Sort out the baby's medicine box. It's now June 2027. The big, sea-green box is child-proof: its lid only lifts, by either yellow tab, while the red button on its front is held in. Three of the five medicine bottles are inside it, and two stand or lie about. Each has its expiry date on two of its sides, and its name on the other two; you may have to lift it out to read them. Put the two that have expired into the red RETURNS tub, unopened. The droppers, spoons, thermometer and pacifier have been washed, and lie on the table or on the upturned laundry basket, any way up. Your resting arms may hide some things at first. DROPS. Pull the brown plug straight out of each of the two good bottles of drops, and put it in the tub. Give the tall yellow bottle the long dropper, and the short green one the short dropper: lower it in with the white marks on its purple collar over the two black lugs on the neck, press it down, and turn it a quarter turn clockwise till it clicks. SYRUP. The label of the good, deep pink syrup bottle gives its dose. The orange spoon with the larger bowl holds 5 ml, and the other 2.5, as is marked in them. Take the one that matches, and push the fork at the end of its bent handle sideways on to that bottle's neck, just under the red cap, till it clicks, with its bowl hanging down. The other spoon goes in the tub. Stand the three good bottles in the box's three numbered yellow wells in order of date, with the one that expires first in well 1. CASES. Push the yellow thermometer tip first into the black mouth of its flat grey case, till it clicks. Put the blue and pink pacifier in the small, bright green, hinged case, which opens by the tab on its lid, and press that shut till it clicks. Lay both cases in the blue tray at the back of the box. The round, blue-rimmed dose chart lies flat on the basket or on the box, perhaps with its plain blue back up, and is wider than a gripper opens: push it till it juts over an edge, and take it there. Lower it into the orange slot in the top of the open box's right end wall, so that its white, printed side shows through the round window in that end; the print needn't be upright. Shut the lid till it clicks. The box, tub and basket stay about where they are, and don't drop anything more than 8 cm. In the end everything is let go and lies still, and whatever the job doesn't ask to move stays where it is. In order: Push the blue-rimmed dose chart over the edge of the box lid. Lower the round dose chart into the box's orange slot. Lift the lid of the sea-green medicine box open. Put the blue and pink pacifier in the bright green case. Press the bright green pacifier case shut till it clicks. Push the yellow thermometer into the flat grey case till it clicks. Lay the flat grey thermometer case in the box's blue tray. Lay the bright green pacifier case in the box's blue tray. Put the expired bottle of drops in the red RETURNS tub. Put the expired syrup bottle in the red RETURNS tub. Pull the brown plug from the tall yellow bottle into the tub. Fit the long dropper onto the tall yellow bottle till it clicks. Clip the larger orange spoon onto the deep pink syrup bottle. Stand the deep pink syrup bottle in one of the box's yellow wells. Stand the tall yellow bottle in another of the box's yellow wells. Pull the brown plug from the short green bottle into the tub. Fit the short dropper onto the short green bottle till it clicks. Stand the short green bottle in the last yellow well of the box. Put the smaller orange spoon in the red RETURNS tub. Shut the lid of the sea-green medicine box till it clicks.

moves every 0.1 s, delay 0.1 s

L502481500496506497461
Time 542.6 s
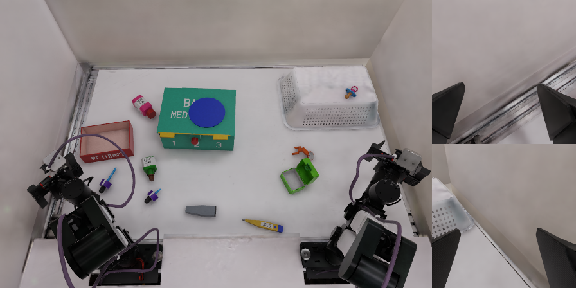C560 R632694356559479578578491438094 L369707344414498552551516585095

L503462501492513495461
L517460507488518492472
L530479513482520487500
L546514527476522484500
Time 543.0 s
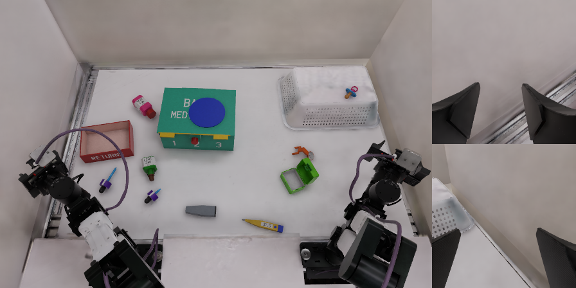C560 R632694356559479578578491438094 L371683343420490559557515581056

L554526534477523485500
L554514532484520491500
L546499526491515495500
L539494522494511497500
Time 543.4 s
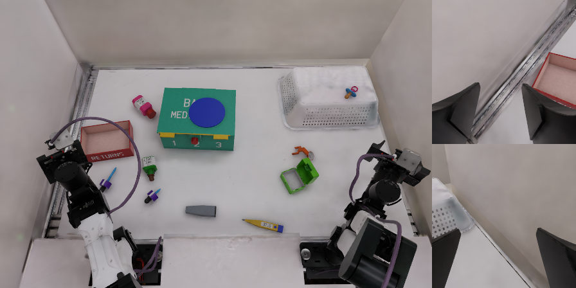C560 R632694356559479578578491438094 L387691354436512576576521561056

L526494514496506498500
L525494514497505498500
L527494516497505497500
L534493521497507496500
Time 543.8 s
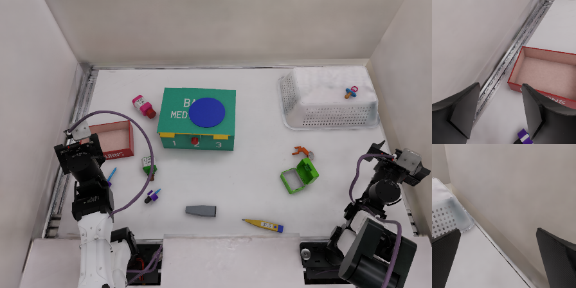C560 R632694356559479578578491438094 L398691359445518582583523550056

L527492517498506497500
L525492516498505496500
L527493517498505496500
L534492521498507495500
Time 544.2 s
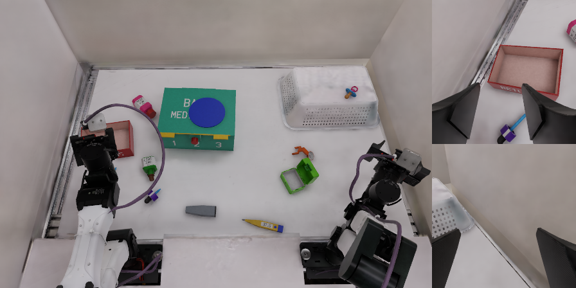C560 R632694356559479578578491438094 L409692365455524586589524540056

L529492519499506496500
L527492517499505496500
L529491518499506495500
L537489523499509495500
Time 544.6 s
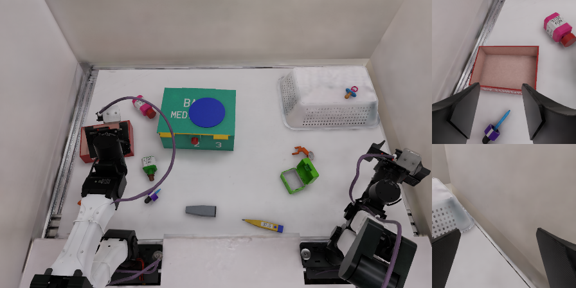C560 R632694356559479578578491438094 L418693370463529588592524530056

L532489520500508495500
L532492519499507495500
L534493519498508495500
L541489523498510494500
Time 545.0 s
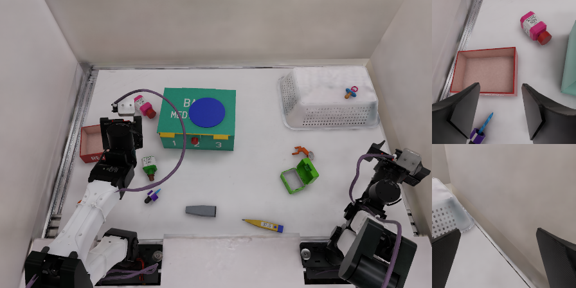C560 R632694356559479578578491438094 L429694376473535590595523520056

L533489520499508494500
L534491520498509494500
L537493519498510494500
L545492523497513494500
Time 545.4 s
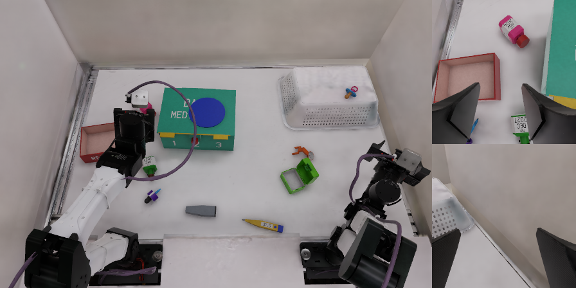C560 R632694356559479578578491438094 L438693382482540590597521511056

L538493519498511494500
L538493519498511494500
L539493519497511494500
L546492523496512494500
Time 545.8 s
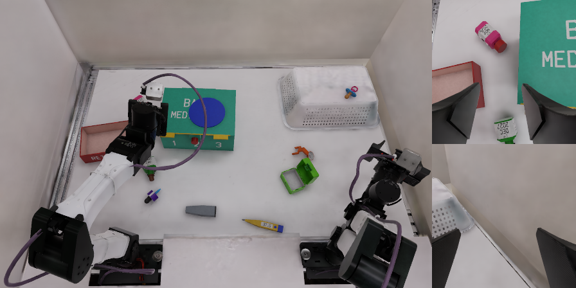C560 R632694356559479578578491438094 L450694388494545589598519498056

L538492519497510494500
L538493517497510494500
L539494517496511494500
L546493521496513494500
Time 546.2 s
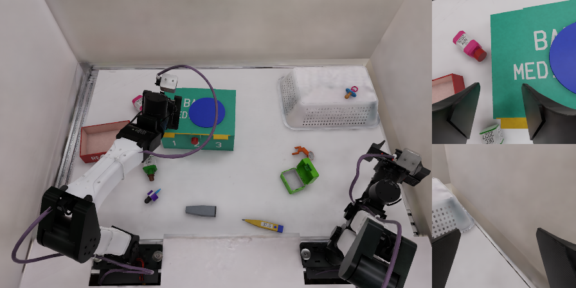C560 R632694356559479578578491438094 L460693393504549587598516487056

L539493517497511495500
L538495516496511495500
L539494516496511495500
L546492522496512494500
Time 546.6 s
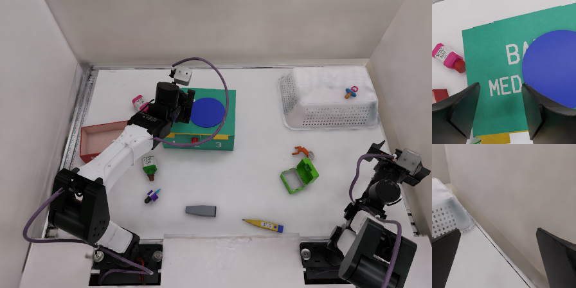C560 R632694356559479578578491438094 L471693399514553584596512476056

L538493516497510495500
L538495515496510495500
L538494515496511495500
L543492521496512495500
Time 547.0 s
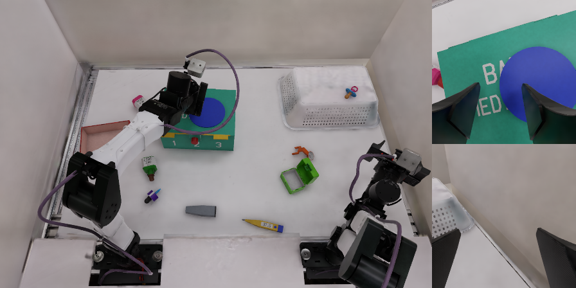C560 R632694356559479578578491438094 L481693405523556580594509467056

L537494516497510495500
L533496512497509496500
L528495509497508497500
L527492511498508496500
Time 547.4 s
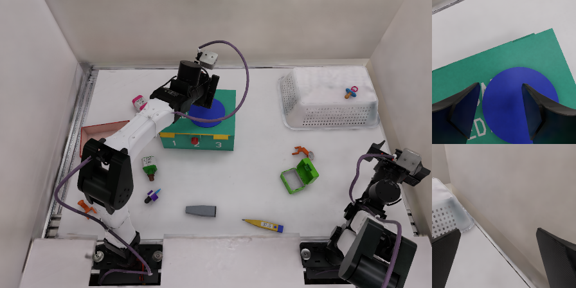C560 R632694356559479578578491438094 L490693410530558576591505460056

L525492510499507496500
L521494507499506497500
L519495505499506498500
L518494505499505498500
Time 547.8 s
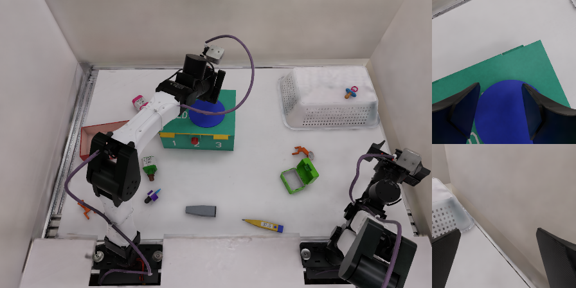C560 R632694356559479578578491438094 L495693413534558574590503457056

L517493505500505498500
L516493505500505498500
L515494505500505497500
L514494503500504498500
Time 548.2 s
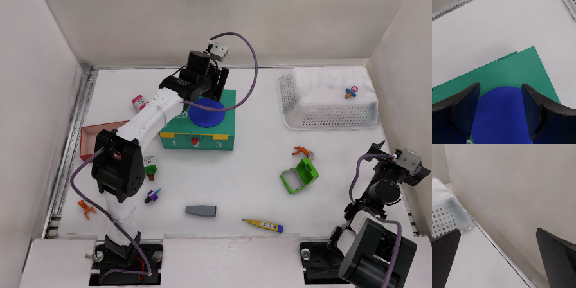C560 R632694356559479578578491438094 L498692415536558573589502454056

L511495502500504498500
L509494501500503498500
L509494500501503498500
L508493501501503498500
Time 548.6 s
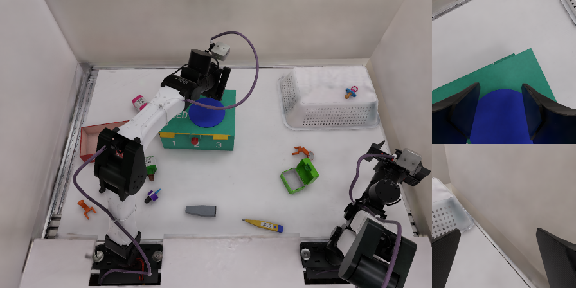C560 R632694356559479578578491438094 L499693416537559572588501453056

L508493501501503498500
L507494501
L505496500
L503500499
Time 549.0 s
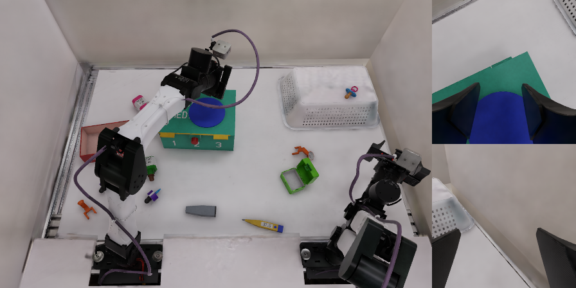C560 R632694356559479578578491438094 L500691416539558572588500452056

hold
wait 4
L499510503502499500500
L500520504504499499500
L499530502503499499500
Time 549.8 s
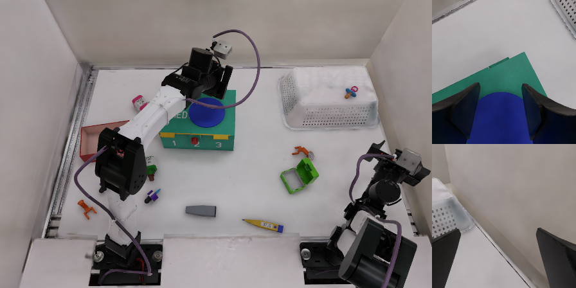C560 R632694356559479578578491438094 L501692416541557572587500451056

L497536499500499501500
L496528497499499501500
L496523497498499502500
L496519497
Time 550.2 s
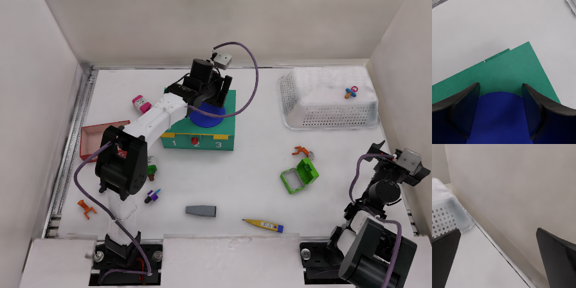C560 R632694356559479578578491438094 L500702415540559570587500451056

L497514498
L495510495500499501500
L492507490
L488507482
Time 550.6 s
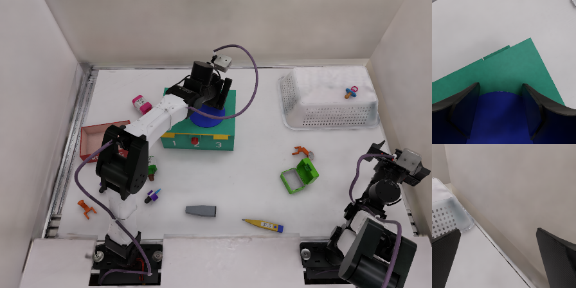C560 R632694356559479578578491438094 L500704415540559570587500451056

L483507473
L479507467498499502500
L478507465497499502500
L478508465497499502500
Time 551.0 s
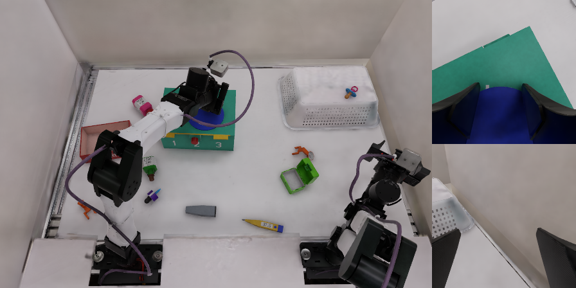C560 R632694356559479578578491438094 L497703408540557571587500451056

L479508466497499502500
L478509466497499502500
L478509466497499502500
L484506475498499502500
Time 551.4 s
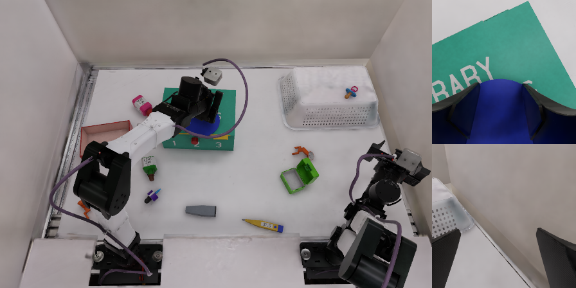C560 R632694356559479578578491438094 L493703401541557571587500451056

L489501486499499501500
L492500492498499502500
L493500493496498502500
L494480496498498501500
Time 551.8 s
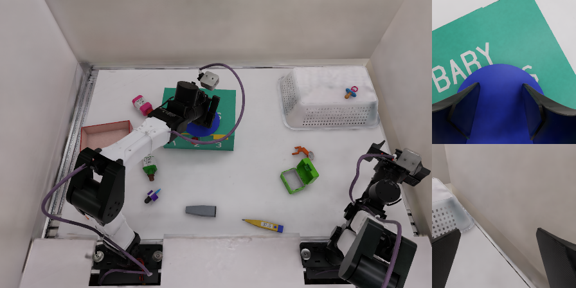C560 R632694356559479578578491438094 L491703398540557571587500451056

L496461499500498500500
L497462501
L497472500
L494490495
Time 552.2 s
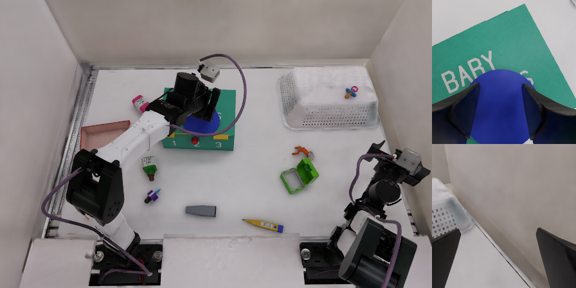C560 R632694356559479578578491438094 L492695399541557571587500451056

L493497493
L494495495
L495493496
L495493497
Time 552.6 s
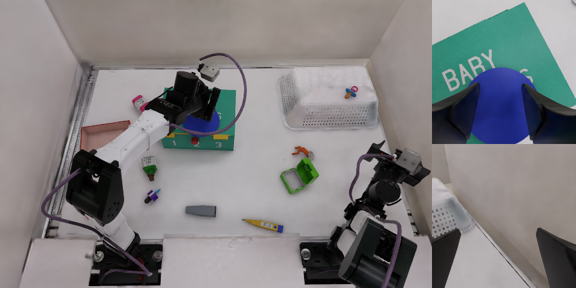C560 R632694356559479578578491438094 L491695398540559570587500451056

L496493498
L497497499
L498502500
L499506500
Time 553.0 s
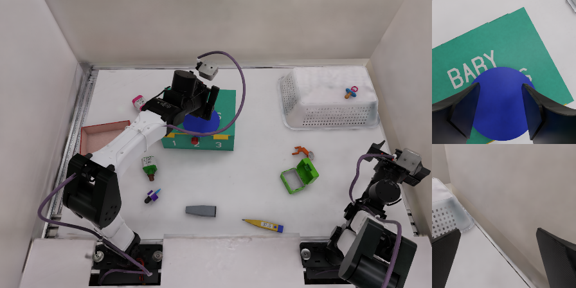C560 R632694356559479578578491438094 L491691398540557572587500451056

L499506500
L499506500
L500506500
L500505500
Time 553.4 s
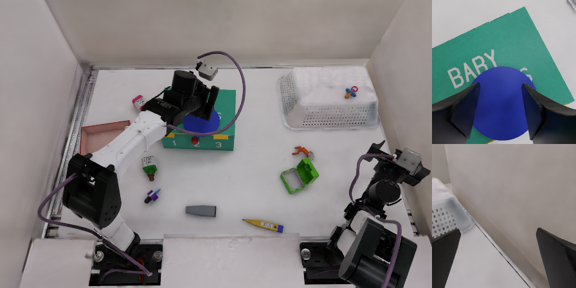C560 R632694356559479578578491438094 L491692397540557572587500451056

L501504500
L500503501
L500503501
L500502501
L501502500
L501502501
L500502501
L500502501
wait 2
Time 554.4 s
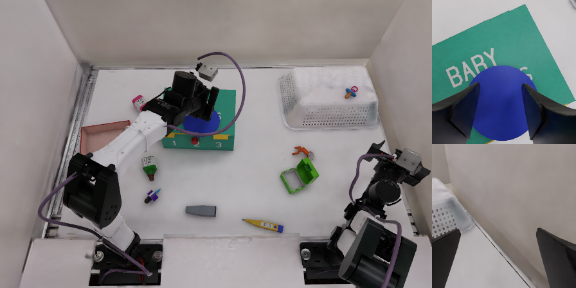C560 R632694356559479578578491438094 L491693397540558571587500451056

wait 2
L504505507493501504500
L508510514486501508500
L512512521481500511500
L511511521479500512500
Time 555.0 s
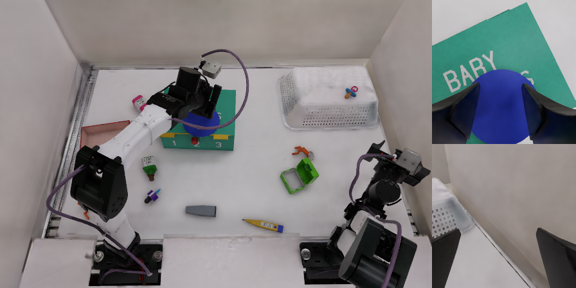C560 R632694356559479578578491438094 L493695401537564567587500451056

L507509512487500508500
L503507506494500504500
L498511496
L498512496
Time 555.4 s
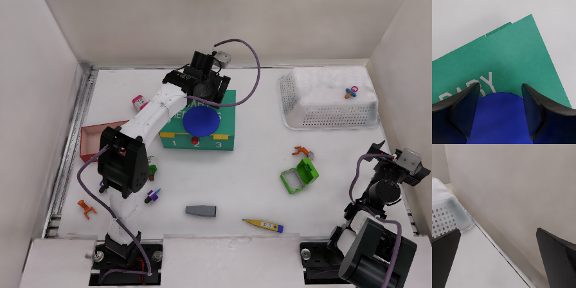C560 R632694356559479578578491438094 L496699408533574559588500452056

L497518493497501502500
L496516492496501502500
L498506495
L498505496
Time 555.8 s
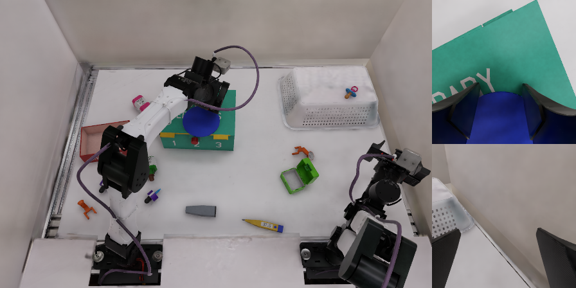C560 R632694356559479578578491438094 L495704407531576557588500452056

L496505491499501501500
L493505487
L492505484
L490506481497500502500
L489506479496501503500
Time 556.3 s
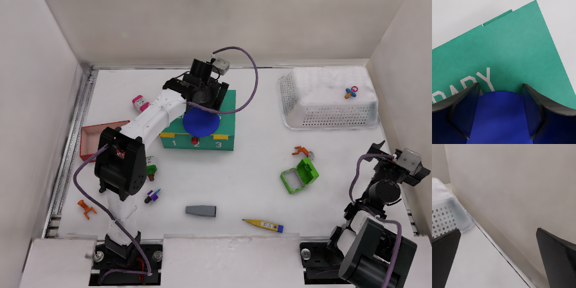C560 R632694356559479578578491438094 L495704406533574559588500452056

L488506478495501503500
L488506478495501504500
L487506478495501504500
L487506477495501504500
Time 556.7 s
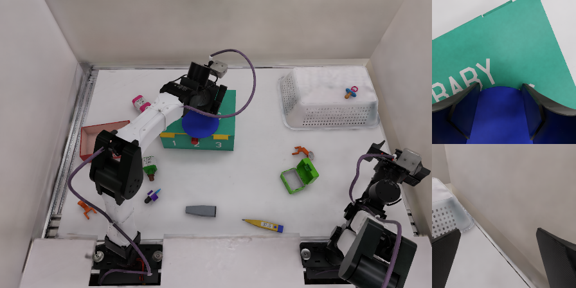C560 R632694356559479578578491438094 L494704403533573560588500452056

L487506477495501504500
L487506476495501504500
L487506477495501504500
L489505480495501503500
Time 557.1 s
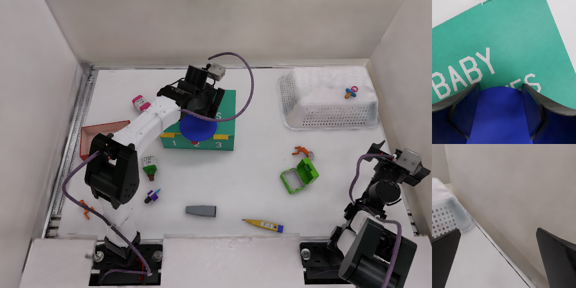C560 R632694356559479578578491438094 L492704400533573560588500452056

L491505484496501503500
L493501488497501502500
L495497490499501502500
L494495490497501503500
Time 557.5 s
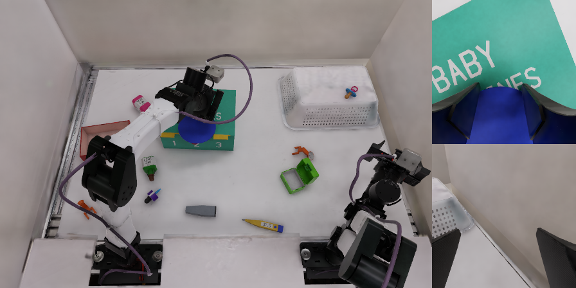C560 R632694356559479578578491438094 L491704399533573560588500452056

L494493488495501504500
L495477492497501503500
L498461496499501501500
L500463500
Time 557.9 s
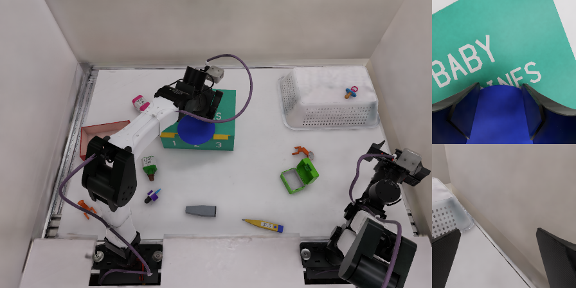C560 R632694356559479578578491438094 L491702398531576557588500452056

L500474501
L498492497
L498497495
L499496497
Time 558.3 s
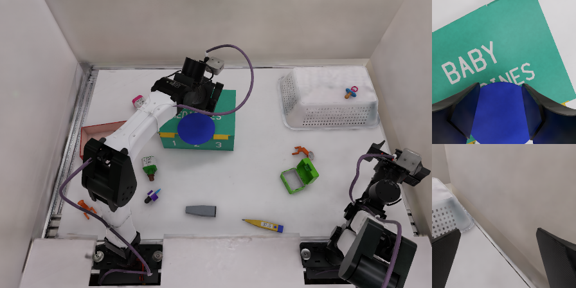C560 R632694356559479578578491438094 L491696398532575558588500452056

L500495499
L500494500
L501493501
L501494501
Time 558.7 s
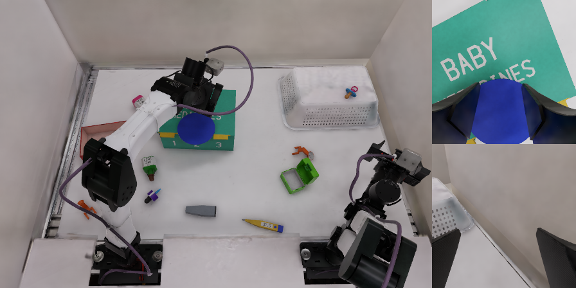C560 R632694356559479578578491438094 L490696398531575558588500452056

L500497501
hold
hold
L499499492506504506468
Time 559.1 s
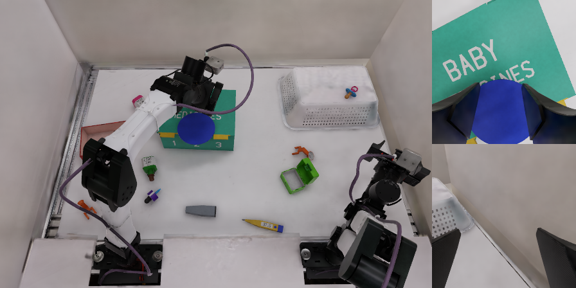C560 R632694356559479578578491438094 L491695398532575558588500452056

L498499483512507511468
L496499476517509516477
L496493472520510517500
L496485479524510517500
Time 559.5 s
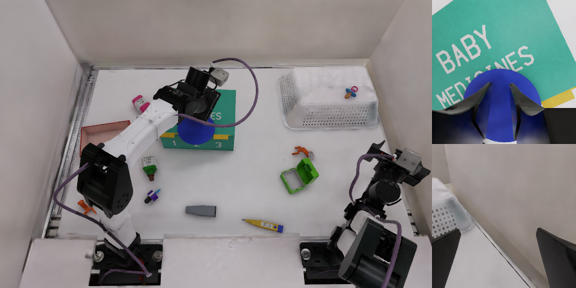C560 R632694356559479578578491438094 L490698390528575560582515444024

L494485483526509517500
L492489484525509518500
L492491483525509518500
L492490483525508518500
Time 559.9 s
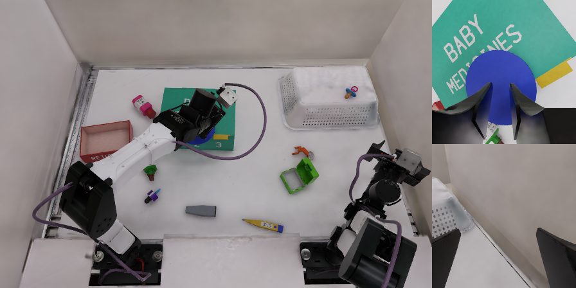C560 R632694356559479578578491438094 L490697382524566571569540440024

L493489483525508518500
L493488482525508517500
L493489482525508517500
L491490481525507517500
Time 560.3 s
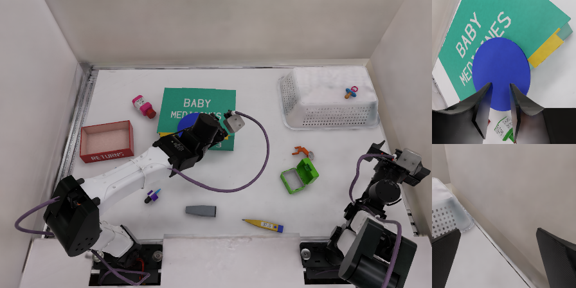C560 R632694356559479578578491438094 L489697375523557579554560441024

L492489481525507517500
L492490482525507517500
L492491483525507517500
L492495486524507517500
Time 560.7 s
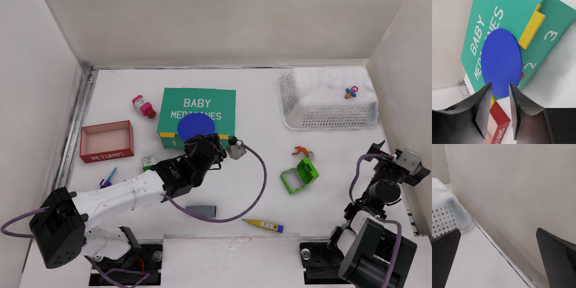C560 R632694356559479578578491438094 L488697366524542587531582452024

L493499489524507516500
L495502495523506515500
L496504498522506512500
L498501501519505509500
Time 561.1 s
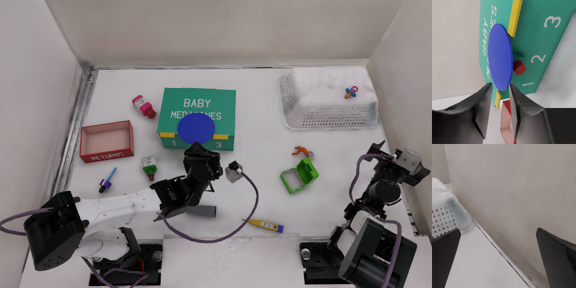C560 R632694356559479578578491438094 L486700363526532591512593464024

L499501501517504507500
L500499501514504505500
L500499500513503503500
L499501499511503503500
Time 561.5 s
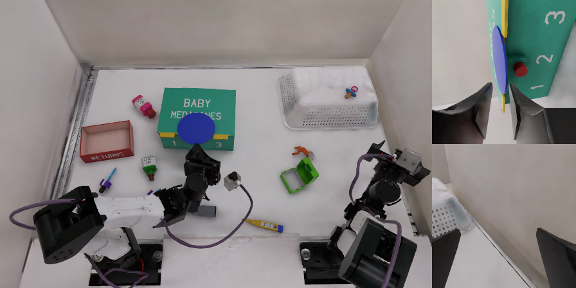C560 R632694356559479578578491438094 L486703363529522593499597478024

L499502499510503503500
L498503498509503502500
L498500498507502500500
L498498498505502498500
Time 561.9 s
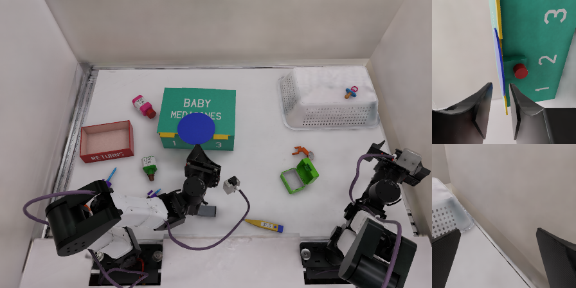C560 R632694356559479578578491438094 L487705363530517594493598484024

L498496498503501497500
L497498497502501497500
L497501497
L497501497
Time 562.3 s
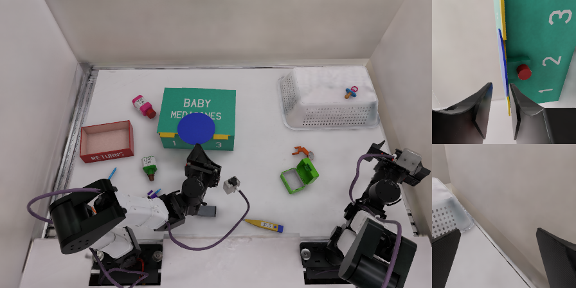C560 R632694356559479578578491438094 L487704364531514594494599487024

L497501497
L499500498
hold
hold
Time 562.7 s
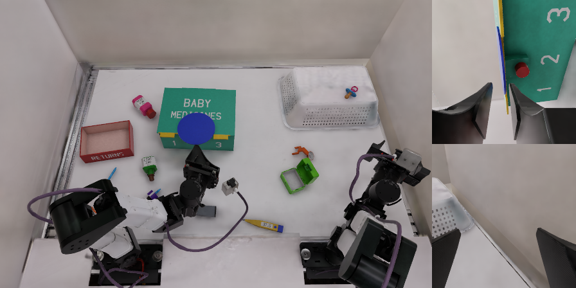C560 R632694356559479578578491438094 L486704363531514594494599487024

hold
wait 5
L503502506
L506503512500501499500
L507503513
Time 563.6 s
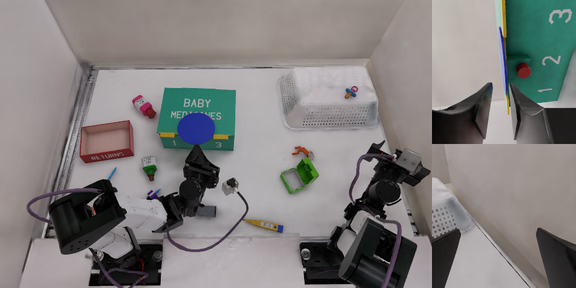C560 R632694356559479578578491438094 L486704363532513594495599488024

L507503515
L506498517
L505494516502499497500
L505494516
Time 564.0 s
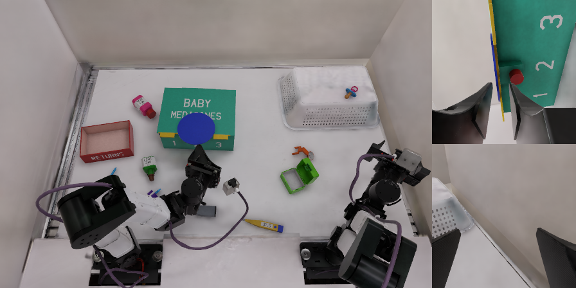C560 R632694356559479578578491438094 L488707365534515593494599486024

L505495516
L504495515
L504496515501498499500
L503495515
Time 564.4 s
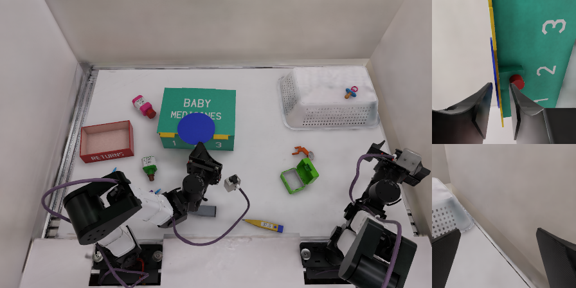C560 R632694356559479578578491438094 L489708367534515593495599486024

L503495515
L502497513
L501497510
L501497509
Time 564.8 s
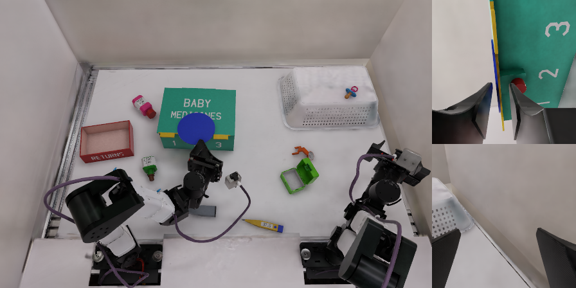C560 R632694356559479578578491438094 L489708369533515593495599486024

L501496508
L501495509
L501496507
L501497504
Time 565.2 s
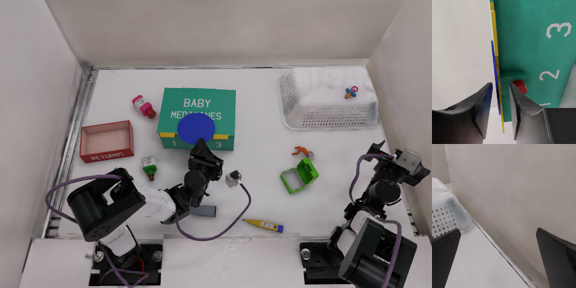C560 R632694356559479578578491438094 L489707371533514594496599487024

hold
hold
hold
hold
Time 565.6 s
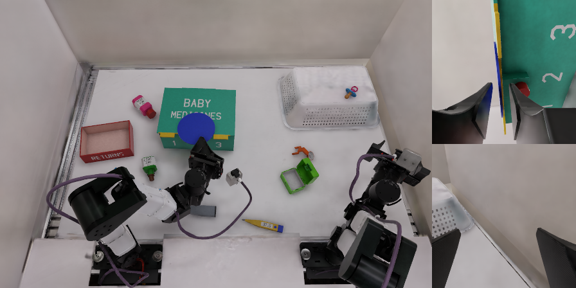C560 R632694356559479578578491438094 L490706371532513594496599487024

R501504500499500501460 L499504500498499503476
R501508500497501502460 L498509499497499505476
R487503501497497502460 L498502499496500506486
R472498501496494502460 L496500497494500508500
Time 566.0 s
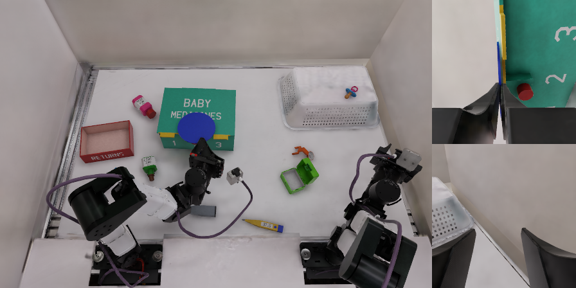C560 R632695356560480578578491438054 L490705372532512594497599488003

R459492502497490501460 L495495496493500509500
R466497501496493502464 L495497496493500508500
R470511502490494504484 L494500490493501507498
R470518504486495505494 L493501485493503506498
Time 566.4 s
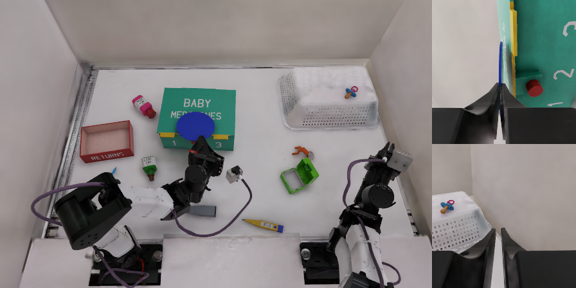C560 R620687357549473583585492447003 L489702371532516593492599486003

R463508503488493504500 L492498480493504504498
R473498500492496502500 L494499482494504502498
R476497499492498501500 L492507476493505503498
R475501499490499501500 L492518469491507505498
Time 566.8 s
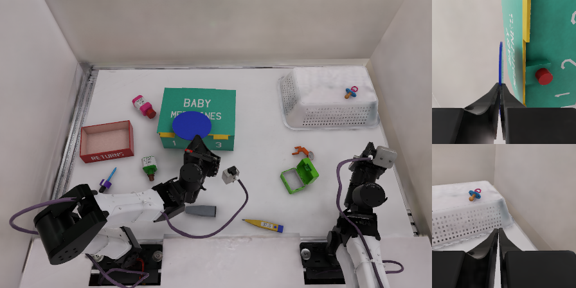C560 R607689358540482590590492458000 L487696368533518593491598484003

R464496500492496501500 L490522462490508506498
R477491498495499501500 L491519470491506505498
R481489497496500501500 L490520470491506505498
R480489497496499501500 L488524467491506505498
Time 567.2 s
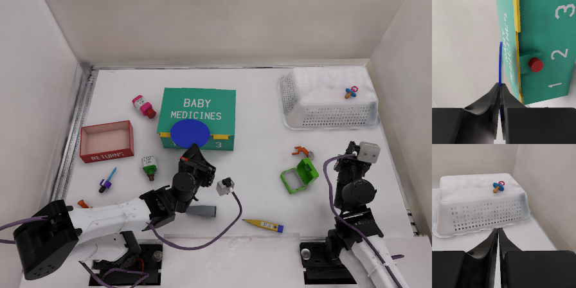C560 R595688359531487594594491468000 L485697361539522590488597481003

R466487499497495501500 L486528459490508506498
R471488500497495501500 L487524465491507505498
R473490501497497501500 L488522466491507504498
R473489501498497502500 L488524465491507505498
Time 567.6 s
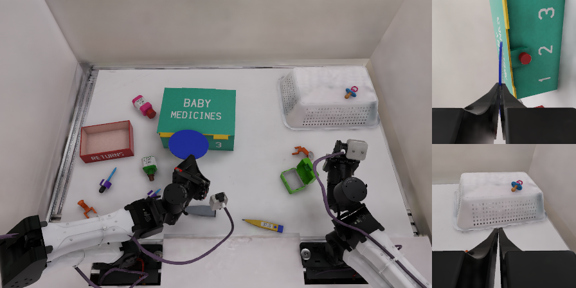C560 R584687359522491597597490477000 L483697351546525585487597478003

R463488502499494503500 L488526459491509505498
R471487501500495503500 L487526468492506506498
R473487501502496505500 L487523482494501506498
R470487502503495508500 L488523494495498507498
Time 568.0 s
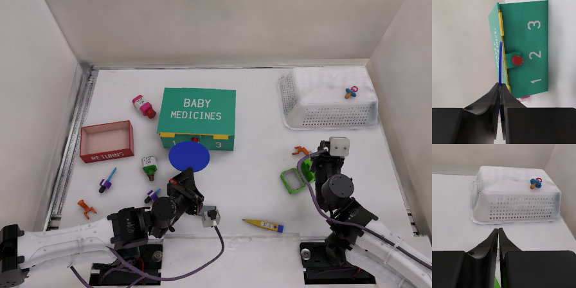C560 R574688360513496599598487486000 L482697341557527578487596476003

R459489503502491509500 L490523497496497508498
R467489503502493509500 L491519498497497505498
R468492503502493509500 L493516498498498504498
R467494502503493510500 L494514498498498503498
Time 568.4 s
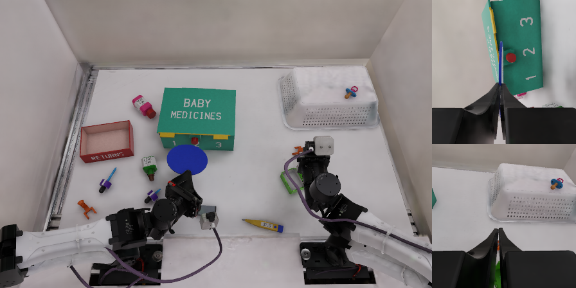C560 R563690360504499600599487496000 L481700340555531578484595473003

R459498502502490510500 L496508499
R464498502502492509500 L499502499
R464501503501491509500
R461501503501490510500
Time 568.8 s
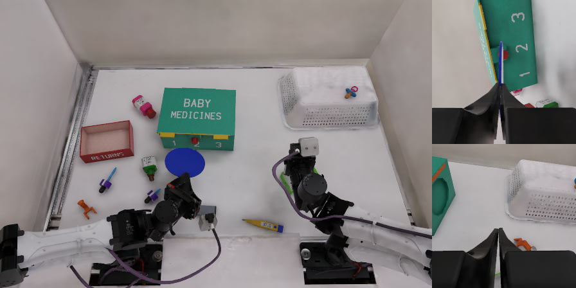C560 R553694361496502600599488505000 L479703340552534578482594471003

R455502502501488510500
R460500501501489509500
R458497501502489510500
R456495502502488512500
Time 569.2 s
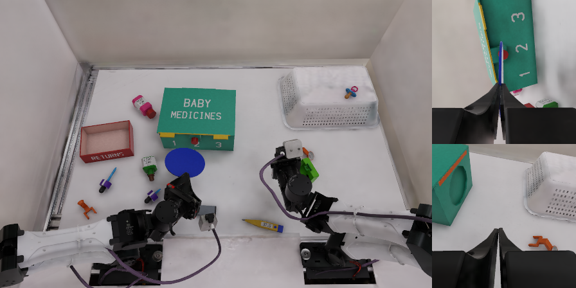C560 R542701361486506599598489515000 L479703340552534578482594471003

R449498503501487512500
R456496502501488511500
R456497502501488510500
R455499501501488509500
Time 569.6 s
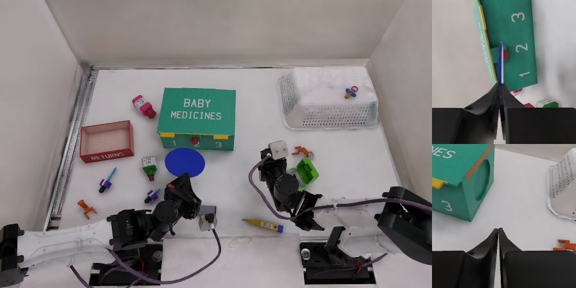C560 R531706362475508597596492525000 L479703340552534578482594471003

R452504502499488508500
R458502500499489507500
R463498501500491508500
R467495501501492508500
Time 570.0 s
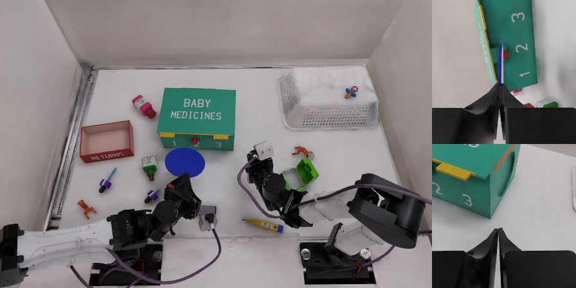C560 R521712362467512593594493534000 L479703340552534578482594471003

R468497501501493507500
R471497500500494507500
R474494500501495507500
R477492500501495507500
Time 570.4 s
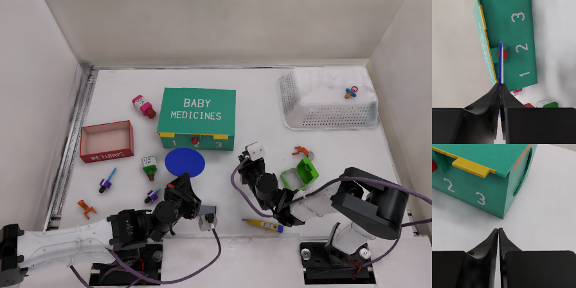C560 R516715363462514592592494539000 L479703340552534578482594471003

R479492500501496507500
R481492500501496506500
R481492500501496506500
R481493500500496506500
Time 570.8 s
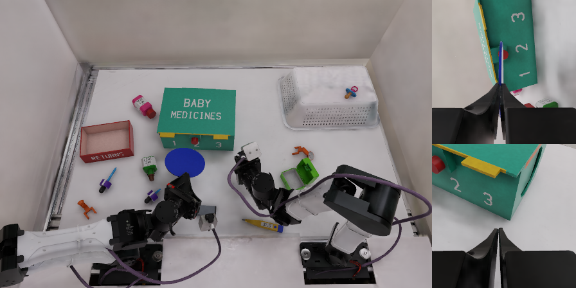C560 R513717363460514591591495541000 L479703340552534578482594471003

R483492500501497506500
R485491500501497506500
R487490499501498506500
R488489499501498506500
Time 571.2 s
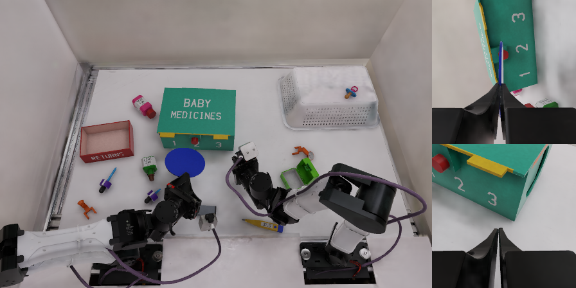C560 R511718363458515590590495543000 L479703340553534578482594472003

R489488500501499506500
R489488500501499506500
R491490500501499505500
R495494500501499503500
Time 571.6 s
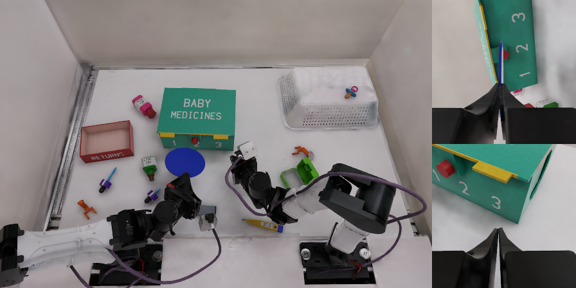C560 R509715363457512589590498543000 L479703340553534578482594472003

R498498500
hold
hold
hold
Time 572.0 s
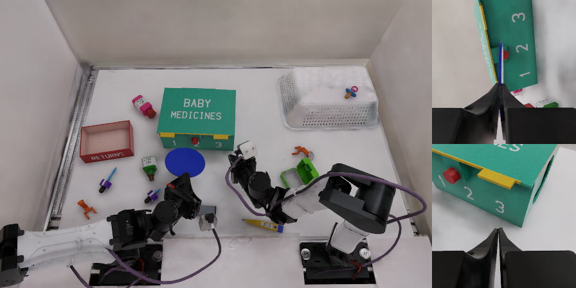C560 R508714363456511589590500544000 L479703340553534578482594472003

R491502512499498500500 L510500508502501499498
R483503524499497501500 L520500516503502497498
R483503525499497501500 L521501516503502497498
R489505527 L516506517501501499498
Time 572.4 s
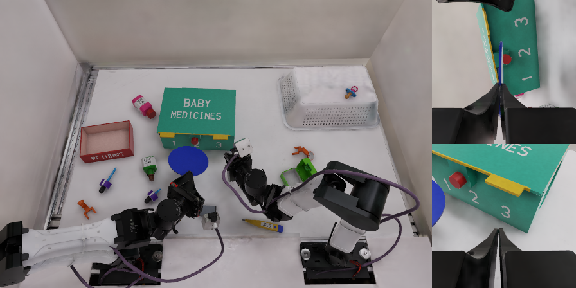C560 R503715368454511588589501546000 L484704343553533578481594473003

R494505525499500499500 L511506515501500499498
R494503523500501500500 L505505514500499499498
R496503520 L501504514500499500498
R501504512 L499503511
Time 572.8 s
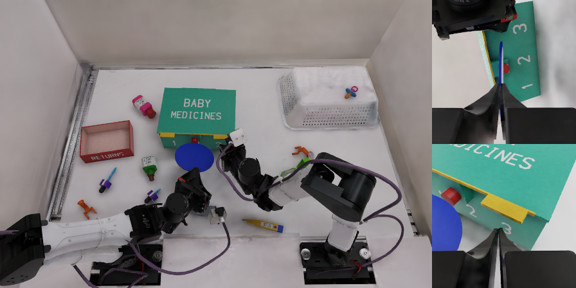C560 R501715373454511588589502546000 L486706346553534578480594473003

R504502508499502499500 L498501510
R505501505 L497498508501498499498
R505501504 L496497507
R506504503499502497500 L497495506502497499498
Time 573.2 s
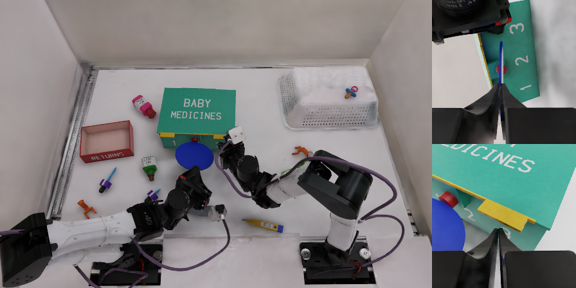C560 R500716375454511588589502546000 L486708348552535578479594472003

R506506503498502497500 L497494507502497498498
R506501502498501496500 L497495507502497499498
R507495502497501495500 L496493507502497498498
R506489502498501496500 L496493506502497498498
R505481503 L496493506502497498498
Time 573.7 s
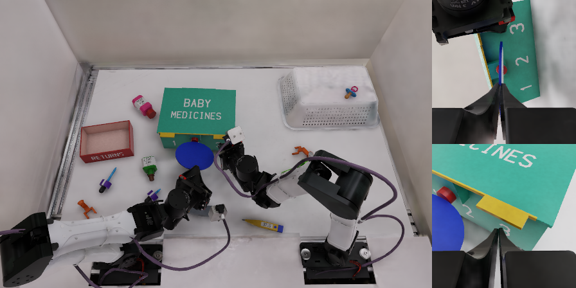C560 R500717375455514588589500546000 L486708348552535578479594472003

R504478503501501500500 L496495506502497499498
R505482503 L496495506502497499498
R505486502501501500500 L497495506502498499498
R505486502 L497494506502498499498
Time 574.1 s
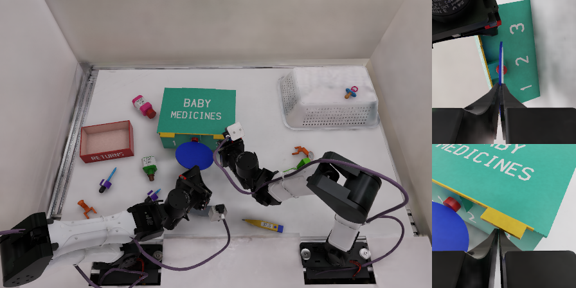C560 R500713375455513588589501546000 L486708348552535578479594472003

R505483503501501501500 L497494506502498499498
R505482503 L497494505502498499498
R505484503 L496494506502497499498
R504485503 L496494506502497499498
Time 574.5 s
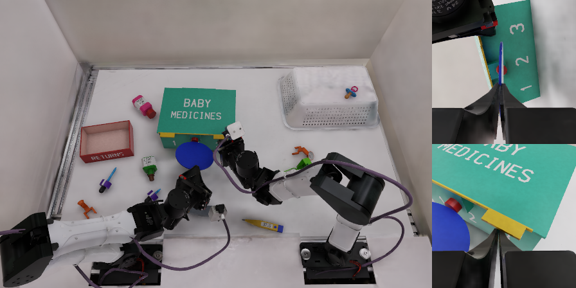C560 R500712375454514588589500546000 L486708348552535578479594472003

R504486503502502502500 L496495506502497499498
R504486503502502502500 L496494505502497499498
R505486504502502502500 L496494505502497499498
R505486504502502502500 L496494506502497499498
R504486504502502502500 L496495506502497499498
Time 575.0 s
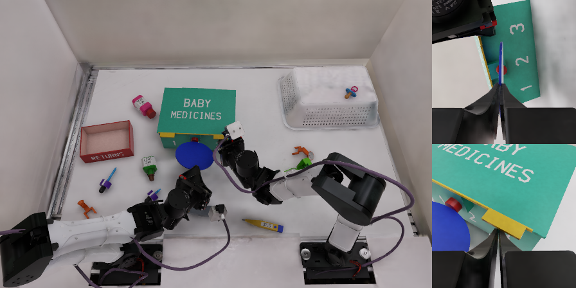C560 R500711375454515588589500546000 L486708348552535578479594472003

R503487503502502502500 L496495506502497499498
R503491503502502502500 L496494506502497499498
R502495503 L496494505502497498498
R502498503 L496494506502497498498
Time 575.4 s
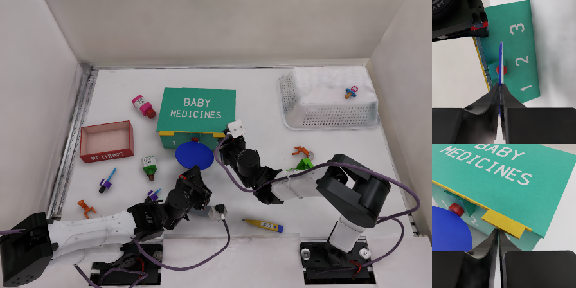C560 R500709375454513588589501546000 L486708348552535578479594472003

R502499503 L496494506502497499498
R502499503 L496495506502497499498
R502499503 L496494505502497499498
R502499503 L496494505502497499498
R502499503 L496494505502497498498
R502499502 L496495506502497499498
R501499502 L496495505502497499498
L496495505502497499498
R500502500 L496494504502497499498
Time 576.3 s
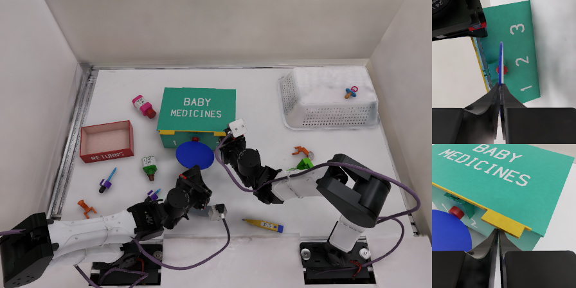C560 R501707375455511589589502545000 L486708348553535577479594472003

R500503500 L496495504502497500498
R499503499 L496496504502497500498
R499503499 L496496504502497500498
R499503499 L496496503502497500498
R499503499 L496496503502497500498
R499503499 L496496503502497500498
R499503499 L496496503502497500498
R499503499 L496496503502497500498
R499503499 L496496503501497500498
R499503499 L496496503501497500498
R500500503498499497500 L495497503501497500498
R500497507497498496500 L495497503501497500498
R500488509497498495500 L493503499499497502498
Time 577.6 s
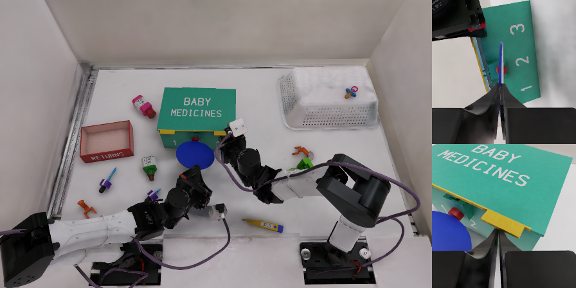C560 R501707376456512589590501544000 L486708349553535577479594472003

R501480508497498496500 L492508496498497504498
R502468509497497497500 L485507488498496505498
R502458510498497497500 L480507480497496506498
R502454516499497498500 L477503472497497505498
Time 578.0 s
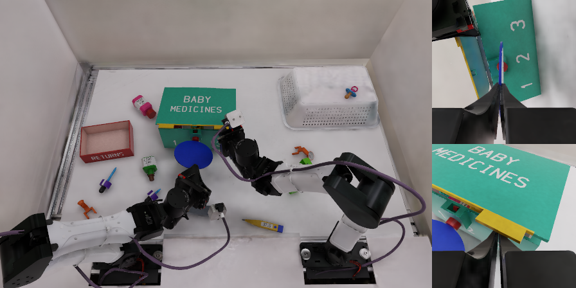C560 R500702380456515589590500544000 L484706349550534580480594473003

R503457519498497498500 L480505466496500505498
R503474513497496496500 L487513470493503506498
R503480512496495495500 L491517475493504507498
R502480513496494494500 L494519480492504507498
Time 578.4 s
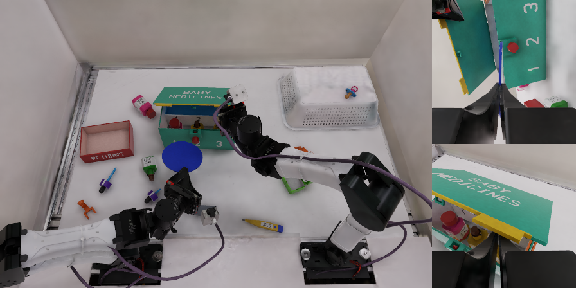C560 R501687388457512589590502543000 L478700343548528583484596476003

R500478513496494495500 L498515481493505505498
R500476519497495496500 L503510481493507502498
R498481521497495496500 L505507481494507501498
R496487523496494495500 L507504481494508500498
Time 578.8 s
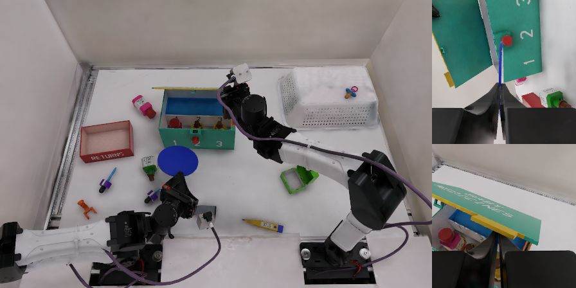C560 R503676396457511590590503543000 L475701340546530583482595475003

R495493527496494495500 L507506483494508500498
R495495529496494496500 L506508486494507501498
R495495530497495496500 L506511489494506502498
R496498532497495496500 L507511489494507503498
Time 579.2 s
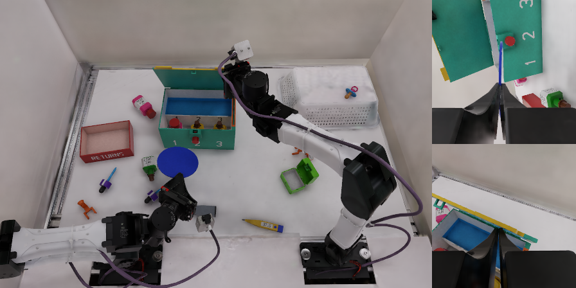C560 R503668408457510590590503543000 L475699338547529583484596475003

R496500532497495496500 L508511489494507502498
R496503529497495496500 L508511489494507502498
R495507523496495496500 L508510490495507502498
R494510517496494496500 L505509493496505503498
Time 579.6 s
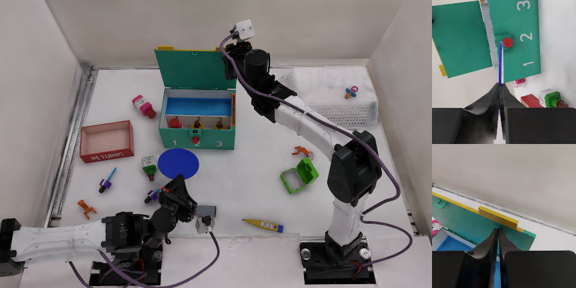C560 R505663421459508591591503541000 L476700337549531581483595474003

R492513511496494496500 L503507496497503502498
R492514508495494496500 L502504498
R491515504495494496500 L501502499
R491515502495495496500
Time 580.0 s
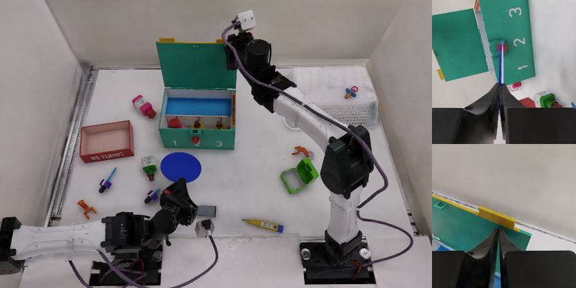C560 R506662428459508591591503541000 L477702336551534579481594471003

R491516500495495496500
R491517501495495496500
R492517502496495496500
R492517502496495497500
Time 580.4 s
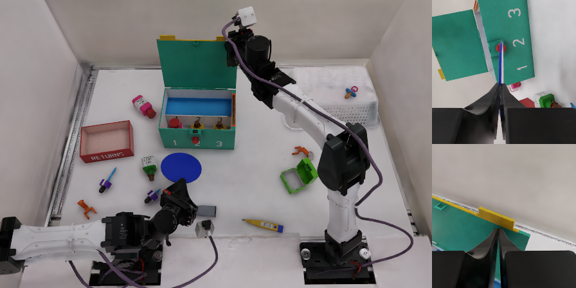C560 R506662431460507591592503540000 L477702335552535578481594471003

R491517499496495497500
R491514497496495497500
R490512495496494497500
R490511494496494497500
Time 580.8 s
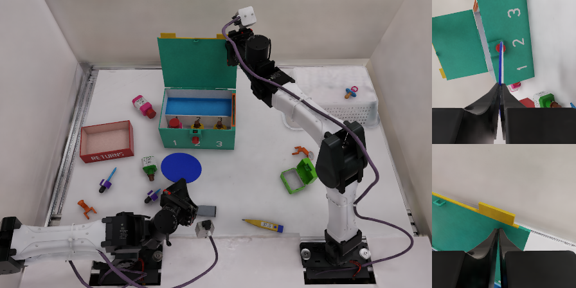C560 R507663433461508592592503539000 L477703335551535578480594471003

R490512493496494497500
R490515493495494497500
R491515493496495497500
R492512495497496497500
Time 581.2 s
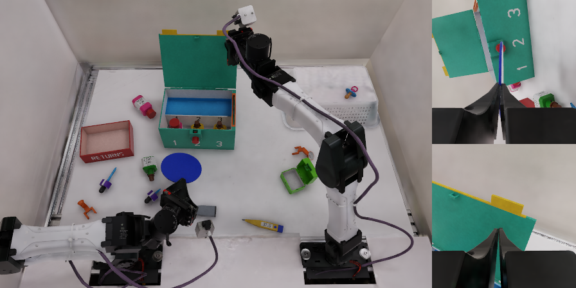C560 R506664432458510590591503542000 L477703335551535578480594471003

R494509496498498498500
R496507497
R497505498
R497503498
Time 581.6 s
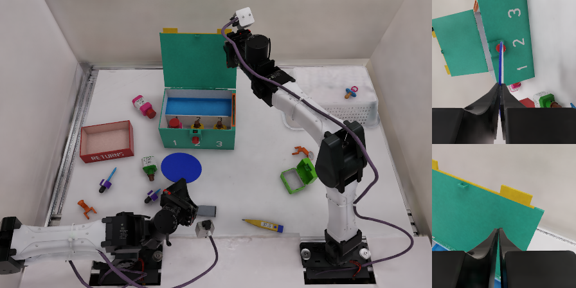C560 R505665432456512589590502544000 L477702336551535578481594471003

R498502498
R499502499
R501502500
R501502501
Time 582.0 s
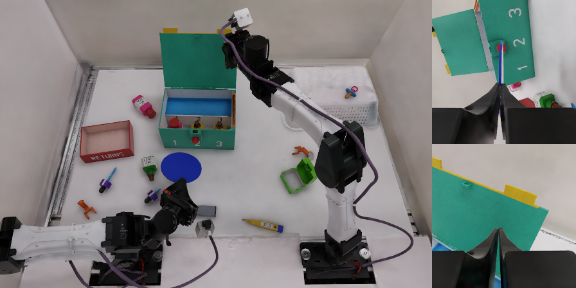C560 R504666431456512589590502544000 L477702336551534579481594471003

hold
hold
hold
R509500488500499499520 L504494506498497496498
R517500475499498498520 L507487513497493492498
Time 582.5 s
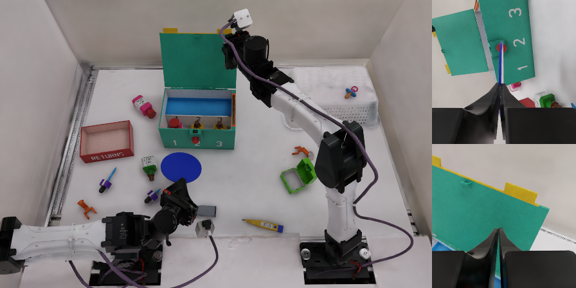C560 R504667431456513589590502544001 L477702336551534579481594471003

R523497467499497497518 L510483517496491488498
R533479470502497498500 L511480520494490484498
R541467477504496498500 L512480519493490481498
R546474483502496496500 L512479518493490480498
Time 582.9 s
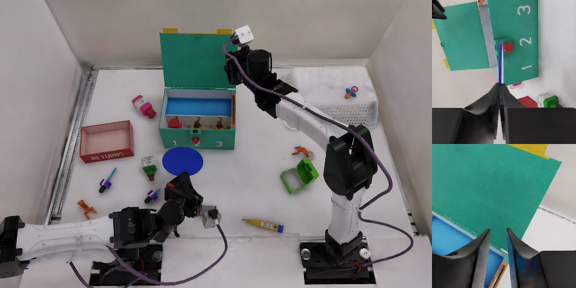C560 R509676423454522586588499547020 L479698340546533582489594468003

R552488488499497493500 L513479518493490480498
R550501489497497491500 L512481518492491481498
R548506487495496491500 L511481519492490481498
R534501488497496493500 L508487513494493484498
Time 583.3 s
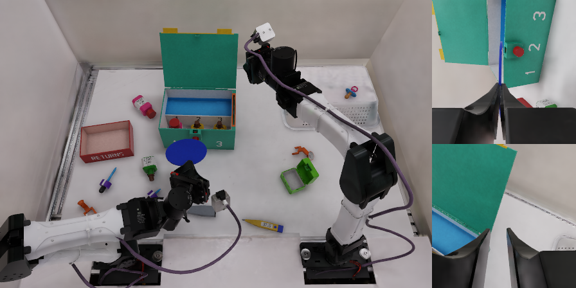C560 R526676421455528585587494548020 L483691347541532586507592462003

R534497488498496494500 L508487512494493484498
R537495488498496493500 L508487513494493483498
R544498486497496492500 L509482518493491482498
R537494489498497494500 L507484514494493484498
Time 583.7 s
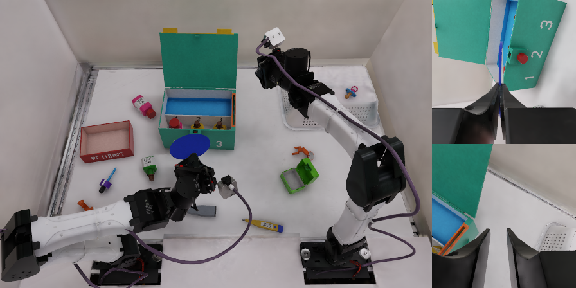C560 R534679419454534582585491551020 L486688350538531587518590460003

R538496488498497494500 L507486513494493485498
R537498487498497494500 L506488513493492485498
R541502485497496492500 L507486517492491484498
R534498487498497494500 L504490514493493487498
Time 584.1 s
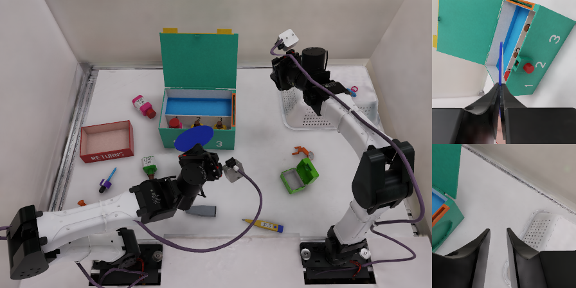C560 R545682418456540580584488553020 L489682355535530589533585459003

R536497488498497494500 L503492513493493487498
R537498487497496494500 L503492512492492487498
R541501486496496493500 L506489516491491485498
R534498487497497494500 L504492512493493488498
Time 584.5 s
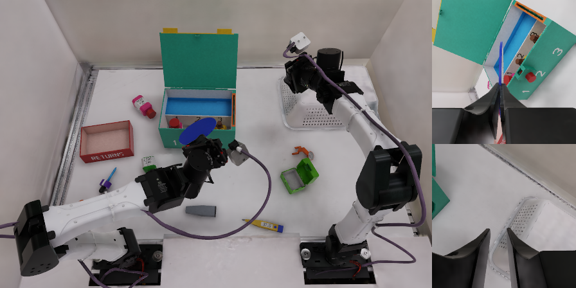C560 R558686416458547577582484555020 L492676360531530590548577458003

R535497487498497494500 L502494513493492488498
R534496487498496494500 L502496513492492488498
R539497486497495493500 L505492517491490486498
R533494488498497495500 L502494513493492488498
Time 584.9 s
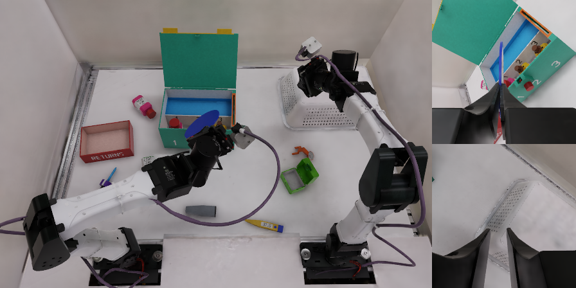C560 R568690415460553575581482556020 L495673364528530591557571459003

R534493489498497494500 L502497513493492487498
R533492491499496494500 L502501514492491487498
R538493492498495493500 L505500519491490486498
R531492494499496495500 L503501515493492488498
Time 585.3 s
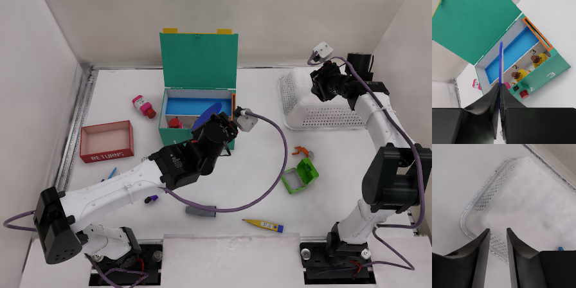C560 R581692412463559572579478558020 L498670370523532592569561461003

R534497495498497495500 L503504515492492488498
R534503494496497495500 L503506515492492487498
R539504494495496494500 L507504521492490485498
R531501495496497496500 L504505515493492488498
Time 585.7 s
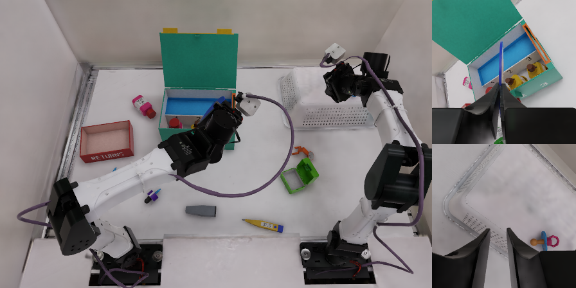C560 R590694411466562570577475559020 L500670374519534592577553464003

R533500495497498495500 L504506515493492488498
R533501494496498495500 L504506516492492487498
R539502495496497495500 L506505521492490485498
R532500496497498497500 L503506516493492488498
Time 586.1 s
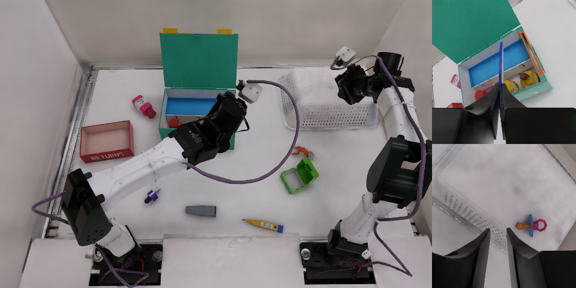C560 R601696411470567568575473560020 L504671380516536592585543469003

R534502494496499497500 L503508515492492488498
R533501494496498496500 L504508515492491487498
R537500496497498496500 L506505520492490485498
R530499496497498497500 L503506516493492488498
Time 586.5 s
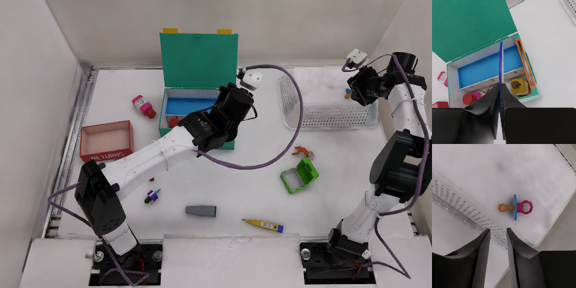C560 R614699411474571565573470561020 L508672387512539591592530475003

R519498494 L503509516491491487498
R505495495 L504509517491490486498
R497492496 L505506520491490485498
R497491497 L501508514492492489498
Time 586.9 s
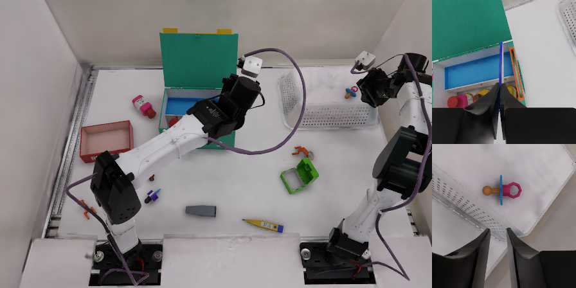C560 R620701409476573564573470562020 L512672393509542590597518482003

R497491498 L498510509492493491498
R497490498 L498508507493494492498
R498491499 L499505508494494491498
R498494499 L497505509494494492498
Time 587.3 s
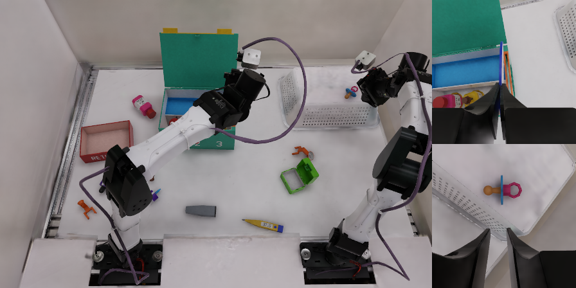C560 R620700409476573563572470562020 L514674396507545589598511486003

R499498498 L496506508494494493498
L496506508494495493498
L497506507494495494498
L496505506495496494498
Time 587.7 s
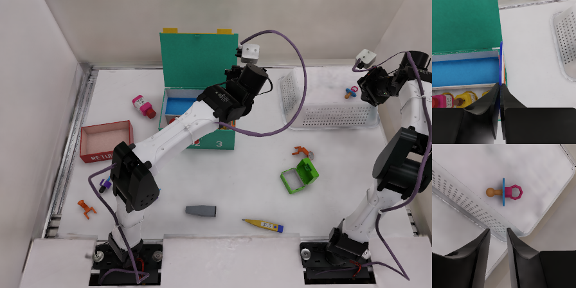C560 R619699409474573563572471563020 L515674399506546588599505490003

L494505504495497496498
L492505501496498497498
L492503500496498498498
L492502501497498498498
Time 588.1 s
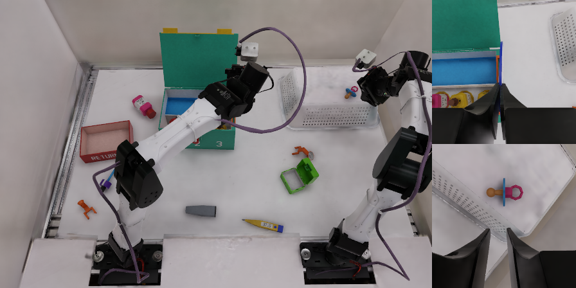C560 R619699409474573563572472563020 L516675400506548588600502492003

L492502501497498498498
L493502501497499499498
L495501500
hold
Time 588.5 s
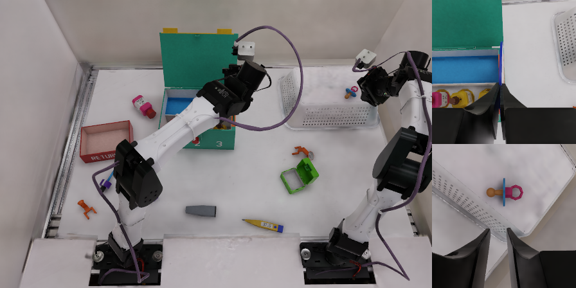C560 R619699409474573563572472563020 L514676400505550586600501494003

L501499499
hold
hold
L501498500
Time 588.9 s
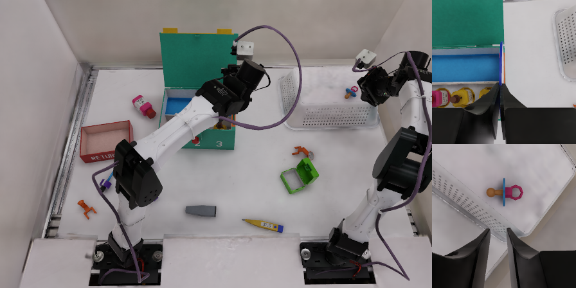C560 R619699409474573563572471563020 L514676400505551586600500494003

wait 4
L499501501501499500498
L497502502501498500498
L497503502
L497504502
L497505502
L497507502
L497509502
L497511502
L497509502
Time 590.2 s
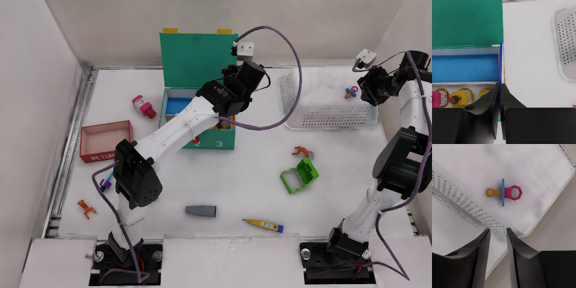C560 R619699409474573563572471563020 L514677400505551586600500494003

L496508502
L496507501
L496506501
L496507500500498499498
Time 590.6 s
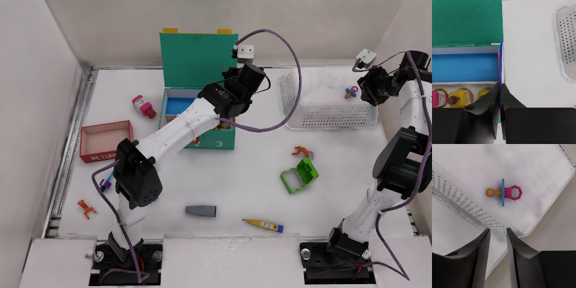C560 R619699409474573563572471563020 L514679401505550586600500494003

L496509499
L495509498
L495509498
L495509498
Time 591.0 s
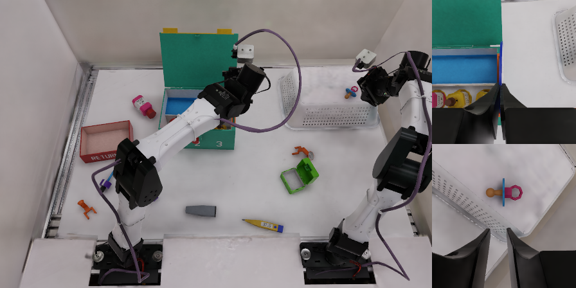C560 R619699409474573563572471563020 L515679401505550587600500494003

L495509497
L495509497
L495509498
L496508498497500502498
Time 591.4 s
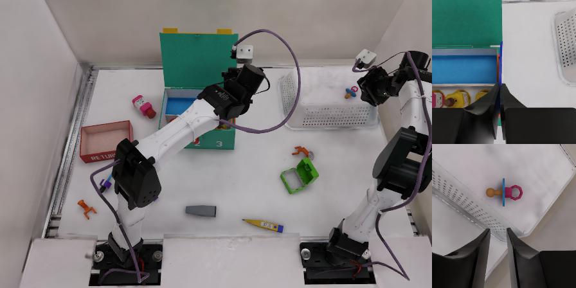C560 R619699409474573563572471563020 L514679401505549587600498495003

L496508498497500503498
L496508498497500503498
L497508498497500503498
L497508498497500503498
L497508498497500503498
L497508498497501503498
L497507498497501503498
L498507499498501502498
L498506499498501502498
L498506499498500502498
L498506499498500502498
L498506499498500502498
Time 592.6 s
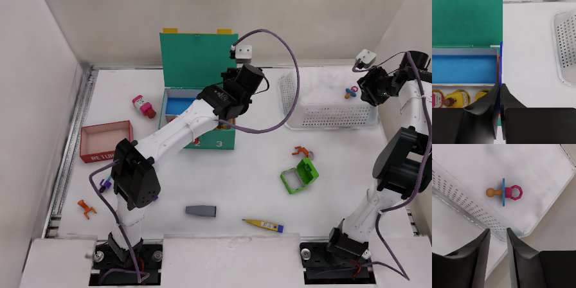C560 R619699409474573563572471563020 L514679401505549587600497495003

L498506499
L498506499
L498506499
L498506499
L498506499
L498505499
L497501497498500503498
L496497496498500504498
L498490497499500503498
L501483499501500501498
L503478504505500499498
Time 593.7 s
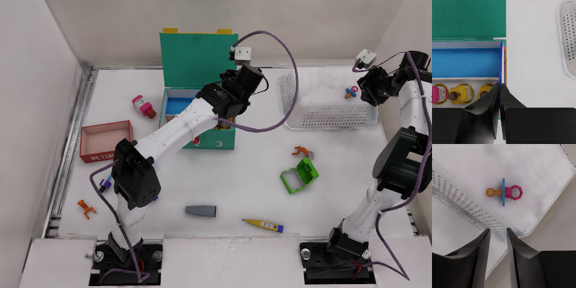C560 R619699409474573563572471563020 L513682399504555583600501494003

L501470506508499498498
L500467507510498497498
L500466507510498497498
L501466508510498497498
L501466508510498497498
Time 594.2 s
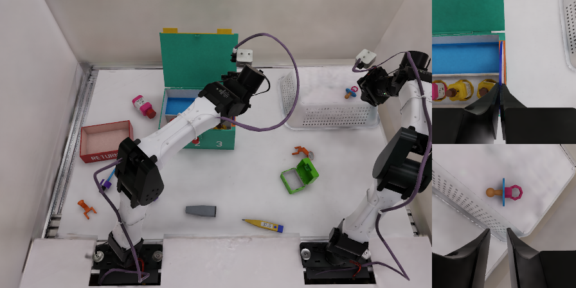C560 R619699409474573563572471563020 L513684398505558581600501493003

L500469508510498497498
L500474508510498498498
L501480506508498498498
L501481506508498497498
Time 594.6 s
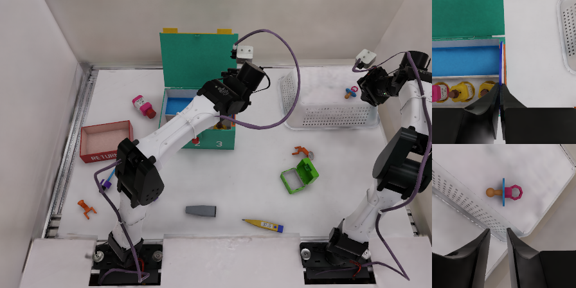C560 R619699409474573563572471563020 L513680399505556583600502493003

L500484504506498497498
L500486502505499497498
L506490499502501495498
L509493498501502494498
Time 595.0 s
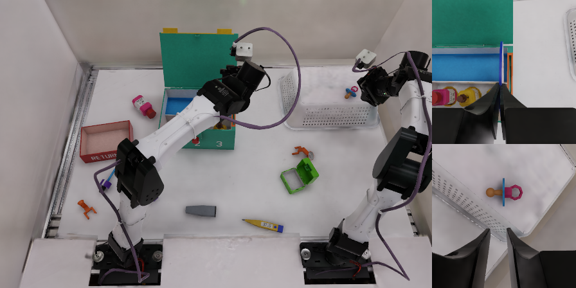C560 R619699409474573563572471563020 L511677401500551586600506497003

L509498498499503494498
L509502498498503495498
L509504498498503496498
L507504498498502497498
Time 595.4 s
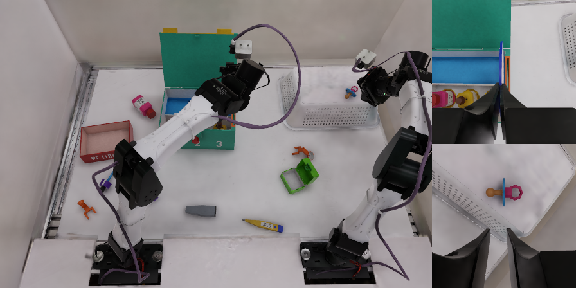C560 R619699409474573563572471563020 L512675401502549587600503496003

L505503498
L503503498
L501502499
L500502500
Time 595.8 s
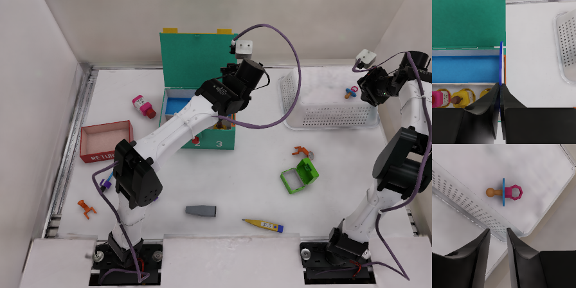C560 R619699409474573563572471563020 L513675401504550586600500495003

L499502500
L499502500
hold
L499502500
L499502500
L499502500
hold
L499502500
hold
L498502500
L497502500
L497504500
L498505499
L498507499
L499505500
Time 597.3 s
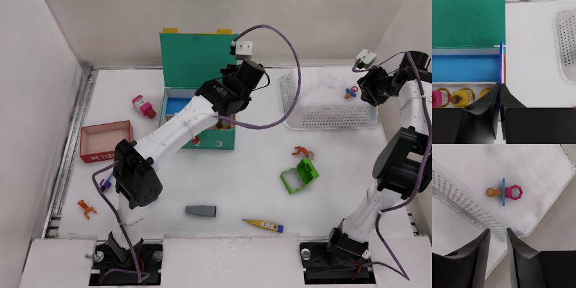C560 R619699409474573563572471563020 L513677400504551586600501495003

L499504501
L500502501
L499503501
L499502501
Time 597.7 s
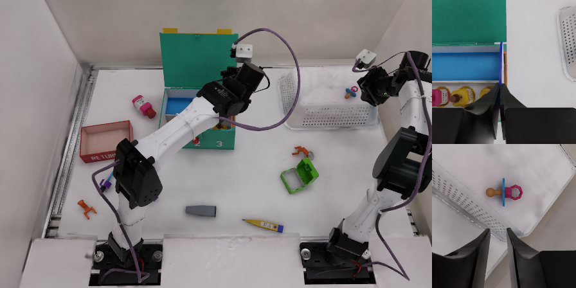C560 R619699409474573563572471563020 L513679400504552585600501495003

L499502500
L499504500
L499505500
L499506500500500500498
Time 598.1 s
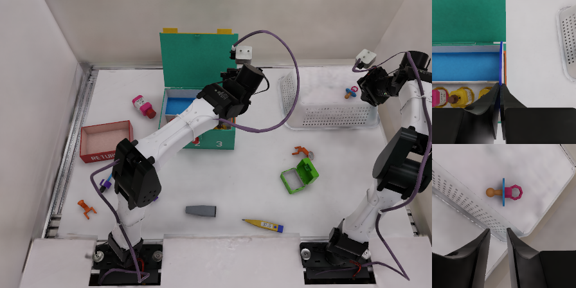C560 R619699409474573563572471563020 L513681400504552586600501495003

L499502500
hold
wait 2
L500511501498500499498
L502522502495501498498
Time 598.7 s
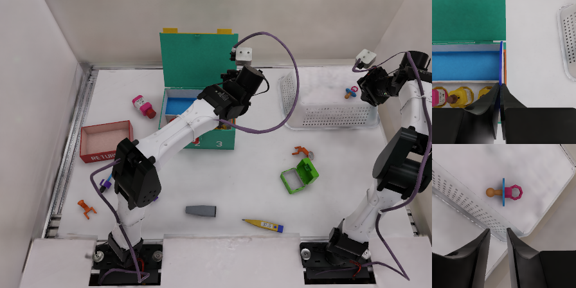C560 R619699409474573563572471563020 L513682400504552585600501495003

L502531503493501499498
L501535505492501499498
L501529506493500499498
L502534507493500499498
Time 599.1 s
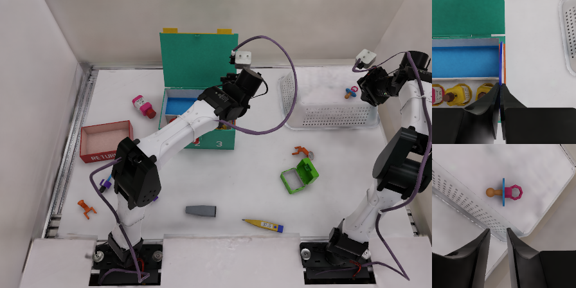C560 R619699409474573563572471563020 L513686400505555583600500494003

L502537507492499500498
L502539506492500501498
L502535505493500501498
L501532504494500501498
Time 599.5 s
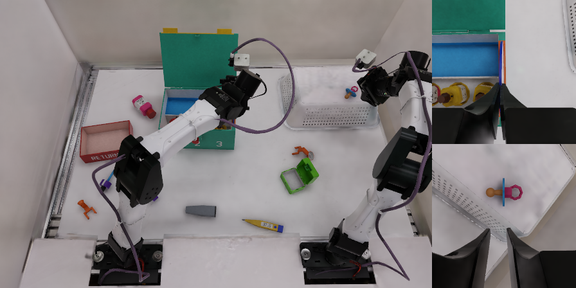C560 R619699409474573563572471563020 L513691401505558581600499494003

L501529504494500501498
L501530504494500501498
L501531504494500501498
L500531504494499501498
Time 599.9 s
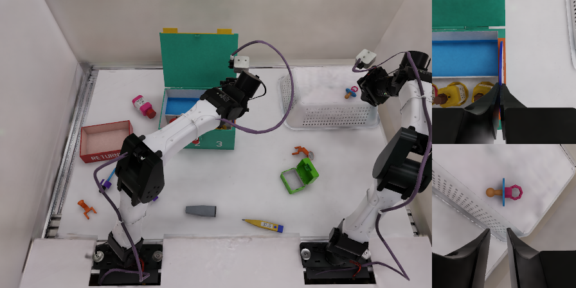C560 R619699409474573563572471563020 L513694401505560580600499494003

L500530504494499501498
L500529504494499502498
L500526503495500502498
L500523503495500501498
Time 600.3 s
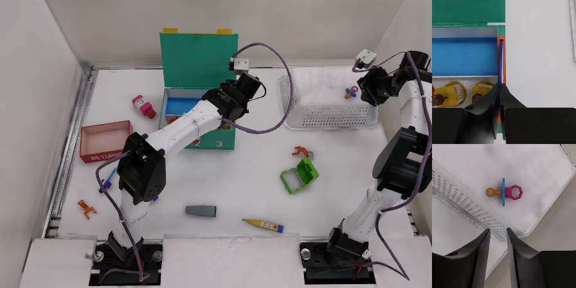C560 R619699409474573563572471563020 L513698402504562578600500495003

L499519503496500501498
L499518502496500501498
L499518502496500501498
L499518502496500501498
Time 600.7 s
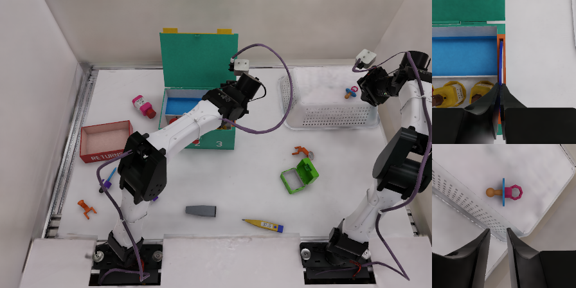C560 R619699409474573563572471563020 L513698402505562578600500494003

L500517502497500501498
L500513501
L499507501
hold
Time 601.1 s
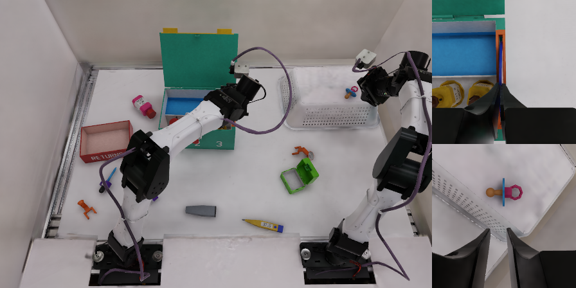C560 R619699409474573563572471563020 L513703402504565576600500494003

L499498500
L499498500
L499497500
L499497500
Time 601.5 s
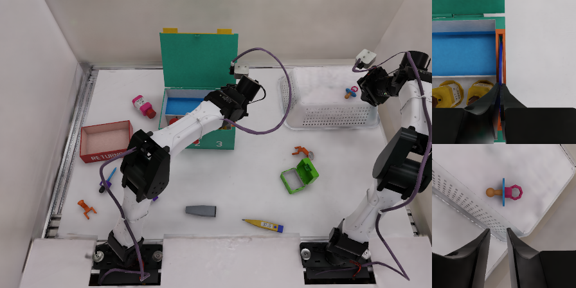C560 R619699409474573563572471563020 L513703402504565576600500494003

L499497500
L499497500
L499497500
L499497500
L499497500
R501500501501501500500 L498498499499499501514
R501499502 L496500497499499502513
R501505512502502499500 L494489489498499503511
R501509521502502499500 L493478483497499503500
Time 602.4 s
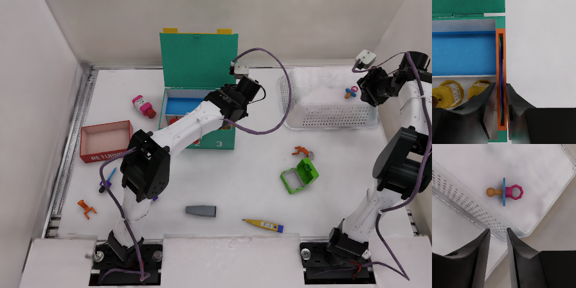C560 R619699409474573563572471563020 L513704402504565576600501494014

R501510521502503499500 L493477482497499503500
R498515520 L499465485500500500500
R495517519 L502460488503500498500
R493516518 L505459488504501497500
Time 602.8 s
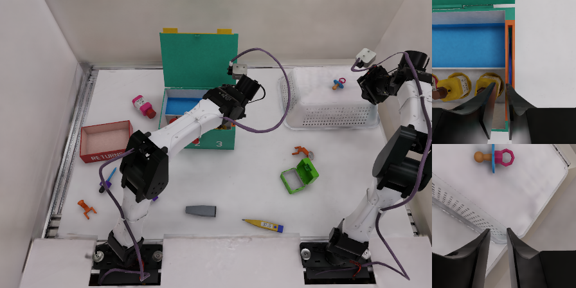C560 R620700413477572566573468560020 L510701400500568573600504496015

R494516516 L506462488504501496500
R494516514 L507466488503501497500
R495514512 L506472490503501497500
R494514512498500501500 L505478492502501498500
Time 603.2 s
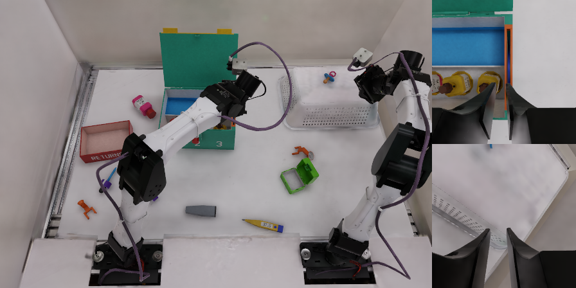C560 R620702415478572566573468560020 L511695398502566575600502496015

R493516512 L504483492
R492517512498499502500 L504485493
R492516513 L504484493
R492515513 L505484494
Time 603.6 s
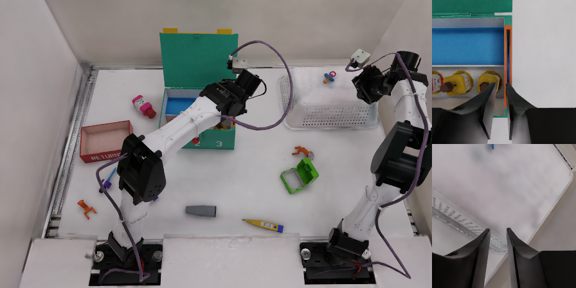C560 R619704415477572565573468561020 L511694398502566575600502496015

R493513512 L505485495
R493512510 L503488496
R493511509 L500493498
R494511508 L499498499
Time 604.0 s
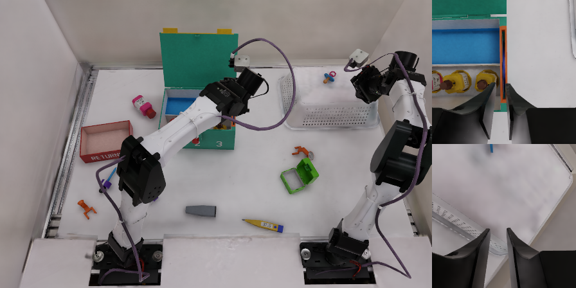C560 R619705417477572566573468561020 L512690396504565576600500494015

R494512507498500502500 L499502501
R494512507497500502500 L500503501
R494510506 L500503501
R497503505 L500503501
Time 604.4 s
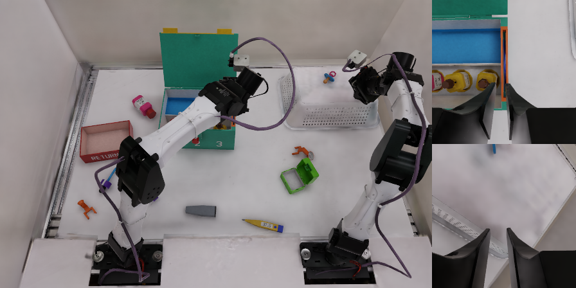C560 R617709418476573563573471562020 L512689396504565576600500495015

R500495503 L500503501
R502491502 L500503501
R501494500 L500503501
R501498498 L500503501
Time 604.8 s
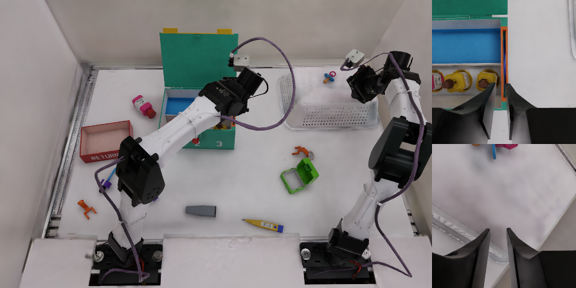C560 R617708419476573564573470561020 L512689396504565576600500495015

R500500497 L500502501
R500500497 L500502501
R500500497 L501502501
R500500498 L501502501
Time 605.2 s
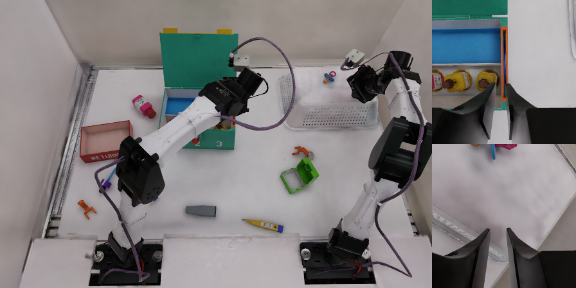C560 R617708419476573564573471561020 L512689396504565576600500495015

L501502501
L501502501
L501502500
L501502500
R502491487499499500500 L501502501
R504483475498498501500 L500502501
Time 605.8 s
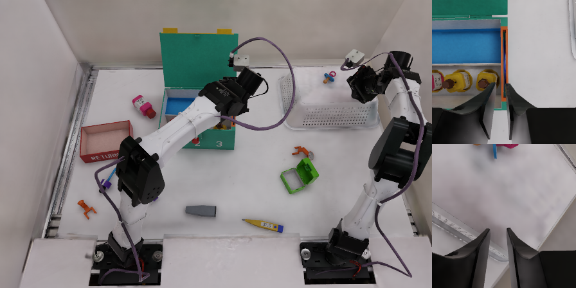C560 R617708419476573563573471561020 L512689396504565576600500495015

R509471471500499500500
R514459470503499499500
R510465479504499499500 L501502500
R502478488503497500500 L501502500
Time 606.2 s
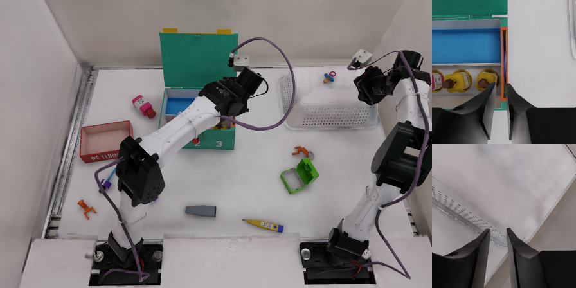C560 R621701411478574563575471560020 L512689396504565576600500495015

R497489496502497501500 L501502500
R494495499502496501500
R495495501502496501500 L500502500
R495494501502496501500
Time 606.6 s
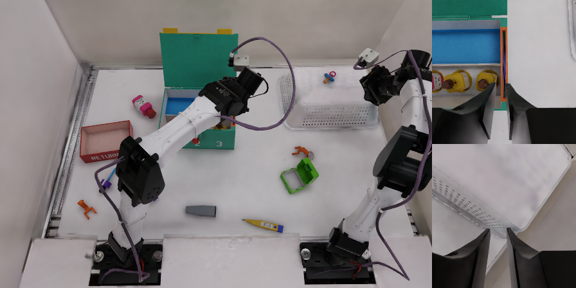C560 R622699410478574563575471560020 L512689396504565576600500495015

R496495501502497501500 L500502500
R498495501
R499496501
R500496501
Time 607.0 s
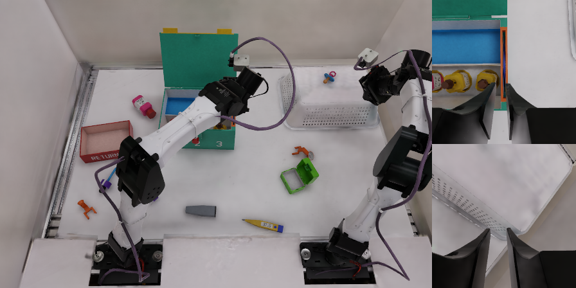C560 R620699410475573563573472562020 L512689396504565576600500495015

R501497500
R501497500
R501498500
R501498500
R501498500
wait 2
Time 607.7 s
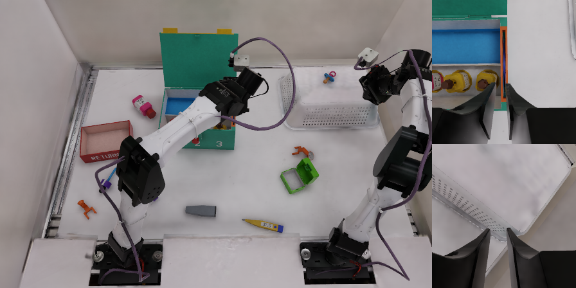C560 R620698410475573564573471562020 L512690396504565576600500495015

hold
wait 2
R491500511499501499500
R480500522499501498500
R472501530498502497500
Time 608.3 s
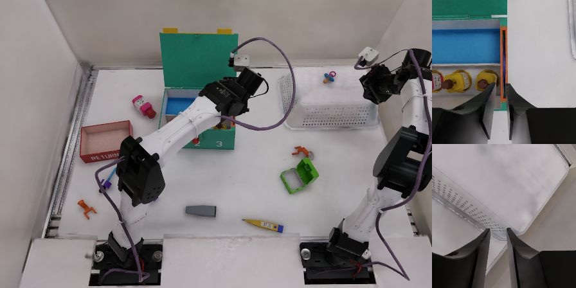C560 R620695412476572566573468561020 L512690396504565576600500495015

R473511526495502499500
R479524523492504500500
R488529518491505500500
R490528516491505500500
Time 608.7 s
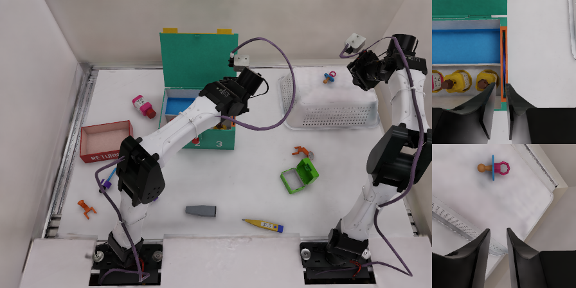C560 R611691419477571567570465562020 L512690396504565576600500495015

R488524514492504500500
R488522512493503500500
R490523510493503500500
R492524508493503500500
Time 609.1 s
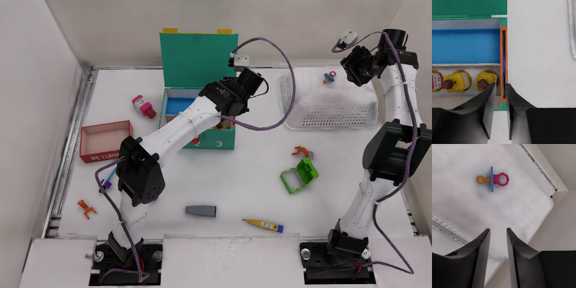C560 R608691424478571566571465561020 L512690396504565576600500495015

R493525508493503500500
R493526508492503500500
R492525509493503500500
R494525507493503501500
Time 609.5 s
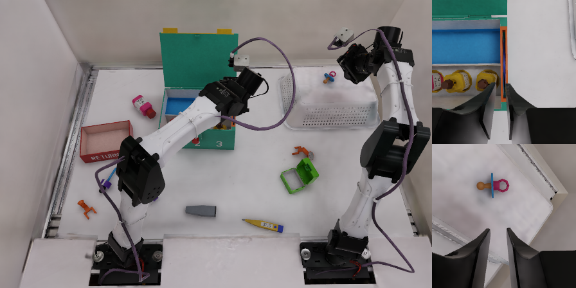C560 R606691426479572566571465561020 L512690396504565576600500495015

R495526504493502501500
R498525503493502501500
R499524503494502500500
R499524502494502500500
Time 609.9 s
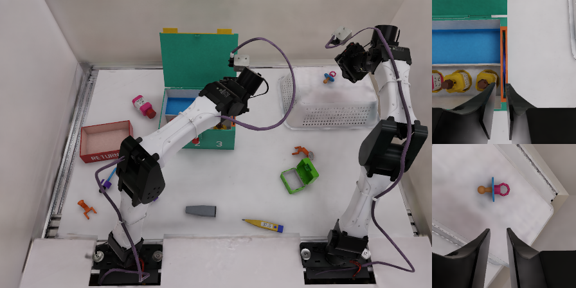C560 R605691427479572566571465561020 L512690396504565576600500495015

R499525502494502500500
R498524502494502500500
R498518501495501500500
R499509500497501500500
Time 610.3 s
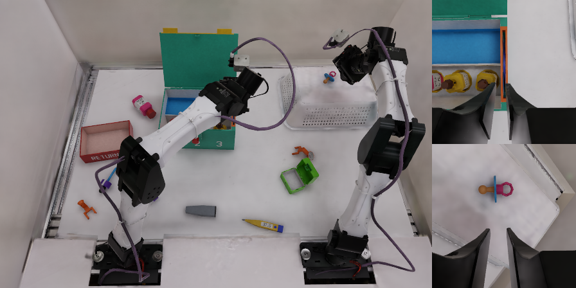C560 R605696427480575563572468562020 L512690396504565576600500495015

R500501499
R501496499
R500496499
R500496499
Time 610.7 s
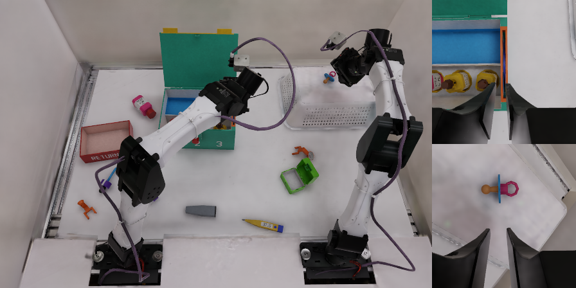C560 R604698427480577561572469562020 L512690396504565576600500495015

R500496499
R500496499
R500496499
R500496499
R500496500
R500496500
R497504508
R495509515
R494511518
R494517521
R495523520
R497523520
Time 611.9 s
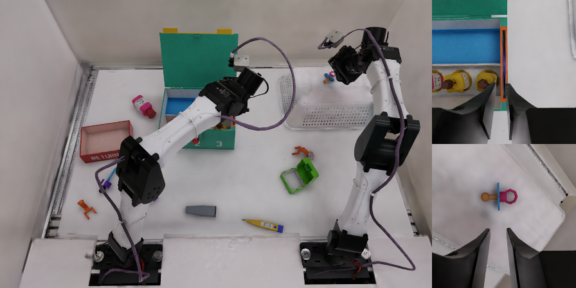C560 R602700430479576561572469562020 L512690396504565576600500495015

R498517518
R498513517
R498511516502500500500
R498512516
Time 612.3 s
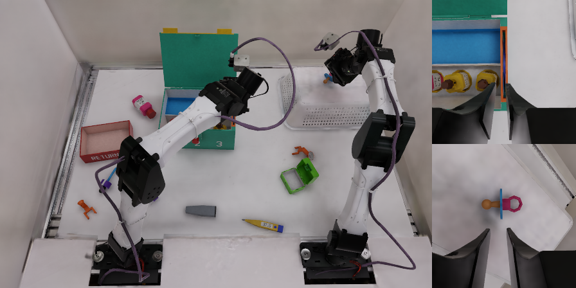C560 R602703432480577560572470563020 L512690396504565576600500495015

R498515516
R498517515
R498514514
R498511513
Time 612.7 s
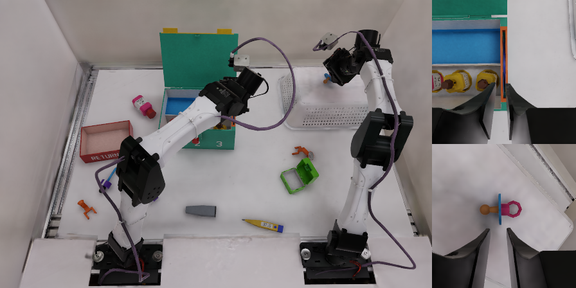C560 R601705434479577561572470563020 L512690396504565576600500495015

R499509511
R499507511
R500507510
R500507510
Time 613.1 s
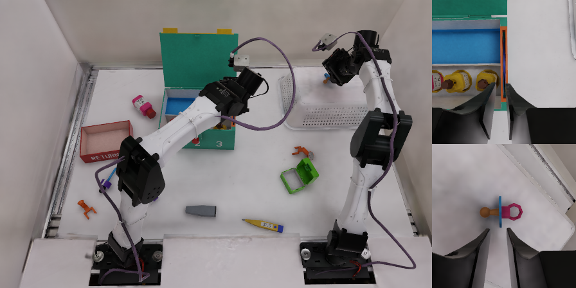C560 R601706434479577561572470563020 L512690396504565576600500495015

R500507509
R500505506
R500502503
hold
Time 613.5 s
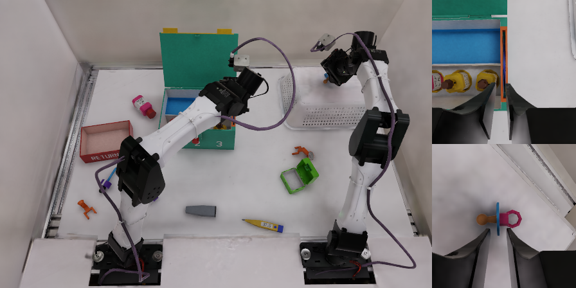C560 R601708436479577561572470562020 L512690396504565576600500495015

R500497500
R500498499
R500498499
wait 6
R499501495497499500480 L500500500500500500540
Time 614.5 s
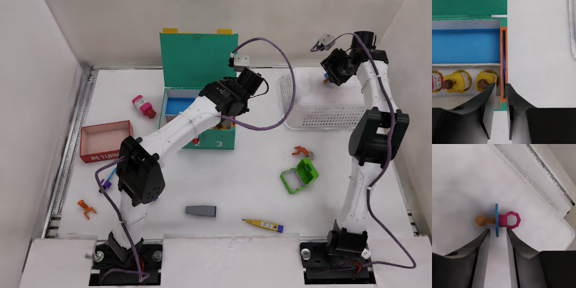C560 R601708437480576561572469562020 L512690396504565576600500495015

R499503491495499500480 L501500500500500500540
R499492489495499500488 L499503486500507500540
R498483487494498499500 L498506471499515501536
R499482487494498499500 L497504468499516500531
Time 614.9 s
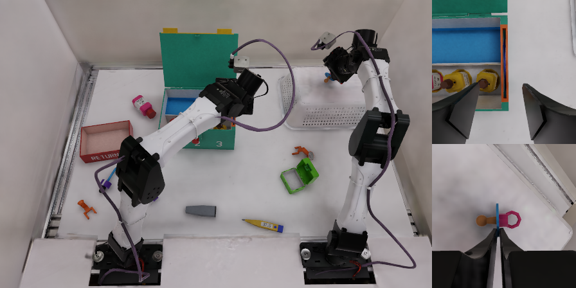C560 R601705436480576561572469562002 L511694395503567574600503493065

R494483480493494496500 L502485465503520496517
R489491469490490494498 L508475466505522493500
R488499467489489493498 L507479469505520494500
R485493461491486492498 L507484468504521495500
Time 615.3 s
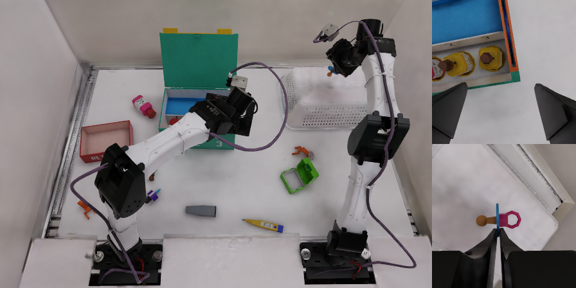C560 R599697433479578559569469565002 L507698382513571569597505476088

R484482457494485490498 L507489468503521496500
R485476454495485490498 L505494467502521497500
R483476450495485490498 L506492466502522497500
R482484449494484490498 L507490467503522496500
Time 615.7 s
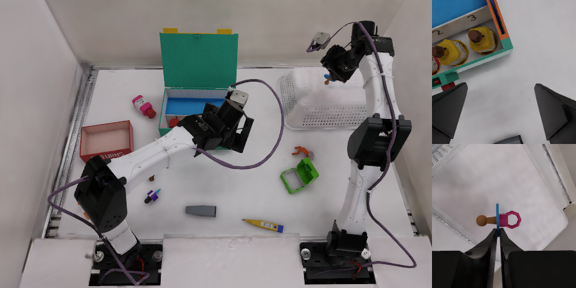C560 R594693424478583552558468575002 L506700371525572564591504459088

R482496446491484489498 L506491466503522496500
R482502446490484489498 L506492465502522496500
R482503446491485489498 L506492465502522496500
R483503445491485490498 L506493466502522496500
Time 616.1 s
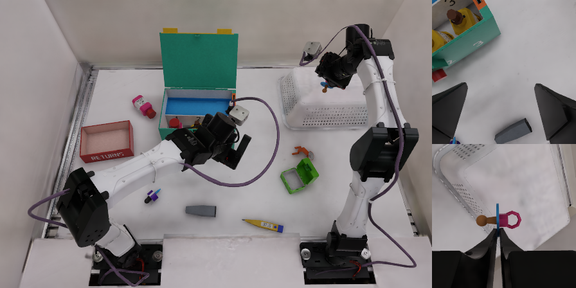C560 R588690411479587545545468583002 L505701361536573558582504443088

R490502456493489492498 L506493474502517496500
R490501458493489492498 L506493474502517496500
R490504455491488492498 L506494473502517497500
R486508447489487491498 L505497467501520497500
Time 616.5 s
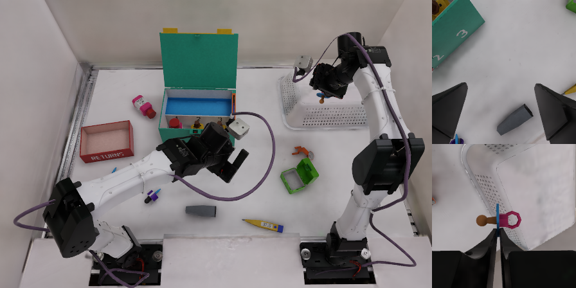C560 R583688400480590540533468589002 L504702352545574550572503431088

R488507454490489492498 L505495473501517497500
R489504453491489492498 L504495472501517497500
R489504452491488491498 L503496469500518497500
R488508446489487490498 L501500463499520498500
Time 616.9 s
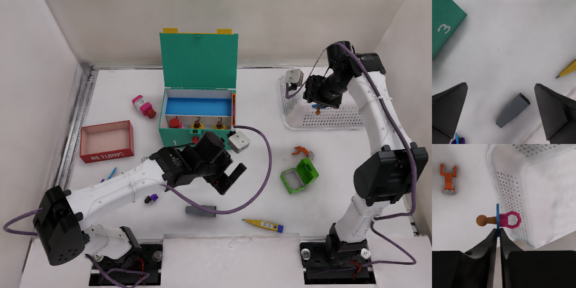C560 R577688388483593532521471594002 L503704343552574542560503420088

R491507455490489492498 L502498470500517498500
R491509456491489491498 L501499468499518498500
R491513455491488490498 L500502465499519499500
R489517452490487490498 L499504462498520500500
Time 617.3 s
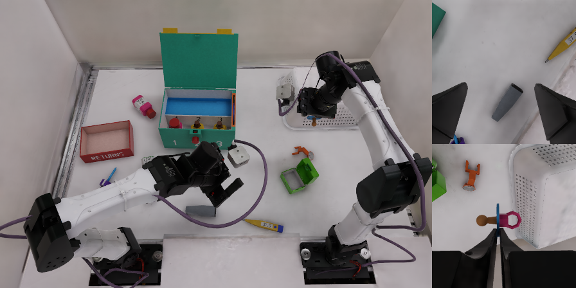C560 R571689378486595527509474596002 L503705334558574533547502412088

R487521452490485490498 L500500471499515499500
R489525455490485490498 L501497483499510498500
R491528459490486490498 L502497491499505498500
R492533463490486490498 L502497494499504499500
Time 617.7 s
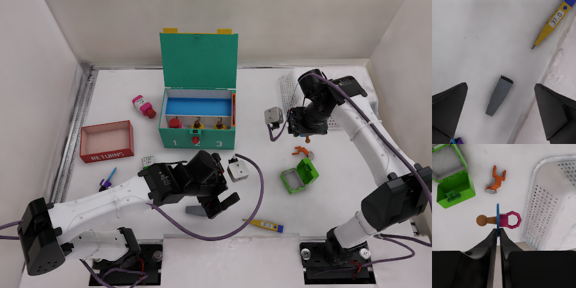C560 R564694365489598518493481598002 L502706328561575526538501408088

R494536466491486490498 L502497495500503499500
R495538467492487490498 L502496495500503499500
R497531474494489492498 L502496496500503498500
R499527479495490493498 L502496497
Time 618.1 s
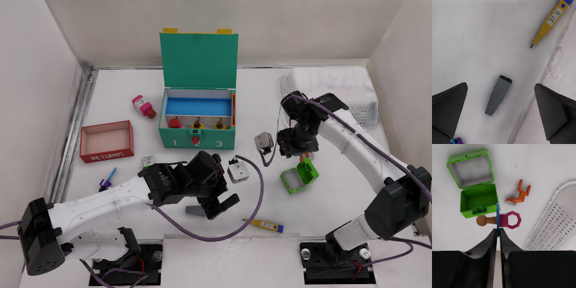C560 R561703357494599510481489598002 L502706327561575525537501407088

R501523482495492494498 L501497498
R502523481495492494498
R502520482495492494498
R503518483495493494498
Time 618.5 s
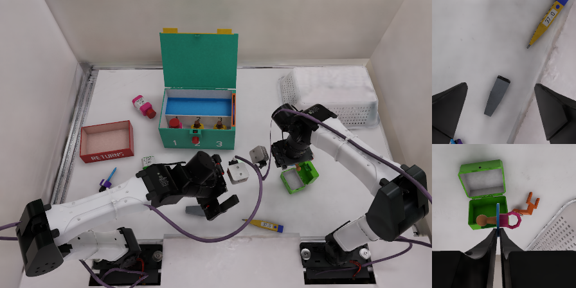C560 R558710352498600507473493596002 L503705327563574524535500406088

R504515485495494495498
R506514486495495495498
R507513486495495495498
R507514485495495494498
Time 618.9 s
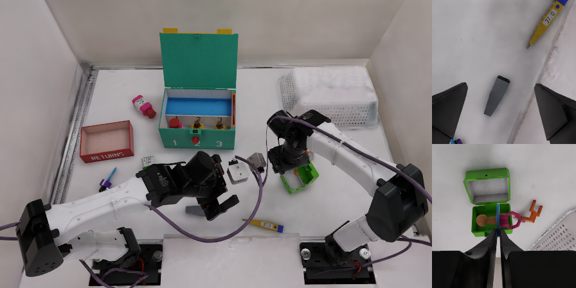C560 R557712351499600506470494595002 L503705326563574524535500406088

R506514485495495494498
R507512486495495495498
R508510488495496495498
R509508489495497495498
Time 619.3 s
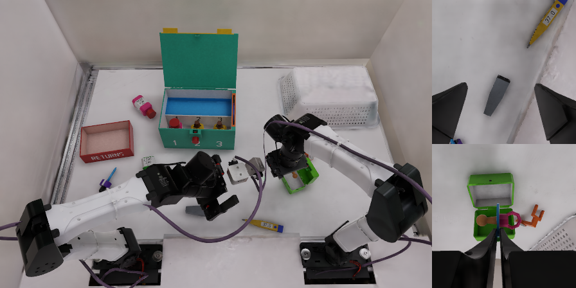C560 R556714349500600505467495594002 L502705326563574524535500406088

R510508489495497495498
R510508489495497495498
R510508489495497495498
R509506491496498496498
R506503494497498497498
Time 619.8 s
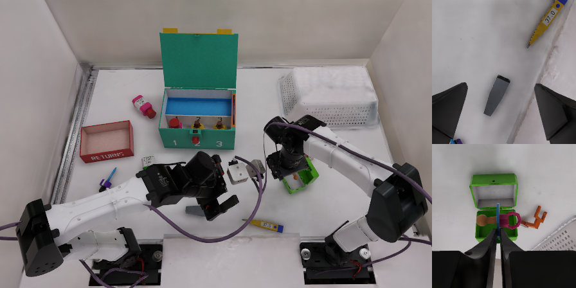C560 R558716348502600503466497594002 L502705326563574524535500406088

R504501496
R503501496
R503501496
R502501497
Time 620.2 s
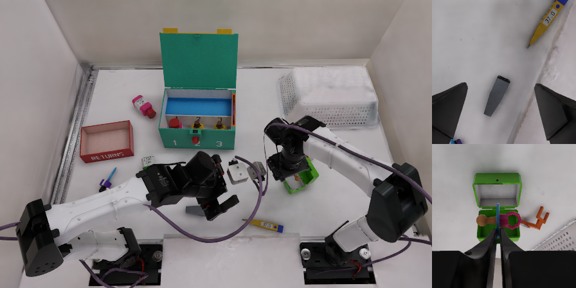C560 R558716348503600503464499593002 L503705326563574524535500406088

R501500498
hold
hold
hold
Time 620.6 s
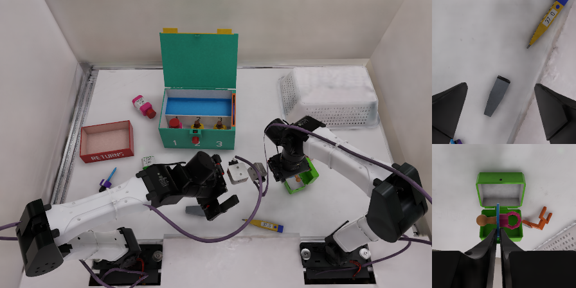C560 R559716347504600501464500593002 L503705327563574524535500406088

hold
R499508506502500501498
R500517511503499501498
R501524511503499501498
R502525513503499501498
R501519513503500502498
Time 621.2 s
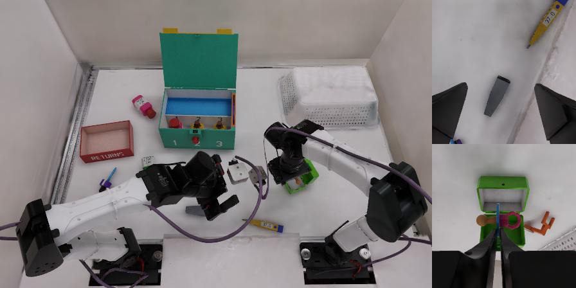C560 R560721347505600501462501593002 L503705327563574524535500406088

R500516513503501502498
R500514511503501502498
R500514509503501502498
R500512508
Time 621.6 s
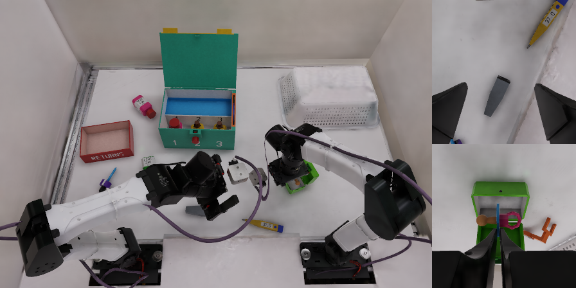C560 R560725348504600501463500593002 L503705327563574524535500406088

R500511507502501501498
R500510506
R501511505500501500498
R502511504
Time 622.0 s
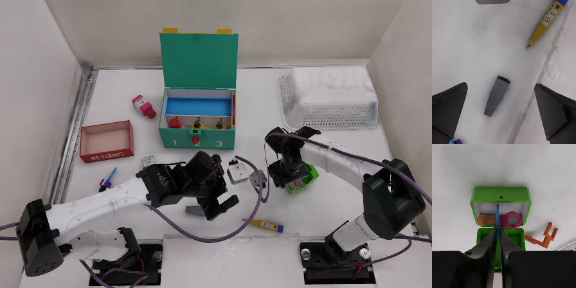C560 R561728347504600501463500593002 L503705327563574524535500406088

R501509505
R501506505
R501504506
R501503506
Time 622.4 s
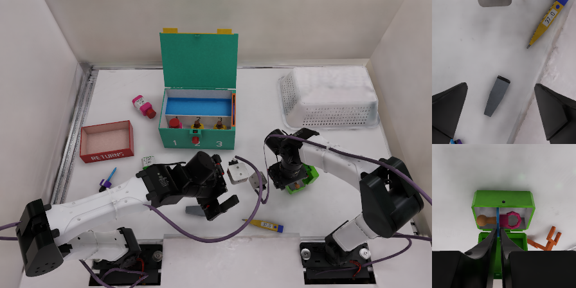C560 R561729347505600501462501593002 L503705327563574524535500406088

R501503506
R500503506
R500503505
R500503503
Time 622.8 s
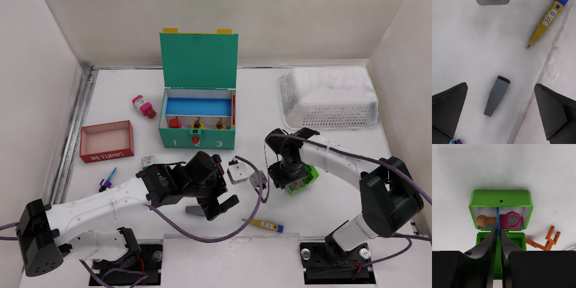C560 R561729348504600501463500593002 L503705327563574524535500406088

hold
hold
hold
hold
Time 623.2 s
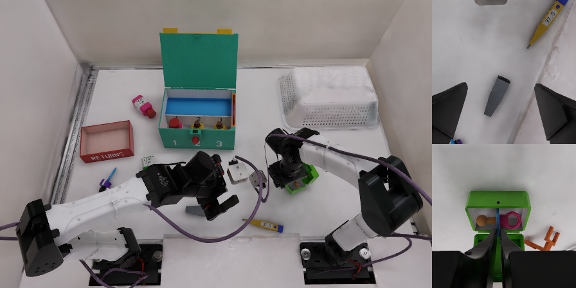C560 R561730349504600502463500593002 L503705327563574524535500406088

hold
R502499496499501499514 L502499500500501500466
R504499494497502498512 L503498499500503499466
R498486489496502498511 L492508497501510496475
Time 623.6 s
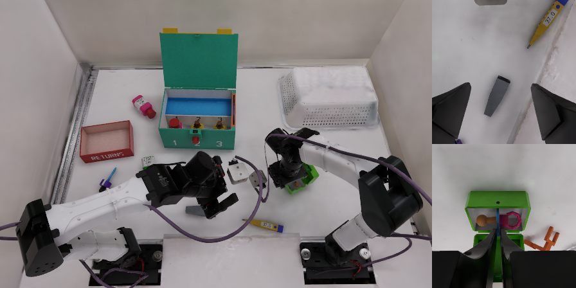C560 R561730349504600502463500593008 L503705327563574524535500406068

R492474484495502497500 L482518496502517493500
R491473486496502498500 L482517495502517493500
R486466489497500502500 L480515496503519490500
R488465490496499505500 L484512495504523487500
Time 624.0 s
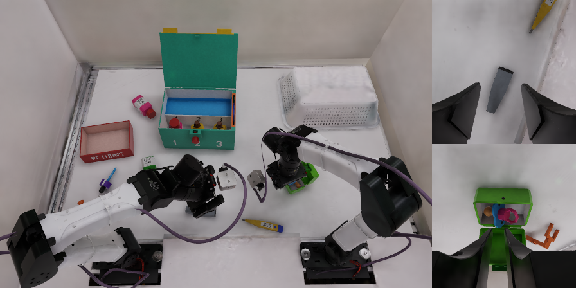C560 R559725346506600499463503593014 L496712325567572518525500403055

R490468491497499505500 L486512495503521489500
R491466494496497510500 L483515493503522489500
R496466494495496514500 L484515491503525488500
R497469495495495515500 L484515492502521489500
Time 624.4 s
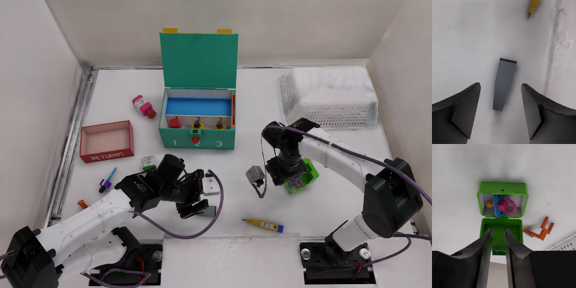C560 R557719346503600497462504592014 L489718326574567510513501401055

R505470500495496518500 L480517493501519490500
R509474502495495520500 L480518492500517491500
R509476503495495520500 L478520493497514492500
R515479507495497522500 L486515489496512494500
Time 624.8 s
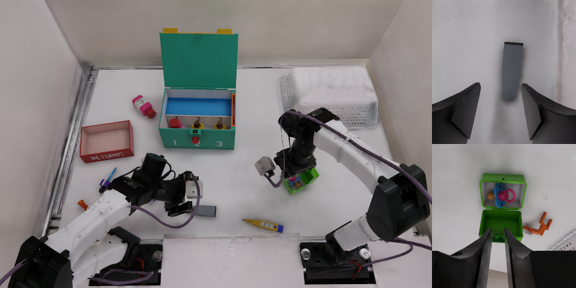C560 R562714348489599492462503592014 L481723328579562505502505400055

R515481507496497522500 L497505485496511495500
R512484506496497521500 L503497485497508494500
R510489505496497518500 L503494487497505495500
R504494502496496515500 L503496488496504495500
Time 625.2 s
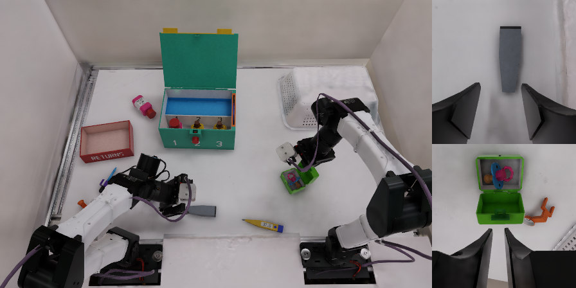C560 R572711352472595489465500594014 L478727328579561500495505400055

R502497501496497513500 L502498488495503496500
R501496501497498511500 L502499490495502497500
R499494501498499510500 L501499493495501498500
R498493502498500509500 L500499496497500499500
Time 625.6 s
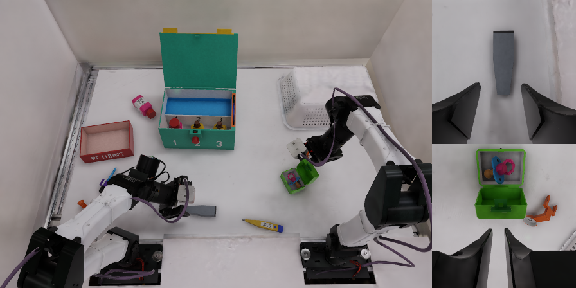C560 R575713353465593486464501593014 L479726325581558495493502400055

R498492502498500508500
R498493502498500508500
R499493501498501508500
R497492500498501507500
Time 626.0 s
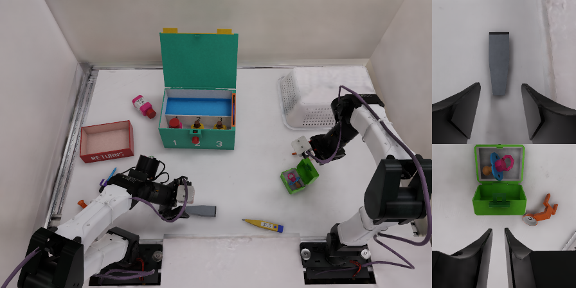C560 R577714355462591485465501594014 L479726324581558494492501400055

R495491499499500506500
R492490499499500505500
R491490498499500505500
R491490498499500505500
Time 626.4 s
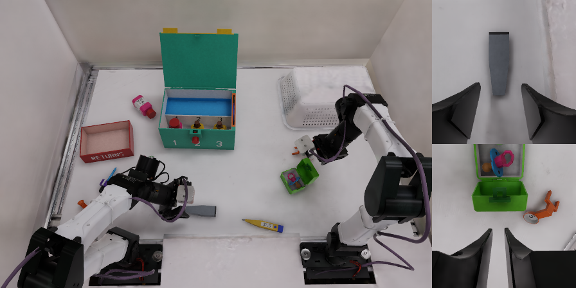C560 R578714355460591485465500594014 L479726324581558494492501400055

R492490498499500505500
R493492498499500504500 L500500502
R495495498499500503500
R497498498
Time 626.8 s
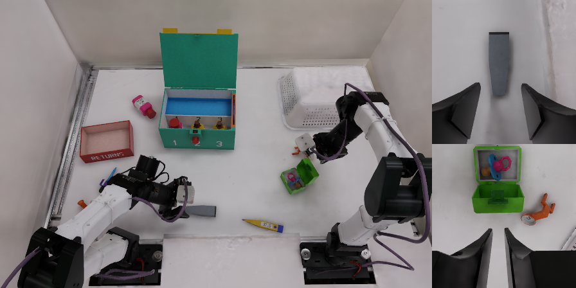C560 R577712355457589485465499594014 L479726324581558494492501400055

R498499499
hold
hold
hold
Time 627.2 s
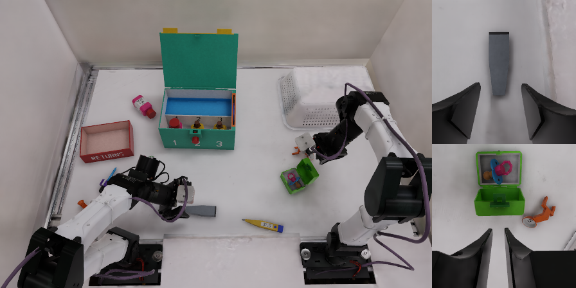C560 R576712354456588484466500594014 L479726325581558494492501400055

hold
R500500503501500499540
R500501506502501499540
R496510506503501499540
R492519505503501500540
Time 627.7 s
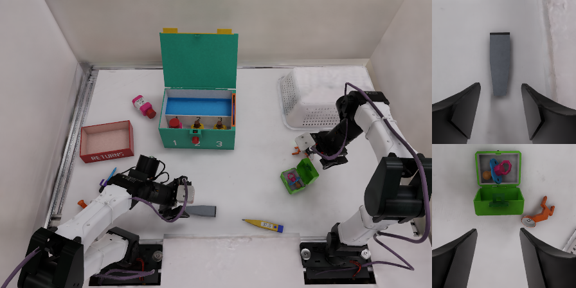C560 R576712355456589485465499594057 L479726325582558495492501400055

R491521505503501500535
R491523500501501500519
R493519500
R493518499
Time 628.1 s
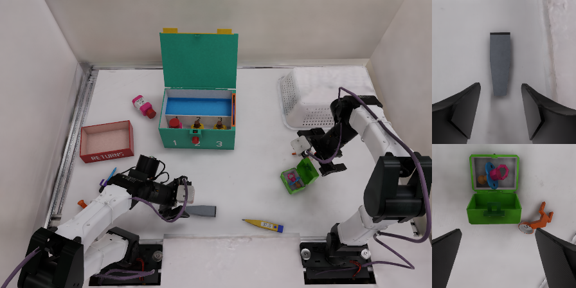C560 R574716355456589485464498593092 L479726325581558495493501400055

R495515498
R495513498500502500500
R495512497
R495512495499502500500
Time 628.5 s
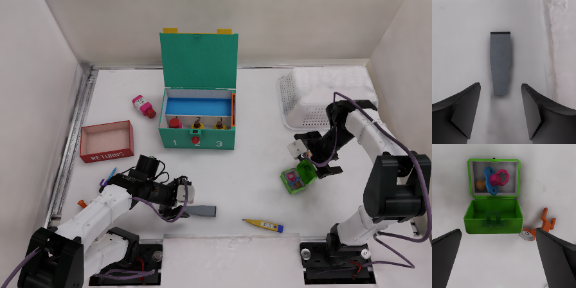C560 R572719355457589485463498593092 L479726325581558495493501400055

R495512494
R496512494498502500500
R497510495
R498508496
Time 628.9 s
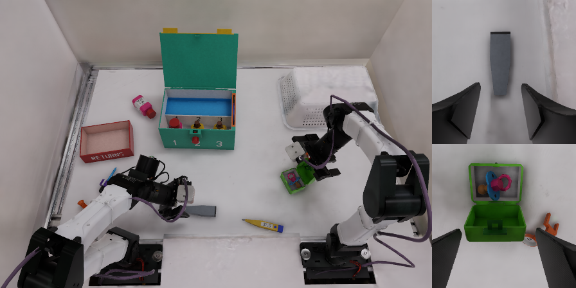C560 R571721353457589484463499593092 L479726325581558495493501400055

R498507497
R499506497
R499506497
R499505497
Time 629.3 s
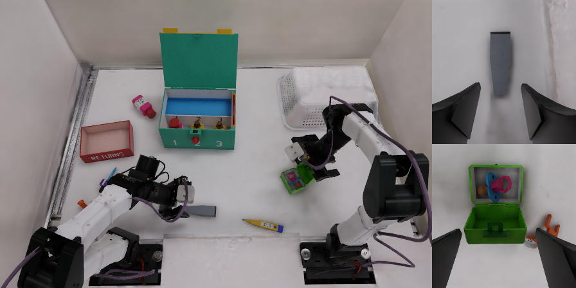C560 R571722353456588483464500593092 L479726325581558495493501400055

R499503499
hold
hold
hold
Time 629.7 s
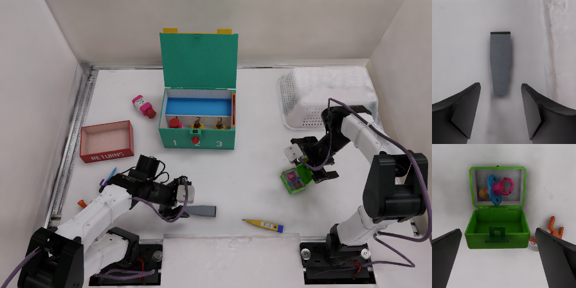C560 R571723353456588483465500594092 L479726325581558495493501400055

hold
hold
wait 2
R501500499501500500475
R501500500501500499475
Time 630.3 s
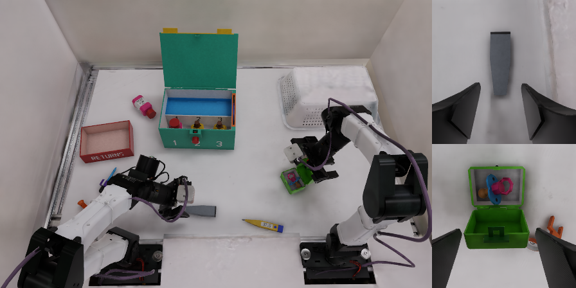C560 R570724353456588483465500594088 L479726325581558495493501400055

R502501500501500499482
R503500502501501498500
R502501502503501490500
R501501501506502482500
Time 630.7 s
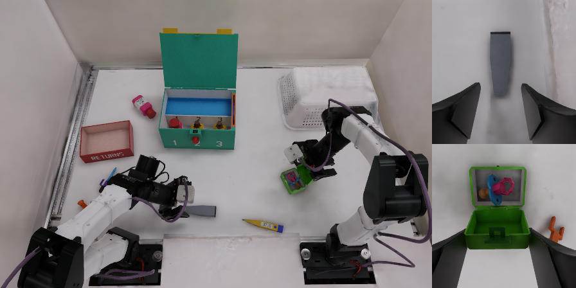C560 R570724352457589484465500594071 L479726325581558495493501400055

R500501500508503475506
R503501500509504471500
R507501503511507470500
R510501505512509469500
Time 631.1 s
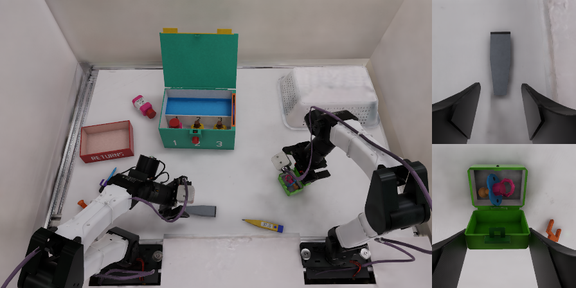C560 R567723350474596489463501593071 L479726325581558495493501400055

R509500505513509469500
R509500505513508469500
R508500505513508470500
R507501505513507471500
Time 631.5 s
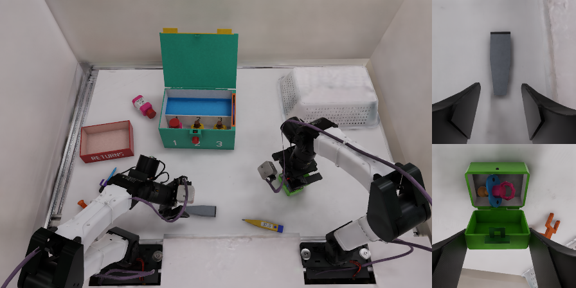C560 R564723349498600499464500593071 L479726325581558495493501400055

R506503506513507471500
R505504506513506471500
R502505506513504472500
R499506506512503474500
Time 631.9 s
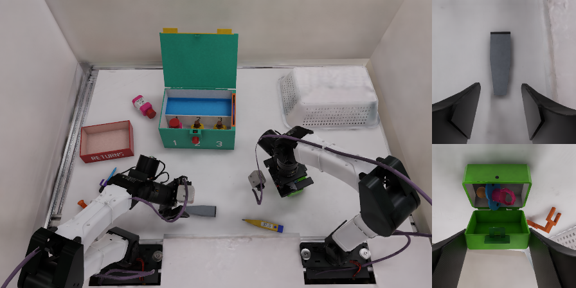C560 R563724348522597508465500594071 L479726325581558495493501400055

R494509504507502483500
R489512502503502492500
R487512501
R485512501
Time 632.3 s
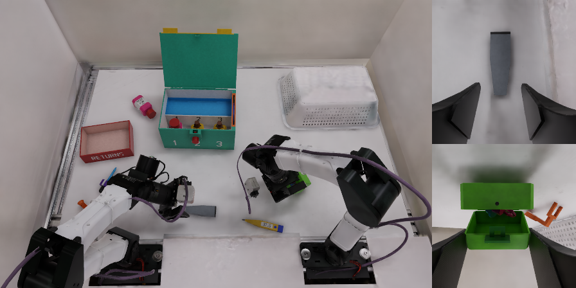C560 R562726348539591515465500594071 L479726325581558495493501400055

R483514501
R482516501499501503500
R481518501499500504500
R481519501499500504500
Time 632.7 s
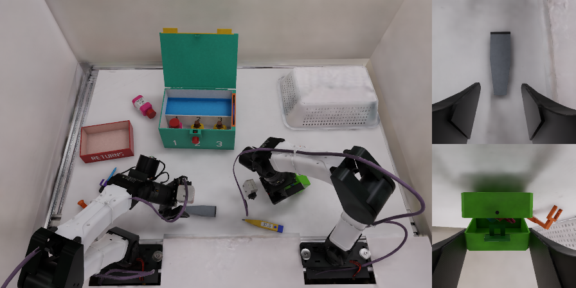C560 R561727347541590515465500594071 L479726325581558495493501400055

R481520500498500505500
R482521499497500506500
R484520499497501506500
R486519499496501506500
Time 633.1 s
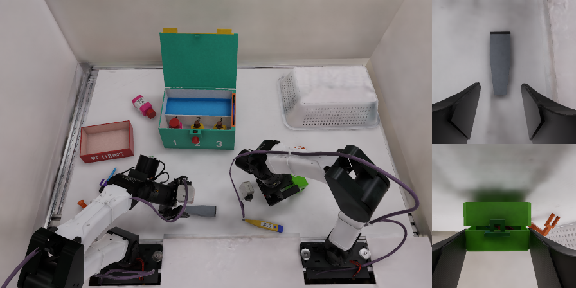C560 R558730346539591514465500594071 L479726325581558495493501400055

R490517499497501504500
R491515499497500502500
R496510501498500500500
R501504503500499497500
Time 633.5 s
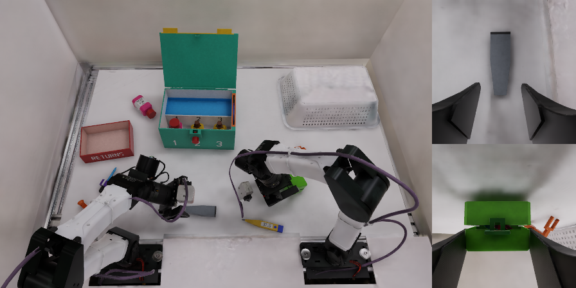C560 R557731346538591514465500594071 L479726325581558495493501400055

R502500505501499496500
R502498507503499496500
R502498507502499496500
R501498507502499496500
R501499506502499496500
R501499506502499496500
R501499506502499497500
R501499506502499497500
R501499506502499497500
R501498506502499497500
R500498505
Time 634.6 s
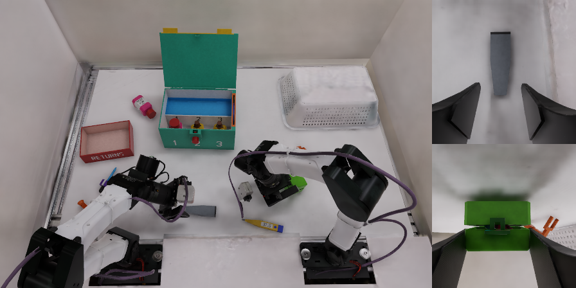C560 R558731347540590515465500594071 L479726325581558495493501400055

R500498503
R500498502
R500498502
R500498502
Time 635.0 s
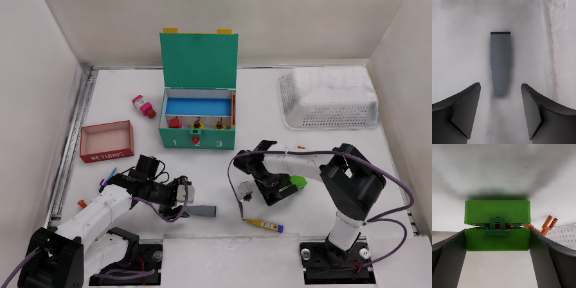C560 R558731347541590515465500594071 L479726325581558495493501400055

R500498502
hold
hold
hold
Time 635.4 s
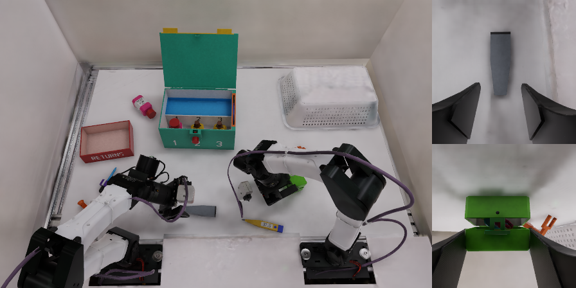C560 R557731348541590515465500594071 L479726325581558495493501400055

R502499499499500499514
R503499497498500499509
R501489495496499502507
R499481492493499504500
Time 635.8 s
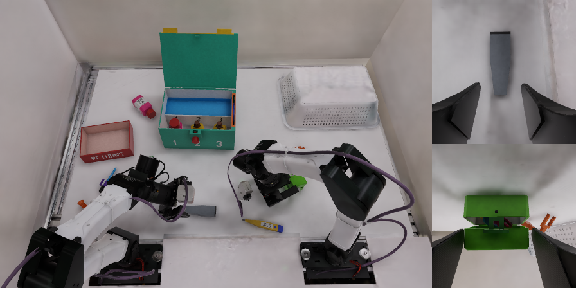C560 R558730348541590516465500593081 L479726325581558495493501400055

R494477491491498512500
R489477490489498520500
R491479491490500522500
R493480494492501522500
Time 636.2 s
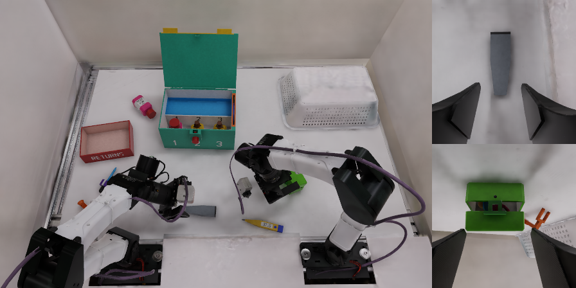C560 R555723348530595513463499593081 L479726325581558495493501400055

R494488494493501516500
R495495493494500511500
R496500492494499507500
R496501493495499505500
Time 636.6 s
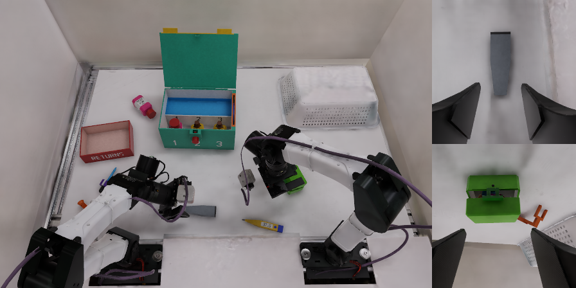C560 R555720348520597510465498594081 L479726325581558495493501400055

R497501494496499504500
R497500495497500504500
R498500496498500504500
R499499497499500503500
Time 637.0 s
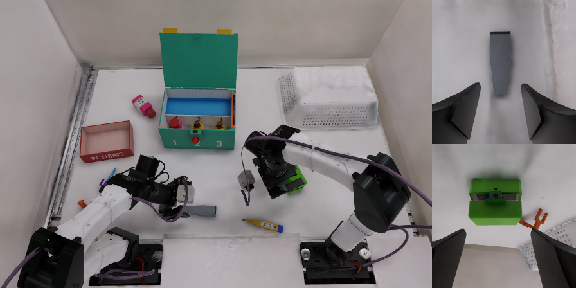C560 R554720347518598508463499593081 L479726325581558495493501400055

R500499498
hold
R501502499
R501502499
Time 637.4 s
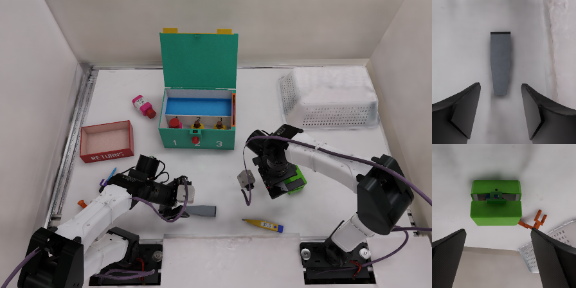C560 R554719347516598508463498593080 L479726325581558495493501400055

R501502499
R502502499
R502502499
R502502499
R501502499
R500502500499501500460
R499502501500501500460
R499507502500501500465
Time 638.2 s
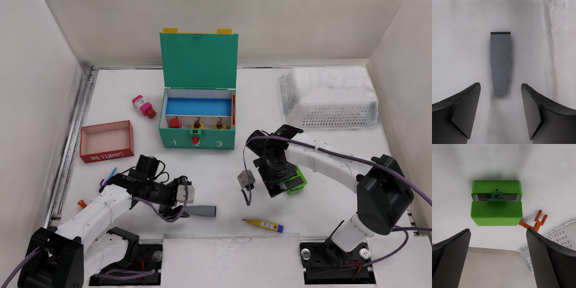C560 R554720347516598508463499593056 L479726325581558495493501400055

R498512502501500501491
R498516502500500501495
R497517503
R495515504
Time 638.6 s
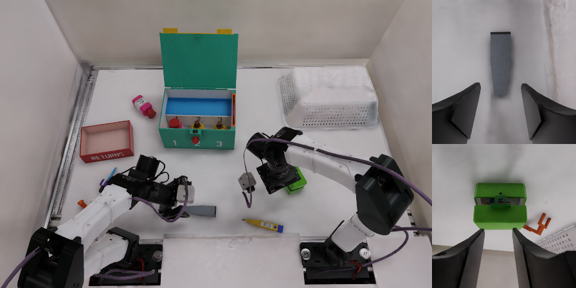C560 R555722346517598507464500593034 L479726325581558495493501400055

R495515504
R494515502499500501500
R493514500498500502500
R492513499497500502500
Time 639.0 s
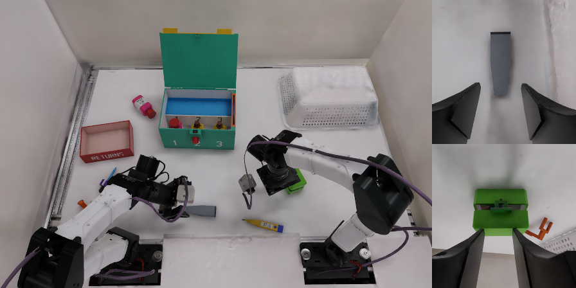C560 R555725346516598507464500593034 L479726325581558495493501400055

R492513498497501503500
R493513498496501503500
R493514497496501503500
R495512497496500502500
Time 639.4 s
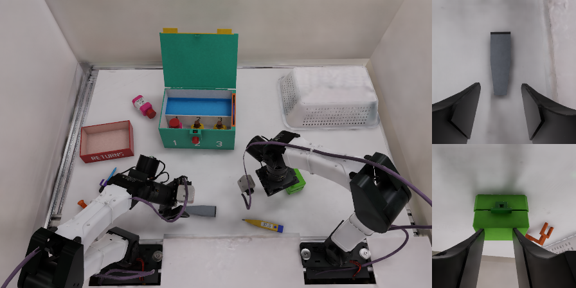C560 R554727345515599505464501593034 L479726325581558495493501400055

R496510498497500501500
R498506501499500499500
R501501503501500498500
R503499503501500497500
R505496502501500496500
R502486503501500498500
R499476505502500499500
R498477507
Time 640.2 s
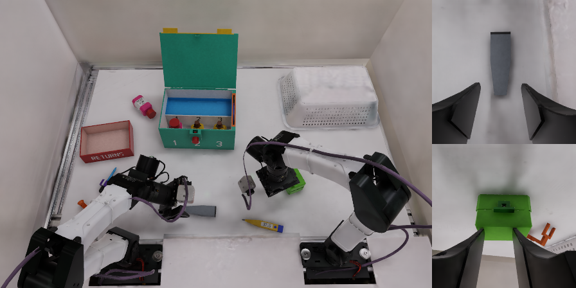C560 R555726344517598503464503593034 L479726325581558495493501400055

R496481508504500501500
R499488505
R500490504
R499491505
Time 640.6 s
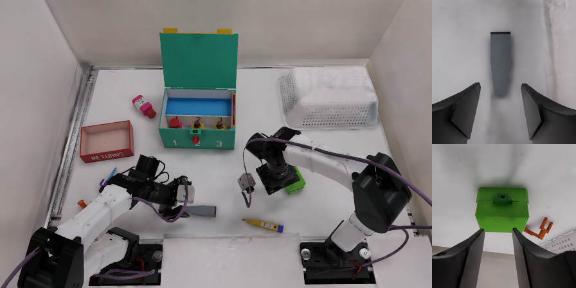C560 R554723345517599504464502593034 L479726325581558495493501400055

R499491506503500500500
R498492506
R498494505
R499497502
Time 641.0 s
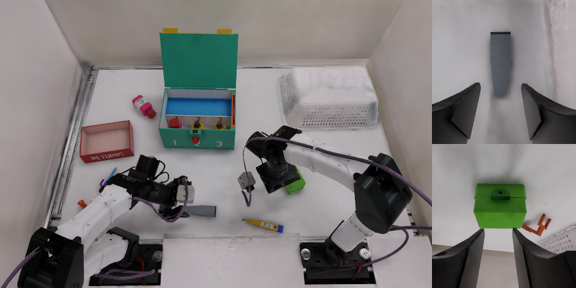C560 R554721346516598506464501593034 L479726325581558495493501400055

hold
hold
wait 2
R495502486500508503506
R491504471499515505506
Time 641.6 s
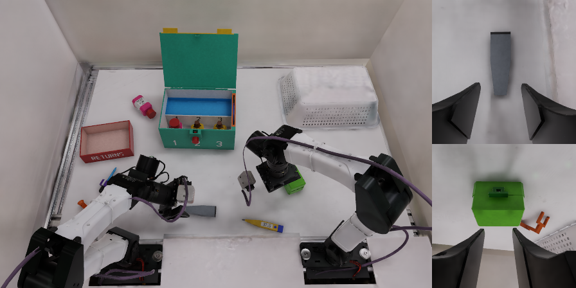C560 R554721346517598507464500593035 L479726325581558495493501400055

R491504472499515505500
R491508462497518506500
R492512455496522506500
R495513461495518504500
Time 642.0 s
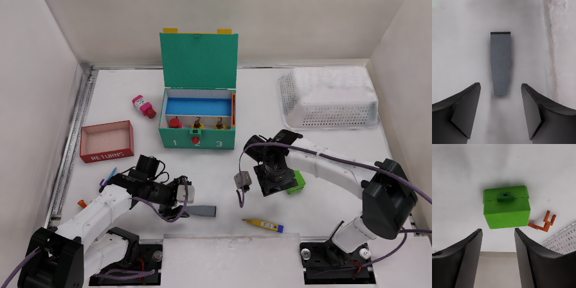C560 R551719341512599508476495597039 L479726325581558495493501400055

R491513457496521505500
R489513456496524506500
R492513462496520505500
R490512463496520506500
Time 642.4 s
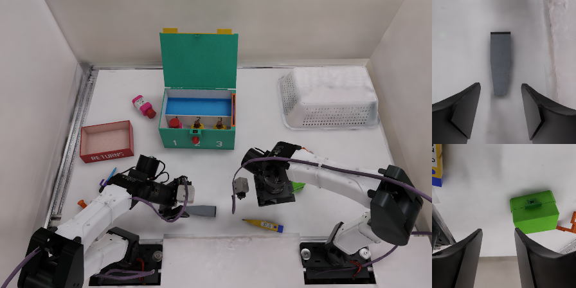C560 R549721328509599505494496600039 L479726325581558495493501400055

R490511468497520506500
R490512466496519506500
R491512472496515505500
R492511476497513504500
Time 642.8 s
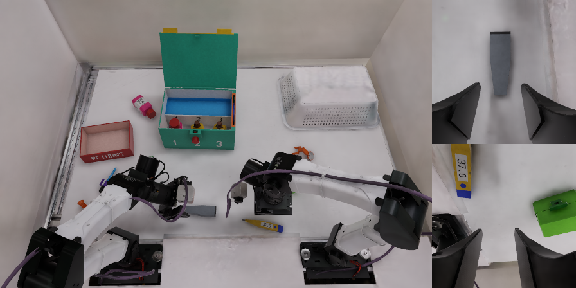C560 R547721320506600503509496599039 L479726325581558495493501400055

R493511479497511503500
R494511479497509503500
R495510481497508503500
R495510482497507503500
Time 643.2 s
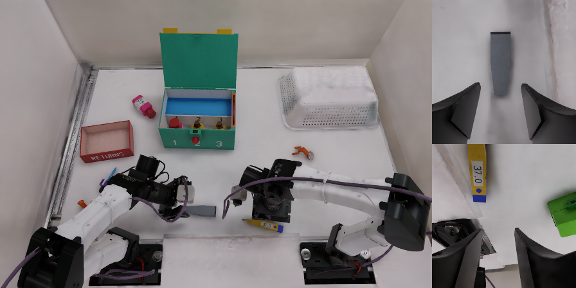C560 R546722316504600503517496598039 L479726325581558495493501400055

R495510483497507503500
R495511483497506503500
R496510484497506502500
R496510488497504502500
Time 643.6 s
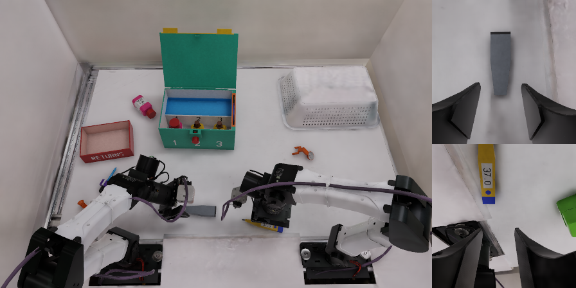C560 R545722314502600503521497598039 L479726325581558495493501400055

R497509490497503502500
R498509492498502501500
R498509493
R498509493
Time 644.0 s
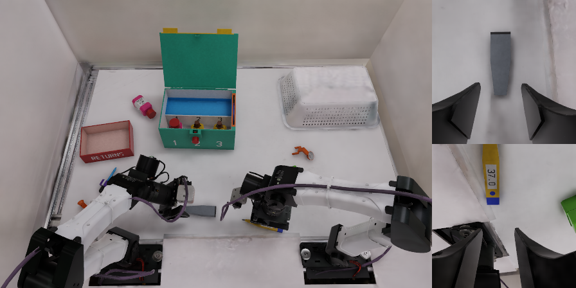C560 R544722312502600503524497597039 L479726325581558495493501400055

R499509494
R499508495
R498505497
R498503498
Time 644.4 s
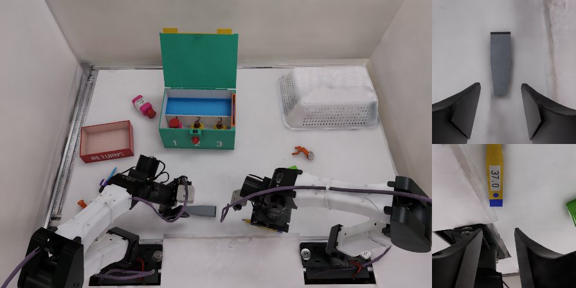C560 R545724311501600502525498597039 L479726325581558495493501400055

R499502499
hold
hold
hold
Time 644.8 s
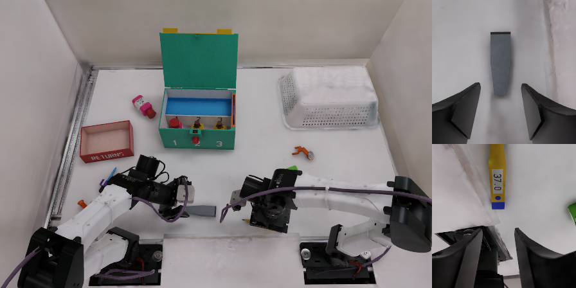C560 R544724311500600501525499597039 L479726325581558495493501400055

hold
R497512502500501501500 L510504506502498499500
R493521503500502502500 L519507511503496498500
R492524503501502503500 L521509513503495498500
R492522504501502503500 L519514507502496499500
R492518504501502504500 L515515504501496500500
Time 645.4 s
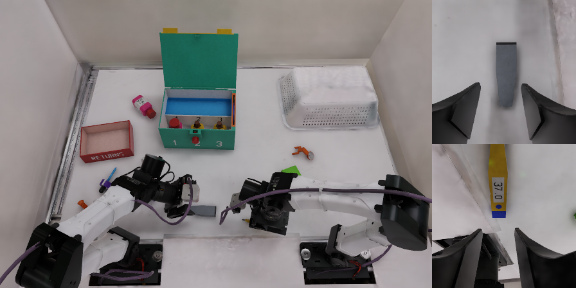C560 R544731311501600501526499597039 L484727327583556497494503400055

R494516503501502503500 L514514501
R496511503 L510510502501498500500
R497509503500501501500 L507509501
R498507502 L504510500500499501500
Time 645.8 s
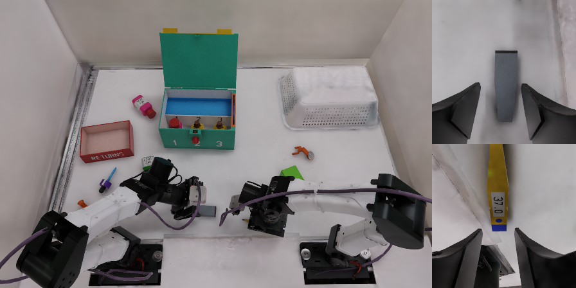C560 R543735311499600501526499597039 L487730327582557497495502400055

R500508501500501499500 L504510496
R503509501 L504512494499501501500
R502508501 L504512493
R502507501500501499500 L503512494499500502500
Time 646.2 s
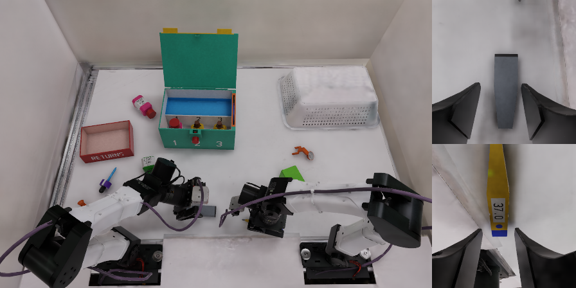C560 R544737310500600500526500597039 L489732326582557495494501400055

R501504502 L502509495
R500502502 L501507498
R500501502 L499505499
R500501502 L499505499
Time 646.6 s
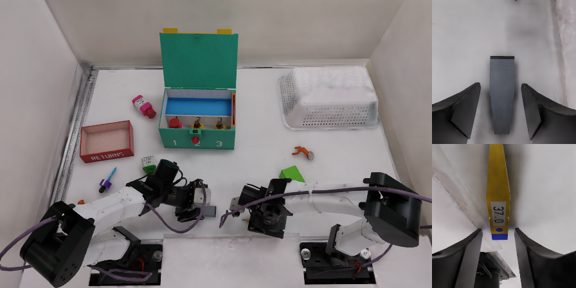C560 R544738310501600500526500596039 L490733325582557495493500400055

R500501502 L499505498
R500501502 L499505498
L499505498
L499504499
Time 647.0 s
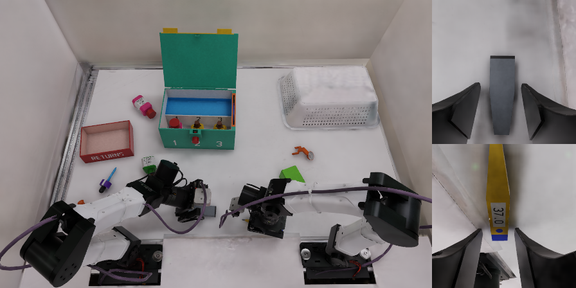C560 R544738310501600500526500596039 L490734325581558495494500400055

hold
hold
hold
hold
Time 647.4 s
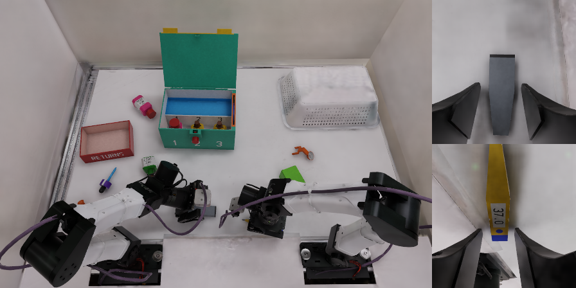C560 R544738310501600500526500596039 L490734325581558496494501400055

hold
R504499499499500499468 L497503495498501501462
R508498497499500497468 L495505492496501502462
R510483497499500496478 L495489490494500503473
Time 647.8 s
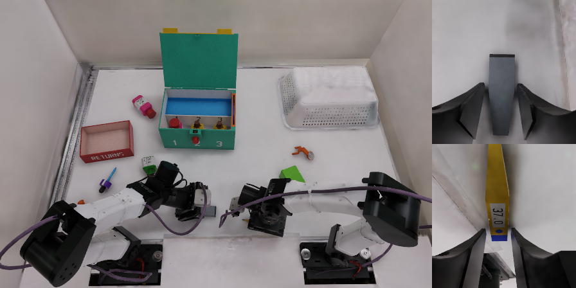C560 R544738310501600500527500596025 L489735325581558496494501400037

R512467497500500495489 L494473489492500503487
R509453500505498498489 L498462493489496500487
R502443505511496504489 L504455502487493496487
R498440506516493509490 L505460505482490494490
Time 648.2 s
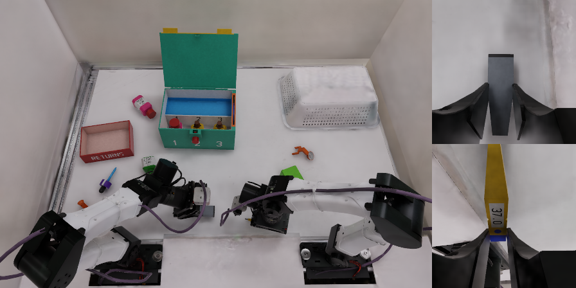C560 R545732310503600500527499596019 L489728324581559495496497400030

R498442503519491510490 L505466504477489493490
R499443503521491510490 L504468506475487492490
R500444505523491510490 L505468506474486491490
R501457507518494507490 L505473504480490492490
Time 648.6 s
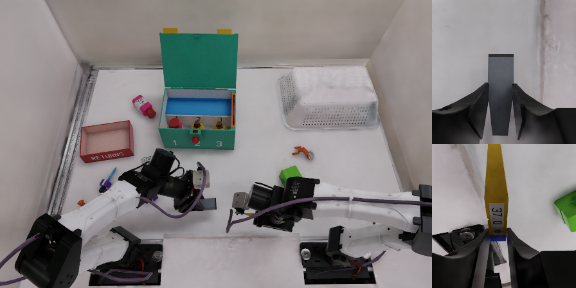C560 R543717310490598516519486597020 L490721326584555495508479402030

R500460512519494508490 L505473505480490491490
R498461516520493509490 L505471506479489491490
R494462522523491511490 L505468509477487490490
R490461529525489514490 L505465512476486490490
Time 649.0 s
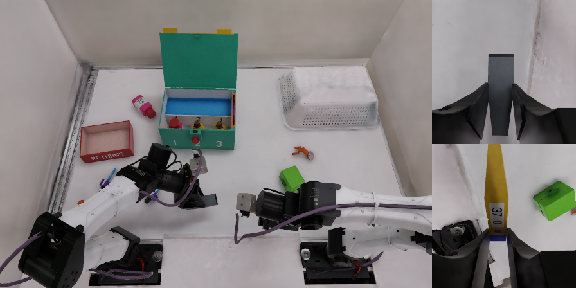C560 R543706312480593531513471595020 L490716328587550496521458412030

R487468541527489514490 L506464512476486489490
R481475549528488515490 L506464513476486489490
R480483555529488514490 L506463513476486488490
R478485557529488514490 L506463514477486488490
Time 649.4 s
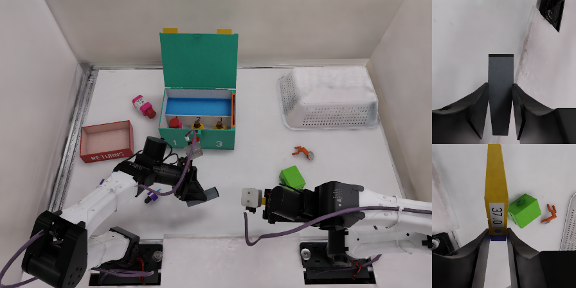C560 R542702321467583544510456589020 L491711331589545499530439426030

R478482542524489512490 L505468512484490490490
R475479542524488513490 L505468512484490490490
R473478543525486514490 L504466513483489490490
R477481535521489512490 L503470512487491491490
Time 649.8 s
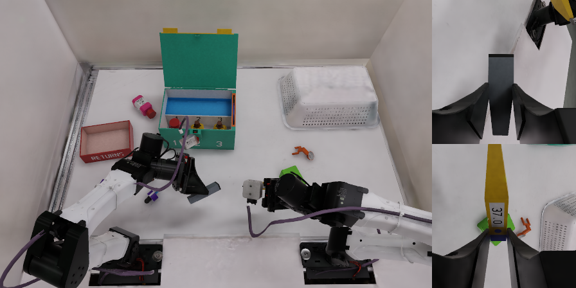C560 R539703335456570557507440580020 L492706333592540503535423447030

R476478538523488514490 L503468514487490491490
R469472539525485516490 L503467514486489491490
R474474533522487515490 L503469512489491492490
R475471538524488515490 L502467513488490491490
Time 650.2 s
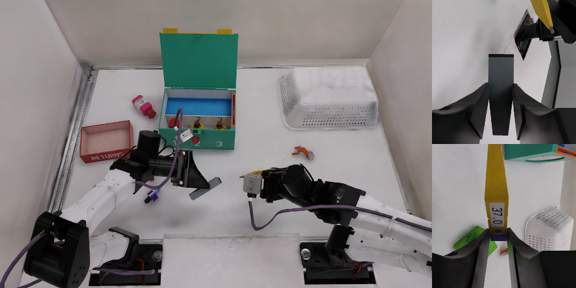C560 R537705344449560562507431572020 L492703335593537506537415463030

R470467539527485516490 L502465514486489490490
R473470533523488514490 L501468513490491492490
R473470535525488514490 L501467514488490491490
R467464535528486517490 L501466514486488491490
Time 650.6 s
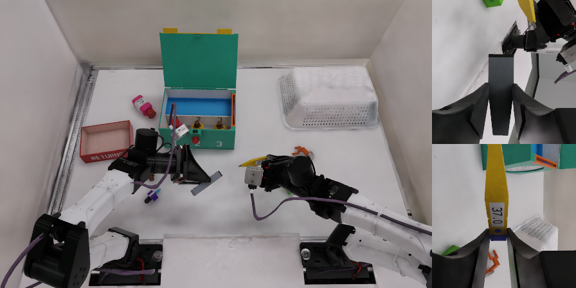C560 R534705355440546566508422562020 L493699337593534510536408483030

R463463539531485519490 L501464516484486491490
R464462537532486519490 L500464516484485491490
R466454527531487518490 L499469516488487493490
R466449520530488518490 L499473516490488494490
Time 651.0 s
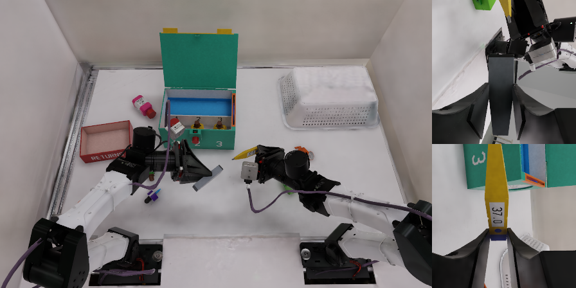C560 R528709365432534565509416553020 L494694339594531514532405502030

R471449516527490516490 L499475516492489495490
R475458514523492514490 L498476515494490496490
R480464512520494511490 L498477514496491496490
R483463510519495511490 L498477513499493496490
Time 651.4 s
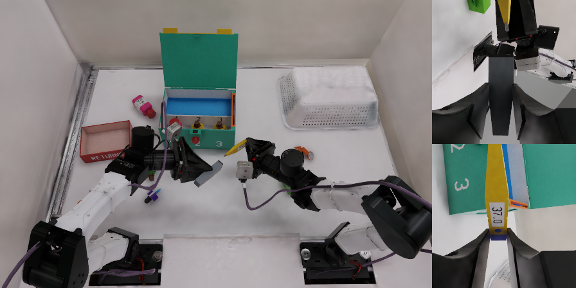C560 R520707370424518562513410542020 L494692340593531518528406519030

R486462509518496510490 L498478513500493496490
R489462507516497509490 L498479512502495497490
R492463506514498508490 L498478512502494497490
R493464505512498507490 L498476511502494497490
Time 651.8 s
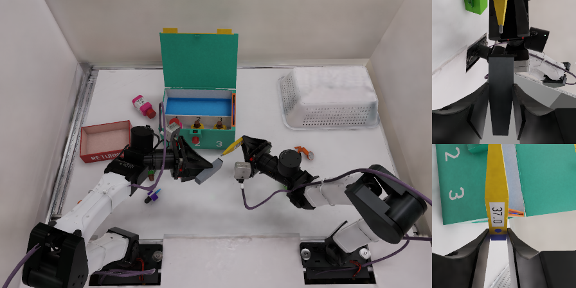C560 R518706371422512561515408537020 L494691341593531520526407525030

R494467505511498506490 L498474511501493496490
R494469504510499506490 L498474511502494497490
R494469504510499506490 L498477510503495497490
R495472504509499505490 L498480509504496498490
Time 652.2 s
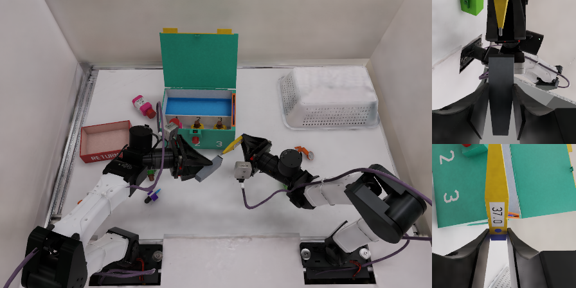C560 R517704371421509561517408535020 L494688342593531522523407530030

R497479503507500504490 L498483508505497498490
R499488501504500502490 L498484507505498499490
R500495500 L498484507506498499490
L498485506506498499490
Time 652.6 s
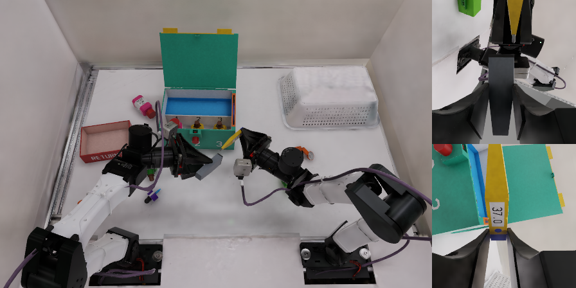C560 R516698372421501561520406528020 L494686343593530524522407530030

L498491504504499499490
L499497502
L499501502
hold
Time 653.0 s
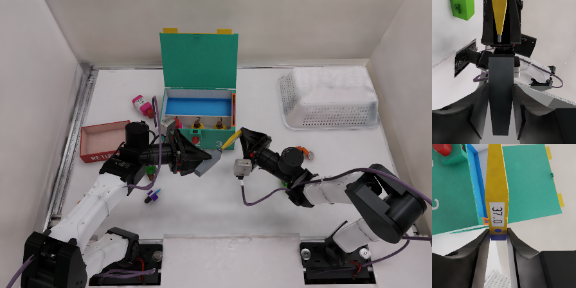C560 R516698372421501561520406528020 L494683344592528526521406527030

hold
hold
hold
hold
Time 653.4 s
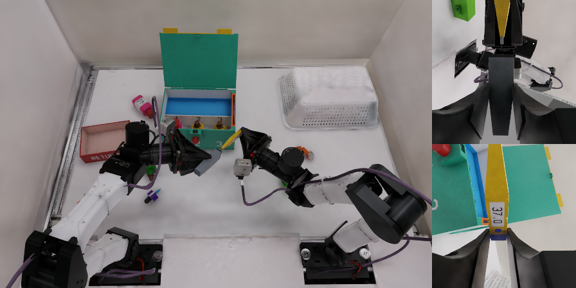C560 R516697372421501561520406527020 L494684344592528526521406528030

R500502500
R500503500
R500503500
R500502500
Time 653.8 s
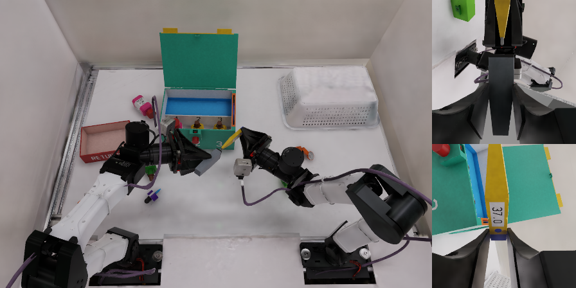C560 R516697372421501561520406528020 L494684345592528526521406527030

hold
R500500499500498500490 L501499500
R500498497501497500490 L502500502
R500497497 L503500504501500500490
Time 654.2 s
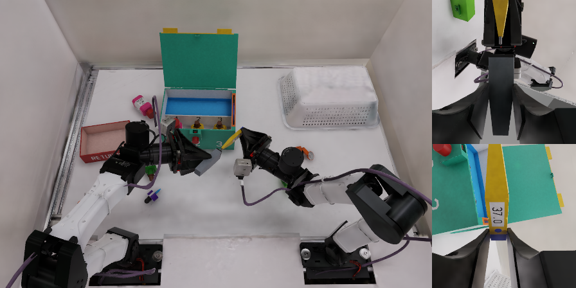C560 R516697372420501560520406528020 L494684345592528526521406527030

R499497496500499500490 L503501504
R496498492 L505501506
R494499490499501499490 L506501508501499500490
R490498485 L510502511
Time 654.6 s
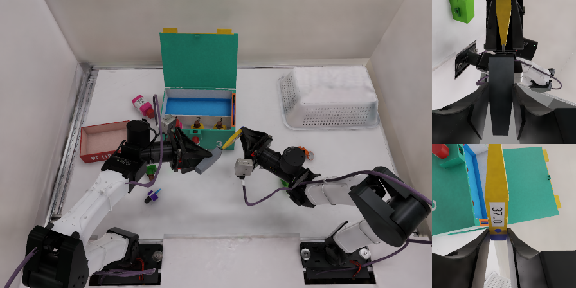C560 R516695371420500560520406528020 L494684347592528526521406526030

R489498483 L512504514501498500490
R489498484 L514506516
R491498486 L513506517
R493500490 L510504514
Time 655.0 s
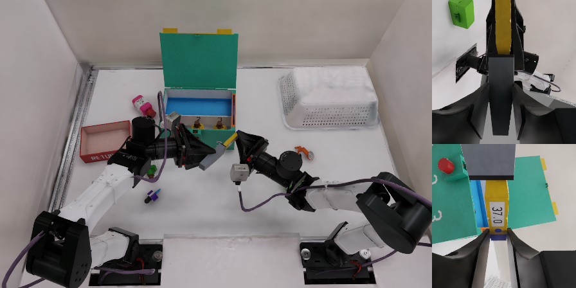C560 R512694367419500559520406528020 L497686350593527525521406525030

R495499492 L509503512499497500490
R495498492 L507502511499497500490
R494497492 L507502510499497500490
R492496490501498501490 L506503509499497501490
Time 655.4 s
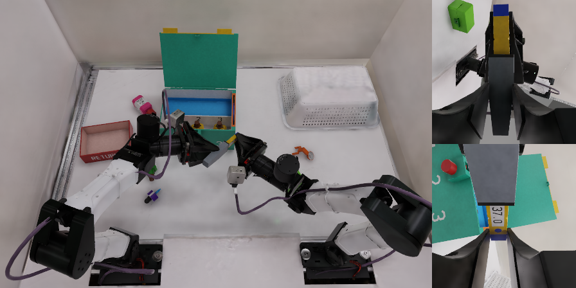C560 R512694365421502562520406528020 L499687352593527525521405525030

R489494488501497501490 L505503508499497501490
R488493487502496502490 L505503508499497501490
R489493488501496502490 L505502507499497501490
R491494491501496502490 L504502506499496501490
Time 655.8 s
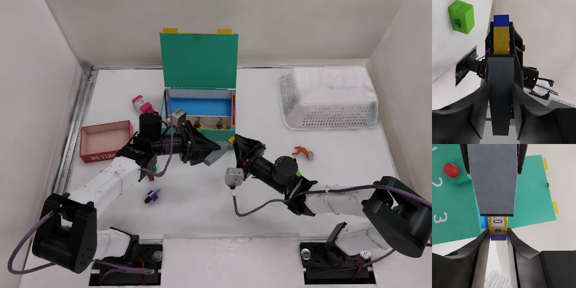C560 R510693363421502561519406528020 L500688353593527524521406526030

R493494493501497502490 L504501505499496501490
R493494493501497502490 L503501505499496501490
R493495493501497501490 L503501505499496501490
R493495493501497501490 L503501504499496501490
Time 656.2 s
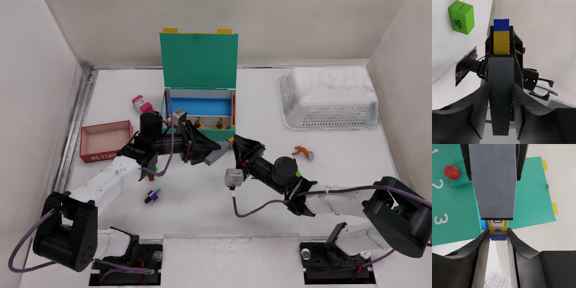C560 R510693363421502561519406528020 L500688354593527524521406526030

R494495494501497501490 L502501504499497501490
R497497497 L501501503
R498498498
R498498498
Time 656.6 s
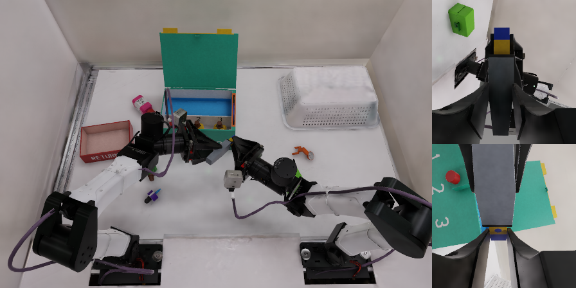C560 R509692362420501560520406528020 L501688354593528526521406527030

R498498499
R498498499
R498498499
R498498499
R498498498
R498499499
R498499498
R498499498
R499501498500499500523
R498503498500499499523
R510506490498499498520 L499501510507504502490
R528512486496503497500 L497500515514510504490
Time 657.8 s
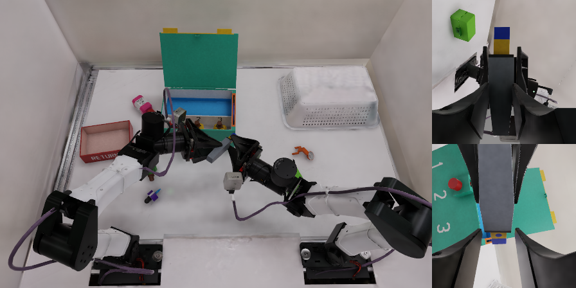C560 R506691359417500555519406528042 L501689357591529529522406527030

R531515490496505496500 L497499512514511503490
R540528489492505494500 L494501512517514504490
R543541493487505492500 L491503510518516505490
R539549497485506490500 L493501505515516504490
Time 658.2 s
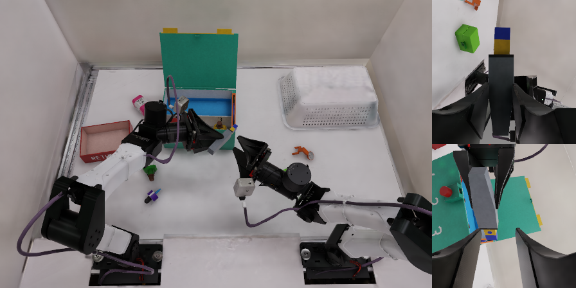C560 R512684354415493552523406525042 L502688364591530528527405514030

R544545499483506492500 L493501508517516504490
R546545501480505494500 L492502506517518505490
R541549501480505493500 L492501504514516503490
R545546505479505495500 L491502506515516503490
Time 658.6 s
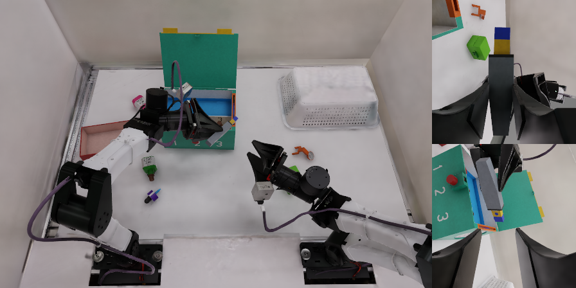C560 R526684352416494554525408529042 L501688373592532524535407493030

R543547505478503496500 L491503504515517504490
R543548508478504497500 L492502503514517503490
R545544509479506498500 L492501505514516503490
R541541509480506499500 L491502502513516502490
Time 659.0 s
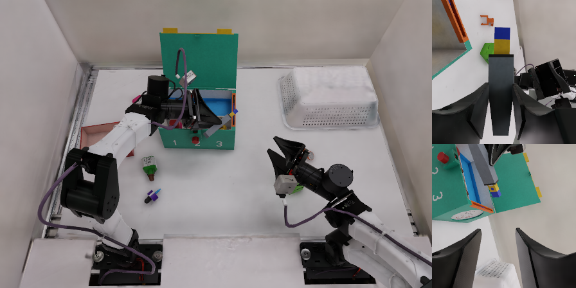C560 R538683353417493555529410532042 L500689379591535521539411475030

R545539513480507500500 L491501503513516502490
R538539513480508500500 L492500500510514501490
R537537511480507502500 L492499500509514500490
R538534511481507503500 L492499500509514500490
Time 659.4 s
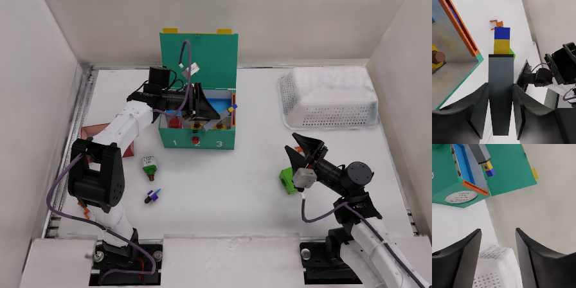C560 R549684356419496559531412536042 L499689384591538518542418461030

R547530514481510504500 L492498503511515500490
R541529513482510504500 L492499500509513500490
R538526511482507505500 L491499500509513500490
R539522510482506506500 L492498502510514500490
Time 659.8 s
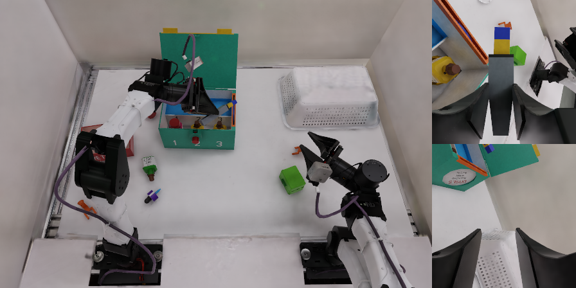C560 R560687359423499564535415540042 L499690389590540515542425448030

R548521513481507507500 L492497506511515500490
R551521513480509509500 L491498507512515500490
R548523511480508510500 L491500504511515500490
R547523509481508510500 L491500503511516501490
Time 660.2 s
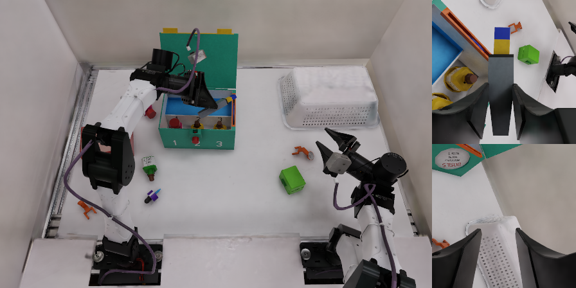C560 R575687363427502569540420545042 L498690396589543513540436434030

R536523507483507509500 L492499498507513499490
R538521507484508509500 L492498499508513499490
R541522507484509509500 L492499498508512498490
R549520509483511510500 L492496504510512498490
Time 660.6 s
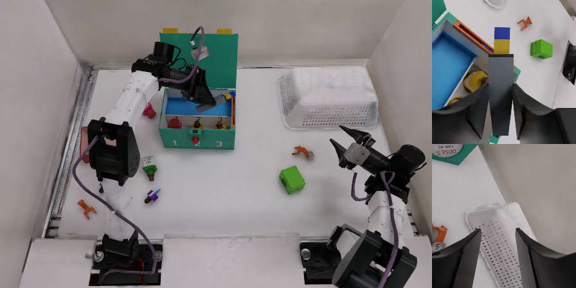C560 R584687366429504570544425549042 L497690400589545511537445425030

R541522506484510509500 L493497502508510497490
R523526500485507509500 L493497505511511498490
R508527496487505508500 L493497509514512498490
R504527495488505508500 L493496514519513498490
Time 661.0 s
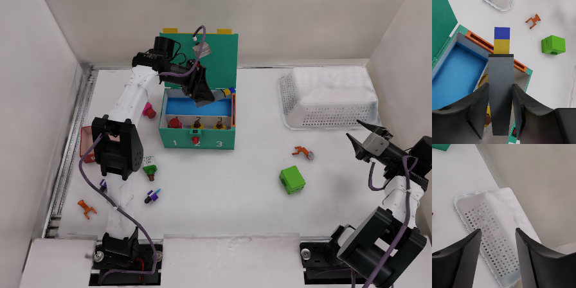C560 R595686369433506574548428550042 L497689404588546510532457416030

R505525496489505507500 L491499515521514499490
R505524496489505507500 L490506510521514501490
R505524496489505507500 L491510508521515503490
R505523497489505507500 L492520503519516506490
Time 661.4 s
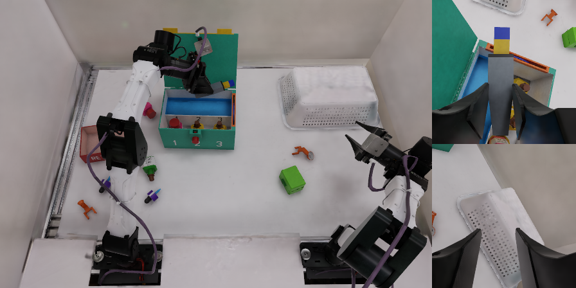C560 R595687368432506573549430552042 L496690412588546512523482404030

R504520497491505506500 L492526502519517508490
R503516498493504504500 L494531498517517509490
R501511498495503502500 L496531495514516508490
R501503500498502501500 L498526493512515507490
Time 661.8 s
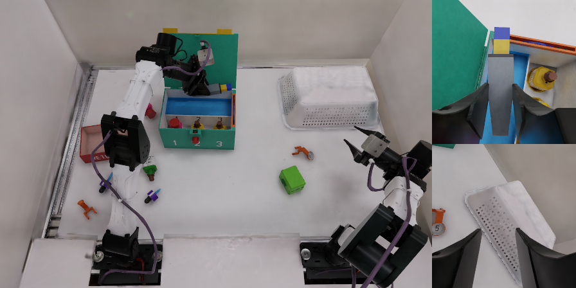C560 R595692368434508575554435554042 L494697416584552512513501401030

L499521490507512504490
L501522487504511503490
R500497500 L502522484501510501490
R500496501 L503518485501509500490
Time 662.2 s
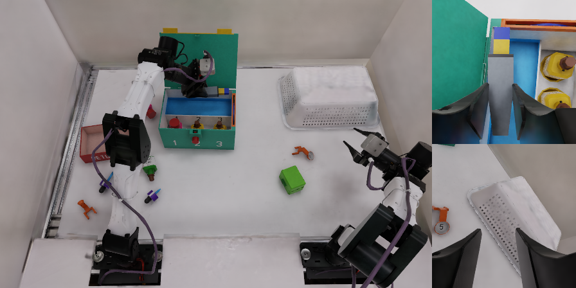C560 R596693367436510576556438555042 L492702417581558512505513401030

R500497500 L504513486502508499490
R500497500 L504508487503508498490
R500498500 L504504487504508498490
L504498488504507497490
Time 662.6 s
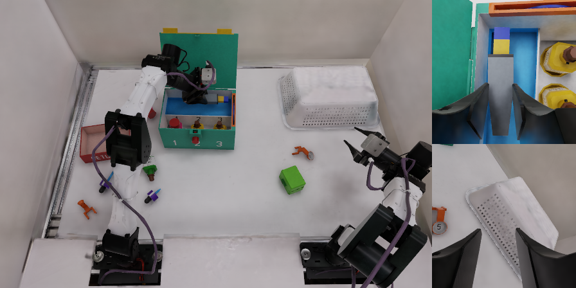C560 R596693368436509576555437554042 L492710416579561509500514401030

L504492488504506496490
L505488488502505496490
L505484488502505495490
L505481488502505495490
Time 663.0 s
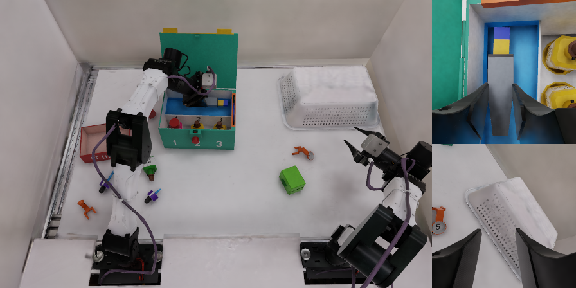C560 R596693368436509576555436554042 L492713416578562509498516401030

L505480487502505495490
L505481487501504495490
L504482487500504495490
L505486489499503495490
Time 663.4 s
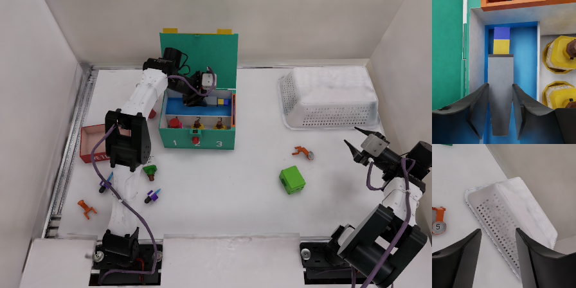C560 R596693368436509576555436554042 L492711415578561509497519402030

L505494491498503496490
L503502493496502497490
L501506495496501499490
L500506497
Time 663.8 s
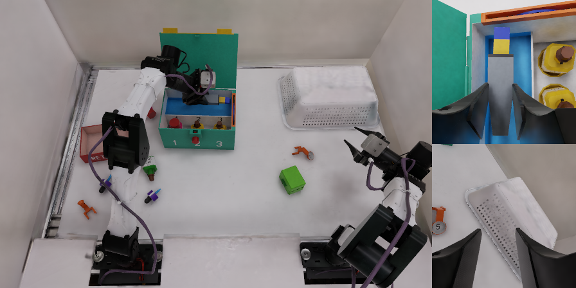C560 R596693368436509576555436554042 L493707413581558507495520402030

L500506499
L500506501
L499506501
L500505501
L500505501
L499505501
L499505501
L500505501
L500505501
L500504501
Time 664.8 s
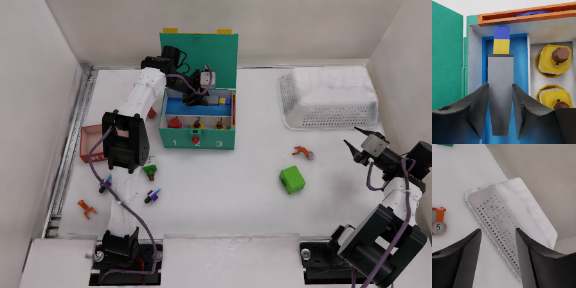C560 R596692368436509576555436554042 L493707412581558507495519402030

L500503501
L499502501
hold
hold
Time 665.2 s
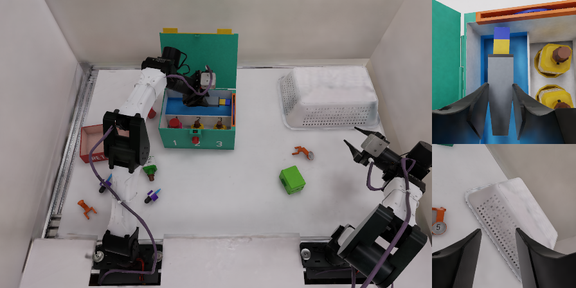C560 R596693368435509576555436554042 L493708413581558506495518402030

hold
L500503504502499500490
L501506508
L501511508
L501512509
L501514507
L501515505
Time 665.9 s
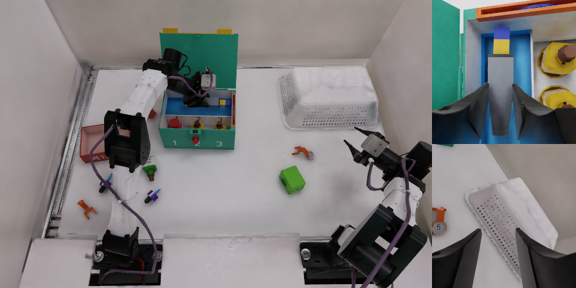C560 R596693368435509576555437554042 L493711414581558507495519402030

L501514504
L502512503
L503510502
L503510501
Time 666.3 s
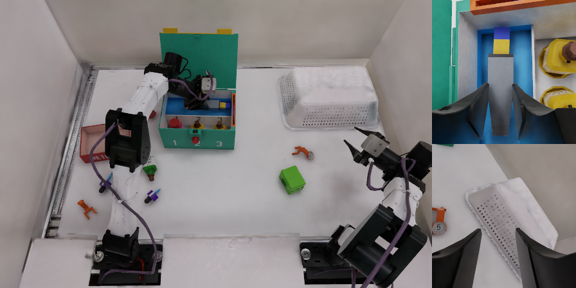C560 R596693368435509576555437554042 L494716414581558506495518402030

L503507501500499501490
L502501503
L501499503
L500499503
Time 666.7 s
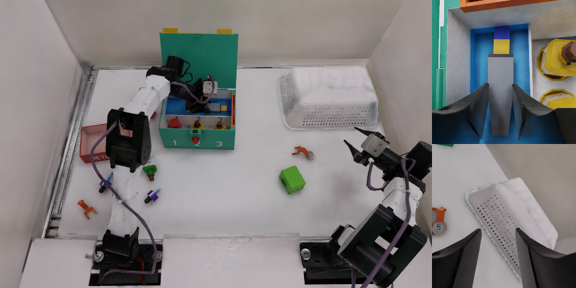C560 R596693368435509576555437554042 L495718413581558505494517402030

L499499504
L499499504
L499499504
L499499504
L499499503
L499499503
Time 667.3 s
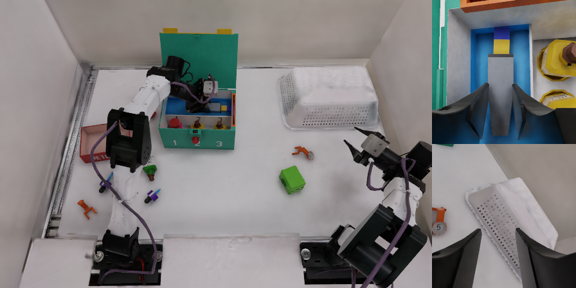C560 R596693368435509576555437554042 L495718413581558506495517402030

L499499502
L500499502
L499499501
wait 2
L499500499500500500514
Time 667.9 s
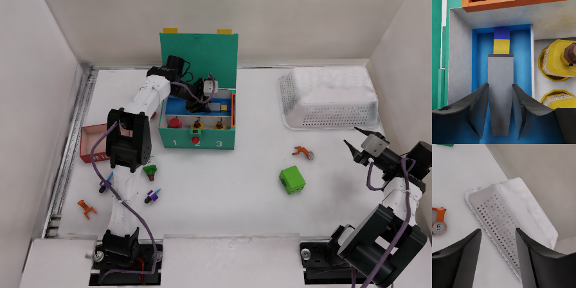C560 R596693368435509576555437554042 L495718413581558506495518402030

L499500497499500501509
L498485492498499501507
L498469487497499500500
L502455483498498499500
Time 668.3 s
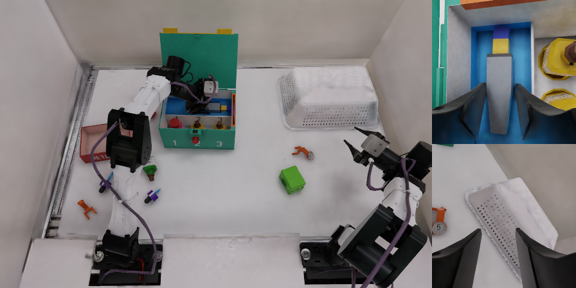C560 R596693368435509576555437554042 L494719413580560506496517401039

L506442481500497499500
L517438474501494498500
L525440470501492498500
L531455464499490498500
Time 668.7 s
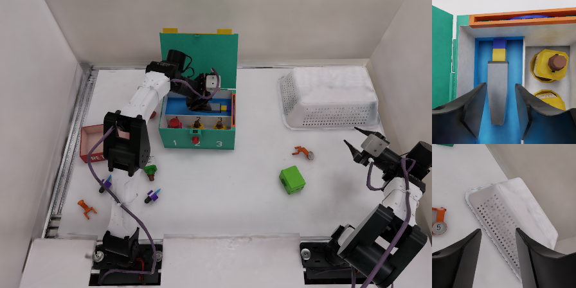C560 R596693368435509576555437554042 L497707409579560509499516401039

L532471464497489498500
L530484468496489499500
L528489471496488499500
L528488472497488499500
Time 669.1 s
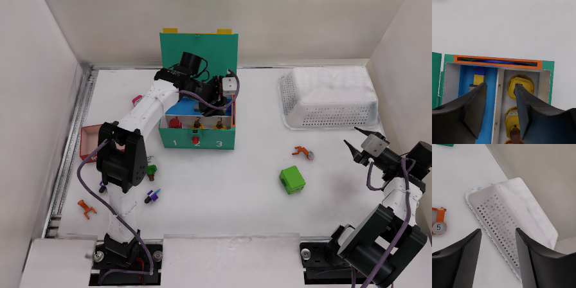C560 R596693368435509576555437554042 L509700396578561513507513401039

L528486470498489499500
L521483478499491498500
L520485479500492498500
L520491477499493498500
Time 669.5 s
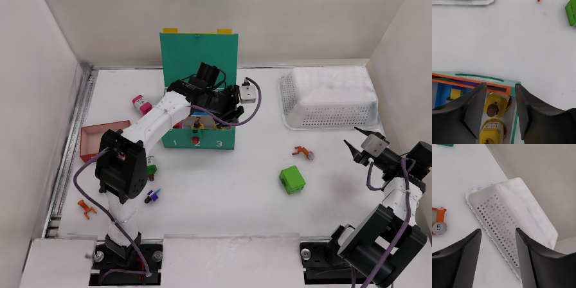C560 R596693368435509576555437554042 L517698387576563516512511401039

L523496470499493499500
L520495474499495498500
L522496474500495498500
L522498477500494498500
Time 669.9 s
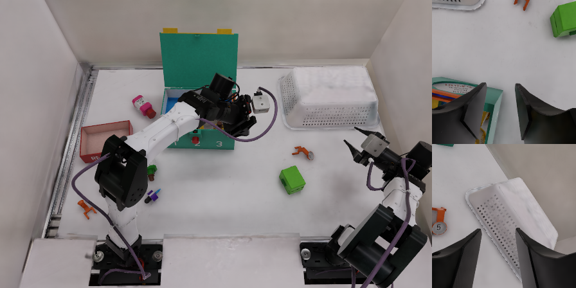C560 R596693368435509576555437554042 L525700378574565517515508401039

L524503474500493498500
L519501479500494498500
L520503478500494497500
L520503480500492497500
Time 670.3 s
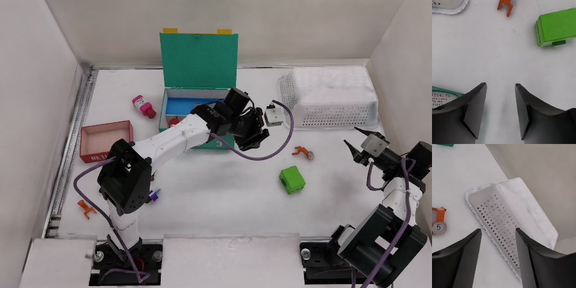C560 R596693368435509576555437554042 L533704368573567517518505402039

L523507477500491497500
L519504481500493497500
L521505480500493497500
L521508482499492498500
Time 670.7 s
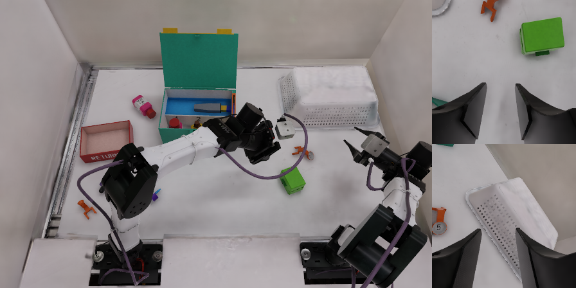C560 R596693368435509576555437554042 L540708360571567519523504403039

L523514480499492498500
L520516482498493499500
L518520483498494500500
L514521488497494501500
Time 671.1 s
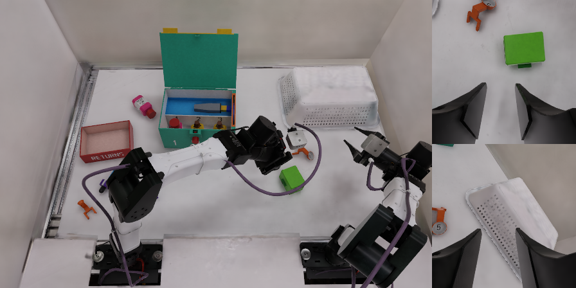C560 R596693368435509576555437554042 L546710354571567522527503404039

L512518491498494500500
L511515491498495500500
L510512492499496500500
L508510494499497500500
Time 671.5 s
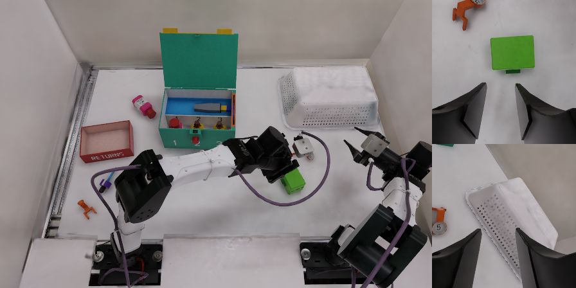C560 R596693368435509576555437554042 L550715349569569523531501405039

L507509496500497499500
L507508497500497499500
L507506497500497498500
L507507496
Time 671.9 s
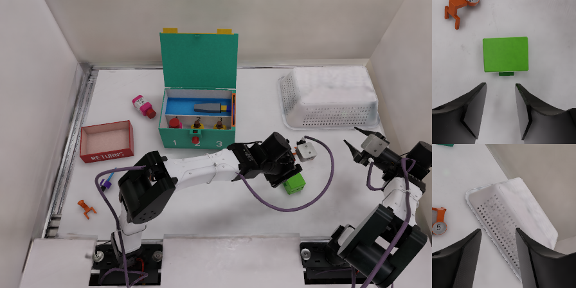C560 R596693368435509576555437554042 L552716347568569524533501406039

L506507497
L504507499
L502506501
L501505502
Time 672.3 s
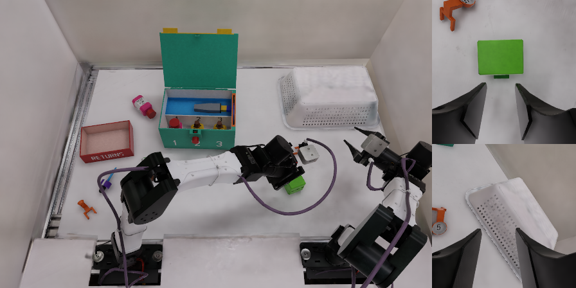C560 R596693368435509576555437554042 L553717346568569525534500406039

L501504502
L501505501
L500505501
L499505500
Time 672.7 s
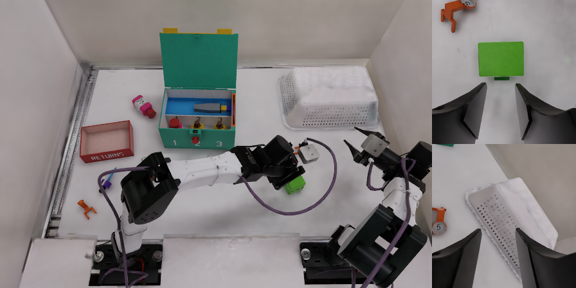C560 R596693368435509576555437554042 L553717346569568525534500406039

L499504500
hold
hold
hold
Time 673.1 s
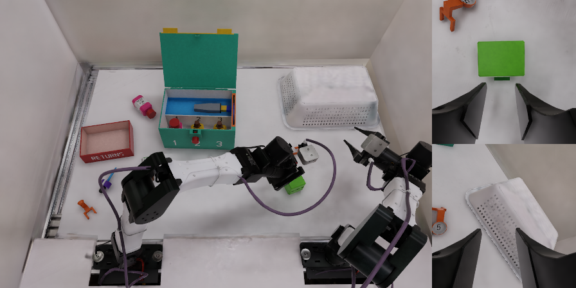C560 R596693368435509576555437554042 L553718346569568525534500406039

hold
L500499500500500501540
L500499501500500500540
L508507504500499500539
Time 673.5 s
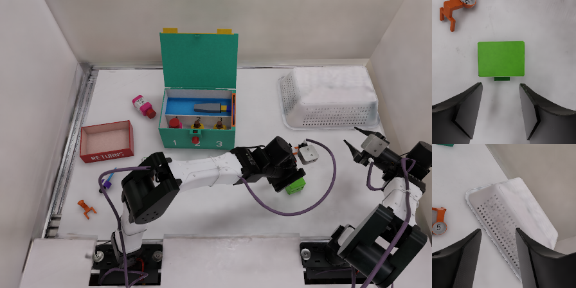C560 R596693368435509576555437554042 L553718346569568525534500406063

L514513506500499500512
L516515506500499500507
L518509507
L520498507502500497500
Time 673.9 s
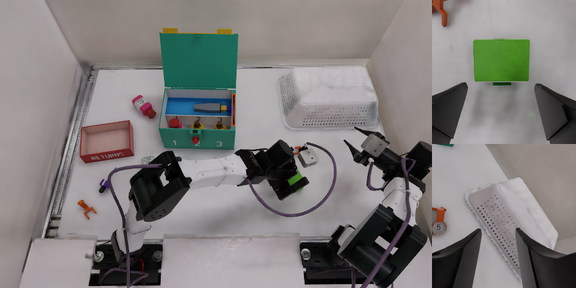C560 R596693368435509576555437554042 L554728347565572524535500406088

L522490507503500495500
L520489506502500495500
L516492504502500496500
L514493504501500497500
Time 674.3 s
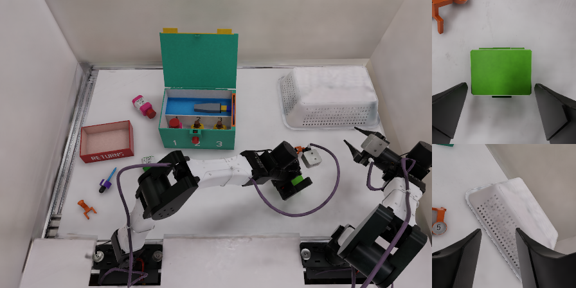C560 R596693368435509576555437554042 L558729348566571525536500407088

L515493505501500497500
L516493505502501497500
L515494504502501497500
L512492503501501497500
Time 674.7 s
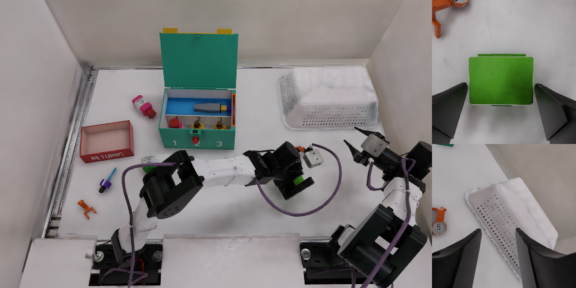C560 R596693368435509576555437554042 L560731349566571525536500407088

L511490502502501497500
L510487502502501497500
L510486502502501497500
L510486503502501497500
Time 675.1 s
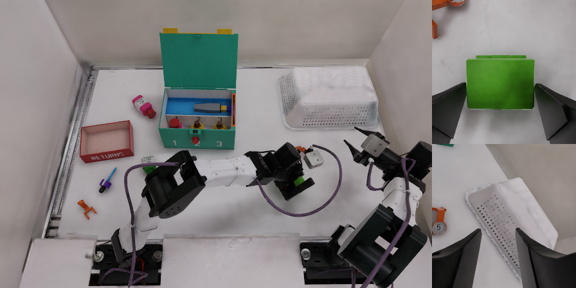C560 R596693368435509576555437554042 L560732349566571525536500407088

L509486503502501497500
L507489502
L503495500
hold
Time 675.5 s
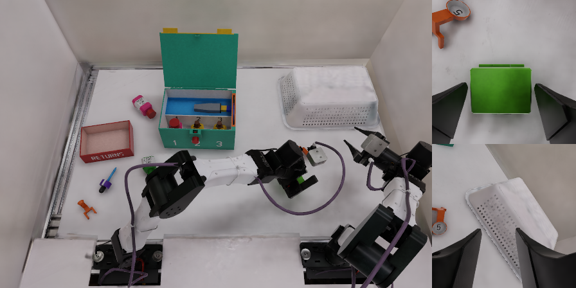C560 R596693368435509576555437554042 L562729350568569526536500407088

hold
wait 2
L497502499499500502468
L495504498499500503468
L492489498498499504477
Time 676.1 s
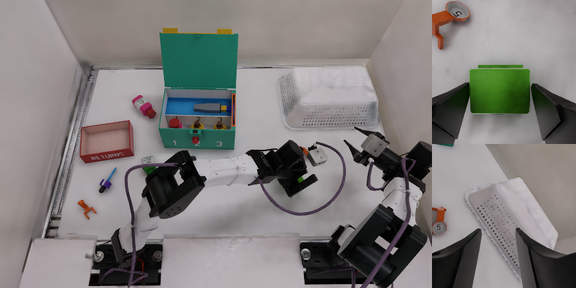C560 R596693368435509576555437554042 L563728350568569526535500406075

L491474498498498504487
L480460508499494503487
L472449518500489500487
L458442528501484498490
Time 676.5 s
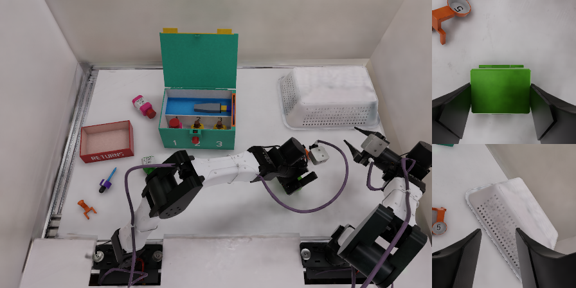C560 R596693368435509576555437554042 L561726349564573525536501407070

L450435536501480497490
L458447532501482496490
L452455533501481498490
L448461531499481499490
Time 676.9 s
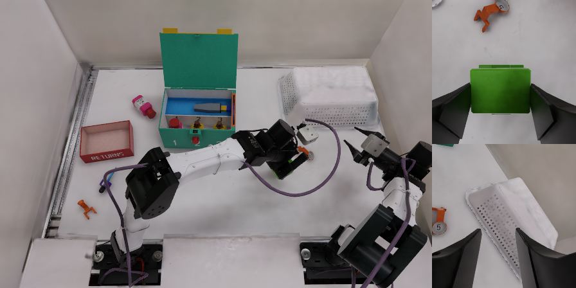C560 R596693368435509576555437554042 L549709359561570537550502414070

L440461533498479500490
L433454539499476500490
L449460529500481499490
L452457528501481498490
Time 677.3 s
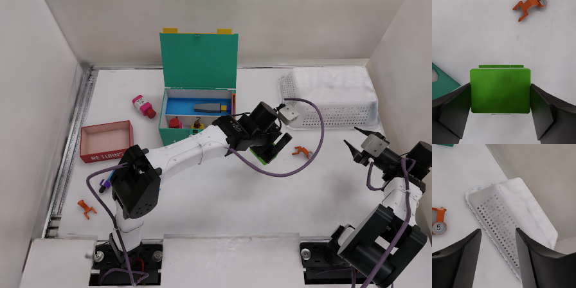C560 R596693368435509576555437554042 L536702368553573544563502422070

L453455528501481497490
L451458532502481496490
L449459535503480495490
L451463534504481495490
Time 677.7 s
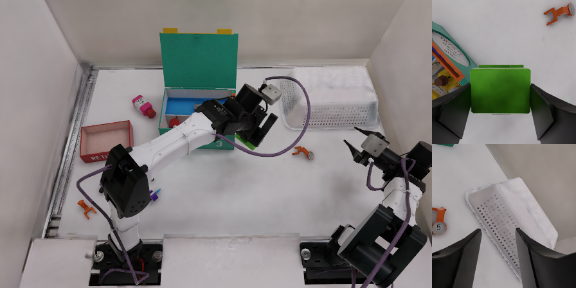C560 R596693368435509576555437554042 L523693378544572553576502434070

L455471531504482495490
L457478531504483495490
L456482531504483495490
L455488531504483495490
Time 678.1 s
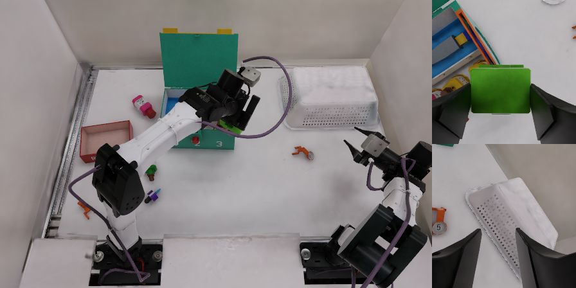C560 R596693368435509576555437554042 L513689386538571559583502445070

L455493530504483495490
L456498529505484495490
L465498522504487496490
L466499522504487496490
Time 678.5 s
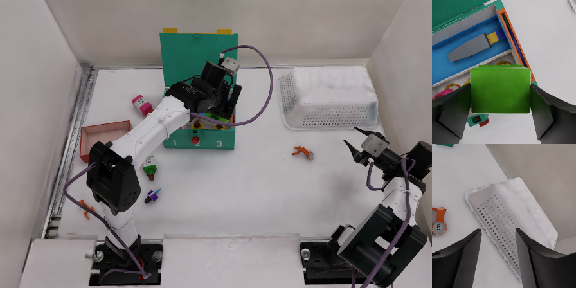C560 R596693368435509576555437554042 L499692396529571565591501458070

L465499524505486496490
L460503527504485496490
L463504523504486497490
L462504523503486497490
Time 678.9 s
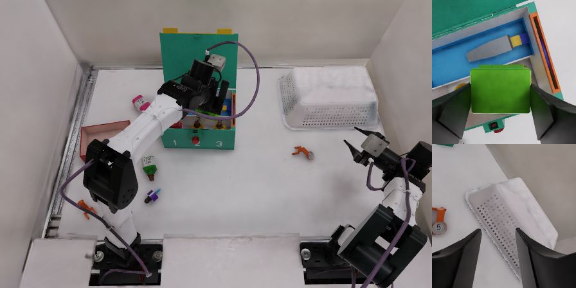C560 R596693368435509576555437554042 L492694401524570568594501466070

L463508524503486498490
L461511525502486498490
L464513523502487499490
L467516521501487499490
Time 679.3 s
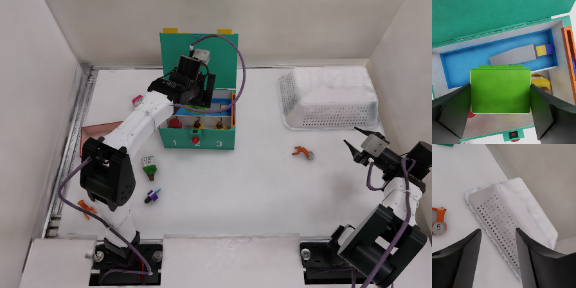C560 R596693368435509576555437554042 L481695408516568571597501478070

L472517517500489499490
L475514516500490499490
L475513514500490499490
L478510513501491499490
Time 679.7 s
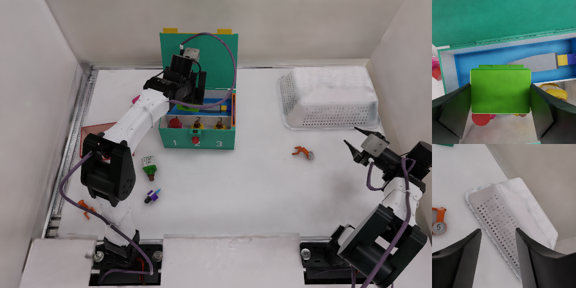C560 R596693368435509576555437554042 L475699412511569571599501484070

L481507511502492498490
L483505511502493498490
L483505510502493498490
L483507510501493499490
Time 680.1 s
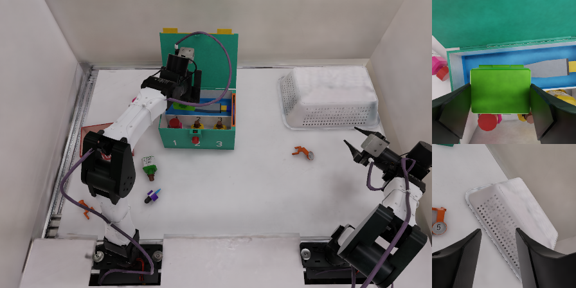C560 R596693368435509576555437554042 L472700414508569572599501488070

L483508509501493499490
L485507508501494499490
L488504507502494499490
L489502506502495499490
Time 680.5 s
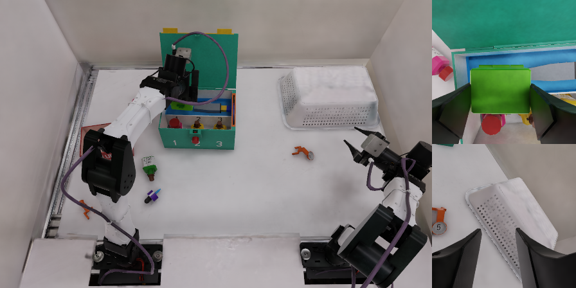C560 R596693368435509576555437554042 L470701415507570571599501490070

L490502505502495499490
L491502505501495499490
L491502505501495499490
L491503504501496499490
L494503503
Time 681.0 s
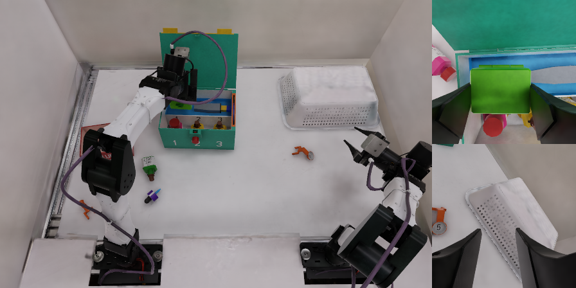C560 R596693368435509576555437554042 L468701416505569572600501493070

L497502501
hold
hold
hold
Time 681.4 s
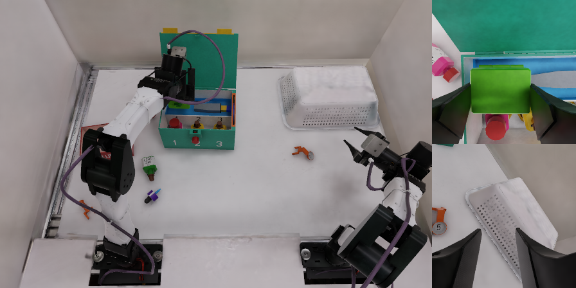C560 R596693368435509576555437554042 L467702417504568573600500494070

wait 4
L500503501498500500490
L500507504496499501490
L500510507497499501490
L501511509
L500508507
L500504507
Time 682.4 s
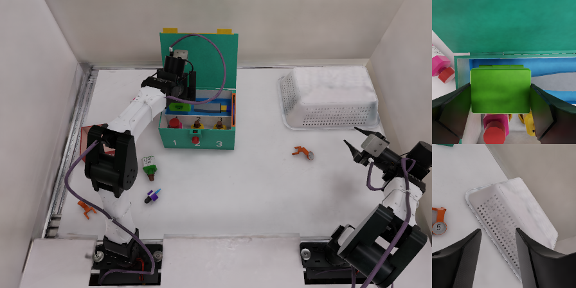C560 R596693368435509576555437554042 L468707417503571570600501494070

L500501507503499499490
L500503506
L499507503
L498509500499499500490
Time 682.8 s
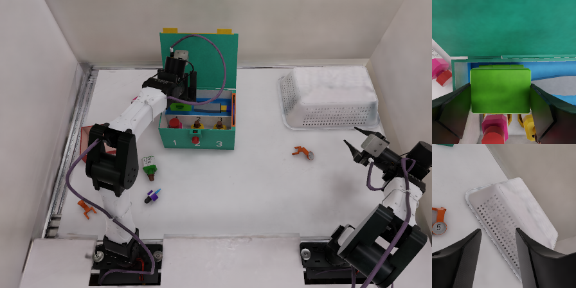C560 R596693368435509576555437554042 L468709418503570571600501494070

L498509500
L498505501
L498505501
L498504501
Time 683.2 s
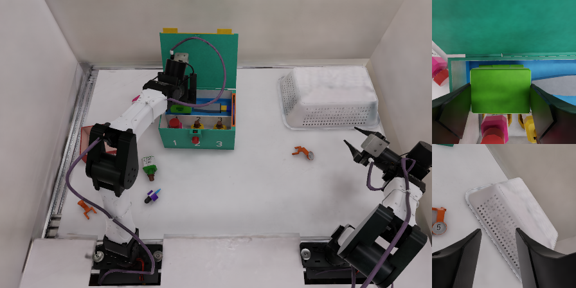C560 R596693368435509576555437554042 L468710418503571571600501495070

L498502502
L498502502
L498503501
L498502501
hold
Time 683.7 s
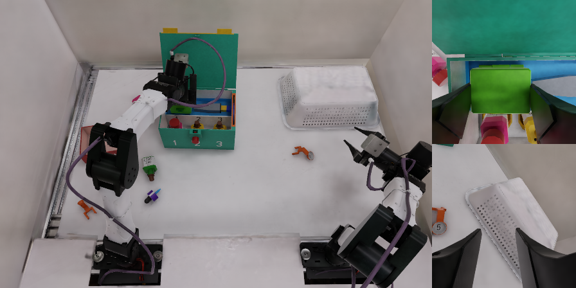C560 R596693368435509576555437554042 L468711418503571570600501495070

hold
hold
hold
hold
L500502498499500501514
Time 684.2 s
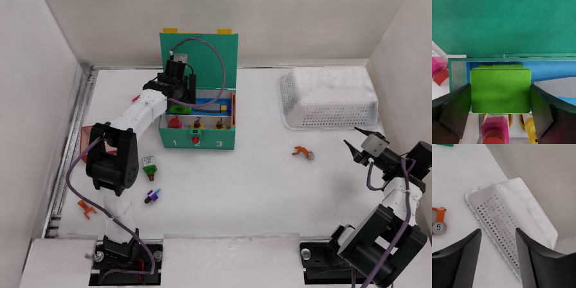C560 R596693368435509576555437554042 L467711418503571570600501495070

L499503495497500501509
L498490488496500501507
L497477481495500502500
L498465475494499501500
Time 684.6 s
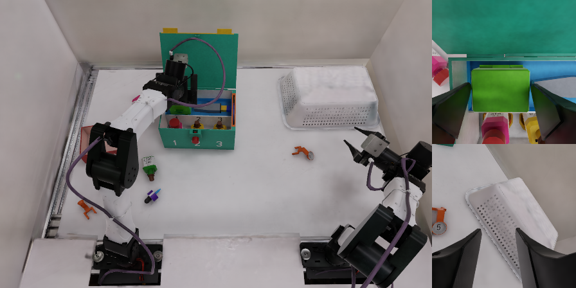C560 R596693368435509576555437554042 L467711418502572569600501496079

L500454471495498501500
L509453464495498499500
L516457458495498499500
L525473452492499499500
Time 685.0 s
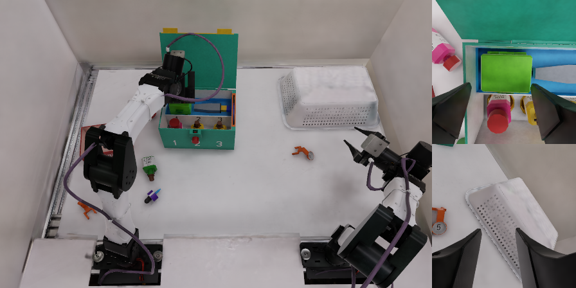C560 R596693368435509576555437554042 L466704413500575566600501499078

L530487449490499499500
L527495452490499499500
L516494464493499500500
L511494469494499500500
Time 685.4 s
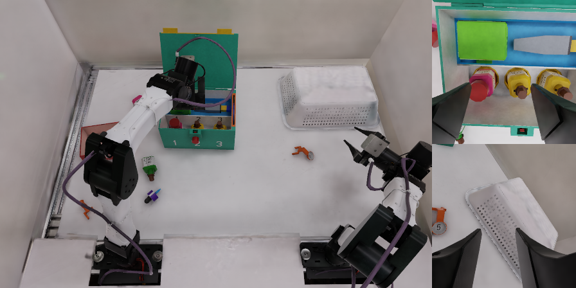C560 R596693368435509576555437554042 L475702402500580560600500499078

L509494471495499500500
L510496470494500501500
L512497470495501501500
L510497472495502501500
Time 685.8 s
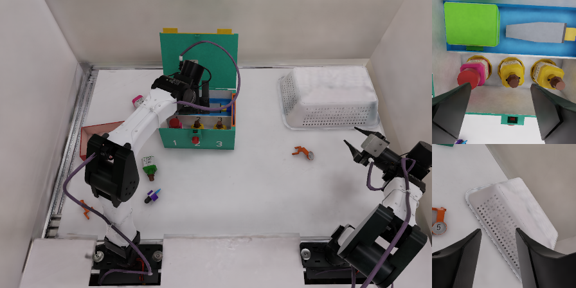C560 R596693368435509576555437554042 L478702398500582558600499501078

L506496474495501501500
L504495477496501501500
L504495477496501501500
L505495477496501501500
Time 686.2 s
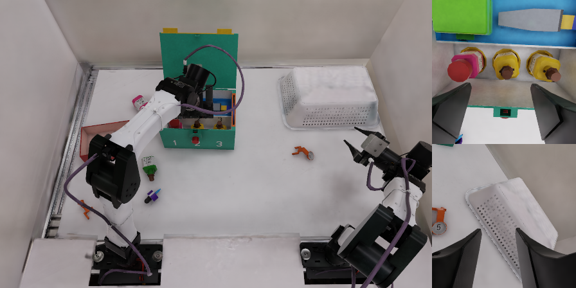C560 R596693368435509576555437554042 L481703394500583555600499501078

L505495477496502501500
L503494479497502501500
L501494482497502502500
L500493484
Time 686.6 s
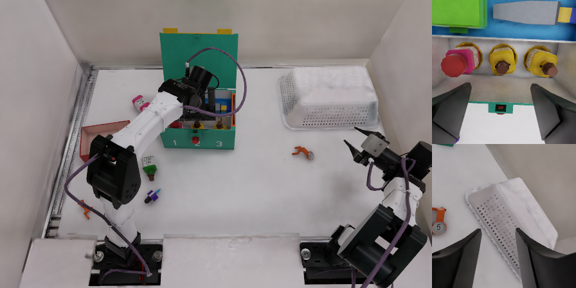C560 R596693368435509576555437554042 L482704392501584554600499501078

L500492485
L500492486
L500491486
L500491488
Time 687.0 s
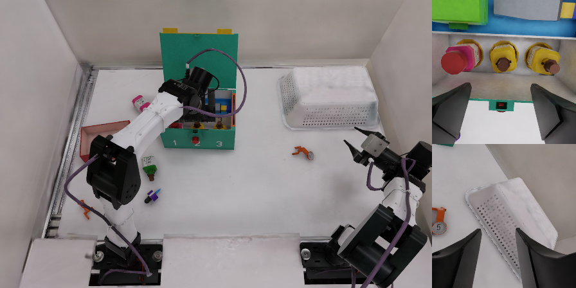C560 R596693368435509576555437554042 L482704391500585553600500500078

L500492492
L499495497
hold
hold
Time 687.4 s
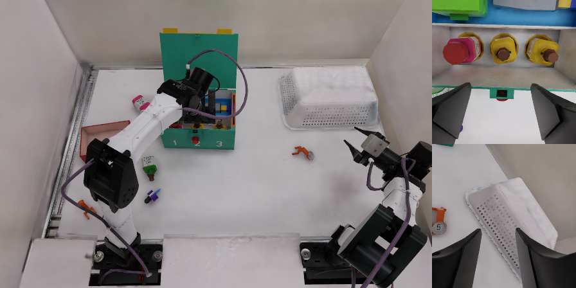C560 R596693368435509576555437554042 L482702388500586552600501499078

L501501502
L501501503
L501501503
L501501503
L501501502
L501501502
L501501502
L501501502
L502500504502500499460
L503499505502500499460
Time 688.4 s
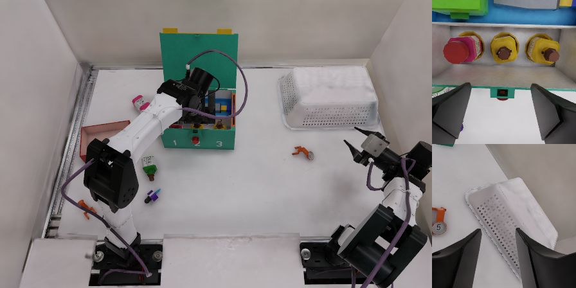C560 R596693368435509576555437554042 L482702388500586552600501499073

L504508512503500498468
L505516515502500499494
L505519516
L503526513
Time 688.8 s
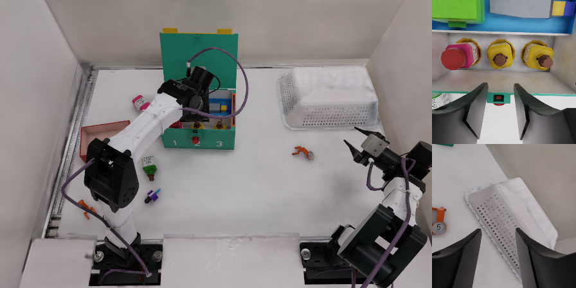C560 R596693368435509576555437554042 L484702391502583555600498499035

L501526510
L499523508
L496520505
L495521503497500502500
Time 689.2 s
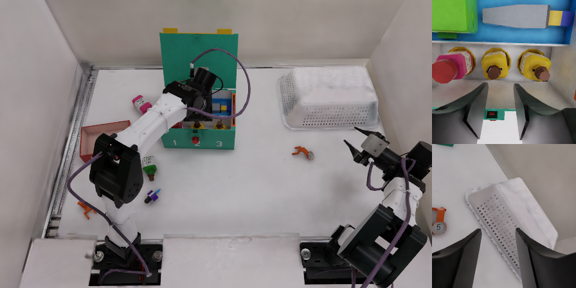C560 R596693368435509576555437554042 L485706394502583556600498499035

L493522502496500502500
L492523502496500502500
L492523502496500502500
L492523502496500502500
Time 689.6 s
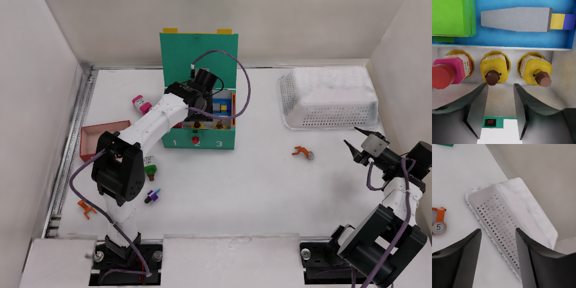C560 R596693368435509576555437554042 L485708395502583556600498500035

L493520500496501502500
L493518499496501502500
L493516497496501502500
L493515497496501502500
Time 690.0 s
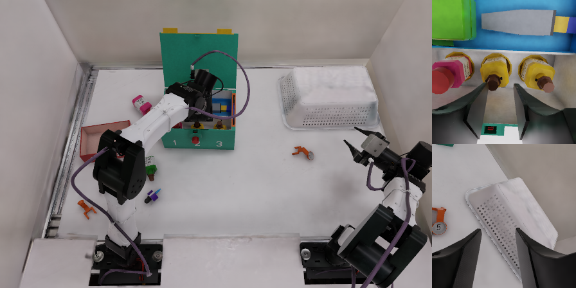C560 R596693368435509576555437554042 L485710396501583555600498500035

L493515497496501502500
L493515497496501502500
L494514497497501502500
L497509497497501501500
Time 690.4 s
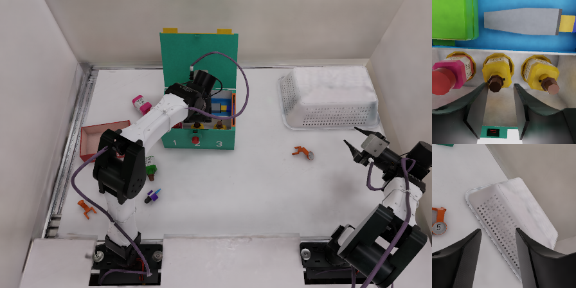C560 R596693368435509576555437554042 L484712396500584554600500500035

L500503498
L502499500
L502498500
L501498501
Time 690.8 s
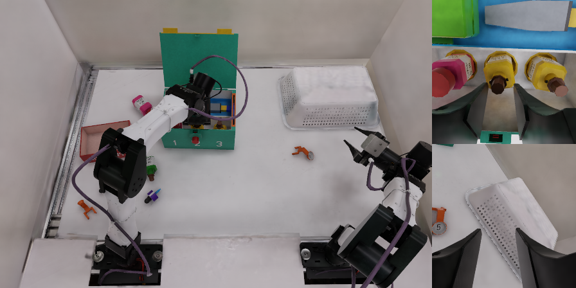C560 R596693368435509576555437554042 L483714395500585552600500499035

L501498501
L501497501
L501498501
L500497501
L500497501
L500498501
L500498501
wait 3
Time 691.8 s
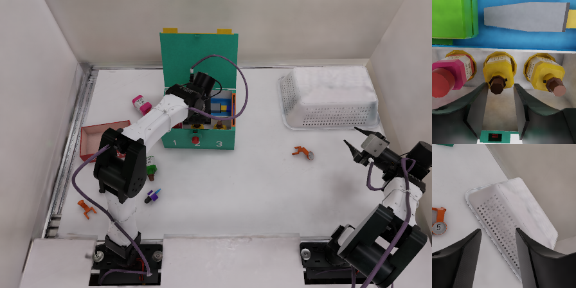C560 R596693368435509576555437554042 L483714396501585553600500499035

hold
hold
L498501497499500501470
L497502494498500501470
L495490491496500502480
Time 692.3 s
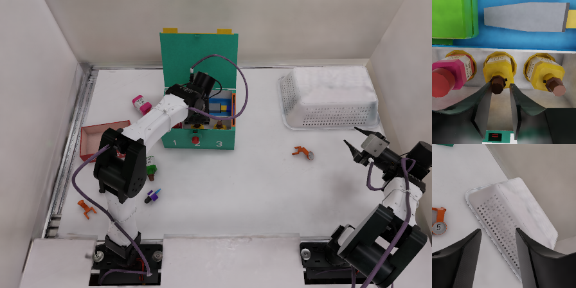C560 R596693368435509576555437554042 L483714396500585552600500499020

L494479488495500503491
L495459488496500502491
L495445490498500501491
L493438491500501500490
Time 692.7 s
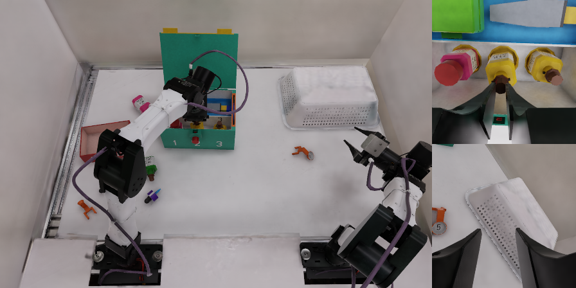C560 R596693368435509576555437554042 L483706395499586551600501499015

L491438491501501500490
L482447491500501500490
L473455493500501500490
L462471494499500501490
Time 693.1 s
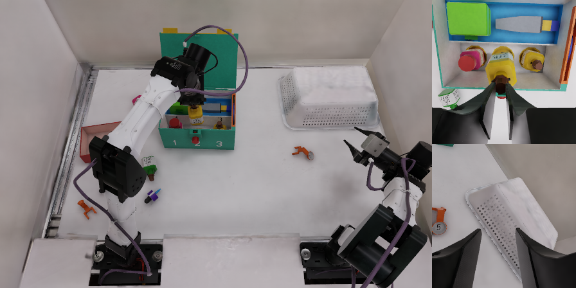C560 R596693368435509576555437554042 L481685395502583555600498499015

L456481495499500501490
L461485494
L461482493502501500490
L460481491503501499490
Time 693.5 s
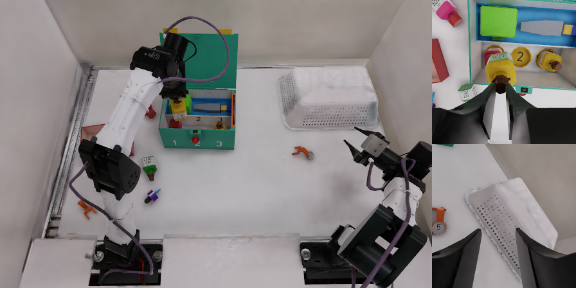C560 R596693368435509576555437554042 L466681397499585553600500504015

L457483490
L469486492503501499490
L470488495503501500490
L470490496503502500490
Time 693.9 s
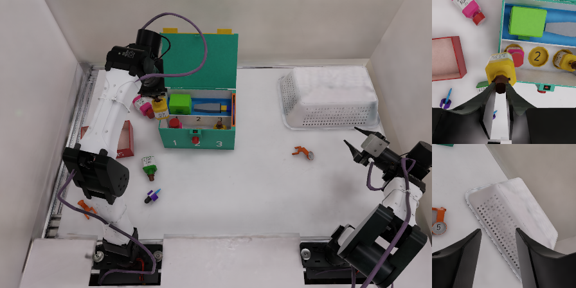C560 R596693368435509576555437554042 L454678396497584553600499507015

L464492496502501500490
L455493497503499500490
L455493498505499500490
L459494498505500500490
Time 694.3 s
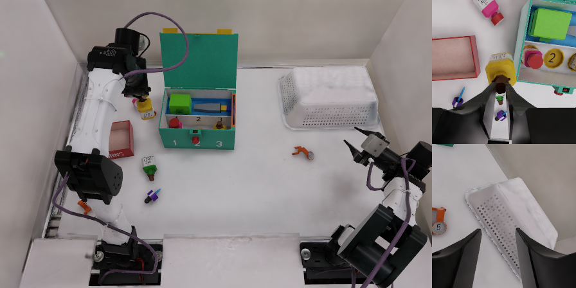C560 R596693368435509576555437554042 L439679395494586551599500511015

L461498500506501500490
L462500502507501500490
L462504502506501500490
L476499503507502500490
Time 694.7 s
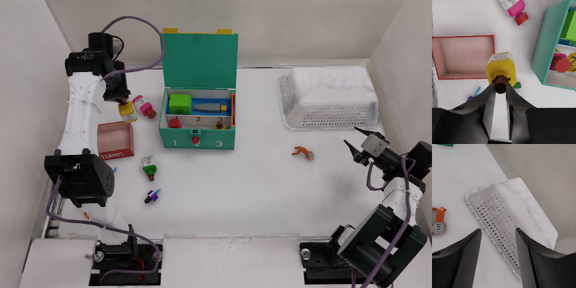C560 R596693368435509576555437554042 L425682394492586550599500515015

L476500504507502500490
L475503503507501501490
L468507501506500500490
L473503501506500501490
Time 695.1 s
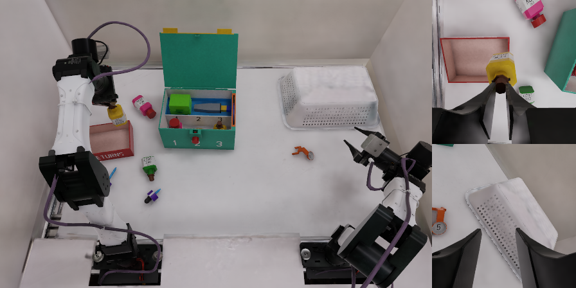C560 R596693368435509576555437554042 L417686394492586550599500517015

L473503502506500501490
L473504502505500501490
L470509501504500500490
L473507501504500501490
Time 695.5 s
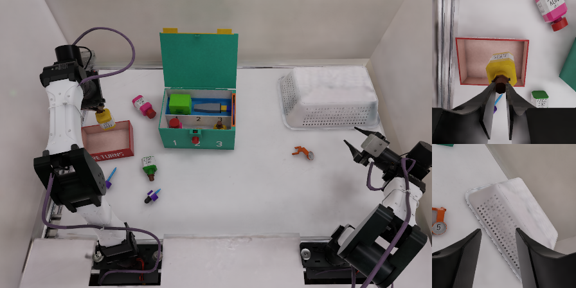C560 R596693368435509576555437554042 L405690393489586550598500522015

L478510502503500501490
L484511504
L486511505502501499490
L485512504
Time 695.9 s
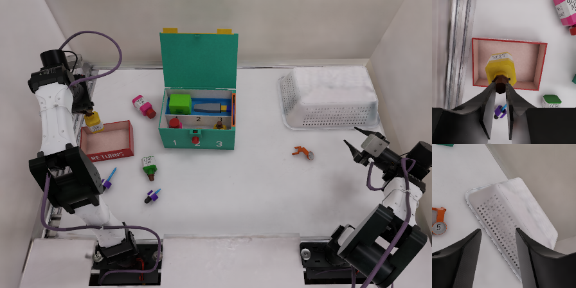C560 R596693368435509576555437554042 L398692392487585550597501524015

L488511504
L491509504502501500490
L494507504
L495508504
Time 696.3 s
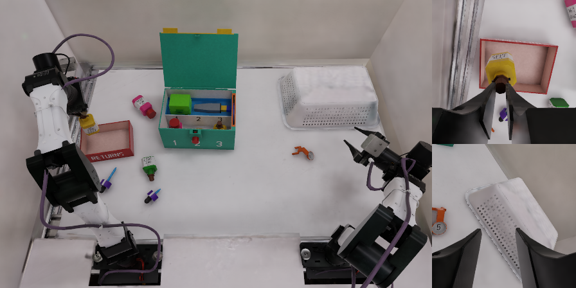C560 R596693368435509576555437554042 L393694392486586550597501526015

L494509504
L493509503501501499490
L495508504
L498506504
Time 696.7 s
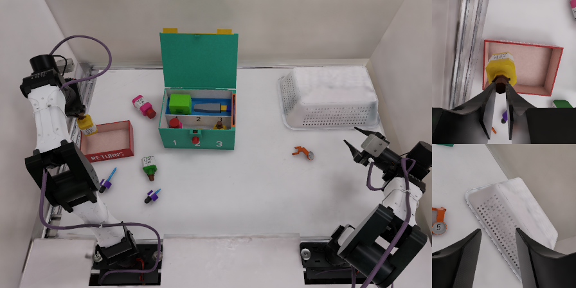C560 R596693368435509576555437554042 L391695392485586549596501527015

L501503505502502500490
L502500505503502500490
L502500505503502500490
L502501504503502500490
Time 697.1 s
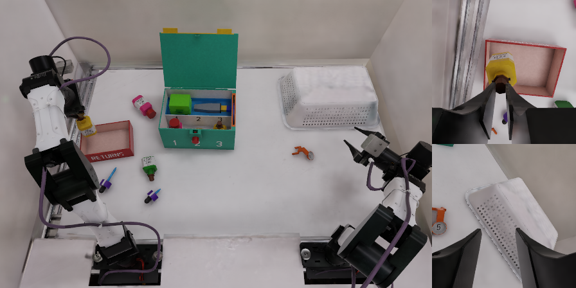C560 R596693368435509576555437554042 L390696392486586549596501527015

L503501502
L502499501
L501496500
L501494500
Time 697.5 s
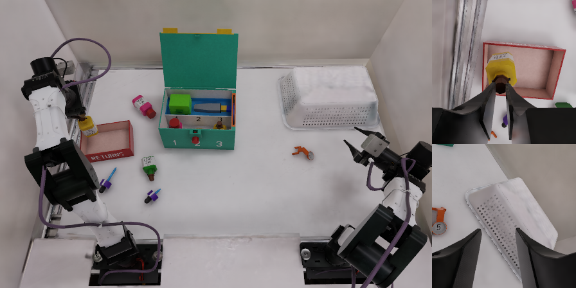C560 R596693368435509576555437554042 L391698393487586550597500525015

L501495500
L501495499
L501495499
L501496499
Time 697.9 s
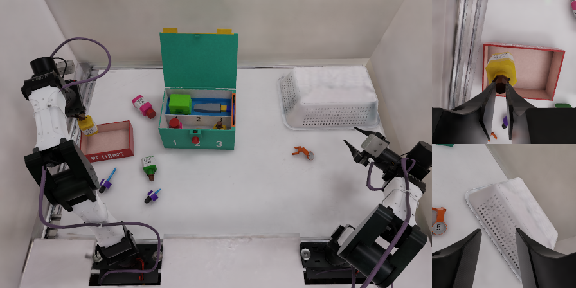C560 R596693368435509576555437554042 L391697393487585551597500525015

L501497499
hold
hold
hold
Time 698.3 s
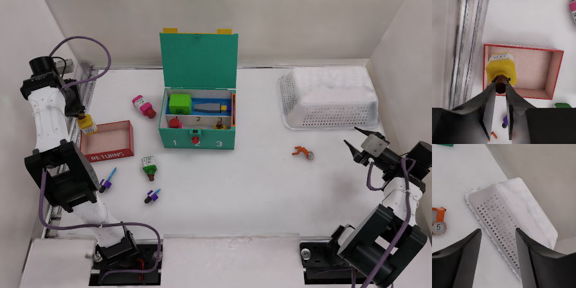C560 R596693368435509576555437554042 L391696393486585551597500525015

hold
L501506497496499499490
L501509495493499498490
L499514498494499499490
L497518502496499500490
L495527505
L495535505
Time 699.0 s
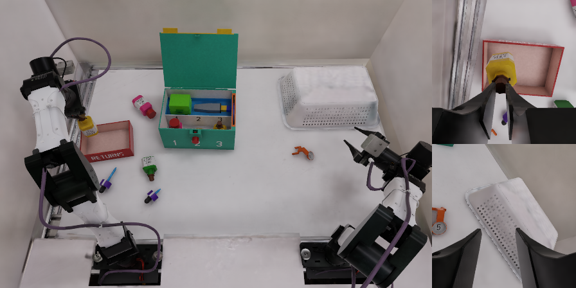C560 R596693368435509576555437554042 L391697392487586550597500525014

L495535504
L496531503
L495525504
L495524503498499501490
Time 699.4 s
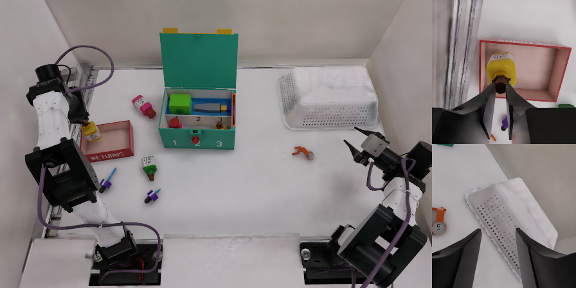C560 R596693368435509576555437554042 L391705391488587548597500525014

L496521502
L496518502
L496520501497499500490
L497521499497499500490
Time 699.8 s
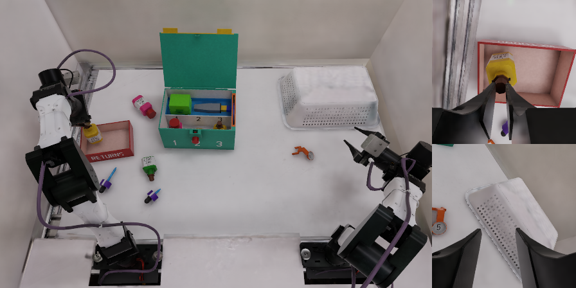C560 R596693368435509576555437554042 L391708391488587548597500525014

L497519500497499500490
L498519500497499500490
L497516500497499500490
L497513501
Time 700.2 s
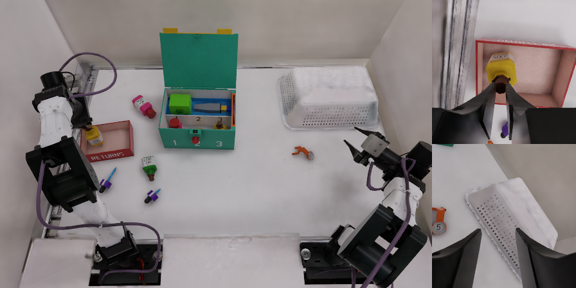C560 R596693368435509576555436554042 L392710391488587548597500525014

L497513501
L498513501497499500490
L497513500497499500490
L498512500497499500490
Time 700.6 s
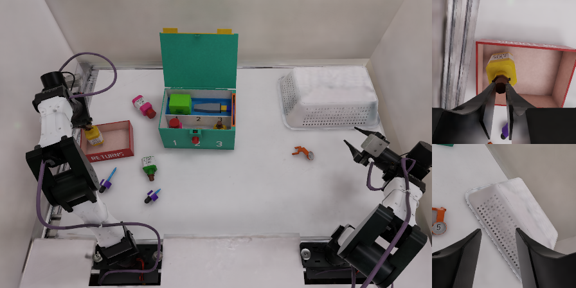C560 R596693368435509576555436554042 L391711391488587548597500525014

L498510499
L499505499
hold
hold
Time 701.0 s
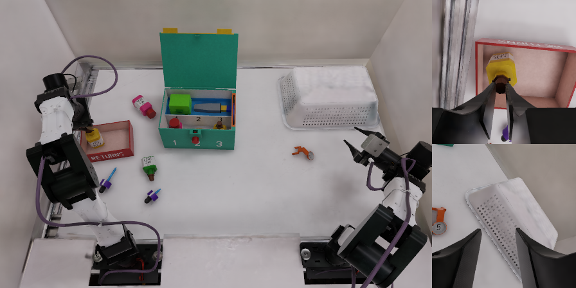C560 R596693368435509576555436554042 L391714391488588546597500526014

hold
hold
L502500497499500499540
L503501494497500499540
L504486490496498498540
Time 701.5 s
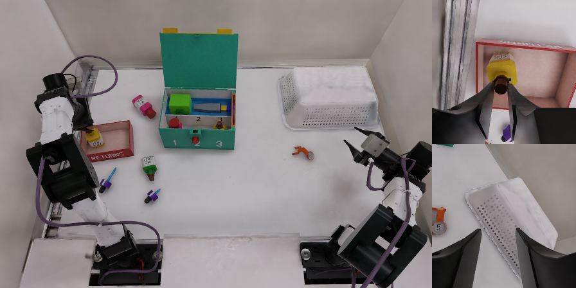C560 R596693368435509576555436554042 L391714391487588546597501526051

L505472485495497498522
L513462496497492498519
L520457509500487499511
L529464519501485499500
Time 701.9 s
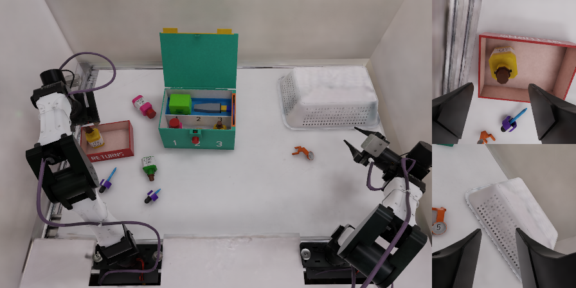C560 R596693368435509576555436554042 L392706391485589544595501530073

L536475523500484499500
L532488521498484498500
L529499521498484498500
L527502522499484498500
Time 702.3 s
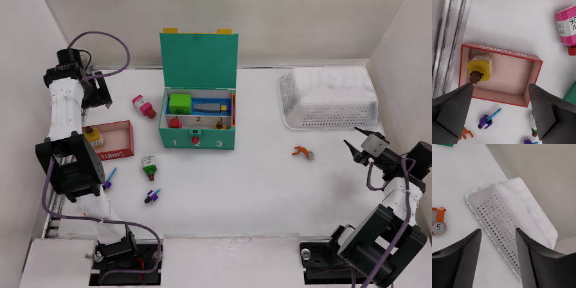C560 R596693368435509576555436554042 L403699401481587545592500539073

L527502525500484499500
L529506527501485499500
L529511527501485500500
L528516524501486500500
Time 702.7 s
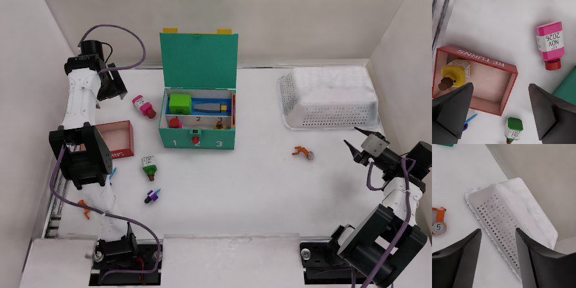C560 R596693368435509576555436554042 L411701409477587544588499548073

L526521523501486500500
L524523522501487500500
L522523522501487500500
L516515519502489500500
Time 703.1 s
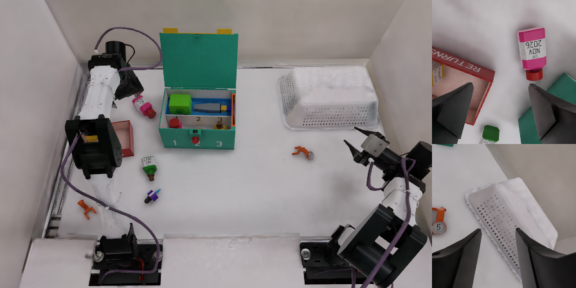C560 R596693368435509576555436554042 L422711417473588539583500556073

L514512518503491500500
L511508514503492501500
L510506515503493501500
L510506514502494501500
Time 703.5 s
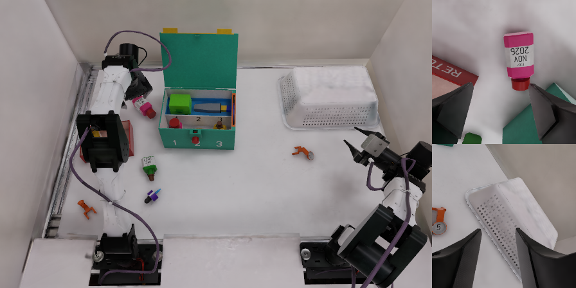C560 R596693368435509576555436554042 L426717421471588538579500561073

L509505512502494501500
L506504508501495501500
L505503505500495501500
L504502504500496501500
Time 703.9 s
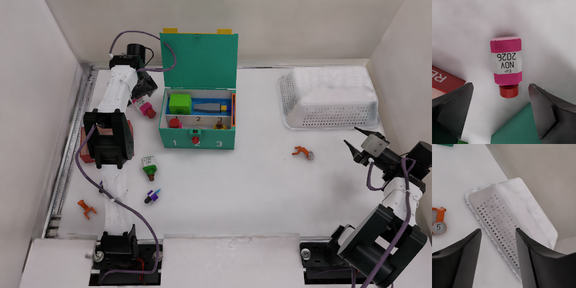C560 R596693368435509576555436554042 L429719424470587538577499563073

L505502503500496501500
L505504502499497501500
L504502501499497501500
L503500500499497502500
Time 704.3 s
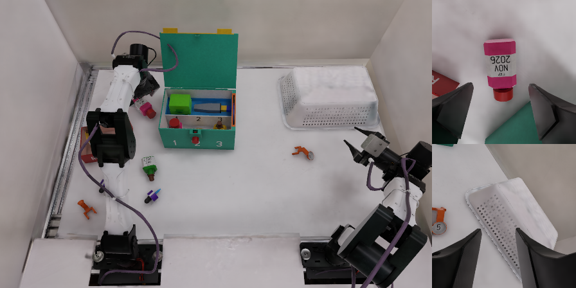C560 R596693368435509576555436554042 L430721426470587539576498565073

L501498498499497502500
L500497497499498502500
L500497497
L499497497
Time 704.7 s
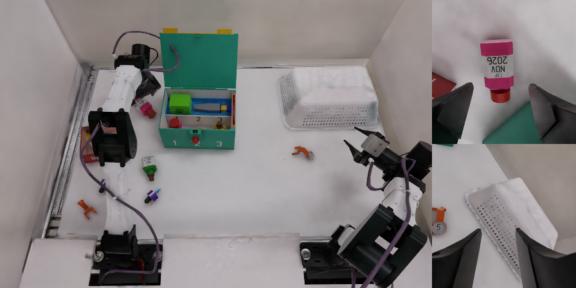C560 R596693368435509576555436554042 L431722426469587538576498565073

L500497498
L500498498
hold
L500503498
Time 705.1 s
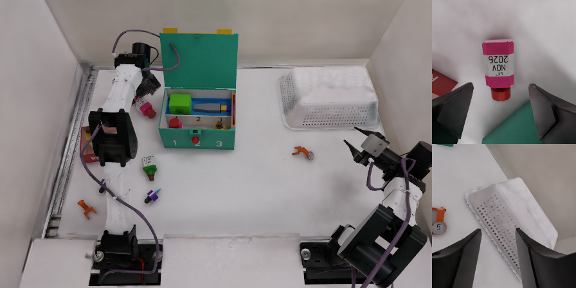C560 R596693368435509576555436554042 L430720426468587538575499566073

L499502499
L499502499
hold
hold
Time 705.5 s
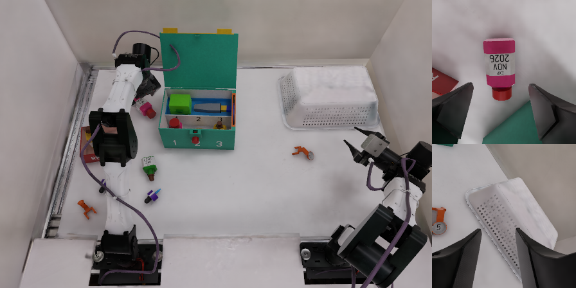C560 R596693368435509576555436554042 L430721426467587537575500566073

hold
L500511504502499500500
L500520507504498500500
L500521508504497500500
L500519507504498500500
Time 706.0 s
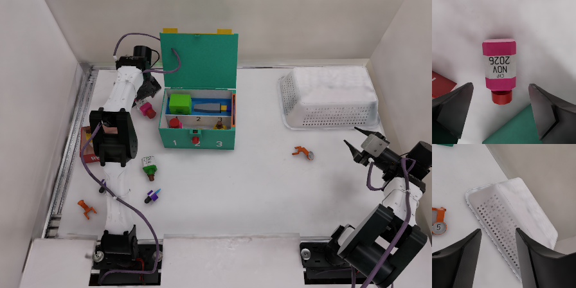C560 R596693368435509576555436554042 L430725425467587536574500567073

L501512508505499500500
L501515505504499500500
L501511503
L501506504503500500500
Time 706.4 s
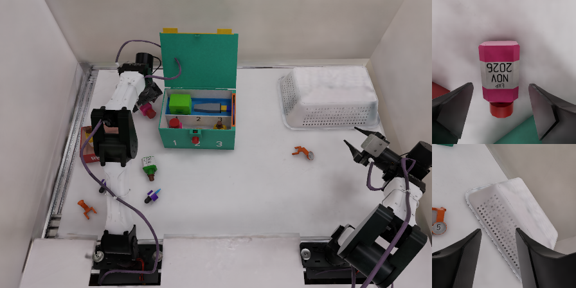C560 R596693368435509576555436554042 L430731425467587536574500568073

L501503504
L501505502502500500500
L501507500
L501506500501500500500
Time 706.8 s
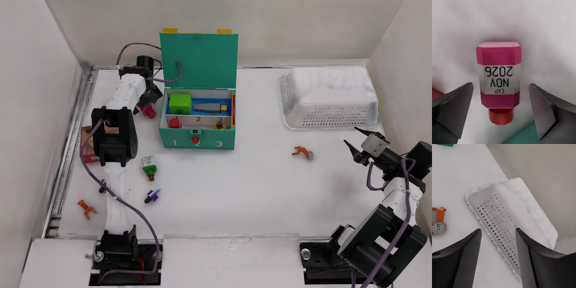C560 R596693368435509576555436554042 L430733425467587536573500568073

L501506500
L501504500
L501502501
L501499502
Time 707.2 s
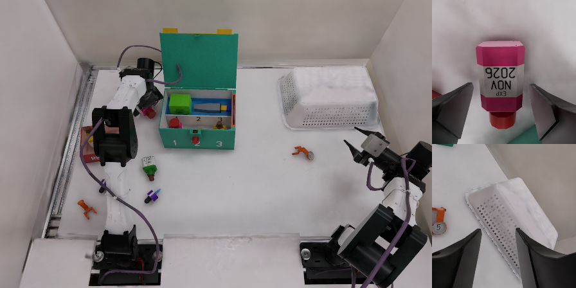C560 R596693368435509576555436554042 L430735425467587536573500568073

L501499502
L501499502
L501499502
L501499501
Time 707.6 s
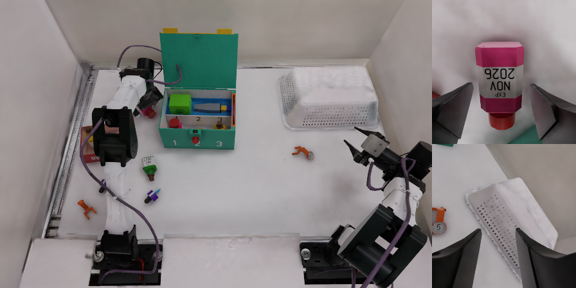C560 R596693368435509576555436554042 L430735425467587536573500568073

hold
L501498501
L501496501
L500495502
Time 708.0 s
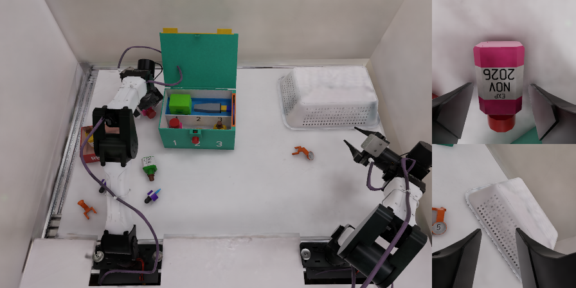C560 R596693368435509576555436554042 L430736425467587536573500568073

L500495501
L500495501
L500496501
L499494502
L499493502
L499493502
L499493502
L499493502
L499493502
L499493502
L499494502
L499495501
L499498500
hold
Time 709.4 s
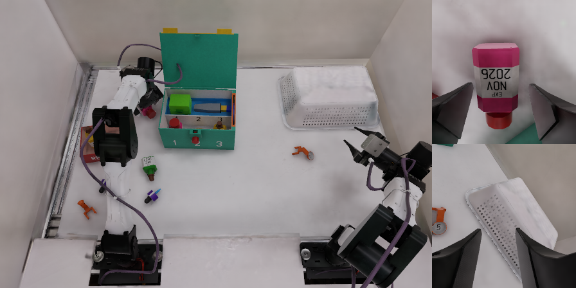C560 R596693368435509576555436554042 L431734426467586537573499568073

hold
hold
hold
hold
L500501497499500501460
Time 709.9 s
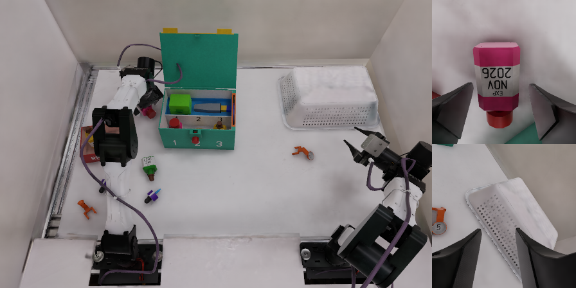C560 R596693368435509576555436554042 L431734426467587537573499568073

L500502494497500501460
L501488495497501501467
L501473496498503500487
L497461495501509500487
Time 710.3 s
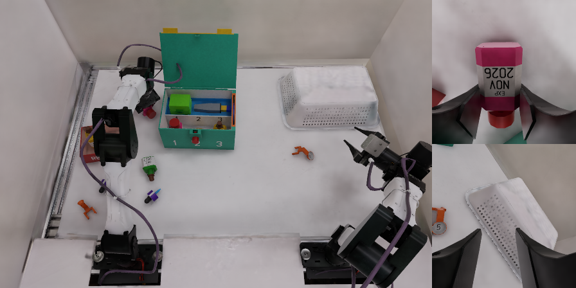C560 R596693368435509576555436554042 L430733425466587536573501568044

L493457492504515500487
L488461479503522500490
L483463472504525500490
L483474483505520500490
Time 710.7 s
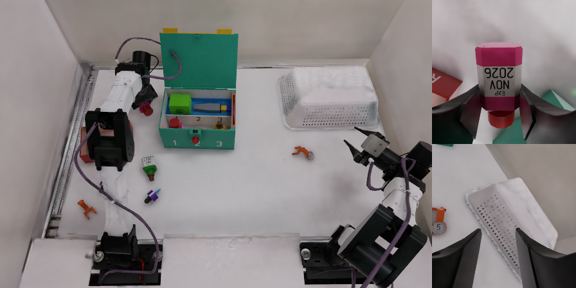C560 R596693368435509576555436554042 L430723420471587539581501558044

L481485483504519500490
L483495481503520500490
L485503474501521500490
L481501469501520500490
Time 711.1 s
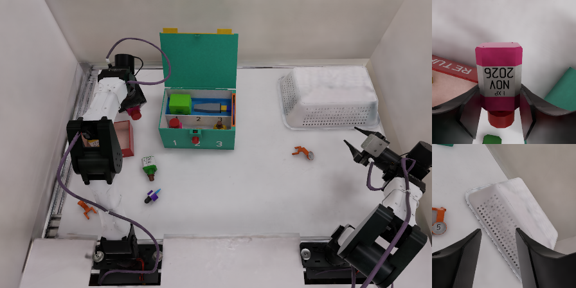C560 R596693368435509576555436554042 L424718411477587544589501545044

L480495473504519499490
L481495475504518499490
L487497484504515499490
L490499488504514499490
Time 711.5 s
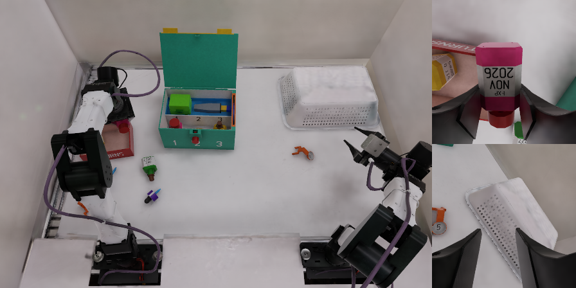C560 R596693368435509576555436554042 L415716398483588545595502531044

L493503490503512499490
L493504488502511498490
L492502489503509498490
L494501493503508498490
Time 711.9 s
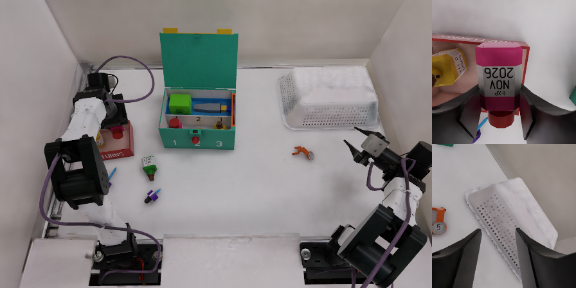C560 R596693368435509576555436554042 L413717394487588546597502524044

L496501494503507498490
L497502496503507498490
L497503495503506498490
L497503495503506498490
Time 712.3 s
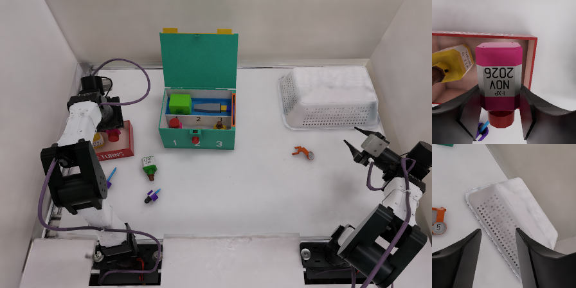C560 R596693368435509576555436554042 L411717391488588546598502520044

L497502496503505498490
L499502499503505498490
L500502502503504498490
L501503503503504498490
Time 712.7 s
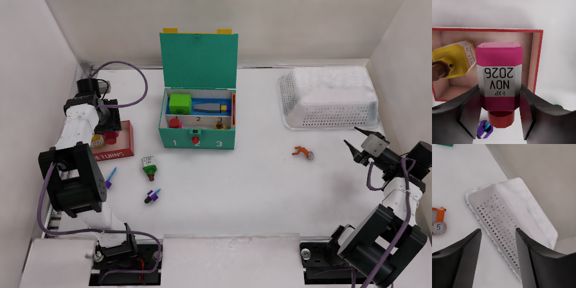C560 R596693368435509576555436554042 L410716389489588546598502518044

L501504503503503498490
L501504503503503498490
L501504503503502498490
L501502502503502498490
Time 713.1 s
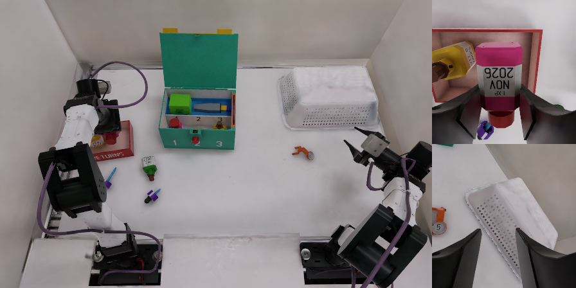C560 R596693368435509576555436554042 L410717389490588547598502517044

L501500503502502499490
L501498503
L500498502
hold
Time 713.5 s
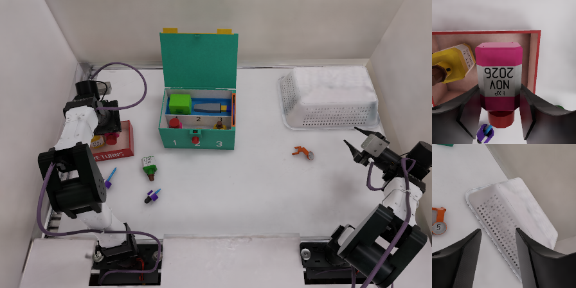C560 R596693368435509576555436554042 L410717389492587549599500516044

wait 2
L499504502
L499508503501499500490
L498512503
L499518501
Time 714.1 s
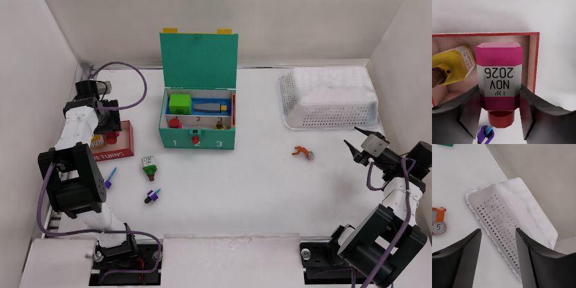C560 R596693368435509576555436554042 L410717390492586550599500515044

L499521500
L499522501
L498525502
L498528502
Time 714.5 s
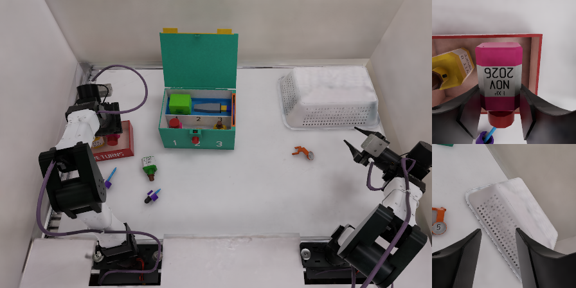C560 R596693368435509576555436554042 L410720390492585551599500515044

L499529501497499499490
L500528499496499499490
L501525498496499499490
L501523497496499499490
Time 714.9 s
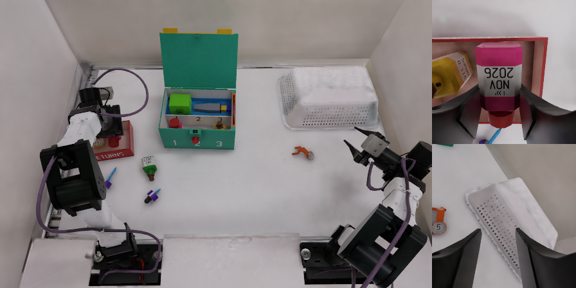C560 R596693368435509576555436554042 L410725391492585551599500515044

L501524496495499499490
L501525495495499498490
L502526494495499498490
L502523494495499498490
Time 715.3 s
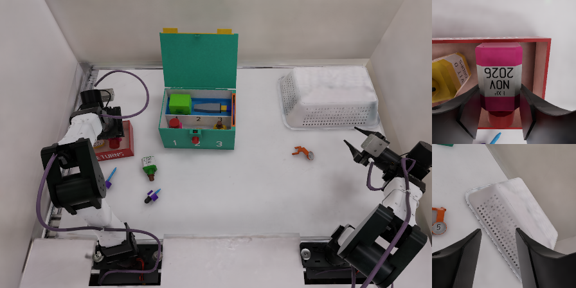C560 R596693368435509576555436554042 L410728391492586551599500515044

L501520495495499499490
L501516497496499499490
L501515497496499499490
L501515497496499499490
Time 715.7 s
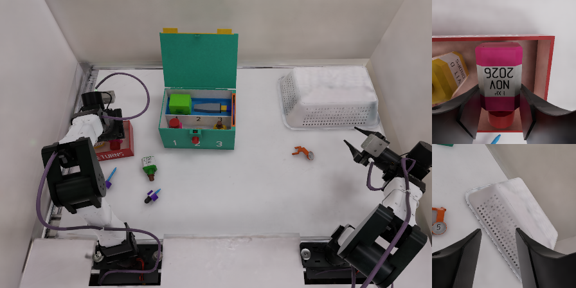C560 R596693368435509576555436554042 L410729390492586550599500515044

L501515496496499499490
L501513496496499499490
L501509497
L501503498
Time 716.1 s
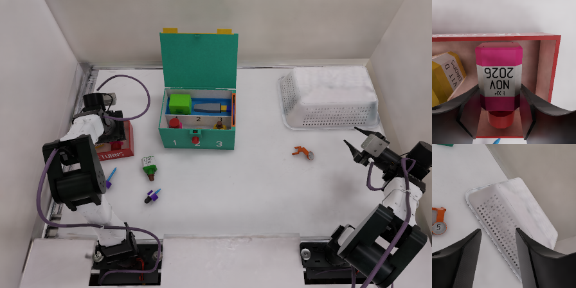C560 R596693368435509576555436554042 L410732390493588548599500515044

hold
hold
hold
L501501496498499500514
L502503493497500499512
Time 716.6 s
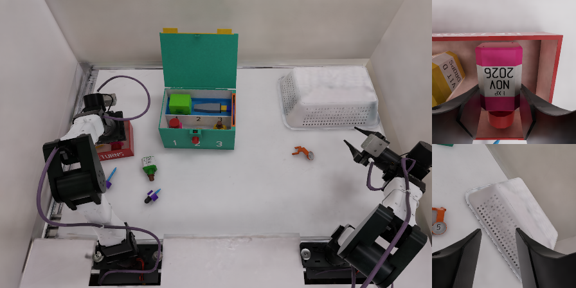C560 R596693368435509576555436554042 L410733390493588547599500516044

L502488489496500499510
L503474485495500499500
L509460486496499499500
L514445493
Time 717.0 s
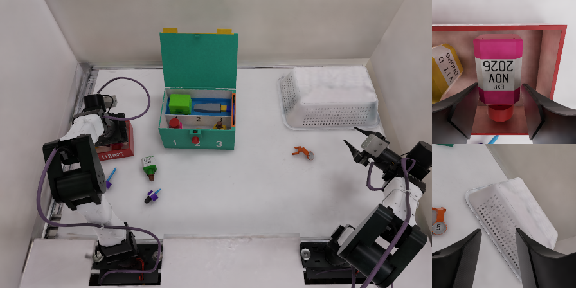C560 R596693368435509576555436554042 L411731386494590542599499516055

L524439498503500501500
L534442497503500501500
L547450494502502501500
L553454492502501501500
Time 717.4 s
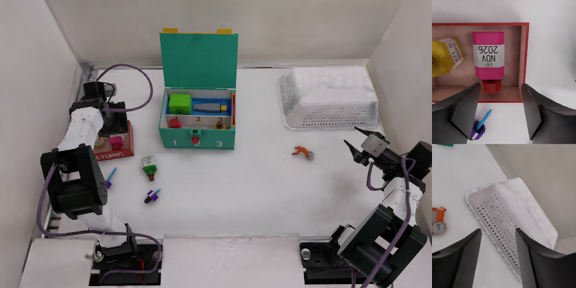C560 R596693368435509576555436554042 L419715388493588547599500515055

L556455492502501501500
L556454492503501501500
L549457494503500501500
L543461495503499501500
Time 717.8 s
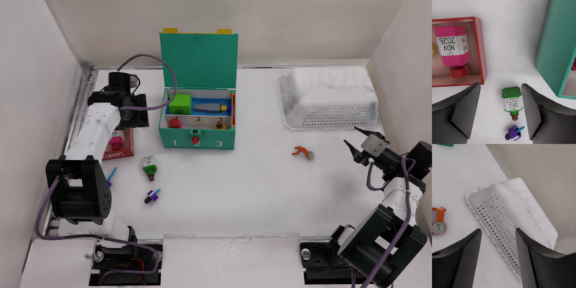C560 R596693368435509576555436554042 L436706388496587550599499510055

L536466495503499501500
L536471496503499501500
L538476497504500501500
L538479498504500501500
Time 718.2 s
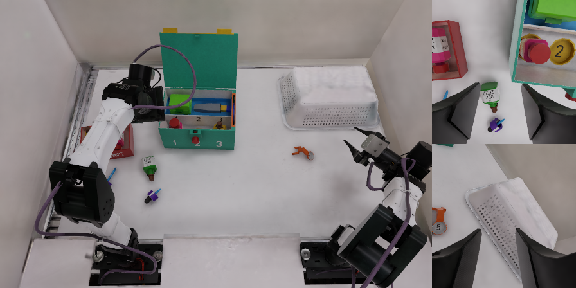C560 R596693368435509576555436554042 L449697388497584554600498508055

L540487500504500501500
L540492501503500501500
L540497502503500501500
L541502502503500501500
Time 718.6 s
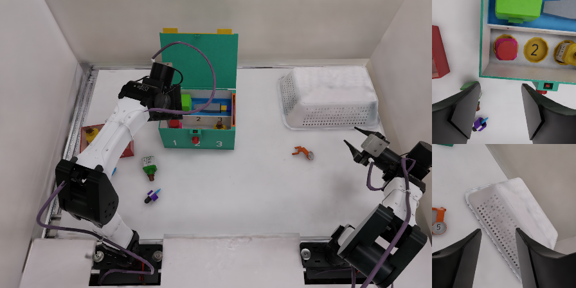C560 R596693368435509576555436554042 L465694387500582557600498504055

L542503503504500501500
L544503504505501501500
L531499506505500500500
L531498507505500500500
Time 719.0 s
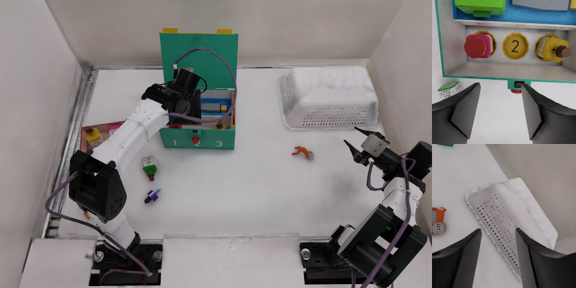C560 R596693368435509576555436554042 L476698386501583556600499500055

L533499506505500500500
L538500506505501500500
L534500504505502500500
L529500503504501500500
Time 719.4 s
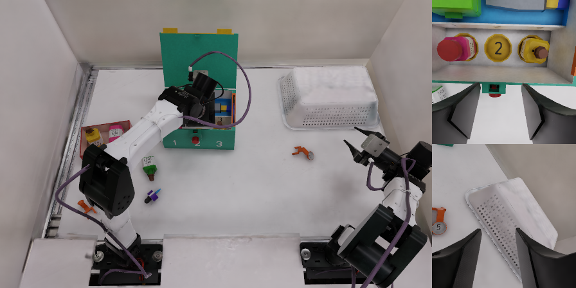C560 R596693368435509576555436554042 L488701385503582557600499497055

L522496505505500500500
L522495506505500501500
L521496505504500501500
L519496504504501501500
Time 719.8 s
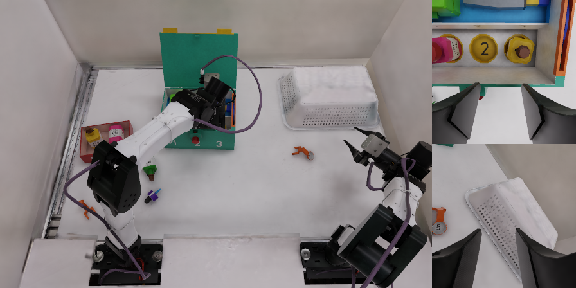C560 R596693368435509576555436554042 L493703386503581559600499496055

L514496504503500501500
L511495504503500501500
L512494504503500500500
L512495503503500500500
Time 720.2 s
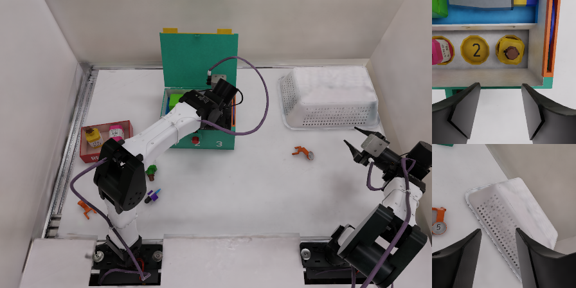C560 R596693368435509576555436554042 L497704386504581559600499495055

L512495502503500501500
L510495503503500501500
L507494504503500501500
L504493503503500501500
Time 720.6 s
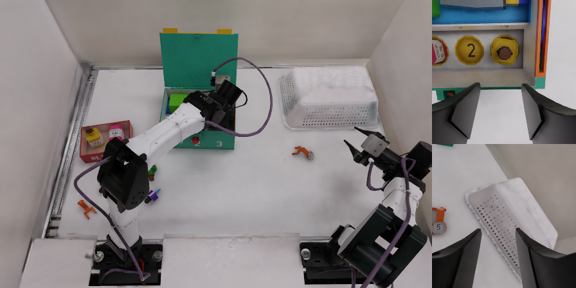C560 R596693368435509576555436554042 L500704385504581559600499494055

L503492504503499501500
L503492504503499501500
L503492504503499500500
L502494502
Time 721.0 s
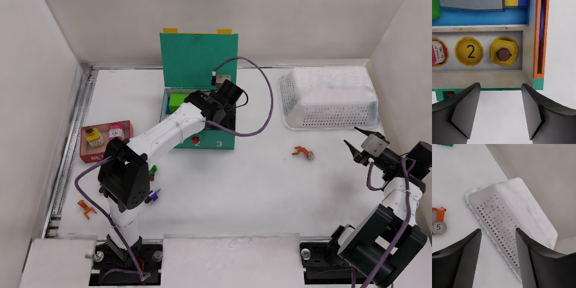C560 R596693368435509576555436554042 L500703386504580560600499495055

L500498500
hold
hold
hold
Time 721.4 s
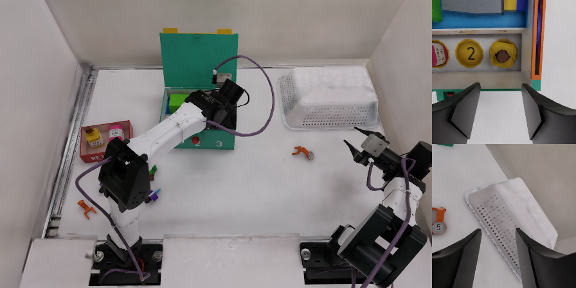C560 R596693368436509576555436554042 L501703387503579561600500495055

L503507507501501500480
L505513514501501499480
L506515516501501499485
L504517517
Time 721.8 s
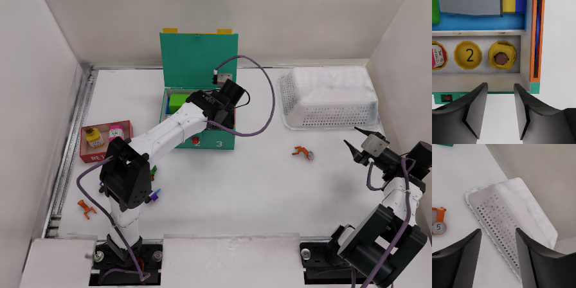C560 R596693368436509576555436554042 L502705388503579561600500495035

L503514515
L501511515
L499508513
L497509511500501500500
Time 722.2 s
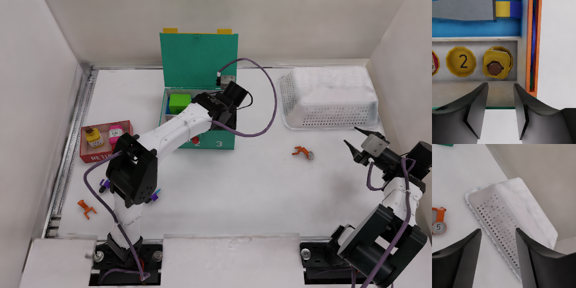C560 R596693368435509576555436554042 L504709391504578562600499495035

L496510510
L495511509
L495511510499501501500
L494511510
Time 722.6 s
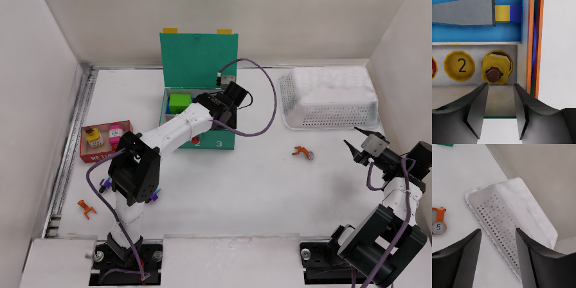C560 R596693368436509576555436554042 L504711392503578562600499496035

L495509508
L495506506
L496504505
L496503505
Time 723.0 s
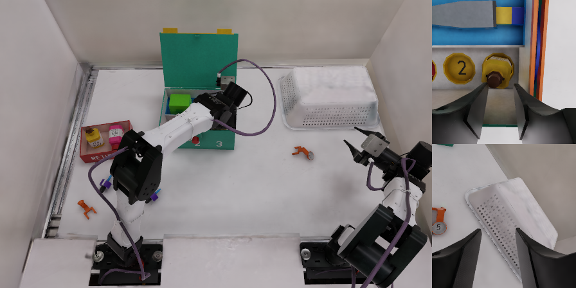C560 R596693368436509576555436554042 L504713393503579562600500496035

L496503504
L495503504
L496503503
L497504501
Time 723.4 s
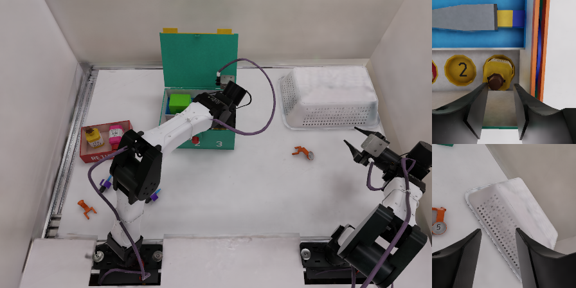C560 R596693368436509576555436554042 L503712394503578562600500496035

L499504499
L500504498
L500504497
L499504497
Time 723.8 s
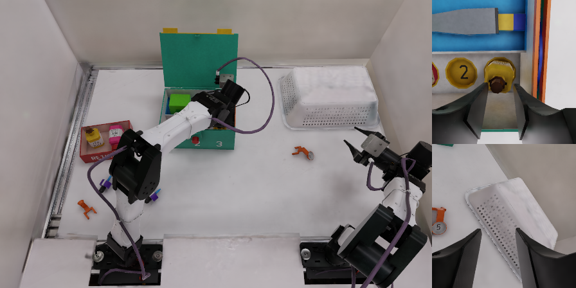C560 R596693368436509576555436554042 L503712395504578562600499494035

L499504498
L499502498
hold
hold
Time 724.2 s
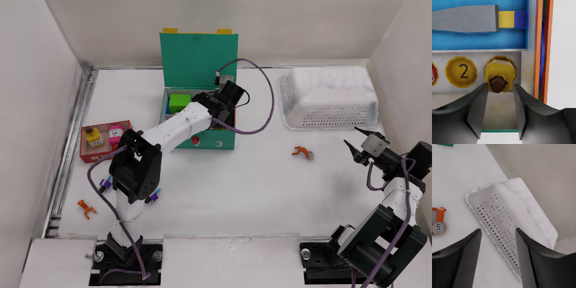C560 R596693368436509576555436554042 L502713394504579561600500494035

R500500500499500500532 L499501498498500501470
R501501500498501501532 L497503496497500502470
R487506499495498502523 L495494494497500502481
R473510498493495503500 L494486492496500503491
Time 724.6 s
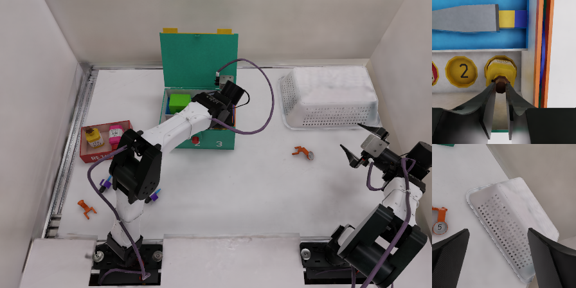C560 R596693367435509576555437555073 L502713394503579561600500494014

R461514497491492503500 L493479491496500504491
R453516494490490504500 L494467491497500503491
R452519492489491505500 L494458493
R453521492489491505500 L493453492
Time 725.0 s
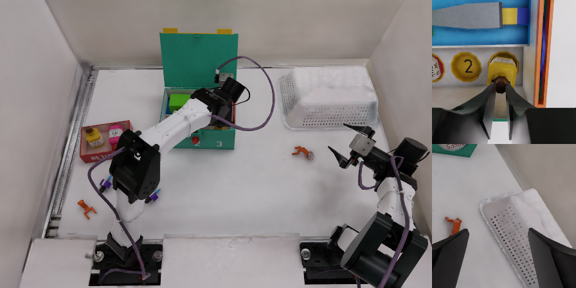C560 R583696367427512567549442565073 L501708393502581559600502494014

R467516495492494504500 L494461493
R469513497493495503500 L495460492500502501490
R468512497494494503500 L495460491500503501490
R458515495493492503500 L496452491500504500490
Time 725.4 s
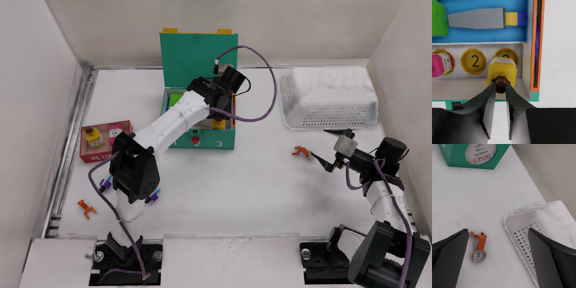C560 R571700364420515559545449574073 L500698392501581558600503494014

R466512496495494503500 L497456494501504499490
R468511497495494503500 L497457492502506499490
R467512497494494503500 L495460490501508499490
R460514496493492504500 L494454489502509499490
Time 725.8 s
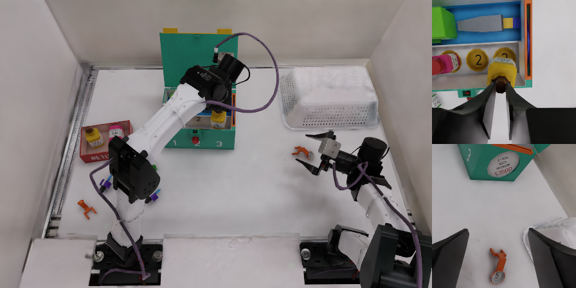C560 R559704362414516549538455581073 L500687391506580559599501489014

R467513496494494503500 L496455492503508498490
R467512498494495503500 L492459488504510498490
R466510499495495503500 L488467481502513499490
R458512497494492504500 L484466476501516500490
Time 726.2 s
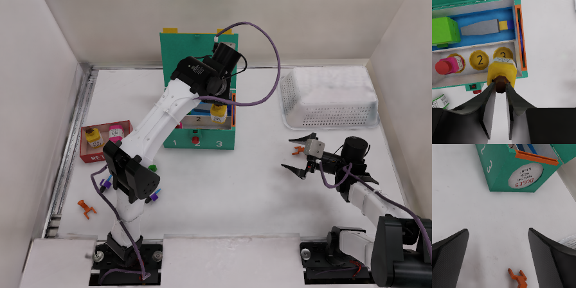C560 R548708360409517539530462587073 L500677389512579560598500480014

R467510497495495503500 L485461477503513498490
R467506499496495504500 L481458473505513497490
R465503500497495505500 L478461468505513496490
R457505499496493506500 L474466463504514497490
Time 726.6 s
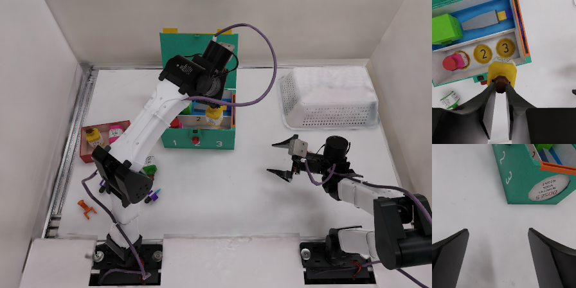C560 R536713358406517528522470593073 L496672383519580557595500468014

R467502501498496505500 L480470472505511497490
R467498502499496505500 L482476472505513497490
R465495503500495506500 L483485470504515498490
R456499500498492506500 L480491465502517498490
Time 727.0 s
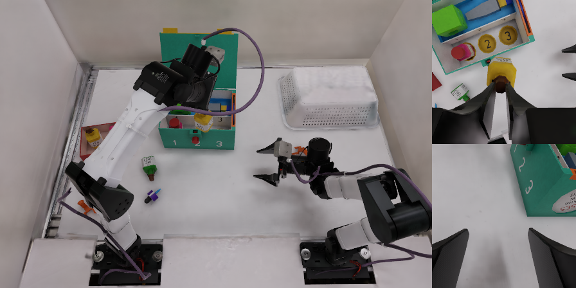C560 R527718356403517520516478596073 L490667375525579556591500459014

R462498502498493506500 L485486472504515497490
R462496502499494506500 L488486475506516495490
R461494502499493507500 L491493476506517495490
R454497500497492507500 L489503474505519496490
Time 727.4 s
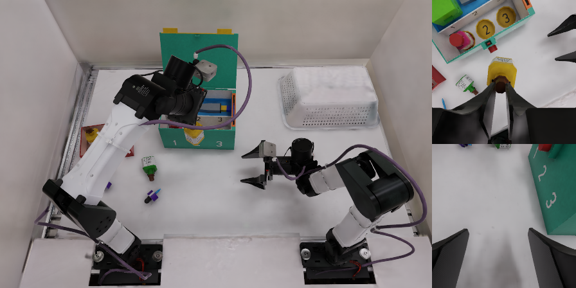C560 R516722354402515509507485599073 L483668365531580551585500447014

R462496500497493506500 L493499481505516496490
R463498500497494506500 L497502486506517496490
R461498499497493506500 L500507489506518495490
R455503497496491506500 L499518488505520496490
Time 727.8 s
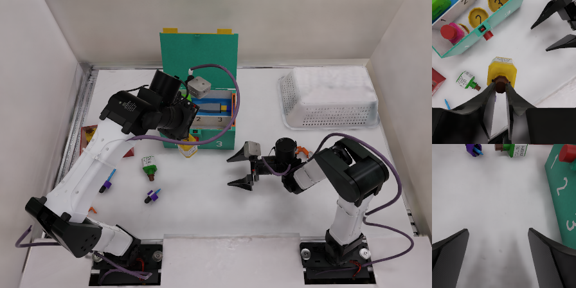C560 R505725353401513499498492600073 L479673358538580546577500436014

R462502497497492505500 L500512490505517496490
R463501496497492506500 L503512493507518495490
R461500496497492506500 L505516495507518494490
R454503495496490506500 L503525494506520495490
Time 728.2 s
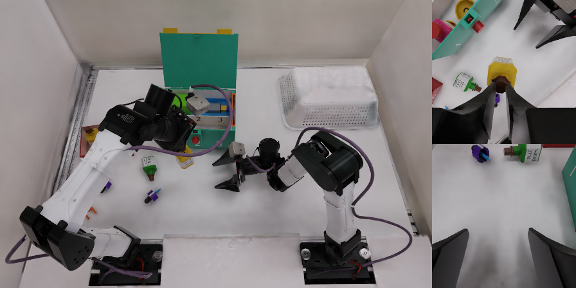C560 R493730352401510490490499599073 L476684354544581538565500424014

R462502493497491505500 L504518496506516495490
R477496494498494505500 L506518498507518494490
R490491496500497504500 L508519499508520494490
R494489498501499504500 L506523498508521494490
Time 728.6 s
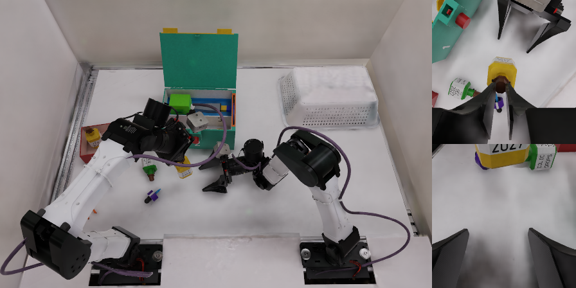C560 R485733351402508483483504598073 L475696351549581531554500416014

R494490499502499504500 L506524498507520494490
R494490499502499504500 L507520499507517494490
R494490499503499504500 L508514500507514494490
R495492499502499503500 L508509501507512494490
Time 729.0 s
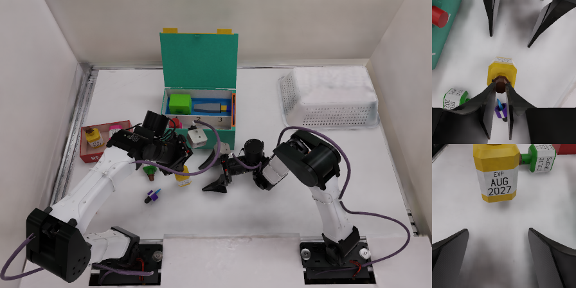C560 R485732351402507483483503598073 L473707349552582524543500410014

R496495498 L508501502506509494490
R498498498 L507499502505506494490
L507498501504504494490
L507500500502503495490
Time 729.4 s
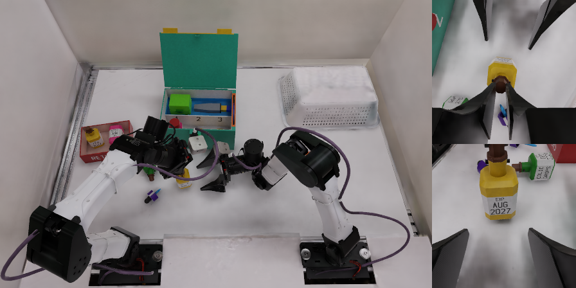C560 R483731350402505482482501598073 L473711349554581523537502407014

L506500499502503495490
L506499500502502495490
L506500499501502495490
L505500499501502495490
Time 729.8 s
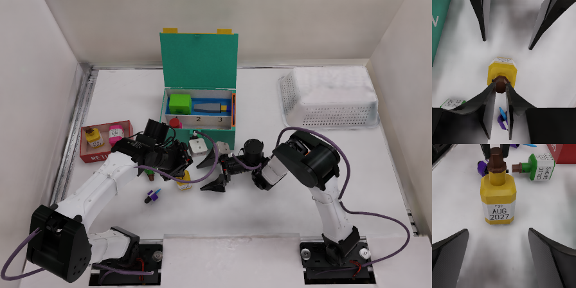C560 R483730350402505482482501598073 L473714349554581523536502407014

L505498499501501496490
L504497499500501496490
L504497499500501497490
L504497499500501497490
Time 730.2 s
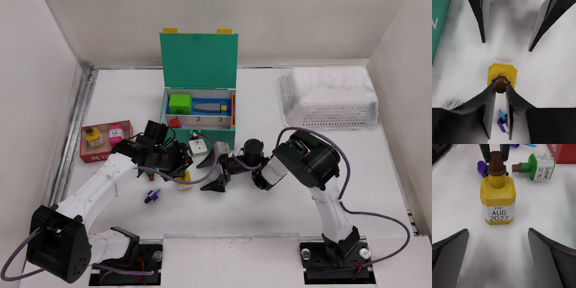C560 R483731350402505482482501598073 L474714349556580523536502407014

L504497499500501497490
L504497499500501497490
L503497499500501497490
L503498498
L502498498
L502498498
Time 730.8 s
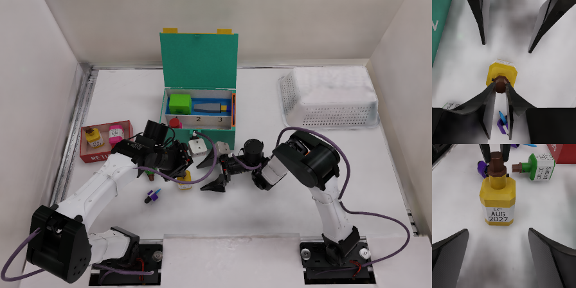C560 R483731350402505482482501598073 L474714349557579523536501407014

L501498498
hold
hold
hold
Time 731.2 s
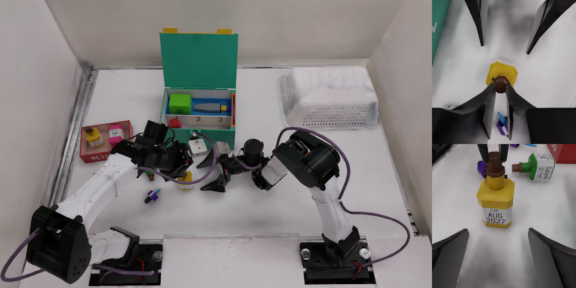C560 R483731350402505482482501598073 L475714349558578522535501406014

hold
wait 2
R489499503500509500500
R481498504500515501500
R480497504500516501500
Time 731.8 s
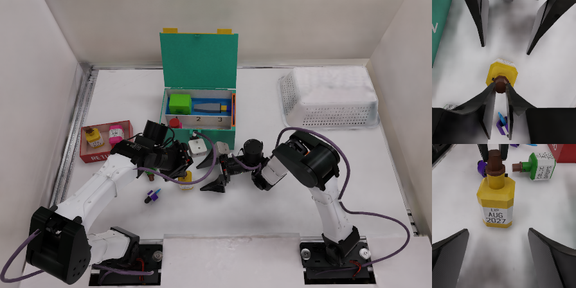C560 R482731350402505483484502599073 L475714349558578523535501406014

R482497502500513501500
R487498504500511501500
R490498504500508501500
R491498502500506501500
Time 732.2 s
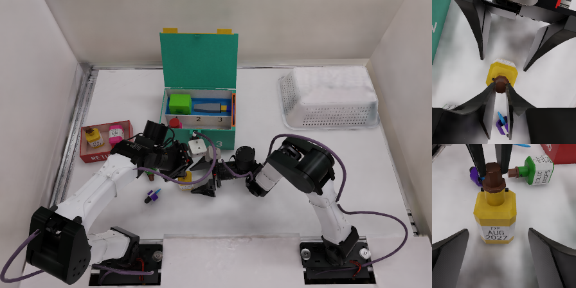C560 R476731348401507492492501600073 L475714349558578522535500406014

R491496502500504502500
R490495503500503502500
R489494503501502502500
R488492503501501503500
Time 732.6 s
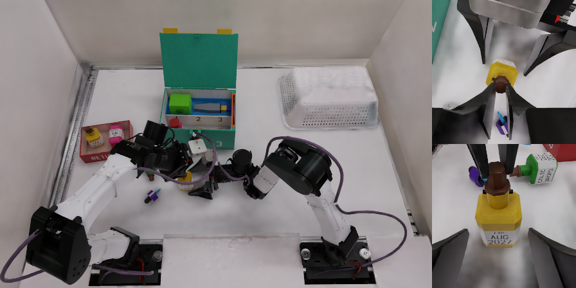C560 R474733347400507493494502600073 L475714349558578522535500406014

R489492503
R492494503
R495495504
R497495504
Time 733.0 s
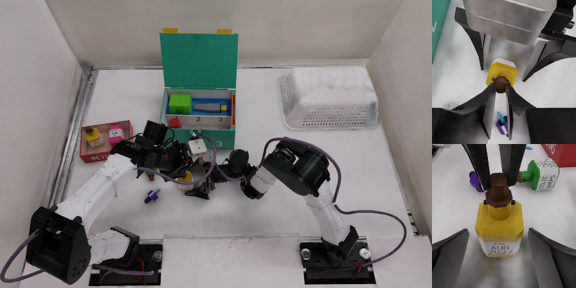C560 R472732347400506493493501600073 L475714349558578522535500406014

R497495504
R497495504
R497495505
R497495504
R498495503
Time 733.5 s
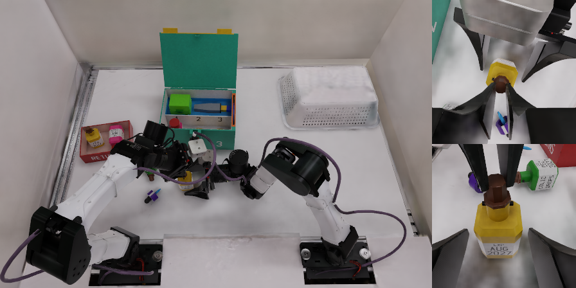C560 R471732347400506494494501600073 L475714349558578522535500406014

R499497501
R499497500
R500497500
R500497500
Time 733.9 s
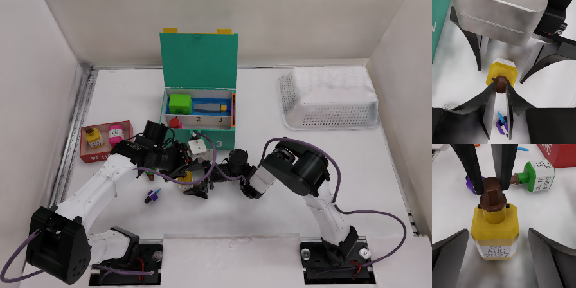C560 R471731348400506495495502600073 L475714349558578522535500406014

R500498500
R500498500
R500498500
hold
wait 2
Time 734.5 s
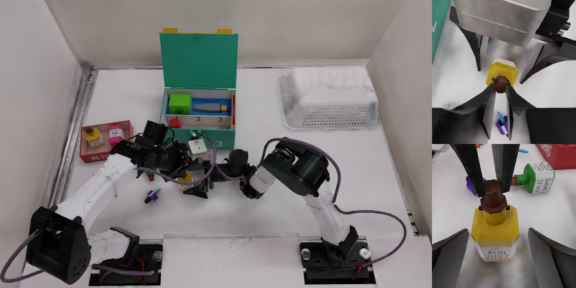C560 R471731348400505495495501600073 L475714349558578522535500406014

hold
R500501500500500499460
R500501500500500499460
R501505499499500498468 L501497502501500499490
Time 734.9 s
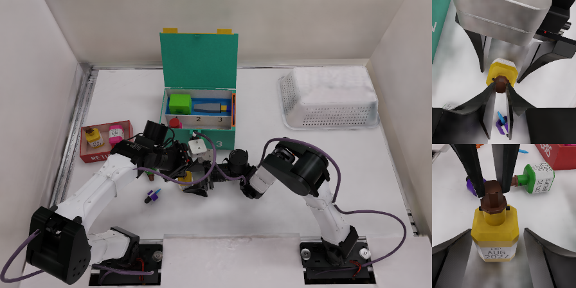C560 R471731348400505495495501600053 L475714349558578522535500406014

R502510499497500496486 L502494503
R503514498496500495486 L503492504502501498490
R504517497495500494486 L504489505503501498490
R505521496494500493490 L505486506504501497490
R506525495493500492490 L506483507504501496490
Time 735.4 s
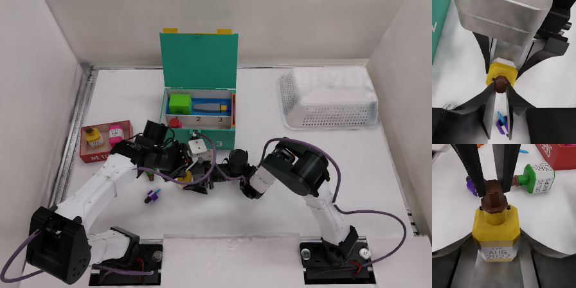C560 R471731348400505494495501600044 L475714349558578522535501406014

R507527495493500491490 L506481507505501496490
R508528494493500490490 L507481507505501496490
R508527494493500491490 L506482506504501497490
R507527494493500491490 L505484504503501497490
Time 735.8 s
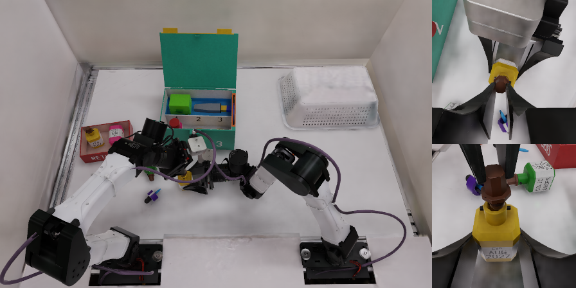C560 R471731348400505495495502600044 L475709350559577525535503407014

R506523495494500492490 L502487499500501499490
R505519496495500494490 L499490495497501500490
R504515497496500495490 L498489493496501501490
R503512497497500496490 L498489493496500501490
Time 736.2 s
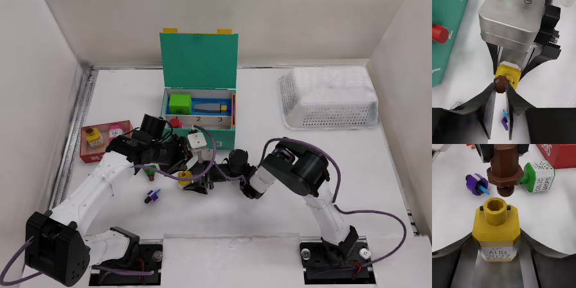C560 R471731348400505495495502600044 L475706351559576526535504407014

R502508498498500497490 L498491493496500501490
R501504499499500499490 L498492493496500502490
R501501499500500499490 L497495495496500502490
R500498500501500500490 L498497496497500501490
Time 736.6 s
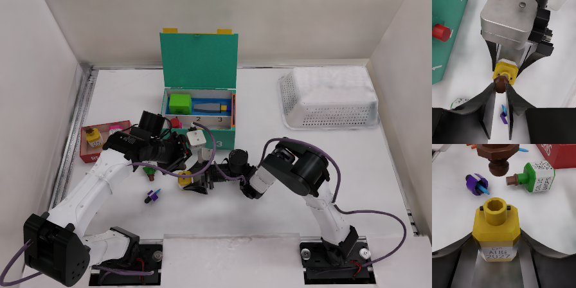C560 R471731348400505495495502600044 L475703350559577524535503406014

L498501497497500501490
L499503497
L499502498
L500502499
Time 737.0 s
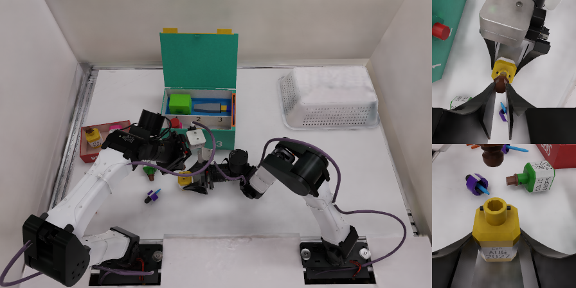C560 R471731348400505495495502600044 L475702349558578524535502406014

hold
hold
hold
hold
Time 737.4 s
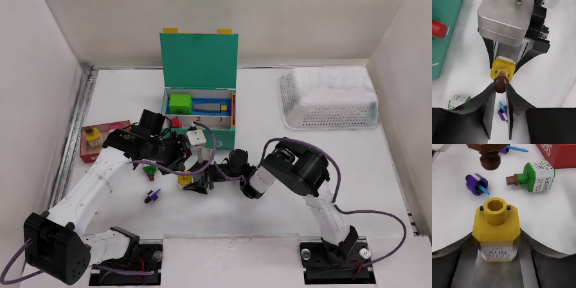C560 R471731348400505495495502600044 L475703349558579522535500406014

hold
L486501505500499501490
L472504510500497502490
L460505515499496503490
L469505510
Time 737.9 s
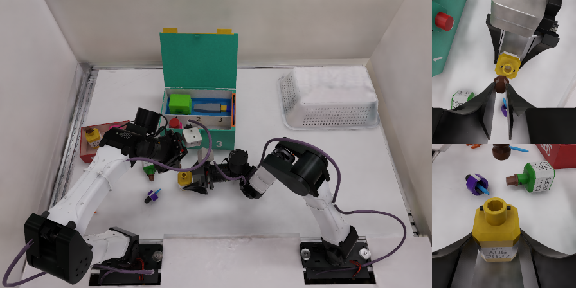C560 R471731348400505495495501600044 L468703352555580525540501408014

L471505510499499502490
L471505511499498501490
L463504516499494501490
L469504513499495501490
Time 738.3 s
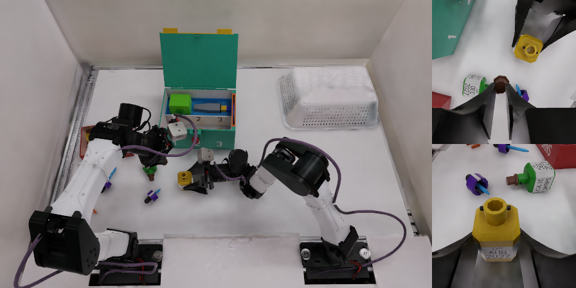C560 R471731348400506495495501600044 L457705357551581527546501411014

L470504512499496501490
L469504512499496501490
L462504516499494501490
L469504513499495501490
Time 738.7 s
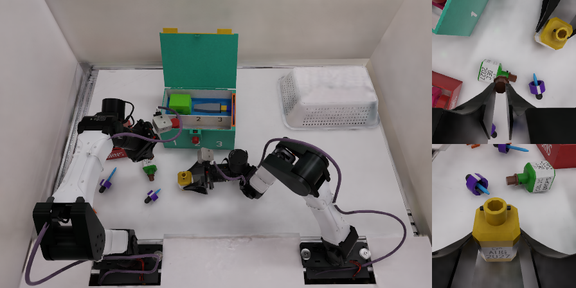C560 R471731348400506495495501600044 L446706362547583531553501415014

L470504512498495500490
L469504512498494500490
L463505515498492501490
L470505511498494501490
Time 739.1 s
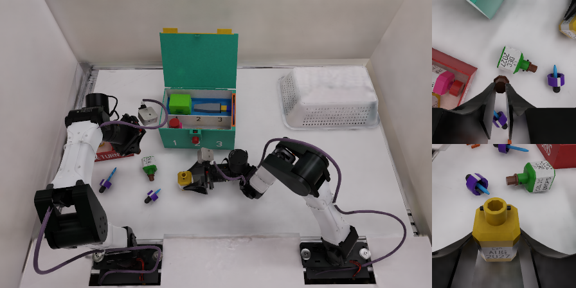C560 R471731348400506495495501600044 L435707368543584534560501420014

L470505511498494501490
L467504512498494501490
L460505515498492502490
L467505511498493501490
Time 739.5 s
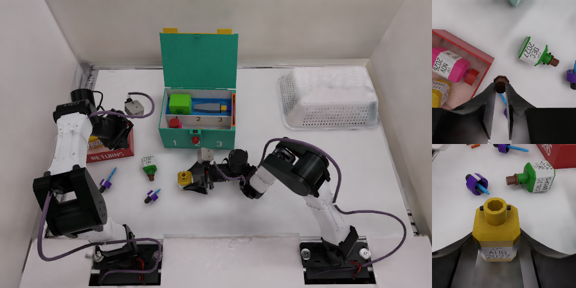C560 R471731348400506495495501600044 L425708374540584536566501425014

L468507510498493502490
L466507512498493502490
L459508516498492503490
L456514517498491503490
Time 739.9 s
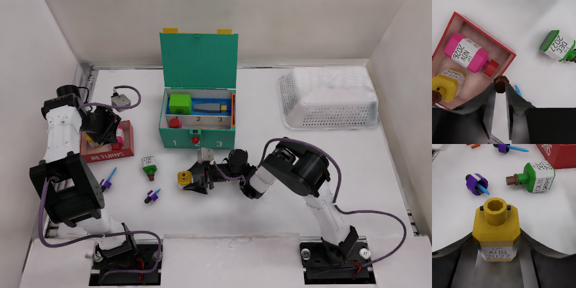C560 R471731348400506495495501600044 L415709379536585539572501430014

L460519515498492504490
L472516510499494503490
L480519508500496503490
L485520506501498503490
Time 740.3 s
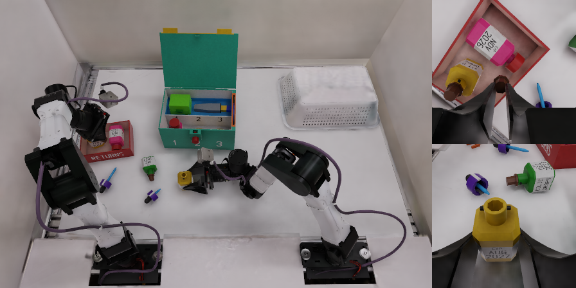C560 R471731348400506495495501600044 L406714382534586539576500435014

L488521504501498503490
L491524499
L495525495498498501490
L496523493497499501490
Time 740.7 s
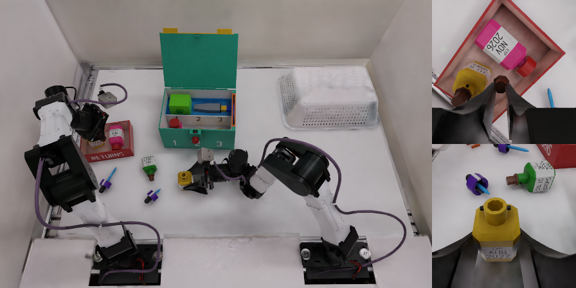C560 R471731348400506495495501600044 L404717385532585541576502436014

L496521493497499501490
L496521492497499501490
L497521491496499501490
L497520491496499501490
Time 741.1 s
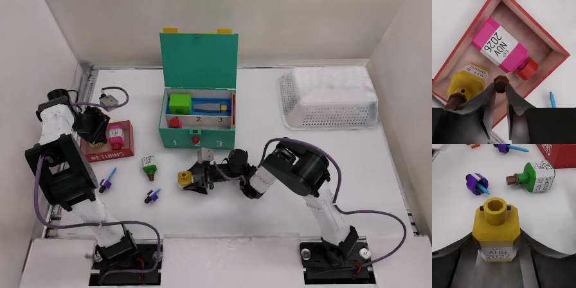C560 R471731348400506495495501600044 L404721385532585541576502436014

L497519492496499501490
L497516492497499501490
L497514492497499501490
L498512492497499500490
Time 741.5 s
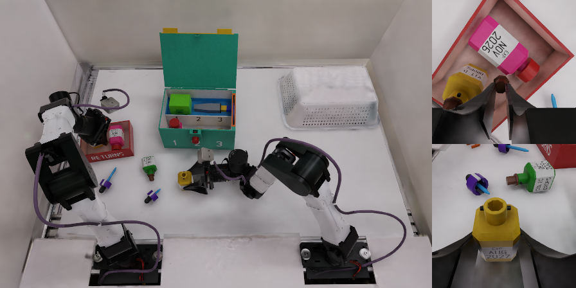C560 R471731348400506495495501600044 L404723385532586540576502436014

L498511492497499500490
L498511491497499500490
L498511491497499501490
L498509492497499501490
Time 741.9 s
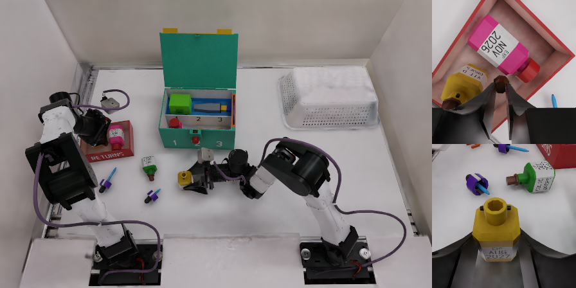C560 R471731348400506495495501600044 L404725384532586540577501436014

L498505496
L498501499
hold
hold
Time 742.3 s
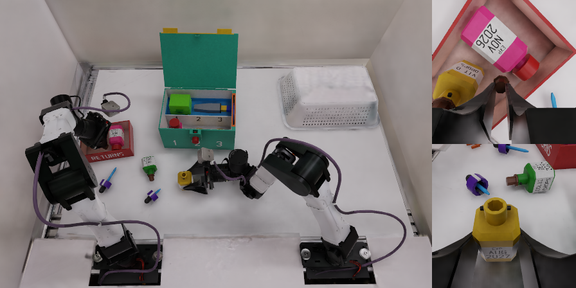C560 R471731348400506495495501600044 L404726383531587538577500436014

hold
hold
hold
L502501497499500499514
L504502494497500498512
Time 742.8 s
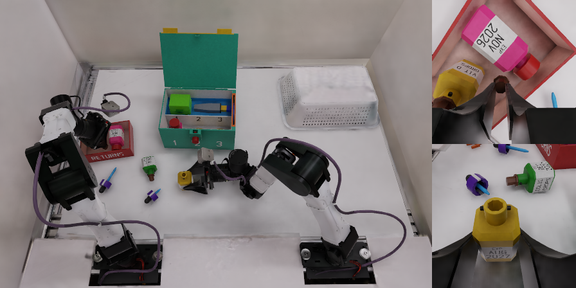C560 R471731348400506495495501600044 L403726383531587538577501436015

L503485492498500498511
L502468491
L499460489503500500500
L495453490511499502500
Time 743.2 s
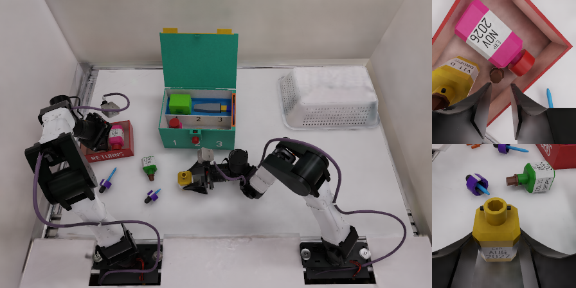C560 R471731348400506495495501600044 L404725381532588536577498437026

L497464476513497502500
L502476463512496501500
L506489462510497500500
L506497465511497499500
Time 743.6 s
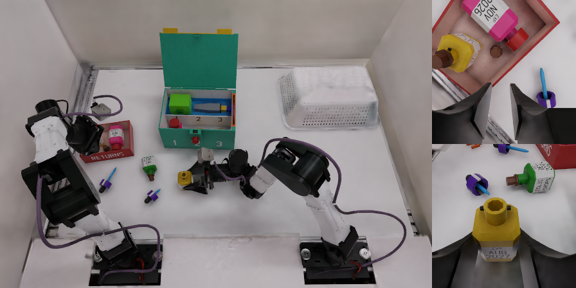C560 R471731348400506495495501600044 L401717369526586544581505442026

L505500469514497500500
L504503467515497500500
L504498477514499501500
L503497480515499501500
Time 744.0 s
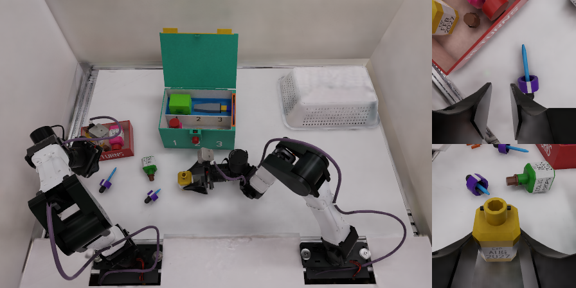C560 R471731348400506495495501600044 L402720357524583551584509447026

L504499478516500501500
L505504470516499500500
L505501476514500501500
L505498483513501501500
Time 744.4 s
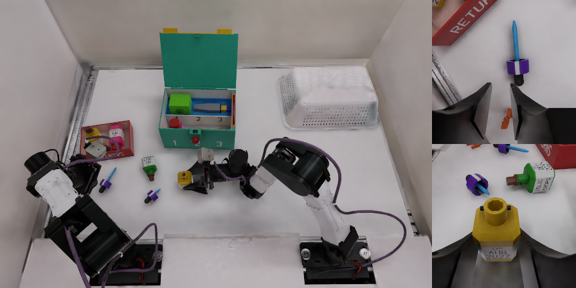C560 R471731348400506495495501600044 L401723346519578560587515453026

L506498488512502501500
L506500487511502500500
L507499488510502499500
L508498492509503499500
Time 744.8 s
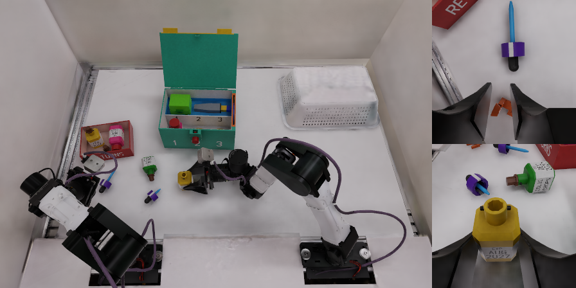C560 R471731348400506495495501600044 L400725339514573567588521458026

L510498494507503498500
L512498495506503497500
L511497495506502497500
L511498495506502497500
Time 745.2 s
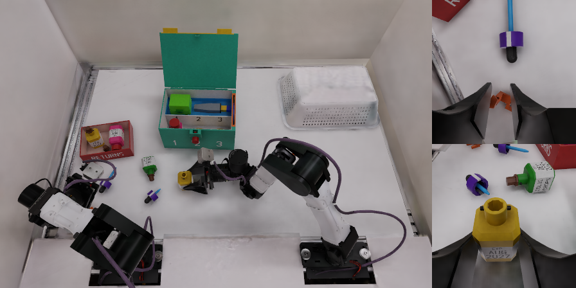C560 R471731348400506495495501600044 L400725336513571570588525459026

L511499495506502497500
L511498497506502496500
L511497500505502496500
L511496503505503496500
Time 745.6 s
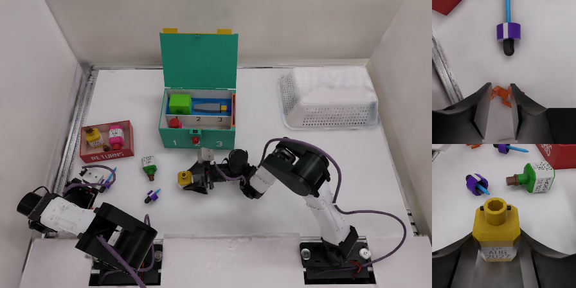C560 R471731348400506495495501600044 L400726333512570571588526460026

L511496504504503496500
L510496504504502496500
L510496504504501496500
L509496504503501496500
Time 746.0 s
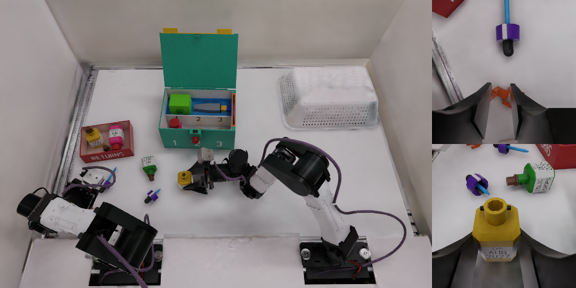C560 R471731348400506495495501600044 L400726333513568572587526459026

L506497503502501497500
L504498502
L502499501
hold
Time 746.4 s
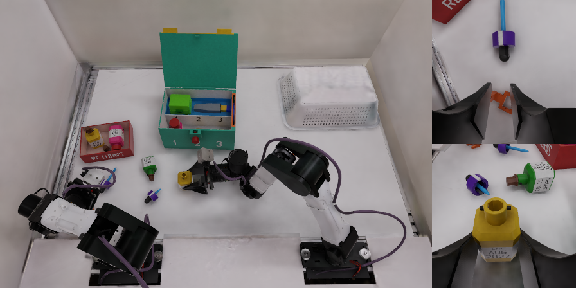C560 R471731348400506495495501600044 L402725334516566573588525459026

hold
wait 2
L495506510500495503509
L492511519500491504509
L491512519499490504507
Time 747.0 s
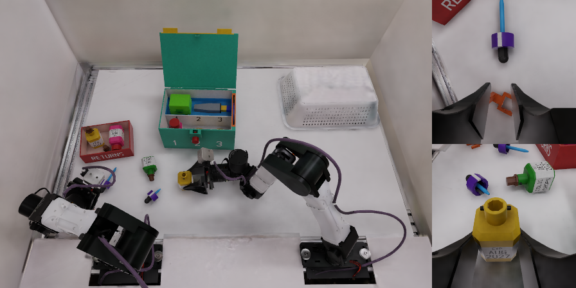C560 R471731348400506495495501600044 L404726336516565574588524459034

L489512516499491504500
L487511513499492504500
L491512512499494504500
L493511508498495504500
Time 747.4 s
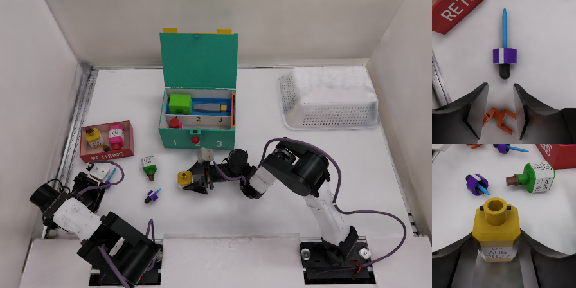C560 R471731348400506495495501600044 L405729341514565575589525462034

L493509506498496504500
L492508504498496504500
L495509504498497503500
L496510503497498502500
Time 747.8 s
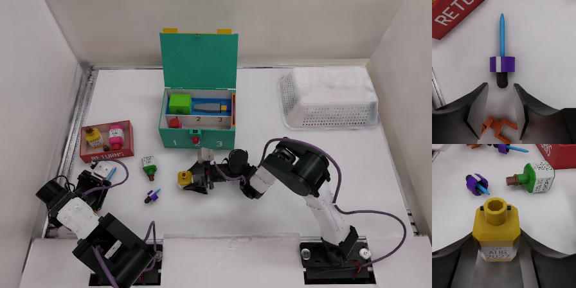C560 R471731348400506495495501600044 L405731343514565575589525462034

L497510503497498502500
L496509503498498503500
L495507502498498503500
L493506501498497503500
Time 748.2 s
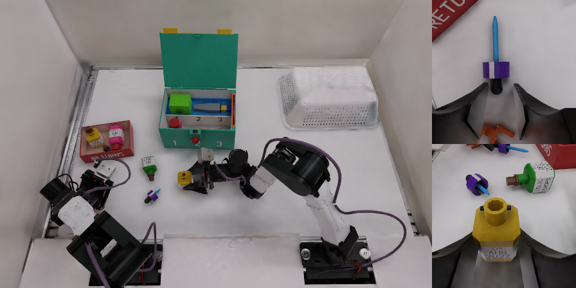C560 R471731348400506495495501600044 L408734344517567573589522460034

L492503500499497504500
L491502500499497504500
L492502500499497504500
L492502500499497504500
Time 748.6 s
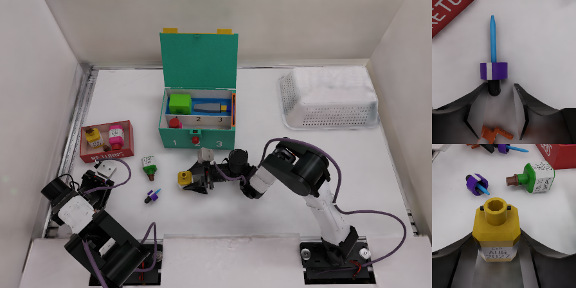C560 R471731348400506495495501600044 L407734344516567573589522460034

L493502500499497504500
L495501500499498503500
L497500500
hold
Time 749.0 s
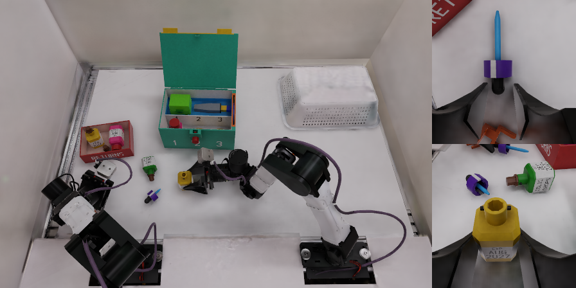C560 R471731348400506495495501600044 L406734344512568572589524462034

hold
hold
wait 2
L501498500498500502500
L502496500495500505500
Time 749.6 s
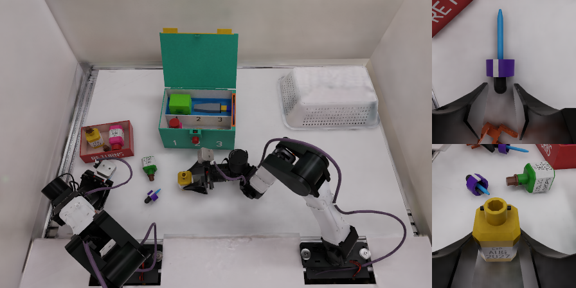C560 R471731348400506495495501600044 L405734344511568572589525462034

L501497499495499505500
L499498498496498503500
L497500496497497501500
L498501497497498500500
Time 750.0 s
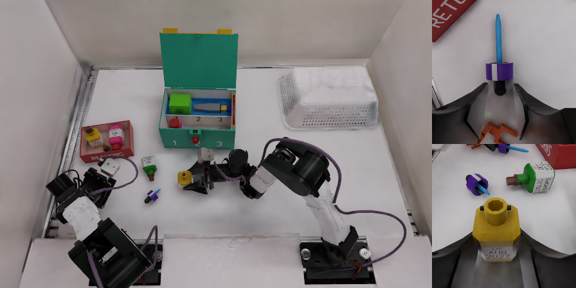C560 R471731348400506495495501600044 L406733344509570571587529461034

L499500497
L500500498
hold
L499498500
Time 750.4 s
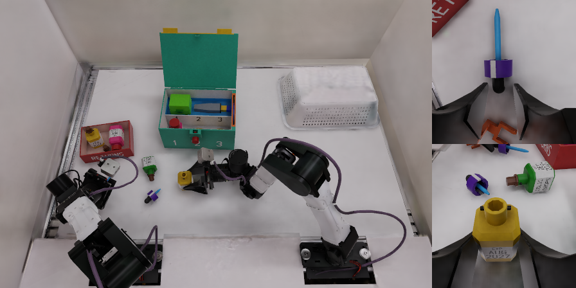C560 R471731348400506495495501600044 L406734343508572569588528461034

L498497501
L498497502
L498497503
L498497502
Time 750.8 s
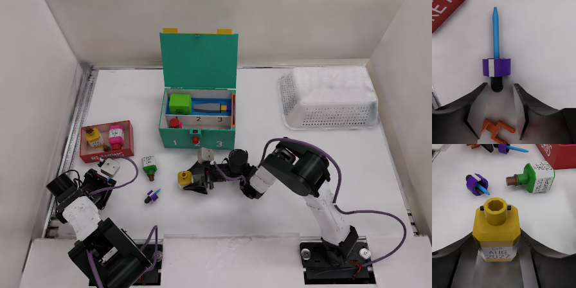C560 R471731348400506495495501600044 L406734343508572569588527461034

L498498502
L499499501
hold
hold
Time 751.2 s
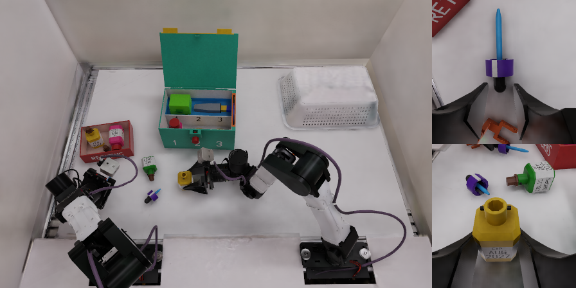C560 R471731348400506495495501600044 L406733343508572569588528461034

hold
R500500501 L503503497499500498465
R500500502500501500490 L506505494497500497465
R497500504500509501490 L507491491496498495477
R494500507500517501490 L509476489494497494485
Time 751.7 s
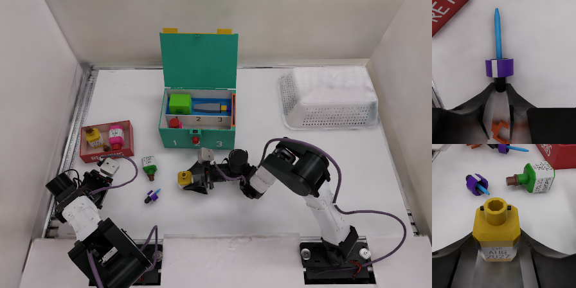C560 R471731348400506495495501600044 L406734343508572569588527461015

R491500507500524501490 L509467491492491491485
R489499508499527501490 L509464494491486490485
R490499511498529500490 L514474493488481486490
R493500515498531500490 L517481491485478483490
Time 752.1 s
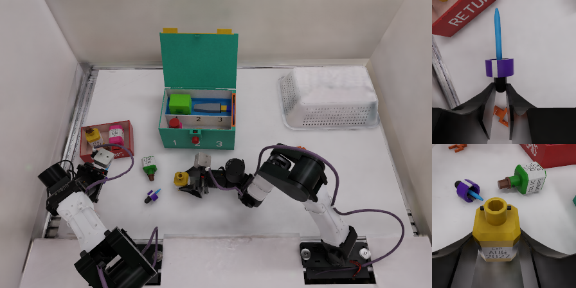C560 R468731347401505513513499599044 L406721344506574567591523466015

R495500518498533500490 L518484491484476482490
R497501519498534500490 L518484492483475481490
R497501519498534500490 L518484492483475481490
R497501520498534500490 L518484492483475481490
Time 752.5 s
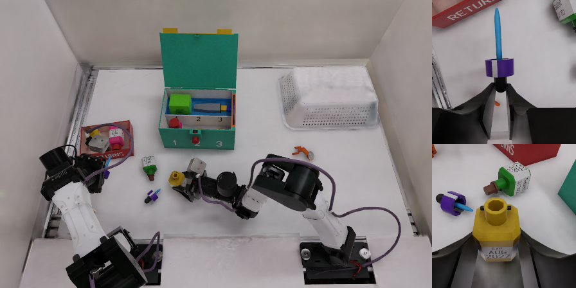C560 R464731349409506541541498591044 L412713344507581558599504484015

R495502521499534500490 L519483492483475482490
R494503520499534501490 L519483492483476483490
R496509519498534500490 L520482493483476483490
R500518518497534498490 L519481493484476483490
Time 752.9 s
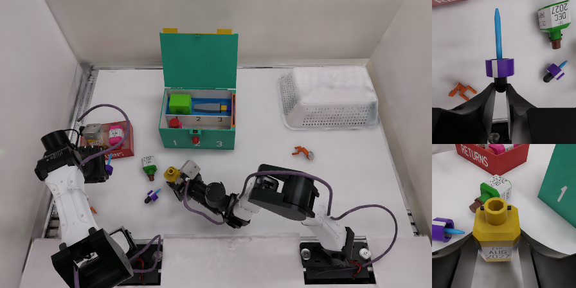C560 R460726351424501565565498576044 L416707345510587548599486505015

R499522515496532497490 L519481493483476483490
R496520512496530497490 L519481492483476483490
R498518509497522497490 L520480492483477483490
R502518506497514496490 L520480492483477483490
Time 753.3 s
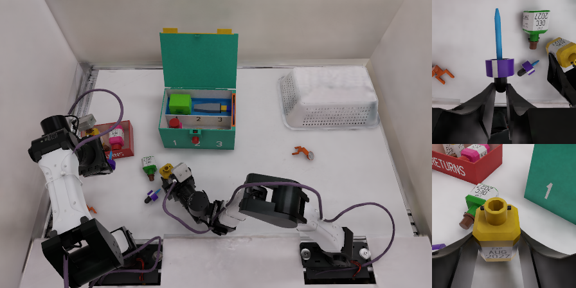C560 R458726354441501581581499559044 L420701346514590540594475524015

R506521506498508495490 L521480493483477482490
R505521506498505496490 L522479493482477482490
R502519504498503496490 L523479494483478481490
R501519503498502496490 L524477494483478481490
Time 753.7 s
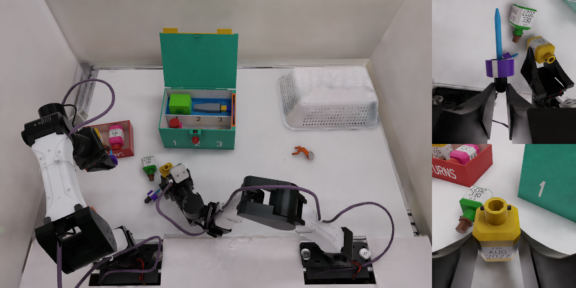C560 R459727355448502585585499552044 L424693347520593530580467550015

R500517502498502497490 L525477495484478480490
R499510502 L525477496484478480490
R499502502 L526480498485478480490
L526483500485478480490
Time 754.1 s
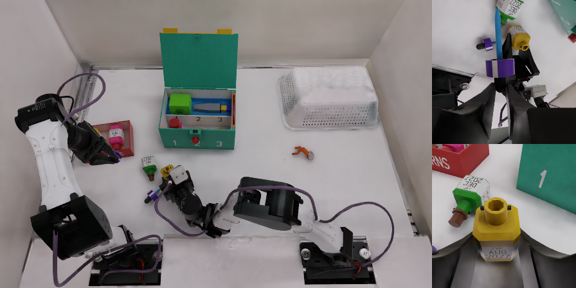C560 R459731355449504586586498551044 L429687348528593524562463569015

L528489502485478480490
L528493503486478480490
L530499504486478480490
L530504504486477480490
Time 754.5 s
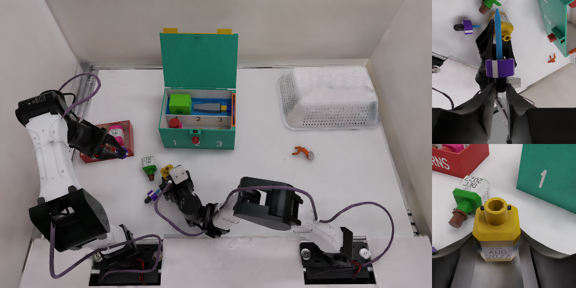C560 R459731355449505586586498551044 L434684350536591522544463581015

L532509503484477479490
L531511504485477479490
L531509506486477480490
L531508506487477480490
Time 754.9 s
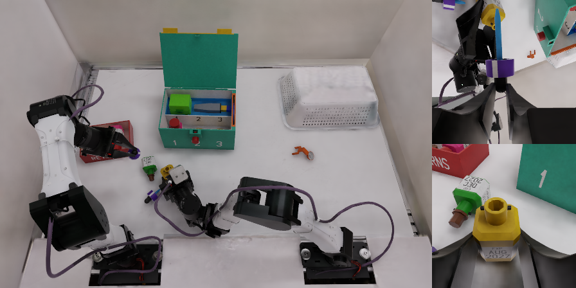C560 R459731355449505586586498551044 L441688351547586517520470593015

L530506506487477480490
L530506506487477480490
L528505506488479480490
L526505505489481482490
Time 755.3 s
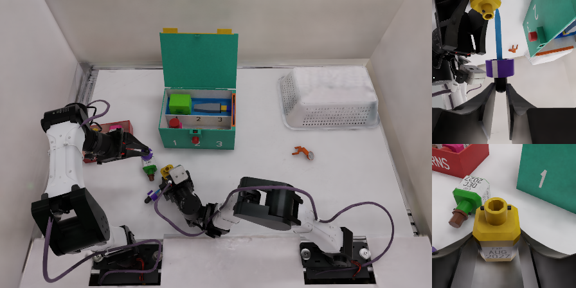C560 R459731355449505586586498551044 L449691353556581518497480598015

L522503504491484484490
L518502501492487487490
L515502499494491489490
L514503496494493491490
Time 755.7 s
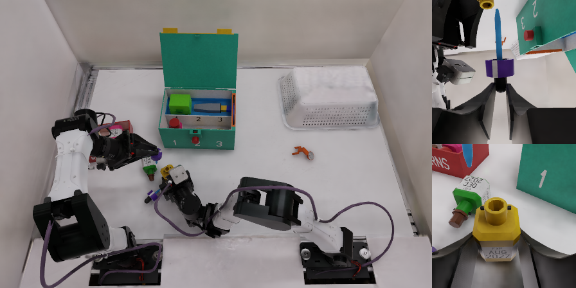C560 R459731355449505586586498551044 L454693355562576520481490598015

L514504494494495491490
L514504493494495492490
L513503493495496492490
L511502493496497493490
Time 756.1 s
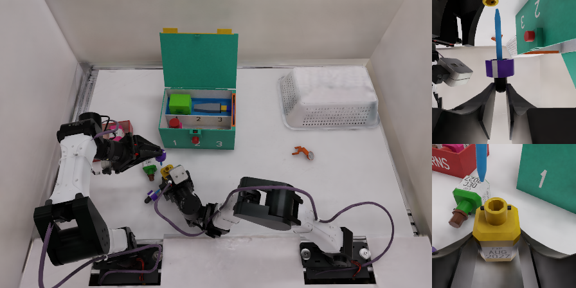C560 R459731355449505586586498551044 L457695354565573520475495597015

L508501494497498494490
L506500494497499495490
L506500494497500496490
L506500493498500496490
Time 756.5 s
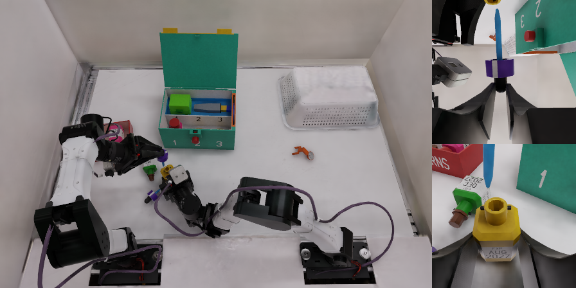C560 R459731355449505586586498551044 L458695355565573521473496596015

L506500493498500496490
L505500494498500496490
L503500496499500497490
L502500498
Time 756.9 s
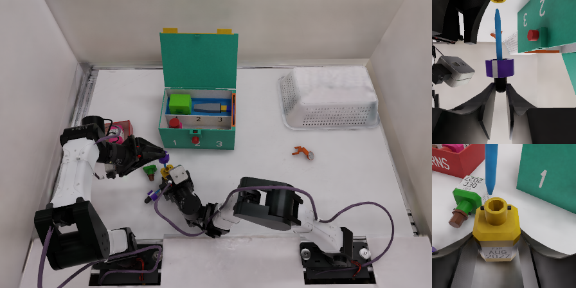C560 R459731355449505586586498551044 L459695353567571521473498596015

L501501498
hold
hold
hold
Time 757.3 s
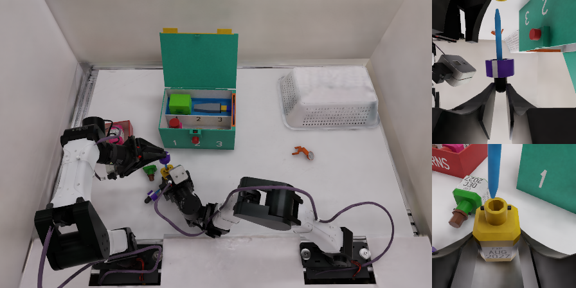C560 R459731355449505586586498551044 L459695353568570520473499596015

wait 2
L499501502
L499502503
L499503504
L499504505
L498507505
L498510505500500500490
L499512504
L499513504501500500490
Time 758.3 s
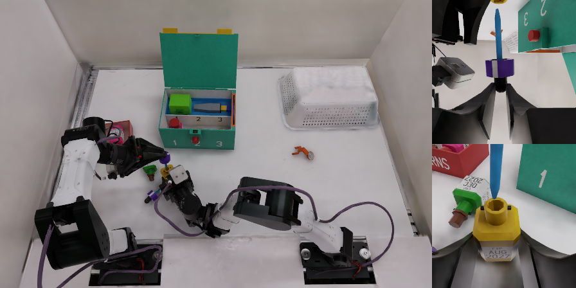C560 R459731355449505586586498551044 L459697353568570520473499596015

L498514505503501500490
L498516505504501499490
L497518505505502498490
L497520504506502497490
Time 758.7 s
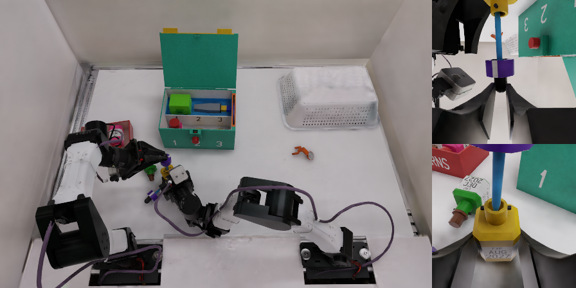C560 R459731355449505586586498551044 L459700353569569521473498596015

L496520503506503497490
L496518503505502497490
L496514503505502498490
L496512502504501498490
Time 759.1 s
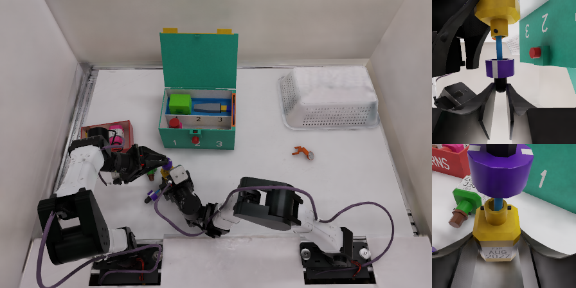C560 R459731355449505586586498551044 L459707353571567521475496597015

L496510501503501498490
L496510501
L496510500501500498490
L496510500
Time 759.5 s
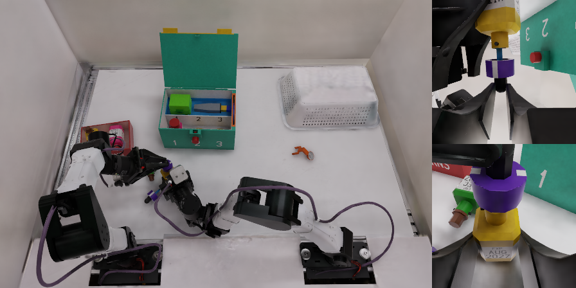C560 R459731355449505586586498551044 L459709353572566522475495597015

L496508500
L497506500
L497505500
L497504500
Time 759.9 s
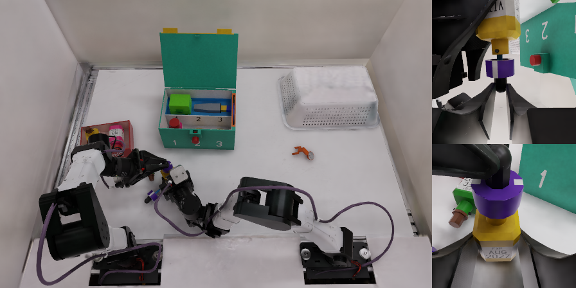C560 R459731355449505586586498551044 L459711353573565523474495597015

L497503500
L497503500
L497503500
L498501500
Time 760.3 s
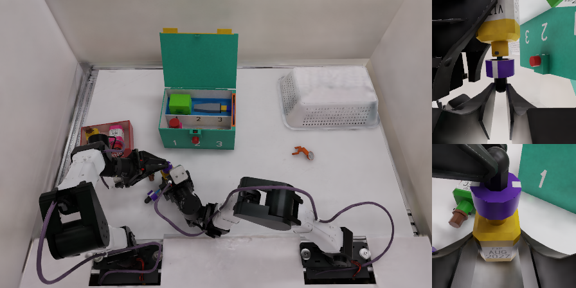C560 R459731355449505586586498551044 L458712353573565523474495597015

hold
hold
hold
L500499501499500495490
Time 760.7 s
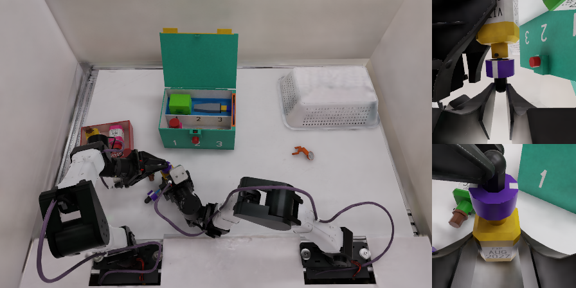C560 R459731355449505586586498551044 L458712353573565523475495597015

L499498502499499491490
L499501502499499492490
L499502501499499496490
L501503499
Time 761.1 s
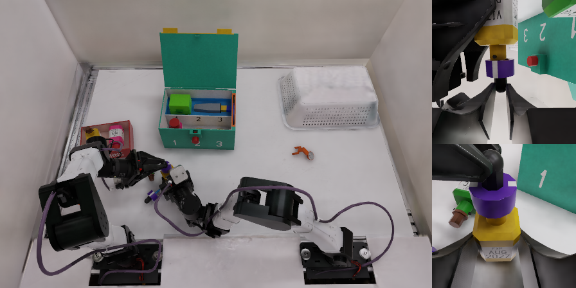C560 R459731355449505586586498551044 L457713353576561522473498596015

L501503500
L500503501
L499503504502500501490
L498504503501500503490
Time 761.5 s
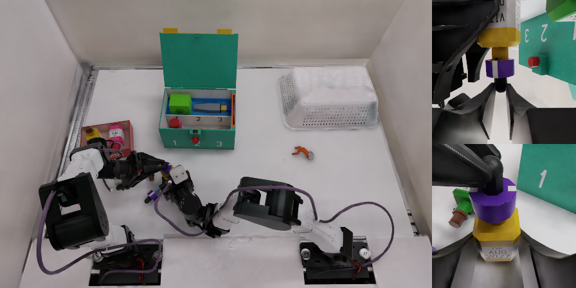C560 R459731355449505586586498551044 L458713353577560522473498596015

L497505502501499503490
L497506500499500503490
L498507498498500503490
L499506496497500503490
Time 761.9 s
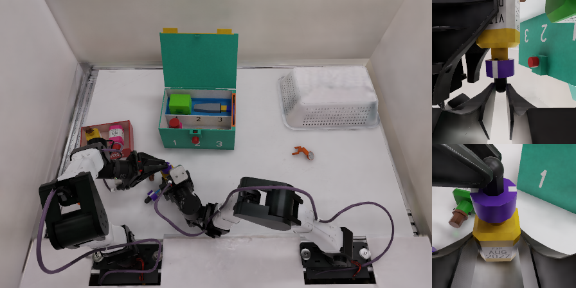C560 R459731355449505586586498551044 L458713353577560522473498596015

L500506495496500502490
L500506495497500502490
L500505495497500502490
L500505497498500502490
L499506498498500503490
L498507498498500504490
L497509497497500505490
L497509498497500505490
L497508498497500504490
L497508497497500504490
L497508497497500504490
L497508498498500505490
L497508498498500505490
L497508498498500504490
L498507498498500504490
L498507498498500504490
L498506498498500503490
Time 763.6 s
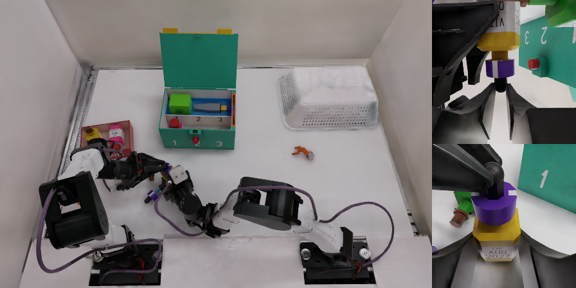C560 R458731355449505586586498552044 L457714353576561522473499596015

L499504498
L499503499
R502500501 L499503499
R502500501 L500503499
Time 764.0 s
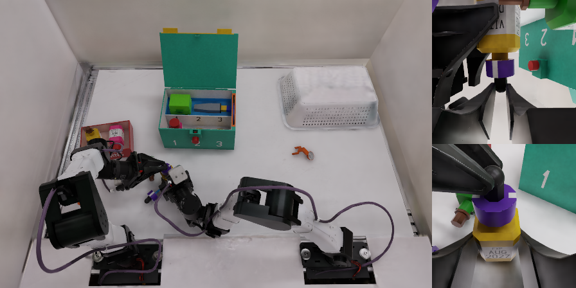C560 R458731355448505585585498552044 L457715353576562522474499596015

R502501501 L500502499
R502501501 L500502499
R502501501 L500502499
L500502499
R502501501 L500502499
L500502499
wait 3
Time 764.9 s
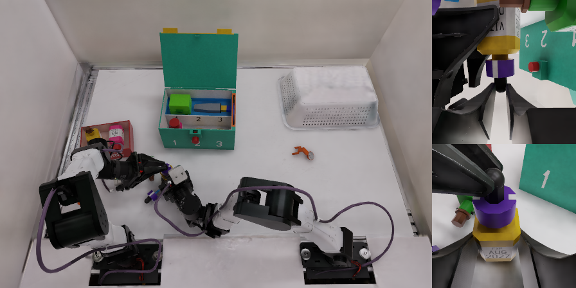C560 R458731355448505585585498552044 L457715353575562521474499596015

hold
R499500499500499500490 L498508497499500502490
R496499498500497500490 L496516495499501505490
R495498497500490500490 L496515494499504504490
R495498496501483501490 L497512493498507503490
R494498494501476500490 L497511493498509503490
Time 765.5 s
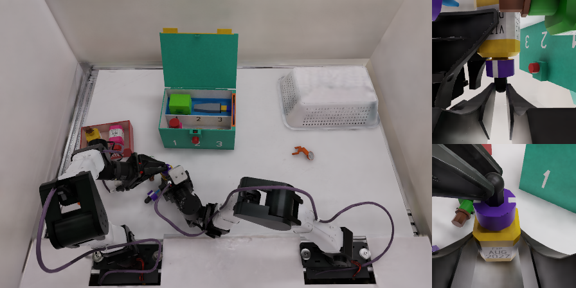C560 R458731355447505585585498553044 L457716353575562522474498597015

R493498493501471500490 L496510494498511504490
R493498492501470500490 L496510493498511505490
R493499491501469500490 L495510493498512505490
R494499489501469500490 L496510492498512506490
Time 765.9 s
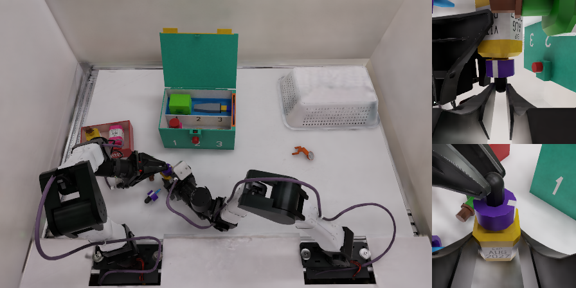C560 R458731355429505570570498572044 L457716353578560516482498598015

R494499488501468500490 L496510492498512506490
R494500485500467500490 L496510491499512506490
R494500483500466500490 L496510491499513506490
R495501480500464500490 L496510490499514506490
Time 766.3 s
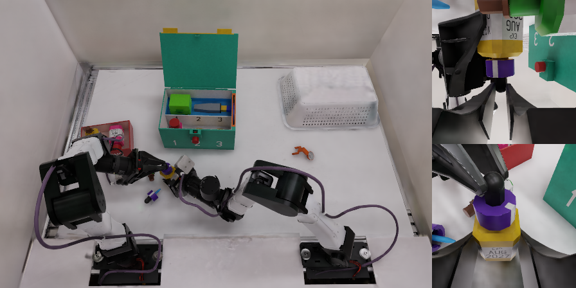C560 R457731355414505551551498586044 L457716354580560511489497599015

R496502476500463500490 L496510490498514506490
R497502475499463499490 L495510490499514507490
R498503476499464499490 L495510491499514507490
R499503478499464499490 L495510492500514507490
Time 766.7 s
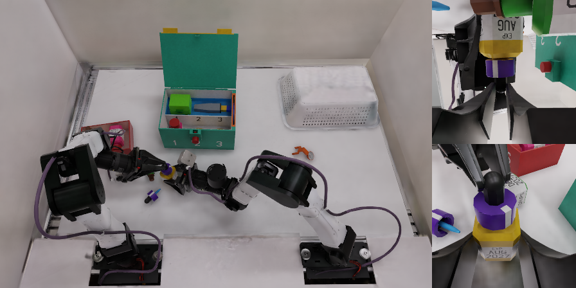C560 R457731354404505527527500596044 L457716353580559503497498600015

R499504479499465499490 L495510494500514507490
R500504480500465499490 L494510494501514507490
R501504481500466500490 L493510495502514507490
R501503486500468501490 L493510497502513507490
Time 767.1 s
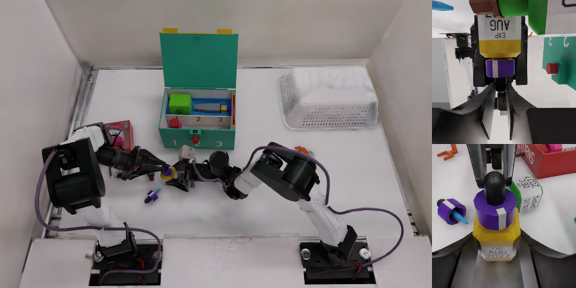C560 R457731353400507504504501600044 L457716353580559497505499600015

R501502489500470501490 L494510498503513506490
R500501493501478502490 L494509498502511506490
R500500495501486502490 L495508498502508505490
R500500495501491503490 L495508498502506505490
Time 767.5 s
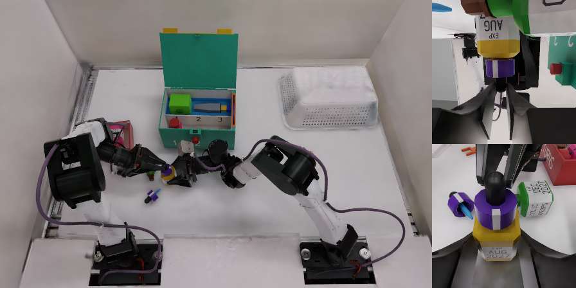C560 R457731353401507486486501599044 L457716353580559492510499599015

R500499495501493503490 L496505498502505504490
R499499496501493502490 L497502498502504503490
R499500496501494502490 L499499499502504501490
R499499496501494502490 L499499499502504501490
R500499496501494502490 L499498499502504501490
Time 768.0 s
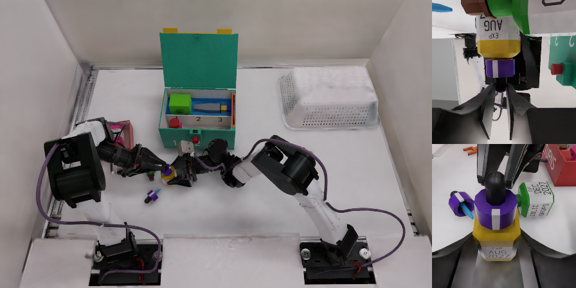C560 R457731352401507486486501599044 L457716353580559492511499599015

R500499496501494502490 L499497500502503501490
R500499496500495502490 L499497500502503500490
R500499497500497502490 L499497500502503500490
R500499498 L499497500503503500490
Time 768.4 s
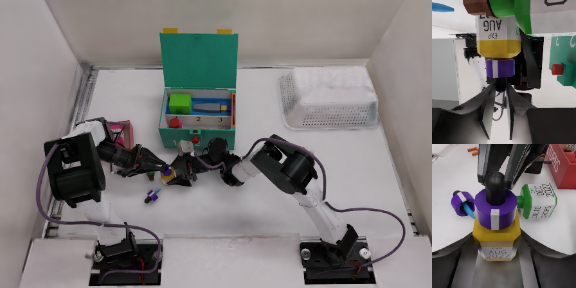C560 R457731352402506482482501598044 L457716353580560492511499599015

R500499498 L500497501503503500490
L500497501503503500490
L500497501502503500490
L499497501
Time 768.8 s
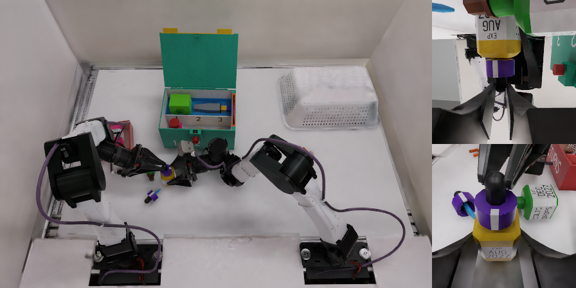C560 R457731352402505481481501598044 L457716353579560491513498599015

L500497501
L500497501
L500498501
L501498501
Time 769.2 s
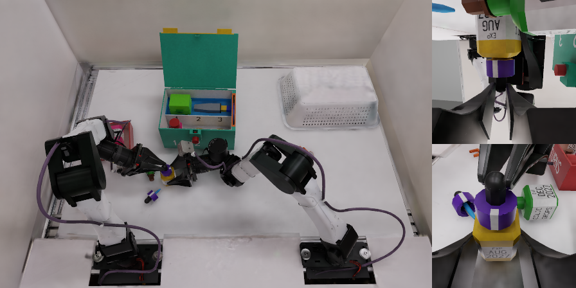C560 R457731352402505481481501598044 L457716353579561489515498599015

L501498501
L501498501
R501499499501499500523 L501497498500500499532
R501498498501498501523 L501496495499501499532
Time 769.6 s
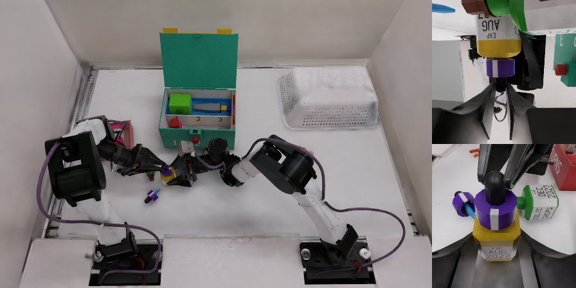C560 R457731352402505481481501598046 L457716352579561489516498599017

R516497499501498500520 L490487495498501499529
R529497499 L481477500497499497500
R529498498 L481475505498497496500
R533491501502501498500 L485479510500497498500
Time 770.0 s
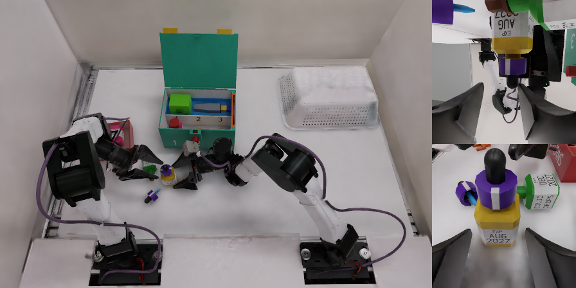C560 R463734352402506479480503598066 L453714350575564484522499598046

R532483503503502497500 L492483510501498500500
R534485501502502495500 L495484514503498502500
R537486502502504493500 L497485517505499503500
R540491502501505491500 L499486518506499504500
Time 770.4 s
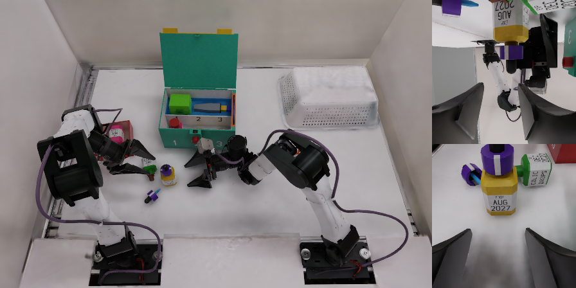C560 R474733354402509482483505598066 L448710352571568482526498597046

R544495501500506489500 L502487518507500505500
R545494502500506489500 L505488519508501506500
R545494502500506488500 L509488519509503506500
R546495501499506488500 L510487520510503507500
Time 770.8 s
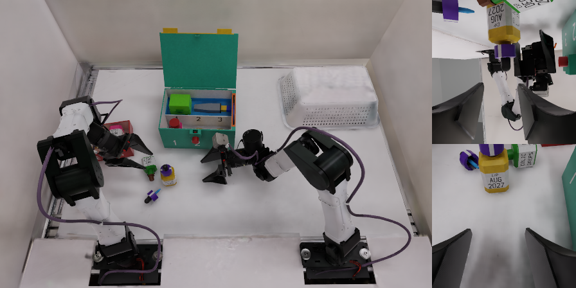C560 R487730357402516490491506599066 L446709355564575483532494594046

R534498497499504490500 L509488518509500504500
R535502495498504489500 L509489518509499504500
R539506493497504487500 L510489519510499505500
R546507492496505485500 L512487523512501506500
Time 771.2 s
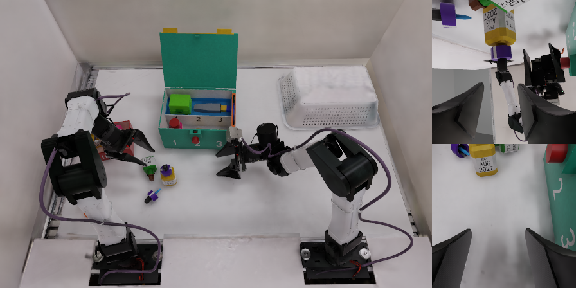C560 R500728360403525497499508600066 L447708357555582482542492590046

R539505493497504487500 L512487523512500505500
R540506492497504486500 L511487524513499505500
R542510489495503484500 L511489524513499505500
R548511488494504483500 L512489526514500506500
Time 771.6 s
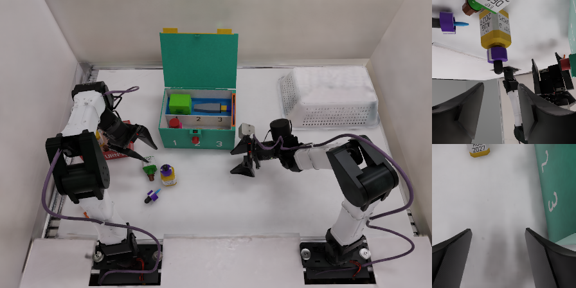C560 R511726362405532502505508600066 L448707360547587483550490586046

R542509489496504485500 L513489525513499504500
R542507489496504485500 L513489525514500504500
R543507487496503484500 L512490526514500504500
R548506487495503483500 L513490528515501505500
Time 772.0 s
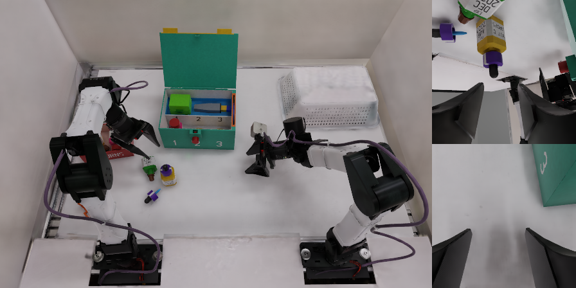C560 R523727362410543507513511599066 L449707363538592486557489581046

R541503490496502485500 L513490526514500503500
R540498494498502485500 L513491526514500504500
R540496495498502486500 L513492526514501504500
R545494496499504485500 L515491529516502505500
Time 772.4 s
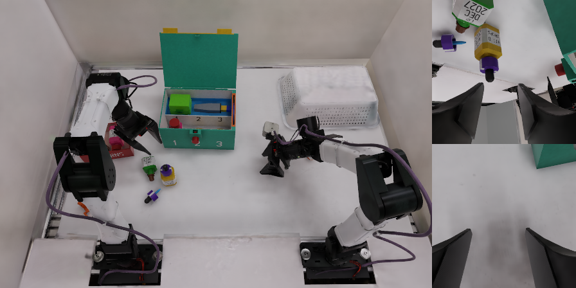C560 R537728362417554511521513597066 L450706367527596491565489575046

R537494496499503488500 L514491527514501502500
R536493496499502488500 L514492527514501502500
R537493497499502487500 L514493528514501503500
R543491500499503486500 L515493530515503504500
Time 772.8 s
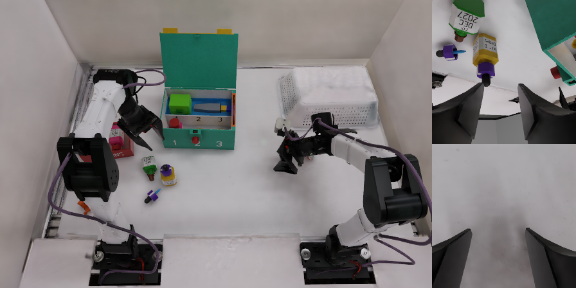C560 R549726365423561516528511595066 L451705370518598497571489569046

R535492498499503488500 L516494527514502502500
R535492496498502488500 L515495527514503502500
R536493495498503488500 L514497528514503502500
R542491499498504487500 L516496530515505503500
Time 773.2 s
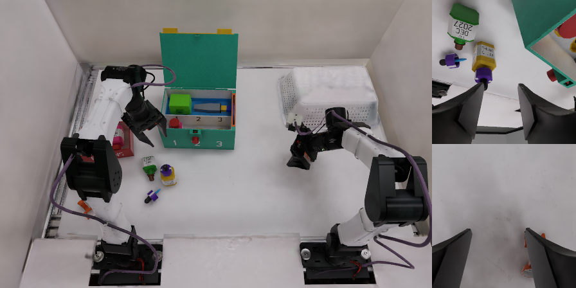C560 R559725368429567521536508593066 L453704372511599502577490564046

R535492498498503489500 L516496529514504501500
R534492497498502489500 L516496529514504502500
R534494496497502489500 L516496530514504502500
R538495497496504489500 L517495531515505503500
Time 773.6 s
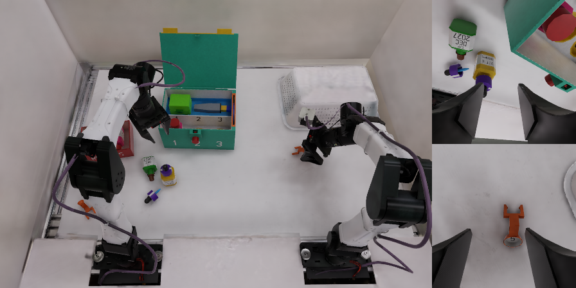C560 R571722371437572528543503590066 L454704375503600508582493556046

R533496497496503490500 L517495529514504501500
R519500492495500493500 L518495532516506503500
R506502488494497495500 L519495535518507505500
R499502487494496497500 L519495533517506503500
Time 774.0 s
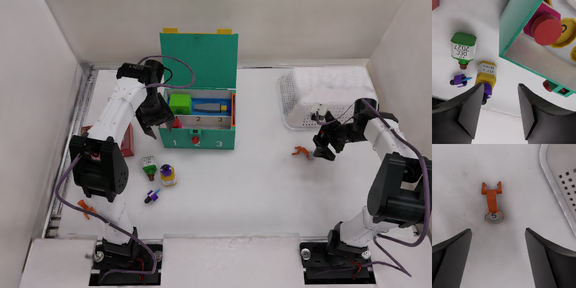C560 R581721373444576532549499587066 L456704379494598516588498547046

R499501488495497497500 L520494533517506503500
R499501490496497498500 L518494532516505502500
R498501490496497498500 L517494533516505502500
R498500491496497498500 L519494530515504499500
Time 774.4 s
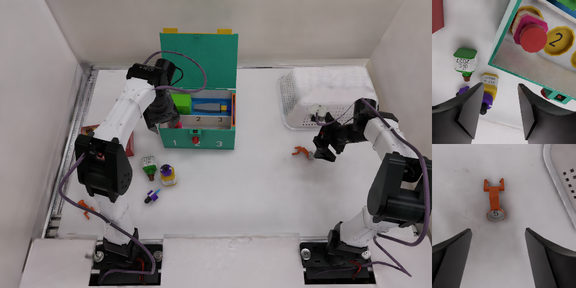C560 R581721372445577531548500588066 L458703383486596525592503538046

R498500493497498499500 L520495527514503498500
R497500495 L521495525513503497500
R497501497 L522496524513504497500
R497500498 L524497523512504497500
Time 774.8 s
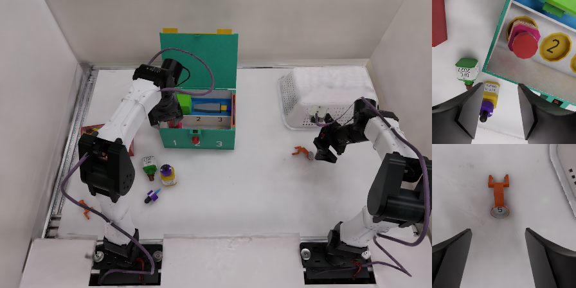C560 R581721371445579528547501588066 L459703386483594531595507532046

L522497521511502496500
L519498519509500494500
L516498518509499493500
L515498517508498492500
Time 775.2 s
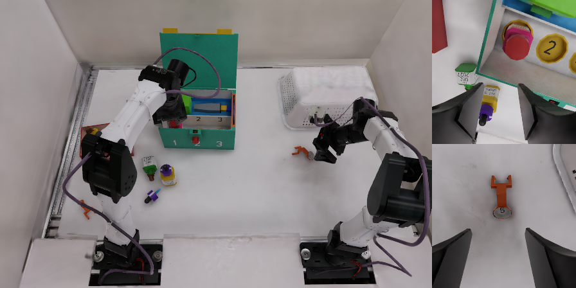C560 R581721370445579527546502589066 L461703387481592534596509528046

L515498517508498492500
L515498516508498491500
L515498514507498492500
L513499511505498493500
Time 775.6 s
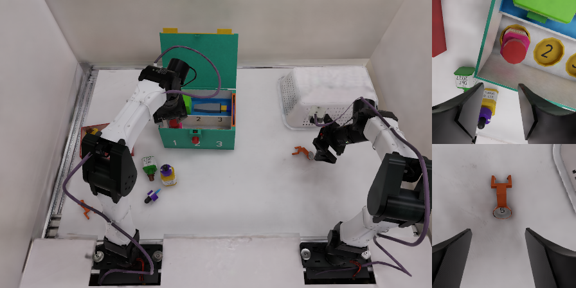C560 R581721370445579527546502589066 L462703389482591537596507528046

L510500507503498494500
L507500503502499496500
L504501501
L502501499
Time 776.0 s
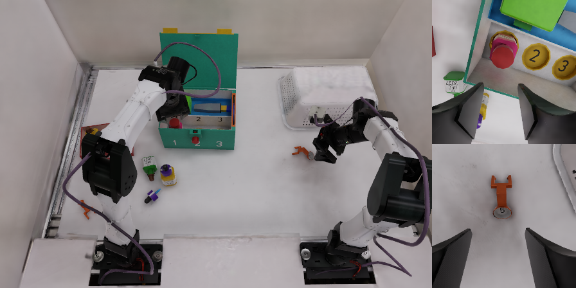C560 R581721370445579527546502589066 L464702391487591540595501530046

hold
L499499498
L498499499
L498499499
L498499499
L498499499
L498499499
L498499499
L498499499
R494508509501500500470 L498506505501500500500
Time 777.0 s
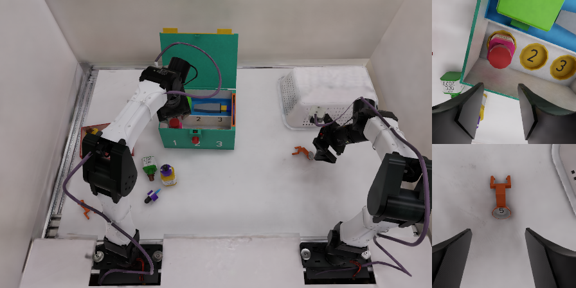C560 R581721371445579528546501589066 L465703391487591540595500530046

R488516517502500500470 L498512510
R488516516502501500478 L498512510
R488523512 L499514512
R490525507497502500500 L498519512
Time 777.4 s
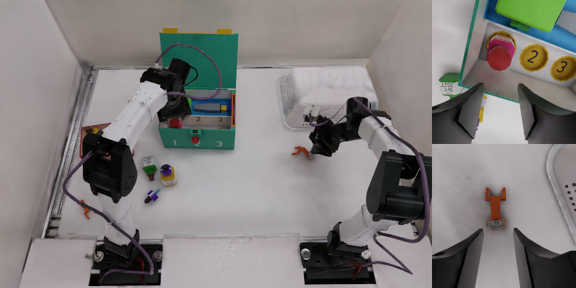C560 R577723375444578530545498589036 L465704392488590541595499530046

R494521506497502499500 L498519510
R494522503496501499500 L497518510
R495522500496502499500 L496515511
R495522498496501499500 L495513511
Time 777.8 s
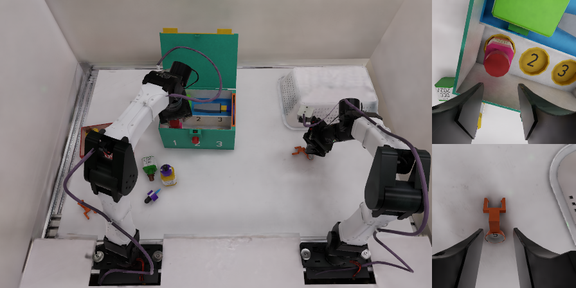C560 R574727376444577529544499590036 L465708393488590541596500529046

R497519497496501499500 L495512509
R500514498496502499500 L495513509
R502510499497502499500 L496514509
R503510498497502499500 L496514509
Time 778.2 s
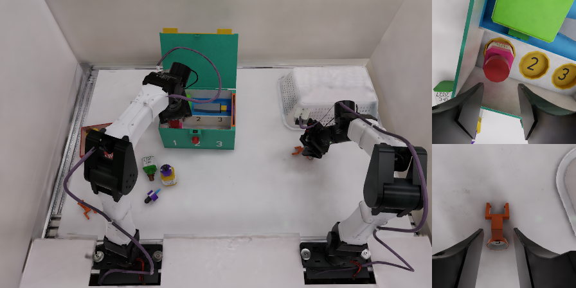C560 R572729376443577528544499590036 L465710394488590542596499530046

R503510497497502498500 L495516509498500500500
R503510497496502498500 L495516508
R502509497496501499500 L494516507
R501506498 L495513506
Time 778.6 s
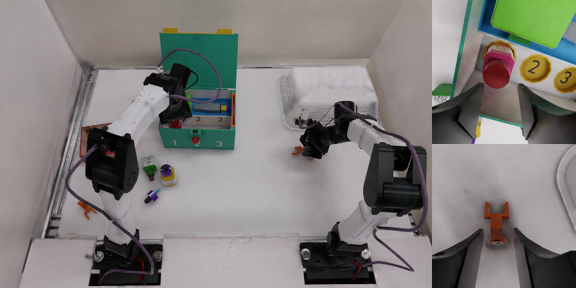C560 R573731376444579527545501589036 L464712395487591541595500530046

R500502499 L496510505
R500499499 L497507506
L497506506
R500498500 L497506505
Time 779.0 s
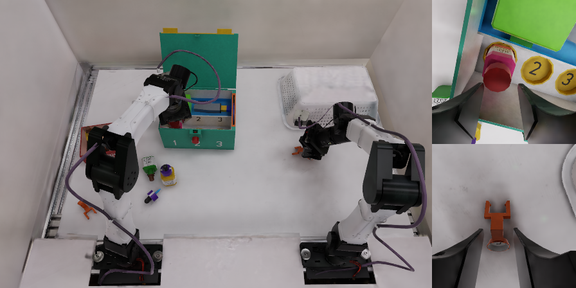C560 R573732376445579526545502589036 L464713395488591540596500530046

L497506505
L498504503
L499502502
hold
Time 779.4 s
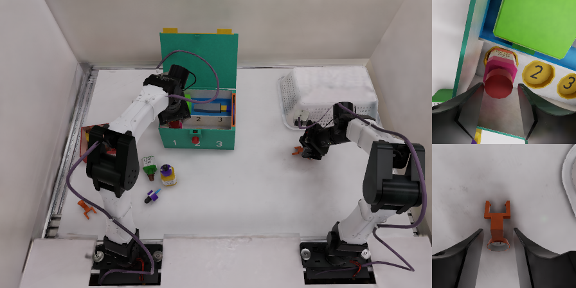C560 R573732376445579526545502589036 L463715396488591540596500530046

hold
hold
R500498501
R500498501
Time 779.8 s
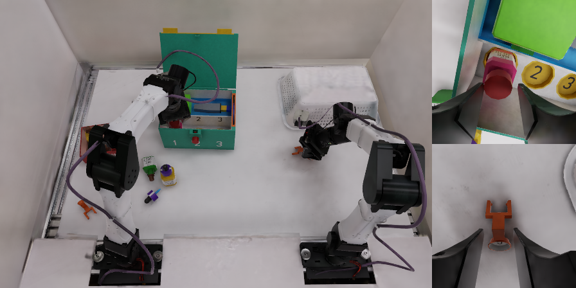C560 R573732375445579526545503589036 L464715396488591540596500529046

R500498502
R500498502
R500499498500500500464 L499500497498499501474
R499499495498500500464 L498501494497499502474
R498484495498501501477 L497489492496499502481
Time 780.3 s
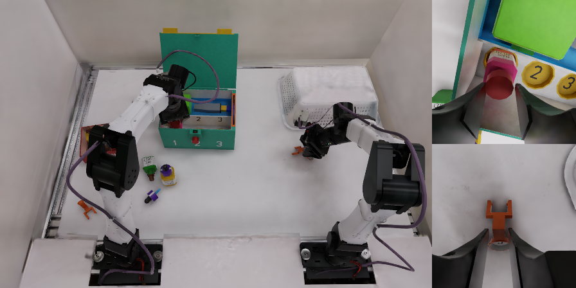C560 R573732375445579525545503589018 L463715396488591540596500529037

R496468496498501503488 L496476489496500502486
R481457500503501508488 L495456487497500502486
R466452504509500514488 L495439486500500501486
R453460499511499518490 L495434484501500501490
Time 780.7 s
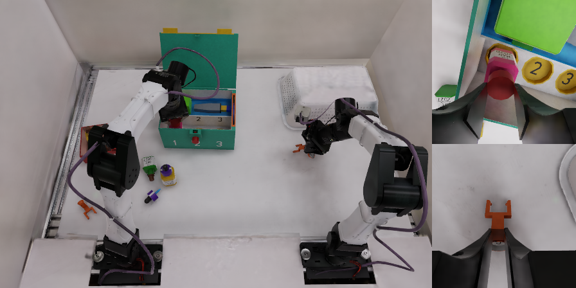C560 R571726375443578526546504589013 L463710396487591538596501529035

R449468496510498520490 L496435484503500500490
R452478495509499520490 L497439483503500500490
R452480495508499520490 L500442480503501500490
R451479497510499520490 L505444478504502500490
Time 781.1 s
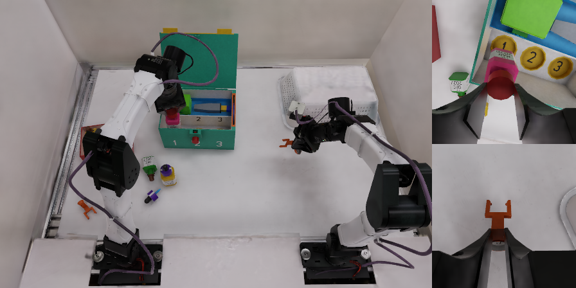C560 R558717373432567531543502590013 L463695394488591540596500529035

R450476497511499521490 L508447476504503500490
R463479500510499517490 L507461479503502501490
R464478500510499517490 L513465477503503501490
R462477500511499517490 L517470474503504500490
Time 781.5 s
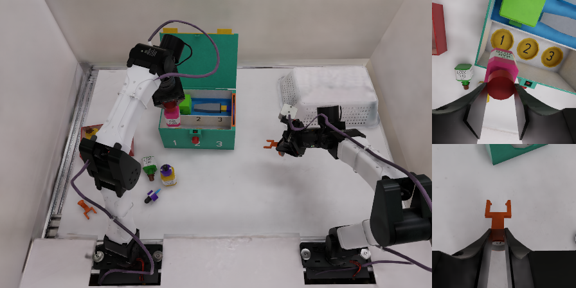C560 R545713371422553535542502591013 L465683390490590542596498526035

R455477494511498518490 L521467472504504500490
R464479496510498515490 L516471478505502499490
R465477497510499516490 L518472476506503498490
R465477496511499517490 L520476474507503498490
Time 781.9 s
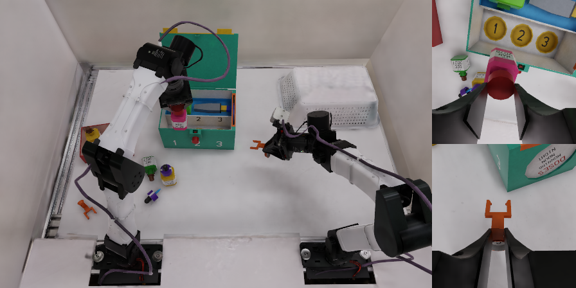C560 R534710368416541535540502592013 L472679385493590542598499520035

R458479490511498518490 L525477469507504498490
R455479488511498518490 L529485467507506498490
R456477490512499519490 L527493470507506497490
R458479492511500519490 L523501475506505497490
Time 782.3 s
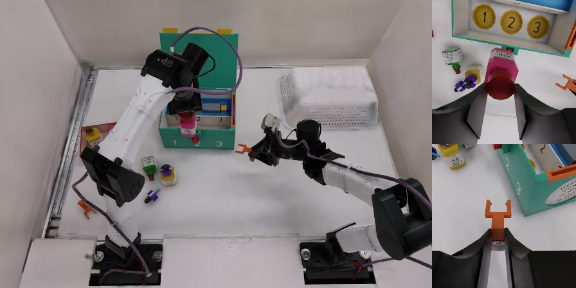C560 R522708362410529531534503594013 L479678377496590543599498513035

R459486492509501517490 L520509481506505497490
R459490491507500516490 L519514486506505497490
R461490491507500515490 L517518487506505497490
R474489497506502513490 L513507493507504497490
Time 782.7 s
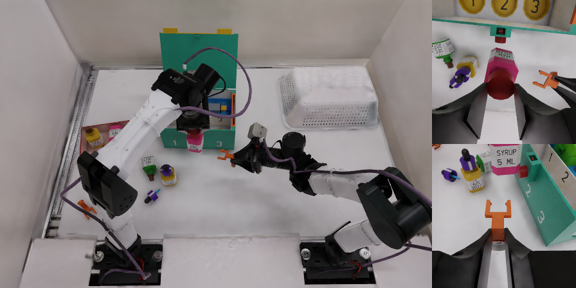C560 R506708355405515526526503596013 L484689368497592540600501504035

R488488503506504510490 L511504496507503496490
R498487507505505508490 L509501497507503496490
R501489506504505506490 L507503495506503497490
R502494504503504504490 L507502493505503498490
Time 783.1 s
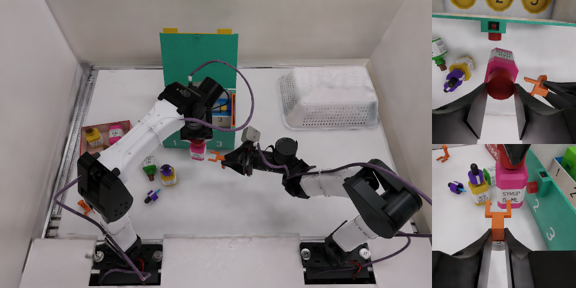C560 R502706355404509526527502596013 L485695366498592540600501502035

R502496504502504503490 L508499495505503497490
R502497503502503503490 L507497496505503497490
R502497502502503503490 L505495497505503497490
R501497502502502502490 L506494496505503498490
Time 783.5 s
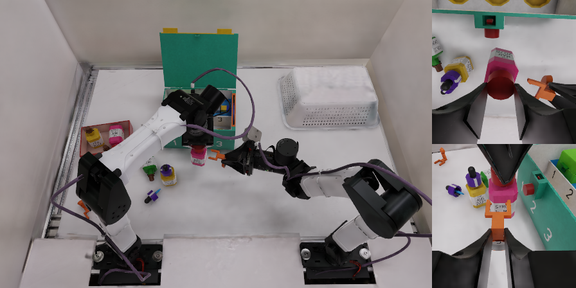C560 R503706356404508528529501596013 L485699365498592539600502501035

R500498501 L506494496504503498490
R499498501 L506494495504503498490
L505493496504503498490
L504491496504503498490
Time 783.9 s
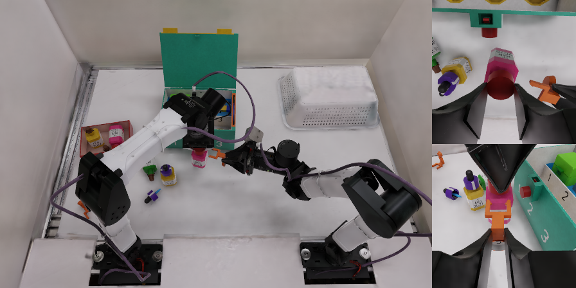C560 R503705356405505530530500595013 L486702364498592539600502499035

L504488497505502497490
L505487497505502497490
L504486497505502497490
L505486497504502497490
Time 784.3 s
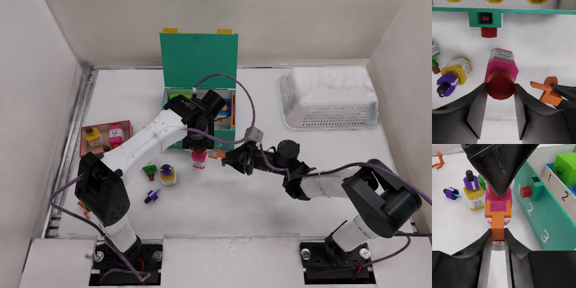C560 R503705356405505530530500595013 L486702364499592539600502498035

L504488498504501498490
L502492499
L500497501
L499500502
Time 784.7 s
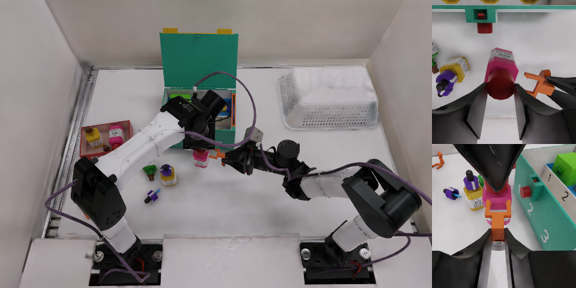C560 R503705356405505530530500595013 L487699362502591542600499497035

L499500503
L499500503
L499500502
hold
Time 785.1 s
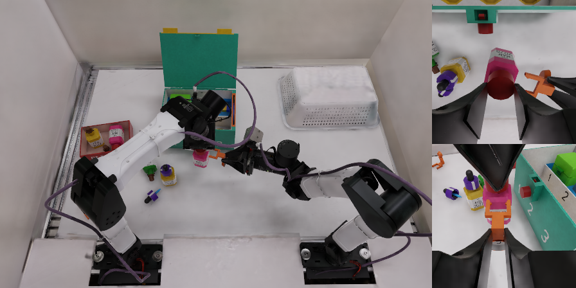C560 R503705356405505530530500595013 L487699363501591542600500497035

hold
hold
hold
hold
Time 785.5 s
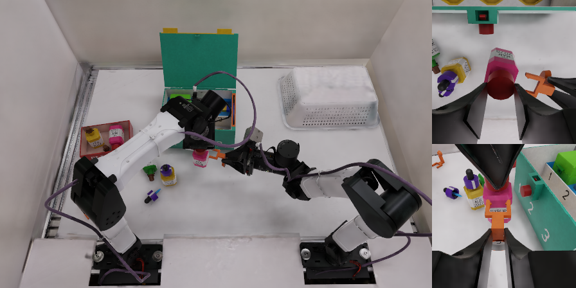C560 R503705356405506530530501595013 L487699363501590543600500497035

hold
R497499501501499502490
R494500502502499504490
R491499503503499505490
R490494504505499507490
R492487504506499508490
R494483504506499508490
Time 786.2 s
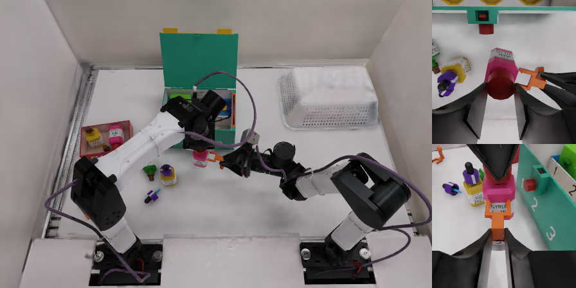C560 R501710356404507529529502596013 L487699363501590543600500497035

R496482503505500507490
R497483503504500506490
R497484503504500505490
R498485502504500505490 L502500500
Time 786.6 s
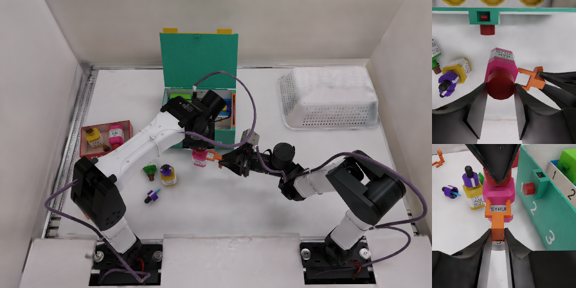C560 R500709357404504529529501596013 L487699363500590543600501497035

R498486502503500504490 L502500500
R498488502503500503490 L502500499
R498491502502500502490 L503501499
R499493502 L503502498
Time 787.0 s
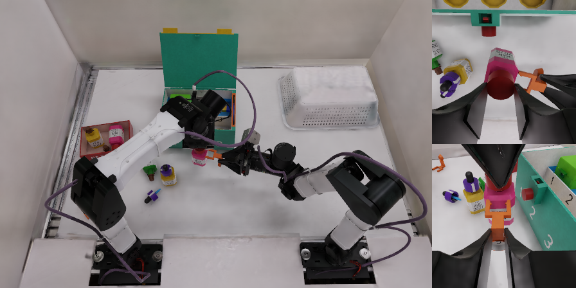C560 R500707357404501529529500596013 L486698363500590544600501498035

R499495501 L503502498
R499495501 L503502498
R500495501 L502502499
R500496501 L502502499
R500496500 L503502498
hold
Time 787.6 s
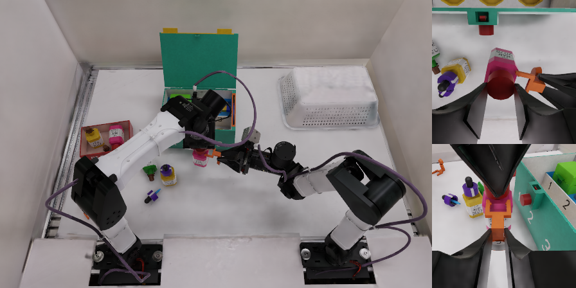C560 R499705357404498529529498596013 L487699363501591542600500497035

R502507498 L498498501
R502507498 L498498501
R502507498 L498498501
R502506498498500499490 L498498501
R503505499 L498499500
R503506498
R504508498497500499490
R504508498
R504508498
R504508498
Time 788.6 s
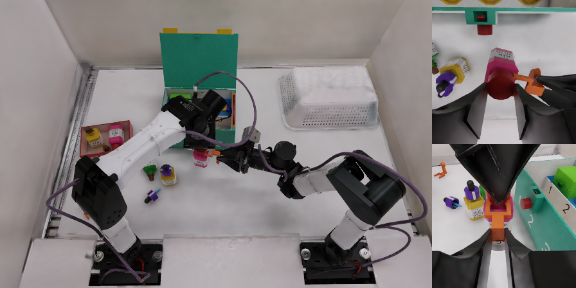C560 R499704357404497528528499596013 L487699363501591542600500497035

R504508498
R503507499
R502504500
R501502501
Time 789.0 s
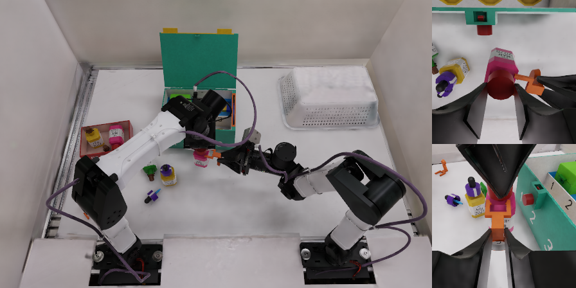C560 R500705357404499528528500596013 L487699363501591542600500497035

R501502501
R501502501
R501502501
hold
hold
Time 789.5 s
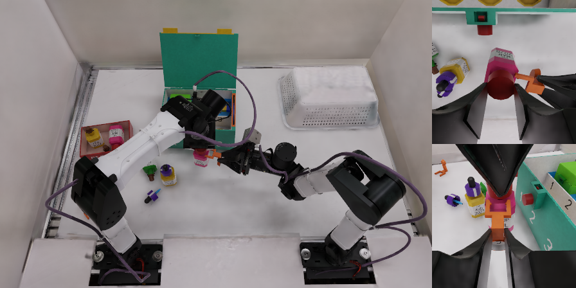C560 R500705357404498528528500596013 L487699363502590543600499497035

hold
hold
hold
hold
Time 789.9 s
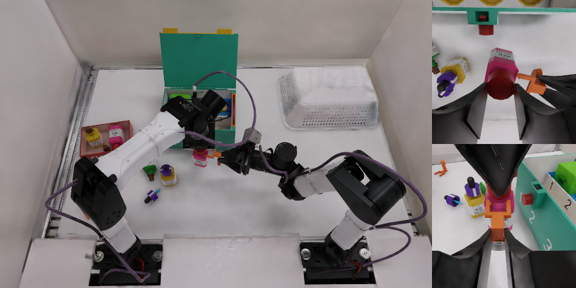C560 R500706357404499528528500596013 L487699363501590543600500498035

hold
R499503501
R498504501501499500490
R498503501
R499502501
R498501502500500499490
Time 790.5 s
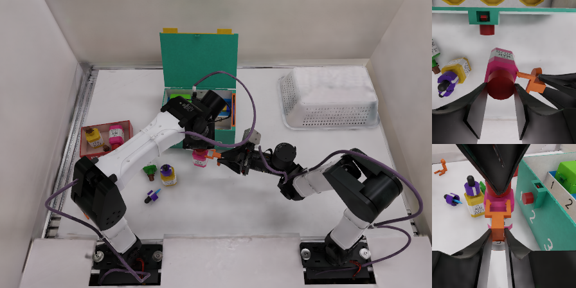C560 R500706357404498528528500596013 L487699363501590543600501498035

R497501502
R495501503
R494501504
R491501505
R488501506
R486501506 L502499500
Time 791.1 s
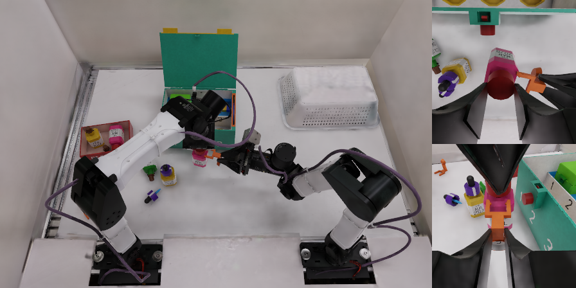C560 R499706357404498528528499596013 L486699363499590543600502498035

R485501506 L504499499499501498490
R482498505 L511499498498502494490
R479495506500501499490 L518498497498503491490
R480494505501501500490 L526498497497504488490
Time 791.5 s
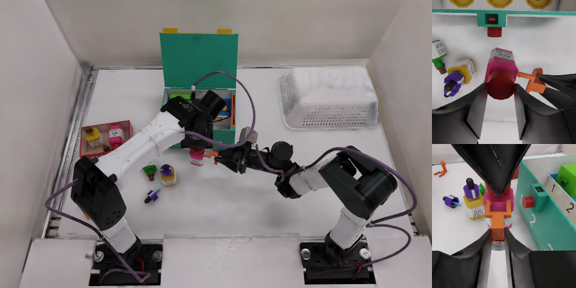C560 R496706358404497527527499596013 L486699363500590543600501498035

R484493503 L528496497498504487490
R489493503502500500490 L527495498499503488490
R490491502 L528494499500503488490
R490492502 L525495499500502489490
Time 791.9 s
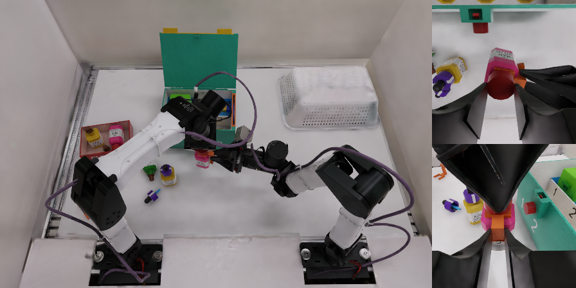C560 R494706358404497527527499596013 L488699362504591541600498496035

R490492502 L522495499500502491490
R491494502 L516496500500501493490
R492495503501500500490 L512497501501501495490
R492496503500500499490 L508497501501500497490
R493497503 L505497502501500498490
R493497503 L504498502501500499490
R494498503 L501498502501500500490
R494499503500501499490 L498498503501499501490
R495500503 L496499503501499502490
R495500503 L495499503
R495500503 L495499503
R495500503 L495499503
R495500503 L496499503
R495500503 L496499502
R496500503 L497499501
R498500502
hold
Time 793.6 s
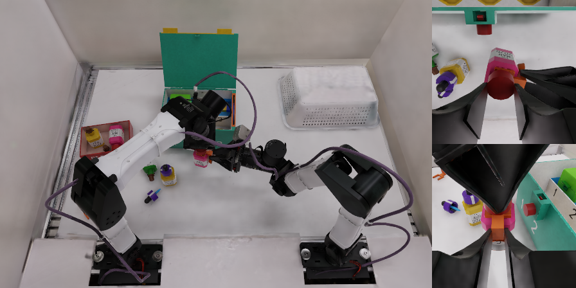C560 R493706359404498527527500596013 L487699363502591542600500496035

hold
hold
R500500500500500499517 L501500499499500500490
R500499499500500499517 L500500498499501501490
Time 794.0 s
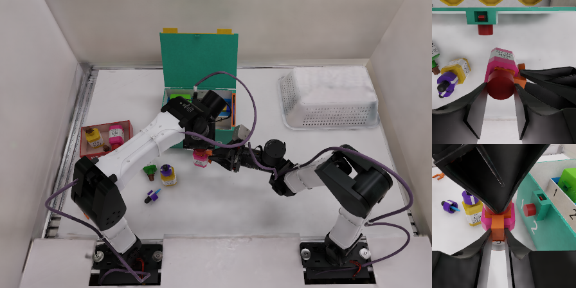C560 R493706359404498527527500596014 L487699363501590543600500496035

R508499496500499500516 L501485501500507501490
R516496493 L501470504502512501490
R523494490502497502500 L502458508503516500490
R531500488501498501500 L504455512504518500490
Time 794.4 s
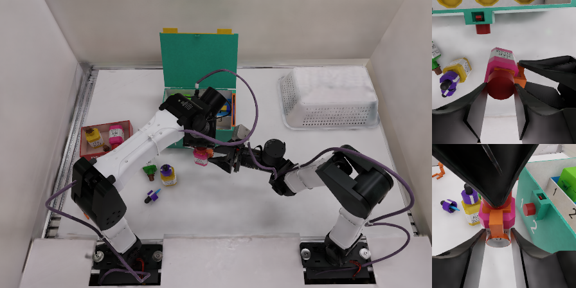C560 R494703359404495527527497596030 L488693363506590543599499488035

R536513486497499497500 L505456516504519500490
R535527486493499494500 L502461518505517501490
R527536486489498492500 L501465526507518501490
R517535488489497492500 L502468533508519501490
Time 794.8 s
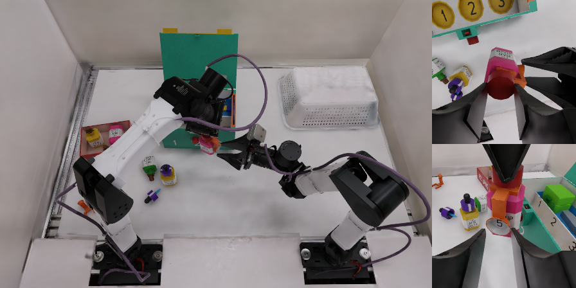C560 R502700359405492530530495595031 L493681367517588544596495472035

R507512490496496498500 L506484529504518502490
R504505490498496499500 L513499532502518503490
R504503491499497500500 L515507534502518503490
R504503492499497500500 L516506536503517501490
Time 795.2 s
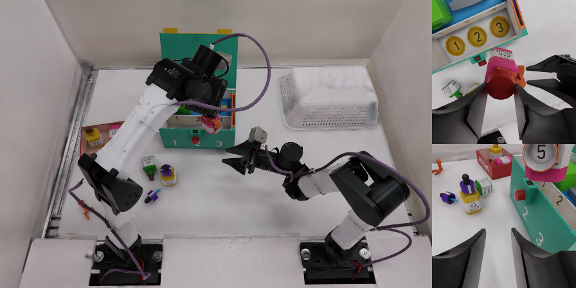C560 R504706358405498530530499595031 L496672377526584547589497455035

R504502493 L513504531504513500490
R503499495 L509509525503511500490
R502496498 L507512521503509500490
R501495500 L508513521503508499490
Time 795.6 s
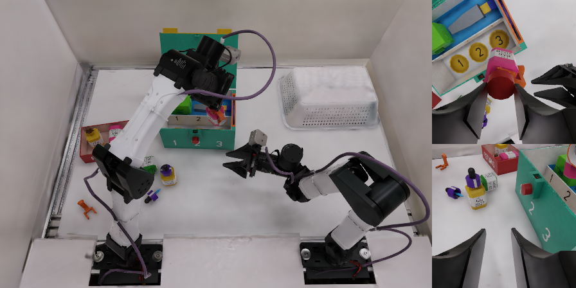C560 R505708355404500527527500596031 L498674383531583546584498445035

R501494501 L508515523503506499490
R500494501 L508518522502505499490
R500495500 L507520520501504500490
R500497500 L507519519501504500490
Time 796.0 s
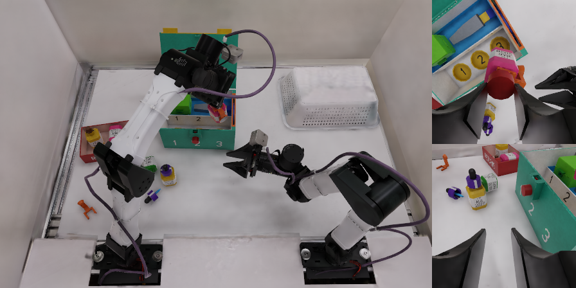C560 R505707356404499527527499596031 L500675386534582546581499442035

R500497500 L507517518501504499490
L506516518501503499490
L505516517501503499490
L504515515
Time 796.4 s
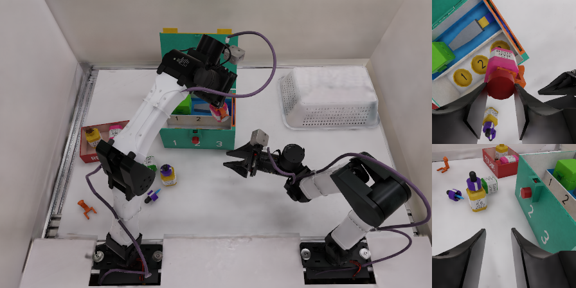C560 R505706356404498527527499596031 L501677388536581545579499439035

L504513513
L503512511
L503511511
L503511511
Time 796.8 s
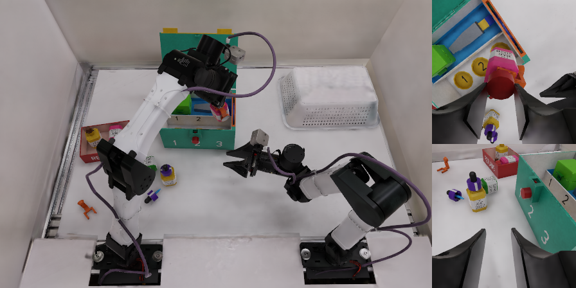C560 R505706356404498527527499596031 L501677389537581545578499438035

L503511510
L502510509
L501507506
L501503503
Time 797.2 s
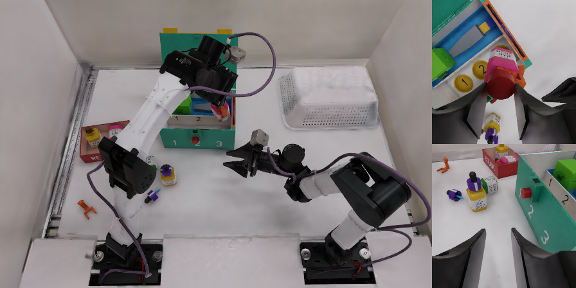C560 R505706356404498527527499596031 L502681392537581545578499438035

hold
L500498499
L500498499
L499498498
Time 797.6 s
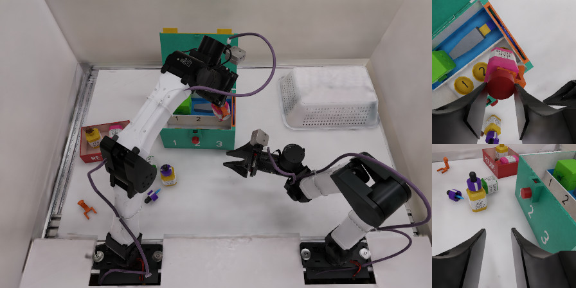C560 R505706356404498527527499596031 L502681392537581545578499438035

L499498498
L499498498
L499498498
L499498498
L499498498
L499498498
L498512498495500504490
L497525497490499507490
L499535501488499509490
L502542507488499509490
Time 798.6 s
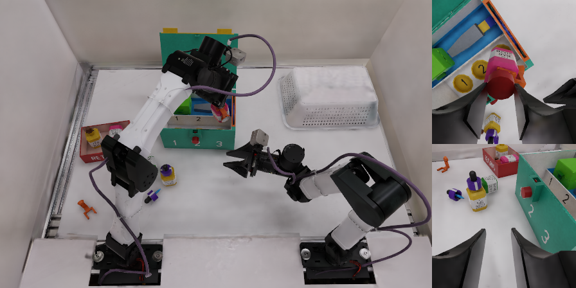C560 R505706356404498527527499596031 L502684392535584541578498438035

L503543508490499507490
L502538509493499506490
L501522506496499504490
L501520505
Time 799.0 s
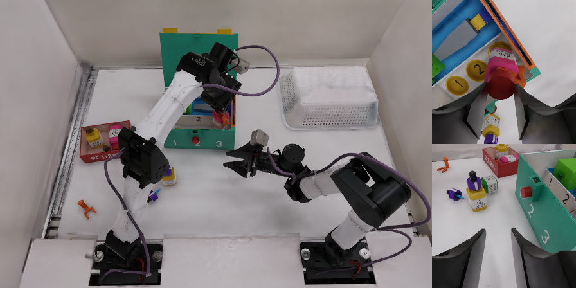C560 R505706356404498527527499596031 L503695394530589534578497438035

L501521506500499501490
L501520506
L499518504
L499504503503499499490
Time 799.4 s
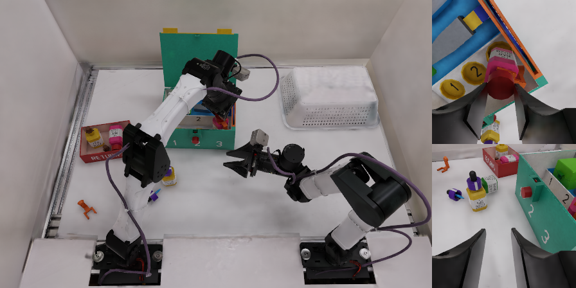C560 R505706356404498527527499596031 L503704394527591530578497438035

L499498503504499499490
L498494502504499499490
L498492501504499499490
L497494500503499499490
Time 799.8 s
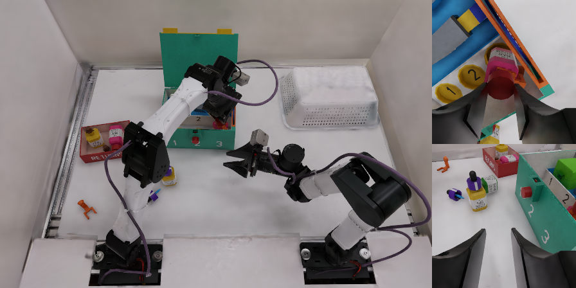C560 R505706356404498527527499596031 L503709394527592529578497438035

L496495499503499499490
L497493500503499499490
L498491501503499499490
L499487502504499499490
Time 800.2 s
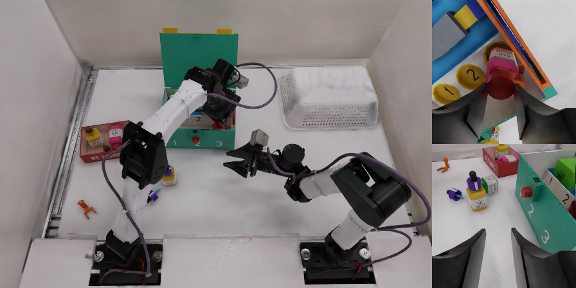C560 R505706356404498527527499596031 L503711393527592529578497438035

L498487502503499499490
L498487501503499499490
L498487501503499499490
L498488501
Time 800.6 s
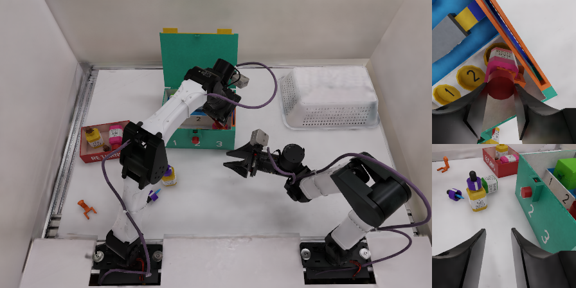C560 R505706356404498527527499596031 L503710394527591530578497438035

L498491501
L498497501
L498502501
L498504501
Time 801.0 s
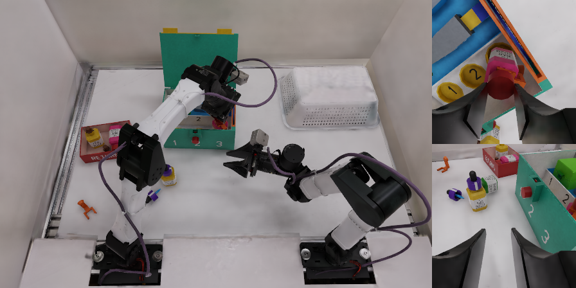C560 R505706356404498527527499596031 L503706394528590532579498438035

L499504501
L499504500
L500504500
L500504500
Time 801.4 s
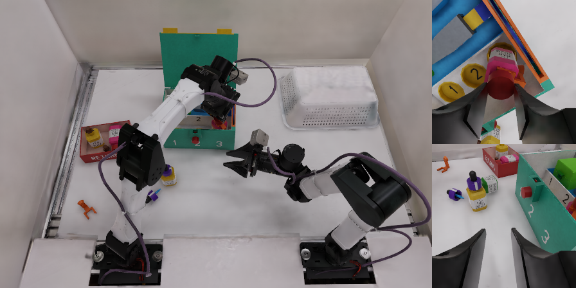C560 R505706356404498527527499596031 L502707394528590533579498439035

L501503500
L501503500
L501503500
L501503500
L501507500499500501490
L501511501498500502490
L501513501
L501515500497500502490
L501516500497500502490
L501516500497500502490
L501517500497500502490
L501517500497500502490
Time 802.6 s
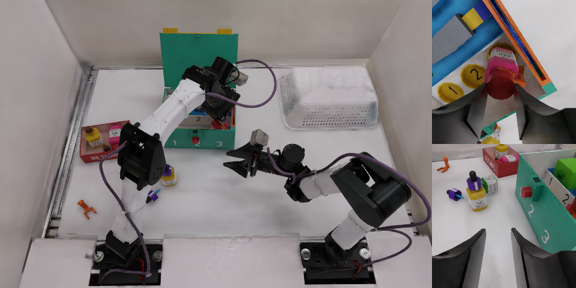C560 R505706356404498527527499596031 L502708394527591532579498439035

L501518500496500502490
L501519500496500502490
L501520499497500502490
L501519499499500501490
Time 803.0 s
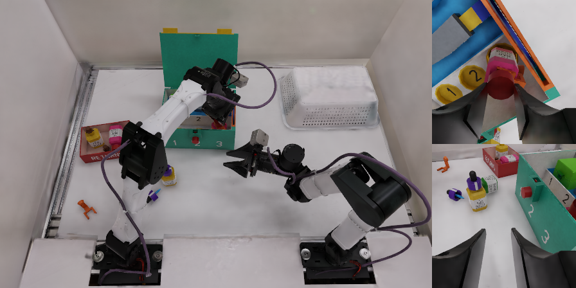C560 R505706356404498527527499596031 L502711394526592531579498439035

L501515499
L501509500
L502500501
hold
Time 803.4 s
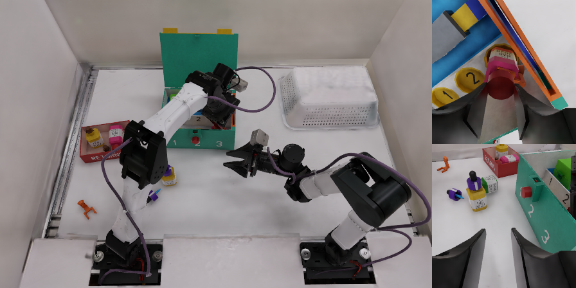C560 R505706356404498527527499596031 L502715394525592529579498439035

hold
hold
hold
hold
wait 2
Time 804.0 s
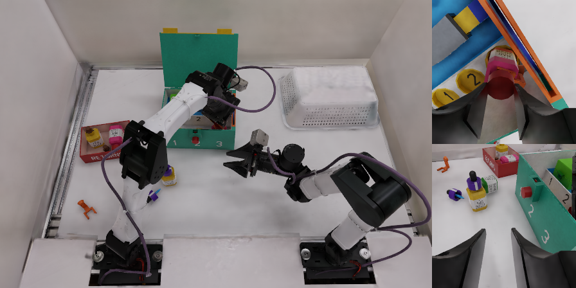C560 R505706356404498527527499596031 L502715395525592530579498439035

L499501496498500501514
L497502494497500501510
L495487492498500501508
L493472489
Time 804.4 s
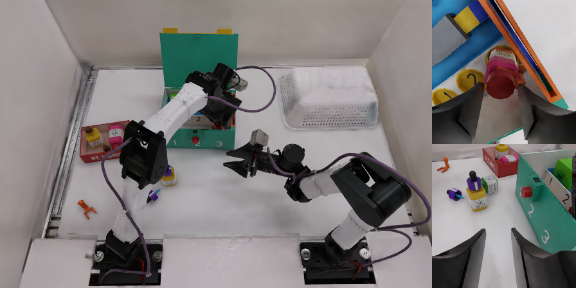C560 R505706356404498527527499596031 L502715394525592530579498439045

L486464483500500500500
L481457480504499498500
L471464471504499498500
L465472466503499499500
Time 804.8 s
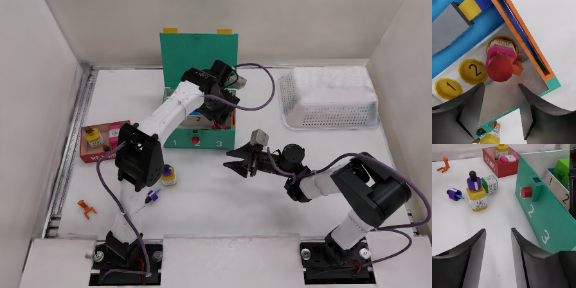C560 R505706356404498527527499596031 L498706389526591532579499439044

L468484472
L469494474501499500500
L470500475
L467503471
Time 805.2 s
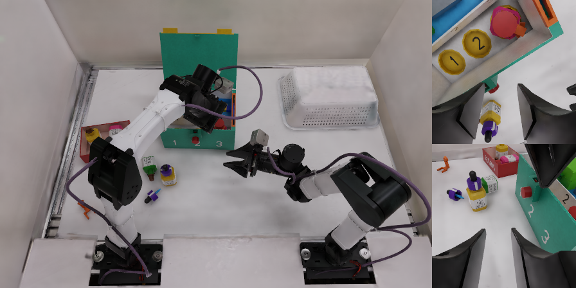C560 R505706356404498527527499596031 L488703379526591534581499441044

L475498480501500500500
L476495480
L475497478
L468502470499501501500
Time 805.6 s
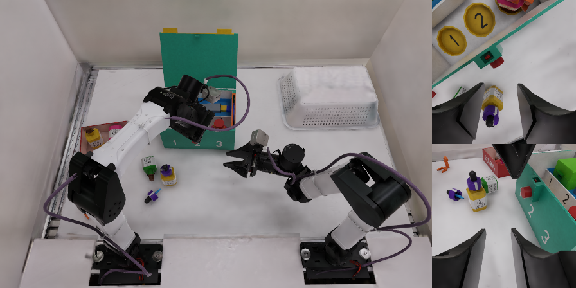C560 R505706356404498527527499596031 L481702373525590535582500442044

L474501475
L475498475499501500500
L474501472
L470505467497501501500
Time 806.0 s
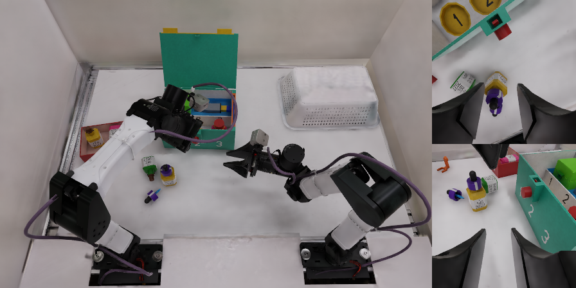C560 R505706356404498527527499596031 L473701365525589537582501443044

L475503472497501501500
L479502475497501500500
L483504478496501500500
L483508478495501501500
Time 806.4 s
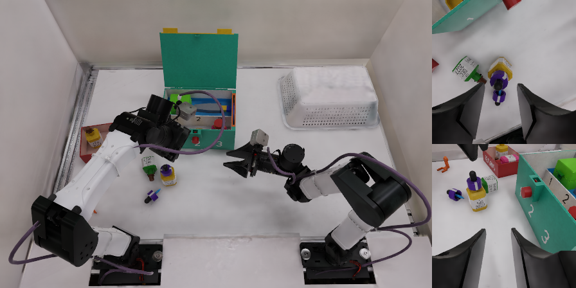C560 R505706356404498527527499596031 L465700359524588540584502445044

L485507479495502501500
L488505482495502501500
L490506484495502500500
L491506485495502500500
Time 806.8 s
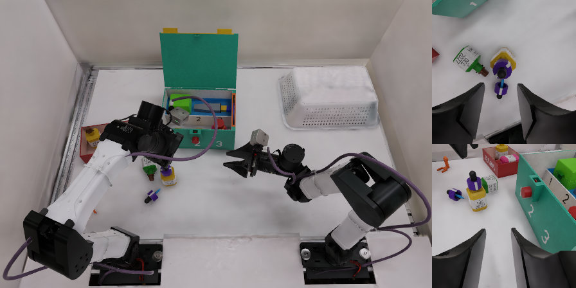C560 R505706356404498527527499596031 L461700355523588541584503446044

L491507484494502500500
L492506485494502500500
L493506485495502500500
L495507487495502501500
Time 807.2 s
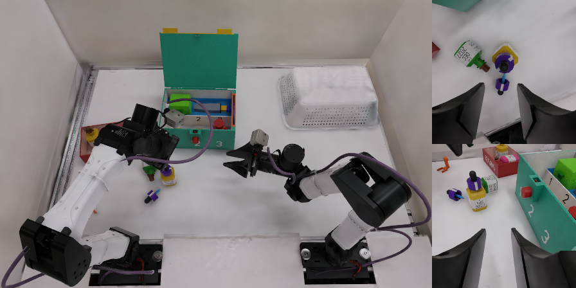C560 R505706356404498527527499596031 L458699353523588542585503447044

L497507488494503501500
L498506491494503501500
L498506492494503501500
L499506493494502500500
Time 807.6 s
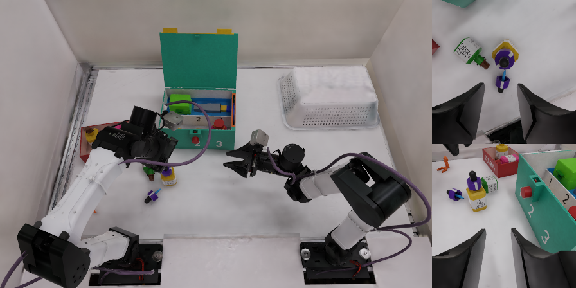C560 R505706356404498527527499596031 L458700351523588541584503446044

L499506493495502500500
L500506494495502500500
L500504496496502500500
L500503498
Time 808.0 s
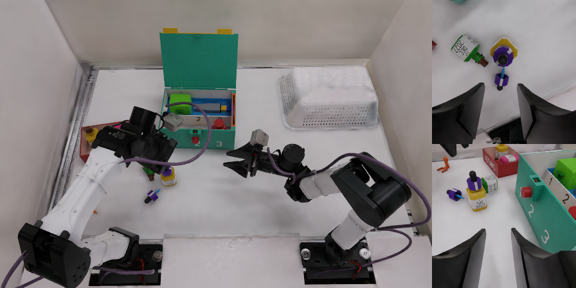C560 R505706356404498527527499596031 L457701350524589538584501445044

hold
hold
L501498501
L501498501
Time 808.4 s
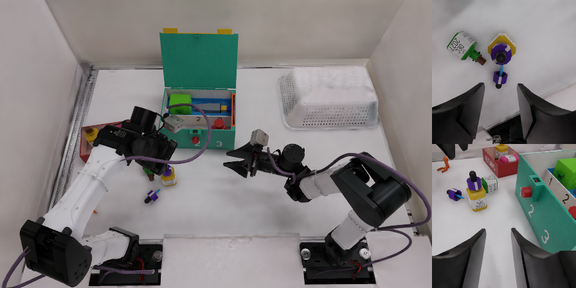C560 R505706356404498527527499596031 L457702349524590536583500444044

L500498502
L500498502
L500498501
L500498501
L500498501
L500498501
L503507508503499499491
L506513513504499499491
L507517515505499499494
L506521512
L506521510
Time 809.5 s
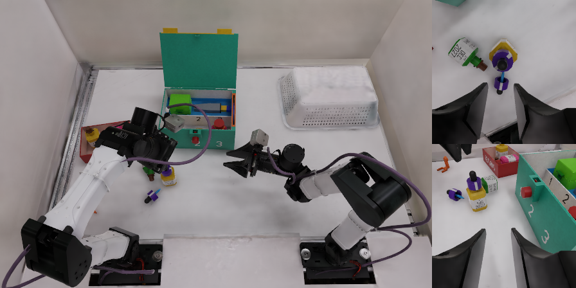C560 R505706356404498527527499596031 L458704352525589538583501444036

L505521508500499501500
L504517506
L503516504
L503515502499499501500
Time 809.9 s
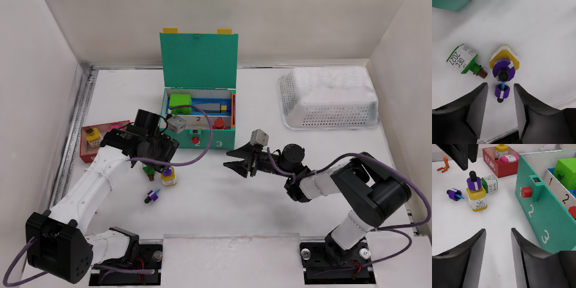C560 R505706356404498527527499596031 L459708354525589539583501444036

L502517501
L503517500497499502500
L503518500497499502500
L503514500497499502500
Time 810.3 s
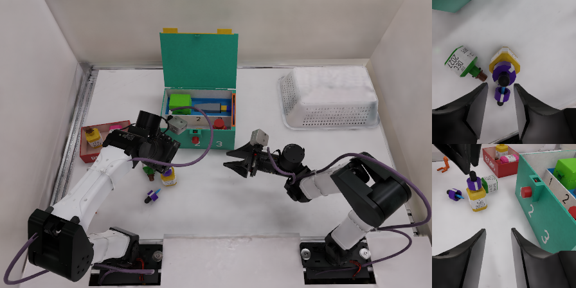C560 R505706356404498527527499596031 L459710354525589538583501444036

L502512499
L501509499
L501508498
L501508498
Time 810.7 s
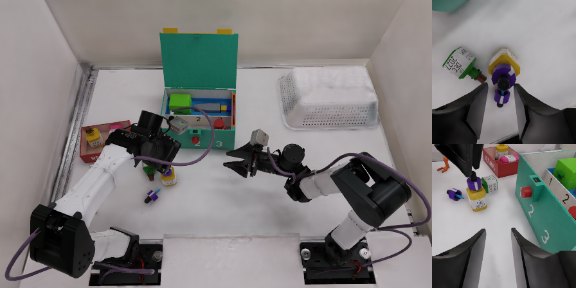C560 R505706356404498527527499596031 L459711355525589537583500444036

L501508498
L501507498
L501505499
L500502500
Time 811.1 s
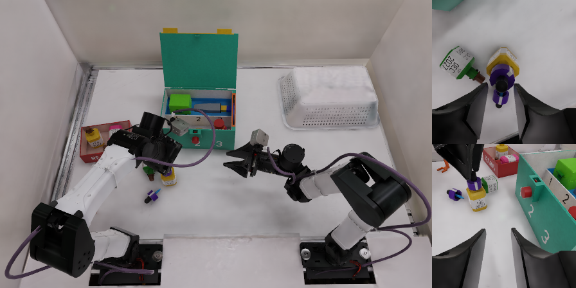C560 R505706356404498527527499596031 L460713354524590536583500445036

hold
hold
hold
hold
L499501497499500500464
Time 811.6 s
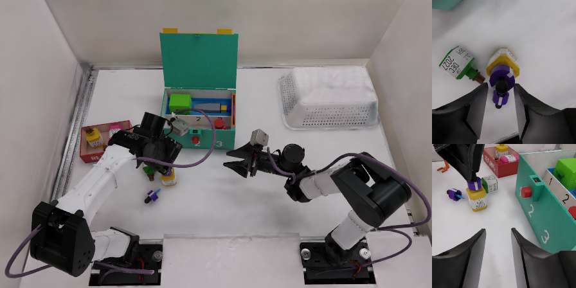C560 R505706356404498527527499596031 L460713354523590537584501445036

L498502494498500501464
L496489491496500501477
L495475489495499502485
L496459496496497502485
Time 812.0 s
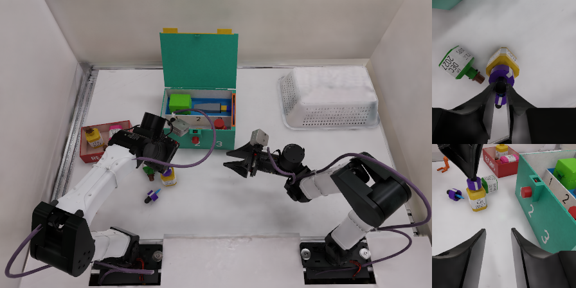C560 R505706356404498527527499596031 L460713353523591536584501445015

L498446508498495501485
L500441519500493500490
L499443522499491500490
L498445525498489500490
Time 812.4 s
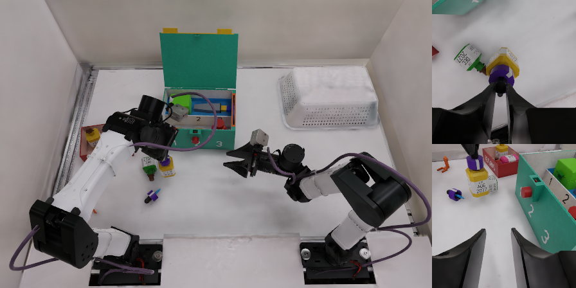C560 R505706356404498527527499596031 L461698358521591537586501448015

L497446529498488500490
L496452536500487500490
L496458540500487500490
L496471539501488500490
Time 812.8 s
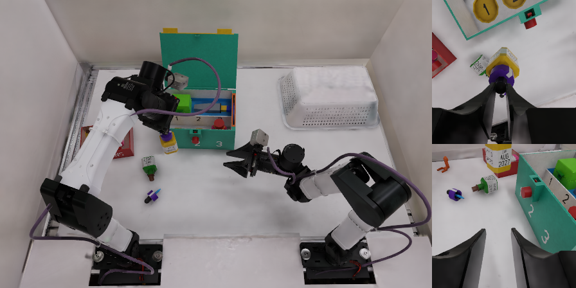C560 R505706356404498527527499596031 L463683371519590540590501456015

L495481538501489499490
L494488533501490499490
L493490520500493499490
L494491518501494500490
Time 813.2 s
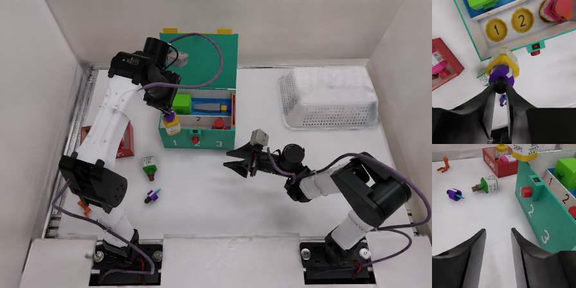C560 R505706356404498527527499596031 L464678384516589543594500465015

L494493515502495500490
L495494517502495499490
L495495518502495499490
L494494517503496499490
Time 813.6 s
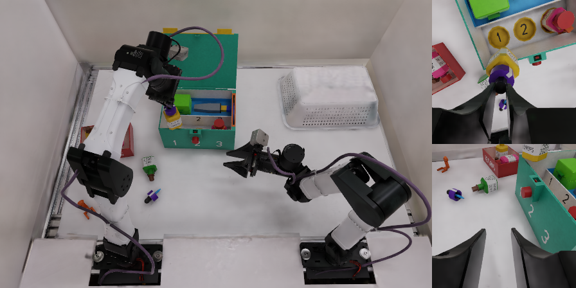C560 R505706356404498527527499596031 L465679389514589543595500468015

L494493514503496499490
L493492511503497499490
L494491512503496499490
L494491513503497499490
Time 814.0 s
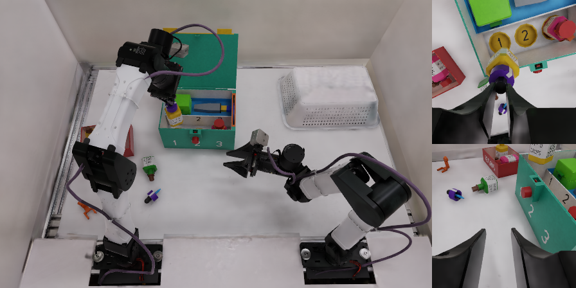C560 R505706356404498527527499596031 L465680392514589543595500469015

L494492512503497500490
L493492507502497500490
L492492504502497500490
L492491502502497500490
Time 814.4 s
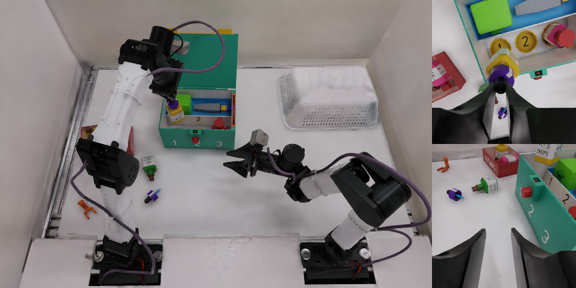C560 R505706356404498527527499596031 L466681395514589544595500470015

L492490501502498499490
L492490501502498499490
L493490501502498499490
L493491501
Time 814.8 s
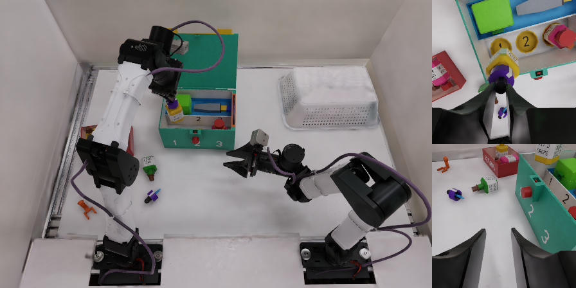C560 R505706356404498527527499596031 L465680396513589544596500472015

L496493501
L499496499
L500498499
hold
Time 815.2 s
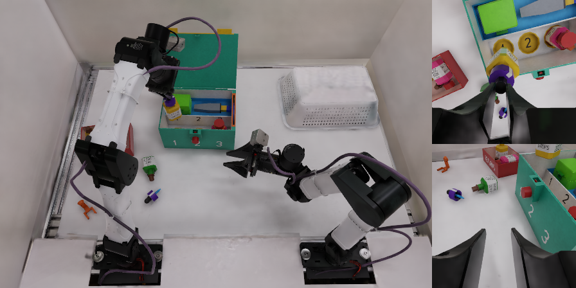C560 R505706356404498527527499596031 L464678396513588545596500473015

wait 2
L501510505502500501490
L502520510503499501490
L502532510502499502490
L503532510502500501490
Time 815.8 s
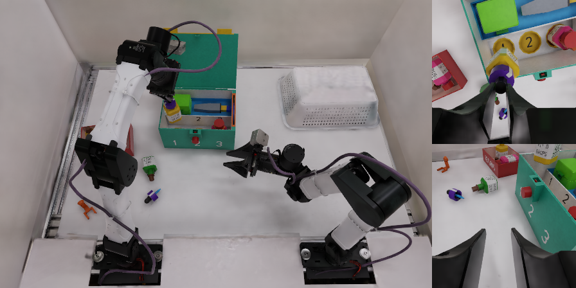C560 R505706356404498527527499596031 L464684396512589543596500473015

L504527510505500500490
L505523509506500500490
L505510508507500499490
L506507507508501499490
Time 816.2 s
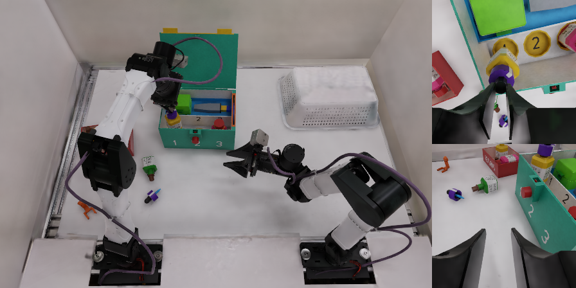C560 R505706356404498527527499596031 L463698397509591540597502474015

L505507506508501498490
L505510502507501498490
L504509501505501499490
L505505502505501499490
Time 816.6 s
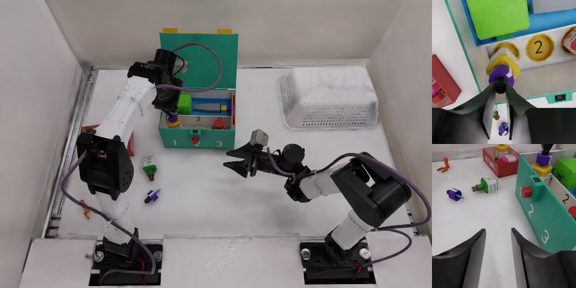C560 R505706356404498527527499596031 L463702397509590542597502474015

L504503501505501499490
L503502499504501499490
L503502498503501499490
L504501498503501499490
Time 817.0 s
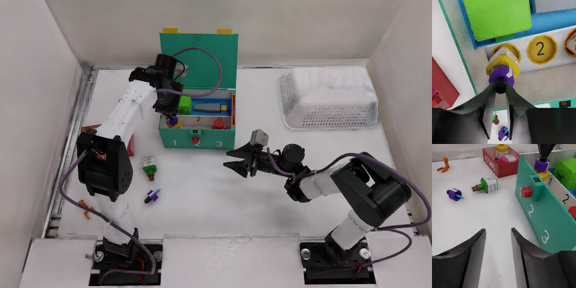C560 R505706356404498527527499596031 L463705397509590542597502474015

L504503498503501499490
L504501497503501500490
L504498499503501499490
L504495500504501499490
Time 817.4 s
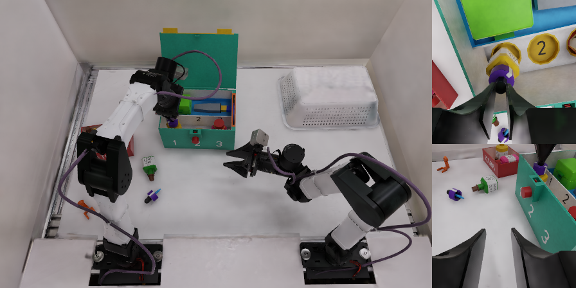C560 R505706356404498527527499596031 L463707396509590542597502474015

L504494500504501499490
L504494499503501499490
L504495499503501499490
L503496499
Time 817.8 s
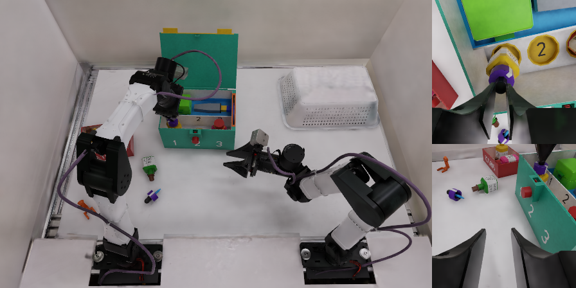C560 R505706356404498527527499596031 L463707396510590543597502474015

L502498500
L502499500
L502501500
L502501500
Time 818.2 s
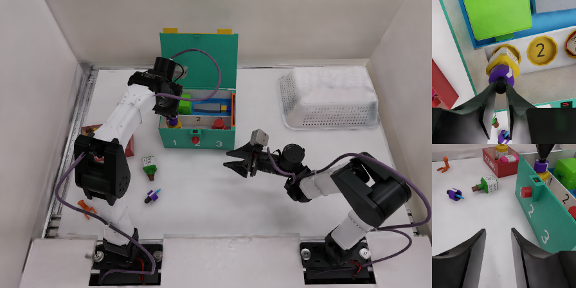C560 R505706356404498527527499596031 L463705396510588546597502474015

L502501499
hold
hold
hold
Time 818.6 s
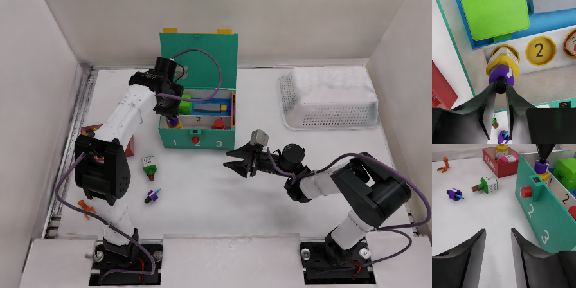C560 R505706356404498527527499596031 L463705396510588545596502474015

hold
L500503500498501501490
L502505500497501501490
L502507500496501501490
L501508500496501501490
L501508501496501501490
L500507502497500501490
L500506502
L500505502
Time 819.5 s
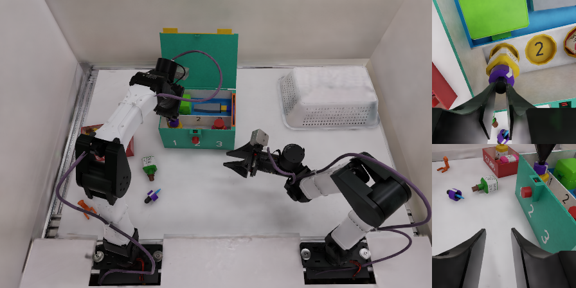C560 R505706356404498527527499596031 L463706396510589544596502474015

L500505502
L500505502
L500504502
L500503501
hold
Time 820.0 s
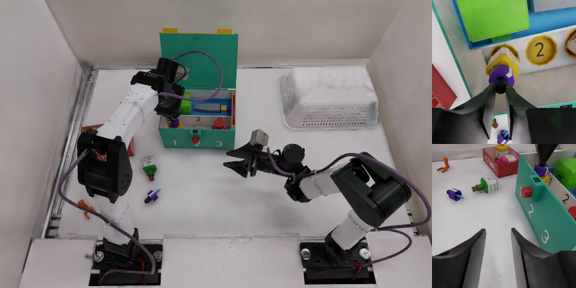C560 R505706356404498527527499596031 L464708396510590543596502474015

hold
hold
hold
hold
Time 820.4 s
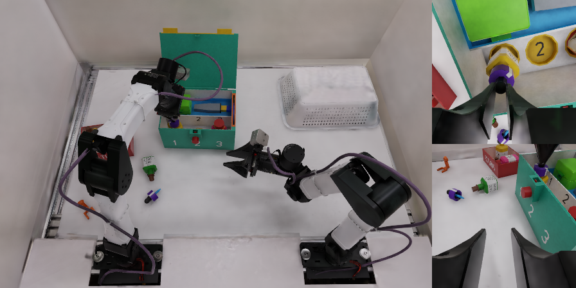C560 R505706356404498527527499596031 L464708396510590542596502474015

L500501500
L501503501501501500490
L501505501
L501507501
L501509501500501501490
L501511500499501501490
L500514499498501501490
L500516498497501501490
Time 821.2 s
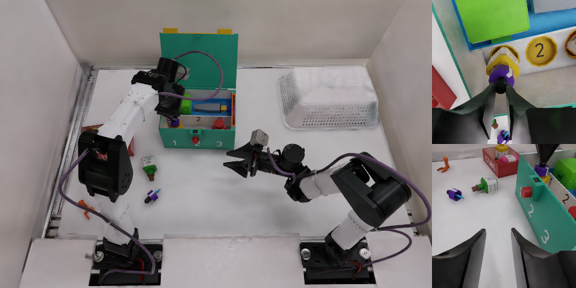C560 R505706356404498527527499596031 L464708397510590543596502474015

L500518498498501501490
L500519498500501500490
L500516498
L500512499
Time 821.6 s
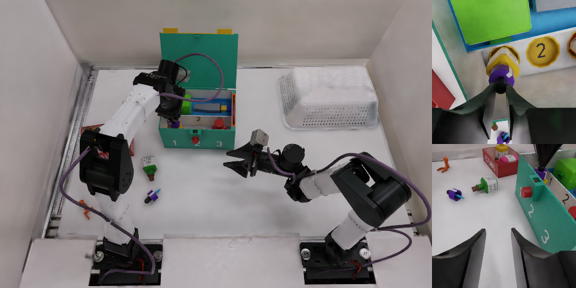C560 R505706356404498527527499596031 L464711396509591541596502474015

L500504501
L500503500
L500504499
L500504499
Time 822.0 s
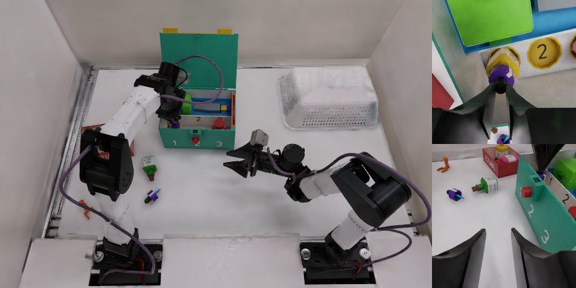C560 R505706356404498527527499596031 L464713397509590542596502474015

L500503499
L500502498
L500501498
hold
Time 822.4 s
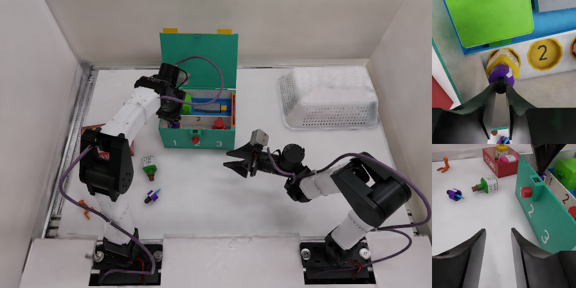C560 R505706356404498527527499596031 L464713397510590542596502474015

hold
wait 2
L499502496498500501522
L498503493497500501522
L496486490497499501521
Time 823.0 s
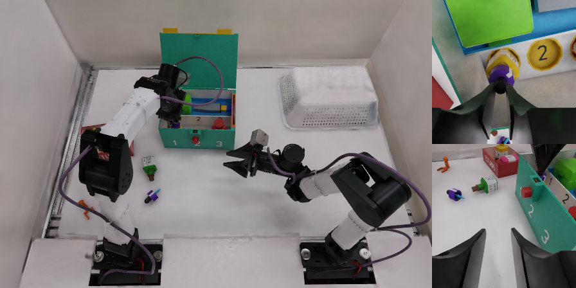C560 R505706356404498527527499596031 L464713396510590542596502473025

L495469488498498501500
L492457481505494500500
L489447476512489499500
L485452465516486498500
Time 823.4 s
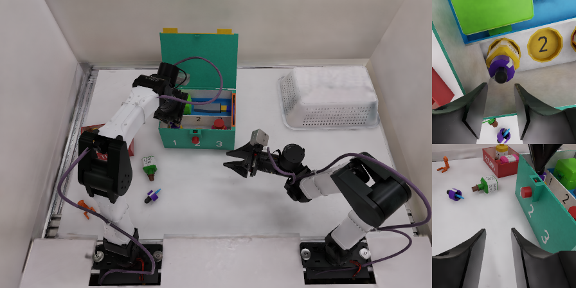C560 R505706356404498527527499596030 L463709393508591541597503474036

L483463461516484498500
L484478467514484498500
L486493470511485498500
L487502471510486498500
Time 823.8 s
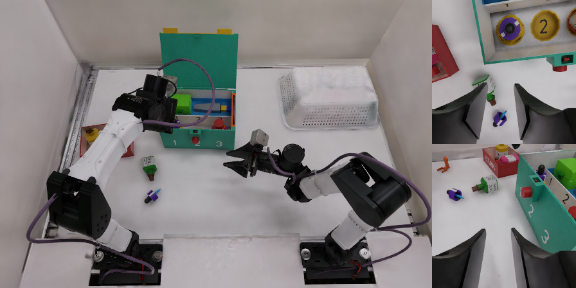C560 R505706356404498527527499596030 L458698379505583555599504484036

L487506468510486498500
L491501479509489498500
L491504483510488498500
L491511484510488498500
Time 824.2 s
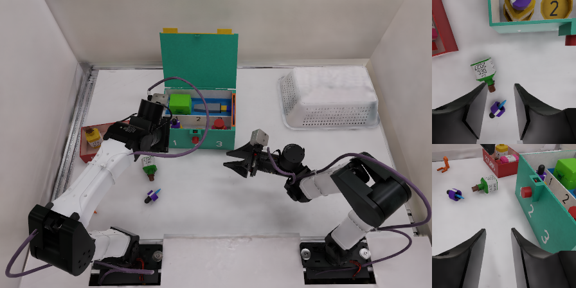C560 R505706356404498527527499596030 L454700366501579562600504493036

L489523476509487499500
L491516481508489499500
L491514486511487498500
L491516488512486497500
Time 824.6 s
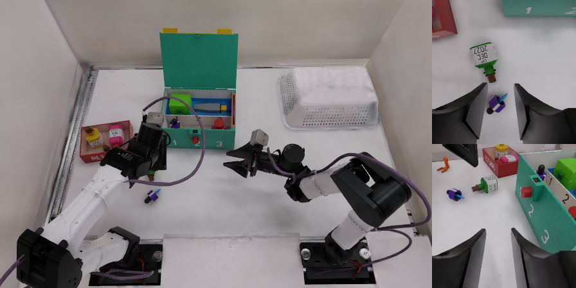C560 R505706356404498527527499596030 L452708357497576565600505499036

L489525483512485498500
L490519487510486498500
L492513492511486498500
L492509496510486497500
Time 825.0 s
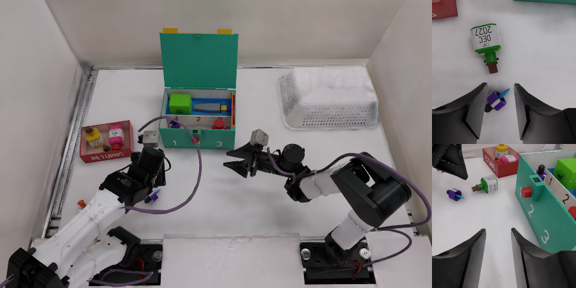C560 R505706356404498527527499596030 L449716350493570571600503507036

L492511495509488498500
L492510495507489498500
L493507497507490499500
L494504498506491499500
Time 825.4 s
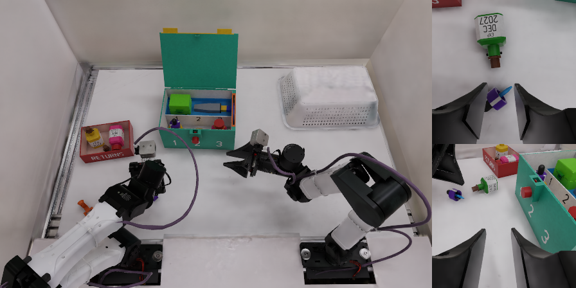C560 R505706356404498527527499596030 L448721346490566575599501513036

L494503499505491499500
L494502499505491499500
L494503499504492500500
L494504498504492500500
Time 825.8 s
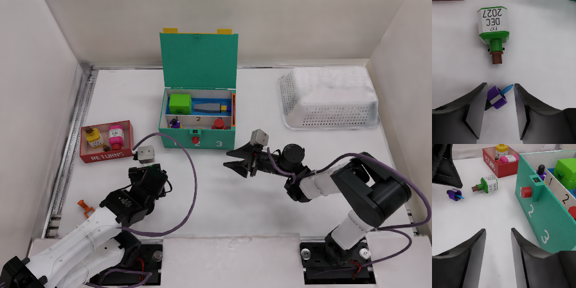C560 R505706356404498527527499596030 L448723344488564576599500516036

L494502499504493500500
L495499501503493500500
L495497503503494500500
L495497503502495500500
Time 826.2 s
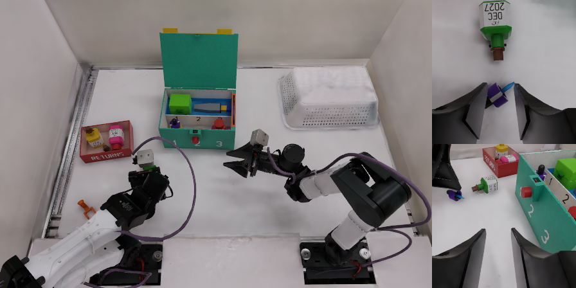C560 R505706356404498527527499596030 L447724343487563577598499518036

L495497503502495501500
L496497503502496501500
L496498503501496501500
L497498502
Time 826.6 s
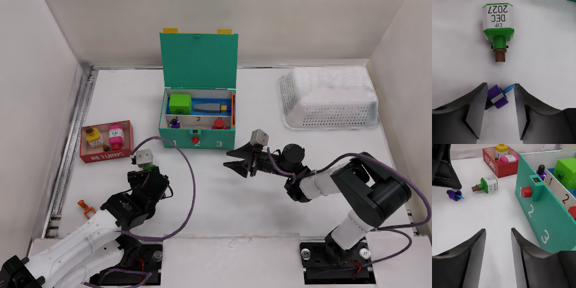C560 R505706356404498527527499596030 L446724344484561577598499521036

L499499501
L500498501
L501497501
L501497501
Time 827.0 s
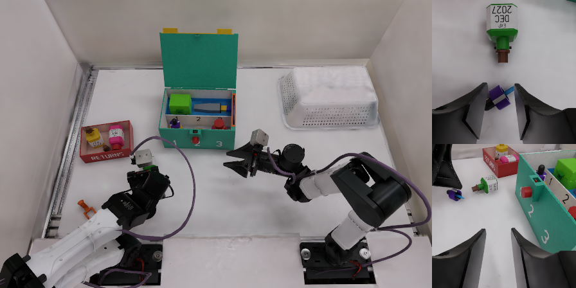C560 R505706356404498527527499596030 L446724344483562577597500523036

L501497501
L501497501
L501497501
L501498501
hold
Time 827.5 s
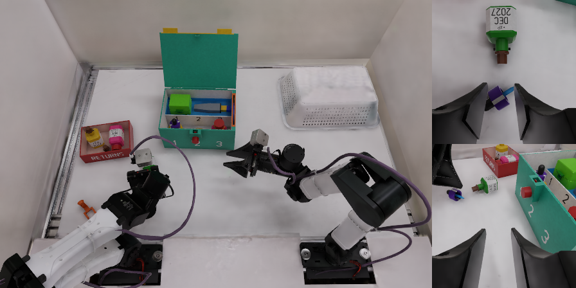C560 R505706356404498527527499596030 L446724344483561577597499523036

hold
hold
L503505511502502499500
L505508521503503497500
L506509524504503497500
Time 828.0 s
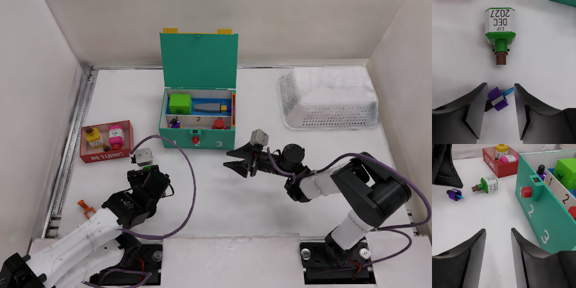C560 R505706356404498527527499596030 L447723346483560578597498523036

L503516521502503498500
L502517516501504499500
L499517513
L500513509
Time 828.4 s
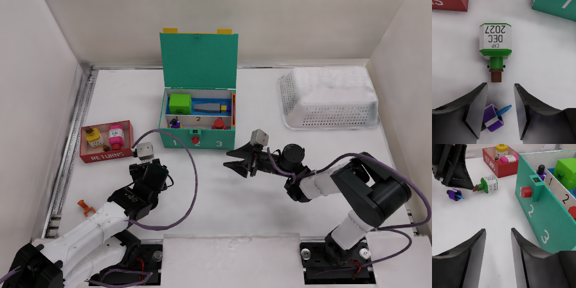C560 R505706356404498527527499596030 L446727352482560578597498524036

L500512505500502499500
L499511503
L497513502498501500500
L495515500
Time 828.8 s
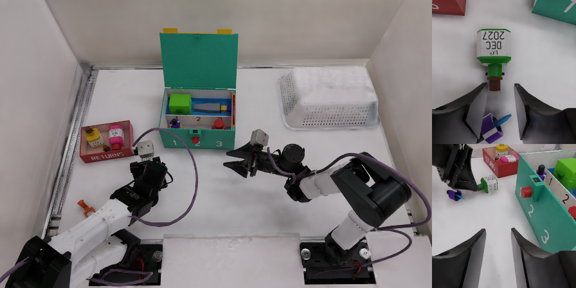C560 R505706356404498527527499596030 L446728354483559579597497523036

L495515500497501501500
L495515499
L497512499
L498510498
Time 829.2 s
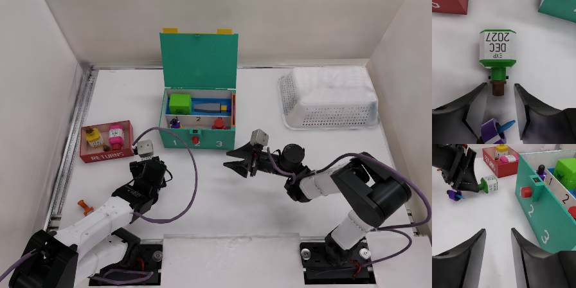C560 R505706356404498527527499596030 L445730355481561577597499525036

L499508497
L499507497
L499507496
L499507496
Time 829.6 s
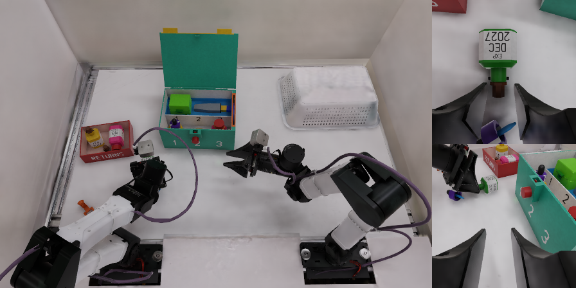C560 R505706356404498527527499596030 L445731355481561577597500524036

L499506496
L499503499
hold
hold
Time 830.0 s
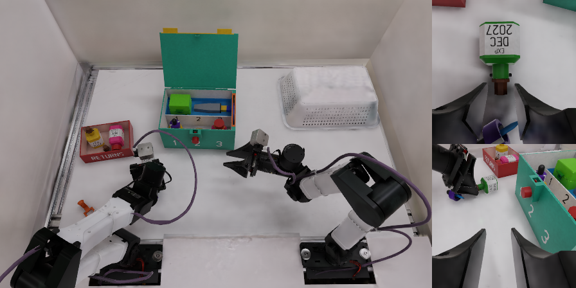C560 R505706356404498527527499596030 L444733354482562576597500523036

hold
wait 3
L501500497
L501500496
L501500496
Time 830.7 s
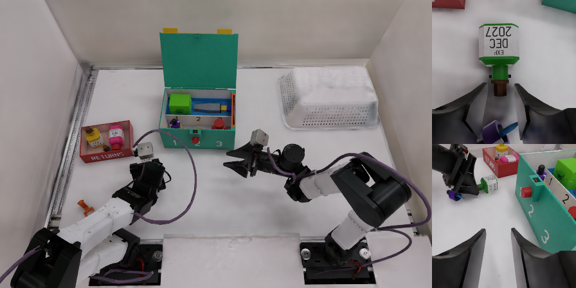C560 R505706356404498527527499596030 L444733354483562577597499523036

L500502496
L499503496
L499503496
L499503496
L499503496
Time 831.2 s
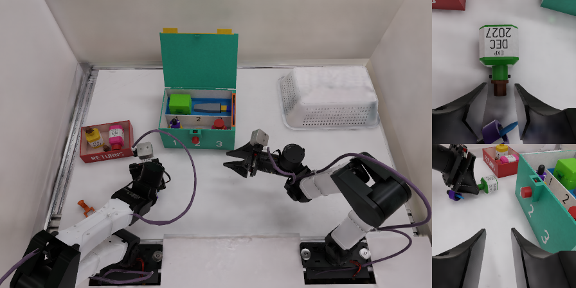C560 R505706356404498527527499596030 L444733354483561577597499523036

L499502497
L498501498
hold
hold
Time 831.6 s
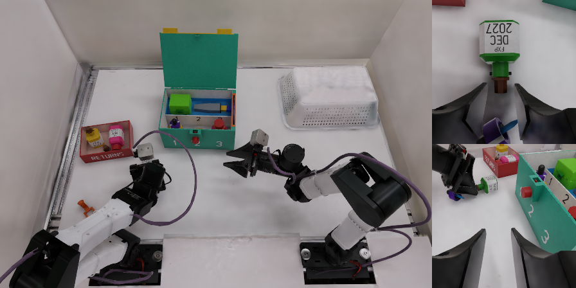C560 R505706356404498527527499596030 L444733353482562576597500523036

hold
hold
hold
R500500500500500500540 L501500501500500500469
R500501500500500500540 L501500501500500500469
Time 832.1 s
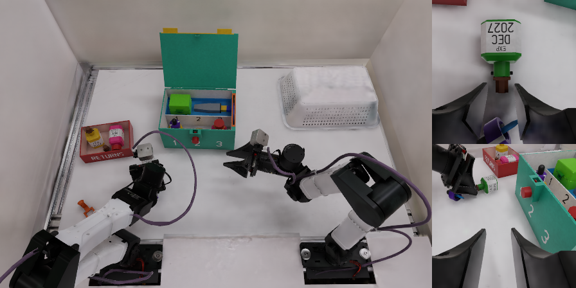C560 R505706356404498527527499596036 L444733353482562576597500523031

R500501500500500500532 L500500501500500500479
R500500500500500500505 L501499501501500500492
L501499501501500500492
L501499501501500500492
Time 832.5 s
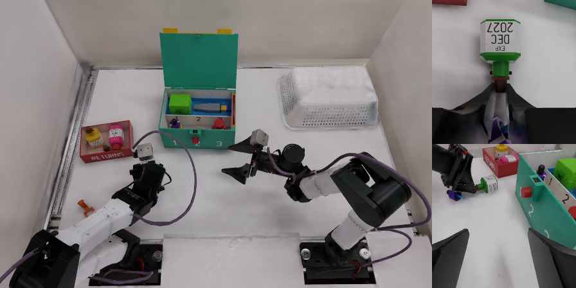C560 R505706356404498527527499596073 L444733353482562576597500523014

hold
hold
L499501498499500500490
R500498500501499501500 L497504495497500501490
R488508499501496499500 L497496493496500501490
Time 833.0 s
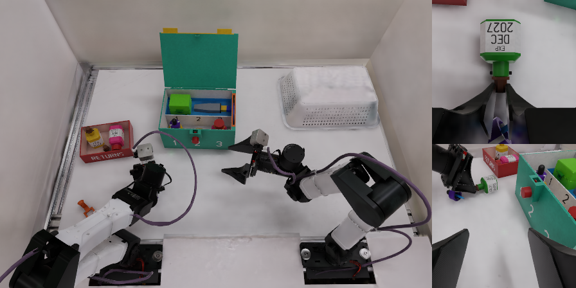C560 R505706356404498527527499596073 L444733353482562576597500523014

R477518499501493498500 L496489491495500502490
R471523500501492497500 L496484491495500501490
R465526498501490497500 L500479495495498498490
R464524496502489498500 L504477499496497495490
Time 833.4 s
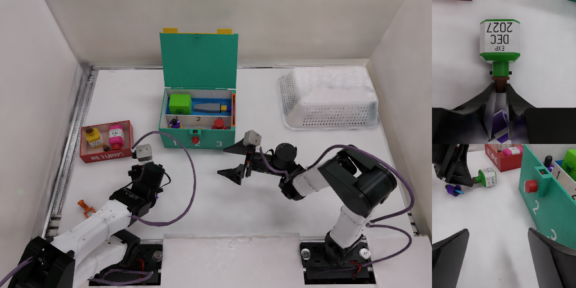C560 R500713356403502524524501597073 L443732351480564574597502524014

R465521496502489498500 L506478501496496493490
R464525496501489497500 L509481501495495490490
R463525495501488497500 L511485500493494488490
R465526495501489497500 L511487500493494487490
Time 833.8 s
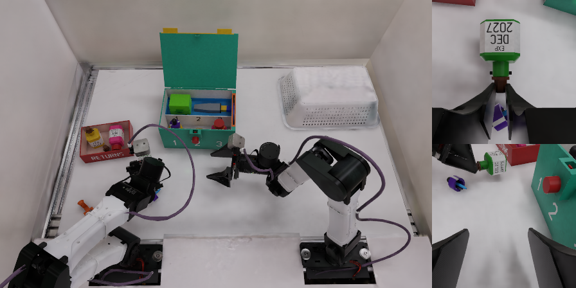C560 R491720357401505515515501599073 L444726351481567572596498528014

R464530495500489496500 L510490500491492485490
R464533494499489495500 L510491500490490483490
R466530494499489495500 L511492500490490484490
R477523493499492496500 L513491501489489482490
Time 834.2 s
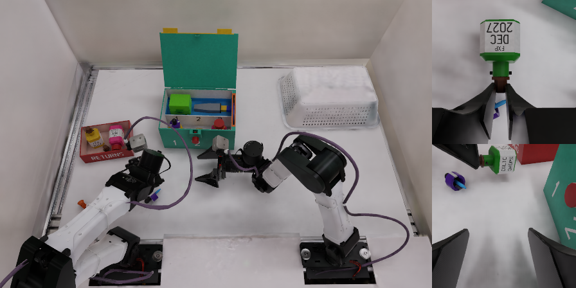C560 R479728358400507505505500600073 L446724351483576563592489538014

R489516492499494496500 L514492500488488480490
R496510492499496497500 L514491500486486478490
R496507493499497498500 L515489500486486477490
R496506494500497498500 L516489500485486477490
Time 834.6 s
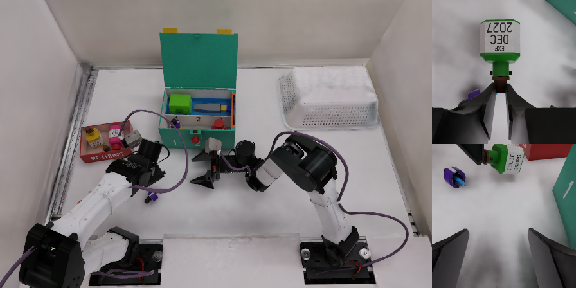C560 R477731357400508502502501600073 L449723352488585551584481551014

R496506494 L517490499485486477490
R496505495 L517490497484486476490
R496505496 L517489497484486476490
R498504497 L517488498484485476490
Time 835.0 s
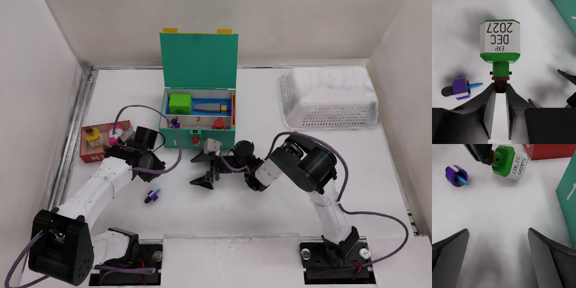C560 R476731356400509500500500600073 L452722353497592538571475566014

R500503499 L518488498484485476490
L518488498484485476490
L518487498484485475490
L517486498485485475490
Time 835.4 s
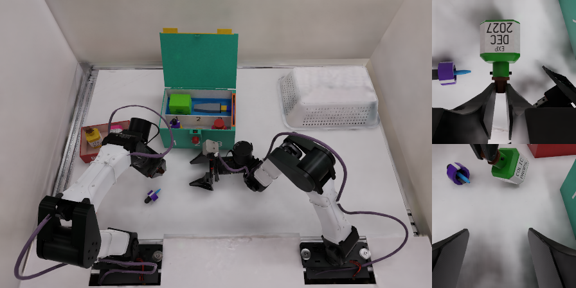C560 R476732356401510499499501600073 L455722354509596525555474579014

L518485499485485475490
L518484499485485475490
L519483499484485474490
L519483500484485474490
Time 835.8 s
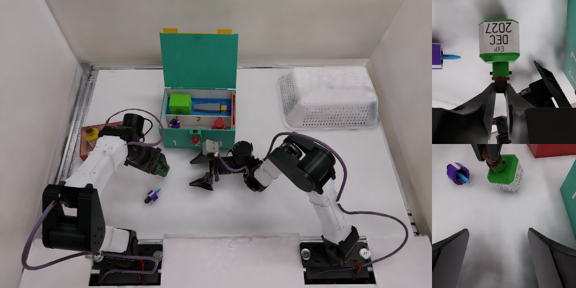C560 R476732356401510499499501600073 L457721354523596515537477590014

L519482500484485474490
L519481500484485473490
L518480501485485473490
L517481502485485473490
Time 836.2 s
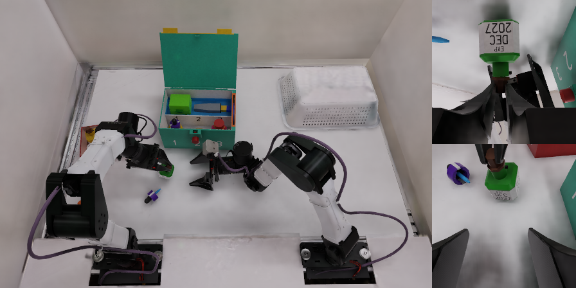C560 R476732356401510499499501600073 L460720355539592507520484597014

L517481502486485474490
L516484503487486476490
L514487503489487478490
L511493500491491482490
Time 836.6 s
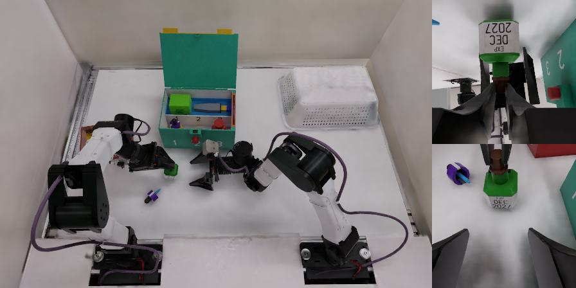C560 R476732356401510499499501600073 L463720356552585503506493600014

L509497498493494486490
L507499496495497489490
L506499496496498490490
L505499496497498491490
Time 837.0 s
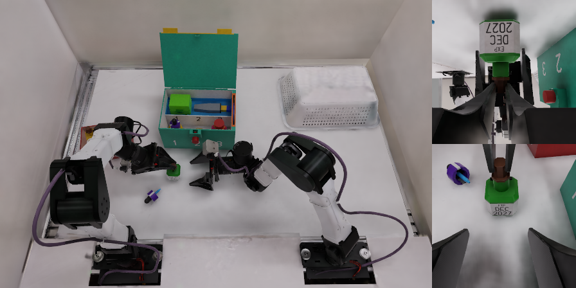C560 R476732356401510499499501600073 L464722357555583502502496600014

L505499496496498491490
L504500495496498492490
L503499493495498493490
L503499492495499494490
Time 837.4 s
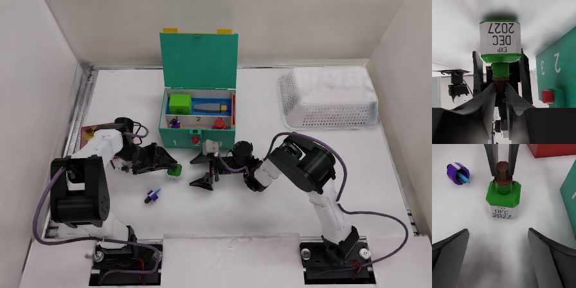C560 R476732356401510499499501600073 L464722357558581504501495600014

L503499492495499495490
L503499492495499495490
L503499492495499495490
L502499493495499496490
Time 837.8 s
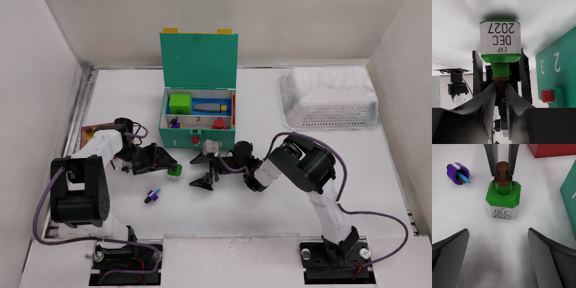C560 R476732356401510499499501600073 L464722357559581504501495600014

L502499494495499497490
L501499495496500498490
L501499495497500498490
L500498496
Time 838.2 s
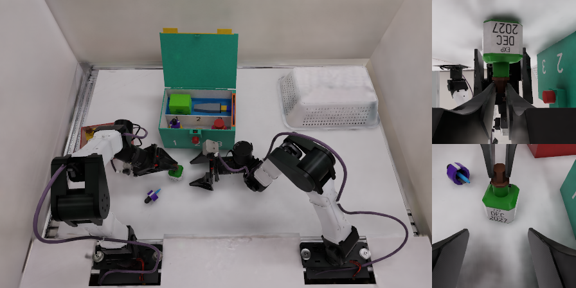C560 R476732356401510499499501600073 L465722356561579502500498600014

L500498498
hold
L500498501
L500498502
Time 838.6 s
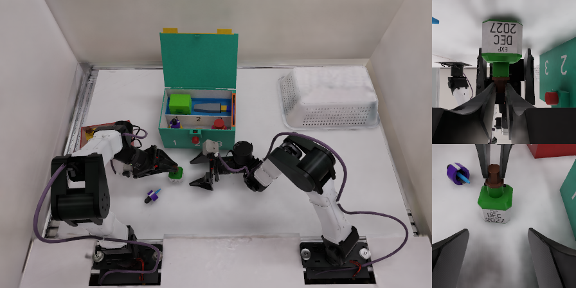C560 R476732356400510499499501600073 L465722355561579499500501600014

L500498503
L500498503
L500498503
L500498503
L500499503
L500499502
R490502502499508497500 L500499502
R482504503499514495500 L500499502
R481504503499514494500 L500499502
R479503501499511495500 L500499502
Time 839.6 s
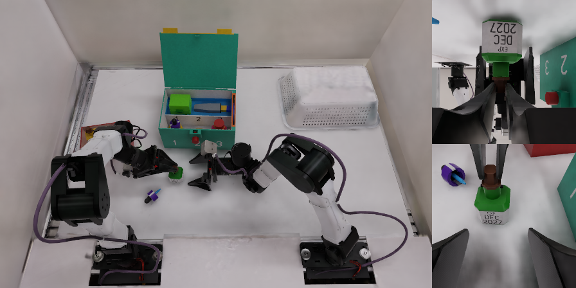C560 R473734355401513505505501600073 L465722355561579500500501600014

R481499505500509496500 L500499502
R482494508501508498500 L500499502
R482493507501506499500
R483494504501503500500
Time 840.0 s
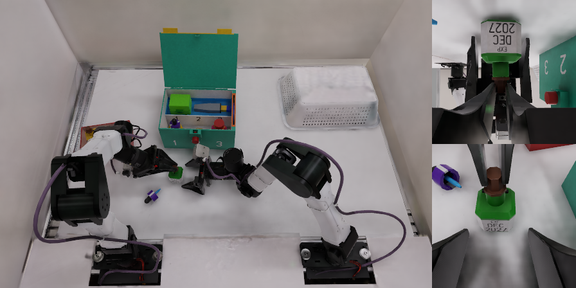C560 R469735355402516512512501599073 L465722355562579500500500600014

R484494503
R484495502
R484498501500500500500
R484500500
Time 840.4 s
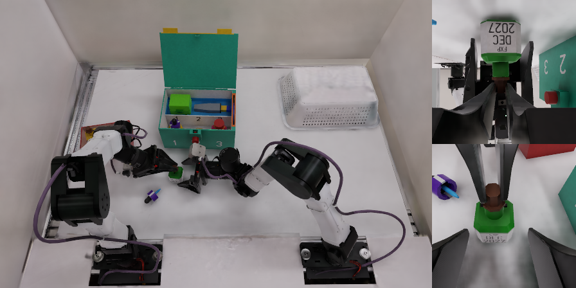C560 R467733355402515513513499599073 L465722355562579500500500600014

R487502500
R490503500
R492502499
R492502500
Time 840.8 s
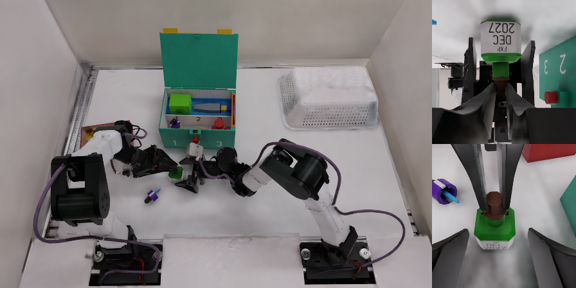C560 R465733356402515512512499599073 L465722355562579500500500600014

R492502500
R492501500
R493501499
R497502499
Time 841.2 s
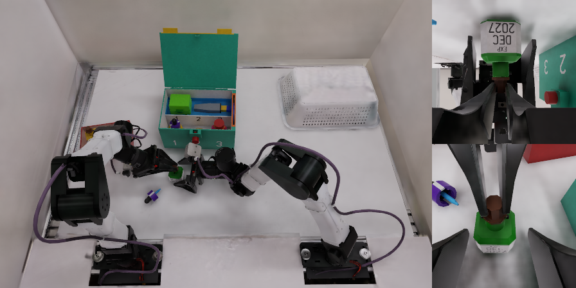C560 R464733356402515512512499599073 L465722355562579500500500600014

R499502500
hold
hold
hold
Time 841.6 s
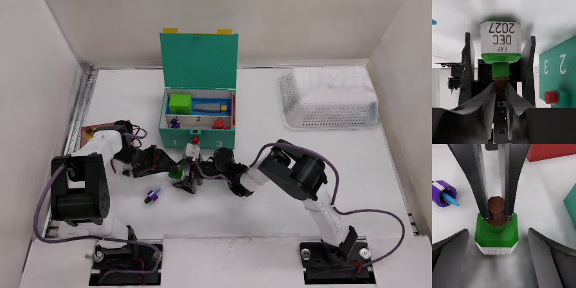C560 R463734355402516512513499599073 L465722355562579500500500600014

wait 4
R498499501501500503500
R496499502501501504500
R496499502501501504500
R497496502501501504500
R497492501502500504500
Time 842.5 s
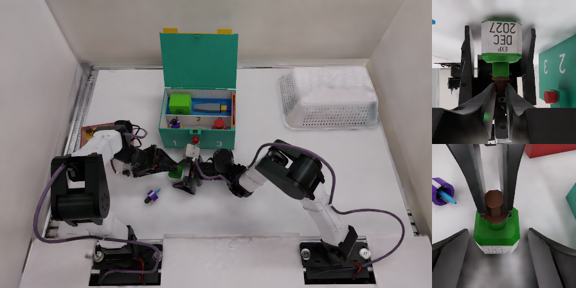C560 R463736356402516513513501599073 L465722356562579501500499600014

R498491501502500504500
R498492501502500503500
R498493500502500503500
R499495500
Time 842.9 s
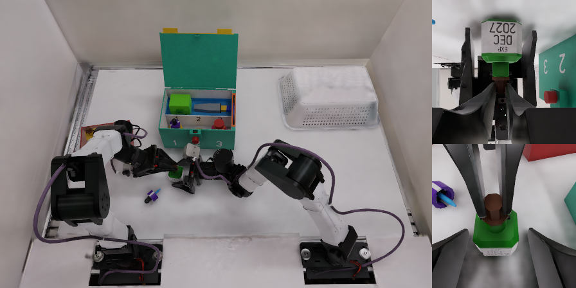C560 R463735356402514513513501599073 L465722356562579501500499600014

R499496500
hold
hold
R500502499
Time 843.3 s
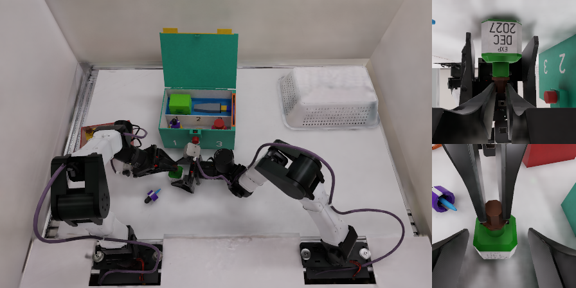C560 R462733356402511513514500599073 L465722356562579501500499600014

R500502499
R500502499
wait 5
R501502500499500499460 L501499499
R501503500499500499460
R502508499498500497468 L502496499
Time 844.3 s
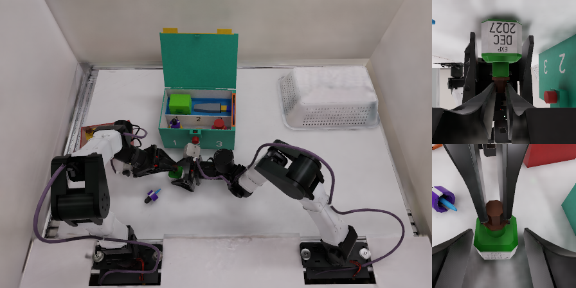C560 R462733356402512513514500599044 L465722356562579501500499600014

R504514498497500495487 L502494499500500498490
R506518497496500494486 L503492499
R507523496495500493486 L504489500500500497490
R509528495494500491490 L504486500501500496490
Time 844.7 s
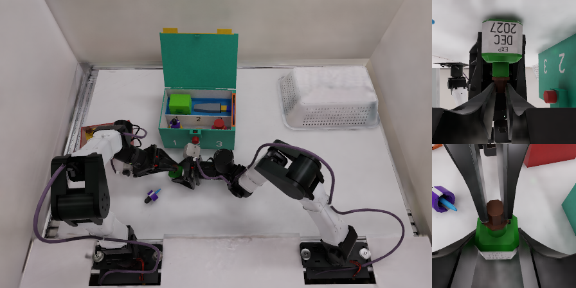C560 R462733356402512514514500599044 L465722356562579501500499600014

R510532494493500490490 L505484500501500496490
R511535493492500489490 L505483500501500495490
R512538493491500488490 L506482500502500495490
R512537493492500488490 L505482499501500496490
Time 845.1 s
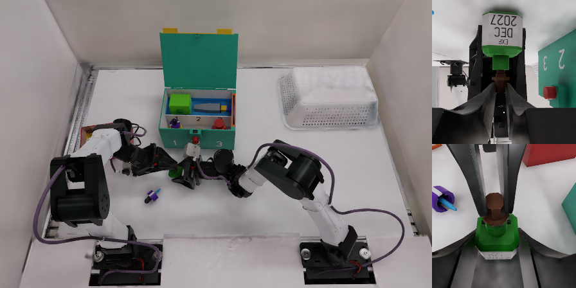C560 R462733356402512514514500599044 L465719356563577501499499600014

R512536493492500489490 L504484497
R510532494494500490490 L501487495
R509527495495500492490 L499489493497500501490
R507522496496500493490 L498489492497500503490
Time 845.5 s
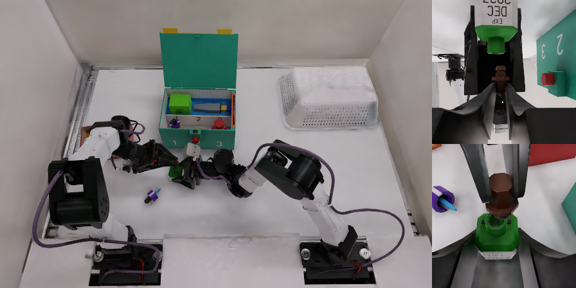C560 R462733356402512514514500599044 L466715357565576502499498600014

R505517497497500495490 L497489493497500503490
R505514497498500496490 L497491493498500504490
R504511498498500497490 L496494493497500504490
R503508498499499497490 L495497494497500505490
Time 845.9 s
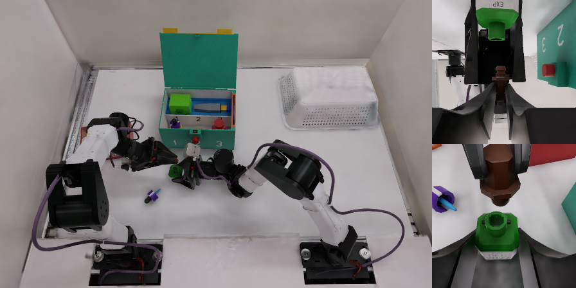C560 R462733356402512514514500599044 L466711357565576502499498600014

R503508498 L495500494497500505490
R502505499499499498490 L495502495498500505490
R501502499500499499490 L495503495498500505490
R501500499 L495503496499500505490
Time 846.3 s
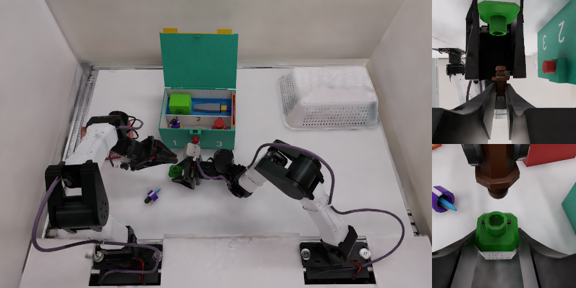C560 R462733356402512514514500599044 L466710356565576501499499600014

R501500500 L495503496499500505490
R501501499 L495503496499500505490
L495503496499500505490
L495503497499500505490
L496503497499500504490
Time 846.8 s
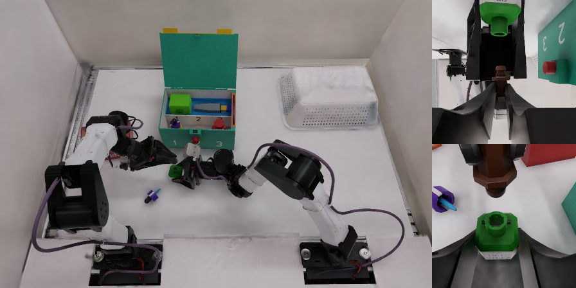C560 R462733356402512514514500599044 L465710356564577501499499600014

L497503498
L498502498
hold
hold
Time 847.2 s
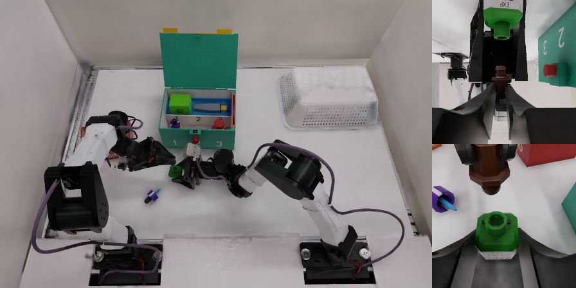C560 R462733356402512514514500599044 L464711355561579501499500600014

hold
hold
L494501504503508502490
L487501508505515504490
L481502512507522506490
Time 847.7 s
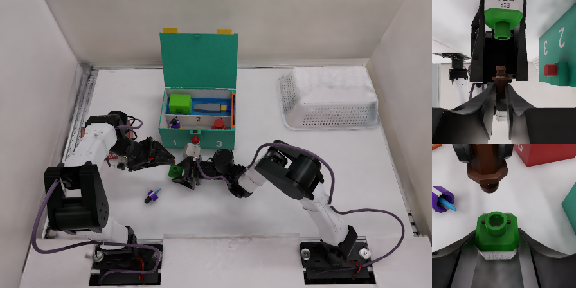C560 R462733356402512514514500599044 L463710356561580501502498600014

L478507511506525507490
L477510505505527508490
L477509502505528508490
L476508502506529508490
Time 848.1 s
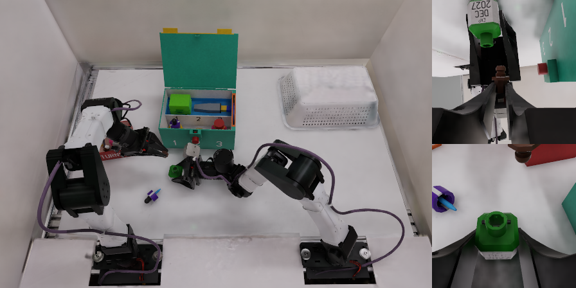C560 R462733356402512514514500599044 L457710362555584496523490597014

L476508503506529508490
L476508503505529508490
L475509503504529508490
L475509503504529508490
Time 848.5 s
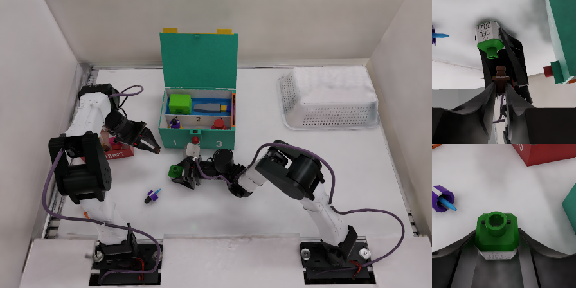C560 R462733356402512514514500599044 L450710366546588491547484587014

L474509503504529508490
L474508504504528509490
L474508505504528509490
L474509505504528509490
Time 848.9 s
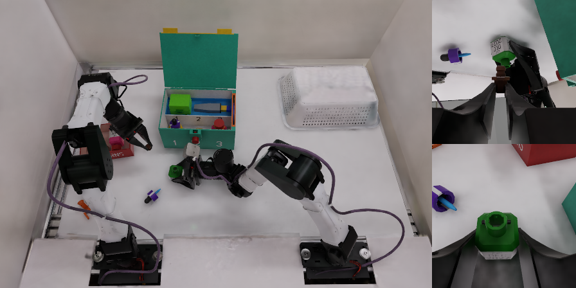C560 R462733356402512514514500599044 L444711370536593488569483570014

L473509505504529509490
L473510506504529509490
L473509508504529509490
L474509509504529509490
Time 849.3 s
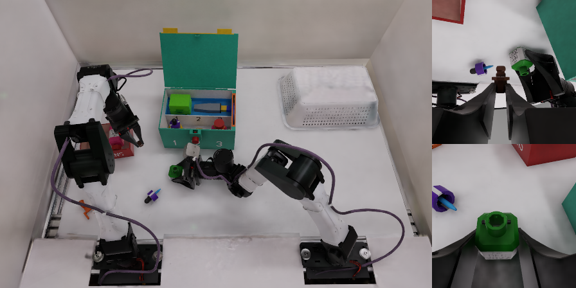C560 R462733356402512514514500599044 L436711374523596488587485546014

L474509509505529509490
L474510509505529509490
L474510510505529509490
L474510514506529509490
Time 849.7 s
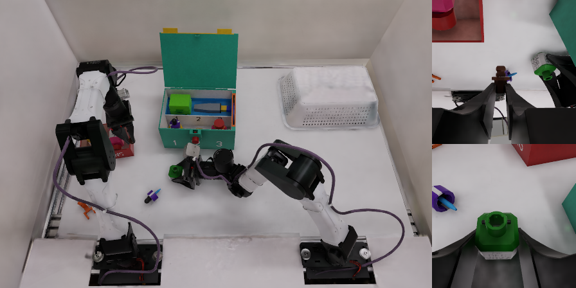C560 R462733356402512514514500599044 L430711376514598489596489525014

L473511517506528509490
L475515518506526508490
L477518518506524508490
L481524516506520507490
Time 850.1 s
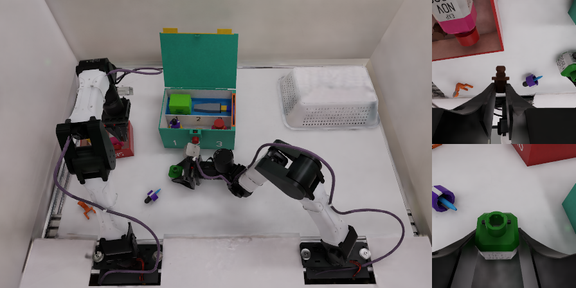C560 R462733356402512514514500599044 L423712378505600493600495500014

L484528513504516505490
L489527509502511504490
L492523508502507503490
L494522507502504502490
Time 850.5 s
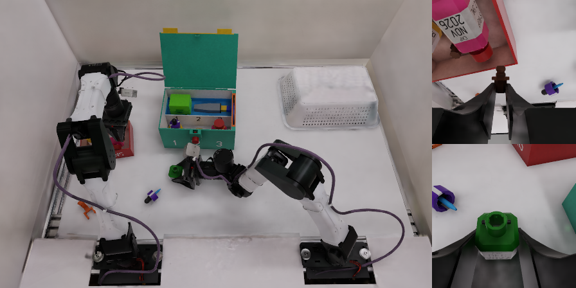C560 R462733356402512514514500599044 L420717381501600497599499485014

L496522505
L497521504
L497519504
L497520503
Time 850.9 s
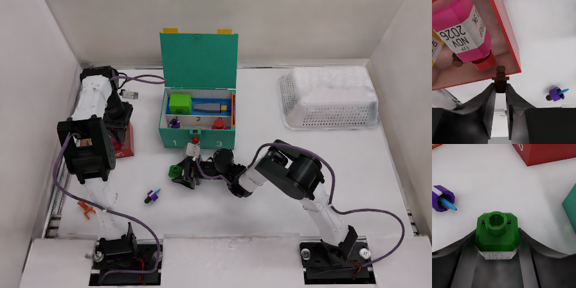C560 R462733356402512514514500599044 L419720381500600497599499484014

L498520503
L498517503
L498515502
L498513501
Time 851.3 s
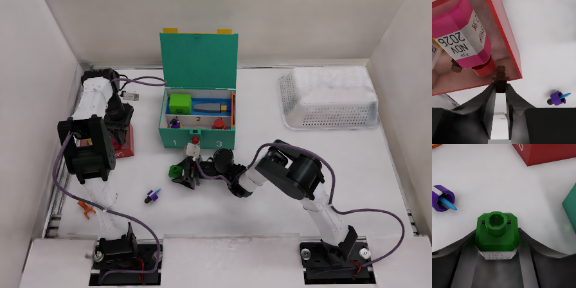C560 R462733356402513514514500599044 L419722382500600498599499484014

L498513500
L498513500
L498512500
L498511500
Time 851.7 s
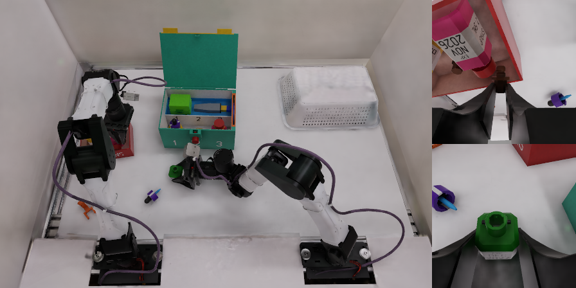C560 R462733356402513514514500599044 L419723382500600498599500483014

L499508500
L499505500
hold
hold
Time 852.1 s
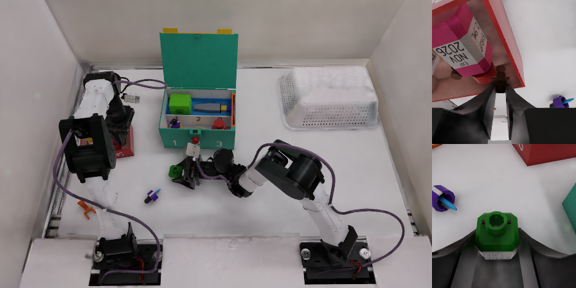C560 R462733356402513514514500599044 L419725382499600497599500483014

hold
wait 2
L501499497498500500514
L501499494497500500512
L502484494497500500511
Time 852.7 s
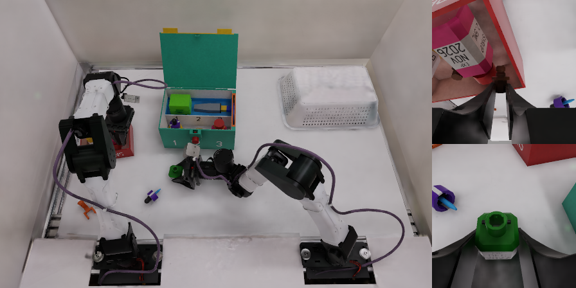C560 R462733356402513514514500599044 L418725382499600497599500483020

L502470494
L503462497503503498500
L505460502508505497500
L509469495513508495500
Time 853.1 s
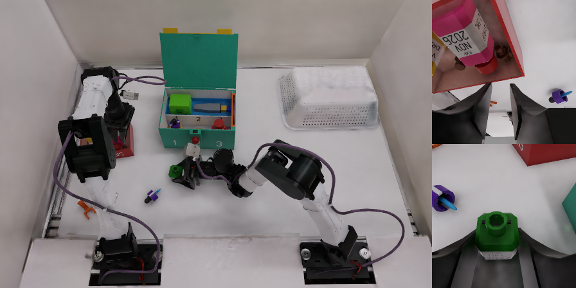C560 R462733356402512514514500599044 L418720382499600497598500481026

L513470491518510493500
L518476481522513491500
L520482479526516490500
L521490477526517489500
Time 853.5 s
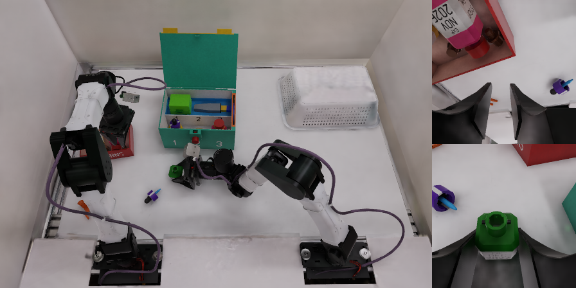C560 R462733356402512514514500599044 L421716374504600506596498473026

L522495477526517489500
L518495491521514491500
L519496490521514491500
L520496488521515490500
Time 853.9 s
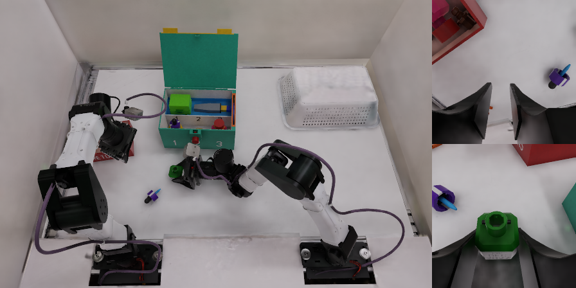C560 R462733356402512514514500599044 L425716362514597521592496460026

L518499486517512491500
L519495482518513490500
L521494483520515490500
L519498484517513490500
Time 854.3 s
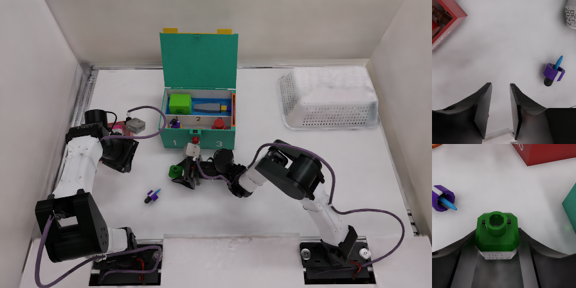C560 R462733356402512514514500599044 L429717354523592531587495451026

L521498479517514490500
L522497479518515489500
L520499481516514490500
L521498479516514490500
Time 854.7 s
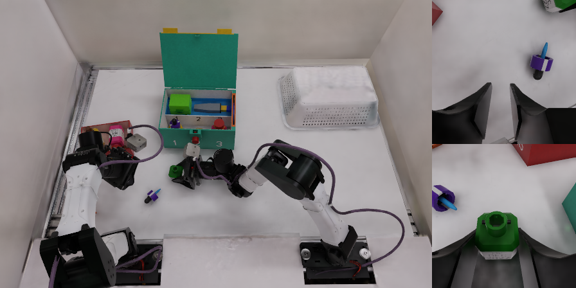C560 R462733356402512514514500599044 L433720343533585541581497441026

L521497482514514491500
L521500479512513491500
L519499482510511491500
L517498485509509492500
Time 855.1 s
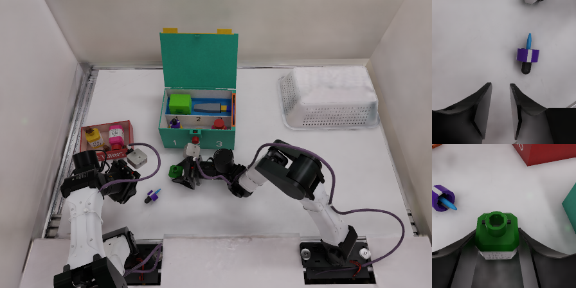C560 R462733356402512514514500599044 L435720337540578548575502434026

L515498488508508492500
L515499488507507492500
L514498490507507493500
L514498491507506493500
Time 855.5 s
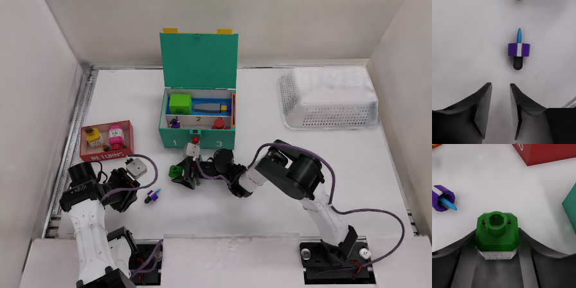C560 R462733356402512514514500599044 L436721333543575551574504432026

L514497492506506493500
L514497491506506493500
L513496493506505493500
L513496496505505494500
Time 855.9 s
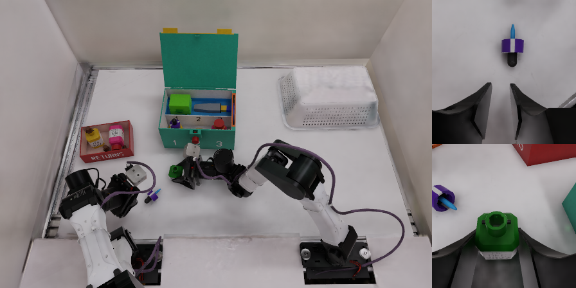C560 R462733356402513514514500599044 L436722331545572552572505431026

L513495498504504494500
L512495500504504494500
L512495501503503494500
L511495501503503494500
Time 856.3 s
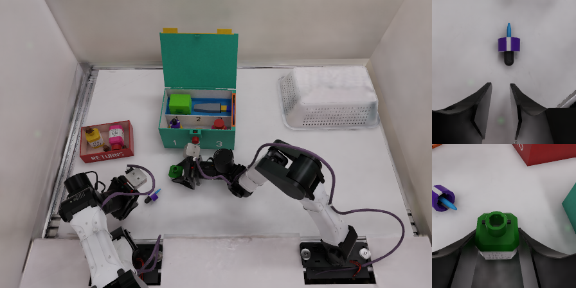C560 R462733356402513514514500599044 L437722330546572552571506430026

L509495501503502495500
L507496501502502496500
L504497500
L502499500
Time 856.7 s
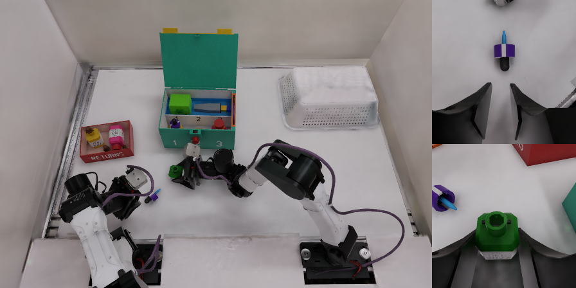C560 R462733356402513514514500599044 L439721330550568553570504428026

hold
hold
hold
L499509508500495503510
L500516514500491504510
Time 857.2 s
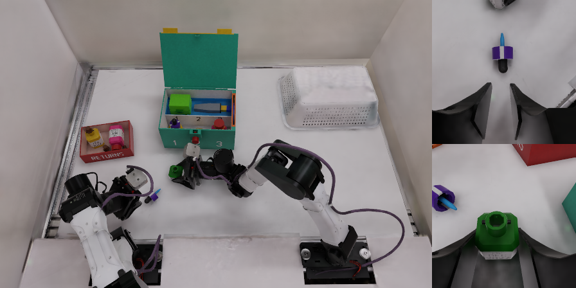C560 R462733356402513514514500599044 L440721330551567554570504429028

L498517516500490505507
L496516516500490505500
L493513516501491505500
L495514513502494505500
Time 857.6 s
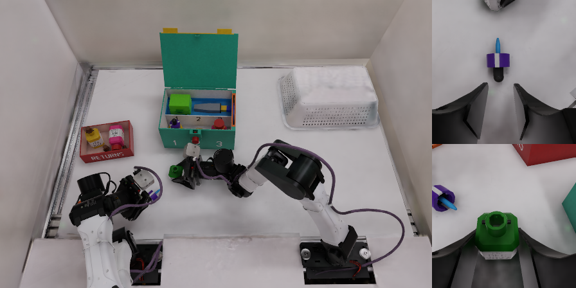C560 R462733356402513514514500599044 L443727332550568553571503429035

L494509511502495505500
L493506510502496504500
L494505509502496504500
L496507507501497504500
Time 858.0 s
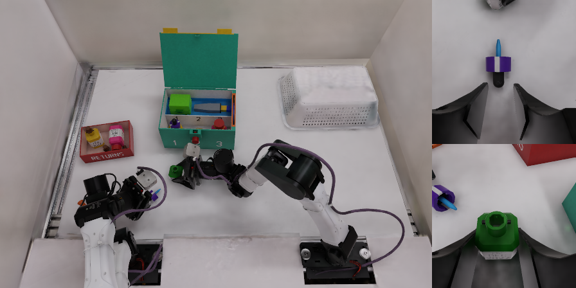C560 R462733356402513514514500599044 L444730333549568554571504430035

L497509505500498503500
L496508505500498503500
L496508506500498504500
L496506506500498504500
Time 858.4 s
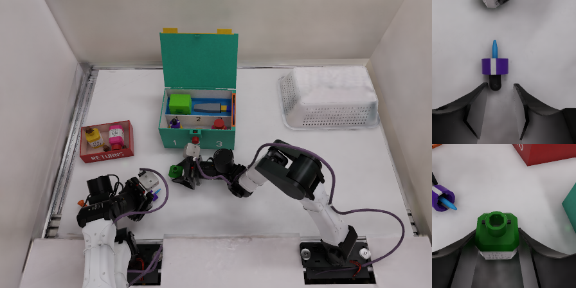C560 R462733356402513514514500599044 L445732333550569553571503429035

L495504506500497504500
L493502506501496503500
L492502506501496503500
L493502505501496503500
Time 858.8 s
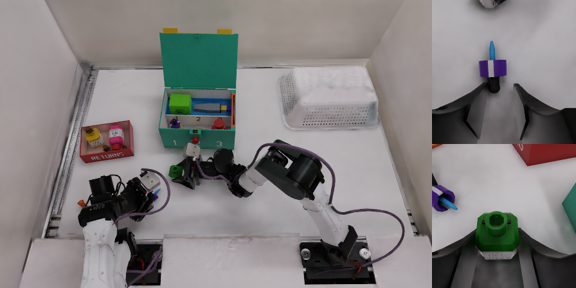C560 R462733356402513514514500599044 L446733333550569552570503428035

L494501506501497503500
L494501505501497503500
L495500504501498503500
L497500502
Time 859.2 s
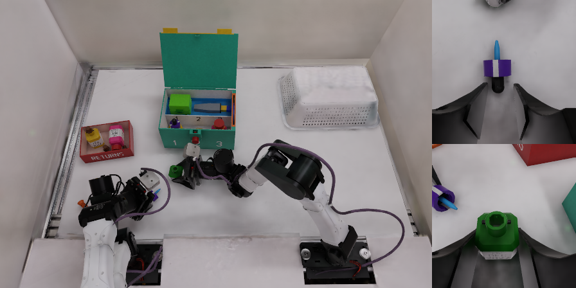C560 R462733356402513514514500599044 L444733334547570554572505430035

hold
hold
hold
hold
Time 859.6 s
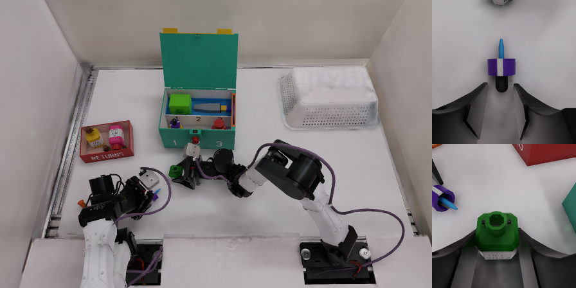C560 R462733356402513514514500599044 L444733334546570554572506431035

R500499502501501501490 L501501496498500499465
R499498503 L502503494497500499465
R513492503501505501490 L502494492496500498477
R527485504501508502490 L503485490495500498485
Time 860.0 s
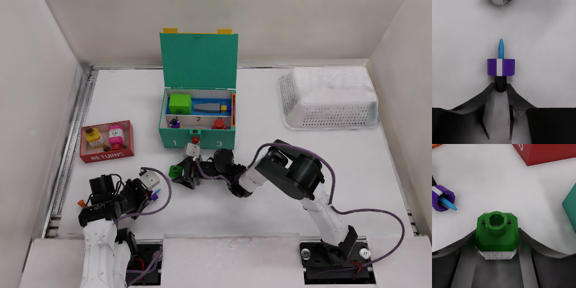C560 R462733356402512514514500599044 L444733334546570554572506431015

R539480504500510501490 L503477488494500498485
R528479507501509502490 L503478491496500499485
R527474510502509503490 L501472494
R528469509503510504490 L501468494
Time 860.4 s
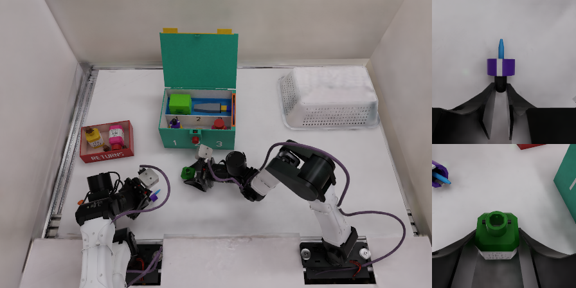C560 R474733355404517521521502598044 L444729332547572551572502431015

R536465507503511504490 L501461496
R537461508504511505490 L500454501501500500490
R534458511504511506490 L500453503502500500490
R532457511505510506490 L499453504502500500490
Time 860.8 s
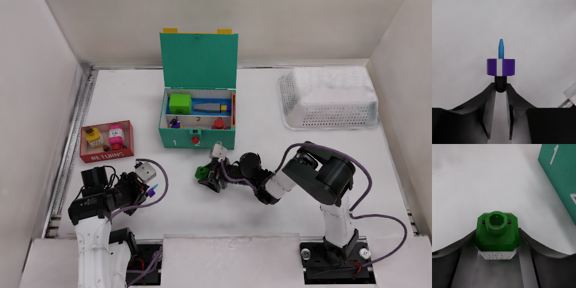C560 R488731354407522529530503595044 L444716333546571554572505431015

R522462509505508506490 L500463502502500500490
R524463508505508506490 L501478499
R528465507504508505490 L502491496
R534466505503509504490 L502495496
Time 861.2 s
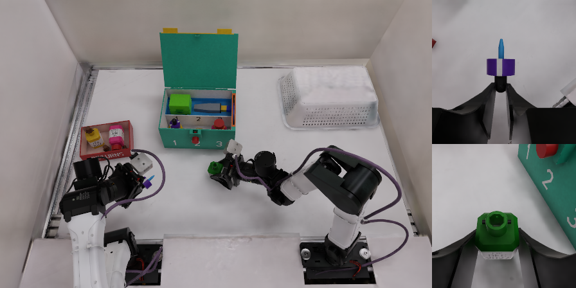C560 R497726355409522535537503593044 L443708334546570555572507431015

R537462507504510504490 L501495497
R537461507504510504490 L501494498
R536466506503509504490 L501494498
R536467507503509504490 L500494499
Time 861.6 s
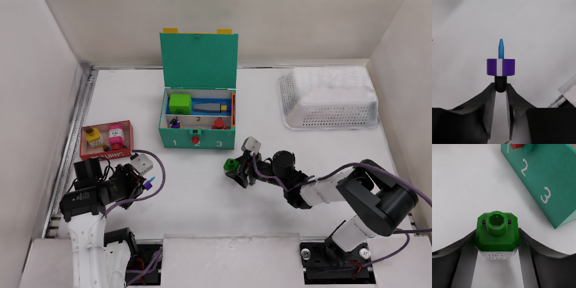C560 R511718355414523545547502588044 L444709334546570554572506431015

R536468509503509504490 L500494500
R534469508504508504490 L500497500
R531469513505507504490
R529470517506506505490
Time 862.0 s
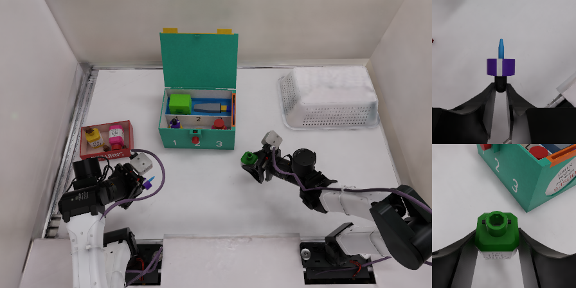C560 R523713358419521555557502582044 L444707333546570555572506431015

R527472520506505504490
R526473525507506504490
R523470529509505504490
R522467535511506504490
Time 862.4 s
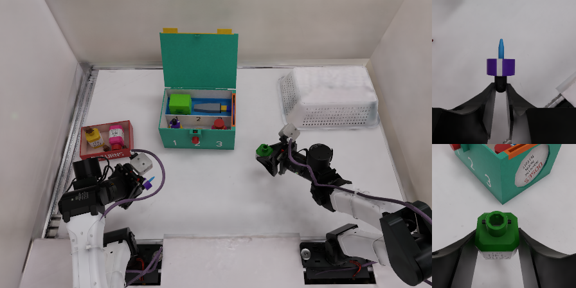C560 R535711364426522563566504575044 L444707333546570554572506431015

R512467529512503504490
R512467533512503503490
R514466537513504503490
R519464545514506503490
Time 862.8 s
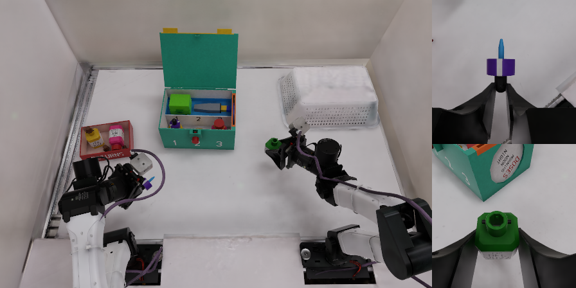C560 R542712370431523568571506570044 L444707333546570554572506431015

R515463540515505503490
R514463540515504502490
R516462541515504502490
R520463546515506501490
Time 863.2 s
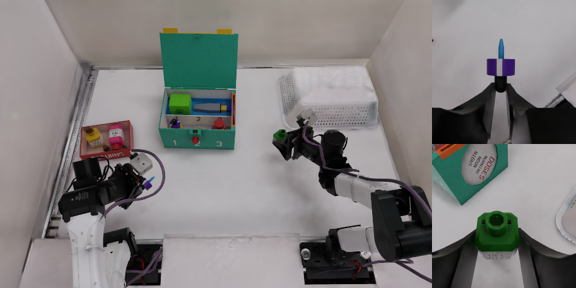C560 R550712380437524574577507563044 L444707333546570554572506431015

R517464541515505501490
R513465535515503500490
R509464532515502500490
R510464532515502500490
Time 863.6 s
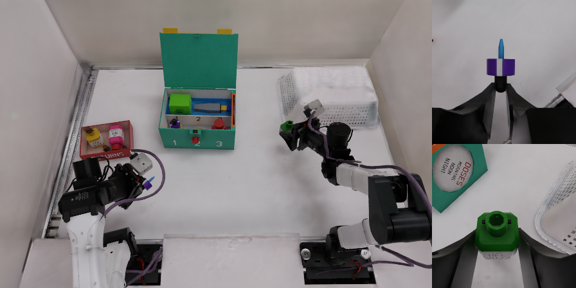C560 R556712387443524578581507558044 L444707333546570554572506431015

R509464531515502500490
R507465528515502500490
R505465526515501500490
R505465525515501500490
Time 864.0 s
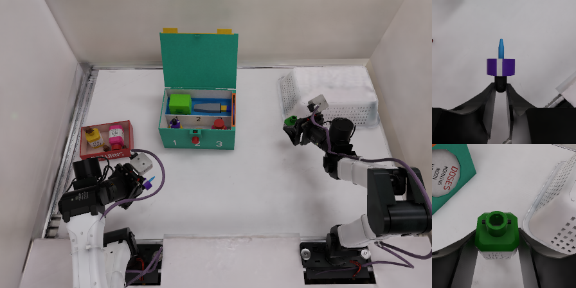C560 R560712391446524580584507554044 L444707333546570554572506431015

R505465525515501500490
R504465524515501500490
R505465524515501500490
R503464522515500500490
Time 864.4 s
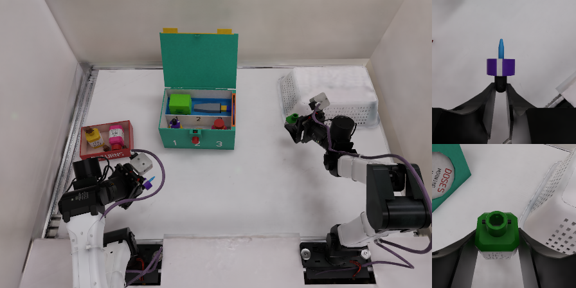C560 R561712393447524581584507553044 L444707333546570554572506431015

R501464520515500500490
R499464518514499499490
R499465517514499499490
R499465517514499499490
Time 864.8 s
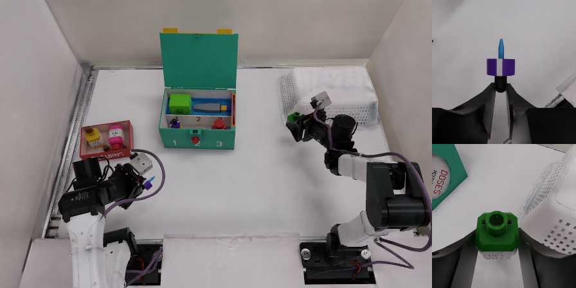C560 R562712394448523582585506552044 L444707333546570554572506431015

R499467516514499500490
R499470514513499500490
R499478510510499500490
R499488505506500500490
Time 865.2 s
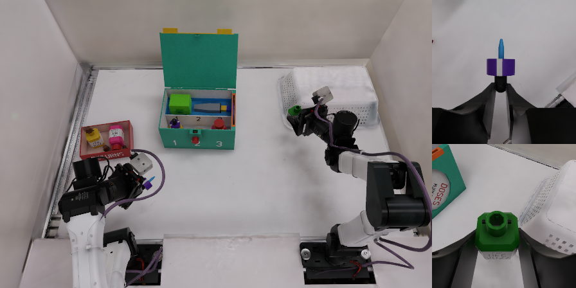C560 R562706398447517583585502553044 L444707333546570554572506431015

R499494502503500500490
hold
hold
R500502499
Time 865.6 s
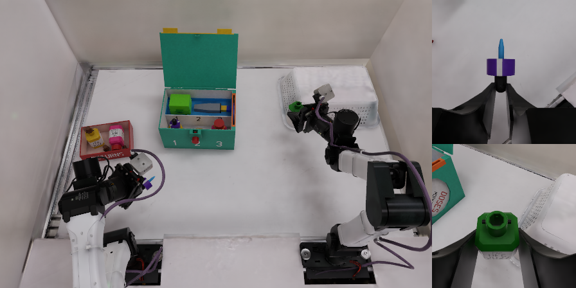C560 R562703399447513584585499553044 L444707333546570555572506431015

R500503499
R500503499
R500503499
R500503499
R500503499
R500503499
R500503499
R500502499 L502500502495494497490
R500503499 L504500504490489493490
R500503499 L505500506486483490490
R500502499 L503501508483478489490
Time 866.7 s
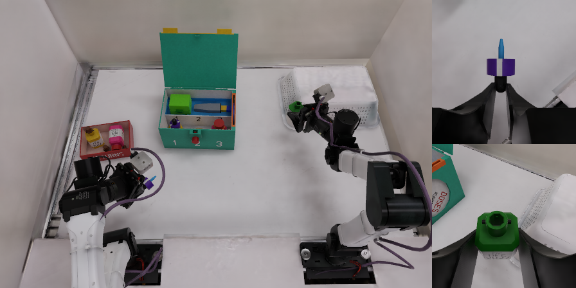C560 R562703399447512584585499553044 L446708334548570552575498434015

R500502499 L501499510483475490490
R500502499 L501496511483474490490
R500502499 L501495512484473490490
R500502499 L501496512483473490490
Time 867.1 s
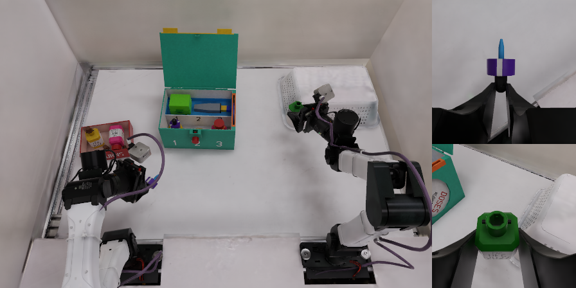C560 R562703399447512584585499553044 L448708335547573549583481448015

R500502499 L501497511483473490490
R500502499 L501496511483473490490
L501496512484473491490
L502495512484474491490
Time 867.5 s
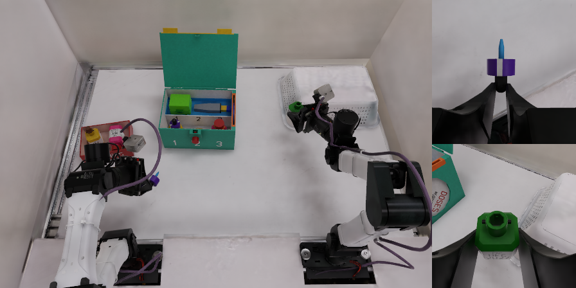C560 R562703399447513584585500553044 L450709337545577545589463475015

L502495512484474491490
L502495512484474491490
L502496512484474491490
L503496511484474491490
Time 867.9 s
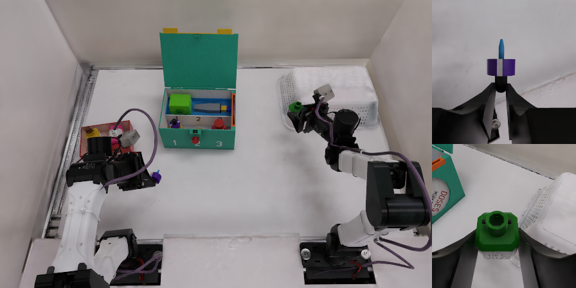C560 R562703399447513584585500553044 L451709339545579541587451500015

R502501501500502500490 L503496512484475491490
R505501503499504500490 L503496512484475491490
R496502490499506500490 L502496512485476491490
R487503477499508500490 L502496511486477492490
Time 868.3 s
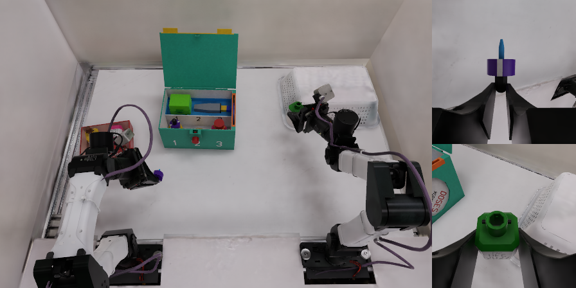C560 R562704399449514585586500552044 L453709341545581537579444526015

R481501470499508500490 L502495509489480493490
R478493467501508501490 L502494509490482494490
R481488470502510501490 L502494510490482494490
R482494470501510501490 L502495510489483494490
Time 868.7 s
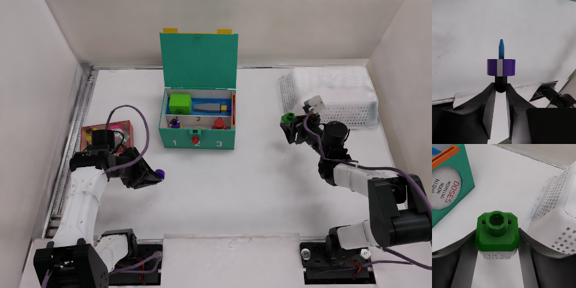C560 R554705388452516586587499549044 L454709342545582534569443545015

R481497468500510502490 L503495510489482493490
R482497468500511502490 L503495509489483493490
R484497469500512502490 L503494509489483493490
R483493471502511503490 L504495509489483492490
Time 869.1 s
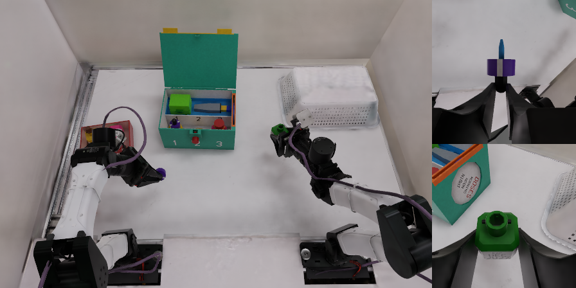C560 R544705376455516588589498546044 L455709344546583532558445560015

R483492473502511504490 L504495509489483492490
R483493474502511504490 L504495508489483492490
R478494477502510505490 L504495508489483492490
R476495480503510506490 L504496508488483492490
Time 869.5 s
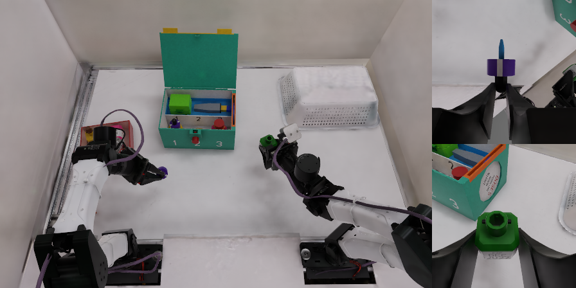C560 R535704367456514589589498545044 L457709345547583530547447571015

R474496483503509507490 L504496508488483492490
R471499489503509508490 L504496508488483492490
R468498494503508509490 L504496508488483492490
R464496498503507510490 L504496508488484492490
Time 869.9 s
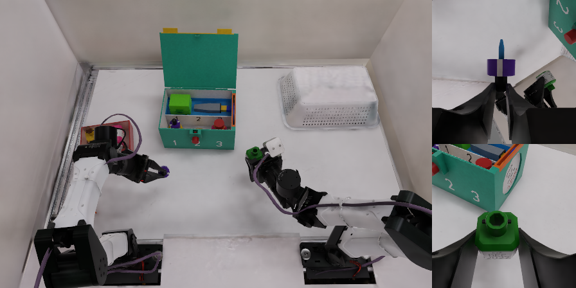C560 R525709359458516589590496543044 L458709346549582528533452582015

R471486502504507511490 L503497507491487494490
R468483505505506512490 L503497506491487494490
R466487505504506511490 L503497506490486494490
R459496504503505509490 L504498506489485493490
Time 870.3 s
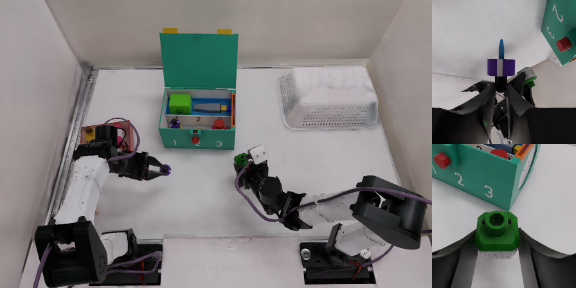C560 R515714358460515590591496541044 L459708348551581528519458589015

R464497502502504508490 L503499504490488494490
R465497502502505508490 L504500504489488494490
R464497502502505508490 L504501503488487493490
R458501502502505507490 L505501504487486493490
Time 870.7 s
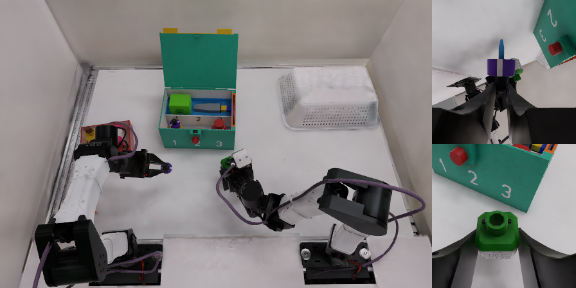C560 R506718357461516591591495540044 L460708349553580527508463592015

R466501501501504507490 L504501502489488494490
R467501501501505506490 L504502502488488494490
R465501501501505507490 L504503502488487493490
R457504500502505506490 L505504502486486492490
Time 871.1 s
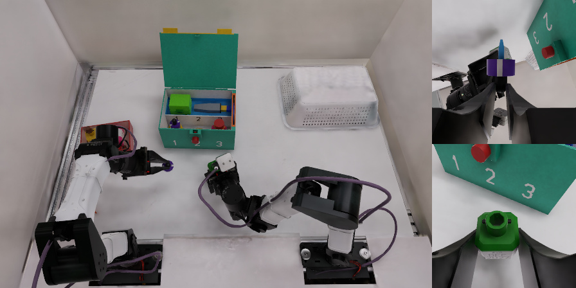C560 R495723357462517591592494539044 L461707351555579527497469595015

R466504499501504505490 L505505500488488494490
R468505499501504505490 L505505500487488493490
R466504500501505505490 L505505500487487493490
R460506500501505505490 L505505500486486492490
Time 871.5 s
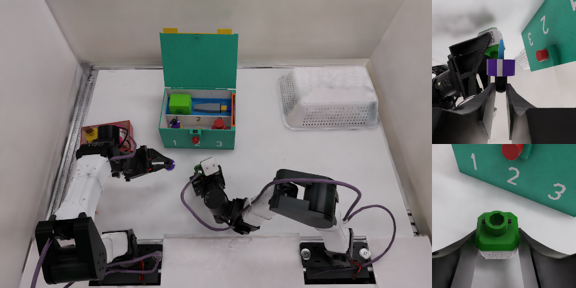C560 R485727357463516592592495538044 L462707352557578527485477596015

R467507498500503503490 L504505499487488494490
R474507497500503502490 L504504499488489494490
R479505499500504502490 L503504499489491495490
R477503500500504503490 L503504499490491495490
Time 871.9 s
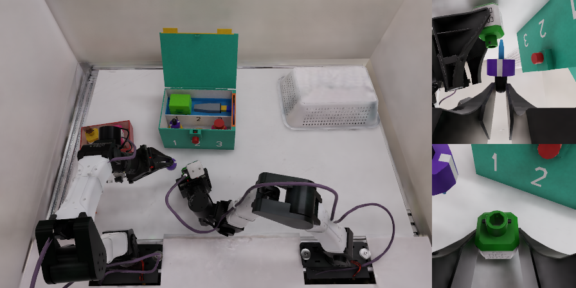C560 R474731356464514592593496537044 L463707353559577527474487596015

R479503499500503503490 L503505498491492496490
R483503498500503502490 L503506498491493497490
R486501499500503502490 L503505497492494497490
R488501499500503502490 L502504497493495497490
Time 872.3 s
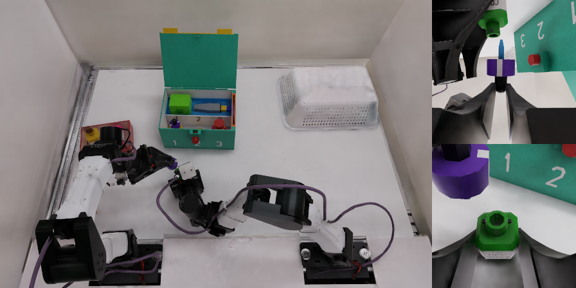C560 R468733356465514593593497536044 L464707354559576527468492594015

R488500498500502502490 L502505497493495498490
R488500498500502502490 L502505497493496498490
R488500498500502502490 L502505497493496498490
R490500498 L502505496494496498490
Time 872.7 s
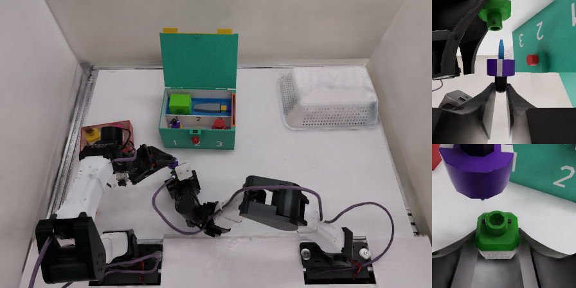C560 R466733356465514593593498536044 L464707354560575527465494594015

R493500498 L501505496494497499490
R496500498 L501505495495498499490
R497500498 L501505495495498499490
R497500497 L501504495496498499490
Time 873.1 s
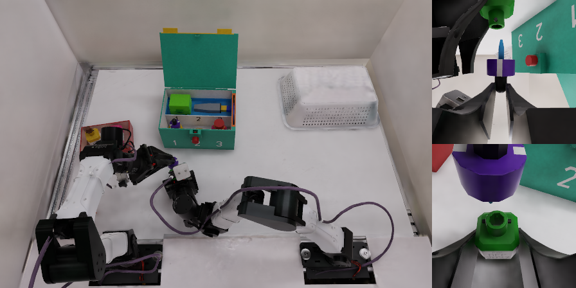C560 R465733356465513593594498535044 L464707354560575527464496593015

R497500498 L501504496496499500490
R498500498 L500502497
hold
hold
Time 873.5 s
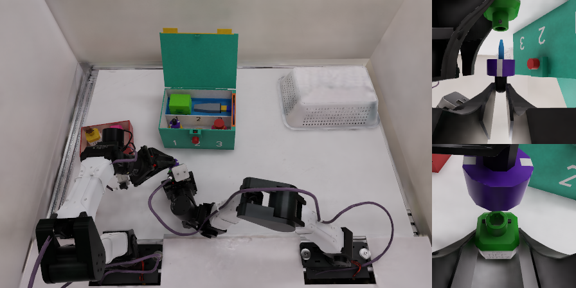C560 R464734356466513593594499534044 L464708353560576525463499593015

hold
hold
hold
L499499502
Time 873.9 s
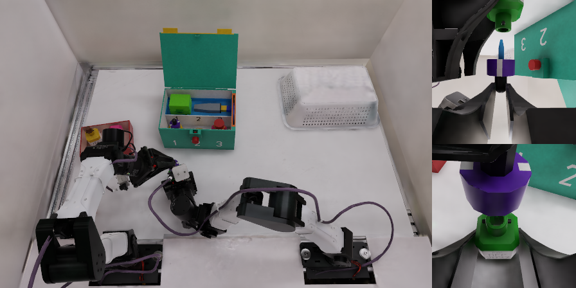C560 R464734356466513593594499534044 L464708352560576524463500593015

L499499502
L499499502
L499499502
L499500502
L498501503
L497502503
L497504504
L498505504503501500490
L499507504504501500490
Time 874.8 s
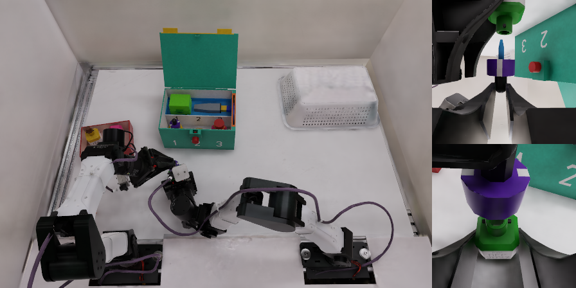C560 R464734356466513593594499534044 L464709353560576523463502593015

L499510503504503499490
L500513500504505498490
L499515498502505498490
L499514498502505497490
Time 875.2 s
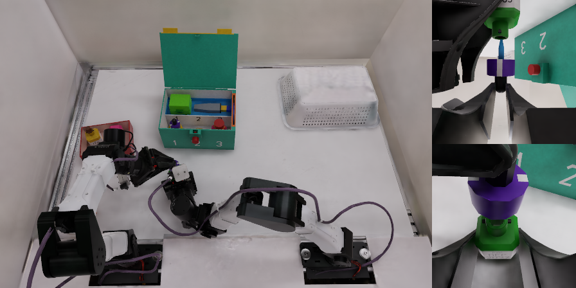C560 R464734356466513593594499534044 L464711353561576523465500594015

L498511499502505496490
L498511499501505495490
L498511498500505495490
L499508498501505496490
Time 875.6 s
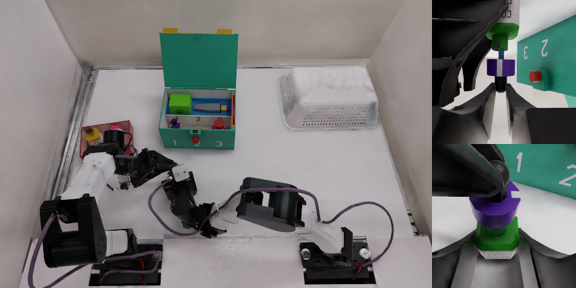C560 R464734356466513593594499534044 L463715353563575519469502595015

L500504498502504497490
L500501498502502498490
L500500498502501498490
L500500499502501498490
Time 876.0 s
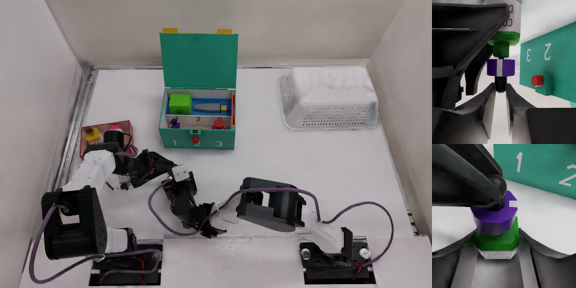C560 R464734356466513593594499534044 L463716353564575517472502596015

L500500499502500498490
hold
hold
hold
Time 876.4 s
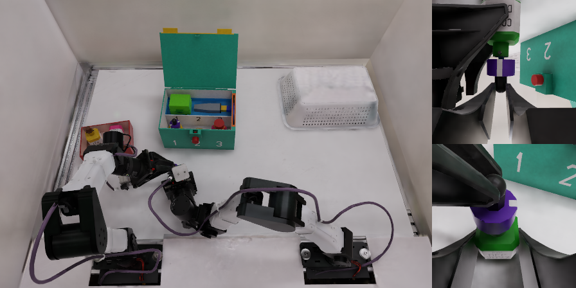C560 R464734356466513593594499534044 L463717353565573518472502596015

hold
hold
hold
hold
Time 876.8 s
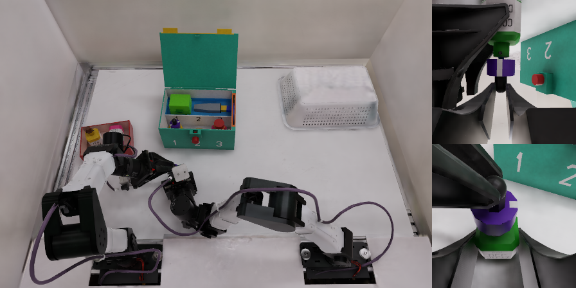C560 R464734356466513593594499534044 L463717353566573519472501596015

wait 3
L499502501499499499490
L498503502
L499504501
L500505501
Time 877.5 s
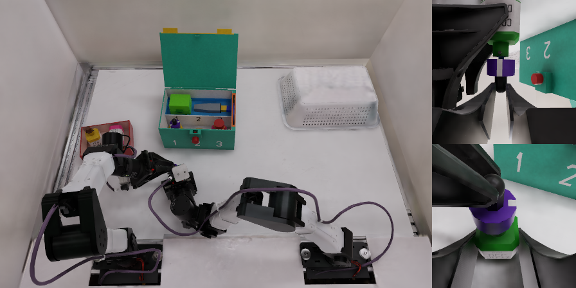C560 R464734356466513593594499534044 L463716353566572519471501596015

L499507501499499501490
L498508502
L497509501498499502490
L496510500497499503490
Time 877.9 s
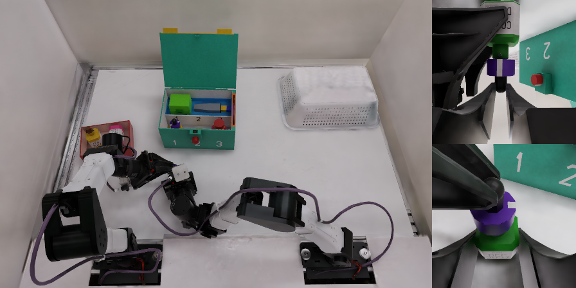C560 R464734356466513593594499534044 L463717353566572520471500596015

L497509497495499502490
L499510494494499502490
L500509493494500501490
L500509493494500500490
L500507497496500501490
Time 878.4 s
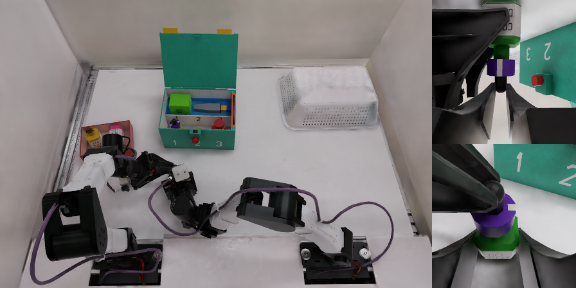C560 R464734356466513593594499534044 L463718353566572520471501596015

L500506499497500501490
L498506502498499502490
L497507503499499503490
L496508503498499504490
L494510502498498505490
L495511499496499504490
L496512496494499504490
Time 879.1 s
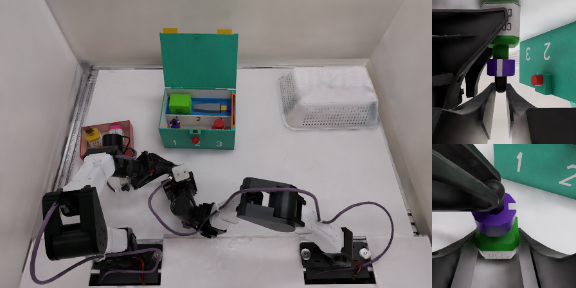C560 R464734356466513593594499534044 L463718353567572520471501596015

L496512496494499504490
L496512496495499504490
L496511497495499504490
L496511497495499504490
L496511497495499504490
L496511497495499504490
L496511497496499504490
L496510497496499504490
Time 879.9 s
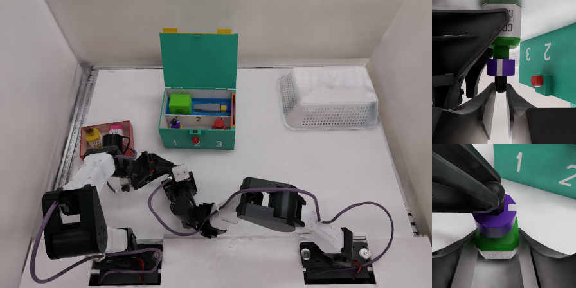C560 R464734356466513593594499534044 L463718353567572519471502596015

L496509497497499505490
L496507498498499504490
R502500503 L498503499499499503490
R503500503 L498501500
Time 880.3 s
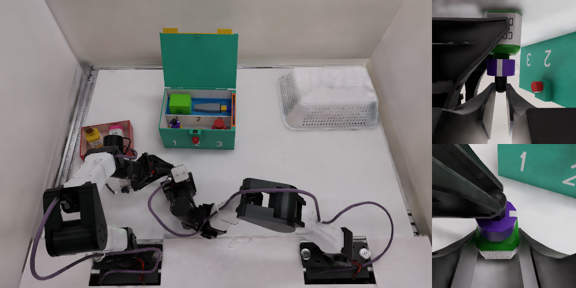C560 R463734355465514593593499535044 L463720352566573517471504596015

R503500503 L498501500
R503500503
R503500503
R502500503
R502500502
hold
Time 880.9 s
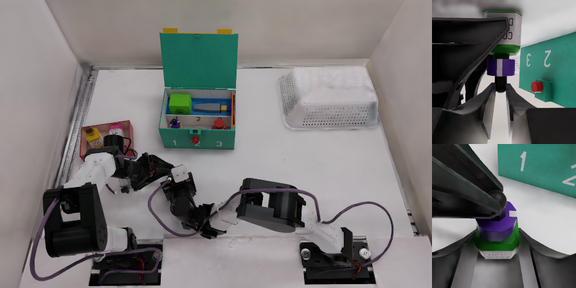C560 R463734355465514593593499536044 L463720352565574517471503595015

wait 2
R499499500500499500490 L497509498501500502490
R496499499500498501490 L494516495502501502490
R495498498500490501490 L495516493501504502490
R494498497501483501490 L496513492500507502490
R494498497501476501490 L496512492498508502490
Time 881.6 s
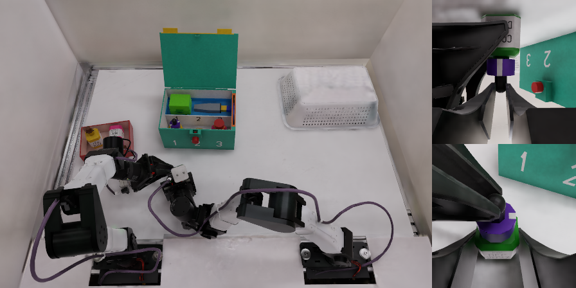C560 R463734355463513592593500538044 L463721352565573519472500596015

R494498496500472500490 L496511493497509502490
R494498495500470499490 L496510494498510502490
R495499495500470499490 L496510495498510502490
R496499495500470499490 L497510495499511502490
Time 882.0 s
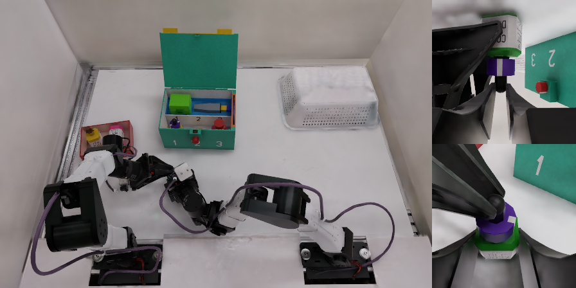C560 R462734354443513581581500558044 L462721352567573514479501598015

R496499495501470499490 L497511495499511503490
R497500495501469499490 L497511496499511503490
R497500495501469499490 L497511496499511503490
R498500494500469499490 L497511496499511503490
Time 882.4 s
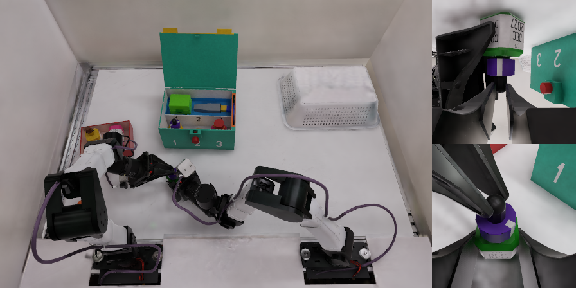C560 R461734354425513565565500576044 L462721352568573508486501599015

R499501493500469499490 L497511495500512503490
R500501490500469499490 L497511495500512503490
R500502488500468499490 L497511495500512503490
R501503485500466498490 L498511495499512503490
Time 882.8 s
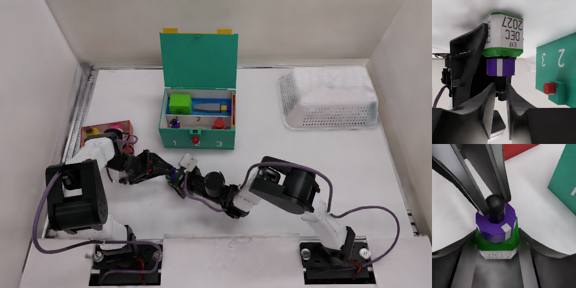C560 R461734353411513544544501590044 L462721352568573504494501600015

R502503483500465498490 L498511495499512503490
R502504483500466497490 L498511496500513503490
R503504485499467497490 L497511497501513504490
R503503489499470498490 L497511498502513504490
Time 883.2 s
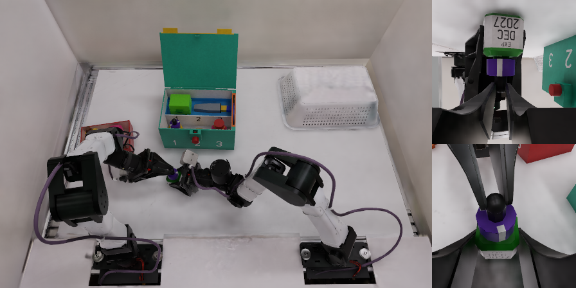C560 R461734352403514522522501598044 L462721352569573498500503600015

R503502493499473499490 L497511500502512504490
R503501496500482500490 L497509500502510504490
R502501499500490501490 L497508500501507504490
R502500500500494501490 L497508499502506504490
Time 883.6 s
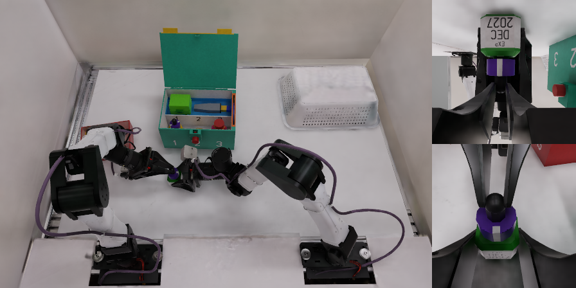C560 R461734352401515503503501600044 L462721352569572494507502600015

R501501499500496501490 L498505500502504502490
R501500499500496501490 L500503500502504501490
R502500500500496501490 L501500500502504499490
R502500500500496501490 L501500501502504499490
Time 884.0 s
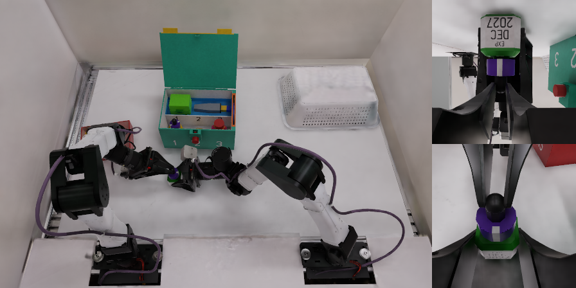C560 R461734352401515502502501600044 L462721352569572494507502600015

R501500499500496501490 L501499501502504499490
R502500499500496501490 L502498501503504499490
L502498501503503499490
R502500499 L502498501503503499490
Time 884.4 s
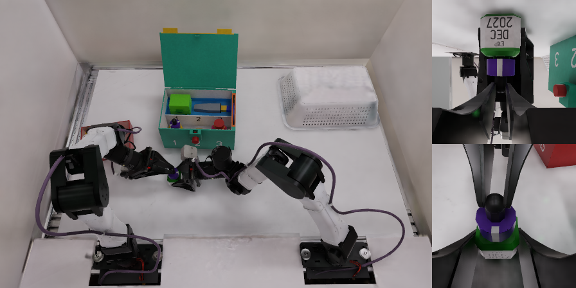C560 R461734352401514500500501600044 L462721352569572494508502600015

L501498501503503499490
L501498501503503499490
L501498501503503499490
L501498502502503499490
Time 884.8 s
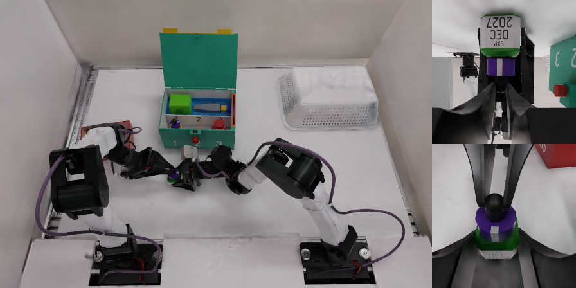C560 R461734352401514499499501600044 L462721352569572493508501600015

L501498502502502499490
L501498502
L501498501
L501498501
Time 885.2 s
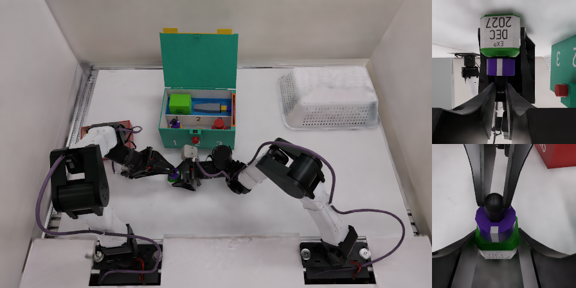C560 R461734352401514499499501600044 L462721352569572493509501600015

L501498501
hold
hold
hold
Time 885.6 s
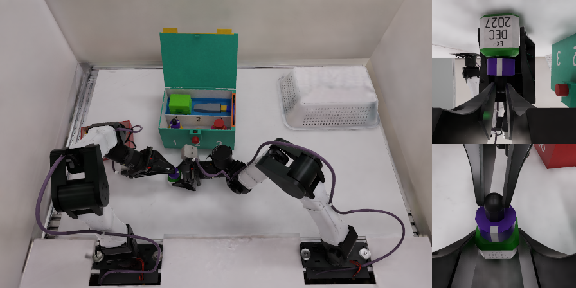C560 R462734352401514499499501600044 L462721352569573493510500599015

hold
R500501499500500499530 L501499500500500499521
R500501499500500499530 L501499500500500499521
R500500499500500500526 L501499501499499498519
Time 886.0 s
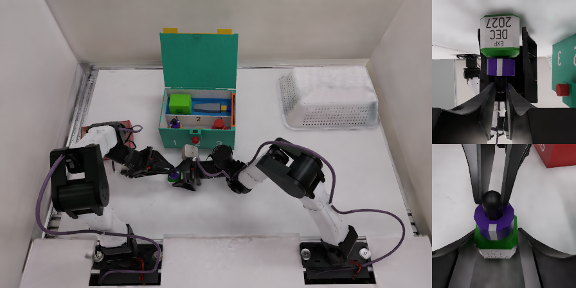C560 R463734354401514501501501600071 L461722352566575492513499599033

R495499492 L504495503499498496500
R493499488 L505494504499497495500
R493498489 L504494504500497495500
R494498491 L504493504500497495500
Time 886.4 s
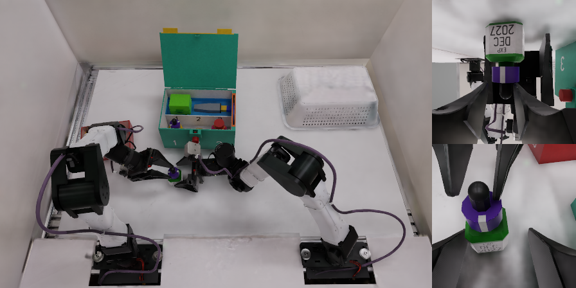C560 R463734354401514501501501600073 L461722351566575491513500599035

R497497495 L504494501499498496500
R498496499501499501500 L503495497498500497500
R514494501 L491486495
R529491501502498502500 L481478495497501500500
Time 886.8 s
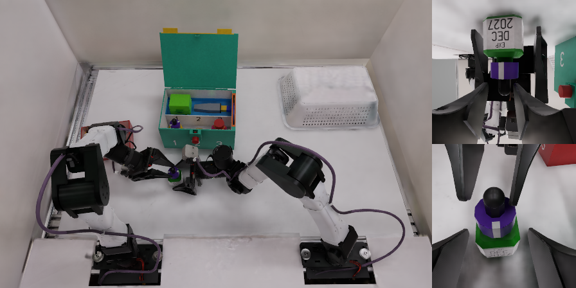C560 R462734352401514499499501600073 L462721351568573491512501599035

R530490502 L480479496
R535480507502501503500 L484483496501504504500
R537476511502504503500 L489491493502507508500
R536474508502505504500 L490494494503508509500
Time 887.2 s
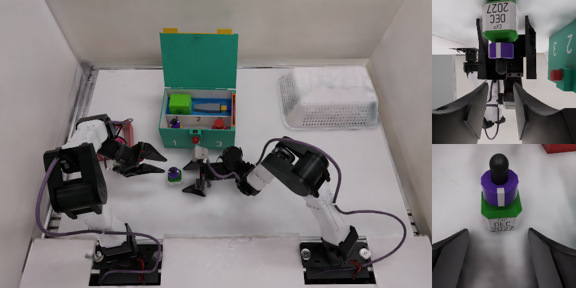C560 R471736351401515500500502600073 L457715353569572492511500599035

R537469509503506504500 L490495496505509512500
R537465511503507505500 L492496496507510513500
R539464511503508505500 L493497496507510514500
R540462511503509506500 L495497496509511516500
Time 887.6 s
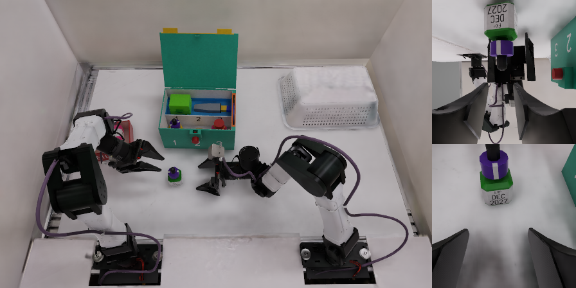C560 R484732352402516506507503600073 L455713354563577492515498599035

R541464510502510505500 L498498496509512516500
R542465509501511505500 L500499495509513517500
R530471508501508504500 L498500497508510514500
R530473509501508504500 L498501498508510514500
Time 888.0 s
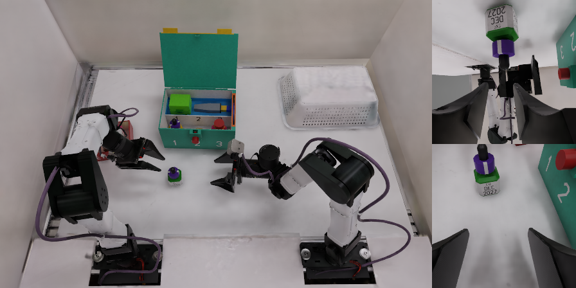C560 R498723354402513517518502598073 L455712353552585492526493596035

R533475509500509503500 L497501499509510515500
R542476507499511502500 L499500500510512516500
R533479506499509502500 L498499501510510514500
R532479506499508502500 L497498503511510514500
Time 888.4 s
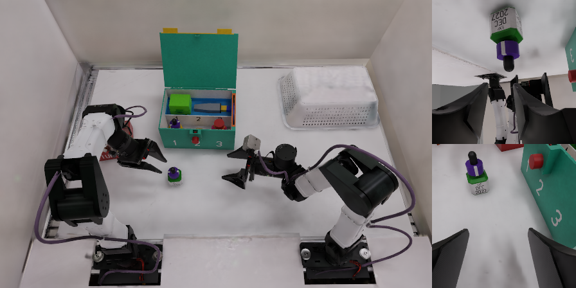C560 R506717356404510526526500597073 L456712352545589491534493594035

R533483505498508502500 L497498503511510514500
R541483505497510502500 L498498504512511516500
R533483504498508502500 L498498505511509513500
R532481503498508502500 L497498506512509514500
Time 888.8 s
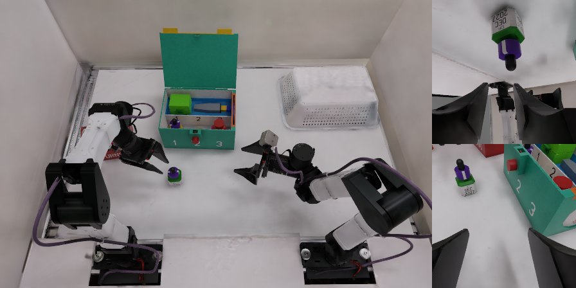C560 R516711358407507535535499593073 L457711351536593492542491590035

R532484502497507502500 L497498506512509514500
R537485502496508501500 L498497507512510515500
R534486503497508501500 L498496507512509513500
R520495499496504501500 L498495508514510516500
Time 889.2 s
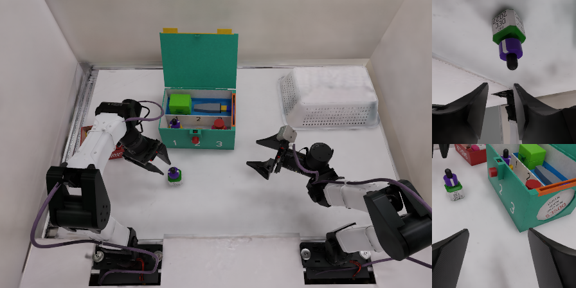C560 R526703361411503545544496590073 L459711351527596495551491586035

R509504496494501500500 L499495508516513519500
R503510496493499499500 L501493508518515521500
R503509498493500499500 L501492510519516522500
R503506499495500500500 L498492511519515523500
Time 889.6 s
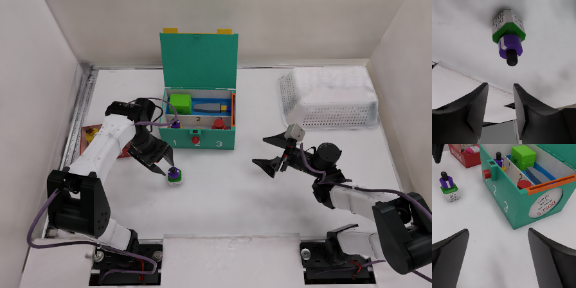C560 R529701360411503546546497589073 L462710349512599501565491576035

R503505499496500500500 L498492512519515523500
R502503499497500500500 L498491513520515523500
R502502499 L498490514521515523500
L498490513519512519500
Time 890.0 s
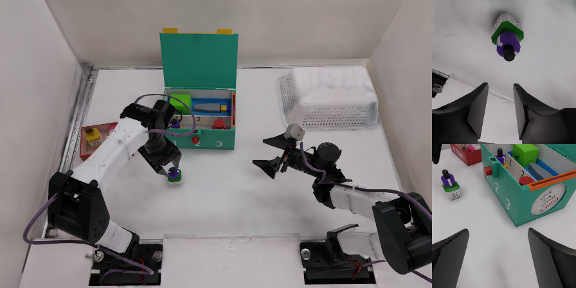C560 R530703360411504546546500589073 L464709348495599511578497563035

L498490513517510514500
L499491513515507510500
R500497500 L501491512513507509500
R500498500 L503492511512507508500
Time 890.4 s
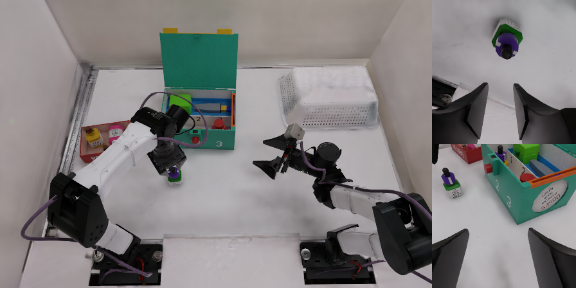C560 R530703360411505546546501589073 L465708348487597519583500555035

L501492512511506506500
L498493512510503505500
L497493513510502504500
L497493513509502504500
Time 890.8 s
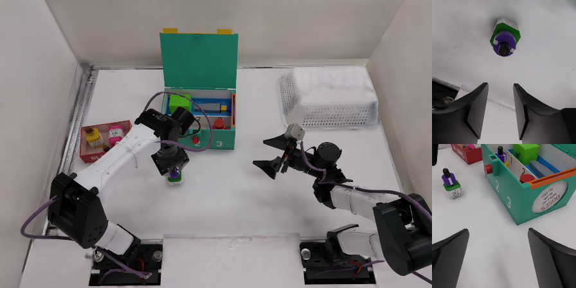C560 R530703360411505546546501589073 L466708348486597521585501552035

L498493512509502503500
L498493512509502503500
L499493511508502502500
L498494509507501502500
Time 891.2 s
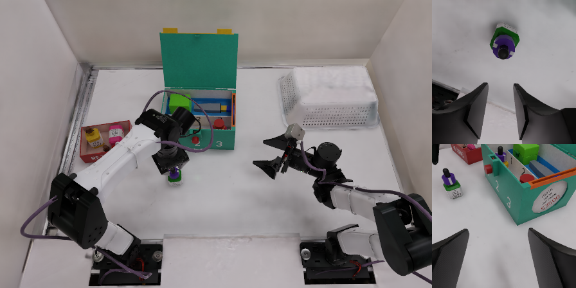C560 R530703360411505546546501589073 L466708349484596524586501552035

L499496506504500501500
L499499503
hold
hold
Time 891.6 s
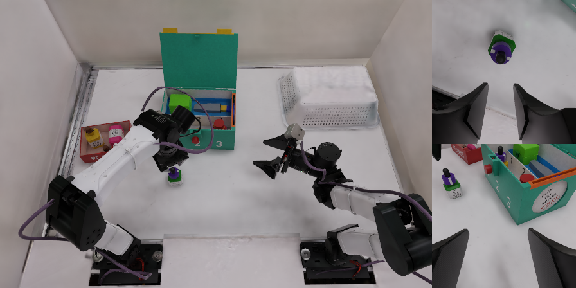C560 R530703360411505546546501589073 L465706351483594529586499551035

hold
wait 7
L501510505501501499500
L501517509502501499500
L501521511502501498500
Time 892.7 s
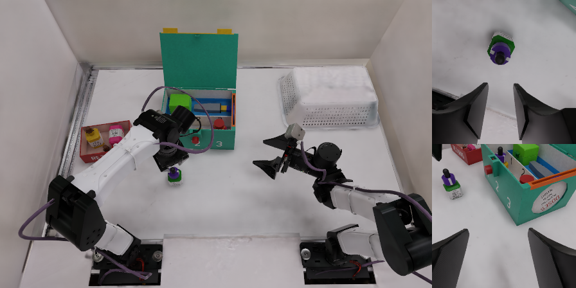C560 R530703360411504546546501589073 L466707352484594531586498550035

L498523508
L497522507
L496521505499500500500
L497517503
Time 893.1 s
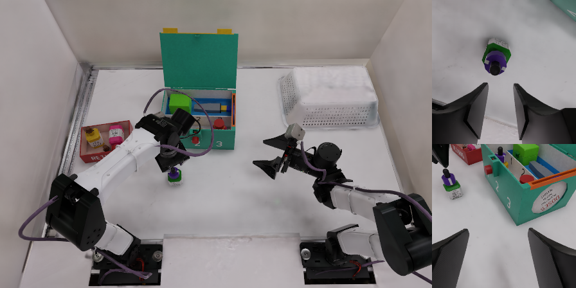C560 R530703360411504546546501589073 L466712354485593532587496550035

L496516502
L495516501497499501500
L493518499497499501500
L494517499496499501500
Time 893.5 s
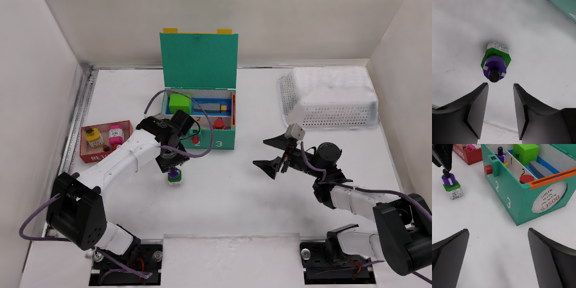C560 R530703360411504546546501589073 L465714355485593533587497549035

L493518498496499501500
L495514498497499501500
L496512498497499501500
L497510497
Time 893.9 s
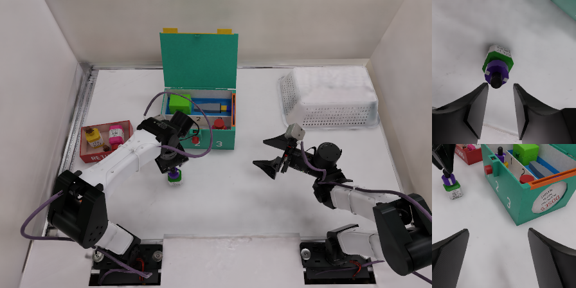C560 R530703360411504546546501589073 L464716355484594531587498550035

L497509498
L497509498
L497509498
L497508498
L497505498
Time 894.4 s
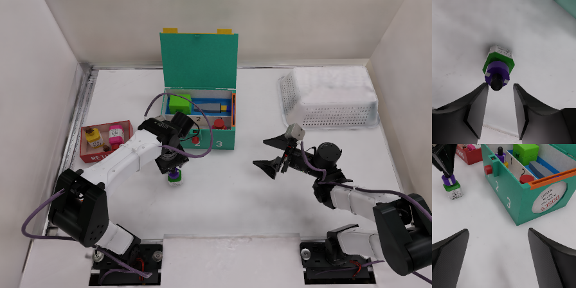C560 R530703360411504546546501589073 L464718355484594530587499550035

L499502499
hold
hold
hold
L498500496499500501465
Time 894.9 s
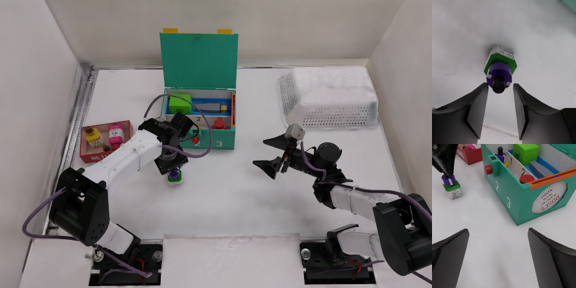C560 R530703360411504546546501589073 L464719354484594529586499551035

L496501493497500502465
L494484490495501503478
L492468486494502503485
L493447488496507503485
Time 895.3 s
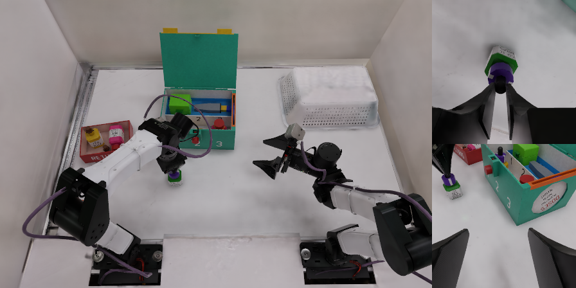C560 R530703360411504546546501589073 L463718353483595527586501550015

L496432494499511501485
L500427500503515500490
L501426503504518499490
L506436514506520499490
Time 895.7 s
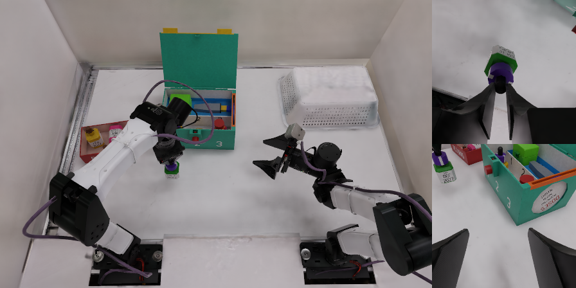C560 R530703360411504546546501589073 L464701355486594530591501542015

L512446524506521499490
L516467533505519500490
L518483538503516500490
L518491539503514500490
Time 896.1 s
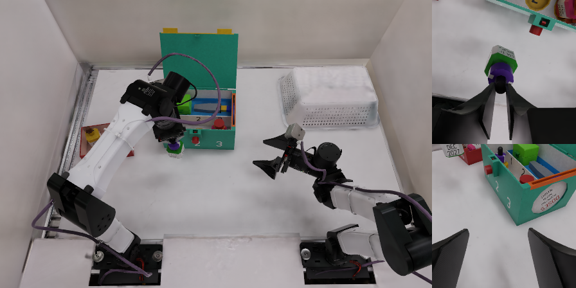C560 R530703360411504546546501589073 L469686364494592538597497523015

L514490529504510499490
L516488532506510498490
L518487535507510497490
L520486542507510497490
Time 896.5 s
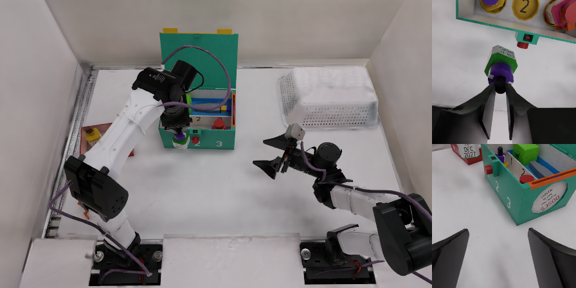C560 R530703360411504546546501589073 L473686373497592539599497514015

L517490536506508497490
L515491532506507497490
L512489526506506497490
L512486526507506497490
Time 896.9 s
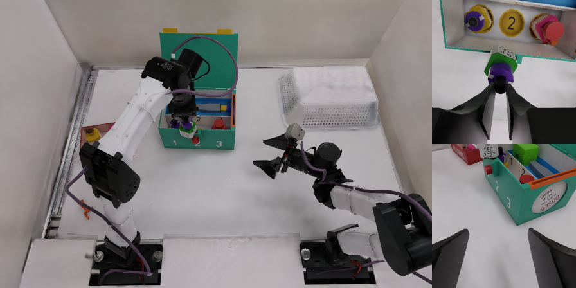C560 R530703360411504546546501589073 L477687382500592540600497507015

L512487524506505497490
L510489520505504498490
L509489517505504498490
L506489513504503498490
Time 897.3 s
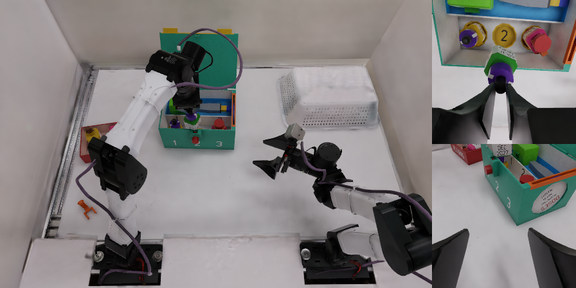C560 R530703360411504546546501589073 L480686389503590543600495502015

L505489511503503498490
L505489511503502498490
L505490511503502498490
L504491507503502498490
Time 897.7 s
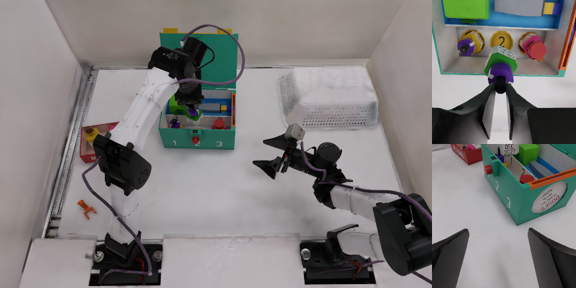C560 R530703360411504546546501589073 L481686392504590544600495500015

L503491504503501498490
L502490503503501498490
L502489503503500498490
L502489503503500498490
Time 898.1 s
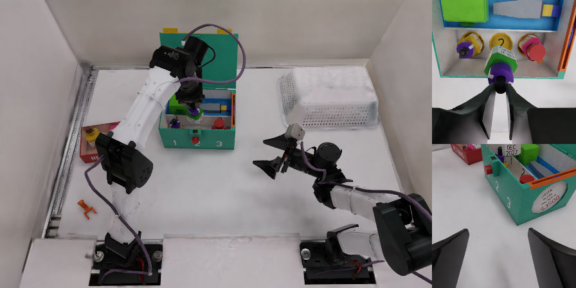C560 R530703360411504546546501589073 L482686393505590543600495500015

L502489503503500498490
L501491502503500498490
L501495501
L500498500
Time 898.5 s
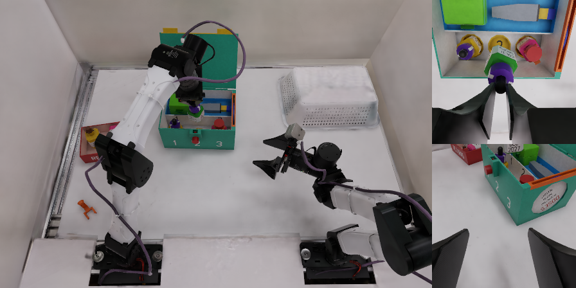C560 R530703360411504546546501589073 L482684393506589545600494499015

L500498500
L500497500
L500498500
L500498500
L500498500
L500498500
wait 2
L500498500
L500497499
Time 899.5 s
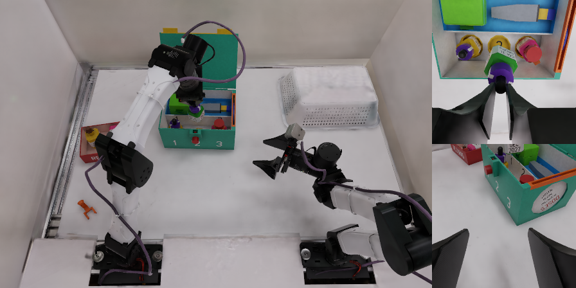C560 R530703360411504546546501589073 L482685393506589545600494499015

L499497499
L499497499
L500498500
hold
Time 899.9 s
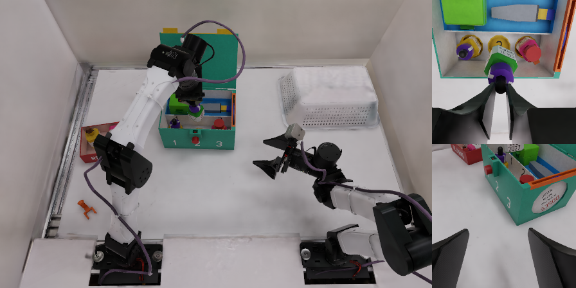C560 R530703360411504546546501589073 L482684393506589546600493499015

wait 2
L501514501495500502490
L501527502491500503490
L502538505489500504490
L502549507486500505490
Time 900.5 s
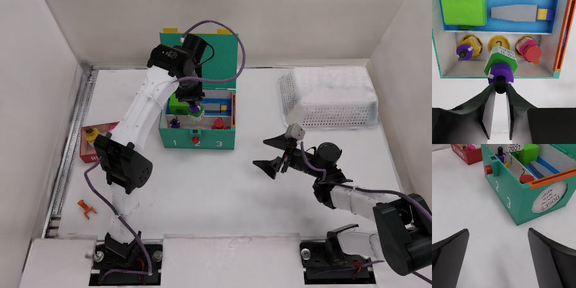C560 R530703360411504546546501589073 L482685394506589545600493499015

L504551509488500505490
L505547510491500503490
L504532507495500502490
L503530505
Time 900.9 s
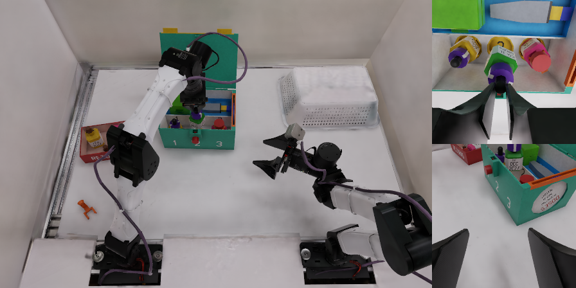C560 R530703360411504546546501589073 L483697396503593536600497500015

L502531504499500500490
L501532503
L500523501
L501508502502500499490
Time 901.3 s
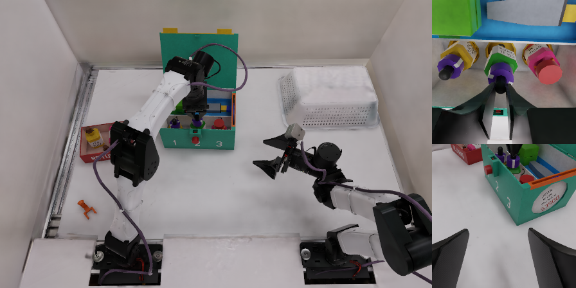C560 R530703360411504546546501589073 L483709396501595532600499500015

L501502501503500499490
L500501499
L499505496
L498506495499500500490
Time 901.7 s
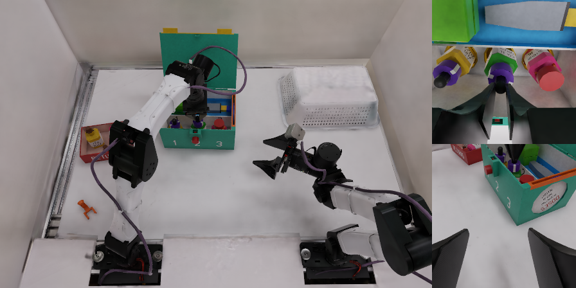C560 R530703360411504546546501589073 L483710396502594534600498500015

L499506495
L500503496
L499503496
L499500497
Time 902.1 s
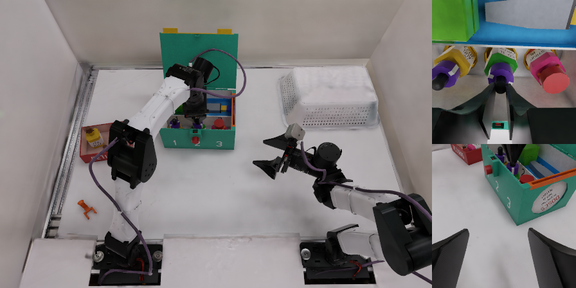C560 R530703360411504546546501589073 L483712396501594533600498500015

L499498497
L499498497
L499498497
L499498497
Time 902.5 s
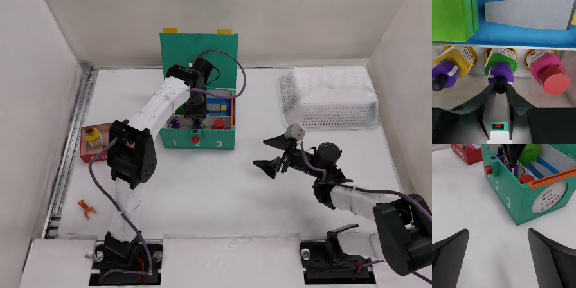C560 R530703360411504546546501589073 L483712396502594534600498500015

L500499498
L500500498
L500502498
L499502498
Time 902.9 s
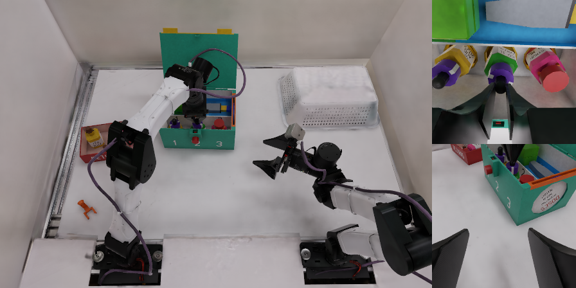C560 R530703360411504546546501589073 L483711396502594534600498500015

L499502498
hold
hold
hold
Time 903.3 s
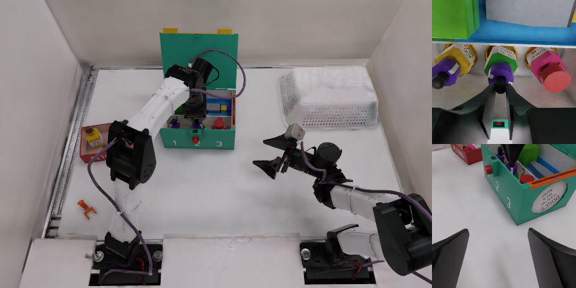C560 R530703360411504546546501589073 L483712395502594534600498500015

L500504499498500501490
L500507499497499501490
L500509499496499502490
L500511499496499502490
L501512501497500502490
L502514502497500501490
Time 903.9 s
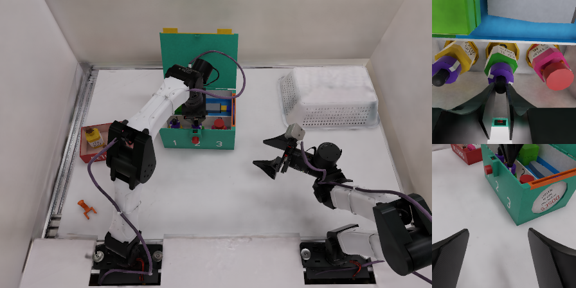C560 R530703360411505546546501589073 L482712394501595532600499500015

L502516503497500502490
L502519503496500502490
L502521504497499501490
L502524504498499501490
L502521504
L502519504
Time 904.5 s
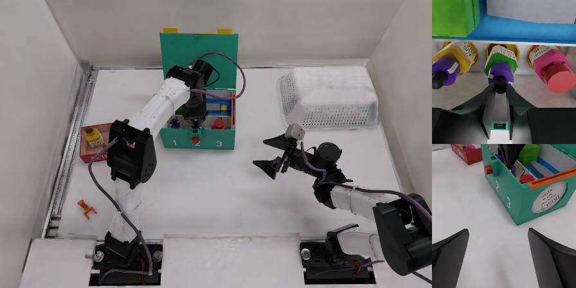C560 R530703360411505546546501589073 L482715394500595531600499500015

L502514504
L502514502
L502514502
L502514502
L501514502
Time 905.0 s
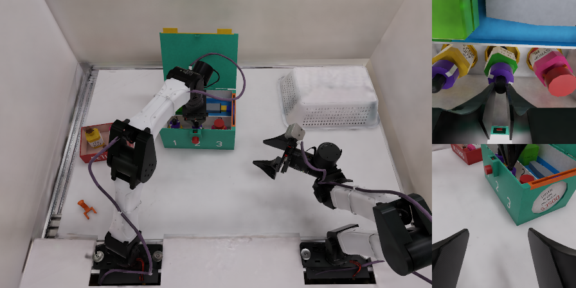C560 R530703360411505546546501589073 L482715395501595532600499500015

L501513501
L500512499
L500511499
L500511498
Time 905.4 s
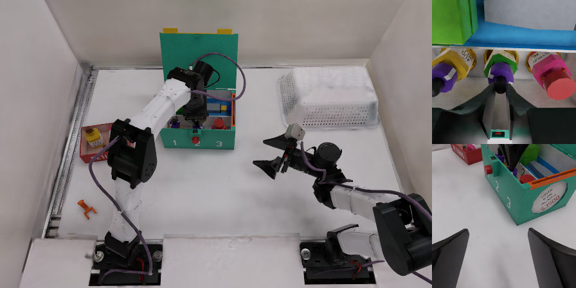C560 R530703360411505546546501589073 L483715396501595533600499501015

L500510497
L499509496497500501490
L499509494496500501490
L498508493496501501490
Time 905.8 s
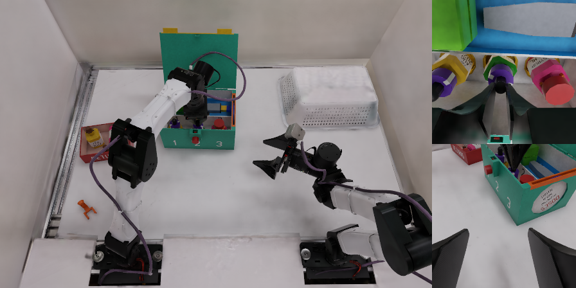C560 R530703360411505546546501589073 L483716397501594534600499501015

L498508492495501501490
L498508492495501501490
L498507491495501501490
L498507491495501501490
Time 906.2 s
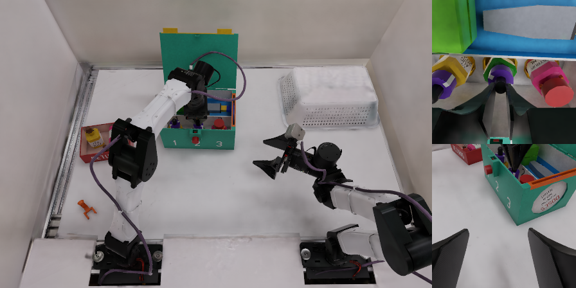C560 R530703360411505546546501589073 L483716398501594535600498501015

L498507490495501501490
L498507490495501501490
L499500495502498500490
L500492500509494498490
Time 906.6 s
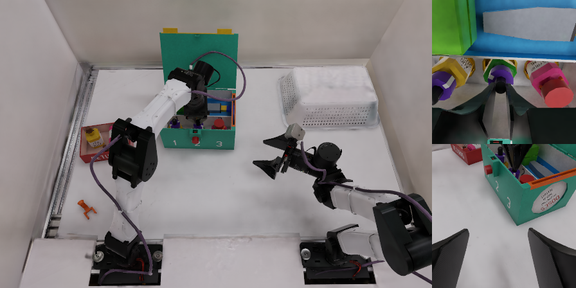C560 R530703360411505546546501589073 L483716398501593536600498502015

L499485498512493498490
L498477495514492497490
L498474491513493498490
L500468491514495498490
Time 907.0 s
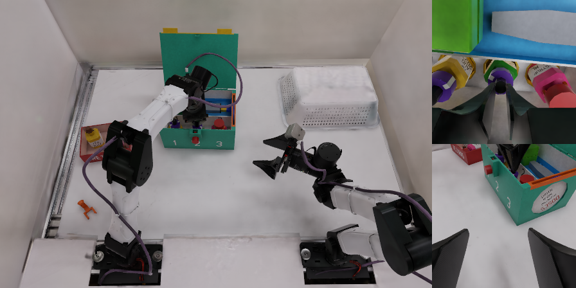C560 R530703360411505546546501589073 L482718397500590543599495509015

L500467495512497499490
L500467498510499499490
L502468499508500499490
L502468499508501499490
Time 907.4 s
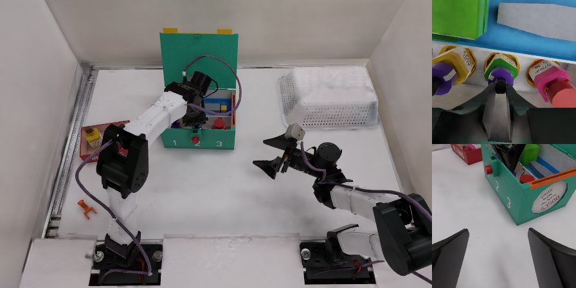C560 R530703360411505546546501589073 L481718396499589546599495512015

L502468499508501499490
L501468500508501499490
L501469500507501499490
L500473501506501499490
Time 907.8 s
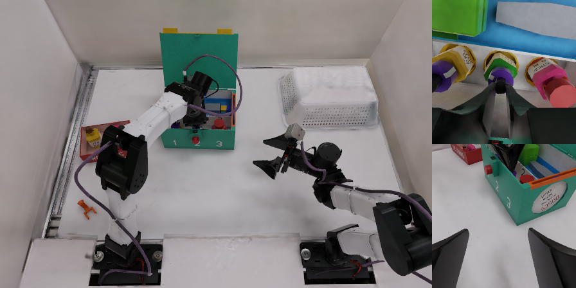C560 R530703360411505546546501589073 L482715395499587549599495511015

L500481501504500499490
L500490504503500499490
L501496506
L502498507
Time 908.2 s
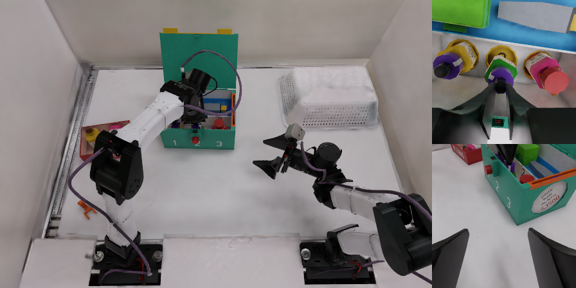C560 R530703360411505546546501589073 L481710394500587550599494511015

L502498507
L502498506
L501500505
L501502504
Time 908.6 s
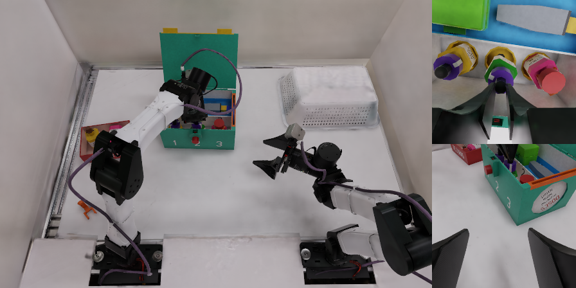C560 R530703360411505546546501589073 L482709395500586551599493511015

L501502503
L501502503
L501503502
L500503502
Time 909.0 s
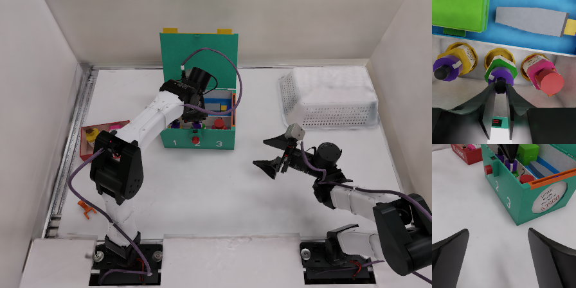C560 R530703360411505546546501589073 L482709395500585552599493511015

L500503501
L500503500
L500503500
hold
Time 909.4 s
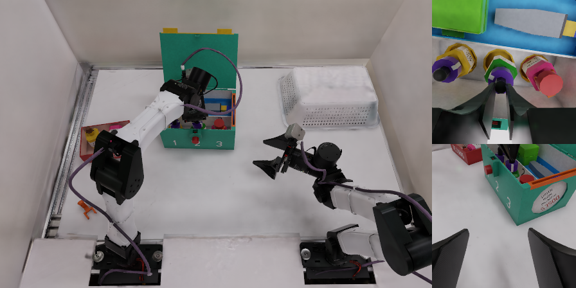C560 R530703360411505546546501589073 L482709395500585552599493511015

hold
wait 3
L500503499502499502490
L499505500503498503490
L498507500503498503490
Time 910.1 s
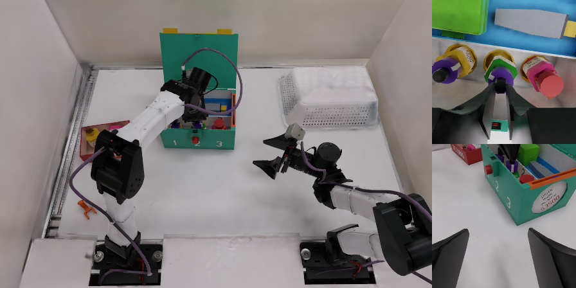C560 R530703360411505546546501589073 L482710396500585553599493511015

L498510497501498503490
L498510495
L499509494
L499508494
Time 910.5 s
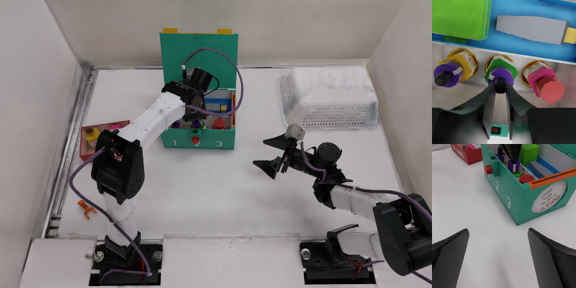C560 R530703360411505546546501589073 L482710397498584555599495512015

L499508494
L499508494
L499509494
L499508494
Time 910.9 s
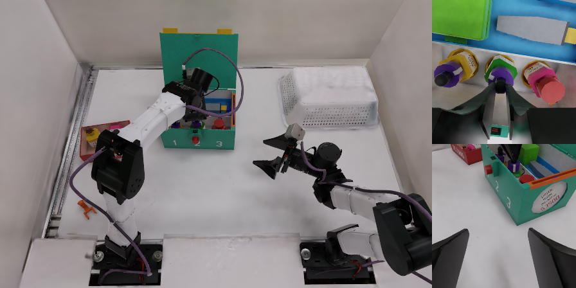C560 R530703360411505546546501589073 L482711397497584555599496512015

L499505496
hold
hold
hold
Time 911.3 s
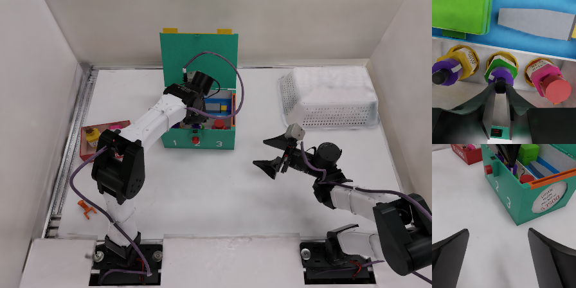C560 R530703360411505546546501589073 L482712396496584554599497512015

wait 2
L501500500
L502502499499500500490
L502504499
L502506499
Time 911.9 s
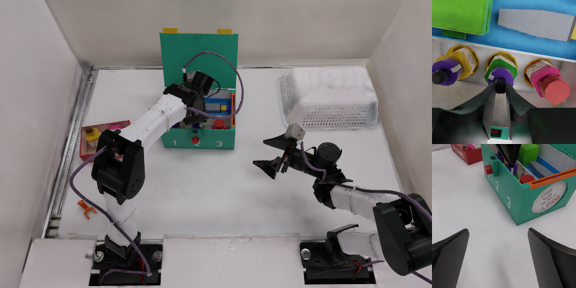C560 R530703360411505546546501589073 L482712396496584554599496513015

L502508499498500501490
L502510499497501501490
L501512499497501501490
L500514499496501502490
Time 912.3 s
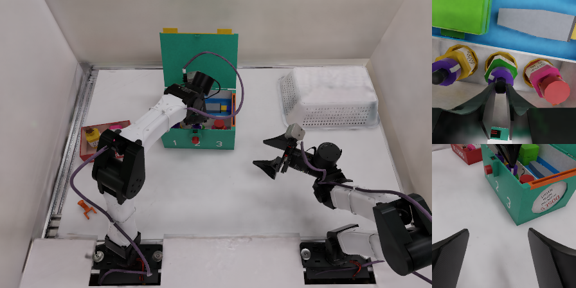C560 R530703360411505546546501589073 L482713396496585553599496513015

L500514499498501501490
L501515499
L501512500
L501508500
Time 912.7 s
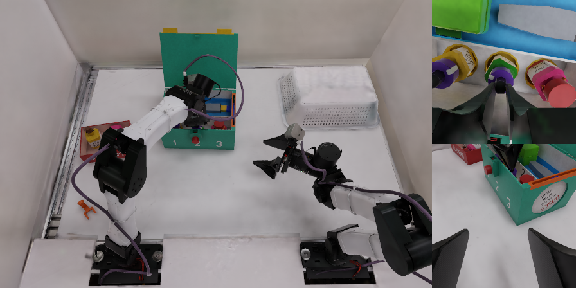C560 R530703360411505546546501589073 L482716395495585552599497513015

L501506500
L501506500
L500506499
L500505499
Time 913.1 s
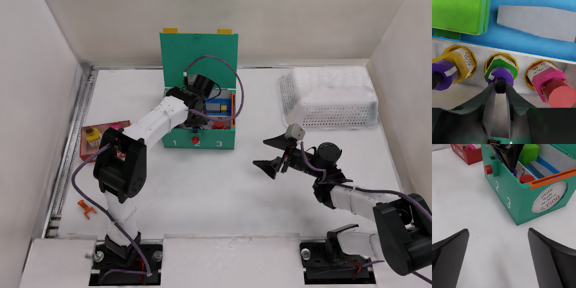C560 R530703360411505546546501589073 L482716396496585553599497513015

L500505499
L500505499
L500504499
hold
hold
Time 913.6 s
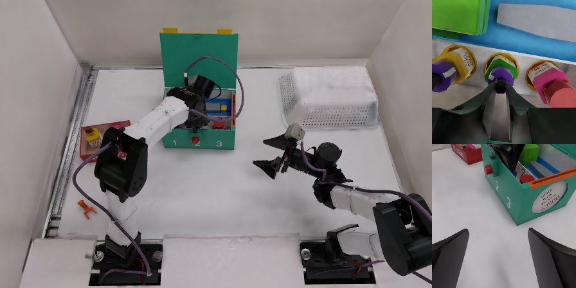C560 R530703360411505546546501589073 L482717396495585552599497513015

hold
L500500499500500499514
L500500499500500499512
L500500499500500500511
hold
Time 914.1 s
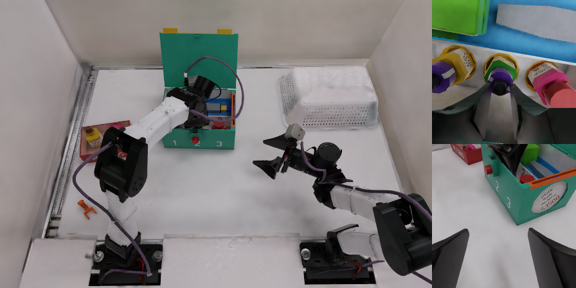C560 R530703360411505546546501589073 L482718396496585552599497513026

hold
hold
R497496514499501500500 L498491496498501501500
R495491529499503500500 L496482493496501502500
R493486542499504500500 L494475490494501503500
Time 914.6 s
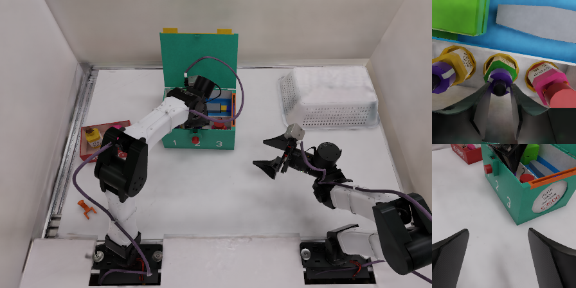C560 R530703361411505546546501589073 L482717396495585552599497513026

R494483535500503501500 L495476491495501503500
R495483536500504501500 L494473493497502502500
R494484536499504501500 L492473492498504501500
R493483545499505501500 L492466493499505500500
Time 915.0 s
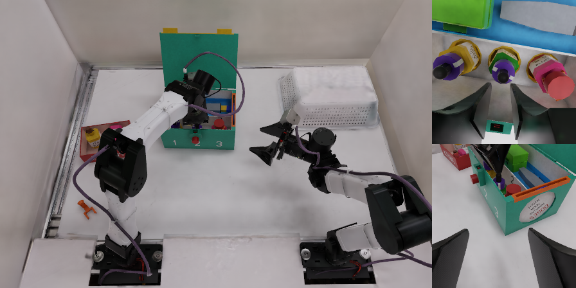C560 R527700371412505547548501588073 L481712394494587549599500512026

R495486535499504501500 L495468496501504499500
R496486535498504501500 L490464493502506499500
R495486536498504501500 L483463490503508499500
R493481545498505501500 L477461487502510499500
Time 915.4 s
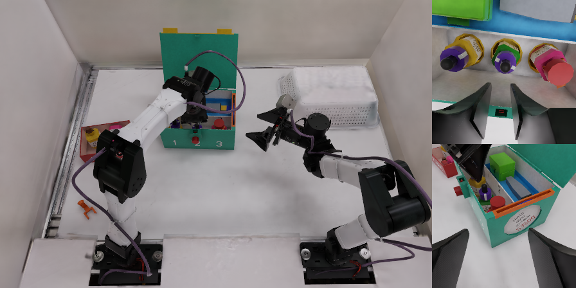C560 R525697381413505550550501587073 L481708391496588547600501506026

R495485535498504501500 L479468490502508499500
R496486534497505500500 L472478484501508500500
R495487535497505500500 L467489478499508501500
R493483544498505501500 L460492473497509501500
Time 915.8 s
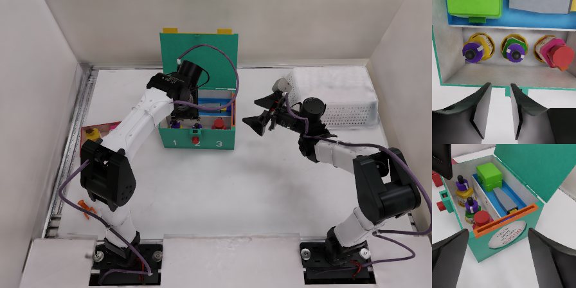C560 R523692394415505552552501585073 L473700387501588547600500497026

R496487535498504501500 L470487483500507500500
R496488533498504501500 L471485484501508500500
R496487534498504501500 L470489479500510500500
R493481542499505501500 L463493473498512501500
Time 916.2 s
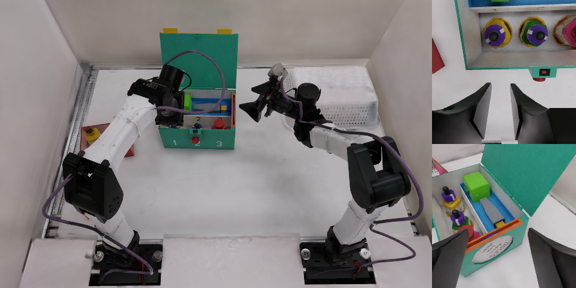C560 R521689403416505554554502584073 L465698382503588547600501492026

R495483536499504501500 L467492478499510501500
R495485534498504501500 L469490477499512501500
R496485535498504501500 L471492474498515501500
R494482542499505501500 L466496469496518502500
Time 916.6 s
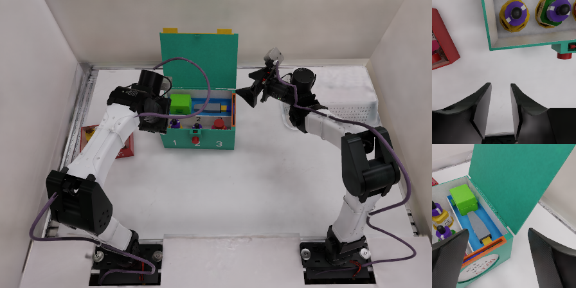C560 R519685414417504556556501583073 L454696376505589545599502484026

R496485535499504501500 L471495473496515501500
R496484534499504501500 L472496473497517501500
R495483535499504502500 L473499472497519501500
R493478542500504502500 L468503468496520501500
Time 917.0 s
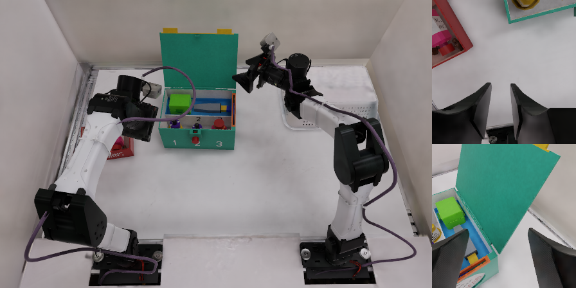C560 R517680424419503558558500581073 L444695368509590542596504471026

R495482534500504502500 L475501474497517501500
R499491520498503501500 L475503476498517501500
R501498508497503501500 L475507476498517501500
R502498504497502501500 L468511472497517501500
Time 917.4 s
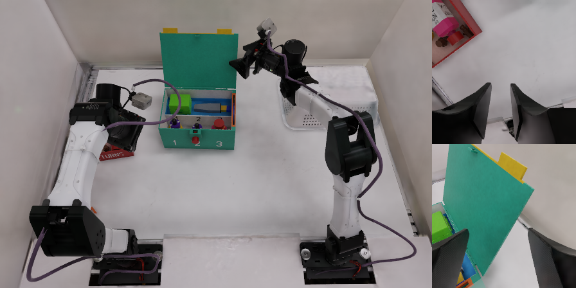C560 R515677433420501560560499580073 L434697361512592537590506457026

R501495504 L476507477498514500500
R502495504 L478507478499515500500
R501494504 L478510478499515500500
R501494504 L472515474498515500500
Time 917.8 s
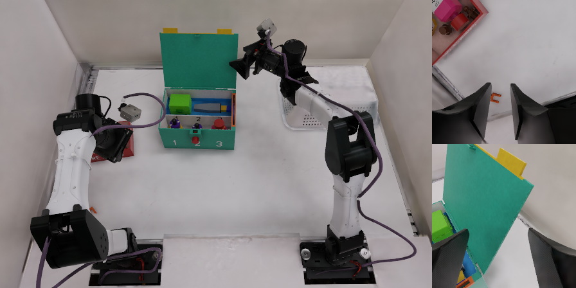C560 R515676434420502560560501580073 L424700354513593534585507448026

R500496503 L478512478498513500500
L479512478498514500500
L478512478498514499500
L473515474497513499500
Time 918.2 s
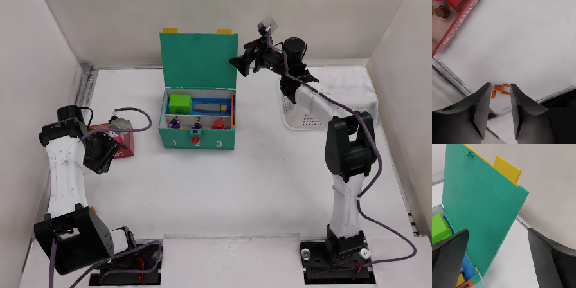C560 R515675435421501561561501579073 L415704349514594531580508441026

L479512477497511499500
L480513478497512498500
L479515477497512498500
L475518474496511497500
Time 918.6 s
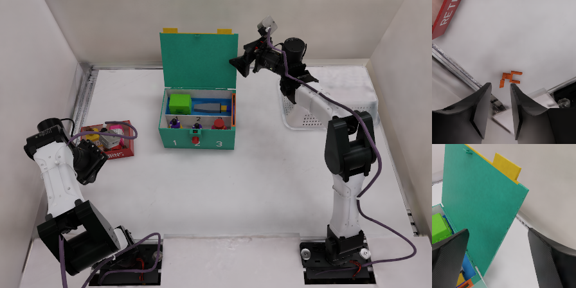C560 R515676435421502561561502579073 L405708343513595528576509435026

L481516477496510497500
L485514481497510497500
L489512483497508497500
L491511483497506496500
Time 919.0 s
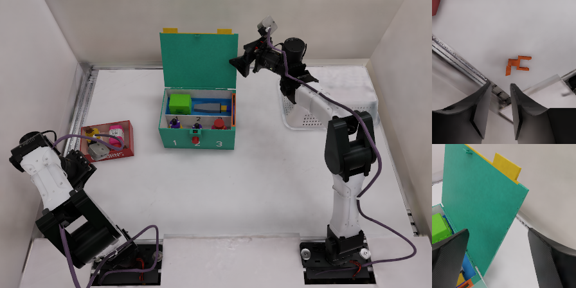C560 R515676435421502561561502579073 L396713336513596524571508430026

L493510485497505496500
L495508487497504496500
L497507488497504496500
L498506488497503496500
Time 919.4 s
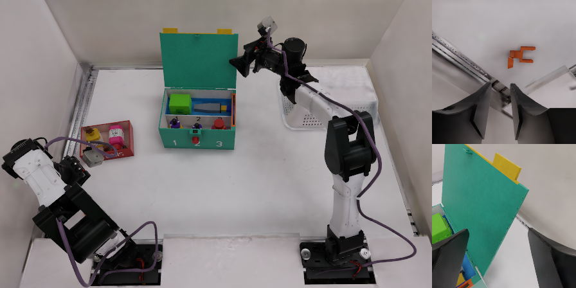C560 R515676435421502561561502579073 L392715334514597522568507427026

L498506488497502496500
L499506488497501496500
L499506488497501496500
L500505489497501496500
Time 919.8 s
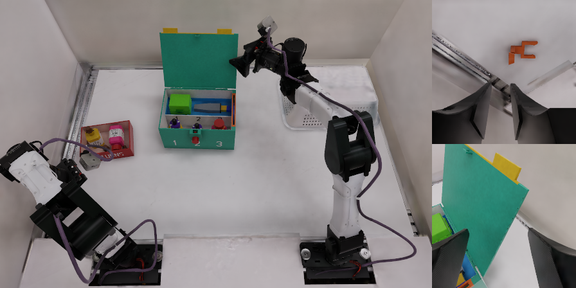C560 R515676435421502561561502579073 L390716332515597521567506426026

L502504491497501496500
L504503492497500496500
L505502493498500496500
L505502493498499497500
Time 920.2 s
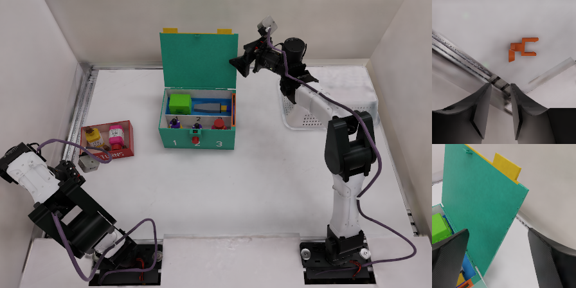C560 R515676435421502561561502579073 L389717331515597520566506425026

L505502493498499496500
L506502493498499496500
L505501495498500497500
L504501497
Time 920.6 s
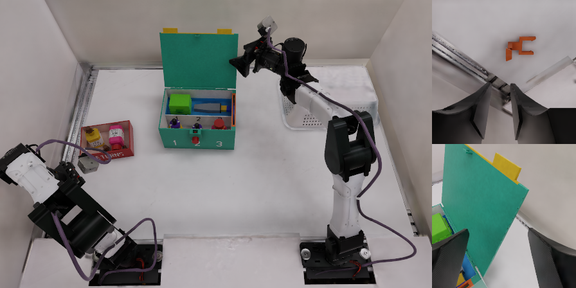C560 R515676435421502561561502579073 L390717330517597519567503425026

L503500499
hold
hold
hold
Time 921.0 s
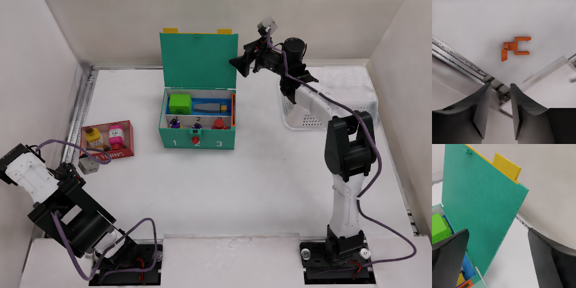C560 R515676435421502561561502579073 L390717329518597518566502425026

hold
L501511504501498501500
L501520507502498501500
L501522508502497502500
L498518511503497503500
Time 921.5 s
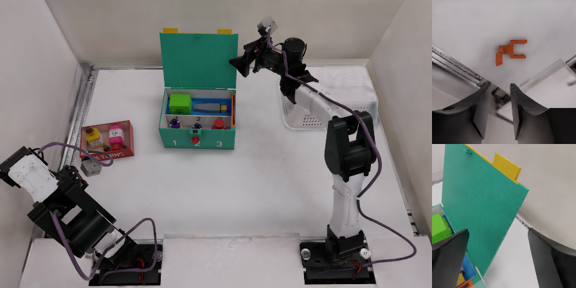C560 R515676435421502561561502579073 L392722328520597517567499426026

L497515513503498503500
L498514512503498502500
L498511510502498502500
L499508509502498502500
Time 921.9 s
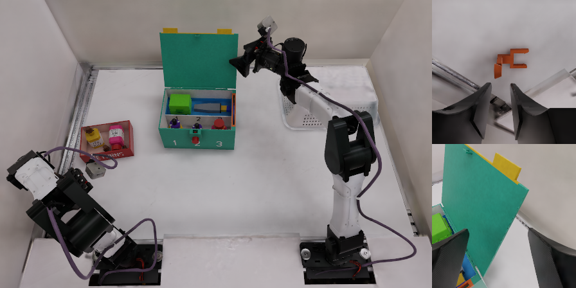C560 R515676435421502561561502579073 L393726329519597517567500426026

L500507509
L501507507502499501500
L501508506
L501508507501499500500
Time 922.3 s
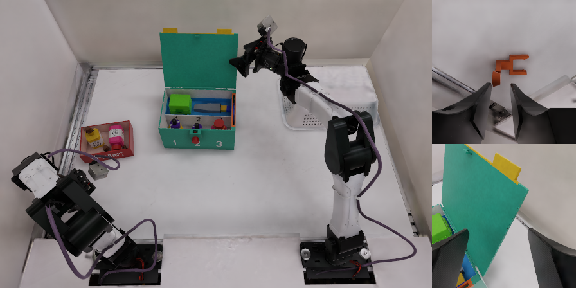C560 R515676435421502561561502579073 L393729329519597517567500426026

L501507507
L500504507
L499501507
L498500507
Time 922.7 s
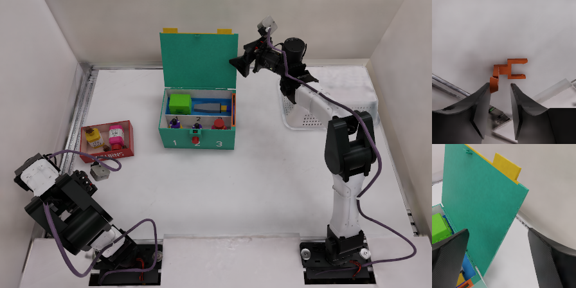C560 R515676435421502561561502579073 L394731329520597516567498426026

L499500507
L499499507
L499499506
L499499504
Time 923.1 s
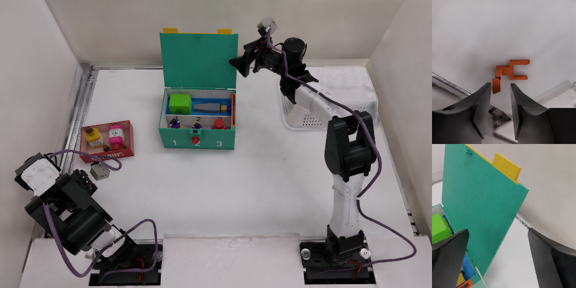C560 R515676435421502561561502579073 L394731330519597517568500426026

L499499502
L500499502
hold
hold
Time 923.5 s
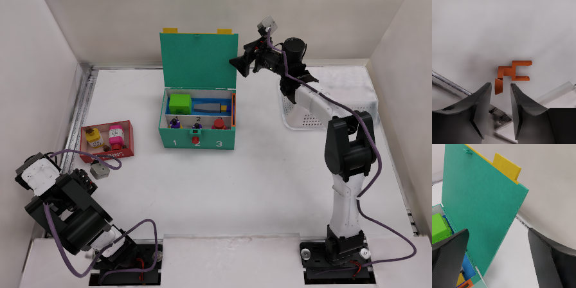C560 R515676435421502561561502579073 L394731331519597518568500427026

hold
hold
R491500508499501500500 L500499500500501501473
R482501517497501499500 L500500500500501501473
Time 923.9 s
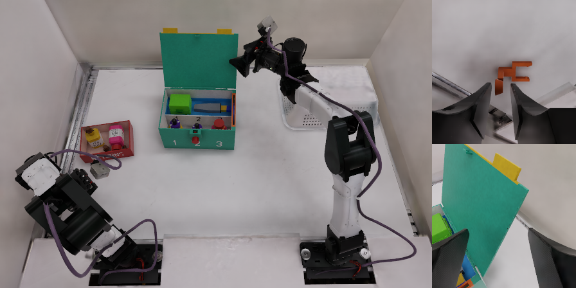C560 R515675435421501561561501579073 L394731331519597518568500427021

R475501523497501499500 L500500500500501501484
R469510523496501499500 L499500499500500500492
R473520507494500498500 L499500499500500500492
R481521495494500498500 L499500499500500500492
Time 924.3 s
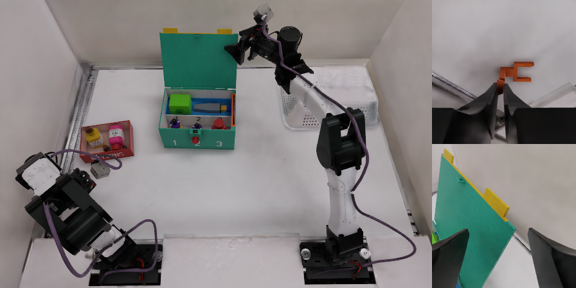C560 R510669442421496562562498579073 L394731331519597518568500427008

R489517480494501498500
R495512472495501499500
R496501465497501499500 L503485497499498499492
R495480461 L506471495497496498492
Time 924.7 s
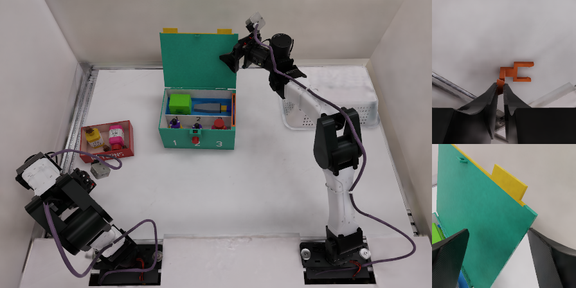C560 R508678439421503562562503579073 L394731331519597518568500427008

R495469468504501502500 L506469495497496497492
R495471465504501502500 L499467509500490500492
R493475461504500502500 L497472520502485502492
R491482463503499501500 L497480519502486502492
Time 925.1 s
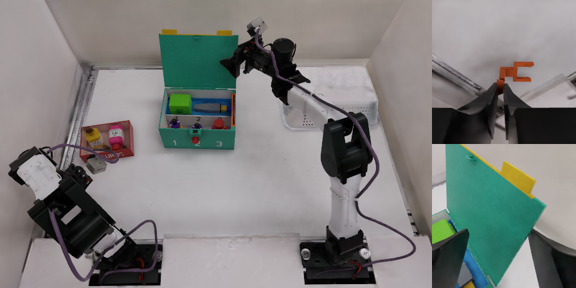C560 R509674431423503564564502577073 L394722333517597519572501431008

R489483457504498502500 L496481528503482503492
R488485453505497502500 L493483534504477504492
R488488458504497502500 L492485531504480504492
R496499460504496502500 L490486536505480505492
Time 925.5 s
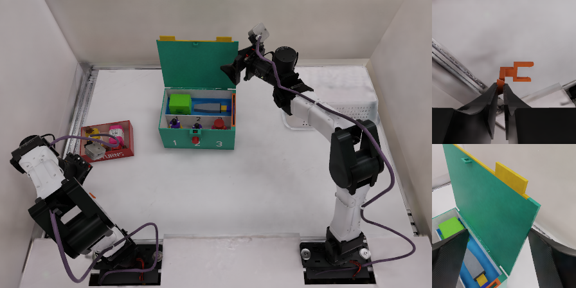C560 R508671421424501565565501576073 L395717341513596525581504441008

R503511464504496502500 L489488537504480505492
R505515469503496501500 L490489532503484505492
R508517467502496501500 L489488539505481506492
R512516466502497501500 L487487540505477507492
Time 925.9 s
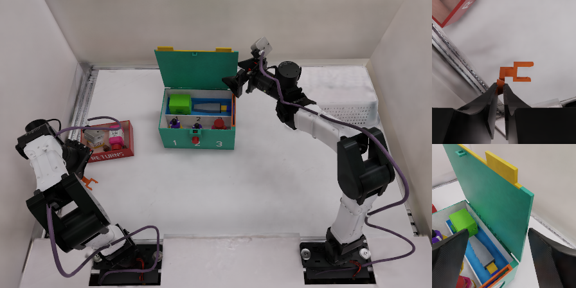C560 R510675414423499563563499577073 L395715350508596529588507453008

R512515468 L486488536505479507492
R512517470 L485486541506477507492
R511517473503499502500 L484485543507473507492
R509516476 L485486537506477507492
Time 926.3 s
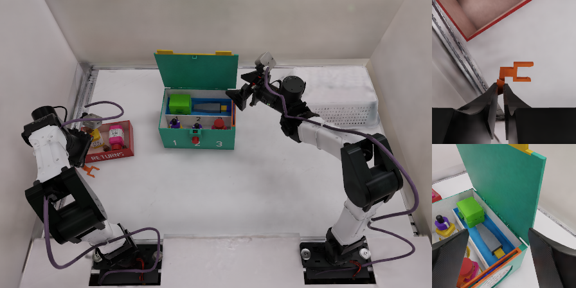C560 R513682405422498562562499578073 L394713359499595531595511470008

R507523477 L485486542507476508492
R504525479 L484487542507473508492
R503533479501500501500 L482491545509473508492
R502540481499500500500 L482496546510474509492
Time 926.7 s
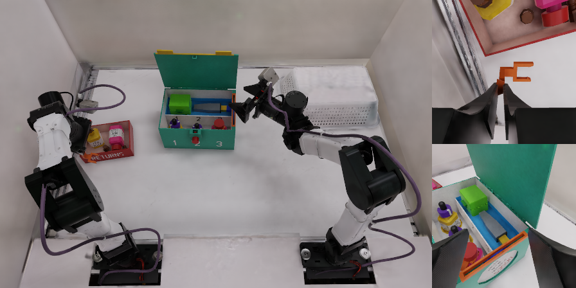C560 R515690400422498562562499578073 L392711370489594534598515489008

R499536485498499500500 L484506534509481508492
R496536487496498499500 L485512528508487507492
R504529482495498498500 L486517520507492506492
R511521477496498499500 L489522513505494505492
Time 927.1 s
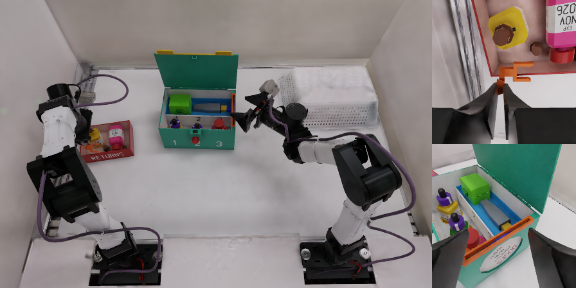C560 R516697398422498562562499578073 L391714377482592536598519501008

R514516475496498499500 L492523509503496504492
R517506477 L492519507502497504492
R516497481 L493514506501497504492
R514497482 L493512506501497504492
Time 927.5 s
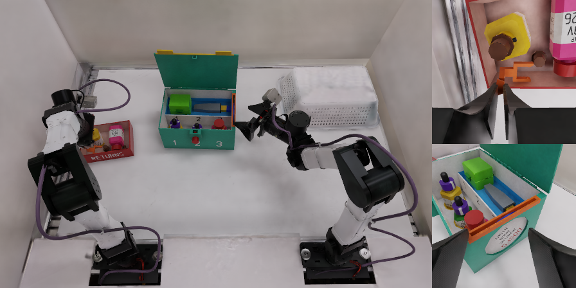C560 R519702393421501562562501579073 L391720377481591536598519503008

R511502483 L493510505501497503492
R509506484 L494510504501497503492
R508506485498499500500 L494509504501497503492
R508505485 L494509504501497503492
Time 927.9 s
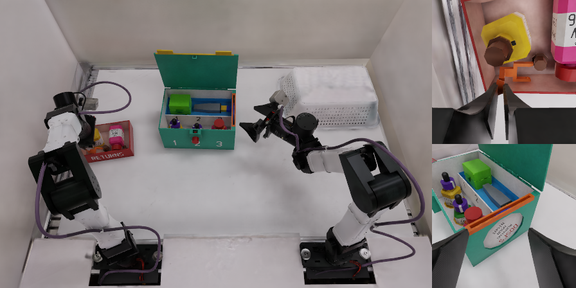C560 R523701391422500562562500578073 L390723377481591536598519503008

R509504485 L495510503500497503492
R507504486 L495509503500498503492
R505504488 L495507503500498503492
R502505490 L495507502500498503492
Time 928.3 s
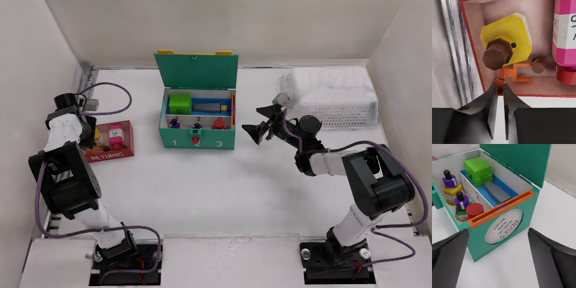C560 R525700390422500562562500578073 L390725377481591536598519503008

R502505490 L495504503500498503492
R501506490497499500500 L495504503500498503492
R501505491 L495503503500498503492
R500502495 L495503503501498502492
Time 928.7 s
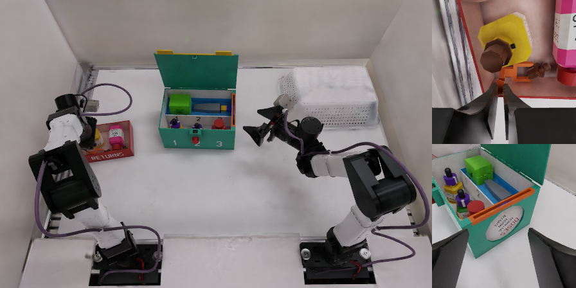C560 R526701388422500562562500578073 L390725377481591536598520503008

R500502498 L496501503
R500502499 L497500502
R500503499 L498499502
R500503500
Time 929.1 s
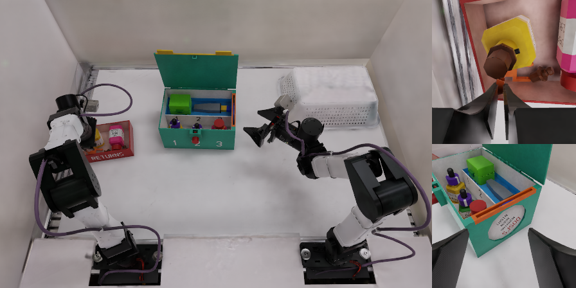C560 R526701387421500562562501579073 L389726378478591536598521505008

R500503500
R500502500
R500502500
R500502500
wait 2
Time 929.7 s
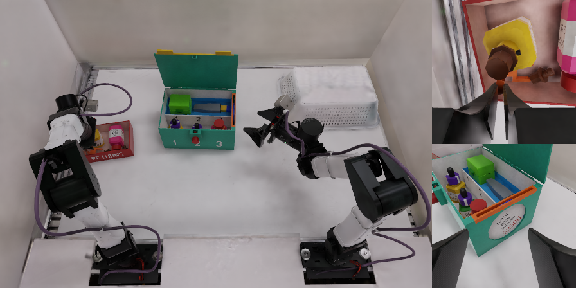C560 R526701387421501562562501579073 L389726378478591536598521505008

hold
hold
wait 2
L501500500500500500514
L501500500499500500513
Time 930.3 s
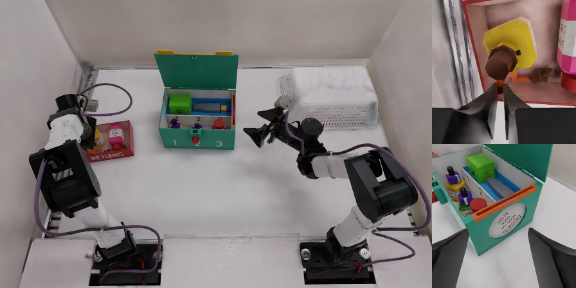C560 R526702387421501562562502579073 L389726378478591536598521505009

L501500499499500500511
hold
hold
hold
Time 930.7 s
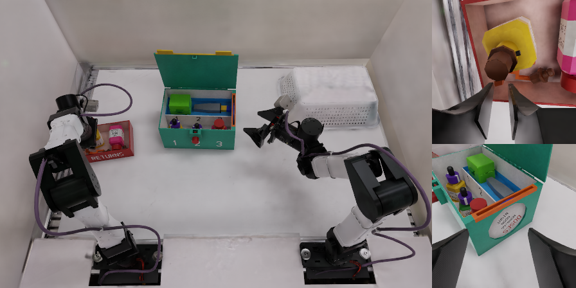C560 R526702387421501562562502579073 L389726378479591536598521505020

R496492511496499498500 L503486493497500499500
R491483521492498497500 L506472486494500498500
R487465533494497497500 L506456487495500498500
R486451539497497499500 L505443492498500498500
R487452538497497499500 L509439493501500498500
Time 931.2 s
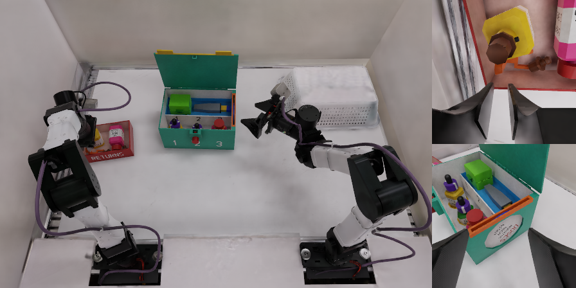C560 R523694394420504560561503580073 L390721376481593531598519504021

R488458538496497498500 L513438492503500498500
R489470535495498498500 L520450490503500497500
R491480534495499497500 L525461490503501496500
R492486531495500497500 L528469492503501495500
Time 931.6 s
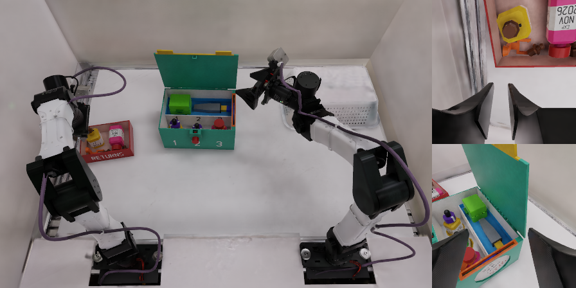C560 R518673406419500558558501581073 L393704375481592533598519505021

R495493524496500498500 L523477494503501496500
R487498524 L530480494504500496500
R480503525499501499500 L538481493506500496500
R476505527 L540483492506500496500
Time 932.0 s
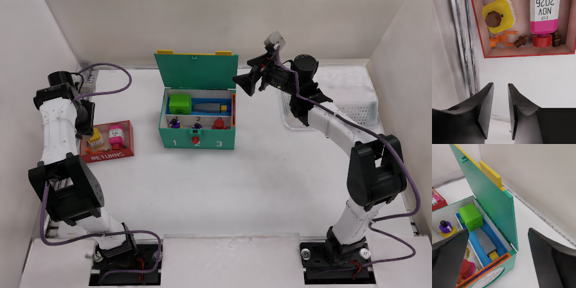C560 R516669412419501558558502581073 L399701374483593533599516505020

R472505524 L544488488505500496500
R471504520501501499500 L543494485503499495500
R472500521 L545499484502498495500
R480499511502501500500 L546499484501498495500
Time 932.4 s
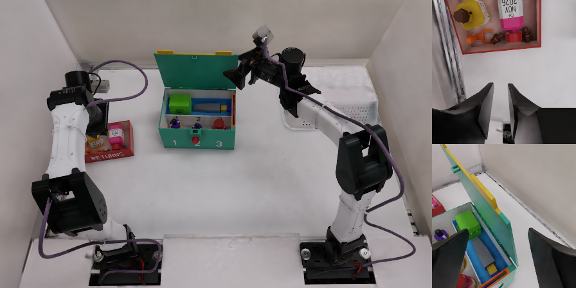C560 R509670418418502557557502582073 L413697372487592538599512503020

R487500501502501500500 L545498484502498496500
R493500492502501500500 L543497484502498496500
R495502485503502500500 L543498483502498496500
R496502479504502501500 L542498483502498496500
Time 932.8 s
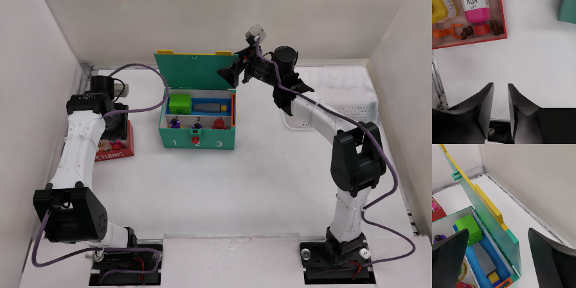C560 R505673418418504557557503582073 L430697368493592540600507501021

R497494475506502502500 L542499483501499497500
R497489476508501503500 L542499483501499497500
R496491477508501503500 L541499484501499497500
R496495478508501503500 L540500484501499497500
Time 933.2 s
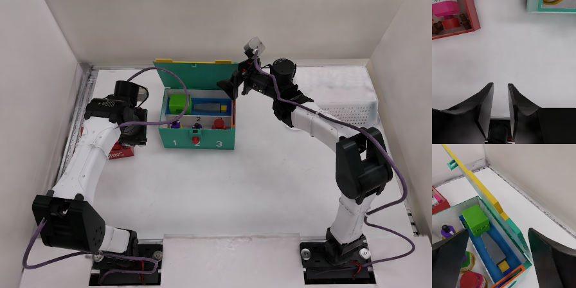C560 R505676411419504558558503581073 L443697365497591541600504498020

R495499480507500502500 L540500484501500497500
R495501481507500502500 L540500484501501497500
R496502482507500503500 L540499484501501497500
R506504478508500503500 L525499488
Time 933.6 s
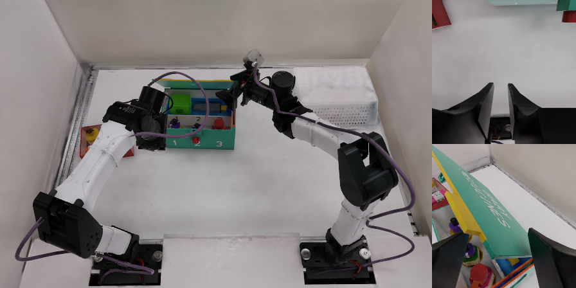C560 R504680404418503557557503582073 L457697360502591541600501493020

R516505475508500503500 L511499493
R517498480509500503500 L499499498501496500500
R518498482510501504500 L495499499501497501500
R518504483509501504500 L495499499
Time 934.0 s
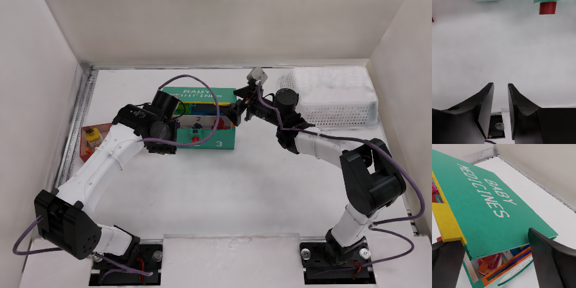C560 R508687395418503557557502582074 L463697358504591541600499493020

R518508484509501504500 L495499499
R513514488507501503500 L496500499
R509516493507501503500 L497500499
R507510497507501503500 L497500498
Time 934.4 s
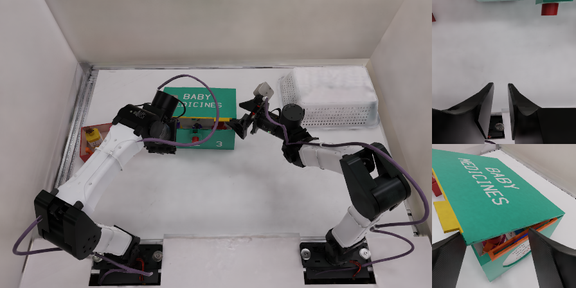C560 R511695389417503556556502583074 L463697358503591542600499493020

R504514500505501502500 L498500499
R502518502503501501500
R511515496502501500500
R518511492
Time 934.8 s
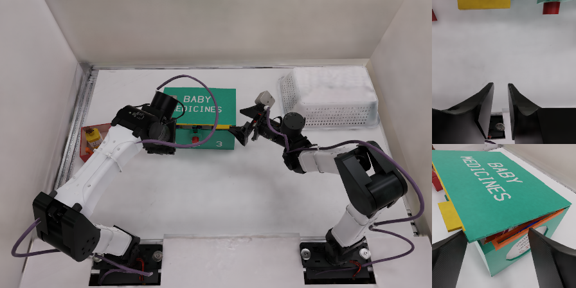C560 R512702387417503555555502583074 L462696358503591542600500494020

R522504491
R521493493504501501500
R517484495507501502500
R513485494506500502500
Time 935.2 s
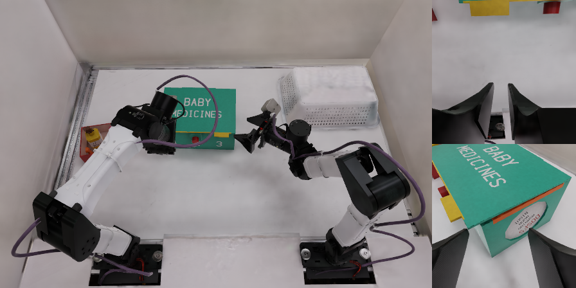C560 R519705384418505557557503582074 L462696358503591542600500494020

R511491494505500501500
R510496495503500501500
R509496495503500501500
R509495495504500501500
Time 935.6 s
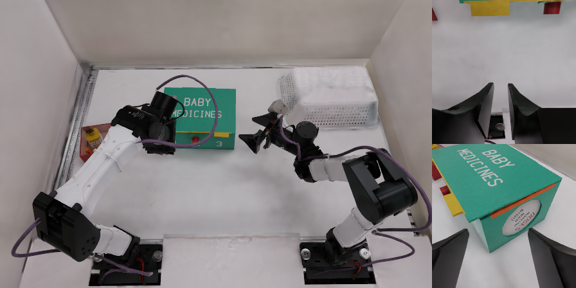C560 R522704382418504558558503581074 L462696358503591542600500494020

R509494495504500501500
R507493497504500501500
R504493498504499501500
R502494499504499501500
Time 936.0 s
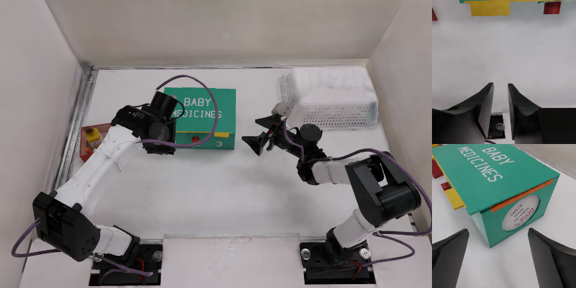C560 R524704381419504558558503581074 L462696358503591542600500494020

R501495499503499501500
R501495500503500501500
R501496500
R501496500
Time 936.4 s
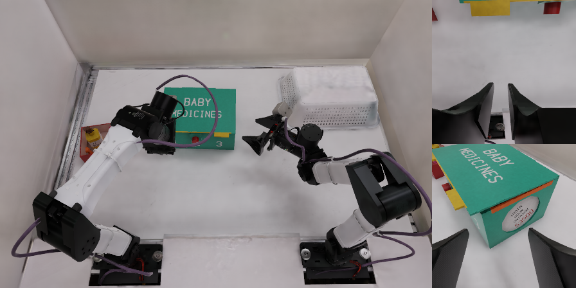C560 R524703381418502558558502582074 L462696358503591542600500494020

R501497500
R501498500
hold
hold
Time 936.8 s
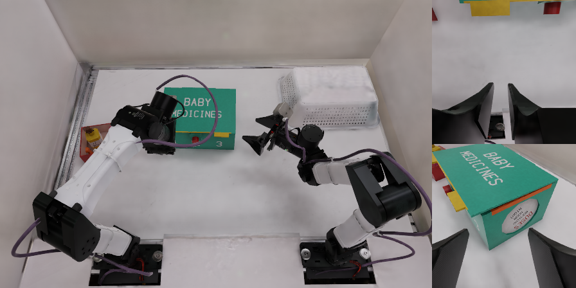C560 R524703381418501558558501582074 L462696358503591542600500494020

hold
hold
L506499514
L512499527
L517497539
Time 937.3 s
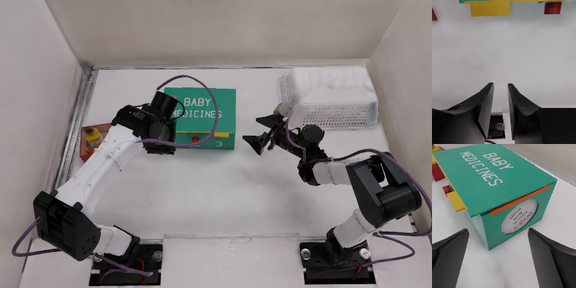C560 R525702381418501558558501582074 L462697359502591541600500494020

L521492546
L522488547503501499500
L521487543503501498500
L520488543503501498500
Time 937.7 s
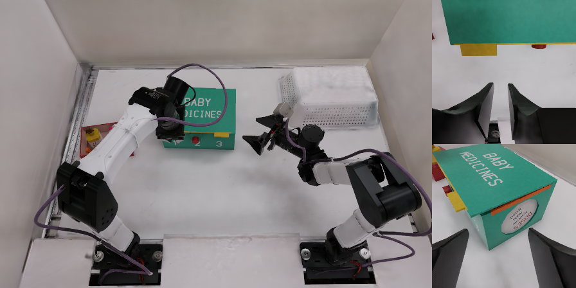C560 R525702381418501558558501582074 L468698372501592539600501495020

L518490540503501499500
L519489541503501498500
L515490532503502498500
L510499521503502498500
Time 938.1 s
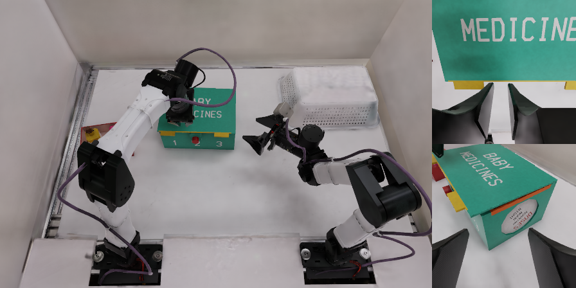C560 R525702381418501558558501582074 L474697385502591541600500495020

L506507510503501498500
L504510505503501498500
L504513503502501499500
L504508503503501498500
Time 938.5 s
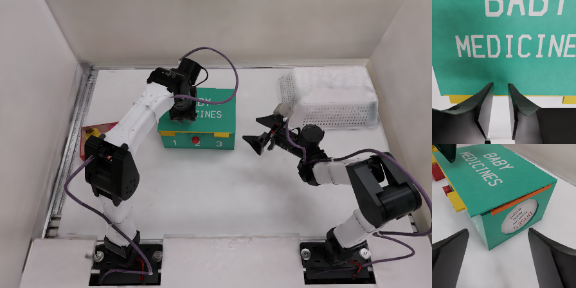C560 R525702381418501558558501582074 L475702387501592540600501495020

L504503504504501498500
L504503502502502498500
L503502499501502499500
L502505497499502500500
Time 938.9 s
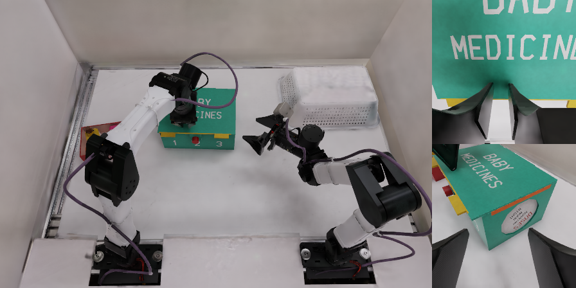C560 R525702381418501558558501582074 L474705387501592539600501495020

L501508495498501500500
L501509495497502500500
L501510494497502501500
L501510495497501501500
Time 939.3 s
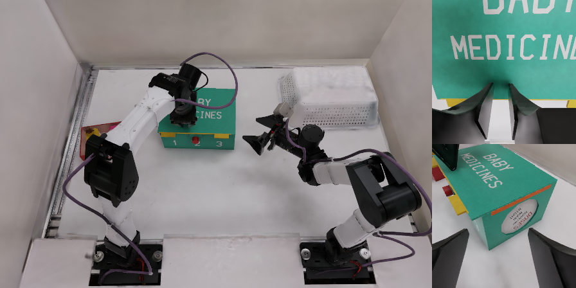C560 R525702381418501558558501582074 L474705387501592540600501495020

L501510496497501501500
L501504496498501500500
L500498495499501500500
L502477499501501499500
L504456502503501498500
L504457503503501498500
L504468503503501498500
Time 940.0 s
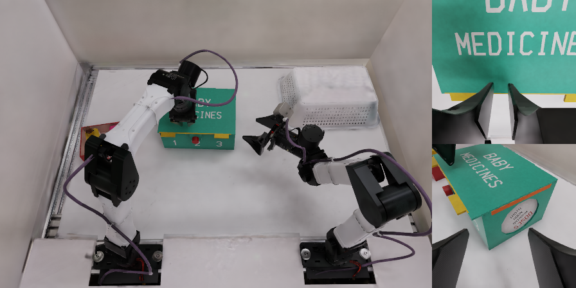C560 R525703381418501558558501582074 L475697389502590543600500495020

L501490496
L500499494497501501500
L502498497
L503497500
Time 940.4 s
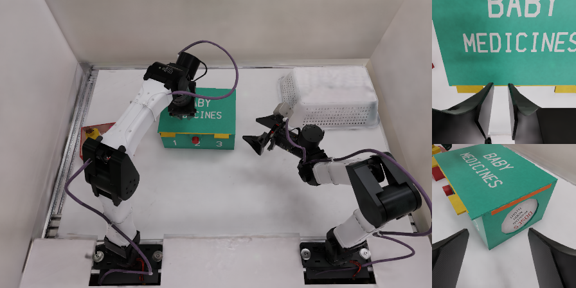C560 R525703381418501558558501582074 L475695388502591542600500495020

L503496501
L503494502
L503495501
L502497501
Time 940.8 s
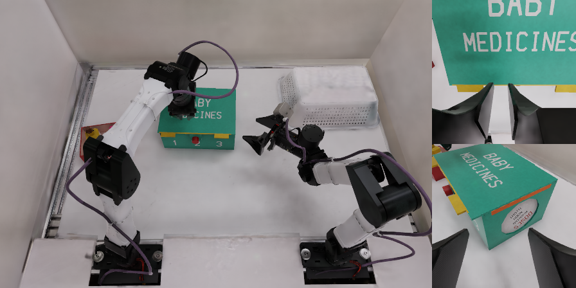C560 R525703381418501558558501582074 L475695388502591541600501495020

L502499500
hold
hold
R509500491497503497521 L491496489500506500540
R518500482494505495521 L480493479500511500540
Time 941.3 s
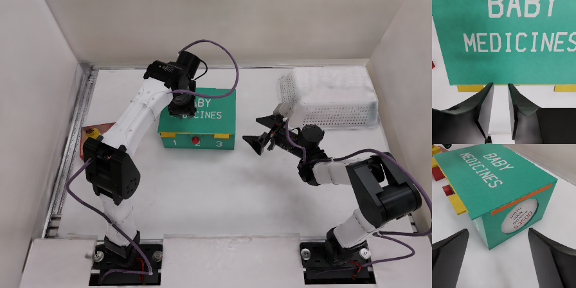C560 R525703380418502558558501582079 L475694388502591542600500494031

R526499474491508493515 L472490468500515500540
R521501482493507494500 L475486475502512499536
R523512482489508491500 L475482477504513498531
R525524481485509489500 L476486476503515499517
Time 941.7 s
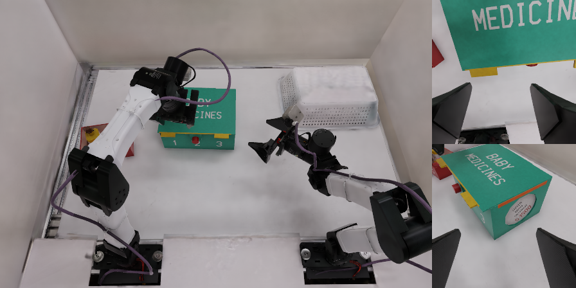C560 R531696373421505561561501579094 L468691380507591541598501482093

R531527474482510488500 L471493468500517500500
R525521479486508490500 L477494475501514500500
R525520478486508490500 L476492474501513499500
R526523476485508489500 L475492471500513499500
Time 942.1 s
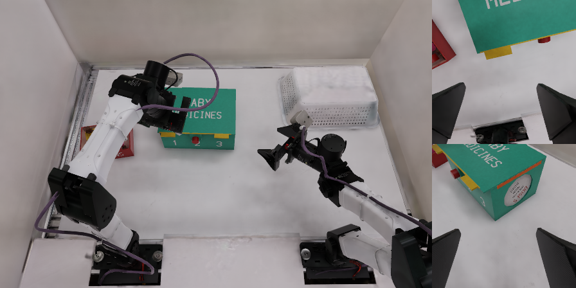C560 R538697366427516566567503574094 L460688372512590541595501470094

R531521471484510488500 L469494465499514500500
R525516477488508491500 L476496471499511500500
R525509478489508491500 L488499480499508500500
R524504480491507492500 L498503489498506499500
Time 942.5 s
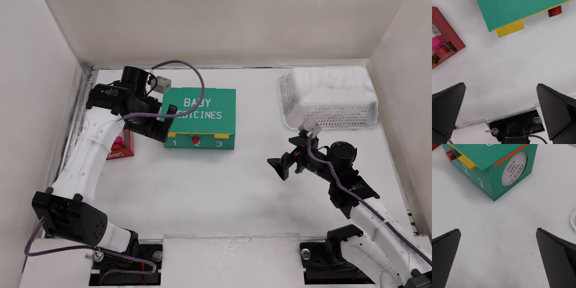C560 R545698358432524569572504569094 L452684366515590542592502462094

R526497480493508492500 L501508494496503499500
R519490486497506494500 L500509494496502499500
R516486489498505495500 L500508495497501499500
R514490492497504496500 L499507496
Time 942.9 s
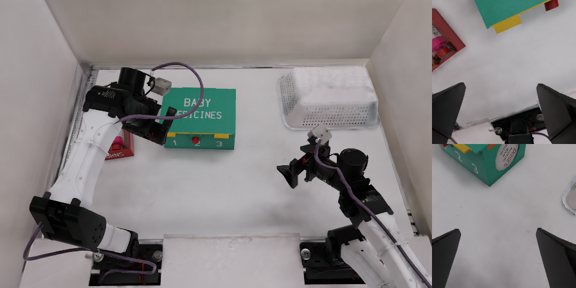C560 R551696352438530572577503564094 L453684364517590540591502458094

R514491493497504496500 L499504498
R512488494499504496500
R509487495500503497500
R507487496501502497500
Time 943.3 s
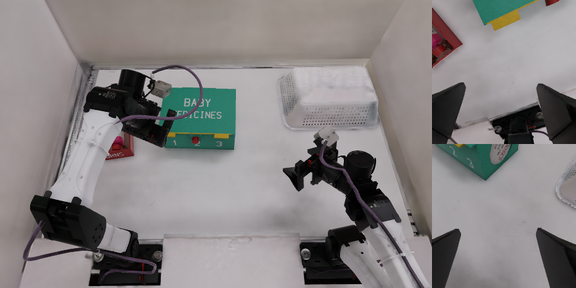C560 R555694348442533574579503561094 L452686364518591538591500458094

R507489498500502497500
R507488498501502497500
R507486499501503498500
R506487500502502498500
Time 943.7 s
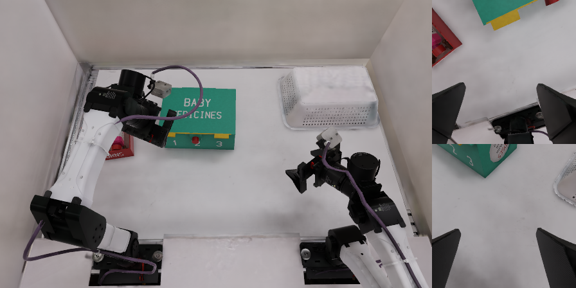C560 R557693346443535575580502560094 L452686364518591538591500458094

R505489501
R503491503
R502491503
R501490504
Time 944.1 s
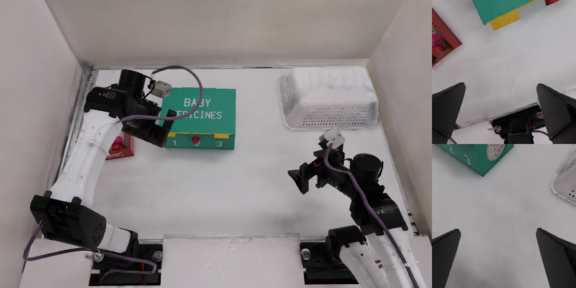C560 R558693346445535575581502559094 L452686364518591538591500458094

R501489504
R500490504
R500495503
R501500502
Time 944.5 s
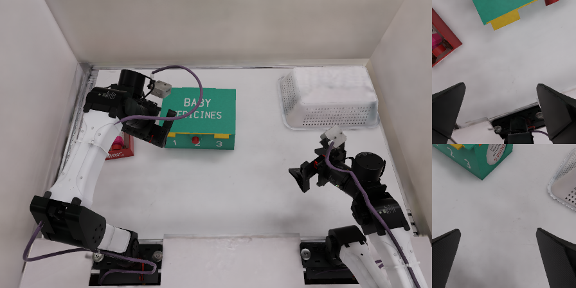C560 R558690347445534576581500559094 L452686363518591538591500458094

hold
hold
hold
hold
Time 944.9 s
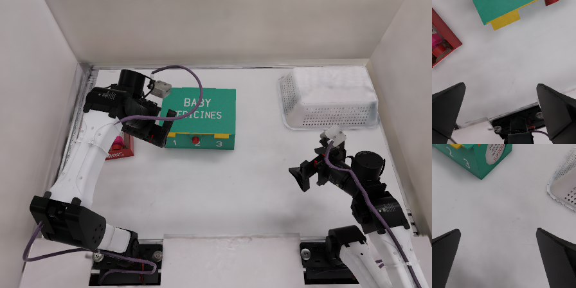C560 R558690347445534576581500559094 L452686364518591539591500458094

hold
hold
hold
hold
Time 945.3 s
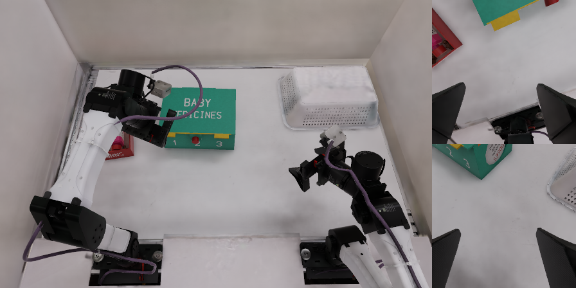C560 R558690347445534576581500559094 L452686364518590539591500458094

hold
hold
hold
hold
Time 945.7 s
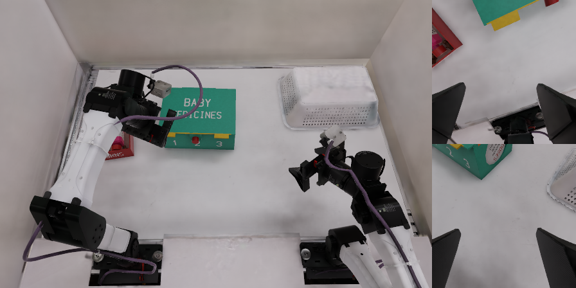C560 R558690347445534576581500559094 L452686364518590539591500458094

hold
hold
hold
hold
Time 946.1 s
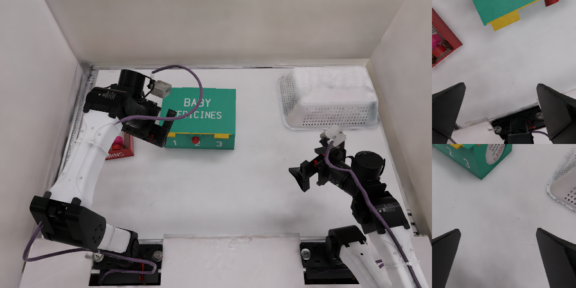C560 R558690347445534576581500559094 L452686364518590539591500458094

done
